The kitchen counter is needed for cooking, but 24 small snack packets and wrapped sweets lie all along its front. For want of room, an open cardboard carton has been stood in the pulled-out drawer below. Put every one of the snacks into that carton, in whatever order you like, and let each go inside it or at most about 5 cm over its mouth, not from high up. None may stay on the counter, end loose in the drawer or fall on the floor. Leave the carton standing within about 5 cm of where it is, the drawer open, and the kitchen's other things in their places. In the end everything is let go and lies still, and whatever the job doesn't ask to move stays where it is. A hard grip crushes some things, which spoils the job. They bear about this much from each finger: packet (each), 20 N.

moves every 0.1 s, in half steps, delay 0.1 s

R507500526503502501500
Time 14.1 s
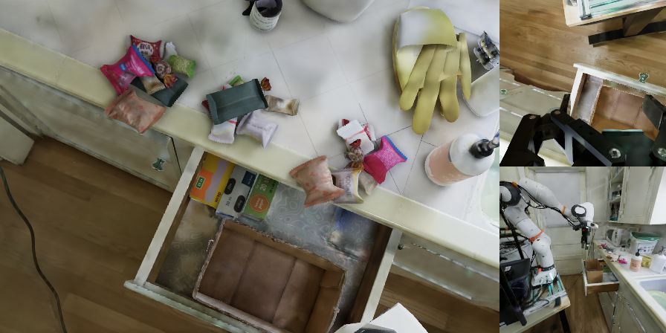C578 R545674211518596477403521513084e498579116

R514500549504504503500
R529500600507506505500
R541502643511510508500
R549504673512514510500
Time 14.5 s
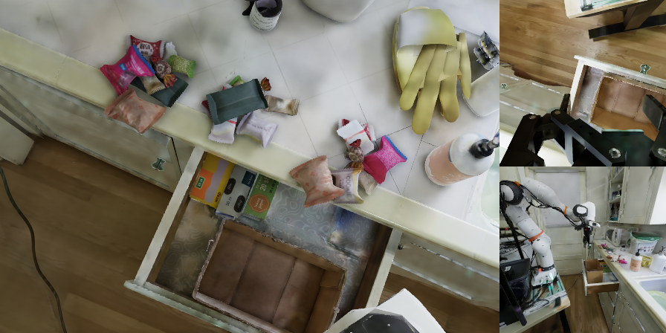C578 R547673218518597481403521514084e499578121

R555508688510514511500
R556510694508514511500
R557510696508514511500
R557508696511514512500
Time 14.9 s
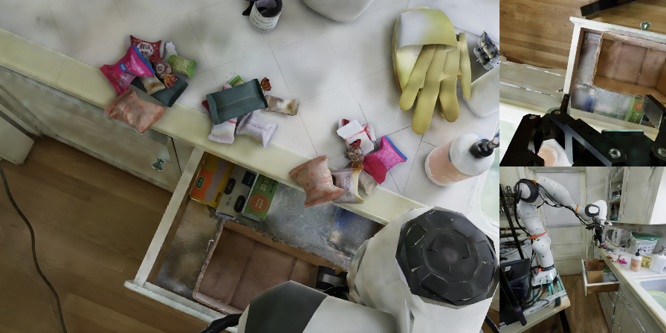C578 R555673246512599488404514523084e506576145

R560506697511512512500
R559512695511512512500
R560520694511510512500
R558542684508510511500
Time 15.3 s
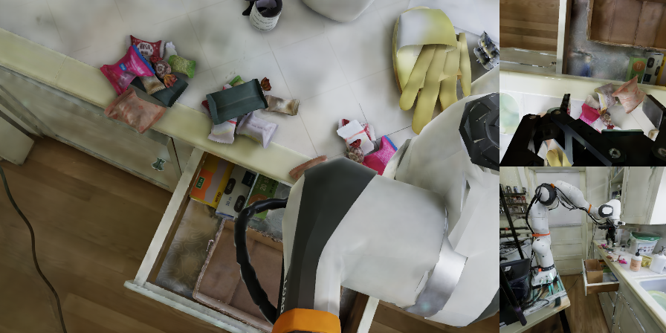C578 R562674274506600496405507530084e512583169

R558562673508510511500
R547564633506508511500
R537558598503504510500
R523534558501502506500
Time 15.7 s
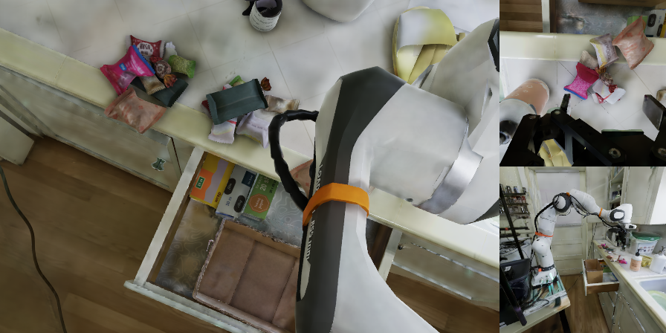C578 R569683295502600500407502535084e517593186

R512512532
R505498513
R500492504499500507500
R497496499499500507500
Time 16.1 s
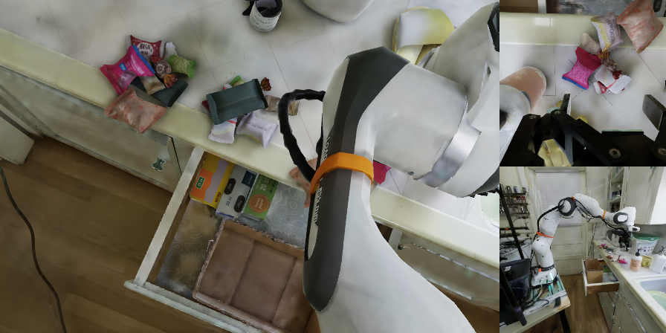C578 R570684299503600501407502536084e519597191

R498500496497500506500
R499502498
R500504500
R499504503
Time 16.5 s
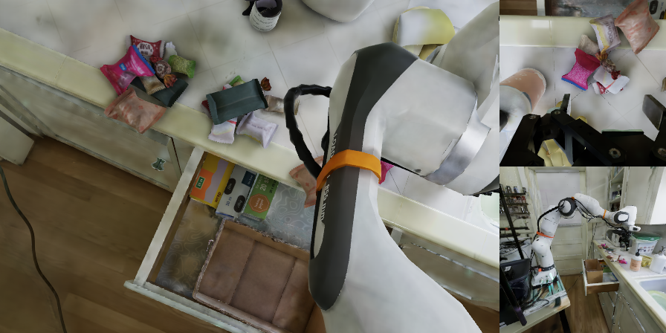C578 R570684299501600500407501536084e519598192

hold
hold
hold
hold
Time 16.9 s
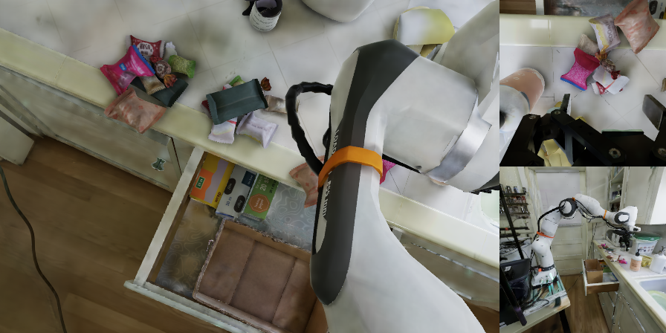C578 R570685299500600499407500536084e520598192

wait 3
R488510490503488496490
R477520482504476491490
R451540467508454480493
R430552448509436470500
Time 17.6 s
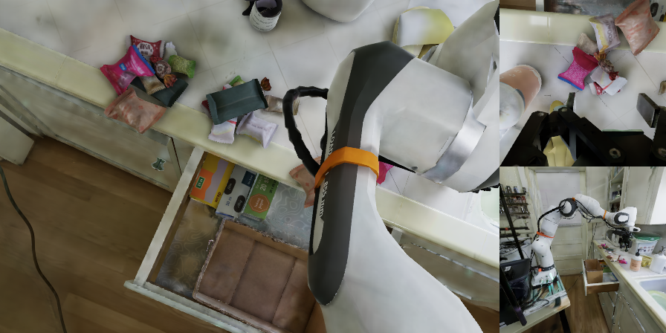C578 R569687300501600501404501526073e518597191

R407550429507424462500
R391542412506420459500
R387526403503418458500
R387512401503418458500
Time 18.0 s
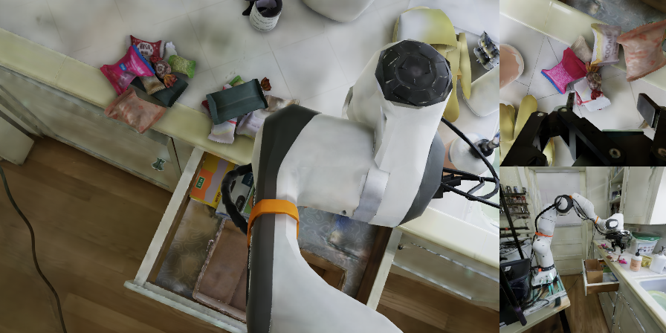C578 R556696294519598506403520489074e512590183

R410500414501434468500
R431494428501450477500
R462490450504470487500
R483490468505482493500
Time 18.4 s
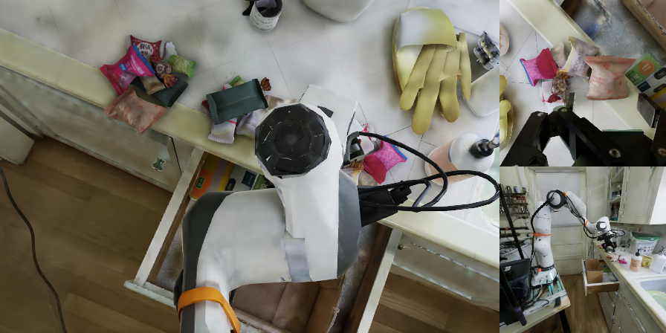C578 R544697285530595511413532463074e507583174

R492492480506488495500
R495494487505492497500
R495494491505494497500
R495494491505494497500
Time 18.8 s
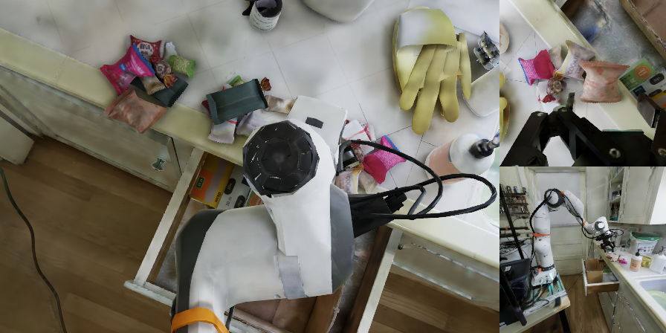C578 R544697284530595512414532461074e507582171

R497494490505494497500
R497494490
R497496495
hold
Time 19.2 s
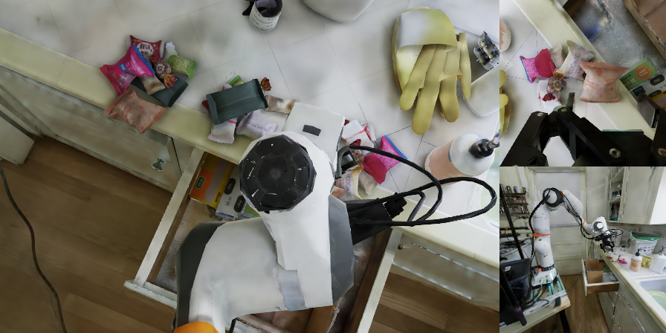C578 R543696283531594515415534459074e506581169

hold
R500502504
R502502504
R502502504
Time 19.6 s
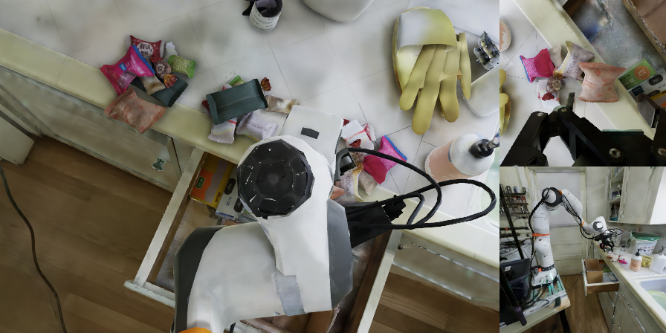C578 R543696282531594515416534459074e506581168

R502502504
R502502504
R502502504
R502502504
R500502504
R506526508
R512544510500502500500
R513546511
R514548510
R514542510
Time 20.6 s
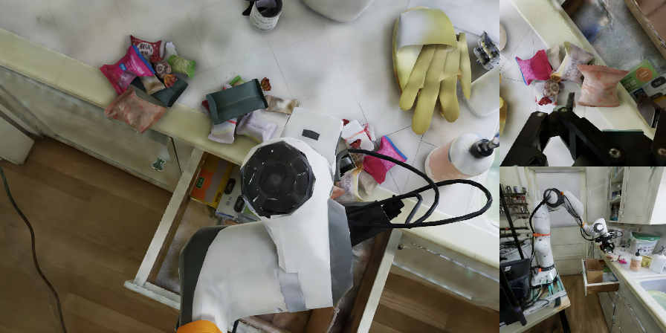C578 R544700283531594515416534459074e507582171

R514536510
R514530510
R513524511
R513518511
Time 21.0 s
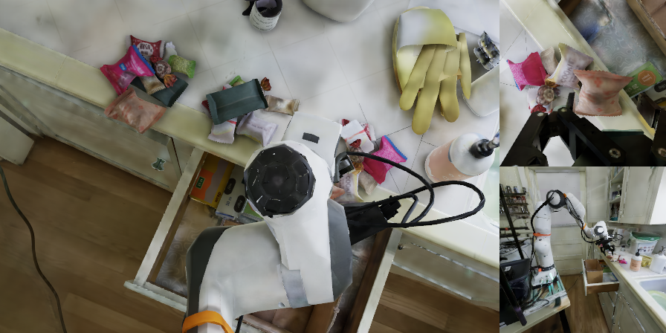C578 R545706283531594515416534459074e507584174

R513516511
R513516511
R513516511
R513514511
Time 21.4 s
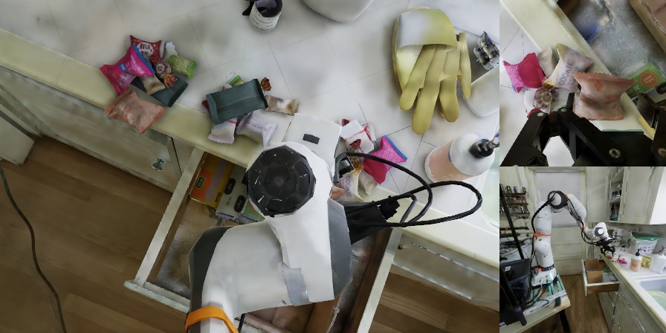C578 R546708283531594515416534459074e508585176

R512510510
R510506511
R509502509
R509502509
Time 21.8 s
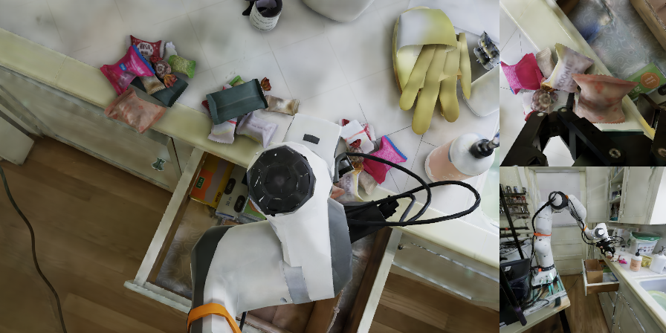C578 R546710284531594515416534459074e508585177

R509500509
R508502507
R507502505
R505502504
hold
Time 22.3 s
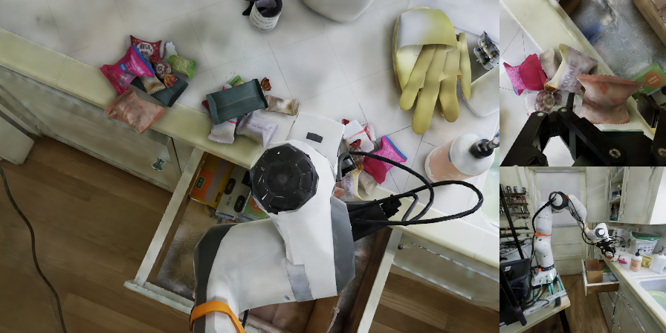C578 R548710284531594515415535460074e508586178

hold
hold
hold
hold
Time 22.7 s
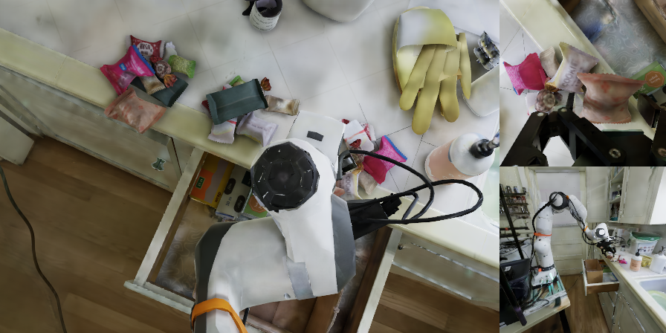C578 R547710285531594515415534460074e508586178

hold
hold
R499500498498500501485
R499500498498500501485
R499500498498500501488
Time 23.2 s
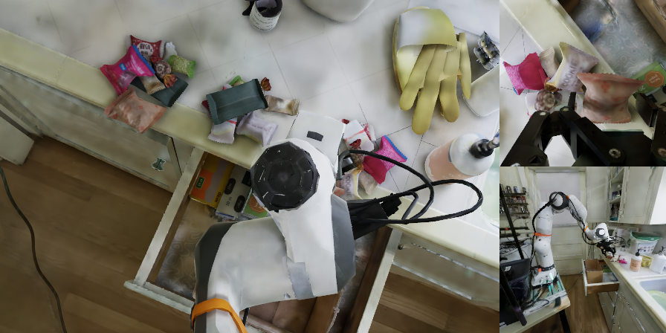C578 R548710285531594515415534460061e508586178

hold
hold
hold
hold
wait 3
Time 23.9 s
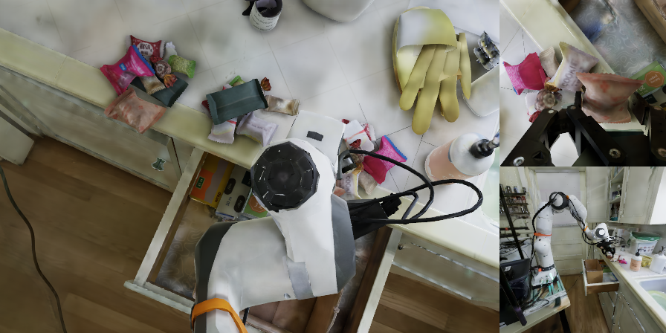C578 R548710285531594515415534460059e508586178

hold
R496482497
R494464497
R488422495
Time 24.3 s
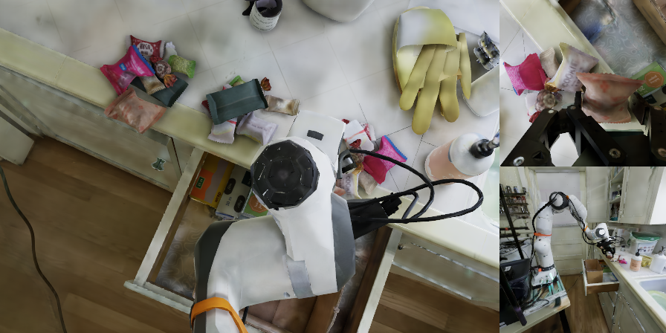C578 R547709285531594514415534460059e508585177

R484384490
R486400487
R490430485
R493468483
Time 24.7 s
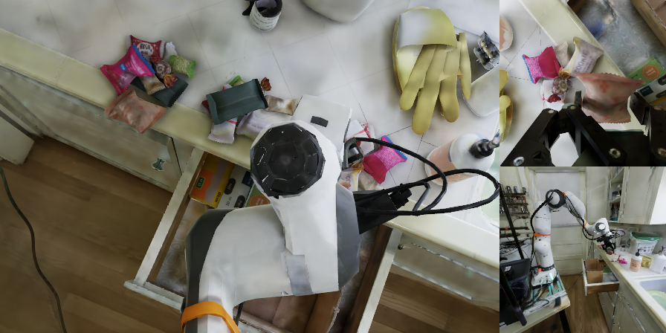C578 R546695286531594514415534460059e507583172

R494494485
R493504486
R494504488
R494502489
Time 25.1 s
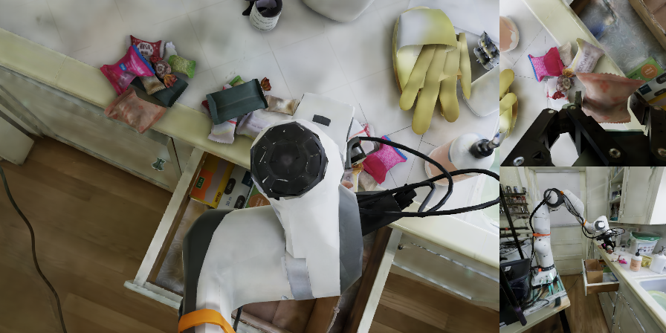C578 R546695285531594514415534460059e507582170

R496498493
R495494496
R496494497
R497496499
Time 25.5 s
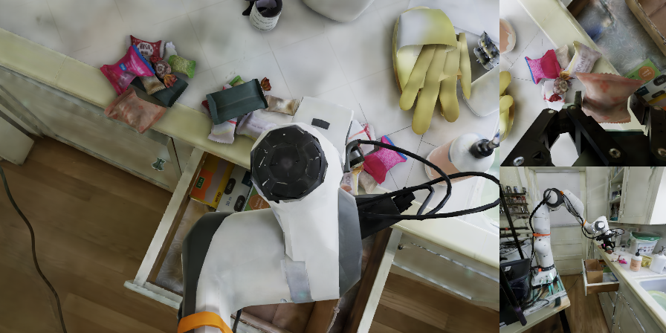C578 R546695284531594514415534460059e507582170

hold
hold
R500502504
R500502504
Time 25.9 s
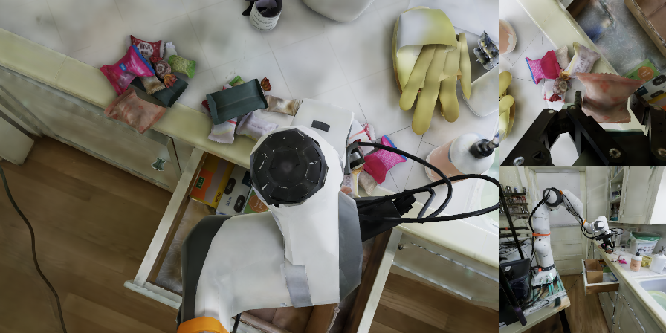C578 R545694283531594514415534460059e507581169

R500502504
hold
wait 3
R496500479499504503500
R488498459498506505500
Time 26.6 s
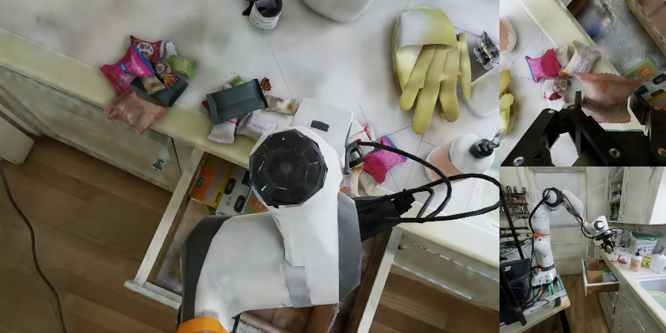C578 R545695283530594514415533460059e507581168

R473496413497510511500
R460488372497514515500
R455508348496518518500
R453528337494518519500
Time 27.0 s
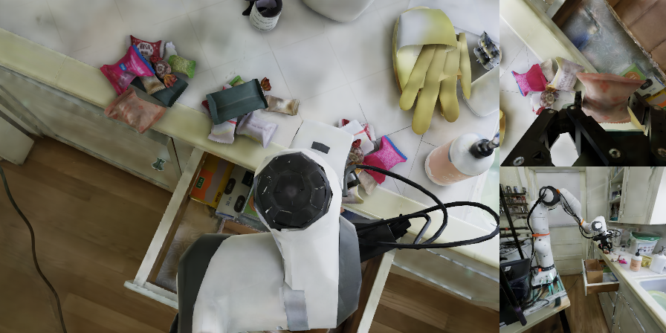C578 R541696271524596511411527464059e506579162

R457566349494520519500
R460596367494520519500
R467616393496522518500
R473626410495522516500
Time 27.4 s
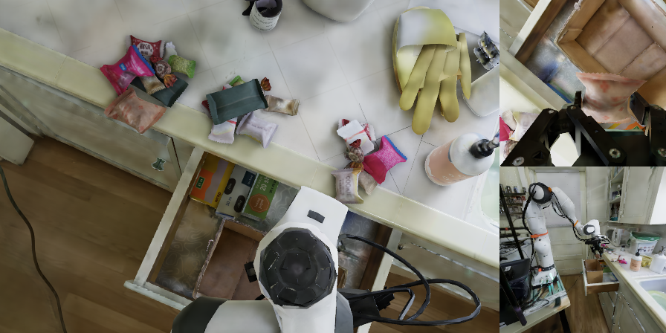C578 R536707252516599506406517470059e506577153

R484602439496520513500
R491578462496516509500
R500542487497510504500
R503518501498506501500
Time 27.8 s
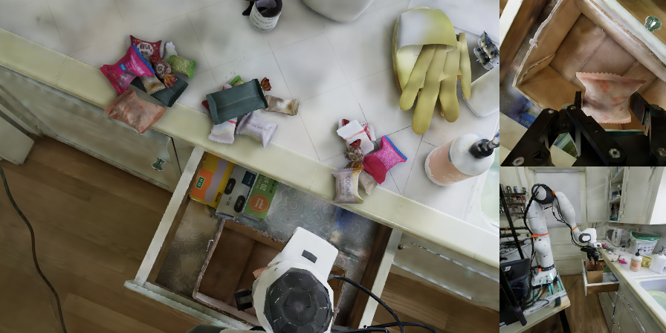C578 R532722241509600502403509477059e506578157

R504504507
R505498509
R505498509
R505498509
R505498509
R505498509
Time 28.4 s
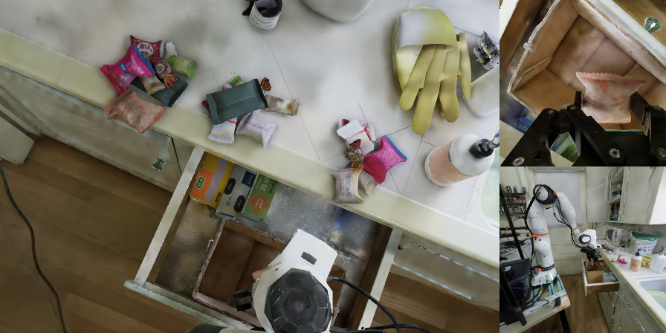C578 R532724241508600502403508478059e507578158

R505500504
R504502503
hold
hold
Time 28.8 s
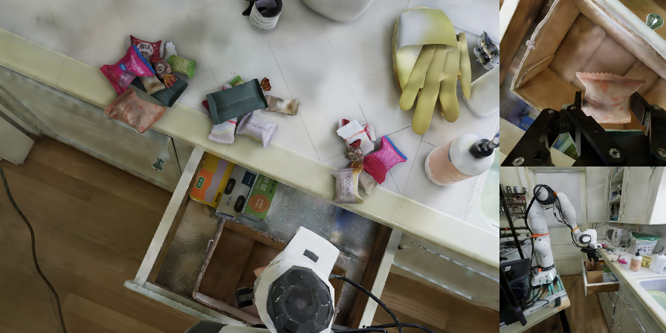C578 R533724242508600502403509479059e507578159

hold
hold
hold
hold
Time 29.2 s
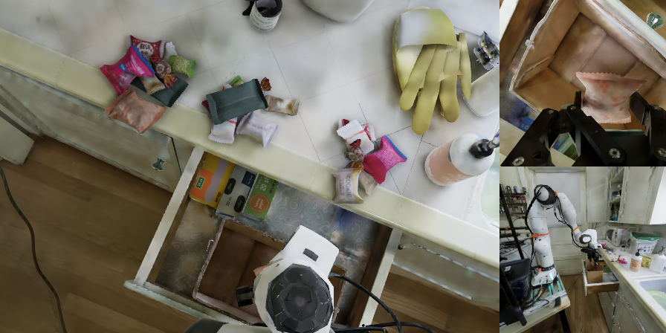C578 R532724242508600502403509479059e507578159

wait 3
R501498497500500500514
R501498497500500500514
R499498498500500500511
hold
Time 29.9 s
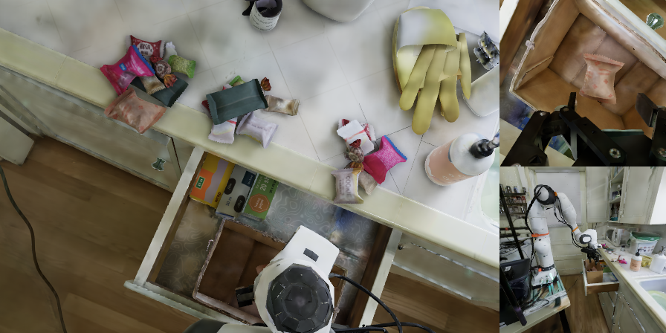C578 R533724242508600501403509479073e507578159

hold
hold
hold
hold
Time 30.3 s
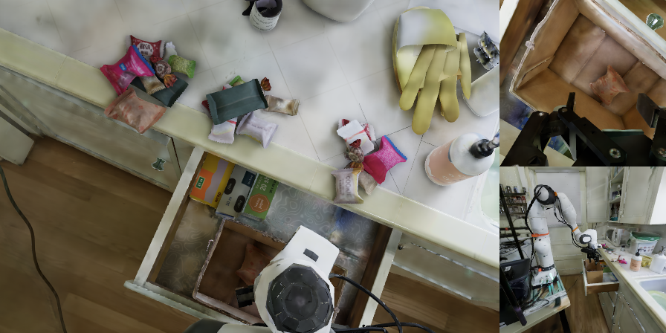C578 R532724242508600501403509479073e507578159

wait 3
R505476506501502497482
R510456515501504493482
R522414538500510487485
R533380555501514481495
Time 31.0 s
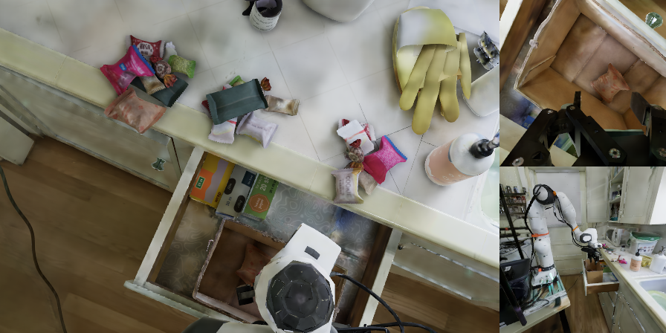C578 R533719244511599501402511481055e506578157

R544364576502516478500
R552362588503518476500
R564396606503518476500
R574432624501518477500
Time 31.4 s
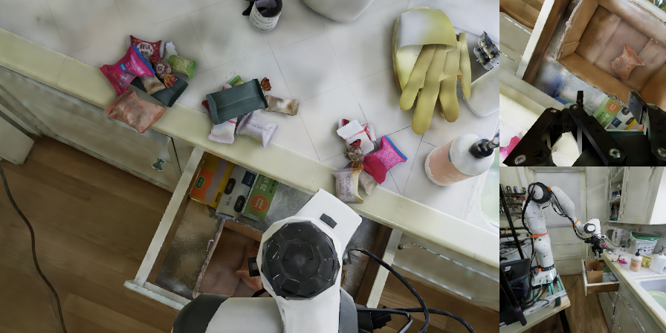C578 R539700254520598501403520489055e505577153

R581478638500516478500
R585512650497516477500
R570534630497514481500
R554542607497510486500
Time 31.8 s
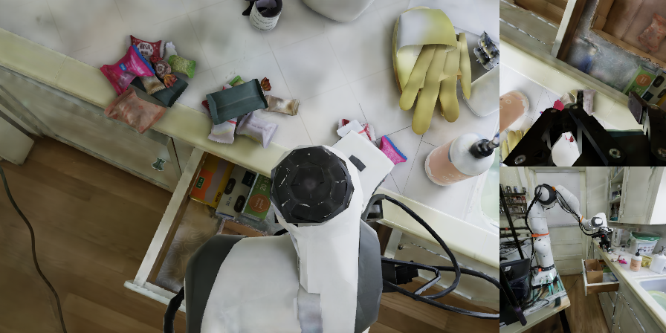C578 R549690270531595502405531499055e506579161

R534538570497506490500
R522528543496502493500
R512520523
R507516514
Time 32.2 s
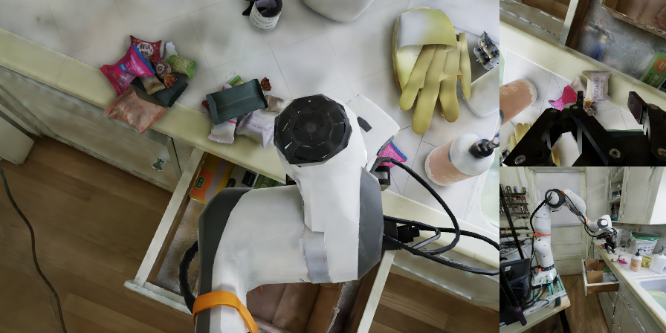C578 R554693280535594500406535502055e508583173

R506516511
R504518512
R503518510
R502516508
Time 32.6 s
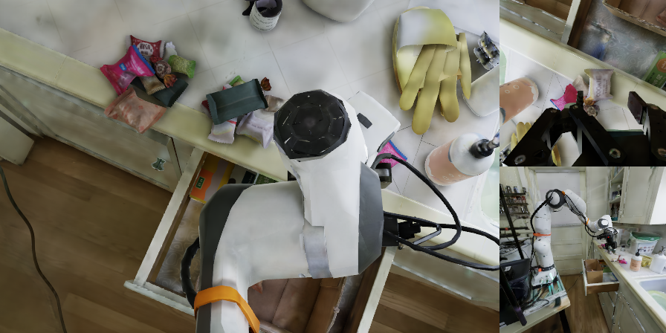C578 R555694281536593499407536502055e508584174

R499510507
R498502505
R497498504
R496496502
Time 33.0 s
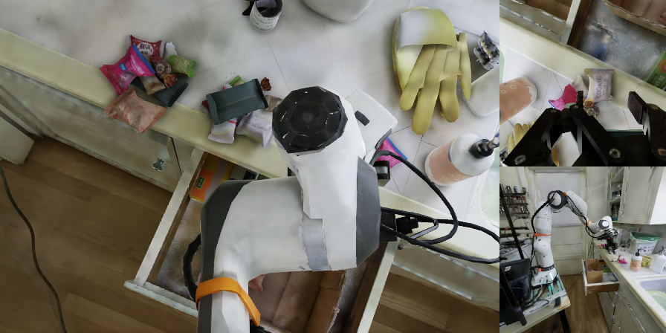C578 R555695281536593498407536501055e508585176

R496498500
hold
hold
hold
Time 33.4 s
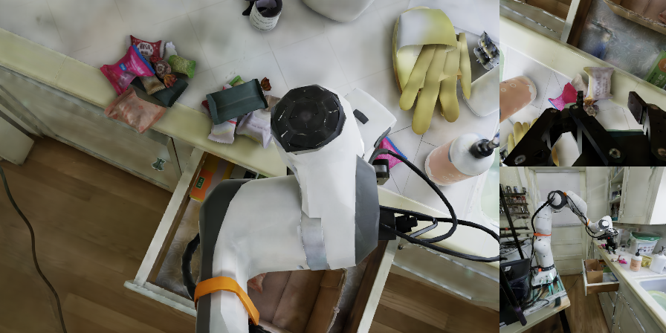C578 R555695282536593499407536501055e508585176

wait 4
R509524500
R516542501
R521552501
R522558502
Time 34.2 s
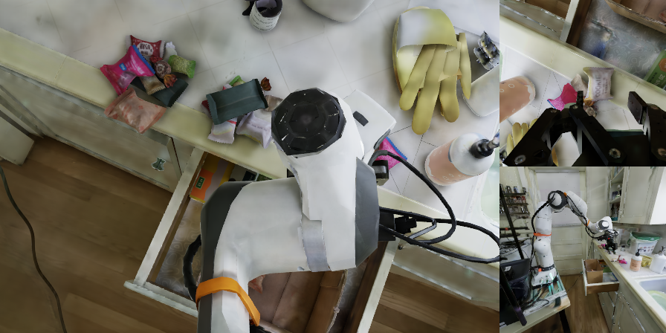C578 R556697282536593499407536501055e508585177

R522554502
R520548503
R519540501
R517532502
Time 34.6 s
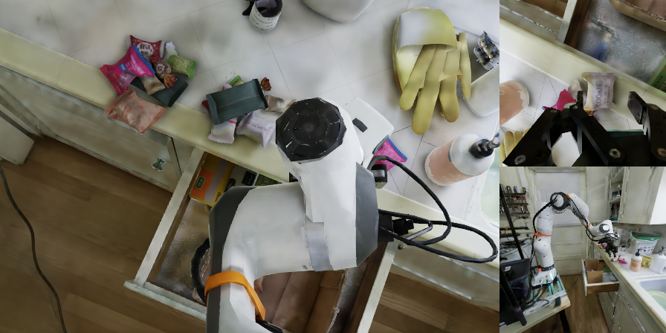C578 R558705282536593499407536501055e509587180

R514526502
R514524502
R514524502
R516526501
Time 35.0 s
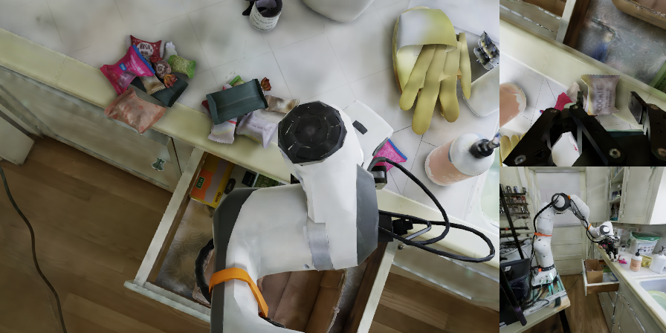C578 R559707282536593499407536501055e510588182

R515524499
R513518500
R511514499
R509510500
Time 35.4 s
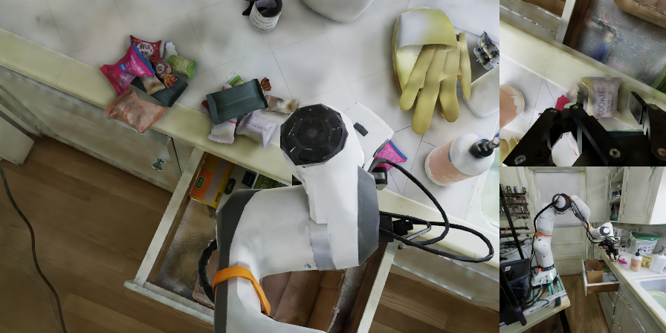C578 R560709282536593499407536501055e510589182

R509510500
R509510500
R507508501
R504506500
hold
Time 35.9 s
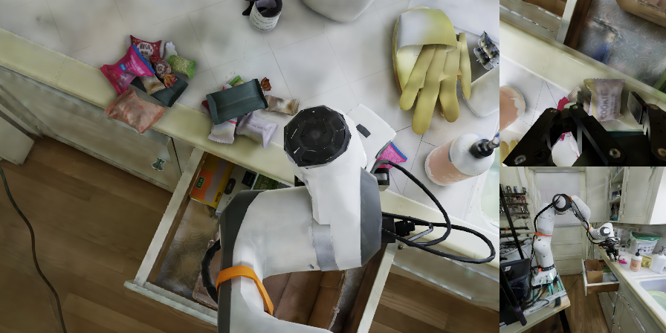C578 R561710282536593499407536502055e511589183

hold
R496500502
hold
hold
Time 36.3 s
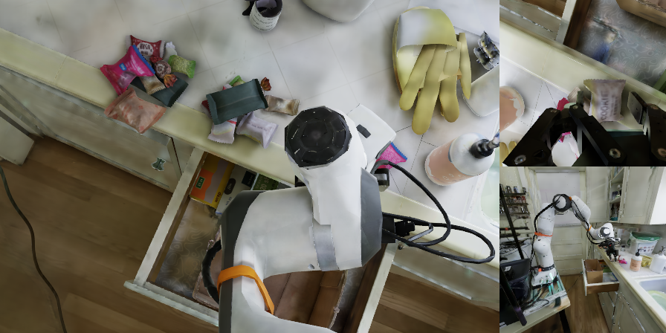C578 R561710282536593499407536501055e511589183

hold
hold
hold
R501498502500500500485
R501498502500500500485
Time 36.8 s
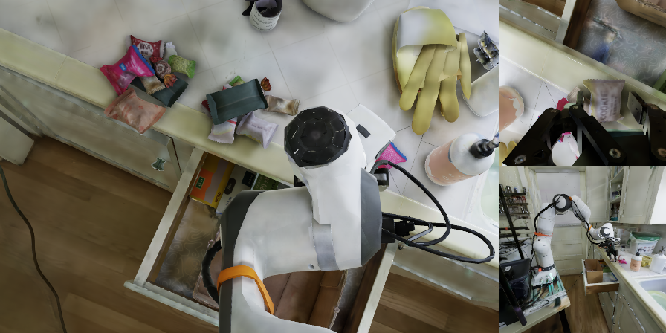C578 R561710282536593499407536501053e511589183

R500498500500500500488
hold
hold
hold
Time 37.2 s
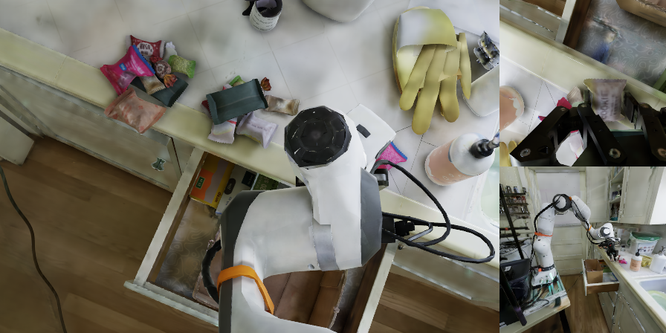C578 R561710282536593499407536501039e511589183

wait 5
R498480501
R494460501
R488418499
R481382494
R483400489
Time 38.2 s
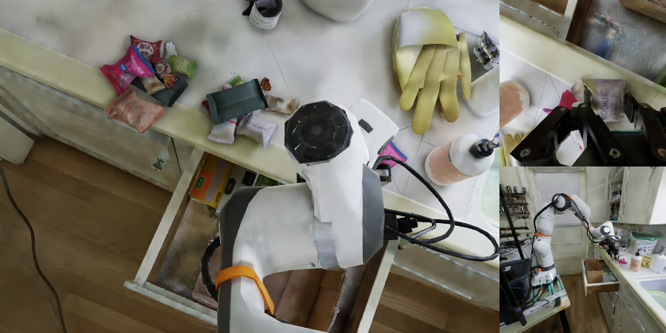C578 R560703284537593500407537502039e510588181

R484434486
R487474484496498505500
R488500486494498505500
R488508486494498505500
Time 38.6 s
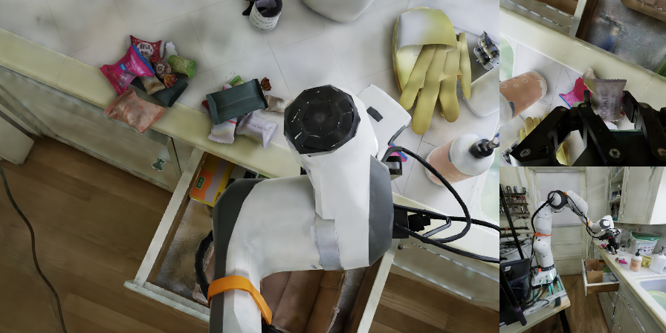C578 R560693283538593501407538503039e509585176

R489508488496498505500
R492504493
R494502497
R495498498
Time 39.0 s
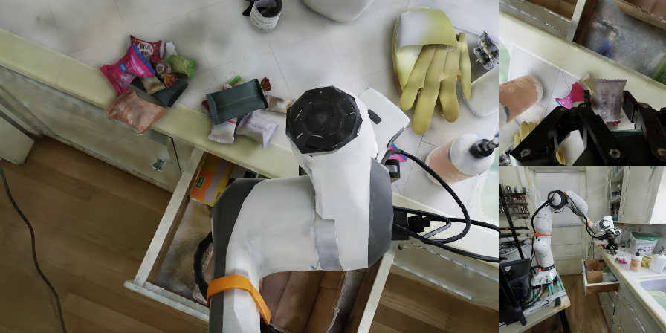C578 R559695282536593499407536501039e509585176

hold
hold
R502496499
R504496498
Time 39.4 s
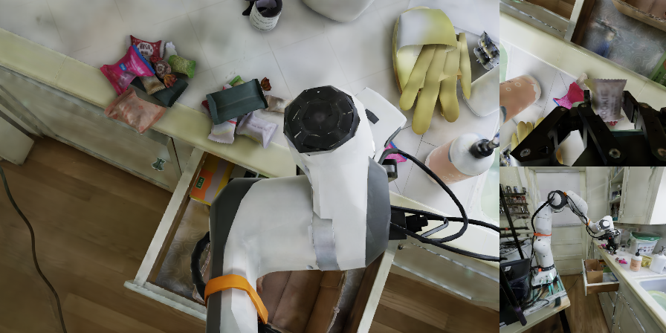C578 R558695282536593499407536501039e509585176

R502496499
hold
hold
hold
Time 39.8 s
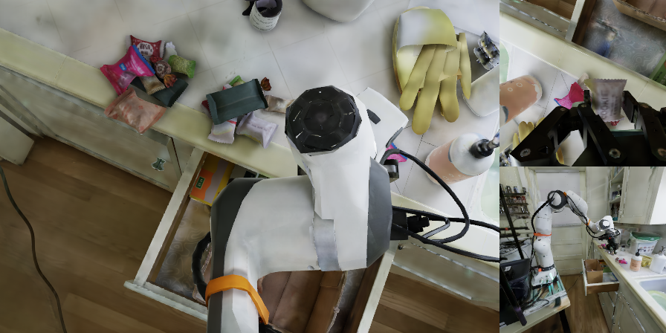C578 R558694282536593500407536501039e509585176

hold
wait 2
R490500476500500504500
R480498454499498507500
R459496409498496514500
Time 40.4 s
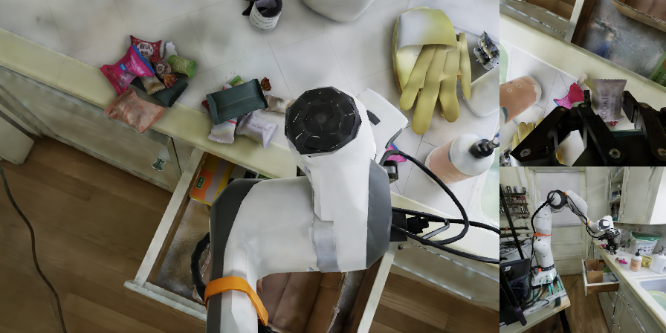C578 R557695280535594499406535501039e509583173

R442490372500494518500
R431508351502492521500
R428526341505492522500
R434566356506492524500
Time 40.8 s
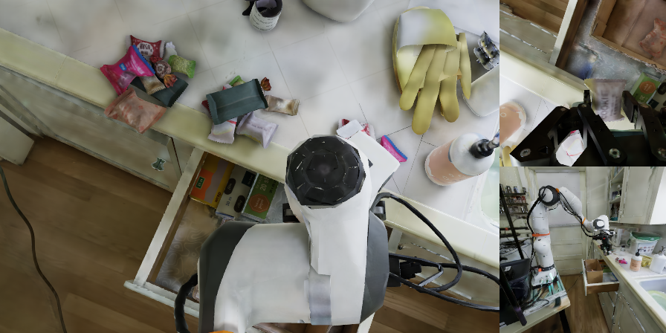C578 R548696261525597496403525499039e507579162

R443600374508492523500
R456626399507492521500
R465638419507492521500
R479612448507494517500
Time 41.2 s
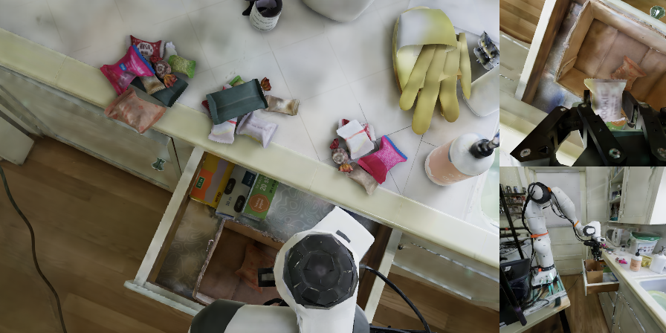C578 R539713242512599497401512495039e506577153

R492584472507496510500
R504546498506498503500
R508522511507498501500
R512506519506498499500
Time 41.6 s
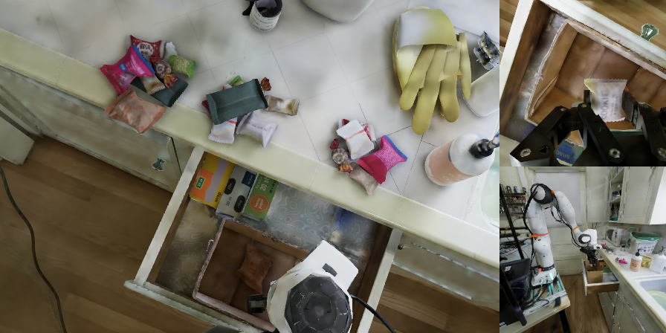C578 R536724236507600498400507494039e507578156

R513500520506498499500
R512500519
R512500519
R512502514
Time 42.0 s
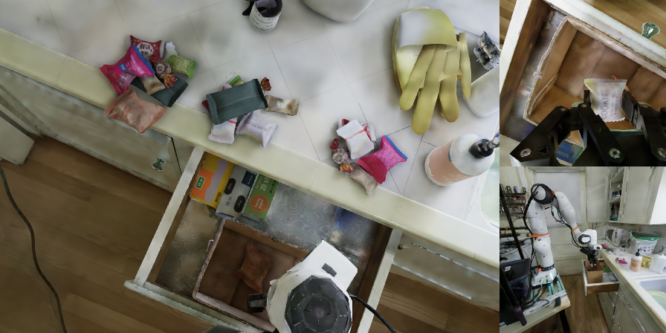C578 R536723237507600499401507493039e507578157

R510502511
R508502507
R503502505
R501500506
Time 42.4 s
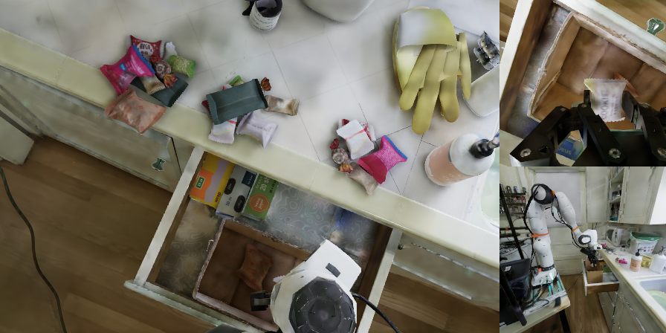C578 R538724238508600501401508493039e508578157

R498500505
hold
hold
hold
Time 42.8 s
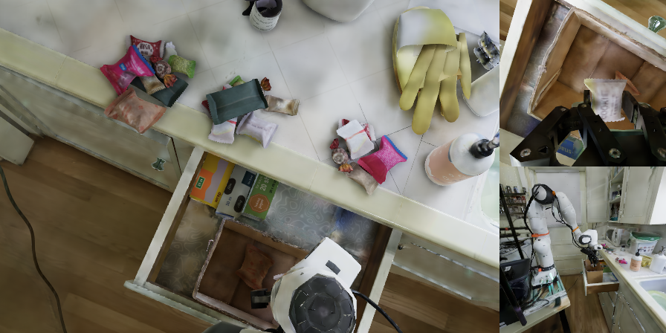C578 R538724239508600501401508493039e508578158

hold
hold
R499498498500502500514
R499500498500502500514
R499500498500502500511
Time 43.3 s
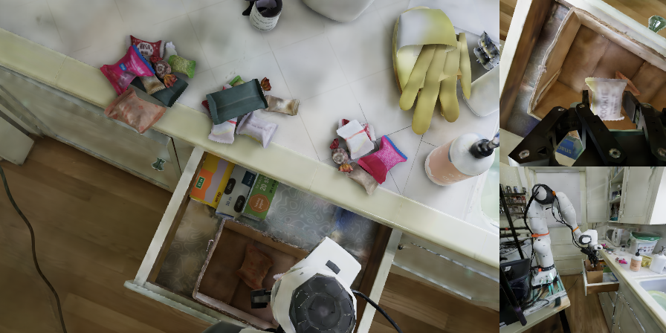C578 R538724239508600501401508493052e508578158

hold
hold
hold
hold
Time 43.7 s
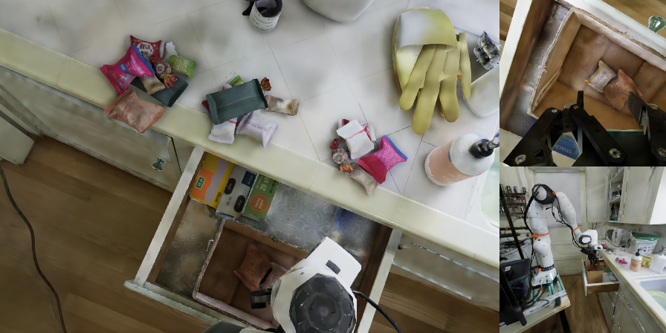C578 R538724239508600501401508493054e508578158

hold
hold
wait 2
R504476507499498498482
R507454517499498498482
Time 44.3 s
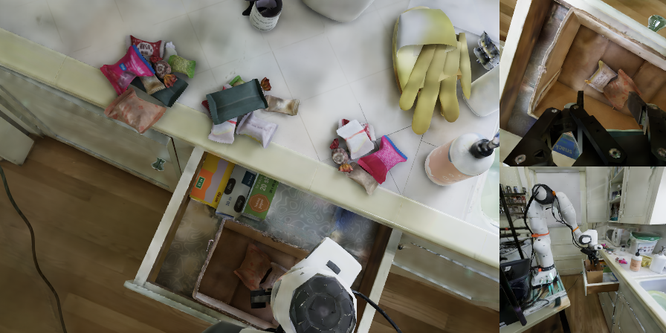C578 R538724239508600501400508494050e508578157

R519408540499496494486
R526370559500494491495
R537350580501494488500
R545346591502492486500
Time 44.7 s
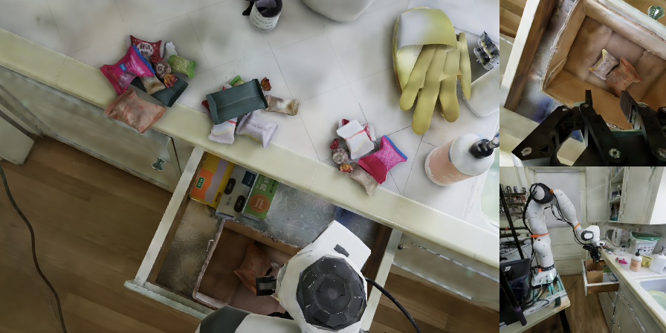C578 R540710247510600502401510493036e507577155

R556382613499492485500
R566420630498492483500
R573466649495490482500
R578500662493490483500
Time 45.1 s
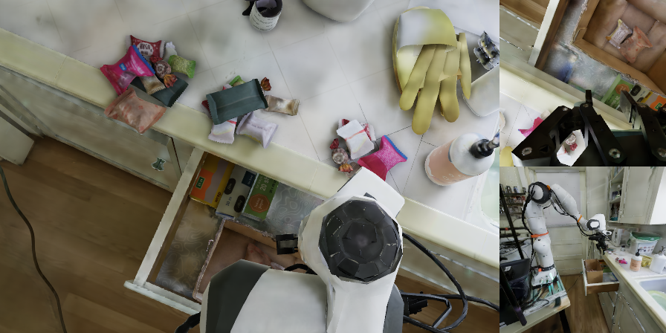C578 R546693262515599506401515492036e507578155

R581520668492490484500
R582528671489490483500
R570526639490490485500
R559520609491490487500
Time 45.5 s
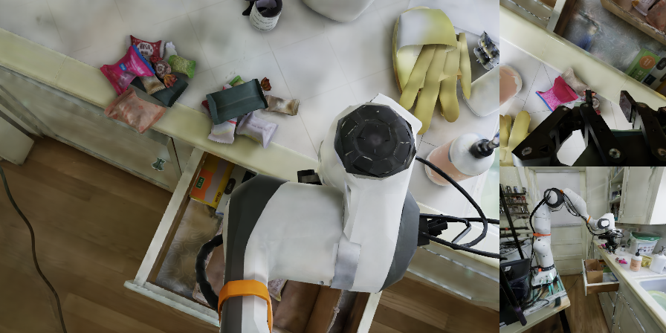C578 R555693284520598506403521491036e510584173

R541512566493492490500
R529504534494492492500
R520500517495492494500
R514498506493492495500
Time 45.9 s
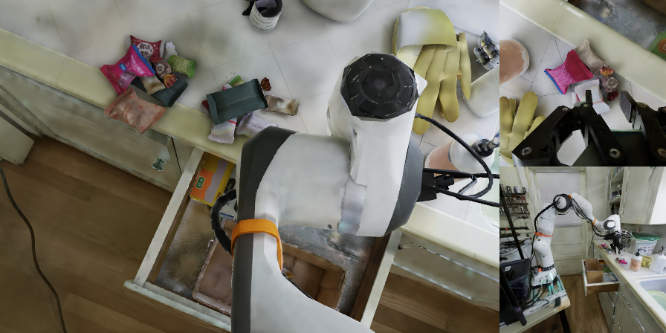C578 R560695295522597505403523490036e512590184

R512498501493492495500
R512500501493492495500
R510502502495494496500
R507504501
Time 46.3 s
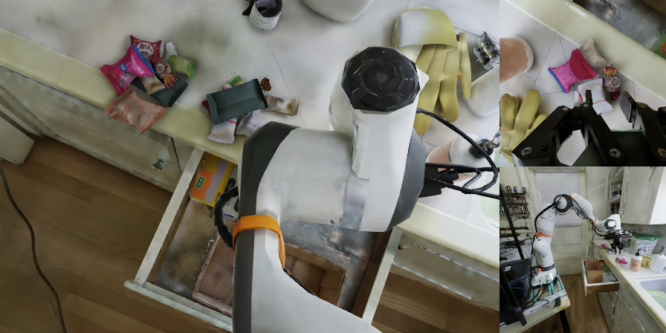C578 R561695295524597504404524487036e512590185

R504504500
hold
hold
hold
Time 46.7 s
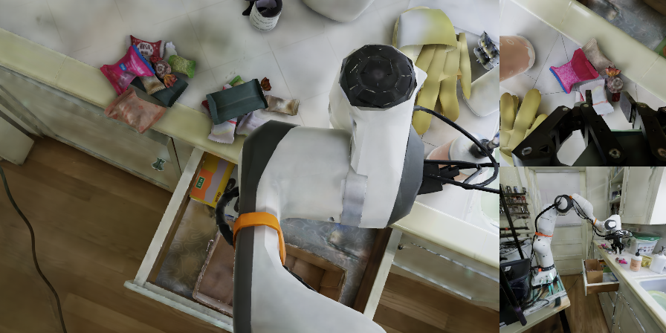C578 R561695295525597503404525486036e512591185

hold
R499500498504512503540
R496500497505524504540
R492502497510548511540
R484504499513568516531
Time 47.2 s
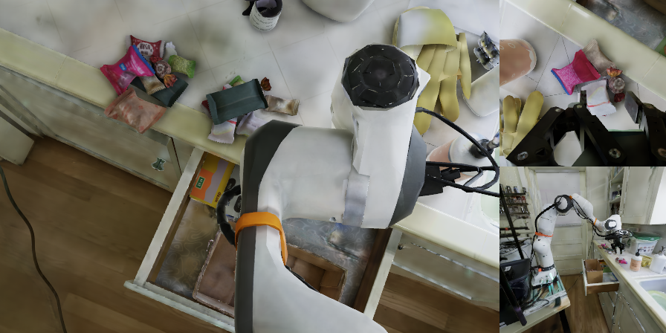C578 R562695295524597503403524494056e512591185

R480506501516582521522
R479508504516588521513
R478508505514592522500
R478510505511592521500
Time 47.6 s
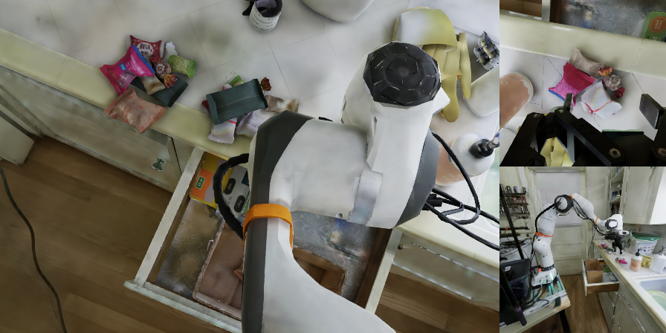C578 R561696294516599501407515534078e513592186

R476508506508594520500
R476508506508594520500
R475508508506592520500
R474508507503590519500
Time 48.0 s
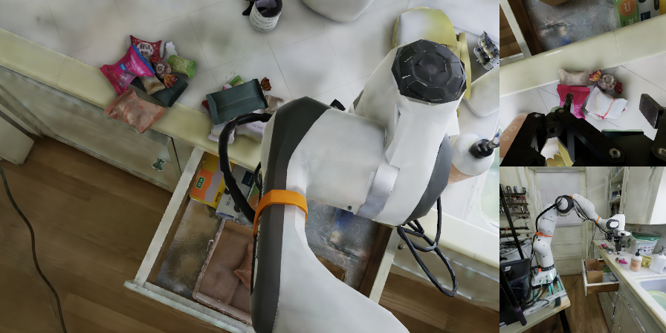C578 R559696294507600500431505572078e513593187

R477506508501572515500
R480506508501556511500
R483504507502536508500
R483504507501524506500
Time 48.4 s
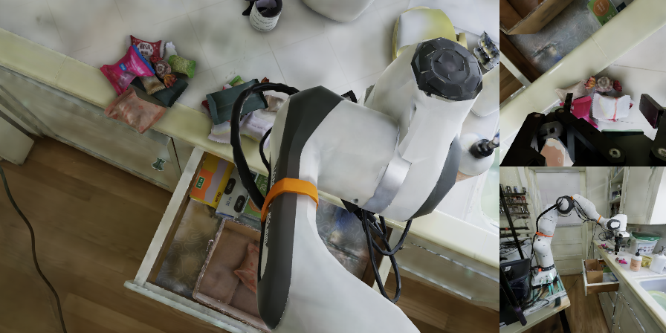C578 R558697294503600499452502588078e513593188

R485502506501516506500
R485502506500512504500
R485502506500510504500
R485502506502508504500
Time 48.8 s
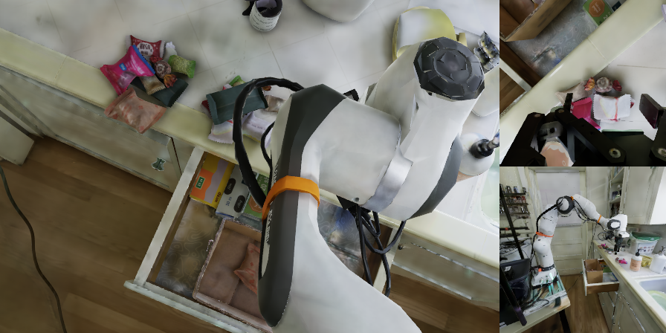C578 R558697294502600499457502590078e513594189

R488502504502506504500
R493502504
hold
hold
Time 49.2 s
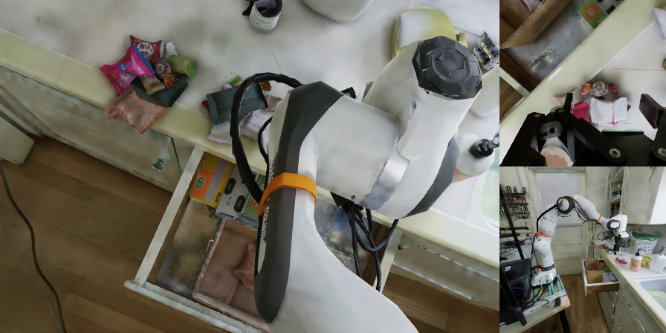C578 R556697294500600499460501592078e513594189

hold
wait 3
R502518504490500494506
R504538507479500491506
R505552506479500491500
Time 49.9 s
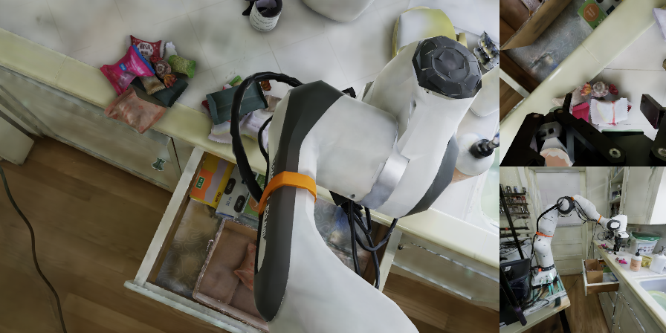C578 R556698294500600498460502592082e513595190

R512556505486498490500
R516552501491498491500
R518540495495498494500
R519526497496498493500
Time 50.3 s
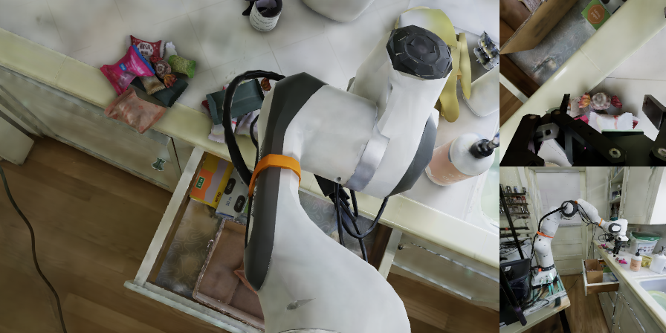C578 R555707295501600491460509591084e512599195

R516520501501498493500
R515514503501498493500
R514514502501498493500
R513516500502498495500
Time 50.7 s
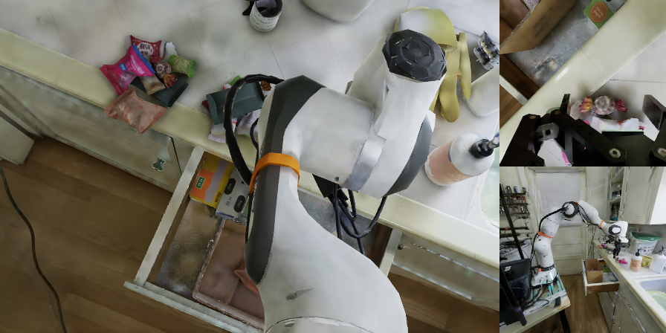C578 R555710294501599490461510591084e513601197

R513518500502498495500
R512518498502498495500
R512514498
R512508496
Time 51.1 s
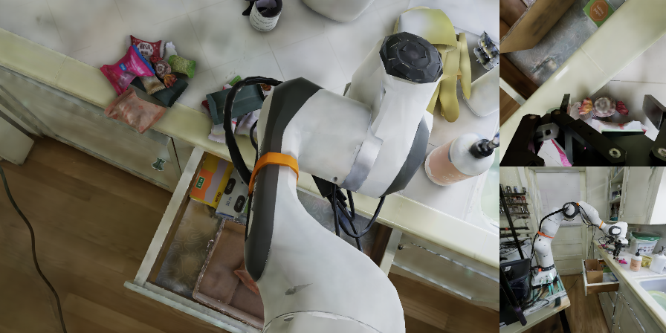C578 R556712295502599490461510591084e513602197

R512504496
R510502497
R510502497
R509502495
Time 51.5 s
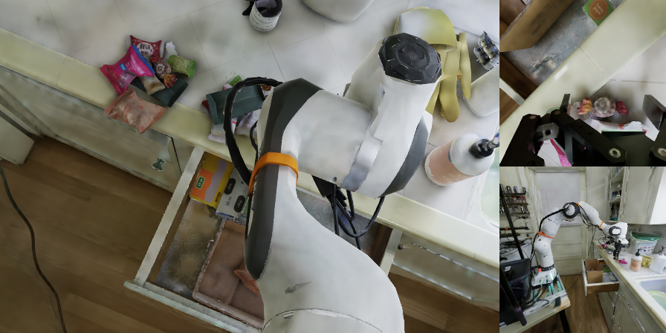C578 R556712295503599490460510591084e513602198

R506502495
R503500494
R500498496
R498496496
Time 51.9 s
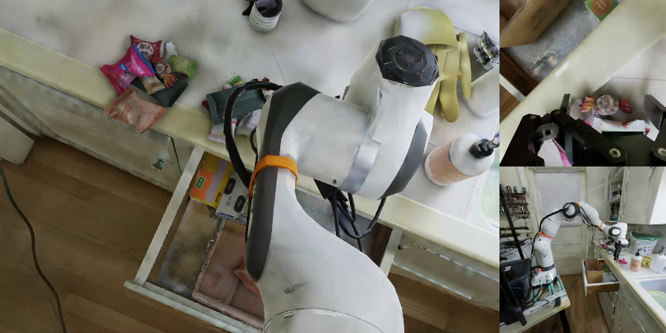C578 R557713295504599490460511591084e513602198

R496496497
R496496497
R496496497
R496496497
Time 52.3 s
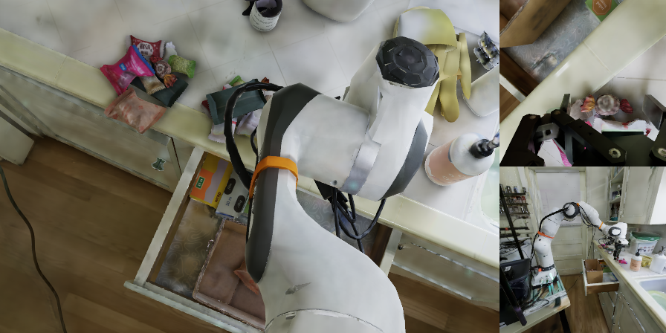C578 R557713294504599490460511591084e513602197

hold
hold
hold
hold
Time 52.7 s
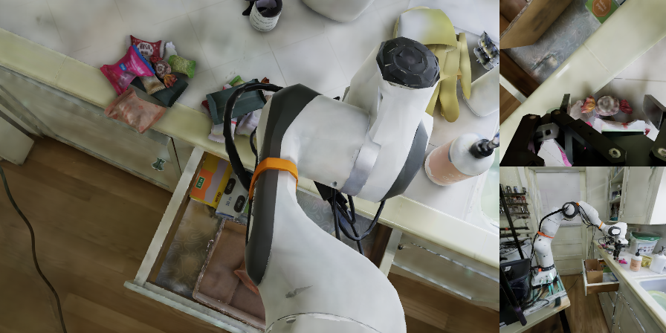C578 R557713294504599490460510591084e513601197

hold
hold
R501500502500500500462
R501500502500500500462
R501500502500500500466
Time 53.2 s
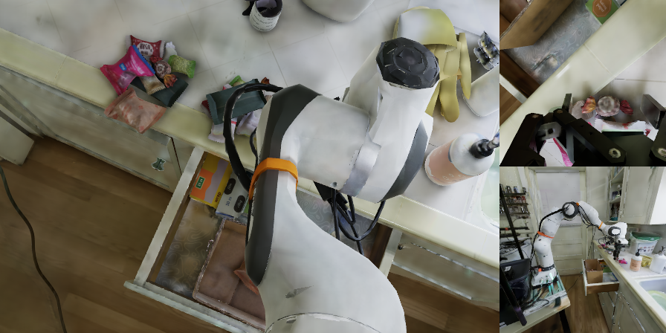C578 R557713294504599490460510591071e513601197

R501500502500500500475
R501500502500500500485
R501500502500500500494
hold
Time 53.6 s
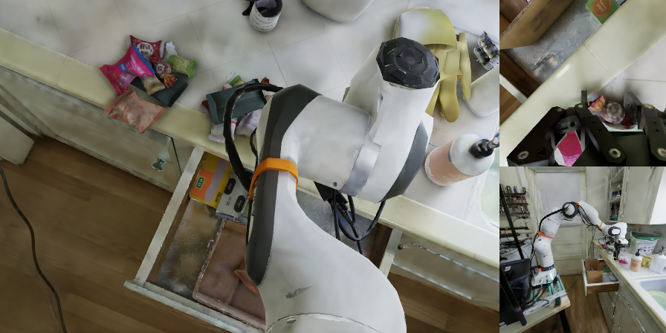C578 R557713294504599490460510591047e513601197

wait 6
R501482502
R501464502
R500420504
R498382501
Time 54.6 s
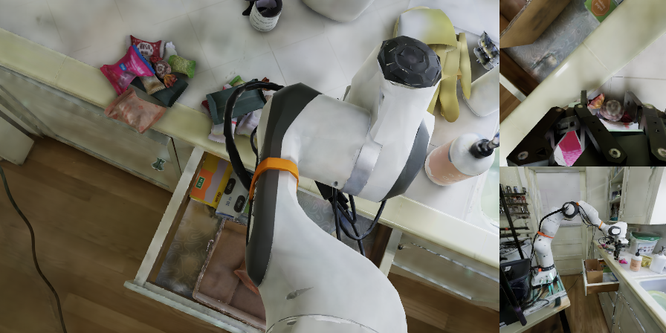C578 R557710295504600492460509591047e513600196

R496398497
R496430493
R497470490
R499496489494500501500
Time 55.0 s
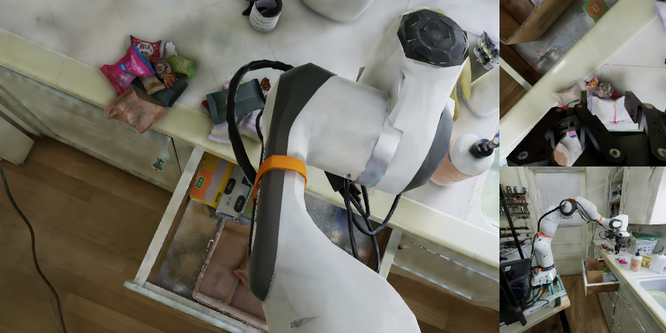C578 R557697296504600493460508591047e513597193

R499504489494500501500
R500504491494500501500
R500504496
hold
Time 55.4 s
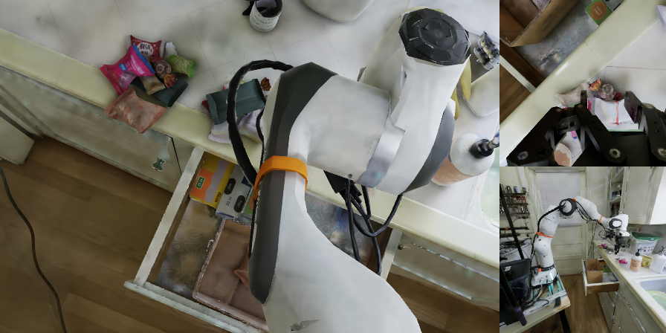C578 R556697294503600491460510591047e513597193

hold
R502498504
R502498504
hold
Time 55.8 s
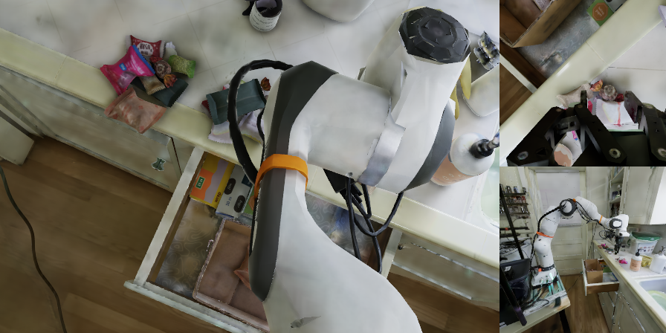C578 R557697295503599490460511591047e513597193

hold
hold
hold
hold
R499500503500488500510
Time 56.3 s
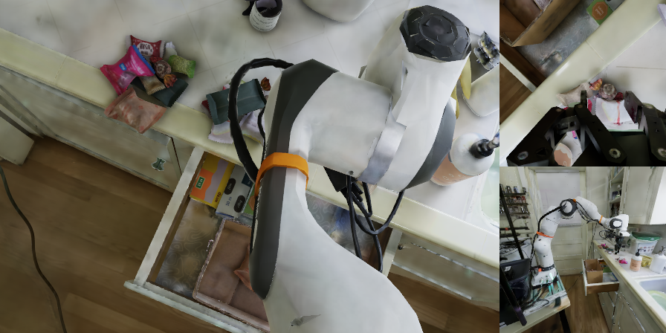C578 R557697295504599490460511591047e513598193

R503500505501476502510
R506500511503448505507
R510500515502428508500
R512500519503414510500
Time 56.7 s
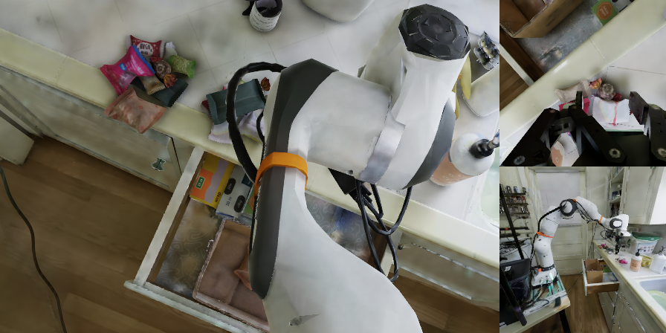C578 R557697295504599490443510582057e513598194

R516500521504408512500
R518500522506404511500
R519500524506404511500
R517502525506404508500
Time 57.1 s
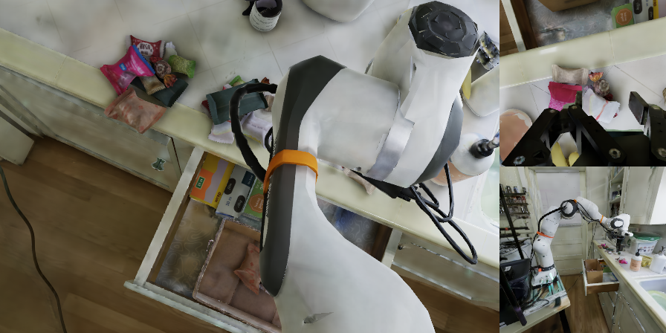C578 R559696298503600492412506548057e516599194

R517502527506404508500
R515502528508402507500
R516502530508402507500
R517502529510404506500
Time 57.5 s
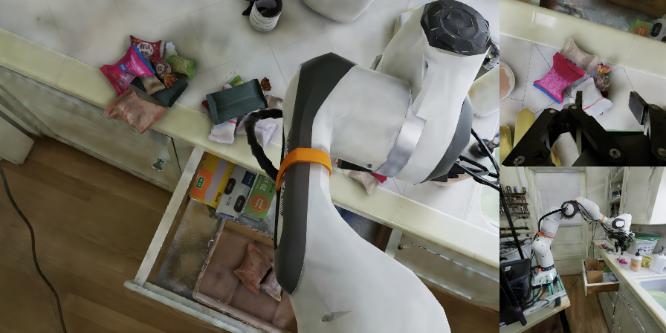C578 R561696300502600494400502501057e519600195

R518504531510406506500
R517504527509426504500
R513502525509444504500
R509502522510464502500
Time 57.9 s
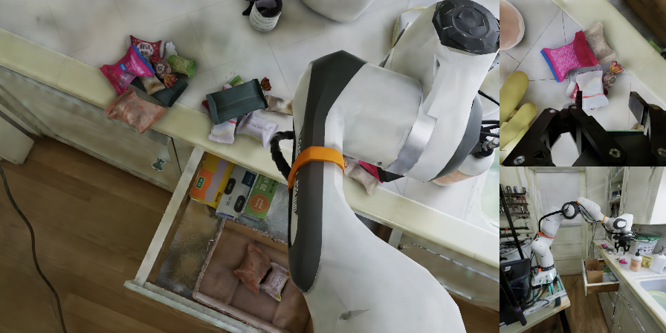C578 R563697302500600496407499463057e521601195

R506502520508478503500
R504500516507488501500
R503500514507492501500
R503500514507494501500
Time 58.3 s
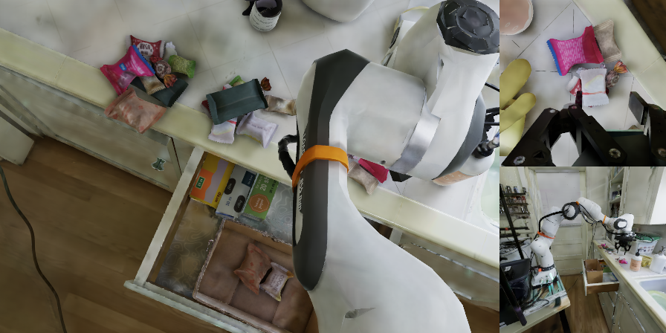C578 R563697302500600497410499457057e522602195

R505500513507494501500
R505502509506496499500
R503502505
hold
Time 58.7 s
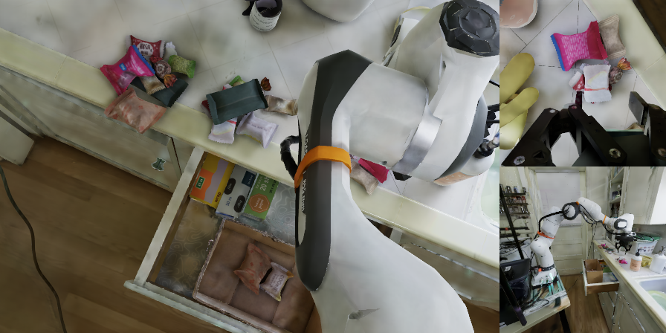C578 R564697304500600500411500455057e522602195

hold
R498502496
R499502494
R499500494
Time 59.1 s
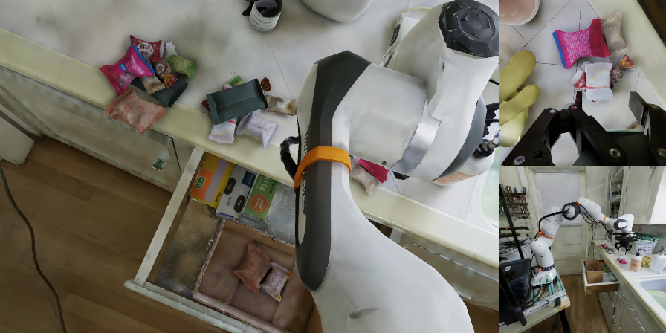C578 R563697305500600500411500455057e523602195

R499498494
R500496496
R500496496
R500496496
R496500502493496490500
R495506507484494479500
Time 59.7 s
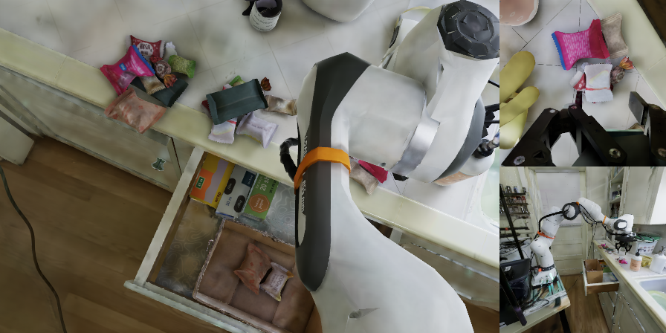C578 R564697304501600500411501454057e522602195

R489512513478492471500
R483516520473492466500
R491530521480498474500
R502538517487502484500
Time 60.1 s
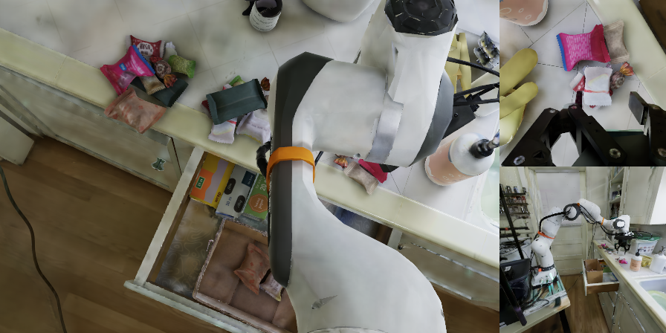C578 R561699305516598491416509447057e519604198

R513542511491506491500
R519536506495506494500
R518528509495506496500
R511522512498506496500
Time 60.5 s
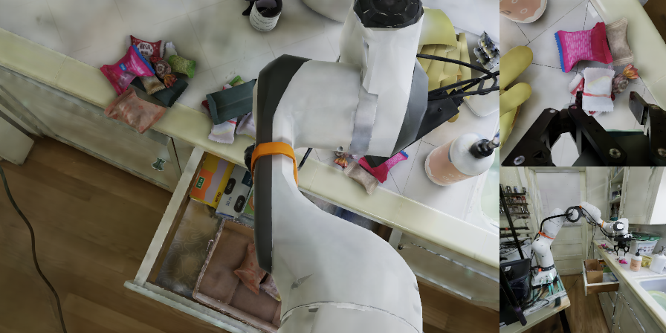C578 R563704304518598488416509447057e518607201

R507520514500506496500
R508520516501506497500
R507524514501506497500
R507522514501506497500
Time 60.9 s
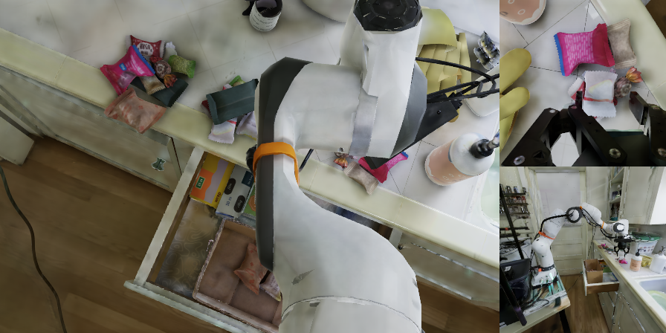C578 R563706304518598487416509447057e519608201

R505518513
R505512513
R503508514
R503508514
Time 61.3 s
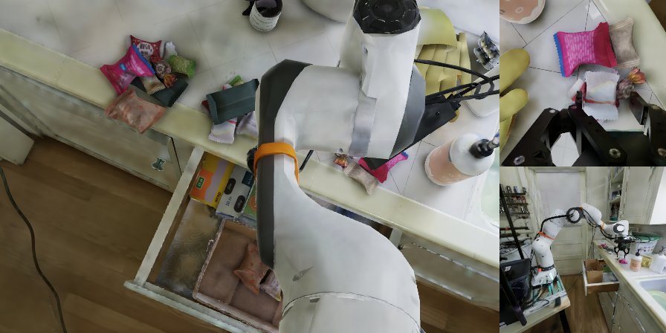C578 R564708304518597487416509447057e519608202

R503508514
R503506514
R504506512
R502502508
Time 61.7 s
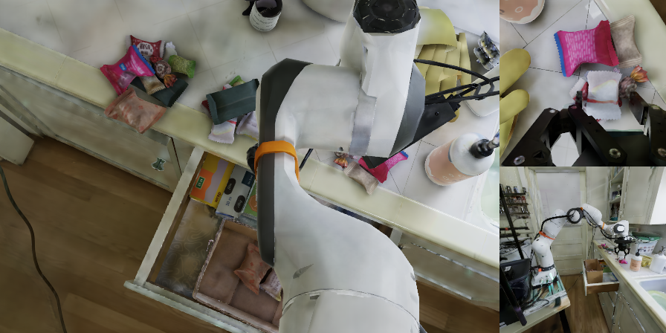C578 R564709305519597488415510449057e519609202

R497500504
hold
R496498497
R499498494
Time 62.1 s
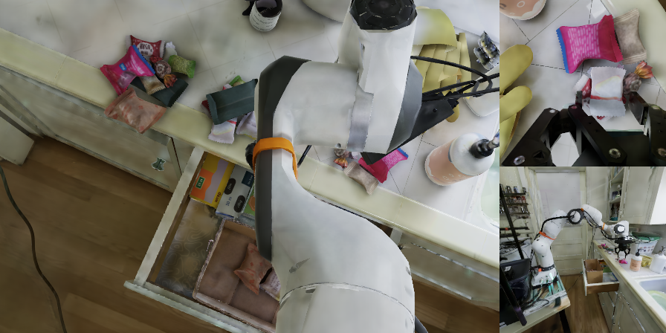C578 R564709306519597488415511449057e519610203

R499498494
R499498494
R499498494
R497498495
R497498495
R498498496
hold
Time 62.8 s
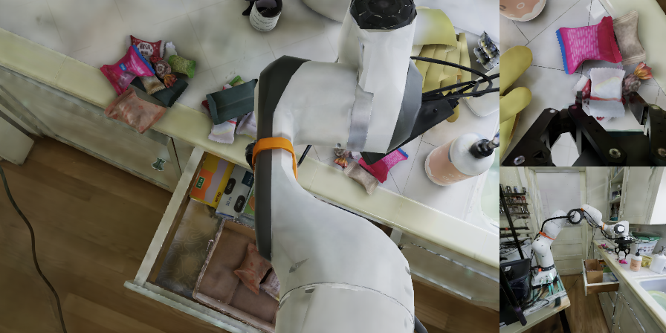C578 R564709306519597487415510449057e519610203

hold
hold
R499498498500498500485
R499498498500498500485
R499498498500498500488
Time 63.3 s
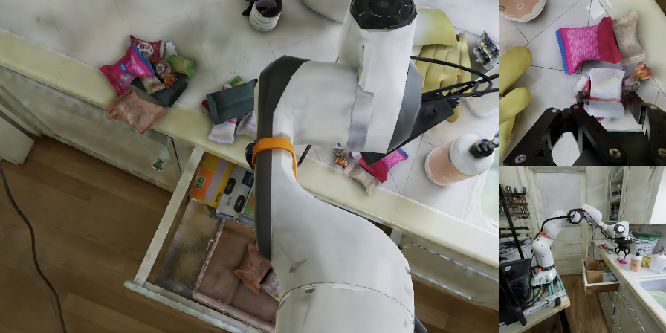C578 R564709305519597487415510449044e519610203

hold
hold
hold
hold
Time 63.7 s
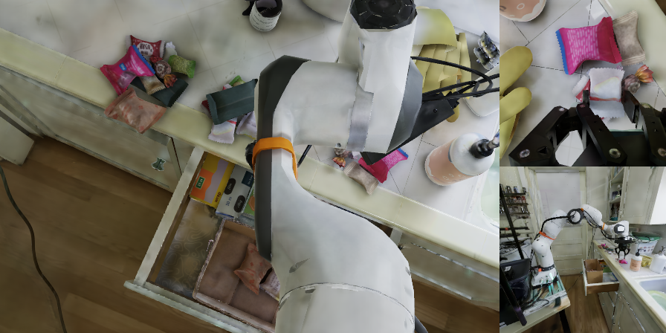C578 R564709306519597487415510449042e519610203

hold
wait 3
R497486499
R496470500
R494436501
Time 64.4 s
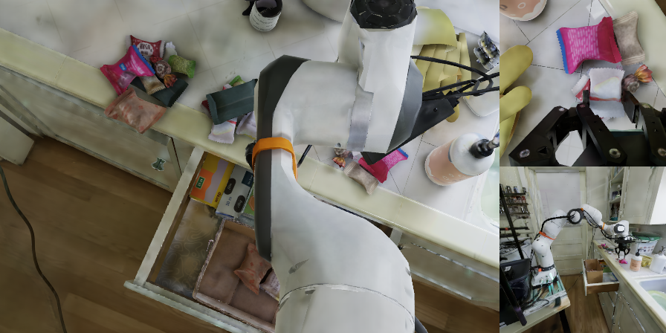C578 R564708306519597487415510448042e519610203

R491408505
R494424505
R497452508
R500484509
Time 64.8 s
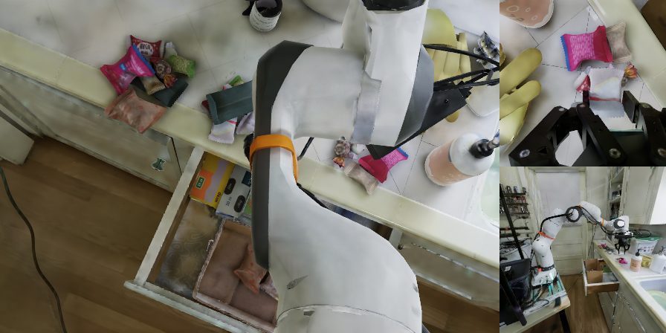C578 R563697305520597488415510448042e518607201

R502504508
R503508510
R503508510
R503508510
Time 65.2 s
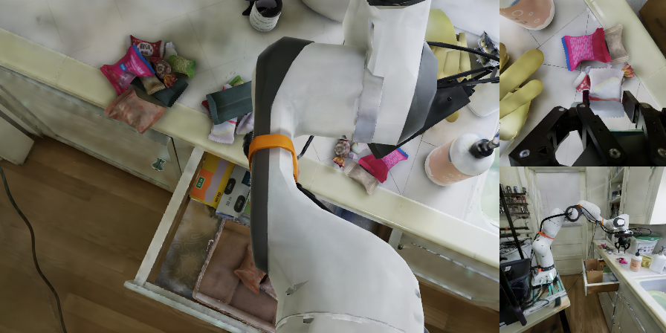C578 R562695305520597487415510448042e517606200

R503506510
R503502510
R504500507
R502498504
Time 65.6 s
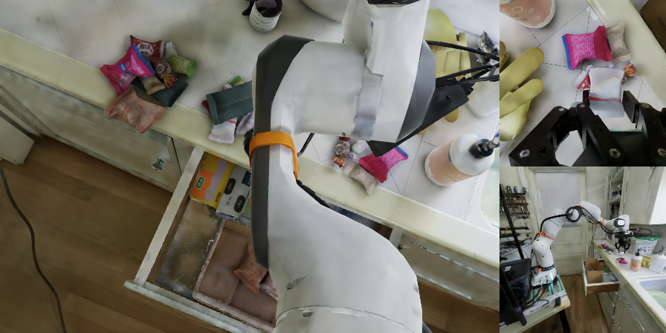C578 R563696306520597487415510448042e518607201

hold
hold
hold
hold
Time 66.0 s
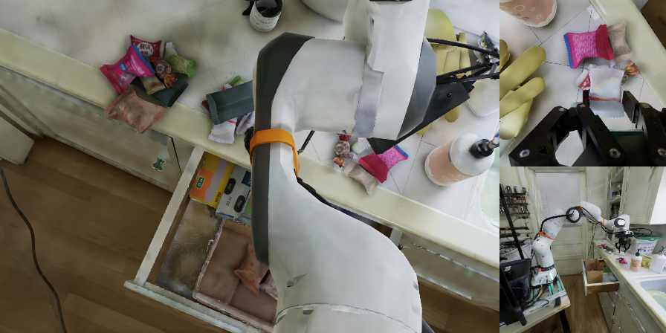C578 R563696306520597487415510448042e517606200

hold
R491500478501504502500
R480500457504506503500
R459498413505510504500
R439494374510516506500
R423490344513520507500
R413490324515522508500
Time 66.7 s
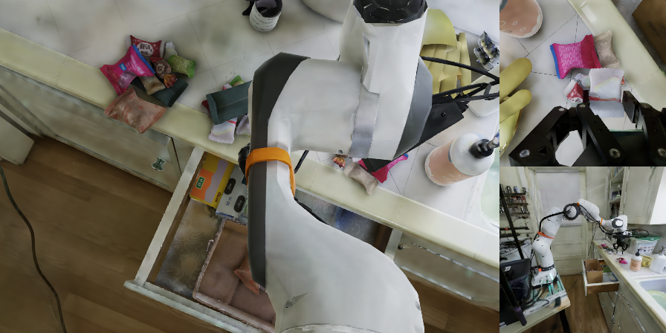C578 R559697296518598487413509452042e515599193

R407490314515522508500
R406494310515522508500
R406510315515522508500
R408526320517522507500
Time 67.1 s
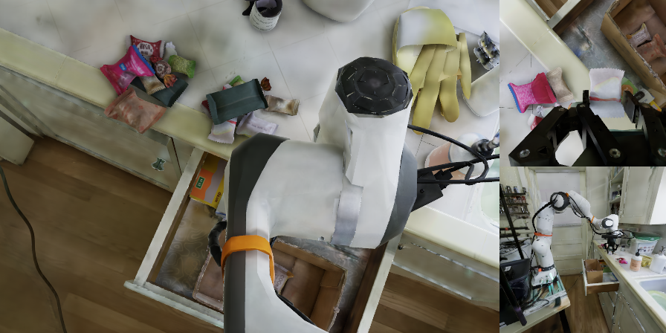C578 R548696273513598489409507460042e511585175

R418560338517522507500
R425588352517522507500
R434610374517524507500
R444620392515524508500
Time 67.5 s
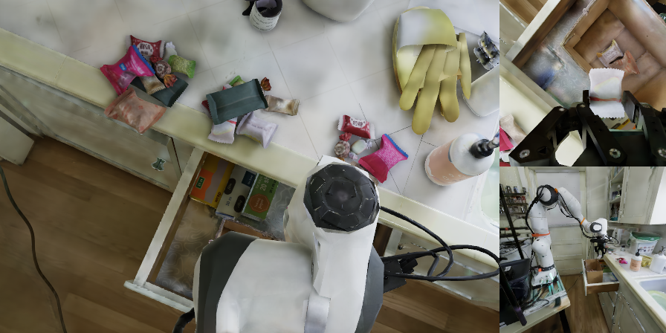C578 R538708253509599492406506468042e507579162

R457596421514520506500
R469570444513516504500
R483534471511512503500
R491514487510510502500
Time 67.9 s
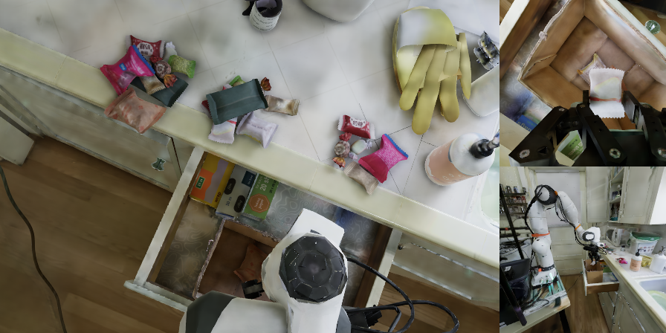C578 R533722243506600495404504473042e507579160

R495502496507510501500
R497498499507508501500
R497498499507508501500
R497498499507508501500
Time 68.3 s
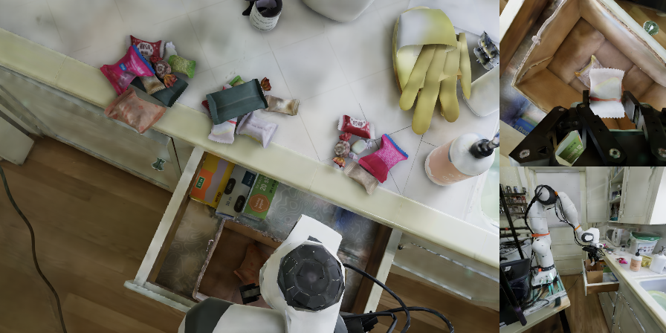C578 R533722243506600496403504474042e507579160

R497498495504506500500
R499496494
R497494495
R498494496
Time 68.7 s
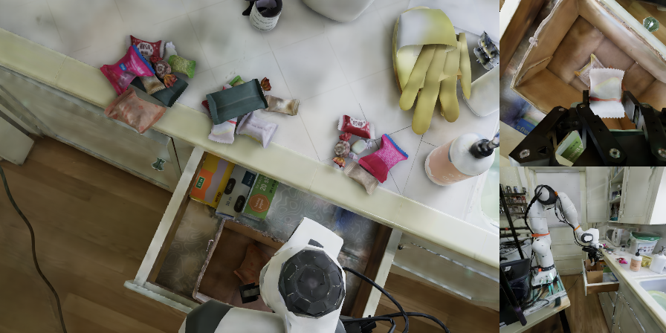C578 R533722242505600497403505477042e507578160

R499494498
R499496498
hold
hold
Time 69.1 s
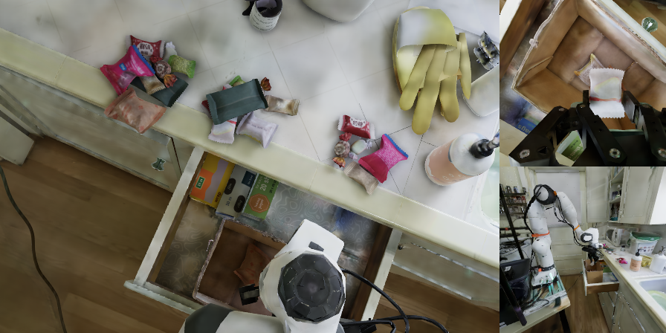C578 R533722242505600498403505477042e507578159

hold
hold
R500502500500500500514
R500502500500500500514
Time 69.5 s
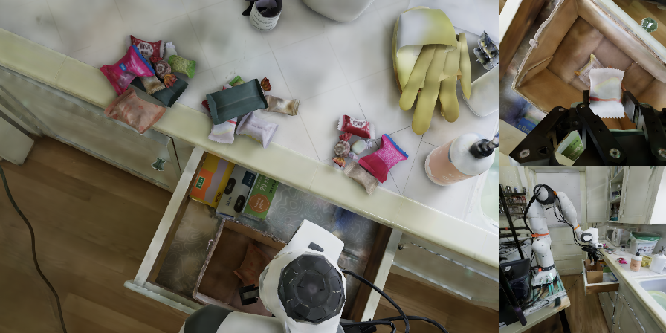C578 R533722242505600498403505477044e506578159

R500502500500500500511
hold
hold
hold
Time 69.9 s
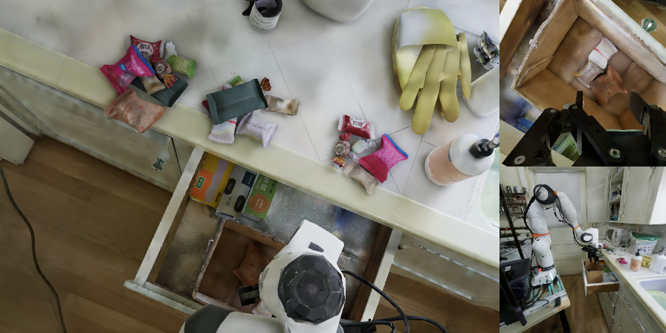C578 R533722242505600498403505477055e506578159

hold
hold
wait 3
R504480512501502497482
R509460522501506497482
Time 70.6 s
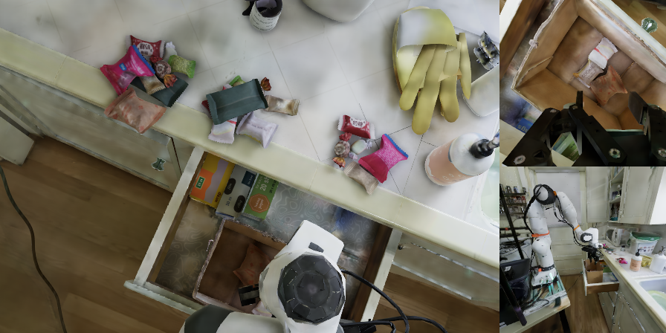C578 R533722242505600498403505477054e506578159

R520420546501510493486
R530386566499514489495
R540368585498518488500
R546368600498518483500
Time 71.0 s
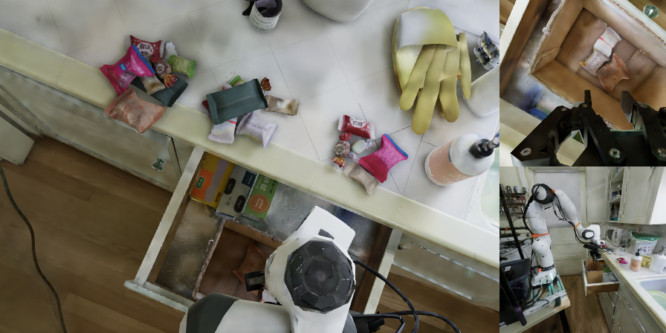C578 R535712249507600500402507483038e506578157

R555402618496520484500
R559436631495520482500
R567476646493520483500
R571504657492520484500
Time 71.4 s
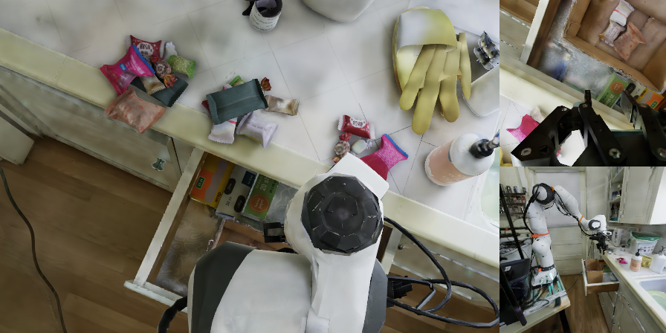C578 R543694268515599503401515495038e507579162

R572522661492520484500
R573528662492520484500
R562526632493516486500
R551520602494512488500
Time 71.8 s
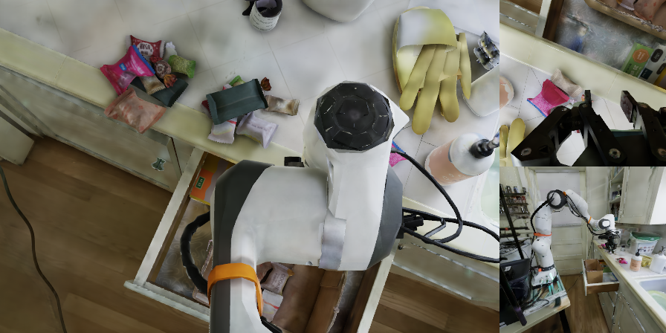C578 R552696289520598502402520505038e511586178

R535514563493506490500
R524506533492504493500
R516502514492502493500
R513500504492502493500
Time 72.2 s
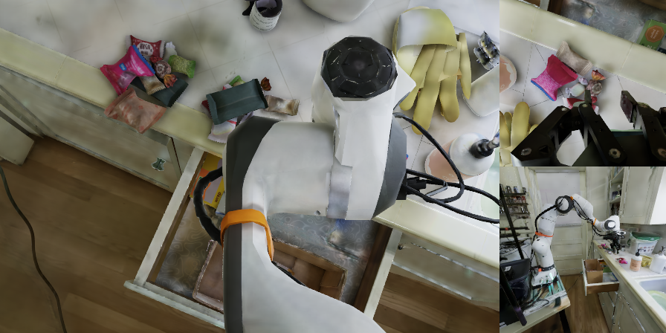C578 R555697297521598501403521507038e513592186

R512502501493502495500
R511504499493502495500
R509506500494500497500
R505506502
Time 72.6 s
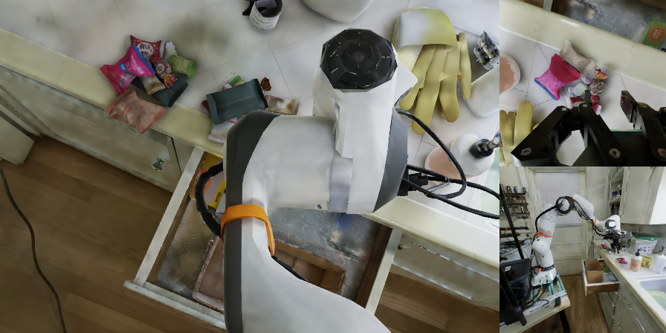C578 R556697297523597499403523507038e513593187

R503504501
hold
hold
hold
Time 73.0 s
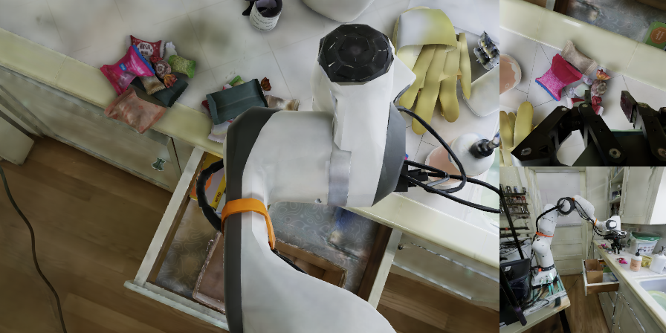C578 R556698297524597498403524507038e513593188

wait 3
R498508513500502487500
R496518527499506476500
R500536525498504479500
R504550521498502488500
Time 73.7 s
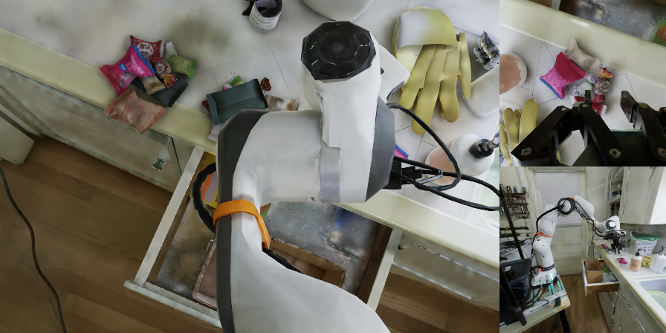C578 R556698299532595497406532508038e512595190

R513544511
R523540509
R522532511
R515530512
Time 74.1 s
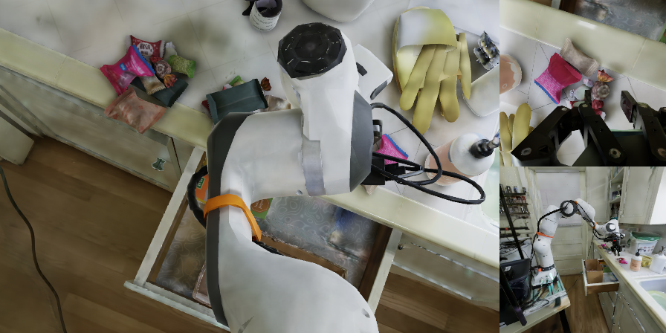C578 R557705298534594494406535508038e511597193

R512528514
R509528513507500501500
R509522513507500501500
R508522511
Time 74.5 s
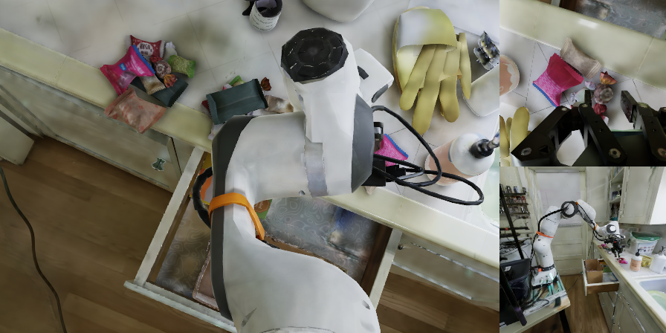C578 R558708299534594494407535509038e512599195

R509522509
R509524509
R507520510
R506516508
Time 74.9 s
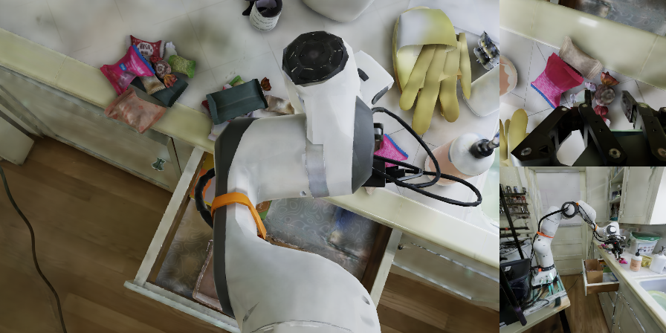C578 R559710299534594494407535509038e512599195

R505512509
R505510509
R505508509
R505508509
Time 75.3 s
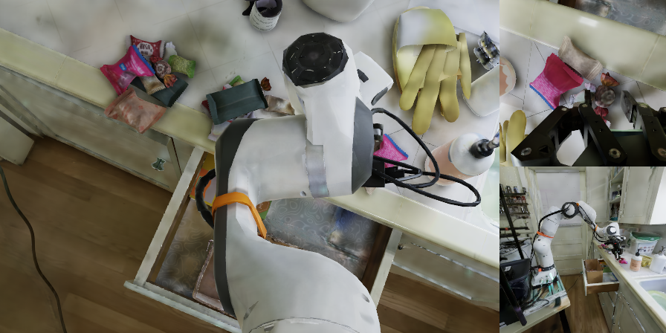C578 R559710299534594495407535509038e512600196

R503508505
R501508502
R497504499
R496502497
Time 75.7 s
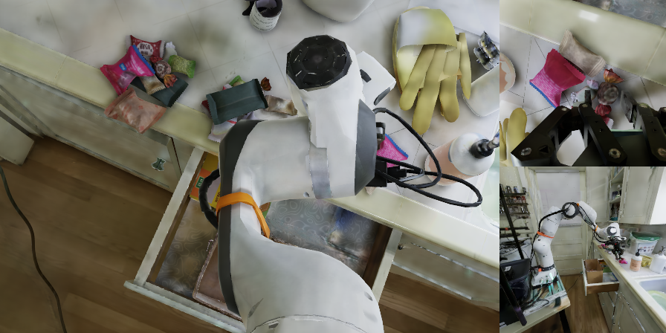C578 R560711300534594497407535509038e513600196

R495500496
R495500496
R495500496
R495500496
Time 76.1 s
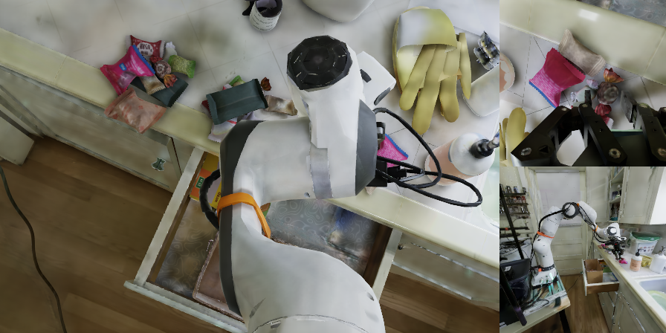C578 R560711300534594497407534509038e513600196

R495500496
R495500496
R497500495
R497500495
R498500496
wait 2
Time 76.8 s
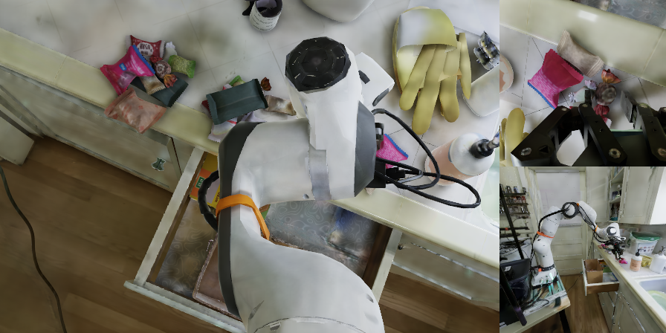C578 R560711300534594497406534509038e513600196

hold
R502500499498500501473
R502500499498500501473
R502500499498500501477
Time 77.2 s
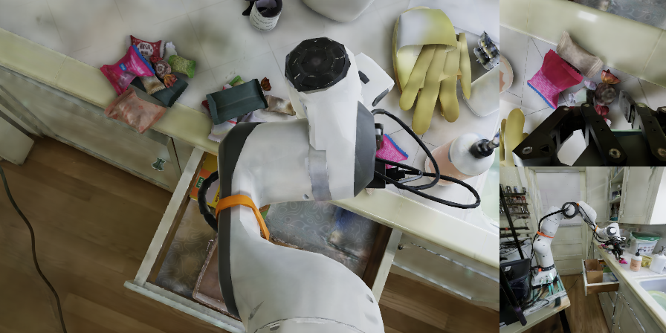C578 R560711300534594497406534509025e513600196

R503498501500500500486
R503498501500500500489
R503498501500500500489
R501498502500500500489
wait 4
R498480501
R496464502
R490424503
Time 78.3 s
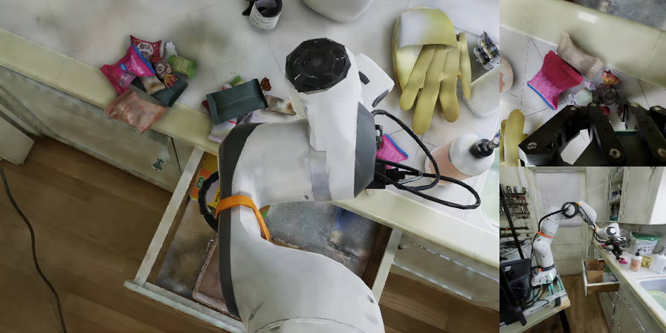C578 R560710300534594497406534509022e513599195

R483390502
R482406500
R482438500
R486474498
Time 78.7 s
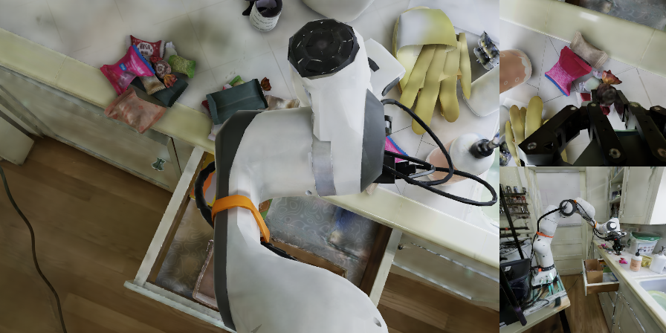C578 R559697300535594498407535511022e512596192

R490498498495496503490
R491506500495496503490
R491506500
R493504504
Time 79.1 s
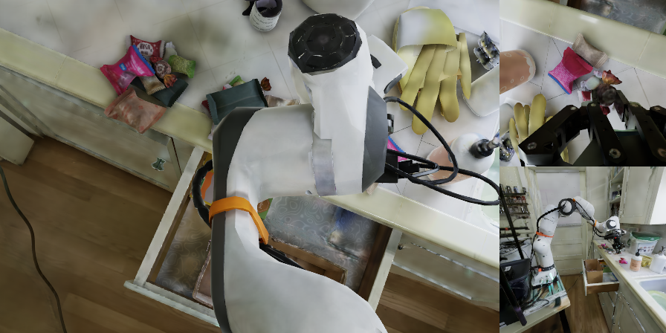C578 R558696299534594497407534509022e512595191

R496502505
R498500505
R503500505
R505498506
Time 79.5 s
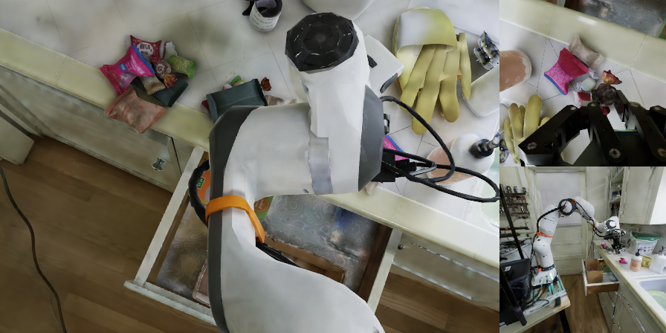C578 R557697299534594496406534508022e511595191

R505498504
R504500503
hold
hold
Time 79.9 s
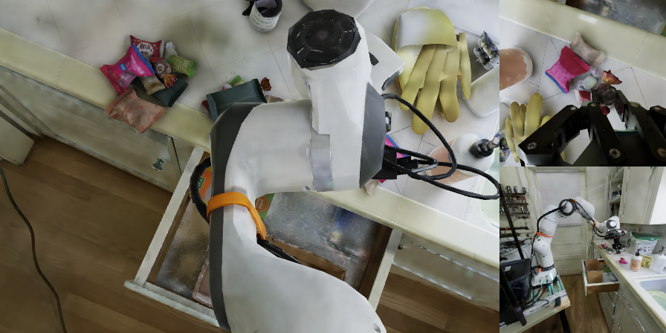C578 R558697300534594496406534508022e511596191

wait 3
R494498476502504504490
R487496453503508505490
R473494401506514511490
R463490355510518515490
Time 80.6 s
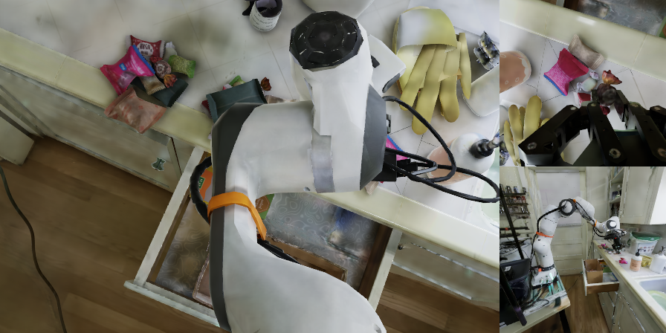C578 R557697298532595495406532510022e511594190

R452486322514522518490
R447484302515524519490
R443496295515526519490
R444512297516526519490
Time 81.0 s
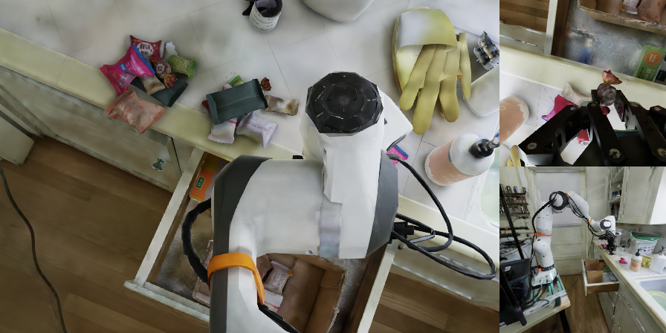C578 R552697278523597494405524519022e510585176

R446550314516526519490
R450584330516526519490
R458612355515526519490
R465628376514526518490
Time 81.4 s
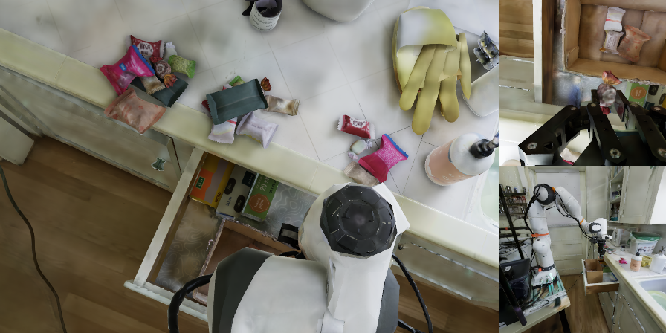C578 R545705253511599496406512531022e508578159

R476604411511522512490
R486578438509516509490
R494540467508508503490
R499516485507504501490
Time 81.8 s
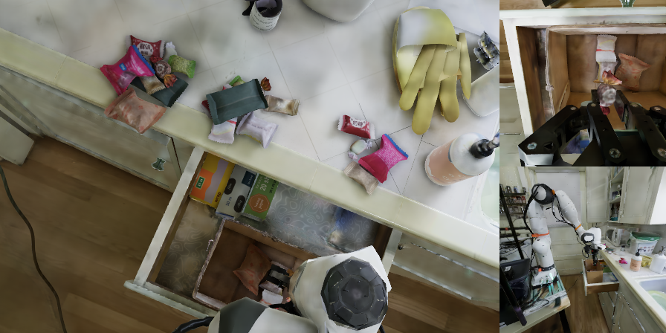C578 R541722239503600497409504542022e508578158

R503502494508502498490
R503498496508500498490
R504498495506500499490
R503498494
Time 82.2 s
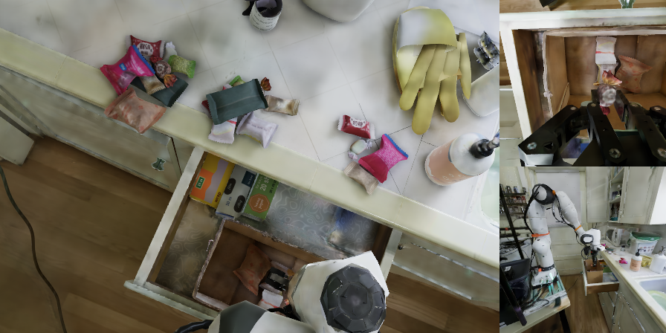C578 R541722239503600498410503543022e509578159

R503498492
R499496494
R495494496
R495492498
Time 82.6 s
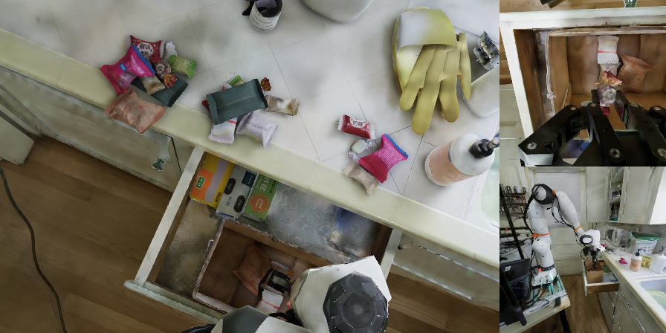C578 R542723239503600500410503543022e509578159

R496494500
hold
hold
hold
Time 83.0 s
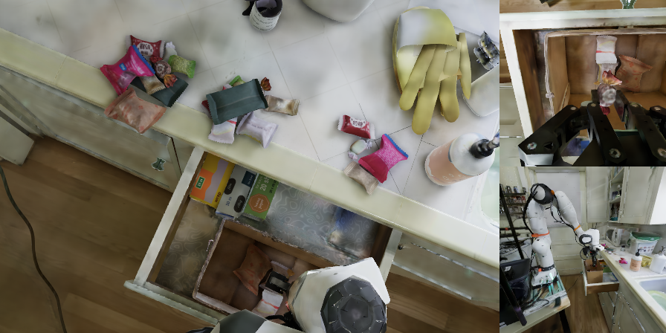C578 R541722238503600501410502543022e508578157

hold
hold
R500502500500500500514
R500502500500500500514
R500502500500500500514
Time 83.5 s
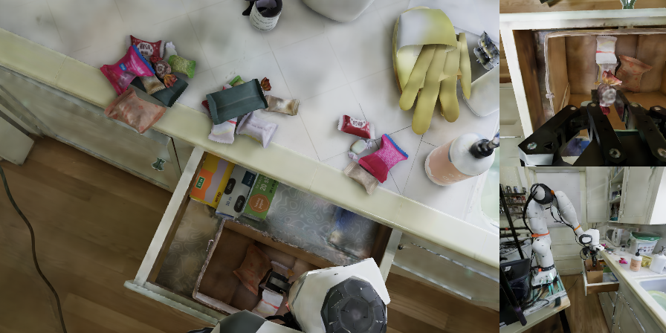C578 R541722238503600501410502543030e508578157

R501502502500500500505
hold
hold
hold
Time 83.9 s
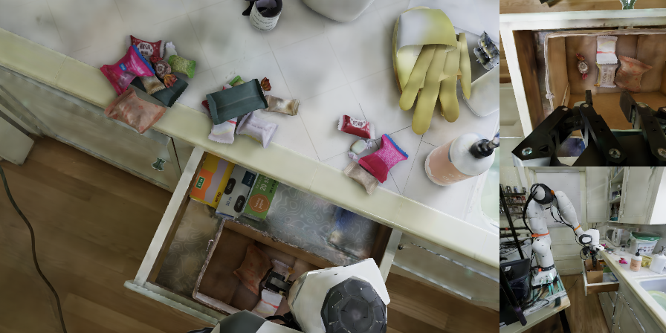C578 R541722238503600501410502543036e508578157

hold
hold
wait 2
R508480511500504500528
R515458519501506502528
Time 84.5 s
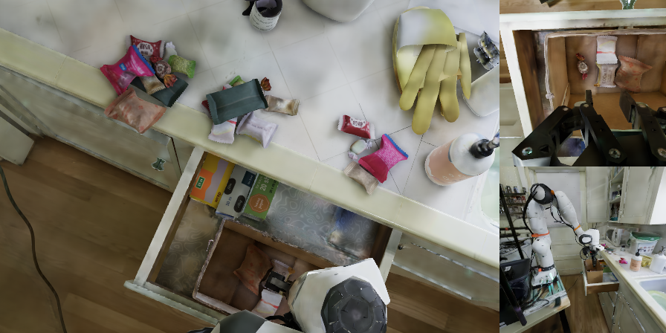C578 R541722238503600501410502543037e508578157

R530412545502514504525
R544374563501518506516
R560358586502522508507
R572360600503524510500
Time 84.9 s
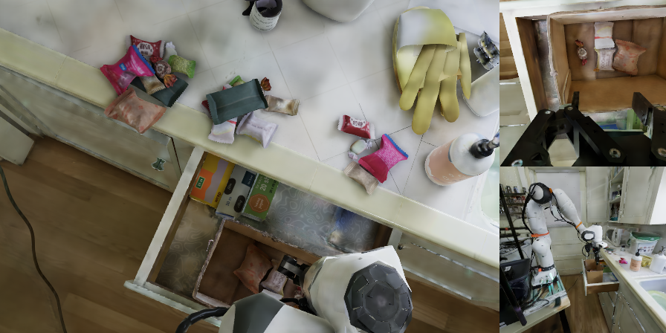C578 R547709247501600504413499549064e508578156

R584402618501526511500
R593446632498526510500
R601488646497526511500
R606516657494524510500
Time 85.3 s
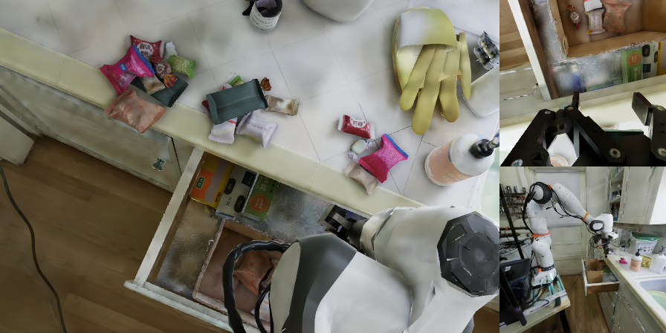C578 R559693265497599510420492559064e512580162

R606528661492524511500
R606528661494524510500
R586524631493520508500
R564520602492516506500
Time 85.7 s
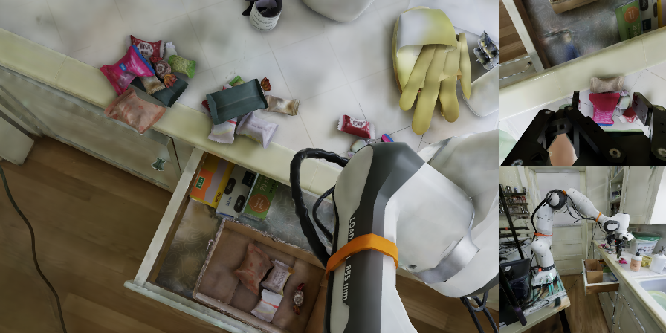C578 R572695283494599511426488566063e518588179

R537512562493512504500
R517506536493508504500
R502500517493506504500
R497498508493506504500
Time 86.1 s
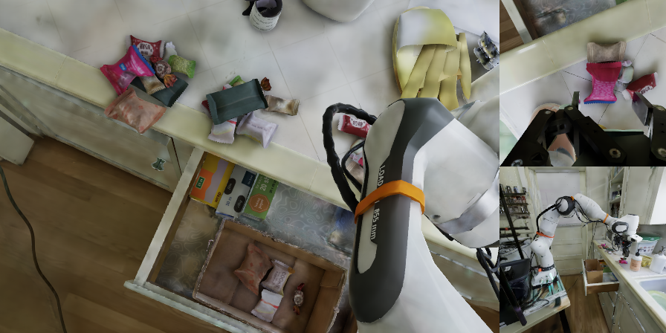C578 R579698293492599511428487568063e523596189

R496498502494506501500
R496502500494506501500
R497504499494504501500
R500504500
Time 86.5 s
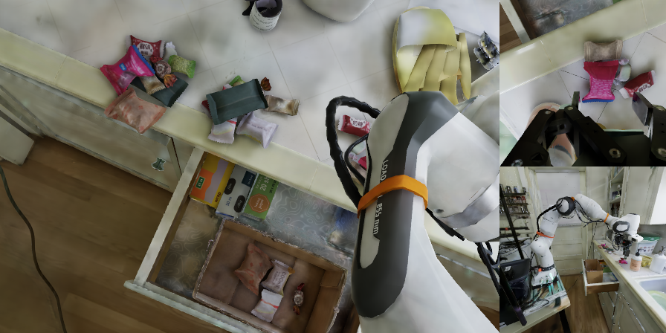C578 R578697294491599510430487570063e523597189

hold
hold
hold
hold
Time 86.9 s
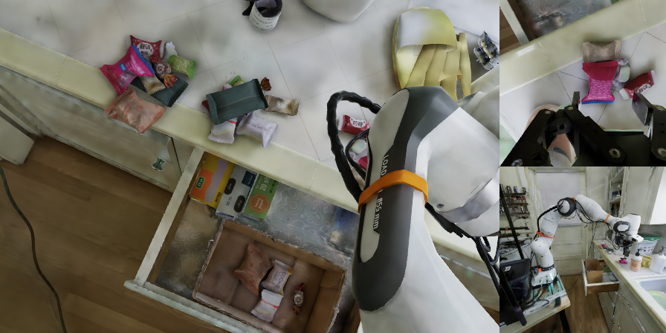C578 R578698294491599508430487571063e524598190

R503498496
R500498496
hold
hold
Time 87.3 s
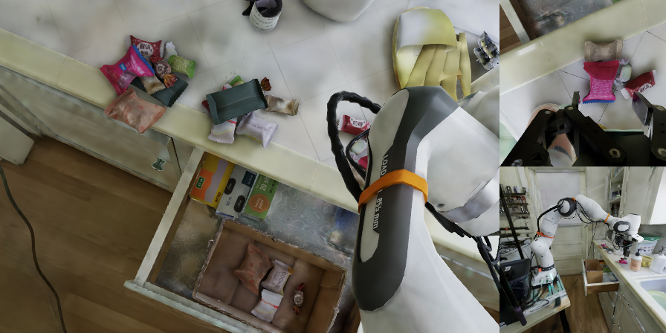C578 R579698294491599508430488571063e524598190

hold
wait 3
R496520497500494500500
R494538497500488500500
R494538497502488499500
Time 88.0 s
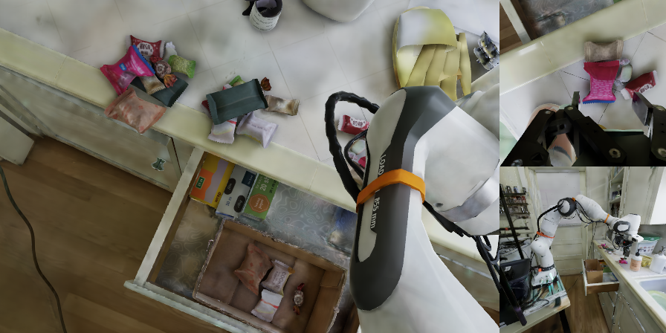C578 R578699293492599507430489570063e524598191

R495546503502490499500
R497546508504492498500
R498546510506494499500
R499542512506494499500
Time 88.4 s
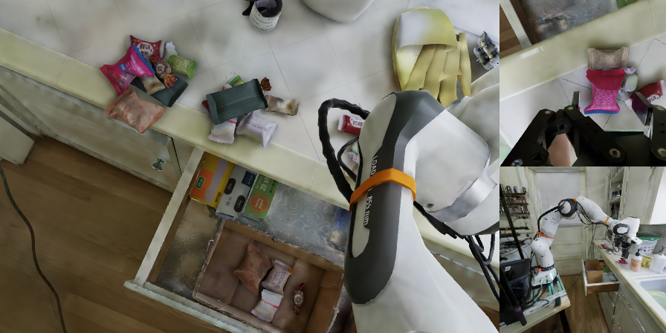C578 R577704293491599505428490569063e524599192

R501536511506494499500
R501530511506494499500
R499528512506496499500
R499528512506496499500
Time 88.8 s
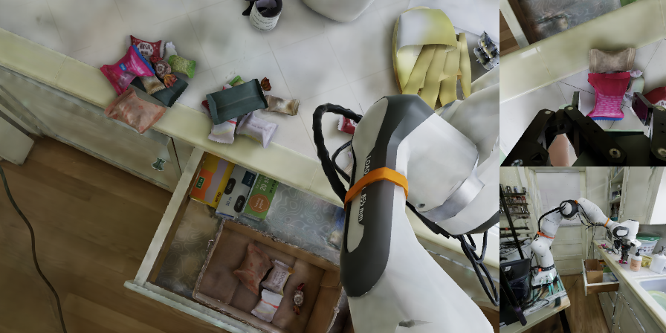C578 R577708293491600505428491569063e524601193

R499528512507496501500
R499524512507496501500
R498520510507496501500
R498514510507496501500
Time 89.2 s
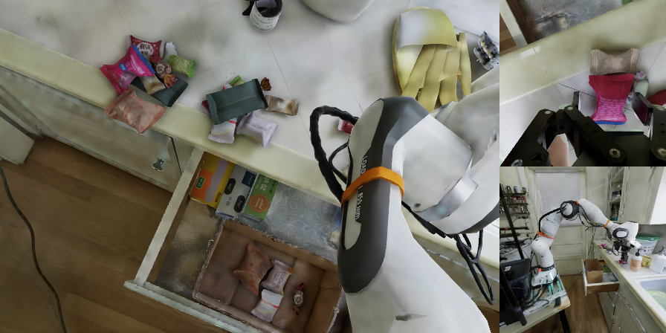C578 R577710293492600505428491569063e524601194

R498510510507496501500
R499510512507496501500
R499510512507496501500
R497508508507496501500
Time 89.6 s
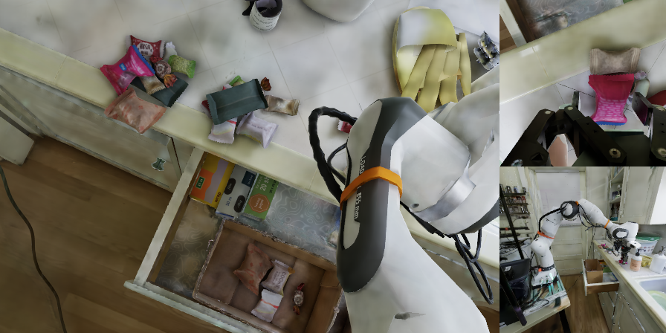C578 R577711294492600506427491568063e524602194

R498506505
hold
hold
hold
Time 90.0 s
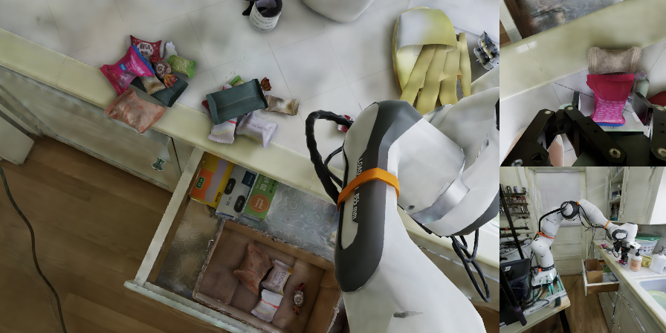C578 R577712294492599507426489567063e524602194

hold
hold
hold
R499498498500500500484
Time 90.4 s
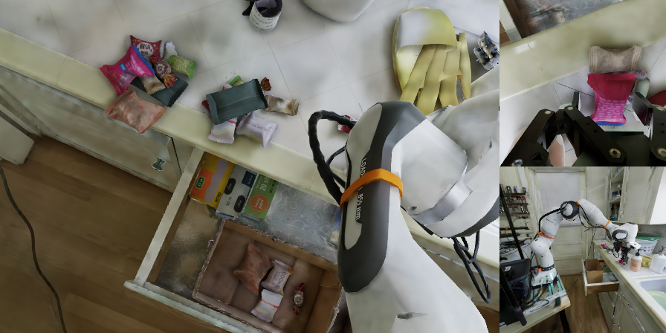C578 R577712294492599508426488567063e525602194

R499498498500500500484
R499498498500500500487
hold
hold
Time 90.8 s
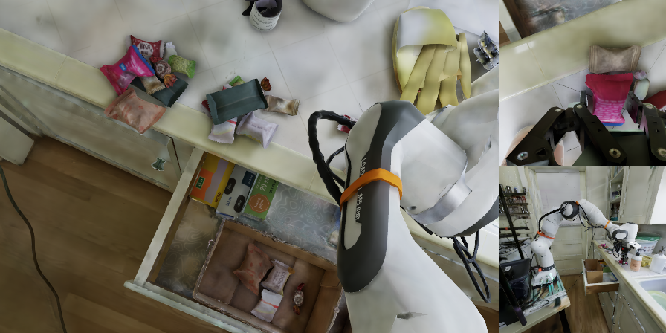C578 R577712294492599508426488567047e525602194

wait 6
R501482497
R501464497
R503426496
R503394492
R503410489
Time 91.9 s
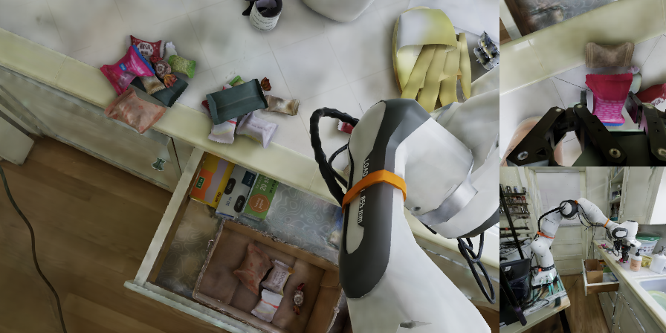C578 R577706295492599510426487566047e524600192

R506440490
R507476492493502499500
R508500494490502498500
R509508495490502498500
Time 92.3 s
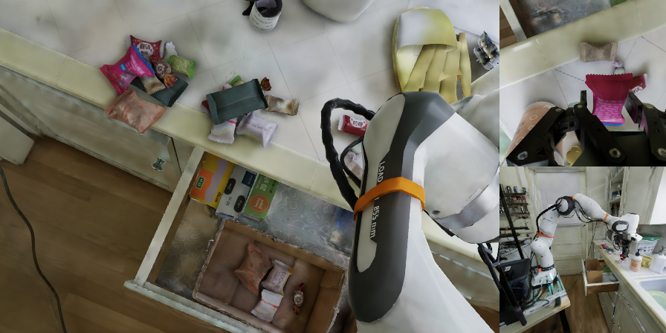C578 R576696294490599511426486566047e523596188

R511506499492502497500
R512504505
R508502507
R504500507
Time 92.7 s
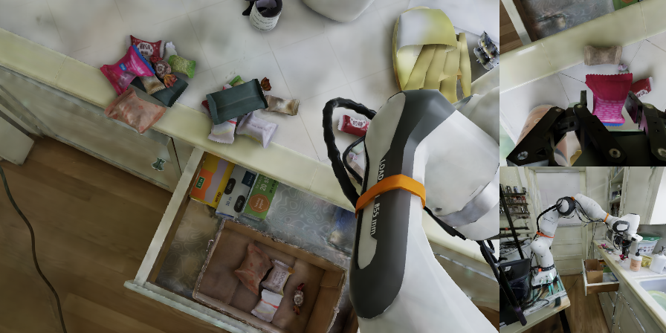C578 R577697293491599508426488567047e523597189

R500500504
hold
hold
hold
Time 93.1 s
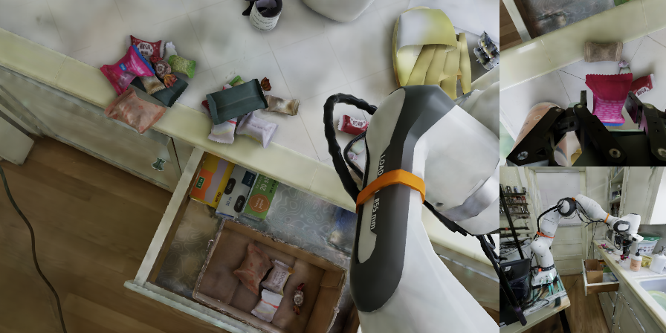C578 R578697294491599507427489567047e524598190

hold
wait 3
R487498480
R473496462499498498500
R446494422
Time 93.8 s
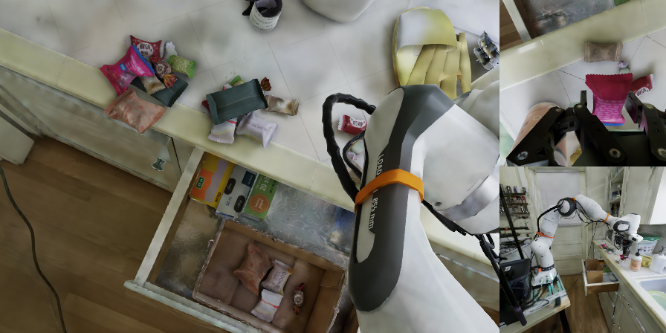C578 R577698293491599506427489567047e522596189

R423490387500496496500
R406486362502496495500
R395484347502494495500
R392486340503494494500
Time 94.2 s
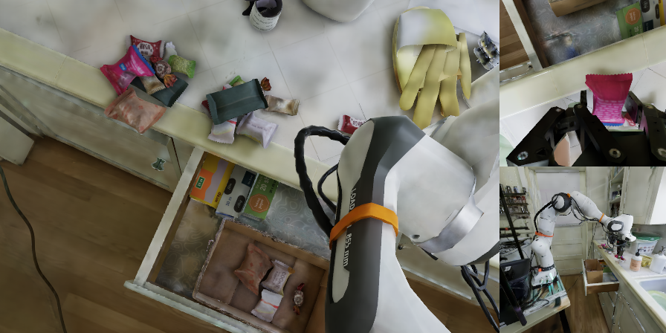C578 R569697281493600503425492566047e518590181

R391490338503494494500
R395512343503496494500
R399532350505496493500
R409566369505494493500
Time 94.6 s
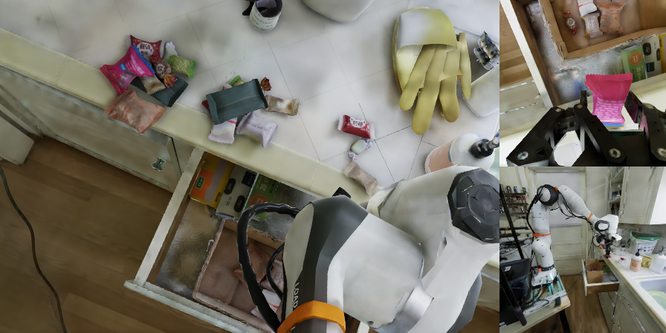C578 R553699258495600500423496564047e511580163

R419592384505494493500
R431612403505494493500
R441620418505494493500
R458596441504496495500
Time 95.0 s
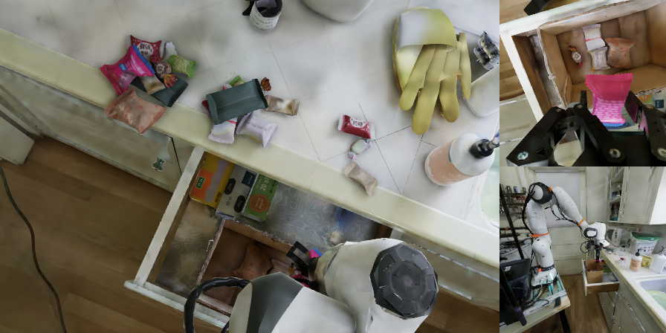C578 R542715242497600499421498561047e508578156

R473572460504498495500
R487538484505498497500
R495514498507500496500
R498502505507500496500
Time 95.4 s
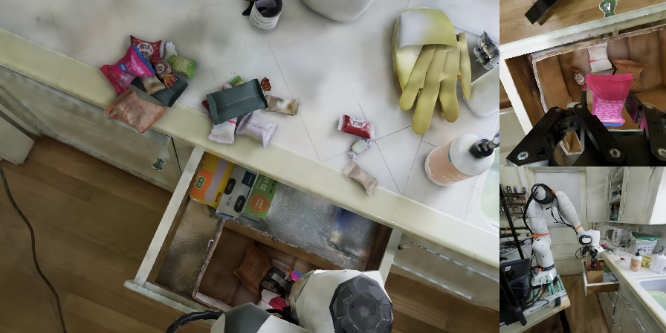C578 R539724236498600498420500560047e508578158

R499498507507500496500
R498498505505500497500
R497498504505500497500
hold
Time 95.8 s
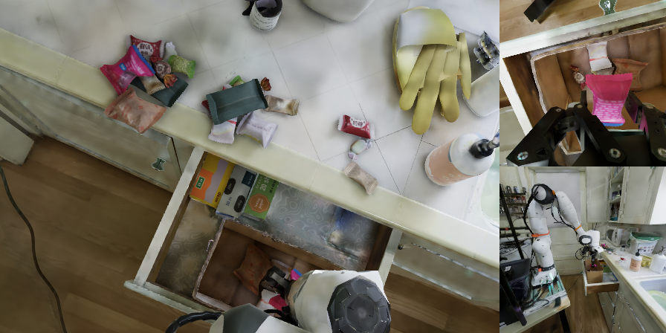C578 R539724237498600499420499560047e508578158

hold
R501496497
R504494498
R504494498
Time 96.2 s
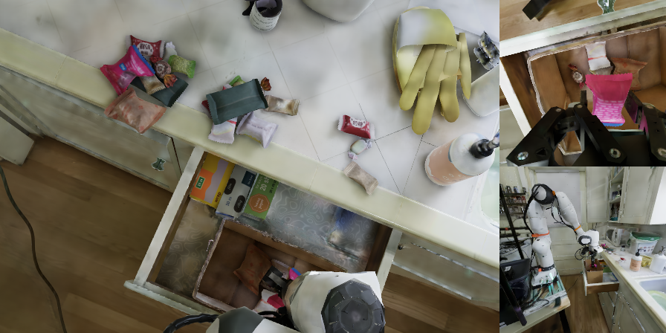C578 R538724237499600500420499560047e508578158

R504494498
R503496496
hold
hold
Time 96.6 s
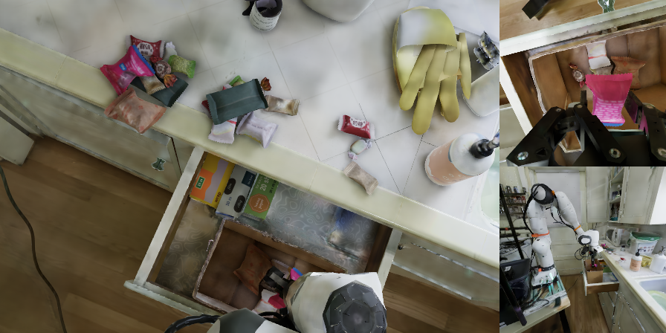C578 R539723237499600501420499560047e508578158

hold
hold
hold
R500500500500500500514
R500500500500500500514
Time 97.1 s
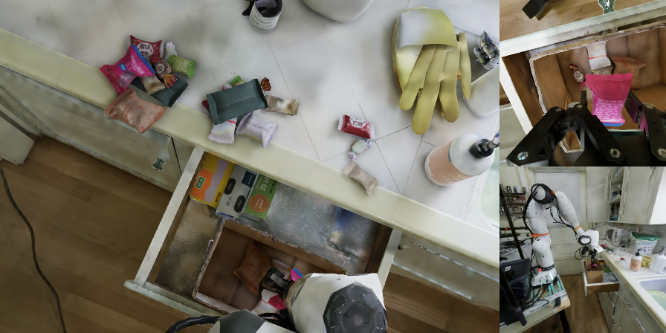C578 R539723237499600501420499560048e508578157

R500500500500500500511
hold
hold
hold
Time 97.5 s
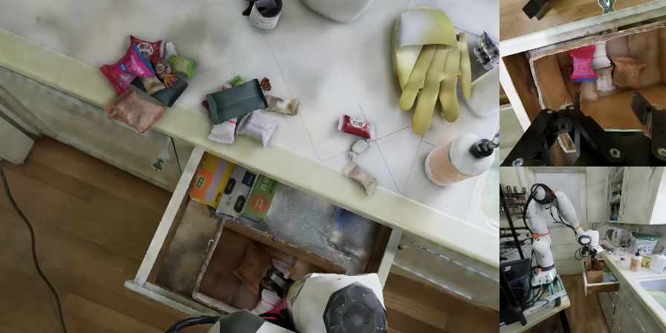C578 R539723237499600501420499560061e508578157

hold
hold
hold
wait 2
R505480509500498500477
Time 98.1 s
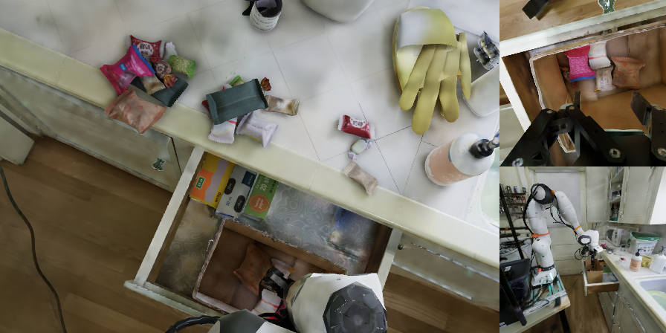C578 R539723237499600501420499560061e508578157

R507462519500498500477
R519422540498496501480
R527388560498496501490
R538372582
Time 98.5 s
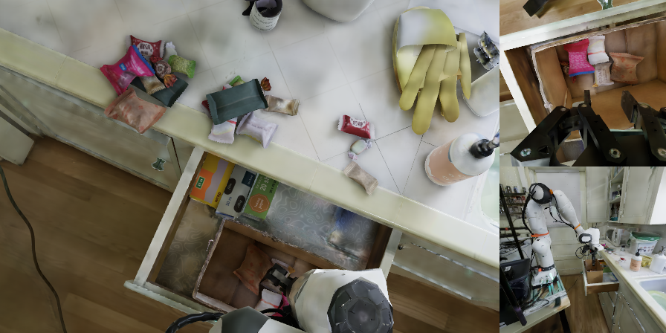C578 R540716241500600501419499559037e507577154

R543370595498494501500
R552400613496494502500
R558432628496492500500
R566472644494490501500
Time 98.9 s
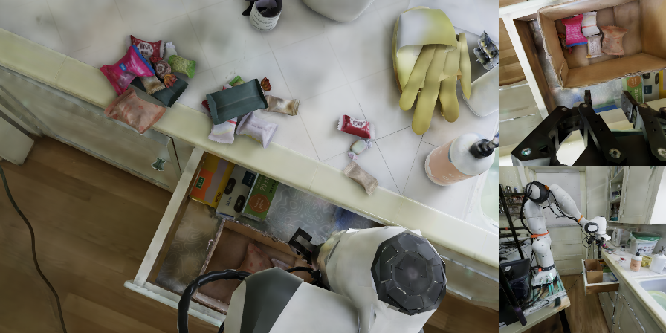C578 R546698253501600503419498559037e507577153

R570506655492490502500
R573526665490490503500
R571536671491490505500
R567536672494490505500
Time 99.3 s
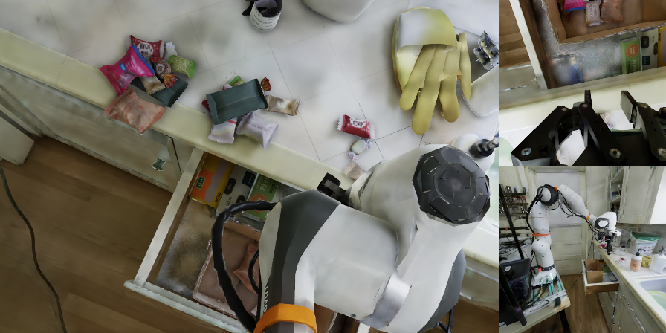C578 R556692272503600502418501557038e511582167

R563536672495490507500
R547534642496490509500
R531532615496492509500
R512530579497492508500
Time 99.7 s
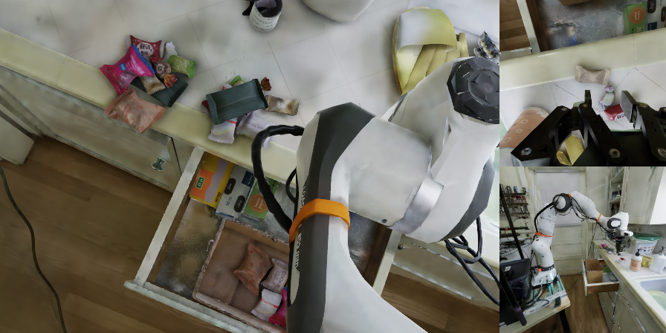C578 R567694292504600501417503555038e517592186

R496526554497494508500
R486522534497494508500
R482520525498494510500
R482520521500494509500
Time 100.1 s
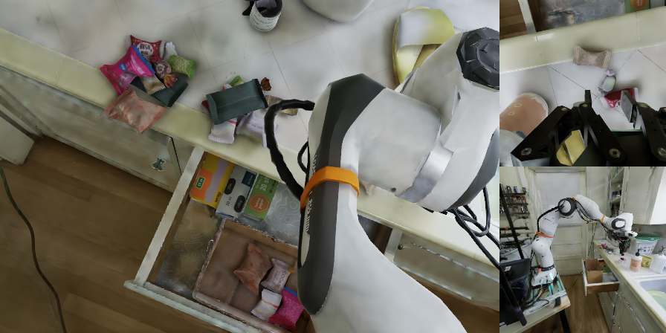C578 R569695297504600500416503555038e519597191

R481522519500494509500
R485522515499494507500
R490516512
R495508507
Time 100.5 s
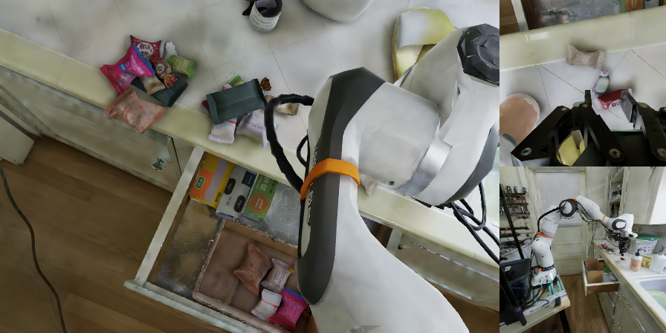C578 R567697299500600500415500553038e520599193

hold
hold
R499496498
R500498496
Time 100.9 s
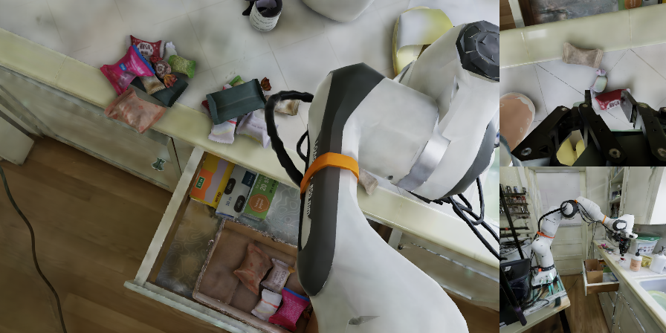C578 R567698300500600500415500552038e520600194

R500498496
R500498496
R500498496
R500498496
R500498496
R500498496
R500524496
R500544496
R500556496
R501560502
R504558507
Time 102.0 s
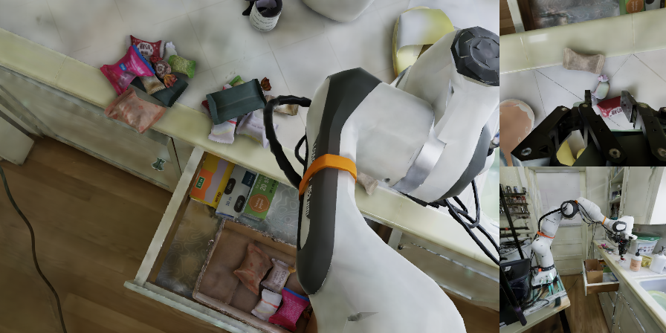C578 R567702298499600498415500552038e520600194

R503550510
R504542512
R502536512
R502532512
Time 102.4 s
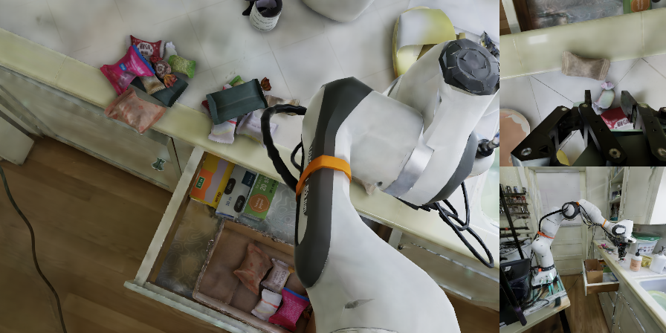C578 R567708297499600498415500552038e521602196

R502530512
R502530512
R501528511
R501524511
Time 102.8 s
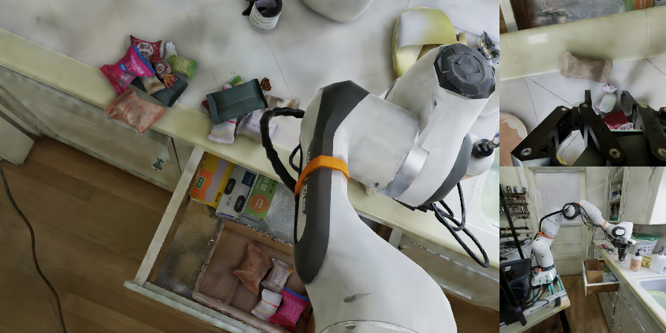C578 R567711298499600498415500552038e521603196

R499518512
R499514512
R499512512
R499512512
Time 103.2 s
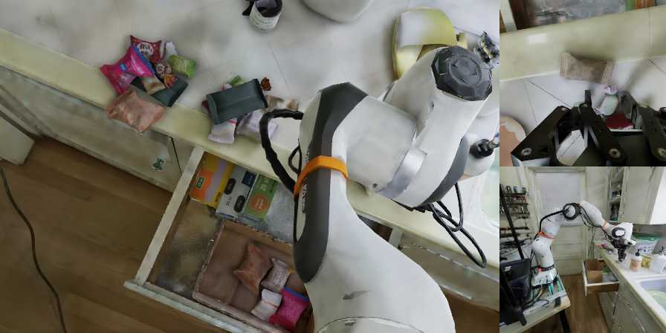C578 R567712298499600498415501552038e521603197

R499512512
R500510509
R501508506
R502504504
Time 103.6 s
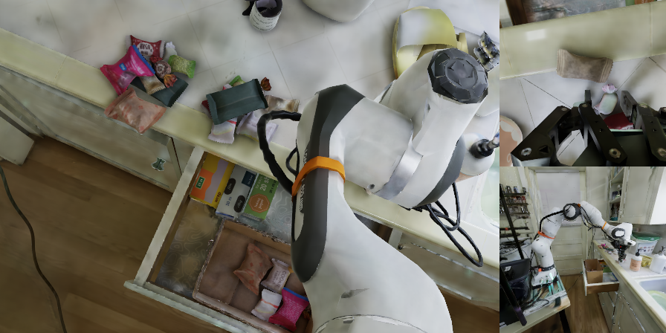C578 R567713299500600500415500552038e521604197

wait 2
R500506500
R500508500
R500508500
R500508500
R500508500
R500508500
R500508500
R500508500
R500508500
R500508500
R500508500
R500508500
R500508500
R500508500
R500508500
R500504500
R500502500
R500502500500500500472
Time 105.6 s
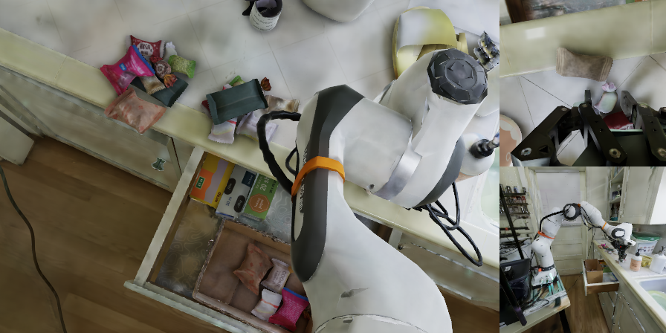C578 R567713299500600500415500552038e521604197

R500502500500500500472
R499502498500500500475
R495504498498498501485
R494498497498498501489
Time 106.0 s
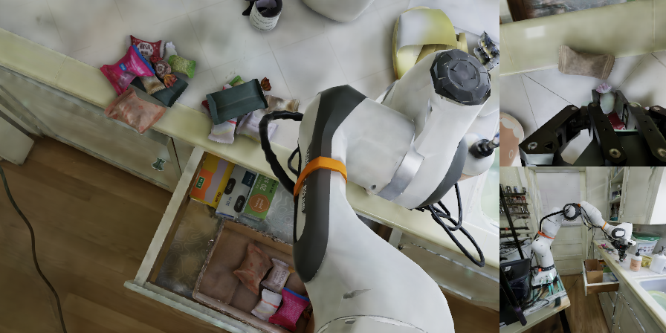C578 R568713299500600501415500552021e521604197

R494498497498500501489
R494498497498500501489
R494498497
R494498497
R494498497
R494498497
R494480497
R494460497
R495416496
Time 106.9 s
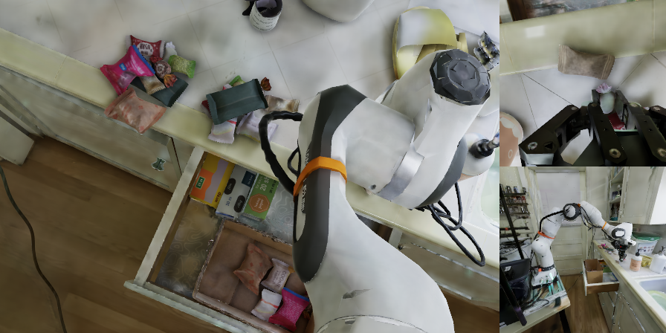C578 R567713299500600501414500552021e521603197

R499370494
R502378495
R503404494
R506442490
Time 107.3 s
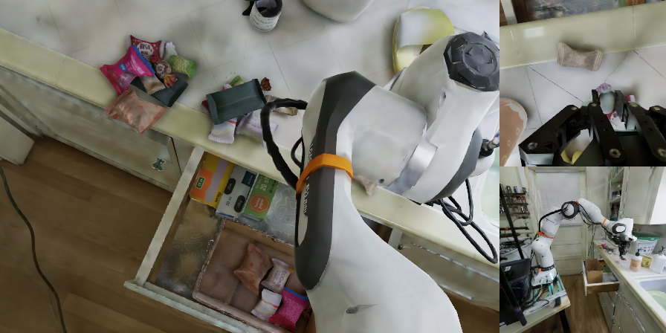C578 R566700300499600501414498551021e520601195

R508468489
R509478491
R510478493
R509480495
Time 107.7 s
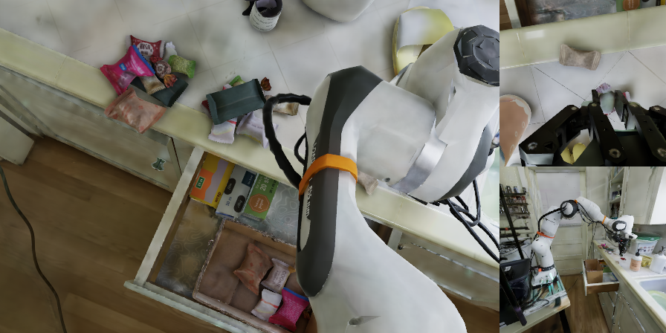C578 R566698299498600500414499551021e520599193

R507484496
R505490497
R503498496
hold
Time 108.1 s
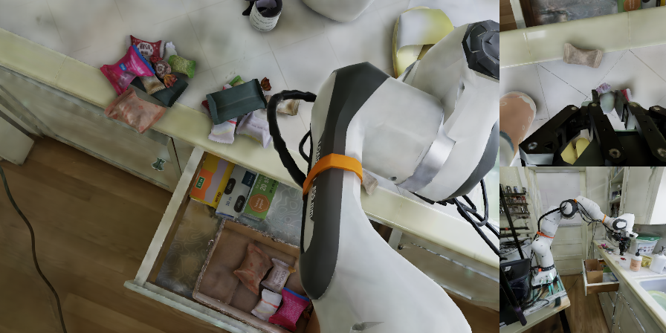C578 R567696299499600500414499552021e520599193

hold
hold
R497504499
R497504499
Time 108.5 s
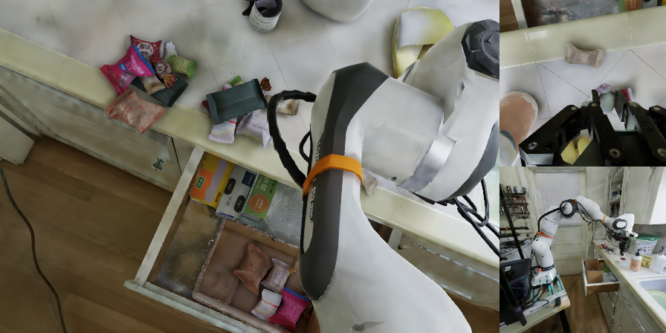C578 R567696299500600500415500552021e520599193

R497504499
R497504499
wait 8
R491498478502494499490
R483496455500488500490
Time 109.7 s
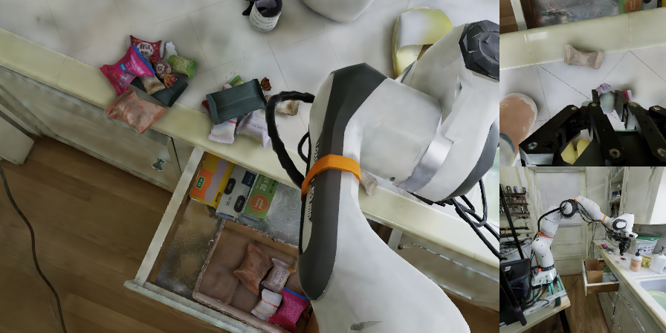C578 R567697298500600499414500552021e519598192

R461494403500476500490
R443488361503464501490
R430486327503458501490
R423484308504454503490
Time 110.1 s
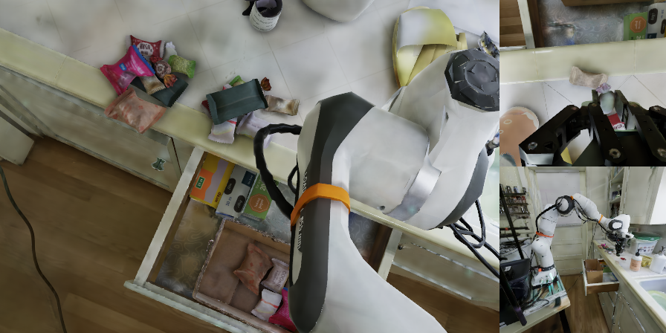C578 R562698285500600498409501541021e516591182

R419494301504454503490
R420504303505452502490
R427544321505452502490
R435578340507452501490
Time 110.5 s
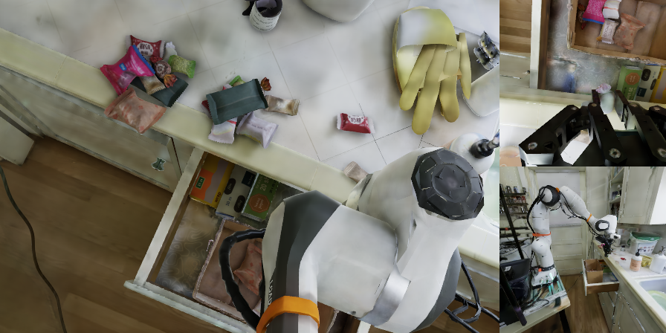C578 R552699261499600496403500523021e511581165

R447612368507454501490
R456630390505456502490
R472606424504464500490
R485576454504472500490
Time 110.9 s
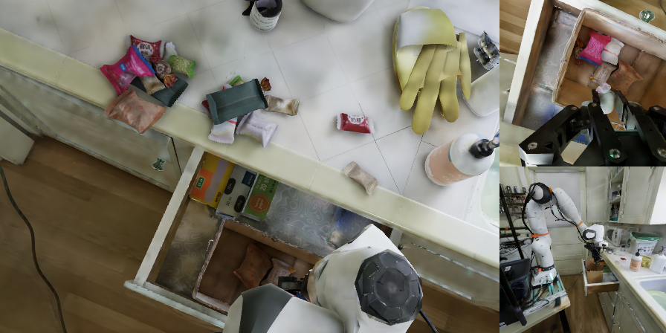C578 R542718238499600497400499500021e508578156

R498538488506482499490
R507512505506488499490
R510498515504494500490
R511494517504496500490
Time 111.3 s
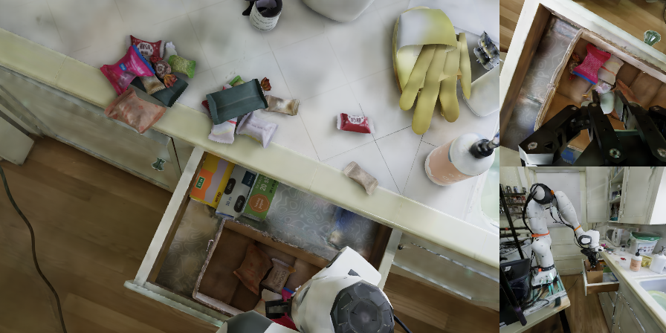C578 R541724234499600497400499494021e508578157

R511494517
R511494517
R510494515
R510496511
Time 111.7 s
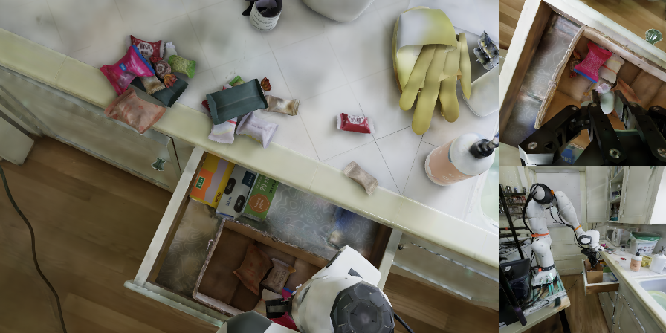C578 R541723235500600498400499492021e508578157

R507498510
R503500505
hold
hold
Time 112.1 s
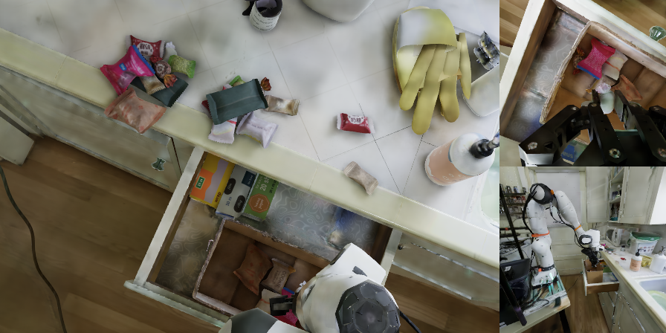C578 R542723236500600499400500492021e509578157

hold
hold
hold
hold
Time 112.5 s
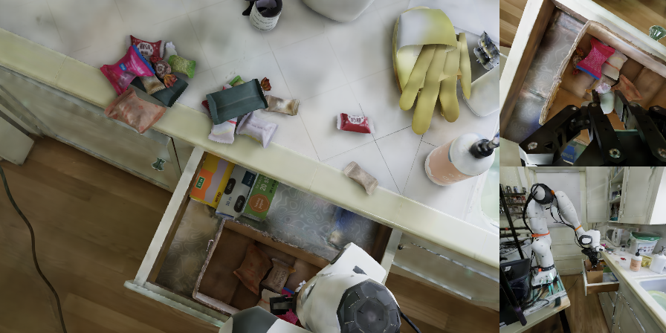C578 R542723236499600499400499492021e509578158

hold
R500498500500500500514
R500498500500500500514
R499498498500500500514
R499500498500500500506
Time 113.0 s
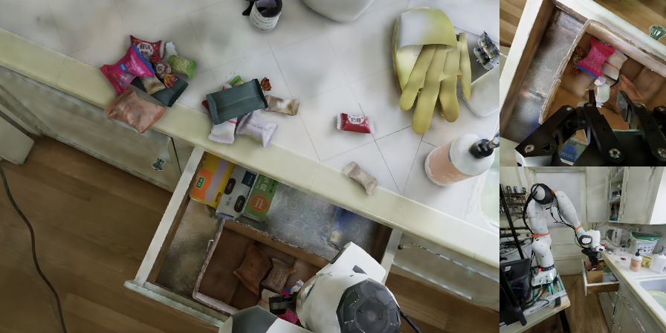C578 R542723236499600499400499492035e509578158

hold
hold
hold
hold
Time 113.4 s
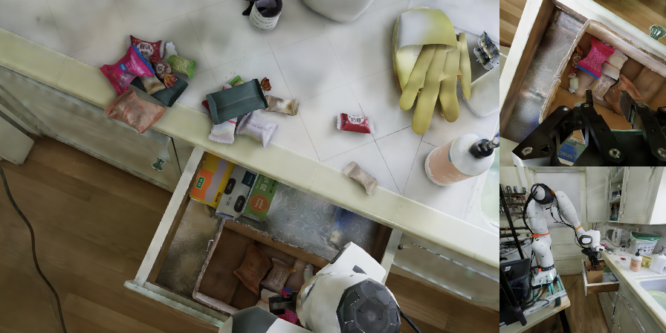C578 R542723236499600499400499492035e509578158

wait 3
R504480507498494501510
R508458516499488503510
R520418539497476504507
R532382558497468506500
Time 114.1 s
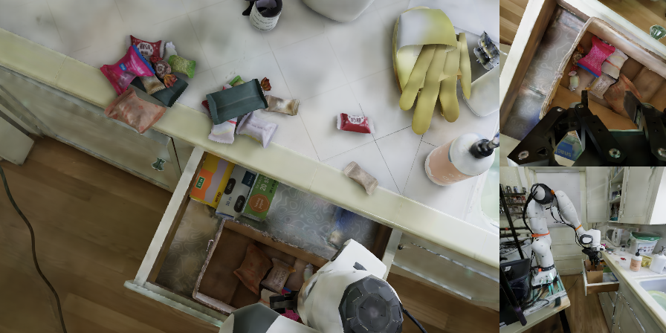C578 R543720238499600498401498487045e509578157

R545366578497462506500
R553364589497460506500
R563398607497460506500
R570432621495460507500
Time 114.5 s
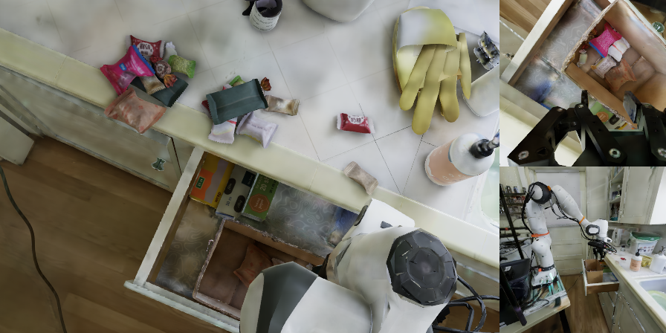C578 R548702249497600498405496469045e509578156

R578474637493460508500
R587506649491458509500
R591526653491460509500
R594532654491460509500
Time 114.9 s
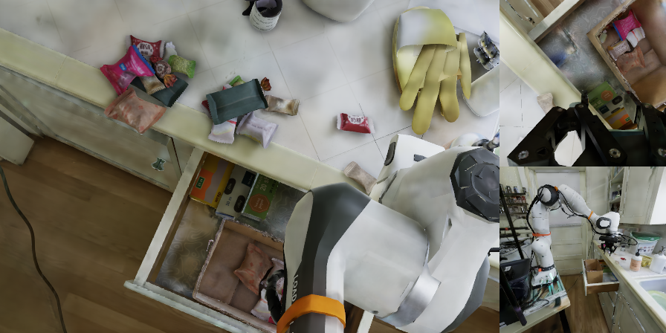C578 R557693267494600497414493450045e513582168

R581530625492470506500
R562524598494478505500
R540518560496486505500
R525510534496494505500
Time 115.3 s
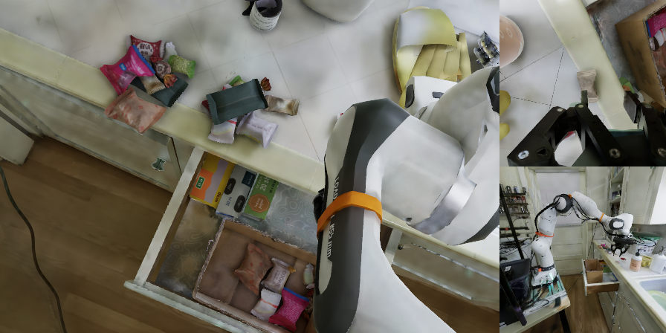C578 R567697285492599493424490436045e520593186

R515504517
R511502508
R508502503
R507504501
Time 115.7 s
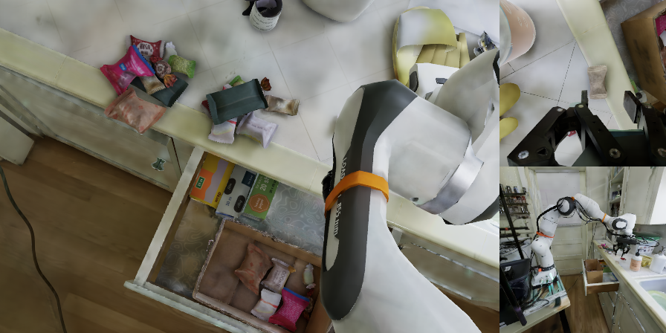C578 R568697287491599492425489435045e521596189

R507506501
R507506501
R503506501
hold
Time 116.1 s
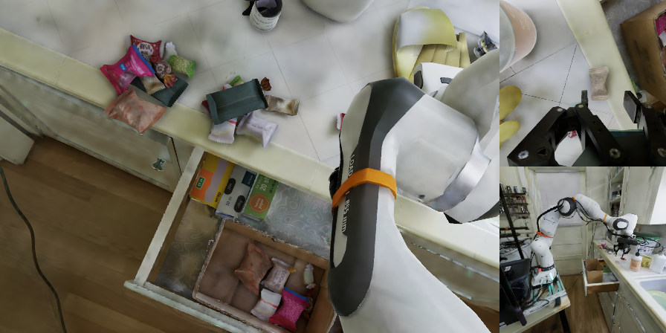C578 R569698287490599492424487436045e522597190

hold
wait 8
R495520498
R491540500
R491544500
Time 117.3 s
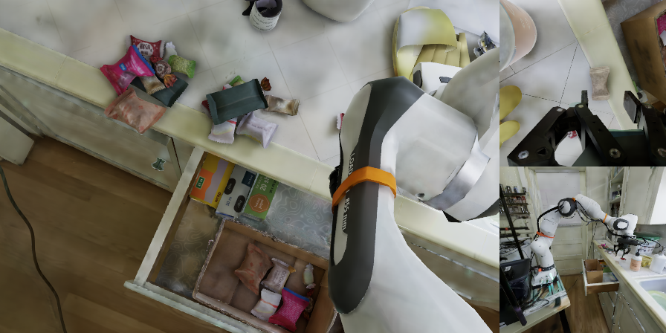C578 R569698287490599491425487436045e523598191

R492552502
R495552503
R496548505
R496542505
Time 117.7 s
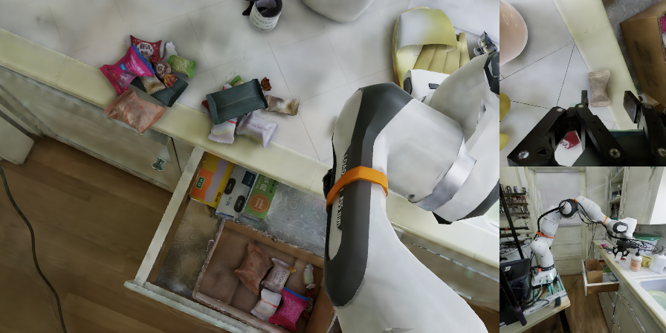C578 R568705286489599490425485436045e523599192

R496536505505500497500
R495532503
R493538499
R492542497
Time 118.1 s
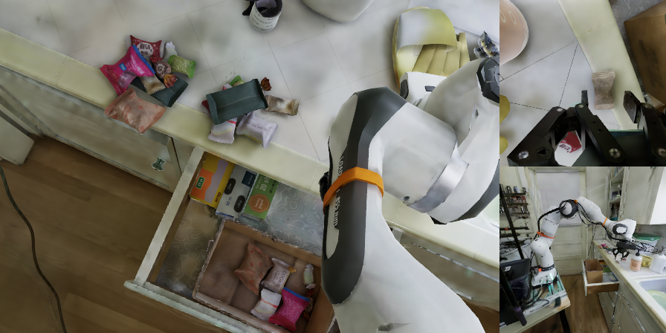C578 R568706287490599491425487436045e523599192

R490548494
R489548492
R488548490
R487548489
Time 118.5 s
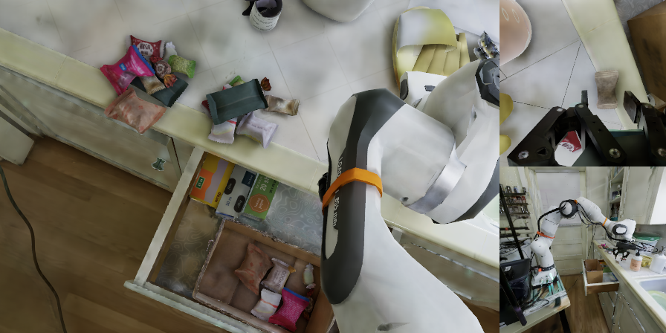C578 R569707288491599493425489435045e523599192

R487546489
R487546489
R487546489
R487546489
R487546489
R487546489
R487546489
R487546489
R487546489
R487546489
R487546489
R500500500500500500500
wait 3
R499490498
R497478499
R496462500495490491500
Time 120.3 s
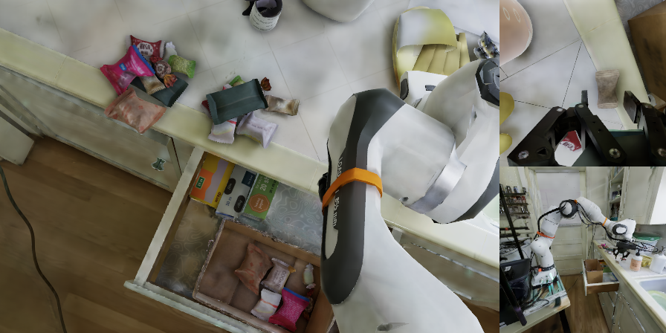C578 R569706288491599493425489435045e523599192

R495450498493482483500
R490450498486468469500
R486458498480460461500
R483472498476456458500
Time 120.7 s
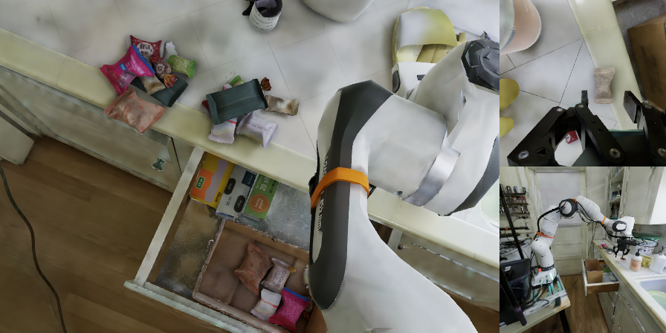C578 R568700288503599487432492427045e520598192

R486484498474456459500
R496492497483472471500
R505494497491484482500
R514498497494494489500
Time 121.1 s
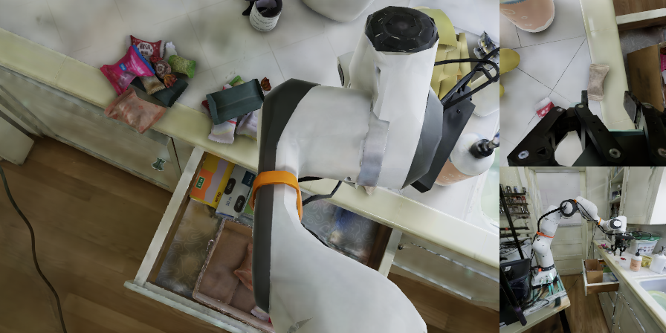C578 R563698289520596480445494417045e515598193

R518500495496498493500
R514500497497498495500
R512500501499496494500
R506500503
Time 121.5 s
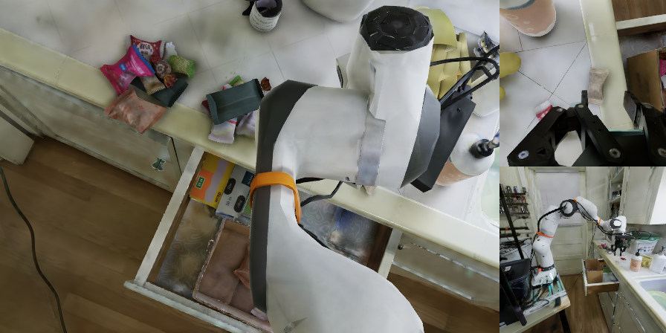C578 R565698287522595479445494417045e515598193

R502502504
R500502504
R502502504
hold
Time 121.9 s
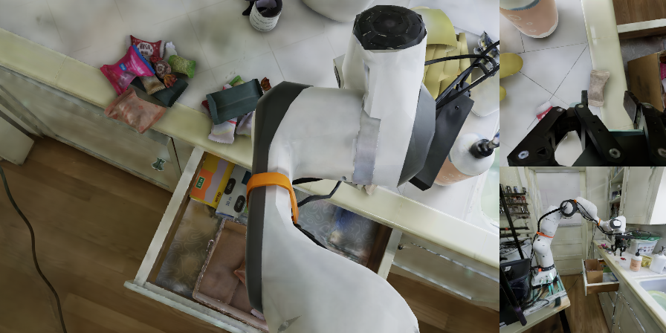C578 R565698288523595478446494416045e514598193

hold
hold
hold
hold
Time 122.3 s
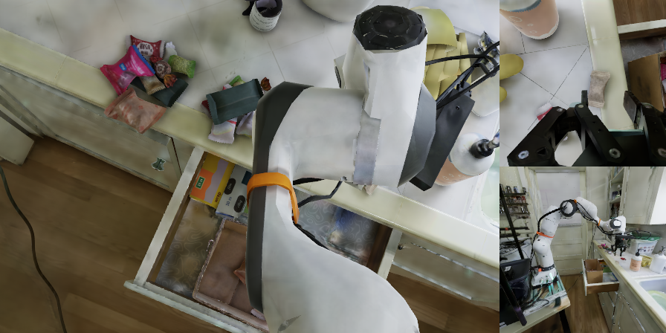C578 R566698288523595478446494416045e514598193

hold
hold
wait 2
R502524495
R507542492499502503500
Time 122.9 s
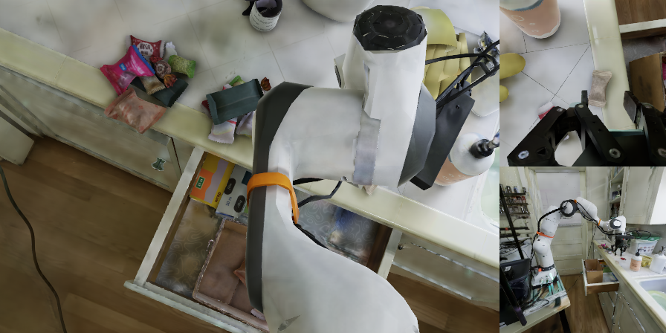C578 R566698288524595479446495416045e514598194

R508546489
R510548488
R508542489
R505536488
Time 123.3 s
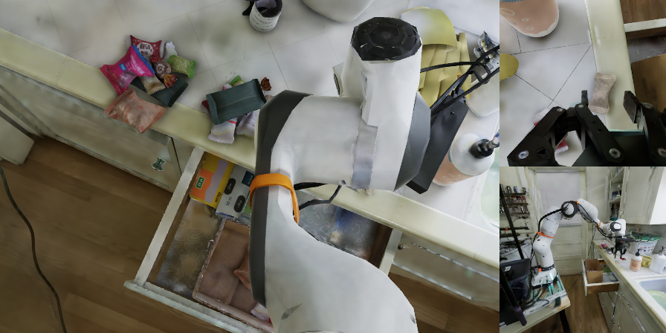C578 R567705287523595478446494416045e515600195

R505528488
R503524489
R503516492
R503516492
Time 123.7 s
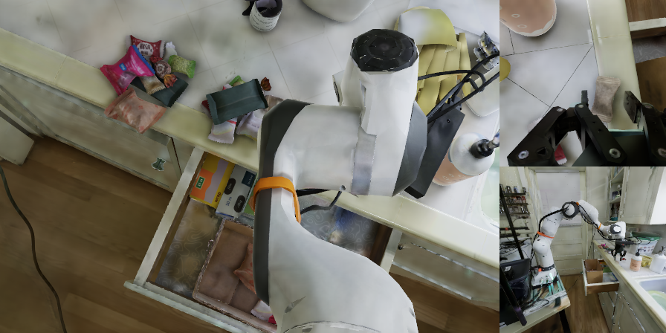C578 R568709286523595478447494416045e516601196

R503516492
R503518492
R503516492
R501510493
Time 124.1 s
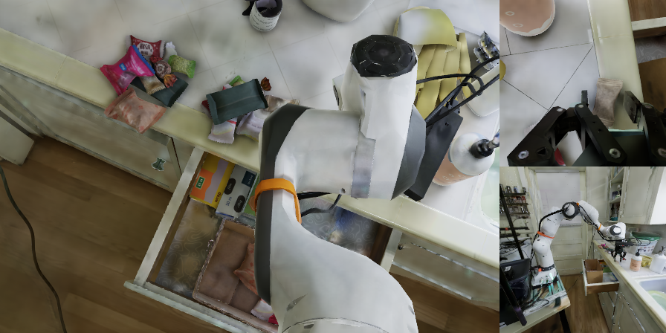C578 R569711286523595478447494416045e516601196

R501506493
R500502496
R500500496
R500500496
R500500496
R500500496
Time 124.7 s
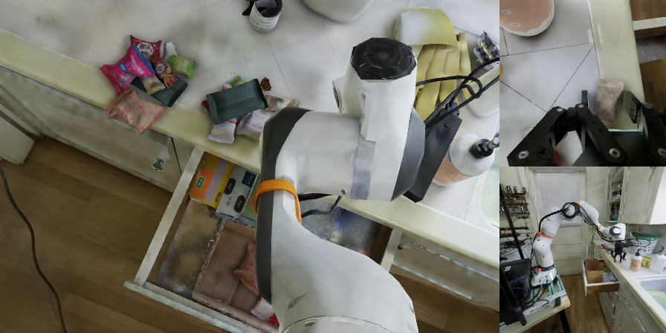C578 R569712285523595478446494416045e516601196

R498500496
R496500497
R495500498
R494498497
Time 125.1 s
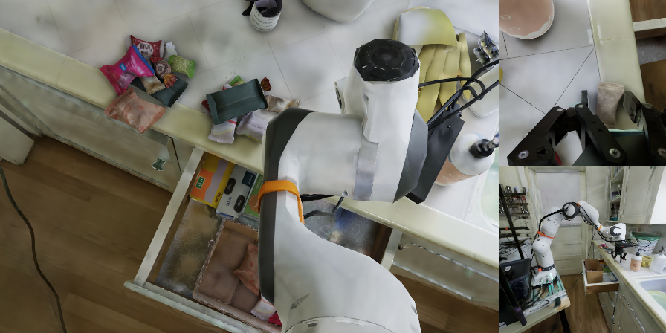C578 R570712285523595478446494416045e516601196

R494498497
R495498498
R495498498
hold
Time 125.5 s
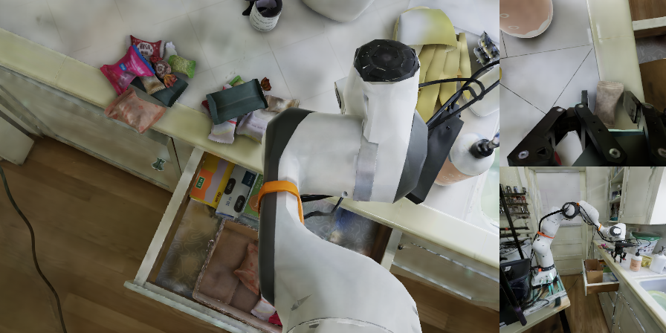C578 R569712285522595478446494416045e516601196

hold
hold
R502498499502500499473
R502498499502500499473
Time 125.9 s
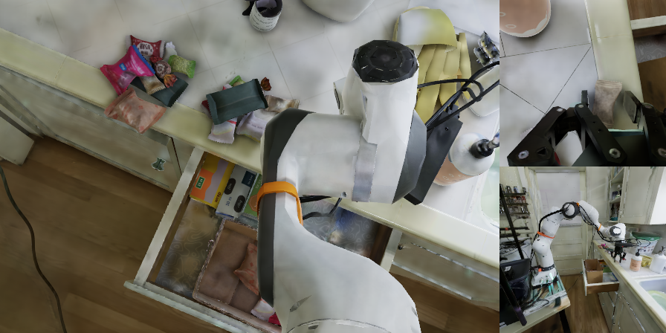C578 R569712285522595479446494416041e516601196

R502500499500500500476
R502502499499500498485
R502502499499500498487
R503502501499500498487
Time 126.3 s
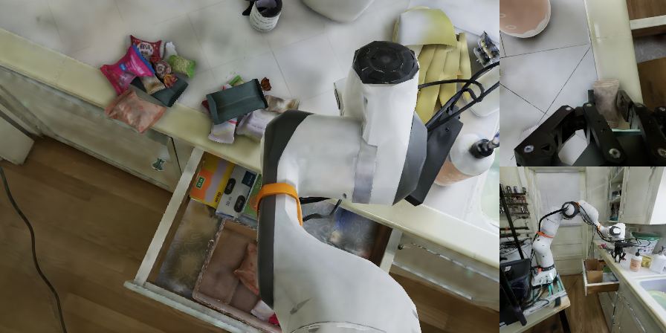C578 R569712285523595479446494416030e516600195

R503502501499500498488
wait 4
R499484503
R497466504
R493424508
R489384510
R490396507
R491424505
R493462499
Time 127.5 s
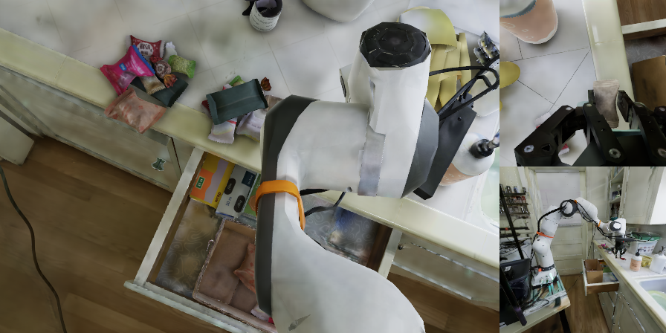C578 R568699287523595480445496417030e515598193

R495486498
R496494497495498503490
R496494500
R496492502
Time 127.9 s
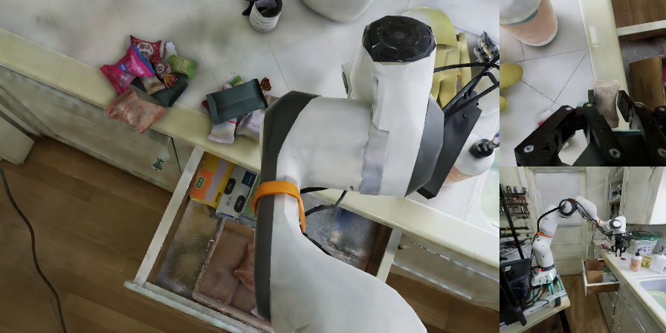C578 R568698286523595479444496417030e515597192

R498494505
R501496506
R501500506
R500504504
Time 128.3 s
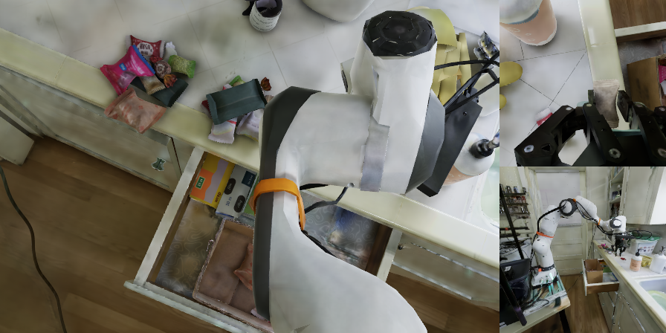C578 R567697286523595478445494416030e515597192

R499504503
hold
hold
hold
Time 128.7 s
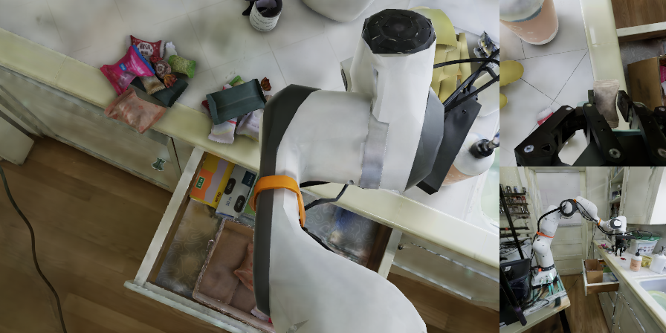C578 R568698286523595478446494416030e515597192

hold
R489498479502500504490
R479496459505498504490
R457494417507496510490
R437490379512494514490
R422488354515492517490
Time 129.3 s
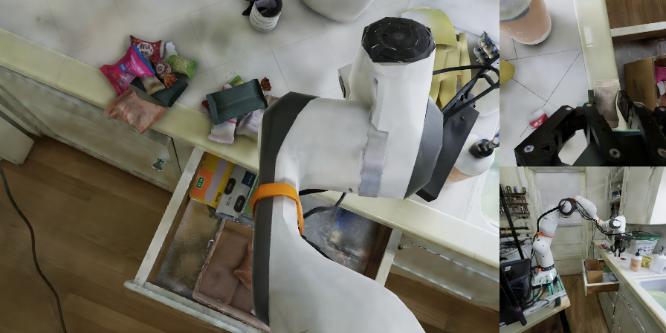C578 R565698281521595478447492416030e514593187

R414486335518492518490
R412506331520492517490
R412528331520490517490
R420564346520490517490
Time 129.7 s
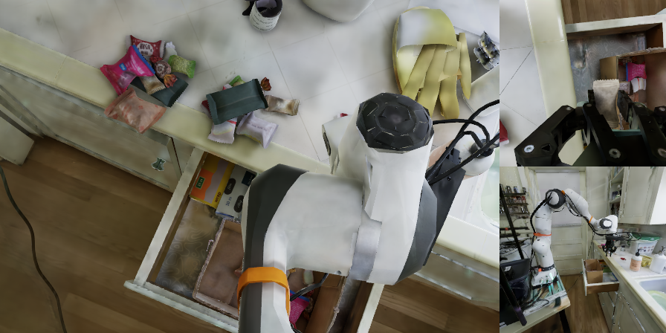C578 R554698261513598484450492413030e510583171

R427590360522490516490
R438610381521492514490
R448618396521492514490
R461594421517494511490
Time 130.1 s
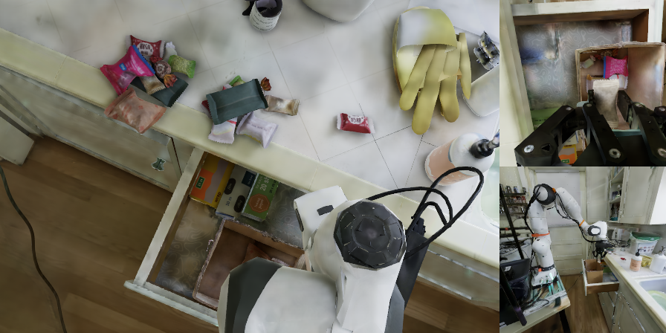C578 R545714244506599491455495411030e508579160

R475568443515496508490
R488532468511498503490
R496512484510500502490
R501502493509500500490
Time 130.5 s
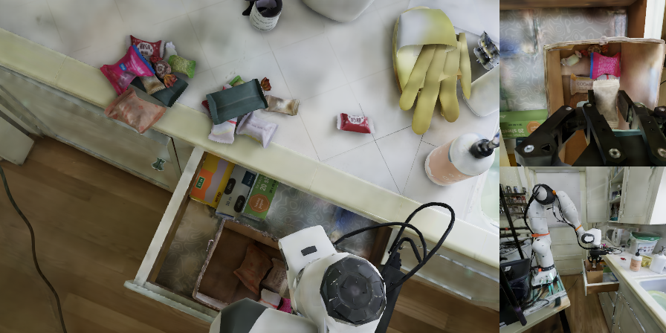C578 R541722238503600494457496410030e509578159

R502498495507500501490
R503498492507502501490
R503498492507502501490
R503498492
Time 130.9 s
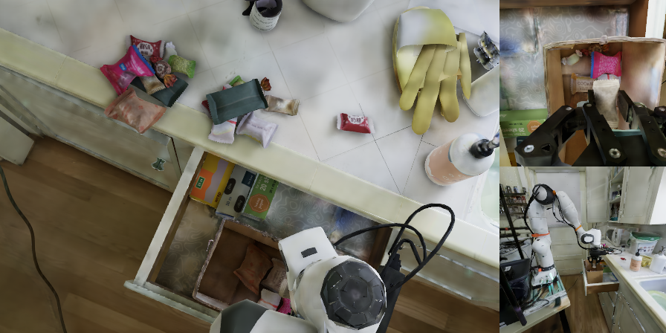C578 R542723238502600496457497410030e509578159

R501496493
R497494495
R496492497
R497494499
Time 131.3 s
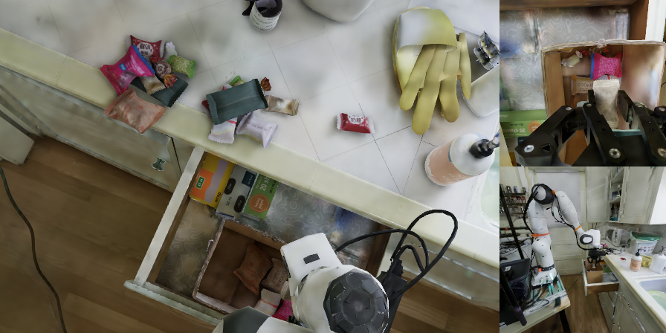C578 R542723237502600497456499410030e509578158

hold
hold
hold
hold
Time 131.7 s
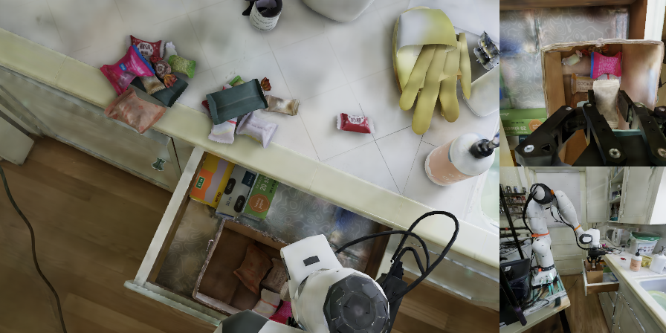C578 R542722237502600498456499410030e508578157

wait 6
R500502500497500499514
R500502500497500499512
R501502502497500499512
R501502502
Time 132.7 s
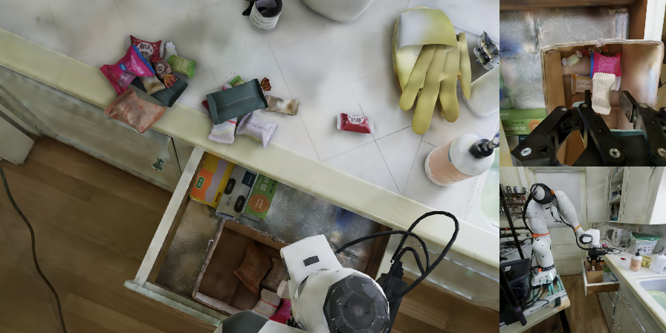C578 R542722237502600498456499410040e508578157

hold
hold
hold
hold
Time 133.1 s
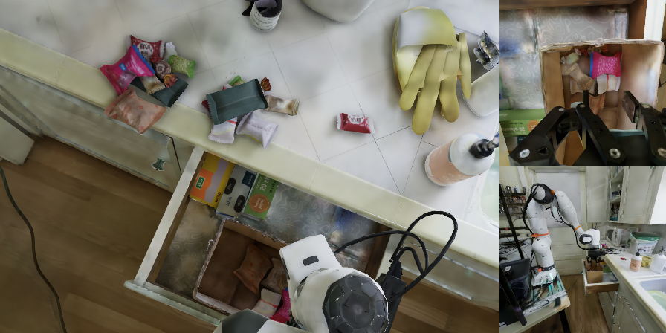C578 R541722237502600497457499410042e508578158

hold
hold
hold
R503480510500498500500
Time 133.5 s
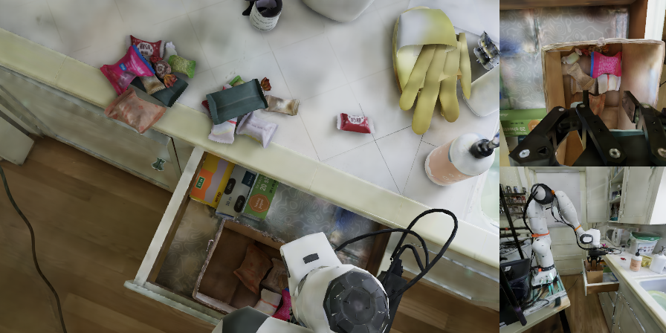C578 R542722237502600497457498410042e508578158

R507458521
R516416548503496501500
R521382570503494501500
R528366593503492501500
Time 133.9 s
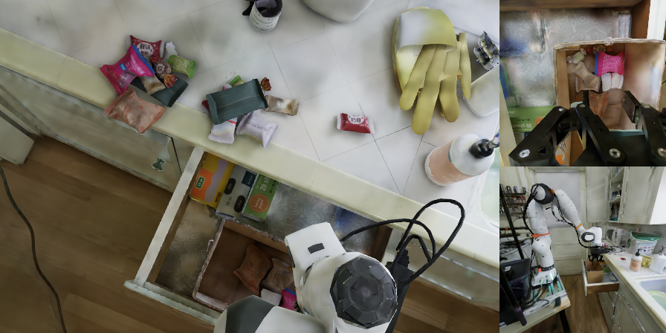C578 R544714243502600496457498410042e508578157

R530368610504490503500
R536406630504490503500
R539446649503490505500
R542488663501490506500
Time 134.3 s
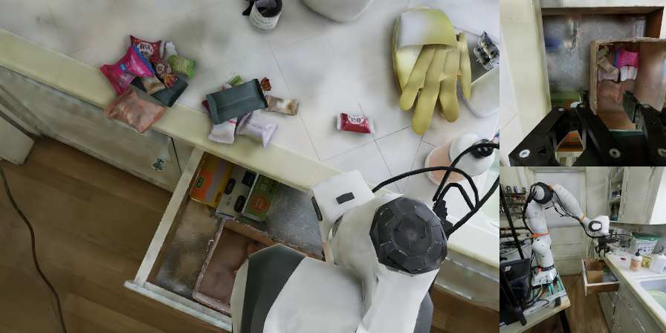C578 R550695259504600499460501409042e509579161

R544514675499488507500
R546526684499488507500
R549528689500488509500
R550526686500490509500
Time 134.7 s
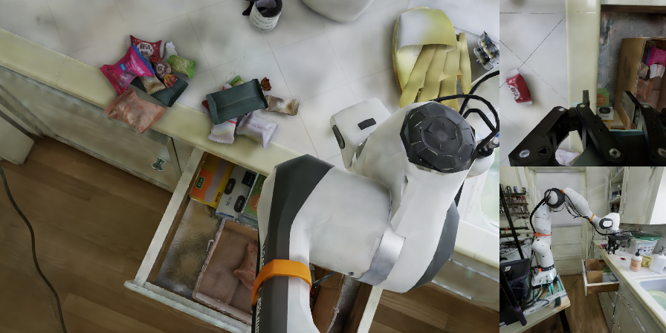C578 R557695283504600499463501407042e513587178

R550522683500490509500
R542520650502492508500
R531520619503492510500
R517518577503494510500
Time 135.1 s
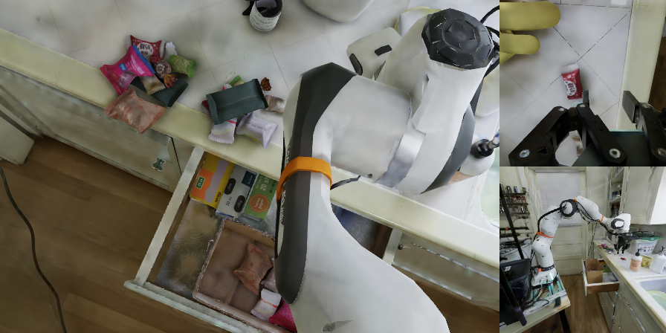C578 R563697304504600498466500406042e518600194

R507512548503494510500
R500506530504494507500
R494502519504494507500
R493502513504494507500
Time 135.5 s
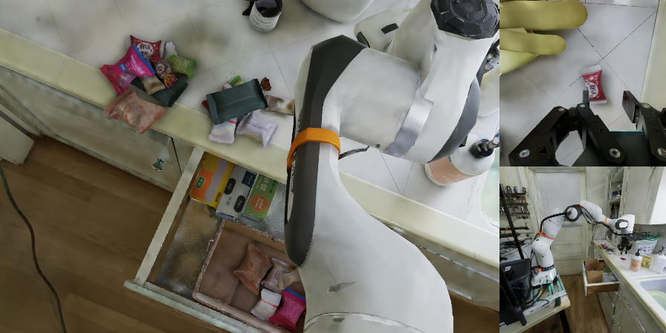C578 R565697308503600498466500406042e520606200

R491504509502496508500
R495506507502496508500
R497508504
R499506503
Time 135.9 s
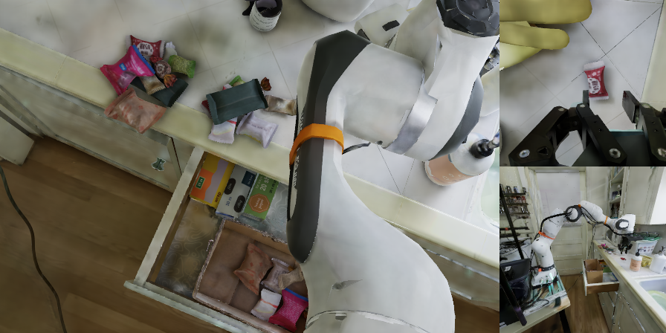C578 R564698309500600499468499405042e521607200

hold
hold
hold
hold
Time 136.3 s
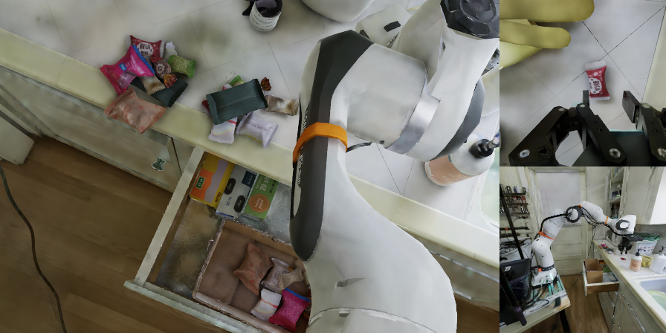C578 R564698310499600499468499405042e521608200

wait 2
R500520504499492498505
R500540509499484498505
R502540508501486497505
R505546509501490497500
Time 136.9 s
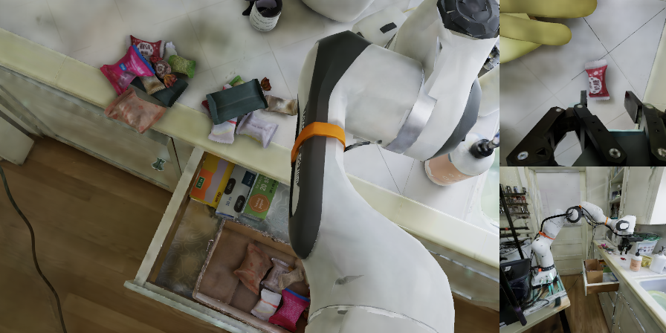C578 R563701310498600498473498404047e522609201

R507544510503494496495
R509542509503496496495
R508538507
R508534507
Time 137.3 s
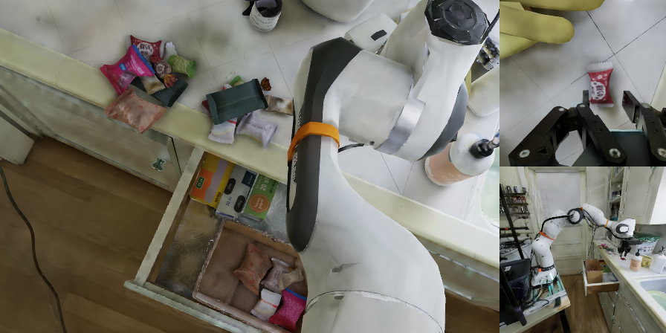C578 R563707310498600498475497403042e522611203

R507528505
R507520505
R506518503
R506518503
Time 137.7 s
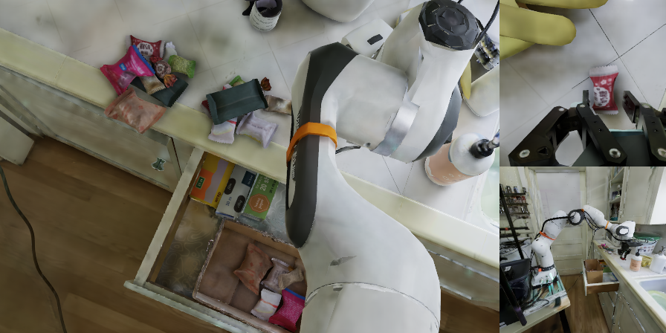C578 R564711310498600498475497403042e522613204

R506520503
R505520502
R505516502
R505510502
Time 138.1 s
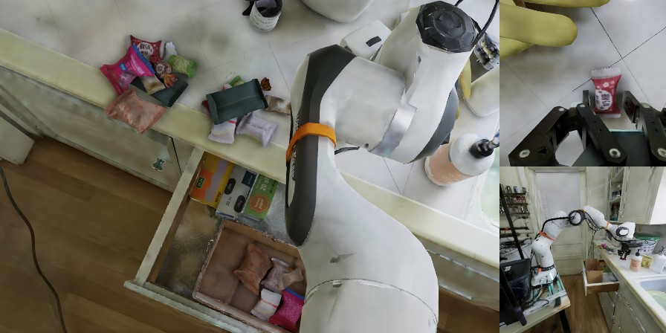C578 R564713311499600498475497403042e523613204

R505506502
R505504502
R505504502
R504506498
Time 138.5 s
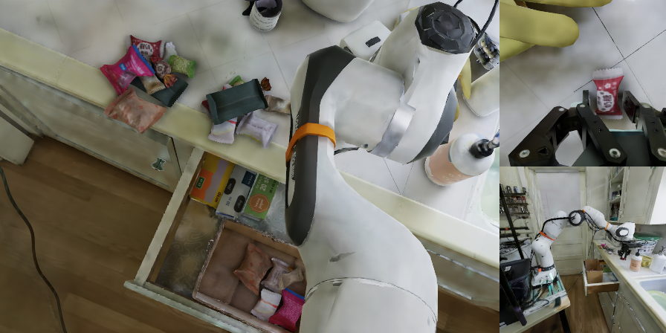C578 R564713311499600499475498403042e523614204

R503504496
R502502495
R501502493
R500502491
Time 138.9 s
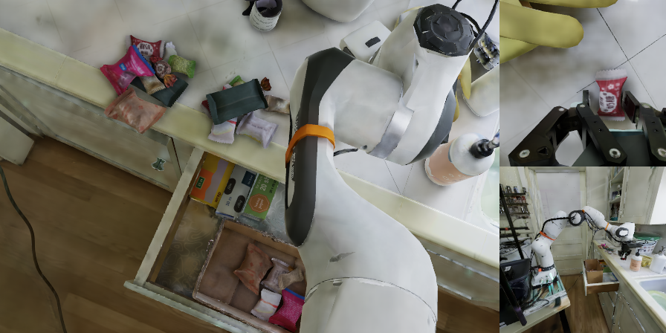C578 R564713312500600500476500403042e523614204

R500502491
R500502491
R500502491
R499502494
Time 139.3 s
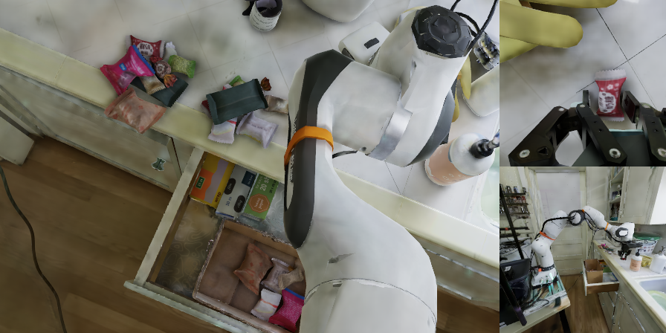C578 R564713311500600500476500403042e523613204

R500502496
R500502496
hold
hold
R499502498500502500486
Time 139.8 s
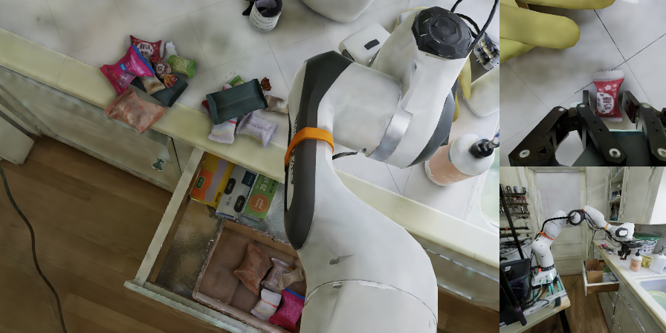C578 R564713311500600500476500403042e523613204

R499502498500502500486
R499502498500502500489
R498504496
R499504498
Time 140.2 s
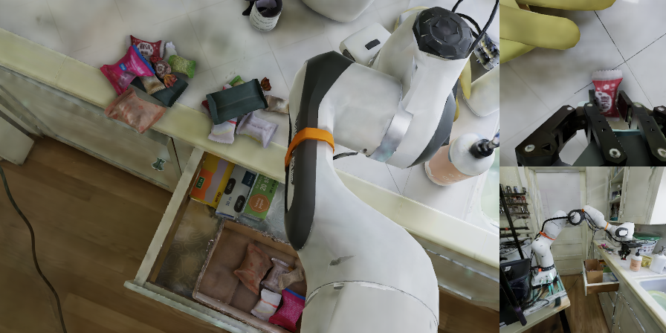C578 R565713311500600500476500403028e522612203

R499504498
R497504499
R497504499
R497504499
R497504499
R497504499
R497486499
R497466499
R498422501
R499378503
R500382509
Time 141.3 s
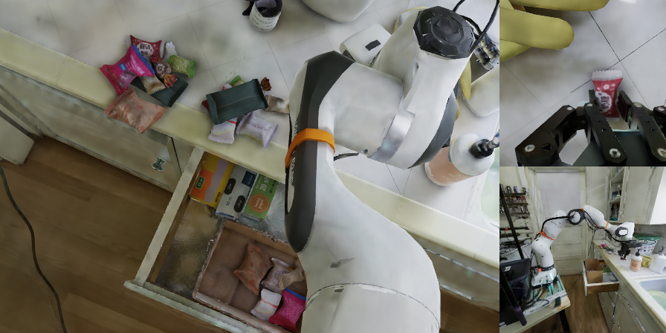C578 R564709309500600498476498403028e522611202

R502406512
R501442515
R502470517
R502480517
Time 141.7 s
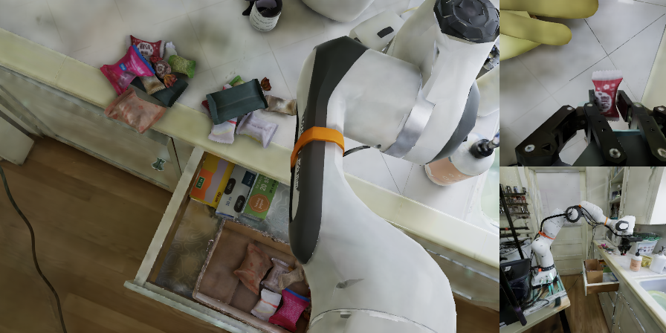C578 R564700309500600499476499403028e522607200

R502480517
R503480519
R503484514
R504490512
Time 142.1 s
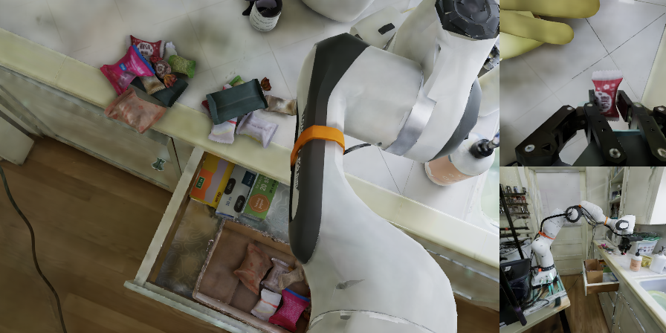C578 R564698310500600500475500403028e522607200

R502498508
R503504505
R501506502
R500506500
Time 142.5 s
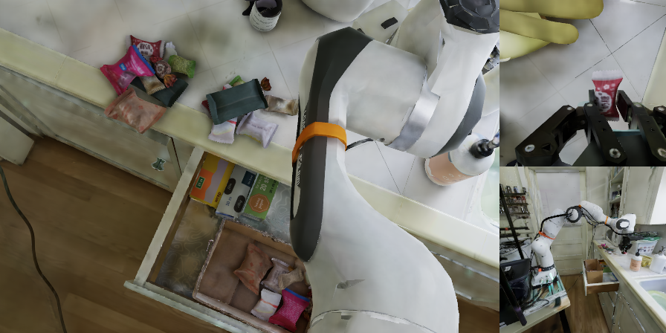C578 R564697311500600500475500403028e522608200

hold
hold
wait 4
R484496479500506500500
R472494458500512500500
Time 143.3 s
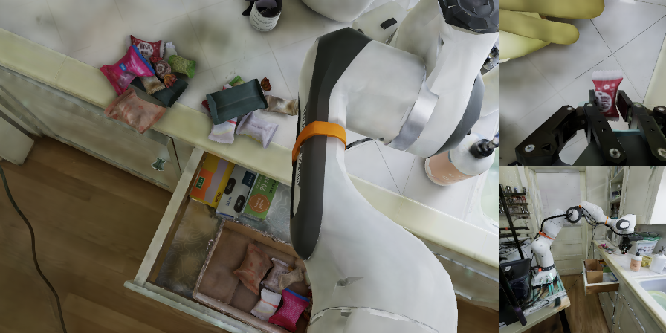C578 R564698311500600500475500403028e521607200

R441492413500526500500
R417488374500536500500
R395486343502544499500
R387486322502546499500
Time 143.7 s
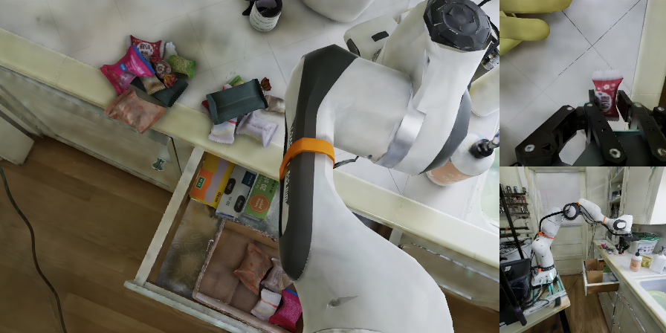C578 R558698304499600499462498407028e519601195

R387488309504548498500
R388492303504548498500
R394508305504550498500
R397520310505550497500
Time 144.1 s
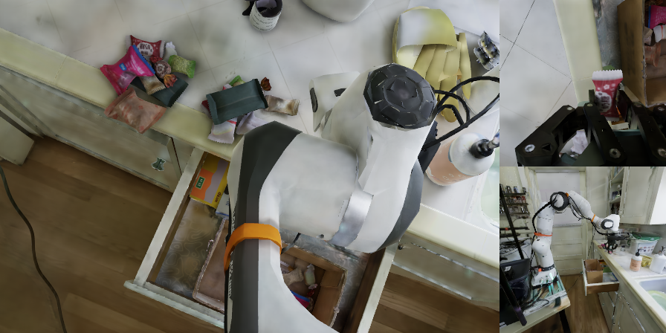C578 R539697279499600497439497421028e510585175

R409558329505550497500
R418588347505550497500
R431616371505548497500
R443632390505548497500
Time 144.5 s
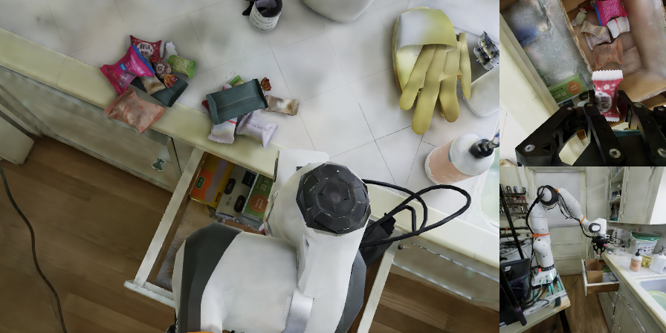C578 R528705260499600497423498437028e506579162

R460608419506538499500
R473580444506530499500
R487542471506518499500
R494518489506512499500
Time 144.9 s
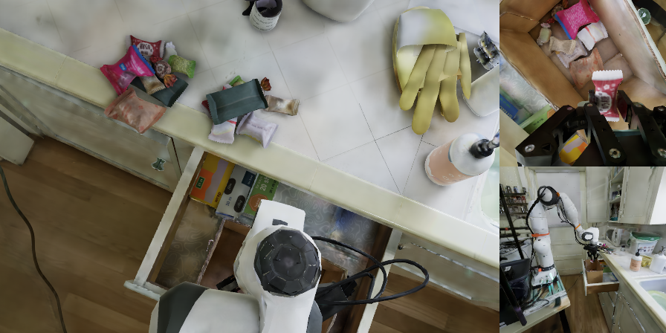C578 R521722247500600497413498451028e505579162

R498504496506506499500
R499498498504504500500
hold
hold
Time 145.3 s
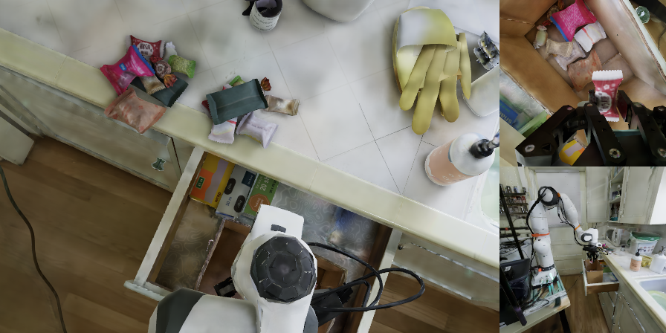C578 R521723247500600498411499454028e505579163

R500500496
R500498496
R502496495
R501494497
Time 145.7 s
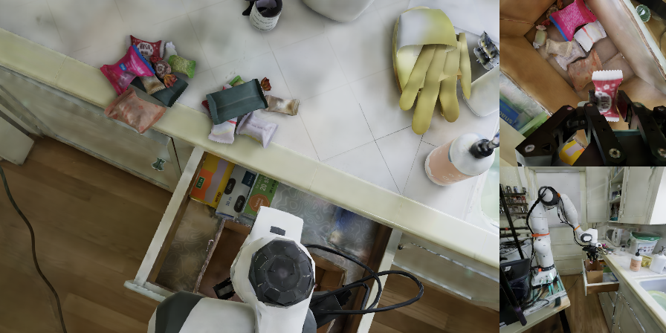C578 R521724247500600499411500454028e505579163

R499494498
R499496498
hold
hold
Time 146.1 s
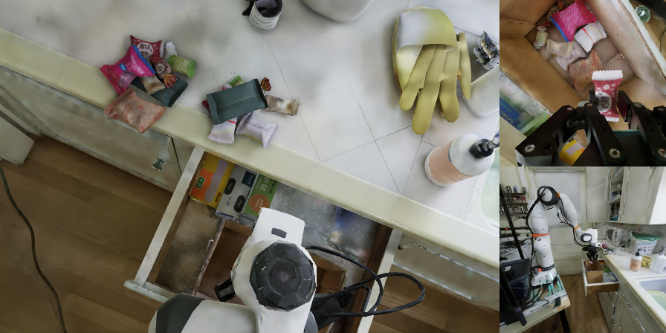C578 R521723246500600500411500455028e505579162

hold
hold
hold
R498500501500500500514
R498500501500500500514
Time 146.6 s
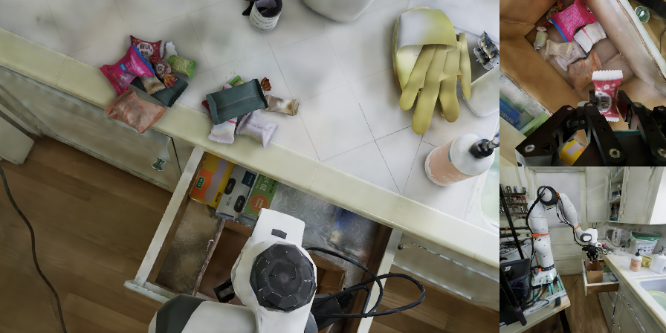C578 R521723246500600500411500455031e505579162

R498500501500500500511
hold
hold
hold
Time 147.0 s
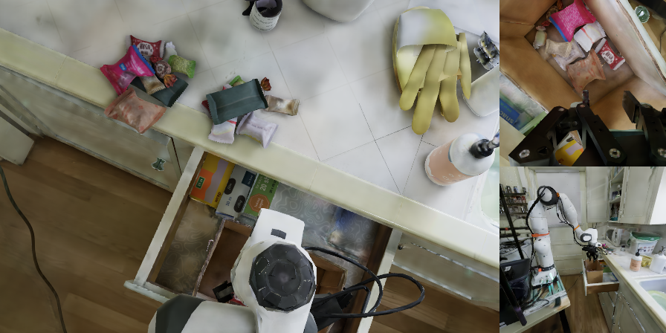C578 R521723246500600500411500455042e505579162

hold
hold
hold
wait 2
R501476511500506500528
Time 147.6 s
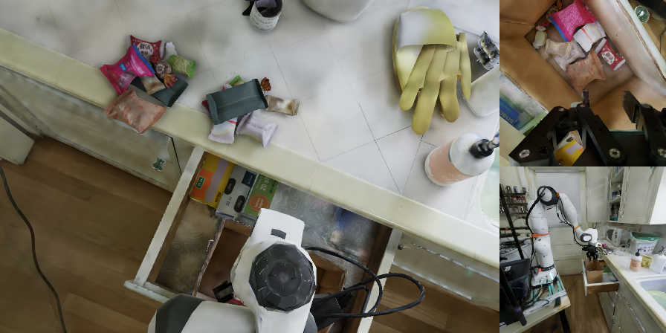C578 R521723246500600500411500455042e505579161

R501454520500514500528
R503404544500526500524
R501364563498536501515
R502342587498542501507
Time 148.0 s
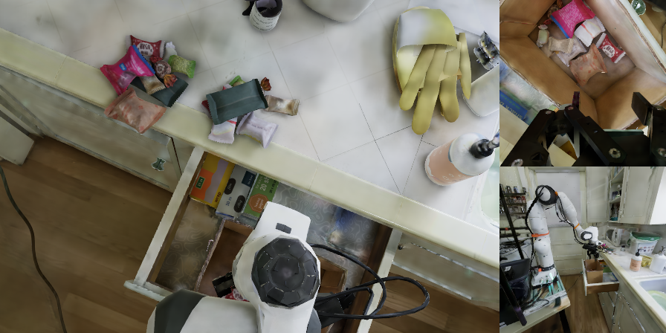C578 R521714251500600501406501465070e505578158

R503338600496546502500
R504376624496548500500
R504414647494548501500
R507464670492548502500
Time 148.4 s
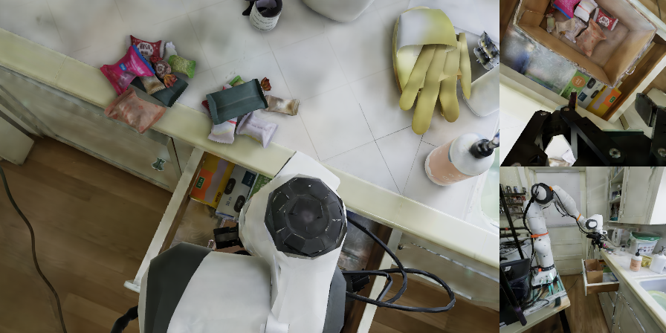C578 R521690267500600504401501488070e504578158

R509502690490548503500
R512526701489550501500
R513536707489550501500
R513536707489548501500
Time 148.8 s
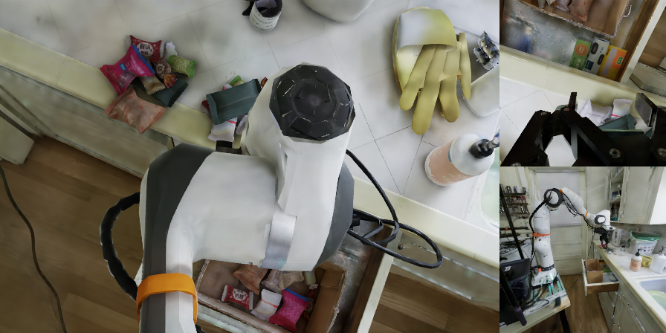C578 R521686293500600504401500514070e506585176

R515530702489548501500
R516528665491538500500
R516526629493528499500
R515526580493516499500
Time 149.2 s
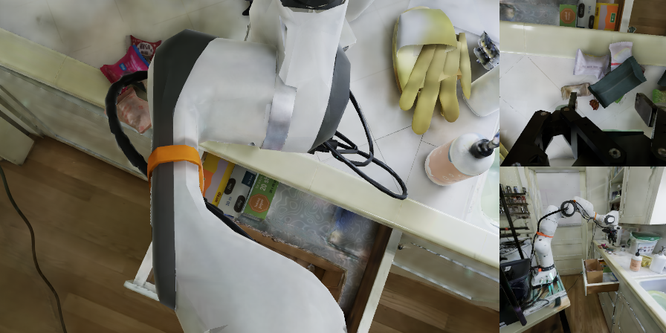C578 R522687314500600503405499532070e507598194

R512522545493510499500
R512520523493506499500
R512518510493504499500
R511518503493502499500
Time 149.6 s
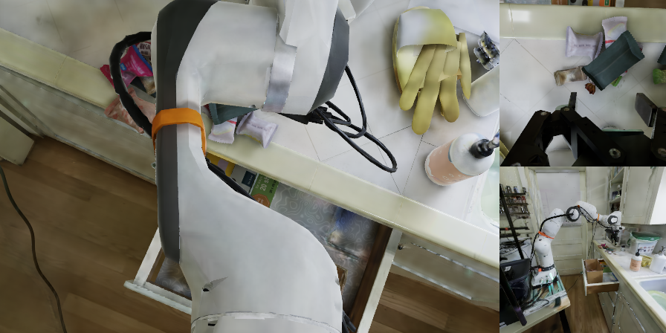C578 R522688322500600503407499536070e508606202

R512520501493502499500
R510520502
R506516503
R503508501
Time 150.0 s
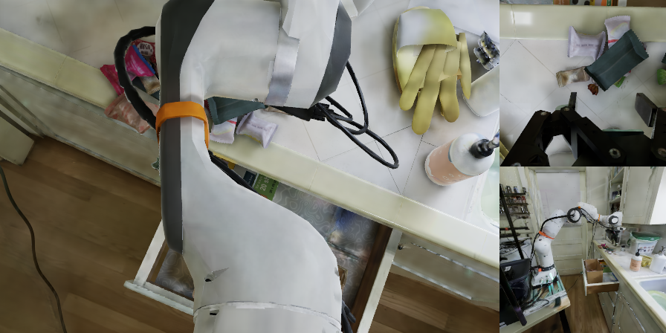C578 R523690322500600500407500537070e508608204

hold
R499496498
R499494498
R500496496
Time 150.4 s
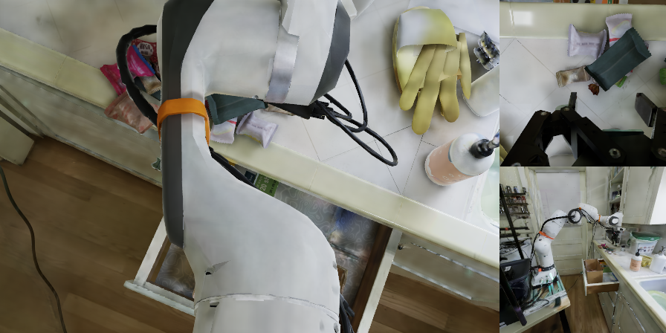C578 R523691323500600499407500537070e508610205

R500498496
R500500496
R500500496
R500500496
R500500496
R500500496
R503502494500512500473
R505506493500526500473
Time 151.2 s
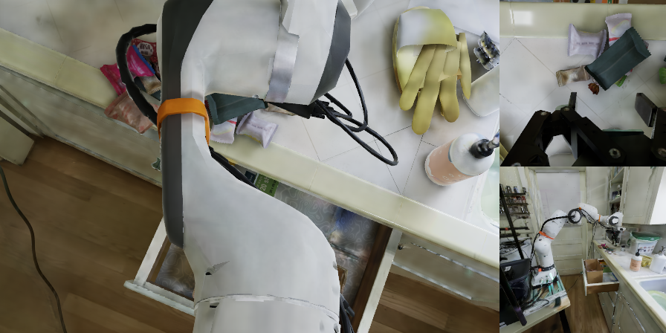C578 R523690323500600500408500539066e508610205

R511512490500550500476
R515518490500568500486
R519520488502582499495
R522522491502588499500
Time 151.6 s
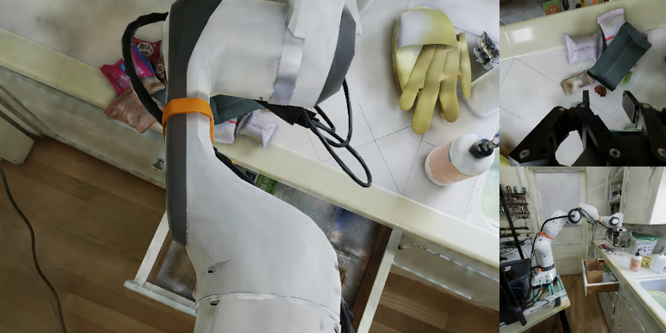C578 R526693321500600498424501565042e508610205

R522522491504590498500
R522520491504590498500
R522518491504590498500
R522514491504590500500
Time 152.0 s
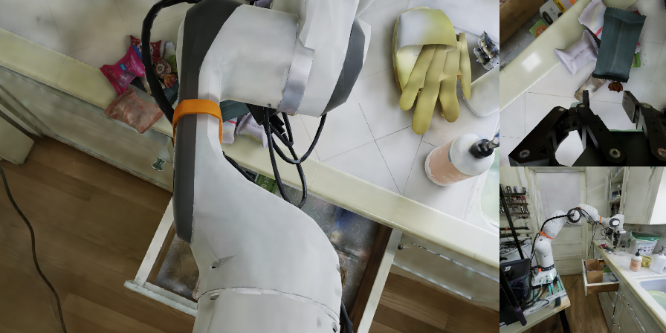C578 R529696320500600497457502590042e507609204

R522512491506590499500
R522510491505588497500
R516506492504568498500
R508504494504550500500
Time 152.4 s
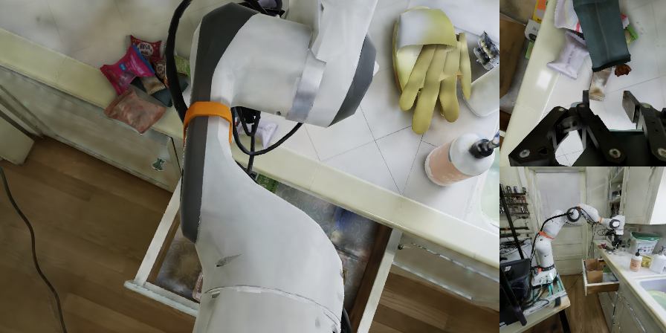C578 R534698318500600498506502600042e507608204

R501502497504530500500
R497502499504516500500
R496500502504506500500
R495500503
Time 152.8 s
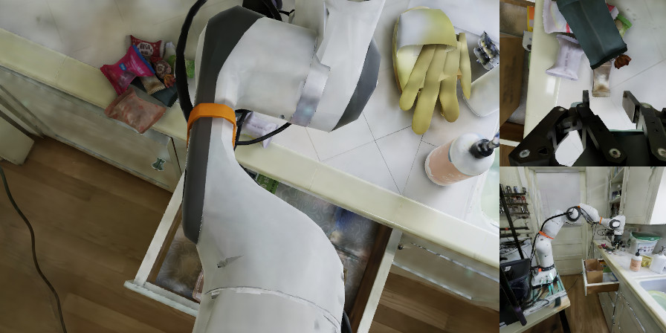C578 R535698317500600498519502598042e506608203

R495500503
R496500500
hold
hold
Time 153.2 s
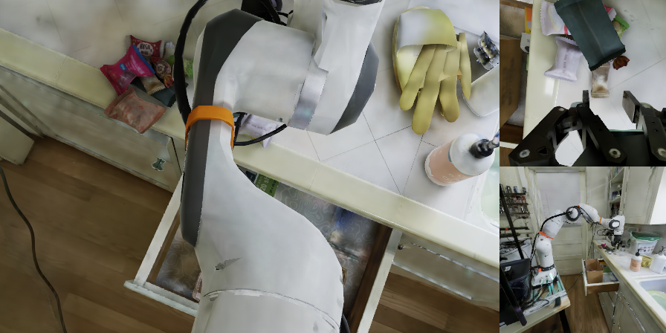C578 R534698317500600500519500598042e506607203

hold
hold
hold
hold
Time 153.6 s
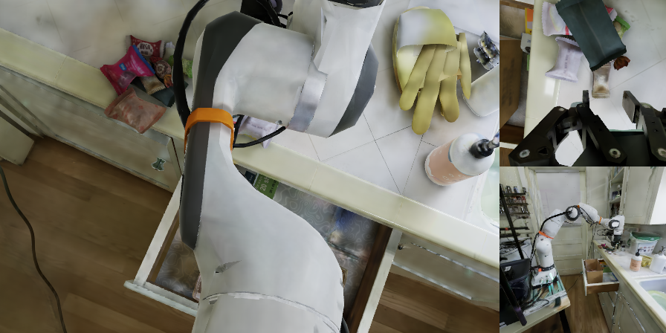C578 R534698317500600500519500598042e506607202

R496526505500498500505
R492546506500498500505
R492548506500496500505
R496552509500498500493
R500550509500498500493
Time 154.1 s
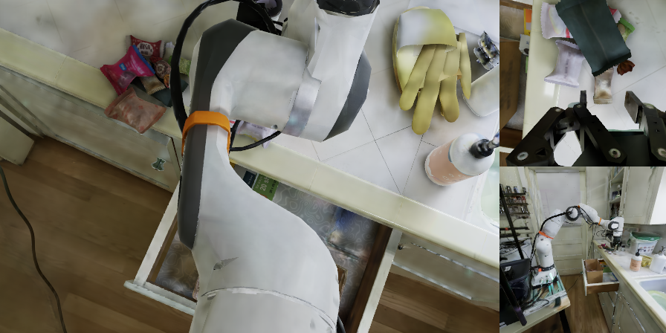C578 R533703317500600500519500598045e506607203

R503546510500498500495
R503542510
R501536511
R501532511
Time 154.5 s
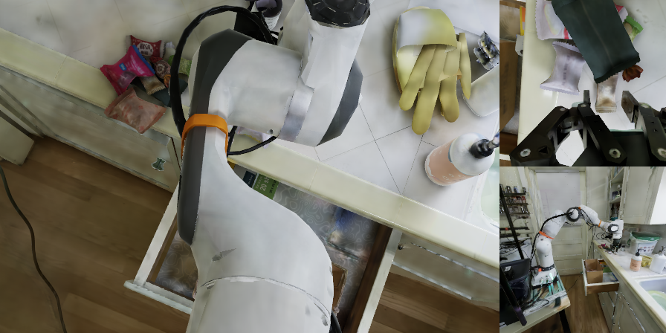C578 R533708317500600500519500598040e505609204

R501528511
R503528510
R503528510
R503526510
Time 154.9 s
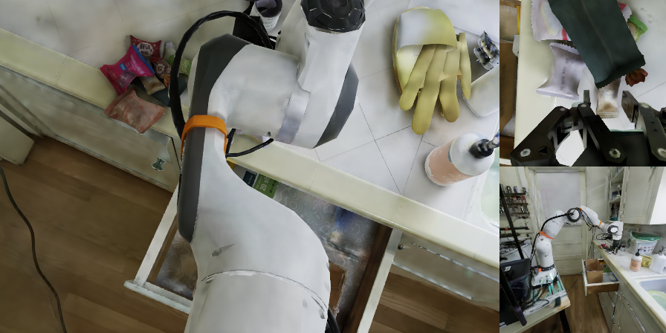C578 R533711317500600500519500598040e505610205

R503520510
R503514510
R503512510
R503510510
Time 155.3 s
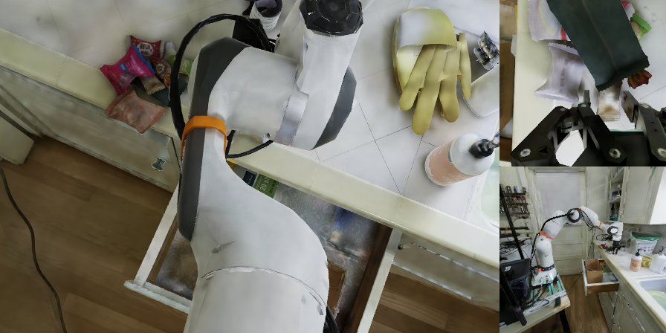C578 R533712317500600500519500598040e505610205

R503510510
R503506510
R503502510
R504502507
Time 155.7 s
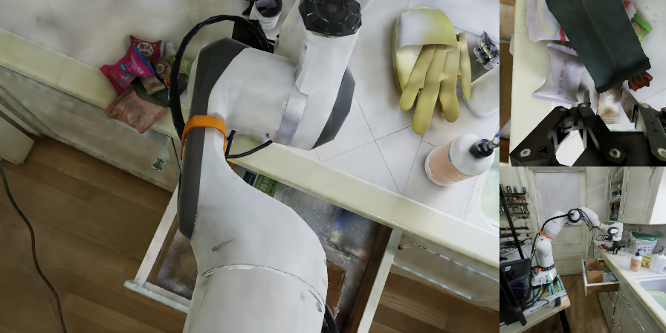C578 R533713317500600500518500598040e505611206

R502502504
hold
hold
hold
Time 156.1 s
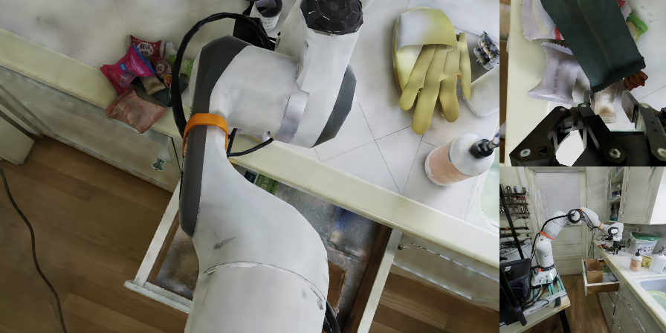C578 R533713318500600501518499598040e506611206

hold
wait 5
R500502496497500499475
R500502496497500499475
R499502498500500500479
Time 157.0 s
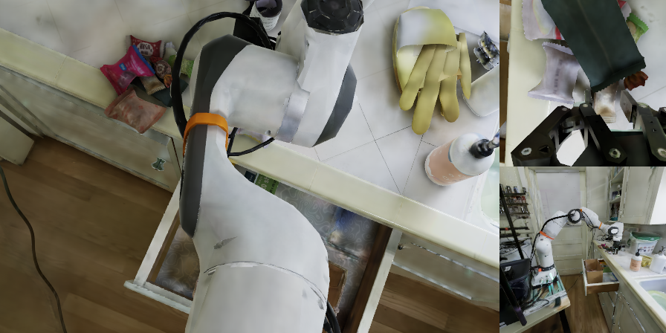C578 R533713318500600500518500598030e506611206

R501504497500500500485
R501504497500500500486
R501504497500500500486
R501504497
R501504497
R501504497
R501504497
R501484497
R501466497
R501420497
R501376497
R502380499
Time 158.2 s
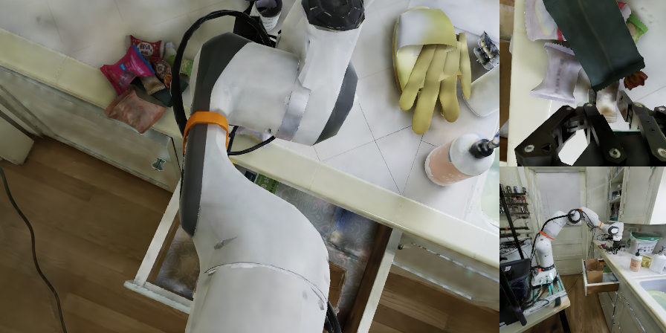C578 R533711318499600499518501598029e506611206

R504402500
R507438496
R507464496
R507474496
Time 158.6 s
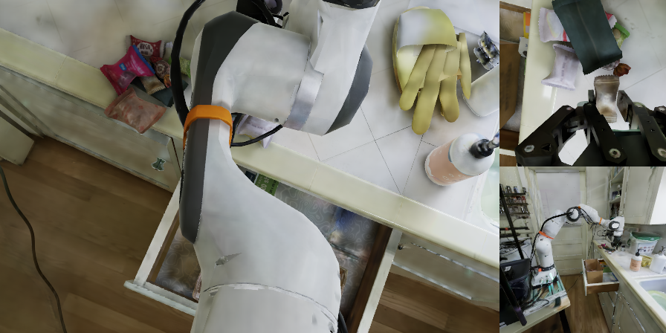C578 R532700318498600500517500598029e506608204

R508476498
R508476498
R505478497
R503484496
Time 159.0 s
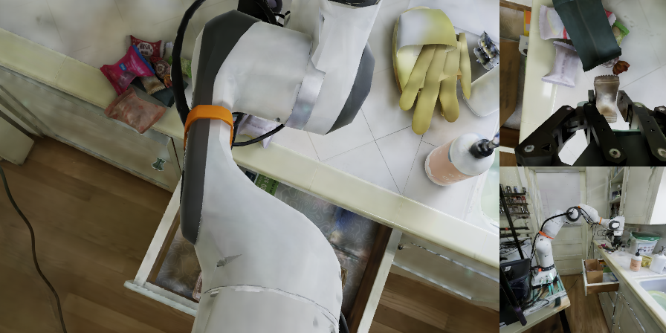C578 R533699318499600500517500599029e506608203

R499490498
hold
R497504499
R497506499
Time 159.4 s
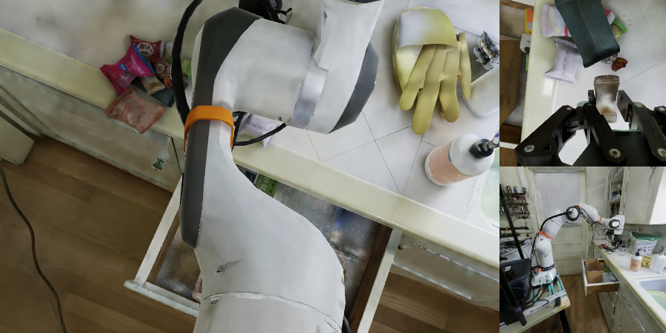C578 R534697318499600500517500599029e506607203

R497506499
R499506498
R502506499
R502504499
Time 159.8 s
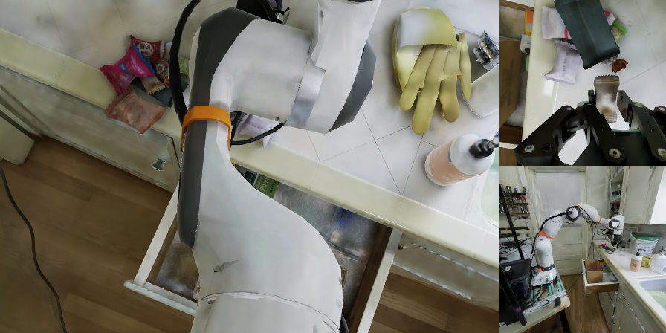C578 R533697318499600500518500598029e506607203

hold
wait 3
R496500479500498500490
R493498456
R484494409500492500490
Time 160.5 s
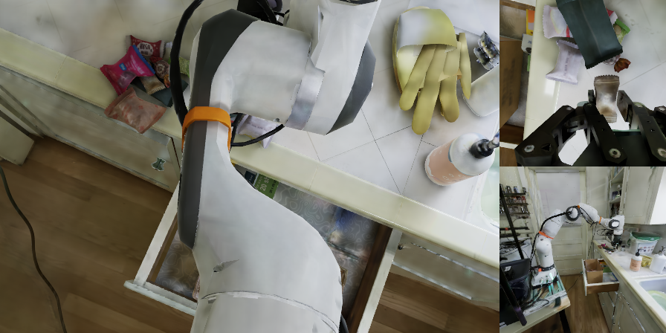C578 R533698316500600499518501598029e505605201

R476486368502488499490
R469482333503484501490
R463480312504482503490
R460482302505482504490
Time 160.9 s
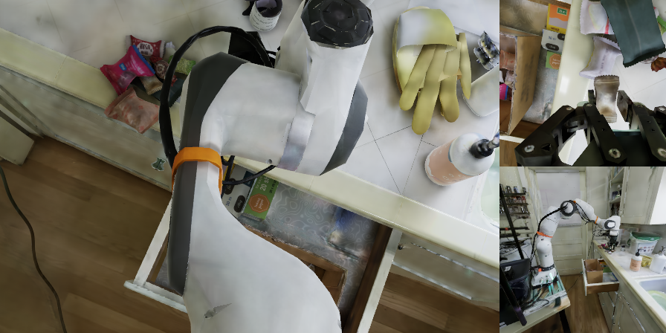C578 R531698299502600497514503599029e504594189

R461486299506482503490
R462500306506482503490
R464514314506480503490
R466548335509480504490
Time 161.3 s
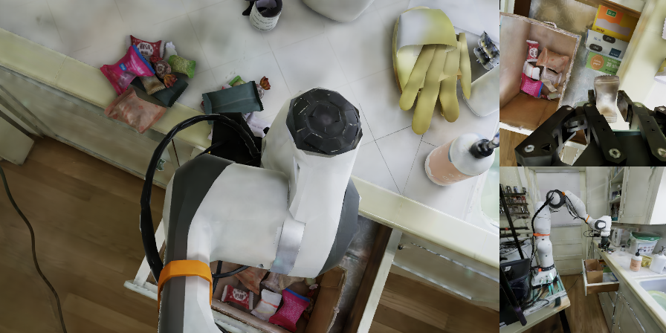C578 R527699272501600496508504600029e504582170

R470576356509480504490
R476602380508482503490
R481614399507482501490
R489590431507486501490
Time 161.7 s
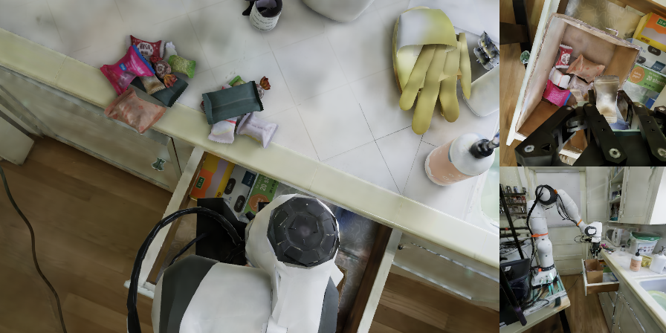C578 R522715251500600497500503600029e505578160

R494564458507488501490
R499530489507492501490
R502508508507494501490
R503496519507496501490
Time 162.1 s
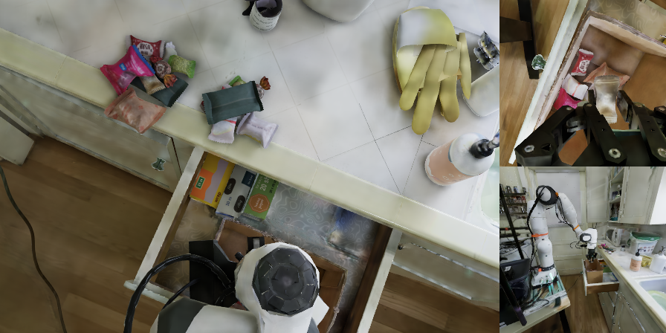C578 R521723243500600497497503600029e505578160

R504492521507496501490
R503492519507496501490
R503492519507496501490
R503492514
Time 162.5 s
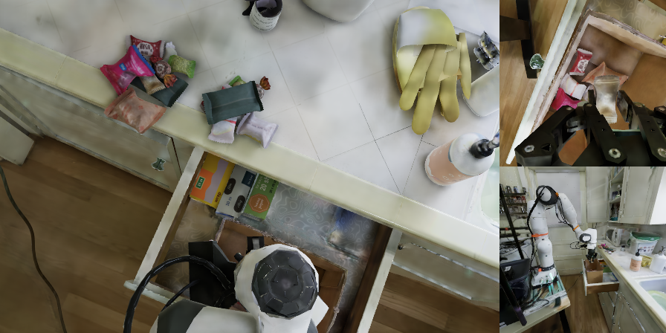C578 R521723244501600499495501600029e505578160

R501494511
R501496506
R502496504
R501496502
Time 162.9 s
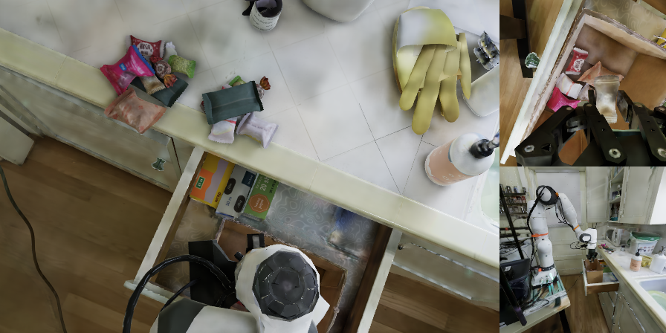C578 R521723245500600500495500600029e505578160

hold
hold
hold
hold
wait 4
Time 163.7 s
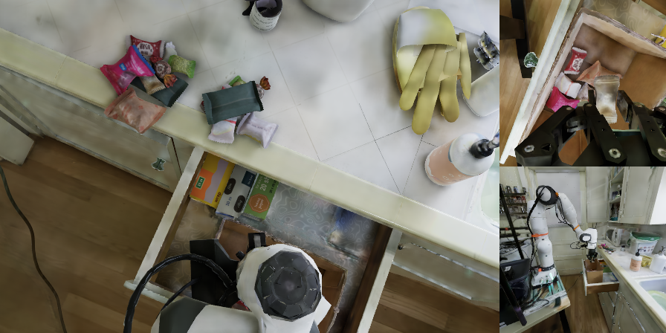C578 R522723246500600501495499600029e505578160

R499500498498500501514
R499500498498500501514
R499500498498500501514
R499500498498500501512
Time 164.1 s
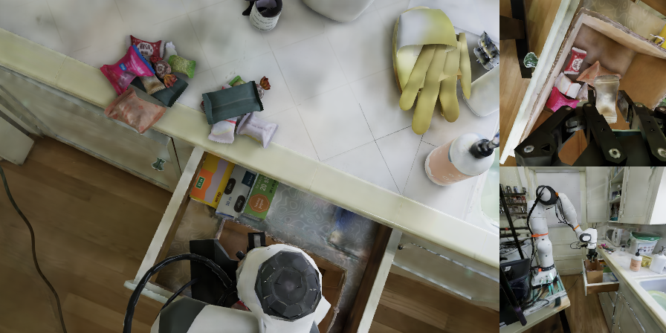C578 R522723246500600501495499600039e505578160

hold
hold
hold
hold
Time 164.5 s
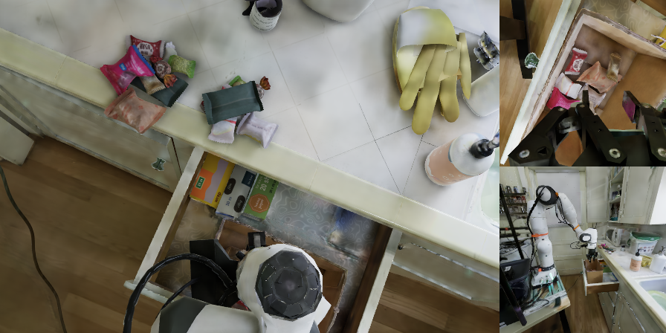C578 R522723246500600500495500600043e505578160

hold
hold
hold
hold
R498482510500498500520
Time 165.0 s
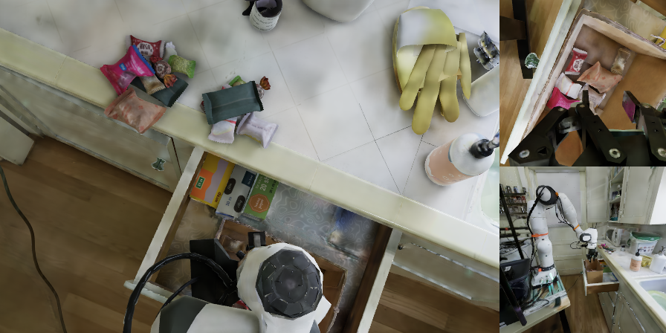C578 R522722246500600500495500600043e505578160

R497462520500496500520
R493422547500494500517
R490388568502490499508
R488374590501488497500
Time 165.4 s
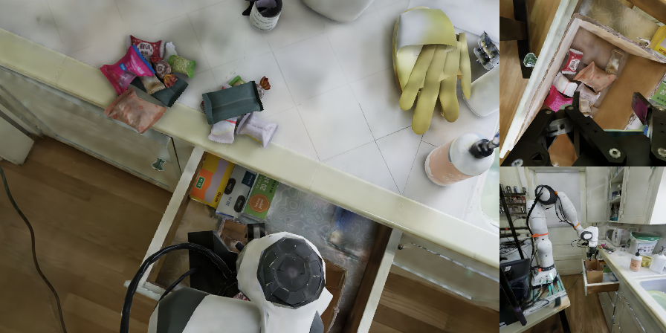C578 R520716249499600499493500600063e505578159

R488376603501486497500
R486410625500486496500
R484446642497486495500
R480486657497486495500
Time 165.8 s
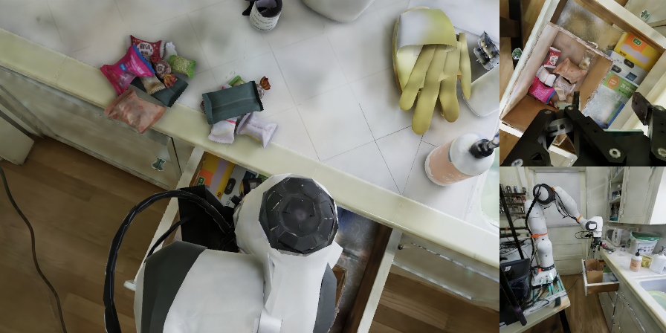C578 R518694267498600502486498599063e504578160

R475516673495486496500
R474534680494488497500
R474538685494488497500
R474538685495488496500
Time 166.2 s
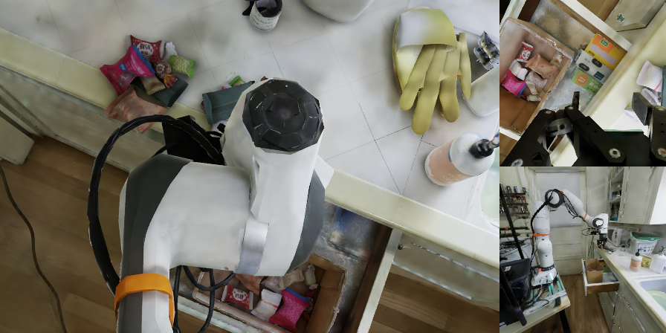C578 R514692286498600502480498598063e502583173

R476534684495488496500
R481532650496490497500
R488532619496492497500
R495530577
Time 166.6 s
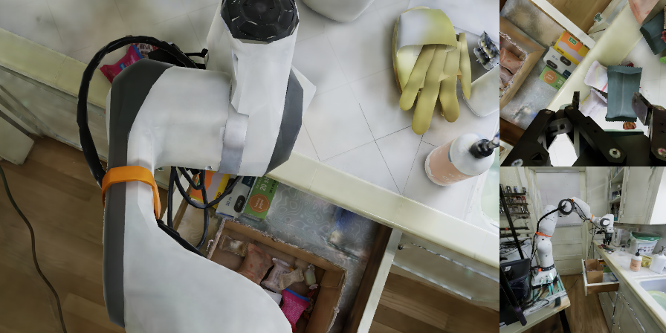C578 R510694310499600500474499596063e500596192

R500528547
R501524529
R500522518
R498520513
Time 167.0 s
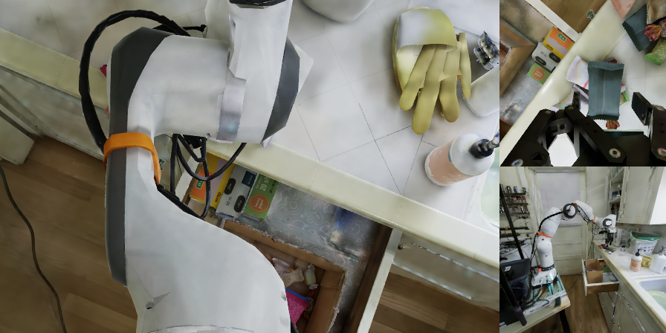C578 R510694315499600500473500596063e500601198

R497522511
R497522508
R498516505
R500508504
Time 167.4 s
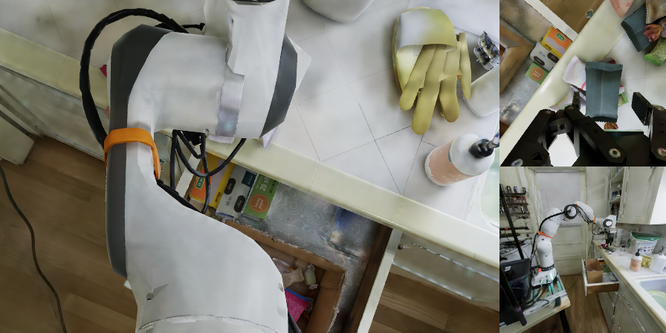C578 R510697315499600499472501596063e500602199

hold
hold
R500496500
hold
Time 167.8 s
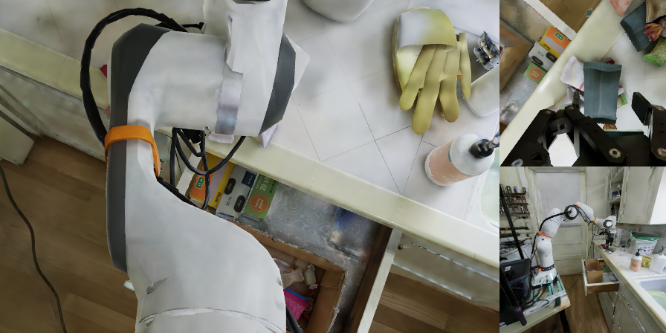C578 R510697316499600499472501596063e500603200

hold
R500500496
R500500496
R500500496
R500500496
R500500496
R508508498502500499505
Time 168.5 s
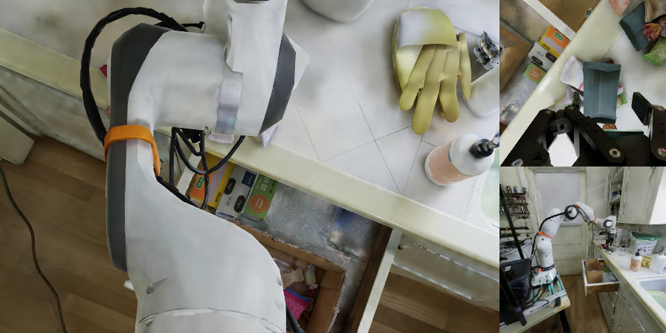C578 R510697316499600499473501596063e500603200

R517516502502500499505
R517528502502500499496
R513536504502500499493
R510540506502500499495
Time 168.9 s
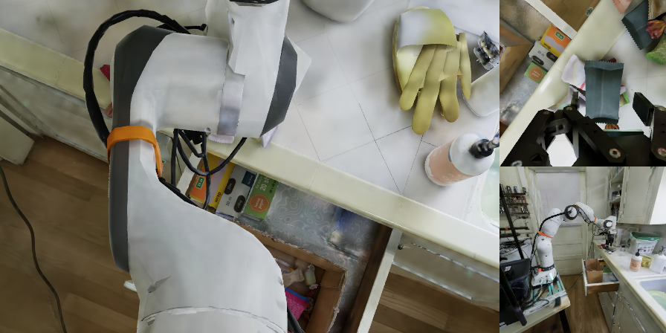C578 R511699316500600499473501596060e500604200

R508540507
R506534508
R505526506
R504522507
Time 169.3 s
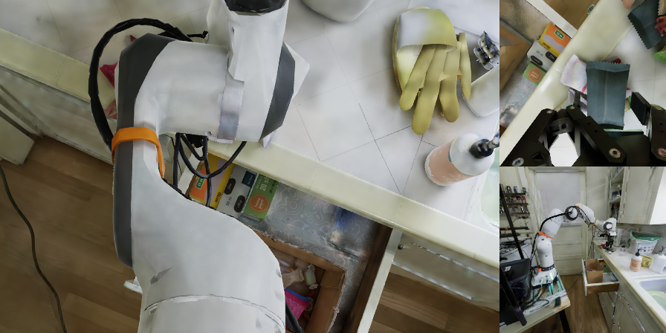C578 R511704316500600498473502596061e500605201

R504522507
R504524507
R504522507
R504518507
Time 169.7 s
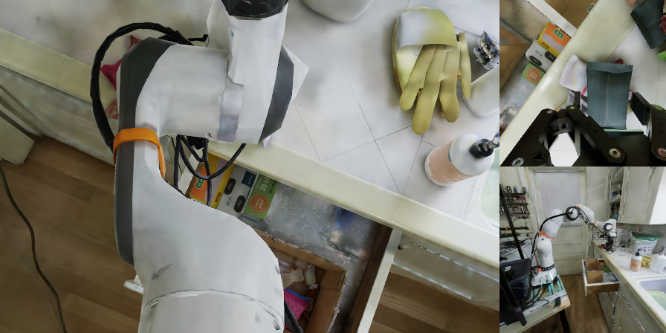C578 R512706316500600498474502596061e500605202

R502512508
R502508508
R501508506
R501506506
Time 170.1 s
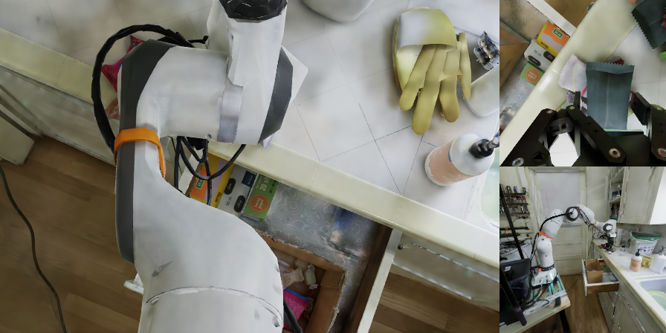C578 R512707316500600499474501596061e500606202

R502506504
hold
hold
hold
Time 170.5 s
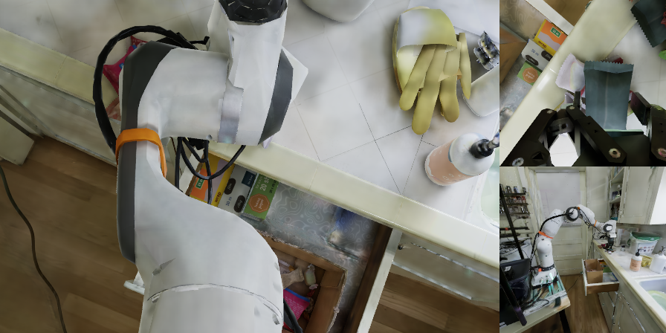C578 R512708316500600500474501597061e500606202

hold
hold
hold
hold
R499498498500498500489
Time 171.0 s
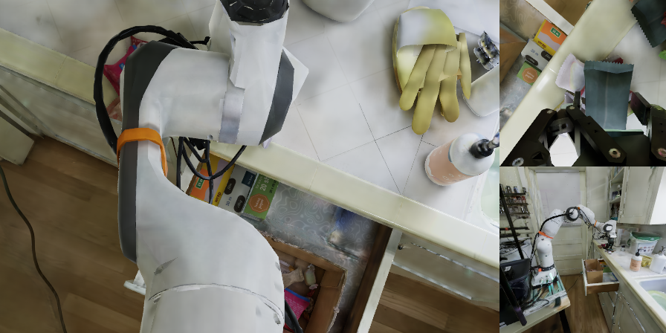C578 R512708317500600500473500596061e500606202

R500498500500500500489
R500498500500500500493
hold
hold
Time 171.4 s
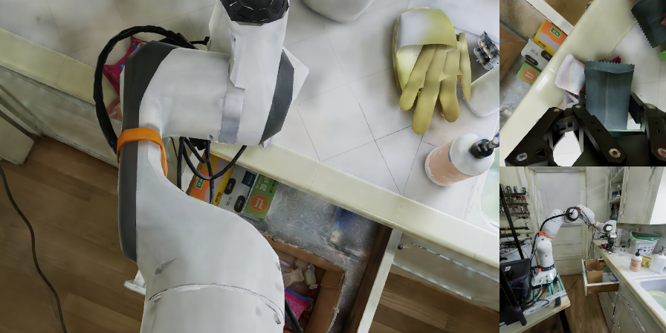C578 R512708317500600500473500596050e500606202

hold
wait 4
R499484498
R499468498
R499434498
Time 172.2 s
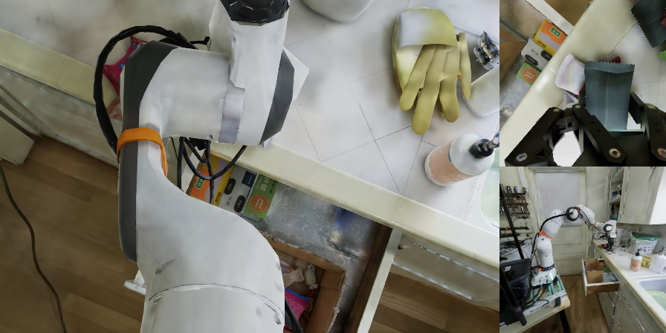C578 R512707317500600500473500596050e500606202

R499404498
R501420493
R502446490
R503478489
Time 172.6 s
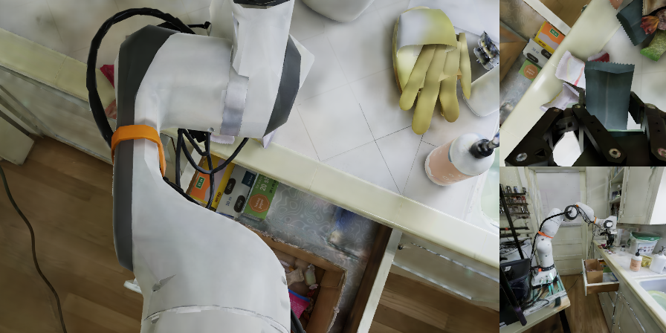C578 R511696318499600502473498596050e501603200

R503498489
R504502491495500498500
R504502495
R505500497
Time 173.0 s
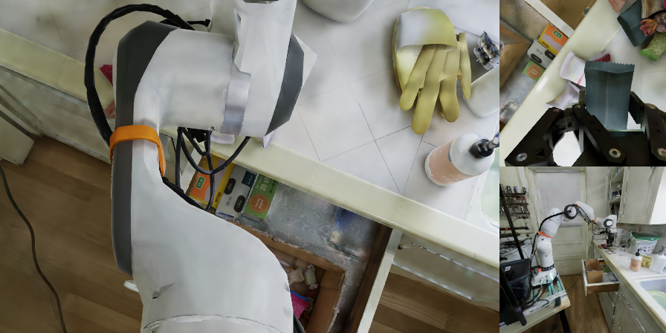C578 R511695317499600500473499596050e501602199

R505500502
R504498503
R505498504
R505500504
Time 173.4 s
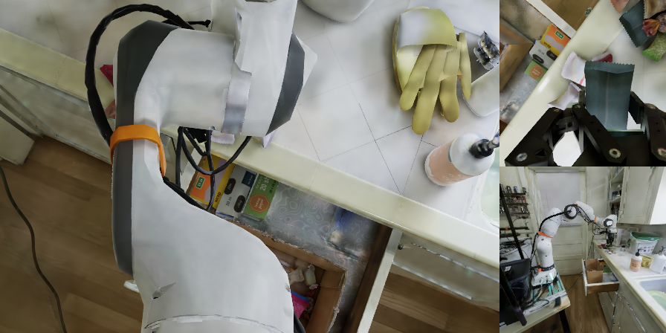C578 R511695316499600500473500596050e501602199

R504502503
R503502501
hold
hold
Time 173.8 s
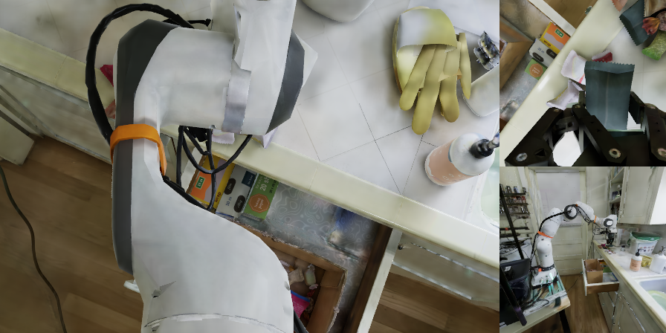C578 R512695316499600500472500596050e501602199

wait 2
R504500478500504500500
R507500453500508500500
R516500401500514500500
R522498356502518499500
R524492321503520501500
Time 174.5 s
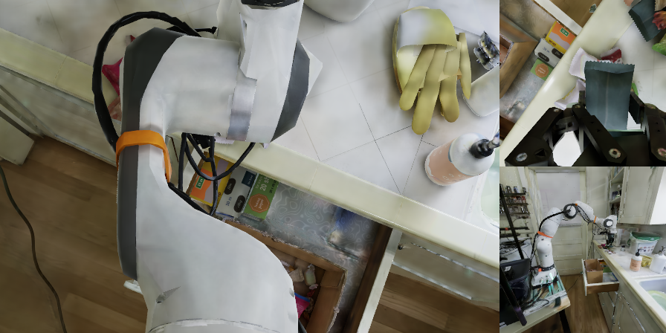C578 R516697310500600498477502597050e501598194

R519488298504522500500
R515488287505522502500
R512490284505522502500
R509510288508522503500
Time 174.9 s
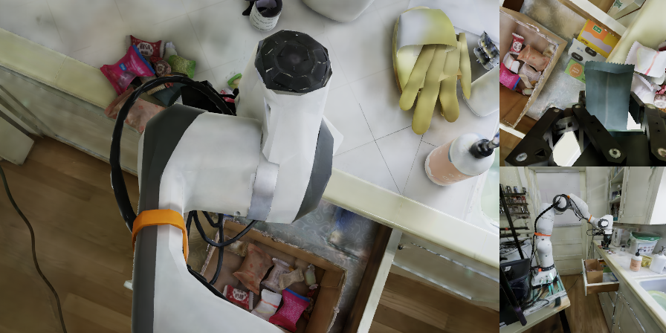C578 R521696289501600496487504599050e503587180

R509528297508524503500
R504566317508524503500
R504596338508522503500
R503620363509522500500
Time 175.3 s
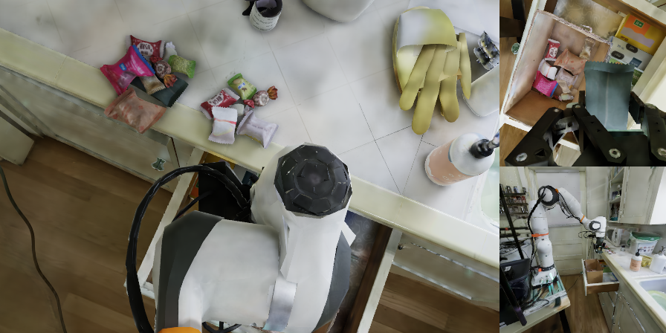C578 R525703260500600496500504600050e505579162

R504632383509522500500
R502608413507518501500
R502578438507514501500
R499542469507510501500
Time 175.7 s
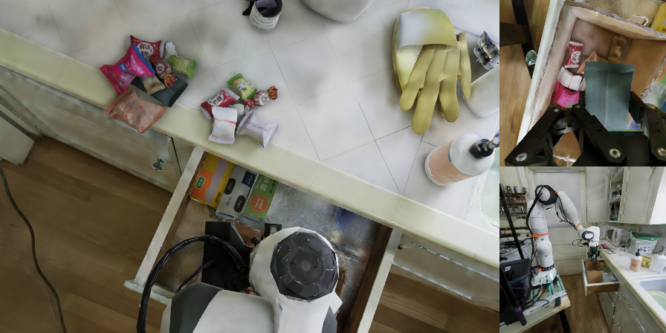C578 R526721245501600497508503600050e506578160

R498516488507508501500
R497502495508506503500
R498498496508506503500
R497498495506506503500
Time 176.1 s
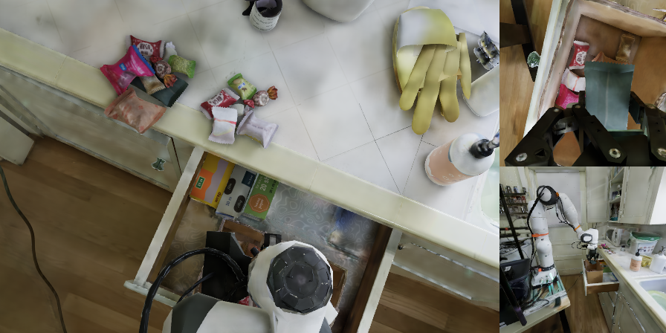C578 R526723244501600497509503600050e506579162

R497498495506506503500
R496498493505504502500
R496496493
R495494494
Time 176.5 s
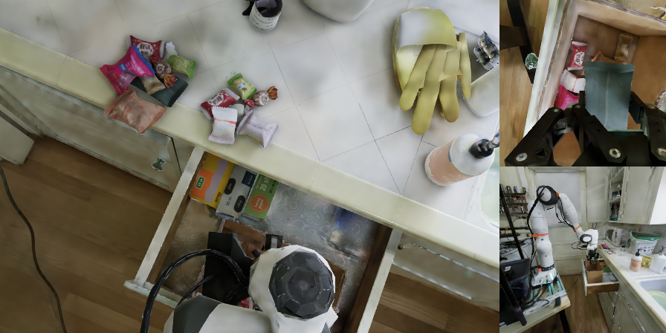C578 R526724244501600499511501599050e506579161

R496494497
R497494499
hold
hold
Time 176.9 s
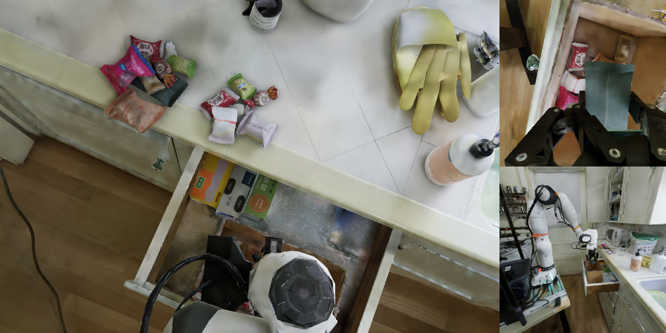C578 R526723243500600500512500599050e506578160

hold
hold
hold
R500502500498500501514
R500502500498500501514
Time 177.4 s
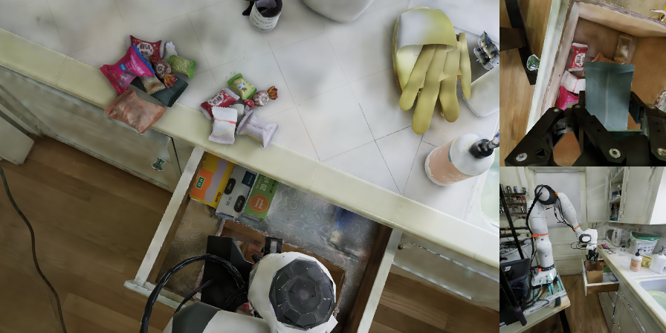C578 R526723243500600500512500599053e506578159

R500502500498500501511
hold
hold
hold
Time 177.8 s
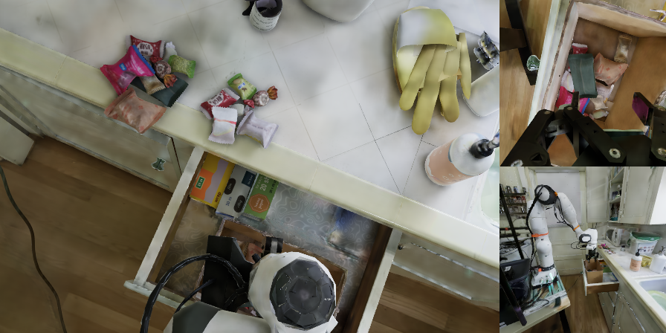C578 R526723243500600500512500599064e506578159

hold
hold
hold
hold
hold
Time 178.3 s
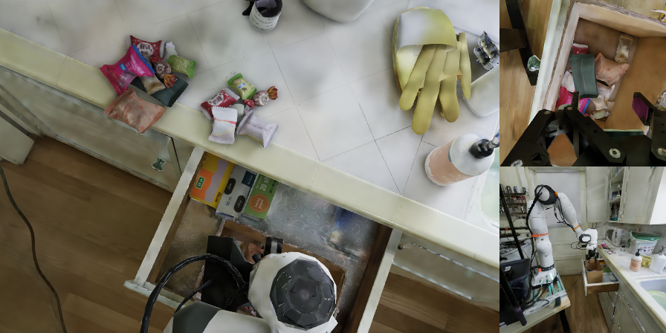C578 R525723243500600500512500599064e506578159

R501478515500502500491
R500456527500506500491
R499414555500514500494
R498378573502522499500
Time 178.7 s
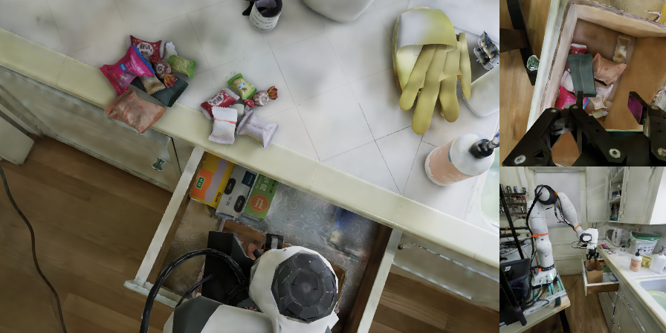C578 R526720246499600499514501599055e506578159

R495360599502526499500
R497360615501528497500
R499398636500528496500
R497440655500530496500
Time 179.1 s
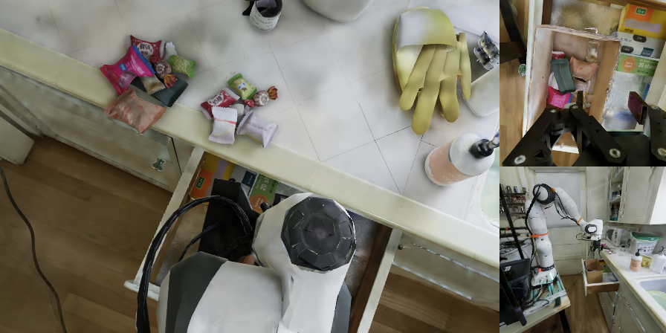C578 R524699262498600501525500597055e505578160

R497484671498530496500
R497514684496530497500
R497528689495530498500
R496530692495530498500
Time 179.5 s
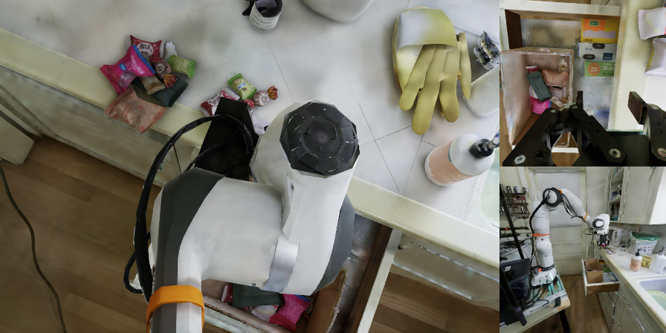C578 R523694285499600502538499592055e504584173

R498526657496524497500
R499520624496518497500
R501514576498512496500
R503506544498510496500
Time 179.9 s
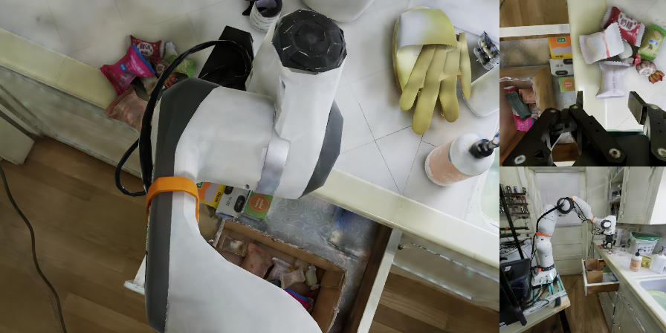C578 R522698304499600500546500589055e503593189

R503500523498508496500
R502498512499506498500
R502498508
R501502506
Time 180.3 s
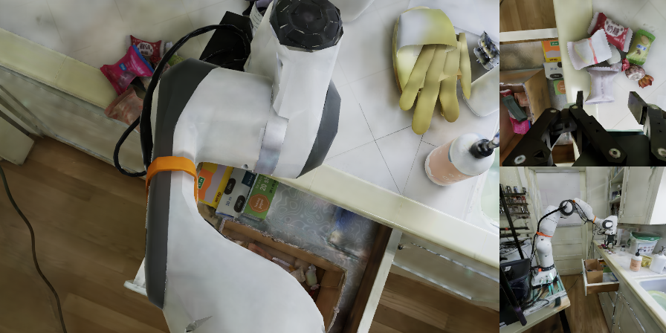C578 R522697306499600500547501588055e503596193

R500504504
R502504504
hold
hold
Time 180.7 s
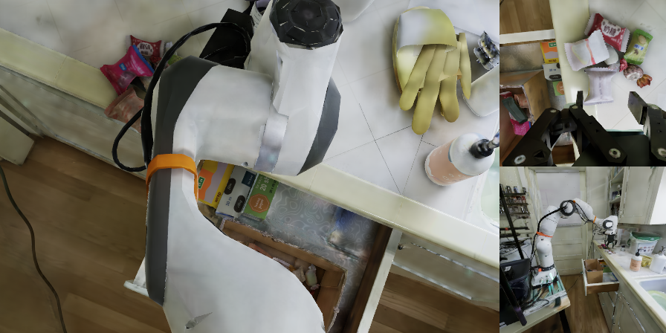C578 R523698307499600500549501587055e503597193

hold
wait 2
R504512500487500505506
R508522503475502513506
R508540507479502511496
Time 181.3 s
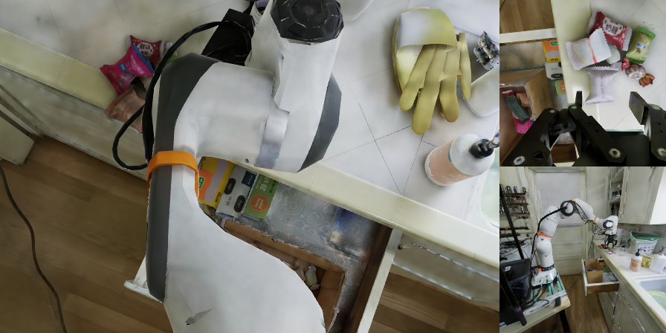C578 R523698305498600494549507587061e504599195

R508552516489500508494
R503556514497498506500
R497548508500496504500
R495534507503496505500
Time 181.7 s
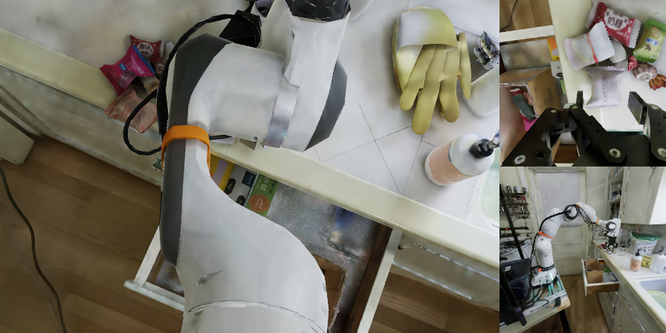C578 R524705306496599488551513585055e504604200

R496524509505496504500
R494516510507496505500
R494518510507496505500
R494520510507496505500
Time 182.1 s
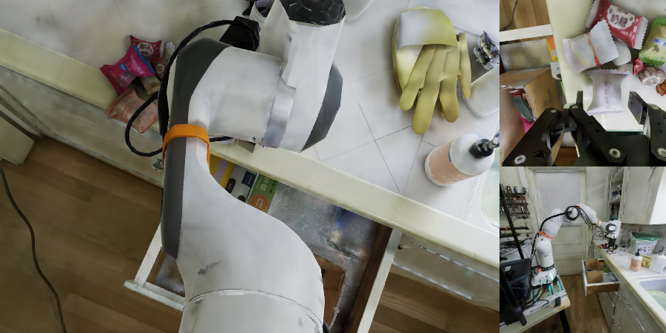C578 R524709305496599487551514585055e504605202

R495524507506496503500
R496524505506496503500
R496518505506496503500
R496512505506496503500
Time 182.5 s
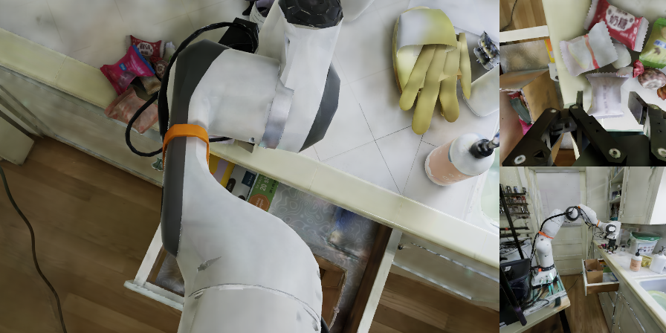C578 R524711306496599487551514585055e504606202

R495508503507496505500
R495506503507496505500
R495506503505496506500
R496506500505496504500
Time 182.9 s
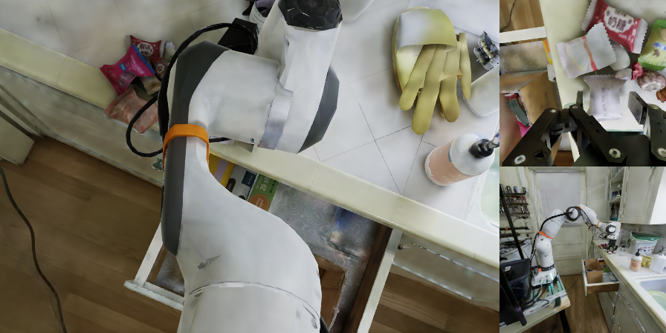C578 R523712306495599488550513586055e505606202

hold
R498498496
R499494494
R497492495
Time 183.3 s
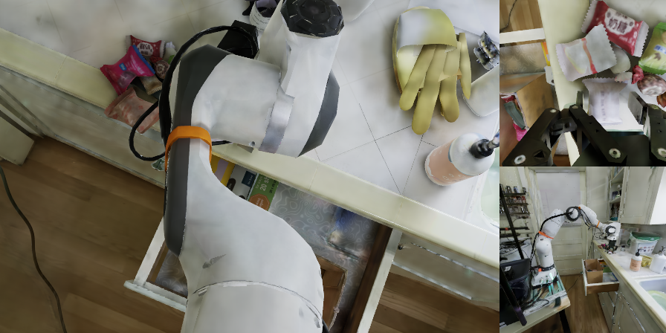C578 R523713307494599489549512586055e505606202

R498494496
R499496498
hold
hold
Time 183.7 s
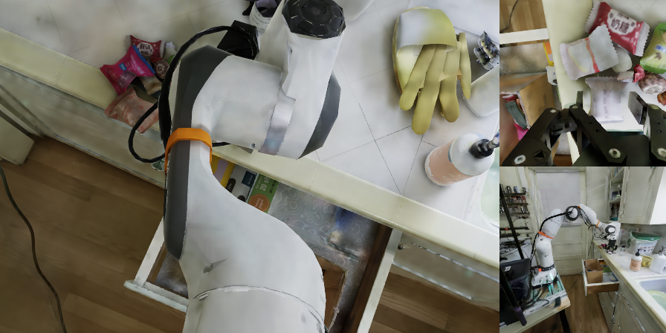C578 R523712306494599490549512586055e505605202

hold
hold
R501502502500500500484
R501502502500500500484
R501502502500500500488
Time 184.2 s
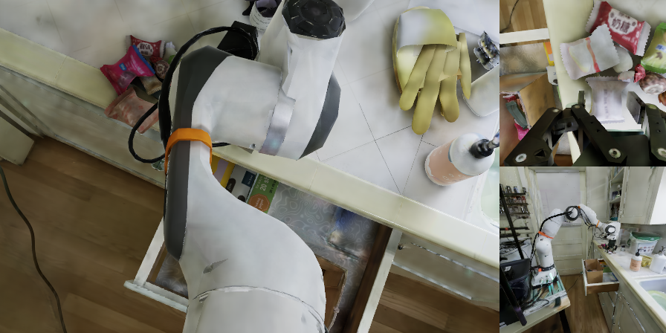C578 R523712306494599489549512586042e505605202

hold
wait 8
R501484502
R502466504
R503426505
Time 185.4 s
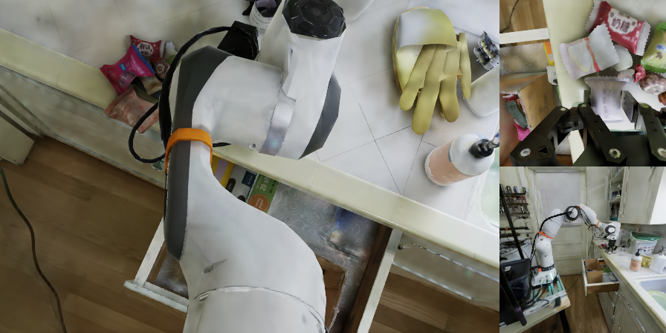C578 R523712306494599490549512586040e505605201

R502388504
R504400498
R503428494
R506464490495502498500
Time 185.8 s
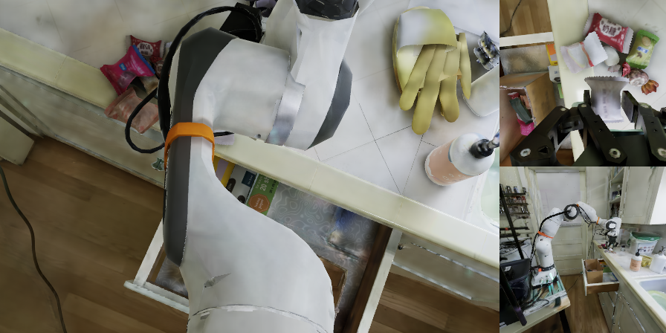C578 R523700308493599492548511587040e505603200

R505488488494502497500
R505496488494502497500
R505496493495502496500
R505494497
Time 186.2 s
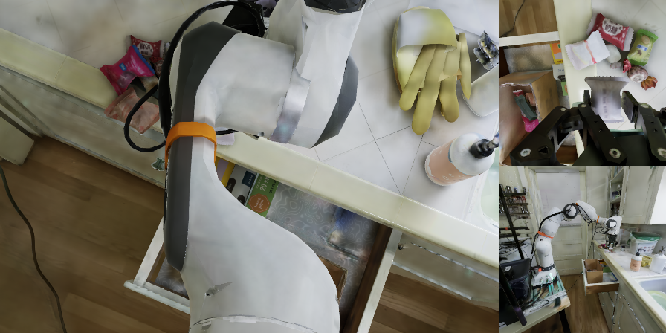C578 R523698307492599490548512587040e505602199

R504494500
R503496501
hold
hold
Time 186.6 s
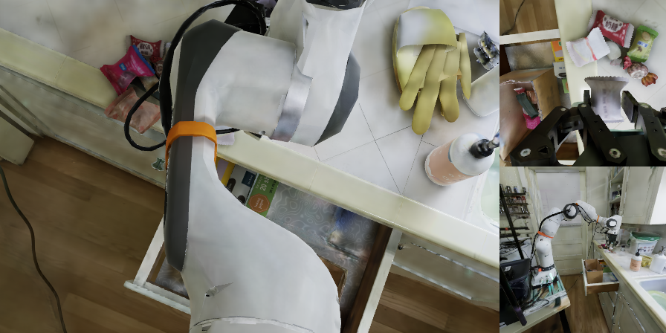C578 R524697307494599489549512586040e505602199

hold
hold
hold
hold
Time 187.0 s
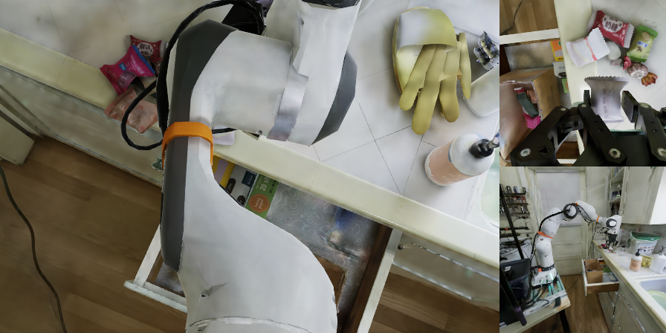C578 R523697307494599489550512586040e505601198

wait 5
R498498479501496502500
R497498456503492501500
R497496403504484500500
R495490356507476501500
R491486318510472502500
R486482295513470502500
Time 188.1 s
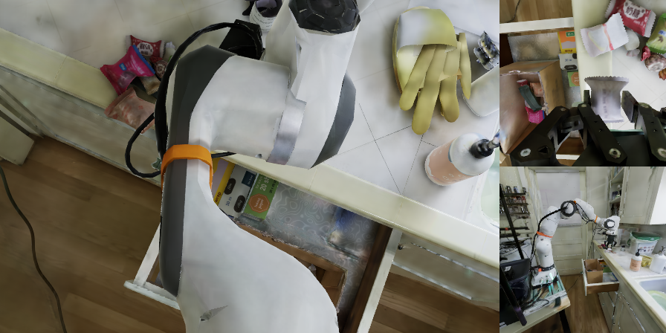C578 R525698295496599489543512589040e505594189

R482500288513468502500
R479518287514468502500
R479560308514468502500
R479592326514468502500
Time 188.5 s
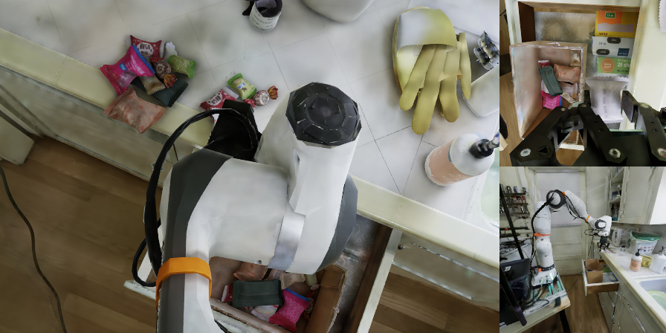C578 R524700269498600491531509595040e505582171

R482616354513468500500
R486628374513468500500
R490604408512474498500
R495574435511480499500
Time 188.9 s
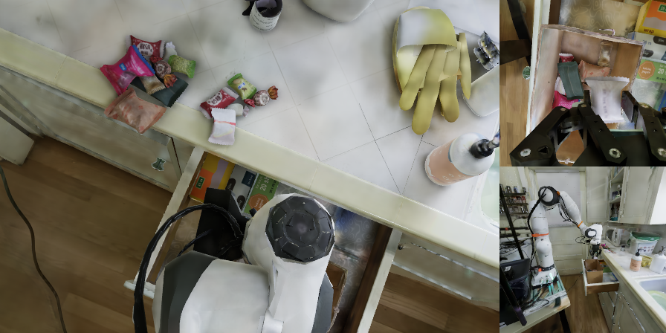C578 R522719250499600495518505598040e505579163

R498536465509486500500
R502512486507492501500
R502500495507494501500
R502496499507496501500
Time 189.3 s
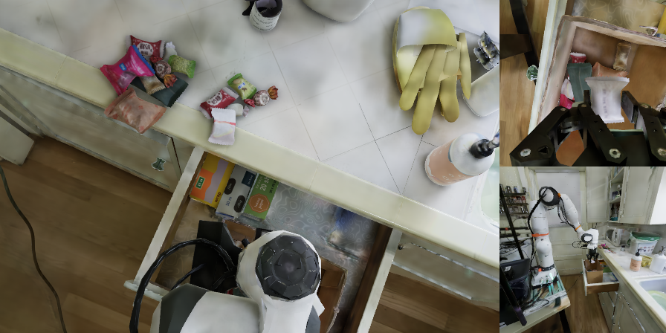C578 R522724246500600496515504599040e505579164

R501496497507496501500
R500496496505496502500
R501496493
R499494494
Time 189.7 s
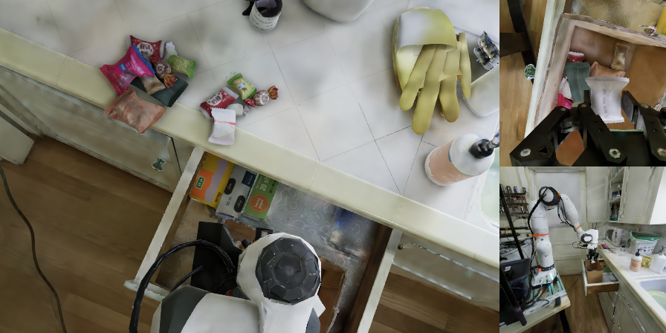C578 R522725246500600497513503599040e505579163

R498494496
R496492497
R497494499
hold
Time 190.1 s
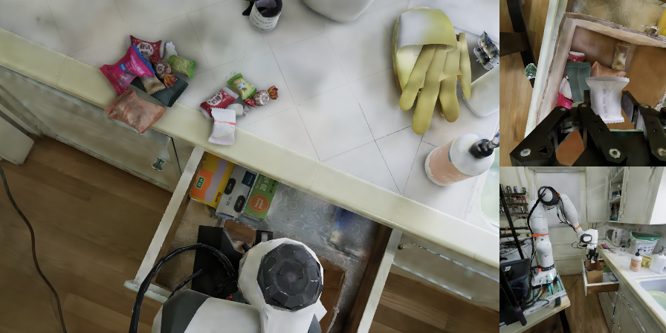C578 R522724246499600499512502599040e505579162

hold
hold
hold
hold
R502502499499500498514
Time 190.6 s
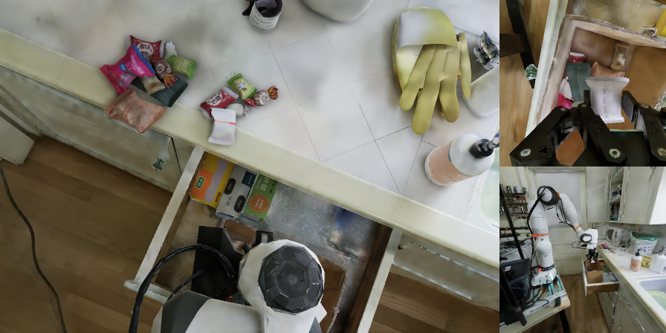C578 R522724246499600499513501599040e505579162

R502502499499500498514
R500502500499500498511
hold
hold
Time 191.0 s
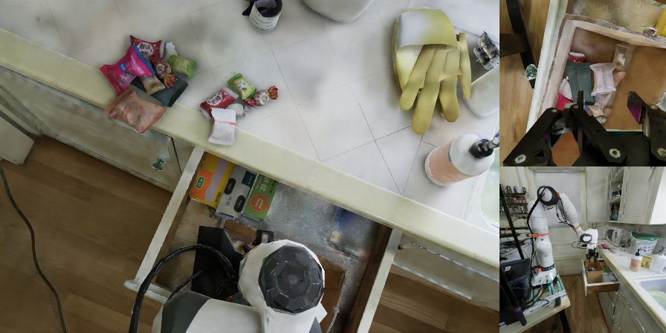C578 R522724246499600499513501599054e505579162

hold
hold
hold
hold
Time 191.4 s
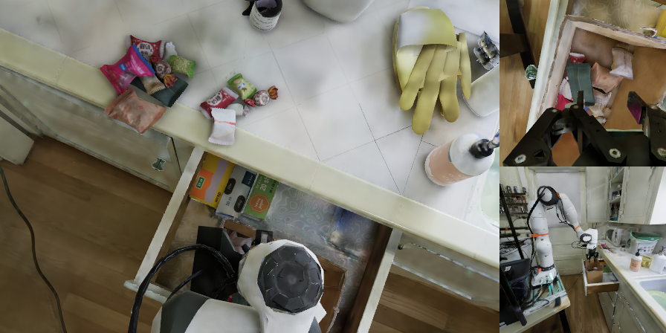C578 R522724246499600499512501599054e505579162

hold
hold
R501480511500498500486
R502460521500494500486
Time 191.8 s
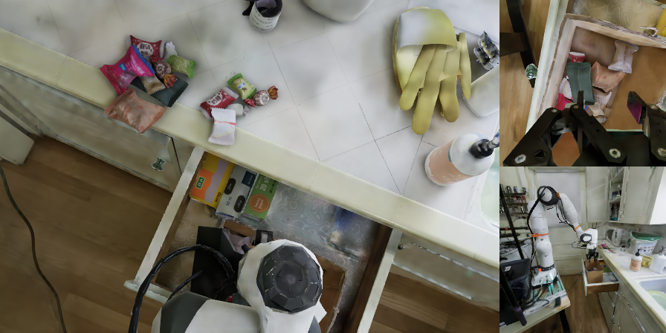C578 R522724246500600499512501599052e505579162

R504416550500488500489
R506376571500484500500
R506356598501478502500
R507354613499476503500
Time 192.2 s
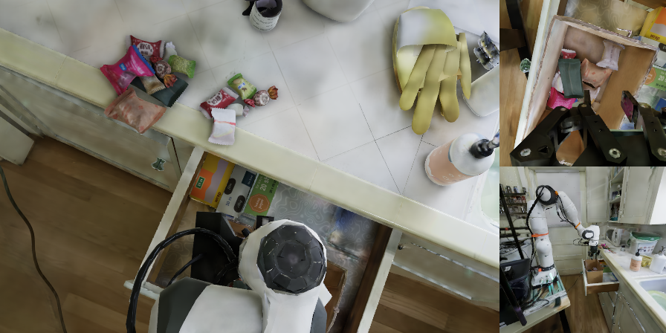C578 R522714253501600499508501600039e505578160

R509392635499474503500
R511434655496472502500
R508476672496472502500
R507508686495472503500
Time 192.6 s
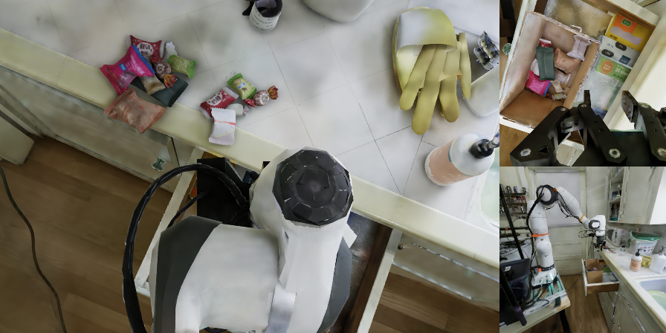C578 R525694274502600502496498600039e505581166

R502524695494472505500
R502526698494472505500
R500524699495472507500
R498520695495474507500
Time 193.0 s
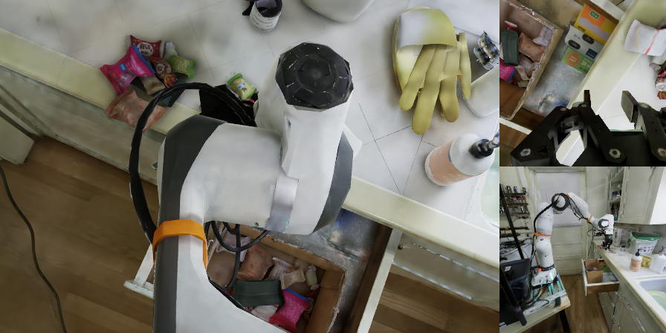C578 R528695299504600501484500599039e505591185

R494518661497478508500
R490518627497480508500
R484516583497484508500
R481510550497488508500
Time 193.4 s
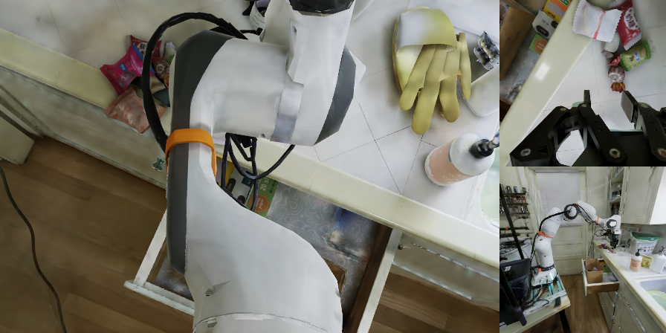C578 R530697317504600500478501598039e507604200

R477506530498490510500
R473502518498492510500
R472502512498492510500
R472504510498492510500
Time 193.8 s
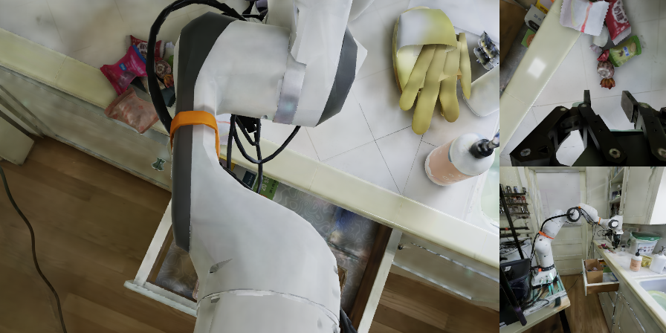C578 R530698320503600500477501597039e507608203

R477506508499494507500
R487506505
R494504501
hold
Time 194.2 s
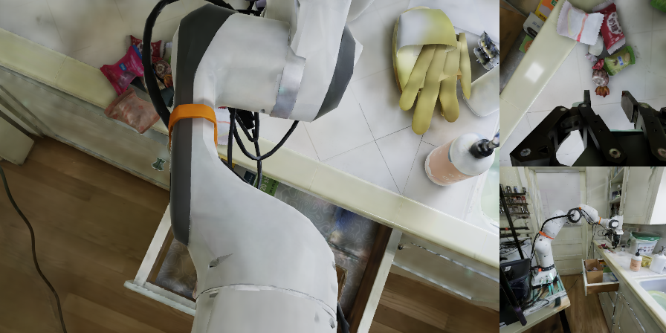C578 R527698321500600500474500597039e507609204

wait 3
R502524499
R504542498
R504550500
R505554502
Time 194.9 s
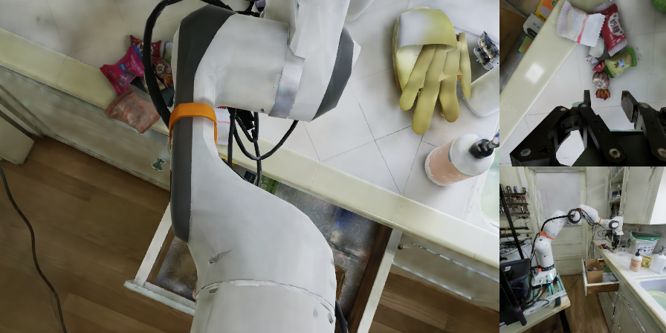C578 R527702321499600498474502597039e507611205

R505550504
R505544504
R504536503
R504530503
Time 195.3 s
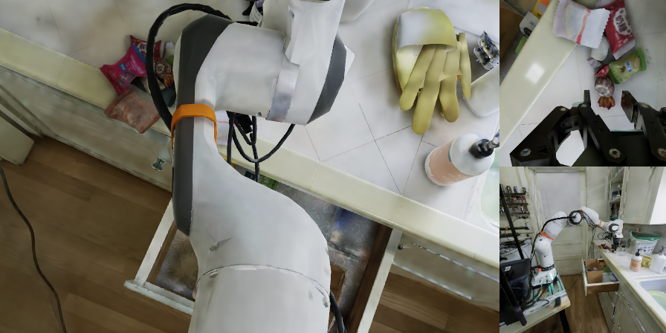C578 R527708321499600497474502597039e507613207

R503522501
R503520501
R503522501
R501524502
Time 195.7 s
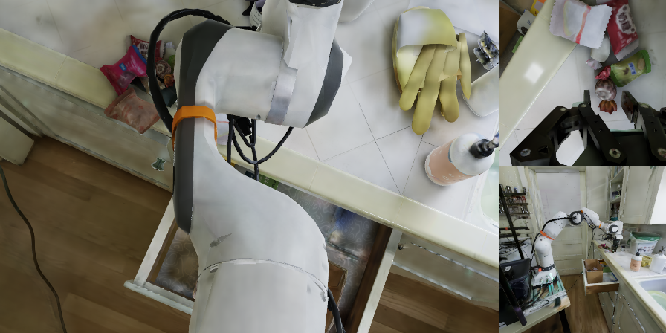C578 R527711321499600498474502597039e507614208

R501522502
R501516502
R501512502
R501508502
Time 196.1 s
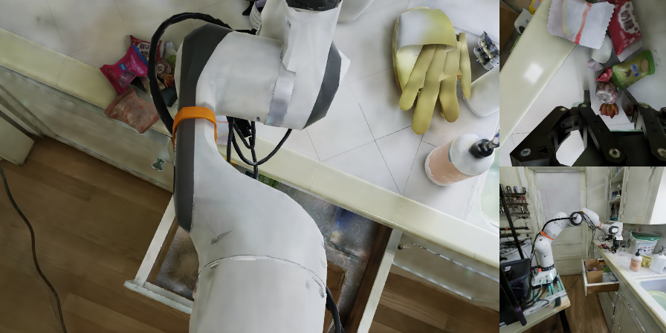C578 R527713321500600497474502597039e507615208

R500506500
R499504498
R500502496
R498502492
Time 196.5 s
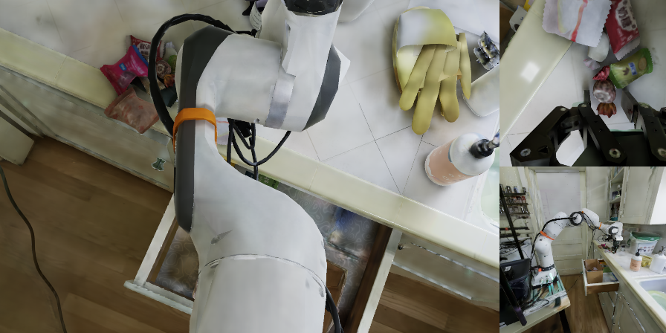C578 R528713322500600500474500597039e507614208

R498502492
R498502492
R498502492
R499502494
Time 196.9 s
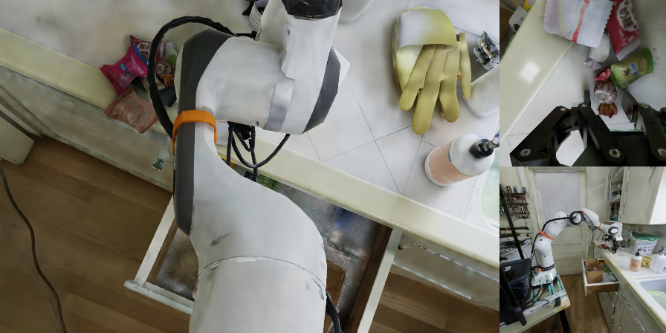C578 R528713322500600500474500597039e507614207

R498502496
hold
hold
hold
R500502500500498500472
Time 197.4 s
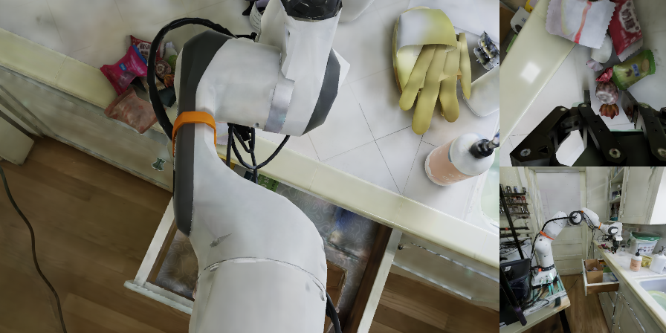C578 R528713321500600500474500597039e507613207

R500502500500498500472
R500502500500500500476
R500504500500500500485
R501506502500500500490
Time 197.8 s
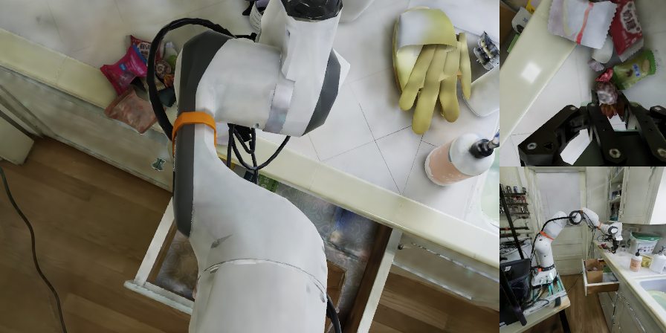C578 R527713321500600500474500597022e507613207

R501506502500500500490
R501506502500500500490
R501504502
R501506502
R501506502
R501504502
R501486502
R501466502
R501422502
R501378502
R502384504
R503410505
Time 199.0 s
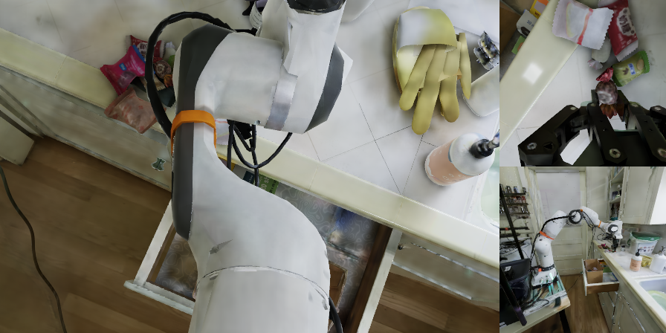C578 R527704321499600500474500596022e507611205

R507448505
R509474504
R510484506
R509484509
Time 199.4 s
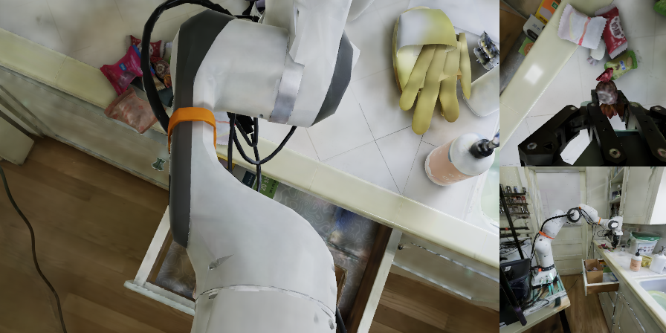C578 R526699320499600500473500596022e507608204

R509486509
R508492507
R507498505
R506504503
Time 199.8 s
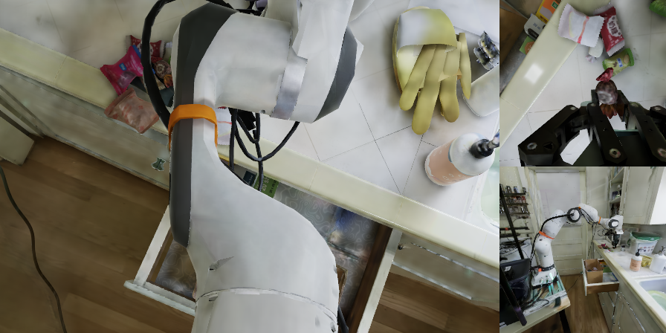C578 R527697321499600500473500596022e507609204

R504506503
R503504501
hold
hold
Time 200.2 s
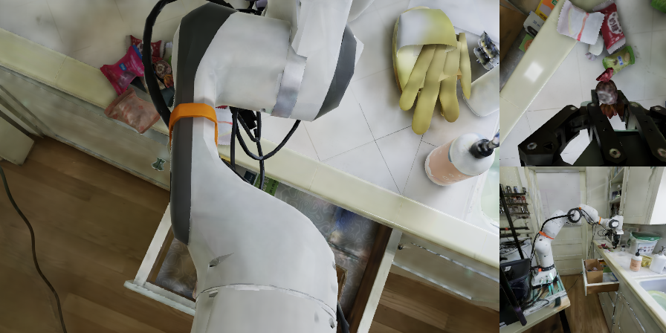C578 R527698321500600500473500596022e507609204

hold
hold
hold
hold
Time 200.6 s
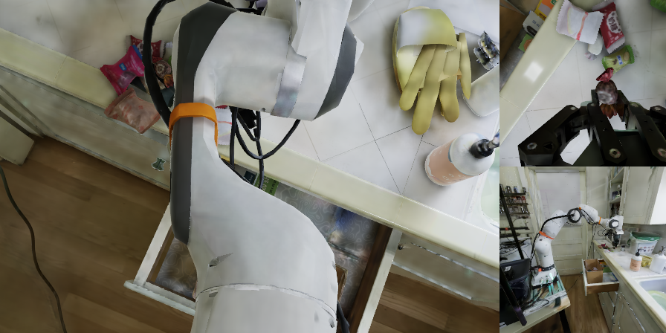C578 R528698321500600500474500596022e507609204

R498498474500496500490
R495496451500490500490
R490492399500480500490
R486488356501470502490
R479486321501462502490
R473486297504460503490
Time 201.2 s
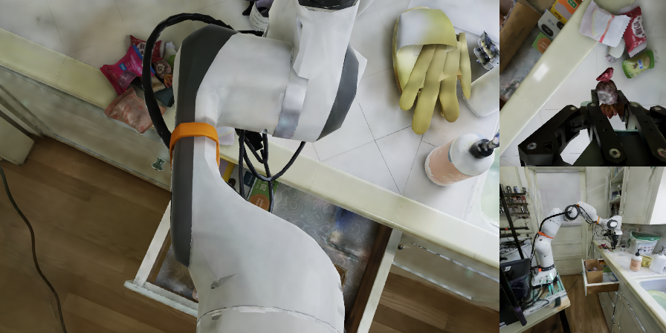C578 R529698309501600498465503594022e507600195

R471488288504458503490
R470494281505458502490
R472512287505458502490
R473528293508458503490
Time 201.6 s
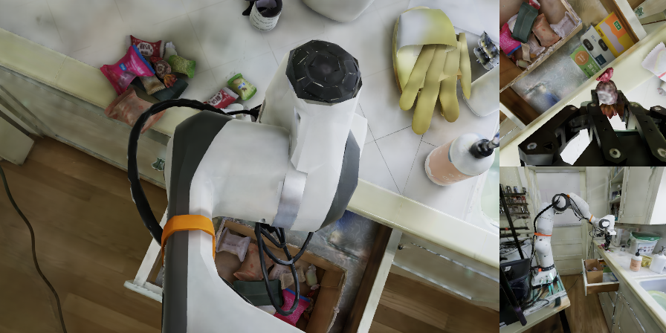C578 R527697286501600496451504587022e506587179

R476564316508458503490
R481594334508458503490
R486618361507458501490
R492630380507460501490
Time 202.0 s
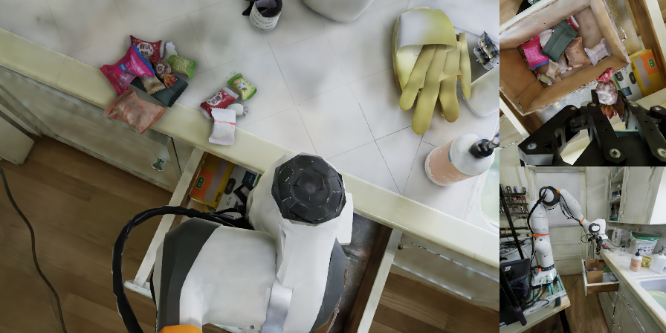C578 R524706262500600497435503576022e505579164

R496604414507468501490
R501576441507474501490
R503540471507484501490
R505516488507490501490
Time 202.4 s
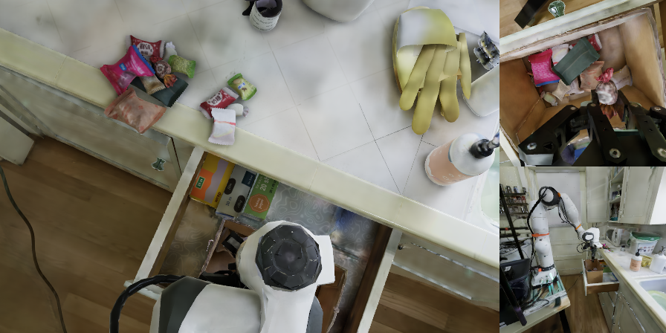C578 R522724248501600497424503565022e505579164

R505504497507494501490
R506498499507496501490
R505498497507496501490
R505498497505496502490
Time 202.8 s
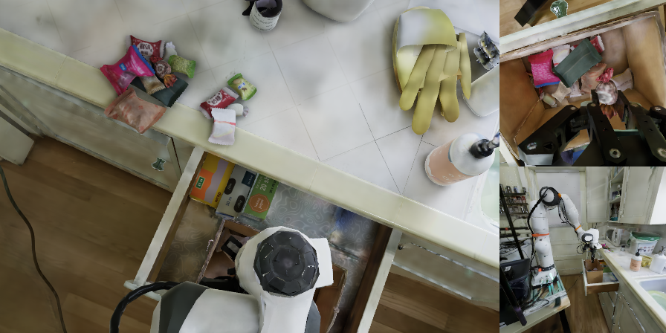C578 R522724248501600498423502564022e505580164

R504498495
R502498495
R498496496
R496494497
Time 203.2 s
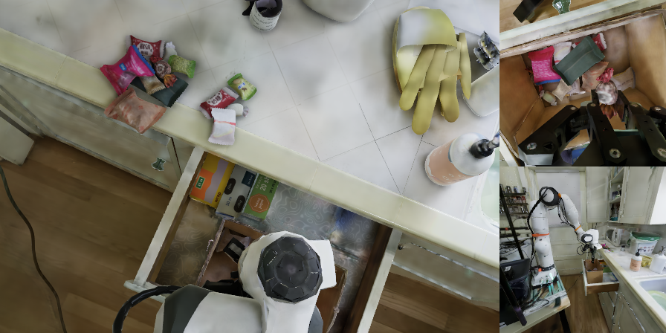C578 R523725248501600499422501562022e505580164

R497494499
R497494499
hold
hold
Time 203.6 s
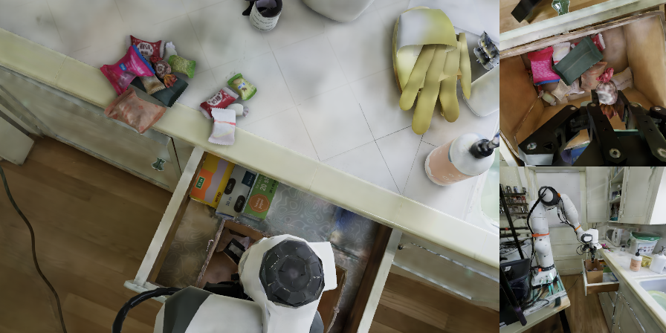C578 R523724248500600500422500563022e505579163

hold
hold
hold
R498502501500500500514
R498502501500500500514
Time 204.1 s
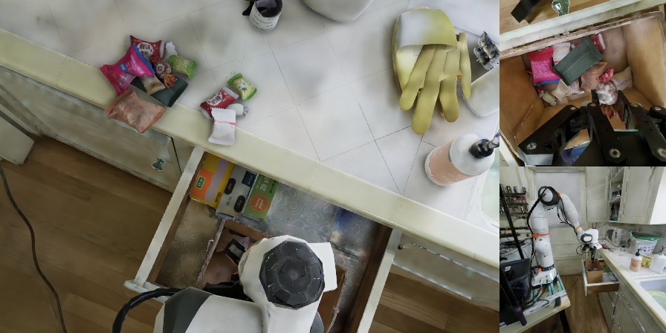C578 R523724248500600500422500563022e505579163

R498502501500500500514
R498502501500500500506
hold
hold
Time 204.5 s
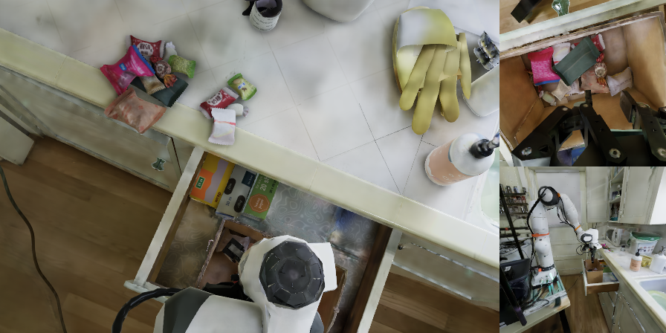C578 R523724247500600500422500563036e505579163

hold
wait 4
R497480511500494500519
R496458522500488500519
R489416548500478500516
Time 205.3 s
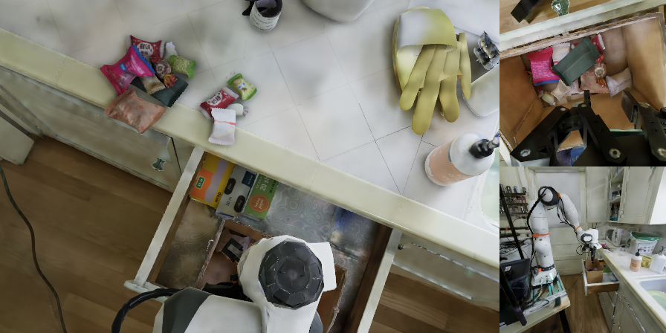C578 R523723248500600500421500561048e505579162

R484376569497468499507
R479358594497462499500
R478356609499458498500
R476394627498458496500
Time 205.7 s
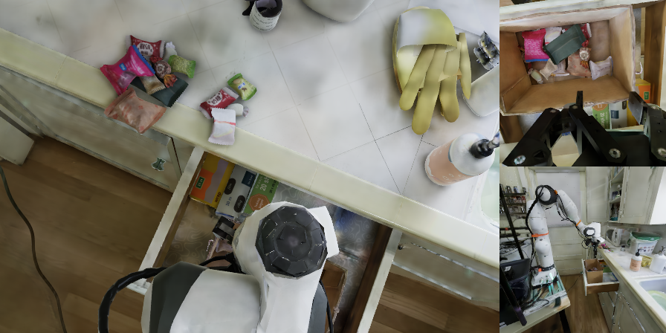C578 R519708258499600501413498549055e504578160

R474434644495458496500
R470476660494458497500
R472506675491456496500
R472524679492458497500
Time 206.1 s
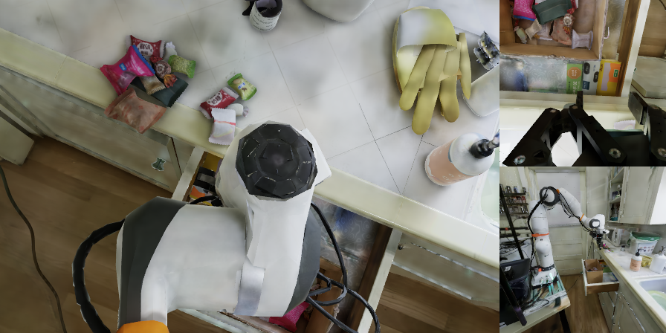C578 R513694280499600503403498526055e503582169

R474530683492460497500
R481528650492468497500
R489524616493476499500
R498516573495486498500
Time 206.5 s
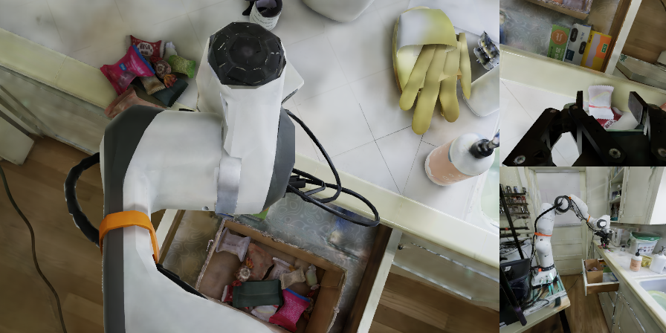C578 R508697302499600502400499508055e503590185

R504510543495492498500
R507504521495498498500
R507502510
R508504507
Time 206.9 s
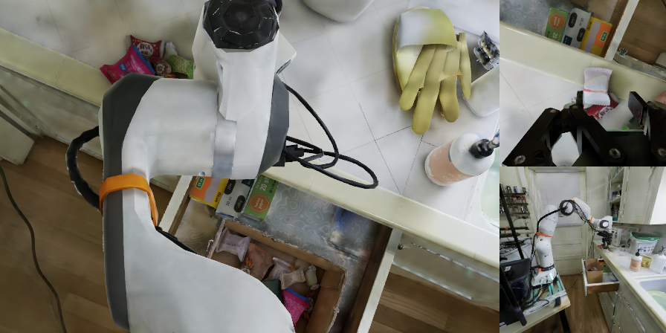C578 R507697306499600502400499505055e502595191

R509506504
R509508504
R509506504
R508504503
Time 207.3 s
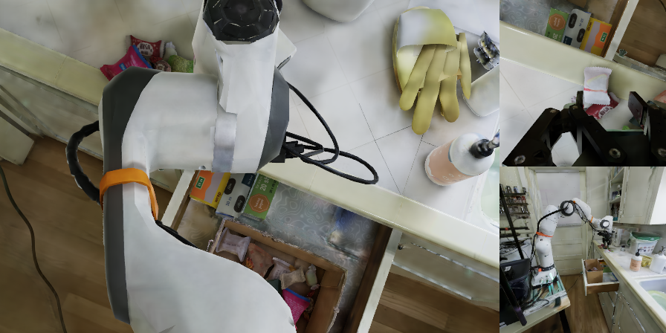C578 R507698307499600500400499505055e503596192

R507500501
R504498500
R502498499
R501498497
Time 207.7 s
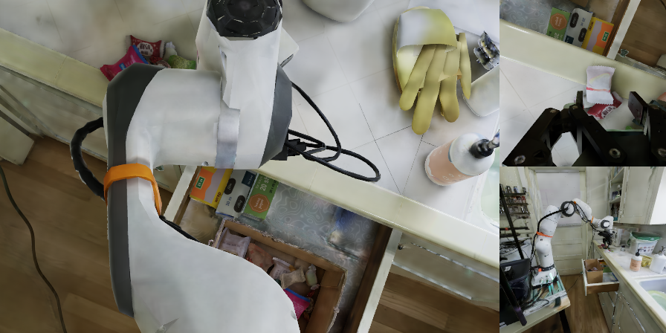C578 R508698308500600499400500506055e503596193

hold
hold
hold
hold
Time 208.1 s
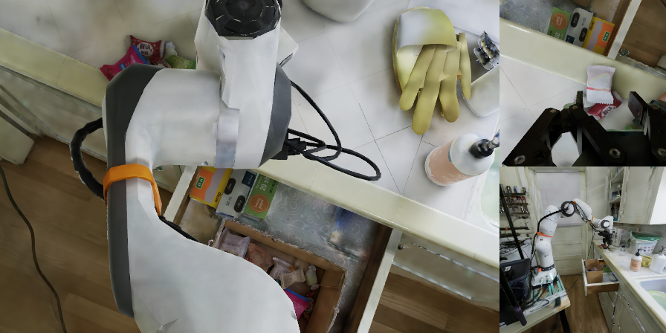C578 R508698308500600499400500505055e503596193

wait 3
R503514496500496513500
R507528496502492526500
R504546498501492524500
R501554502503494519500
R492554506504496512500
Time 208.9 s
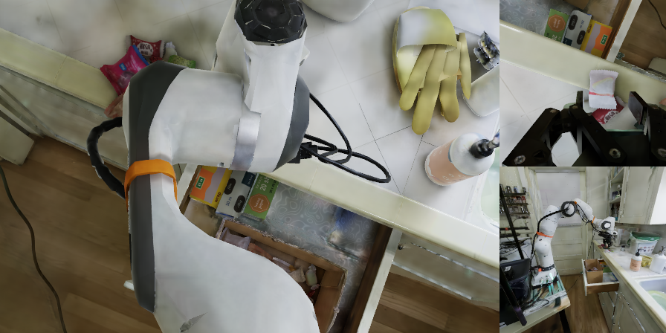C578 R510701306493600498400493503055e505597194

R482548509505498509500
R480540510505498506500
R486532512505498506500
R489524510505498506500
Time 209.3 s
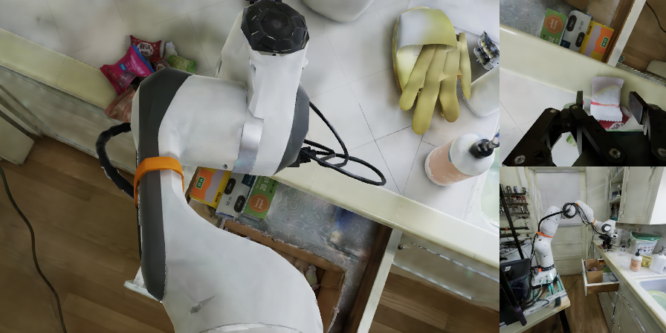C578 R509708306491600497400491503055e506599196

R490522512507500505500
R490524512507500505500
R489526510507500505500
R489524510505498506500
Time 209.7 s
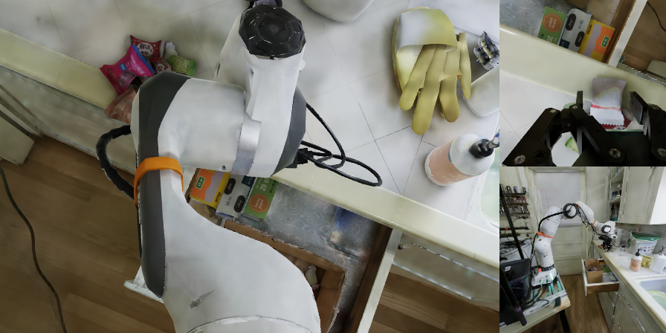C578 R509710306491600497400491503055e506600196

R491518509505498506500
R492514511505500506500
R492510511507500505500
R492508511507500505500
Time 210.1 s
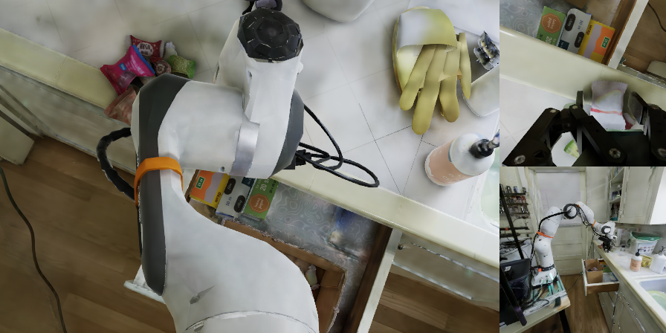C578 R509711306491600497400491503055e506600197

R494508510505498506500
R493508508505498506500
R495506507505498504500
R500506504
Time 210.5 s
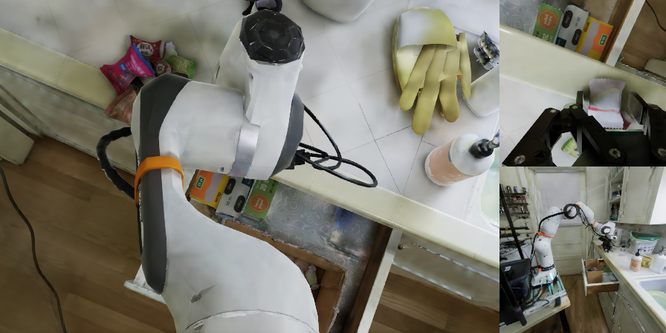C578 R508712307489599499401489502055e506600197

R501502502
R503502501
hold
hold
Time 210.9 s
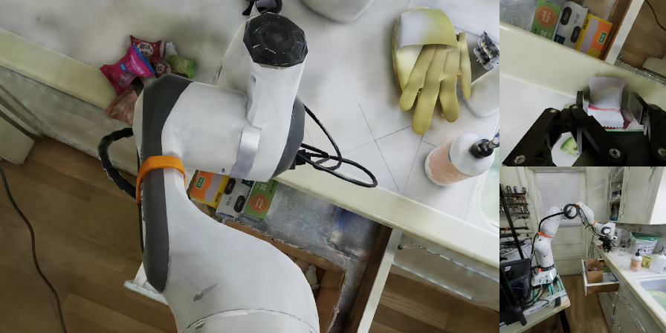C578 R508712307488599500401488502055e506600197

hold
hold
R499502498499500498486
R499502498499500498486
R499502498499500498489
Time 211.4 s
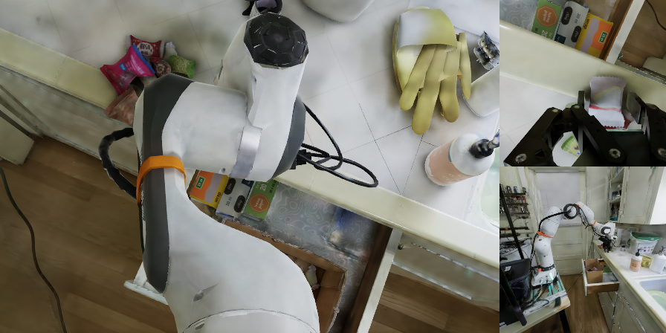C578 R509712307489599500401489502043e506600197

R495502498
R494502497
R494502497
R495502498
R496502497
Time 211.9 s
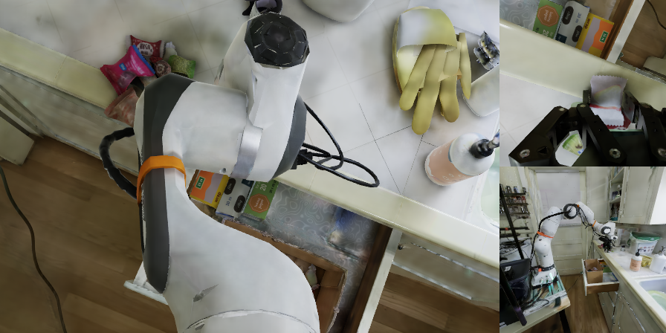C578 R508712307489599500401489502042e506600197

R496502497
R498502496
hold
R501484497
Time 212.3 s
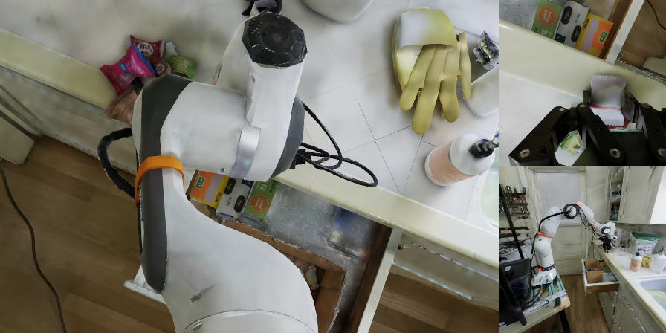C578 R508712307489599500401489501042e506600196

R503466496
R505424497
R507382496
R508388498
R511414499
R512450496
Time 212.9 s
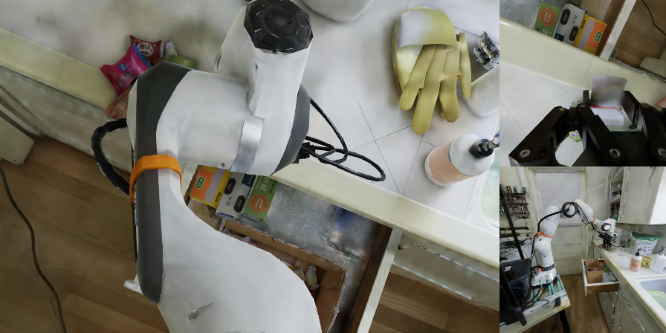C578 R507700308488599501401488500042e506597194

R512474496
R512484496
R511484499
R509482500
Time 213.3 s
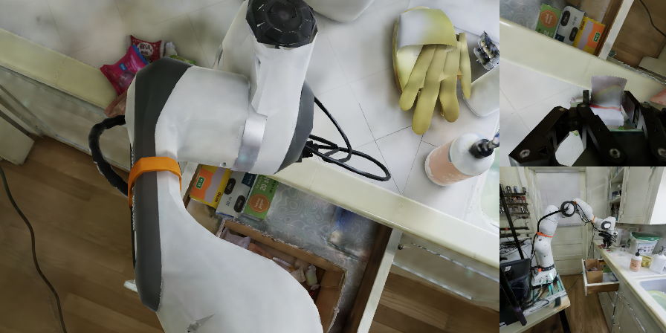C578 R508699307488599500401488501042e506596193

R507484501
R505486502
R503492501
hold
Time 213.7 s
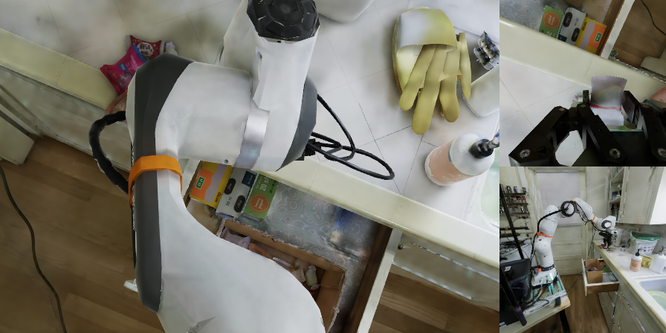C578 R509697307489599500401489502042e506596193

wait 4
R503500476500504500500
R508498451500508500500
R518496400499514498500
R525494358500520496500
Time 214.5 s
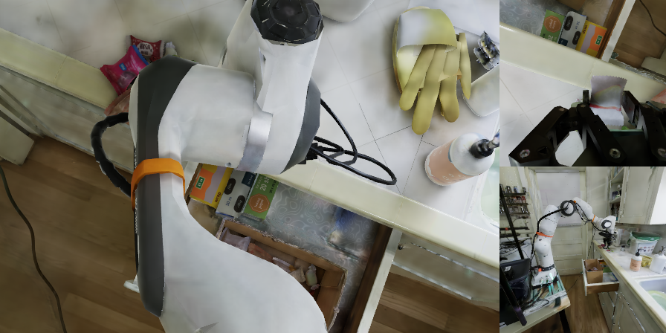C578 R510697304489599498401489504042e506594190

R532492328501524493500
R533492309503526492500
R532506305504526491500
R532520305507526492500
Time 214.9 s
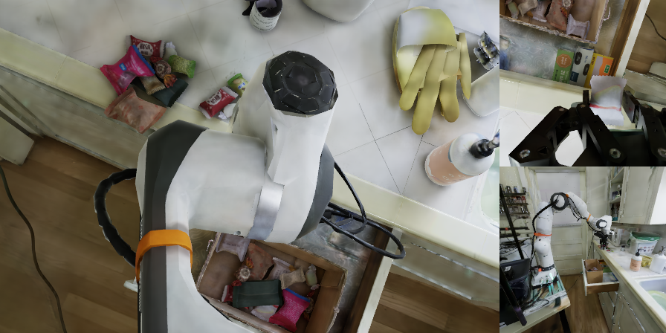C578 R515697280493600496402493517042e505584174

R527560323507526492500
R526592342507526492500
R522620369507526492500
R520632391507526492500
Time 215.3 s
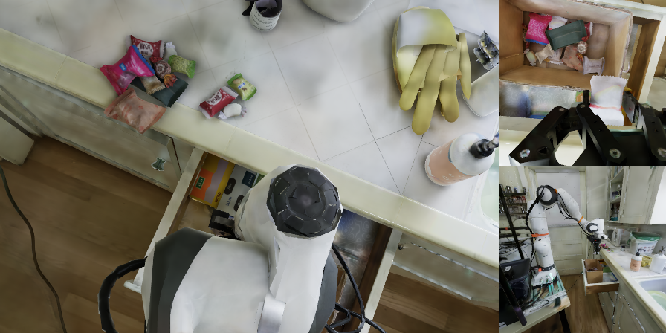C578 R519705258496600496404497528042e505578160

R517608424506522495500
R513580451506516495500
R513544482507510496500
R512518501507506496500
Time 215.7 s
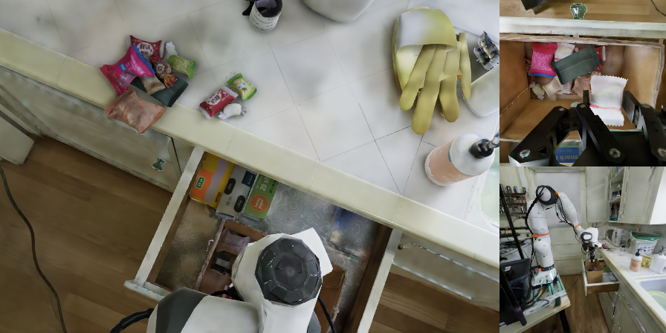C578 R520723244498600497407500538042e505578160

R511506508505504497500
R512500510506504499500
R512500510506502499500
R512500510506502499500
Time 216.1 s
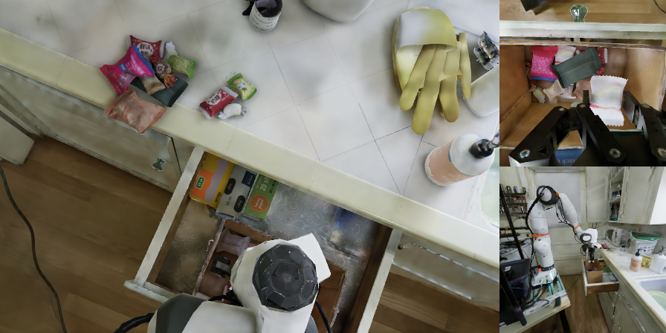C578 R520723244499600497408500538042e505578161

R508502507
R505502502
hold
hold
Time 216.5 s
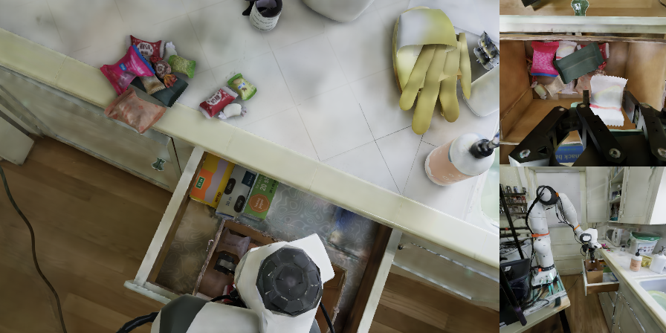C578 R521723245499600499408499539042e505578161

hold
hold
hold
R498500501500500500514
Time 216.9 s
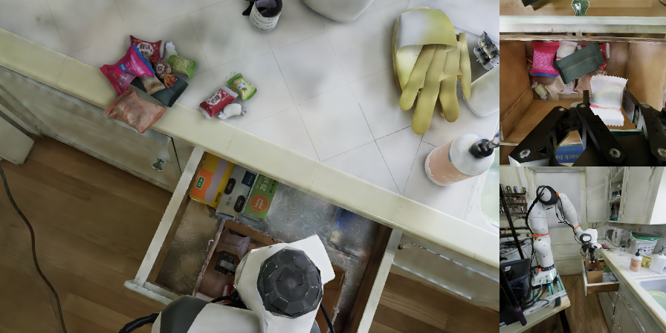C578 R522723245499600499408499539042e505578161

R498500501500500500514
R498500501500500500511
hold
hold
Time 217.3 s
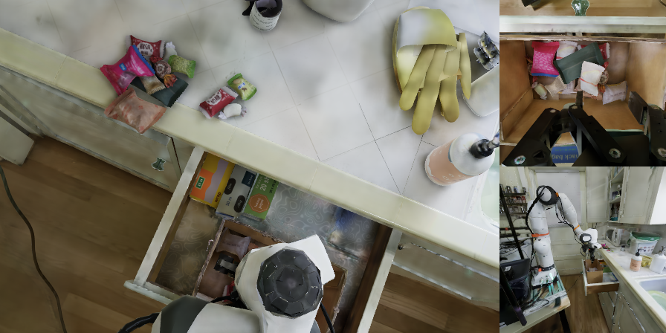C578 R522723245499600500408499539056e505578161

hold
hold
hold
hold
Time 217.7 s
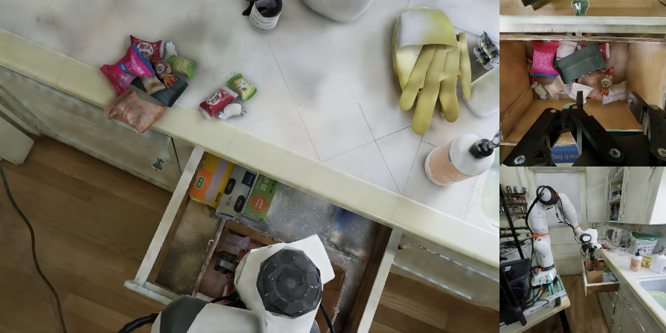C578 R521723245499600500408499539055e505578161

hold
hold
R499478512500504500513
R499456523500506500513
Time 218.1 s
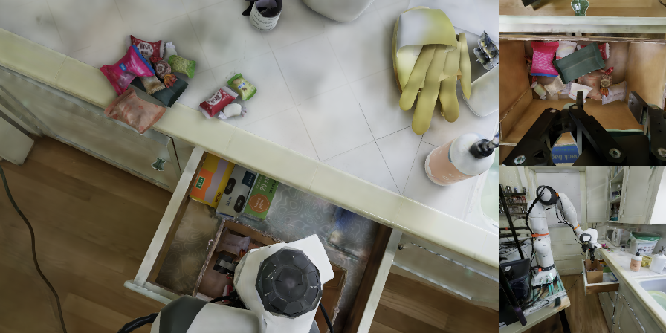C578 R521723245499600500408499539058e505578160

R496408554499512498510
R494368575496518497500
R493352603495520498500
R491352622494522497500
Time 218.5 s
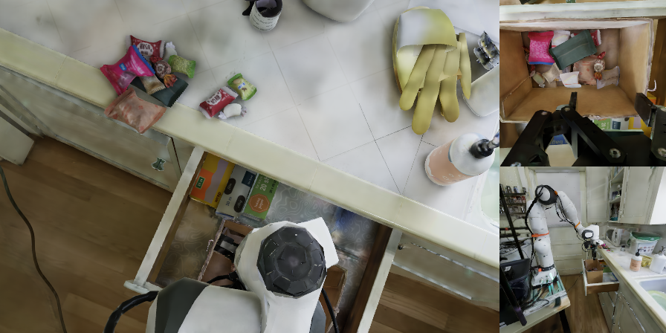C578 R521713254499600501410499544069e505578159

R492398644494522497500
R490442663491524496500
R491486678489524497500
R492514692489524497500
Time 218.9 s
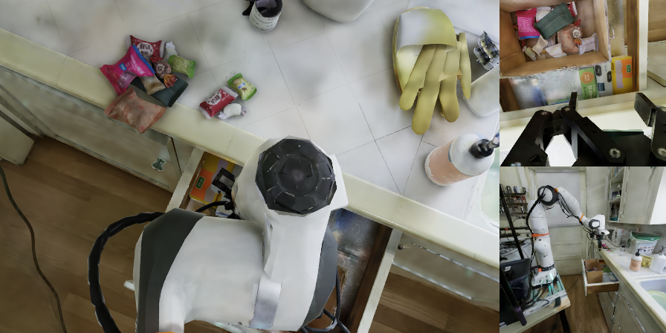C578 R519694277501600502417499555069e504581167

R493524698489522497500
R493522700488522495500
R493518698489522497500
R494516692489522497500
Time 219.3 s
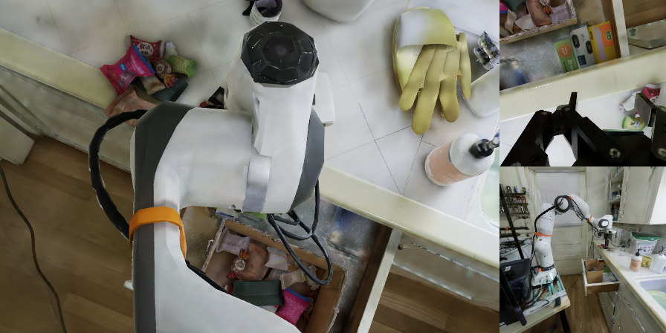C578 R517696304502600500423501564069e505594188

R497514641492516497500
R501512610494514497500
R502508582494510497500
R504502552495508498500
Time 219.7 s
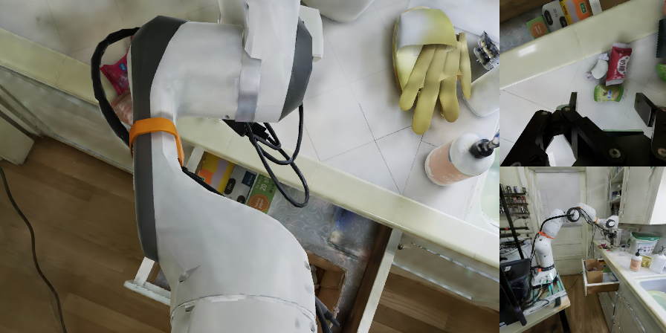C578 R516698322503600499428503569069e505609204

R505502531495506498500
R505502513495504498500
R505502502495504498500
R505500497495502498500
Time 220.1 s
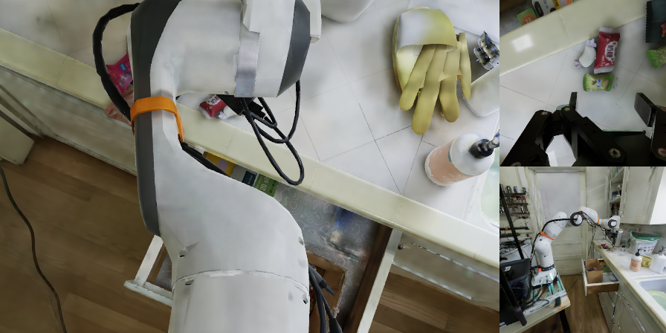C578 R516698327503600499429503570069e505615208

R503500494493502499500
R504502495
R504502498
R503504501
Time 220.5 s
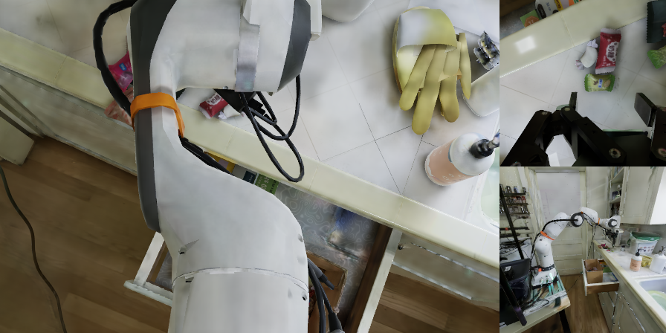C578 R516698326503600496429505571069e505617209

hold
hold
hold
hold
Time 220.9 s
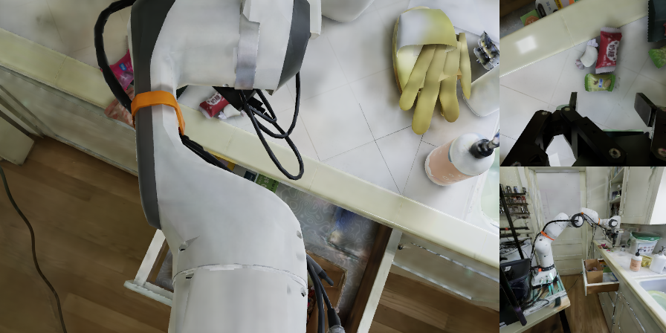C578 R516698326504600496429505571069e506618210

hold
R503524496
R502544495
R500554496501500502500
R499556498
R500550500
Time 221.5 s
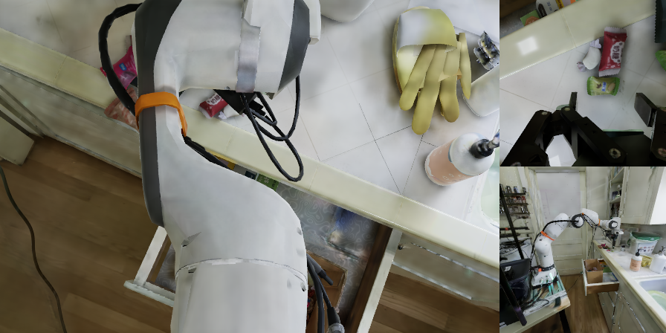C578 R517704326504600494430507571069e506619211

R498542501
R497534499
R497528499505500502500
R497522499505500502500
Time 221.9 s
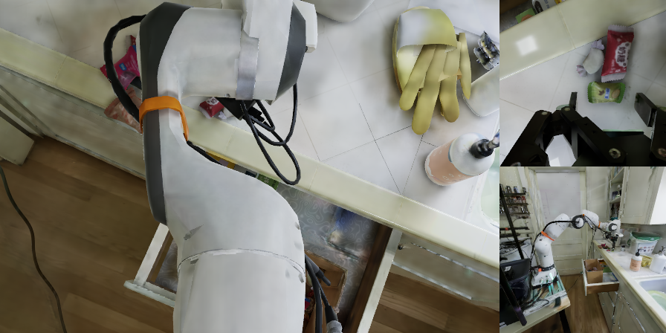C578 R517709325504600494430507571069e506620211

R497520499
R497520499
R496522500
R496522502
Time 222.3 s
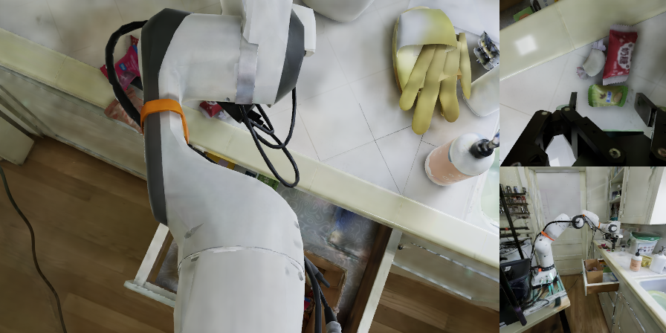C578 R518711325504600495430506571069e506620211

R496516502
R496512502
R496508502
R496506502
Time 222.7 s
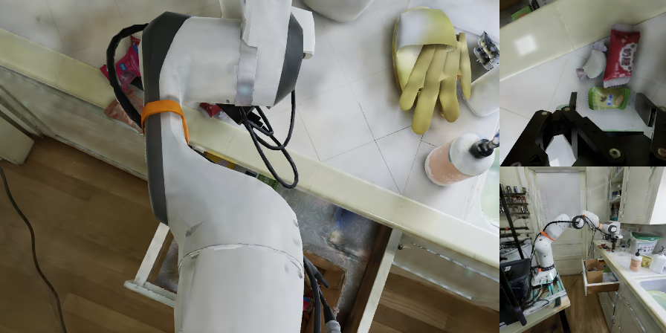C578 R518713325504600495430506571069e506621211

R496506502
R496506502
R496504497
R495502496
R495496496
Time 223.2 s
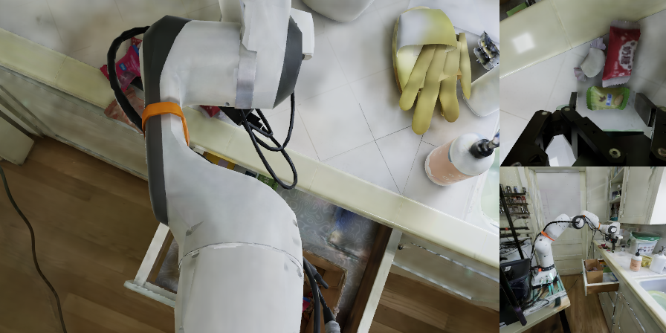C578 R518714326504600497430505571069e506620211

R496494493
R497494495
R498494496
R499496498
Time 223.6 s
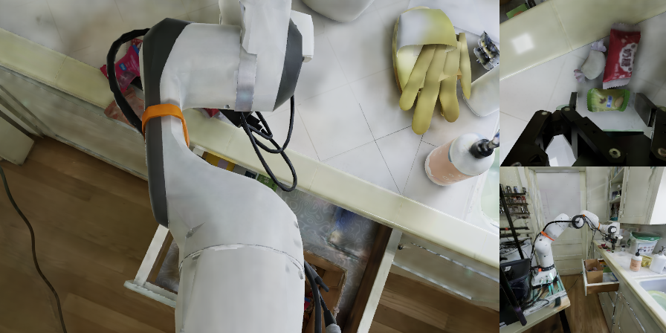C578 R517714325503600497430505571069e506620211

hold
hold
hold
hold
R498502501501500502478
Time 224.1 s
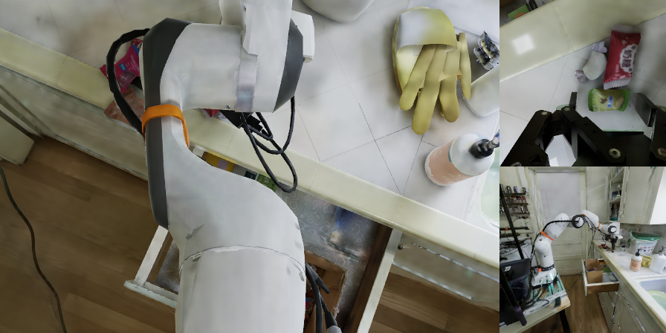C578 R517713325503600497430505571069e506619211

R498502501501500502478
R498500501500500500482
R498500501500500500491
hold
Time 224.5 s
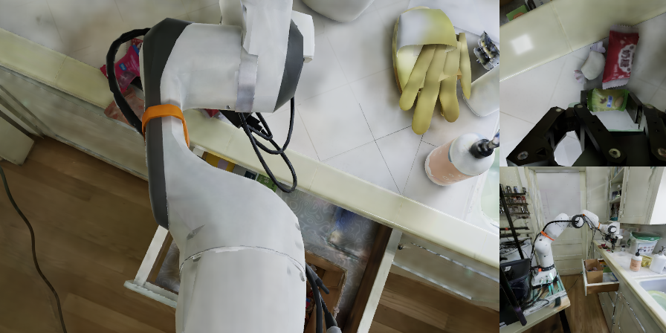C578 R517713325503600497430504571047e506619210

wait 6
R500482500
R500464500
R500418500
R498378501
R500392500
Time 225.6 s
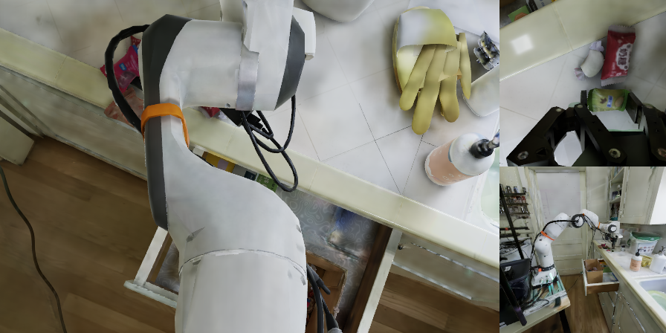C578 R517707326503600497430504571047e506617210

R500426500
R500468500
R500494500
hold
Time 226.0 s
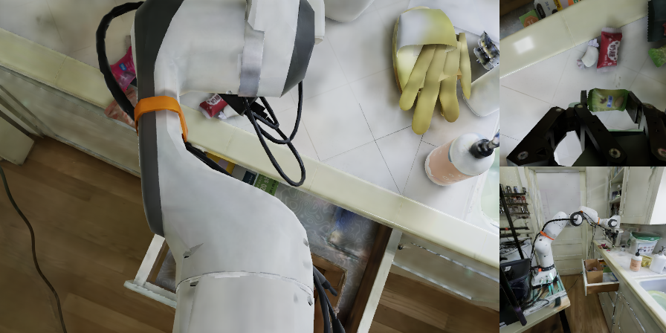C578 R517697325503600497430504571047e506615208

hold
R501498506
R501498506
R501498506
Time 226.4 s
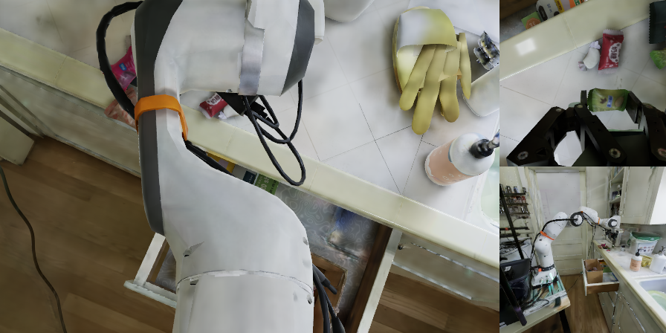C578 R517697325503600497430504571047e506615208

hold
hold
hold
hold
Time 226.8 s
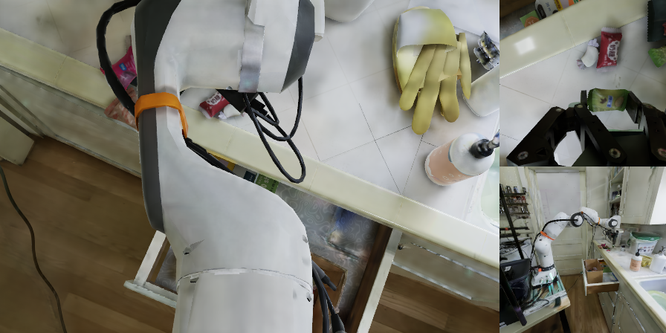C578 R517697326503600497430504571047e506616209

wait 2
R501498472500494500500
R504496446500488500500
R506494395501476502500
R506490400503478501500
R507486359503472501500
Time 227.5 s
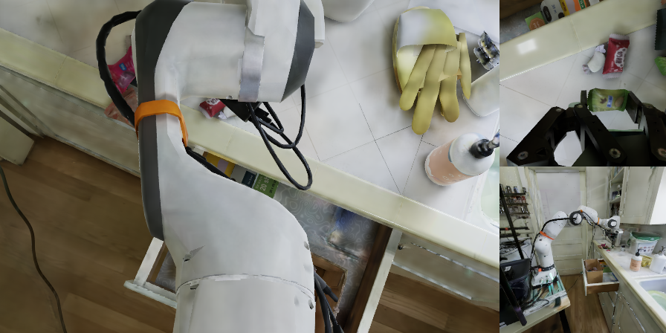C578 R517698322502600496426504567047e506611205

R507486327503466501500
R509490297504458503500
R507492275504456503500
R506498260504454503500
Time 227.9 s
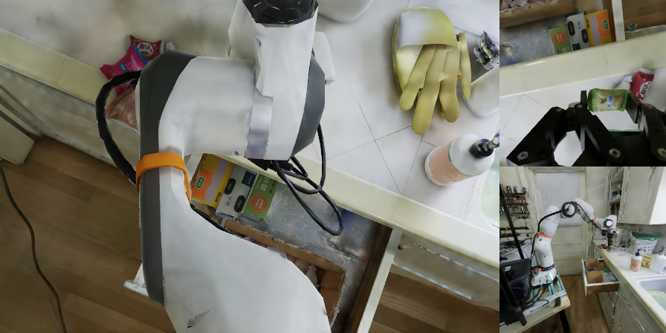C578 R519695302502600497415503553047e506594189

R500516254503454501500
R499526259504452503500
R496558285507452501500
R498586309510452502500
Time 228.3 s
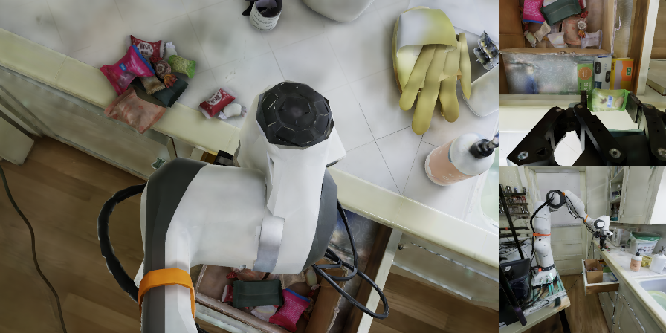C578 R521699271501600495406502533047e505582170

R499614338510454502500
R500632362510456502500
R502608400509464500500
R502580429509474500500
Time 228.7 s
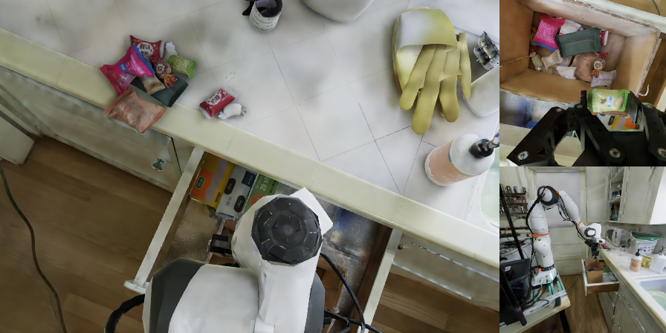C578 R520718250500600496401501512047e505579162

R501540463509482500500
R503514485507490501500
R504500495507494501500
R504496498507496501500
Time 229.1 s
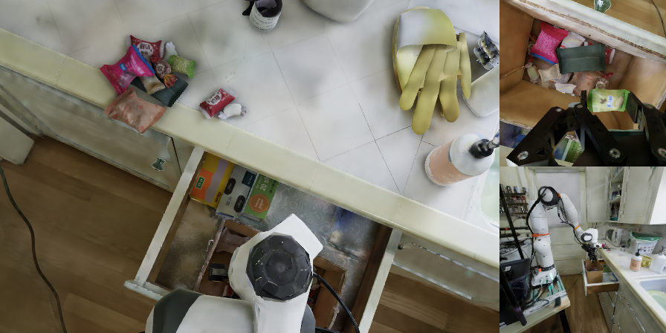C578 R520723246500600496400500507047e505579162

R504496498507496501500
R504496498507496501500
R503496496506496499500
R501496493
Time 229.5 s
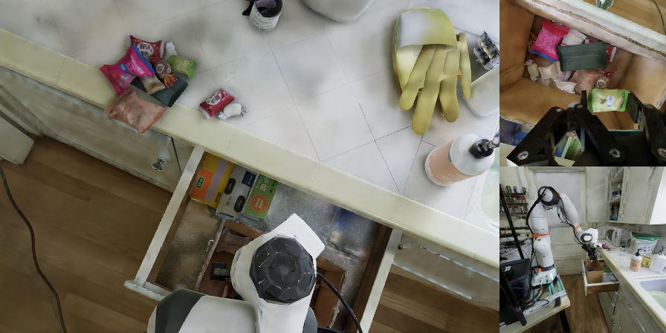C578 R521724247500600498400500506047e505579162

R496494493
R495494496
R496494497
hold
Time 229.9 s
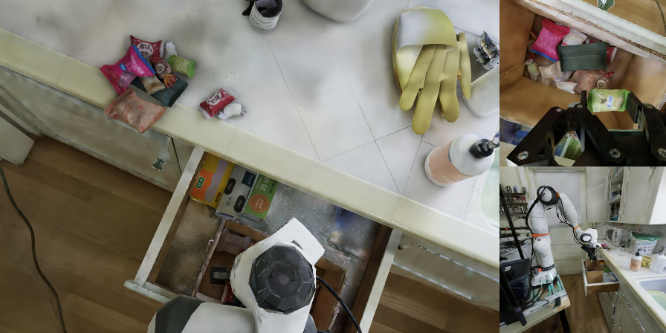C578 R520723246500600500400500505047e505579161

hold
hold
hold
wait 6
R503502501500500500514
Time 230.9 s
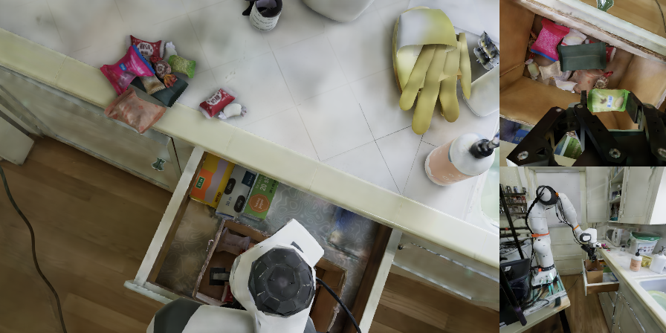C578 R520723246500600500400500505047e505578160

R503502501500500500514
R503502501500500500511
hold
hold
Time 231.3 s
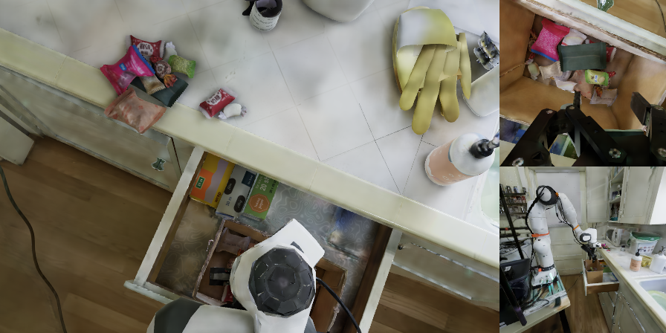C578 R520723246500600500400500505061e505578160

hold
hold
hold
hold
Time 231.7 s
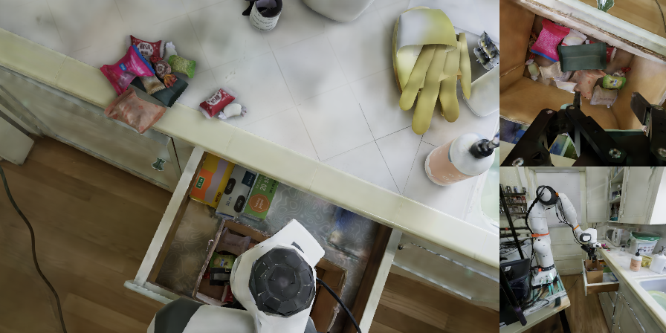C578 R521723245500600500400500505061e505578160

hold
hold
R498478513500494500523
R496458522500488500523
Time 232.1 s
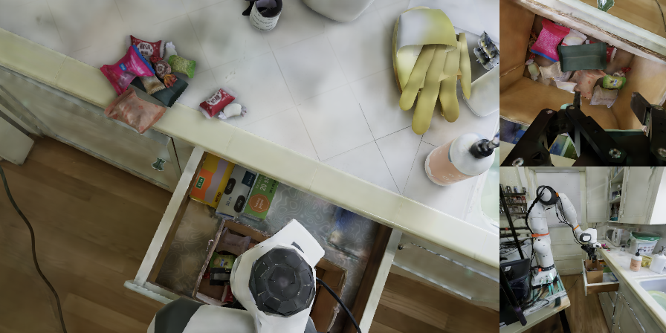C578 R521723246500600500400500505062e505578160

R490416550498478501520
R483378567497468499511
R474360593497462499500
R468358607497458499500
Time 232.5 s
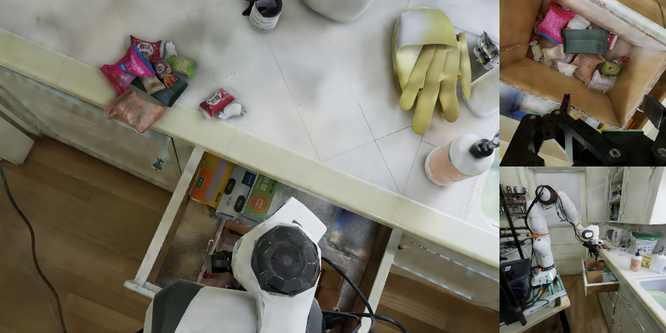C578 R520711256501600501400501491084e504578160

R460394627496456500500
R459434643494456501500
R458474657492456502500
R458504671491456500500
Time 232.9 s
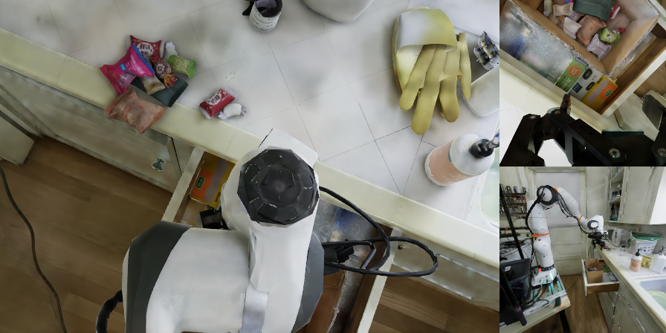C578 R516694275501600504405502470084e504580165

R457518678489456501500
R456520683491456500500
R456518681491456500500
R456516679492458502500
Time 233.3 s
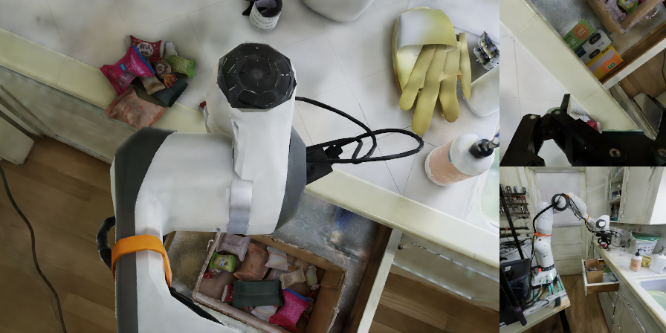C578 R511696300501600503413502450084e505590184

R462514644494466501500
R468512611494474501500
R477510568493482499500
R481504537493490499500
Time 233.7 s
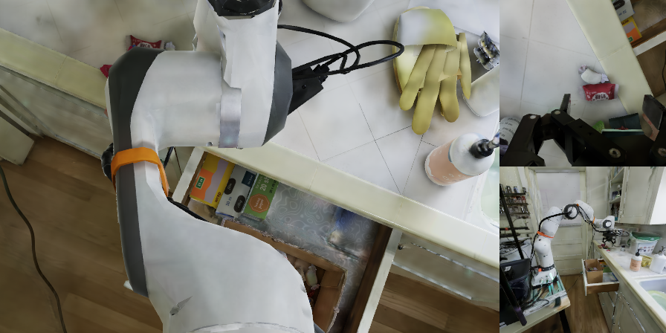C578 R508698317500600502421501439084e506602198

R481498516496494500500
R480496506496496500500
R479496499496496500500
R479498495494496501500
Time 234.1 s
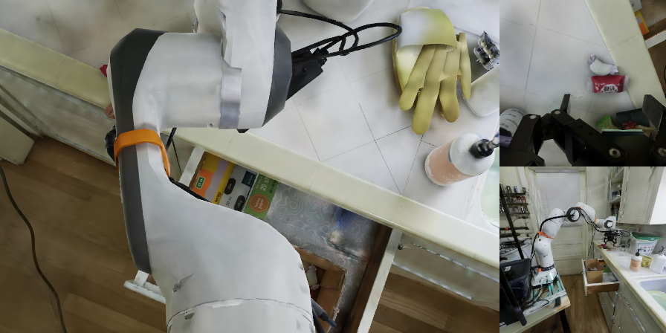C578 R508698320500600502422501438084e506605201

R480500497
R488502499
R494502501
hold
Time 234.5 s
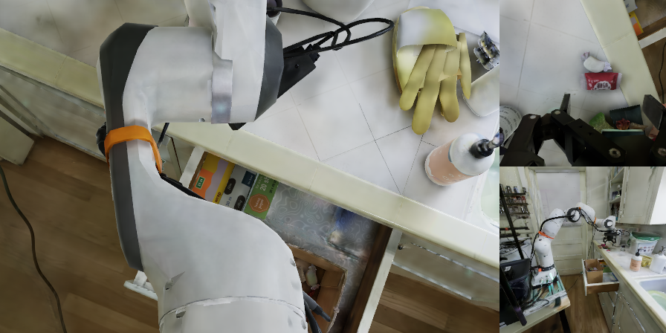C578 R505698320500600499423500436084e505606202

hold
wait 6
R503526496
R503546496
R501560497
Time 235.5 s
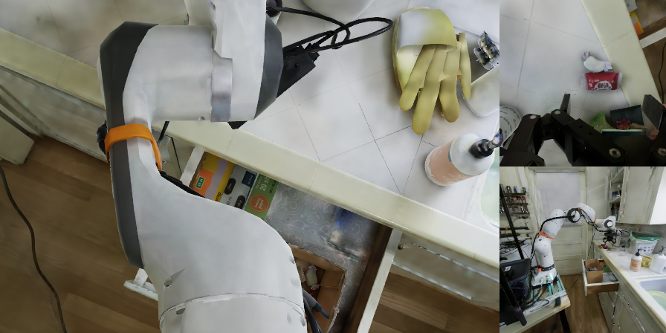C578 R506699319500600498423499437084e505607203

R500564500
R499556503
R499546503
R499536503
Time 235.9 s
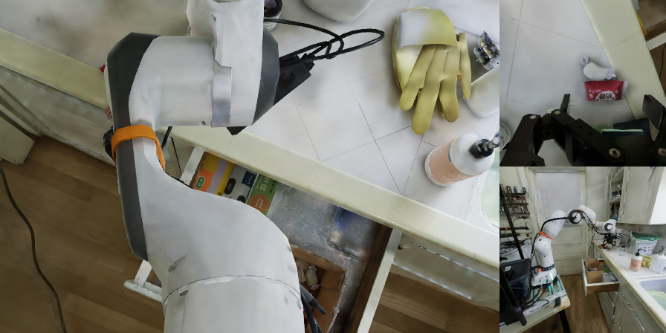C578 R506708319500600497423498437084e505610205

R501528502
R501520502
R501520502
R501522502
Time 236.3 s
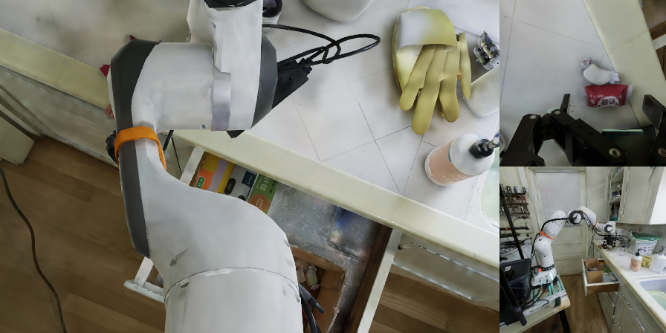C578 R506711319500600497423498437084e505611206

R501524502
R501524502
R501518502
R501512502
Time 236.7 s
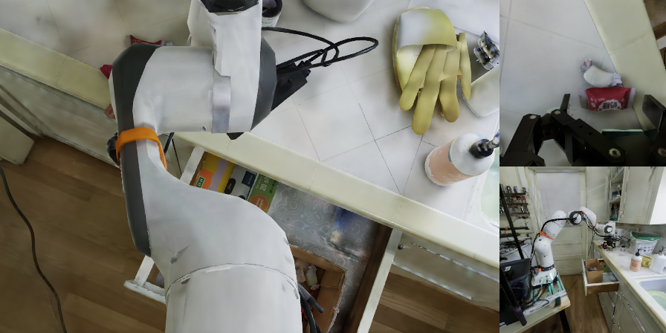C578 R506713319499600497423498437084e505611206

R501508502
R501506502
R500504500
hold
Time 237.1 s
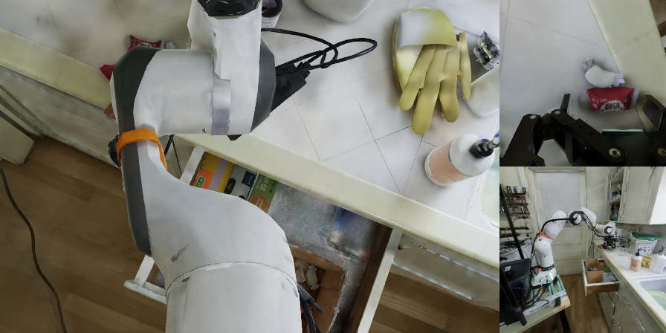C578 R506715320499600499423499437084e505611206

R500498496
R502496495
R502494495
R500494496
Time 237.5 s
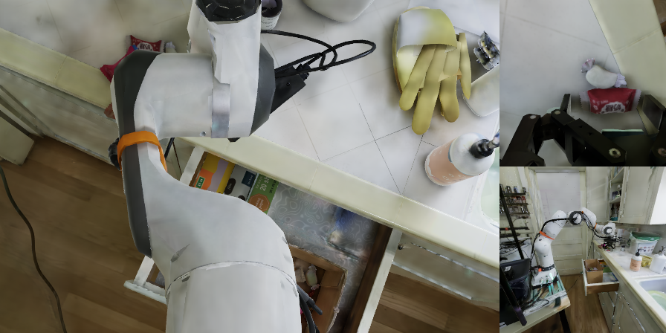C578 R506715320499600499423499437084e505611206

R501494497
hold
hold
hold
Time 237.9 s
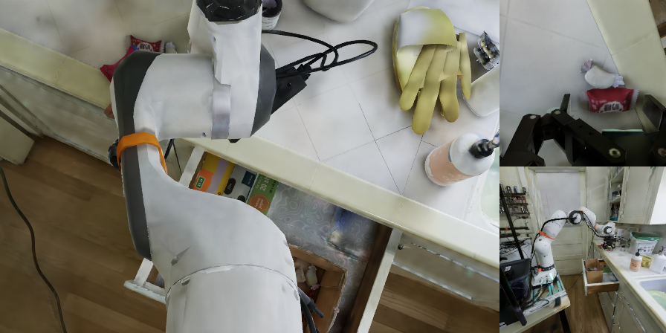C578 R506714319499600500423499437084e505610205

hold
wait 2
R501502502500500500480
R499500503500500500480
R498500501500500500483
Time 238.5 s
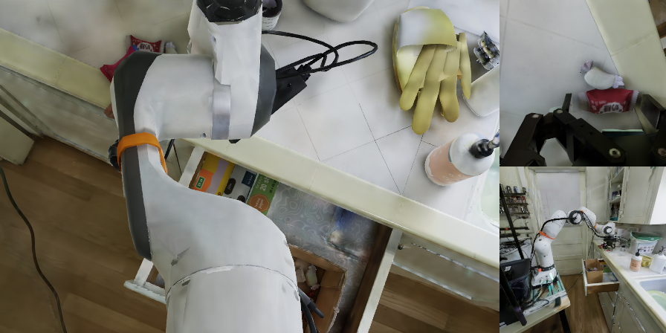C578 R506714319499600499423499437076e505610205

R498500501500500500493
R500504500
R500504500
R500504500
R500504500
R500504500
R500504500
R500504500
R500484500
R500464500
R500416500
R500372500
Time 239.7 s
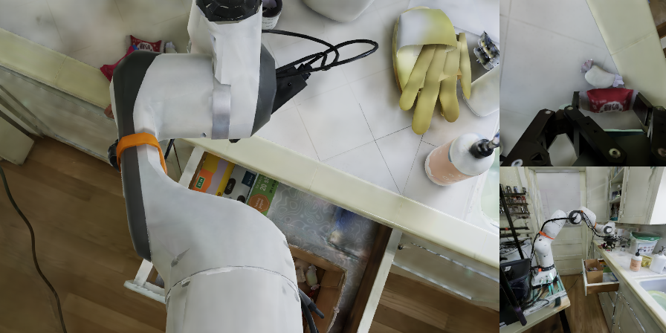C578 R506712319500600500423500436063e505609204

R497384499
R497416499
R496460497
R496488497
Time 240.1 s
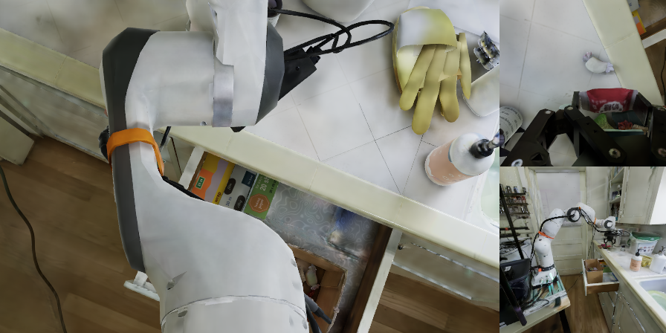C578 R506698320500600501423501437063e505606202

R496496497
R497496499
R496496502
R497494504
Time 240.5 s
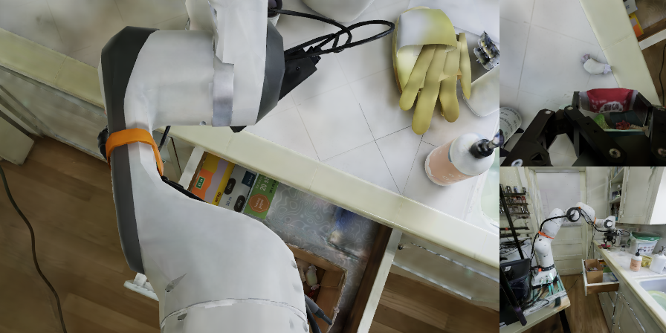C578 R506698319500600500423500436063e505605202

R498496505
R498498505
R498500505
hold
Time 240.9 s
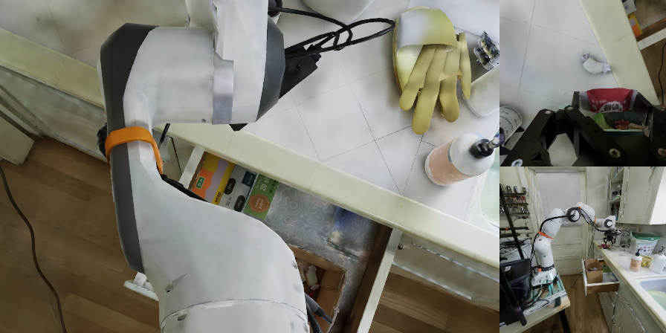C578 R506697319500600499423500436063e505606202

hold
hold
hold
hold
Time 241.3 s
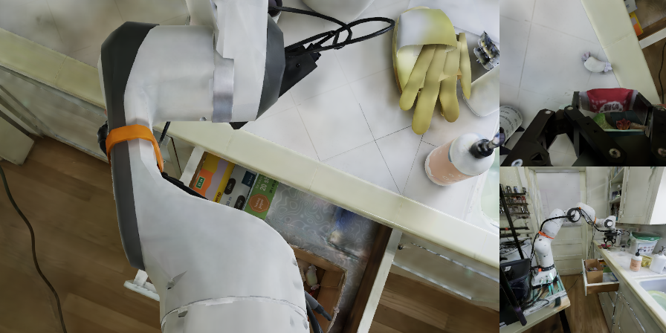C578 R506697320500600499423500437063e505605201

hold
R504498473500508500500
R508496451500516500500
R519494398500532500500
R527488353502546499500
R536486319504556498500
R540484294504560498500
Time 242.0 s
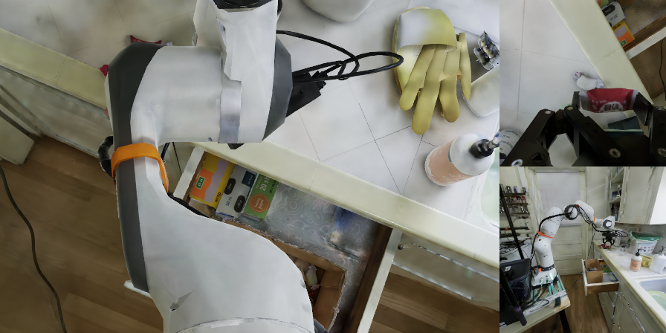C578 R509698308500600497413499451063e506598193

R538486284506562499500
R537490280506562499500
R534508284506562499500
R531526292508564498500
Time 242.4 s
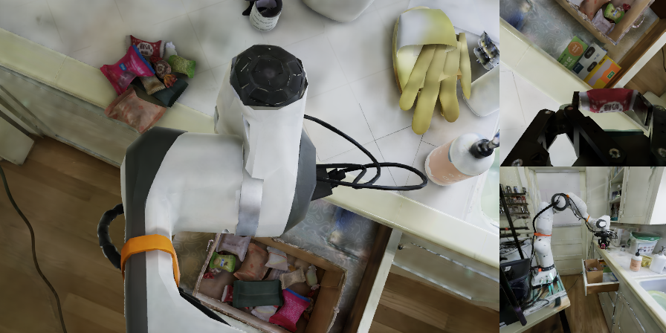C578 R516697281500600496402499479063e505584175

R527564314509564500500
R523596332509564500500
R519620359509562500500
R517634381508560498500
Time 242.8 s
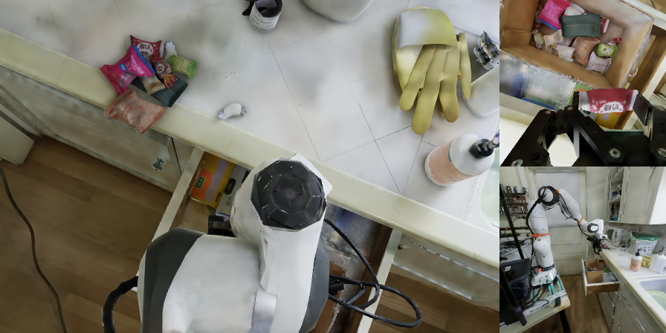C578 R520709257500600496400501510063e505579162

R511608413508548498500
R509580439506538499500
R506540468507524501500
R506516486507516501500
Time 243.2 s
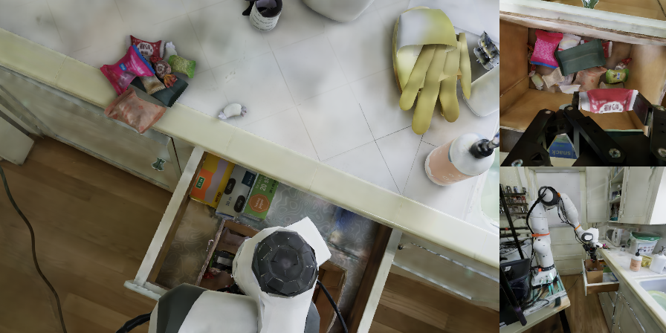C578 R521724246500600497404501529063e505579163

R505500493507510501500
R506496495506508499500
R506496495506506499500
R505496493506506499500
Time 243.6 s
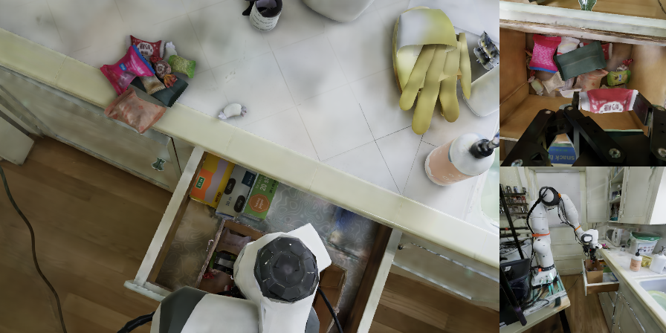C578 R522725247500600498405500531063e506579164

R503496492504504500500
R500496491
R499494494
R498494496
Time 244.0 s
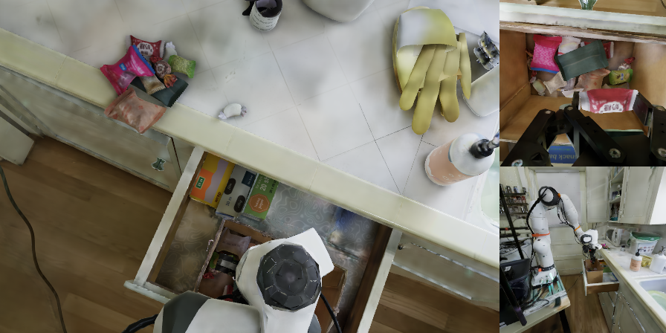C578 R522725246500600499405500533063e506579163

R497494499
hold
hold
hold
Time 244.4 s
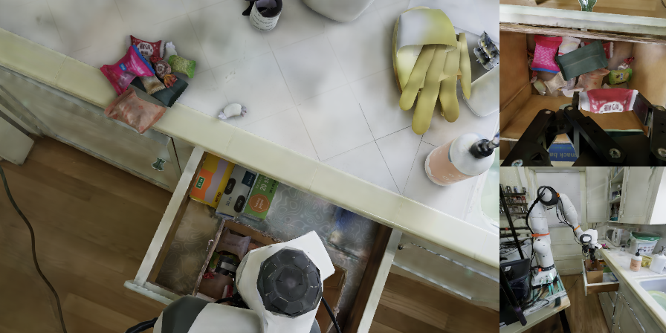C578 R522724246500600500406500533063e505579162

hold
hold
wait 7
R502502499500500500514
R502502499500500500514
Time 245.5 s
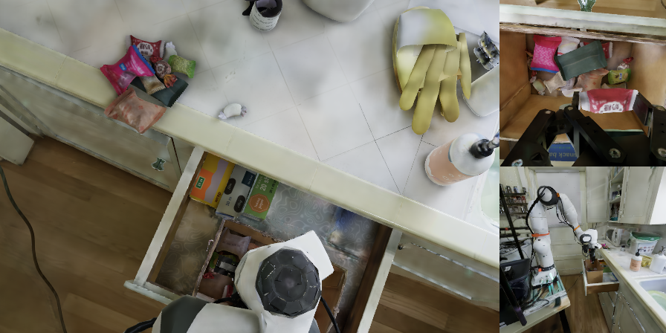C578 R522724246500600500405500533065e505579162

R500502500500500500511
hold
hold
hold
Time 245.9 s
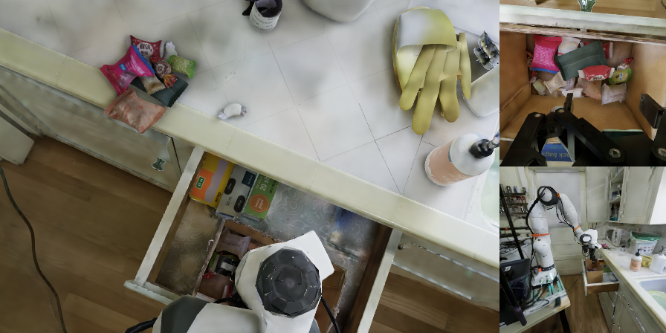C578 R522724245500600500405500533078e505579162

hold
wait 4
R499480512500508500460
R498460522500516500460
R495418546500532500460
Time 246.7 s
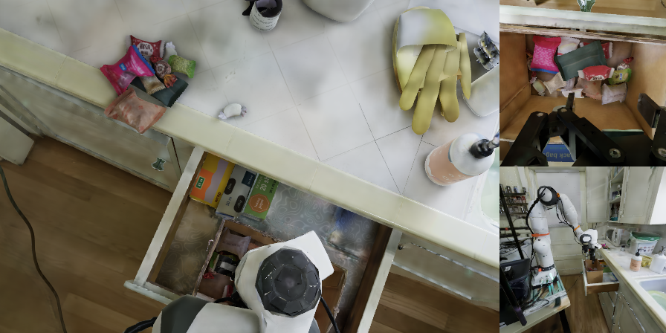C578 R522724246500600500407500535065e505579161

R490380564499544498469
R488360585499552498479
R486354598499556498488
R484386617497556499500
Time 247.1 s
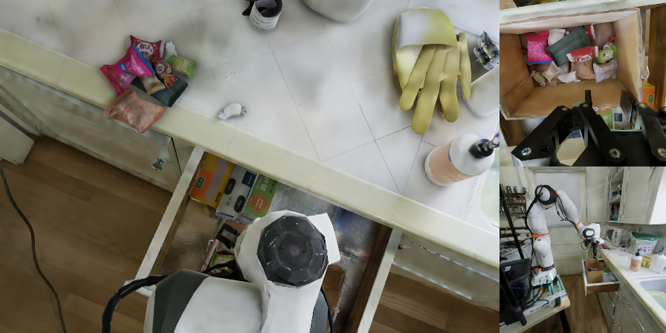C578 R520707258500600501418499557034e504578160

R483420633496558500500
R484462651495558498500
R482494665493558499500
R482514674493558499500
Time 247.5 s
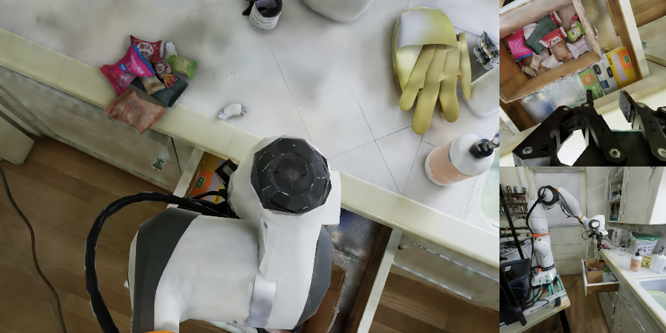C578 R517694277499600503439497579034e504581167

R485522679491558500500
R489522677493558499500
R489520675493556499500
R495516642493546499500
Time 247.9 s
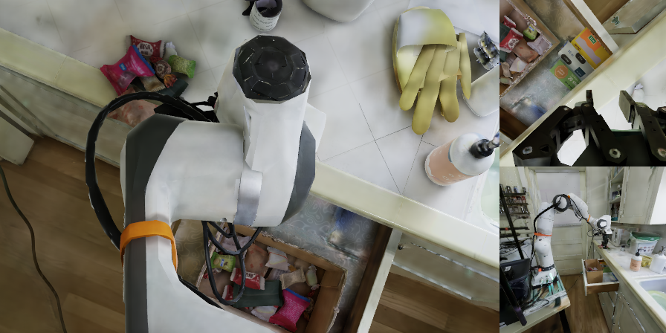C578 R513696301499600502464497593034e505590185

R499514611495534498500
R504512568495522498500
R508508537495512498500
R508502516495506498500
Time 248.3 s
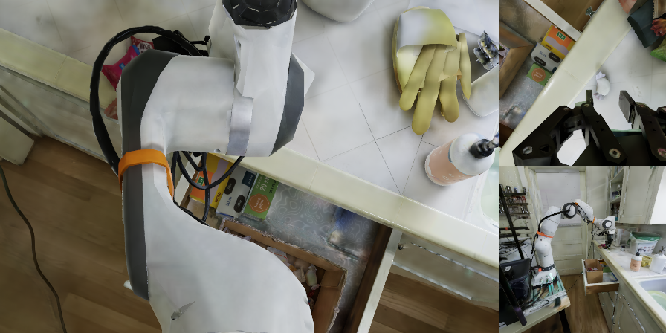C578 R511698314499600502477498597034e505599196

R508500507495504498500
R508500503
R509502500
R507504501
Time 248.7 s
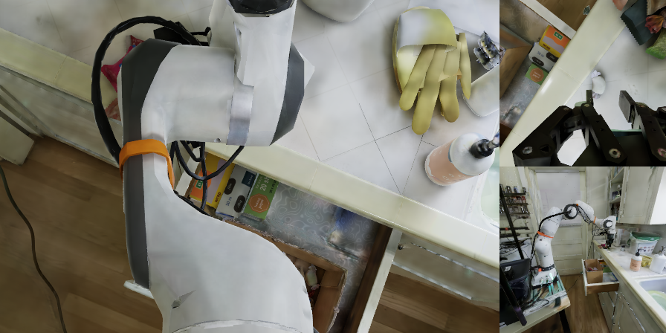C578 R512697315499600500478499598034e505601198

R507504501
R504504500
hold
hold
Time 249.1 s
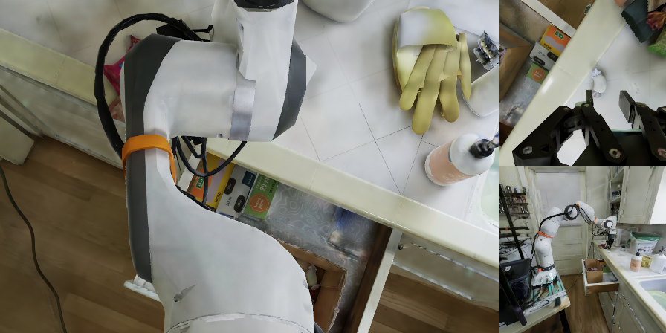C578 R512698315500600499479500598034e505602199

hold
hold
hold
hold
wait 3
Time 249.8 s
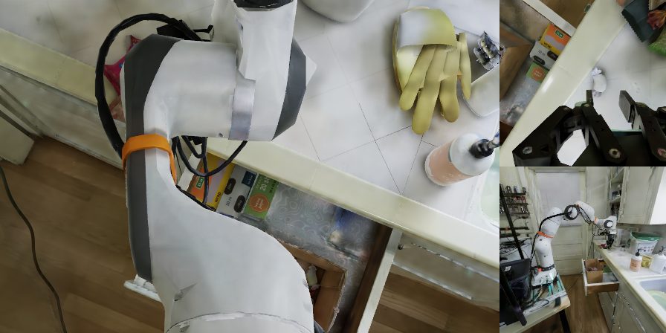C578 R513698315500600499479501598034e505603199

hold
R499522498
R499542498
R499550498
R498556501
R500552504
R498546505
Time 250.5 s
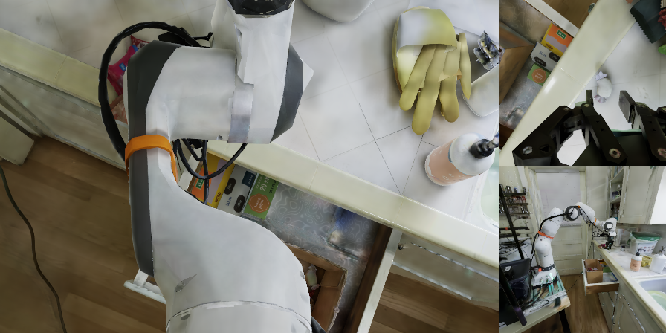C578 R513704314500600497479503598034e505604200

R498538505
R498532505
R498524505
R498522505
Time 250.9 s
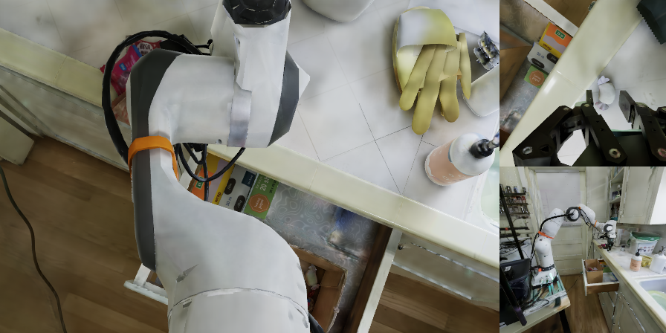C578 R513709314500600497479503598034e505605202

R498524505
R498526505
R498524505
R498520505
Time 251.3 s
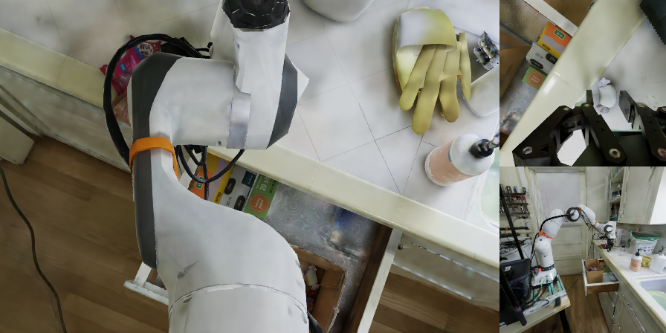C578 R513711314500600497479503598034e505606202

R498514505
R498510505
R498508505
R497508504
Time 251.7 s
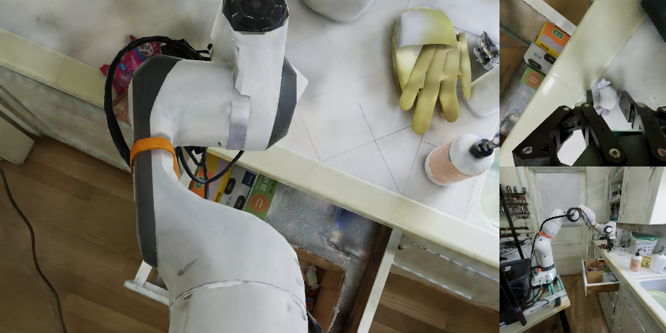C578 R513712315500600498479502598034e505606202

R498506501
hold
hold
R498502496
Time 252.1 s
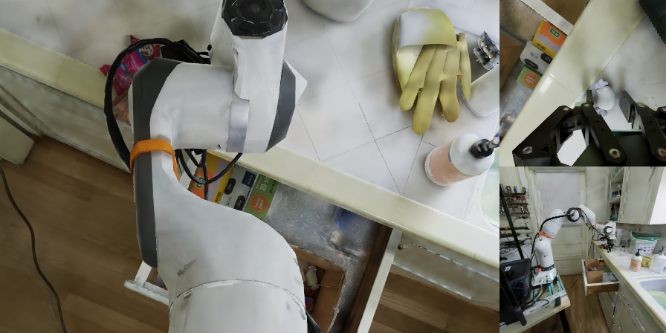C578 R513713315501600500479500598034e505606202

R498502496
R498502496
R498502496
R498502496
R498502496
R498502496
R498502496500500500472
R498502496500500500472
R498502496500500500476
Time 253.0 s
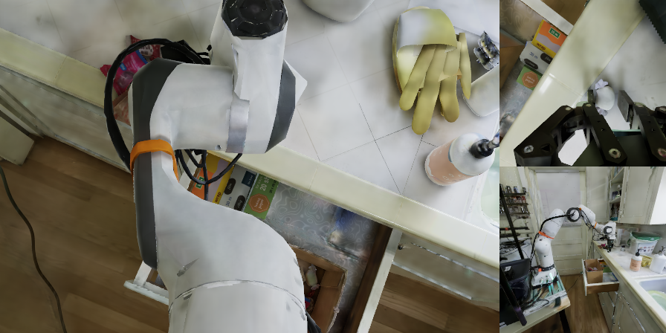C578 R513713315500600500479500598022e505606202

R500502496498500501485
R501502497498500501486
R501502497498500501486
R501502497498500501486
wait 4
R501482497
R499464498
R499420498
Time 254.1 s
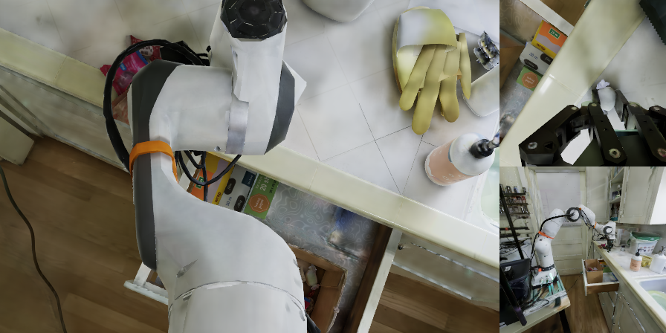C578 R513713315500600500479501598021e505605201

R500376500
R500384504
R500410509
R501446511
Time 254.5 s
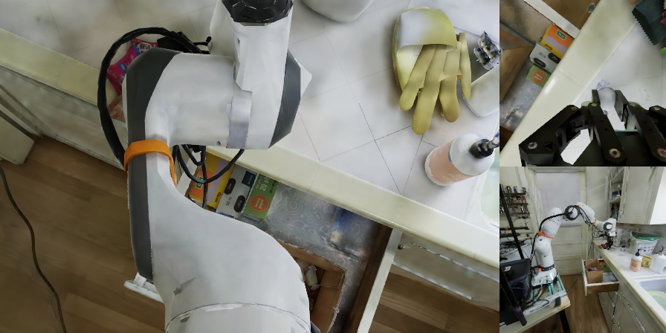C578 R512701313500600499478501598021e505602199

R502472512
R502482512
R503482514
R503482514
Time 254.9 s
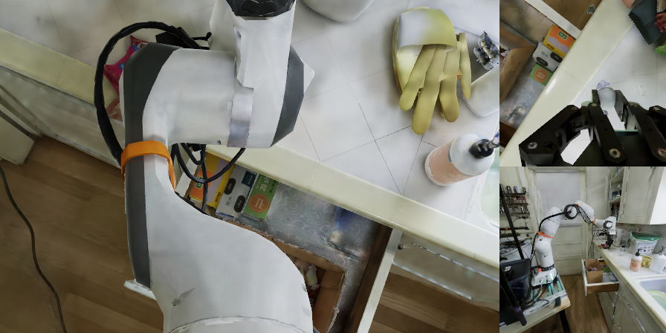C578 R512699313500600499478501598021e505601198

R502486512
R503492510
R501500506
R502504504
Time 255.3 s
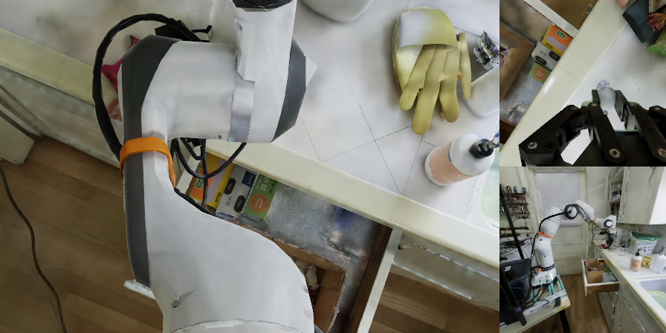C578 R512697314500600499478501598021e505601198

R502506504
R501504502
hold
hold
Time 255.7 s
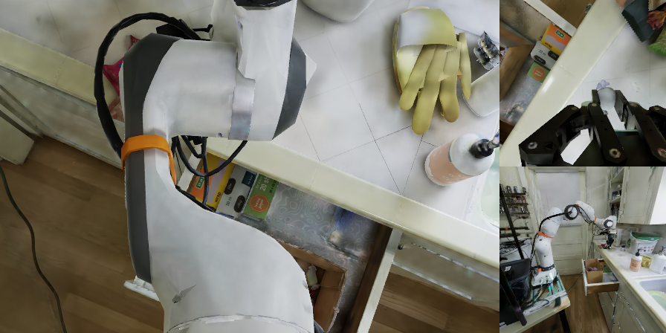C578 R513698315500600499479501598021e505602199

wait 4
R502498474500496500490
R505496453500492500490
R509494405502484499490
R514488362503478501490
R518486331504472500490
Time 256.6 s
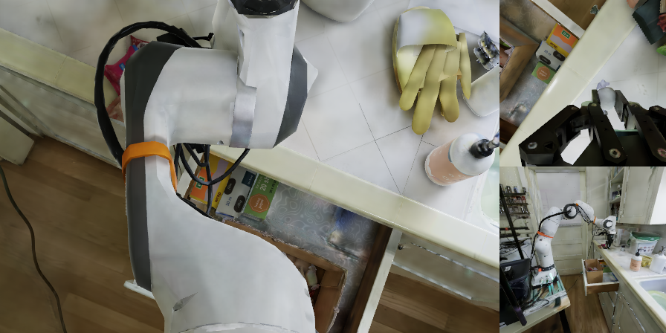C578 R513698309500600498474502597021e505597193

R518486310504470500490
R516488302507468501490
R513492299507468501490
R511512305509468500490
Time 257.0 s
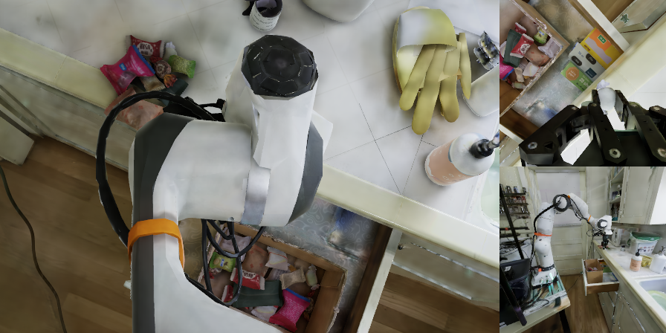C578 R517697285500600497461503592021e505586177

R510530312509468500490
R509564331509468500490
R509590349509468500490
R508610372511470499490
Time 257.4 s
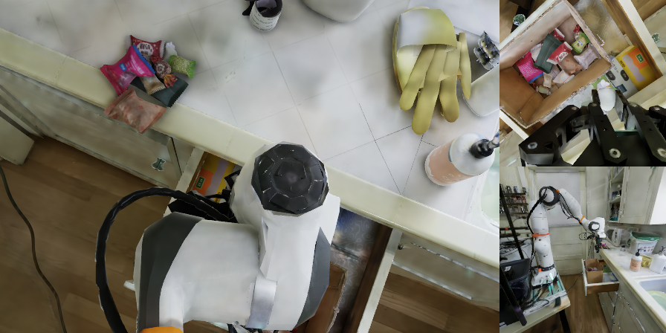C578 R518702264499600497450502586021e504579163

R508620390509470500490
R505596419508474498490
R505570445508480498490
R504536473508486498490
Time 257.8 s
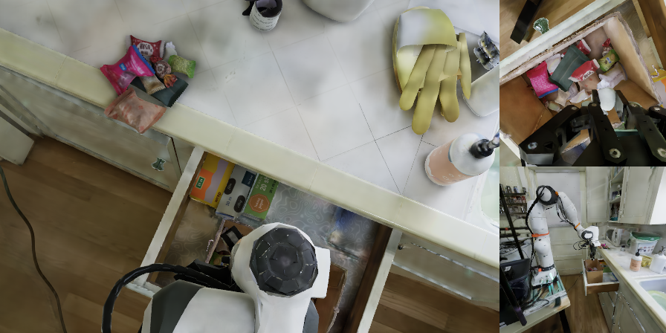C578 R519721247499600498439501579021e505578160

R506514490508490498490
R505502497506494499490
R504498500506494499490
R504498500506494499490
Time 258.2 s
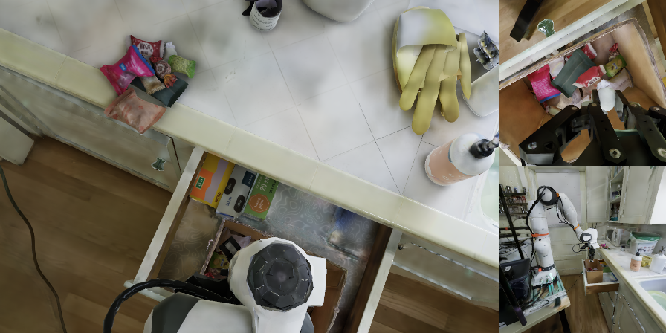C578 R519723246499600499437501578021e505579161

R504498500506494499490
R504498498506496499490
R502498495
R498498496
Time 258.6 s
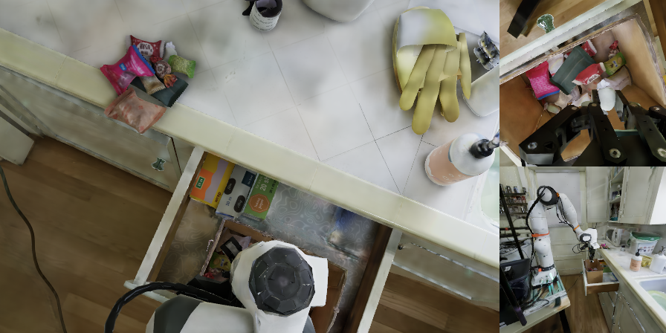C578 R520723247500600501436499577021e505579161

R496494497
R496494497
R497494499
hold
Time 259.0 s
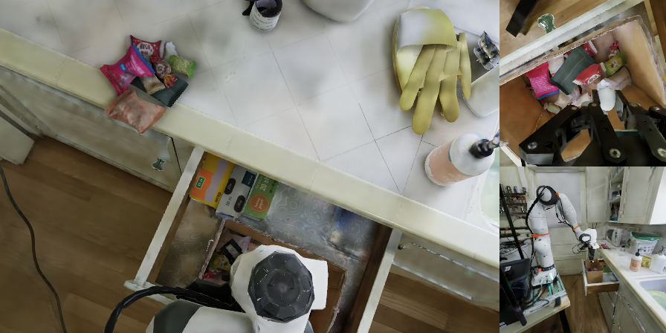C578 R520723246500600502435498576020e505578160

hold
hold
hold
hold
R500502500498500501514
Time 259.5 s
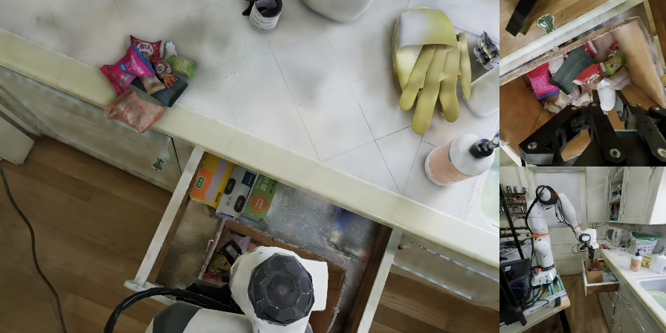C578 R520723246500600502435498576020e505578160

R500502500498500501514
R500502500498500501514
R500502500498500501506
hold
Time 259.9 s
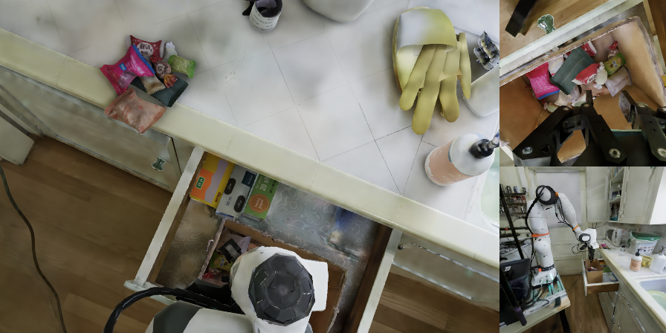C578 R520723246500600502436498576034e505578160

hold
hold
hold
hold
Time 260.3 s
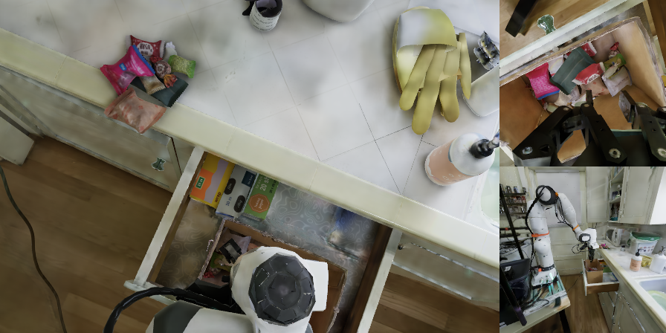C578 R520723246500600502435498576034e505578160

hold
hold
R497480511500498500535
R493458522502494499535
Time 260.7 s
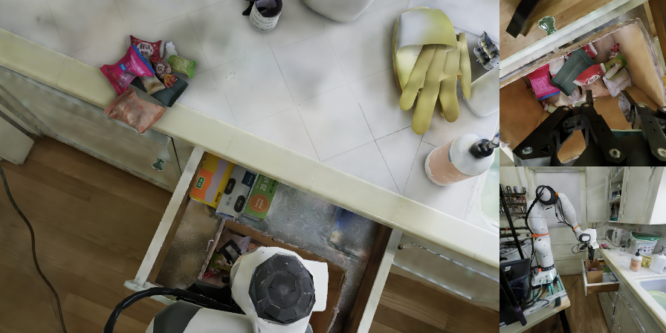C578 R520723246499600502435498576036e505578159

R485412540504488498533
R477374555506484499523
R468350569506480499515
R464344578508478498506
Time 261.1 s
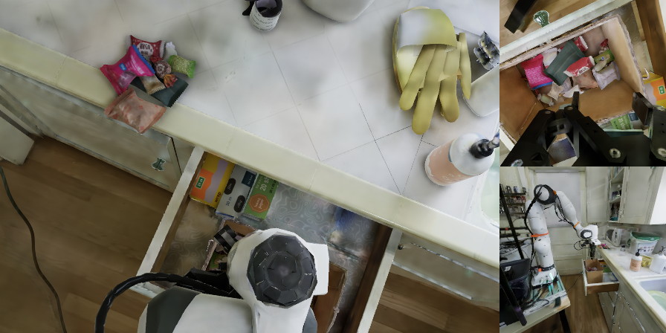C578 R517709253499600503430497572070e504577156

R452368595506478499500
R443394611505478497500
R435440631505478497500
R433478648504478498500
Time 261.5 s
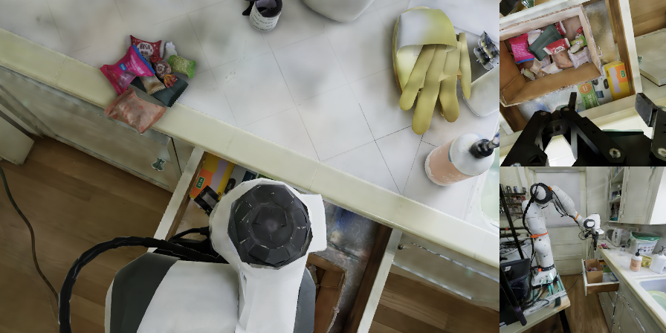C578 R509689268499600508423494563070e502577155

R433506661501478497500
R435520669501480497500
R435522674502480495500
R436518676502478495500
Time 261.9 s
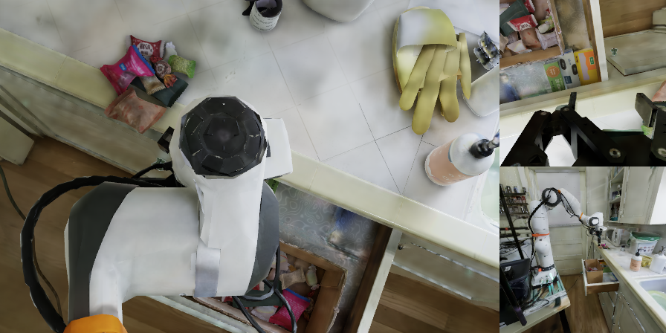C578 R498688290497599510416492554070e501582170

R436514676503478494500
R437512677504478491500
R439512674504478491500
R439514674504480491500
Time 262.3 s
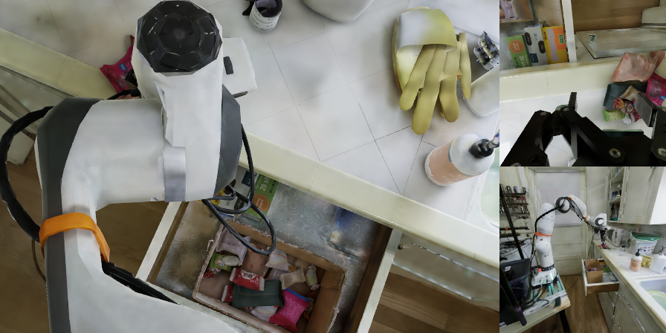C578 R488688312496599512411491544070e500593188

R452516642504484491500
R467516614504488491500
R482516575502492490500
R493510547502496490500
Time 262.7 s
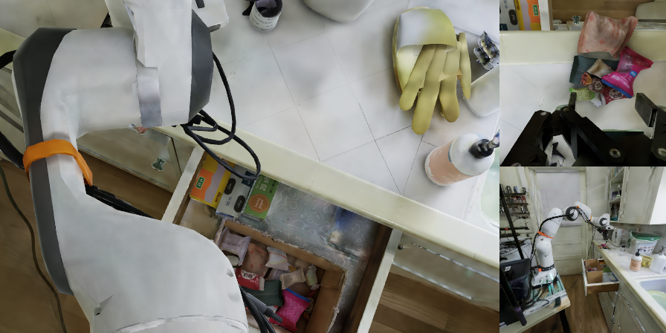C578 R481690329495599513408490538070e498604201

R499506528502498490500
R499506516502498490500
R498506510500498491500
R497508508500500491500
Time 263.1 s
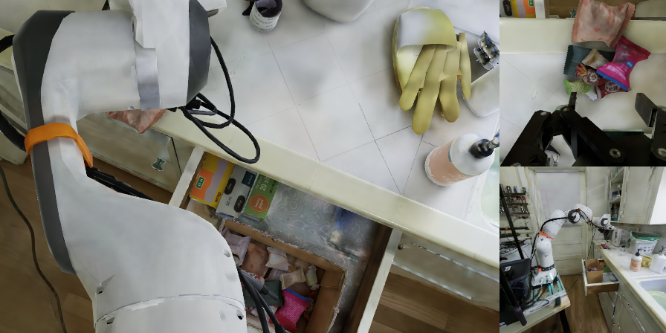C578 R481689331495599513408491537070e498608204

R497508508501500493500
R498508505
R504504503
R505502502
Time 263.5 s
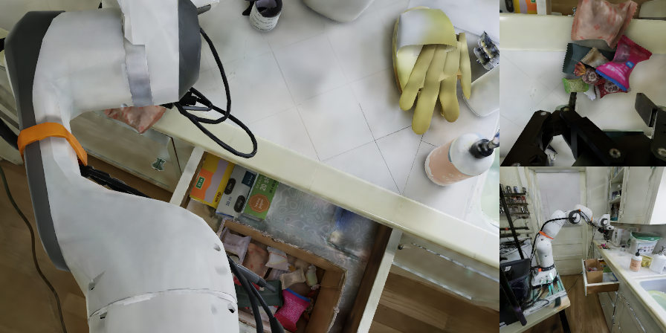C578 R481691332498599513407494535070e497609205

R504498500
hold
hold
hold
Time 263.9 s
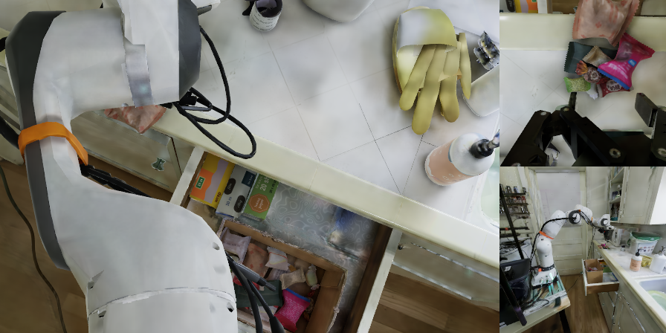C578 R481691332499599513407494537070e497610205

hold
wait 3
R501500493497488504500
R502502487496476509500
R504504473493450517500
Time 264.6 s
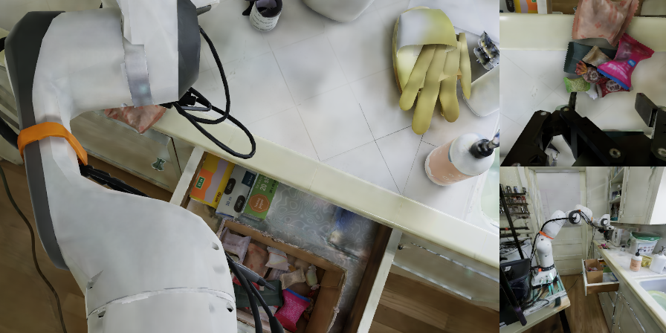C578 R481691332499599513406494534070e498610205

R505508461490428528500
R506508452490416537500
R505508450493410542500
R504506451497408547500
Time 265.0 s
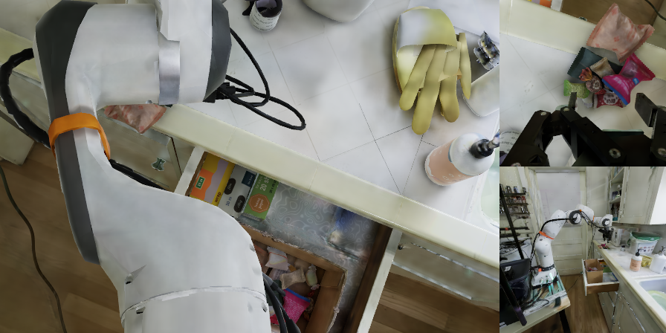C578 R484692327484599505401484499070e503610205

R497506452503408548500
R495506455509410552500
R492502459513410554500
R494500463518414556500
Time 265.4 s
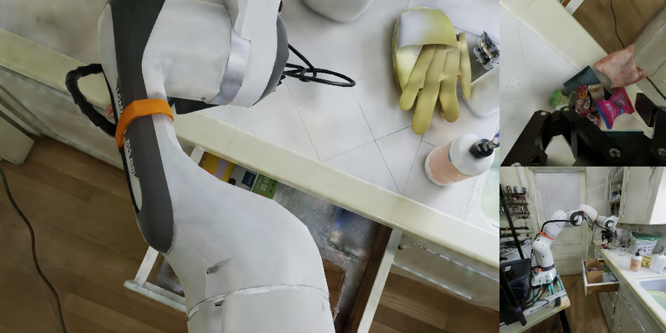C578 R485694319464593493417465456070e512611205

R494496467522418559500
R496492479521438550500
R494490489519454542500
R492486497514472531500
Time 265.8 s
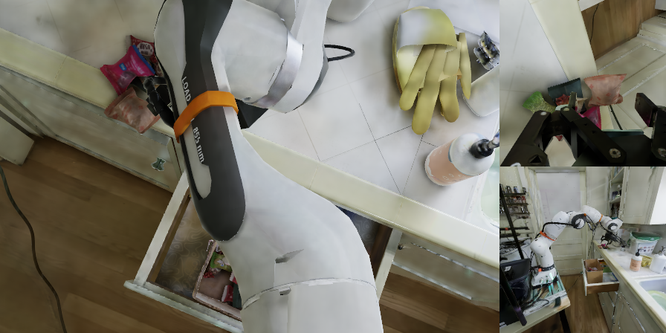C578 R486695314451586485443455431070e518614206

R488482504509484522500
R488482506507490517500
R490482507505494513500
R493482508505496513500
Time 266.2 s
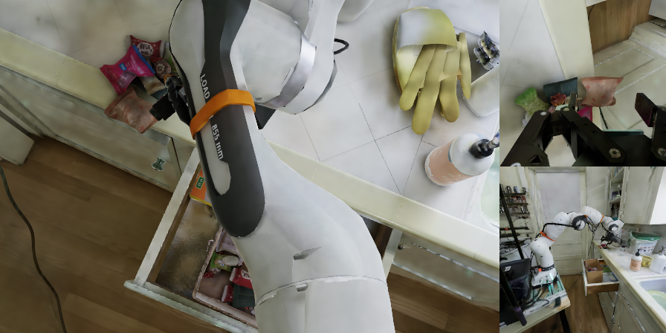C578 R485695313447583483451454426070e520616207

R495484507505496513500
R497488506504498512500
R500494504502498508500
hold
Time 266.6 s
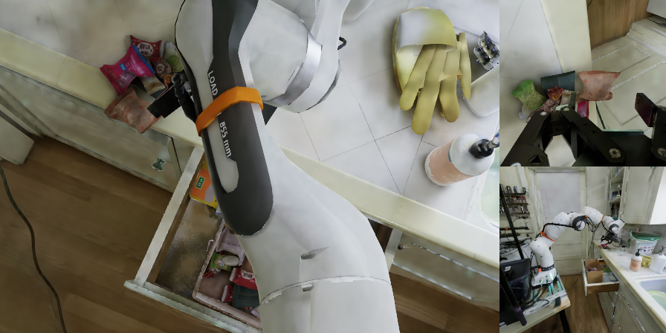C578 R484693313444581484454453424070e521617207

hold
hold
hold
hold
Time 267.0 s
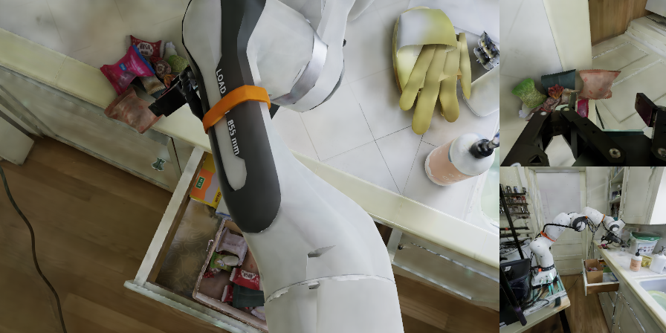C578 R484693314442580484456453424070e521617207

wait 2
R495502494501498484510
R488504490502494470510
R484506486504492455507
R483506484505492445500
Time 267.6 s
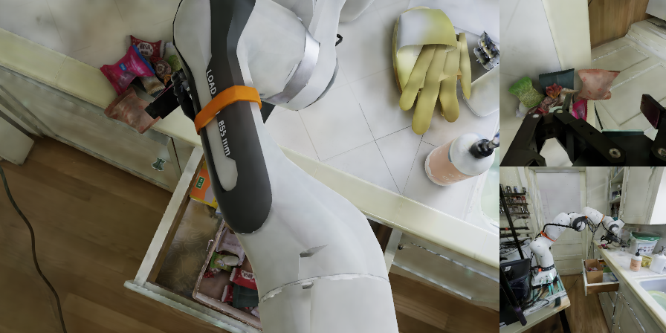C578 R482694313448583482456455422080e518616207

R485504485508492442500
R492506484508492442500
R497506481508492442500
R500508482508494442500
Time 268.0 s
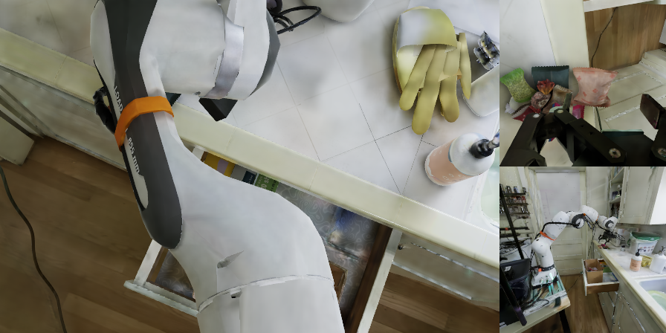C578 R478694312468593481452467419080e511613207

R505528484506498456500
R509544486508500471500
R515548490507502483500
R521548489506504486500
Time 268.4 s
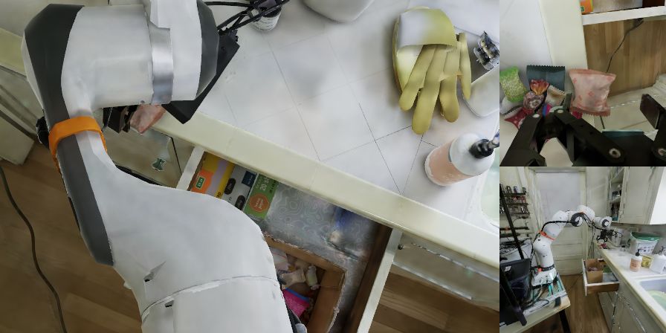C578 R475699309485597481451476416080e505611206

R520540490505504488500
R514532493506504490500
R511526494506502490500
R511522494506502490500
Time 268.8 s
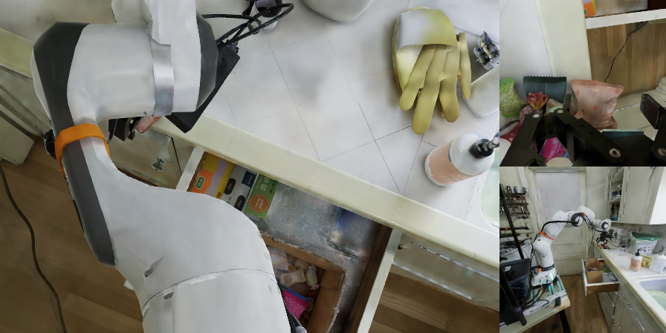C578 R476704308486597481450476417080e505611206

R510516497506502490500
R510516497506502490500
R510518497506504490500
R510520497507504492500
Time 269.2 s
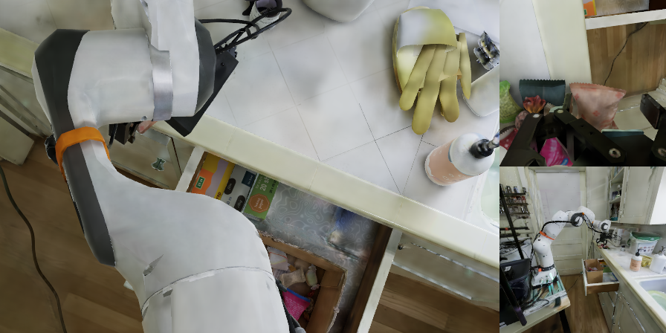C578 R475706308486597480450476417080e505611206

R511518499507504492500
R511512499506502490500
R511506499506502490500
R512504501507502492500
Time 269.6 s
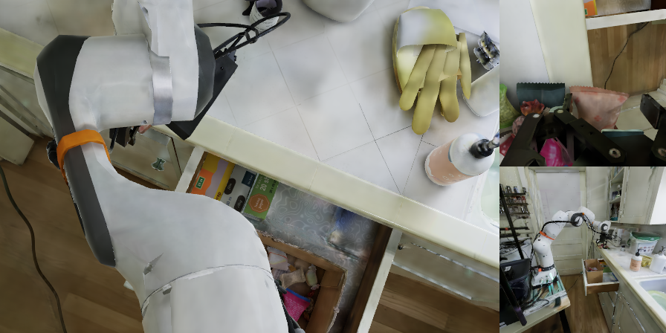C578 R475708307487597481450477417080e505611206

R510502502507502492500
R509502500507502492500
R510500497505502493500
R506498495502502495500
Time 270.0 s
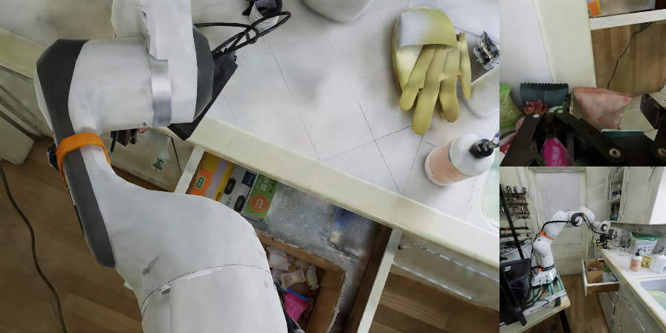C578 R476709308488598483449479416080e505611206

R504496495
R504496498
hold
hold
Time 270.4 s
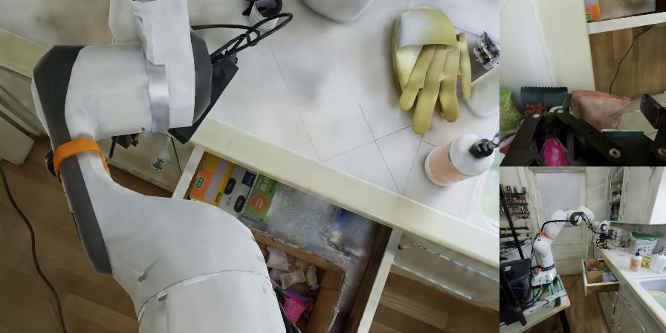C578 R477708307490598483448481417080e505610205

R498502501
R496502502
R496502502
R496502502
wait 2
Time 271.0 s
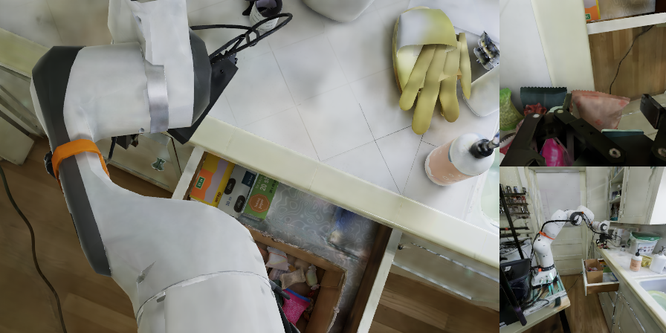C578 R477708307490598483448481417080e505610205

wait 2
R499506503
R498510505
R497516504
R496522502
R496524502
R496522500
R499516503
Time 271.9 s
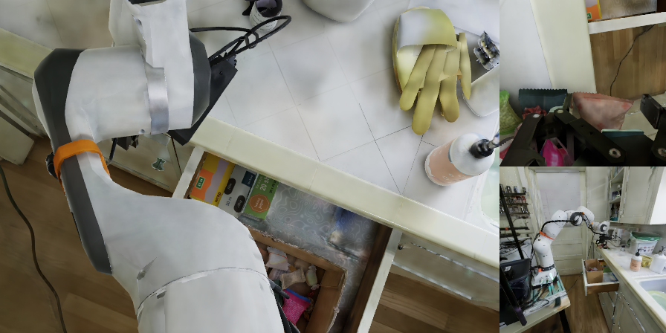C578 R477711307490598483448480417080e504610205

R500510504
R503506510
R506506515
R507504517
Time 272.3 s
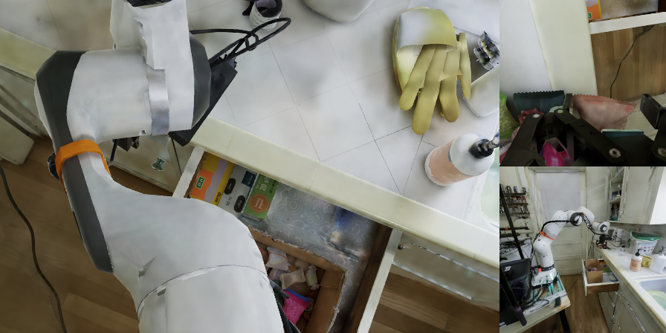C578 R477712307490598483448480417080e505611206

R507504521
R508504525
R507504521
R504504516
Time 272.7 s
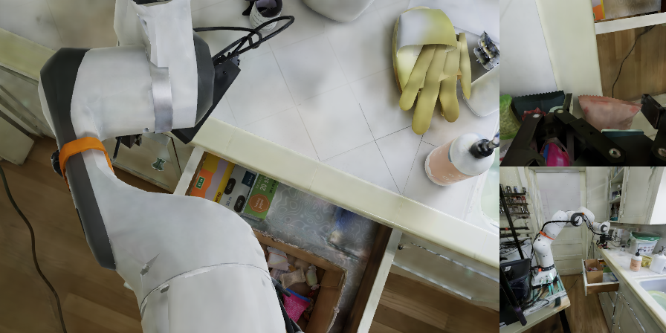C578 R478712309490598484447481417080e505611206

R501504511
R500502509
R498502505
hold
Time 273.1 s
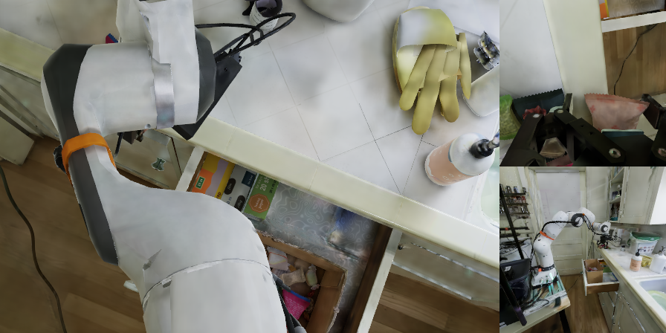C578 R478712310490598484447481417080e505613207

hold
hold
hold
hold
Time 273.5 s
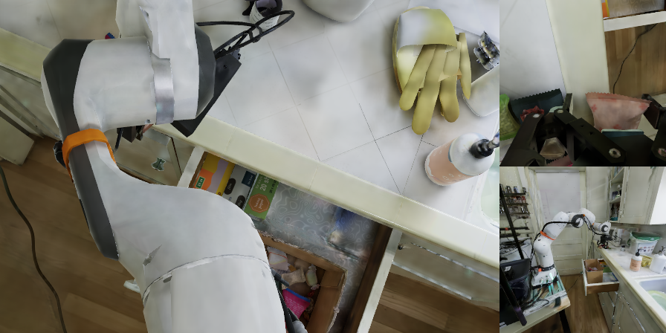C578 R478712311490598483448480417080e505614208

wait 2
R497496490
R492496484
R492496484
R489494488500500500489
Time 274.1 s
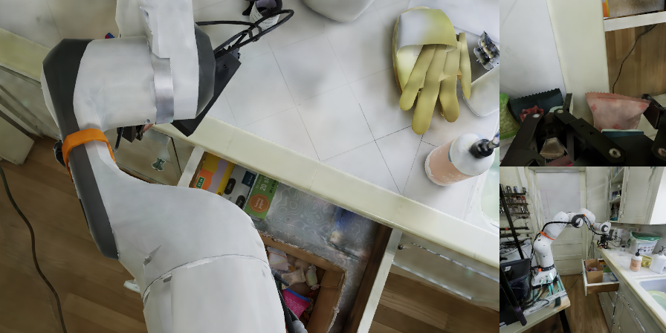C578 R478712311490598483449480417080e504614208

R489492492500500500489
R487492496500502500492
R483494498
R482494500
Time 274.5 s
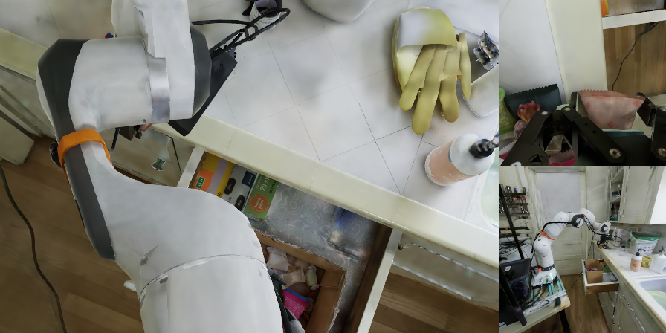C578 R476712311490598483449480416068e504614208

R485494501
R488496504
R492498502
R495500503
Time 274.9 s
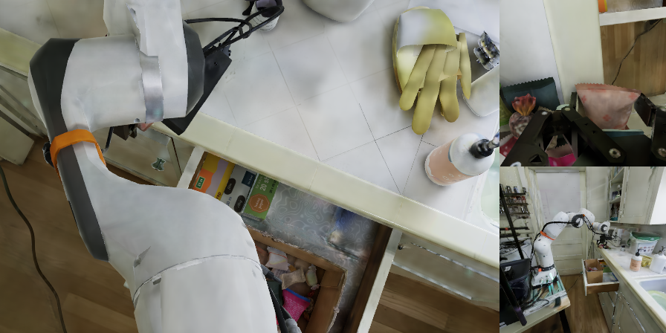C578 R475711311490598483450481416068e503614208

R496502502
R496500500
R496500500
R496500500
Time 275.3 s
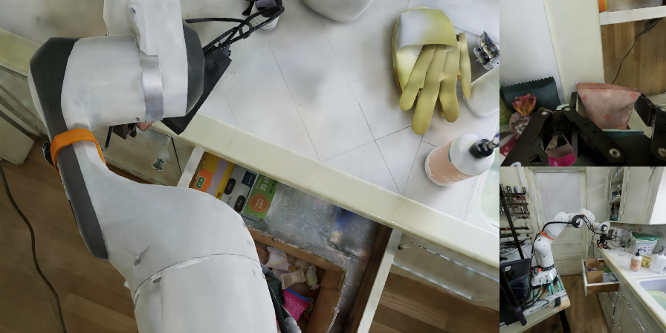C578 R475711311490598483449480416068e503615208

hold
hold
hold
hold
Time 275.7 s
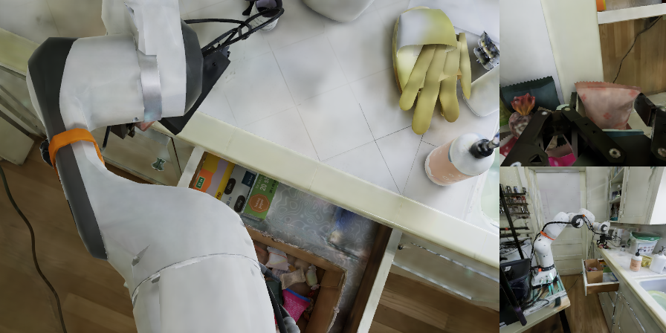C578 R474711311490598483448480417068e503615208

hold
R500500500500500500490
R500500500500500500490
R500500500500500500492
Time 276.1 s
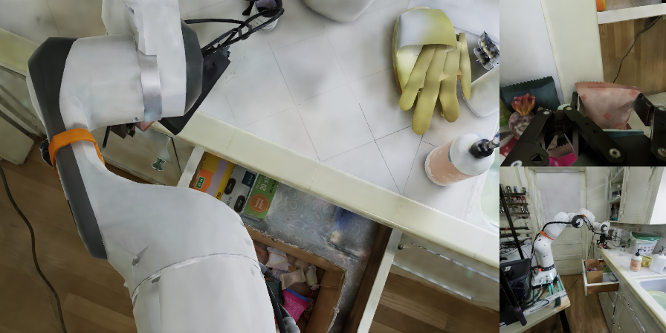C578 R474711311490598483448480417062e503615208

hold
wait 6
R502490499
R502480499
R513452502
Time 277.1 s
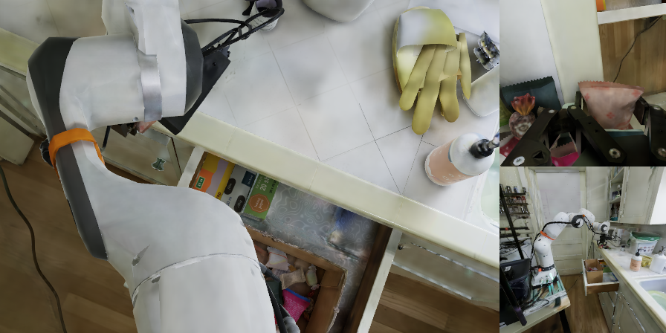C578 R474711311490598483448480417058e503615208

R521428505
R542406516
R561394527
R552420522
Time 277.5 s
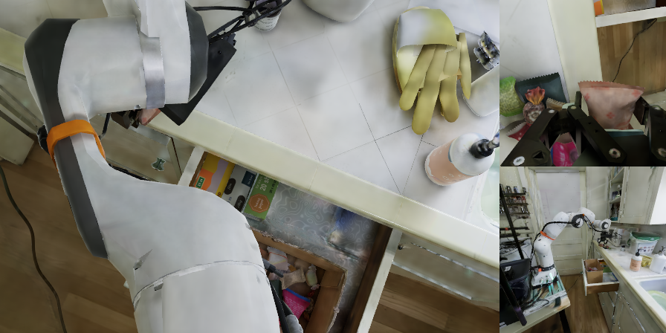C578 R478700313490598483447480418058e503614208

R538454516
R518486509501494502500
R506502503501494502500
R504506503501494502500
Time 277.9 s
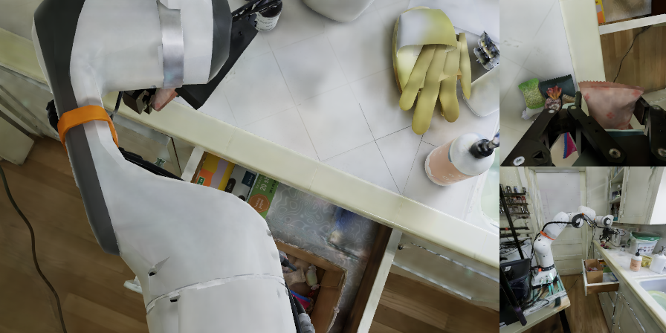C578 R482694315490598483446481418058e504615208

R504504503501494502500
R504502503
R504500503
R504498503
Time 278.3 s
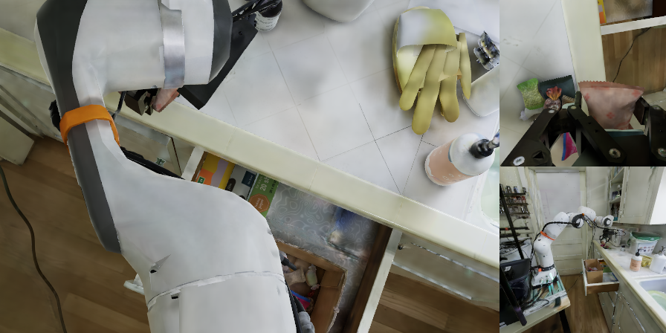C578 R482695315490598483448480417058e504615208

hold
hold
hold
hold
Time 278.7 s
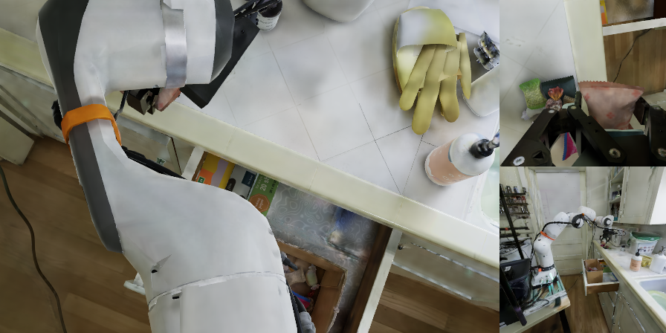C578 R483694315490598483448481417058e505615208

hold
R509496479503498501500
R522494459503494501500
R548488414506488499500
R573482372508484498500
R588480335508480498500
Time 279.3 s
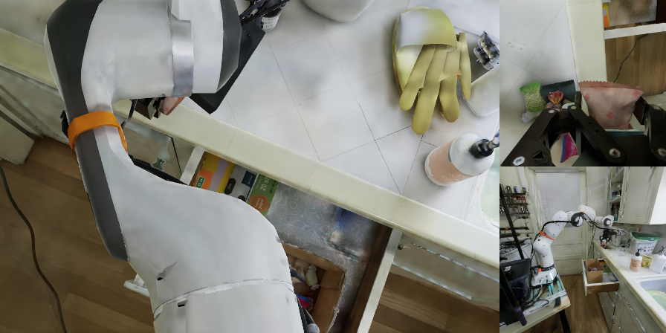C578 R487694312490599486453483414058e507607202

R593484307508478498500
R589504282504478495500
R583530265502478495500
R578550256501476493500
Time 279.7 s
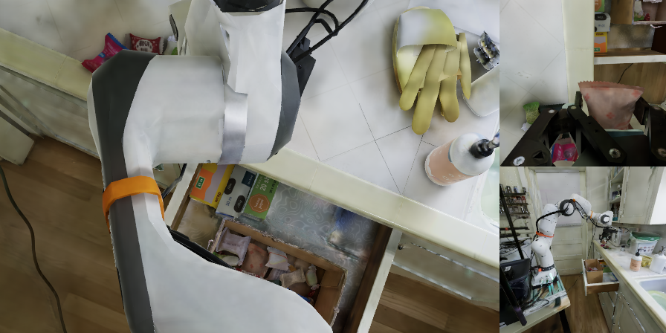C578 R501686298490599493461490409058e510592186

R577552262503476492500
R575566285507478492500
R574572313511478492500
R563596343514478493500
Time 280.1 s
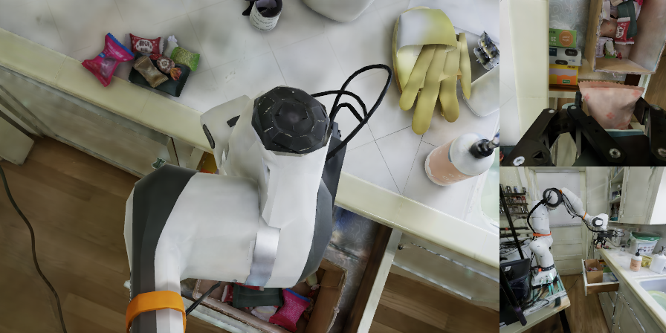C578 R513694270492599492472490405058e506581167

R554618366512478494500
R542632390512478494500
R535640407512476494500
R525610431511480494500
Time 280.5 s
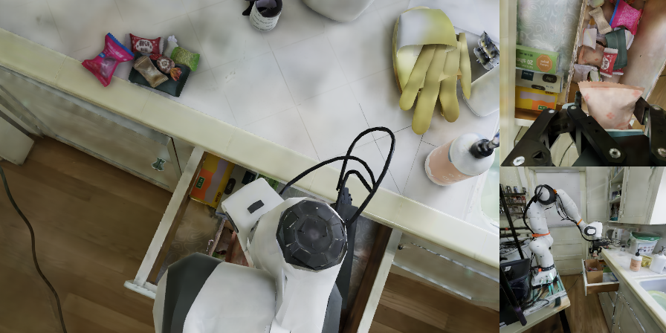C578 R523715251495600498483497401058e505578160

R517584451506484495500
R509546475504490495500
R505518488503492496500
R504504495502494495500
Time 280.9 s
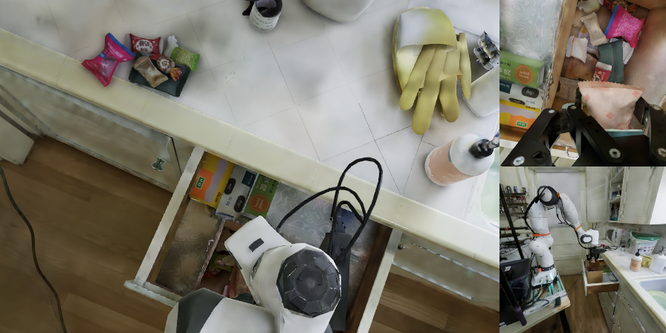C578 R524725245496600500487499401058e507579163

R504498495502494495500
R504498495502494495500
R504498495502494495500
R503498494
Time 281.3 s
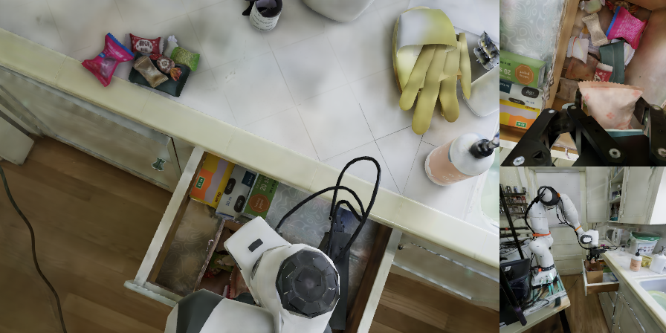C578 R525725245496600500489500401058e507579163

R501498493
R499498494
R500496496
R501496497
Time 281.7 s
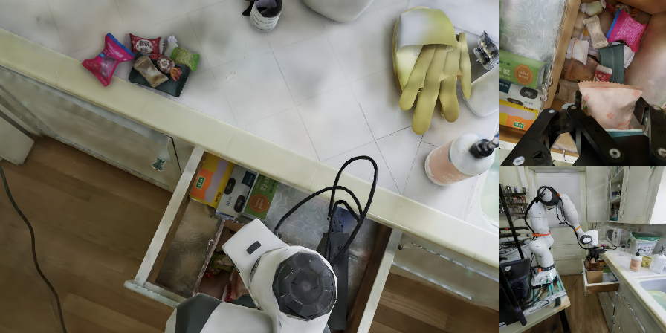C578 R525726245498600500491500400058e507579163

R501496497
hold
hold
hold
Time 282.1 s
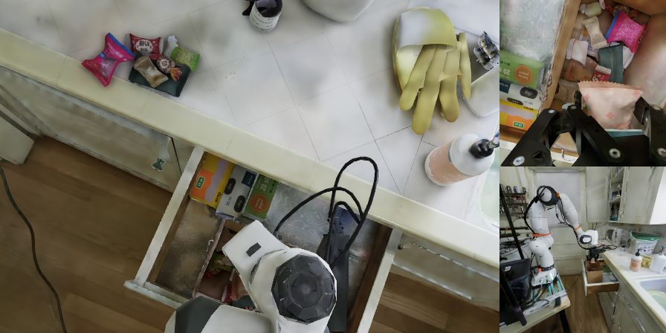C578 R525725244498600501491501400058e507579162

hold
hold
R498500501500502500510
R498500501500502500510
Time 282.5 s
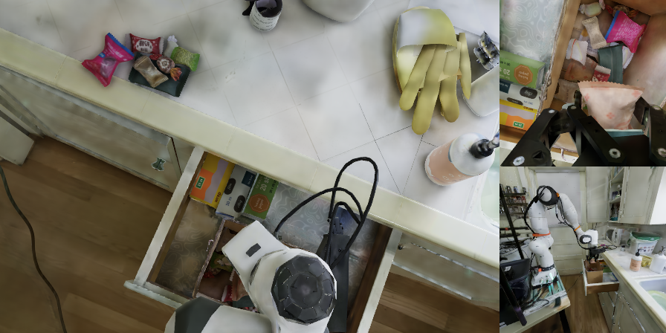C578 R525725244498600501490501400061e507579162

R498500501500502500508
hold
hold
hold
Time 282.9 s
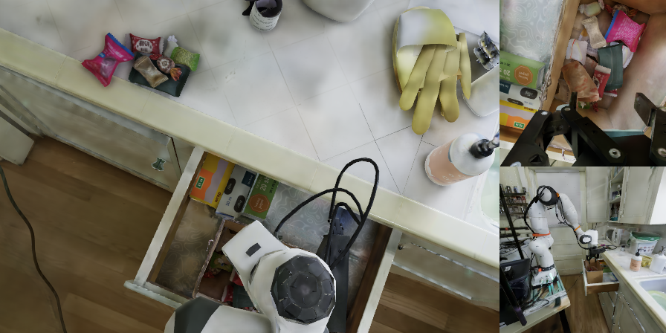C578 R525725244498600501490501401068e507579162

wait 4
R494478510501496502500
R489456517504492503500
R476410535506484503500
R462370549507476505500
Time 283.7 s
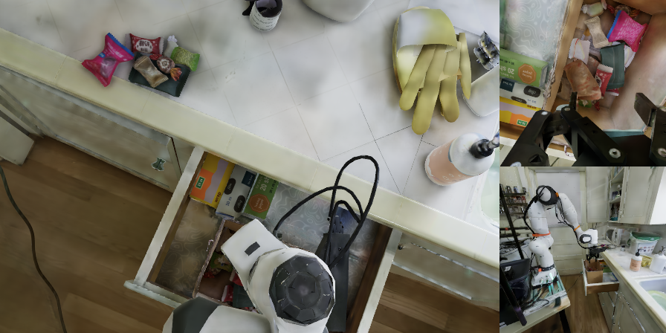C578 R525723246499600502491502400068e505578160

R447348566506472508500
R434340577509470509500
R417368595507468510500
R404400611507468510500
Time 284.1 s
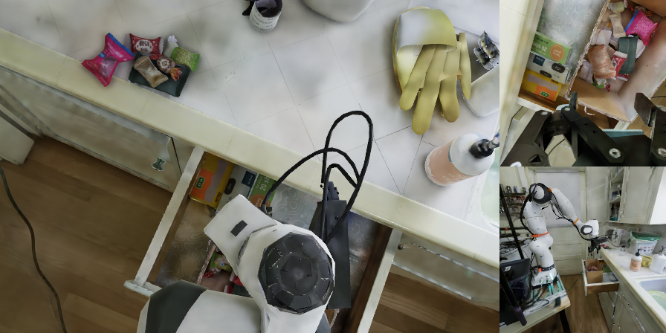C578 R518699258499600509504509400068e500576152

R395448627506468511500
R391482640505468513500
R392508651504468512500
R395520658503468510500
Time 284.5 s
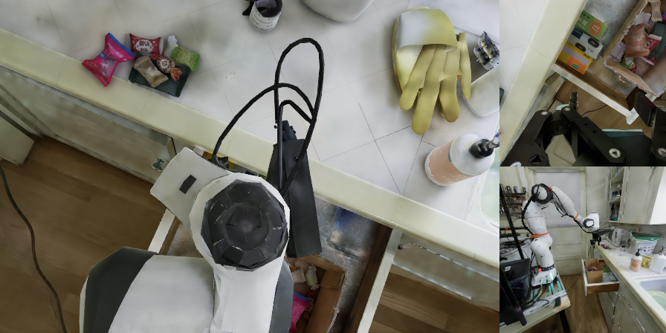C578 R504690273497599515516515402068e499577155

R399522665505468509500
R399522670506468508500
R398522673507470505500
R397524675507470505500
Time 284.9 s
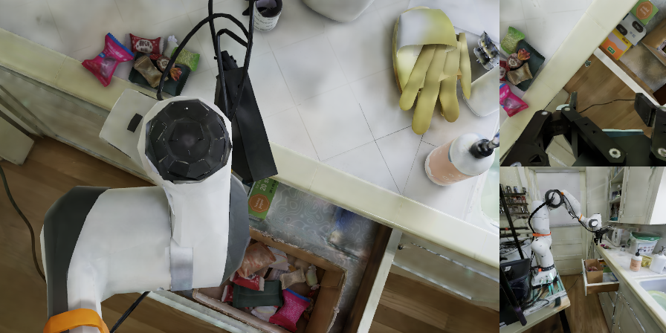C578 R487689296492598519533520408068e503583173

R397526671507472505500
R400530667506474503500
R422534635504480503500
R444534604499484503500
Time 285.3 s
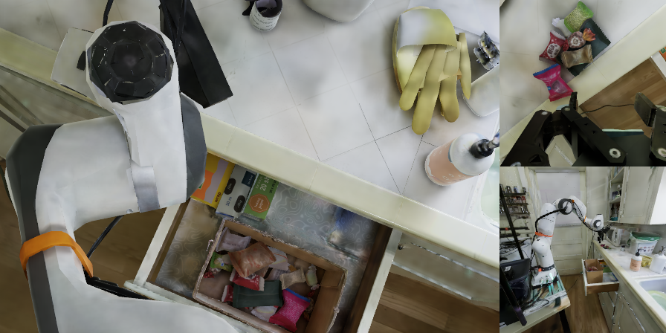C578 R474689315489596524544527414068e504591187

R471532565496492502500
R488526538494494501500
R497522520493496499500
R498522510493496499500
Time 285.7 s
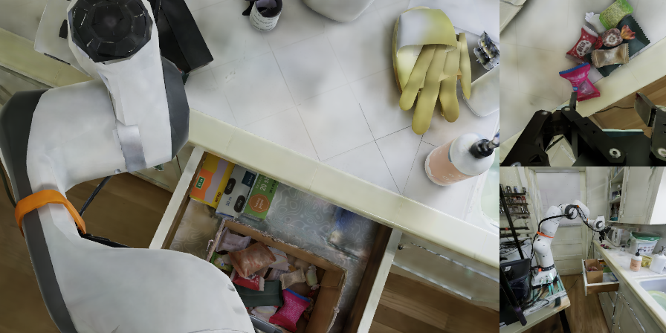C578 R469691325487596526546529416068e503599195

R498522505493496499500
R497524504493496499500
R497522504496496500500
R500516504
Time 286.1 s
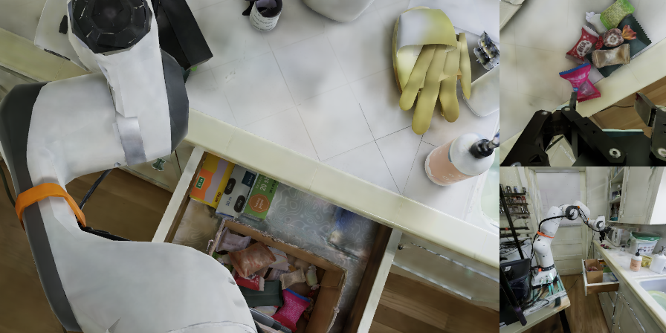C578 R468692325487596524547527416068e503600197

R502510504
hold
hold
R499494498
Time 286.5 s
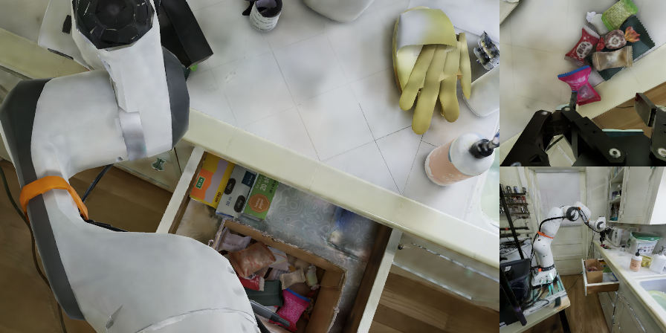C578 R469694326487596523548526416068e503601198

R498496496
R498498496
R500498496
R500498496
R500498496
R500498496
R500498496
R492502497498494492500
R485506501497490481500
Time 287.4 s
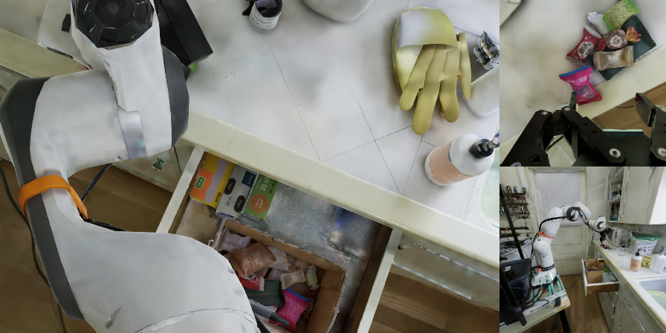C578 R468694326487597523548526416068e502602199

R468512512496478462500
R455516526496468445500
R443522539495464439500
R440526549493466438500
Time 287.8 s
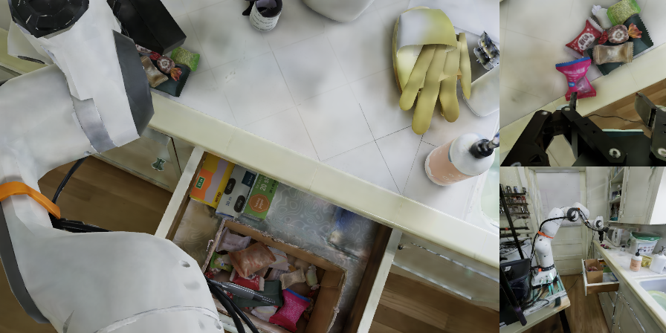C578 R463694325506598518565510425068e495605201

R455526553495474451500
R471524553497480463500
R494520548500488478500
R510514540502496487500
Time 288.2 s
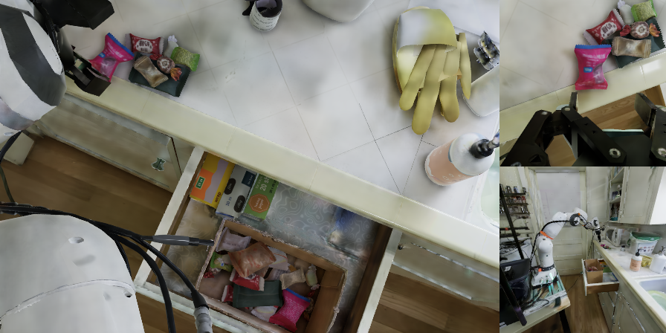C578 R455697327524596516574492434068e485614206

R515510533503498494500
R514506527
R508506520
R507508517
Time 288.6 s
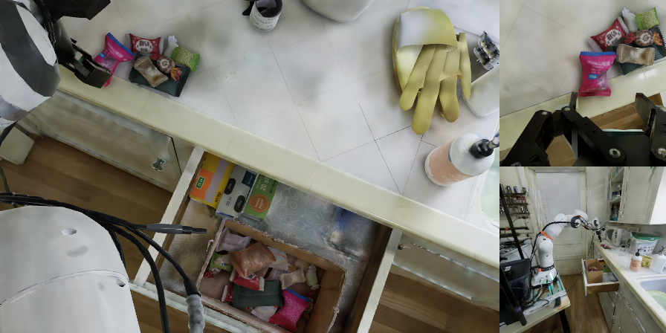C578 R456697329525595516575492434068e483618208

R504510512
R499510507
R497506504
hold
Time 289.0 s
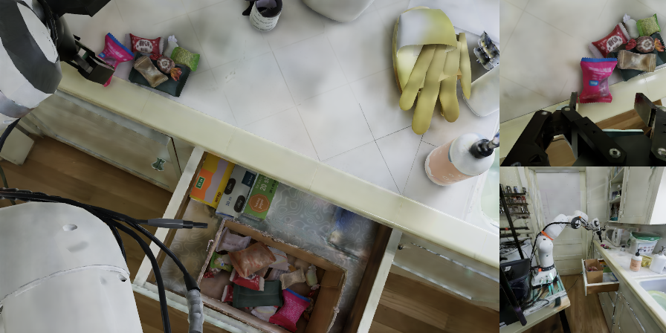C578 R457698331527595517575491435068e483620209

hold
hold
hold
hold
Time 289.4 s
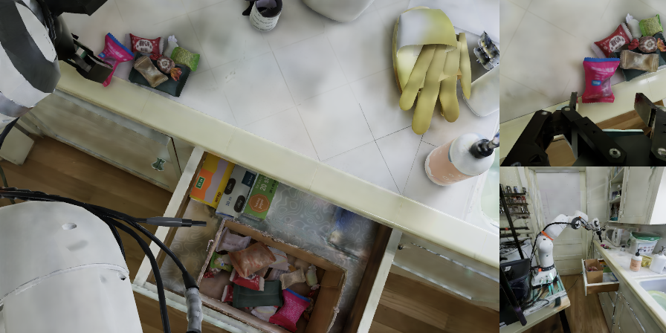C578 R456698332527595518575491435068e483620209

hold
hold
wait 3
R505518504505510506500
R508536511514520513500
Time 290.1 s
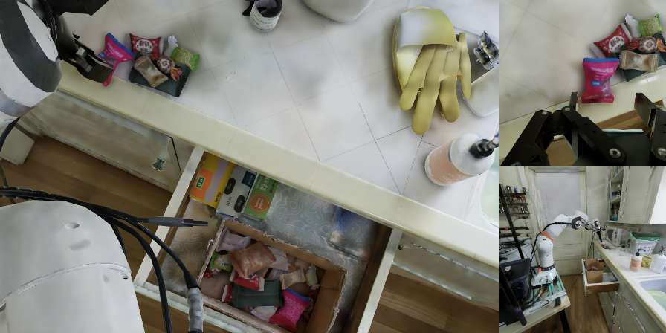C578 R456698332526595518575491434068e484620209

R506536512514516513500
R507542510510510511500
R505538506505504506500
R504536507503502505500
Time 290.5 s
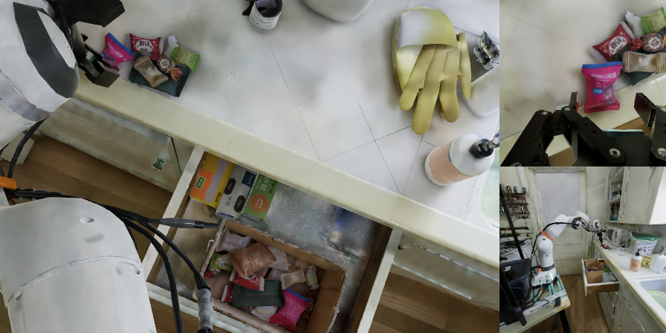C578 R459704333524595520569497428068e485620210

R500534509
R501530511
R500528513505498504500
R500526513505498504500
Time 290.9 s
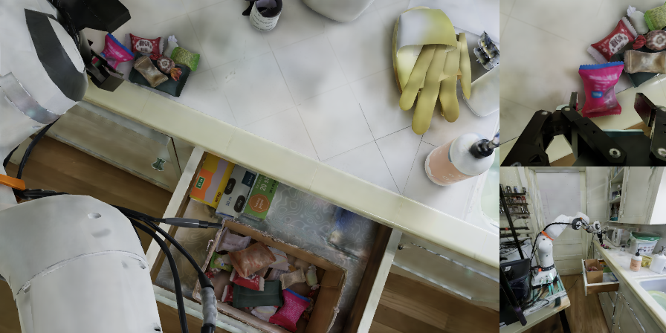C578 R459707333524595519569497428068e486621210

R500524513
R502524512
R500520513
R499514512
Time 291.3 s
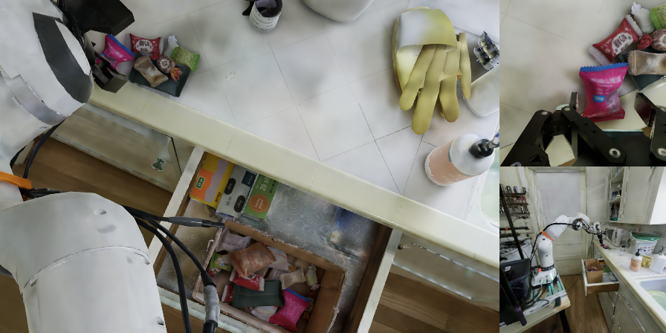C578 R460710334523595519569498428068e486623211

R499510512
R499506512
R499504512
R499504512
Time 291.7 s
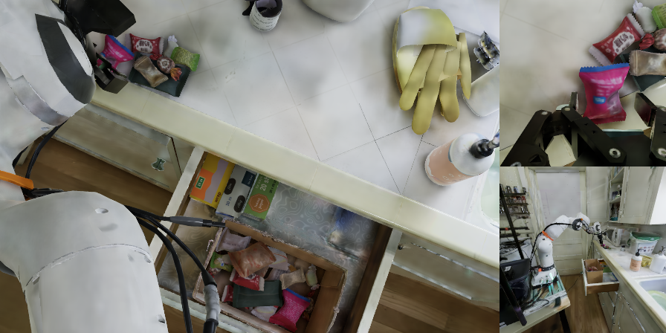C578 R460711334523596519569498428068e486623211

R500506509
R500506504
hold
hold
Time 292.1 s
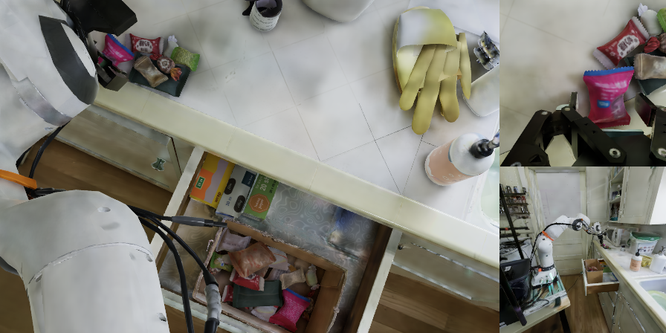C578 R460712335522595521570500428068e486623211

hold
R499498498
R499498498
R498498496
R498498496
R498498496
R499498498
R499496498
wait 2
R499496498500500500480
R499496498500500500480
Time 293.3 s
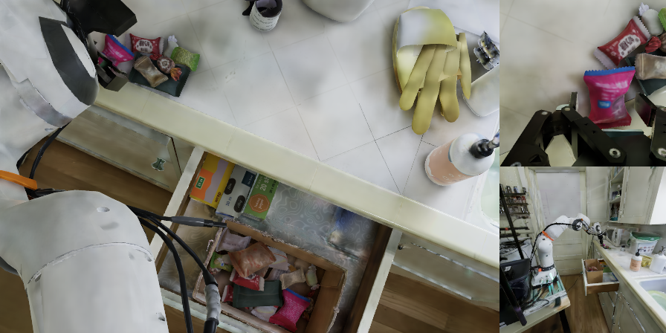C578 R460712335522595521570500428065e486623211

R499498498500500500483
R501498497500500500493
hold
hold
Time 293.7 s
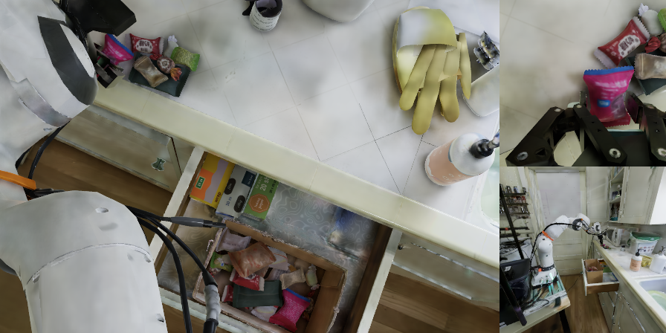C578 R460712335522595521570500428048e486623211

hold
hold
hold
hold
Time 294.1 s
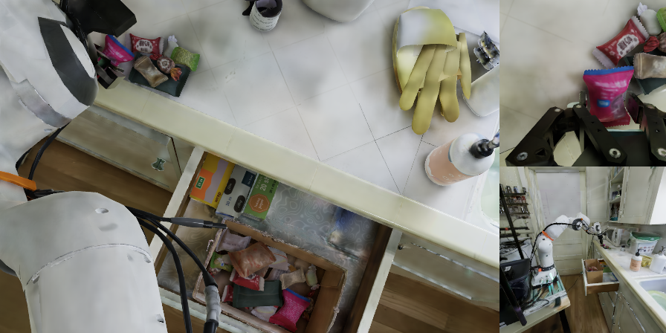C578 R460712335522595521570500428049e486623211

hold
R497484499
R496466497
R492428493
R489396488
R492414484
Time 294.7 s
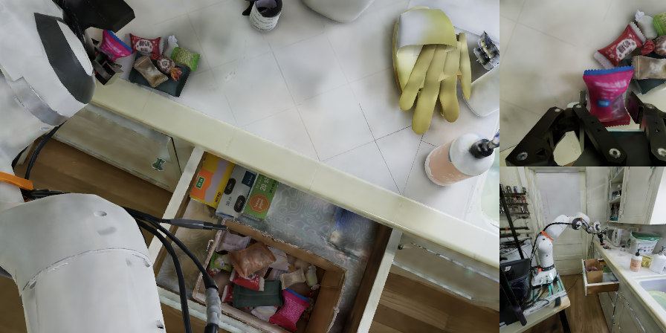C578 R459706336521595523570502428049e486621210

R494446485
R496480488495500498500
R500504491495500498500
R500512491495500498500
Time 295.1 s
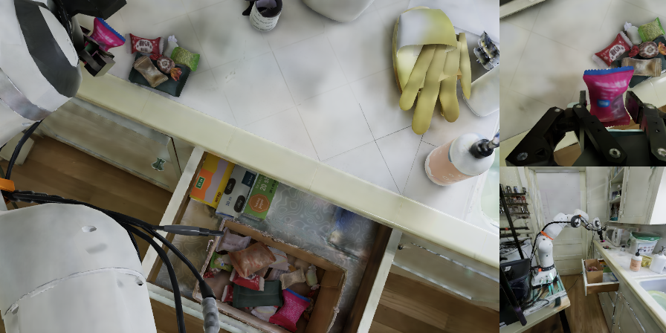C578 R458696335522595524570502428049e486616208

R501508493495500498500
R498506496
hold
R498500505
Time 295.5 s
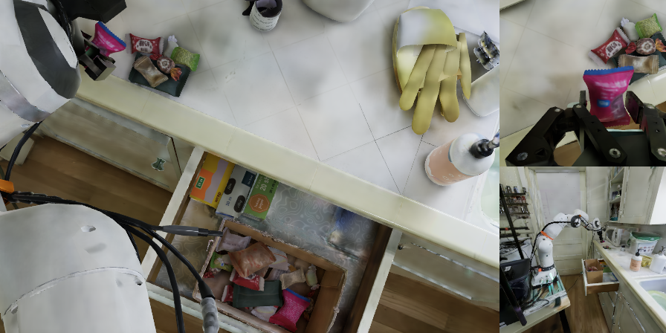C578 R458697333522595521569500428049e486617208

R499500507
R500500509
R500500509
R502500508
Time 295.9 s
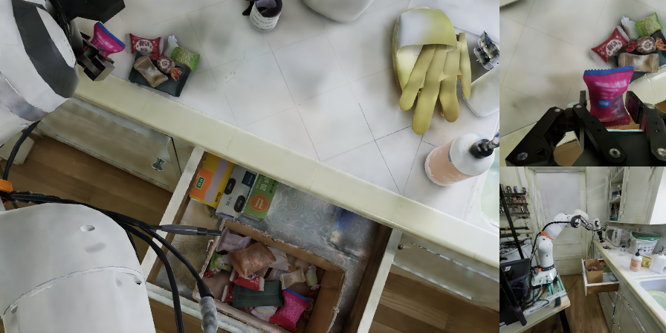C578 R458697333522595521570500428049e486617208

R503500505
hold
hold
hold
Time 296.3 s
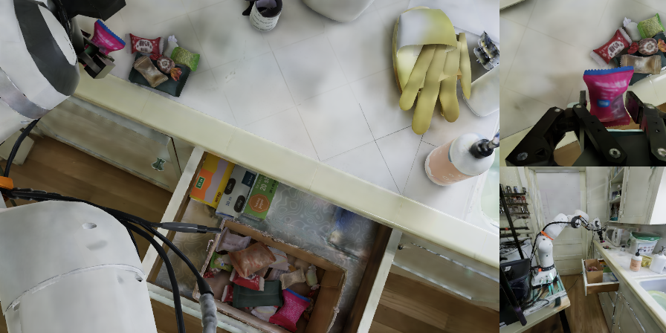C578 R458697334522595521570500428049e486617208

hold
R514498479
R527496461498500501500
R557494419495500503500
R581488383496500505500
R597486353495500507500
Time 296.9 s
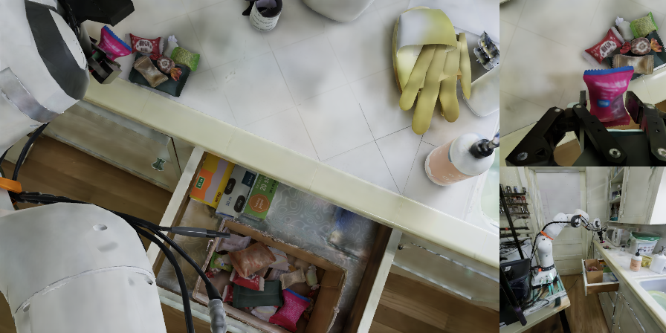C578 R463698330521596519569499428049e490612205

R604486328493500508500
R606488314494502510500
R605492308494502510500
R605494308496502509500
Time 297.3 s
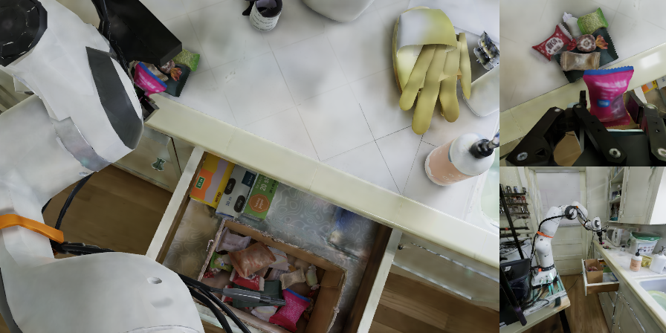C578 R478697311518597515569498428049e498596192

R603496309496502509500
R602496314497502508500
R601494317498504510500
R601492321498504510500
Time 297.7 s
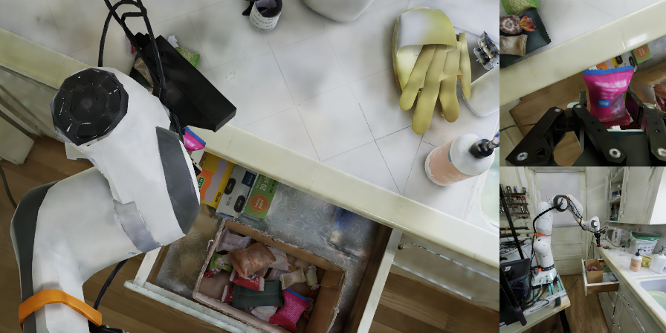C578 R491697291515598510570496428049e501585177

R604490327500504509500
R601506335500504509500
R598526341503504510500
R583562357503504510500
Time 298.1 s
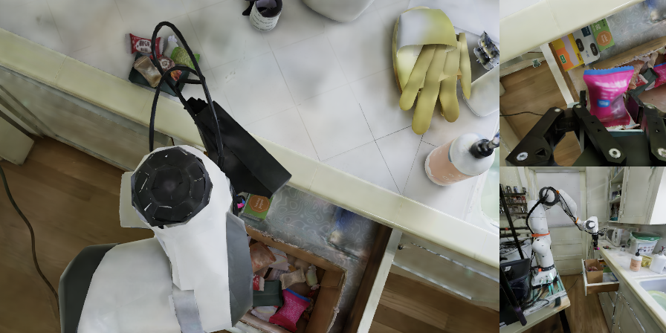C578 R508699266511599504570495429049e501578160

R573592372503506510500
R561614392503506510500
R551624408501506511500
R538602435502506508500
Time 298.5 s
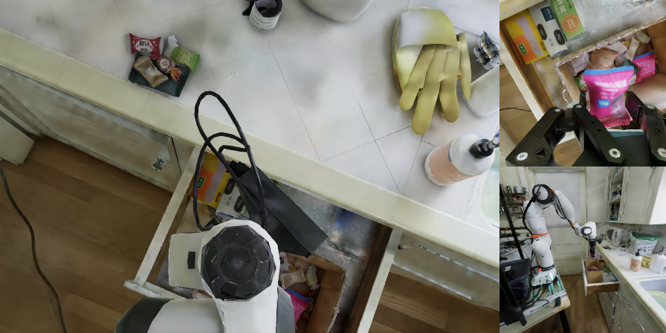C578 R517712251508600502570496428049e502577155

R527578457504506507500
R517544480505504504500
R511518492506504503500
R510502497507504501500
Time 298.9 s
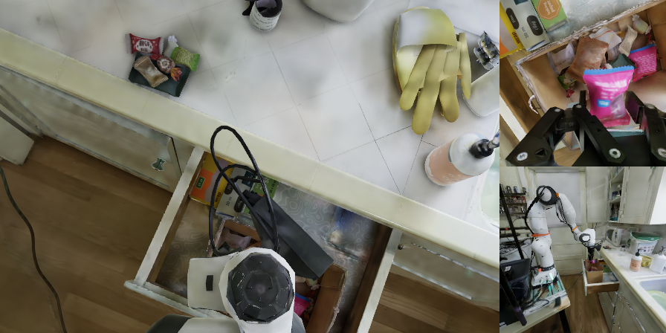C578 R520725244505600500570496428049e505578161

R510494497507504501500
R512494496507504501500
R511494494507504501500
R508494494505504502500
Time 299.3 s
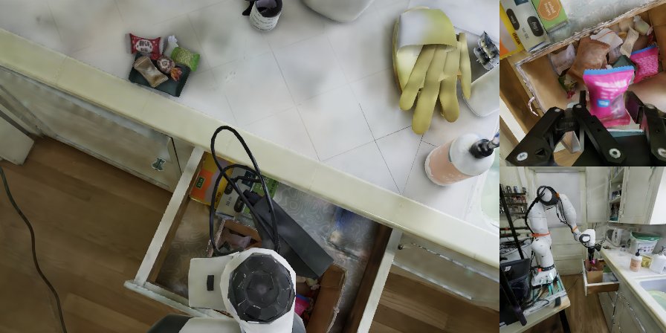C578 R521725245505600501569497428049e505579161

R504494491
R501494493
R500494496
R498494496
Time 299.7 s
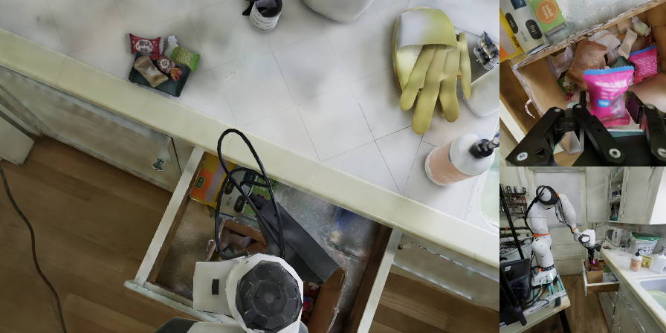C578 R522724244505600503568499427049e505578160

hold
hold
hold
hold
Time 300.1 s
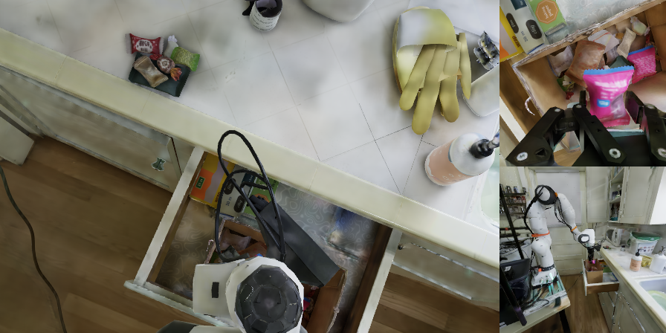C578 R522724244505600503568499427049e504578159

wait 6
R498502501500500500514
R498502501500500500514
R498502501500500500511
hold
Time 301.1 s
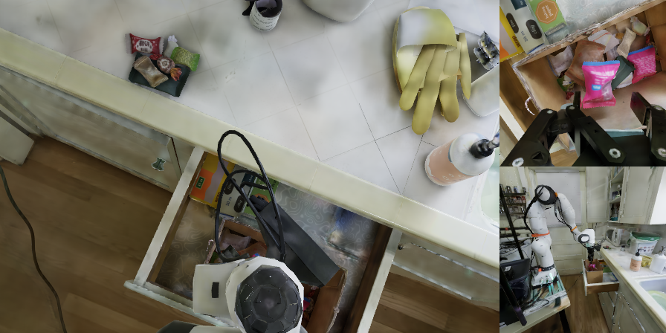C578 R522724244505600503568499427063e504578159

hold
hold
hold
hold
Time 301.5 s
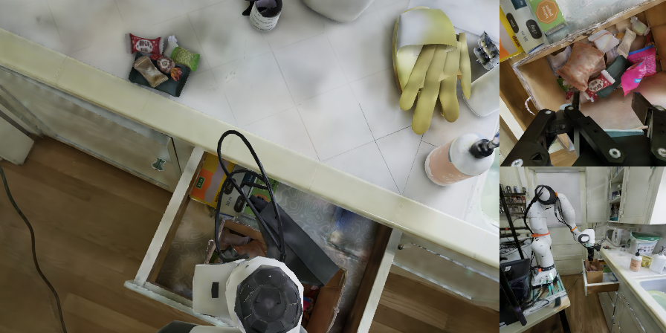C578 R521724244505600503568499427063e504578159

hold
hold
hold
R495480512499502498519
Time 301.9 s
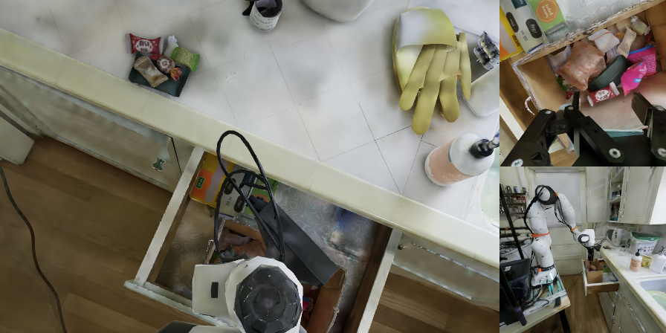C578 R521724244505600503568499427063e504578159

R491460521499502498519
R479416542498502496516
R470378559498504496507
R455358578498504496500
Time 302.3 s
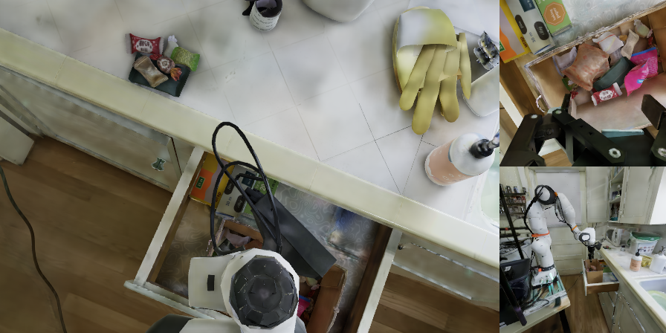C578 R519717249505600503569498428082e503578157

R447354589500506496500
R437386605497506495500
R433422618497506495500
R432462633495506494500
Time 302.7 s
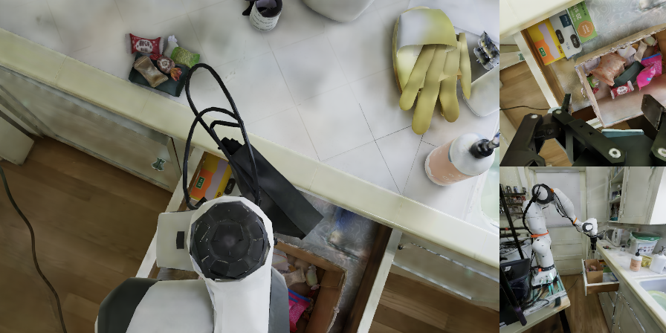C578 R509698263507600505569499428082e501578156

R434492645494506492500
R435510656494506492500
R436516662494506492500
R437514666494506492500
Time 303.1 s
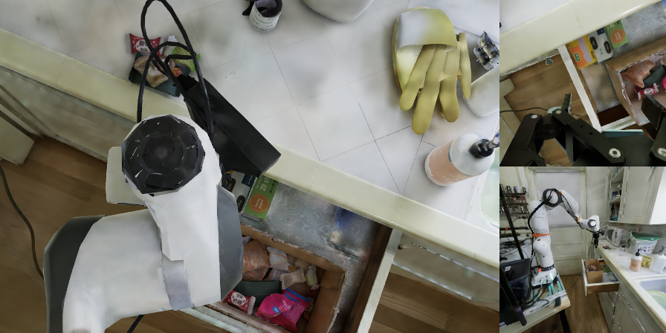C578 R495695283508600505569498428082e501582170

R438510667493508490500
R438508667494508489500
R438510670497508490500
R438514667497508490500
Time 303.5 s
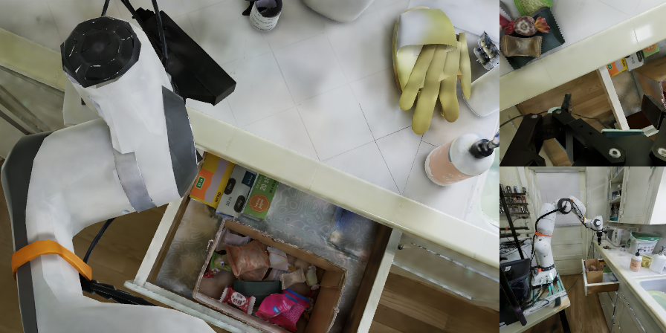C578 R485696302510599503569495428082e500592187

R442516666497508490500
R459518638497508490500
R478516613499508489500
R499512577500510491500
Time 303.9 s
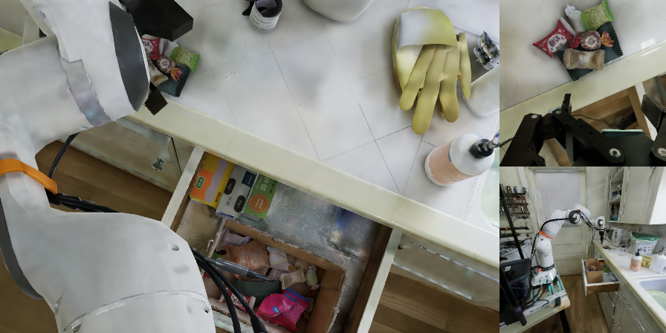C578 R472697322511599501569493428082e494610205

R514506549500510491500
R522502529501508493500
R525498518500508491500
R526498511500506491500
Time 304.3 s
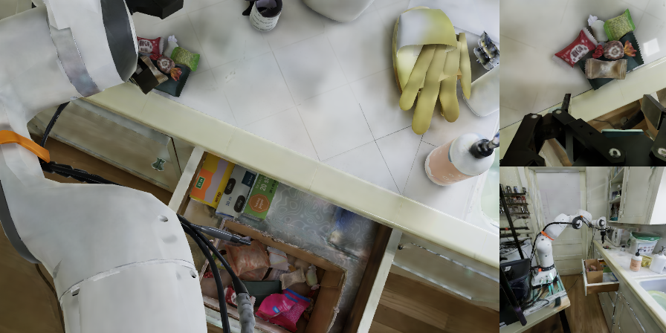C578 R471698328511599501568494427082e492620210

R524500508500506491500
R519502506501506493500
R513504502500504496500
R507504501
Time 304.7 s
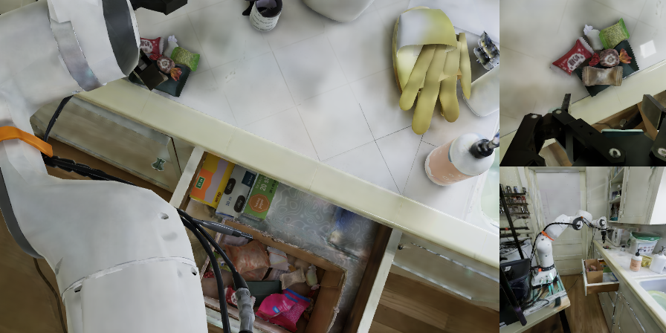C578 R473698329514599501566491426082e492621211

hold
hold
hold
hold
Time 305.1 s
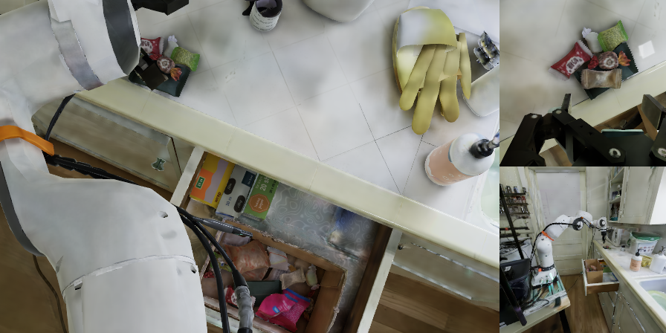C578 R474698329515599501566491425082e492622212

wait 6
R498516501
R497532506
R499548507
R502554508
R503552510
R502542512
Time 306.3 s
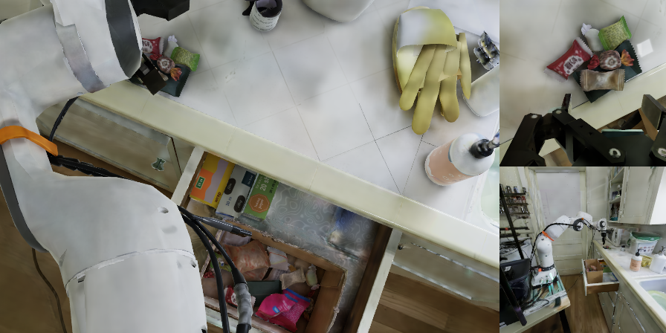C578 R474704328515599499566489426082e491624212

R501534511
R501528511
R503526510
R502526508
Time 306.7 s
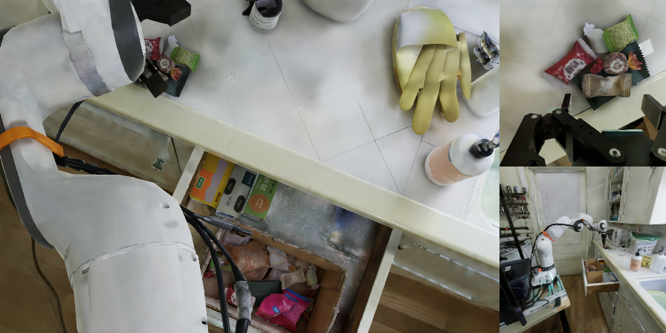C578 R474708329515599499566489426082e492626213

R502528508
R502524508
R502518508
R502514508
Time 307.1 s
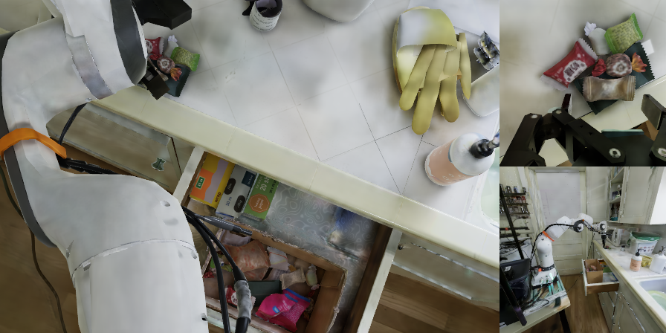C578 R475710329515599499566489426082e492627214

R502510508
R502508508
R502508504
R501504502
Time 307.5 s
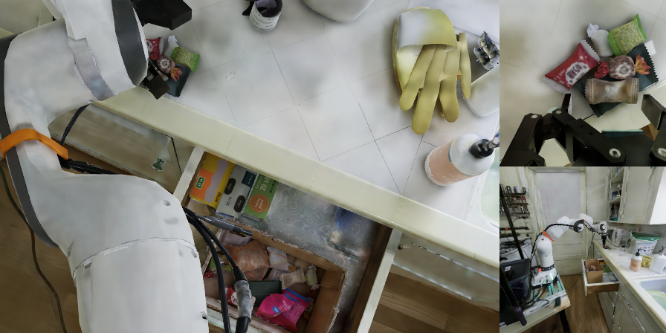C578 R475711330515599500566490426082e492627214

R502502499
hold
R499496498
R498496496
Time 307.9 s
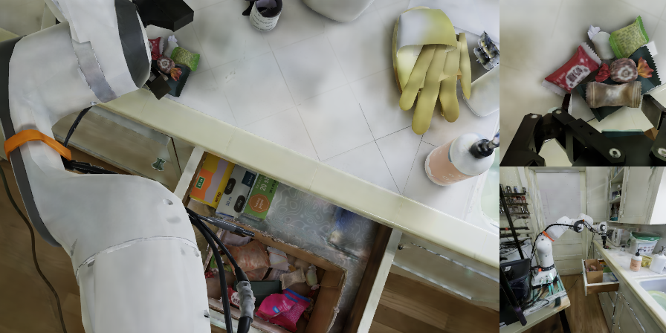C578 R475712330515599501566491425082e492627214

R498494496
R498496496
R498496496
hold
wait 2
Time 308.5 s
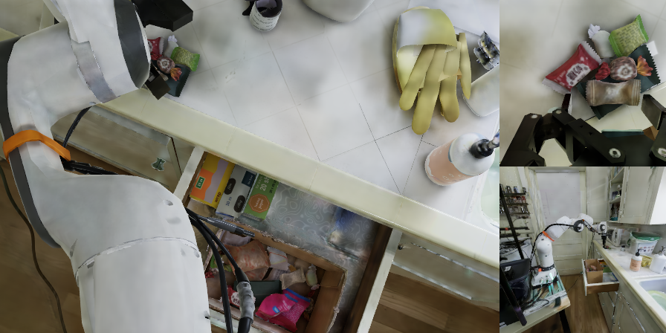C578 R475712330515599501566491425082e492626213

hold
hold
hold
R501500502500500500464
R501500502500500500464
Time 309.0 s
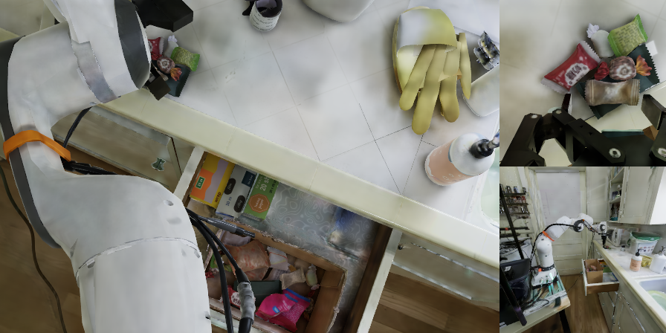C578 R475712329515599501566491425079e492626213

R501500502500500500468
R500500500500500500477
R500500500500500500485
R500500500500500500486
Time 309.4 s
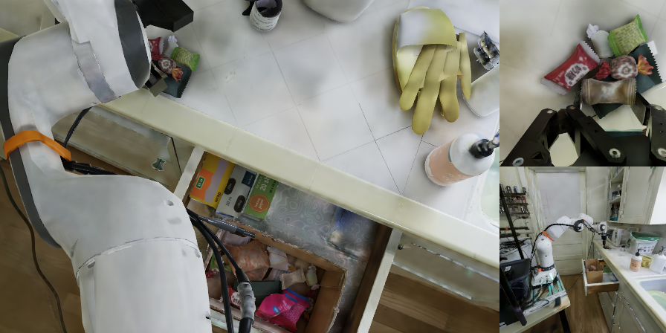C578 R475712329515599501566491425060e492626213

R500500500500500500486
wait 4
R498482501
R498464501
R496426500
R494394497
R494412497
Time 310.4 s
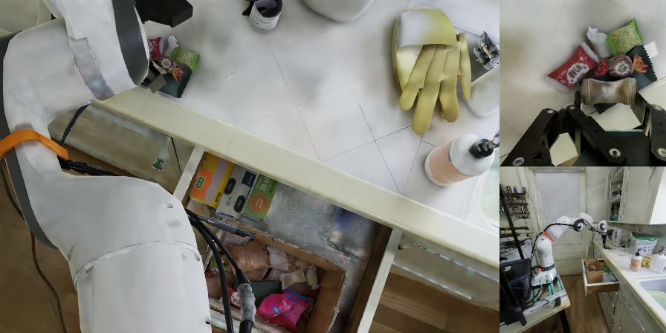C578 R475707330515599502566492425060e492624213

R495442498
R496480497
R496502497
R496508497
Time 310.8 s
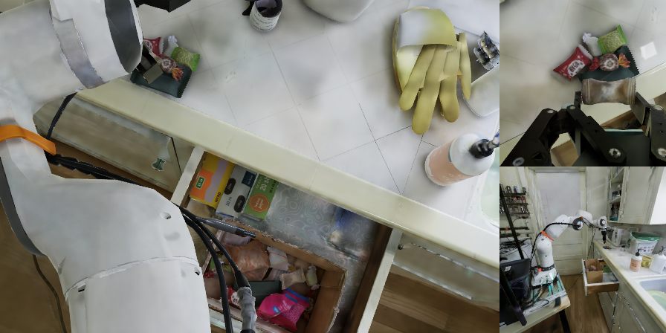C578 R474697330515599502565492424060e492622211

R495508498
R494506501
R496504505
R497500506
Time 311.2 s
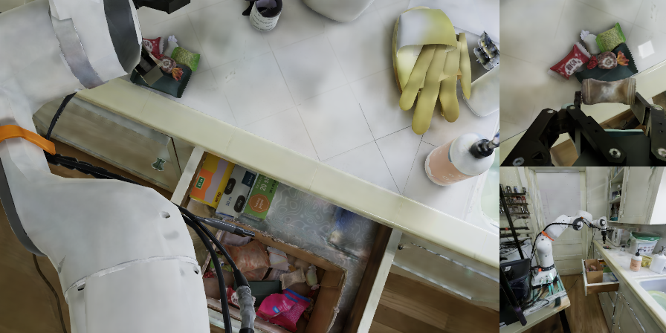C578 R474697329515599501565491425060e492622212

R498500505
R499498503
hold
hold
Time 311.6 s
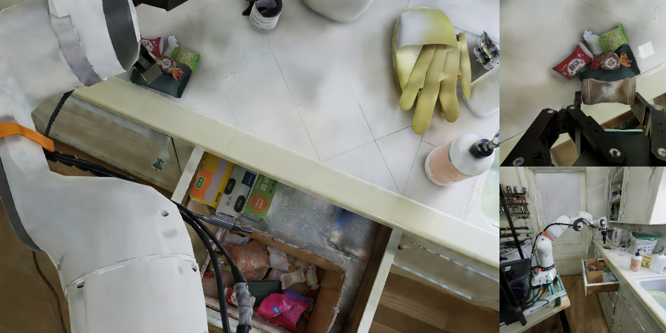C578 R474698330515599501566491426060e491624212

hold
hold
hold
hold
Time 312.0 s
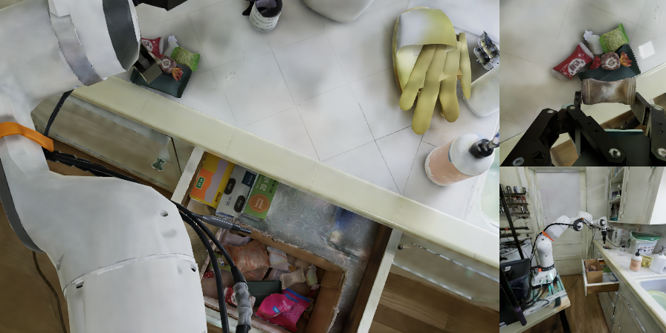C578 R474697330515599501566491425060e492623212

R512498476500504500490
R523496454503508501490
R544494412504514503490
R545490409504516503490
R564486367504522503490
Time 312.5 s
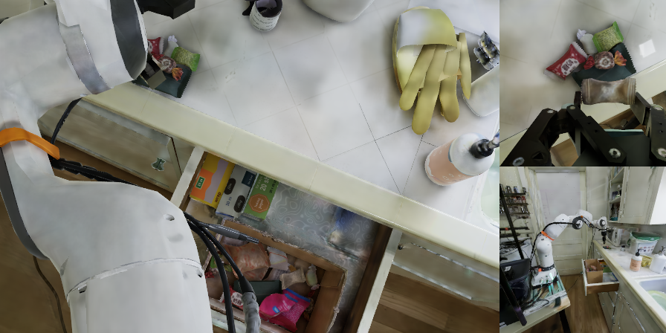C578 R477698326514599501564492423060e494615208

R574488335505526504490
R582494306505530506490
R587508274501532506490
R590538244495532503490
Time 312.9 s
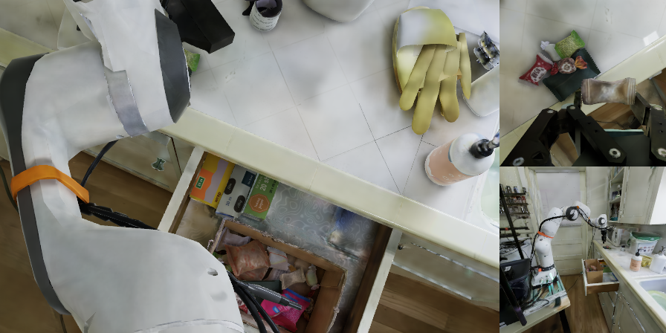C578 R487690316510599506555500416060e500600196

R586568223490532503490
R584584215488532504490
R583588222490532503490
R582574243496532502490
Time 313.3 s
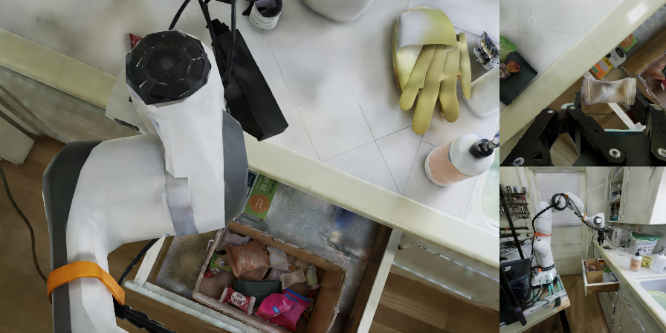C578 R502693283506600500540498408060e503583173

R574580288504532503490
R564590324510532502490
R551614356510530502490
R543634379510530502490
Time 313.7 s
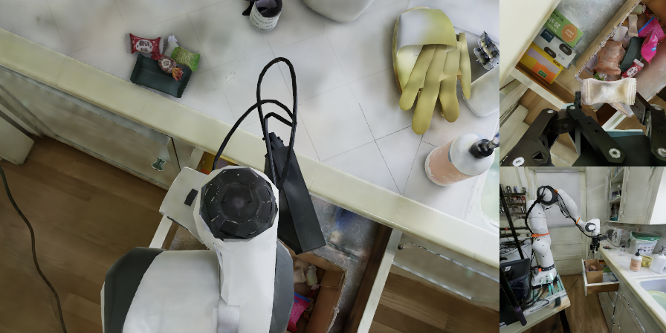C578 R514708257503600498525497403060e503578160

R526612412508524503490
R516586440507518501490
R508546471506512499490
R502520490506508499490
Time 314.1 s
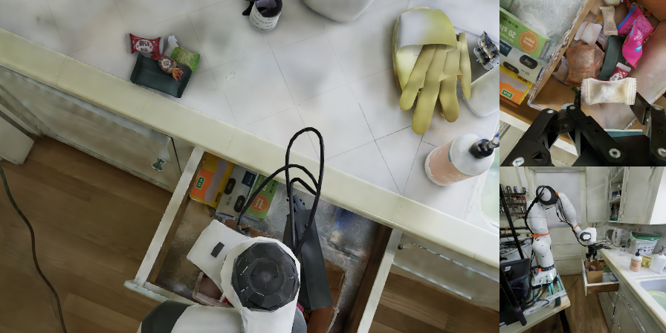C578 R518723245502600499516498401060e504578160

R499504498505504497490
R497498499505502497490
R497498499505502497490
R497498499505502497490
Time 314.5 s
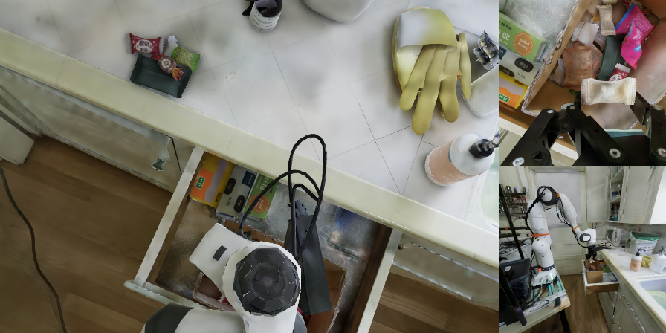C578 R518724245501600499514499401060e504579161

R496498497
R497498495
R499496494
R502494495
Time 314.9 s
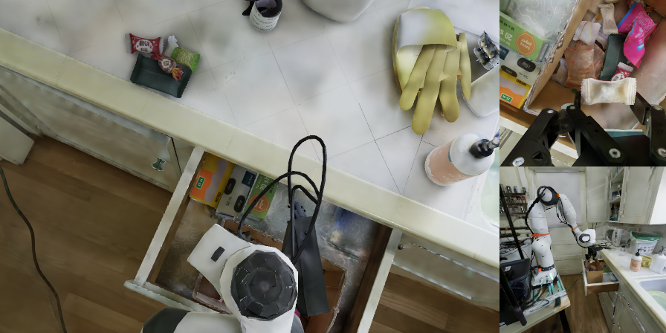C578 R517724245502600501513501401060e504579161

R504494495
R504494498
hold
hold
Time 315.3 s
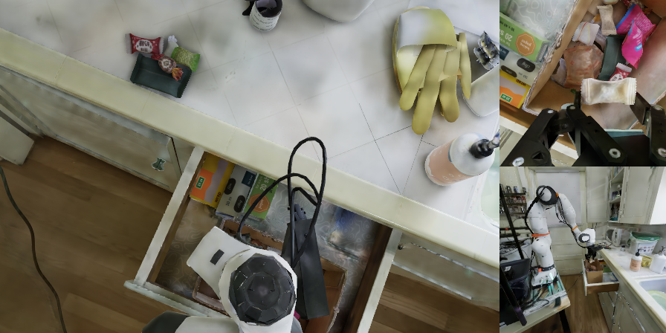C578 R518724245502600501514501401060e504578160

hold
hold
hold
R500502500500500500514
R500502500500500500514
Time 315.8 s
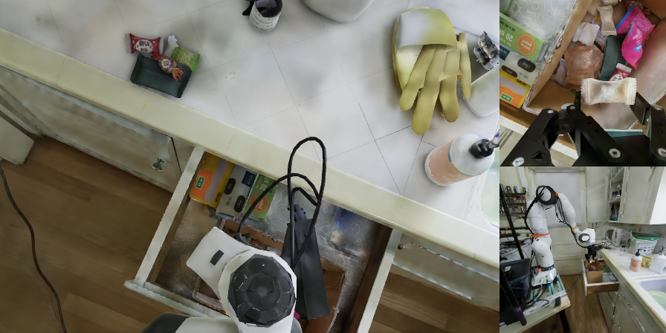C578 R518723245503600501514501401060e504578160

R500502500500500500514
R500502500500500500506
hold
hold
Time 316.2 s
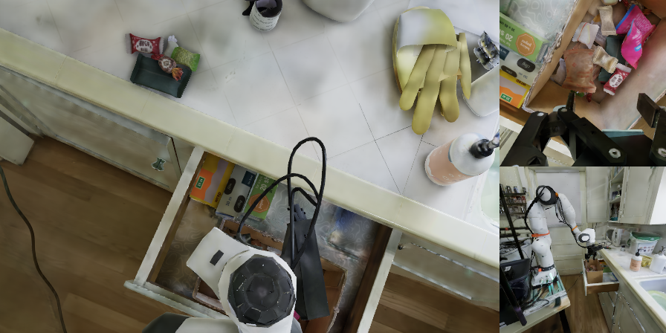C578 R518723245503600501514501401074e504578160

hold
hold
hold
hold
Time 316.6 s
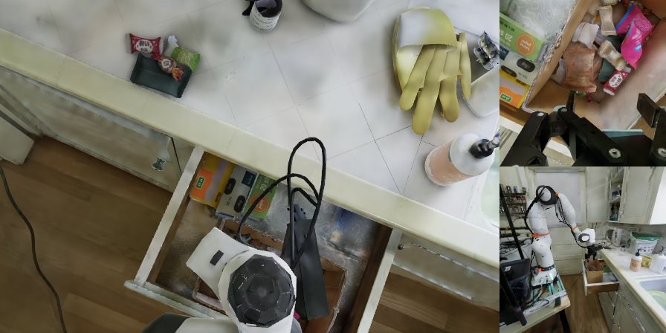C578 R518723245503600501514501401074e504578159

hold
R496478513500504500464
R492456524502508499464
R481410550503516501467
R470370572503522501477
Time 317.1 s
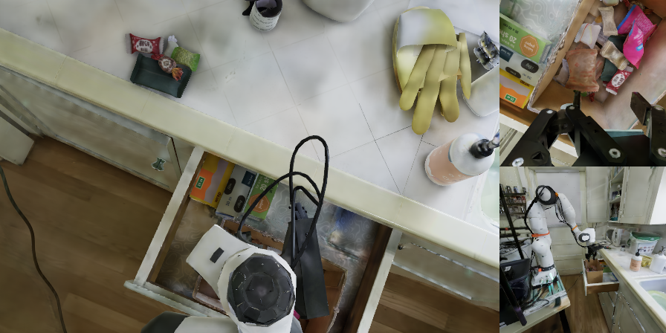C578 R518721247503600503511502401056e504578159

R456354597503526501486
R443354615504528503495
R431398635502528504500
R424440652500530504500
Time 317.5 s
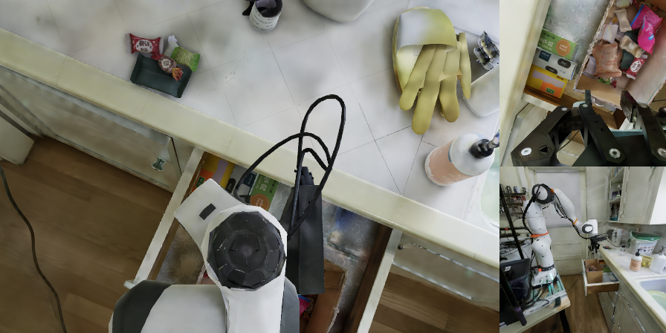C578 R512699263505600508496508400037e502577156

R422482667498530505500
R424510679497530506500
R428524686496528505500
R428526691496528505500
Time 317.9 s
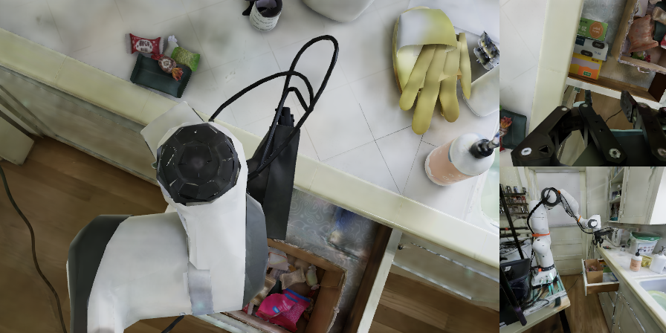C578 R503694283505599511483511402037e502581167

R426524692496530505500
R426520692497530504500
R427520689497528504500
R430524685499528503500
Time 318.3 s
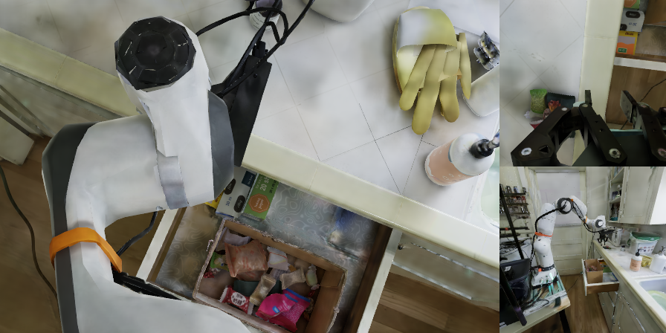C578 R491694312505599512466513407037e502594190

R443526651496522502500
R457530617496516500500
R474526575496510500500
R484520542495504498500
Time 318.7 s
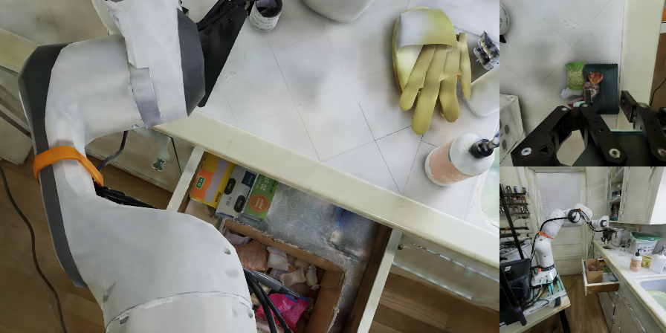C578 R485696330504599513457514411037e500608204

R491514521495502498500
R490512507495500498500
R489510501495500498500
R489512497494498497500
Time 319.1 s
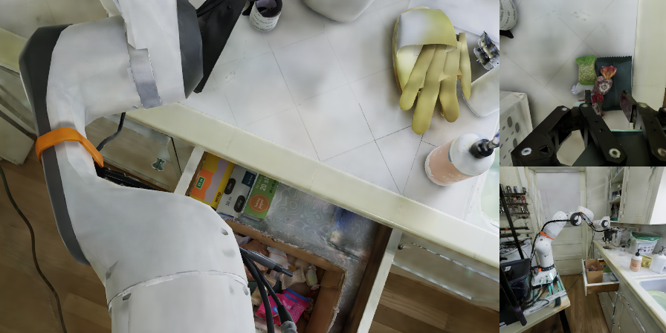C578 R485696333504599513456514411037e499613207

R490514498
R491512500
R496508502
hold
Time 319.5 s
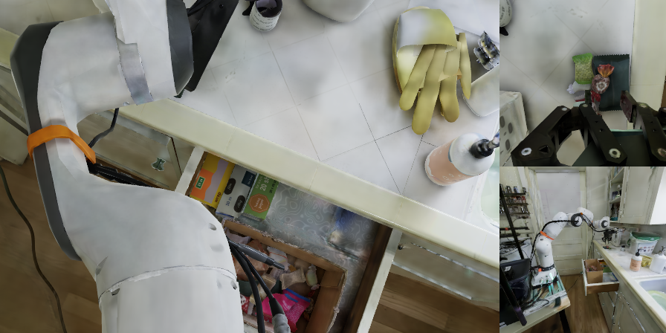C578 R483698333506599511457512411037e497615208

hold
R504496498
R501496497
R498498496
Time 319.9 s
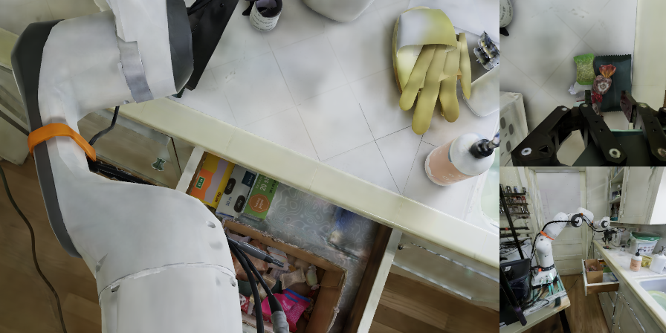C578 R484698333506599511456512411037e497615209

R500498496
R500498496
R500498496
R500498496
R500500496
R503510496
R504522498499496503500
R504536500
R505544502
R501546506
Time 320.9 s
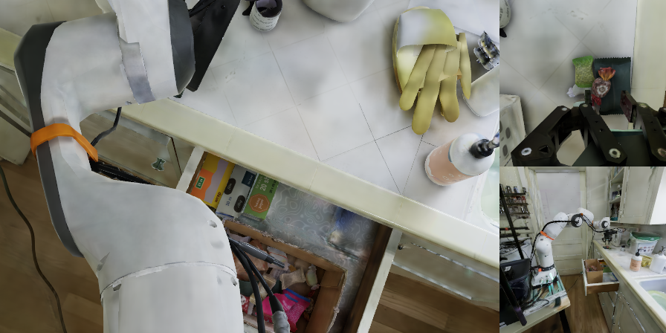C578 R484701332506599509457511410037e498616209

R498542510
R498536513
R498530513
R500526513
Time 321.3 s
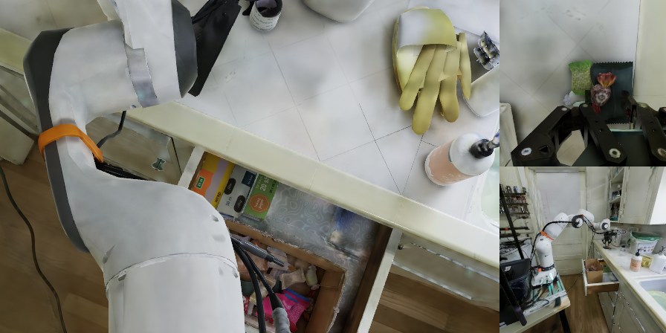C578 R485705332506599508457510410037e498617210

R500526513
R500528513
R500524513
R499520512
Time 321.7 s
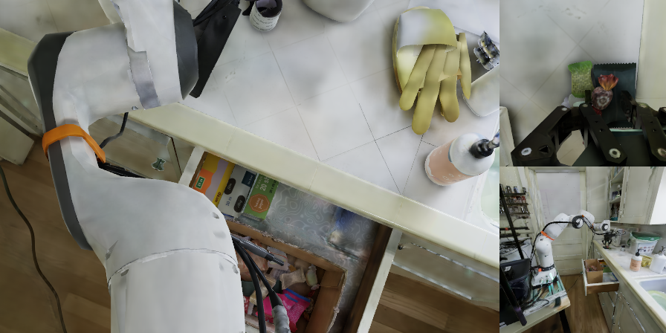C578 R485708333506599508457510410037e498618210

R499514512
R499510512
R499510512
R499510512
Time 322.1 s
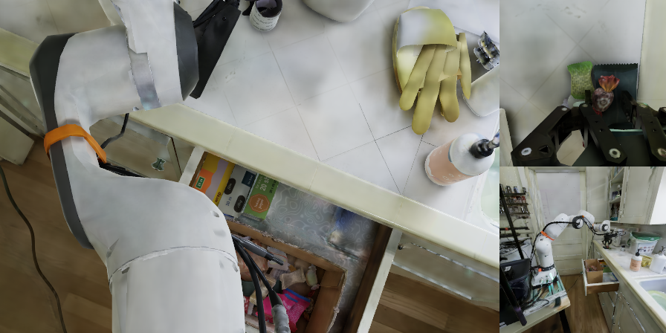C578 R485709333505599509457510410037e498619211

R500510509
R500508504
hold
hold
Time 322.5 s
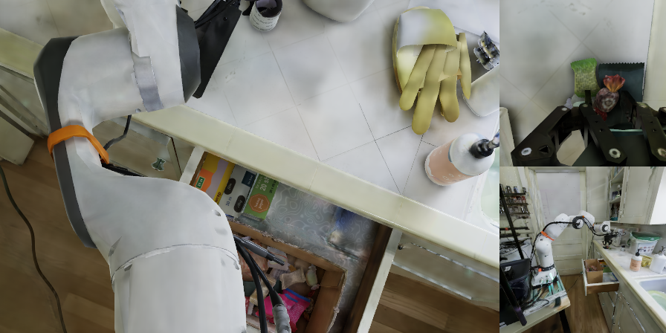C578 R485710334505599511458512410037e498619211

hold
hold
R499500498500500500475
R499500498500500500475
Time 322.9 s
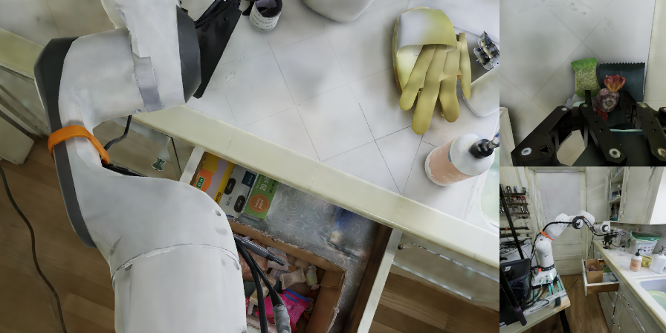C578 R485710334505599511458512410034e498619211

R499500498500500500478
R501500497500500500488
R501500497500502500490
R501500497500502500490
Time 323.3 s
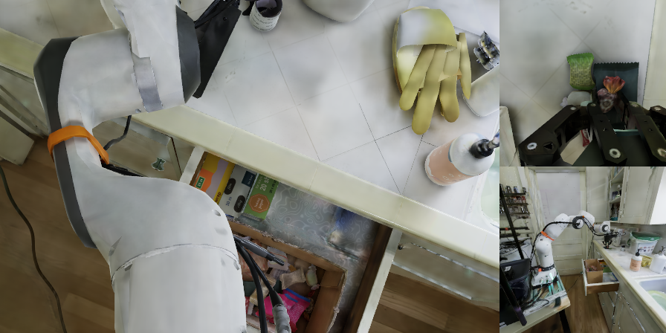C578 R485710334505599511458512410022e498619211

R501500497500502500490
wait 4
R500484496
R500470496
R499436494
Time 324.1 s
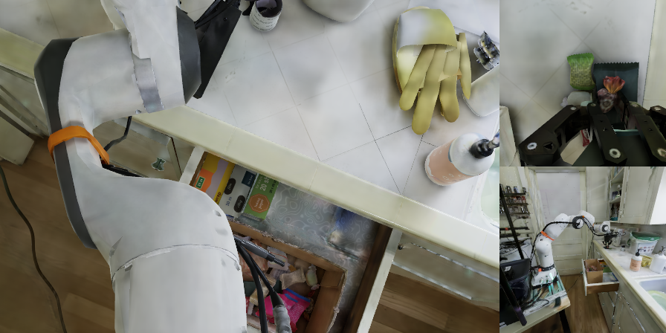C578 R485709334505599511458512410022e498618210

R496404493
R496414488
R495436491
R496466493
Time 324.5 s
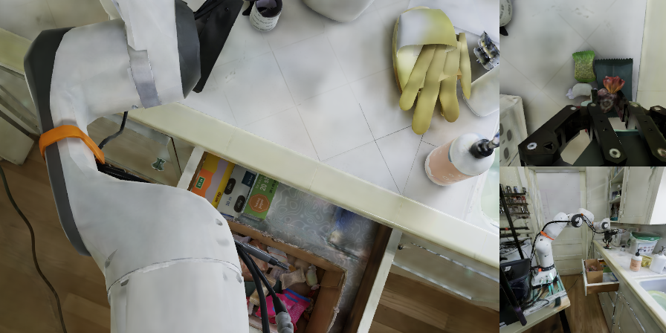C578 R485699334505599513458514410022e498615209

R497486495
R497494495
R496494497
R496492500
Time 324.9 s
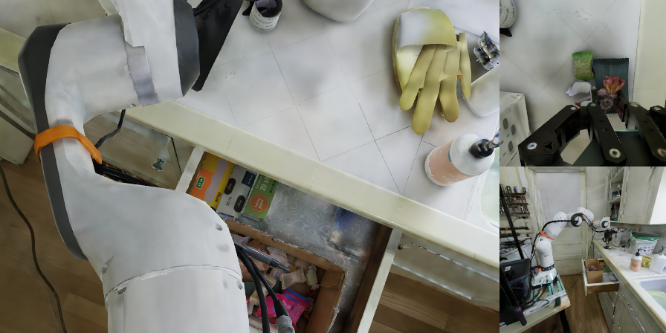C578 R485698333505599512458513410022e498614208

R495490503
R496492505
R498496505
R498500505
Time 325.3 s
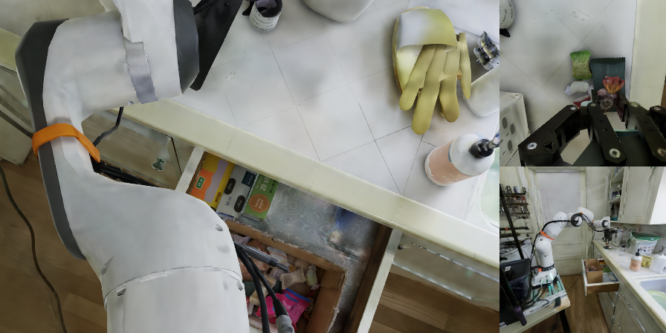C578 R484697333505599511457512410022e498614208

R498504505
R498506505
R499506503
R499504503
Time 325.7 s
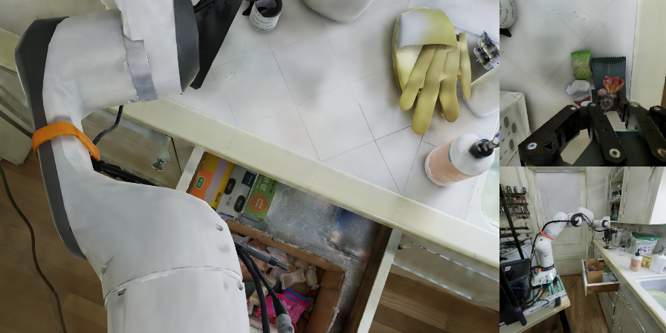C578 R484697333505599511457512410022e498615208

hold
hold
hold
hold
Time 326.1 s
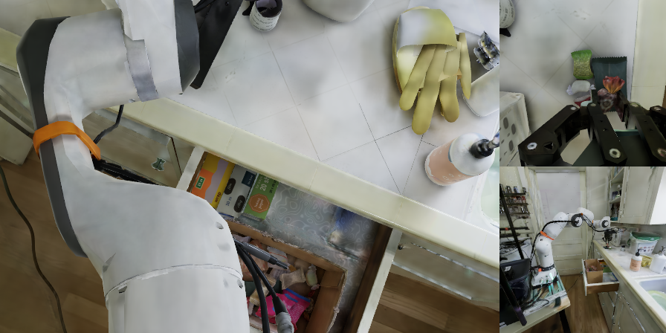C578 R484697334505599511457512410022e499614207

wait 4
R510498477497498499490
R520498451
R540496400
R561490353496496502490
R576486316496494502490
R581484291495492503490
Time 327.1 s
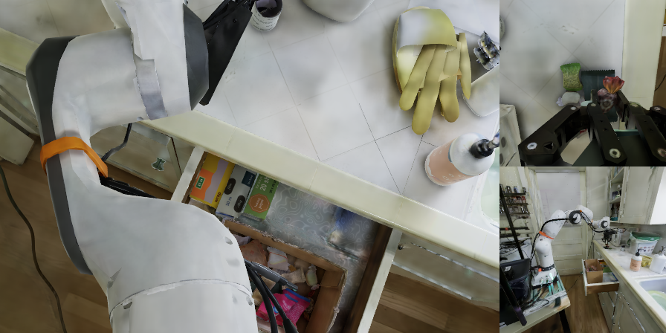C578 R489698326505599509457510410022e500607202

R578492270494492501490
R573508259494490501490
R568514259494490501490
R569508268496490502490
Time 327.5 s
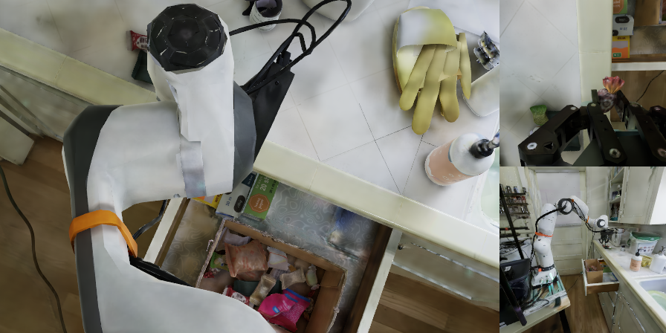C578 R502696297503600504458505410022e504589182

R570506279501490502490
R573508289503490501490
R567544307503490501490
R560578325503490501490
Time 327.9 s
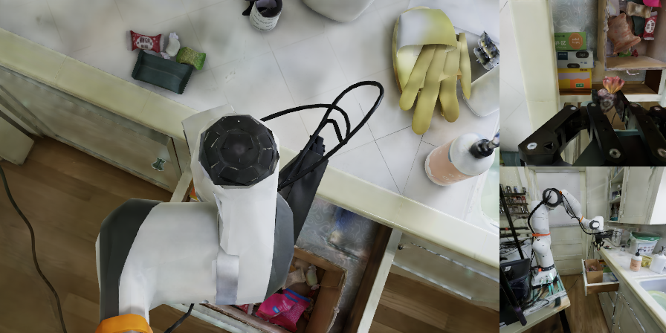C578 R512699269501600501460501409022e504580165

R549610351503492501490
R543630371503492501490
R532608405503492501490
R522582434504492500490
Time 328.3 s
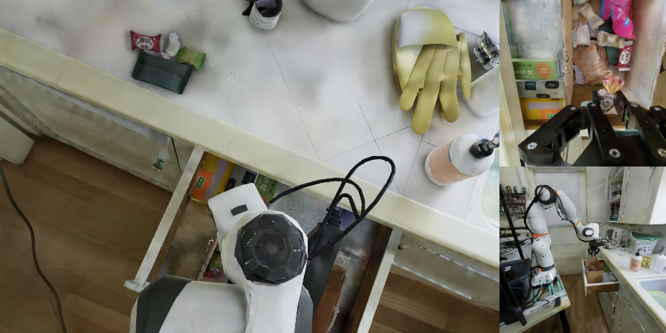C578 R518717249501600499461499408022e504578159

R515542468504492500490
R510516486506492499490
R509502495506492499490
R509498495506494499490
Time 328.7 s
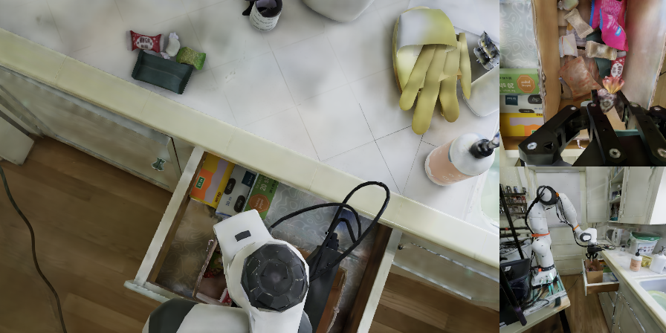C578 R519723246500600499461499408022e505578161

R509498495504494500490
R508498494504494500490
R508498494504496500490
R503496494
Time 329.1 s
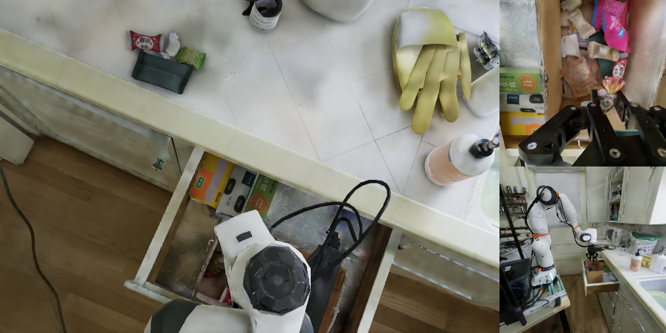C578 R520723246500600500463500407022e505578161

R499494494
R498492496
R496492497
R497496499
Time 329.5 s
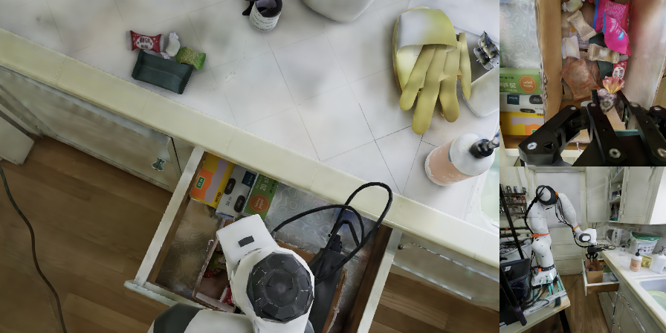C578 R520723245500600501464501407022e505578160

hold
hold
hold
hold
R501502502500500500514
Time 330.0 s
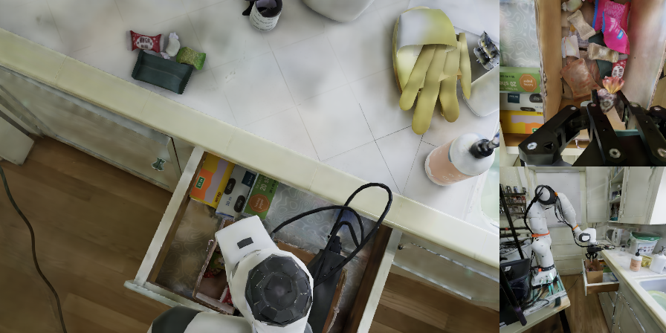C578 R520722245500600501464502407022e504578159

R500502500500500500514
R498502501500500500514
R498502501500500500506
R501502502
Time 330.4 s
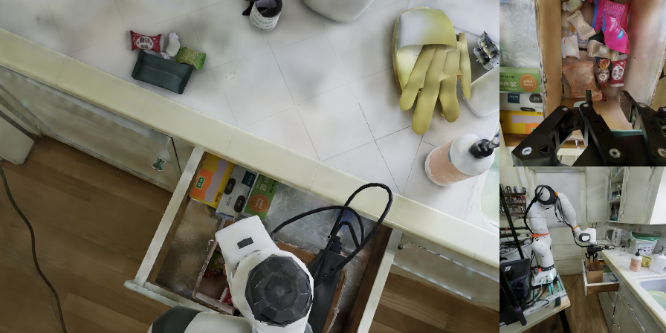C578 R520722245500600501464501407036e504578159

R501502502
hold
hold
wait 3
R495480512500500500527
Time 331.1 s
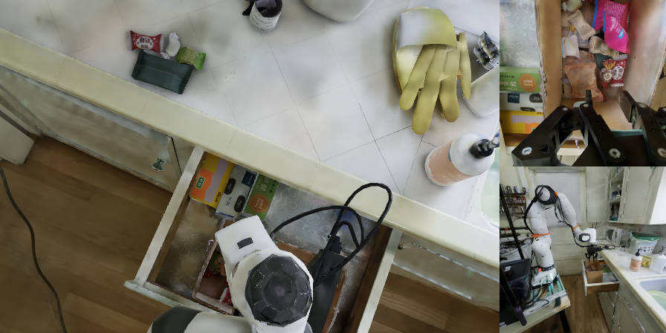C578 R520722245500600501464501407036e504578159

R491458523500498500527
R478414548498498501524
R465376568497498499515
R451360593496496500506
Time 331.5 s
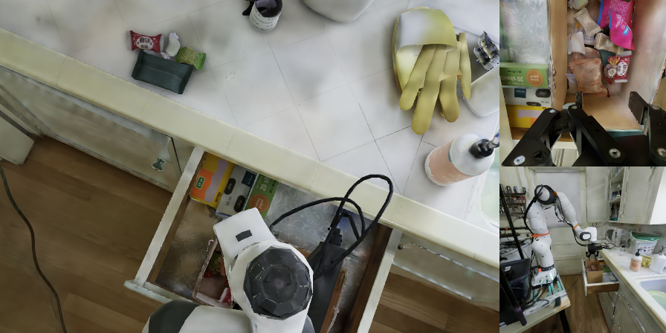C578 R519715250501600502465502406063e503578158

R439360608
R428400626
R422440640494500501500
R422480653492500502500
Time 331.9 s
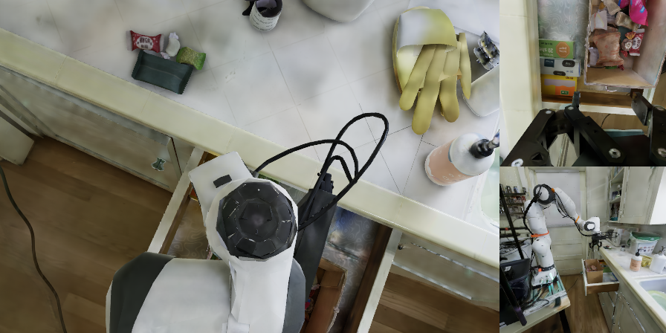C578 R509696268500600505468504405063e502578159

R425506663491500500500
R430518669490500498500
R432520673489500497500
R431518676490500494500
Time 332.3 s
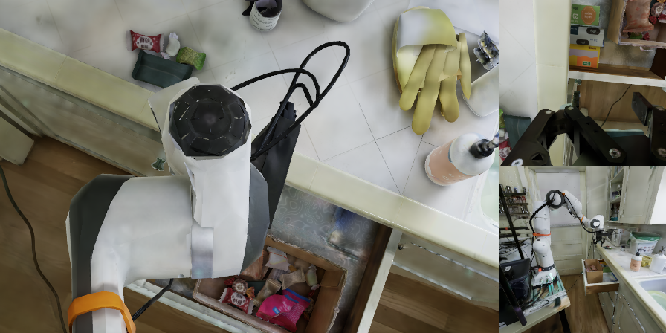C578 R498695287498600504469503405063e503584173

R432514677490500494500
R434516676492500493500
R435518674492502493500
R452522642492502493500
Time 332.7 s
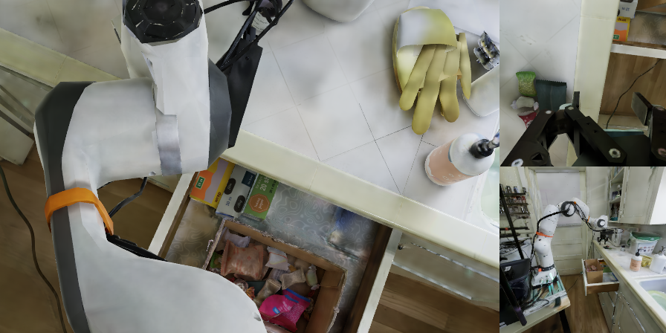C578 R485695313497600502472501404063e502599195

R466522612494504492500
R486520573495504491500
R499514541495504491500
R504508521495504491500
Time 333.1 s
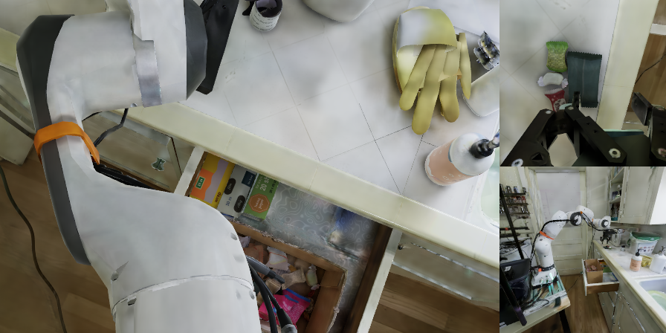C578 R480697326496600501472500404063e500612207

R506504508497504490500
R504504500496504488500
R503506496494504489500
R501508497495502491500
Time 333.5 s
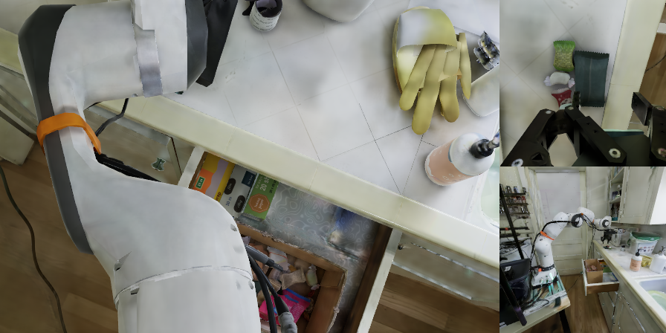C578 R481697327497600501472500404063e499615209

R503506501499502494500
R505506502
R504502500
R504498498
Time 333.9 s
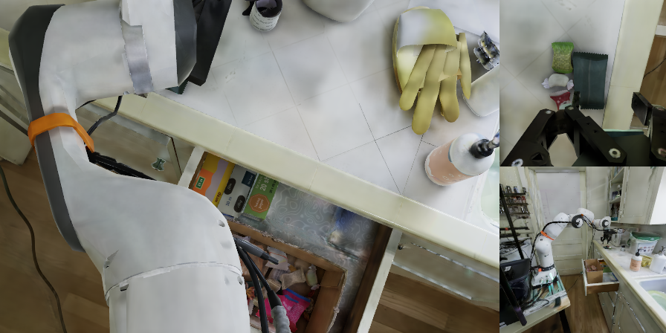C578 R481698327500600500471500404063e498617209

hold
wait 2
R498518496
R499536494
R499560494
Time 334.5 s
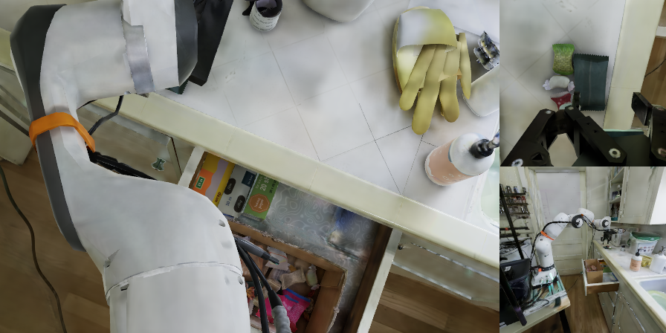C578 R481699327500600499470499404063e498617210

R498580496
R499576498
R500562500
R501540502
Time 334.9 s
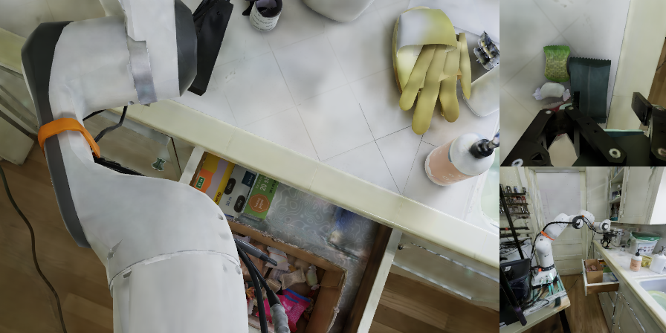C578 R481709326500600498471499404063e498619211

R501524502
R500512500
R500508500
R498508492
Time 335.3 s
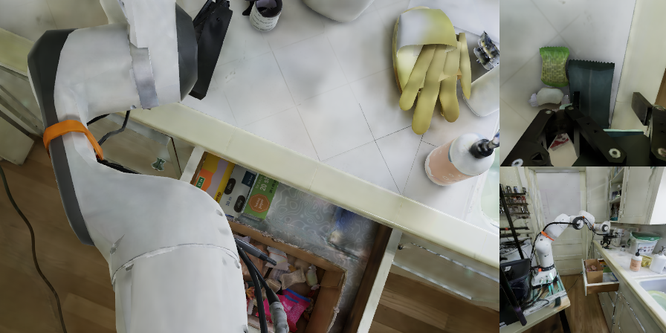C578 R481711327500600499471499404063e498620211

R495508487
R494506480
R494504471
R493504470
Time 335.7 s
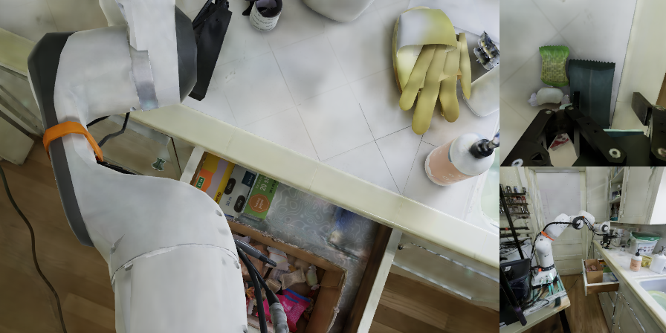C578 R480712326500600500470500404063e498619211

R495504469
R495494473
R497484477
R501482488
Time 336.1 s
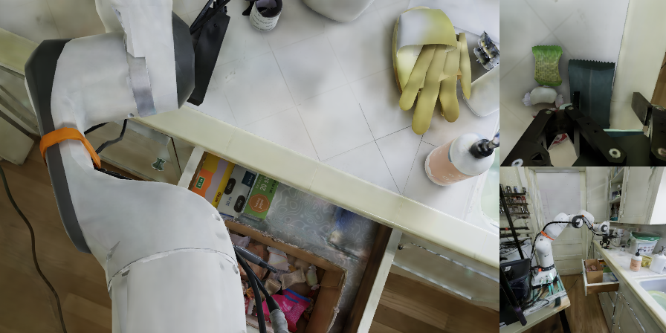C578 R480712325500600499470500404063e498617210

R503482496
R502486499
R504490503
R506492508
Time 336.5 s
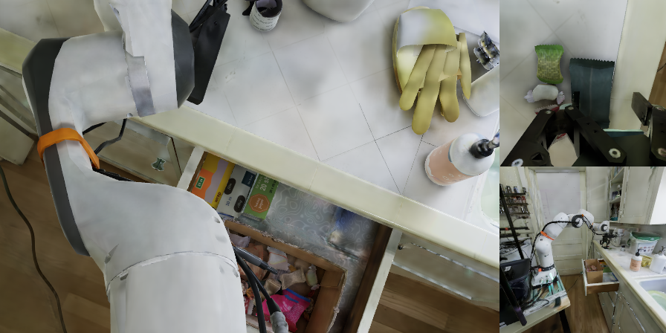C578 R480710325500600500470501404063e498616209

R508494511
R507498514
R506504511
R504506507
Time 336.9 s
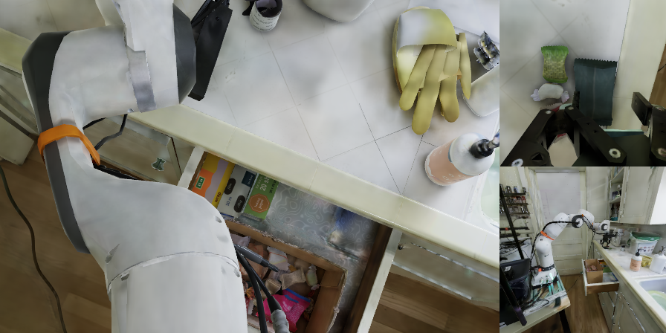C578 R481708327501600501470501405063e498617210

R503506505
R502504504
R501504502
R501504502
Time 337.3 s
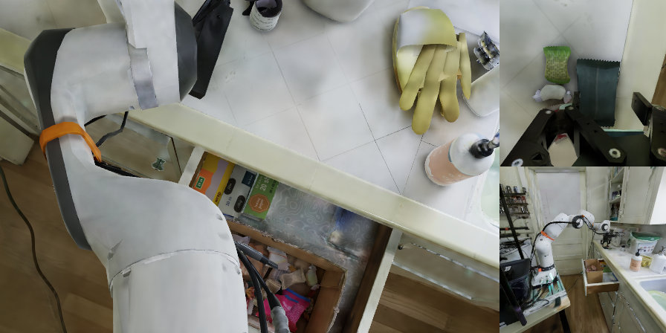C578 R481709327500600500470500405063e498618210

hold
hold
hold
hold
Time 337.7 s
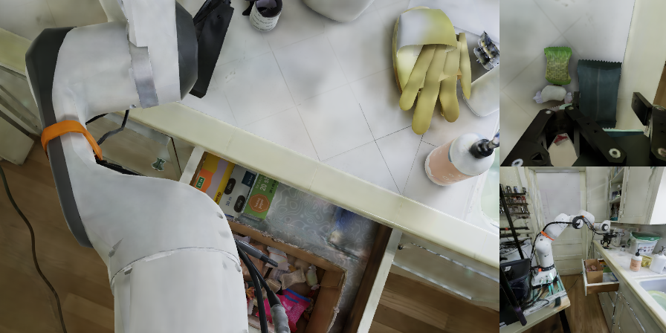C578 R481709327500600500470500405063e498619211

hold
hold
hold
hold
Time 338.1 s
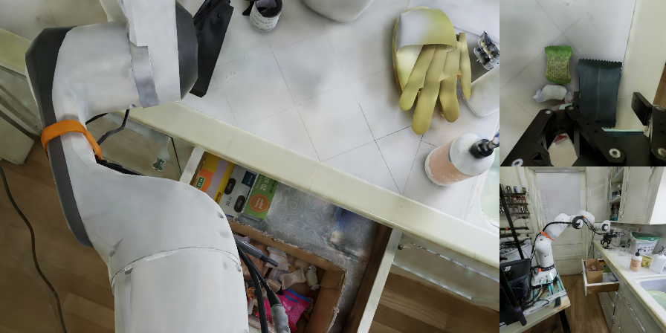C578 R481709327500600500471500404063e498619211

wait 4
R503502505
R504504512498498501500
R503504514
R503510514
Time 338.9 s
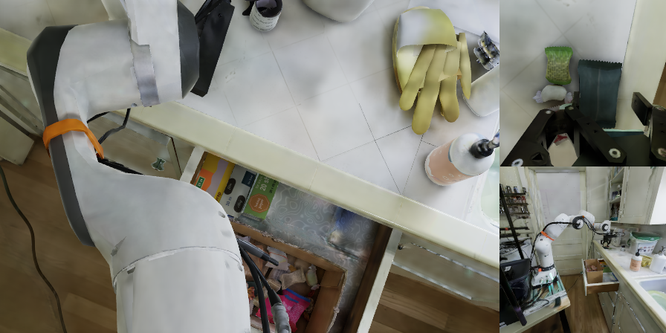C578 R482709328500600499471499404063e499620211

R499516512
R497516508
R497516506
R498516505
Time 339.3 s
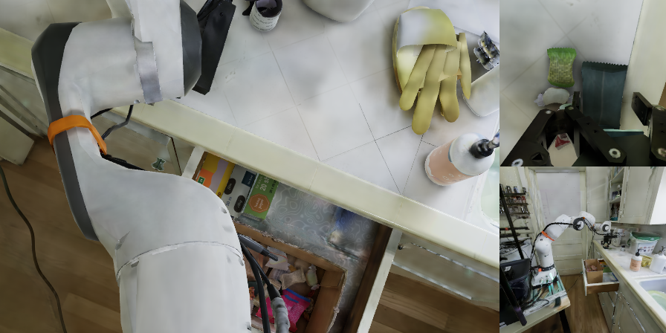C578 R482711328500600498471498404063e499622212

R499510507
R497506508
R498502510
R498500510
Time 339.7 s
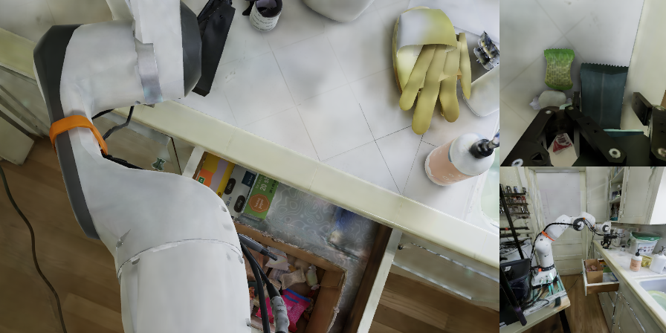C578 R482712328500600498471498404063e499623212

R498500510
R498502510
R497502508
R497502508
R498502505
R498502505
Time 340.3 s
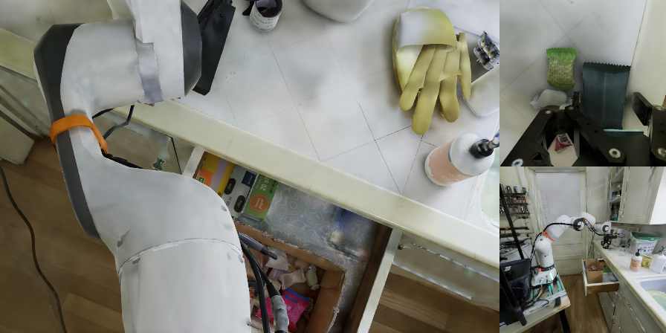C578 R482713329499600499471498404063e499623213

hold
hold
hold
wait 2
R499500498502500499487
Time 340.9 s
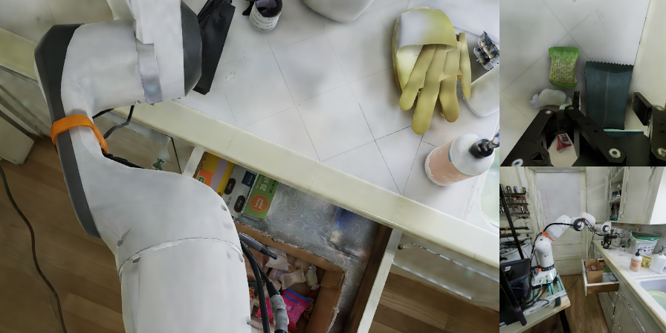C578 R482713329499600499471499404063e499623213

R499500498502500499487
R501500497499500498491
R500500496
R500500496
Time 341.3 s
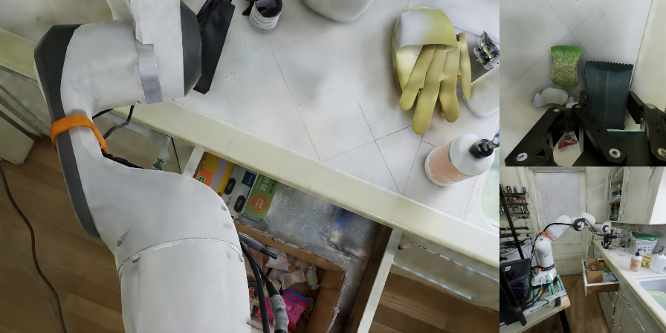C578 R481713330500600500472500404050e499623213

R502500495
R502500495
R502500495
R502500495
R502500495
R503480496
R503462496
R502418499
R502380499
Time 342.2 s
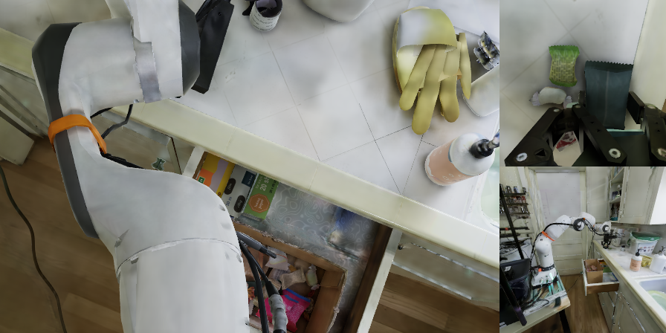C578 R482710329500600499472499404050e498622212

R500396500
R499428498
R496468497
R496492497
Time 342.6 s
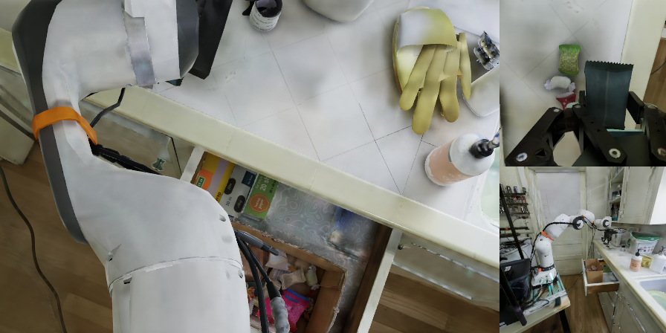C578 R482698329501600500471500404050e498620211

hold
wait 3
R509498477
R520496456
R543492410
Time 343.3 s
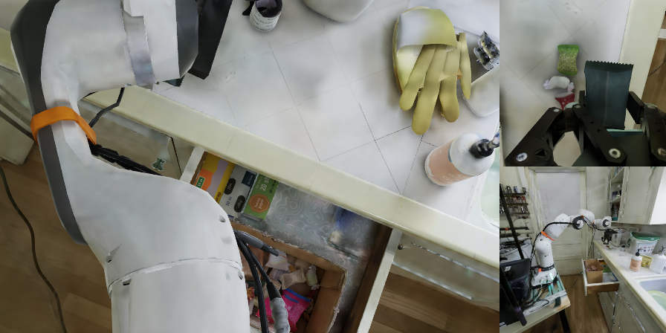C578 R482698328501600498471499404050e499617209

R542488415502502504500
R557484376
R565484347
R572490318505502504500
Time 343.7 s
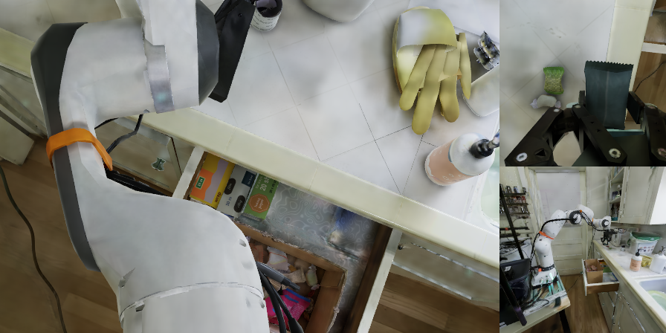C578 R490697317501600498470499405050e502605200

R579494297
R580504278
R578520265498502501500
R577526266
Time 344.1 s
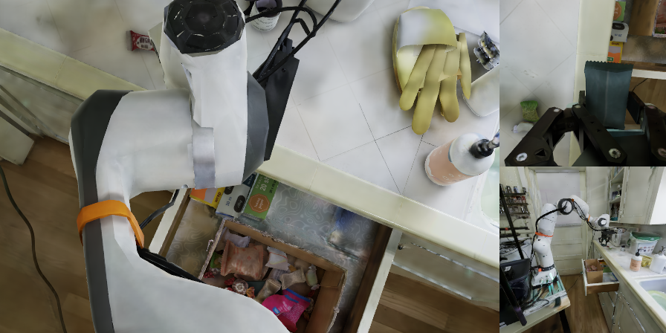C578 R503694294500600499469499405050e505589182

R577522284
R578514299507502501500
R572540323510502502500
R564572341512504501500
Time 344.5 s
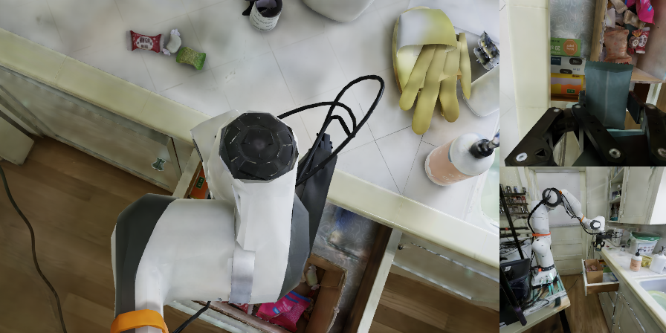C578 R514699269501600496468496405050e504580166

R551606365512502501500
R544626385509502500500
R530604419509502500500
R523576450509500500500
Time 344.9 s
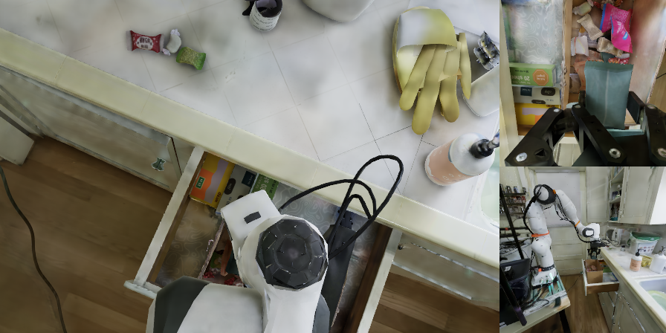C578 R523715248500600497466498406050e504578158

R515538481509500500500
R511514499509500500500
R508500507507498501500
R507496510506498499500
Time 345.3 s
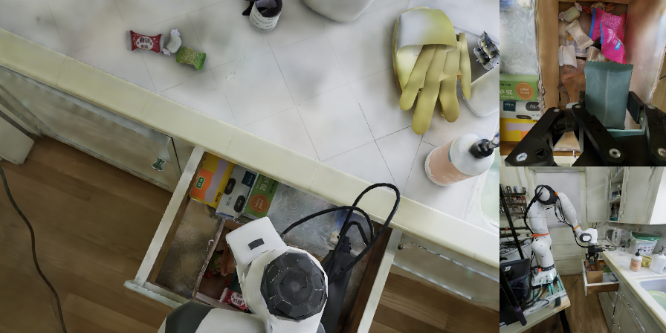C578 R524723243500600498465498406050e505578159

R506494508506500499500
R506494508506500499500
R507496505
R504496503
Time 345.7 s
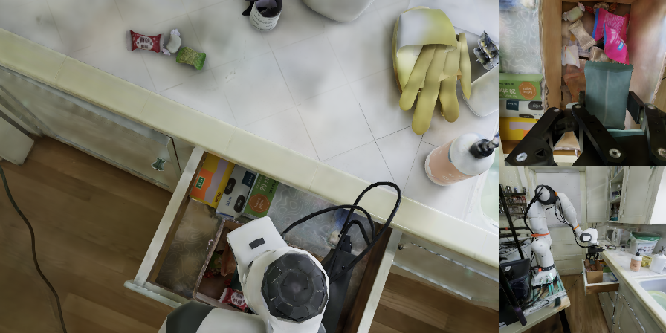C578 R525722244500600500466500406050e505578159

hold
hold
R496498497
R496498497
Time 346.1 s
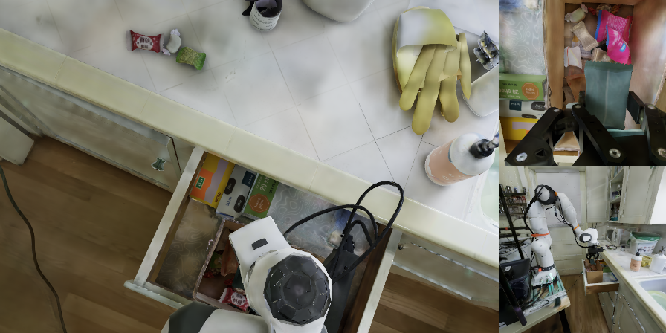C578 R525722244501600501466501406050e505578159

hold
hold
hold
hold
hold
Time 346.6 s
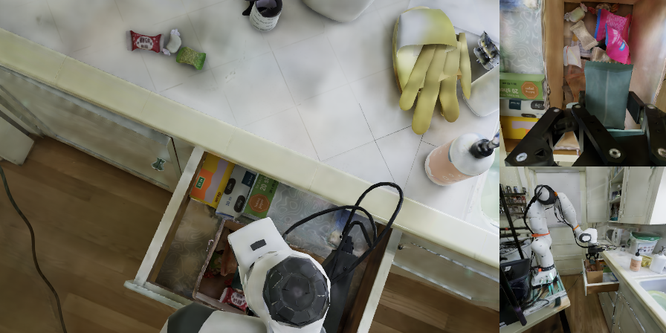C578 R525722244501600501466501406050e505578159

hold
hold
hold
R500500500500500500514
R500500500500500500514
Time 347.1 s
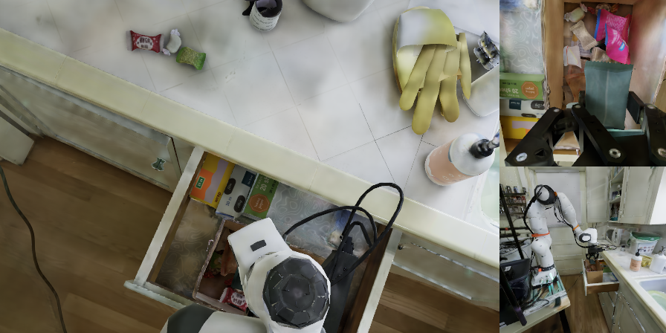C578 R525722244501600501466501406053e505578159

R500500500500500500511
hold
hold
hold
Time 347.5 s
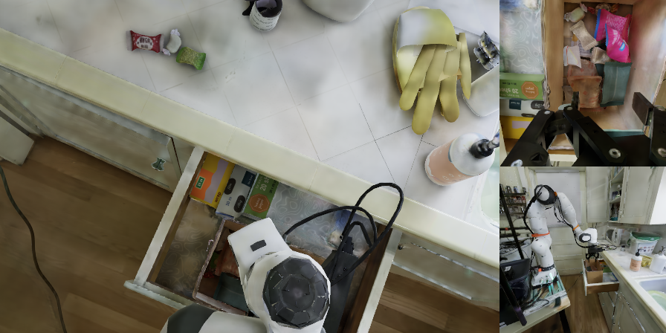C578 R525722244501600501466501406064e505578159

hold
hold
hold
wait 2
R497478511500500500478
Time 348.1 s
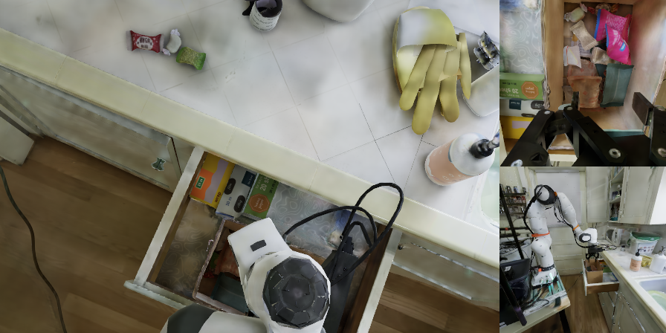C578 R525722244501600501466501406064e505578158

R492454524502500499478
R483410554502502499481
R473374577502502499491
R462364608
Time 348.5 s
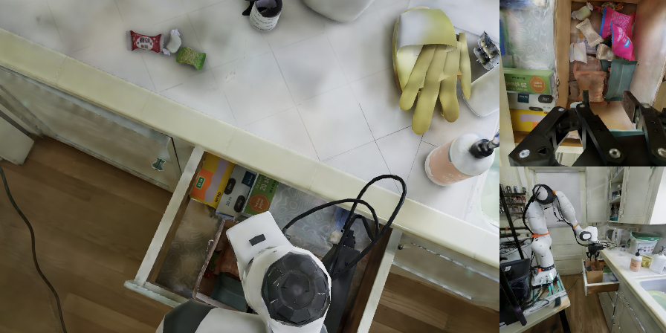C578 R524716248501600503467503406042e504577156

R452368629502506499500
R443414651500508500500
R440458666500508500500
R441498682497508499500
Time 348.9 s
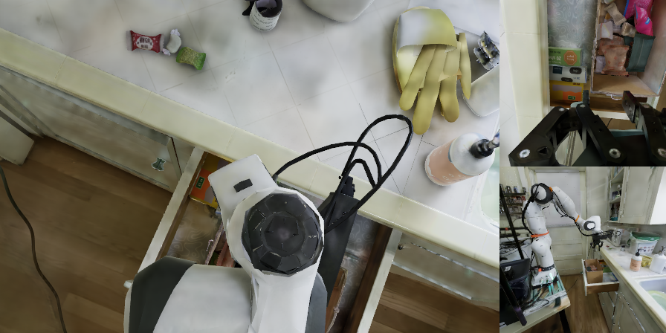C578 R517695266502600508467509406042e502577155

R446524691495508498500
R450534698494508497500
R451534701494510497500
R452532703495510494500
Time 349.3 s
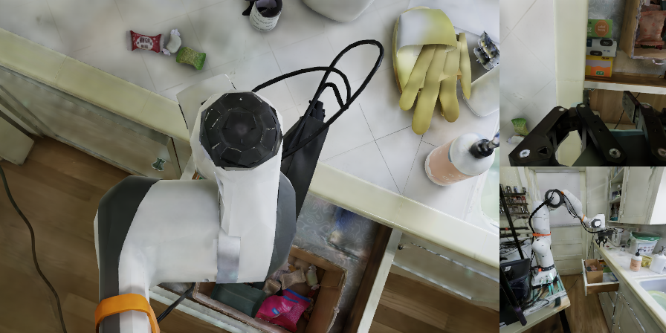C578 R507692291500599511465510407042e504583172

R453532705496510493500
R454534702496510493500
R454538698498510492500
R467542662497508490500
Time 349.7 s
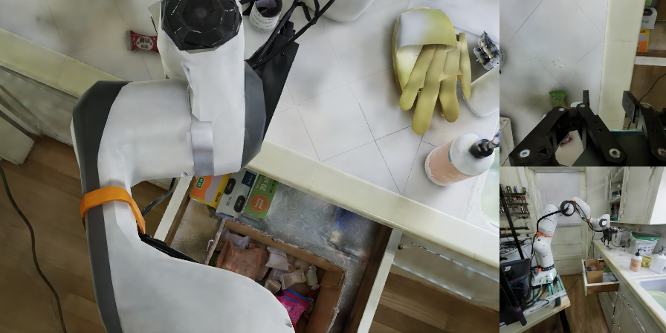C578 R497692320500599512464512408042e505598194

R481544627497508490500
R495542581495508491500
R505536549495508491500
R510530528494508489500
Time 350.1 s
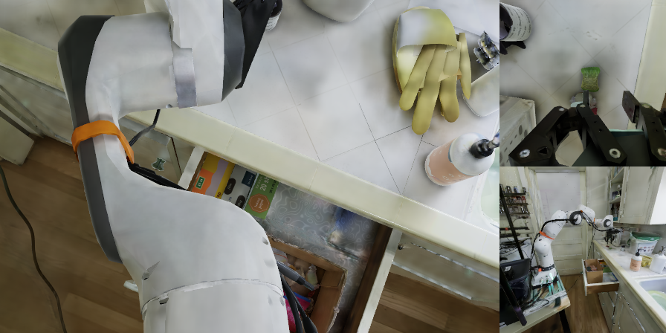C578 R493694334499599513463512408042e503611206

R510526515494508489500
R509526509494508489500
R507528505496506488500
R505526504497506490500
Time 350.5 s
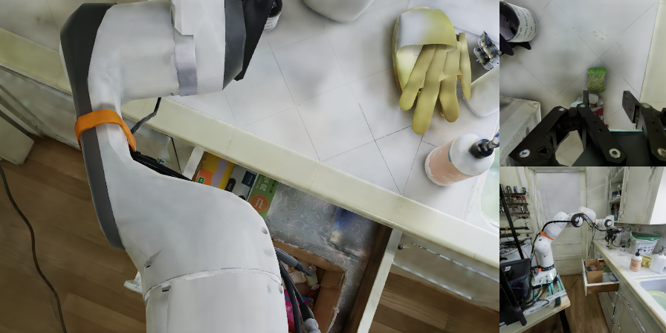C578 R494695336501599512462511408042e503615208

R503518505499504494500
R504508503
R505498502
R504494500
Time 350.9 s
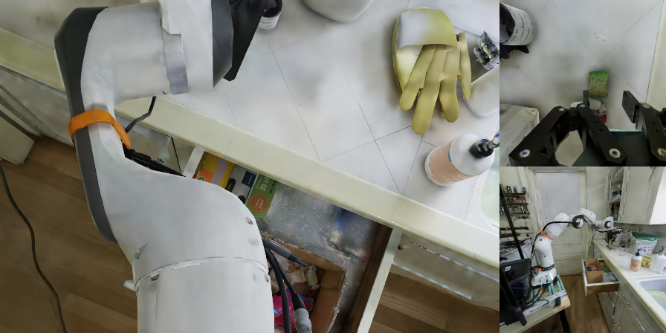C578 R495698337505599511461512409042e502618210

R501494497
R500498496
R499500494
R499500494
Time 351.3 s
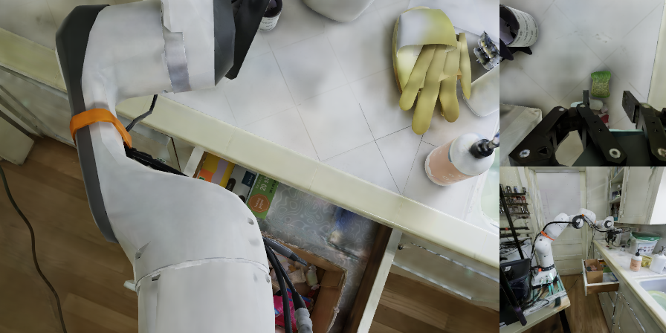C578 R495698337505599511460512409042e502618210

R499500494
R499500494
R499500494
R499500494
R499524498
R500542500
R502548504
R501550511
R504548516
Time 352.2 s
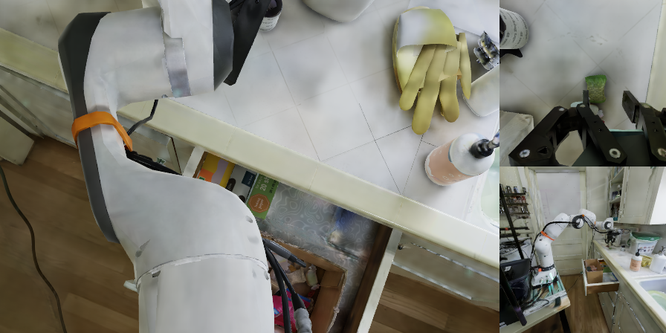C578 R495702335505599509461510409042e502618210

R503544519
R504538521
R504532521
R504522521
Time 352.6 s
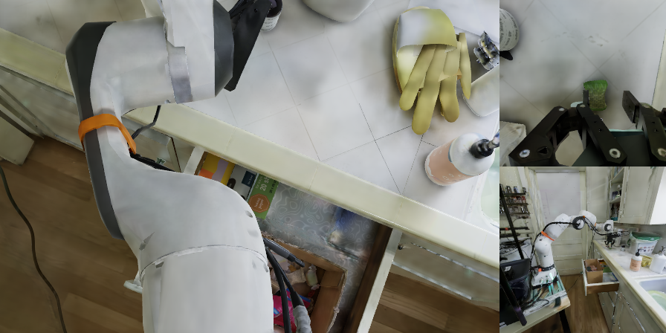C578 R495708335504600509461510409042e502620211

R504520521
R504522521
R506524520
R506524520
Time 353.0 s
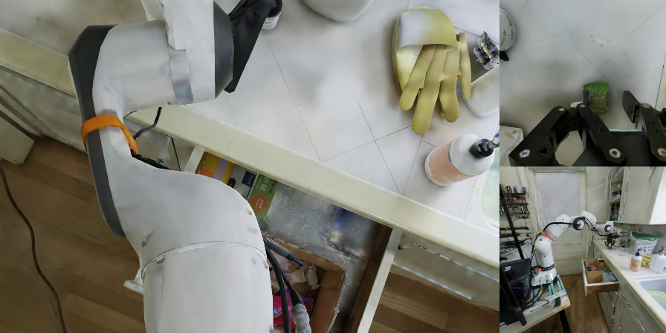C578 R495710335504600509461510408042e502621212

R506518520
R505514518
R505512518
R505512518
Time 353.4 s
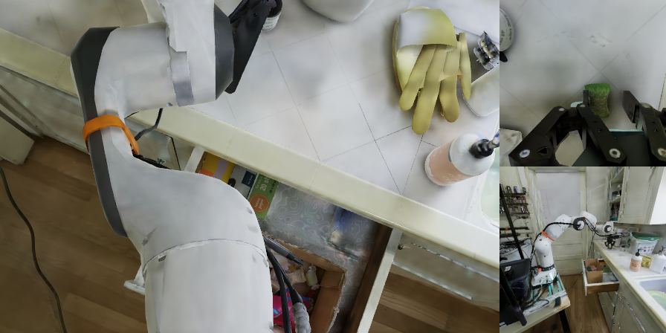C578 R495711335504600509461510409042e502622212

R505512518
R503510514
R502506512
R500500500500500500500
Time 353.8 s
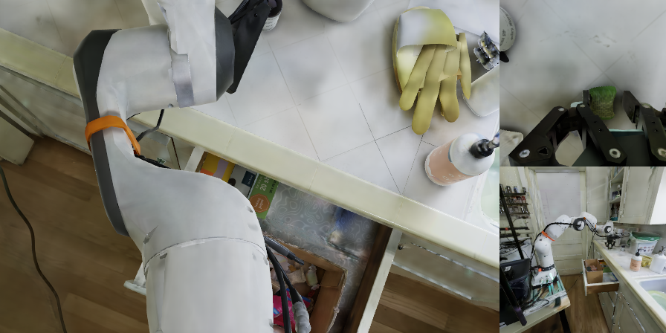C578 R495713337504599510461511409042e502622212

hold
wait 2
R500500500500500500486
R500500500502502499486
R499482498502502499489
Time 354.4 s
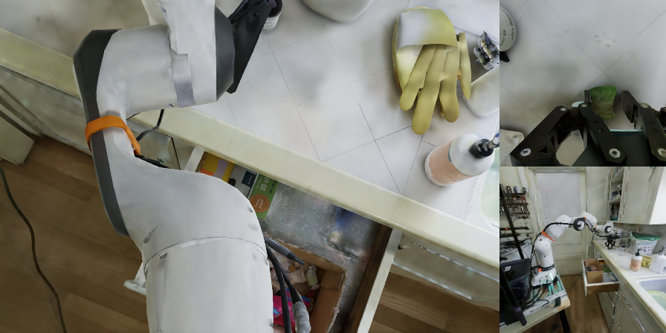C578 R495712337504599510461511409034e502622212

R499466498
R499424494
R498382492
R498394488
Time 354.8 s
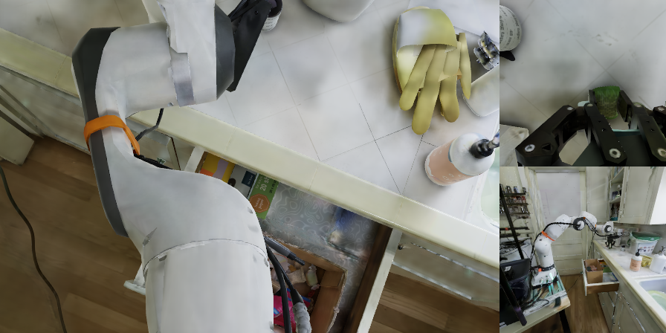C578 R495709337504599512460513409028e502621212

R494422485
R492460484
R493486486494498501500
R493494486494498501500
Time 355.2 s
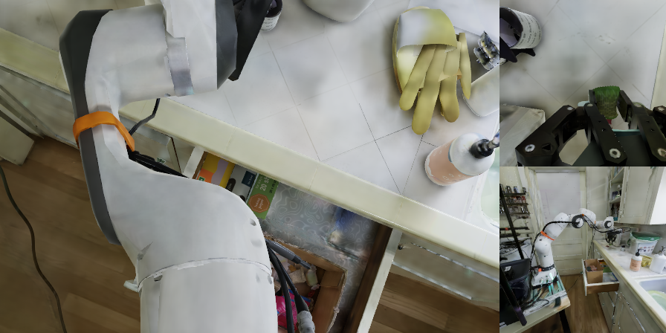C578 R496698337505599513460514409028e502617210

R492494489
R492492493
R494490497
R497492499
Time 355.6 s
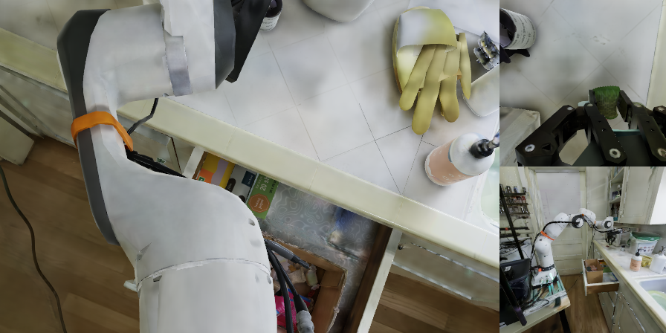C578 R495698336505599511460512409028e502617210

R498494501
hold
hold
hold
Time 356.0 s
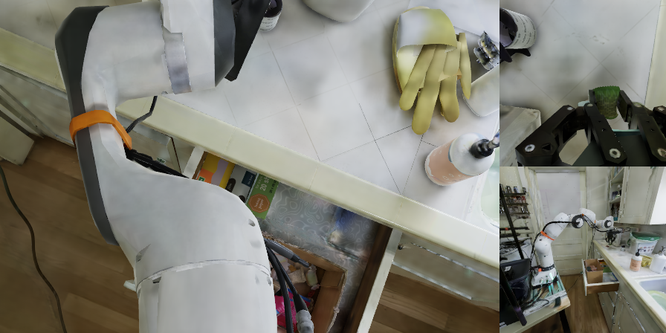C578 R495697336505599511460512409028e502617210

hold
hold
hold
R508500476
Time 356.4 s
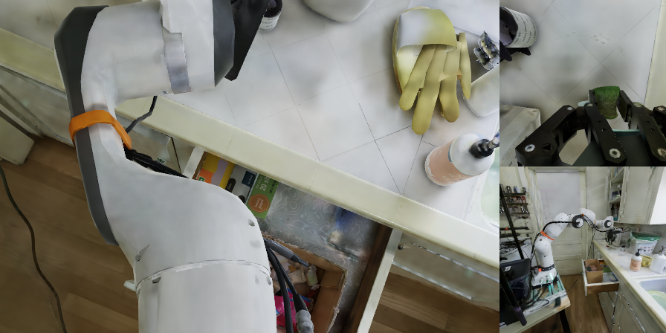C578 R495697336505599511461512409028e502616209

R514498452
R530496401498496501500
R545492357498494501500
R557490319499494503500
R558490291497494504500
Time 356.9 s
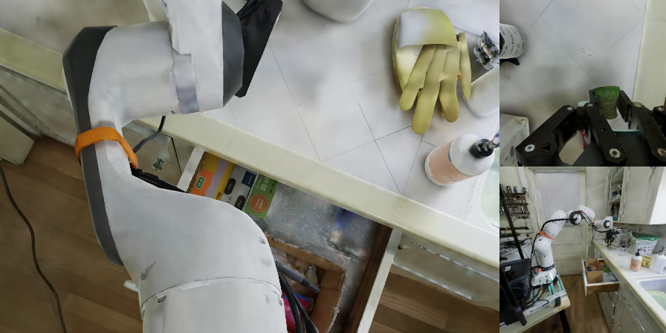C578 R500696326504599511463511408028e504605201

R554506267495492503500
R549532247491492500500
R546548242489492501500
R543550245491492500500
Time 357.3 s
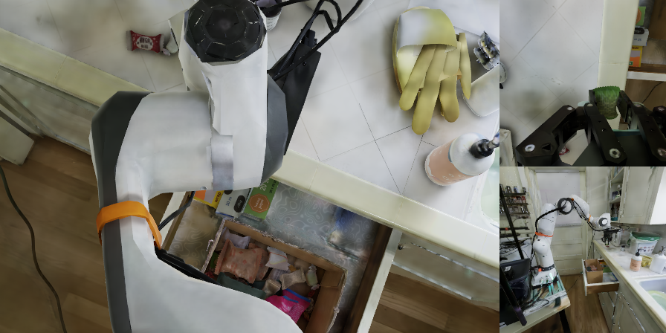C578 R508691304503600509466510407028e506590184

R547538266498492501500
R549522287503492501500
R548542310504492500500
R545570330506492499500
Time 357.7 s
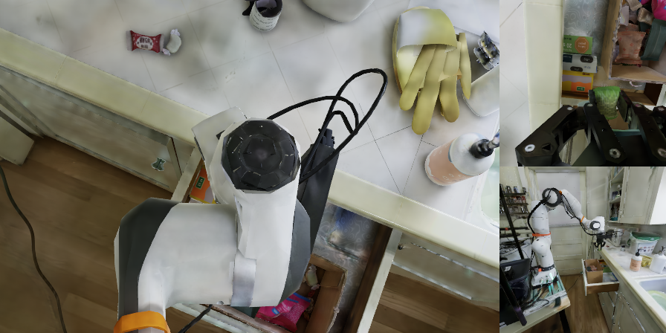C578 R515699272501600502470502405028e504580166

R538604356506492499500
R531626378506492499500
R524606413506494499500
R518578443506496499500
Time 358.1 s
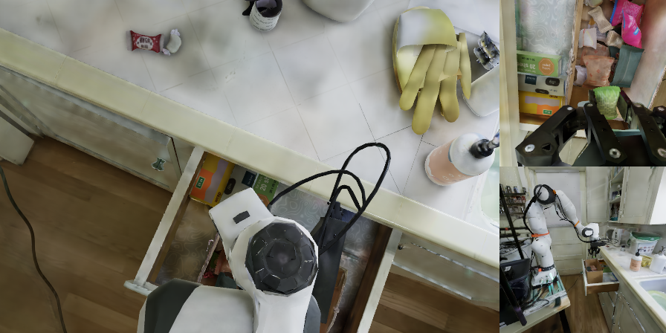C578 R520714251500600502474502404028e504578157

R512540476506498499500
R509516495506498499500
R509502504506498499500
R508498507508500498500
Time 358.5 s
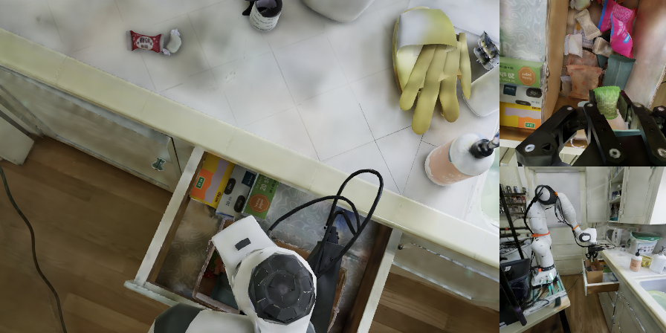C578 R521722245500600501475501403028e504578159

R508498507508500498500
R508498507506500499500
R505500502
R504500500
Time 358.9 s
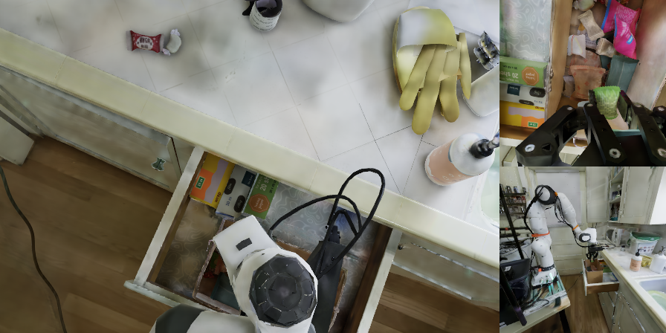C578 R522722246501600503475503403028e505578159

hold
hold
R497498499
R496498500
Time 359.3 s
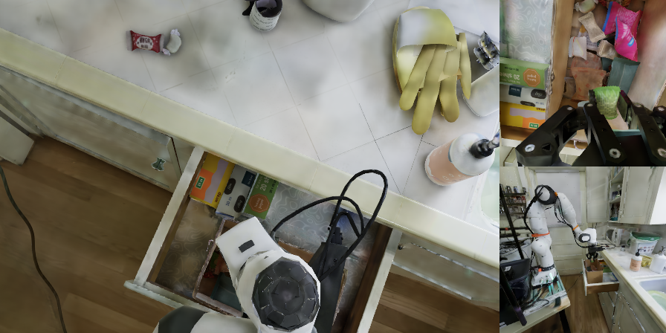C578 R522722246501600504475504403028e505578159

hold
hold
hold
hold
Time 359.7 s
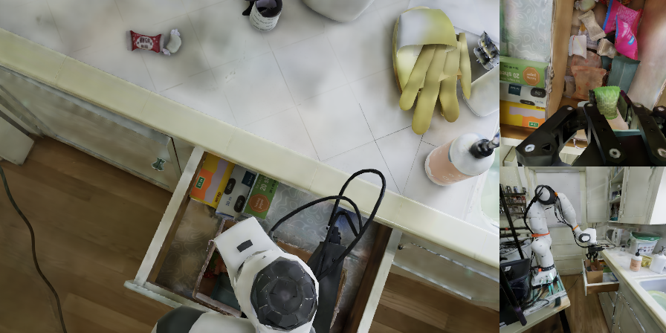C578 R522722246500600504475504403028e505578159

hold
R502498499500500500515
R500498500500500500515
R500498500500500500512
hold
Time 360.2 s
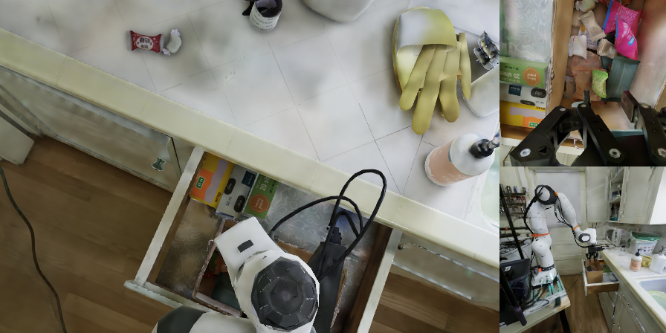C578 R522722246501600504475504403042e505578159

hold
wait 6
R496478509
R490456519502498499500
R477414546504496500500
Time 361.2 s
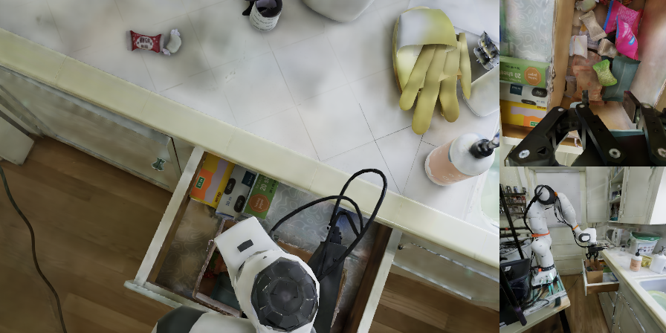C578 R522721247501600505475505403043e504578158

R464380569506494499500
R451368596506494499500
R439372613506494499500
R429412632506496499500
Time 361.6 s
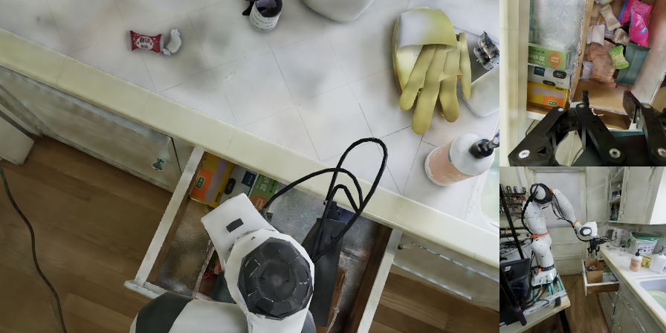C578 R516702258502599510480510403043e501577153

R424452648504498500500
R423488660503498501500
R425514672502498499500
R429526679501498497500
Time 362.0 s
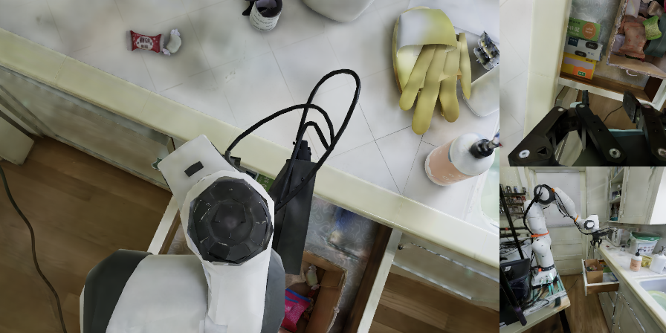C578 R503692278500599517484517403043e501579160

R429530684500498496500
R430530685500498496500
R428528686502500495500
R430528685502500495500
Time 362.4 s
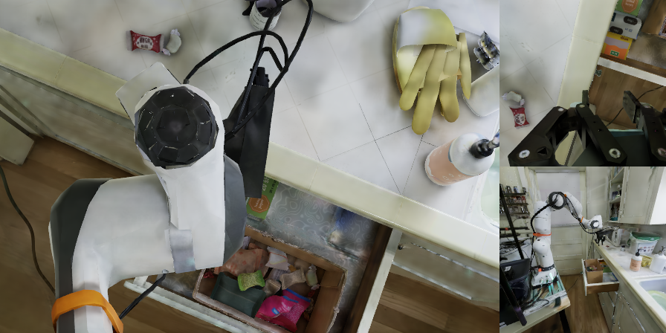C578 R491693302500598520488520403043e502586178

R430530685502500495500
R432534685503500494500
R433540684503500494500
R451542652503502492500
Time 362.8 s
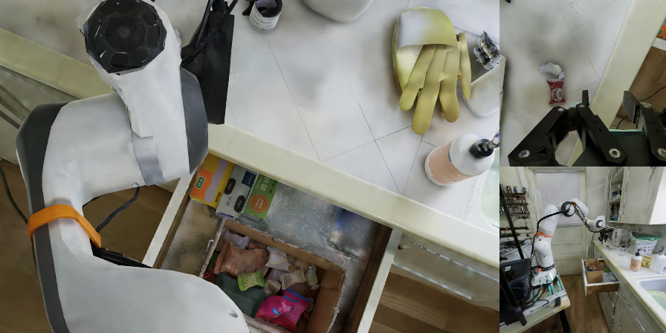C578 R479692325499597524491523403043e501598194

R466544621501504493500
R488542581500506491500
R502536551500508491500
R509532531497508490500
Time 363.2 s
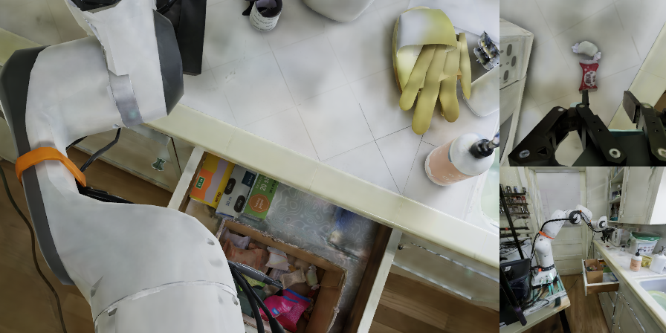C578 R474694337498597525492525403043e499609205

R510530520497508490500
R509530513497506490500
R507532510497506490500
R505530509498506492500
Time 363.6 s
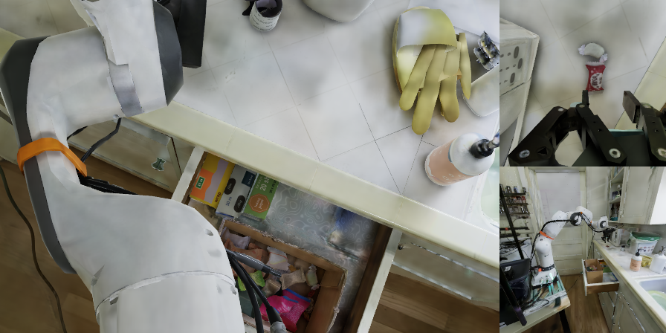C578 R475694339499597525492524403043e498612206

R502522508500504496500
R503510505
hold
R504494500
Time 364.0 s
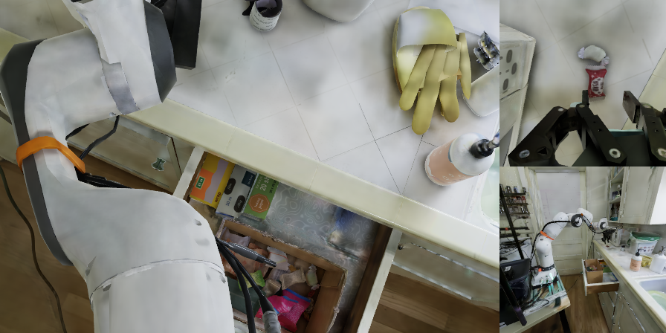C578 R475698340503597524490524403043e497615208

R503494496
R500496496
R499498494
R499498494
R499498494
R499498494
R499498494
R499498494
R504520503
R506538511498502501500
R506540512
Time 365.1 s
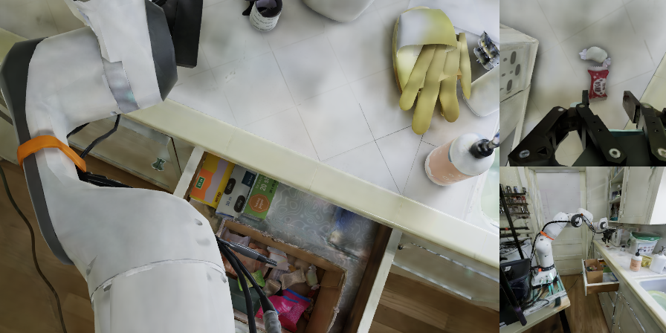C578 R475698340503597524490524404043e497615208

R507548517
R505548522
R503546528
R503540532
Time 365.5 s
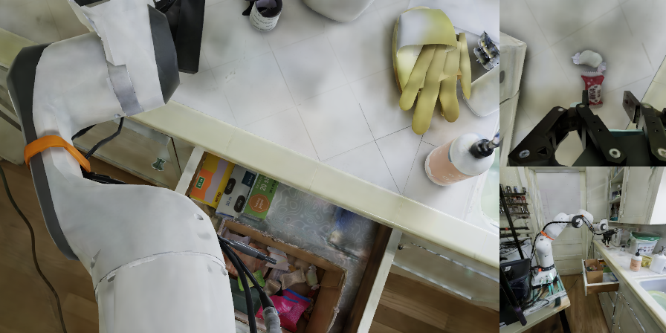C578 R476705339503598521490521403043e497617210

R501534533
R501530533507500501500
R501526533507500501500
R501526533506500499500
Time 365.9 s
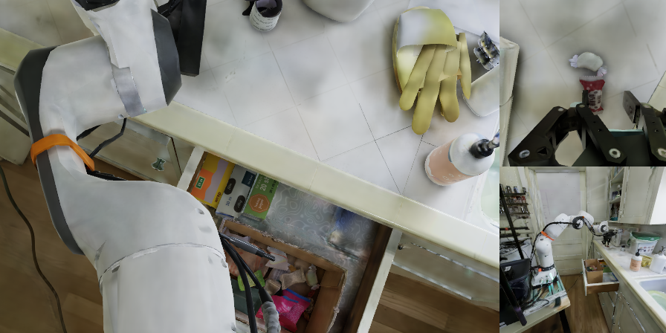C578 R476708340503598521490521403043e497620211

R501526533
R501524531
R500520530
R499516528
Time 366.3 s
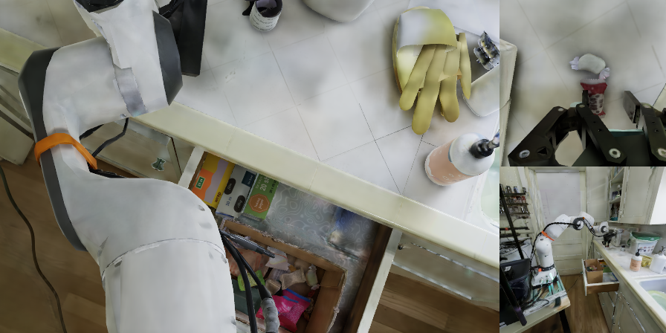C578 R476710341503598521490521403043e497621212

R499514528
R498512526
R498512522
R498510514
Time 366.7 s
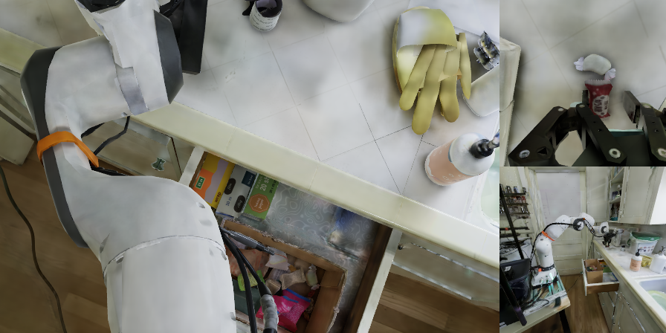C578 R476711343503597523490523403043e497623212

R498504510
R499502503
hold
R501504497
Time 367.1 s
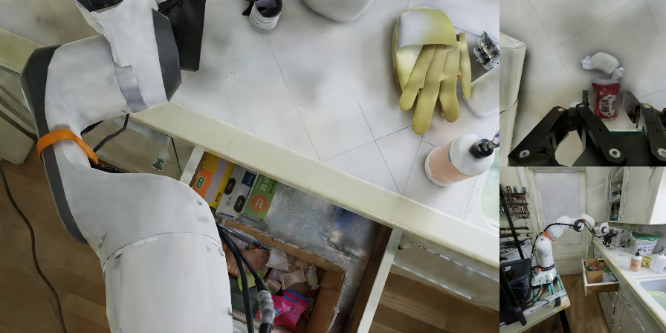C578 R476712345503597524490524404043e496625213

R503504496
R501504497
R501502497
R501502497
R501502497
R501502497
R501502497
R501502497498500501485
R501502497498500501485
R501504497498500501489
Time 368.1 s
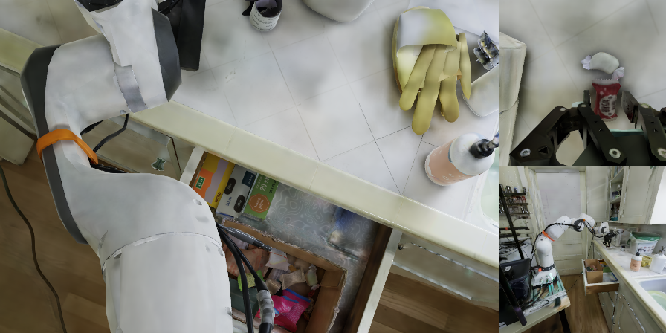C578 R476712345503597524490524404035e496625213

R501504497
R501502497
R501502497
R501502497
R501502497
R501502497
R501502497
R501502497
R502484495
R501466493
R501426488
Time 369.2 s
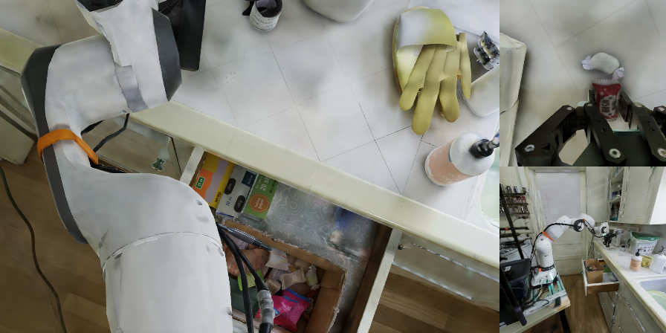C578 R476712345503597524490524403029e496625213

R497384486
R494388489
R490406489
R491438491
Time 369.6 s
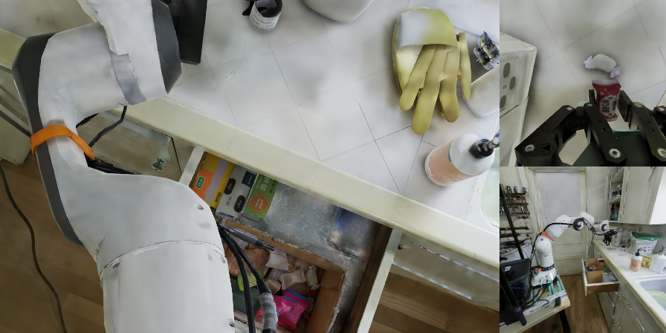C578 R477702344504597523489523403029e496622212

R491462491
R492472493
R490472494
R493472495
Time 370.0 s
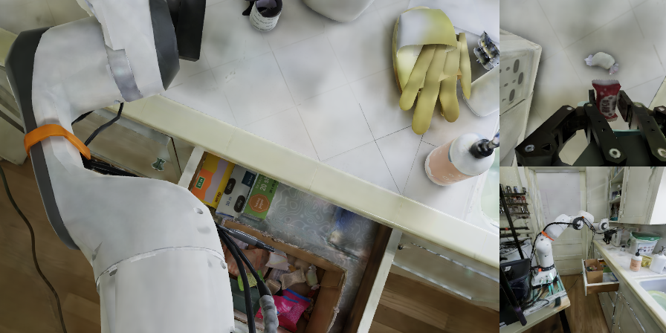C578 R477700344504597523489523403029e496621211

R495476494
R499486494
R501496493
R502504495
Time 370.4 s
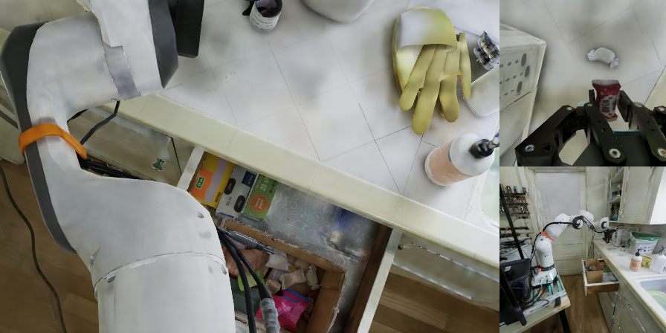C578 R476696343503597524489524403029e496619210

R501506497
R500504500
hold
hold
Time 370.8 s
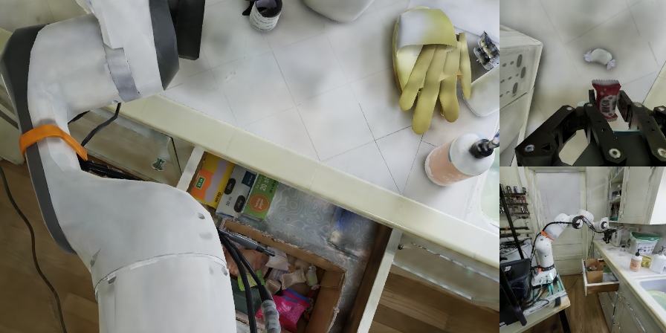C578 R476697342503597523490523403029e497618210

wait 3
R510498481501506502500
R523496457499512503500
R545494409498524505500
R563492366497536508500
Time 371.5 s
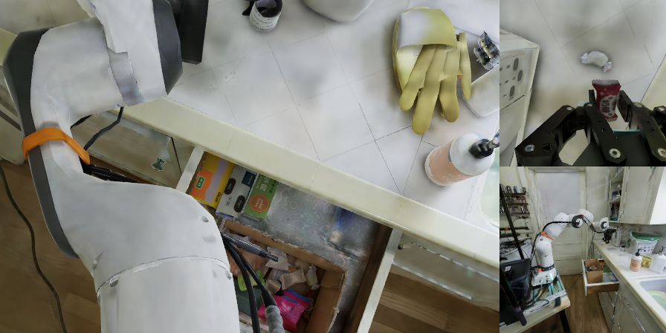C578 R478697339502597522486522403029e498613206

R577490331495542507500
R584494305493546508500
R582510286489546508500
R580526278488548506500
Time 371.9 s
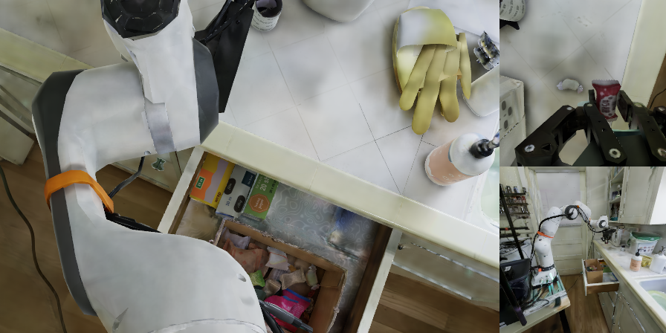C578 R490692320501598521466520408029e502597193

R580530278488548506500
R580516294494548505500
R579498310497548504500
R578486320499548503500
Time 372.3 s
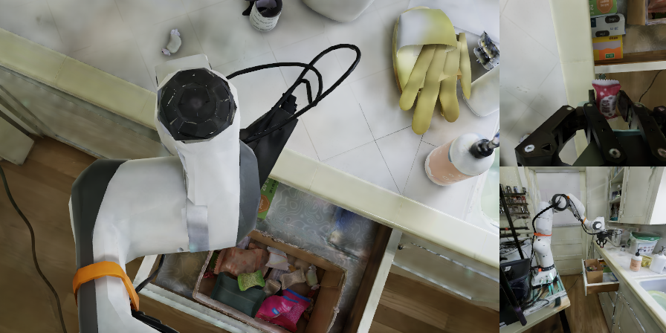C578 R503698289501599512446510416029e503584173

R575490328500548504500
R574496335500548504500
R567534352502548504500
R561568371501546502500
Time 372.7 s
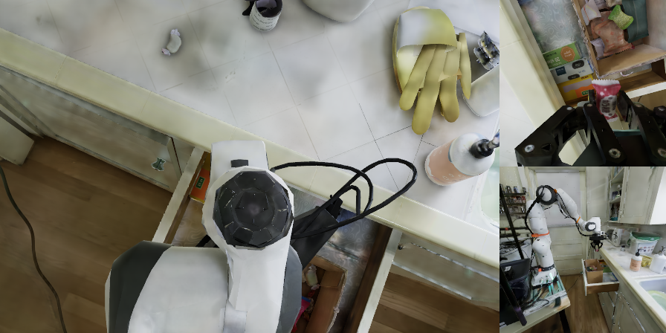C578 R515701262501600507428505431029e502578157

R549600395501546502500
R542620417500544500500
R530598450500536500500
R523574479502528499500
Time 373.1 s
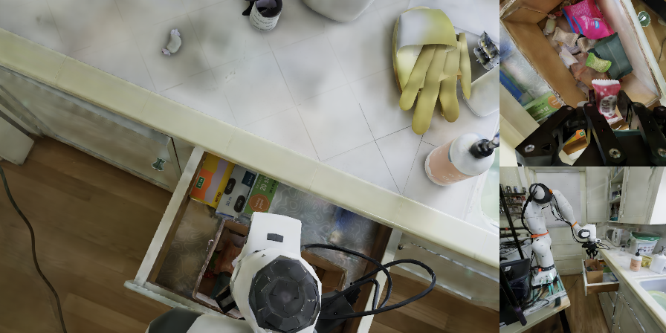C578 R521718243501600504415503447029e503577153

R514538510504518498500
R512514528504510498500
R509498534505506497500
R510492536505504497500
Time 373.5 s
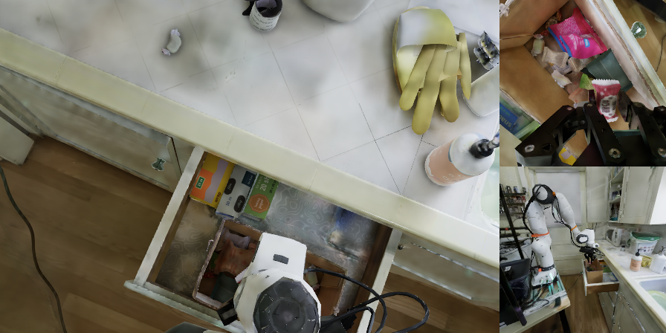C578 R522724240500600503412502452029e504577156

R510490536505504497500
R510492536505504497500
R509492531
R508496523
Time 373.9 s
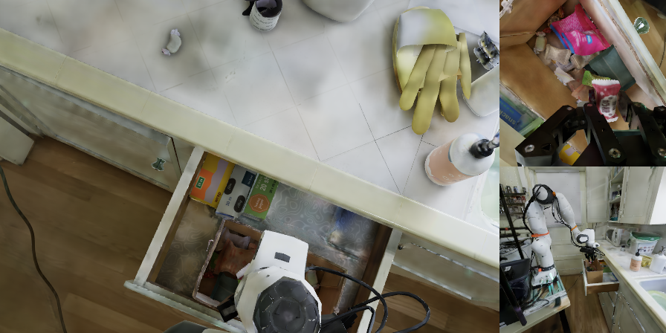C578 R523723242501600505411503454029e504577157

R506500515
R501504506
hold
hold
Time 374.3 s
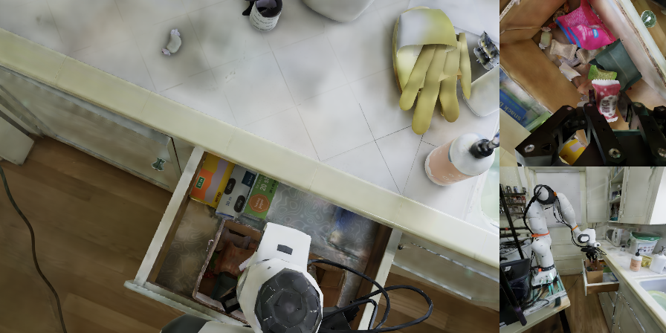C578 R523723244502600506411504454029e505578158

hold
hold
hold
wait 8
R501498497500500500514
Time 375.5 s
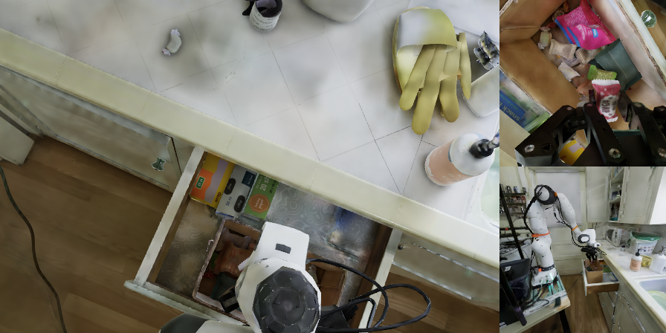C578 R523723244502600505411504454029e505578158

R501498497500500500514
R501498497500500500511
hold
hold
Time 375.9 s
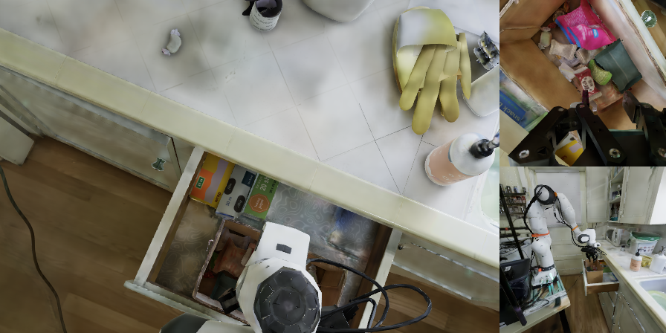C578 R523723245502600505411504454043e505578158

hold
hold
hold
hold
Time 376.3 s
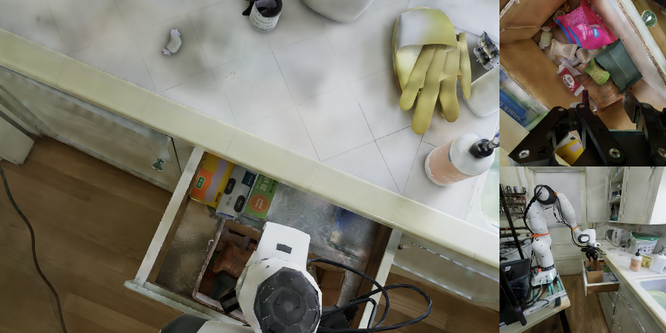C578 R523723244502600505411504454043e504578158

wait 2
R497478511500506500492
R491456523502512499492
R482412548503524501494
R472378571503532501500
R461364599504538500500
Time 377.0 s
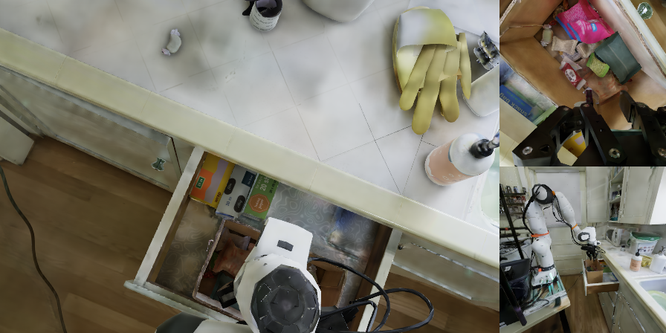C578 R522716248503600507408505461035e503577155

R453366617504542500500
R445408637503542501500
R443450654501542502500
R441490668500544504500
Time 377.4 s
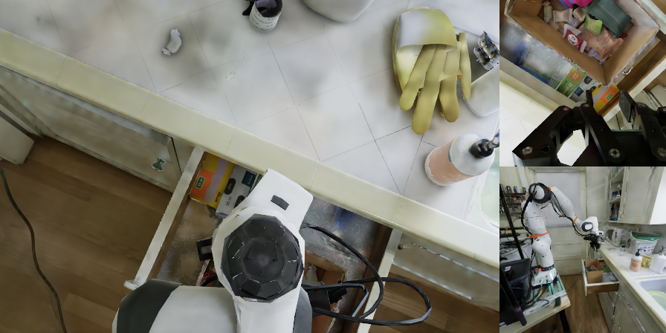C578 R515696264505599513402507481035e501577152

R440518680500544504500
R441530689498544505500
R438534692498544505500
R437532695500544504500
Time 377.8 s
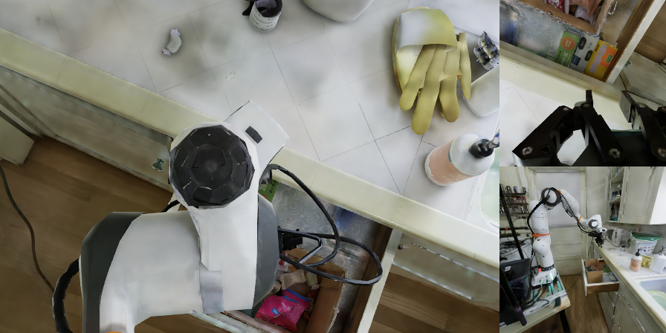C578 R505693290507598516400506506035e502582170

R437530695501544506500
R439530694501544506500
R441532693501544506500
R444536691502544504500
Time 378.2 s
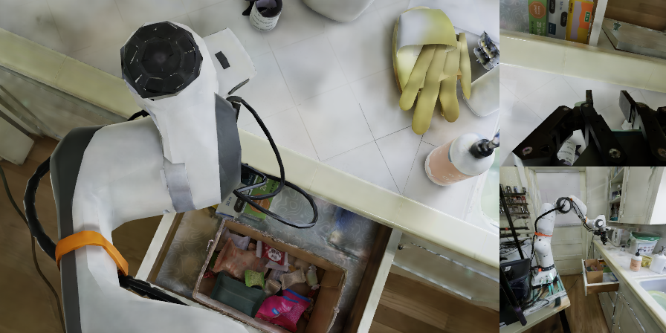C578 R495692315508598518404503527035e501594189

R445542689502542504500
R457544655500534504500
R470546624499526503500
R488542581498516501500
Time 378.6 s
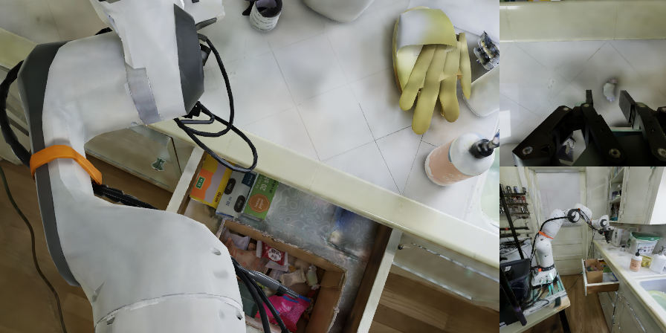C578 R487693337509598520410500544035e498609204

R499538550498510501500
R503534528496506500500
R505532513494504501500
R505530506494504501500
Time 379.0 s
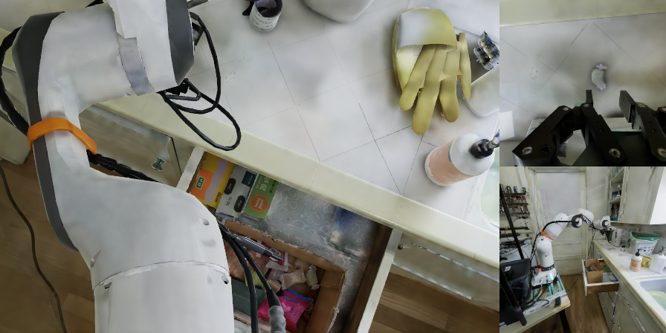C578 R486694342510597521412499547035e496618210

R504532503494502501500
R502530504
R500522504
R499510503
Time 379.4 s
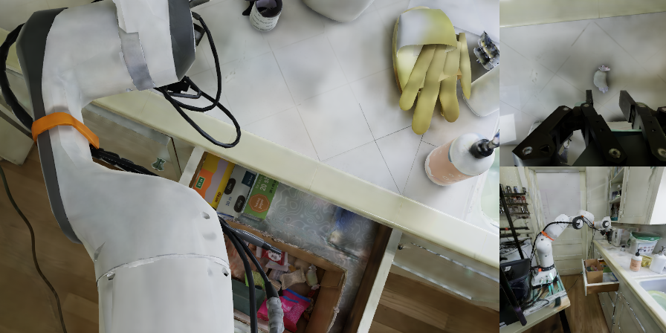C578 R487697343510598518412500548035e496621212

hold
R497494499
R498494496
R497496495
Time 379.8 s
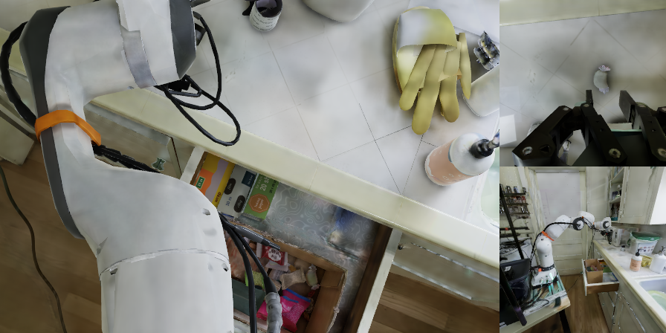C578 R487698343510598518412500548035e496623212

R497500495
R497500495
R499500494
R500500496
R502500495
R502500495
R504524500500496500500
R507544505500494500500
R507546510500492500500
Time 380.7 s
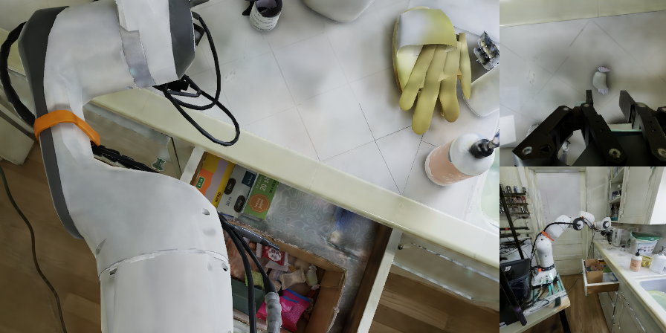C578 R486699342510598517412501547035e496623213

R509550518503492501500
R508548525504494500500
R508544525505496502500
R507538526507496501500
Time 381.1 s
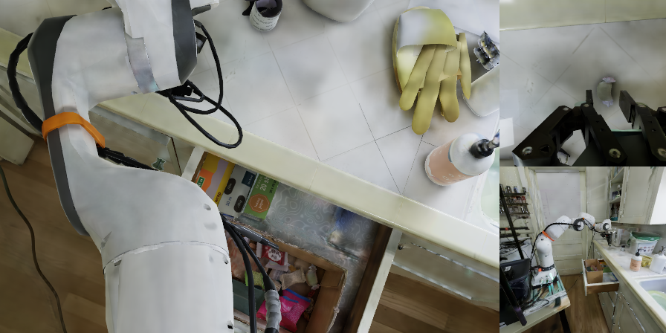C578 R487706342510598515411502546035e496625214

R508530528507496501500
R507522526507496501500
R507520526506496499500
R507520526506496499500
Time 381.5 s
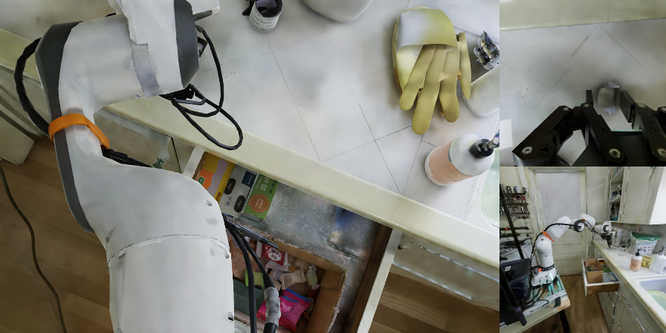C578 R487710343509598515411501546035e496627214

R508522528506496499500
R508520528507496501500
R508516528507498501500
R508510528507498501500
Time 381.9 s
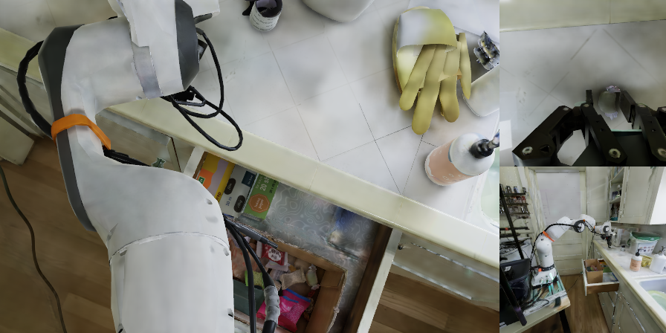C578 R487712343509598515411501546035e496628215

R507506526506498499500
R505504527506496499500
R505504527506496499500
R505504522506498499500
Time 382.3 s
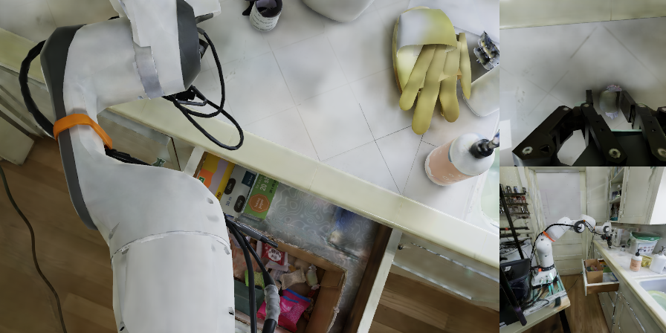C578 R488712344509598516411501545035e496629215

R504506516
R505504509
R504502503
hold
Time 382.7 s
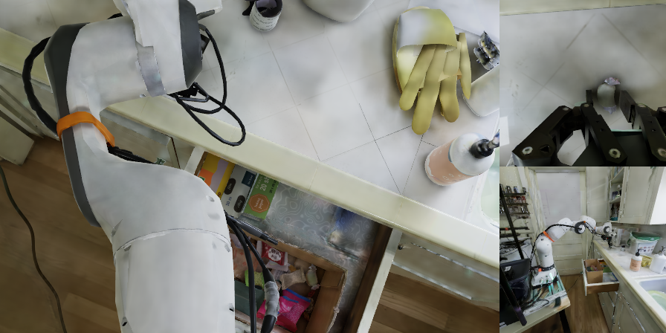C578 R488713346509598518411500545035e496631216

hold
hold
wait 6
R498502496500500500472
R498502496500500500472
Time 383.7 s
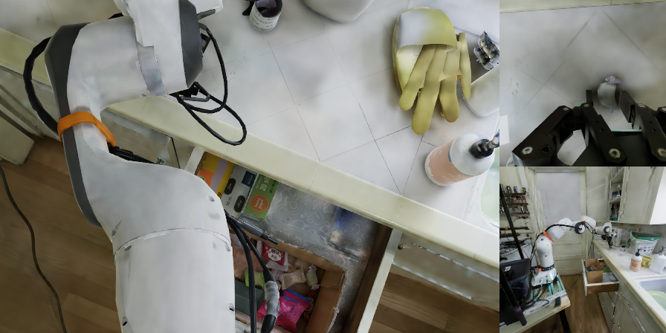C578 R488713347509598519411500545033e496631216

R498502496498500501475
R497502495498500501484
R497502495498500501485
R497502495498500501485
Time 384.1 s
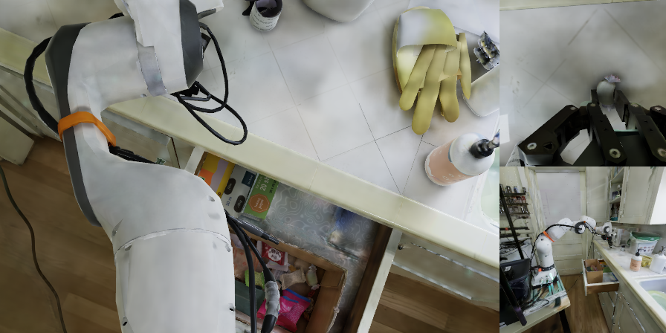C578 R489712347510598519411500545022e496630215

R497502495
R496502493
R497502495
R497502495
R496484493
R495464491
R494422488
R492378484
R492386484
R493412486
R494448489
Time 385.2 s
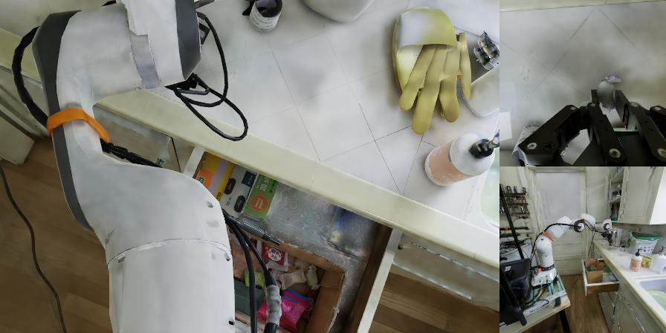C578 R488700346511598519411501545022e496627214

R496476493
R496486493
R495484496
R495484496
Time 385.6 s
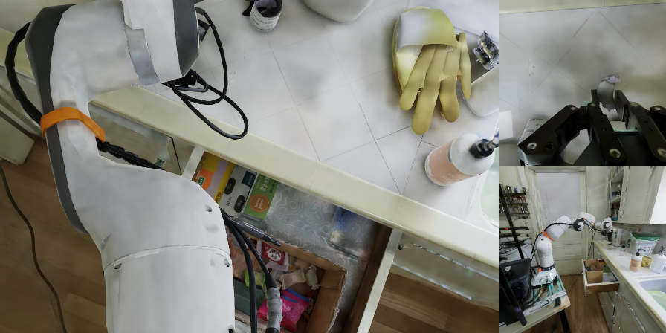C578 R488699345511598519411501545022e496625213

R495484498
R496486500
R498490501
R501496502
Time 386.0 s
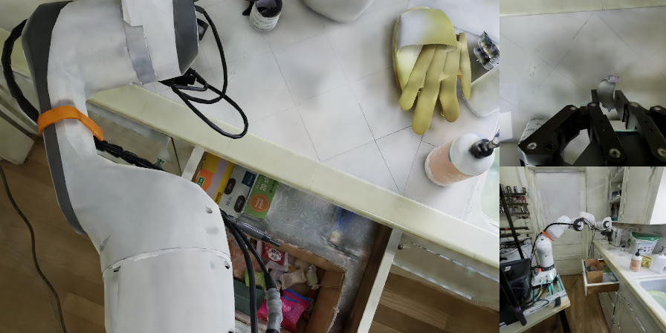C578 R488697345510598518411501545022e496625213

hold
hold
hold
hold
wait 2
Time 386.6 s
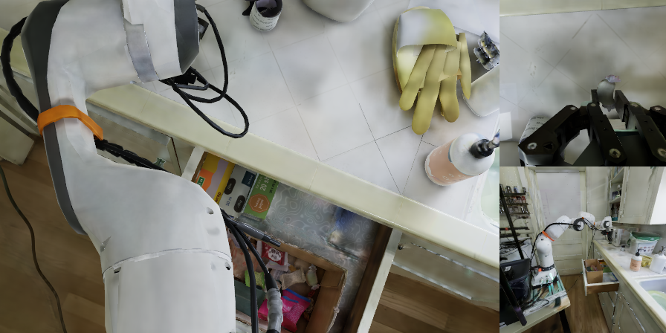C578 R488697345510598518411500545022e496625213

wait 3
R507502478
R515500456498500501490
R530498410
R527492414498500501490
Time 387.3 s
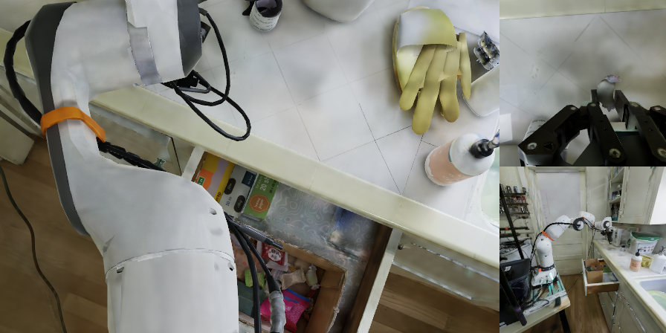C578 R489698343509598517411500545022e497622212

R538486374496500502490
R545484344495500503490
R554488314
R560490295495500503490
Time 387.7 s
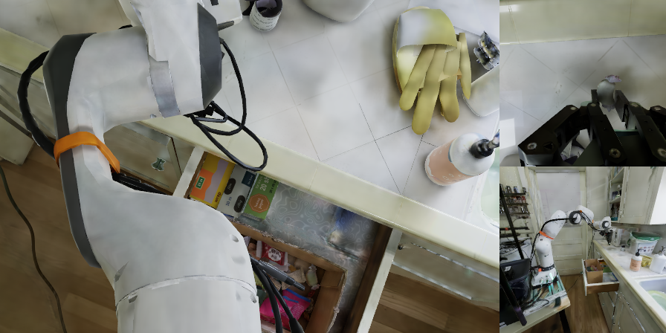C578 R495696329508598516411500545022e501606201

R560502277493500504490
R558518265490498503490
R558520269492500502490
R557508281
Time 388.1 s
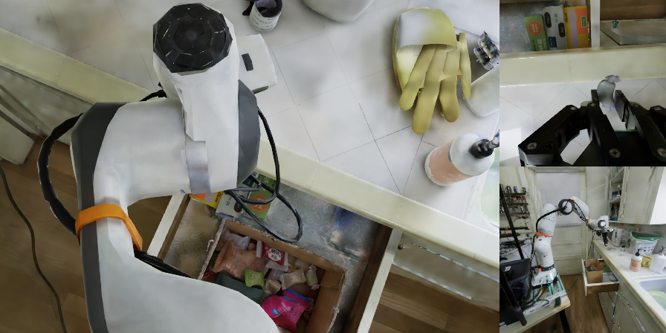C578 R504697302506599509411501545022e503590184

R556496292501500502490
R557500301501500502490
R559510309
R554546330504500503490
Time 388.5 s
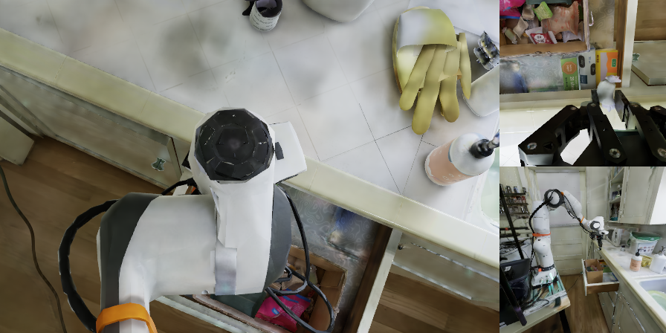C578 R512699274504600505410502544022e504580166

R548578346504500503490
R539606371504502503490
R534620392503502501490
R526598425
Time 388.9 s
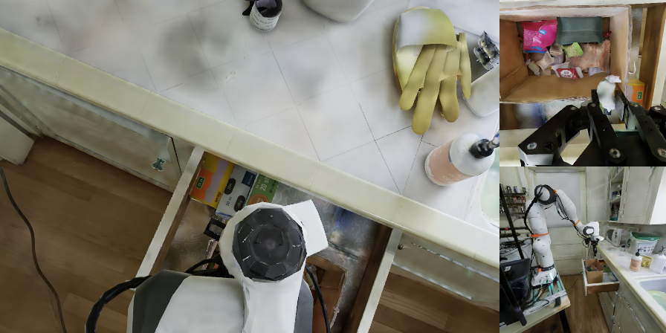C578 R519714253503600503410501545022e504578158

R521574453504500500490
R515538481
R512514498
R510500506506500499490
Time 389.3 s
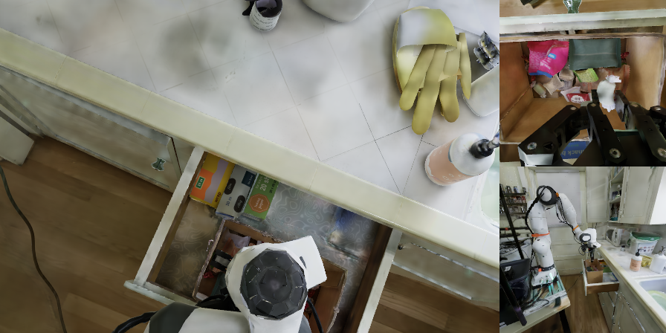C578 R520724246502600502410501544022e505578161

R509494509506502499490
R509494509506502499490
R507494505
R505496502
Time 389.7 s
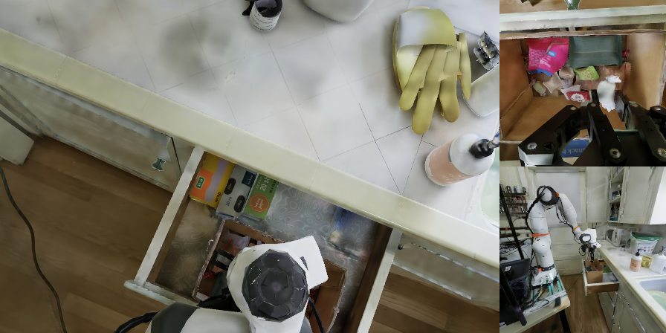C578 R521723248502600504411501545022e505579161

R502498499
R500498496
R498498496
R498496496
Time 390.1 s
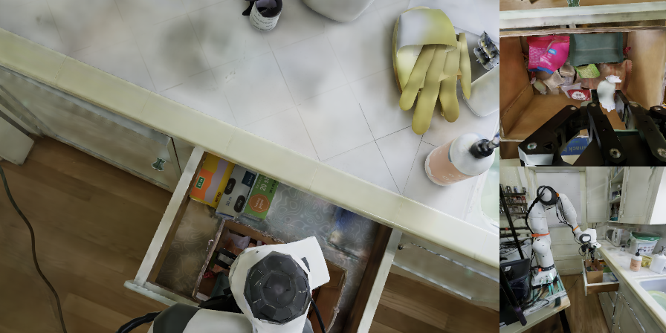C578 R521723248503600504411500545022e505579161

R499496498
R499496498
hold
hold
hold
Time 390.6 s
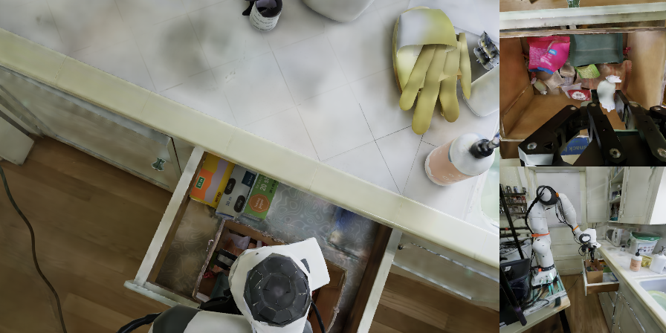C578 R521723247503600504411500545022e505578160

hold
hold
hold
R500500500500500500514
R500500500500500500514
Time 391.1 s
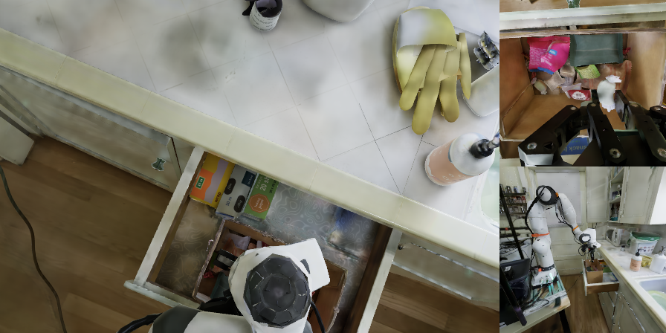C578 R521723247503600505411500545022e505578160

R500500500500500500514
R500500500500500500507
hold
hold
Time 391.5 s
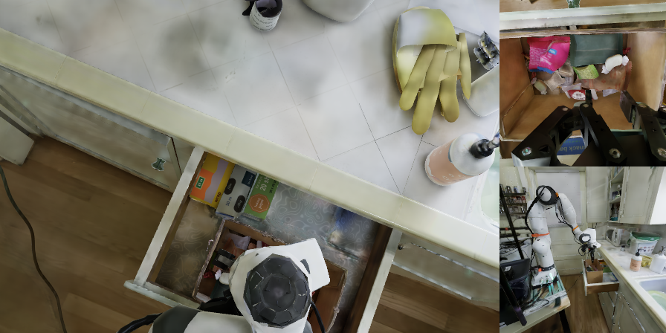C578 R521723247503600505411500545036e505578160

hold
hold
hold
hold
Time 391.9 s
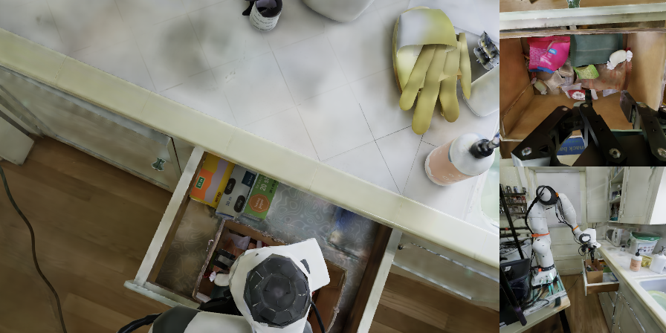C578 R521723247503600505411500545036e505578160

hold
R500470496500500500540
R500440491500500500540
R499390480498500501540
R500350470498500501535
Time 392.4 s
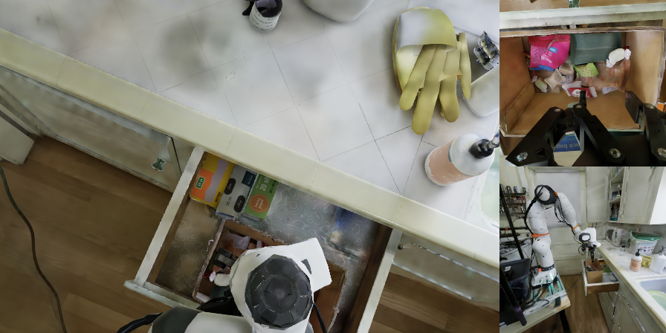C578 R521718247502600505411500545057e503577154

R501328468500500500527
R500320466500500500518
R500354470500500500509
R499388476
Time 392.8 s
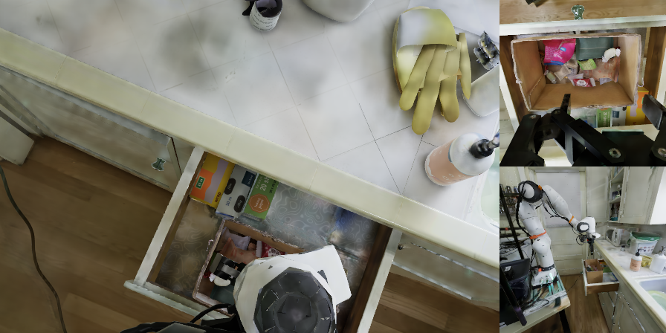C578 R521693243503600505411500545084e500576136

R502438486
R502472495
R503492501
R504500503
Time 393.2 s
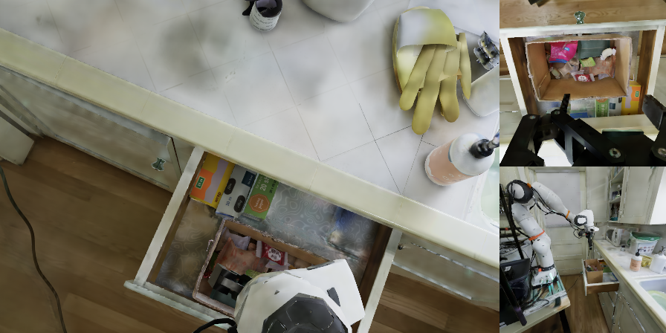C578 R521685241503600507411500545084e498576127

R504500503
R503500505
R502500508
R502500508
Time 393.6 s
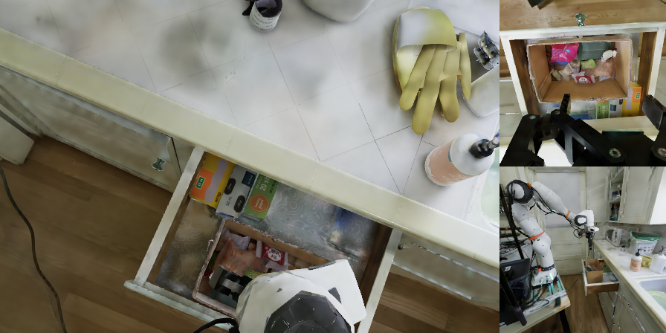C578 R521685240502600505411500545084e498576127

R501500506
hold
hold
hold
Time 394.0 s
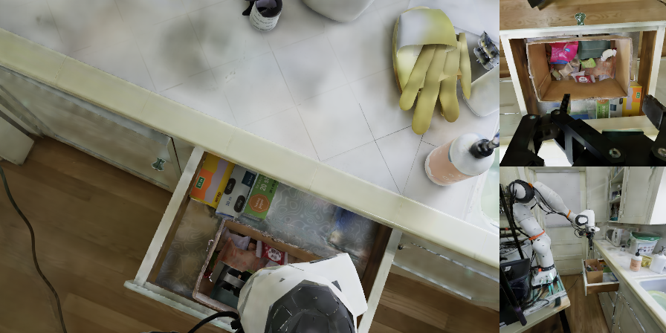C578 R521685241502600504411500545084e498576129

hold
hold
hold
hold
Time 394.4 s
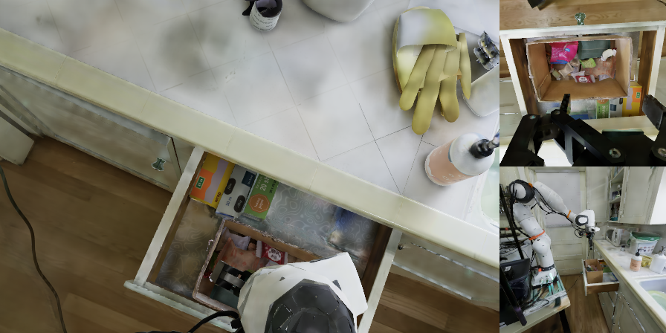C578 R521685242502600504411500545084e498576129

hold
hold
hold
hold
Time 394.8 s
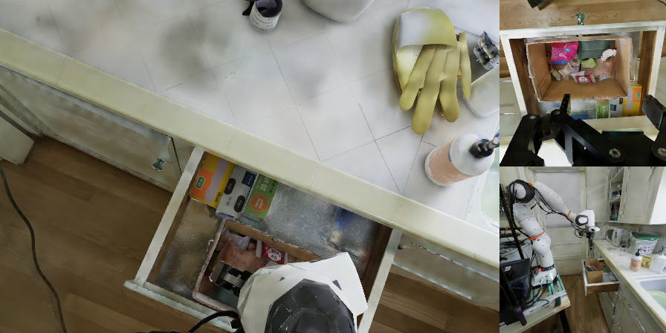C578 R521685242502600504411500545084e498576129

hold
hold
hold
hold
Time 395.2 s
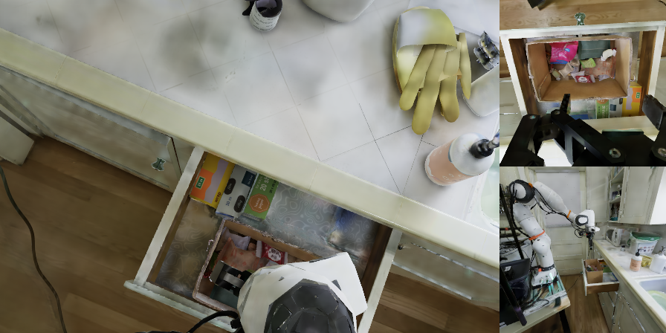C578 R521685242502600504411500545084e498576129

done
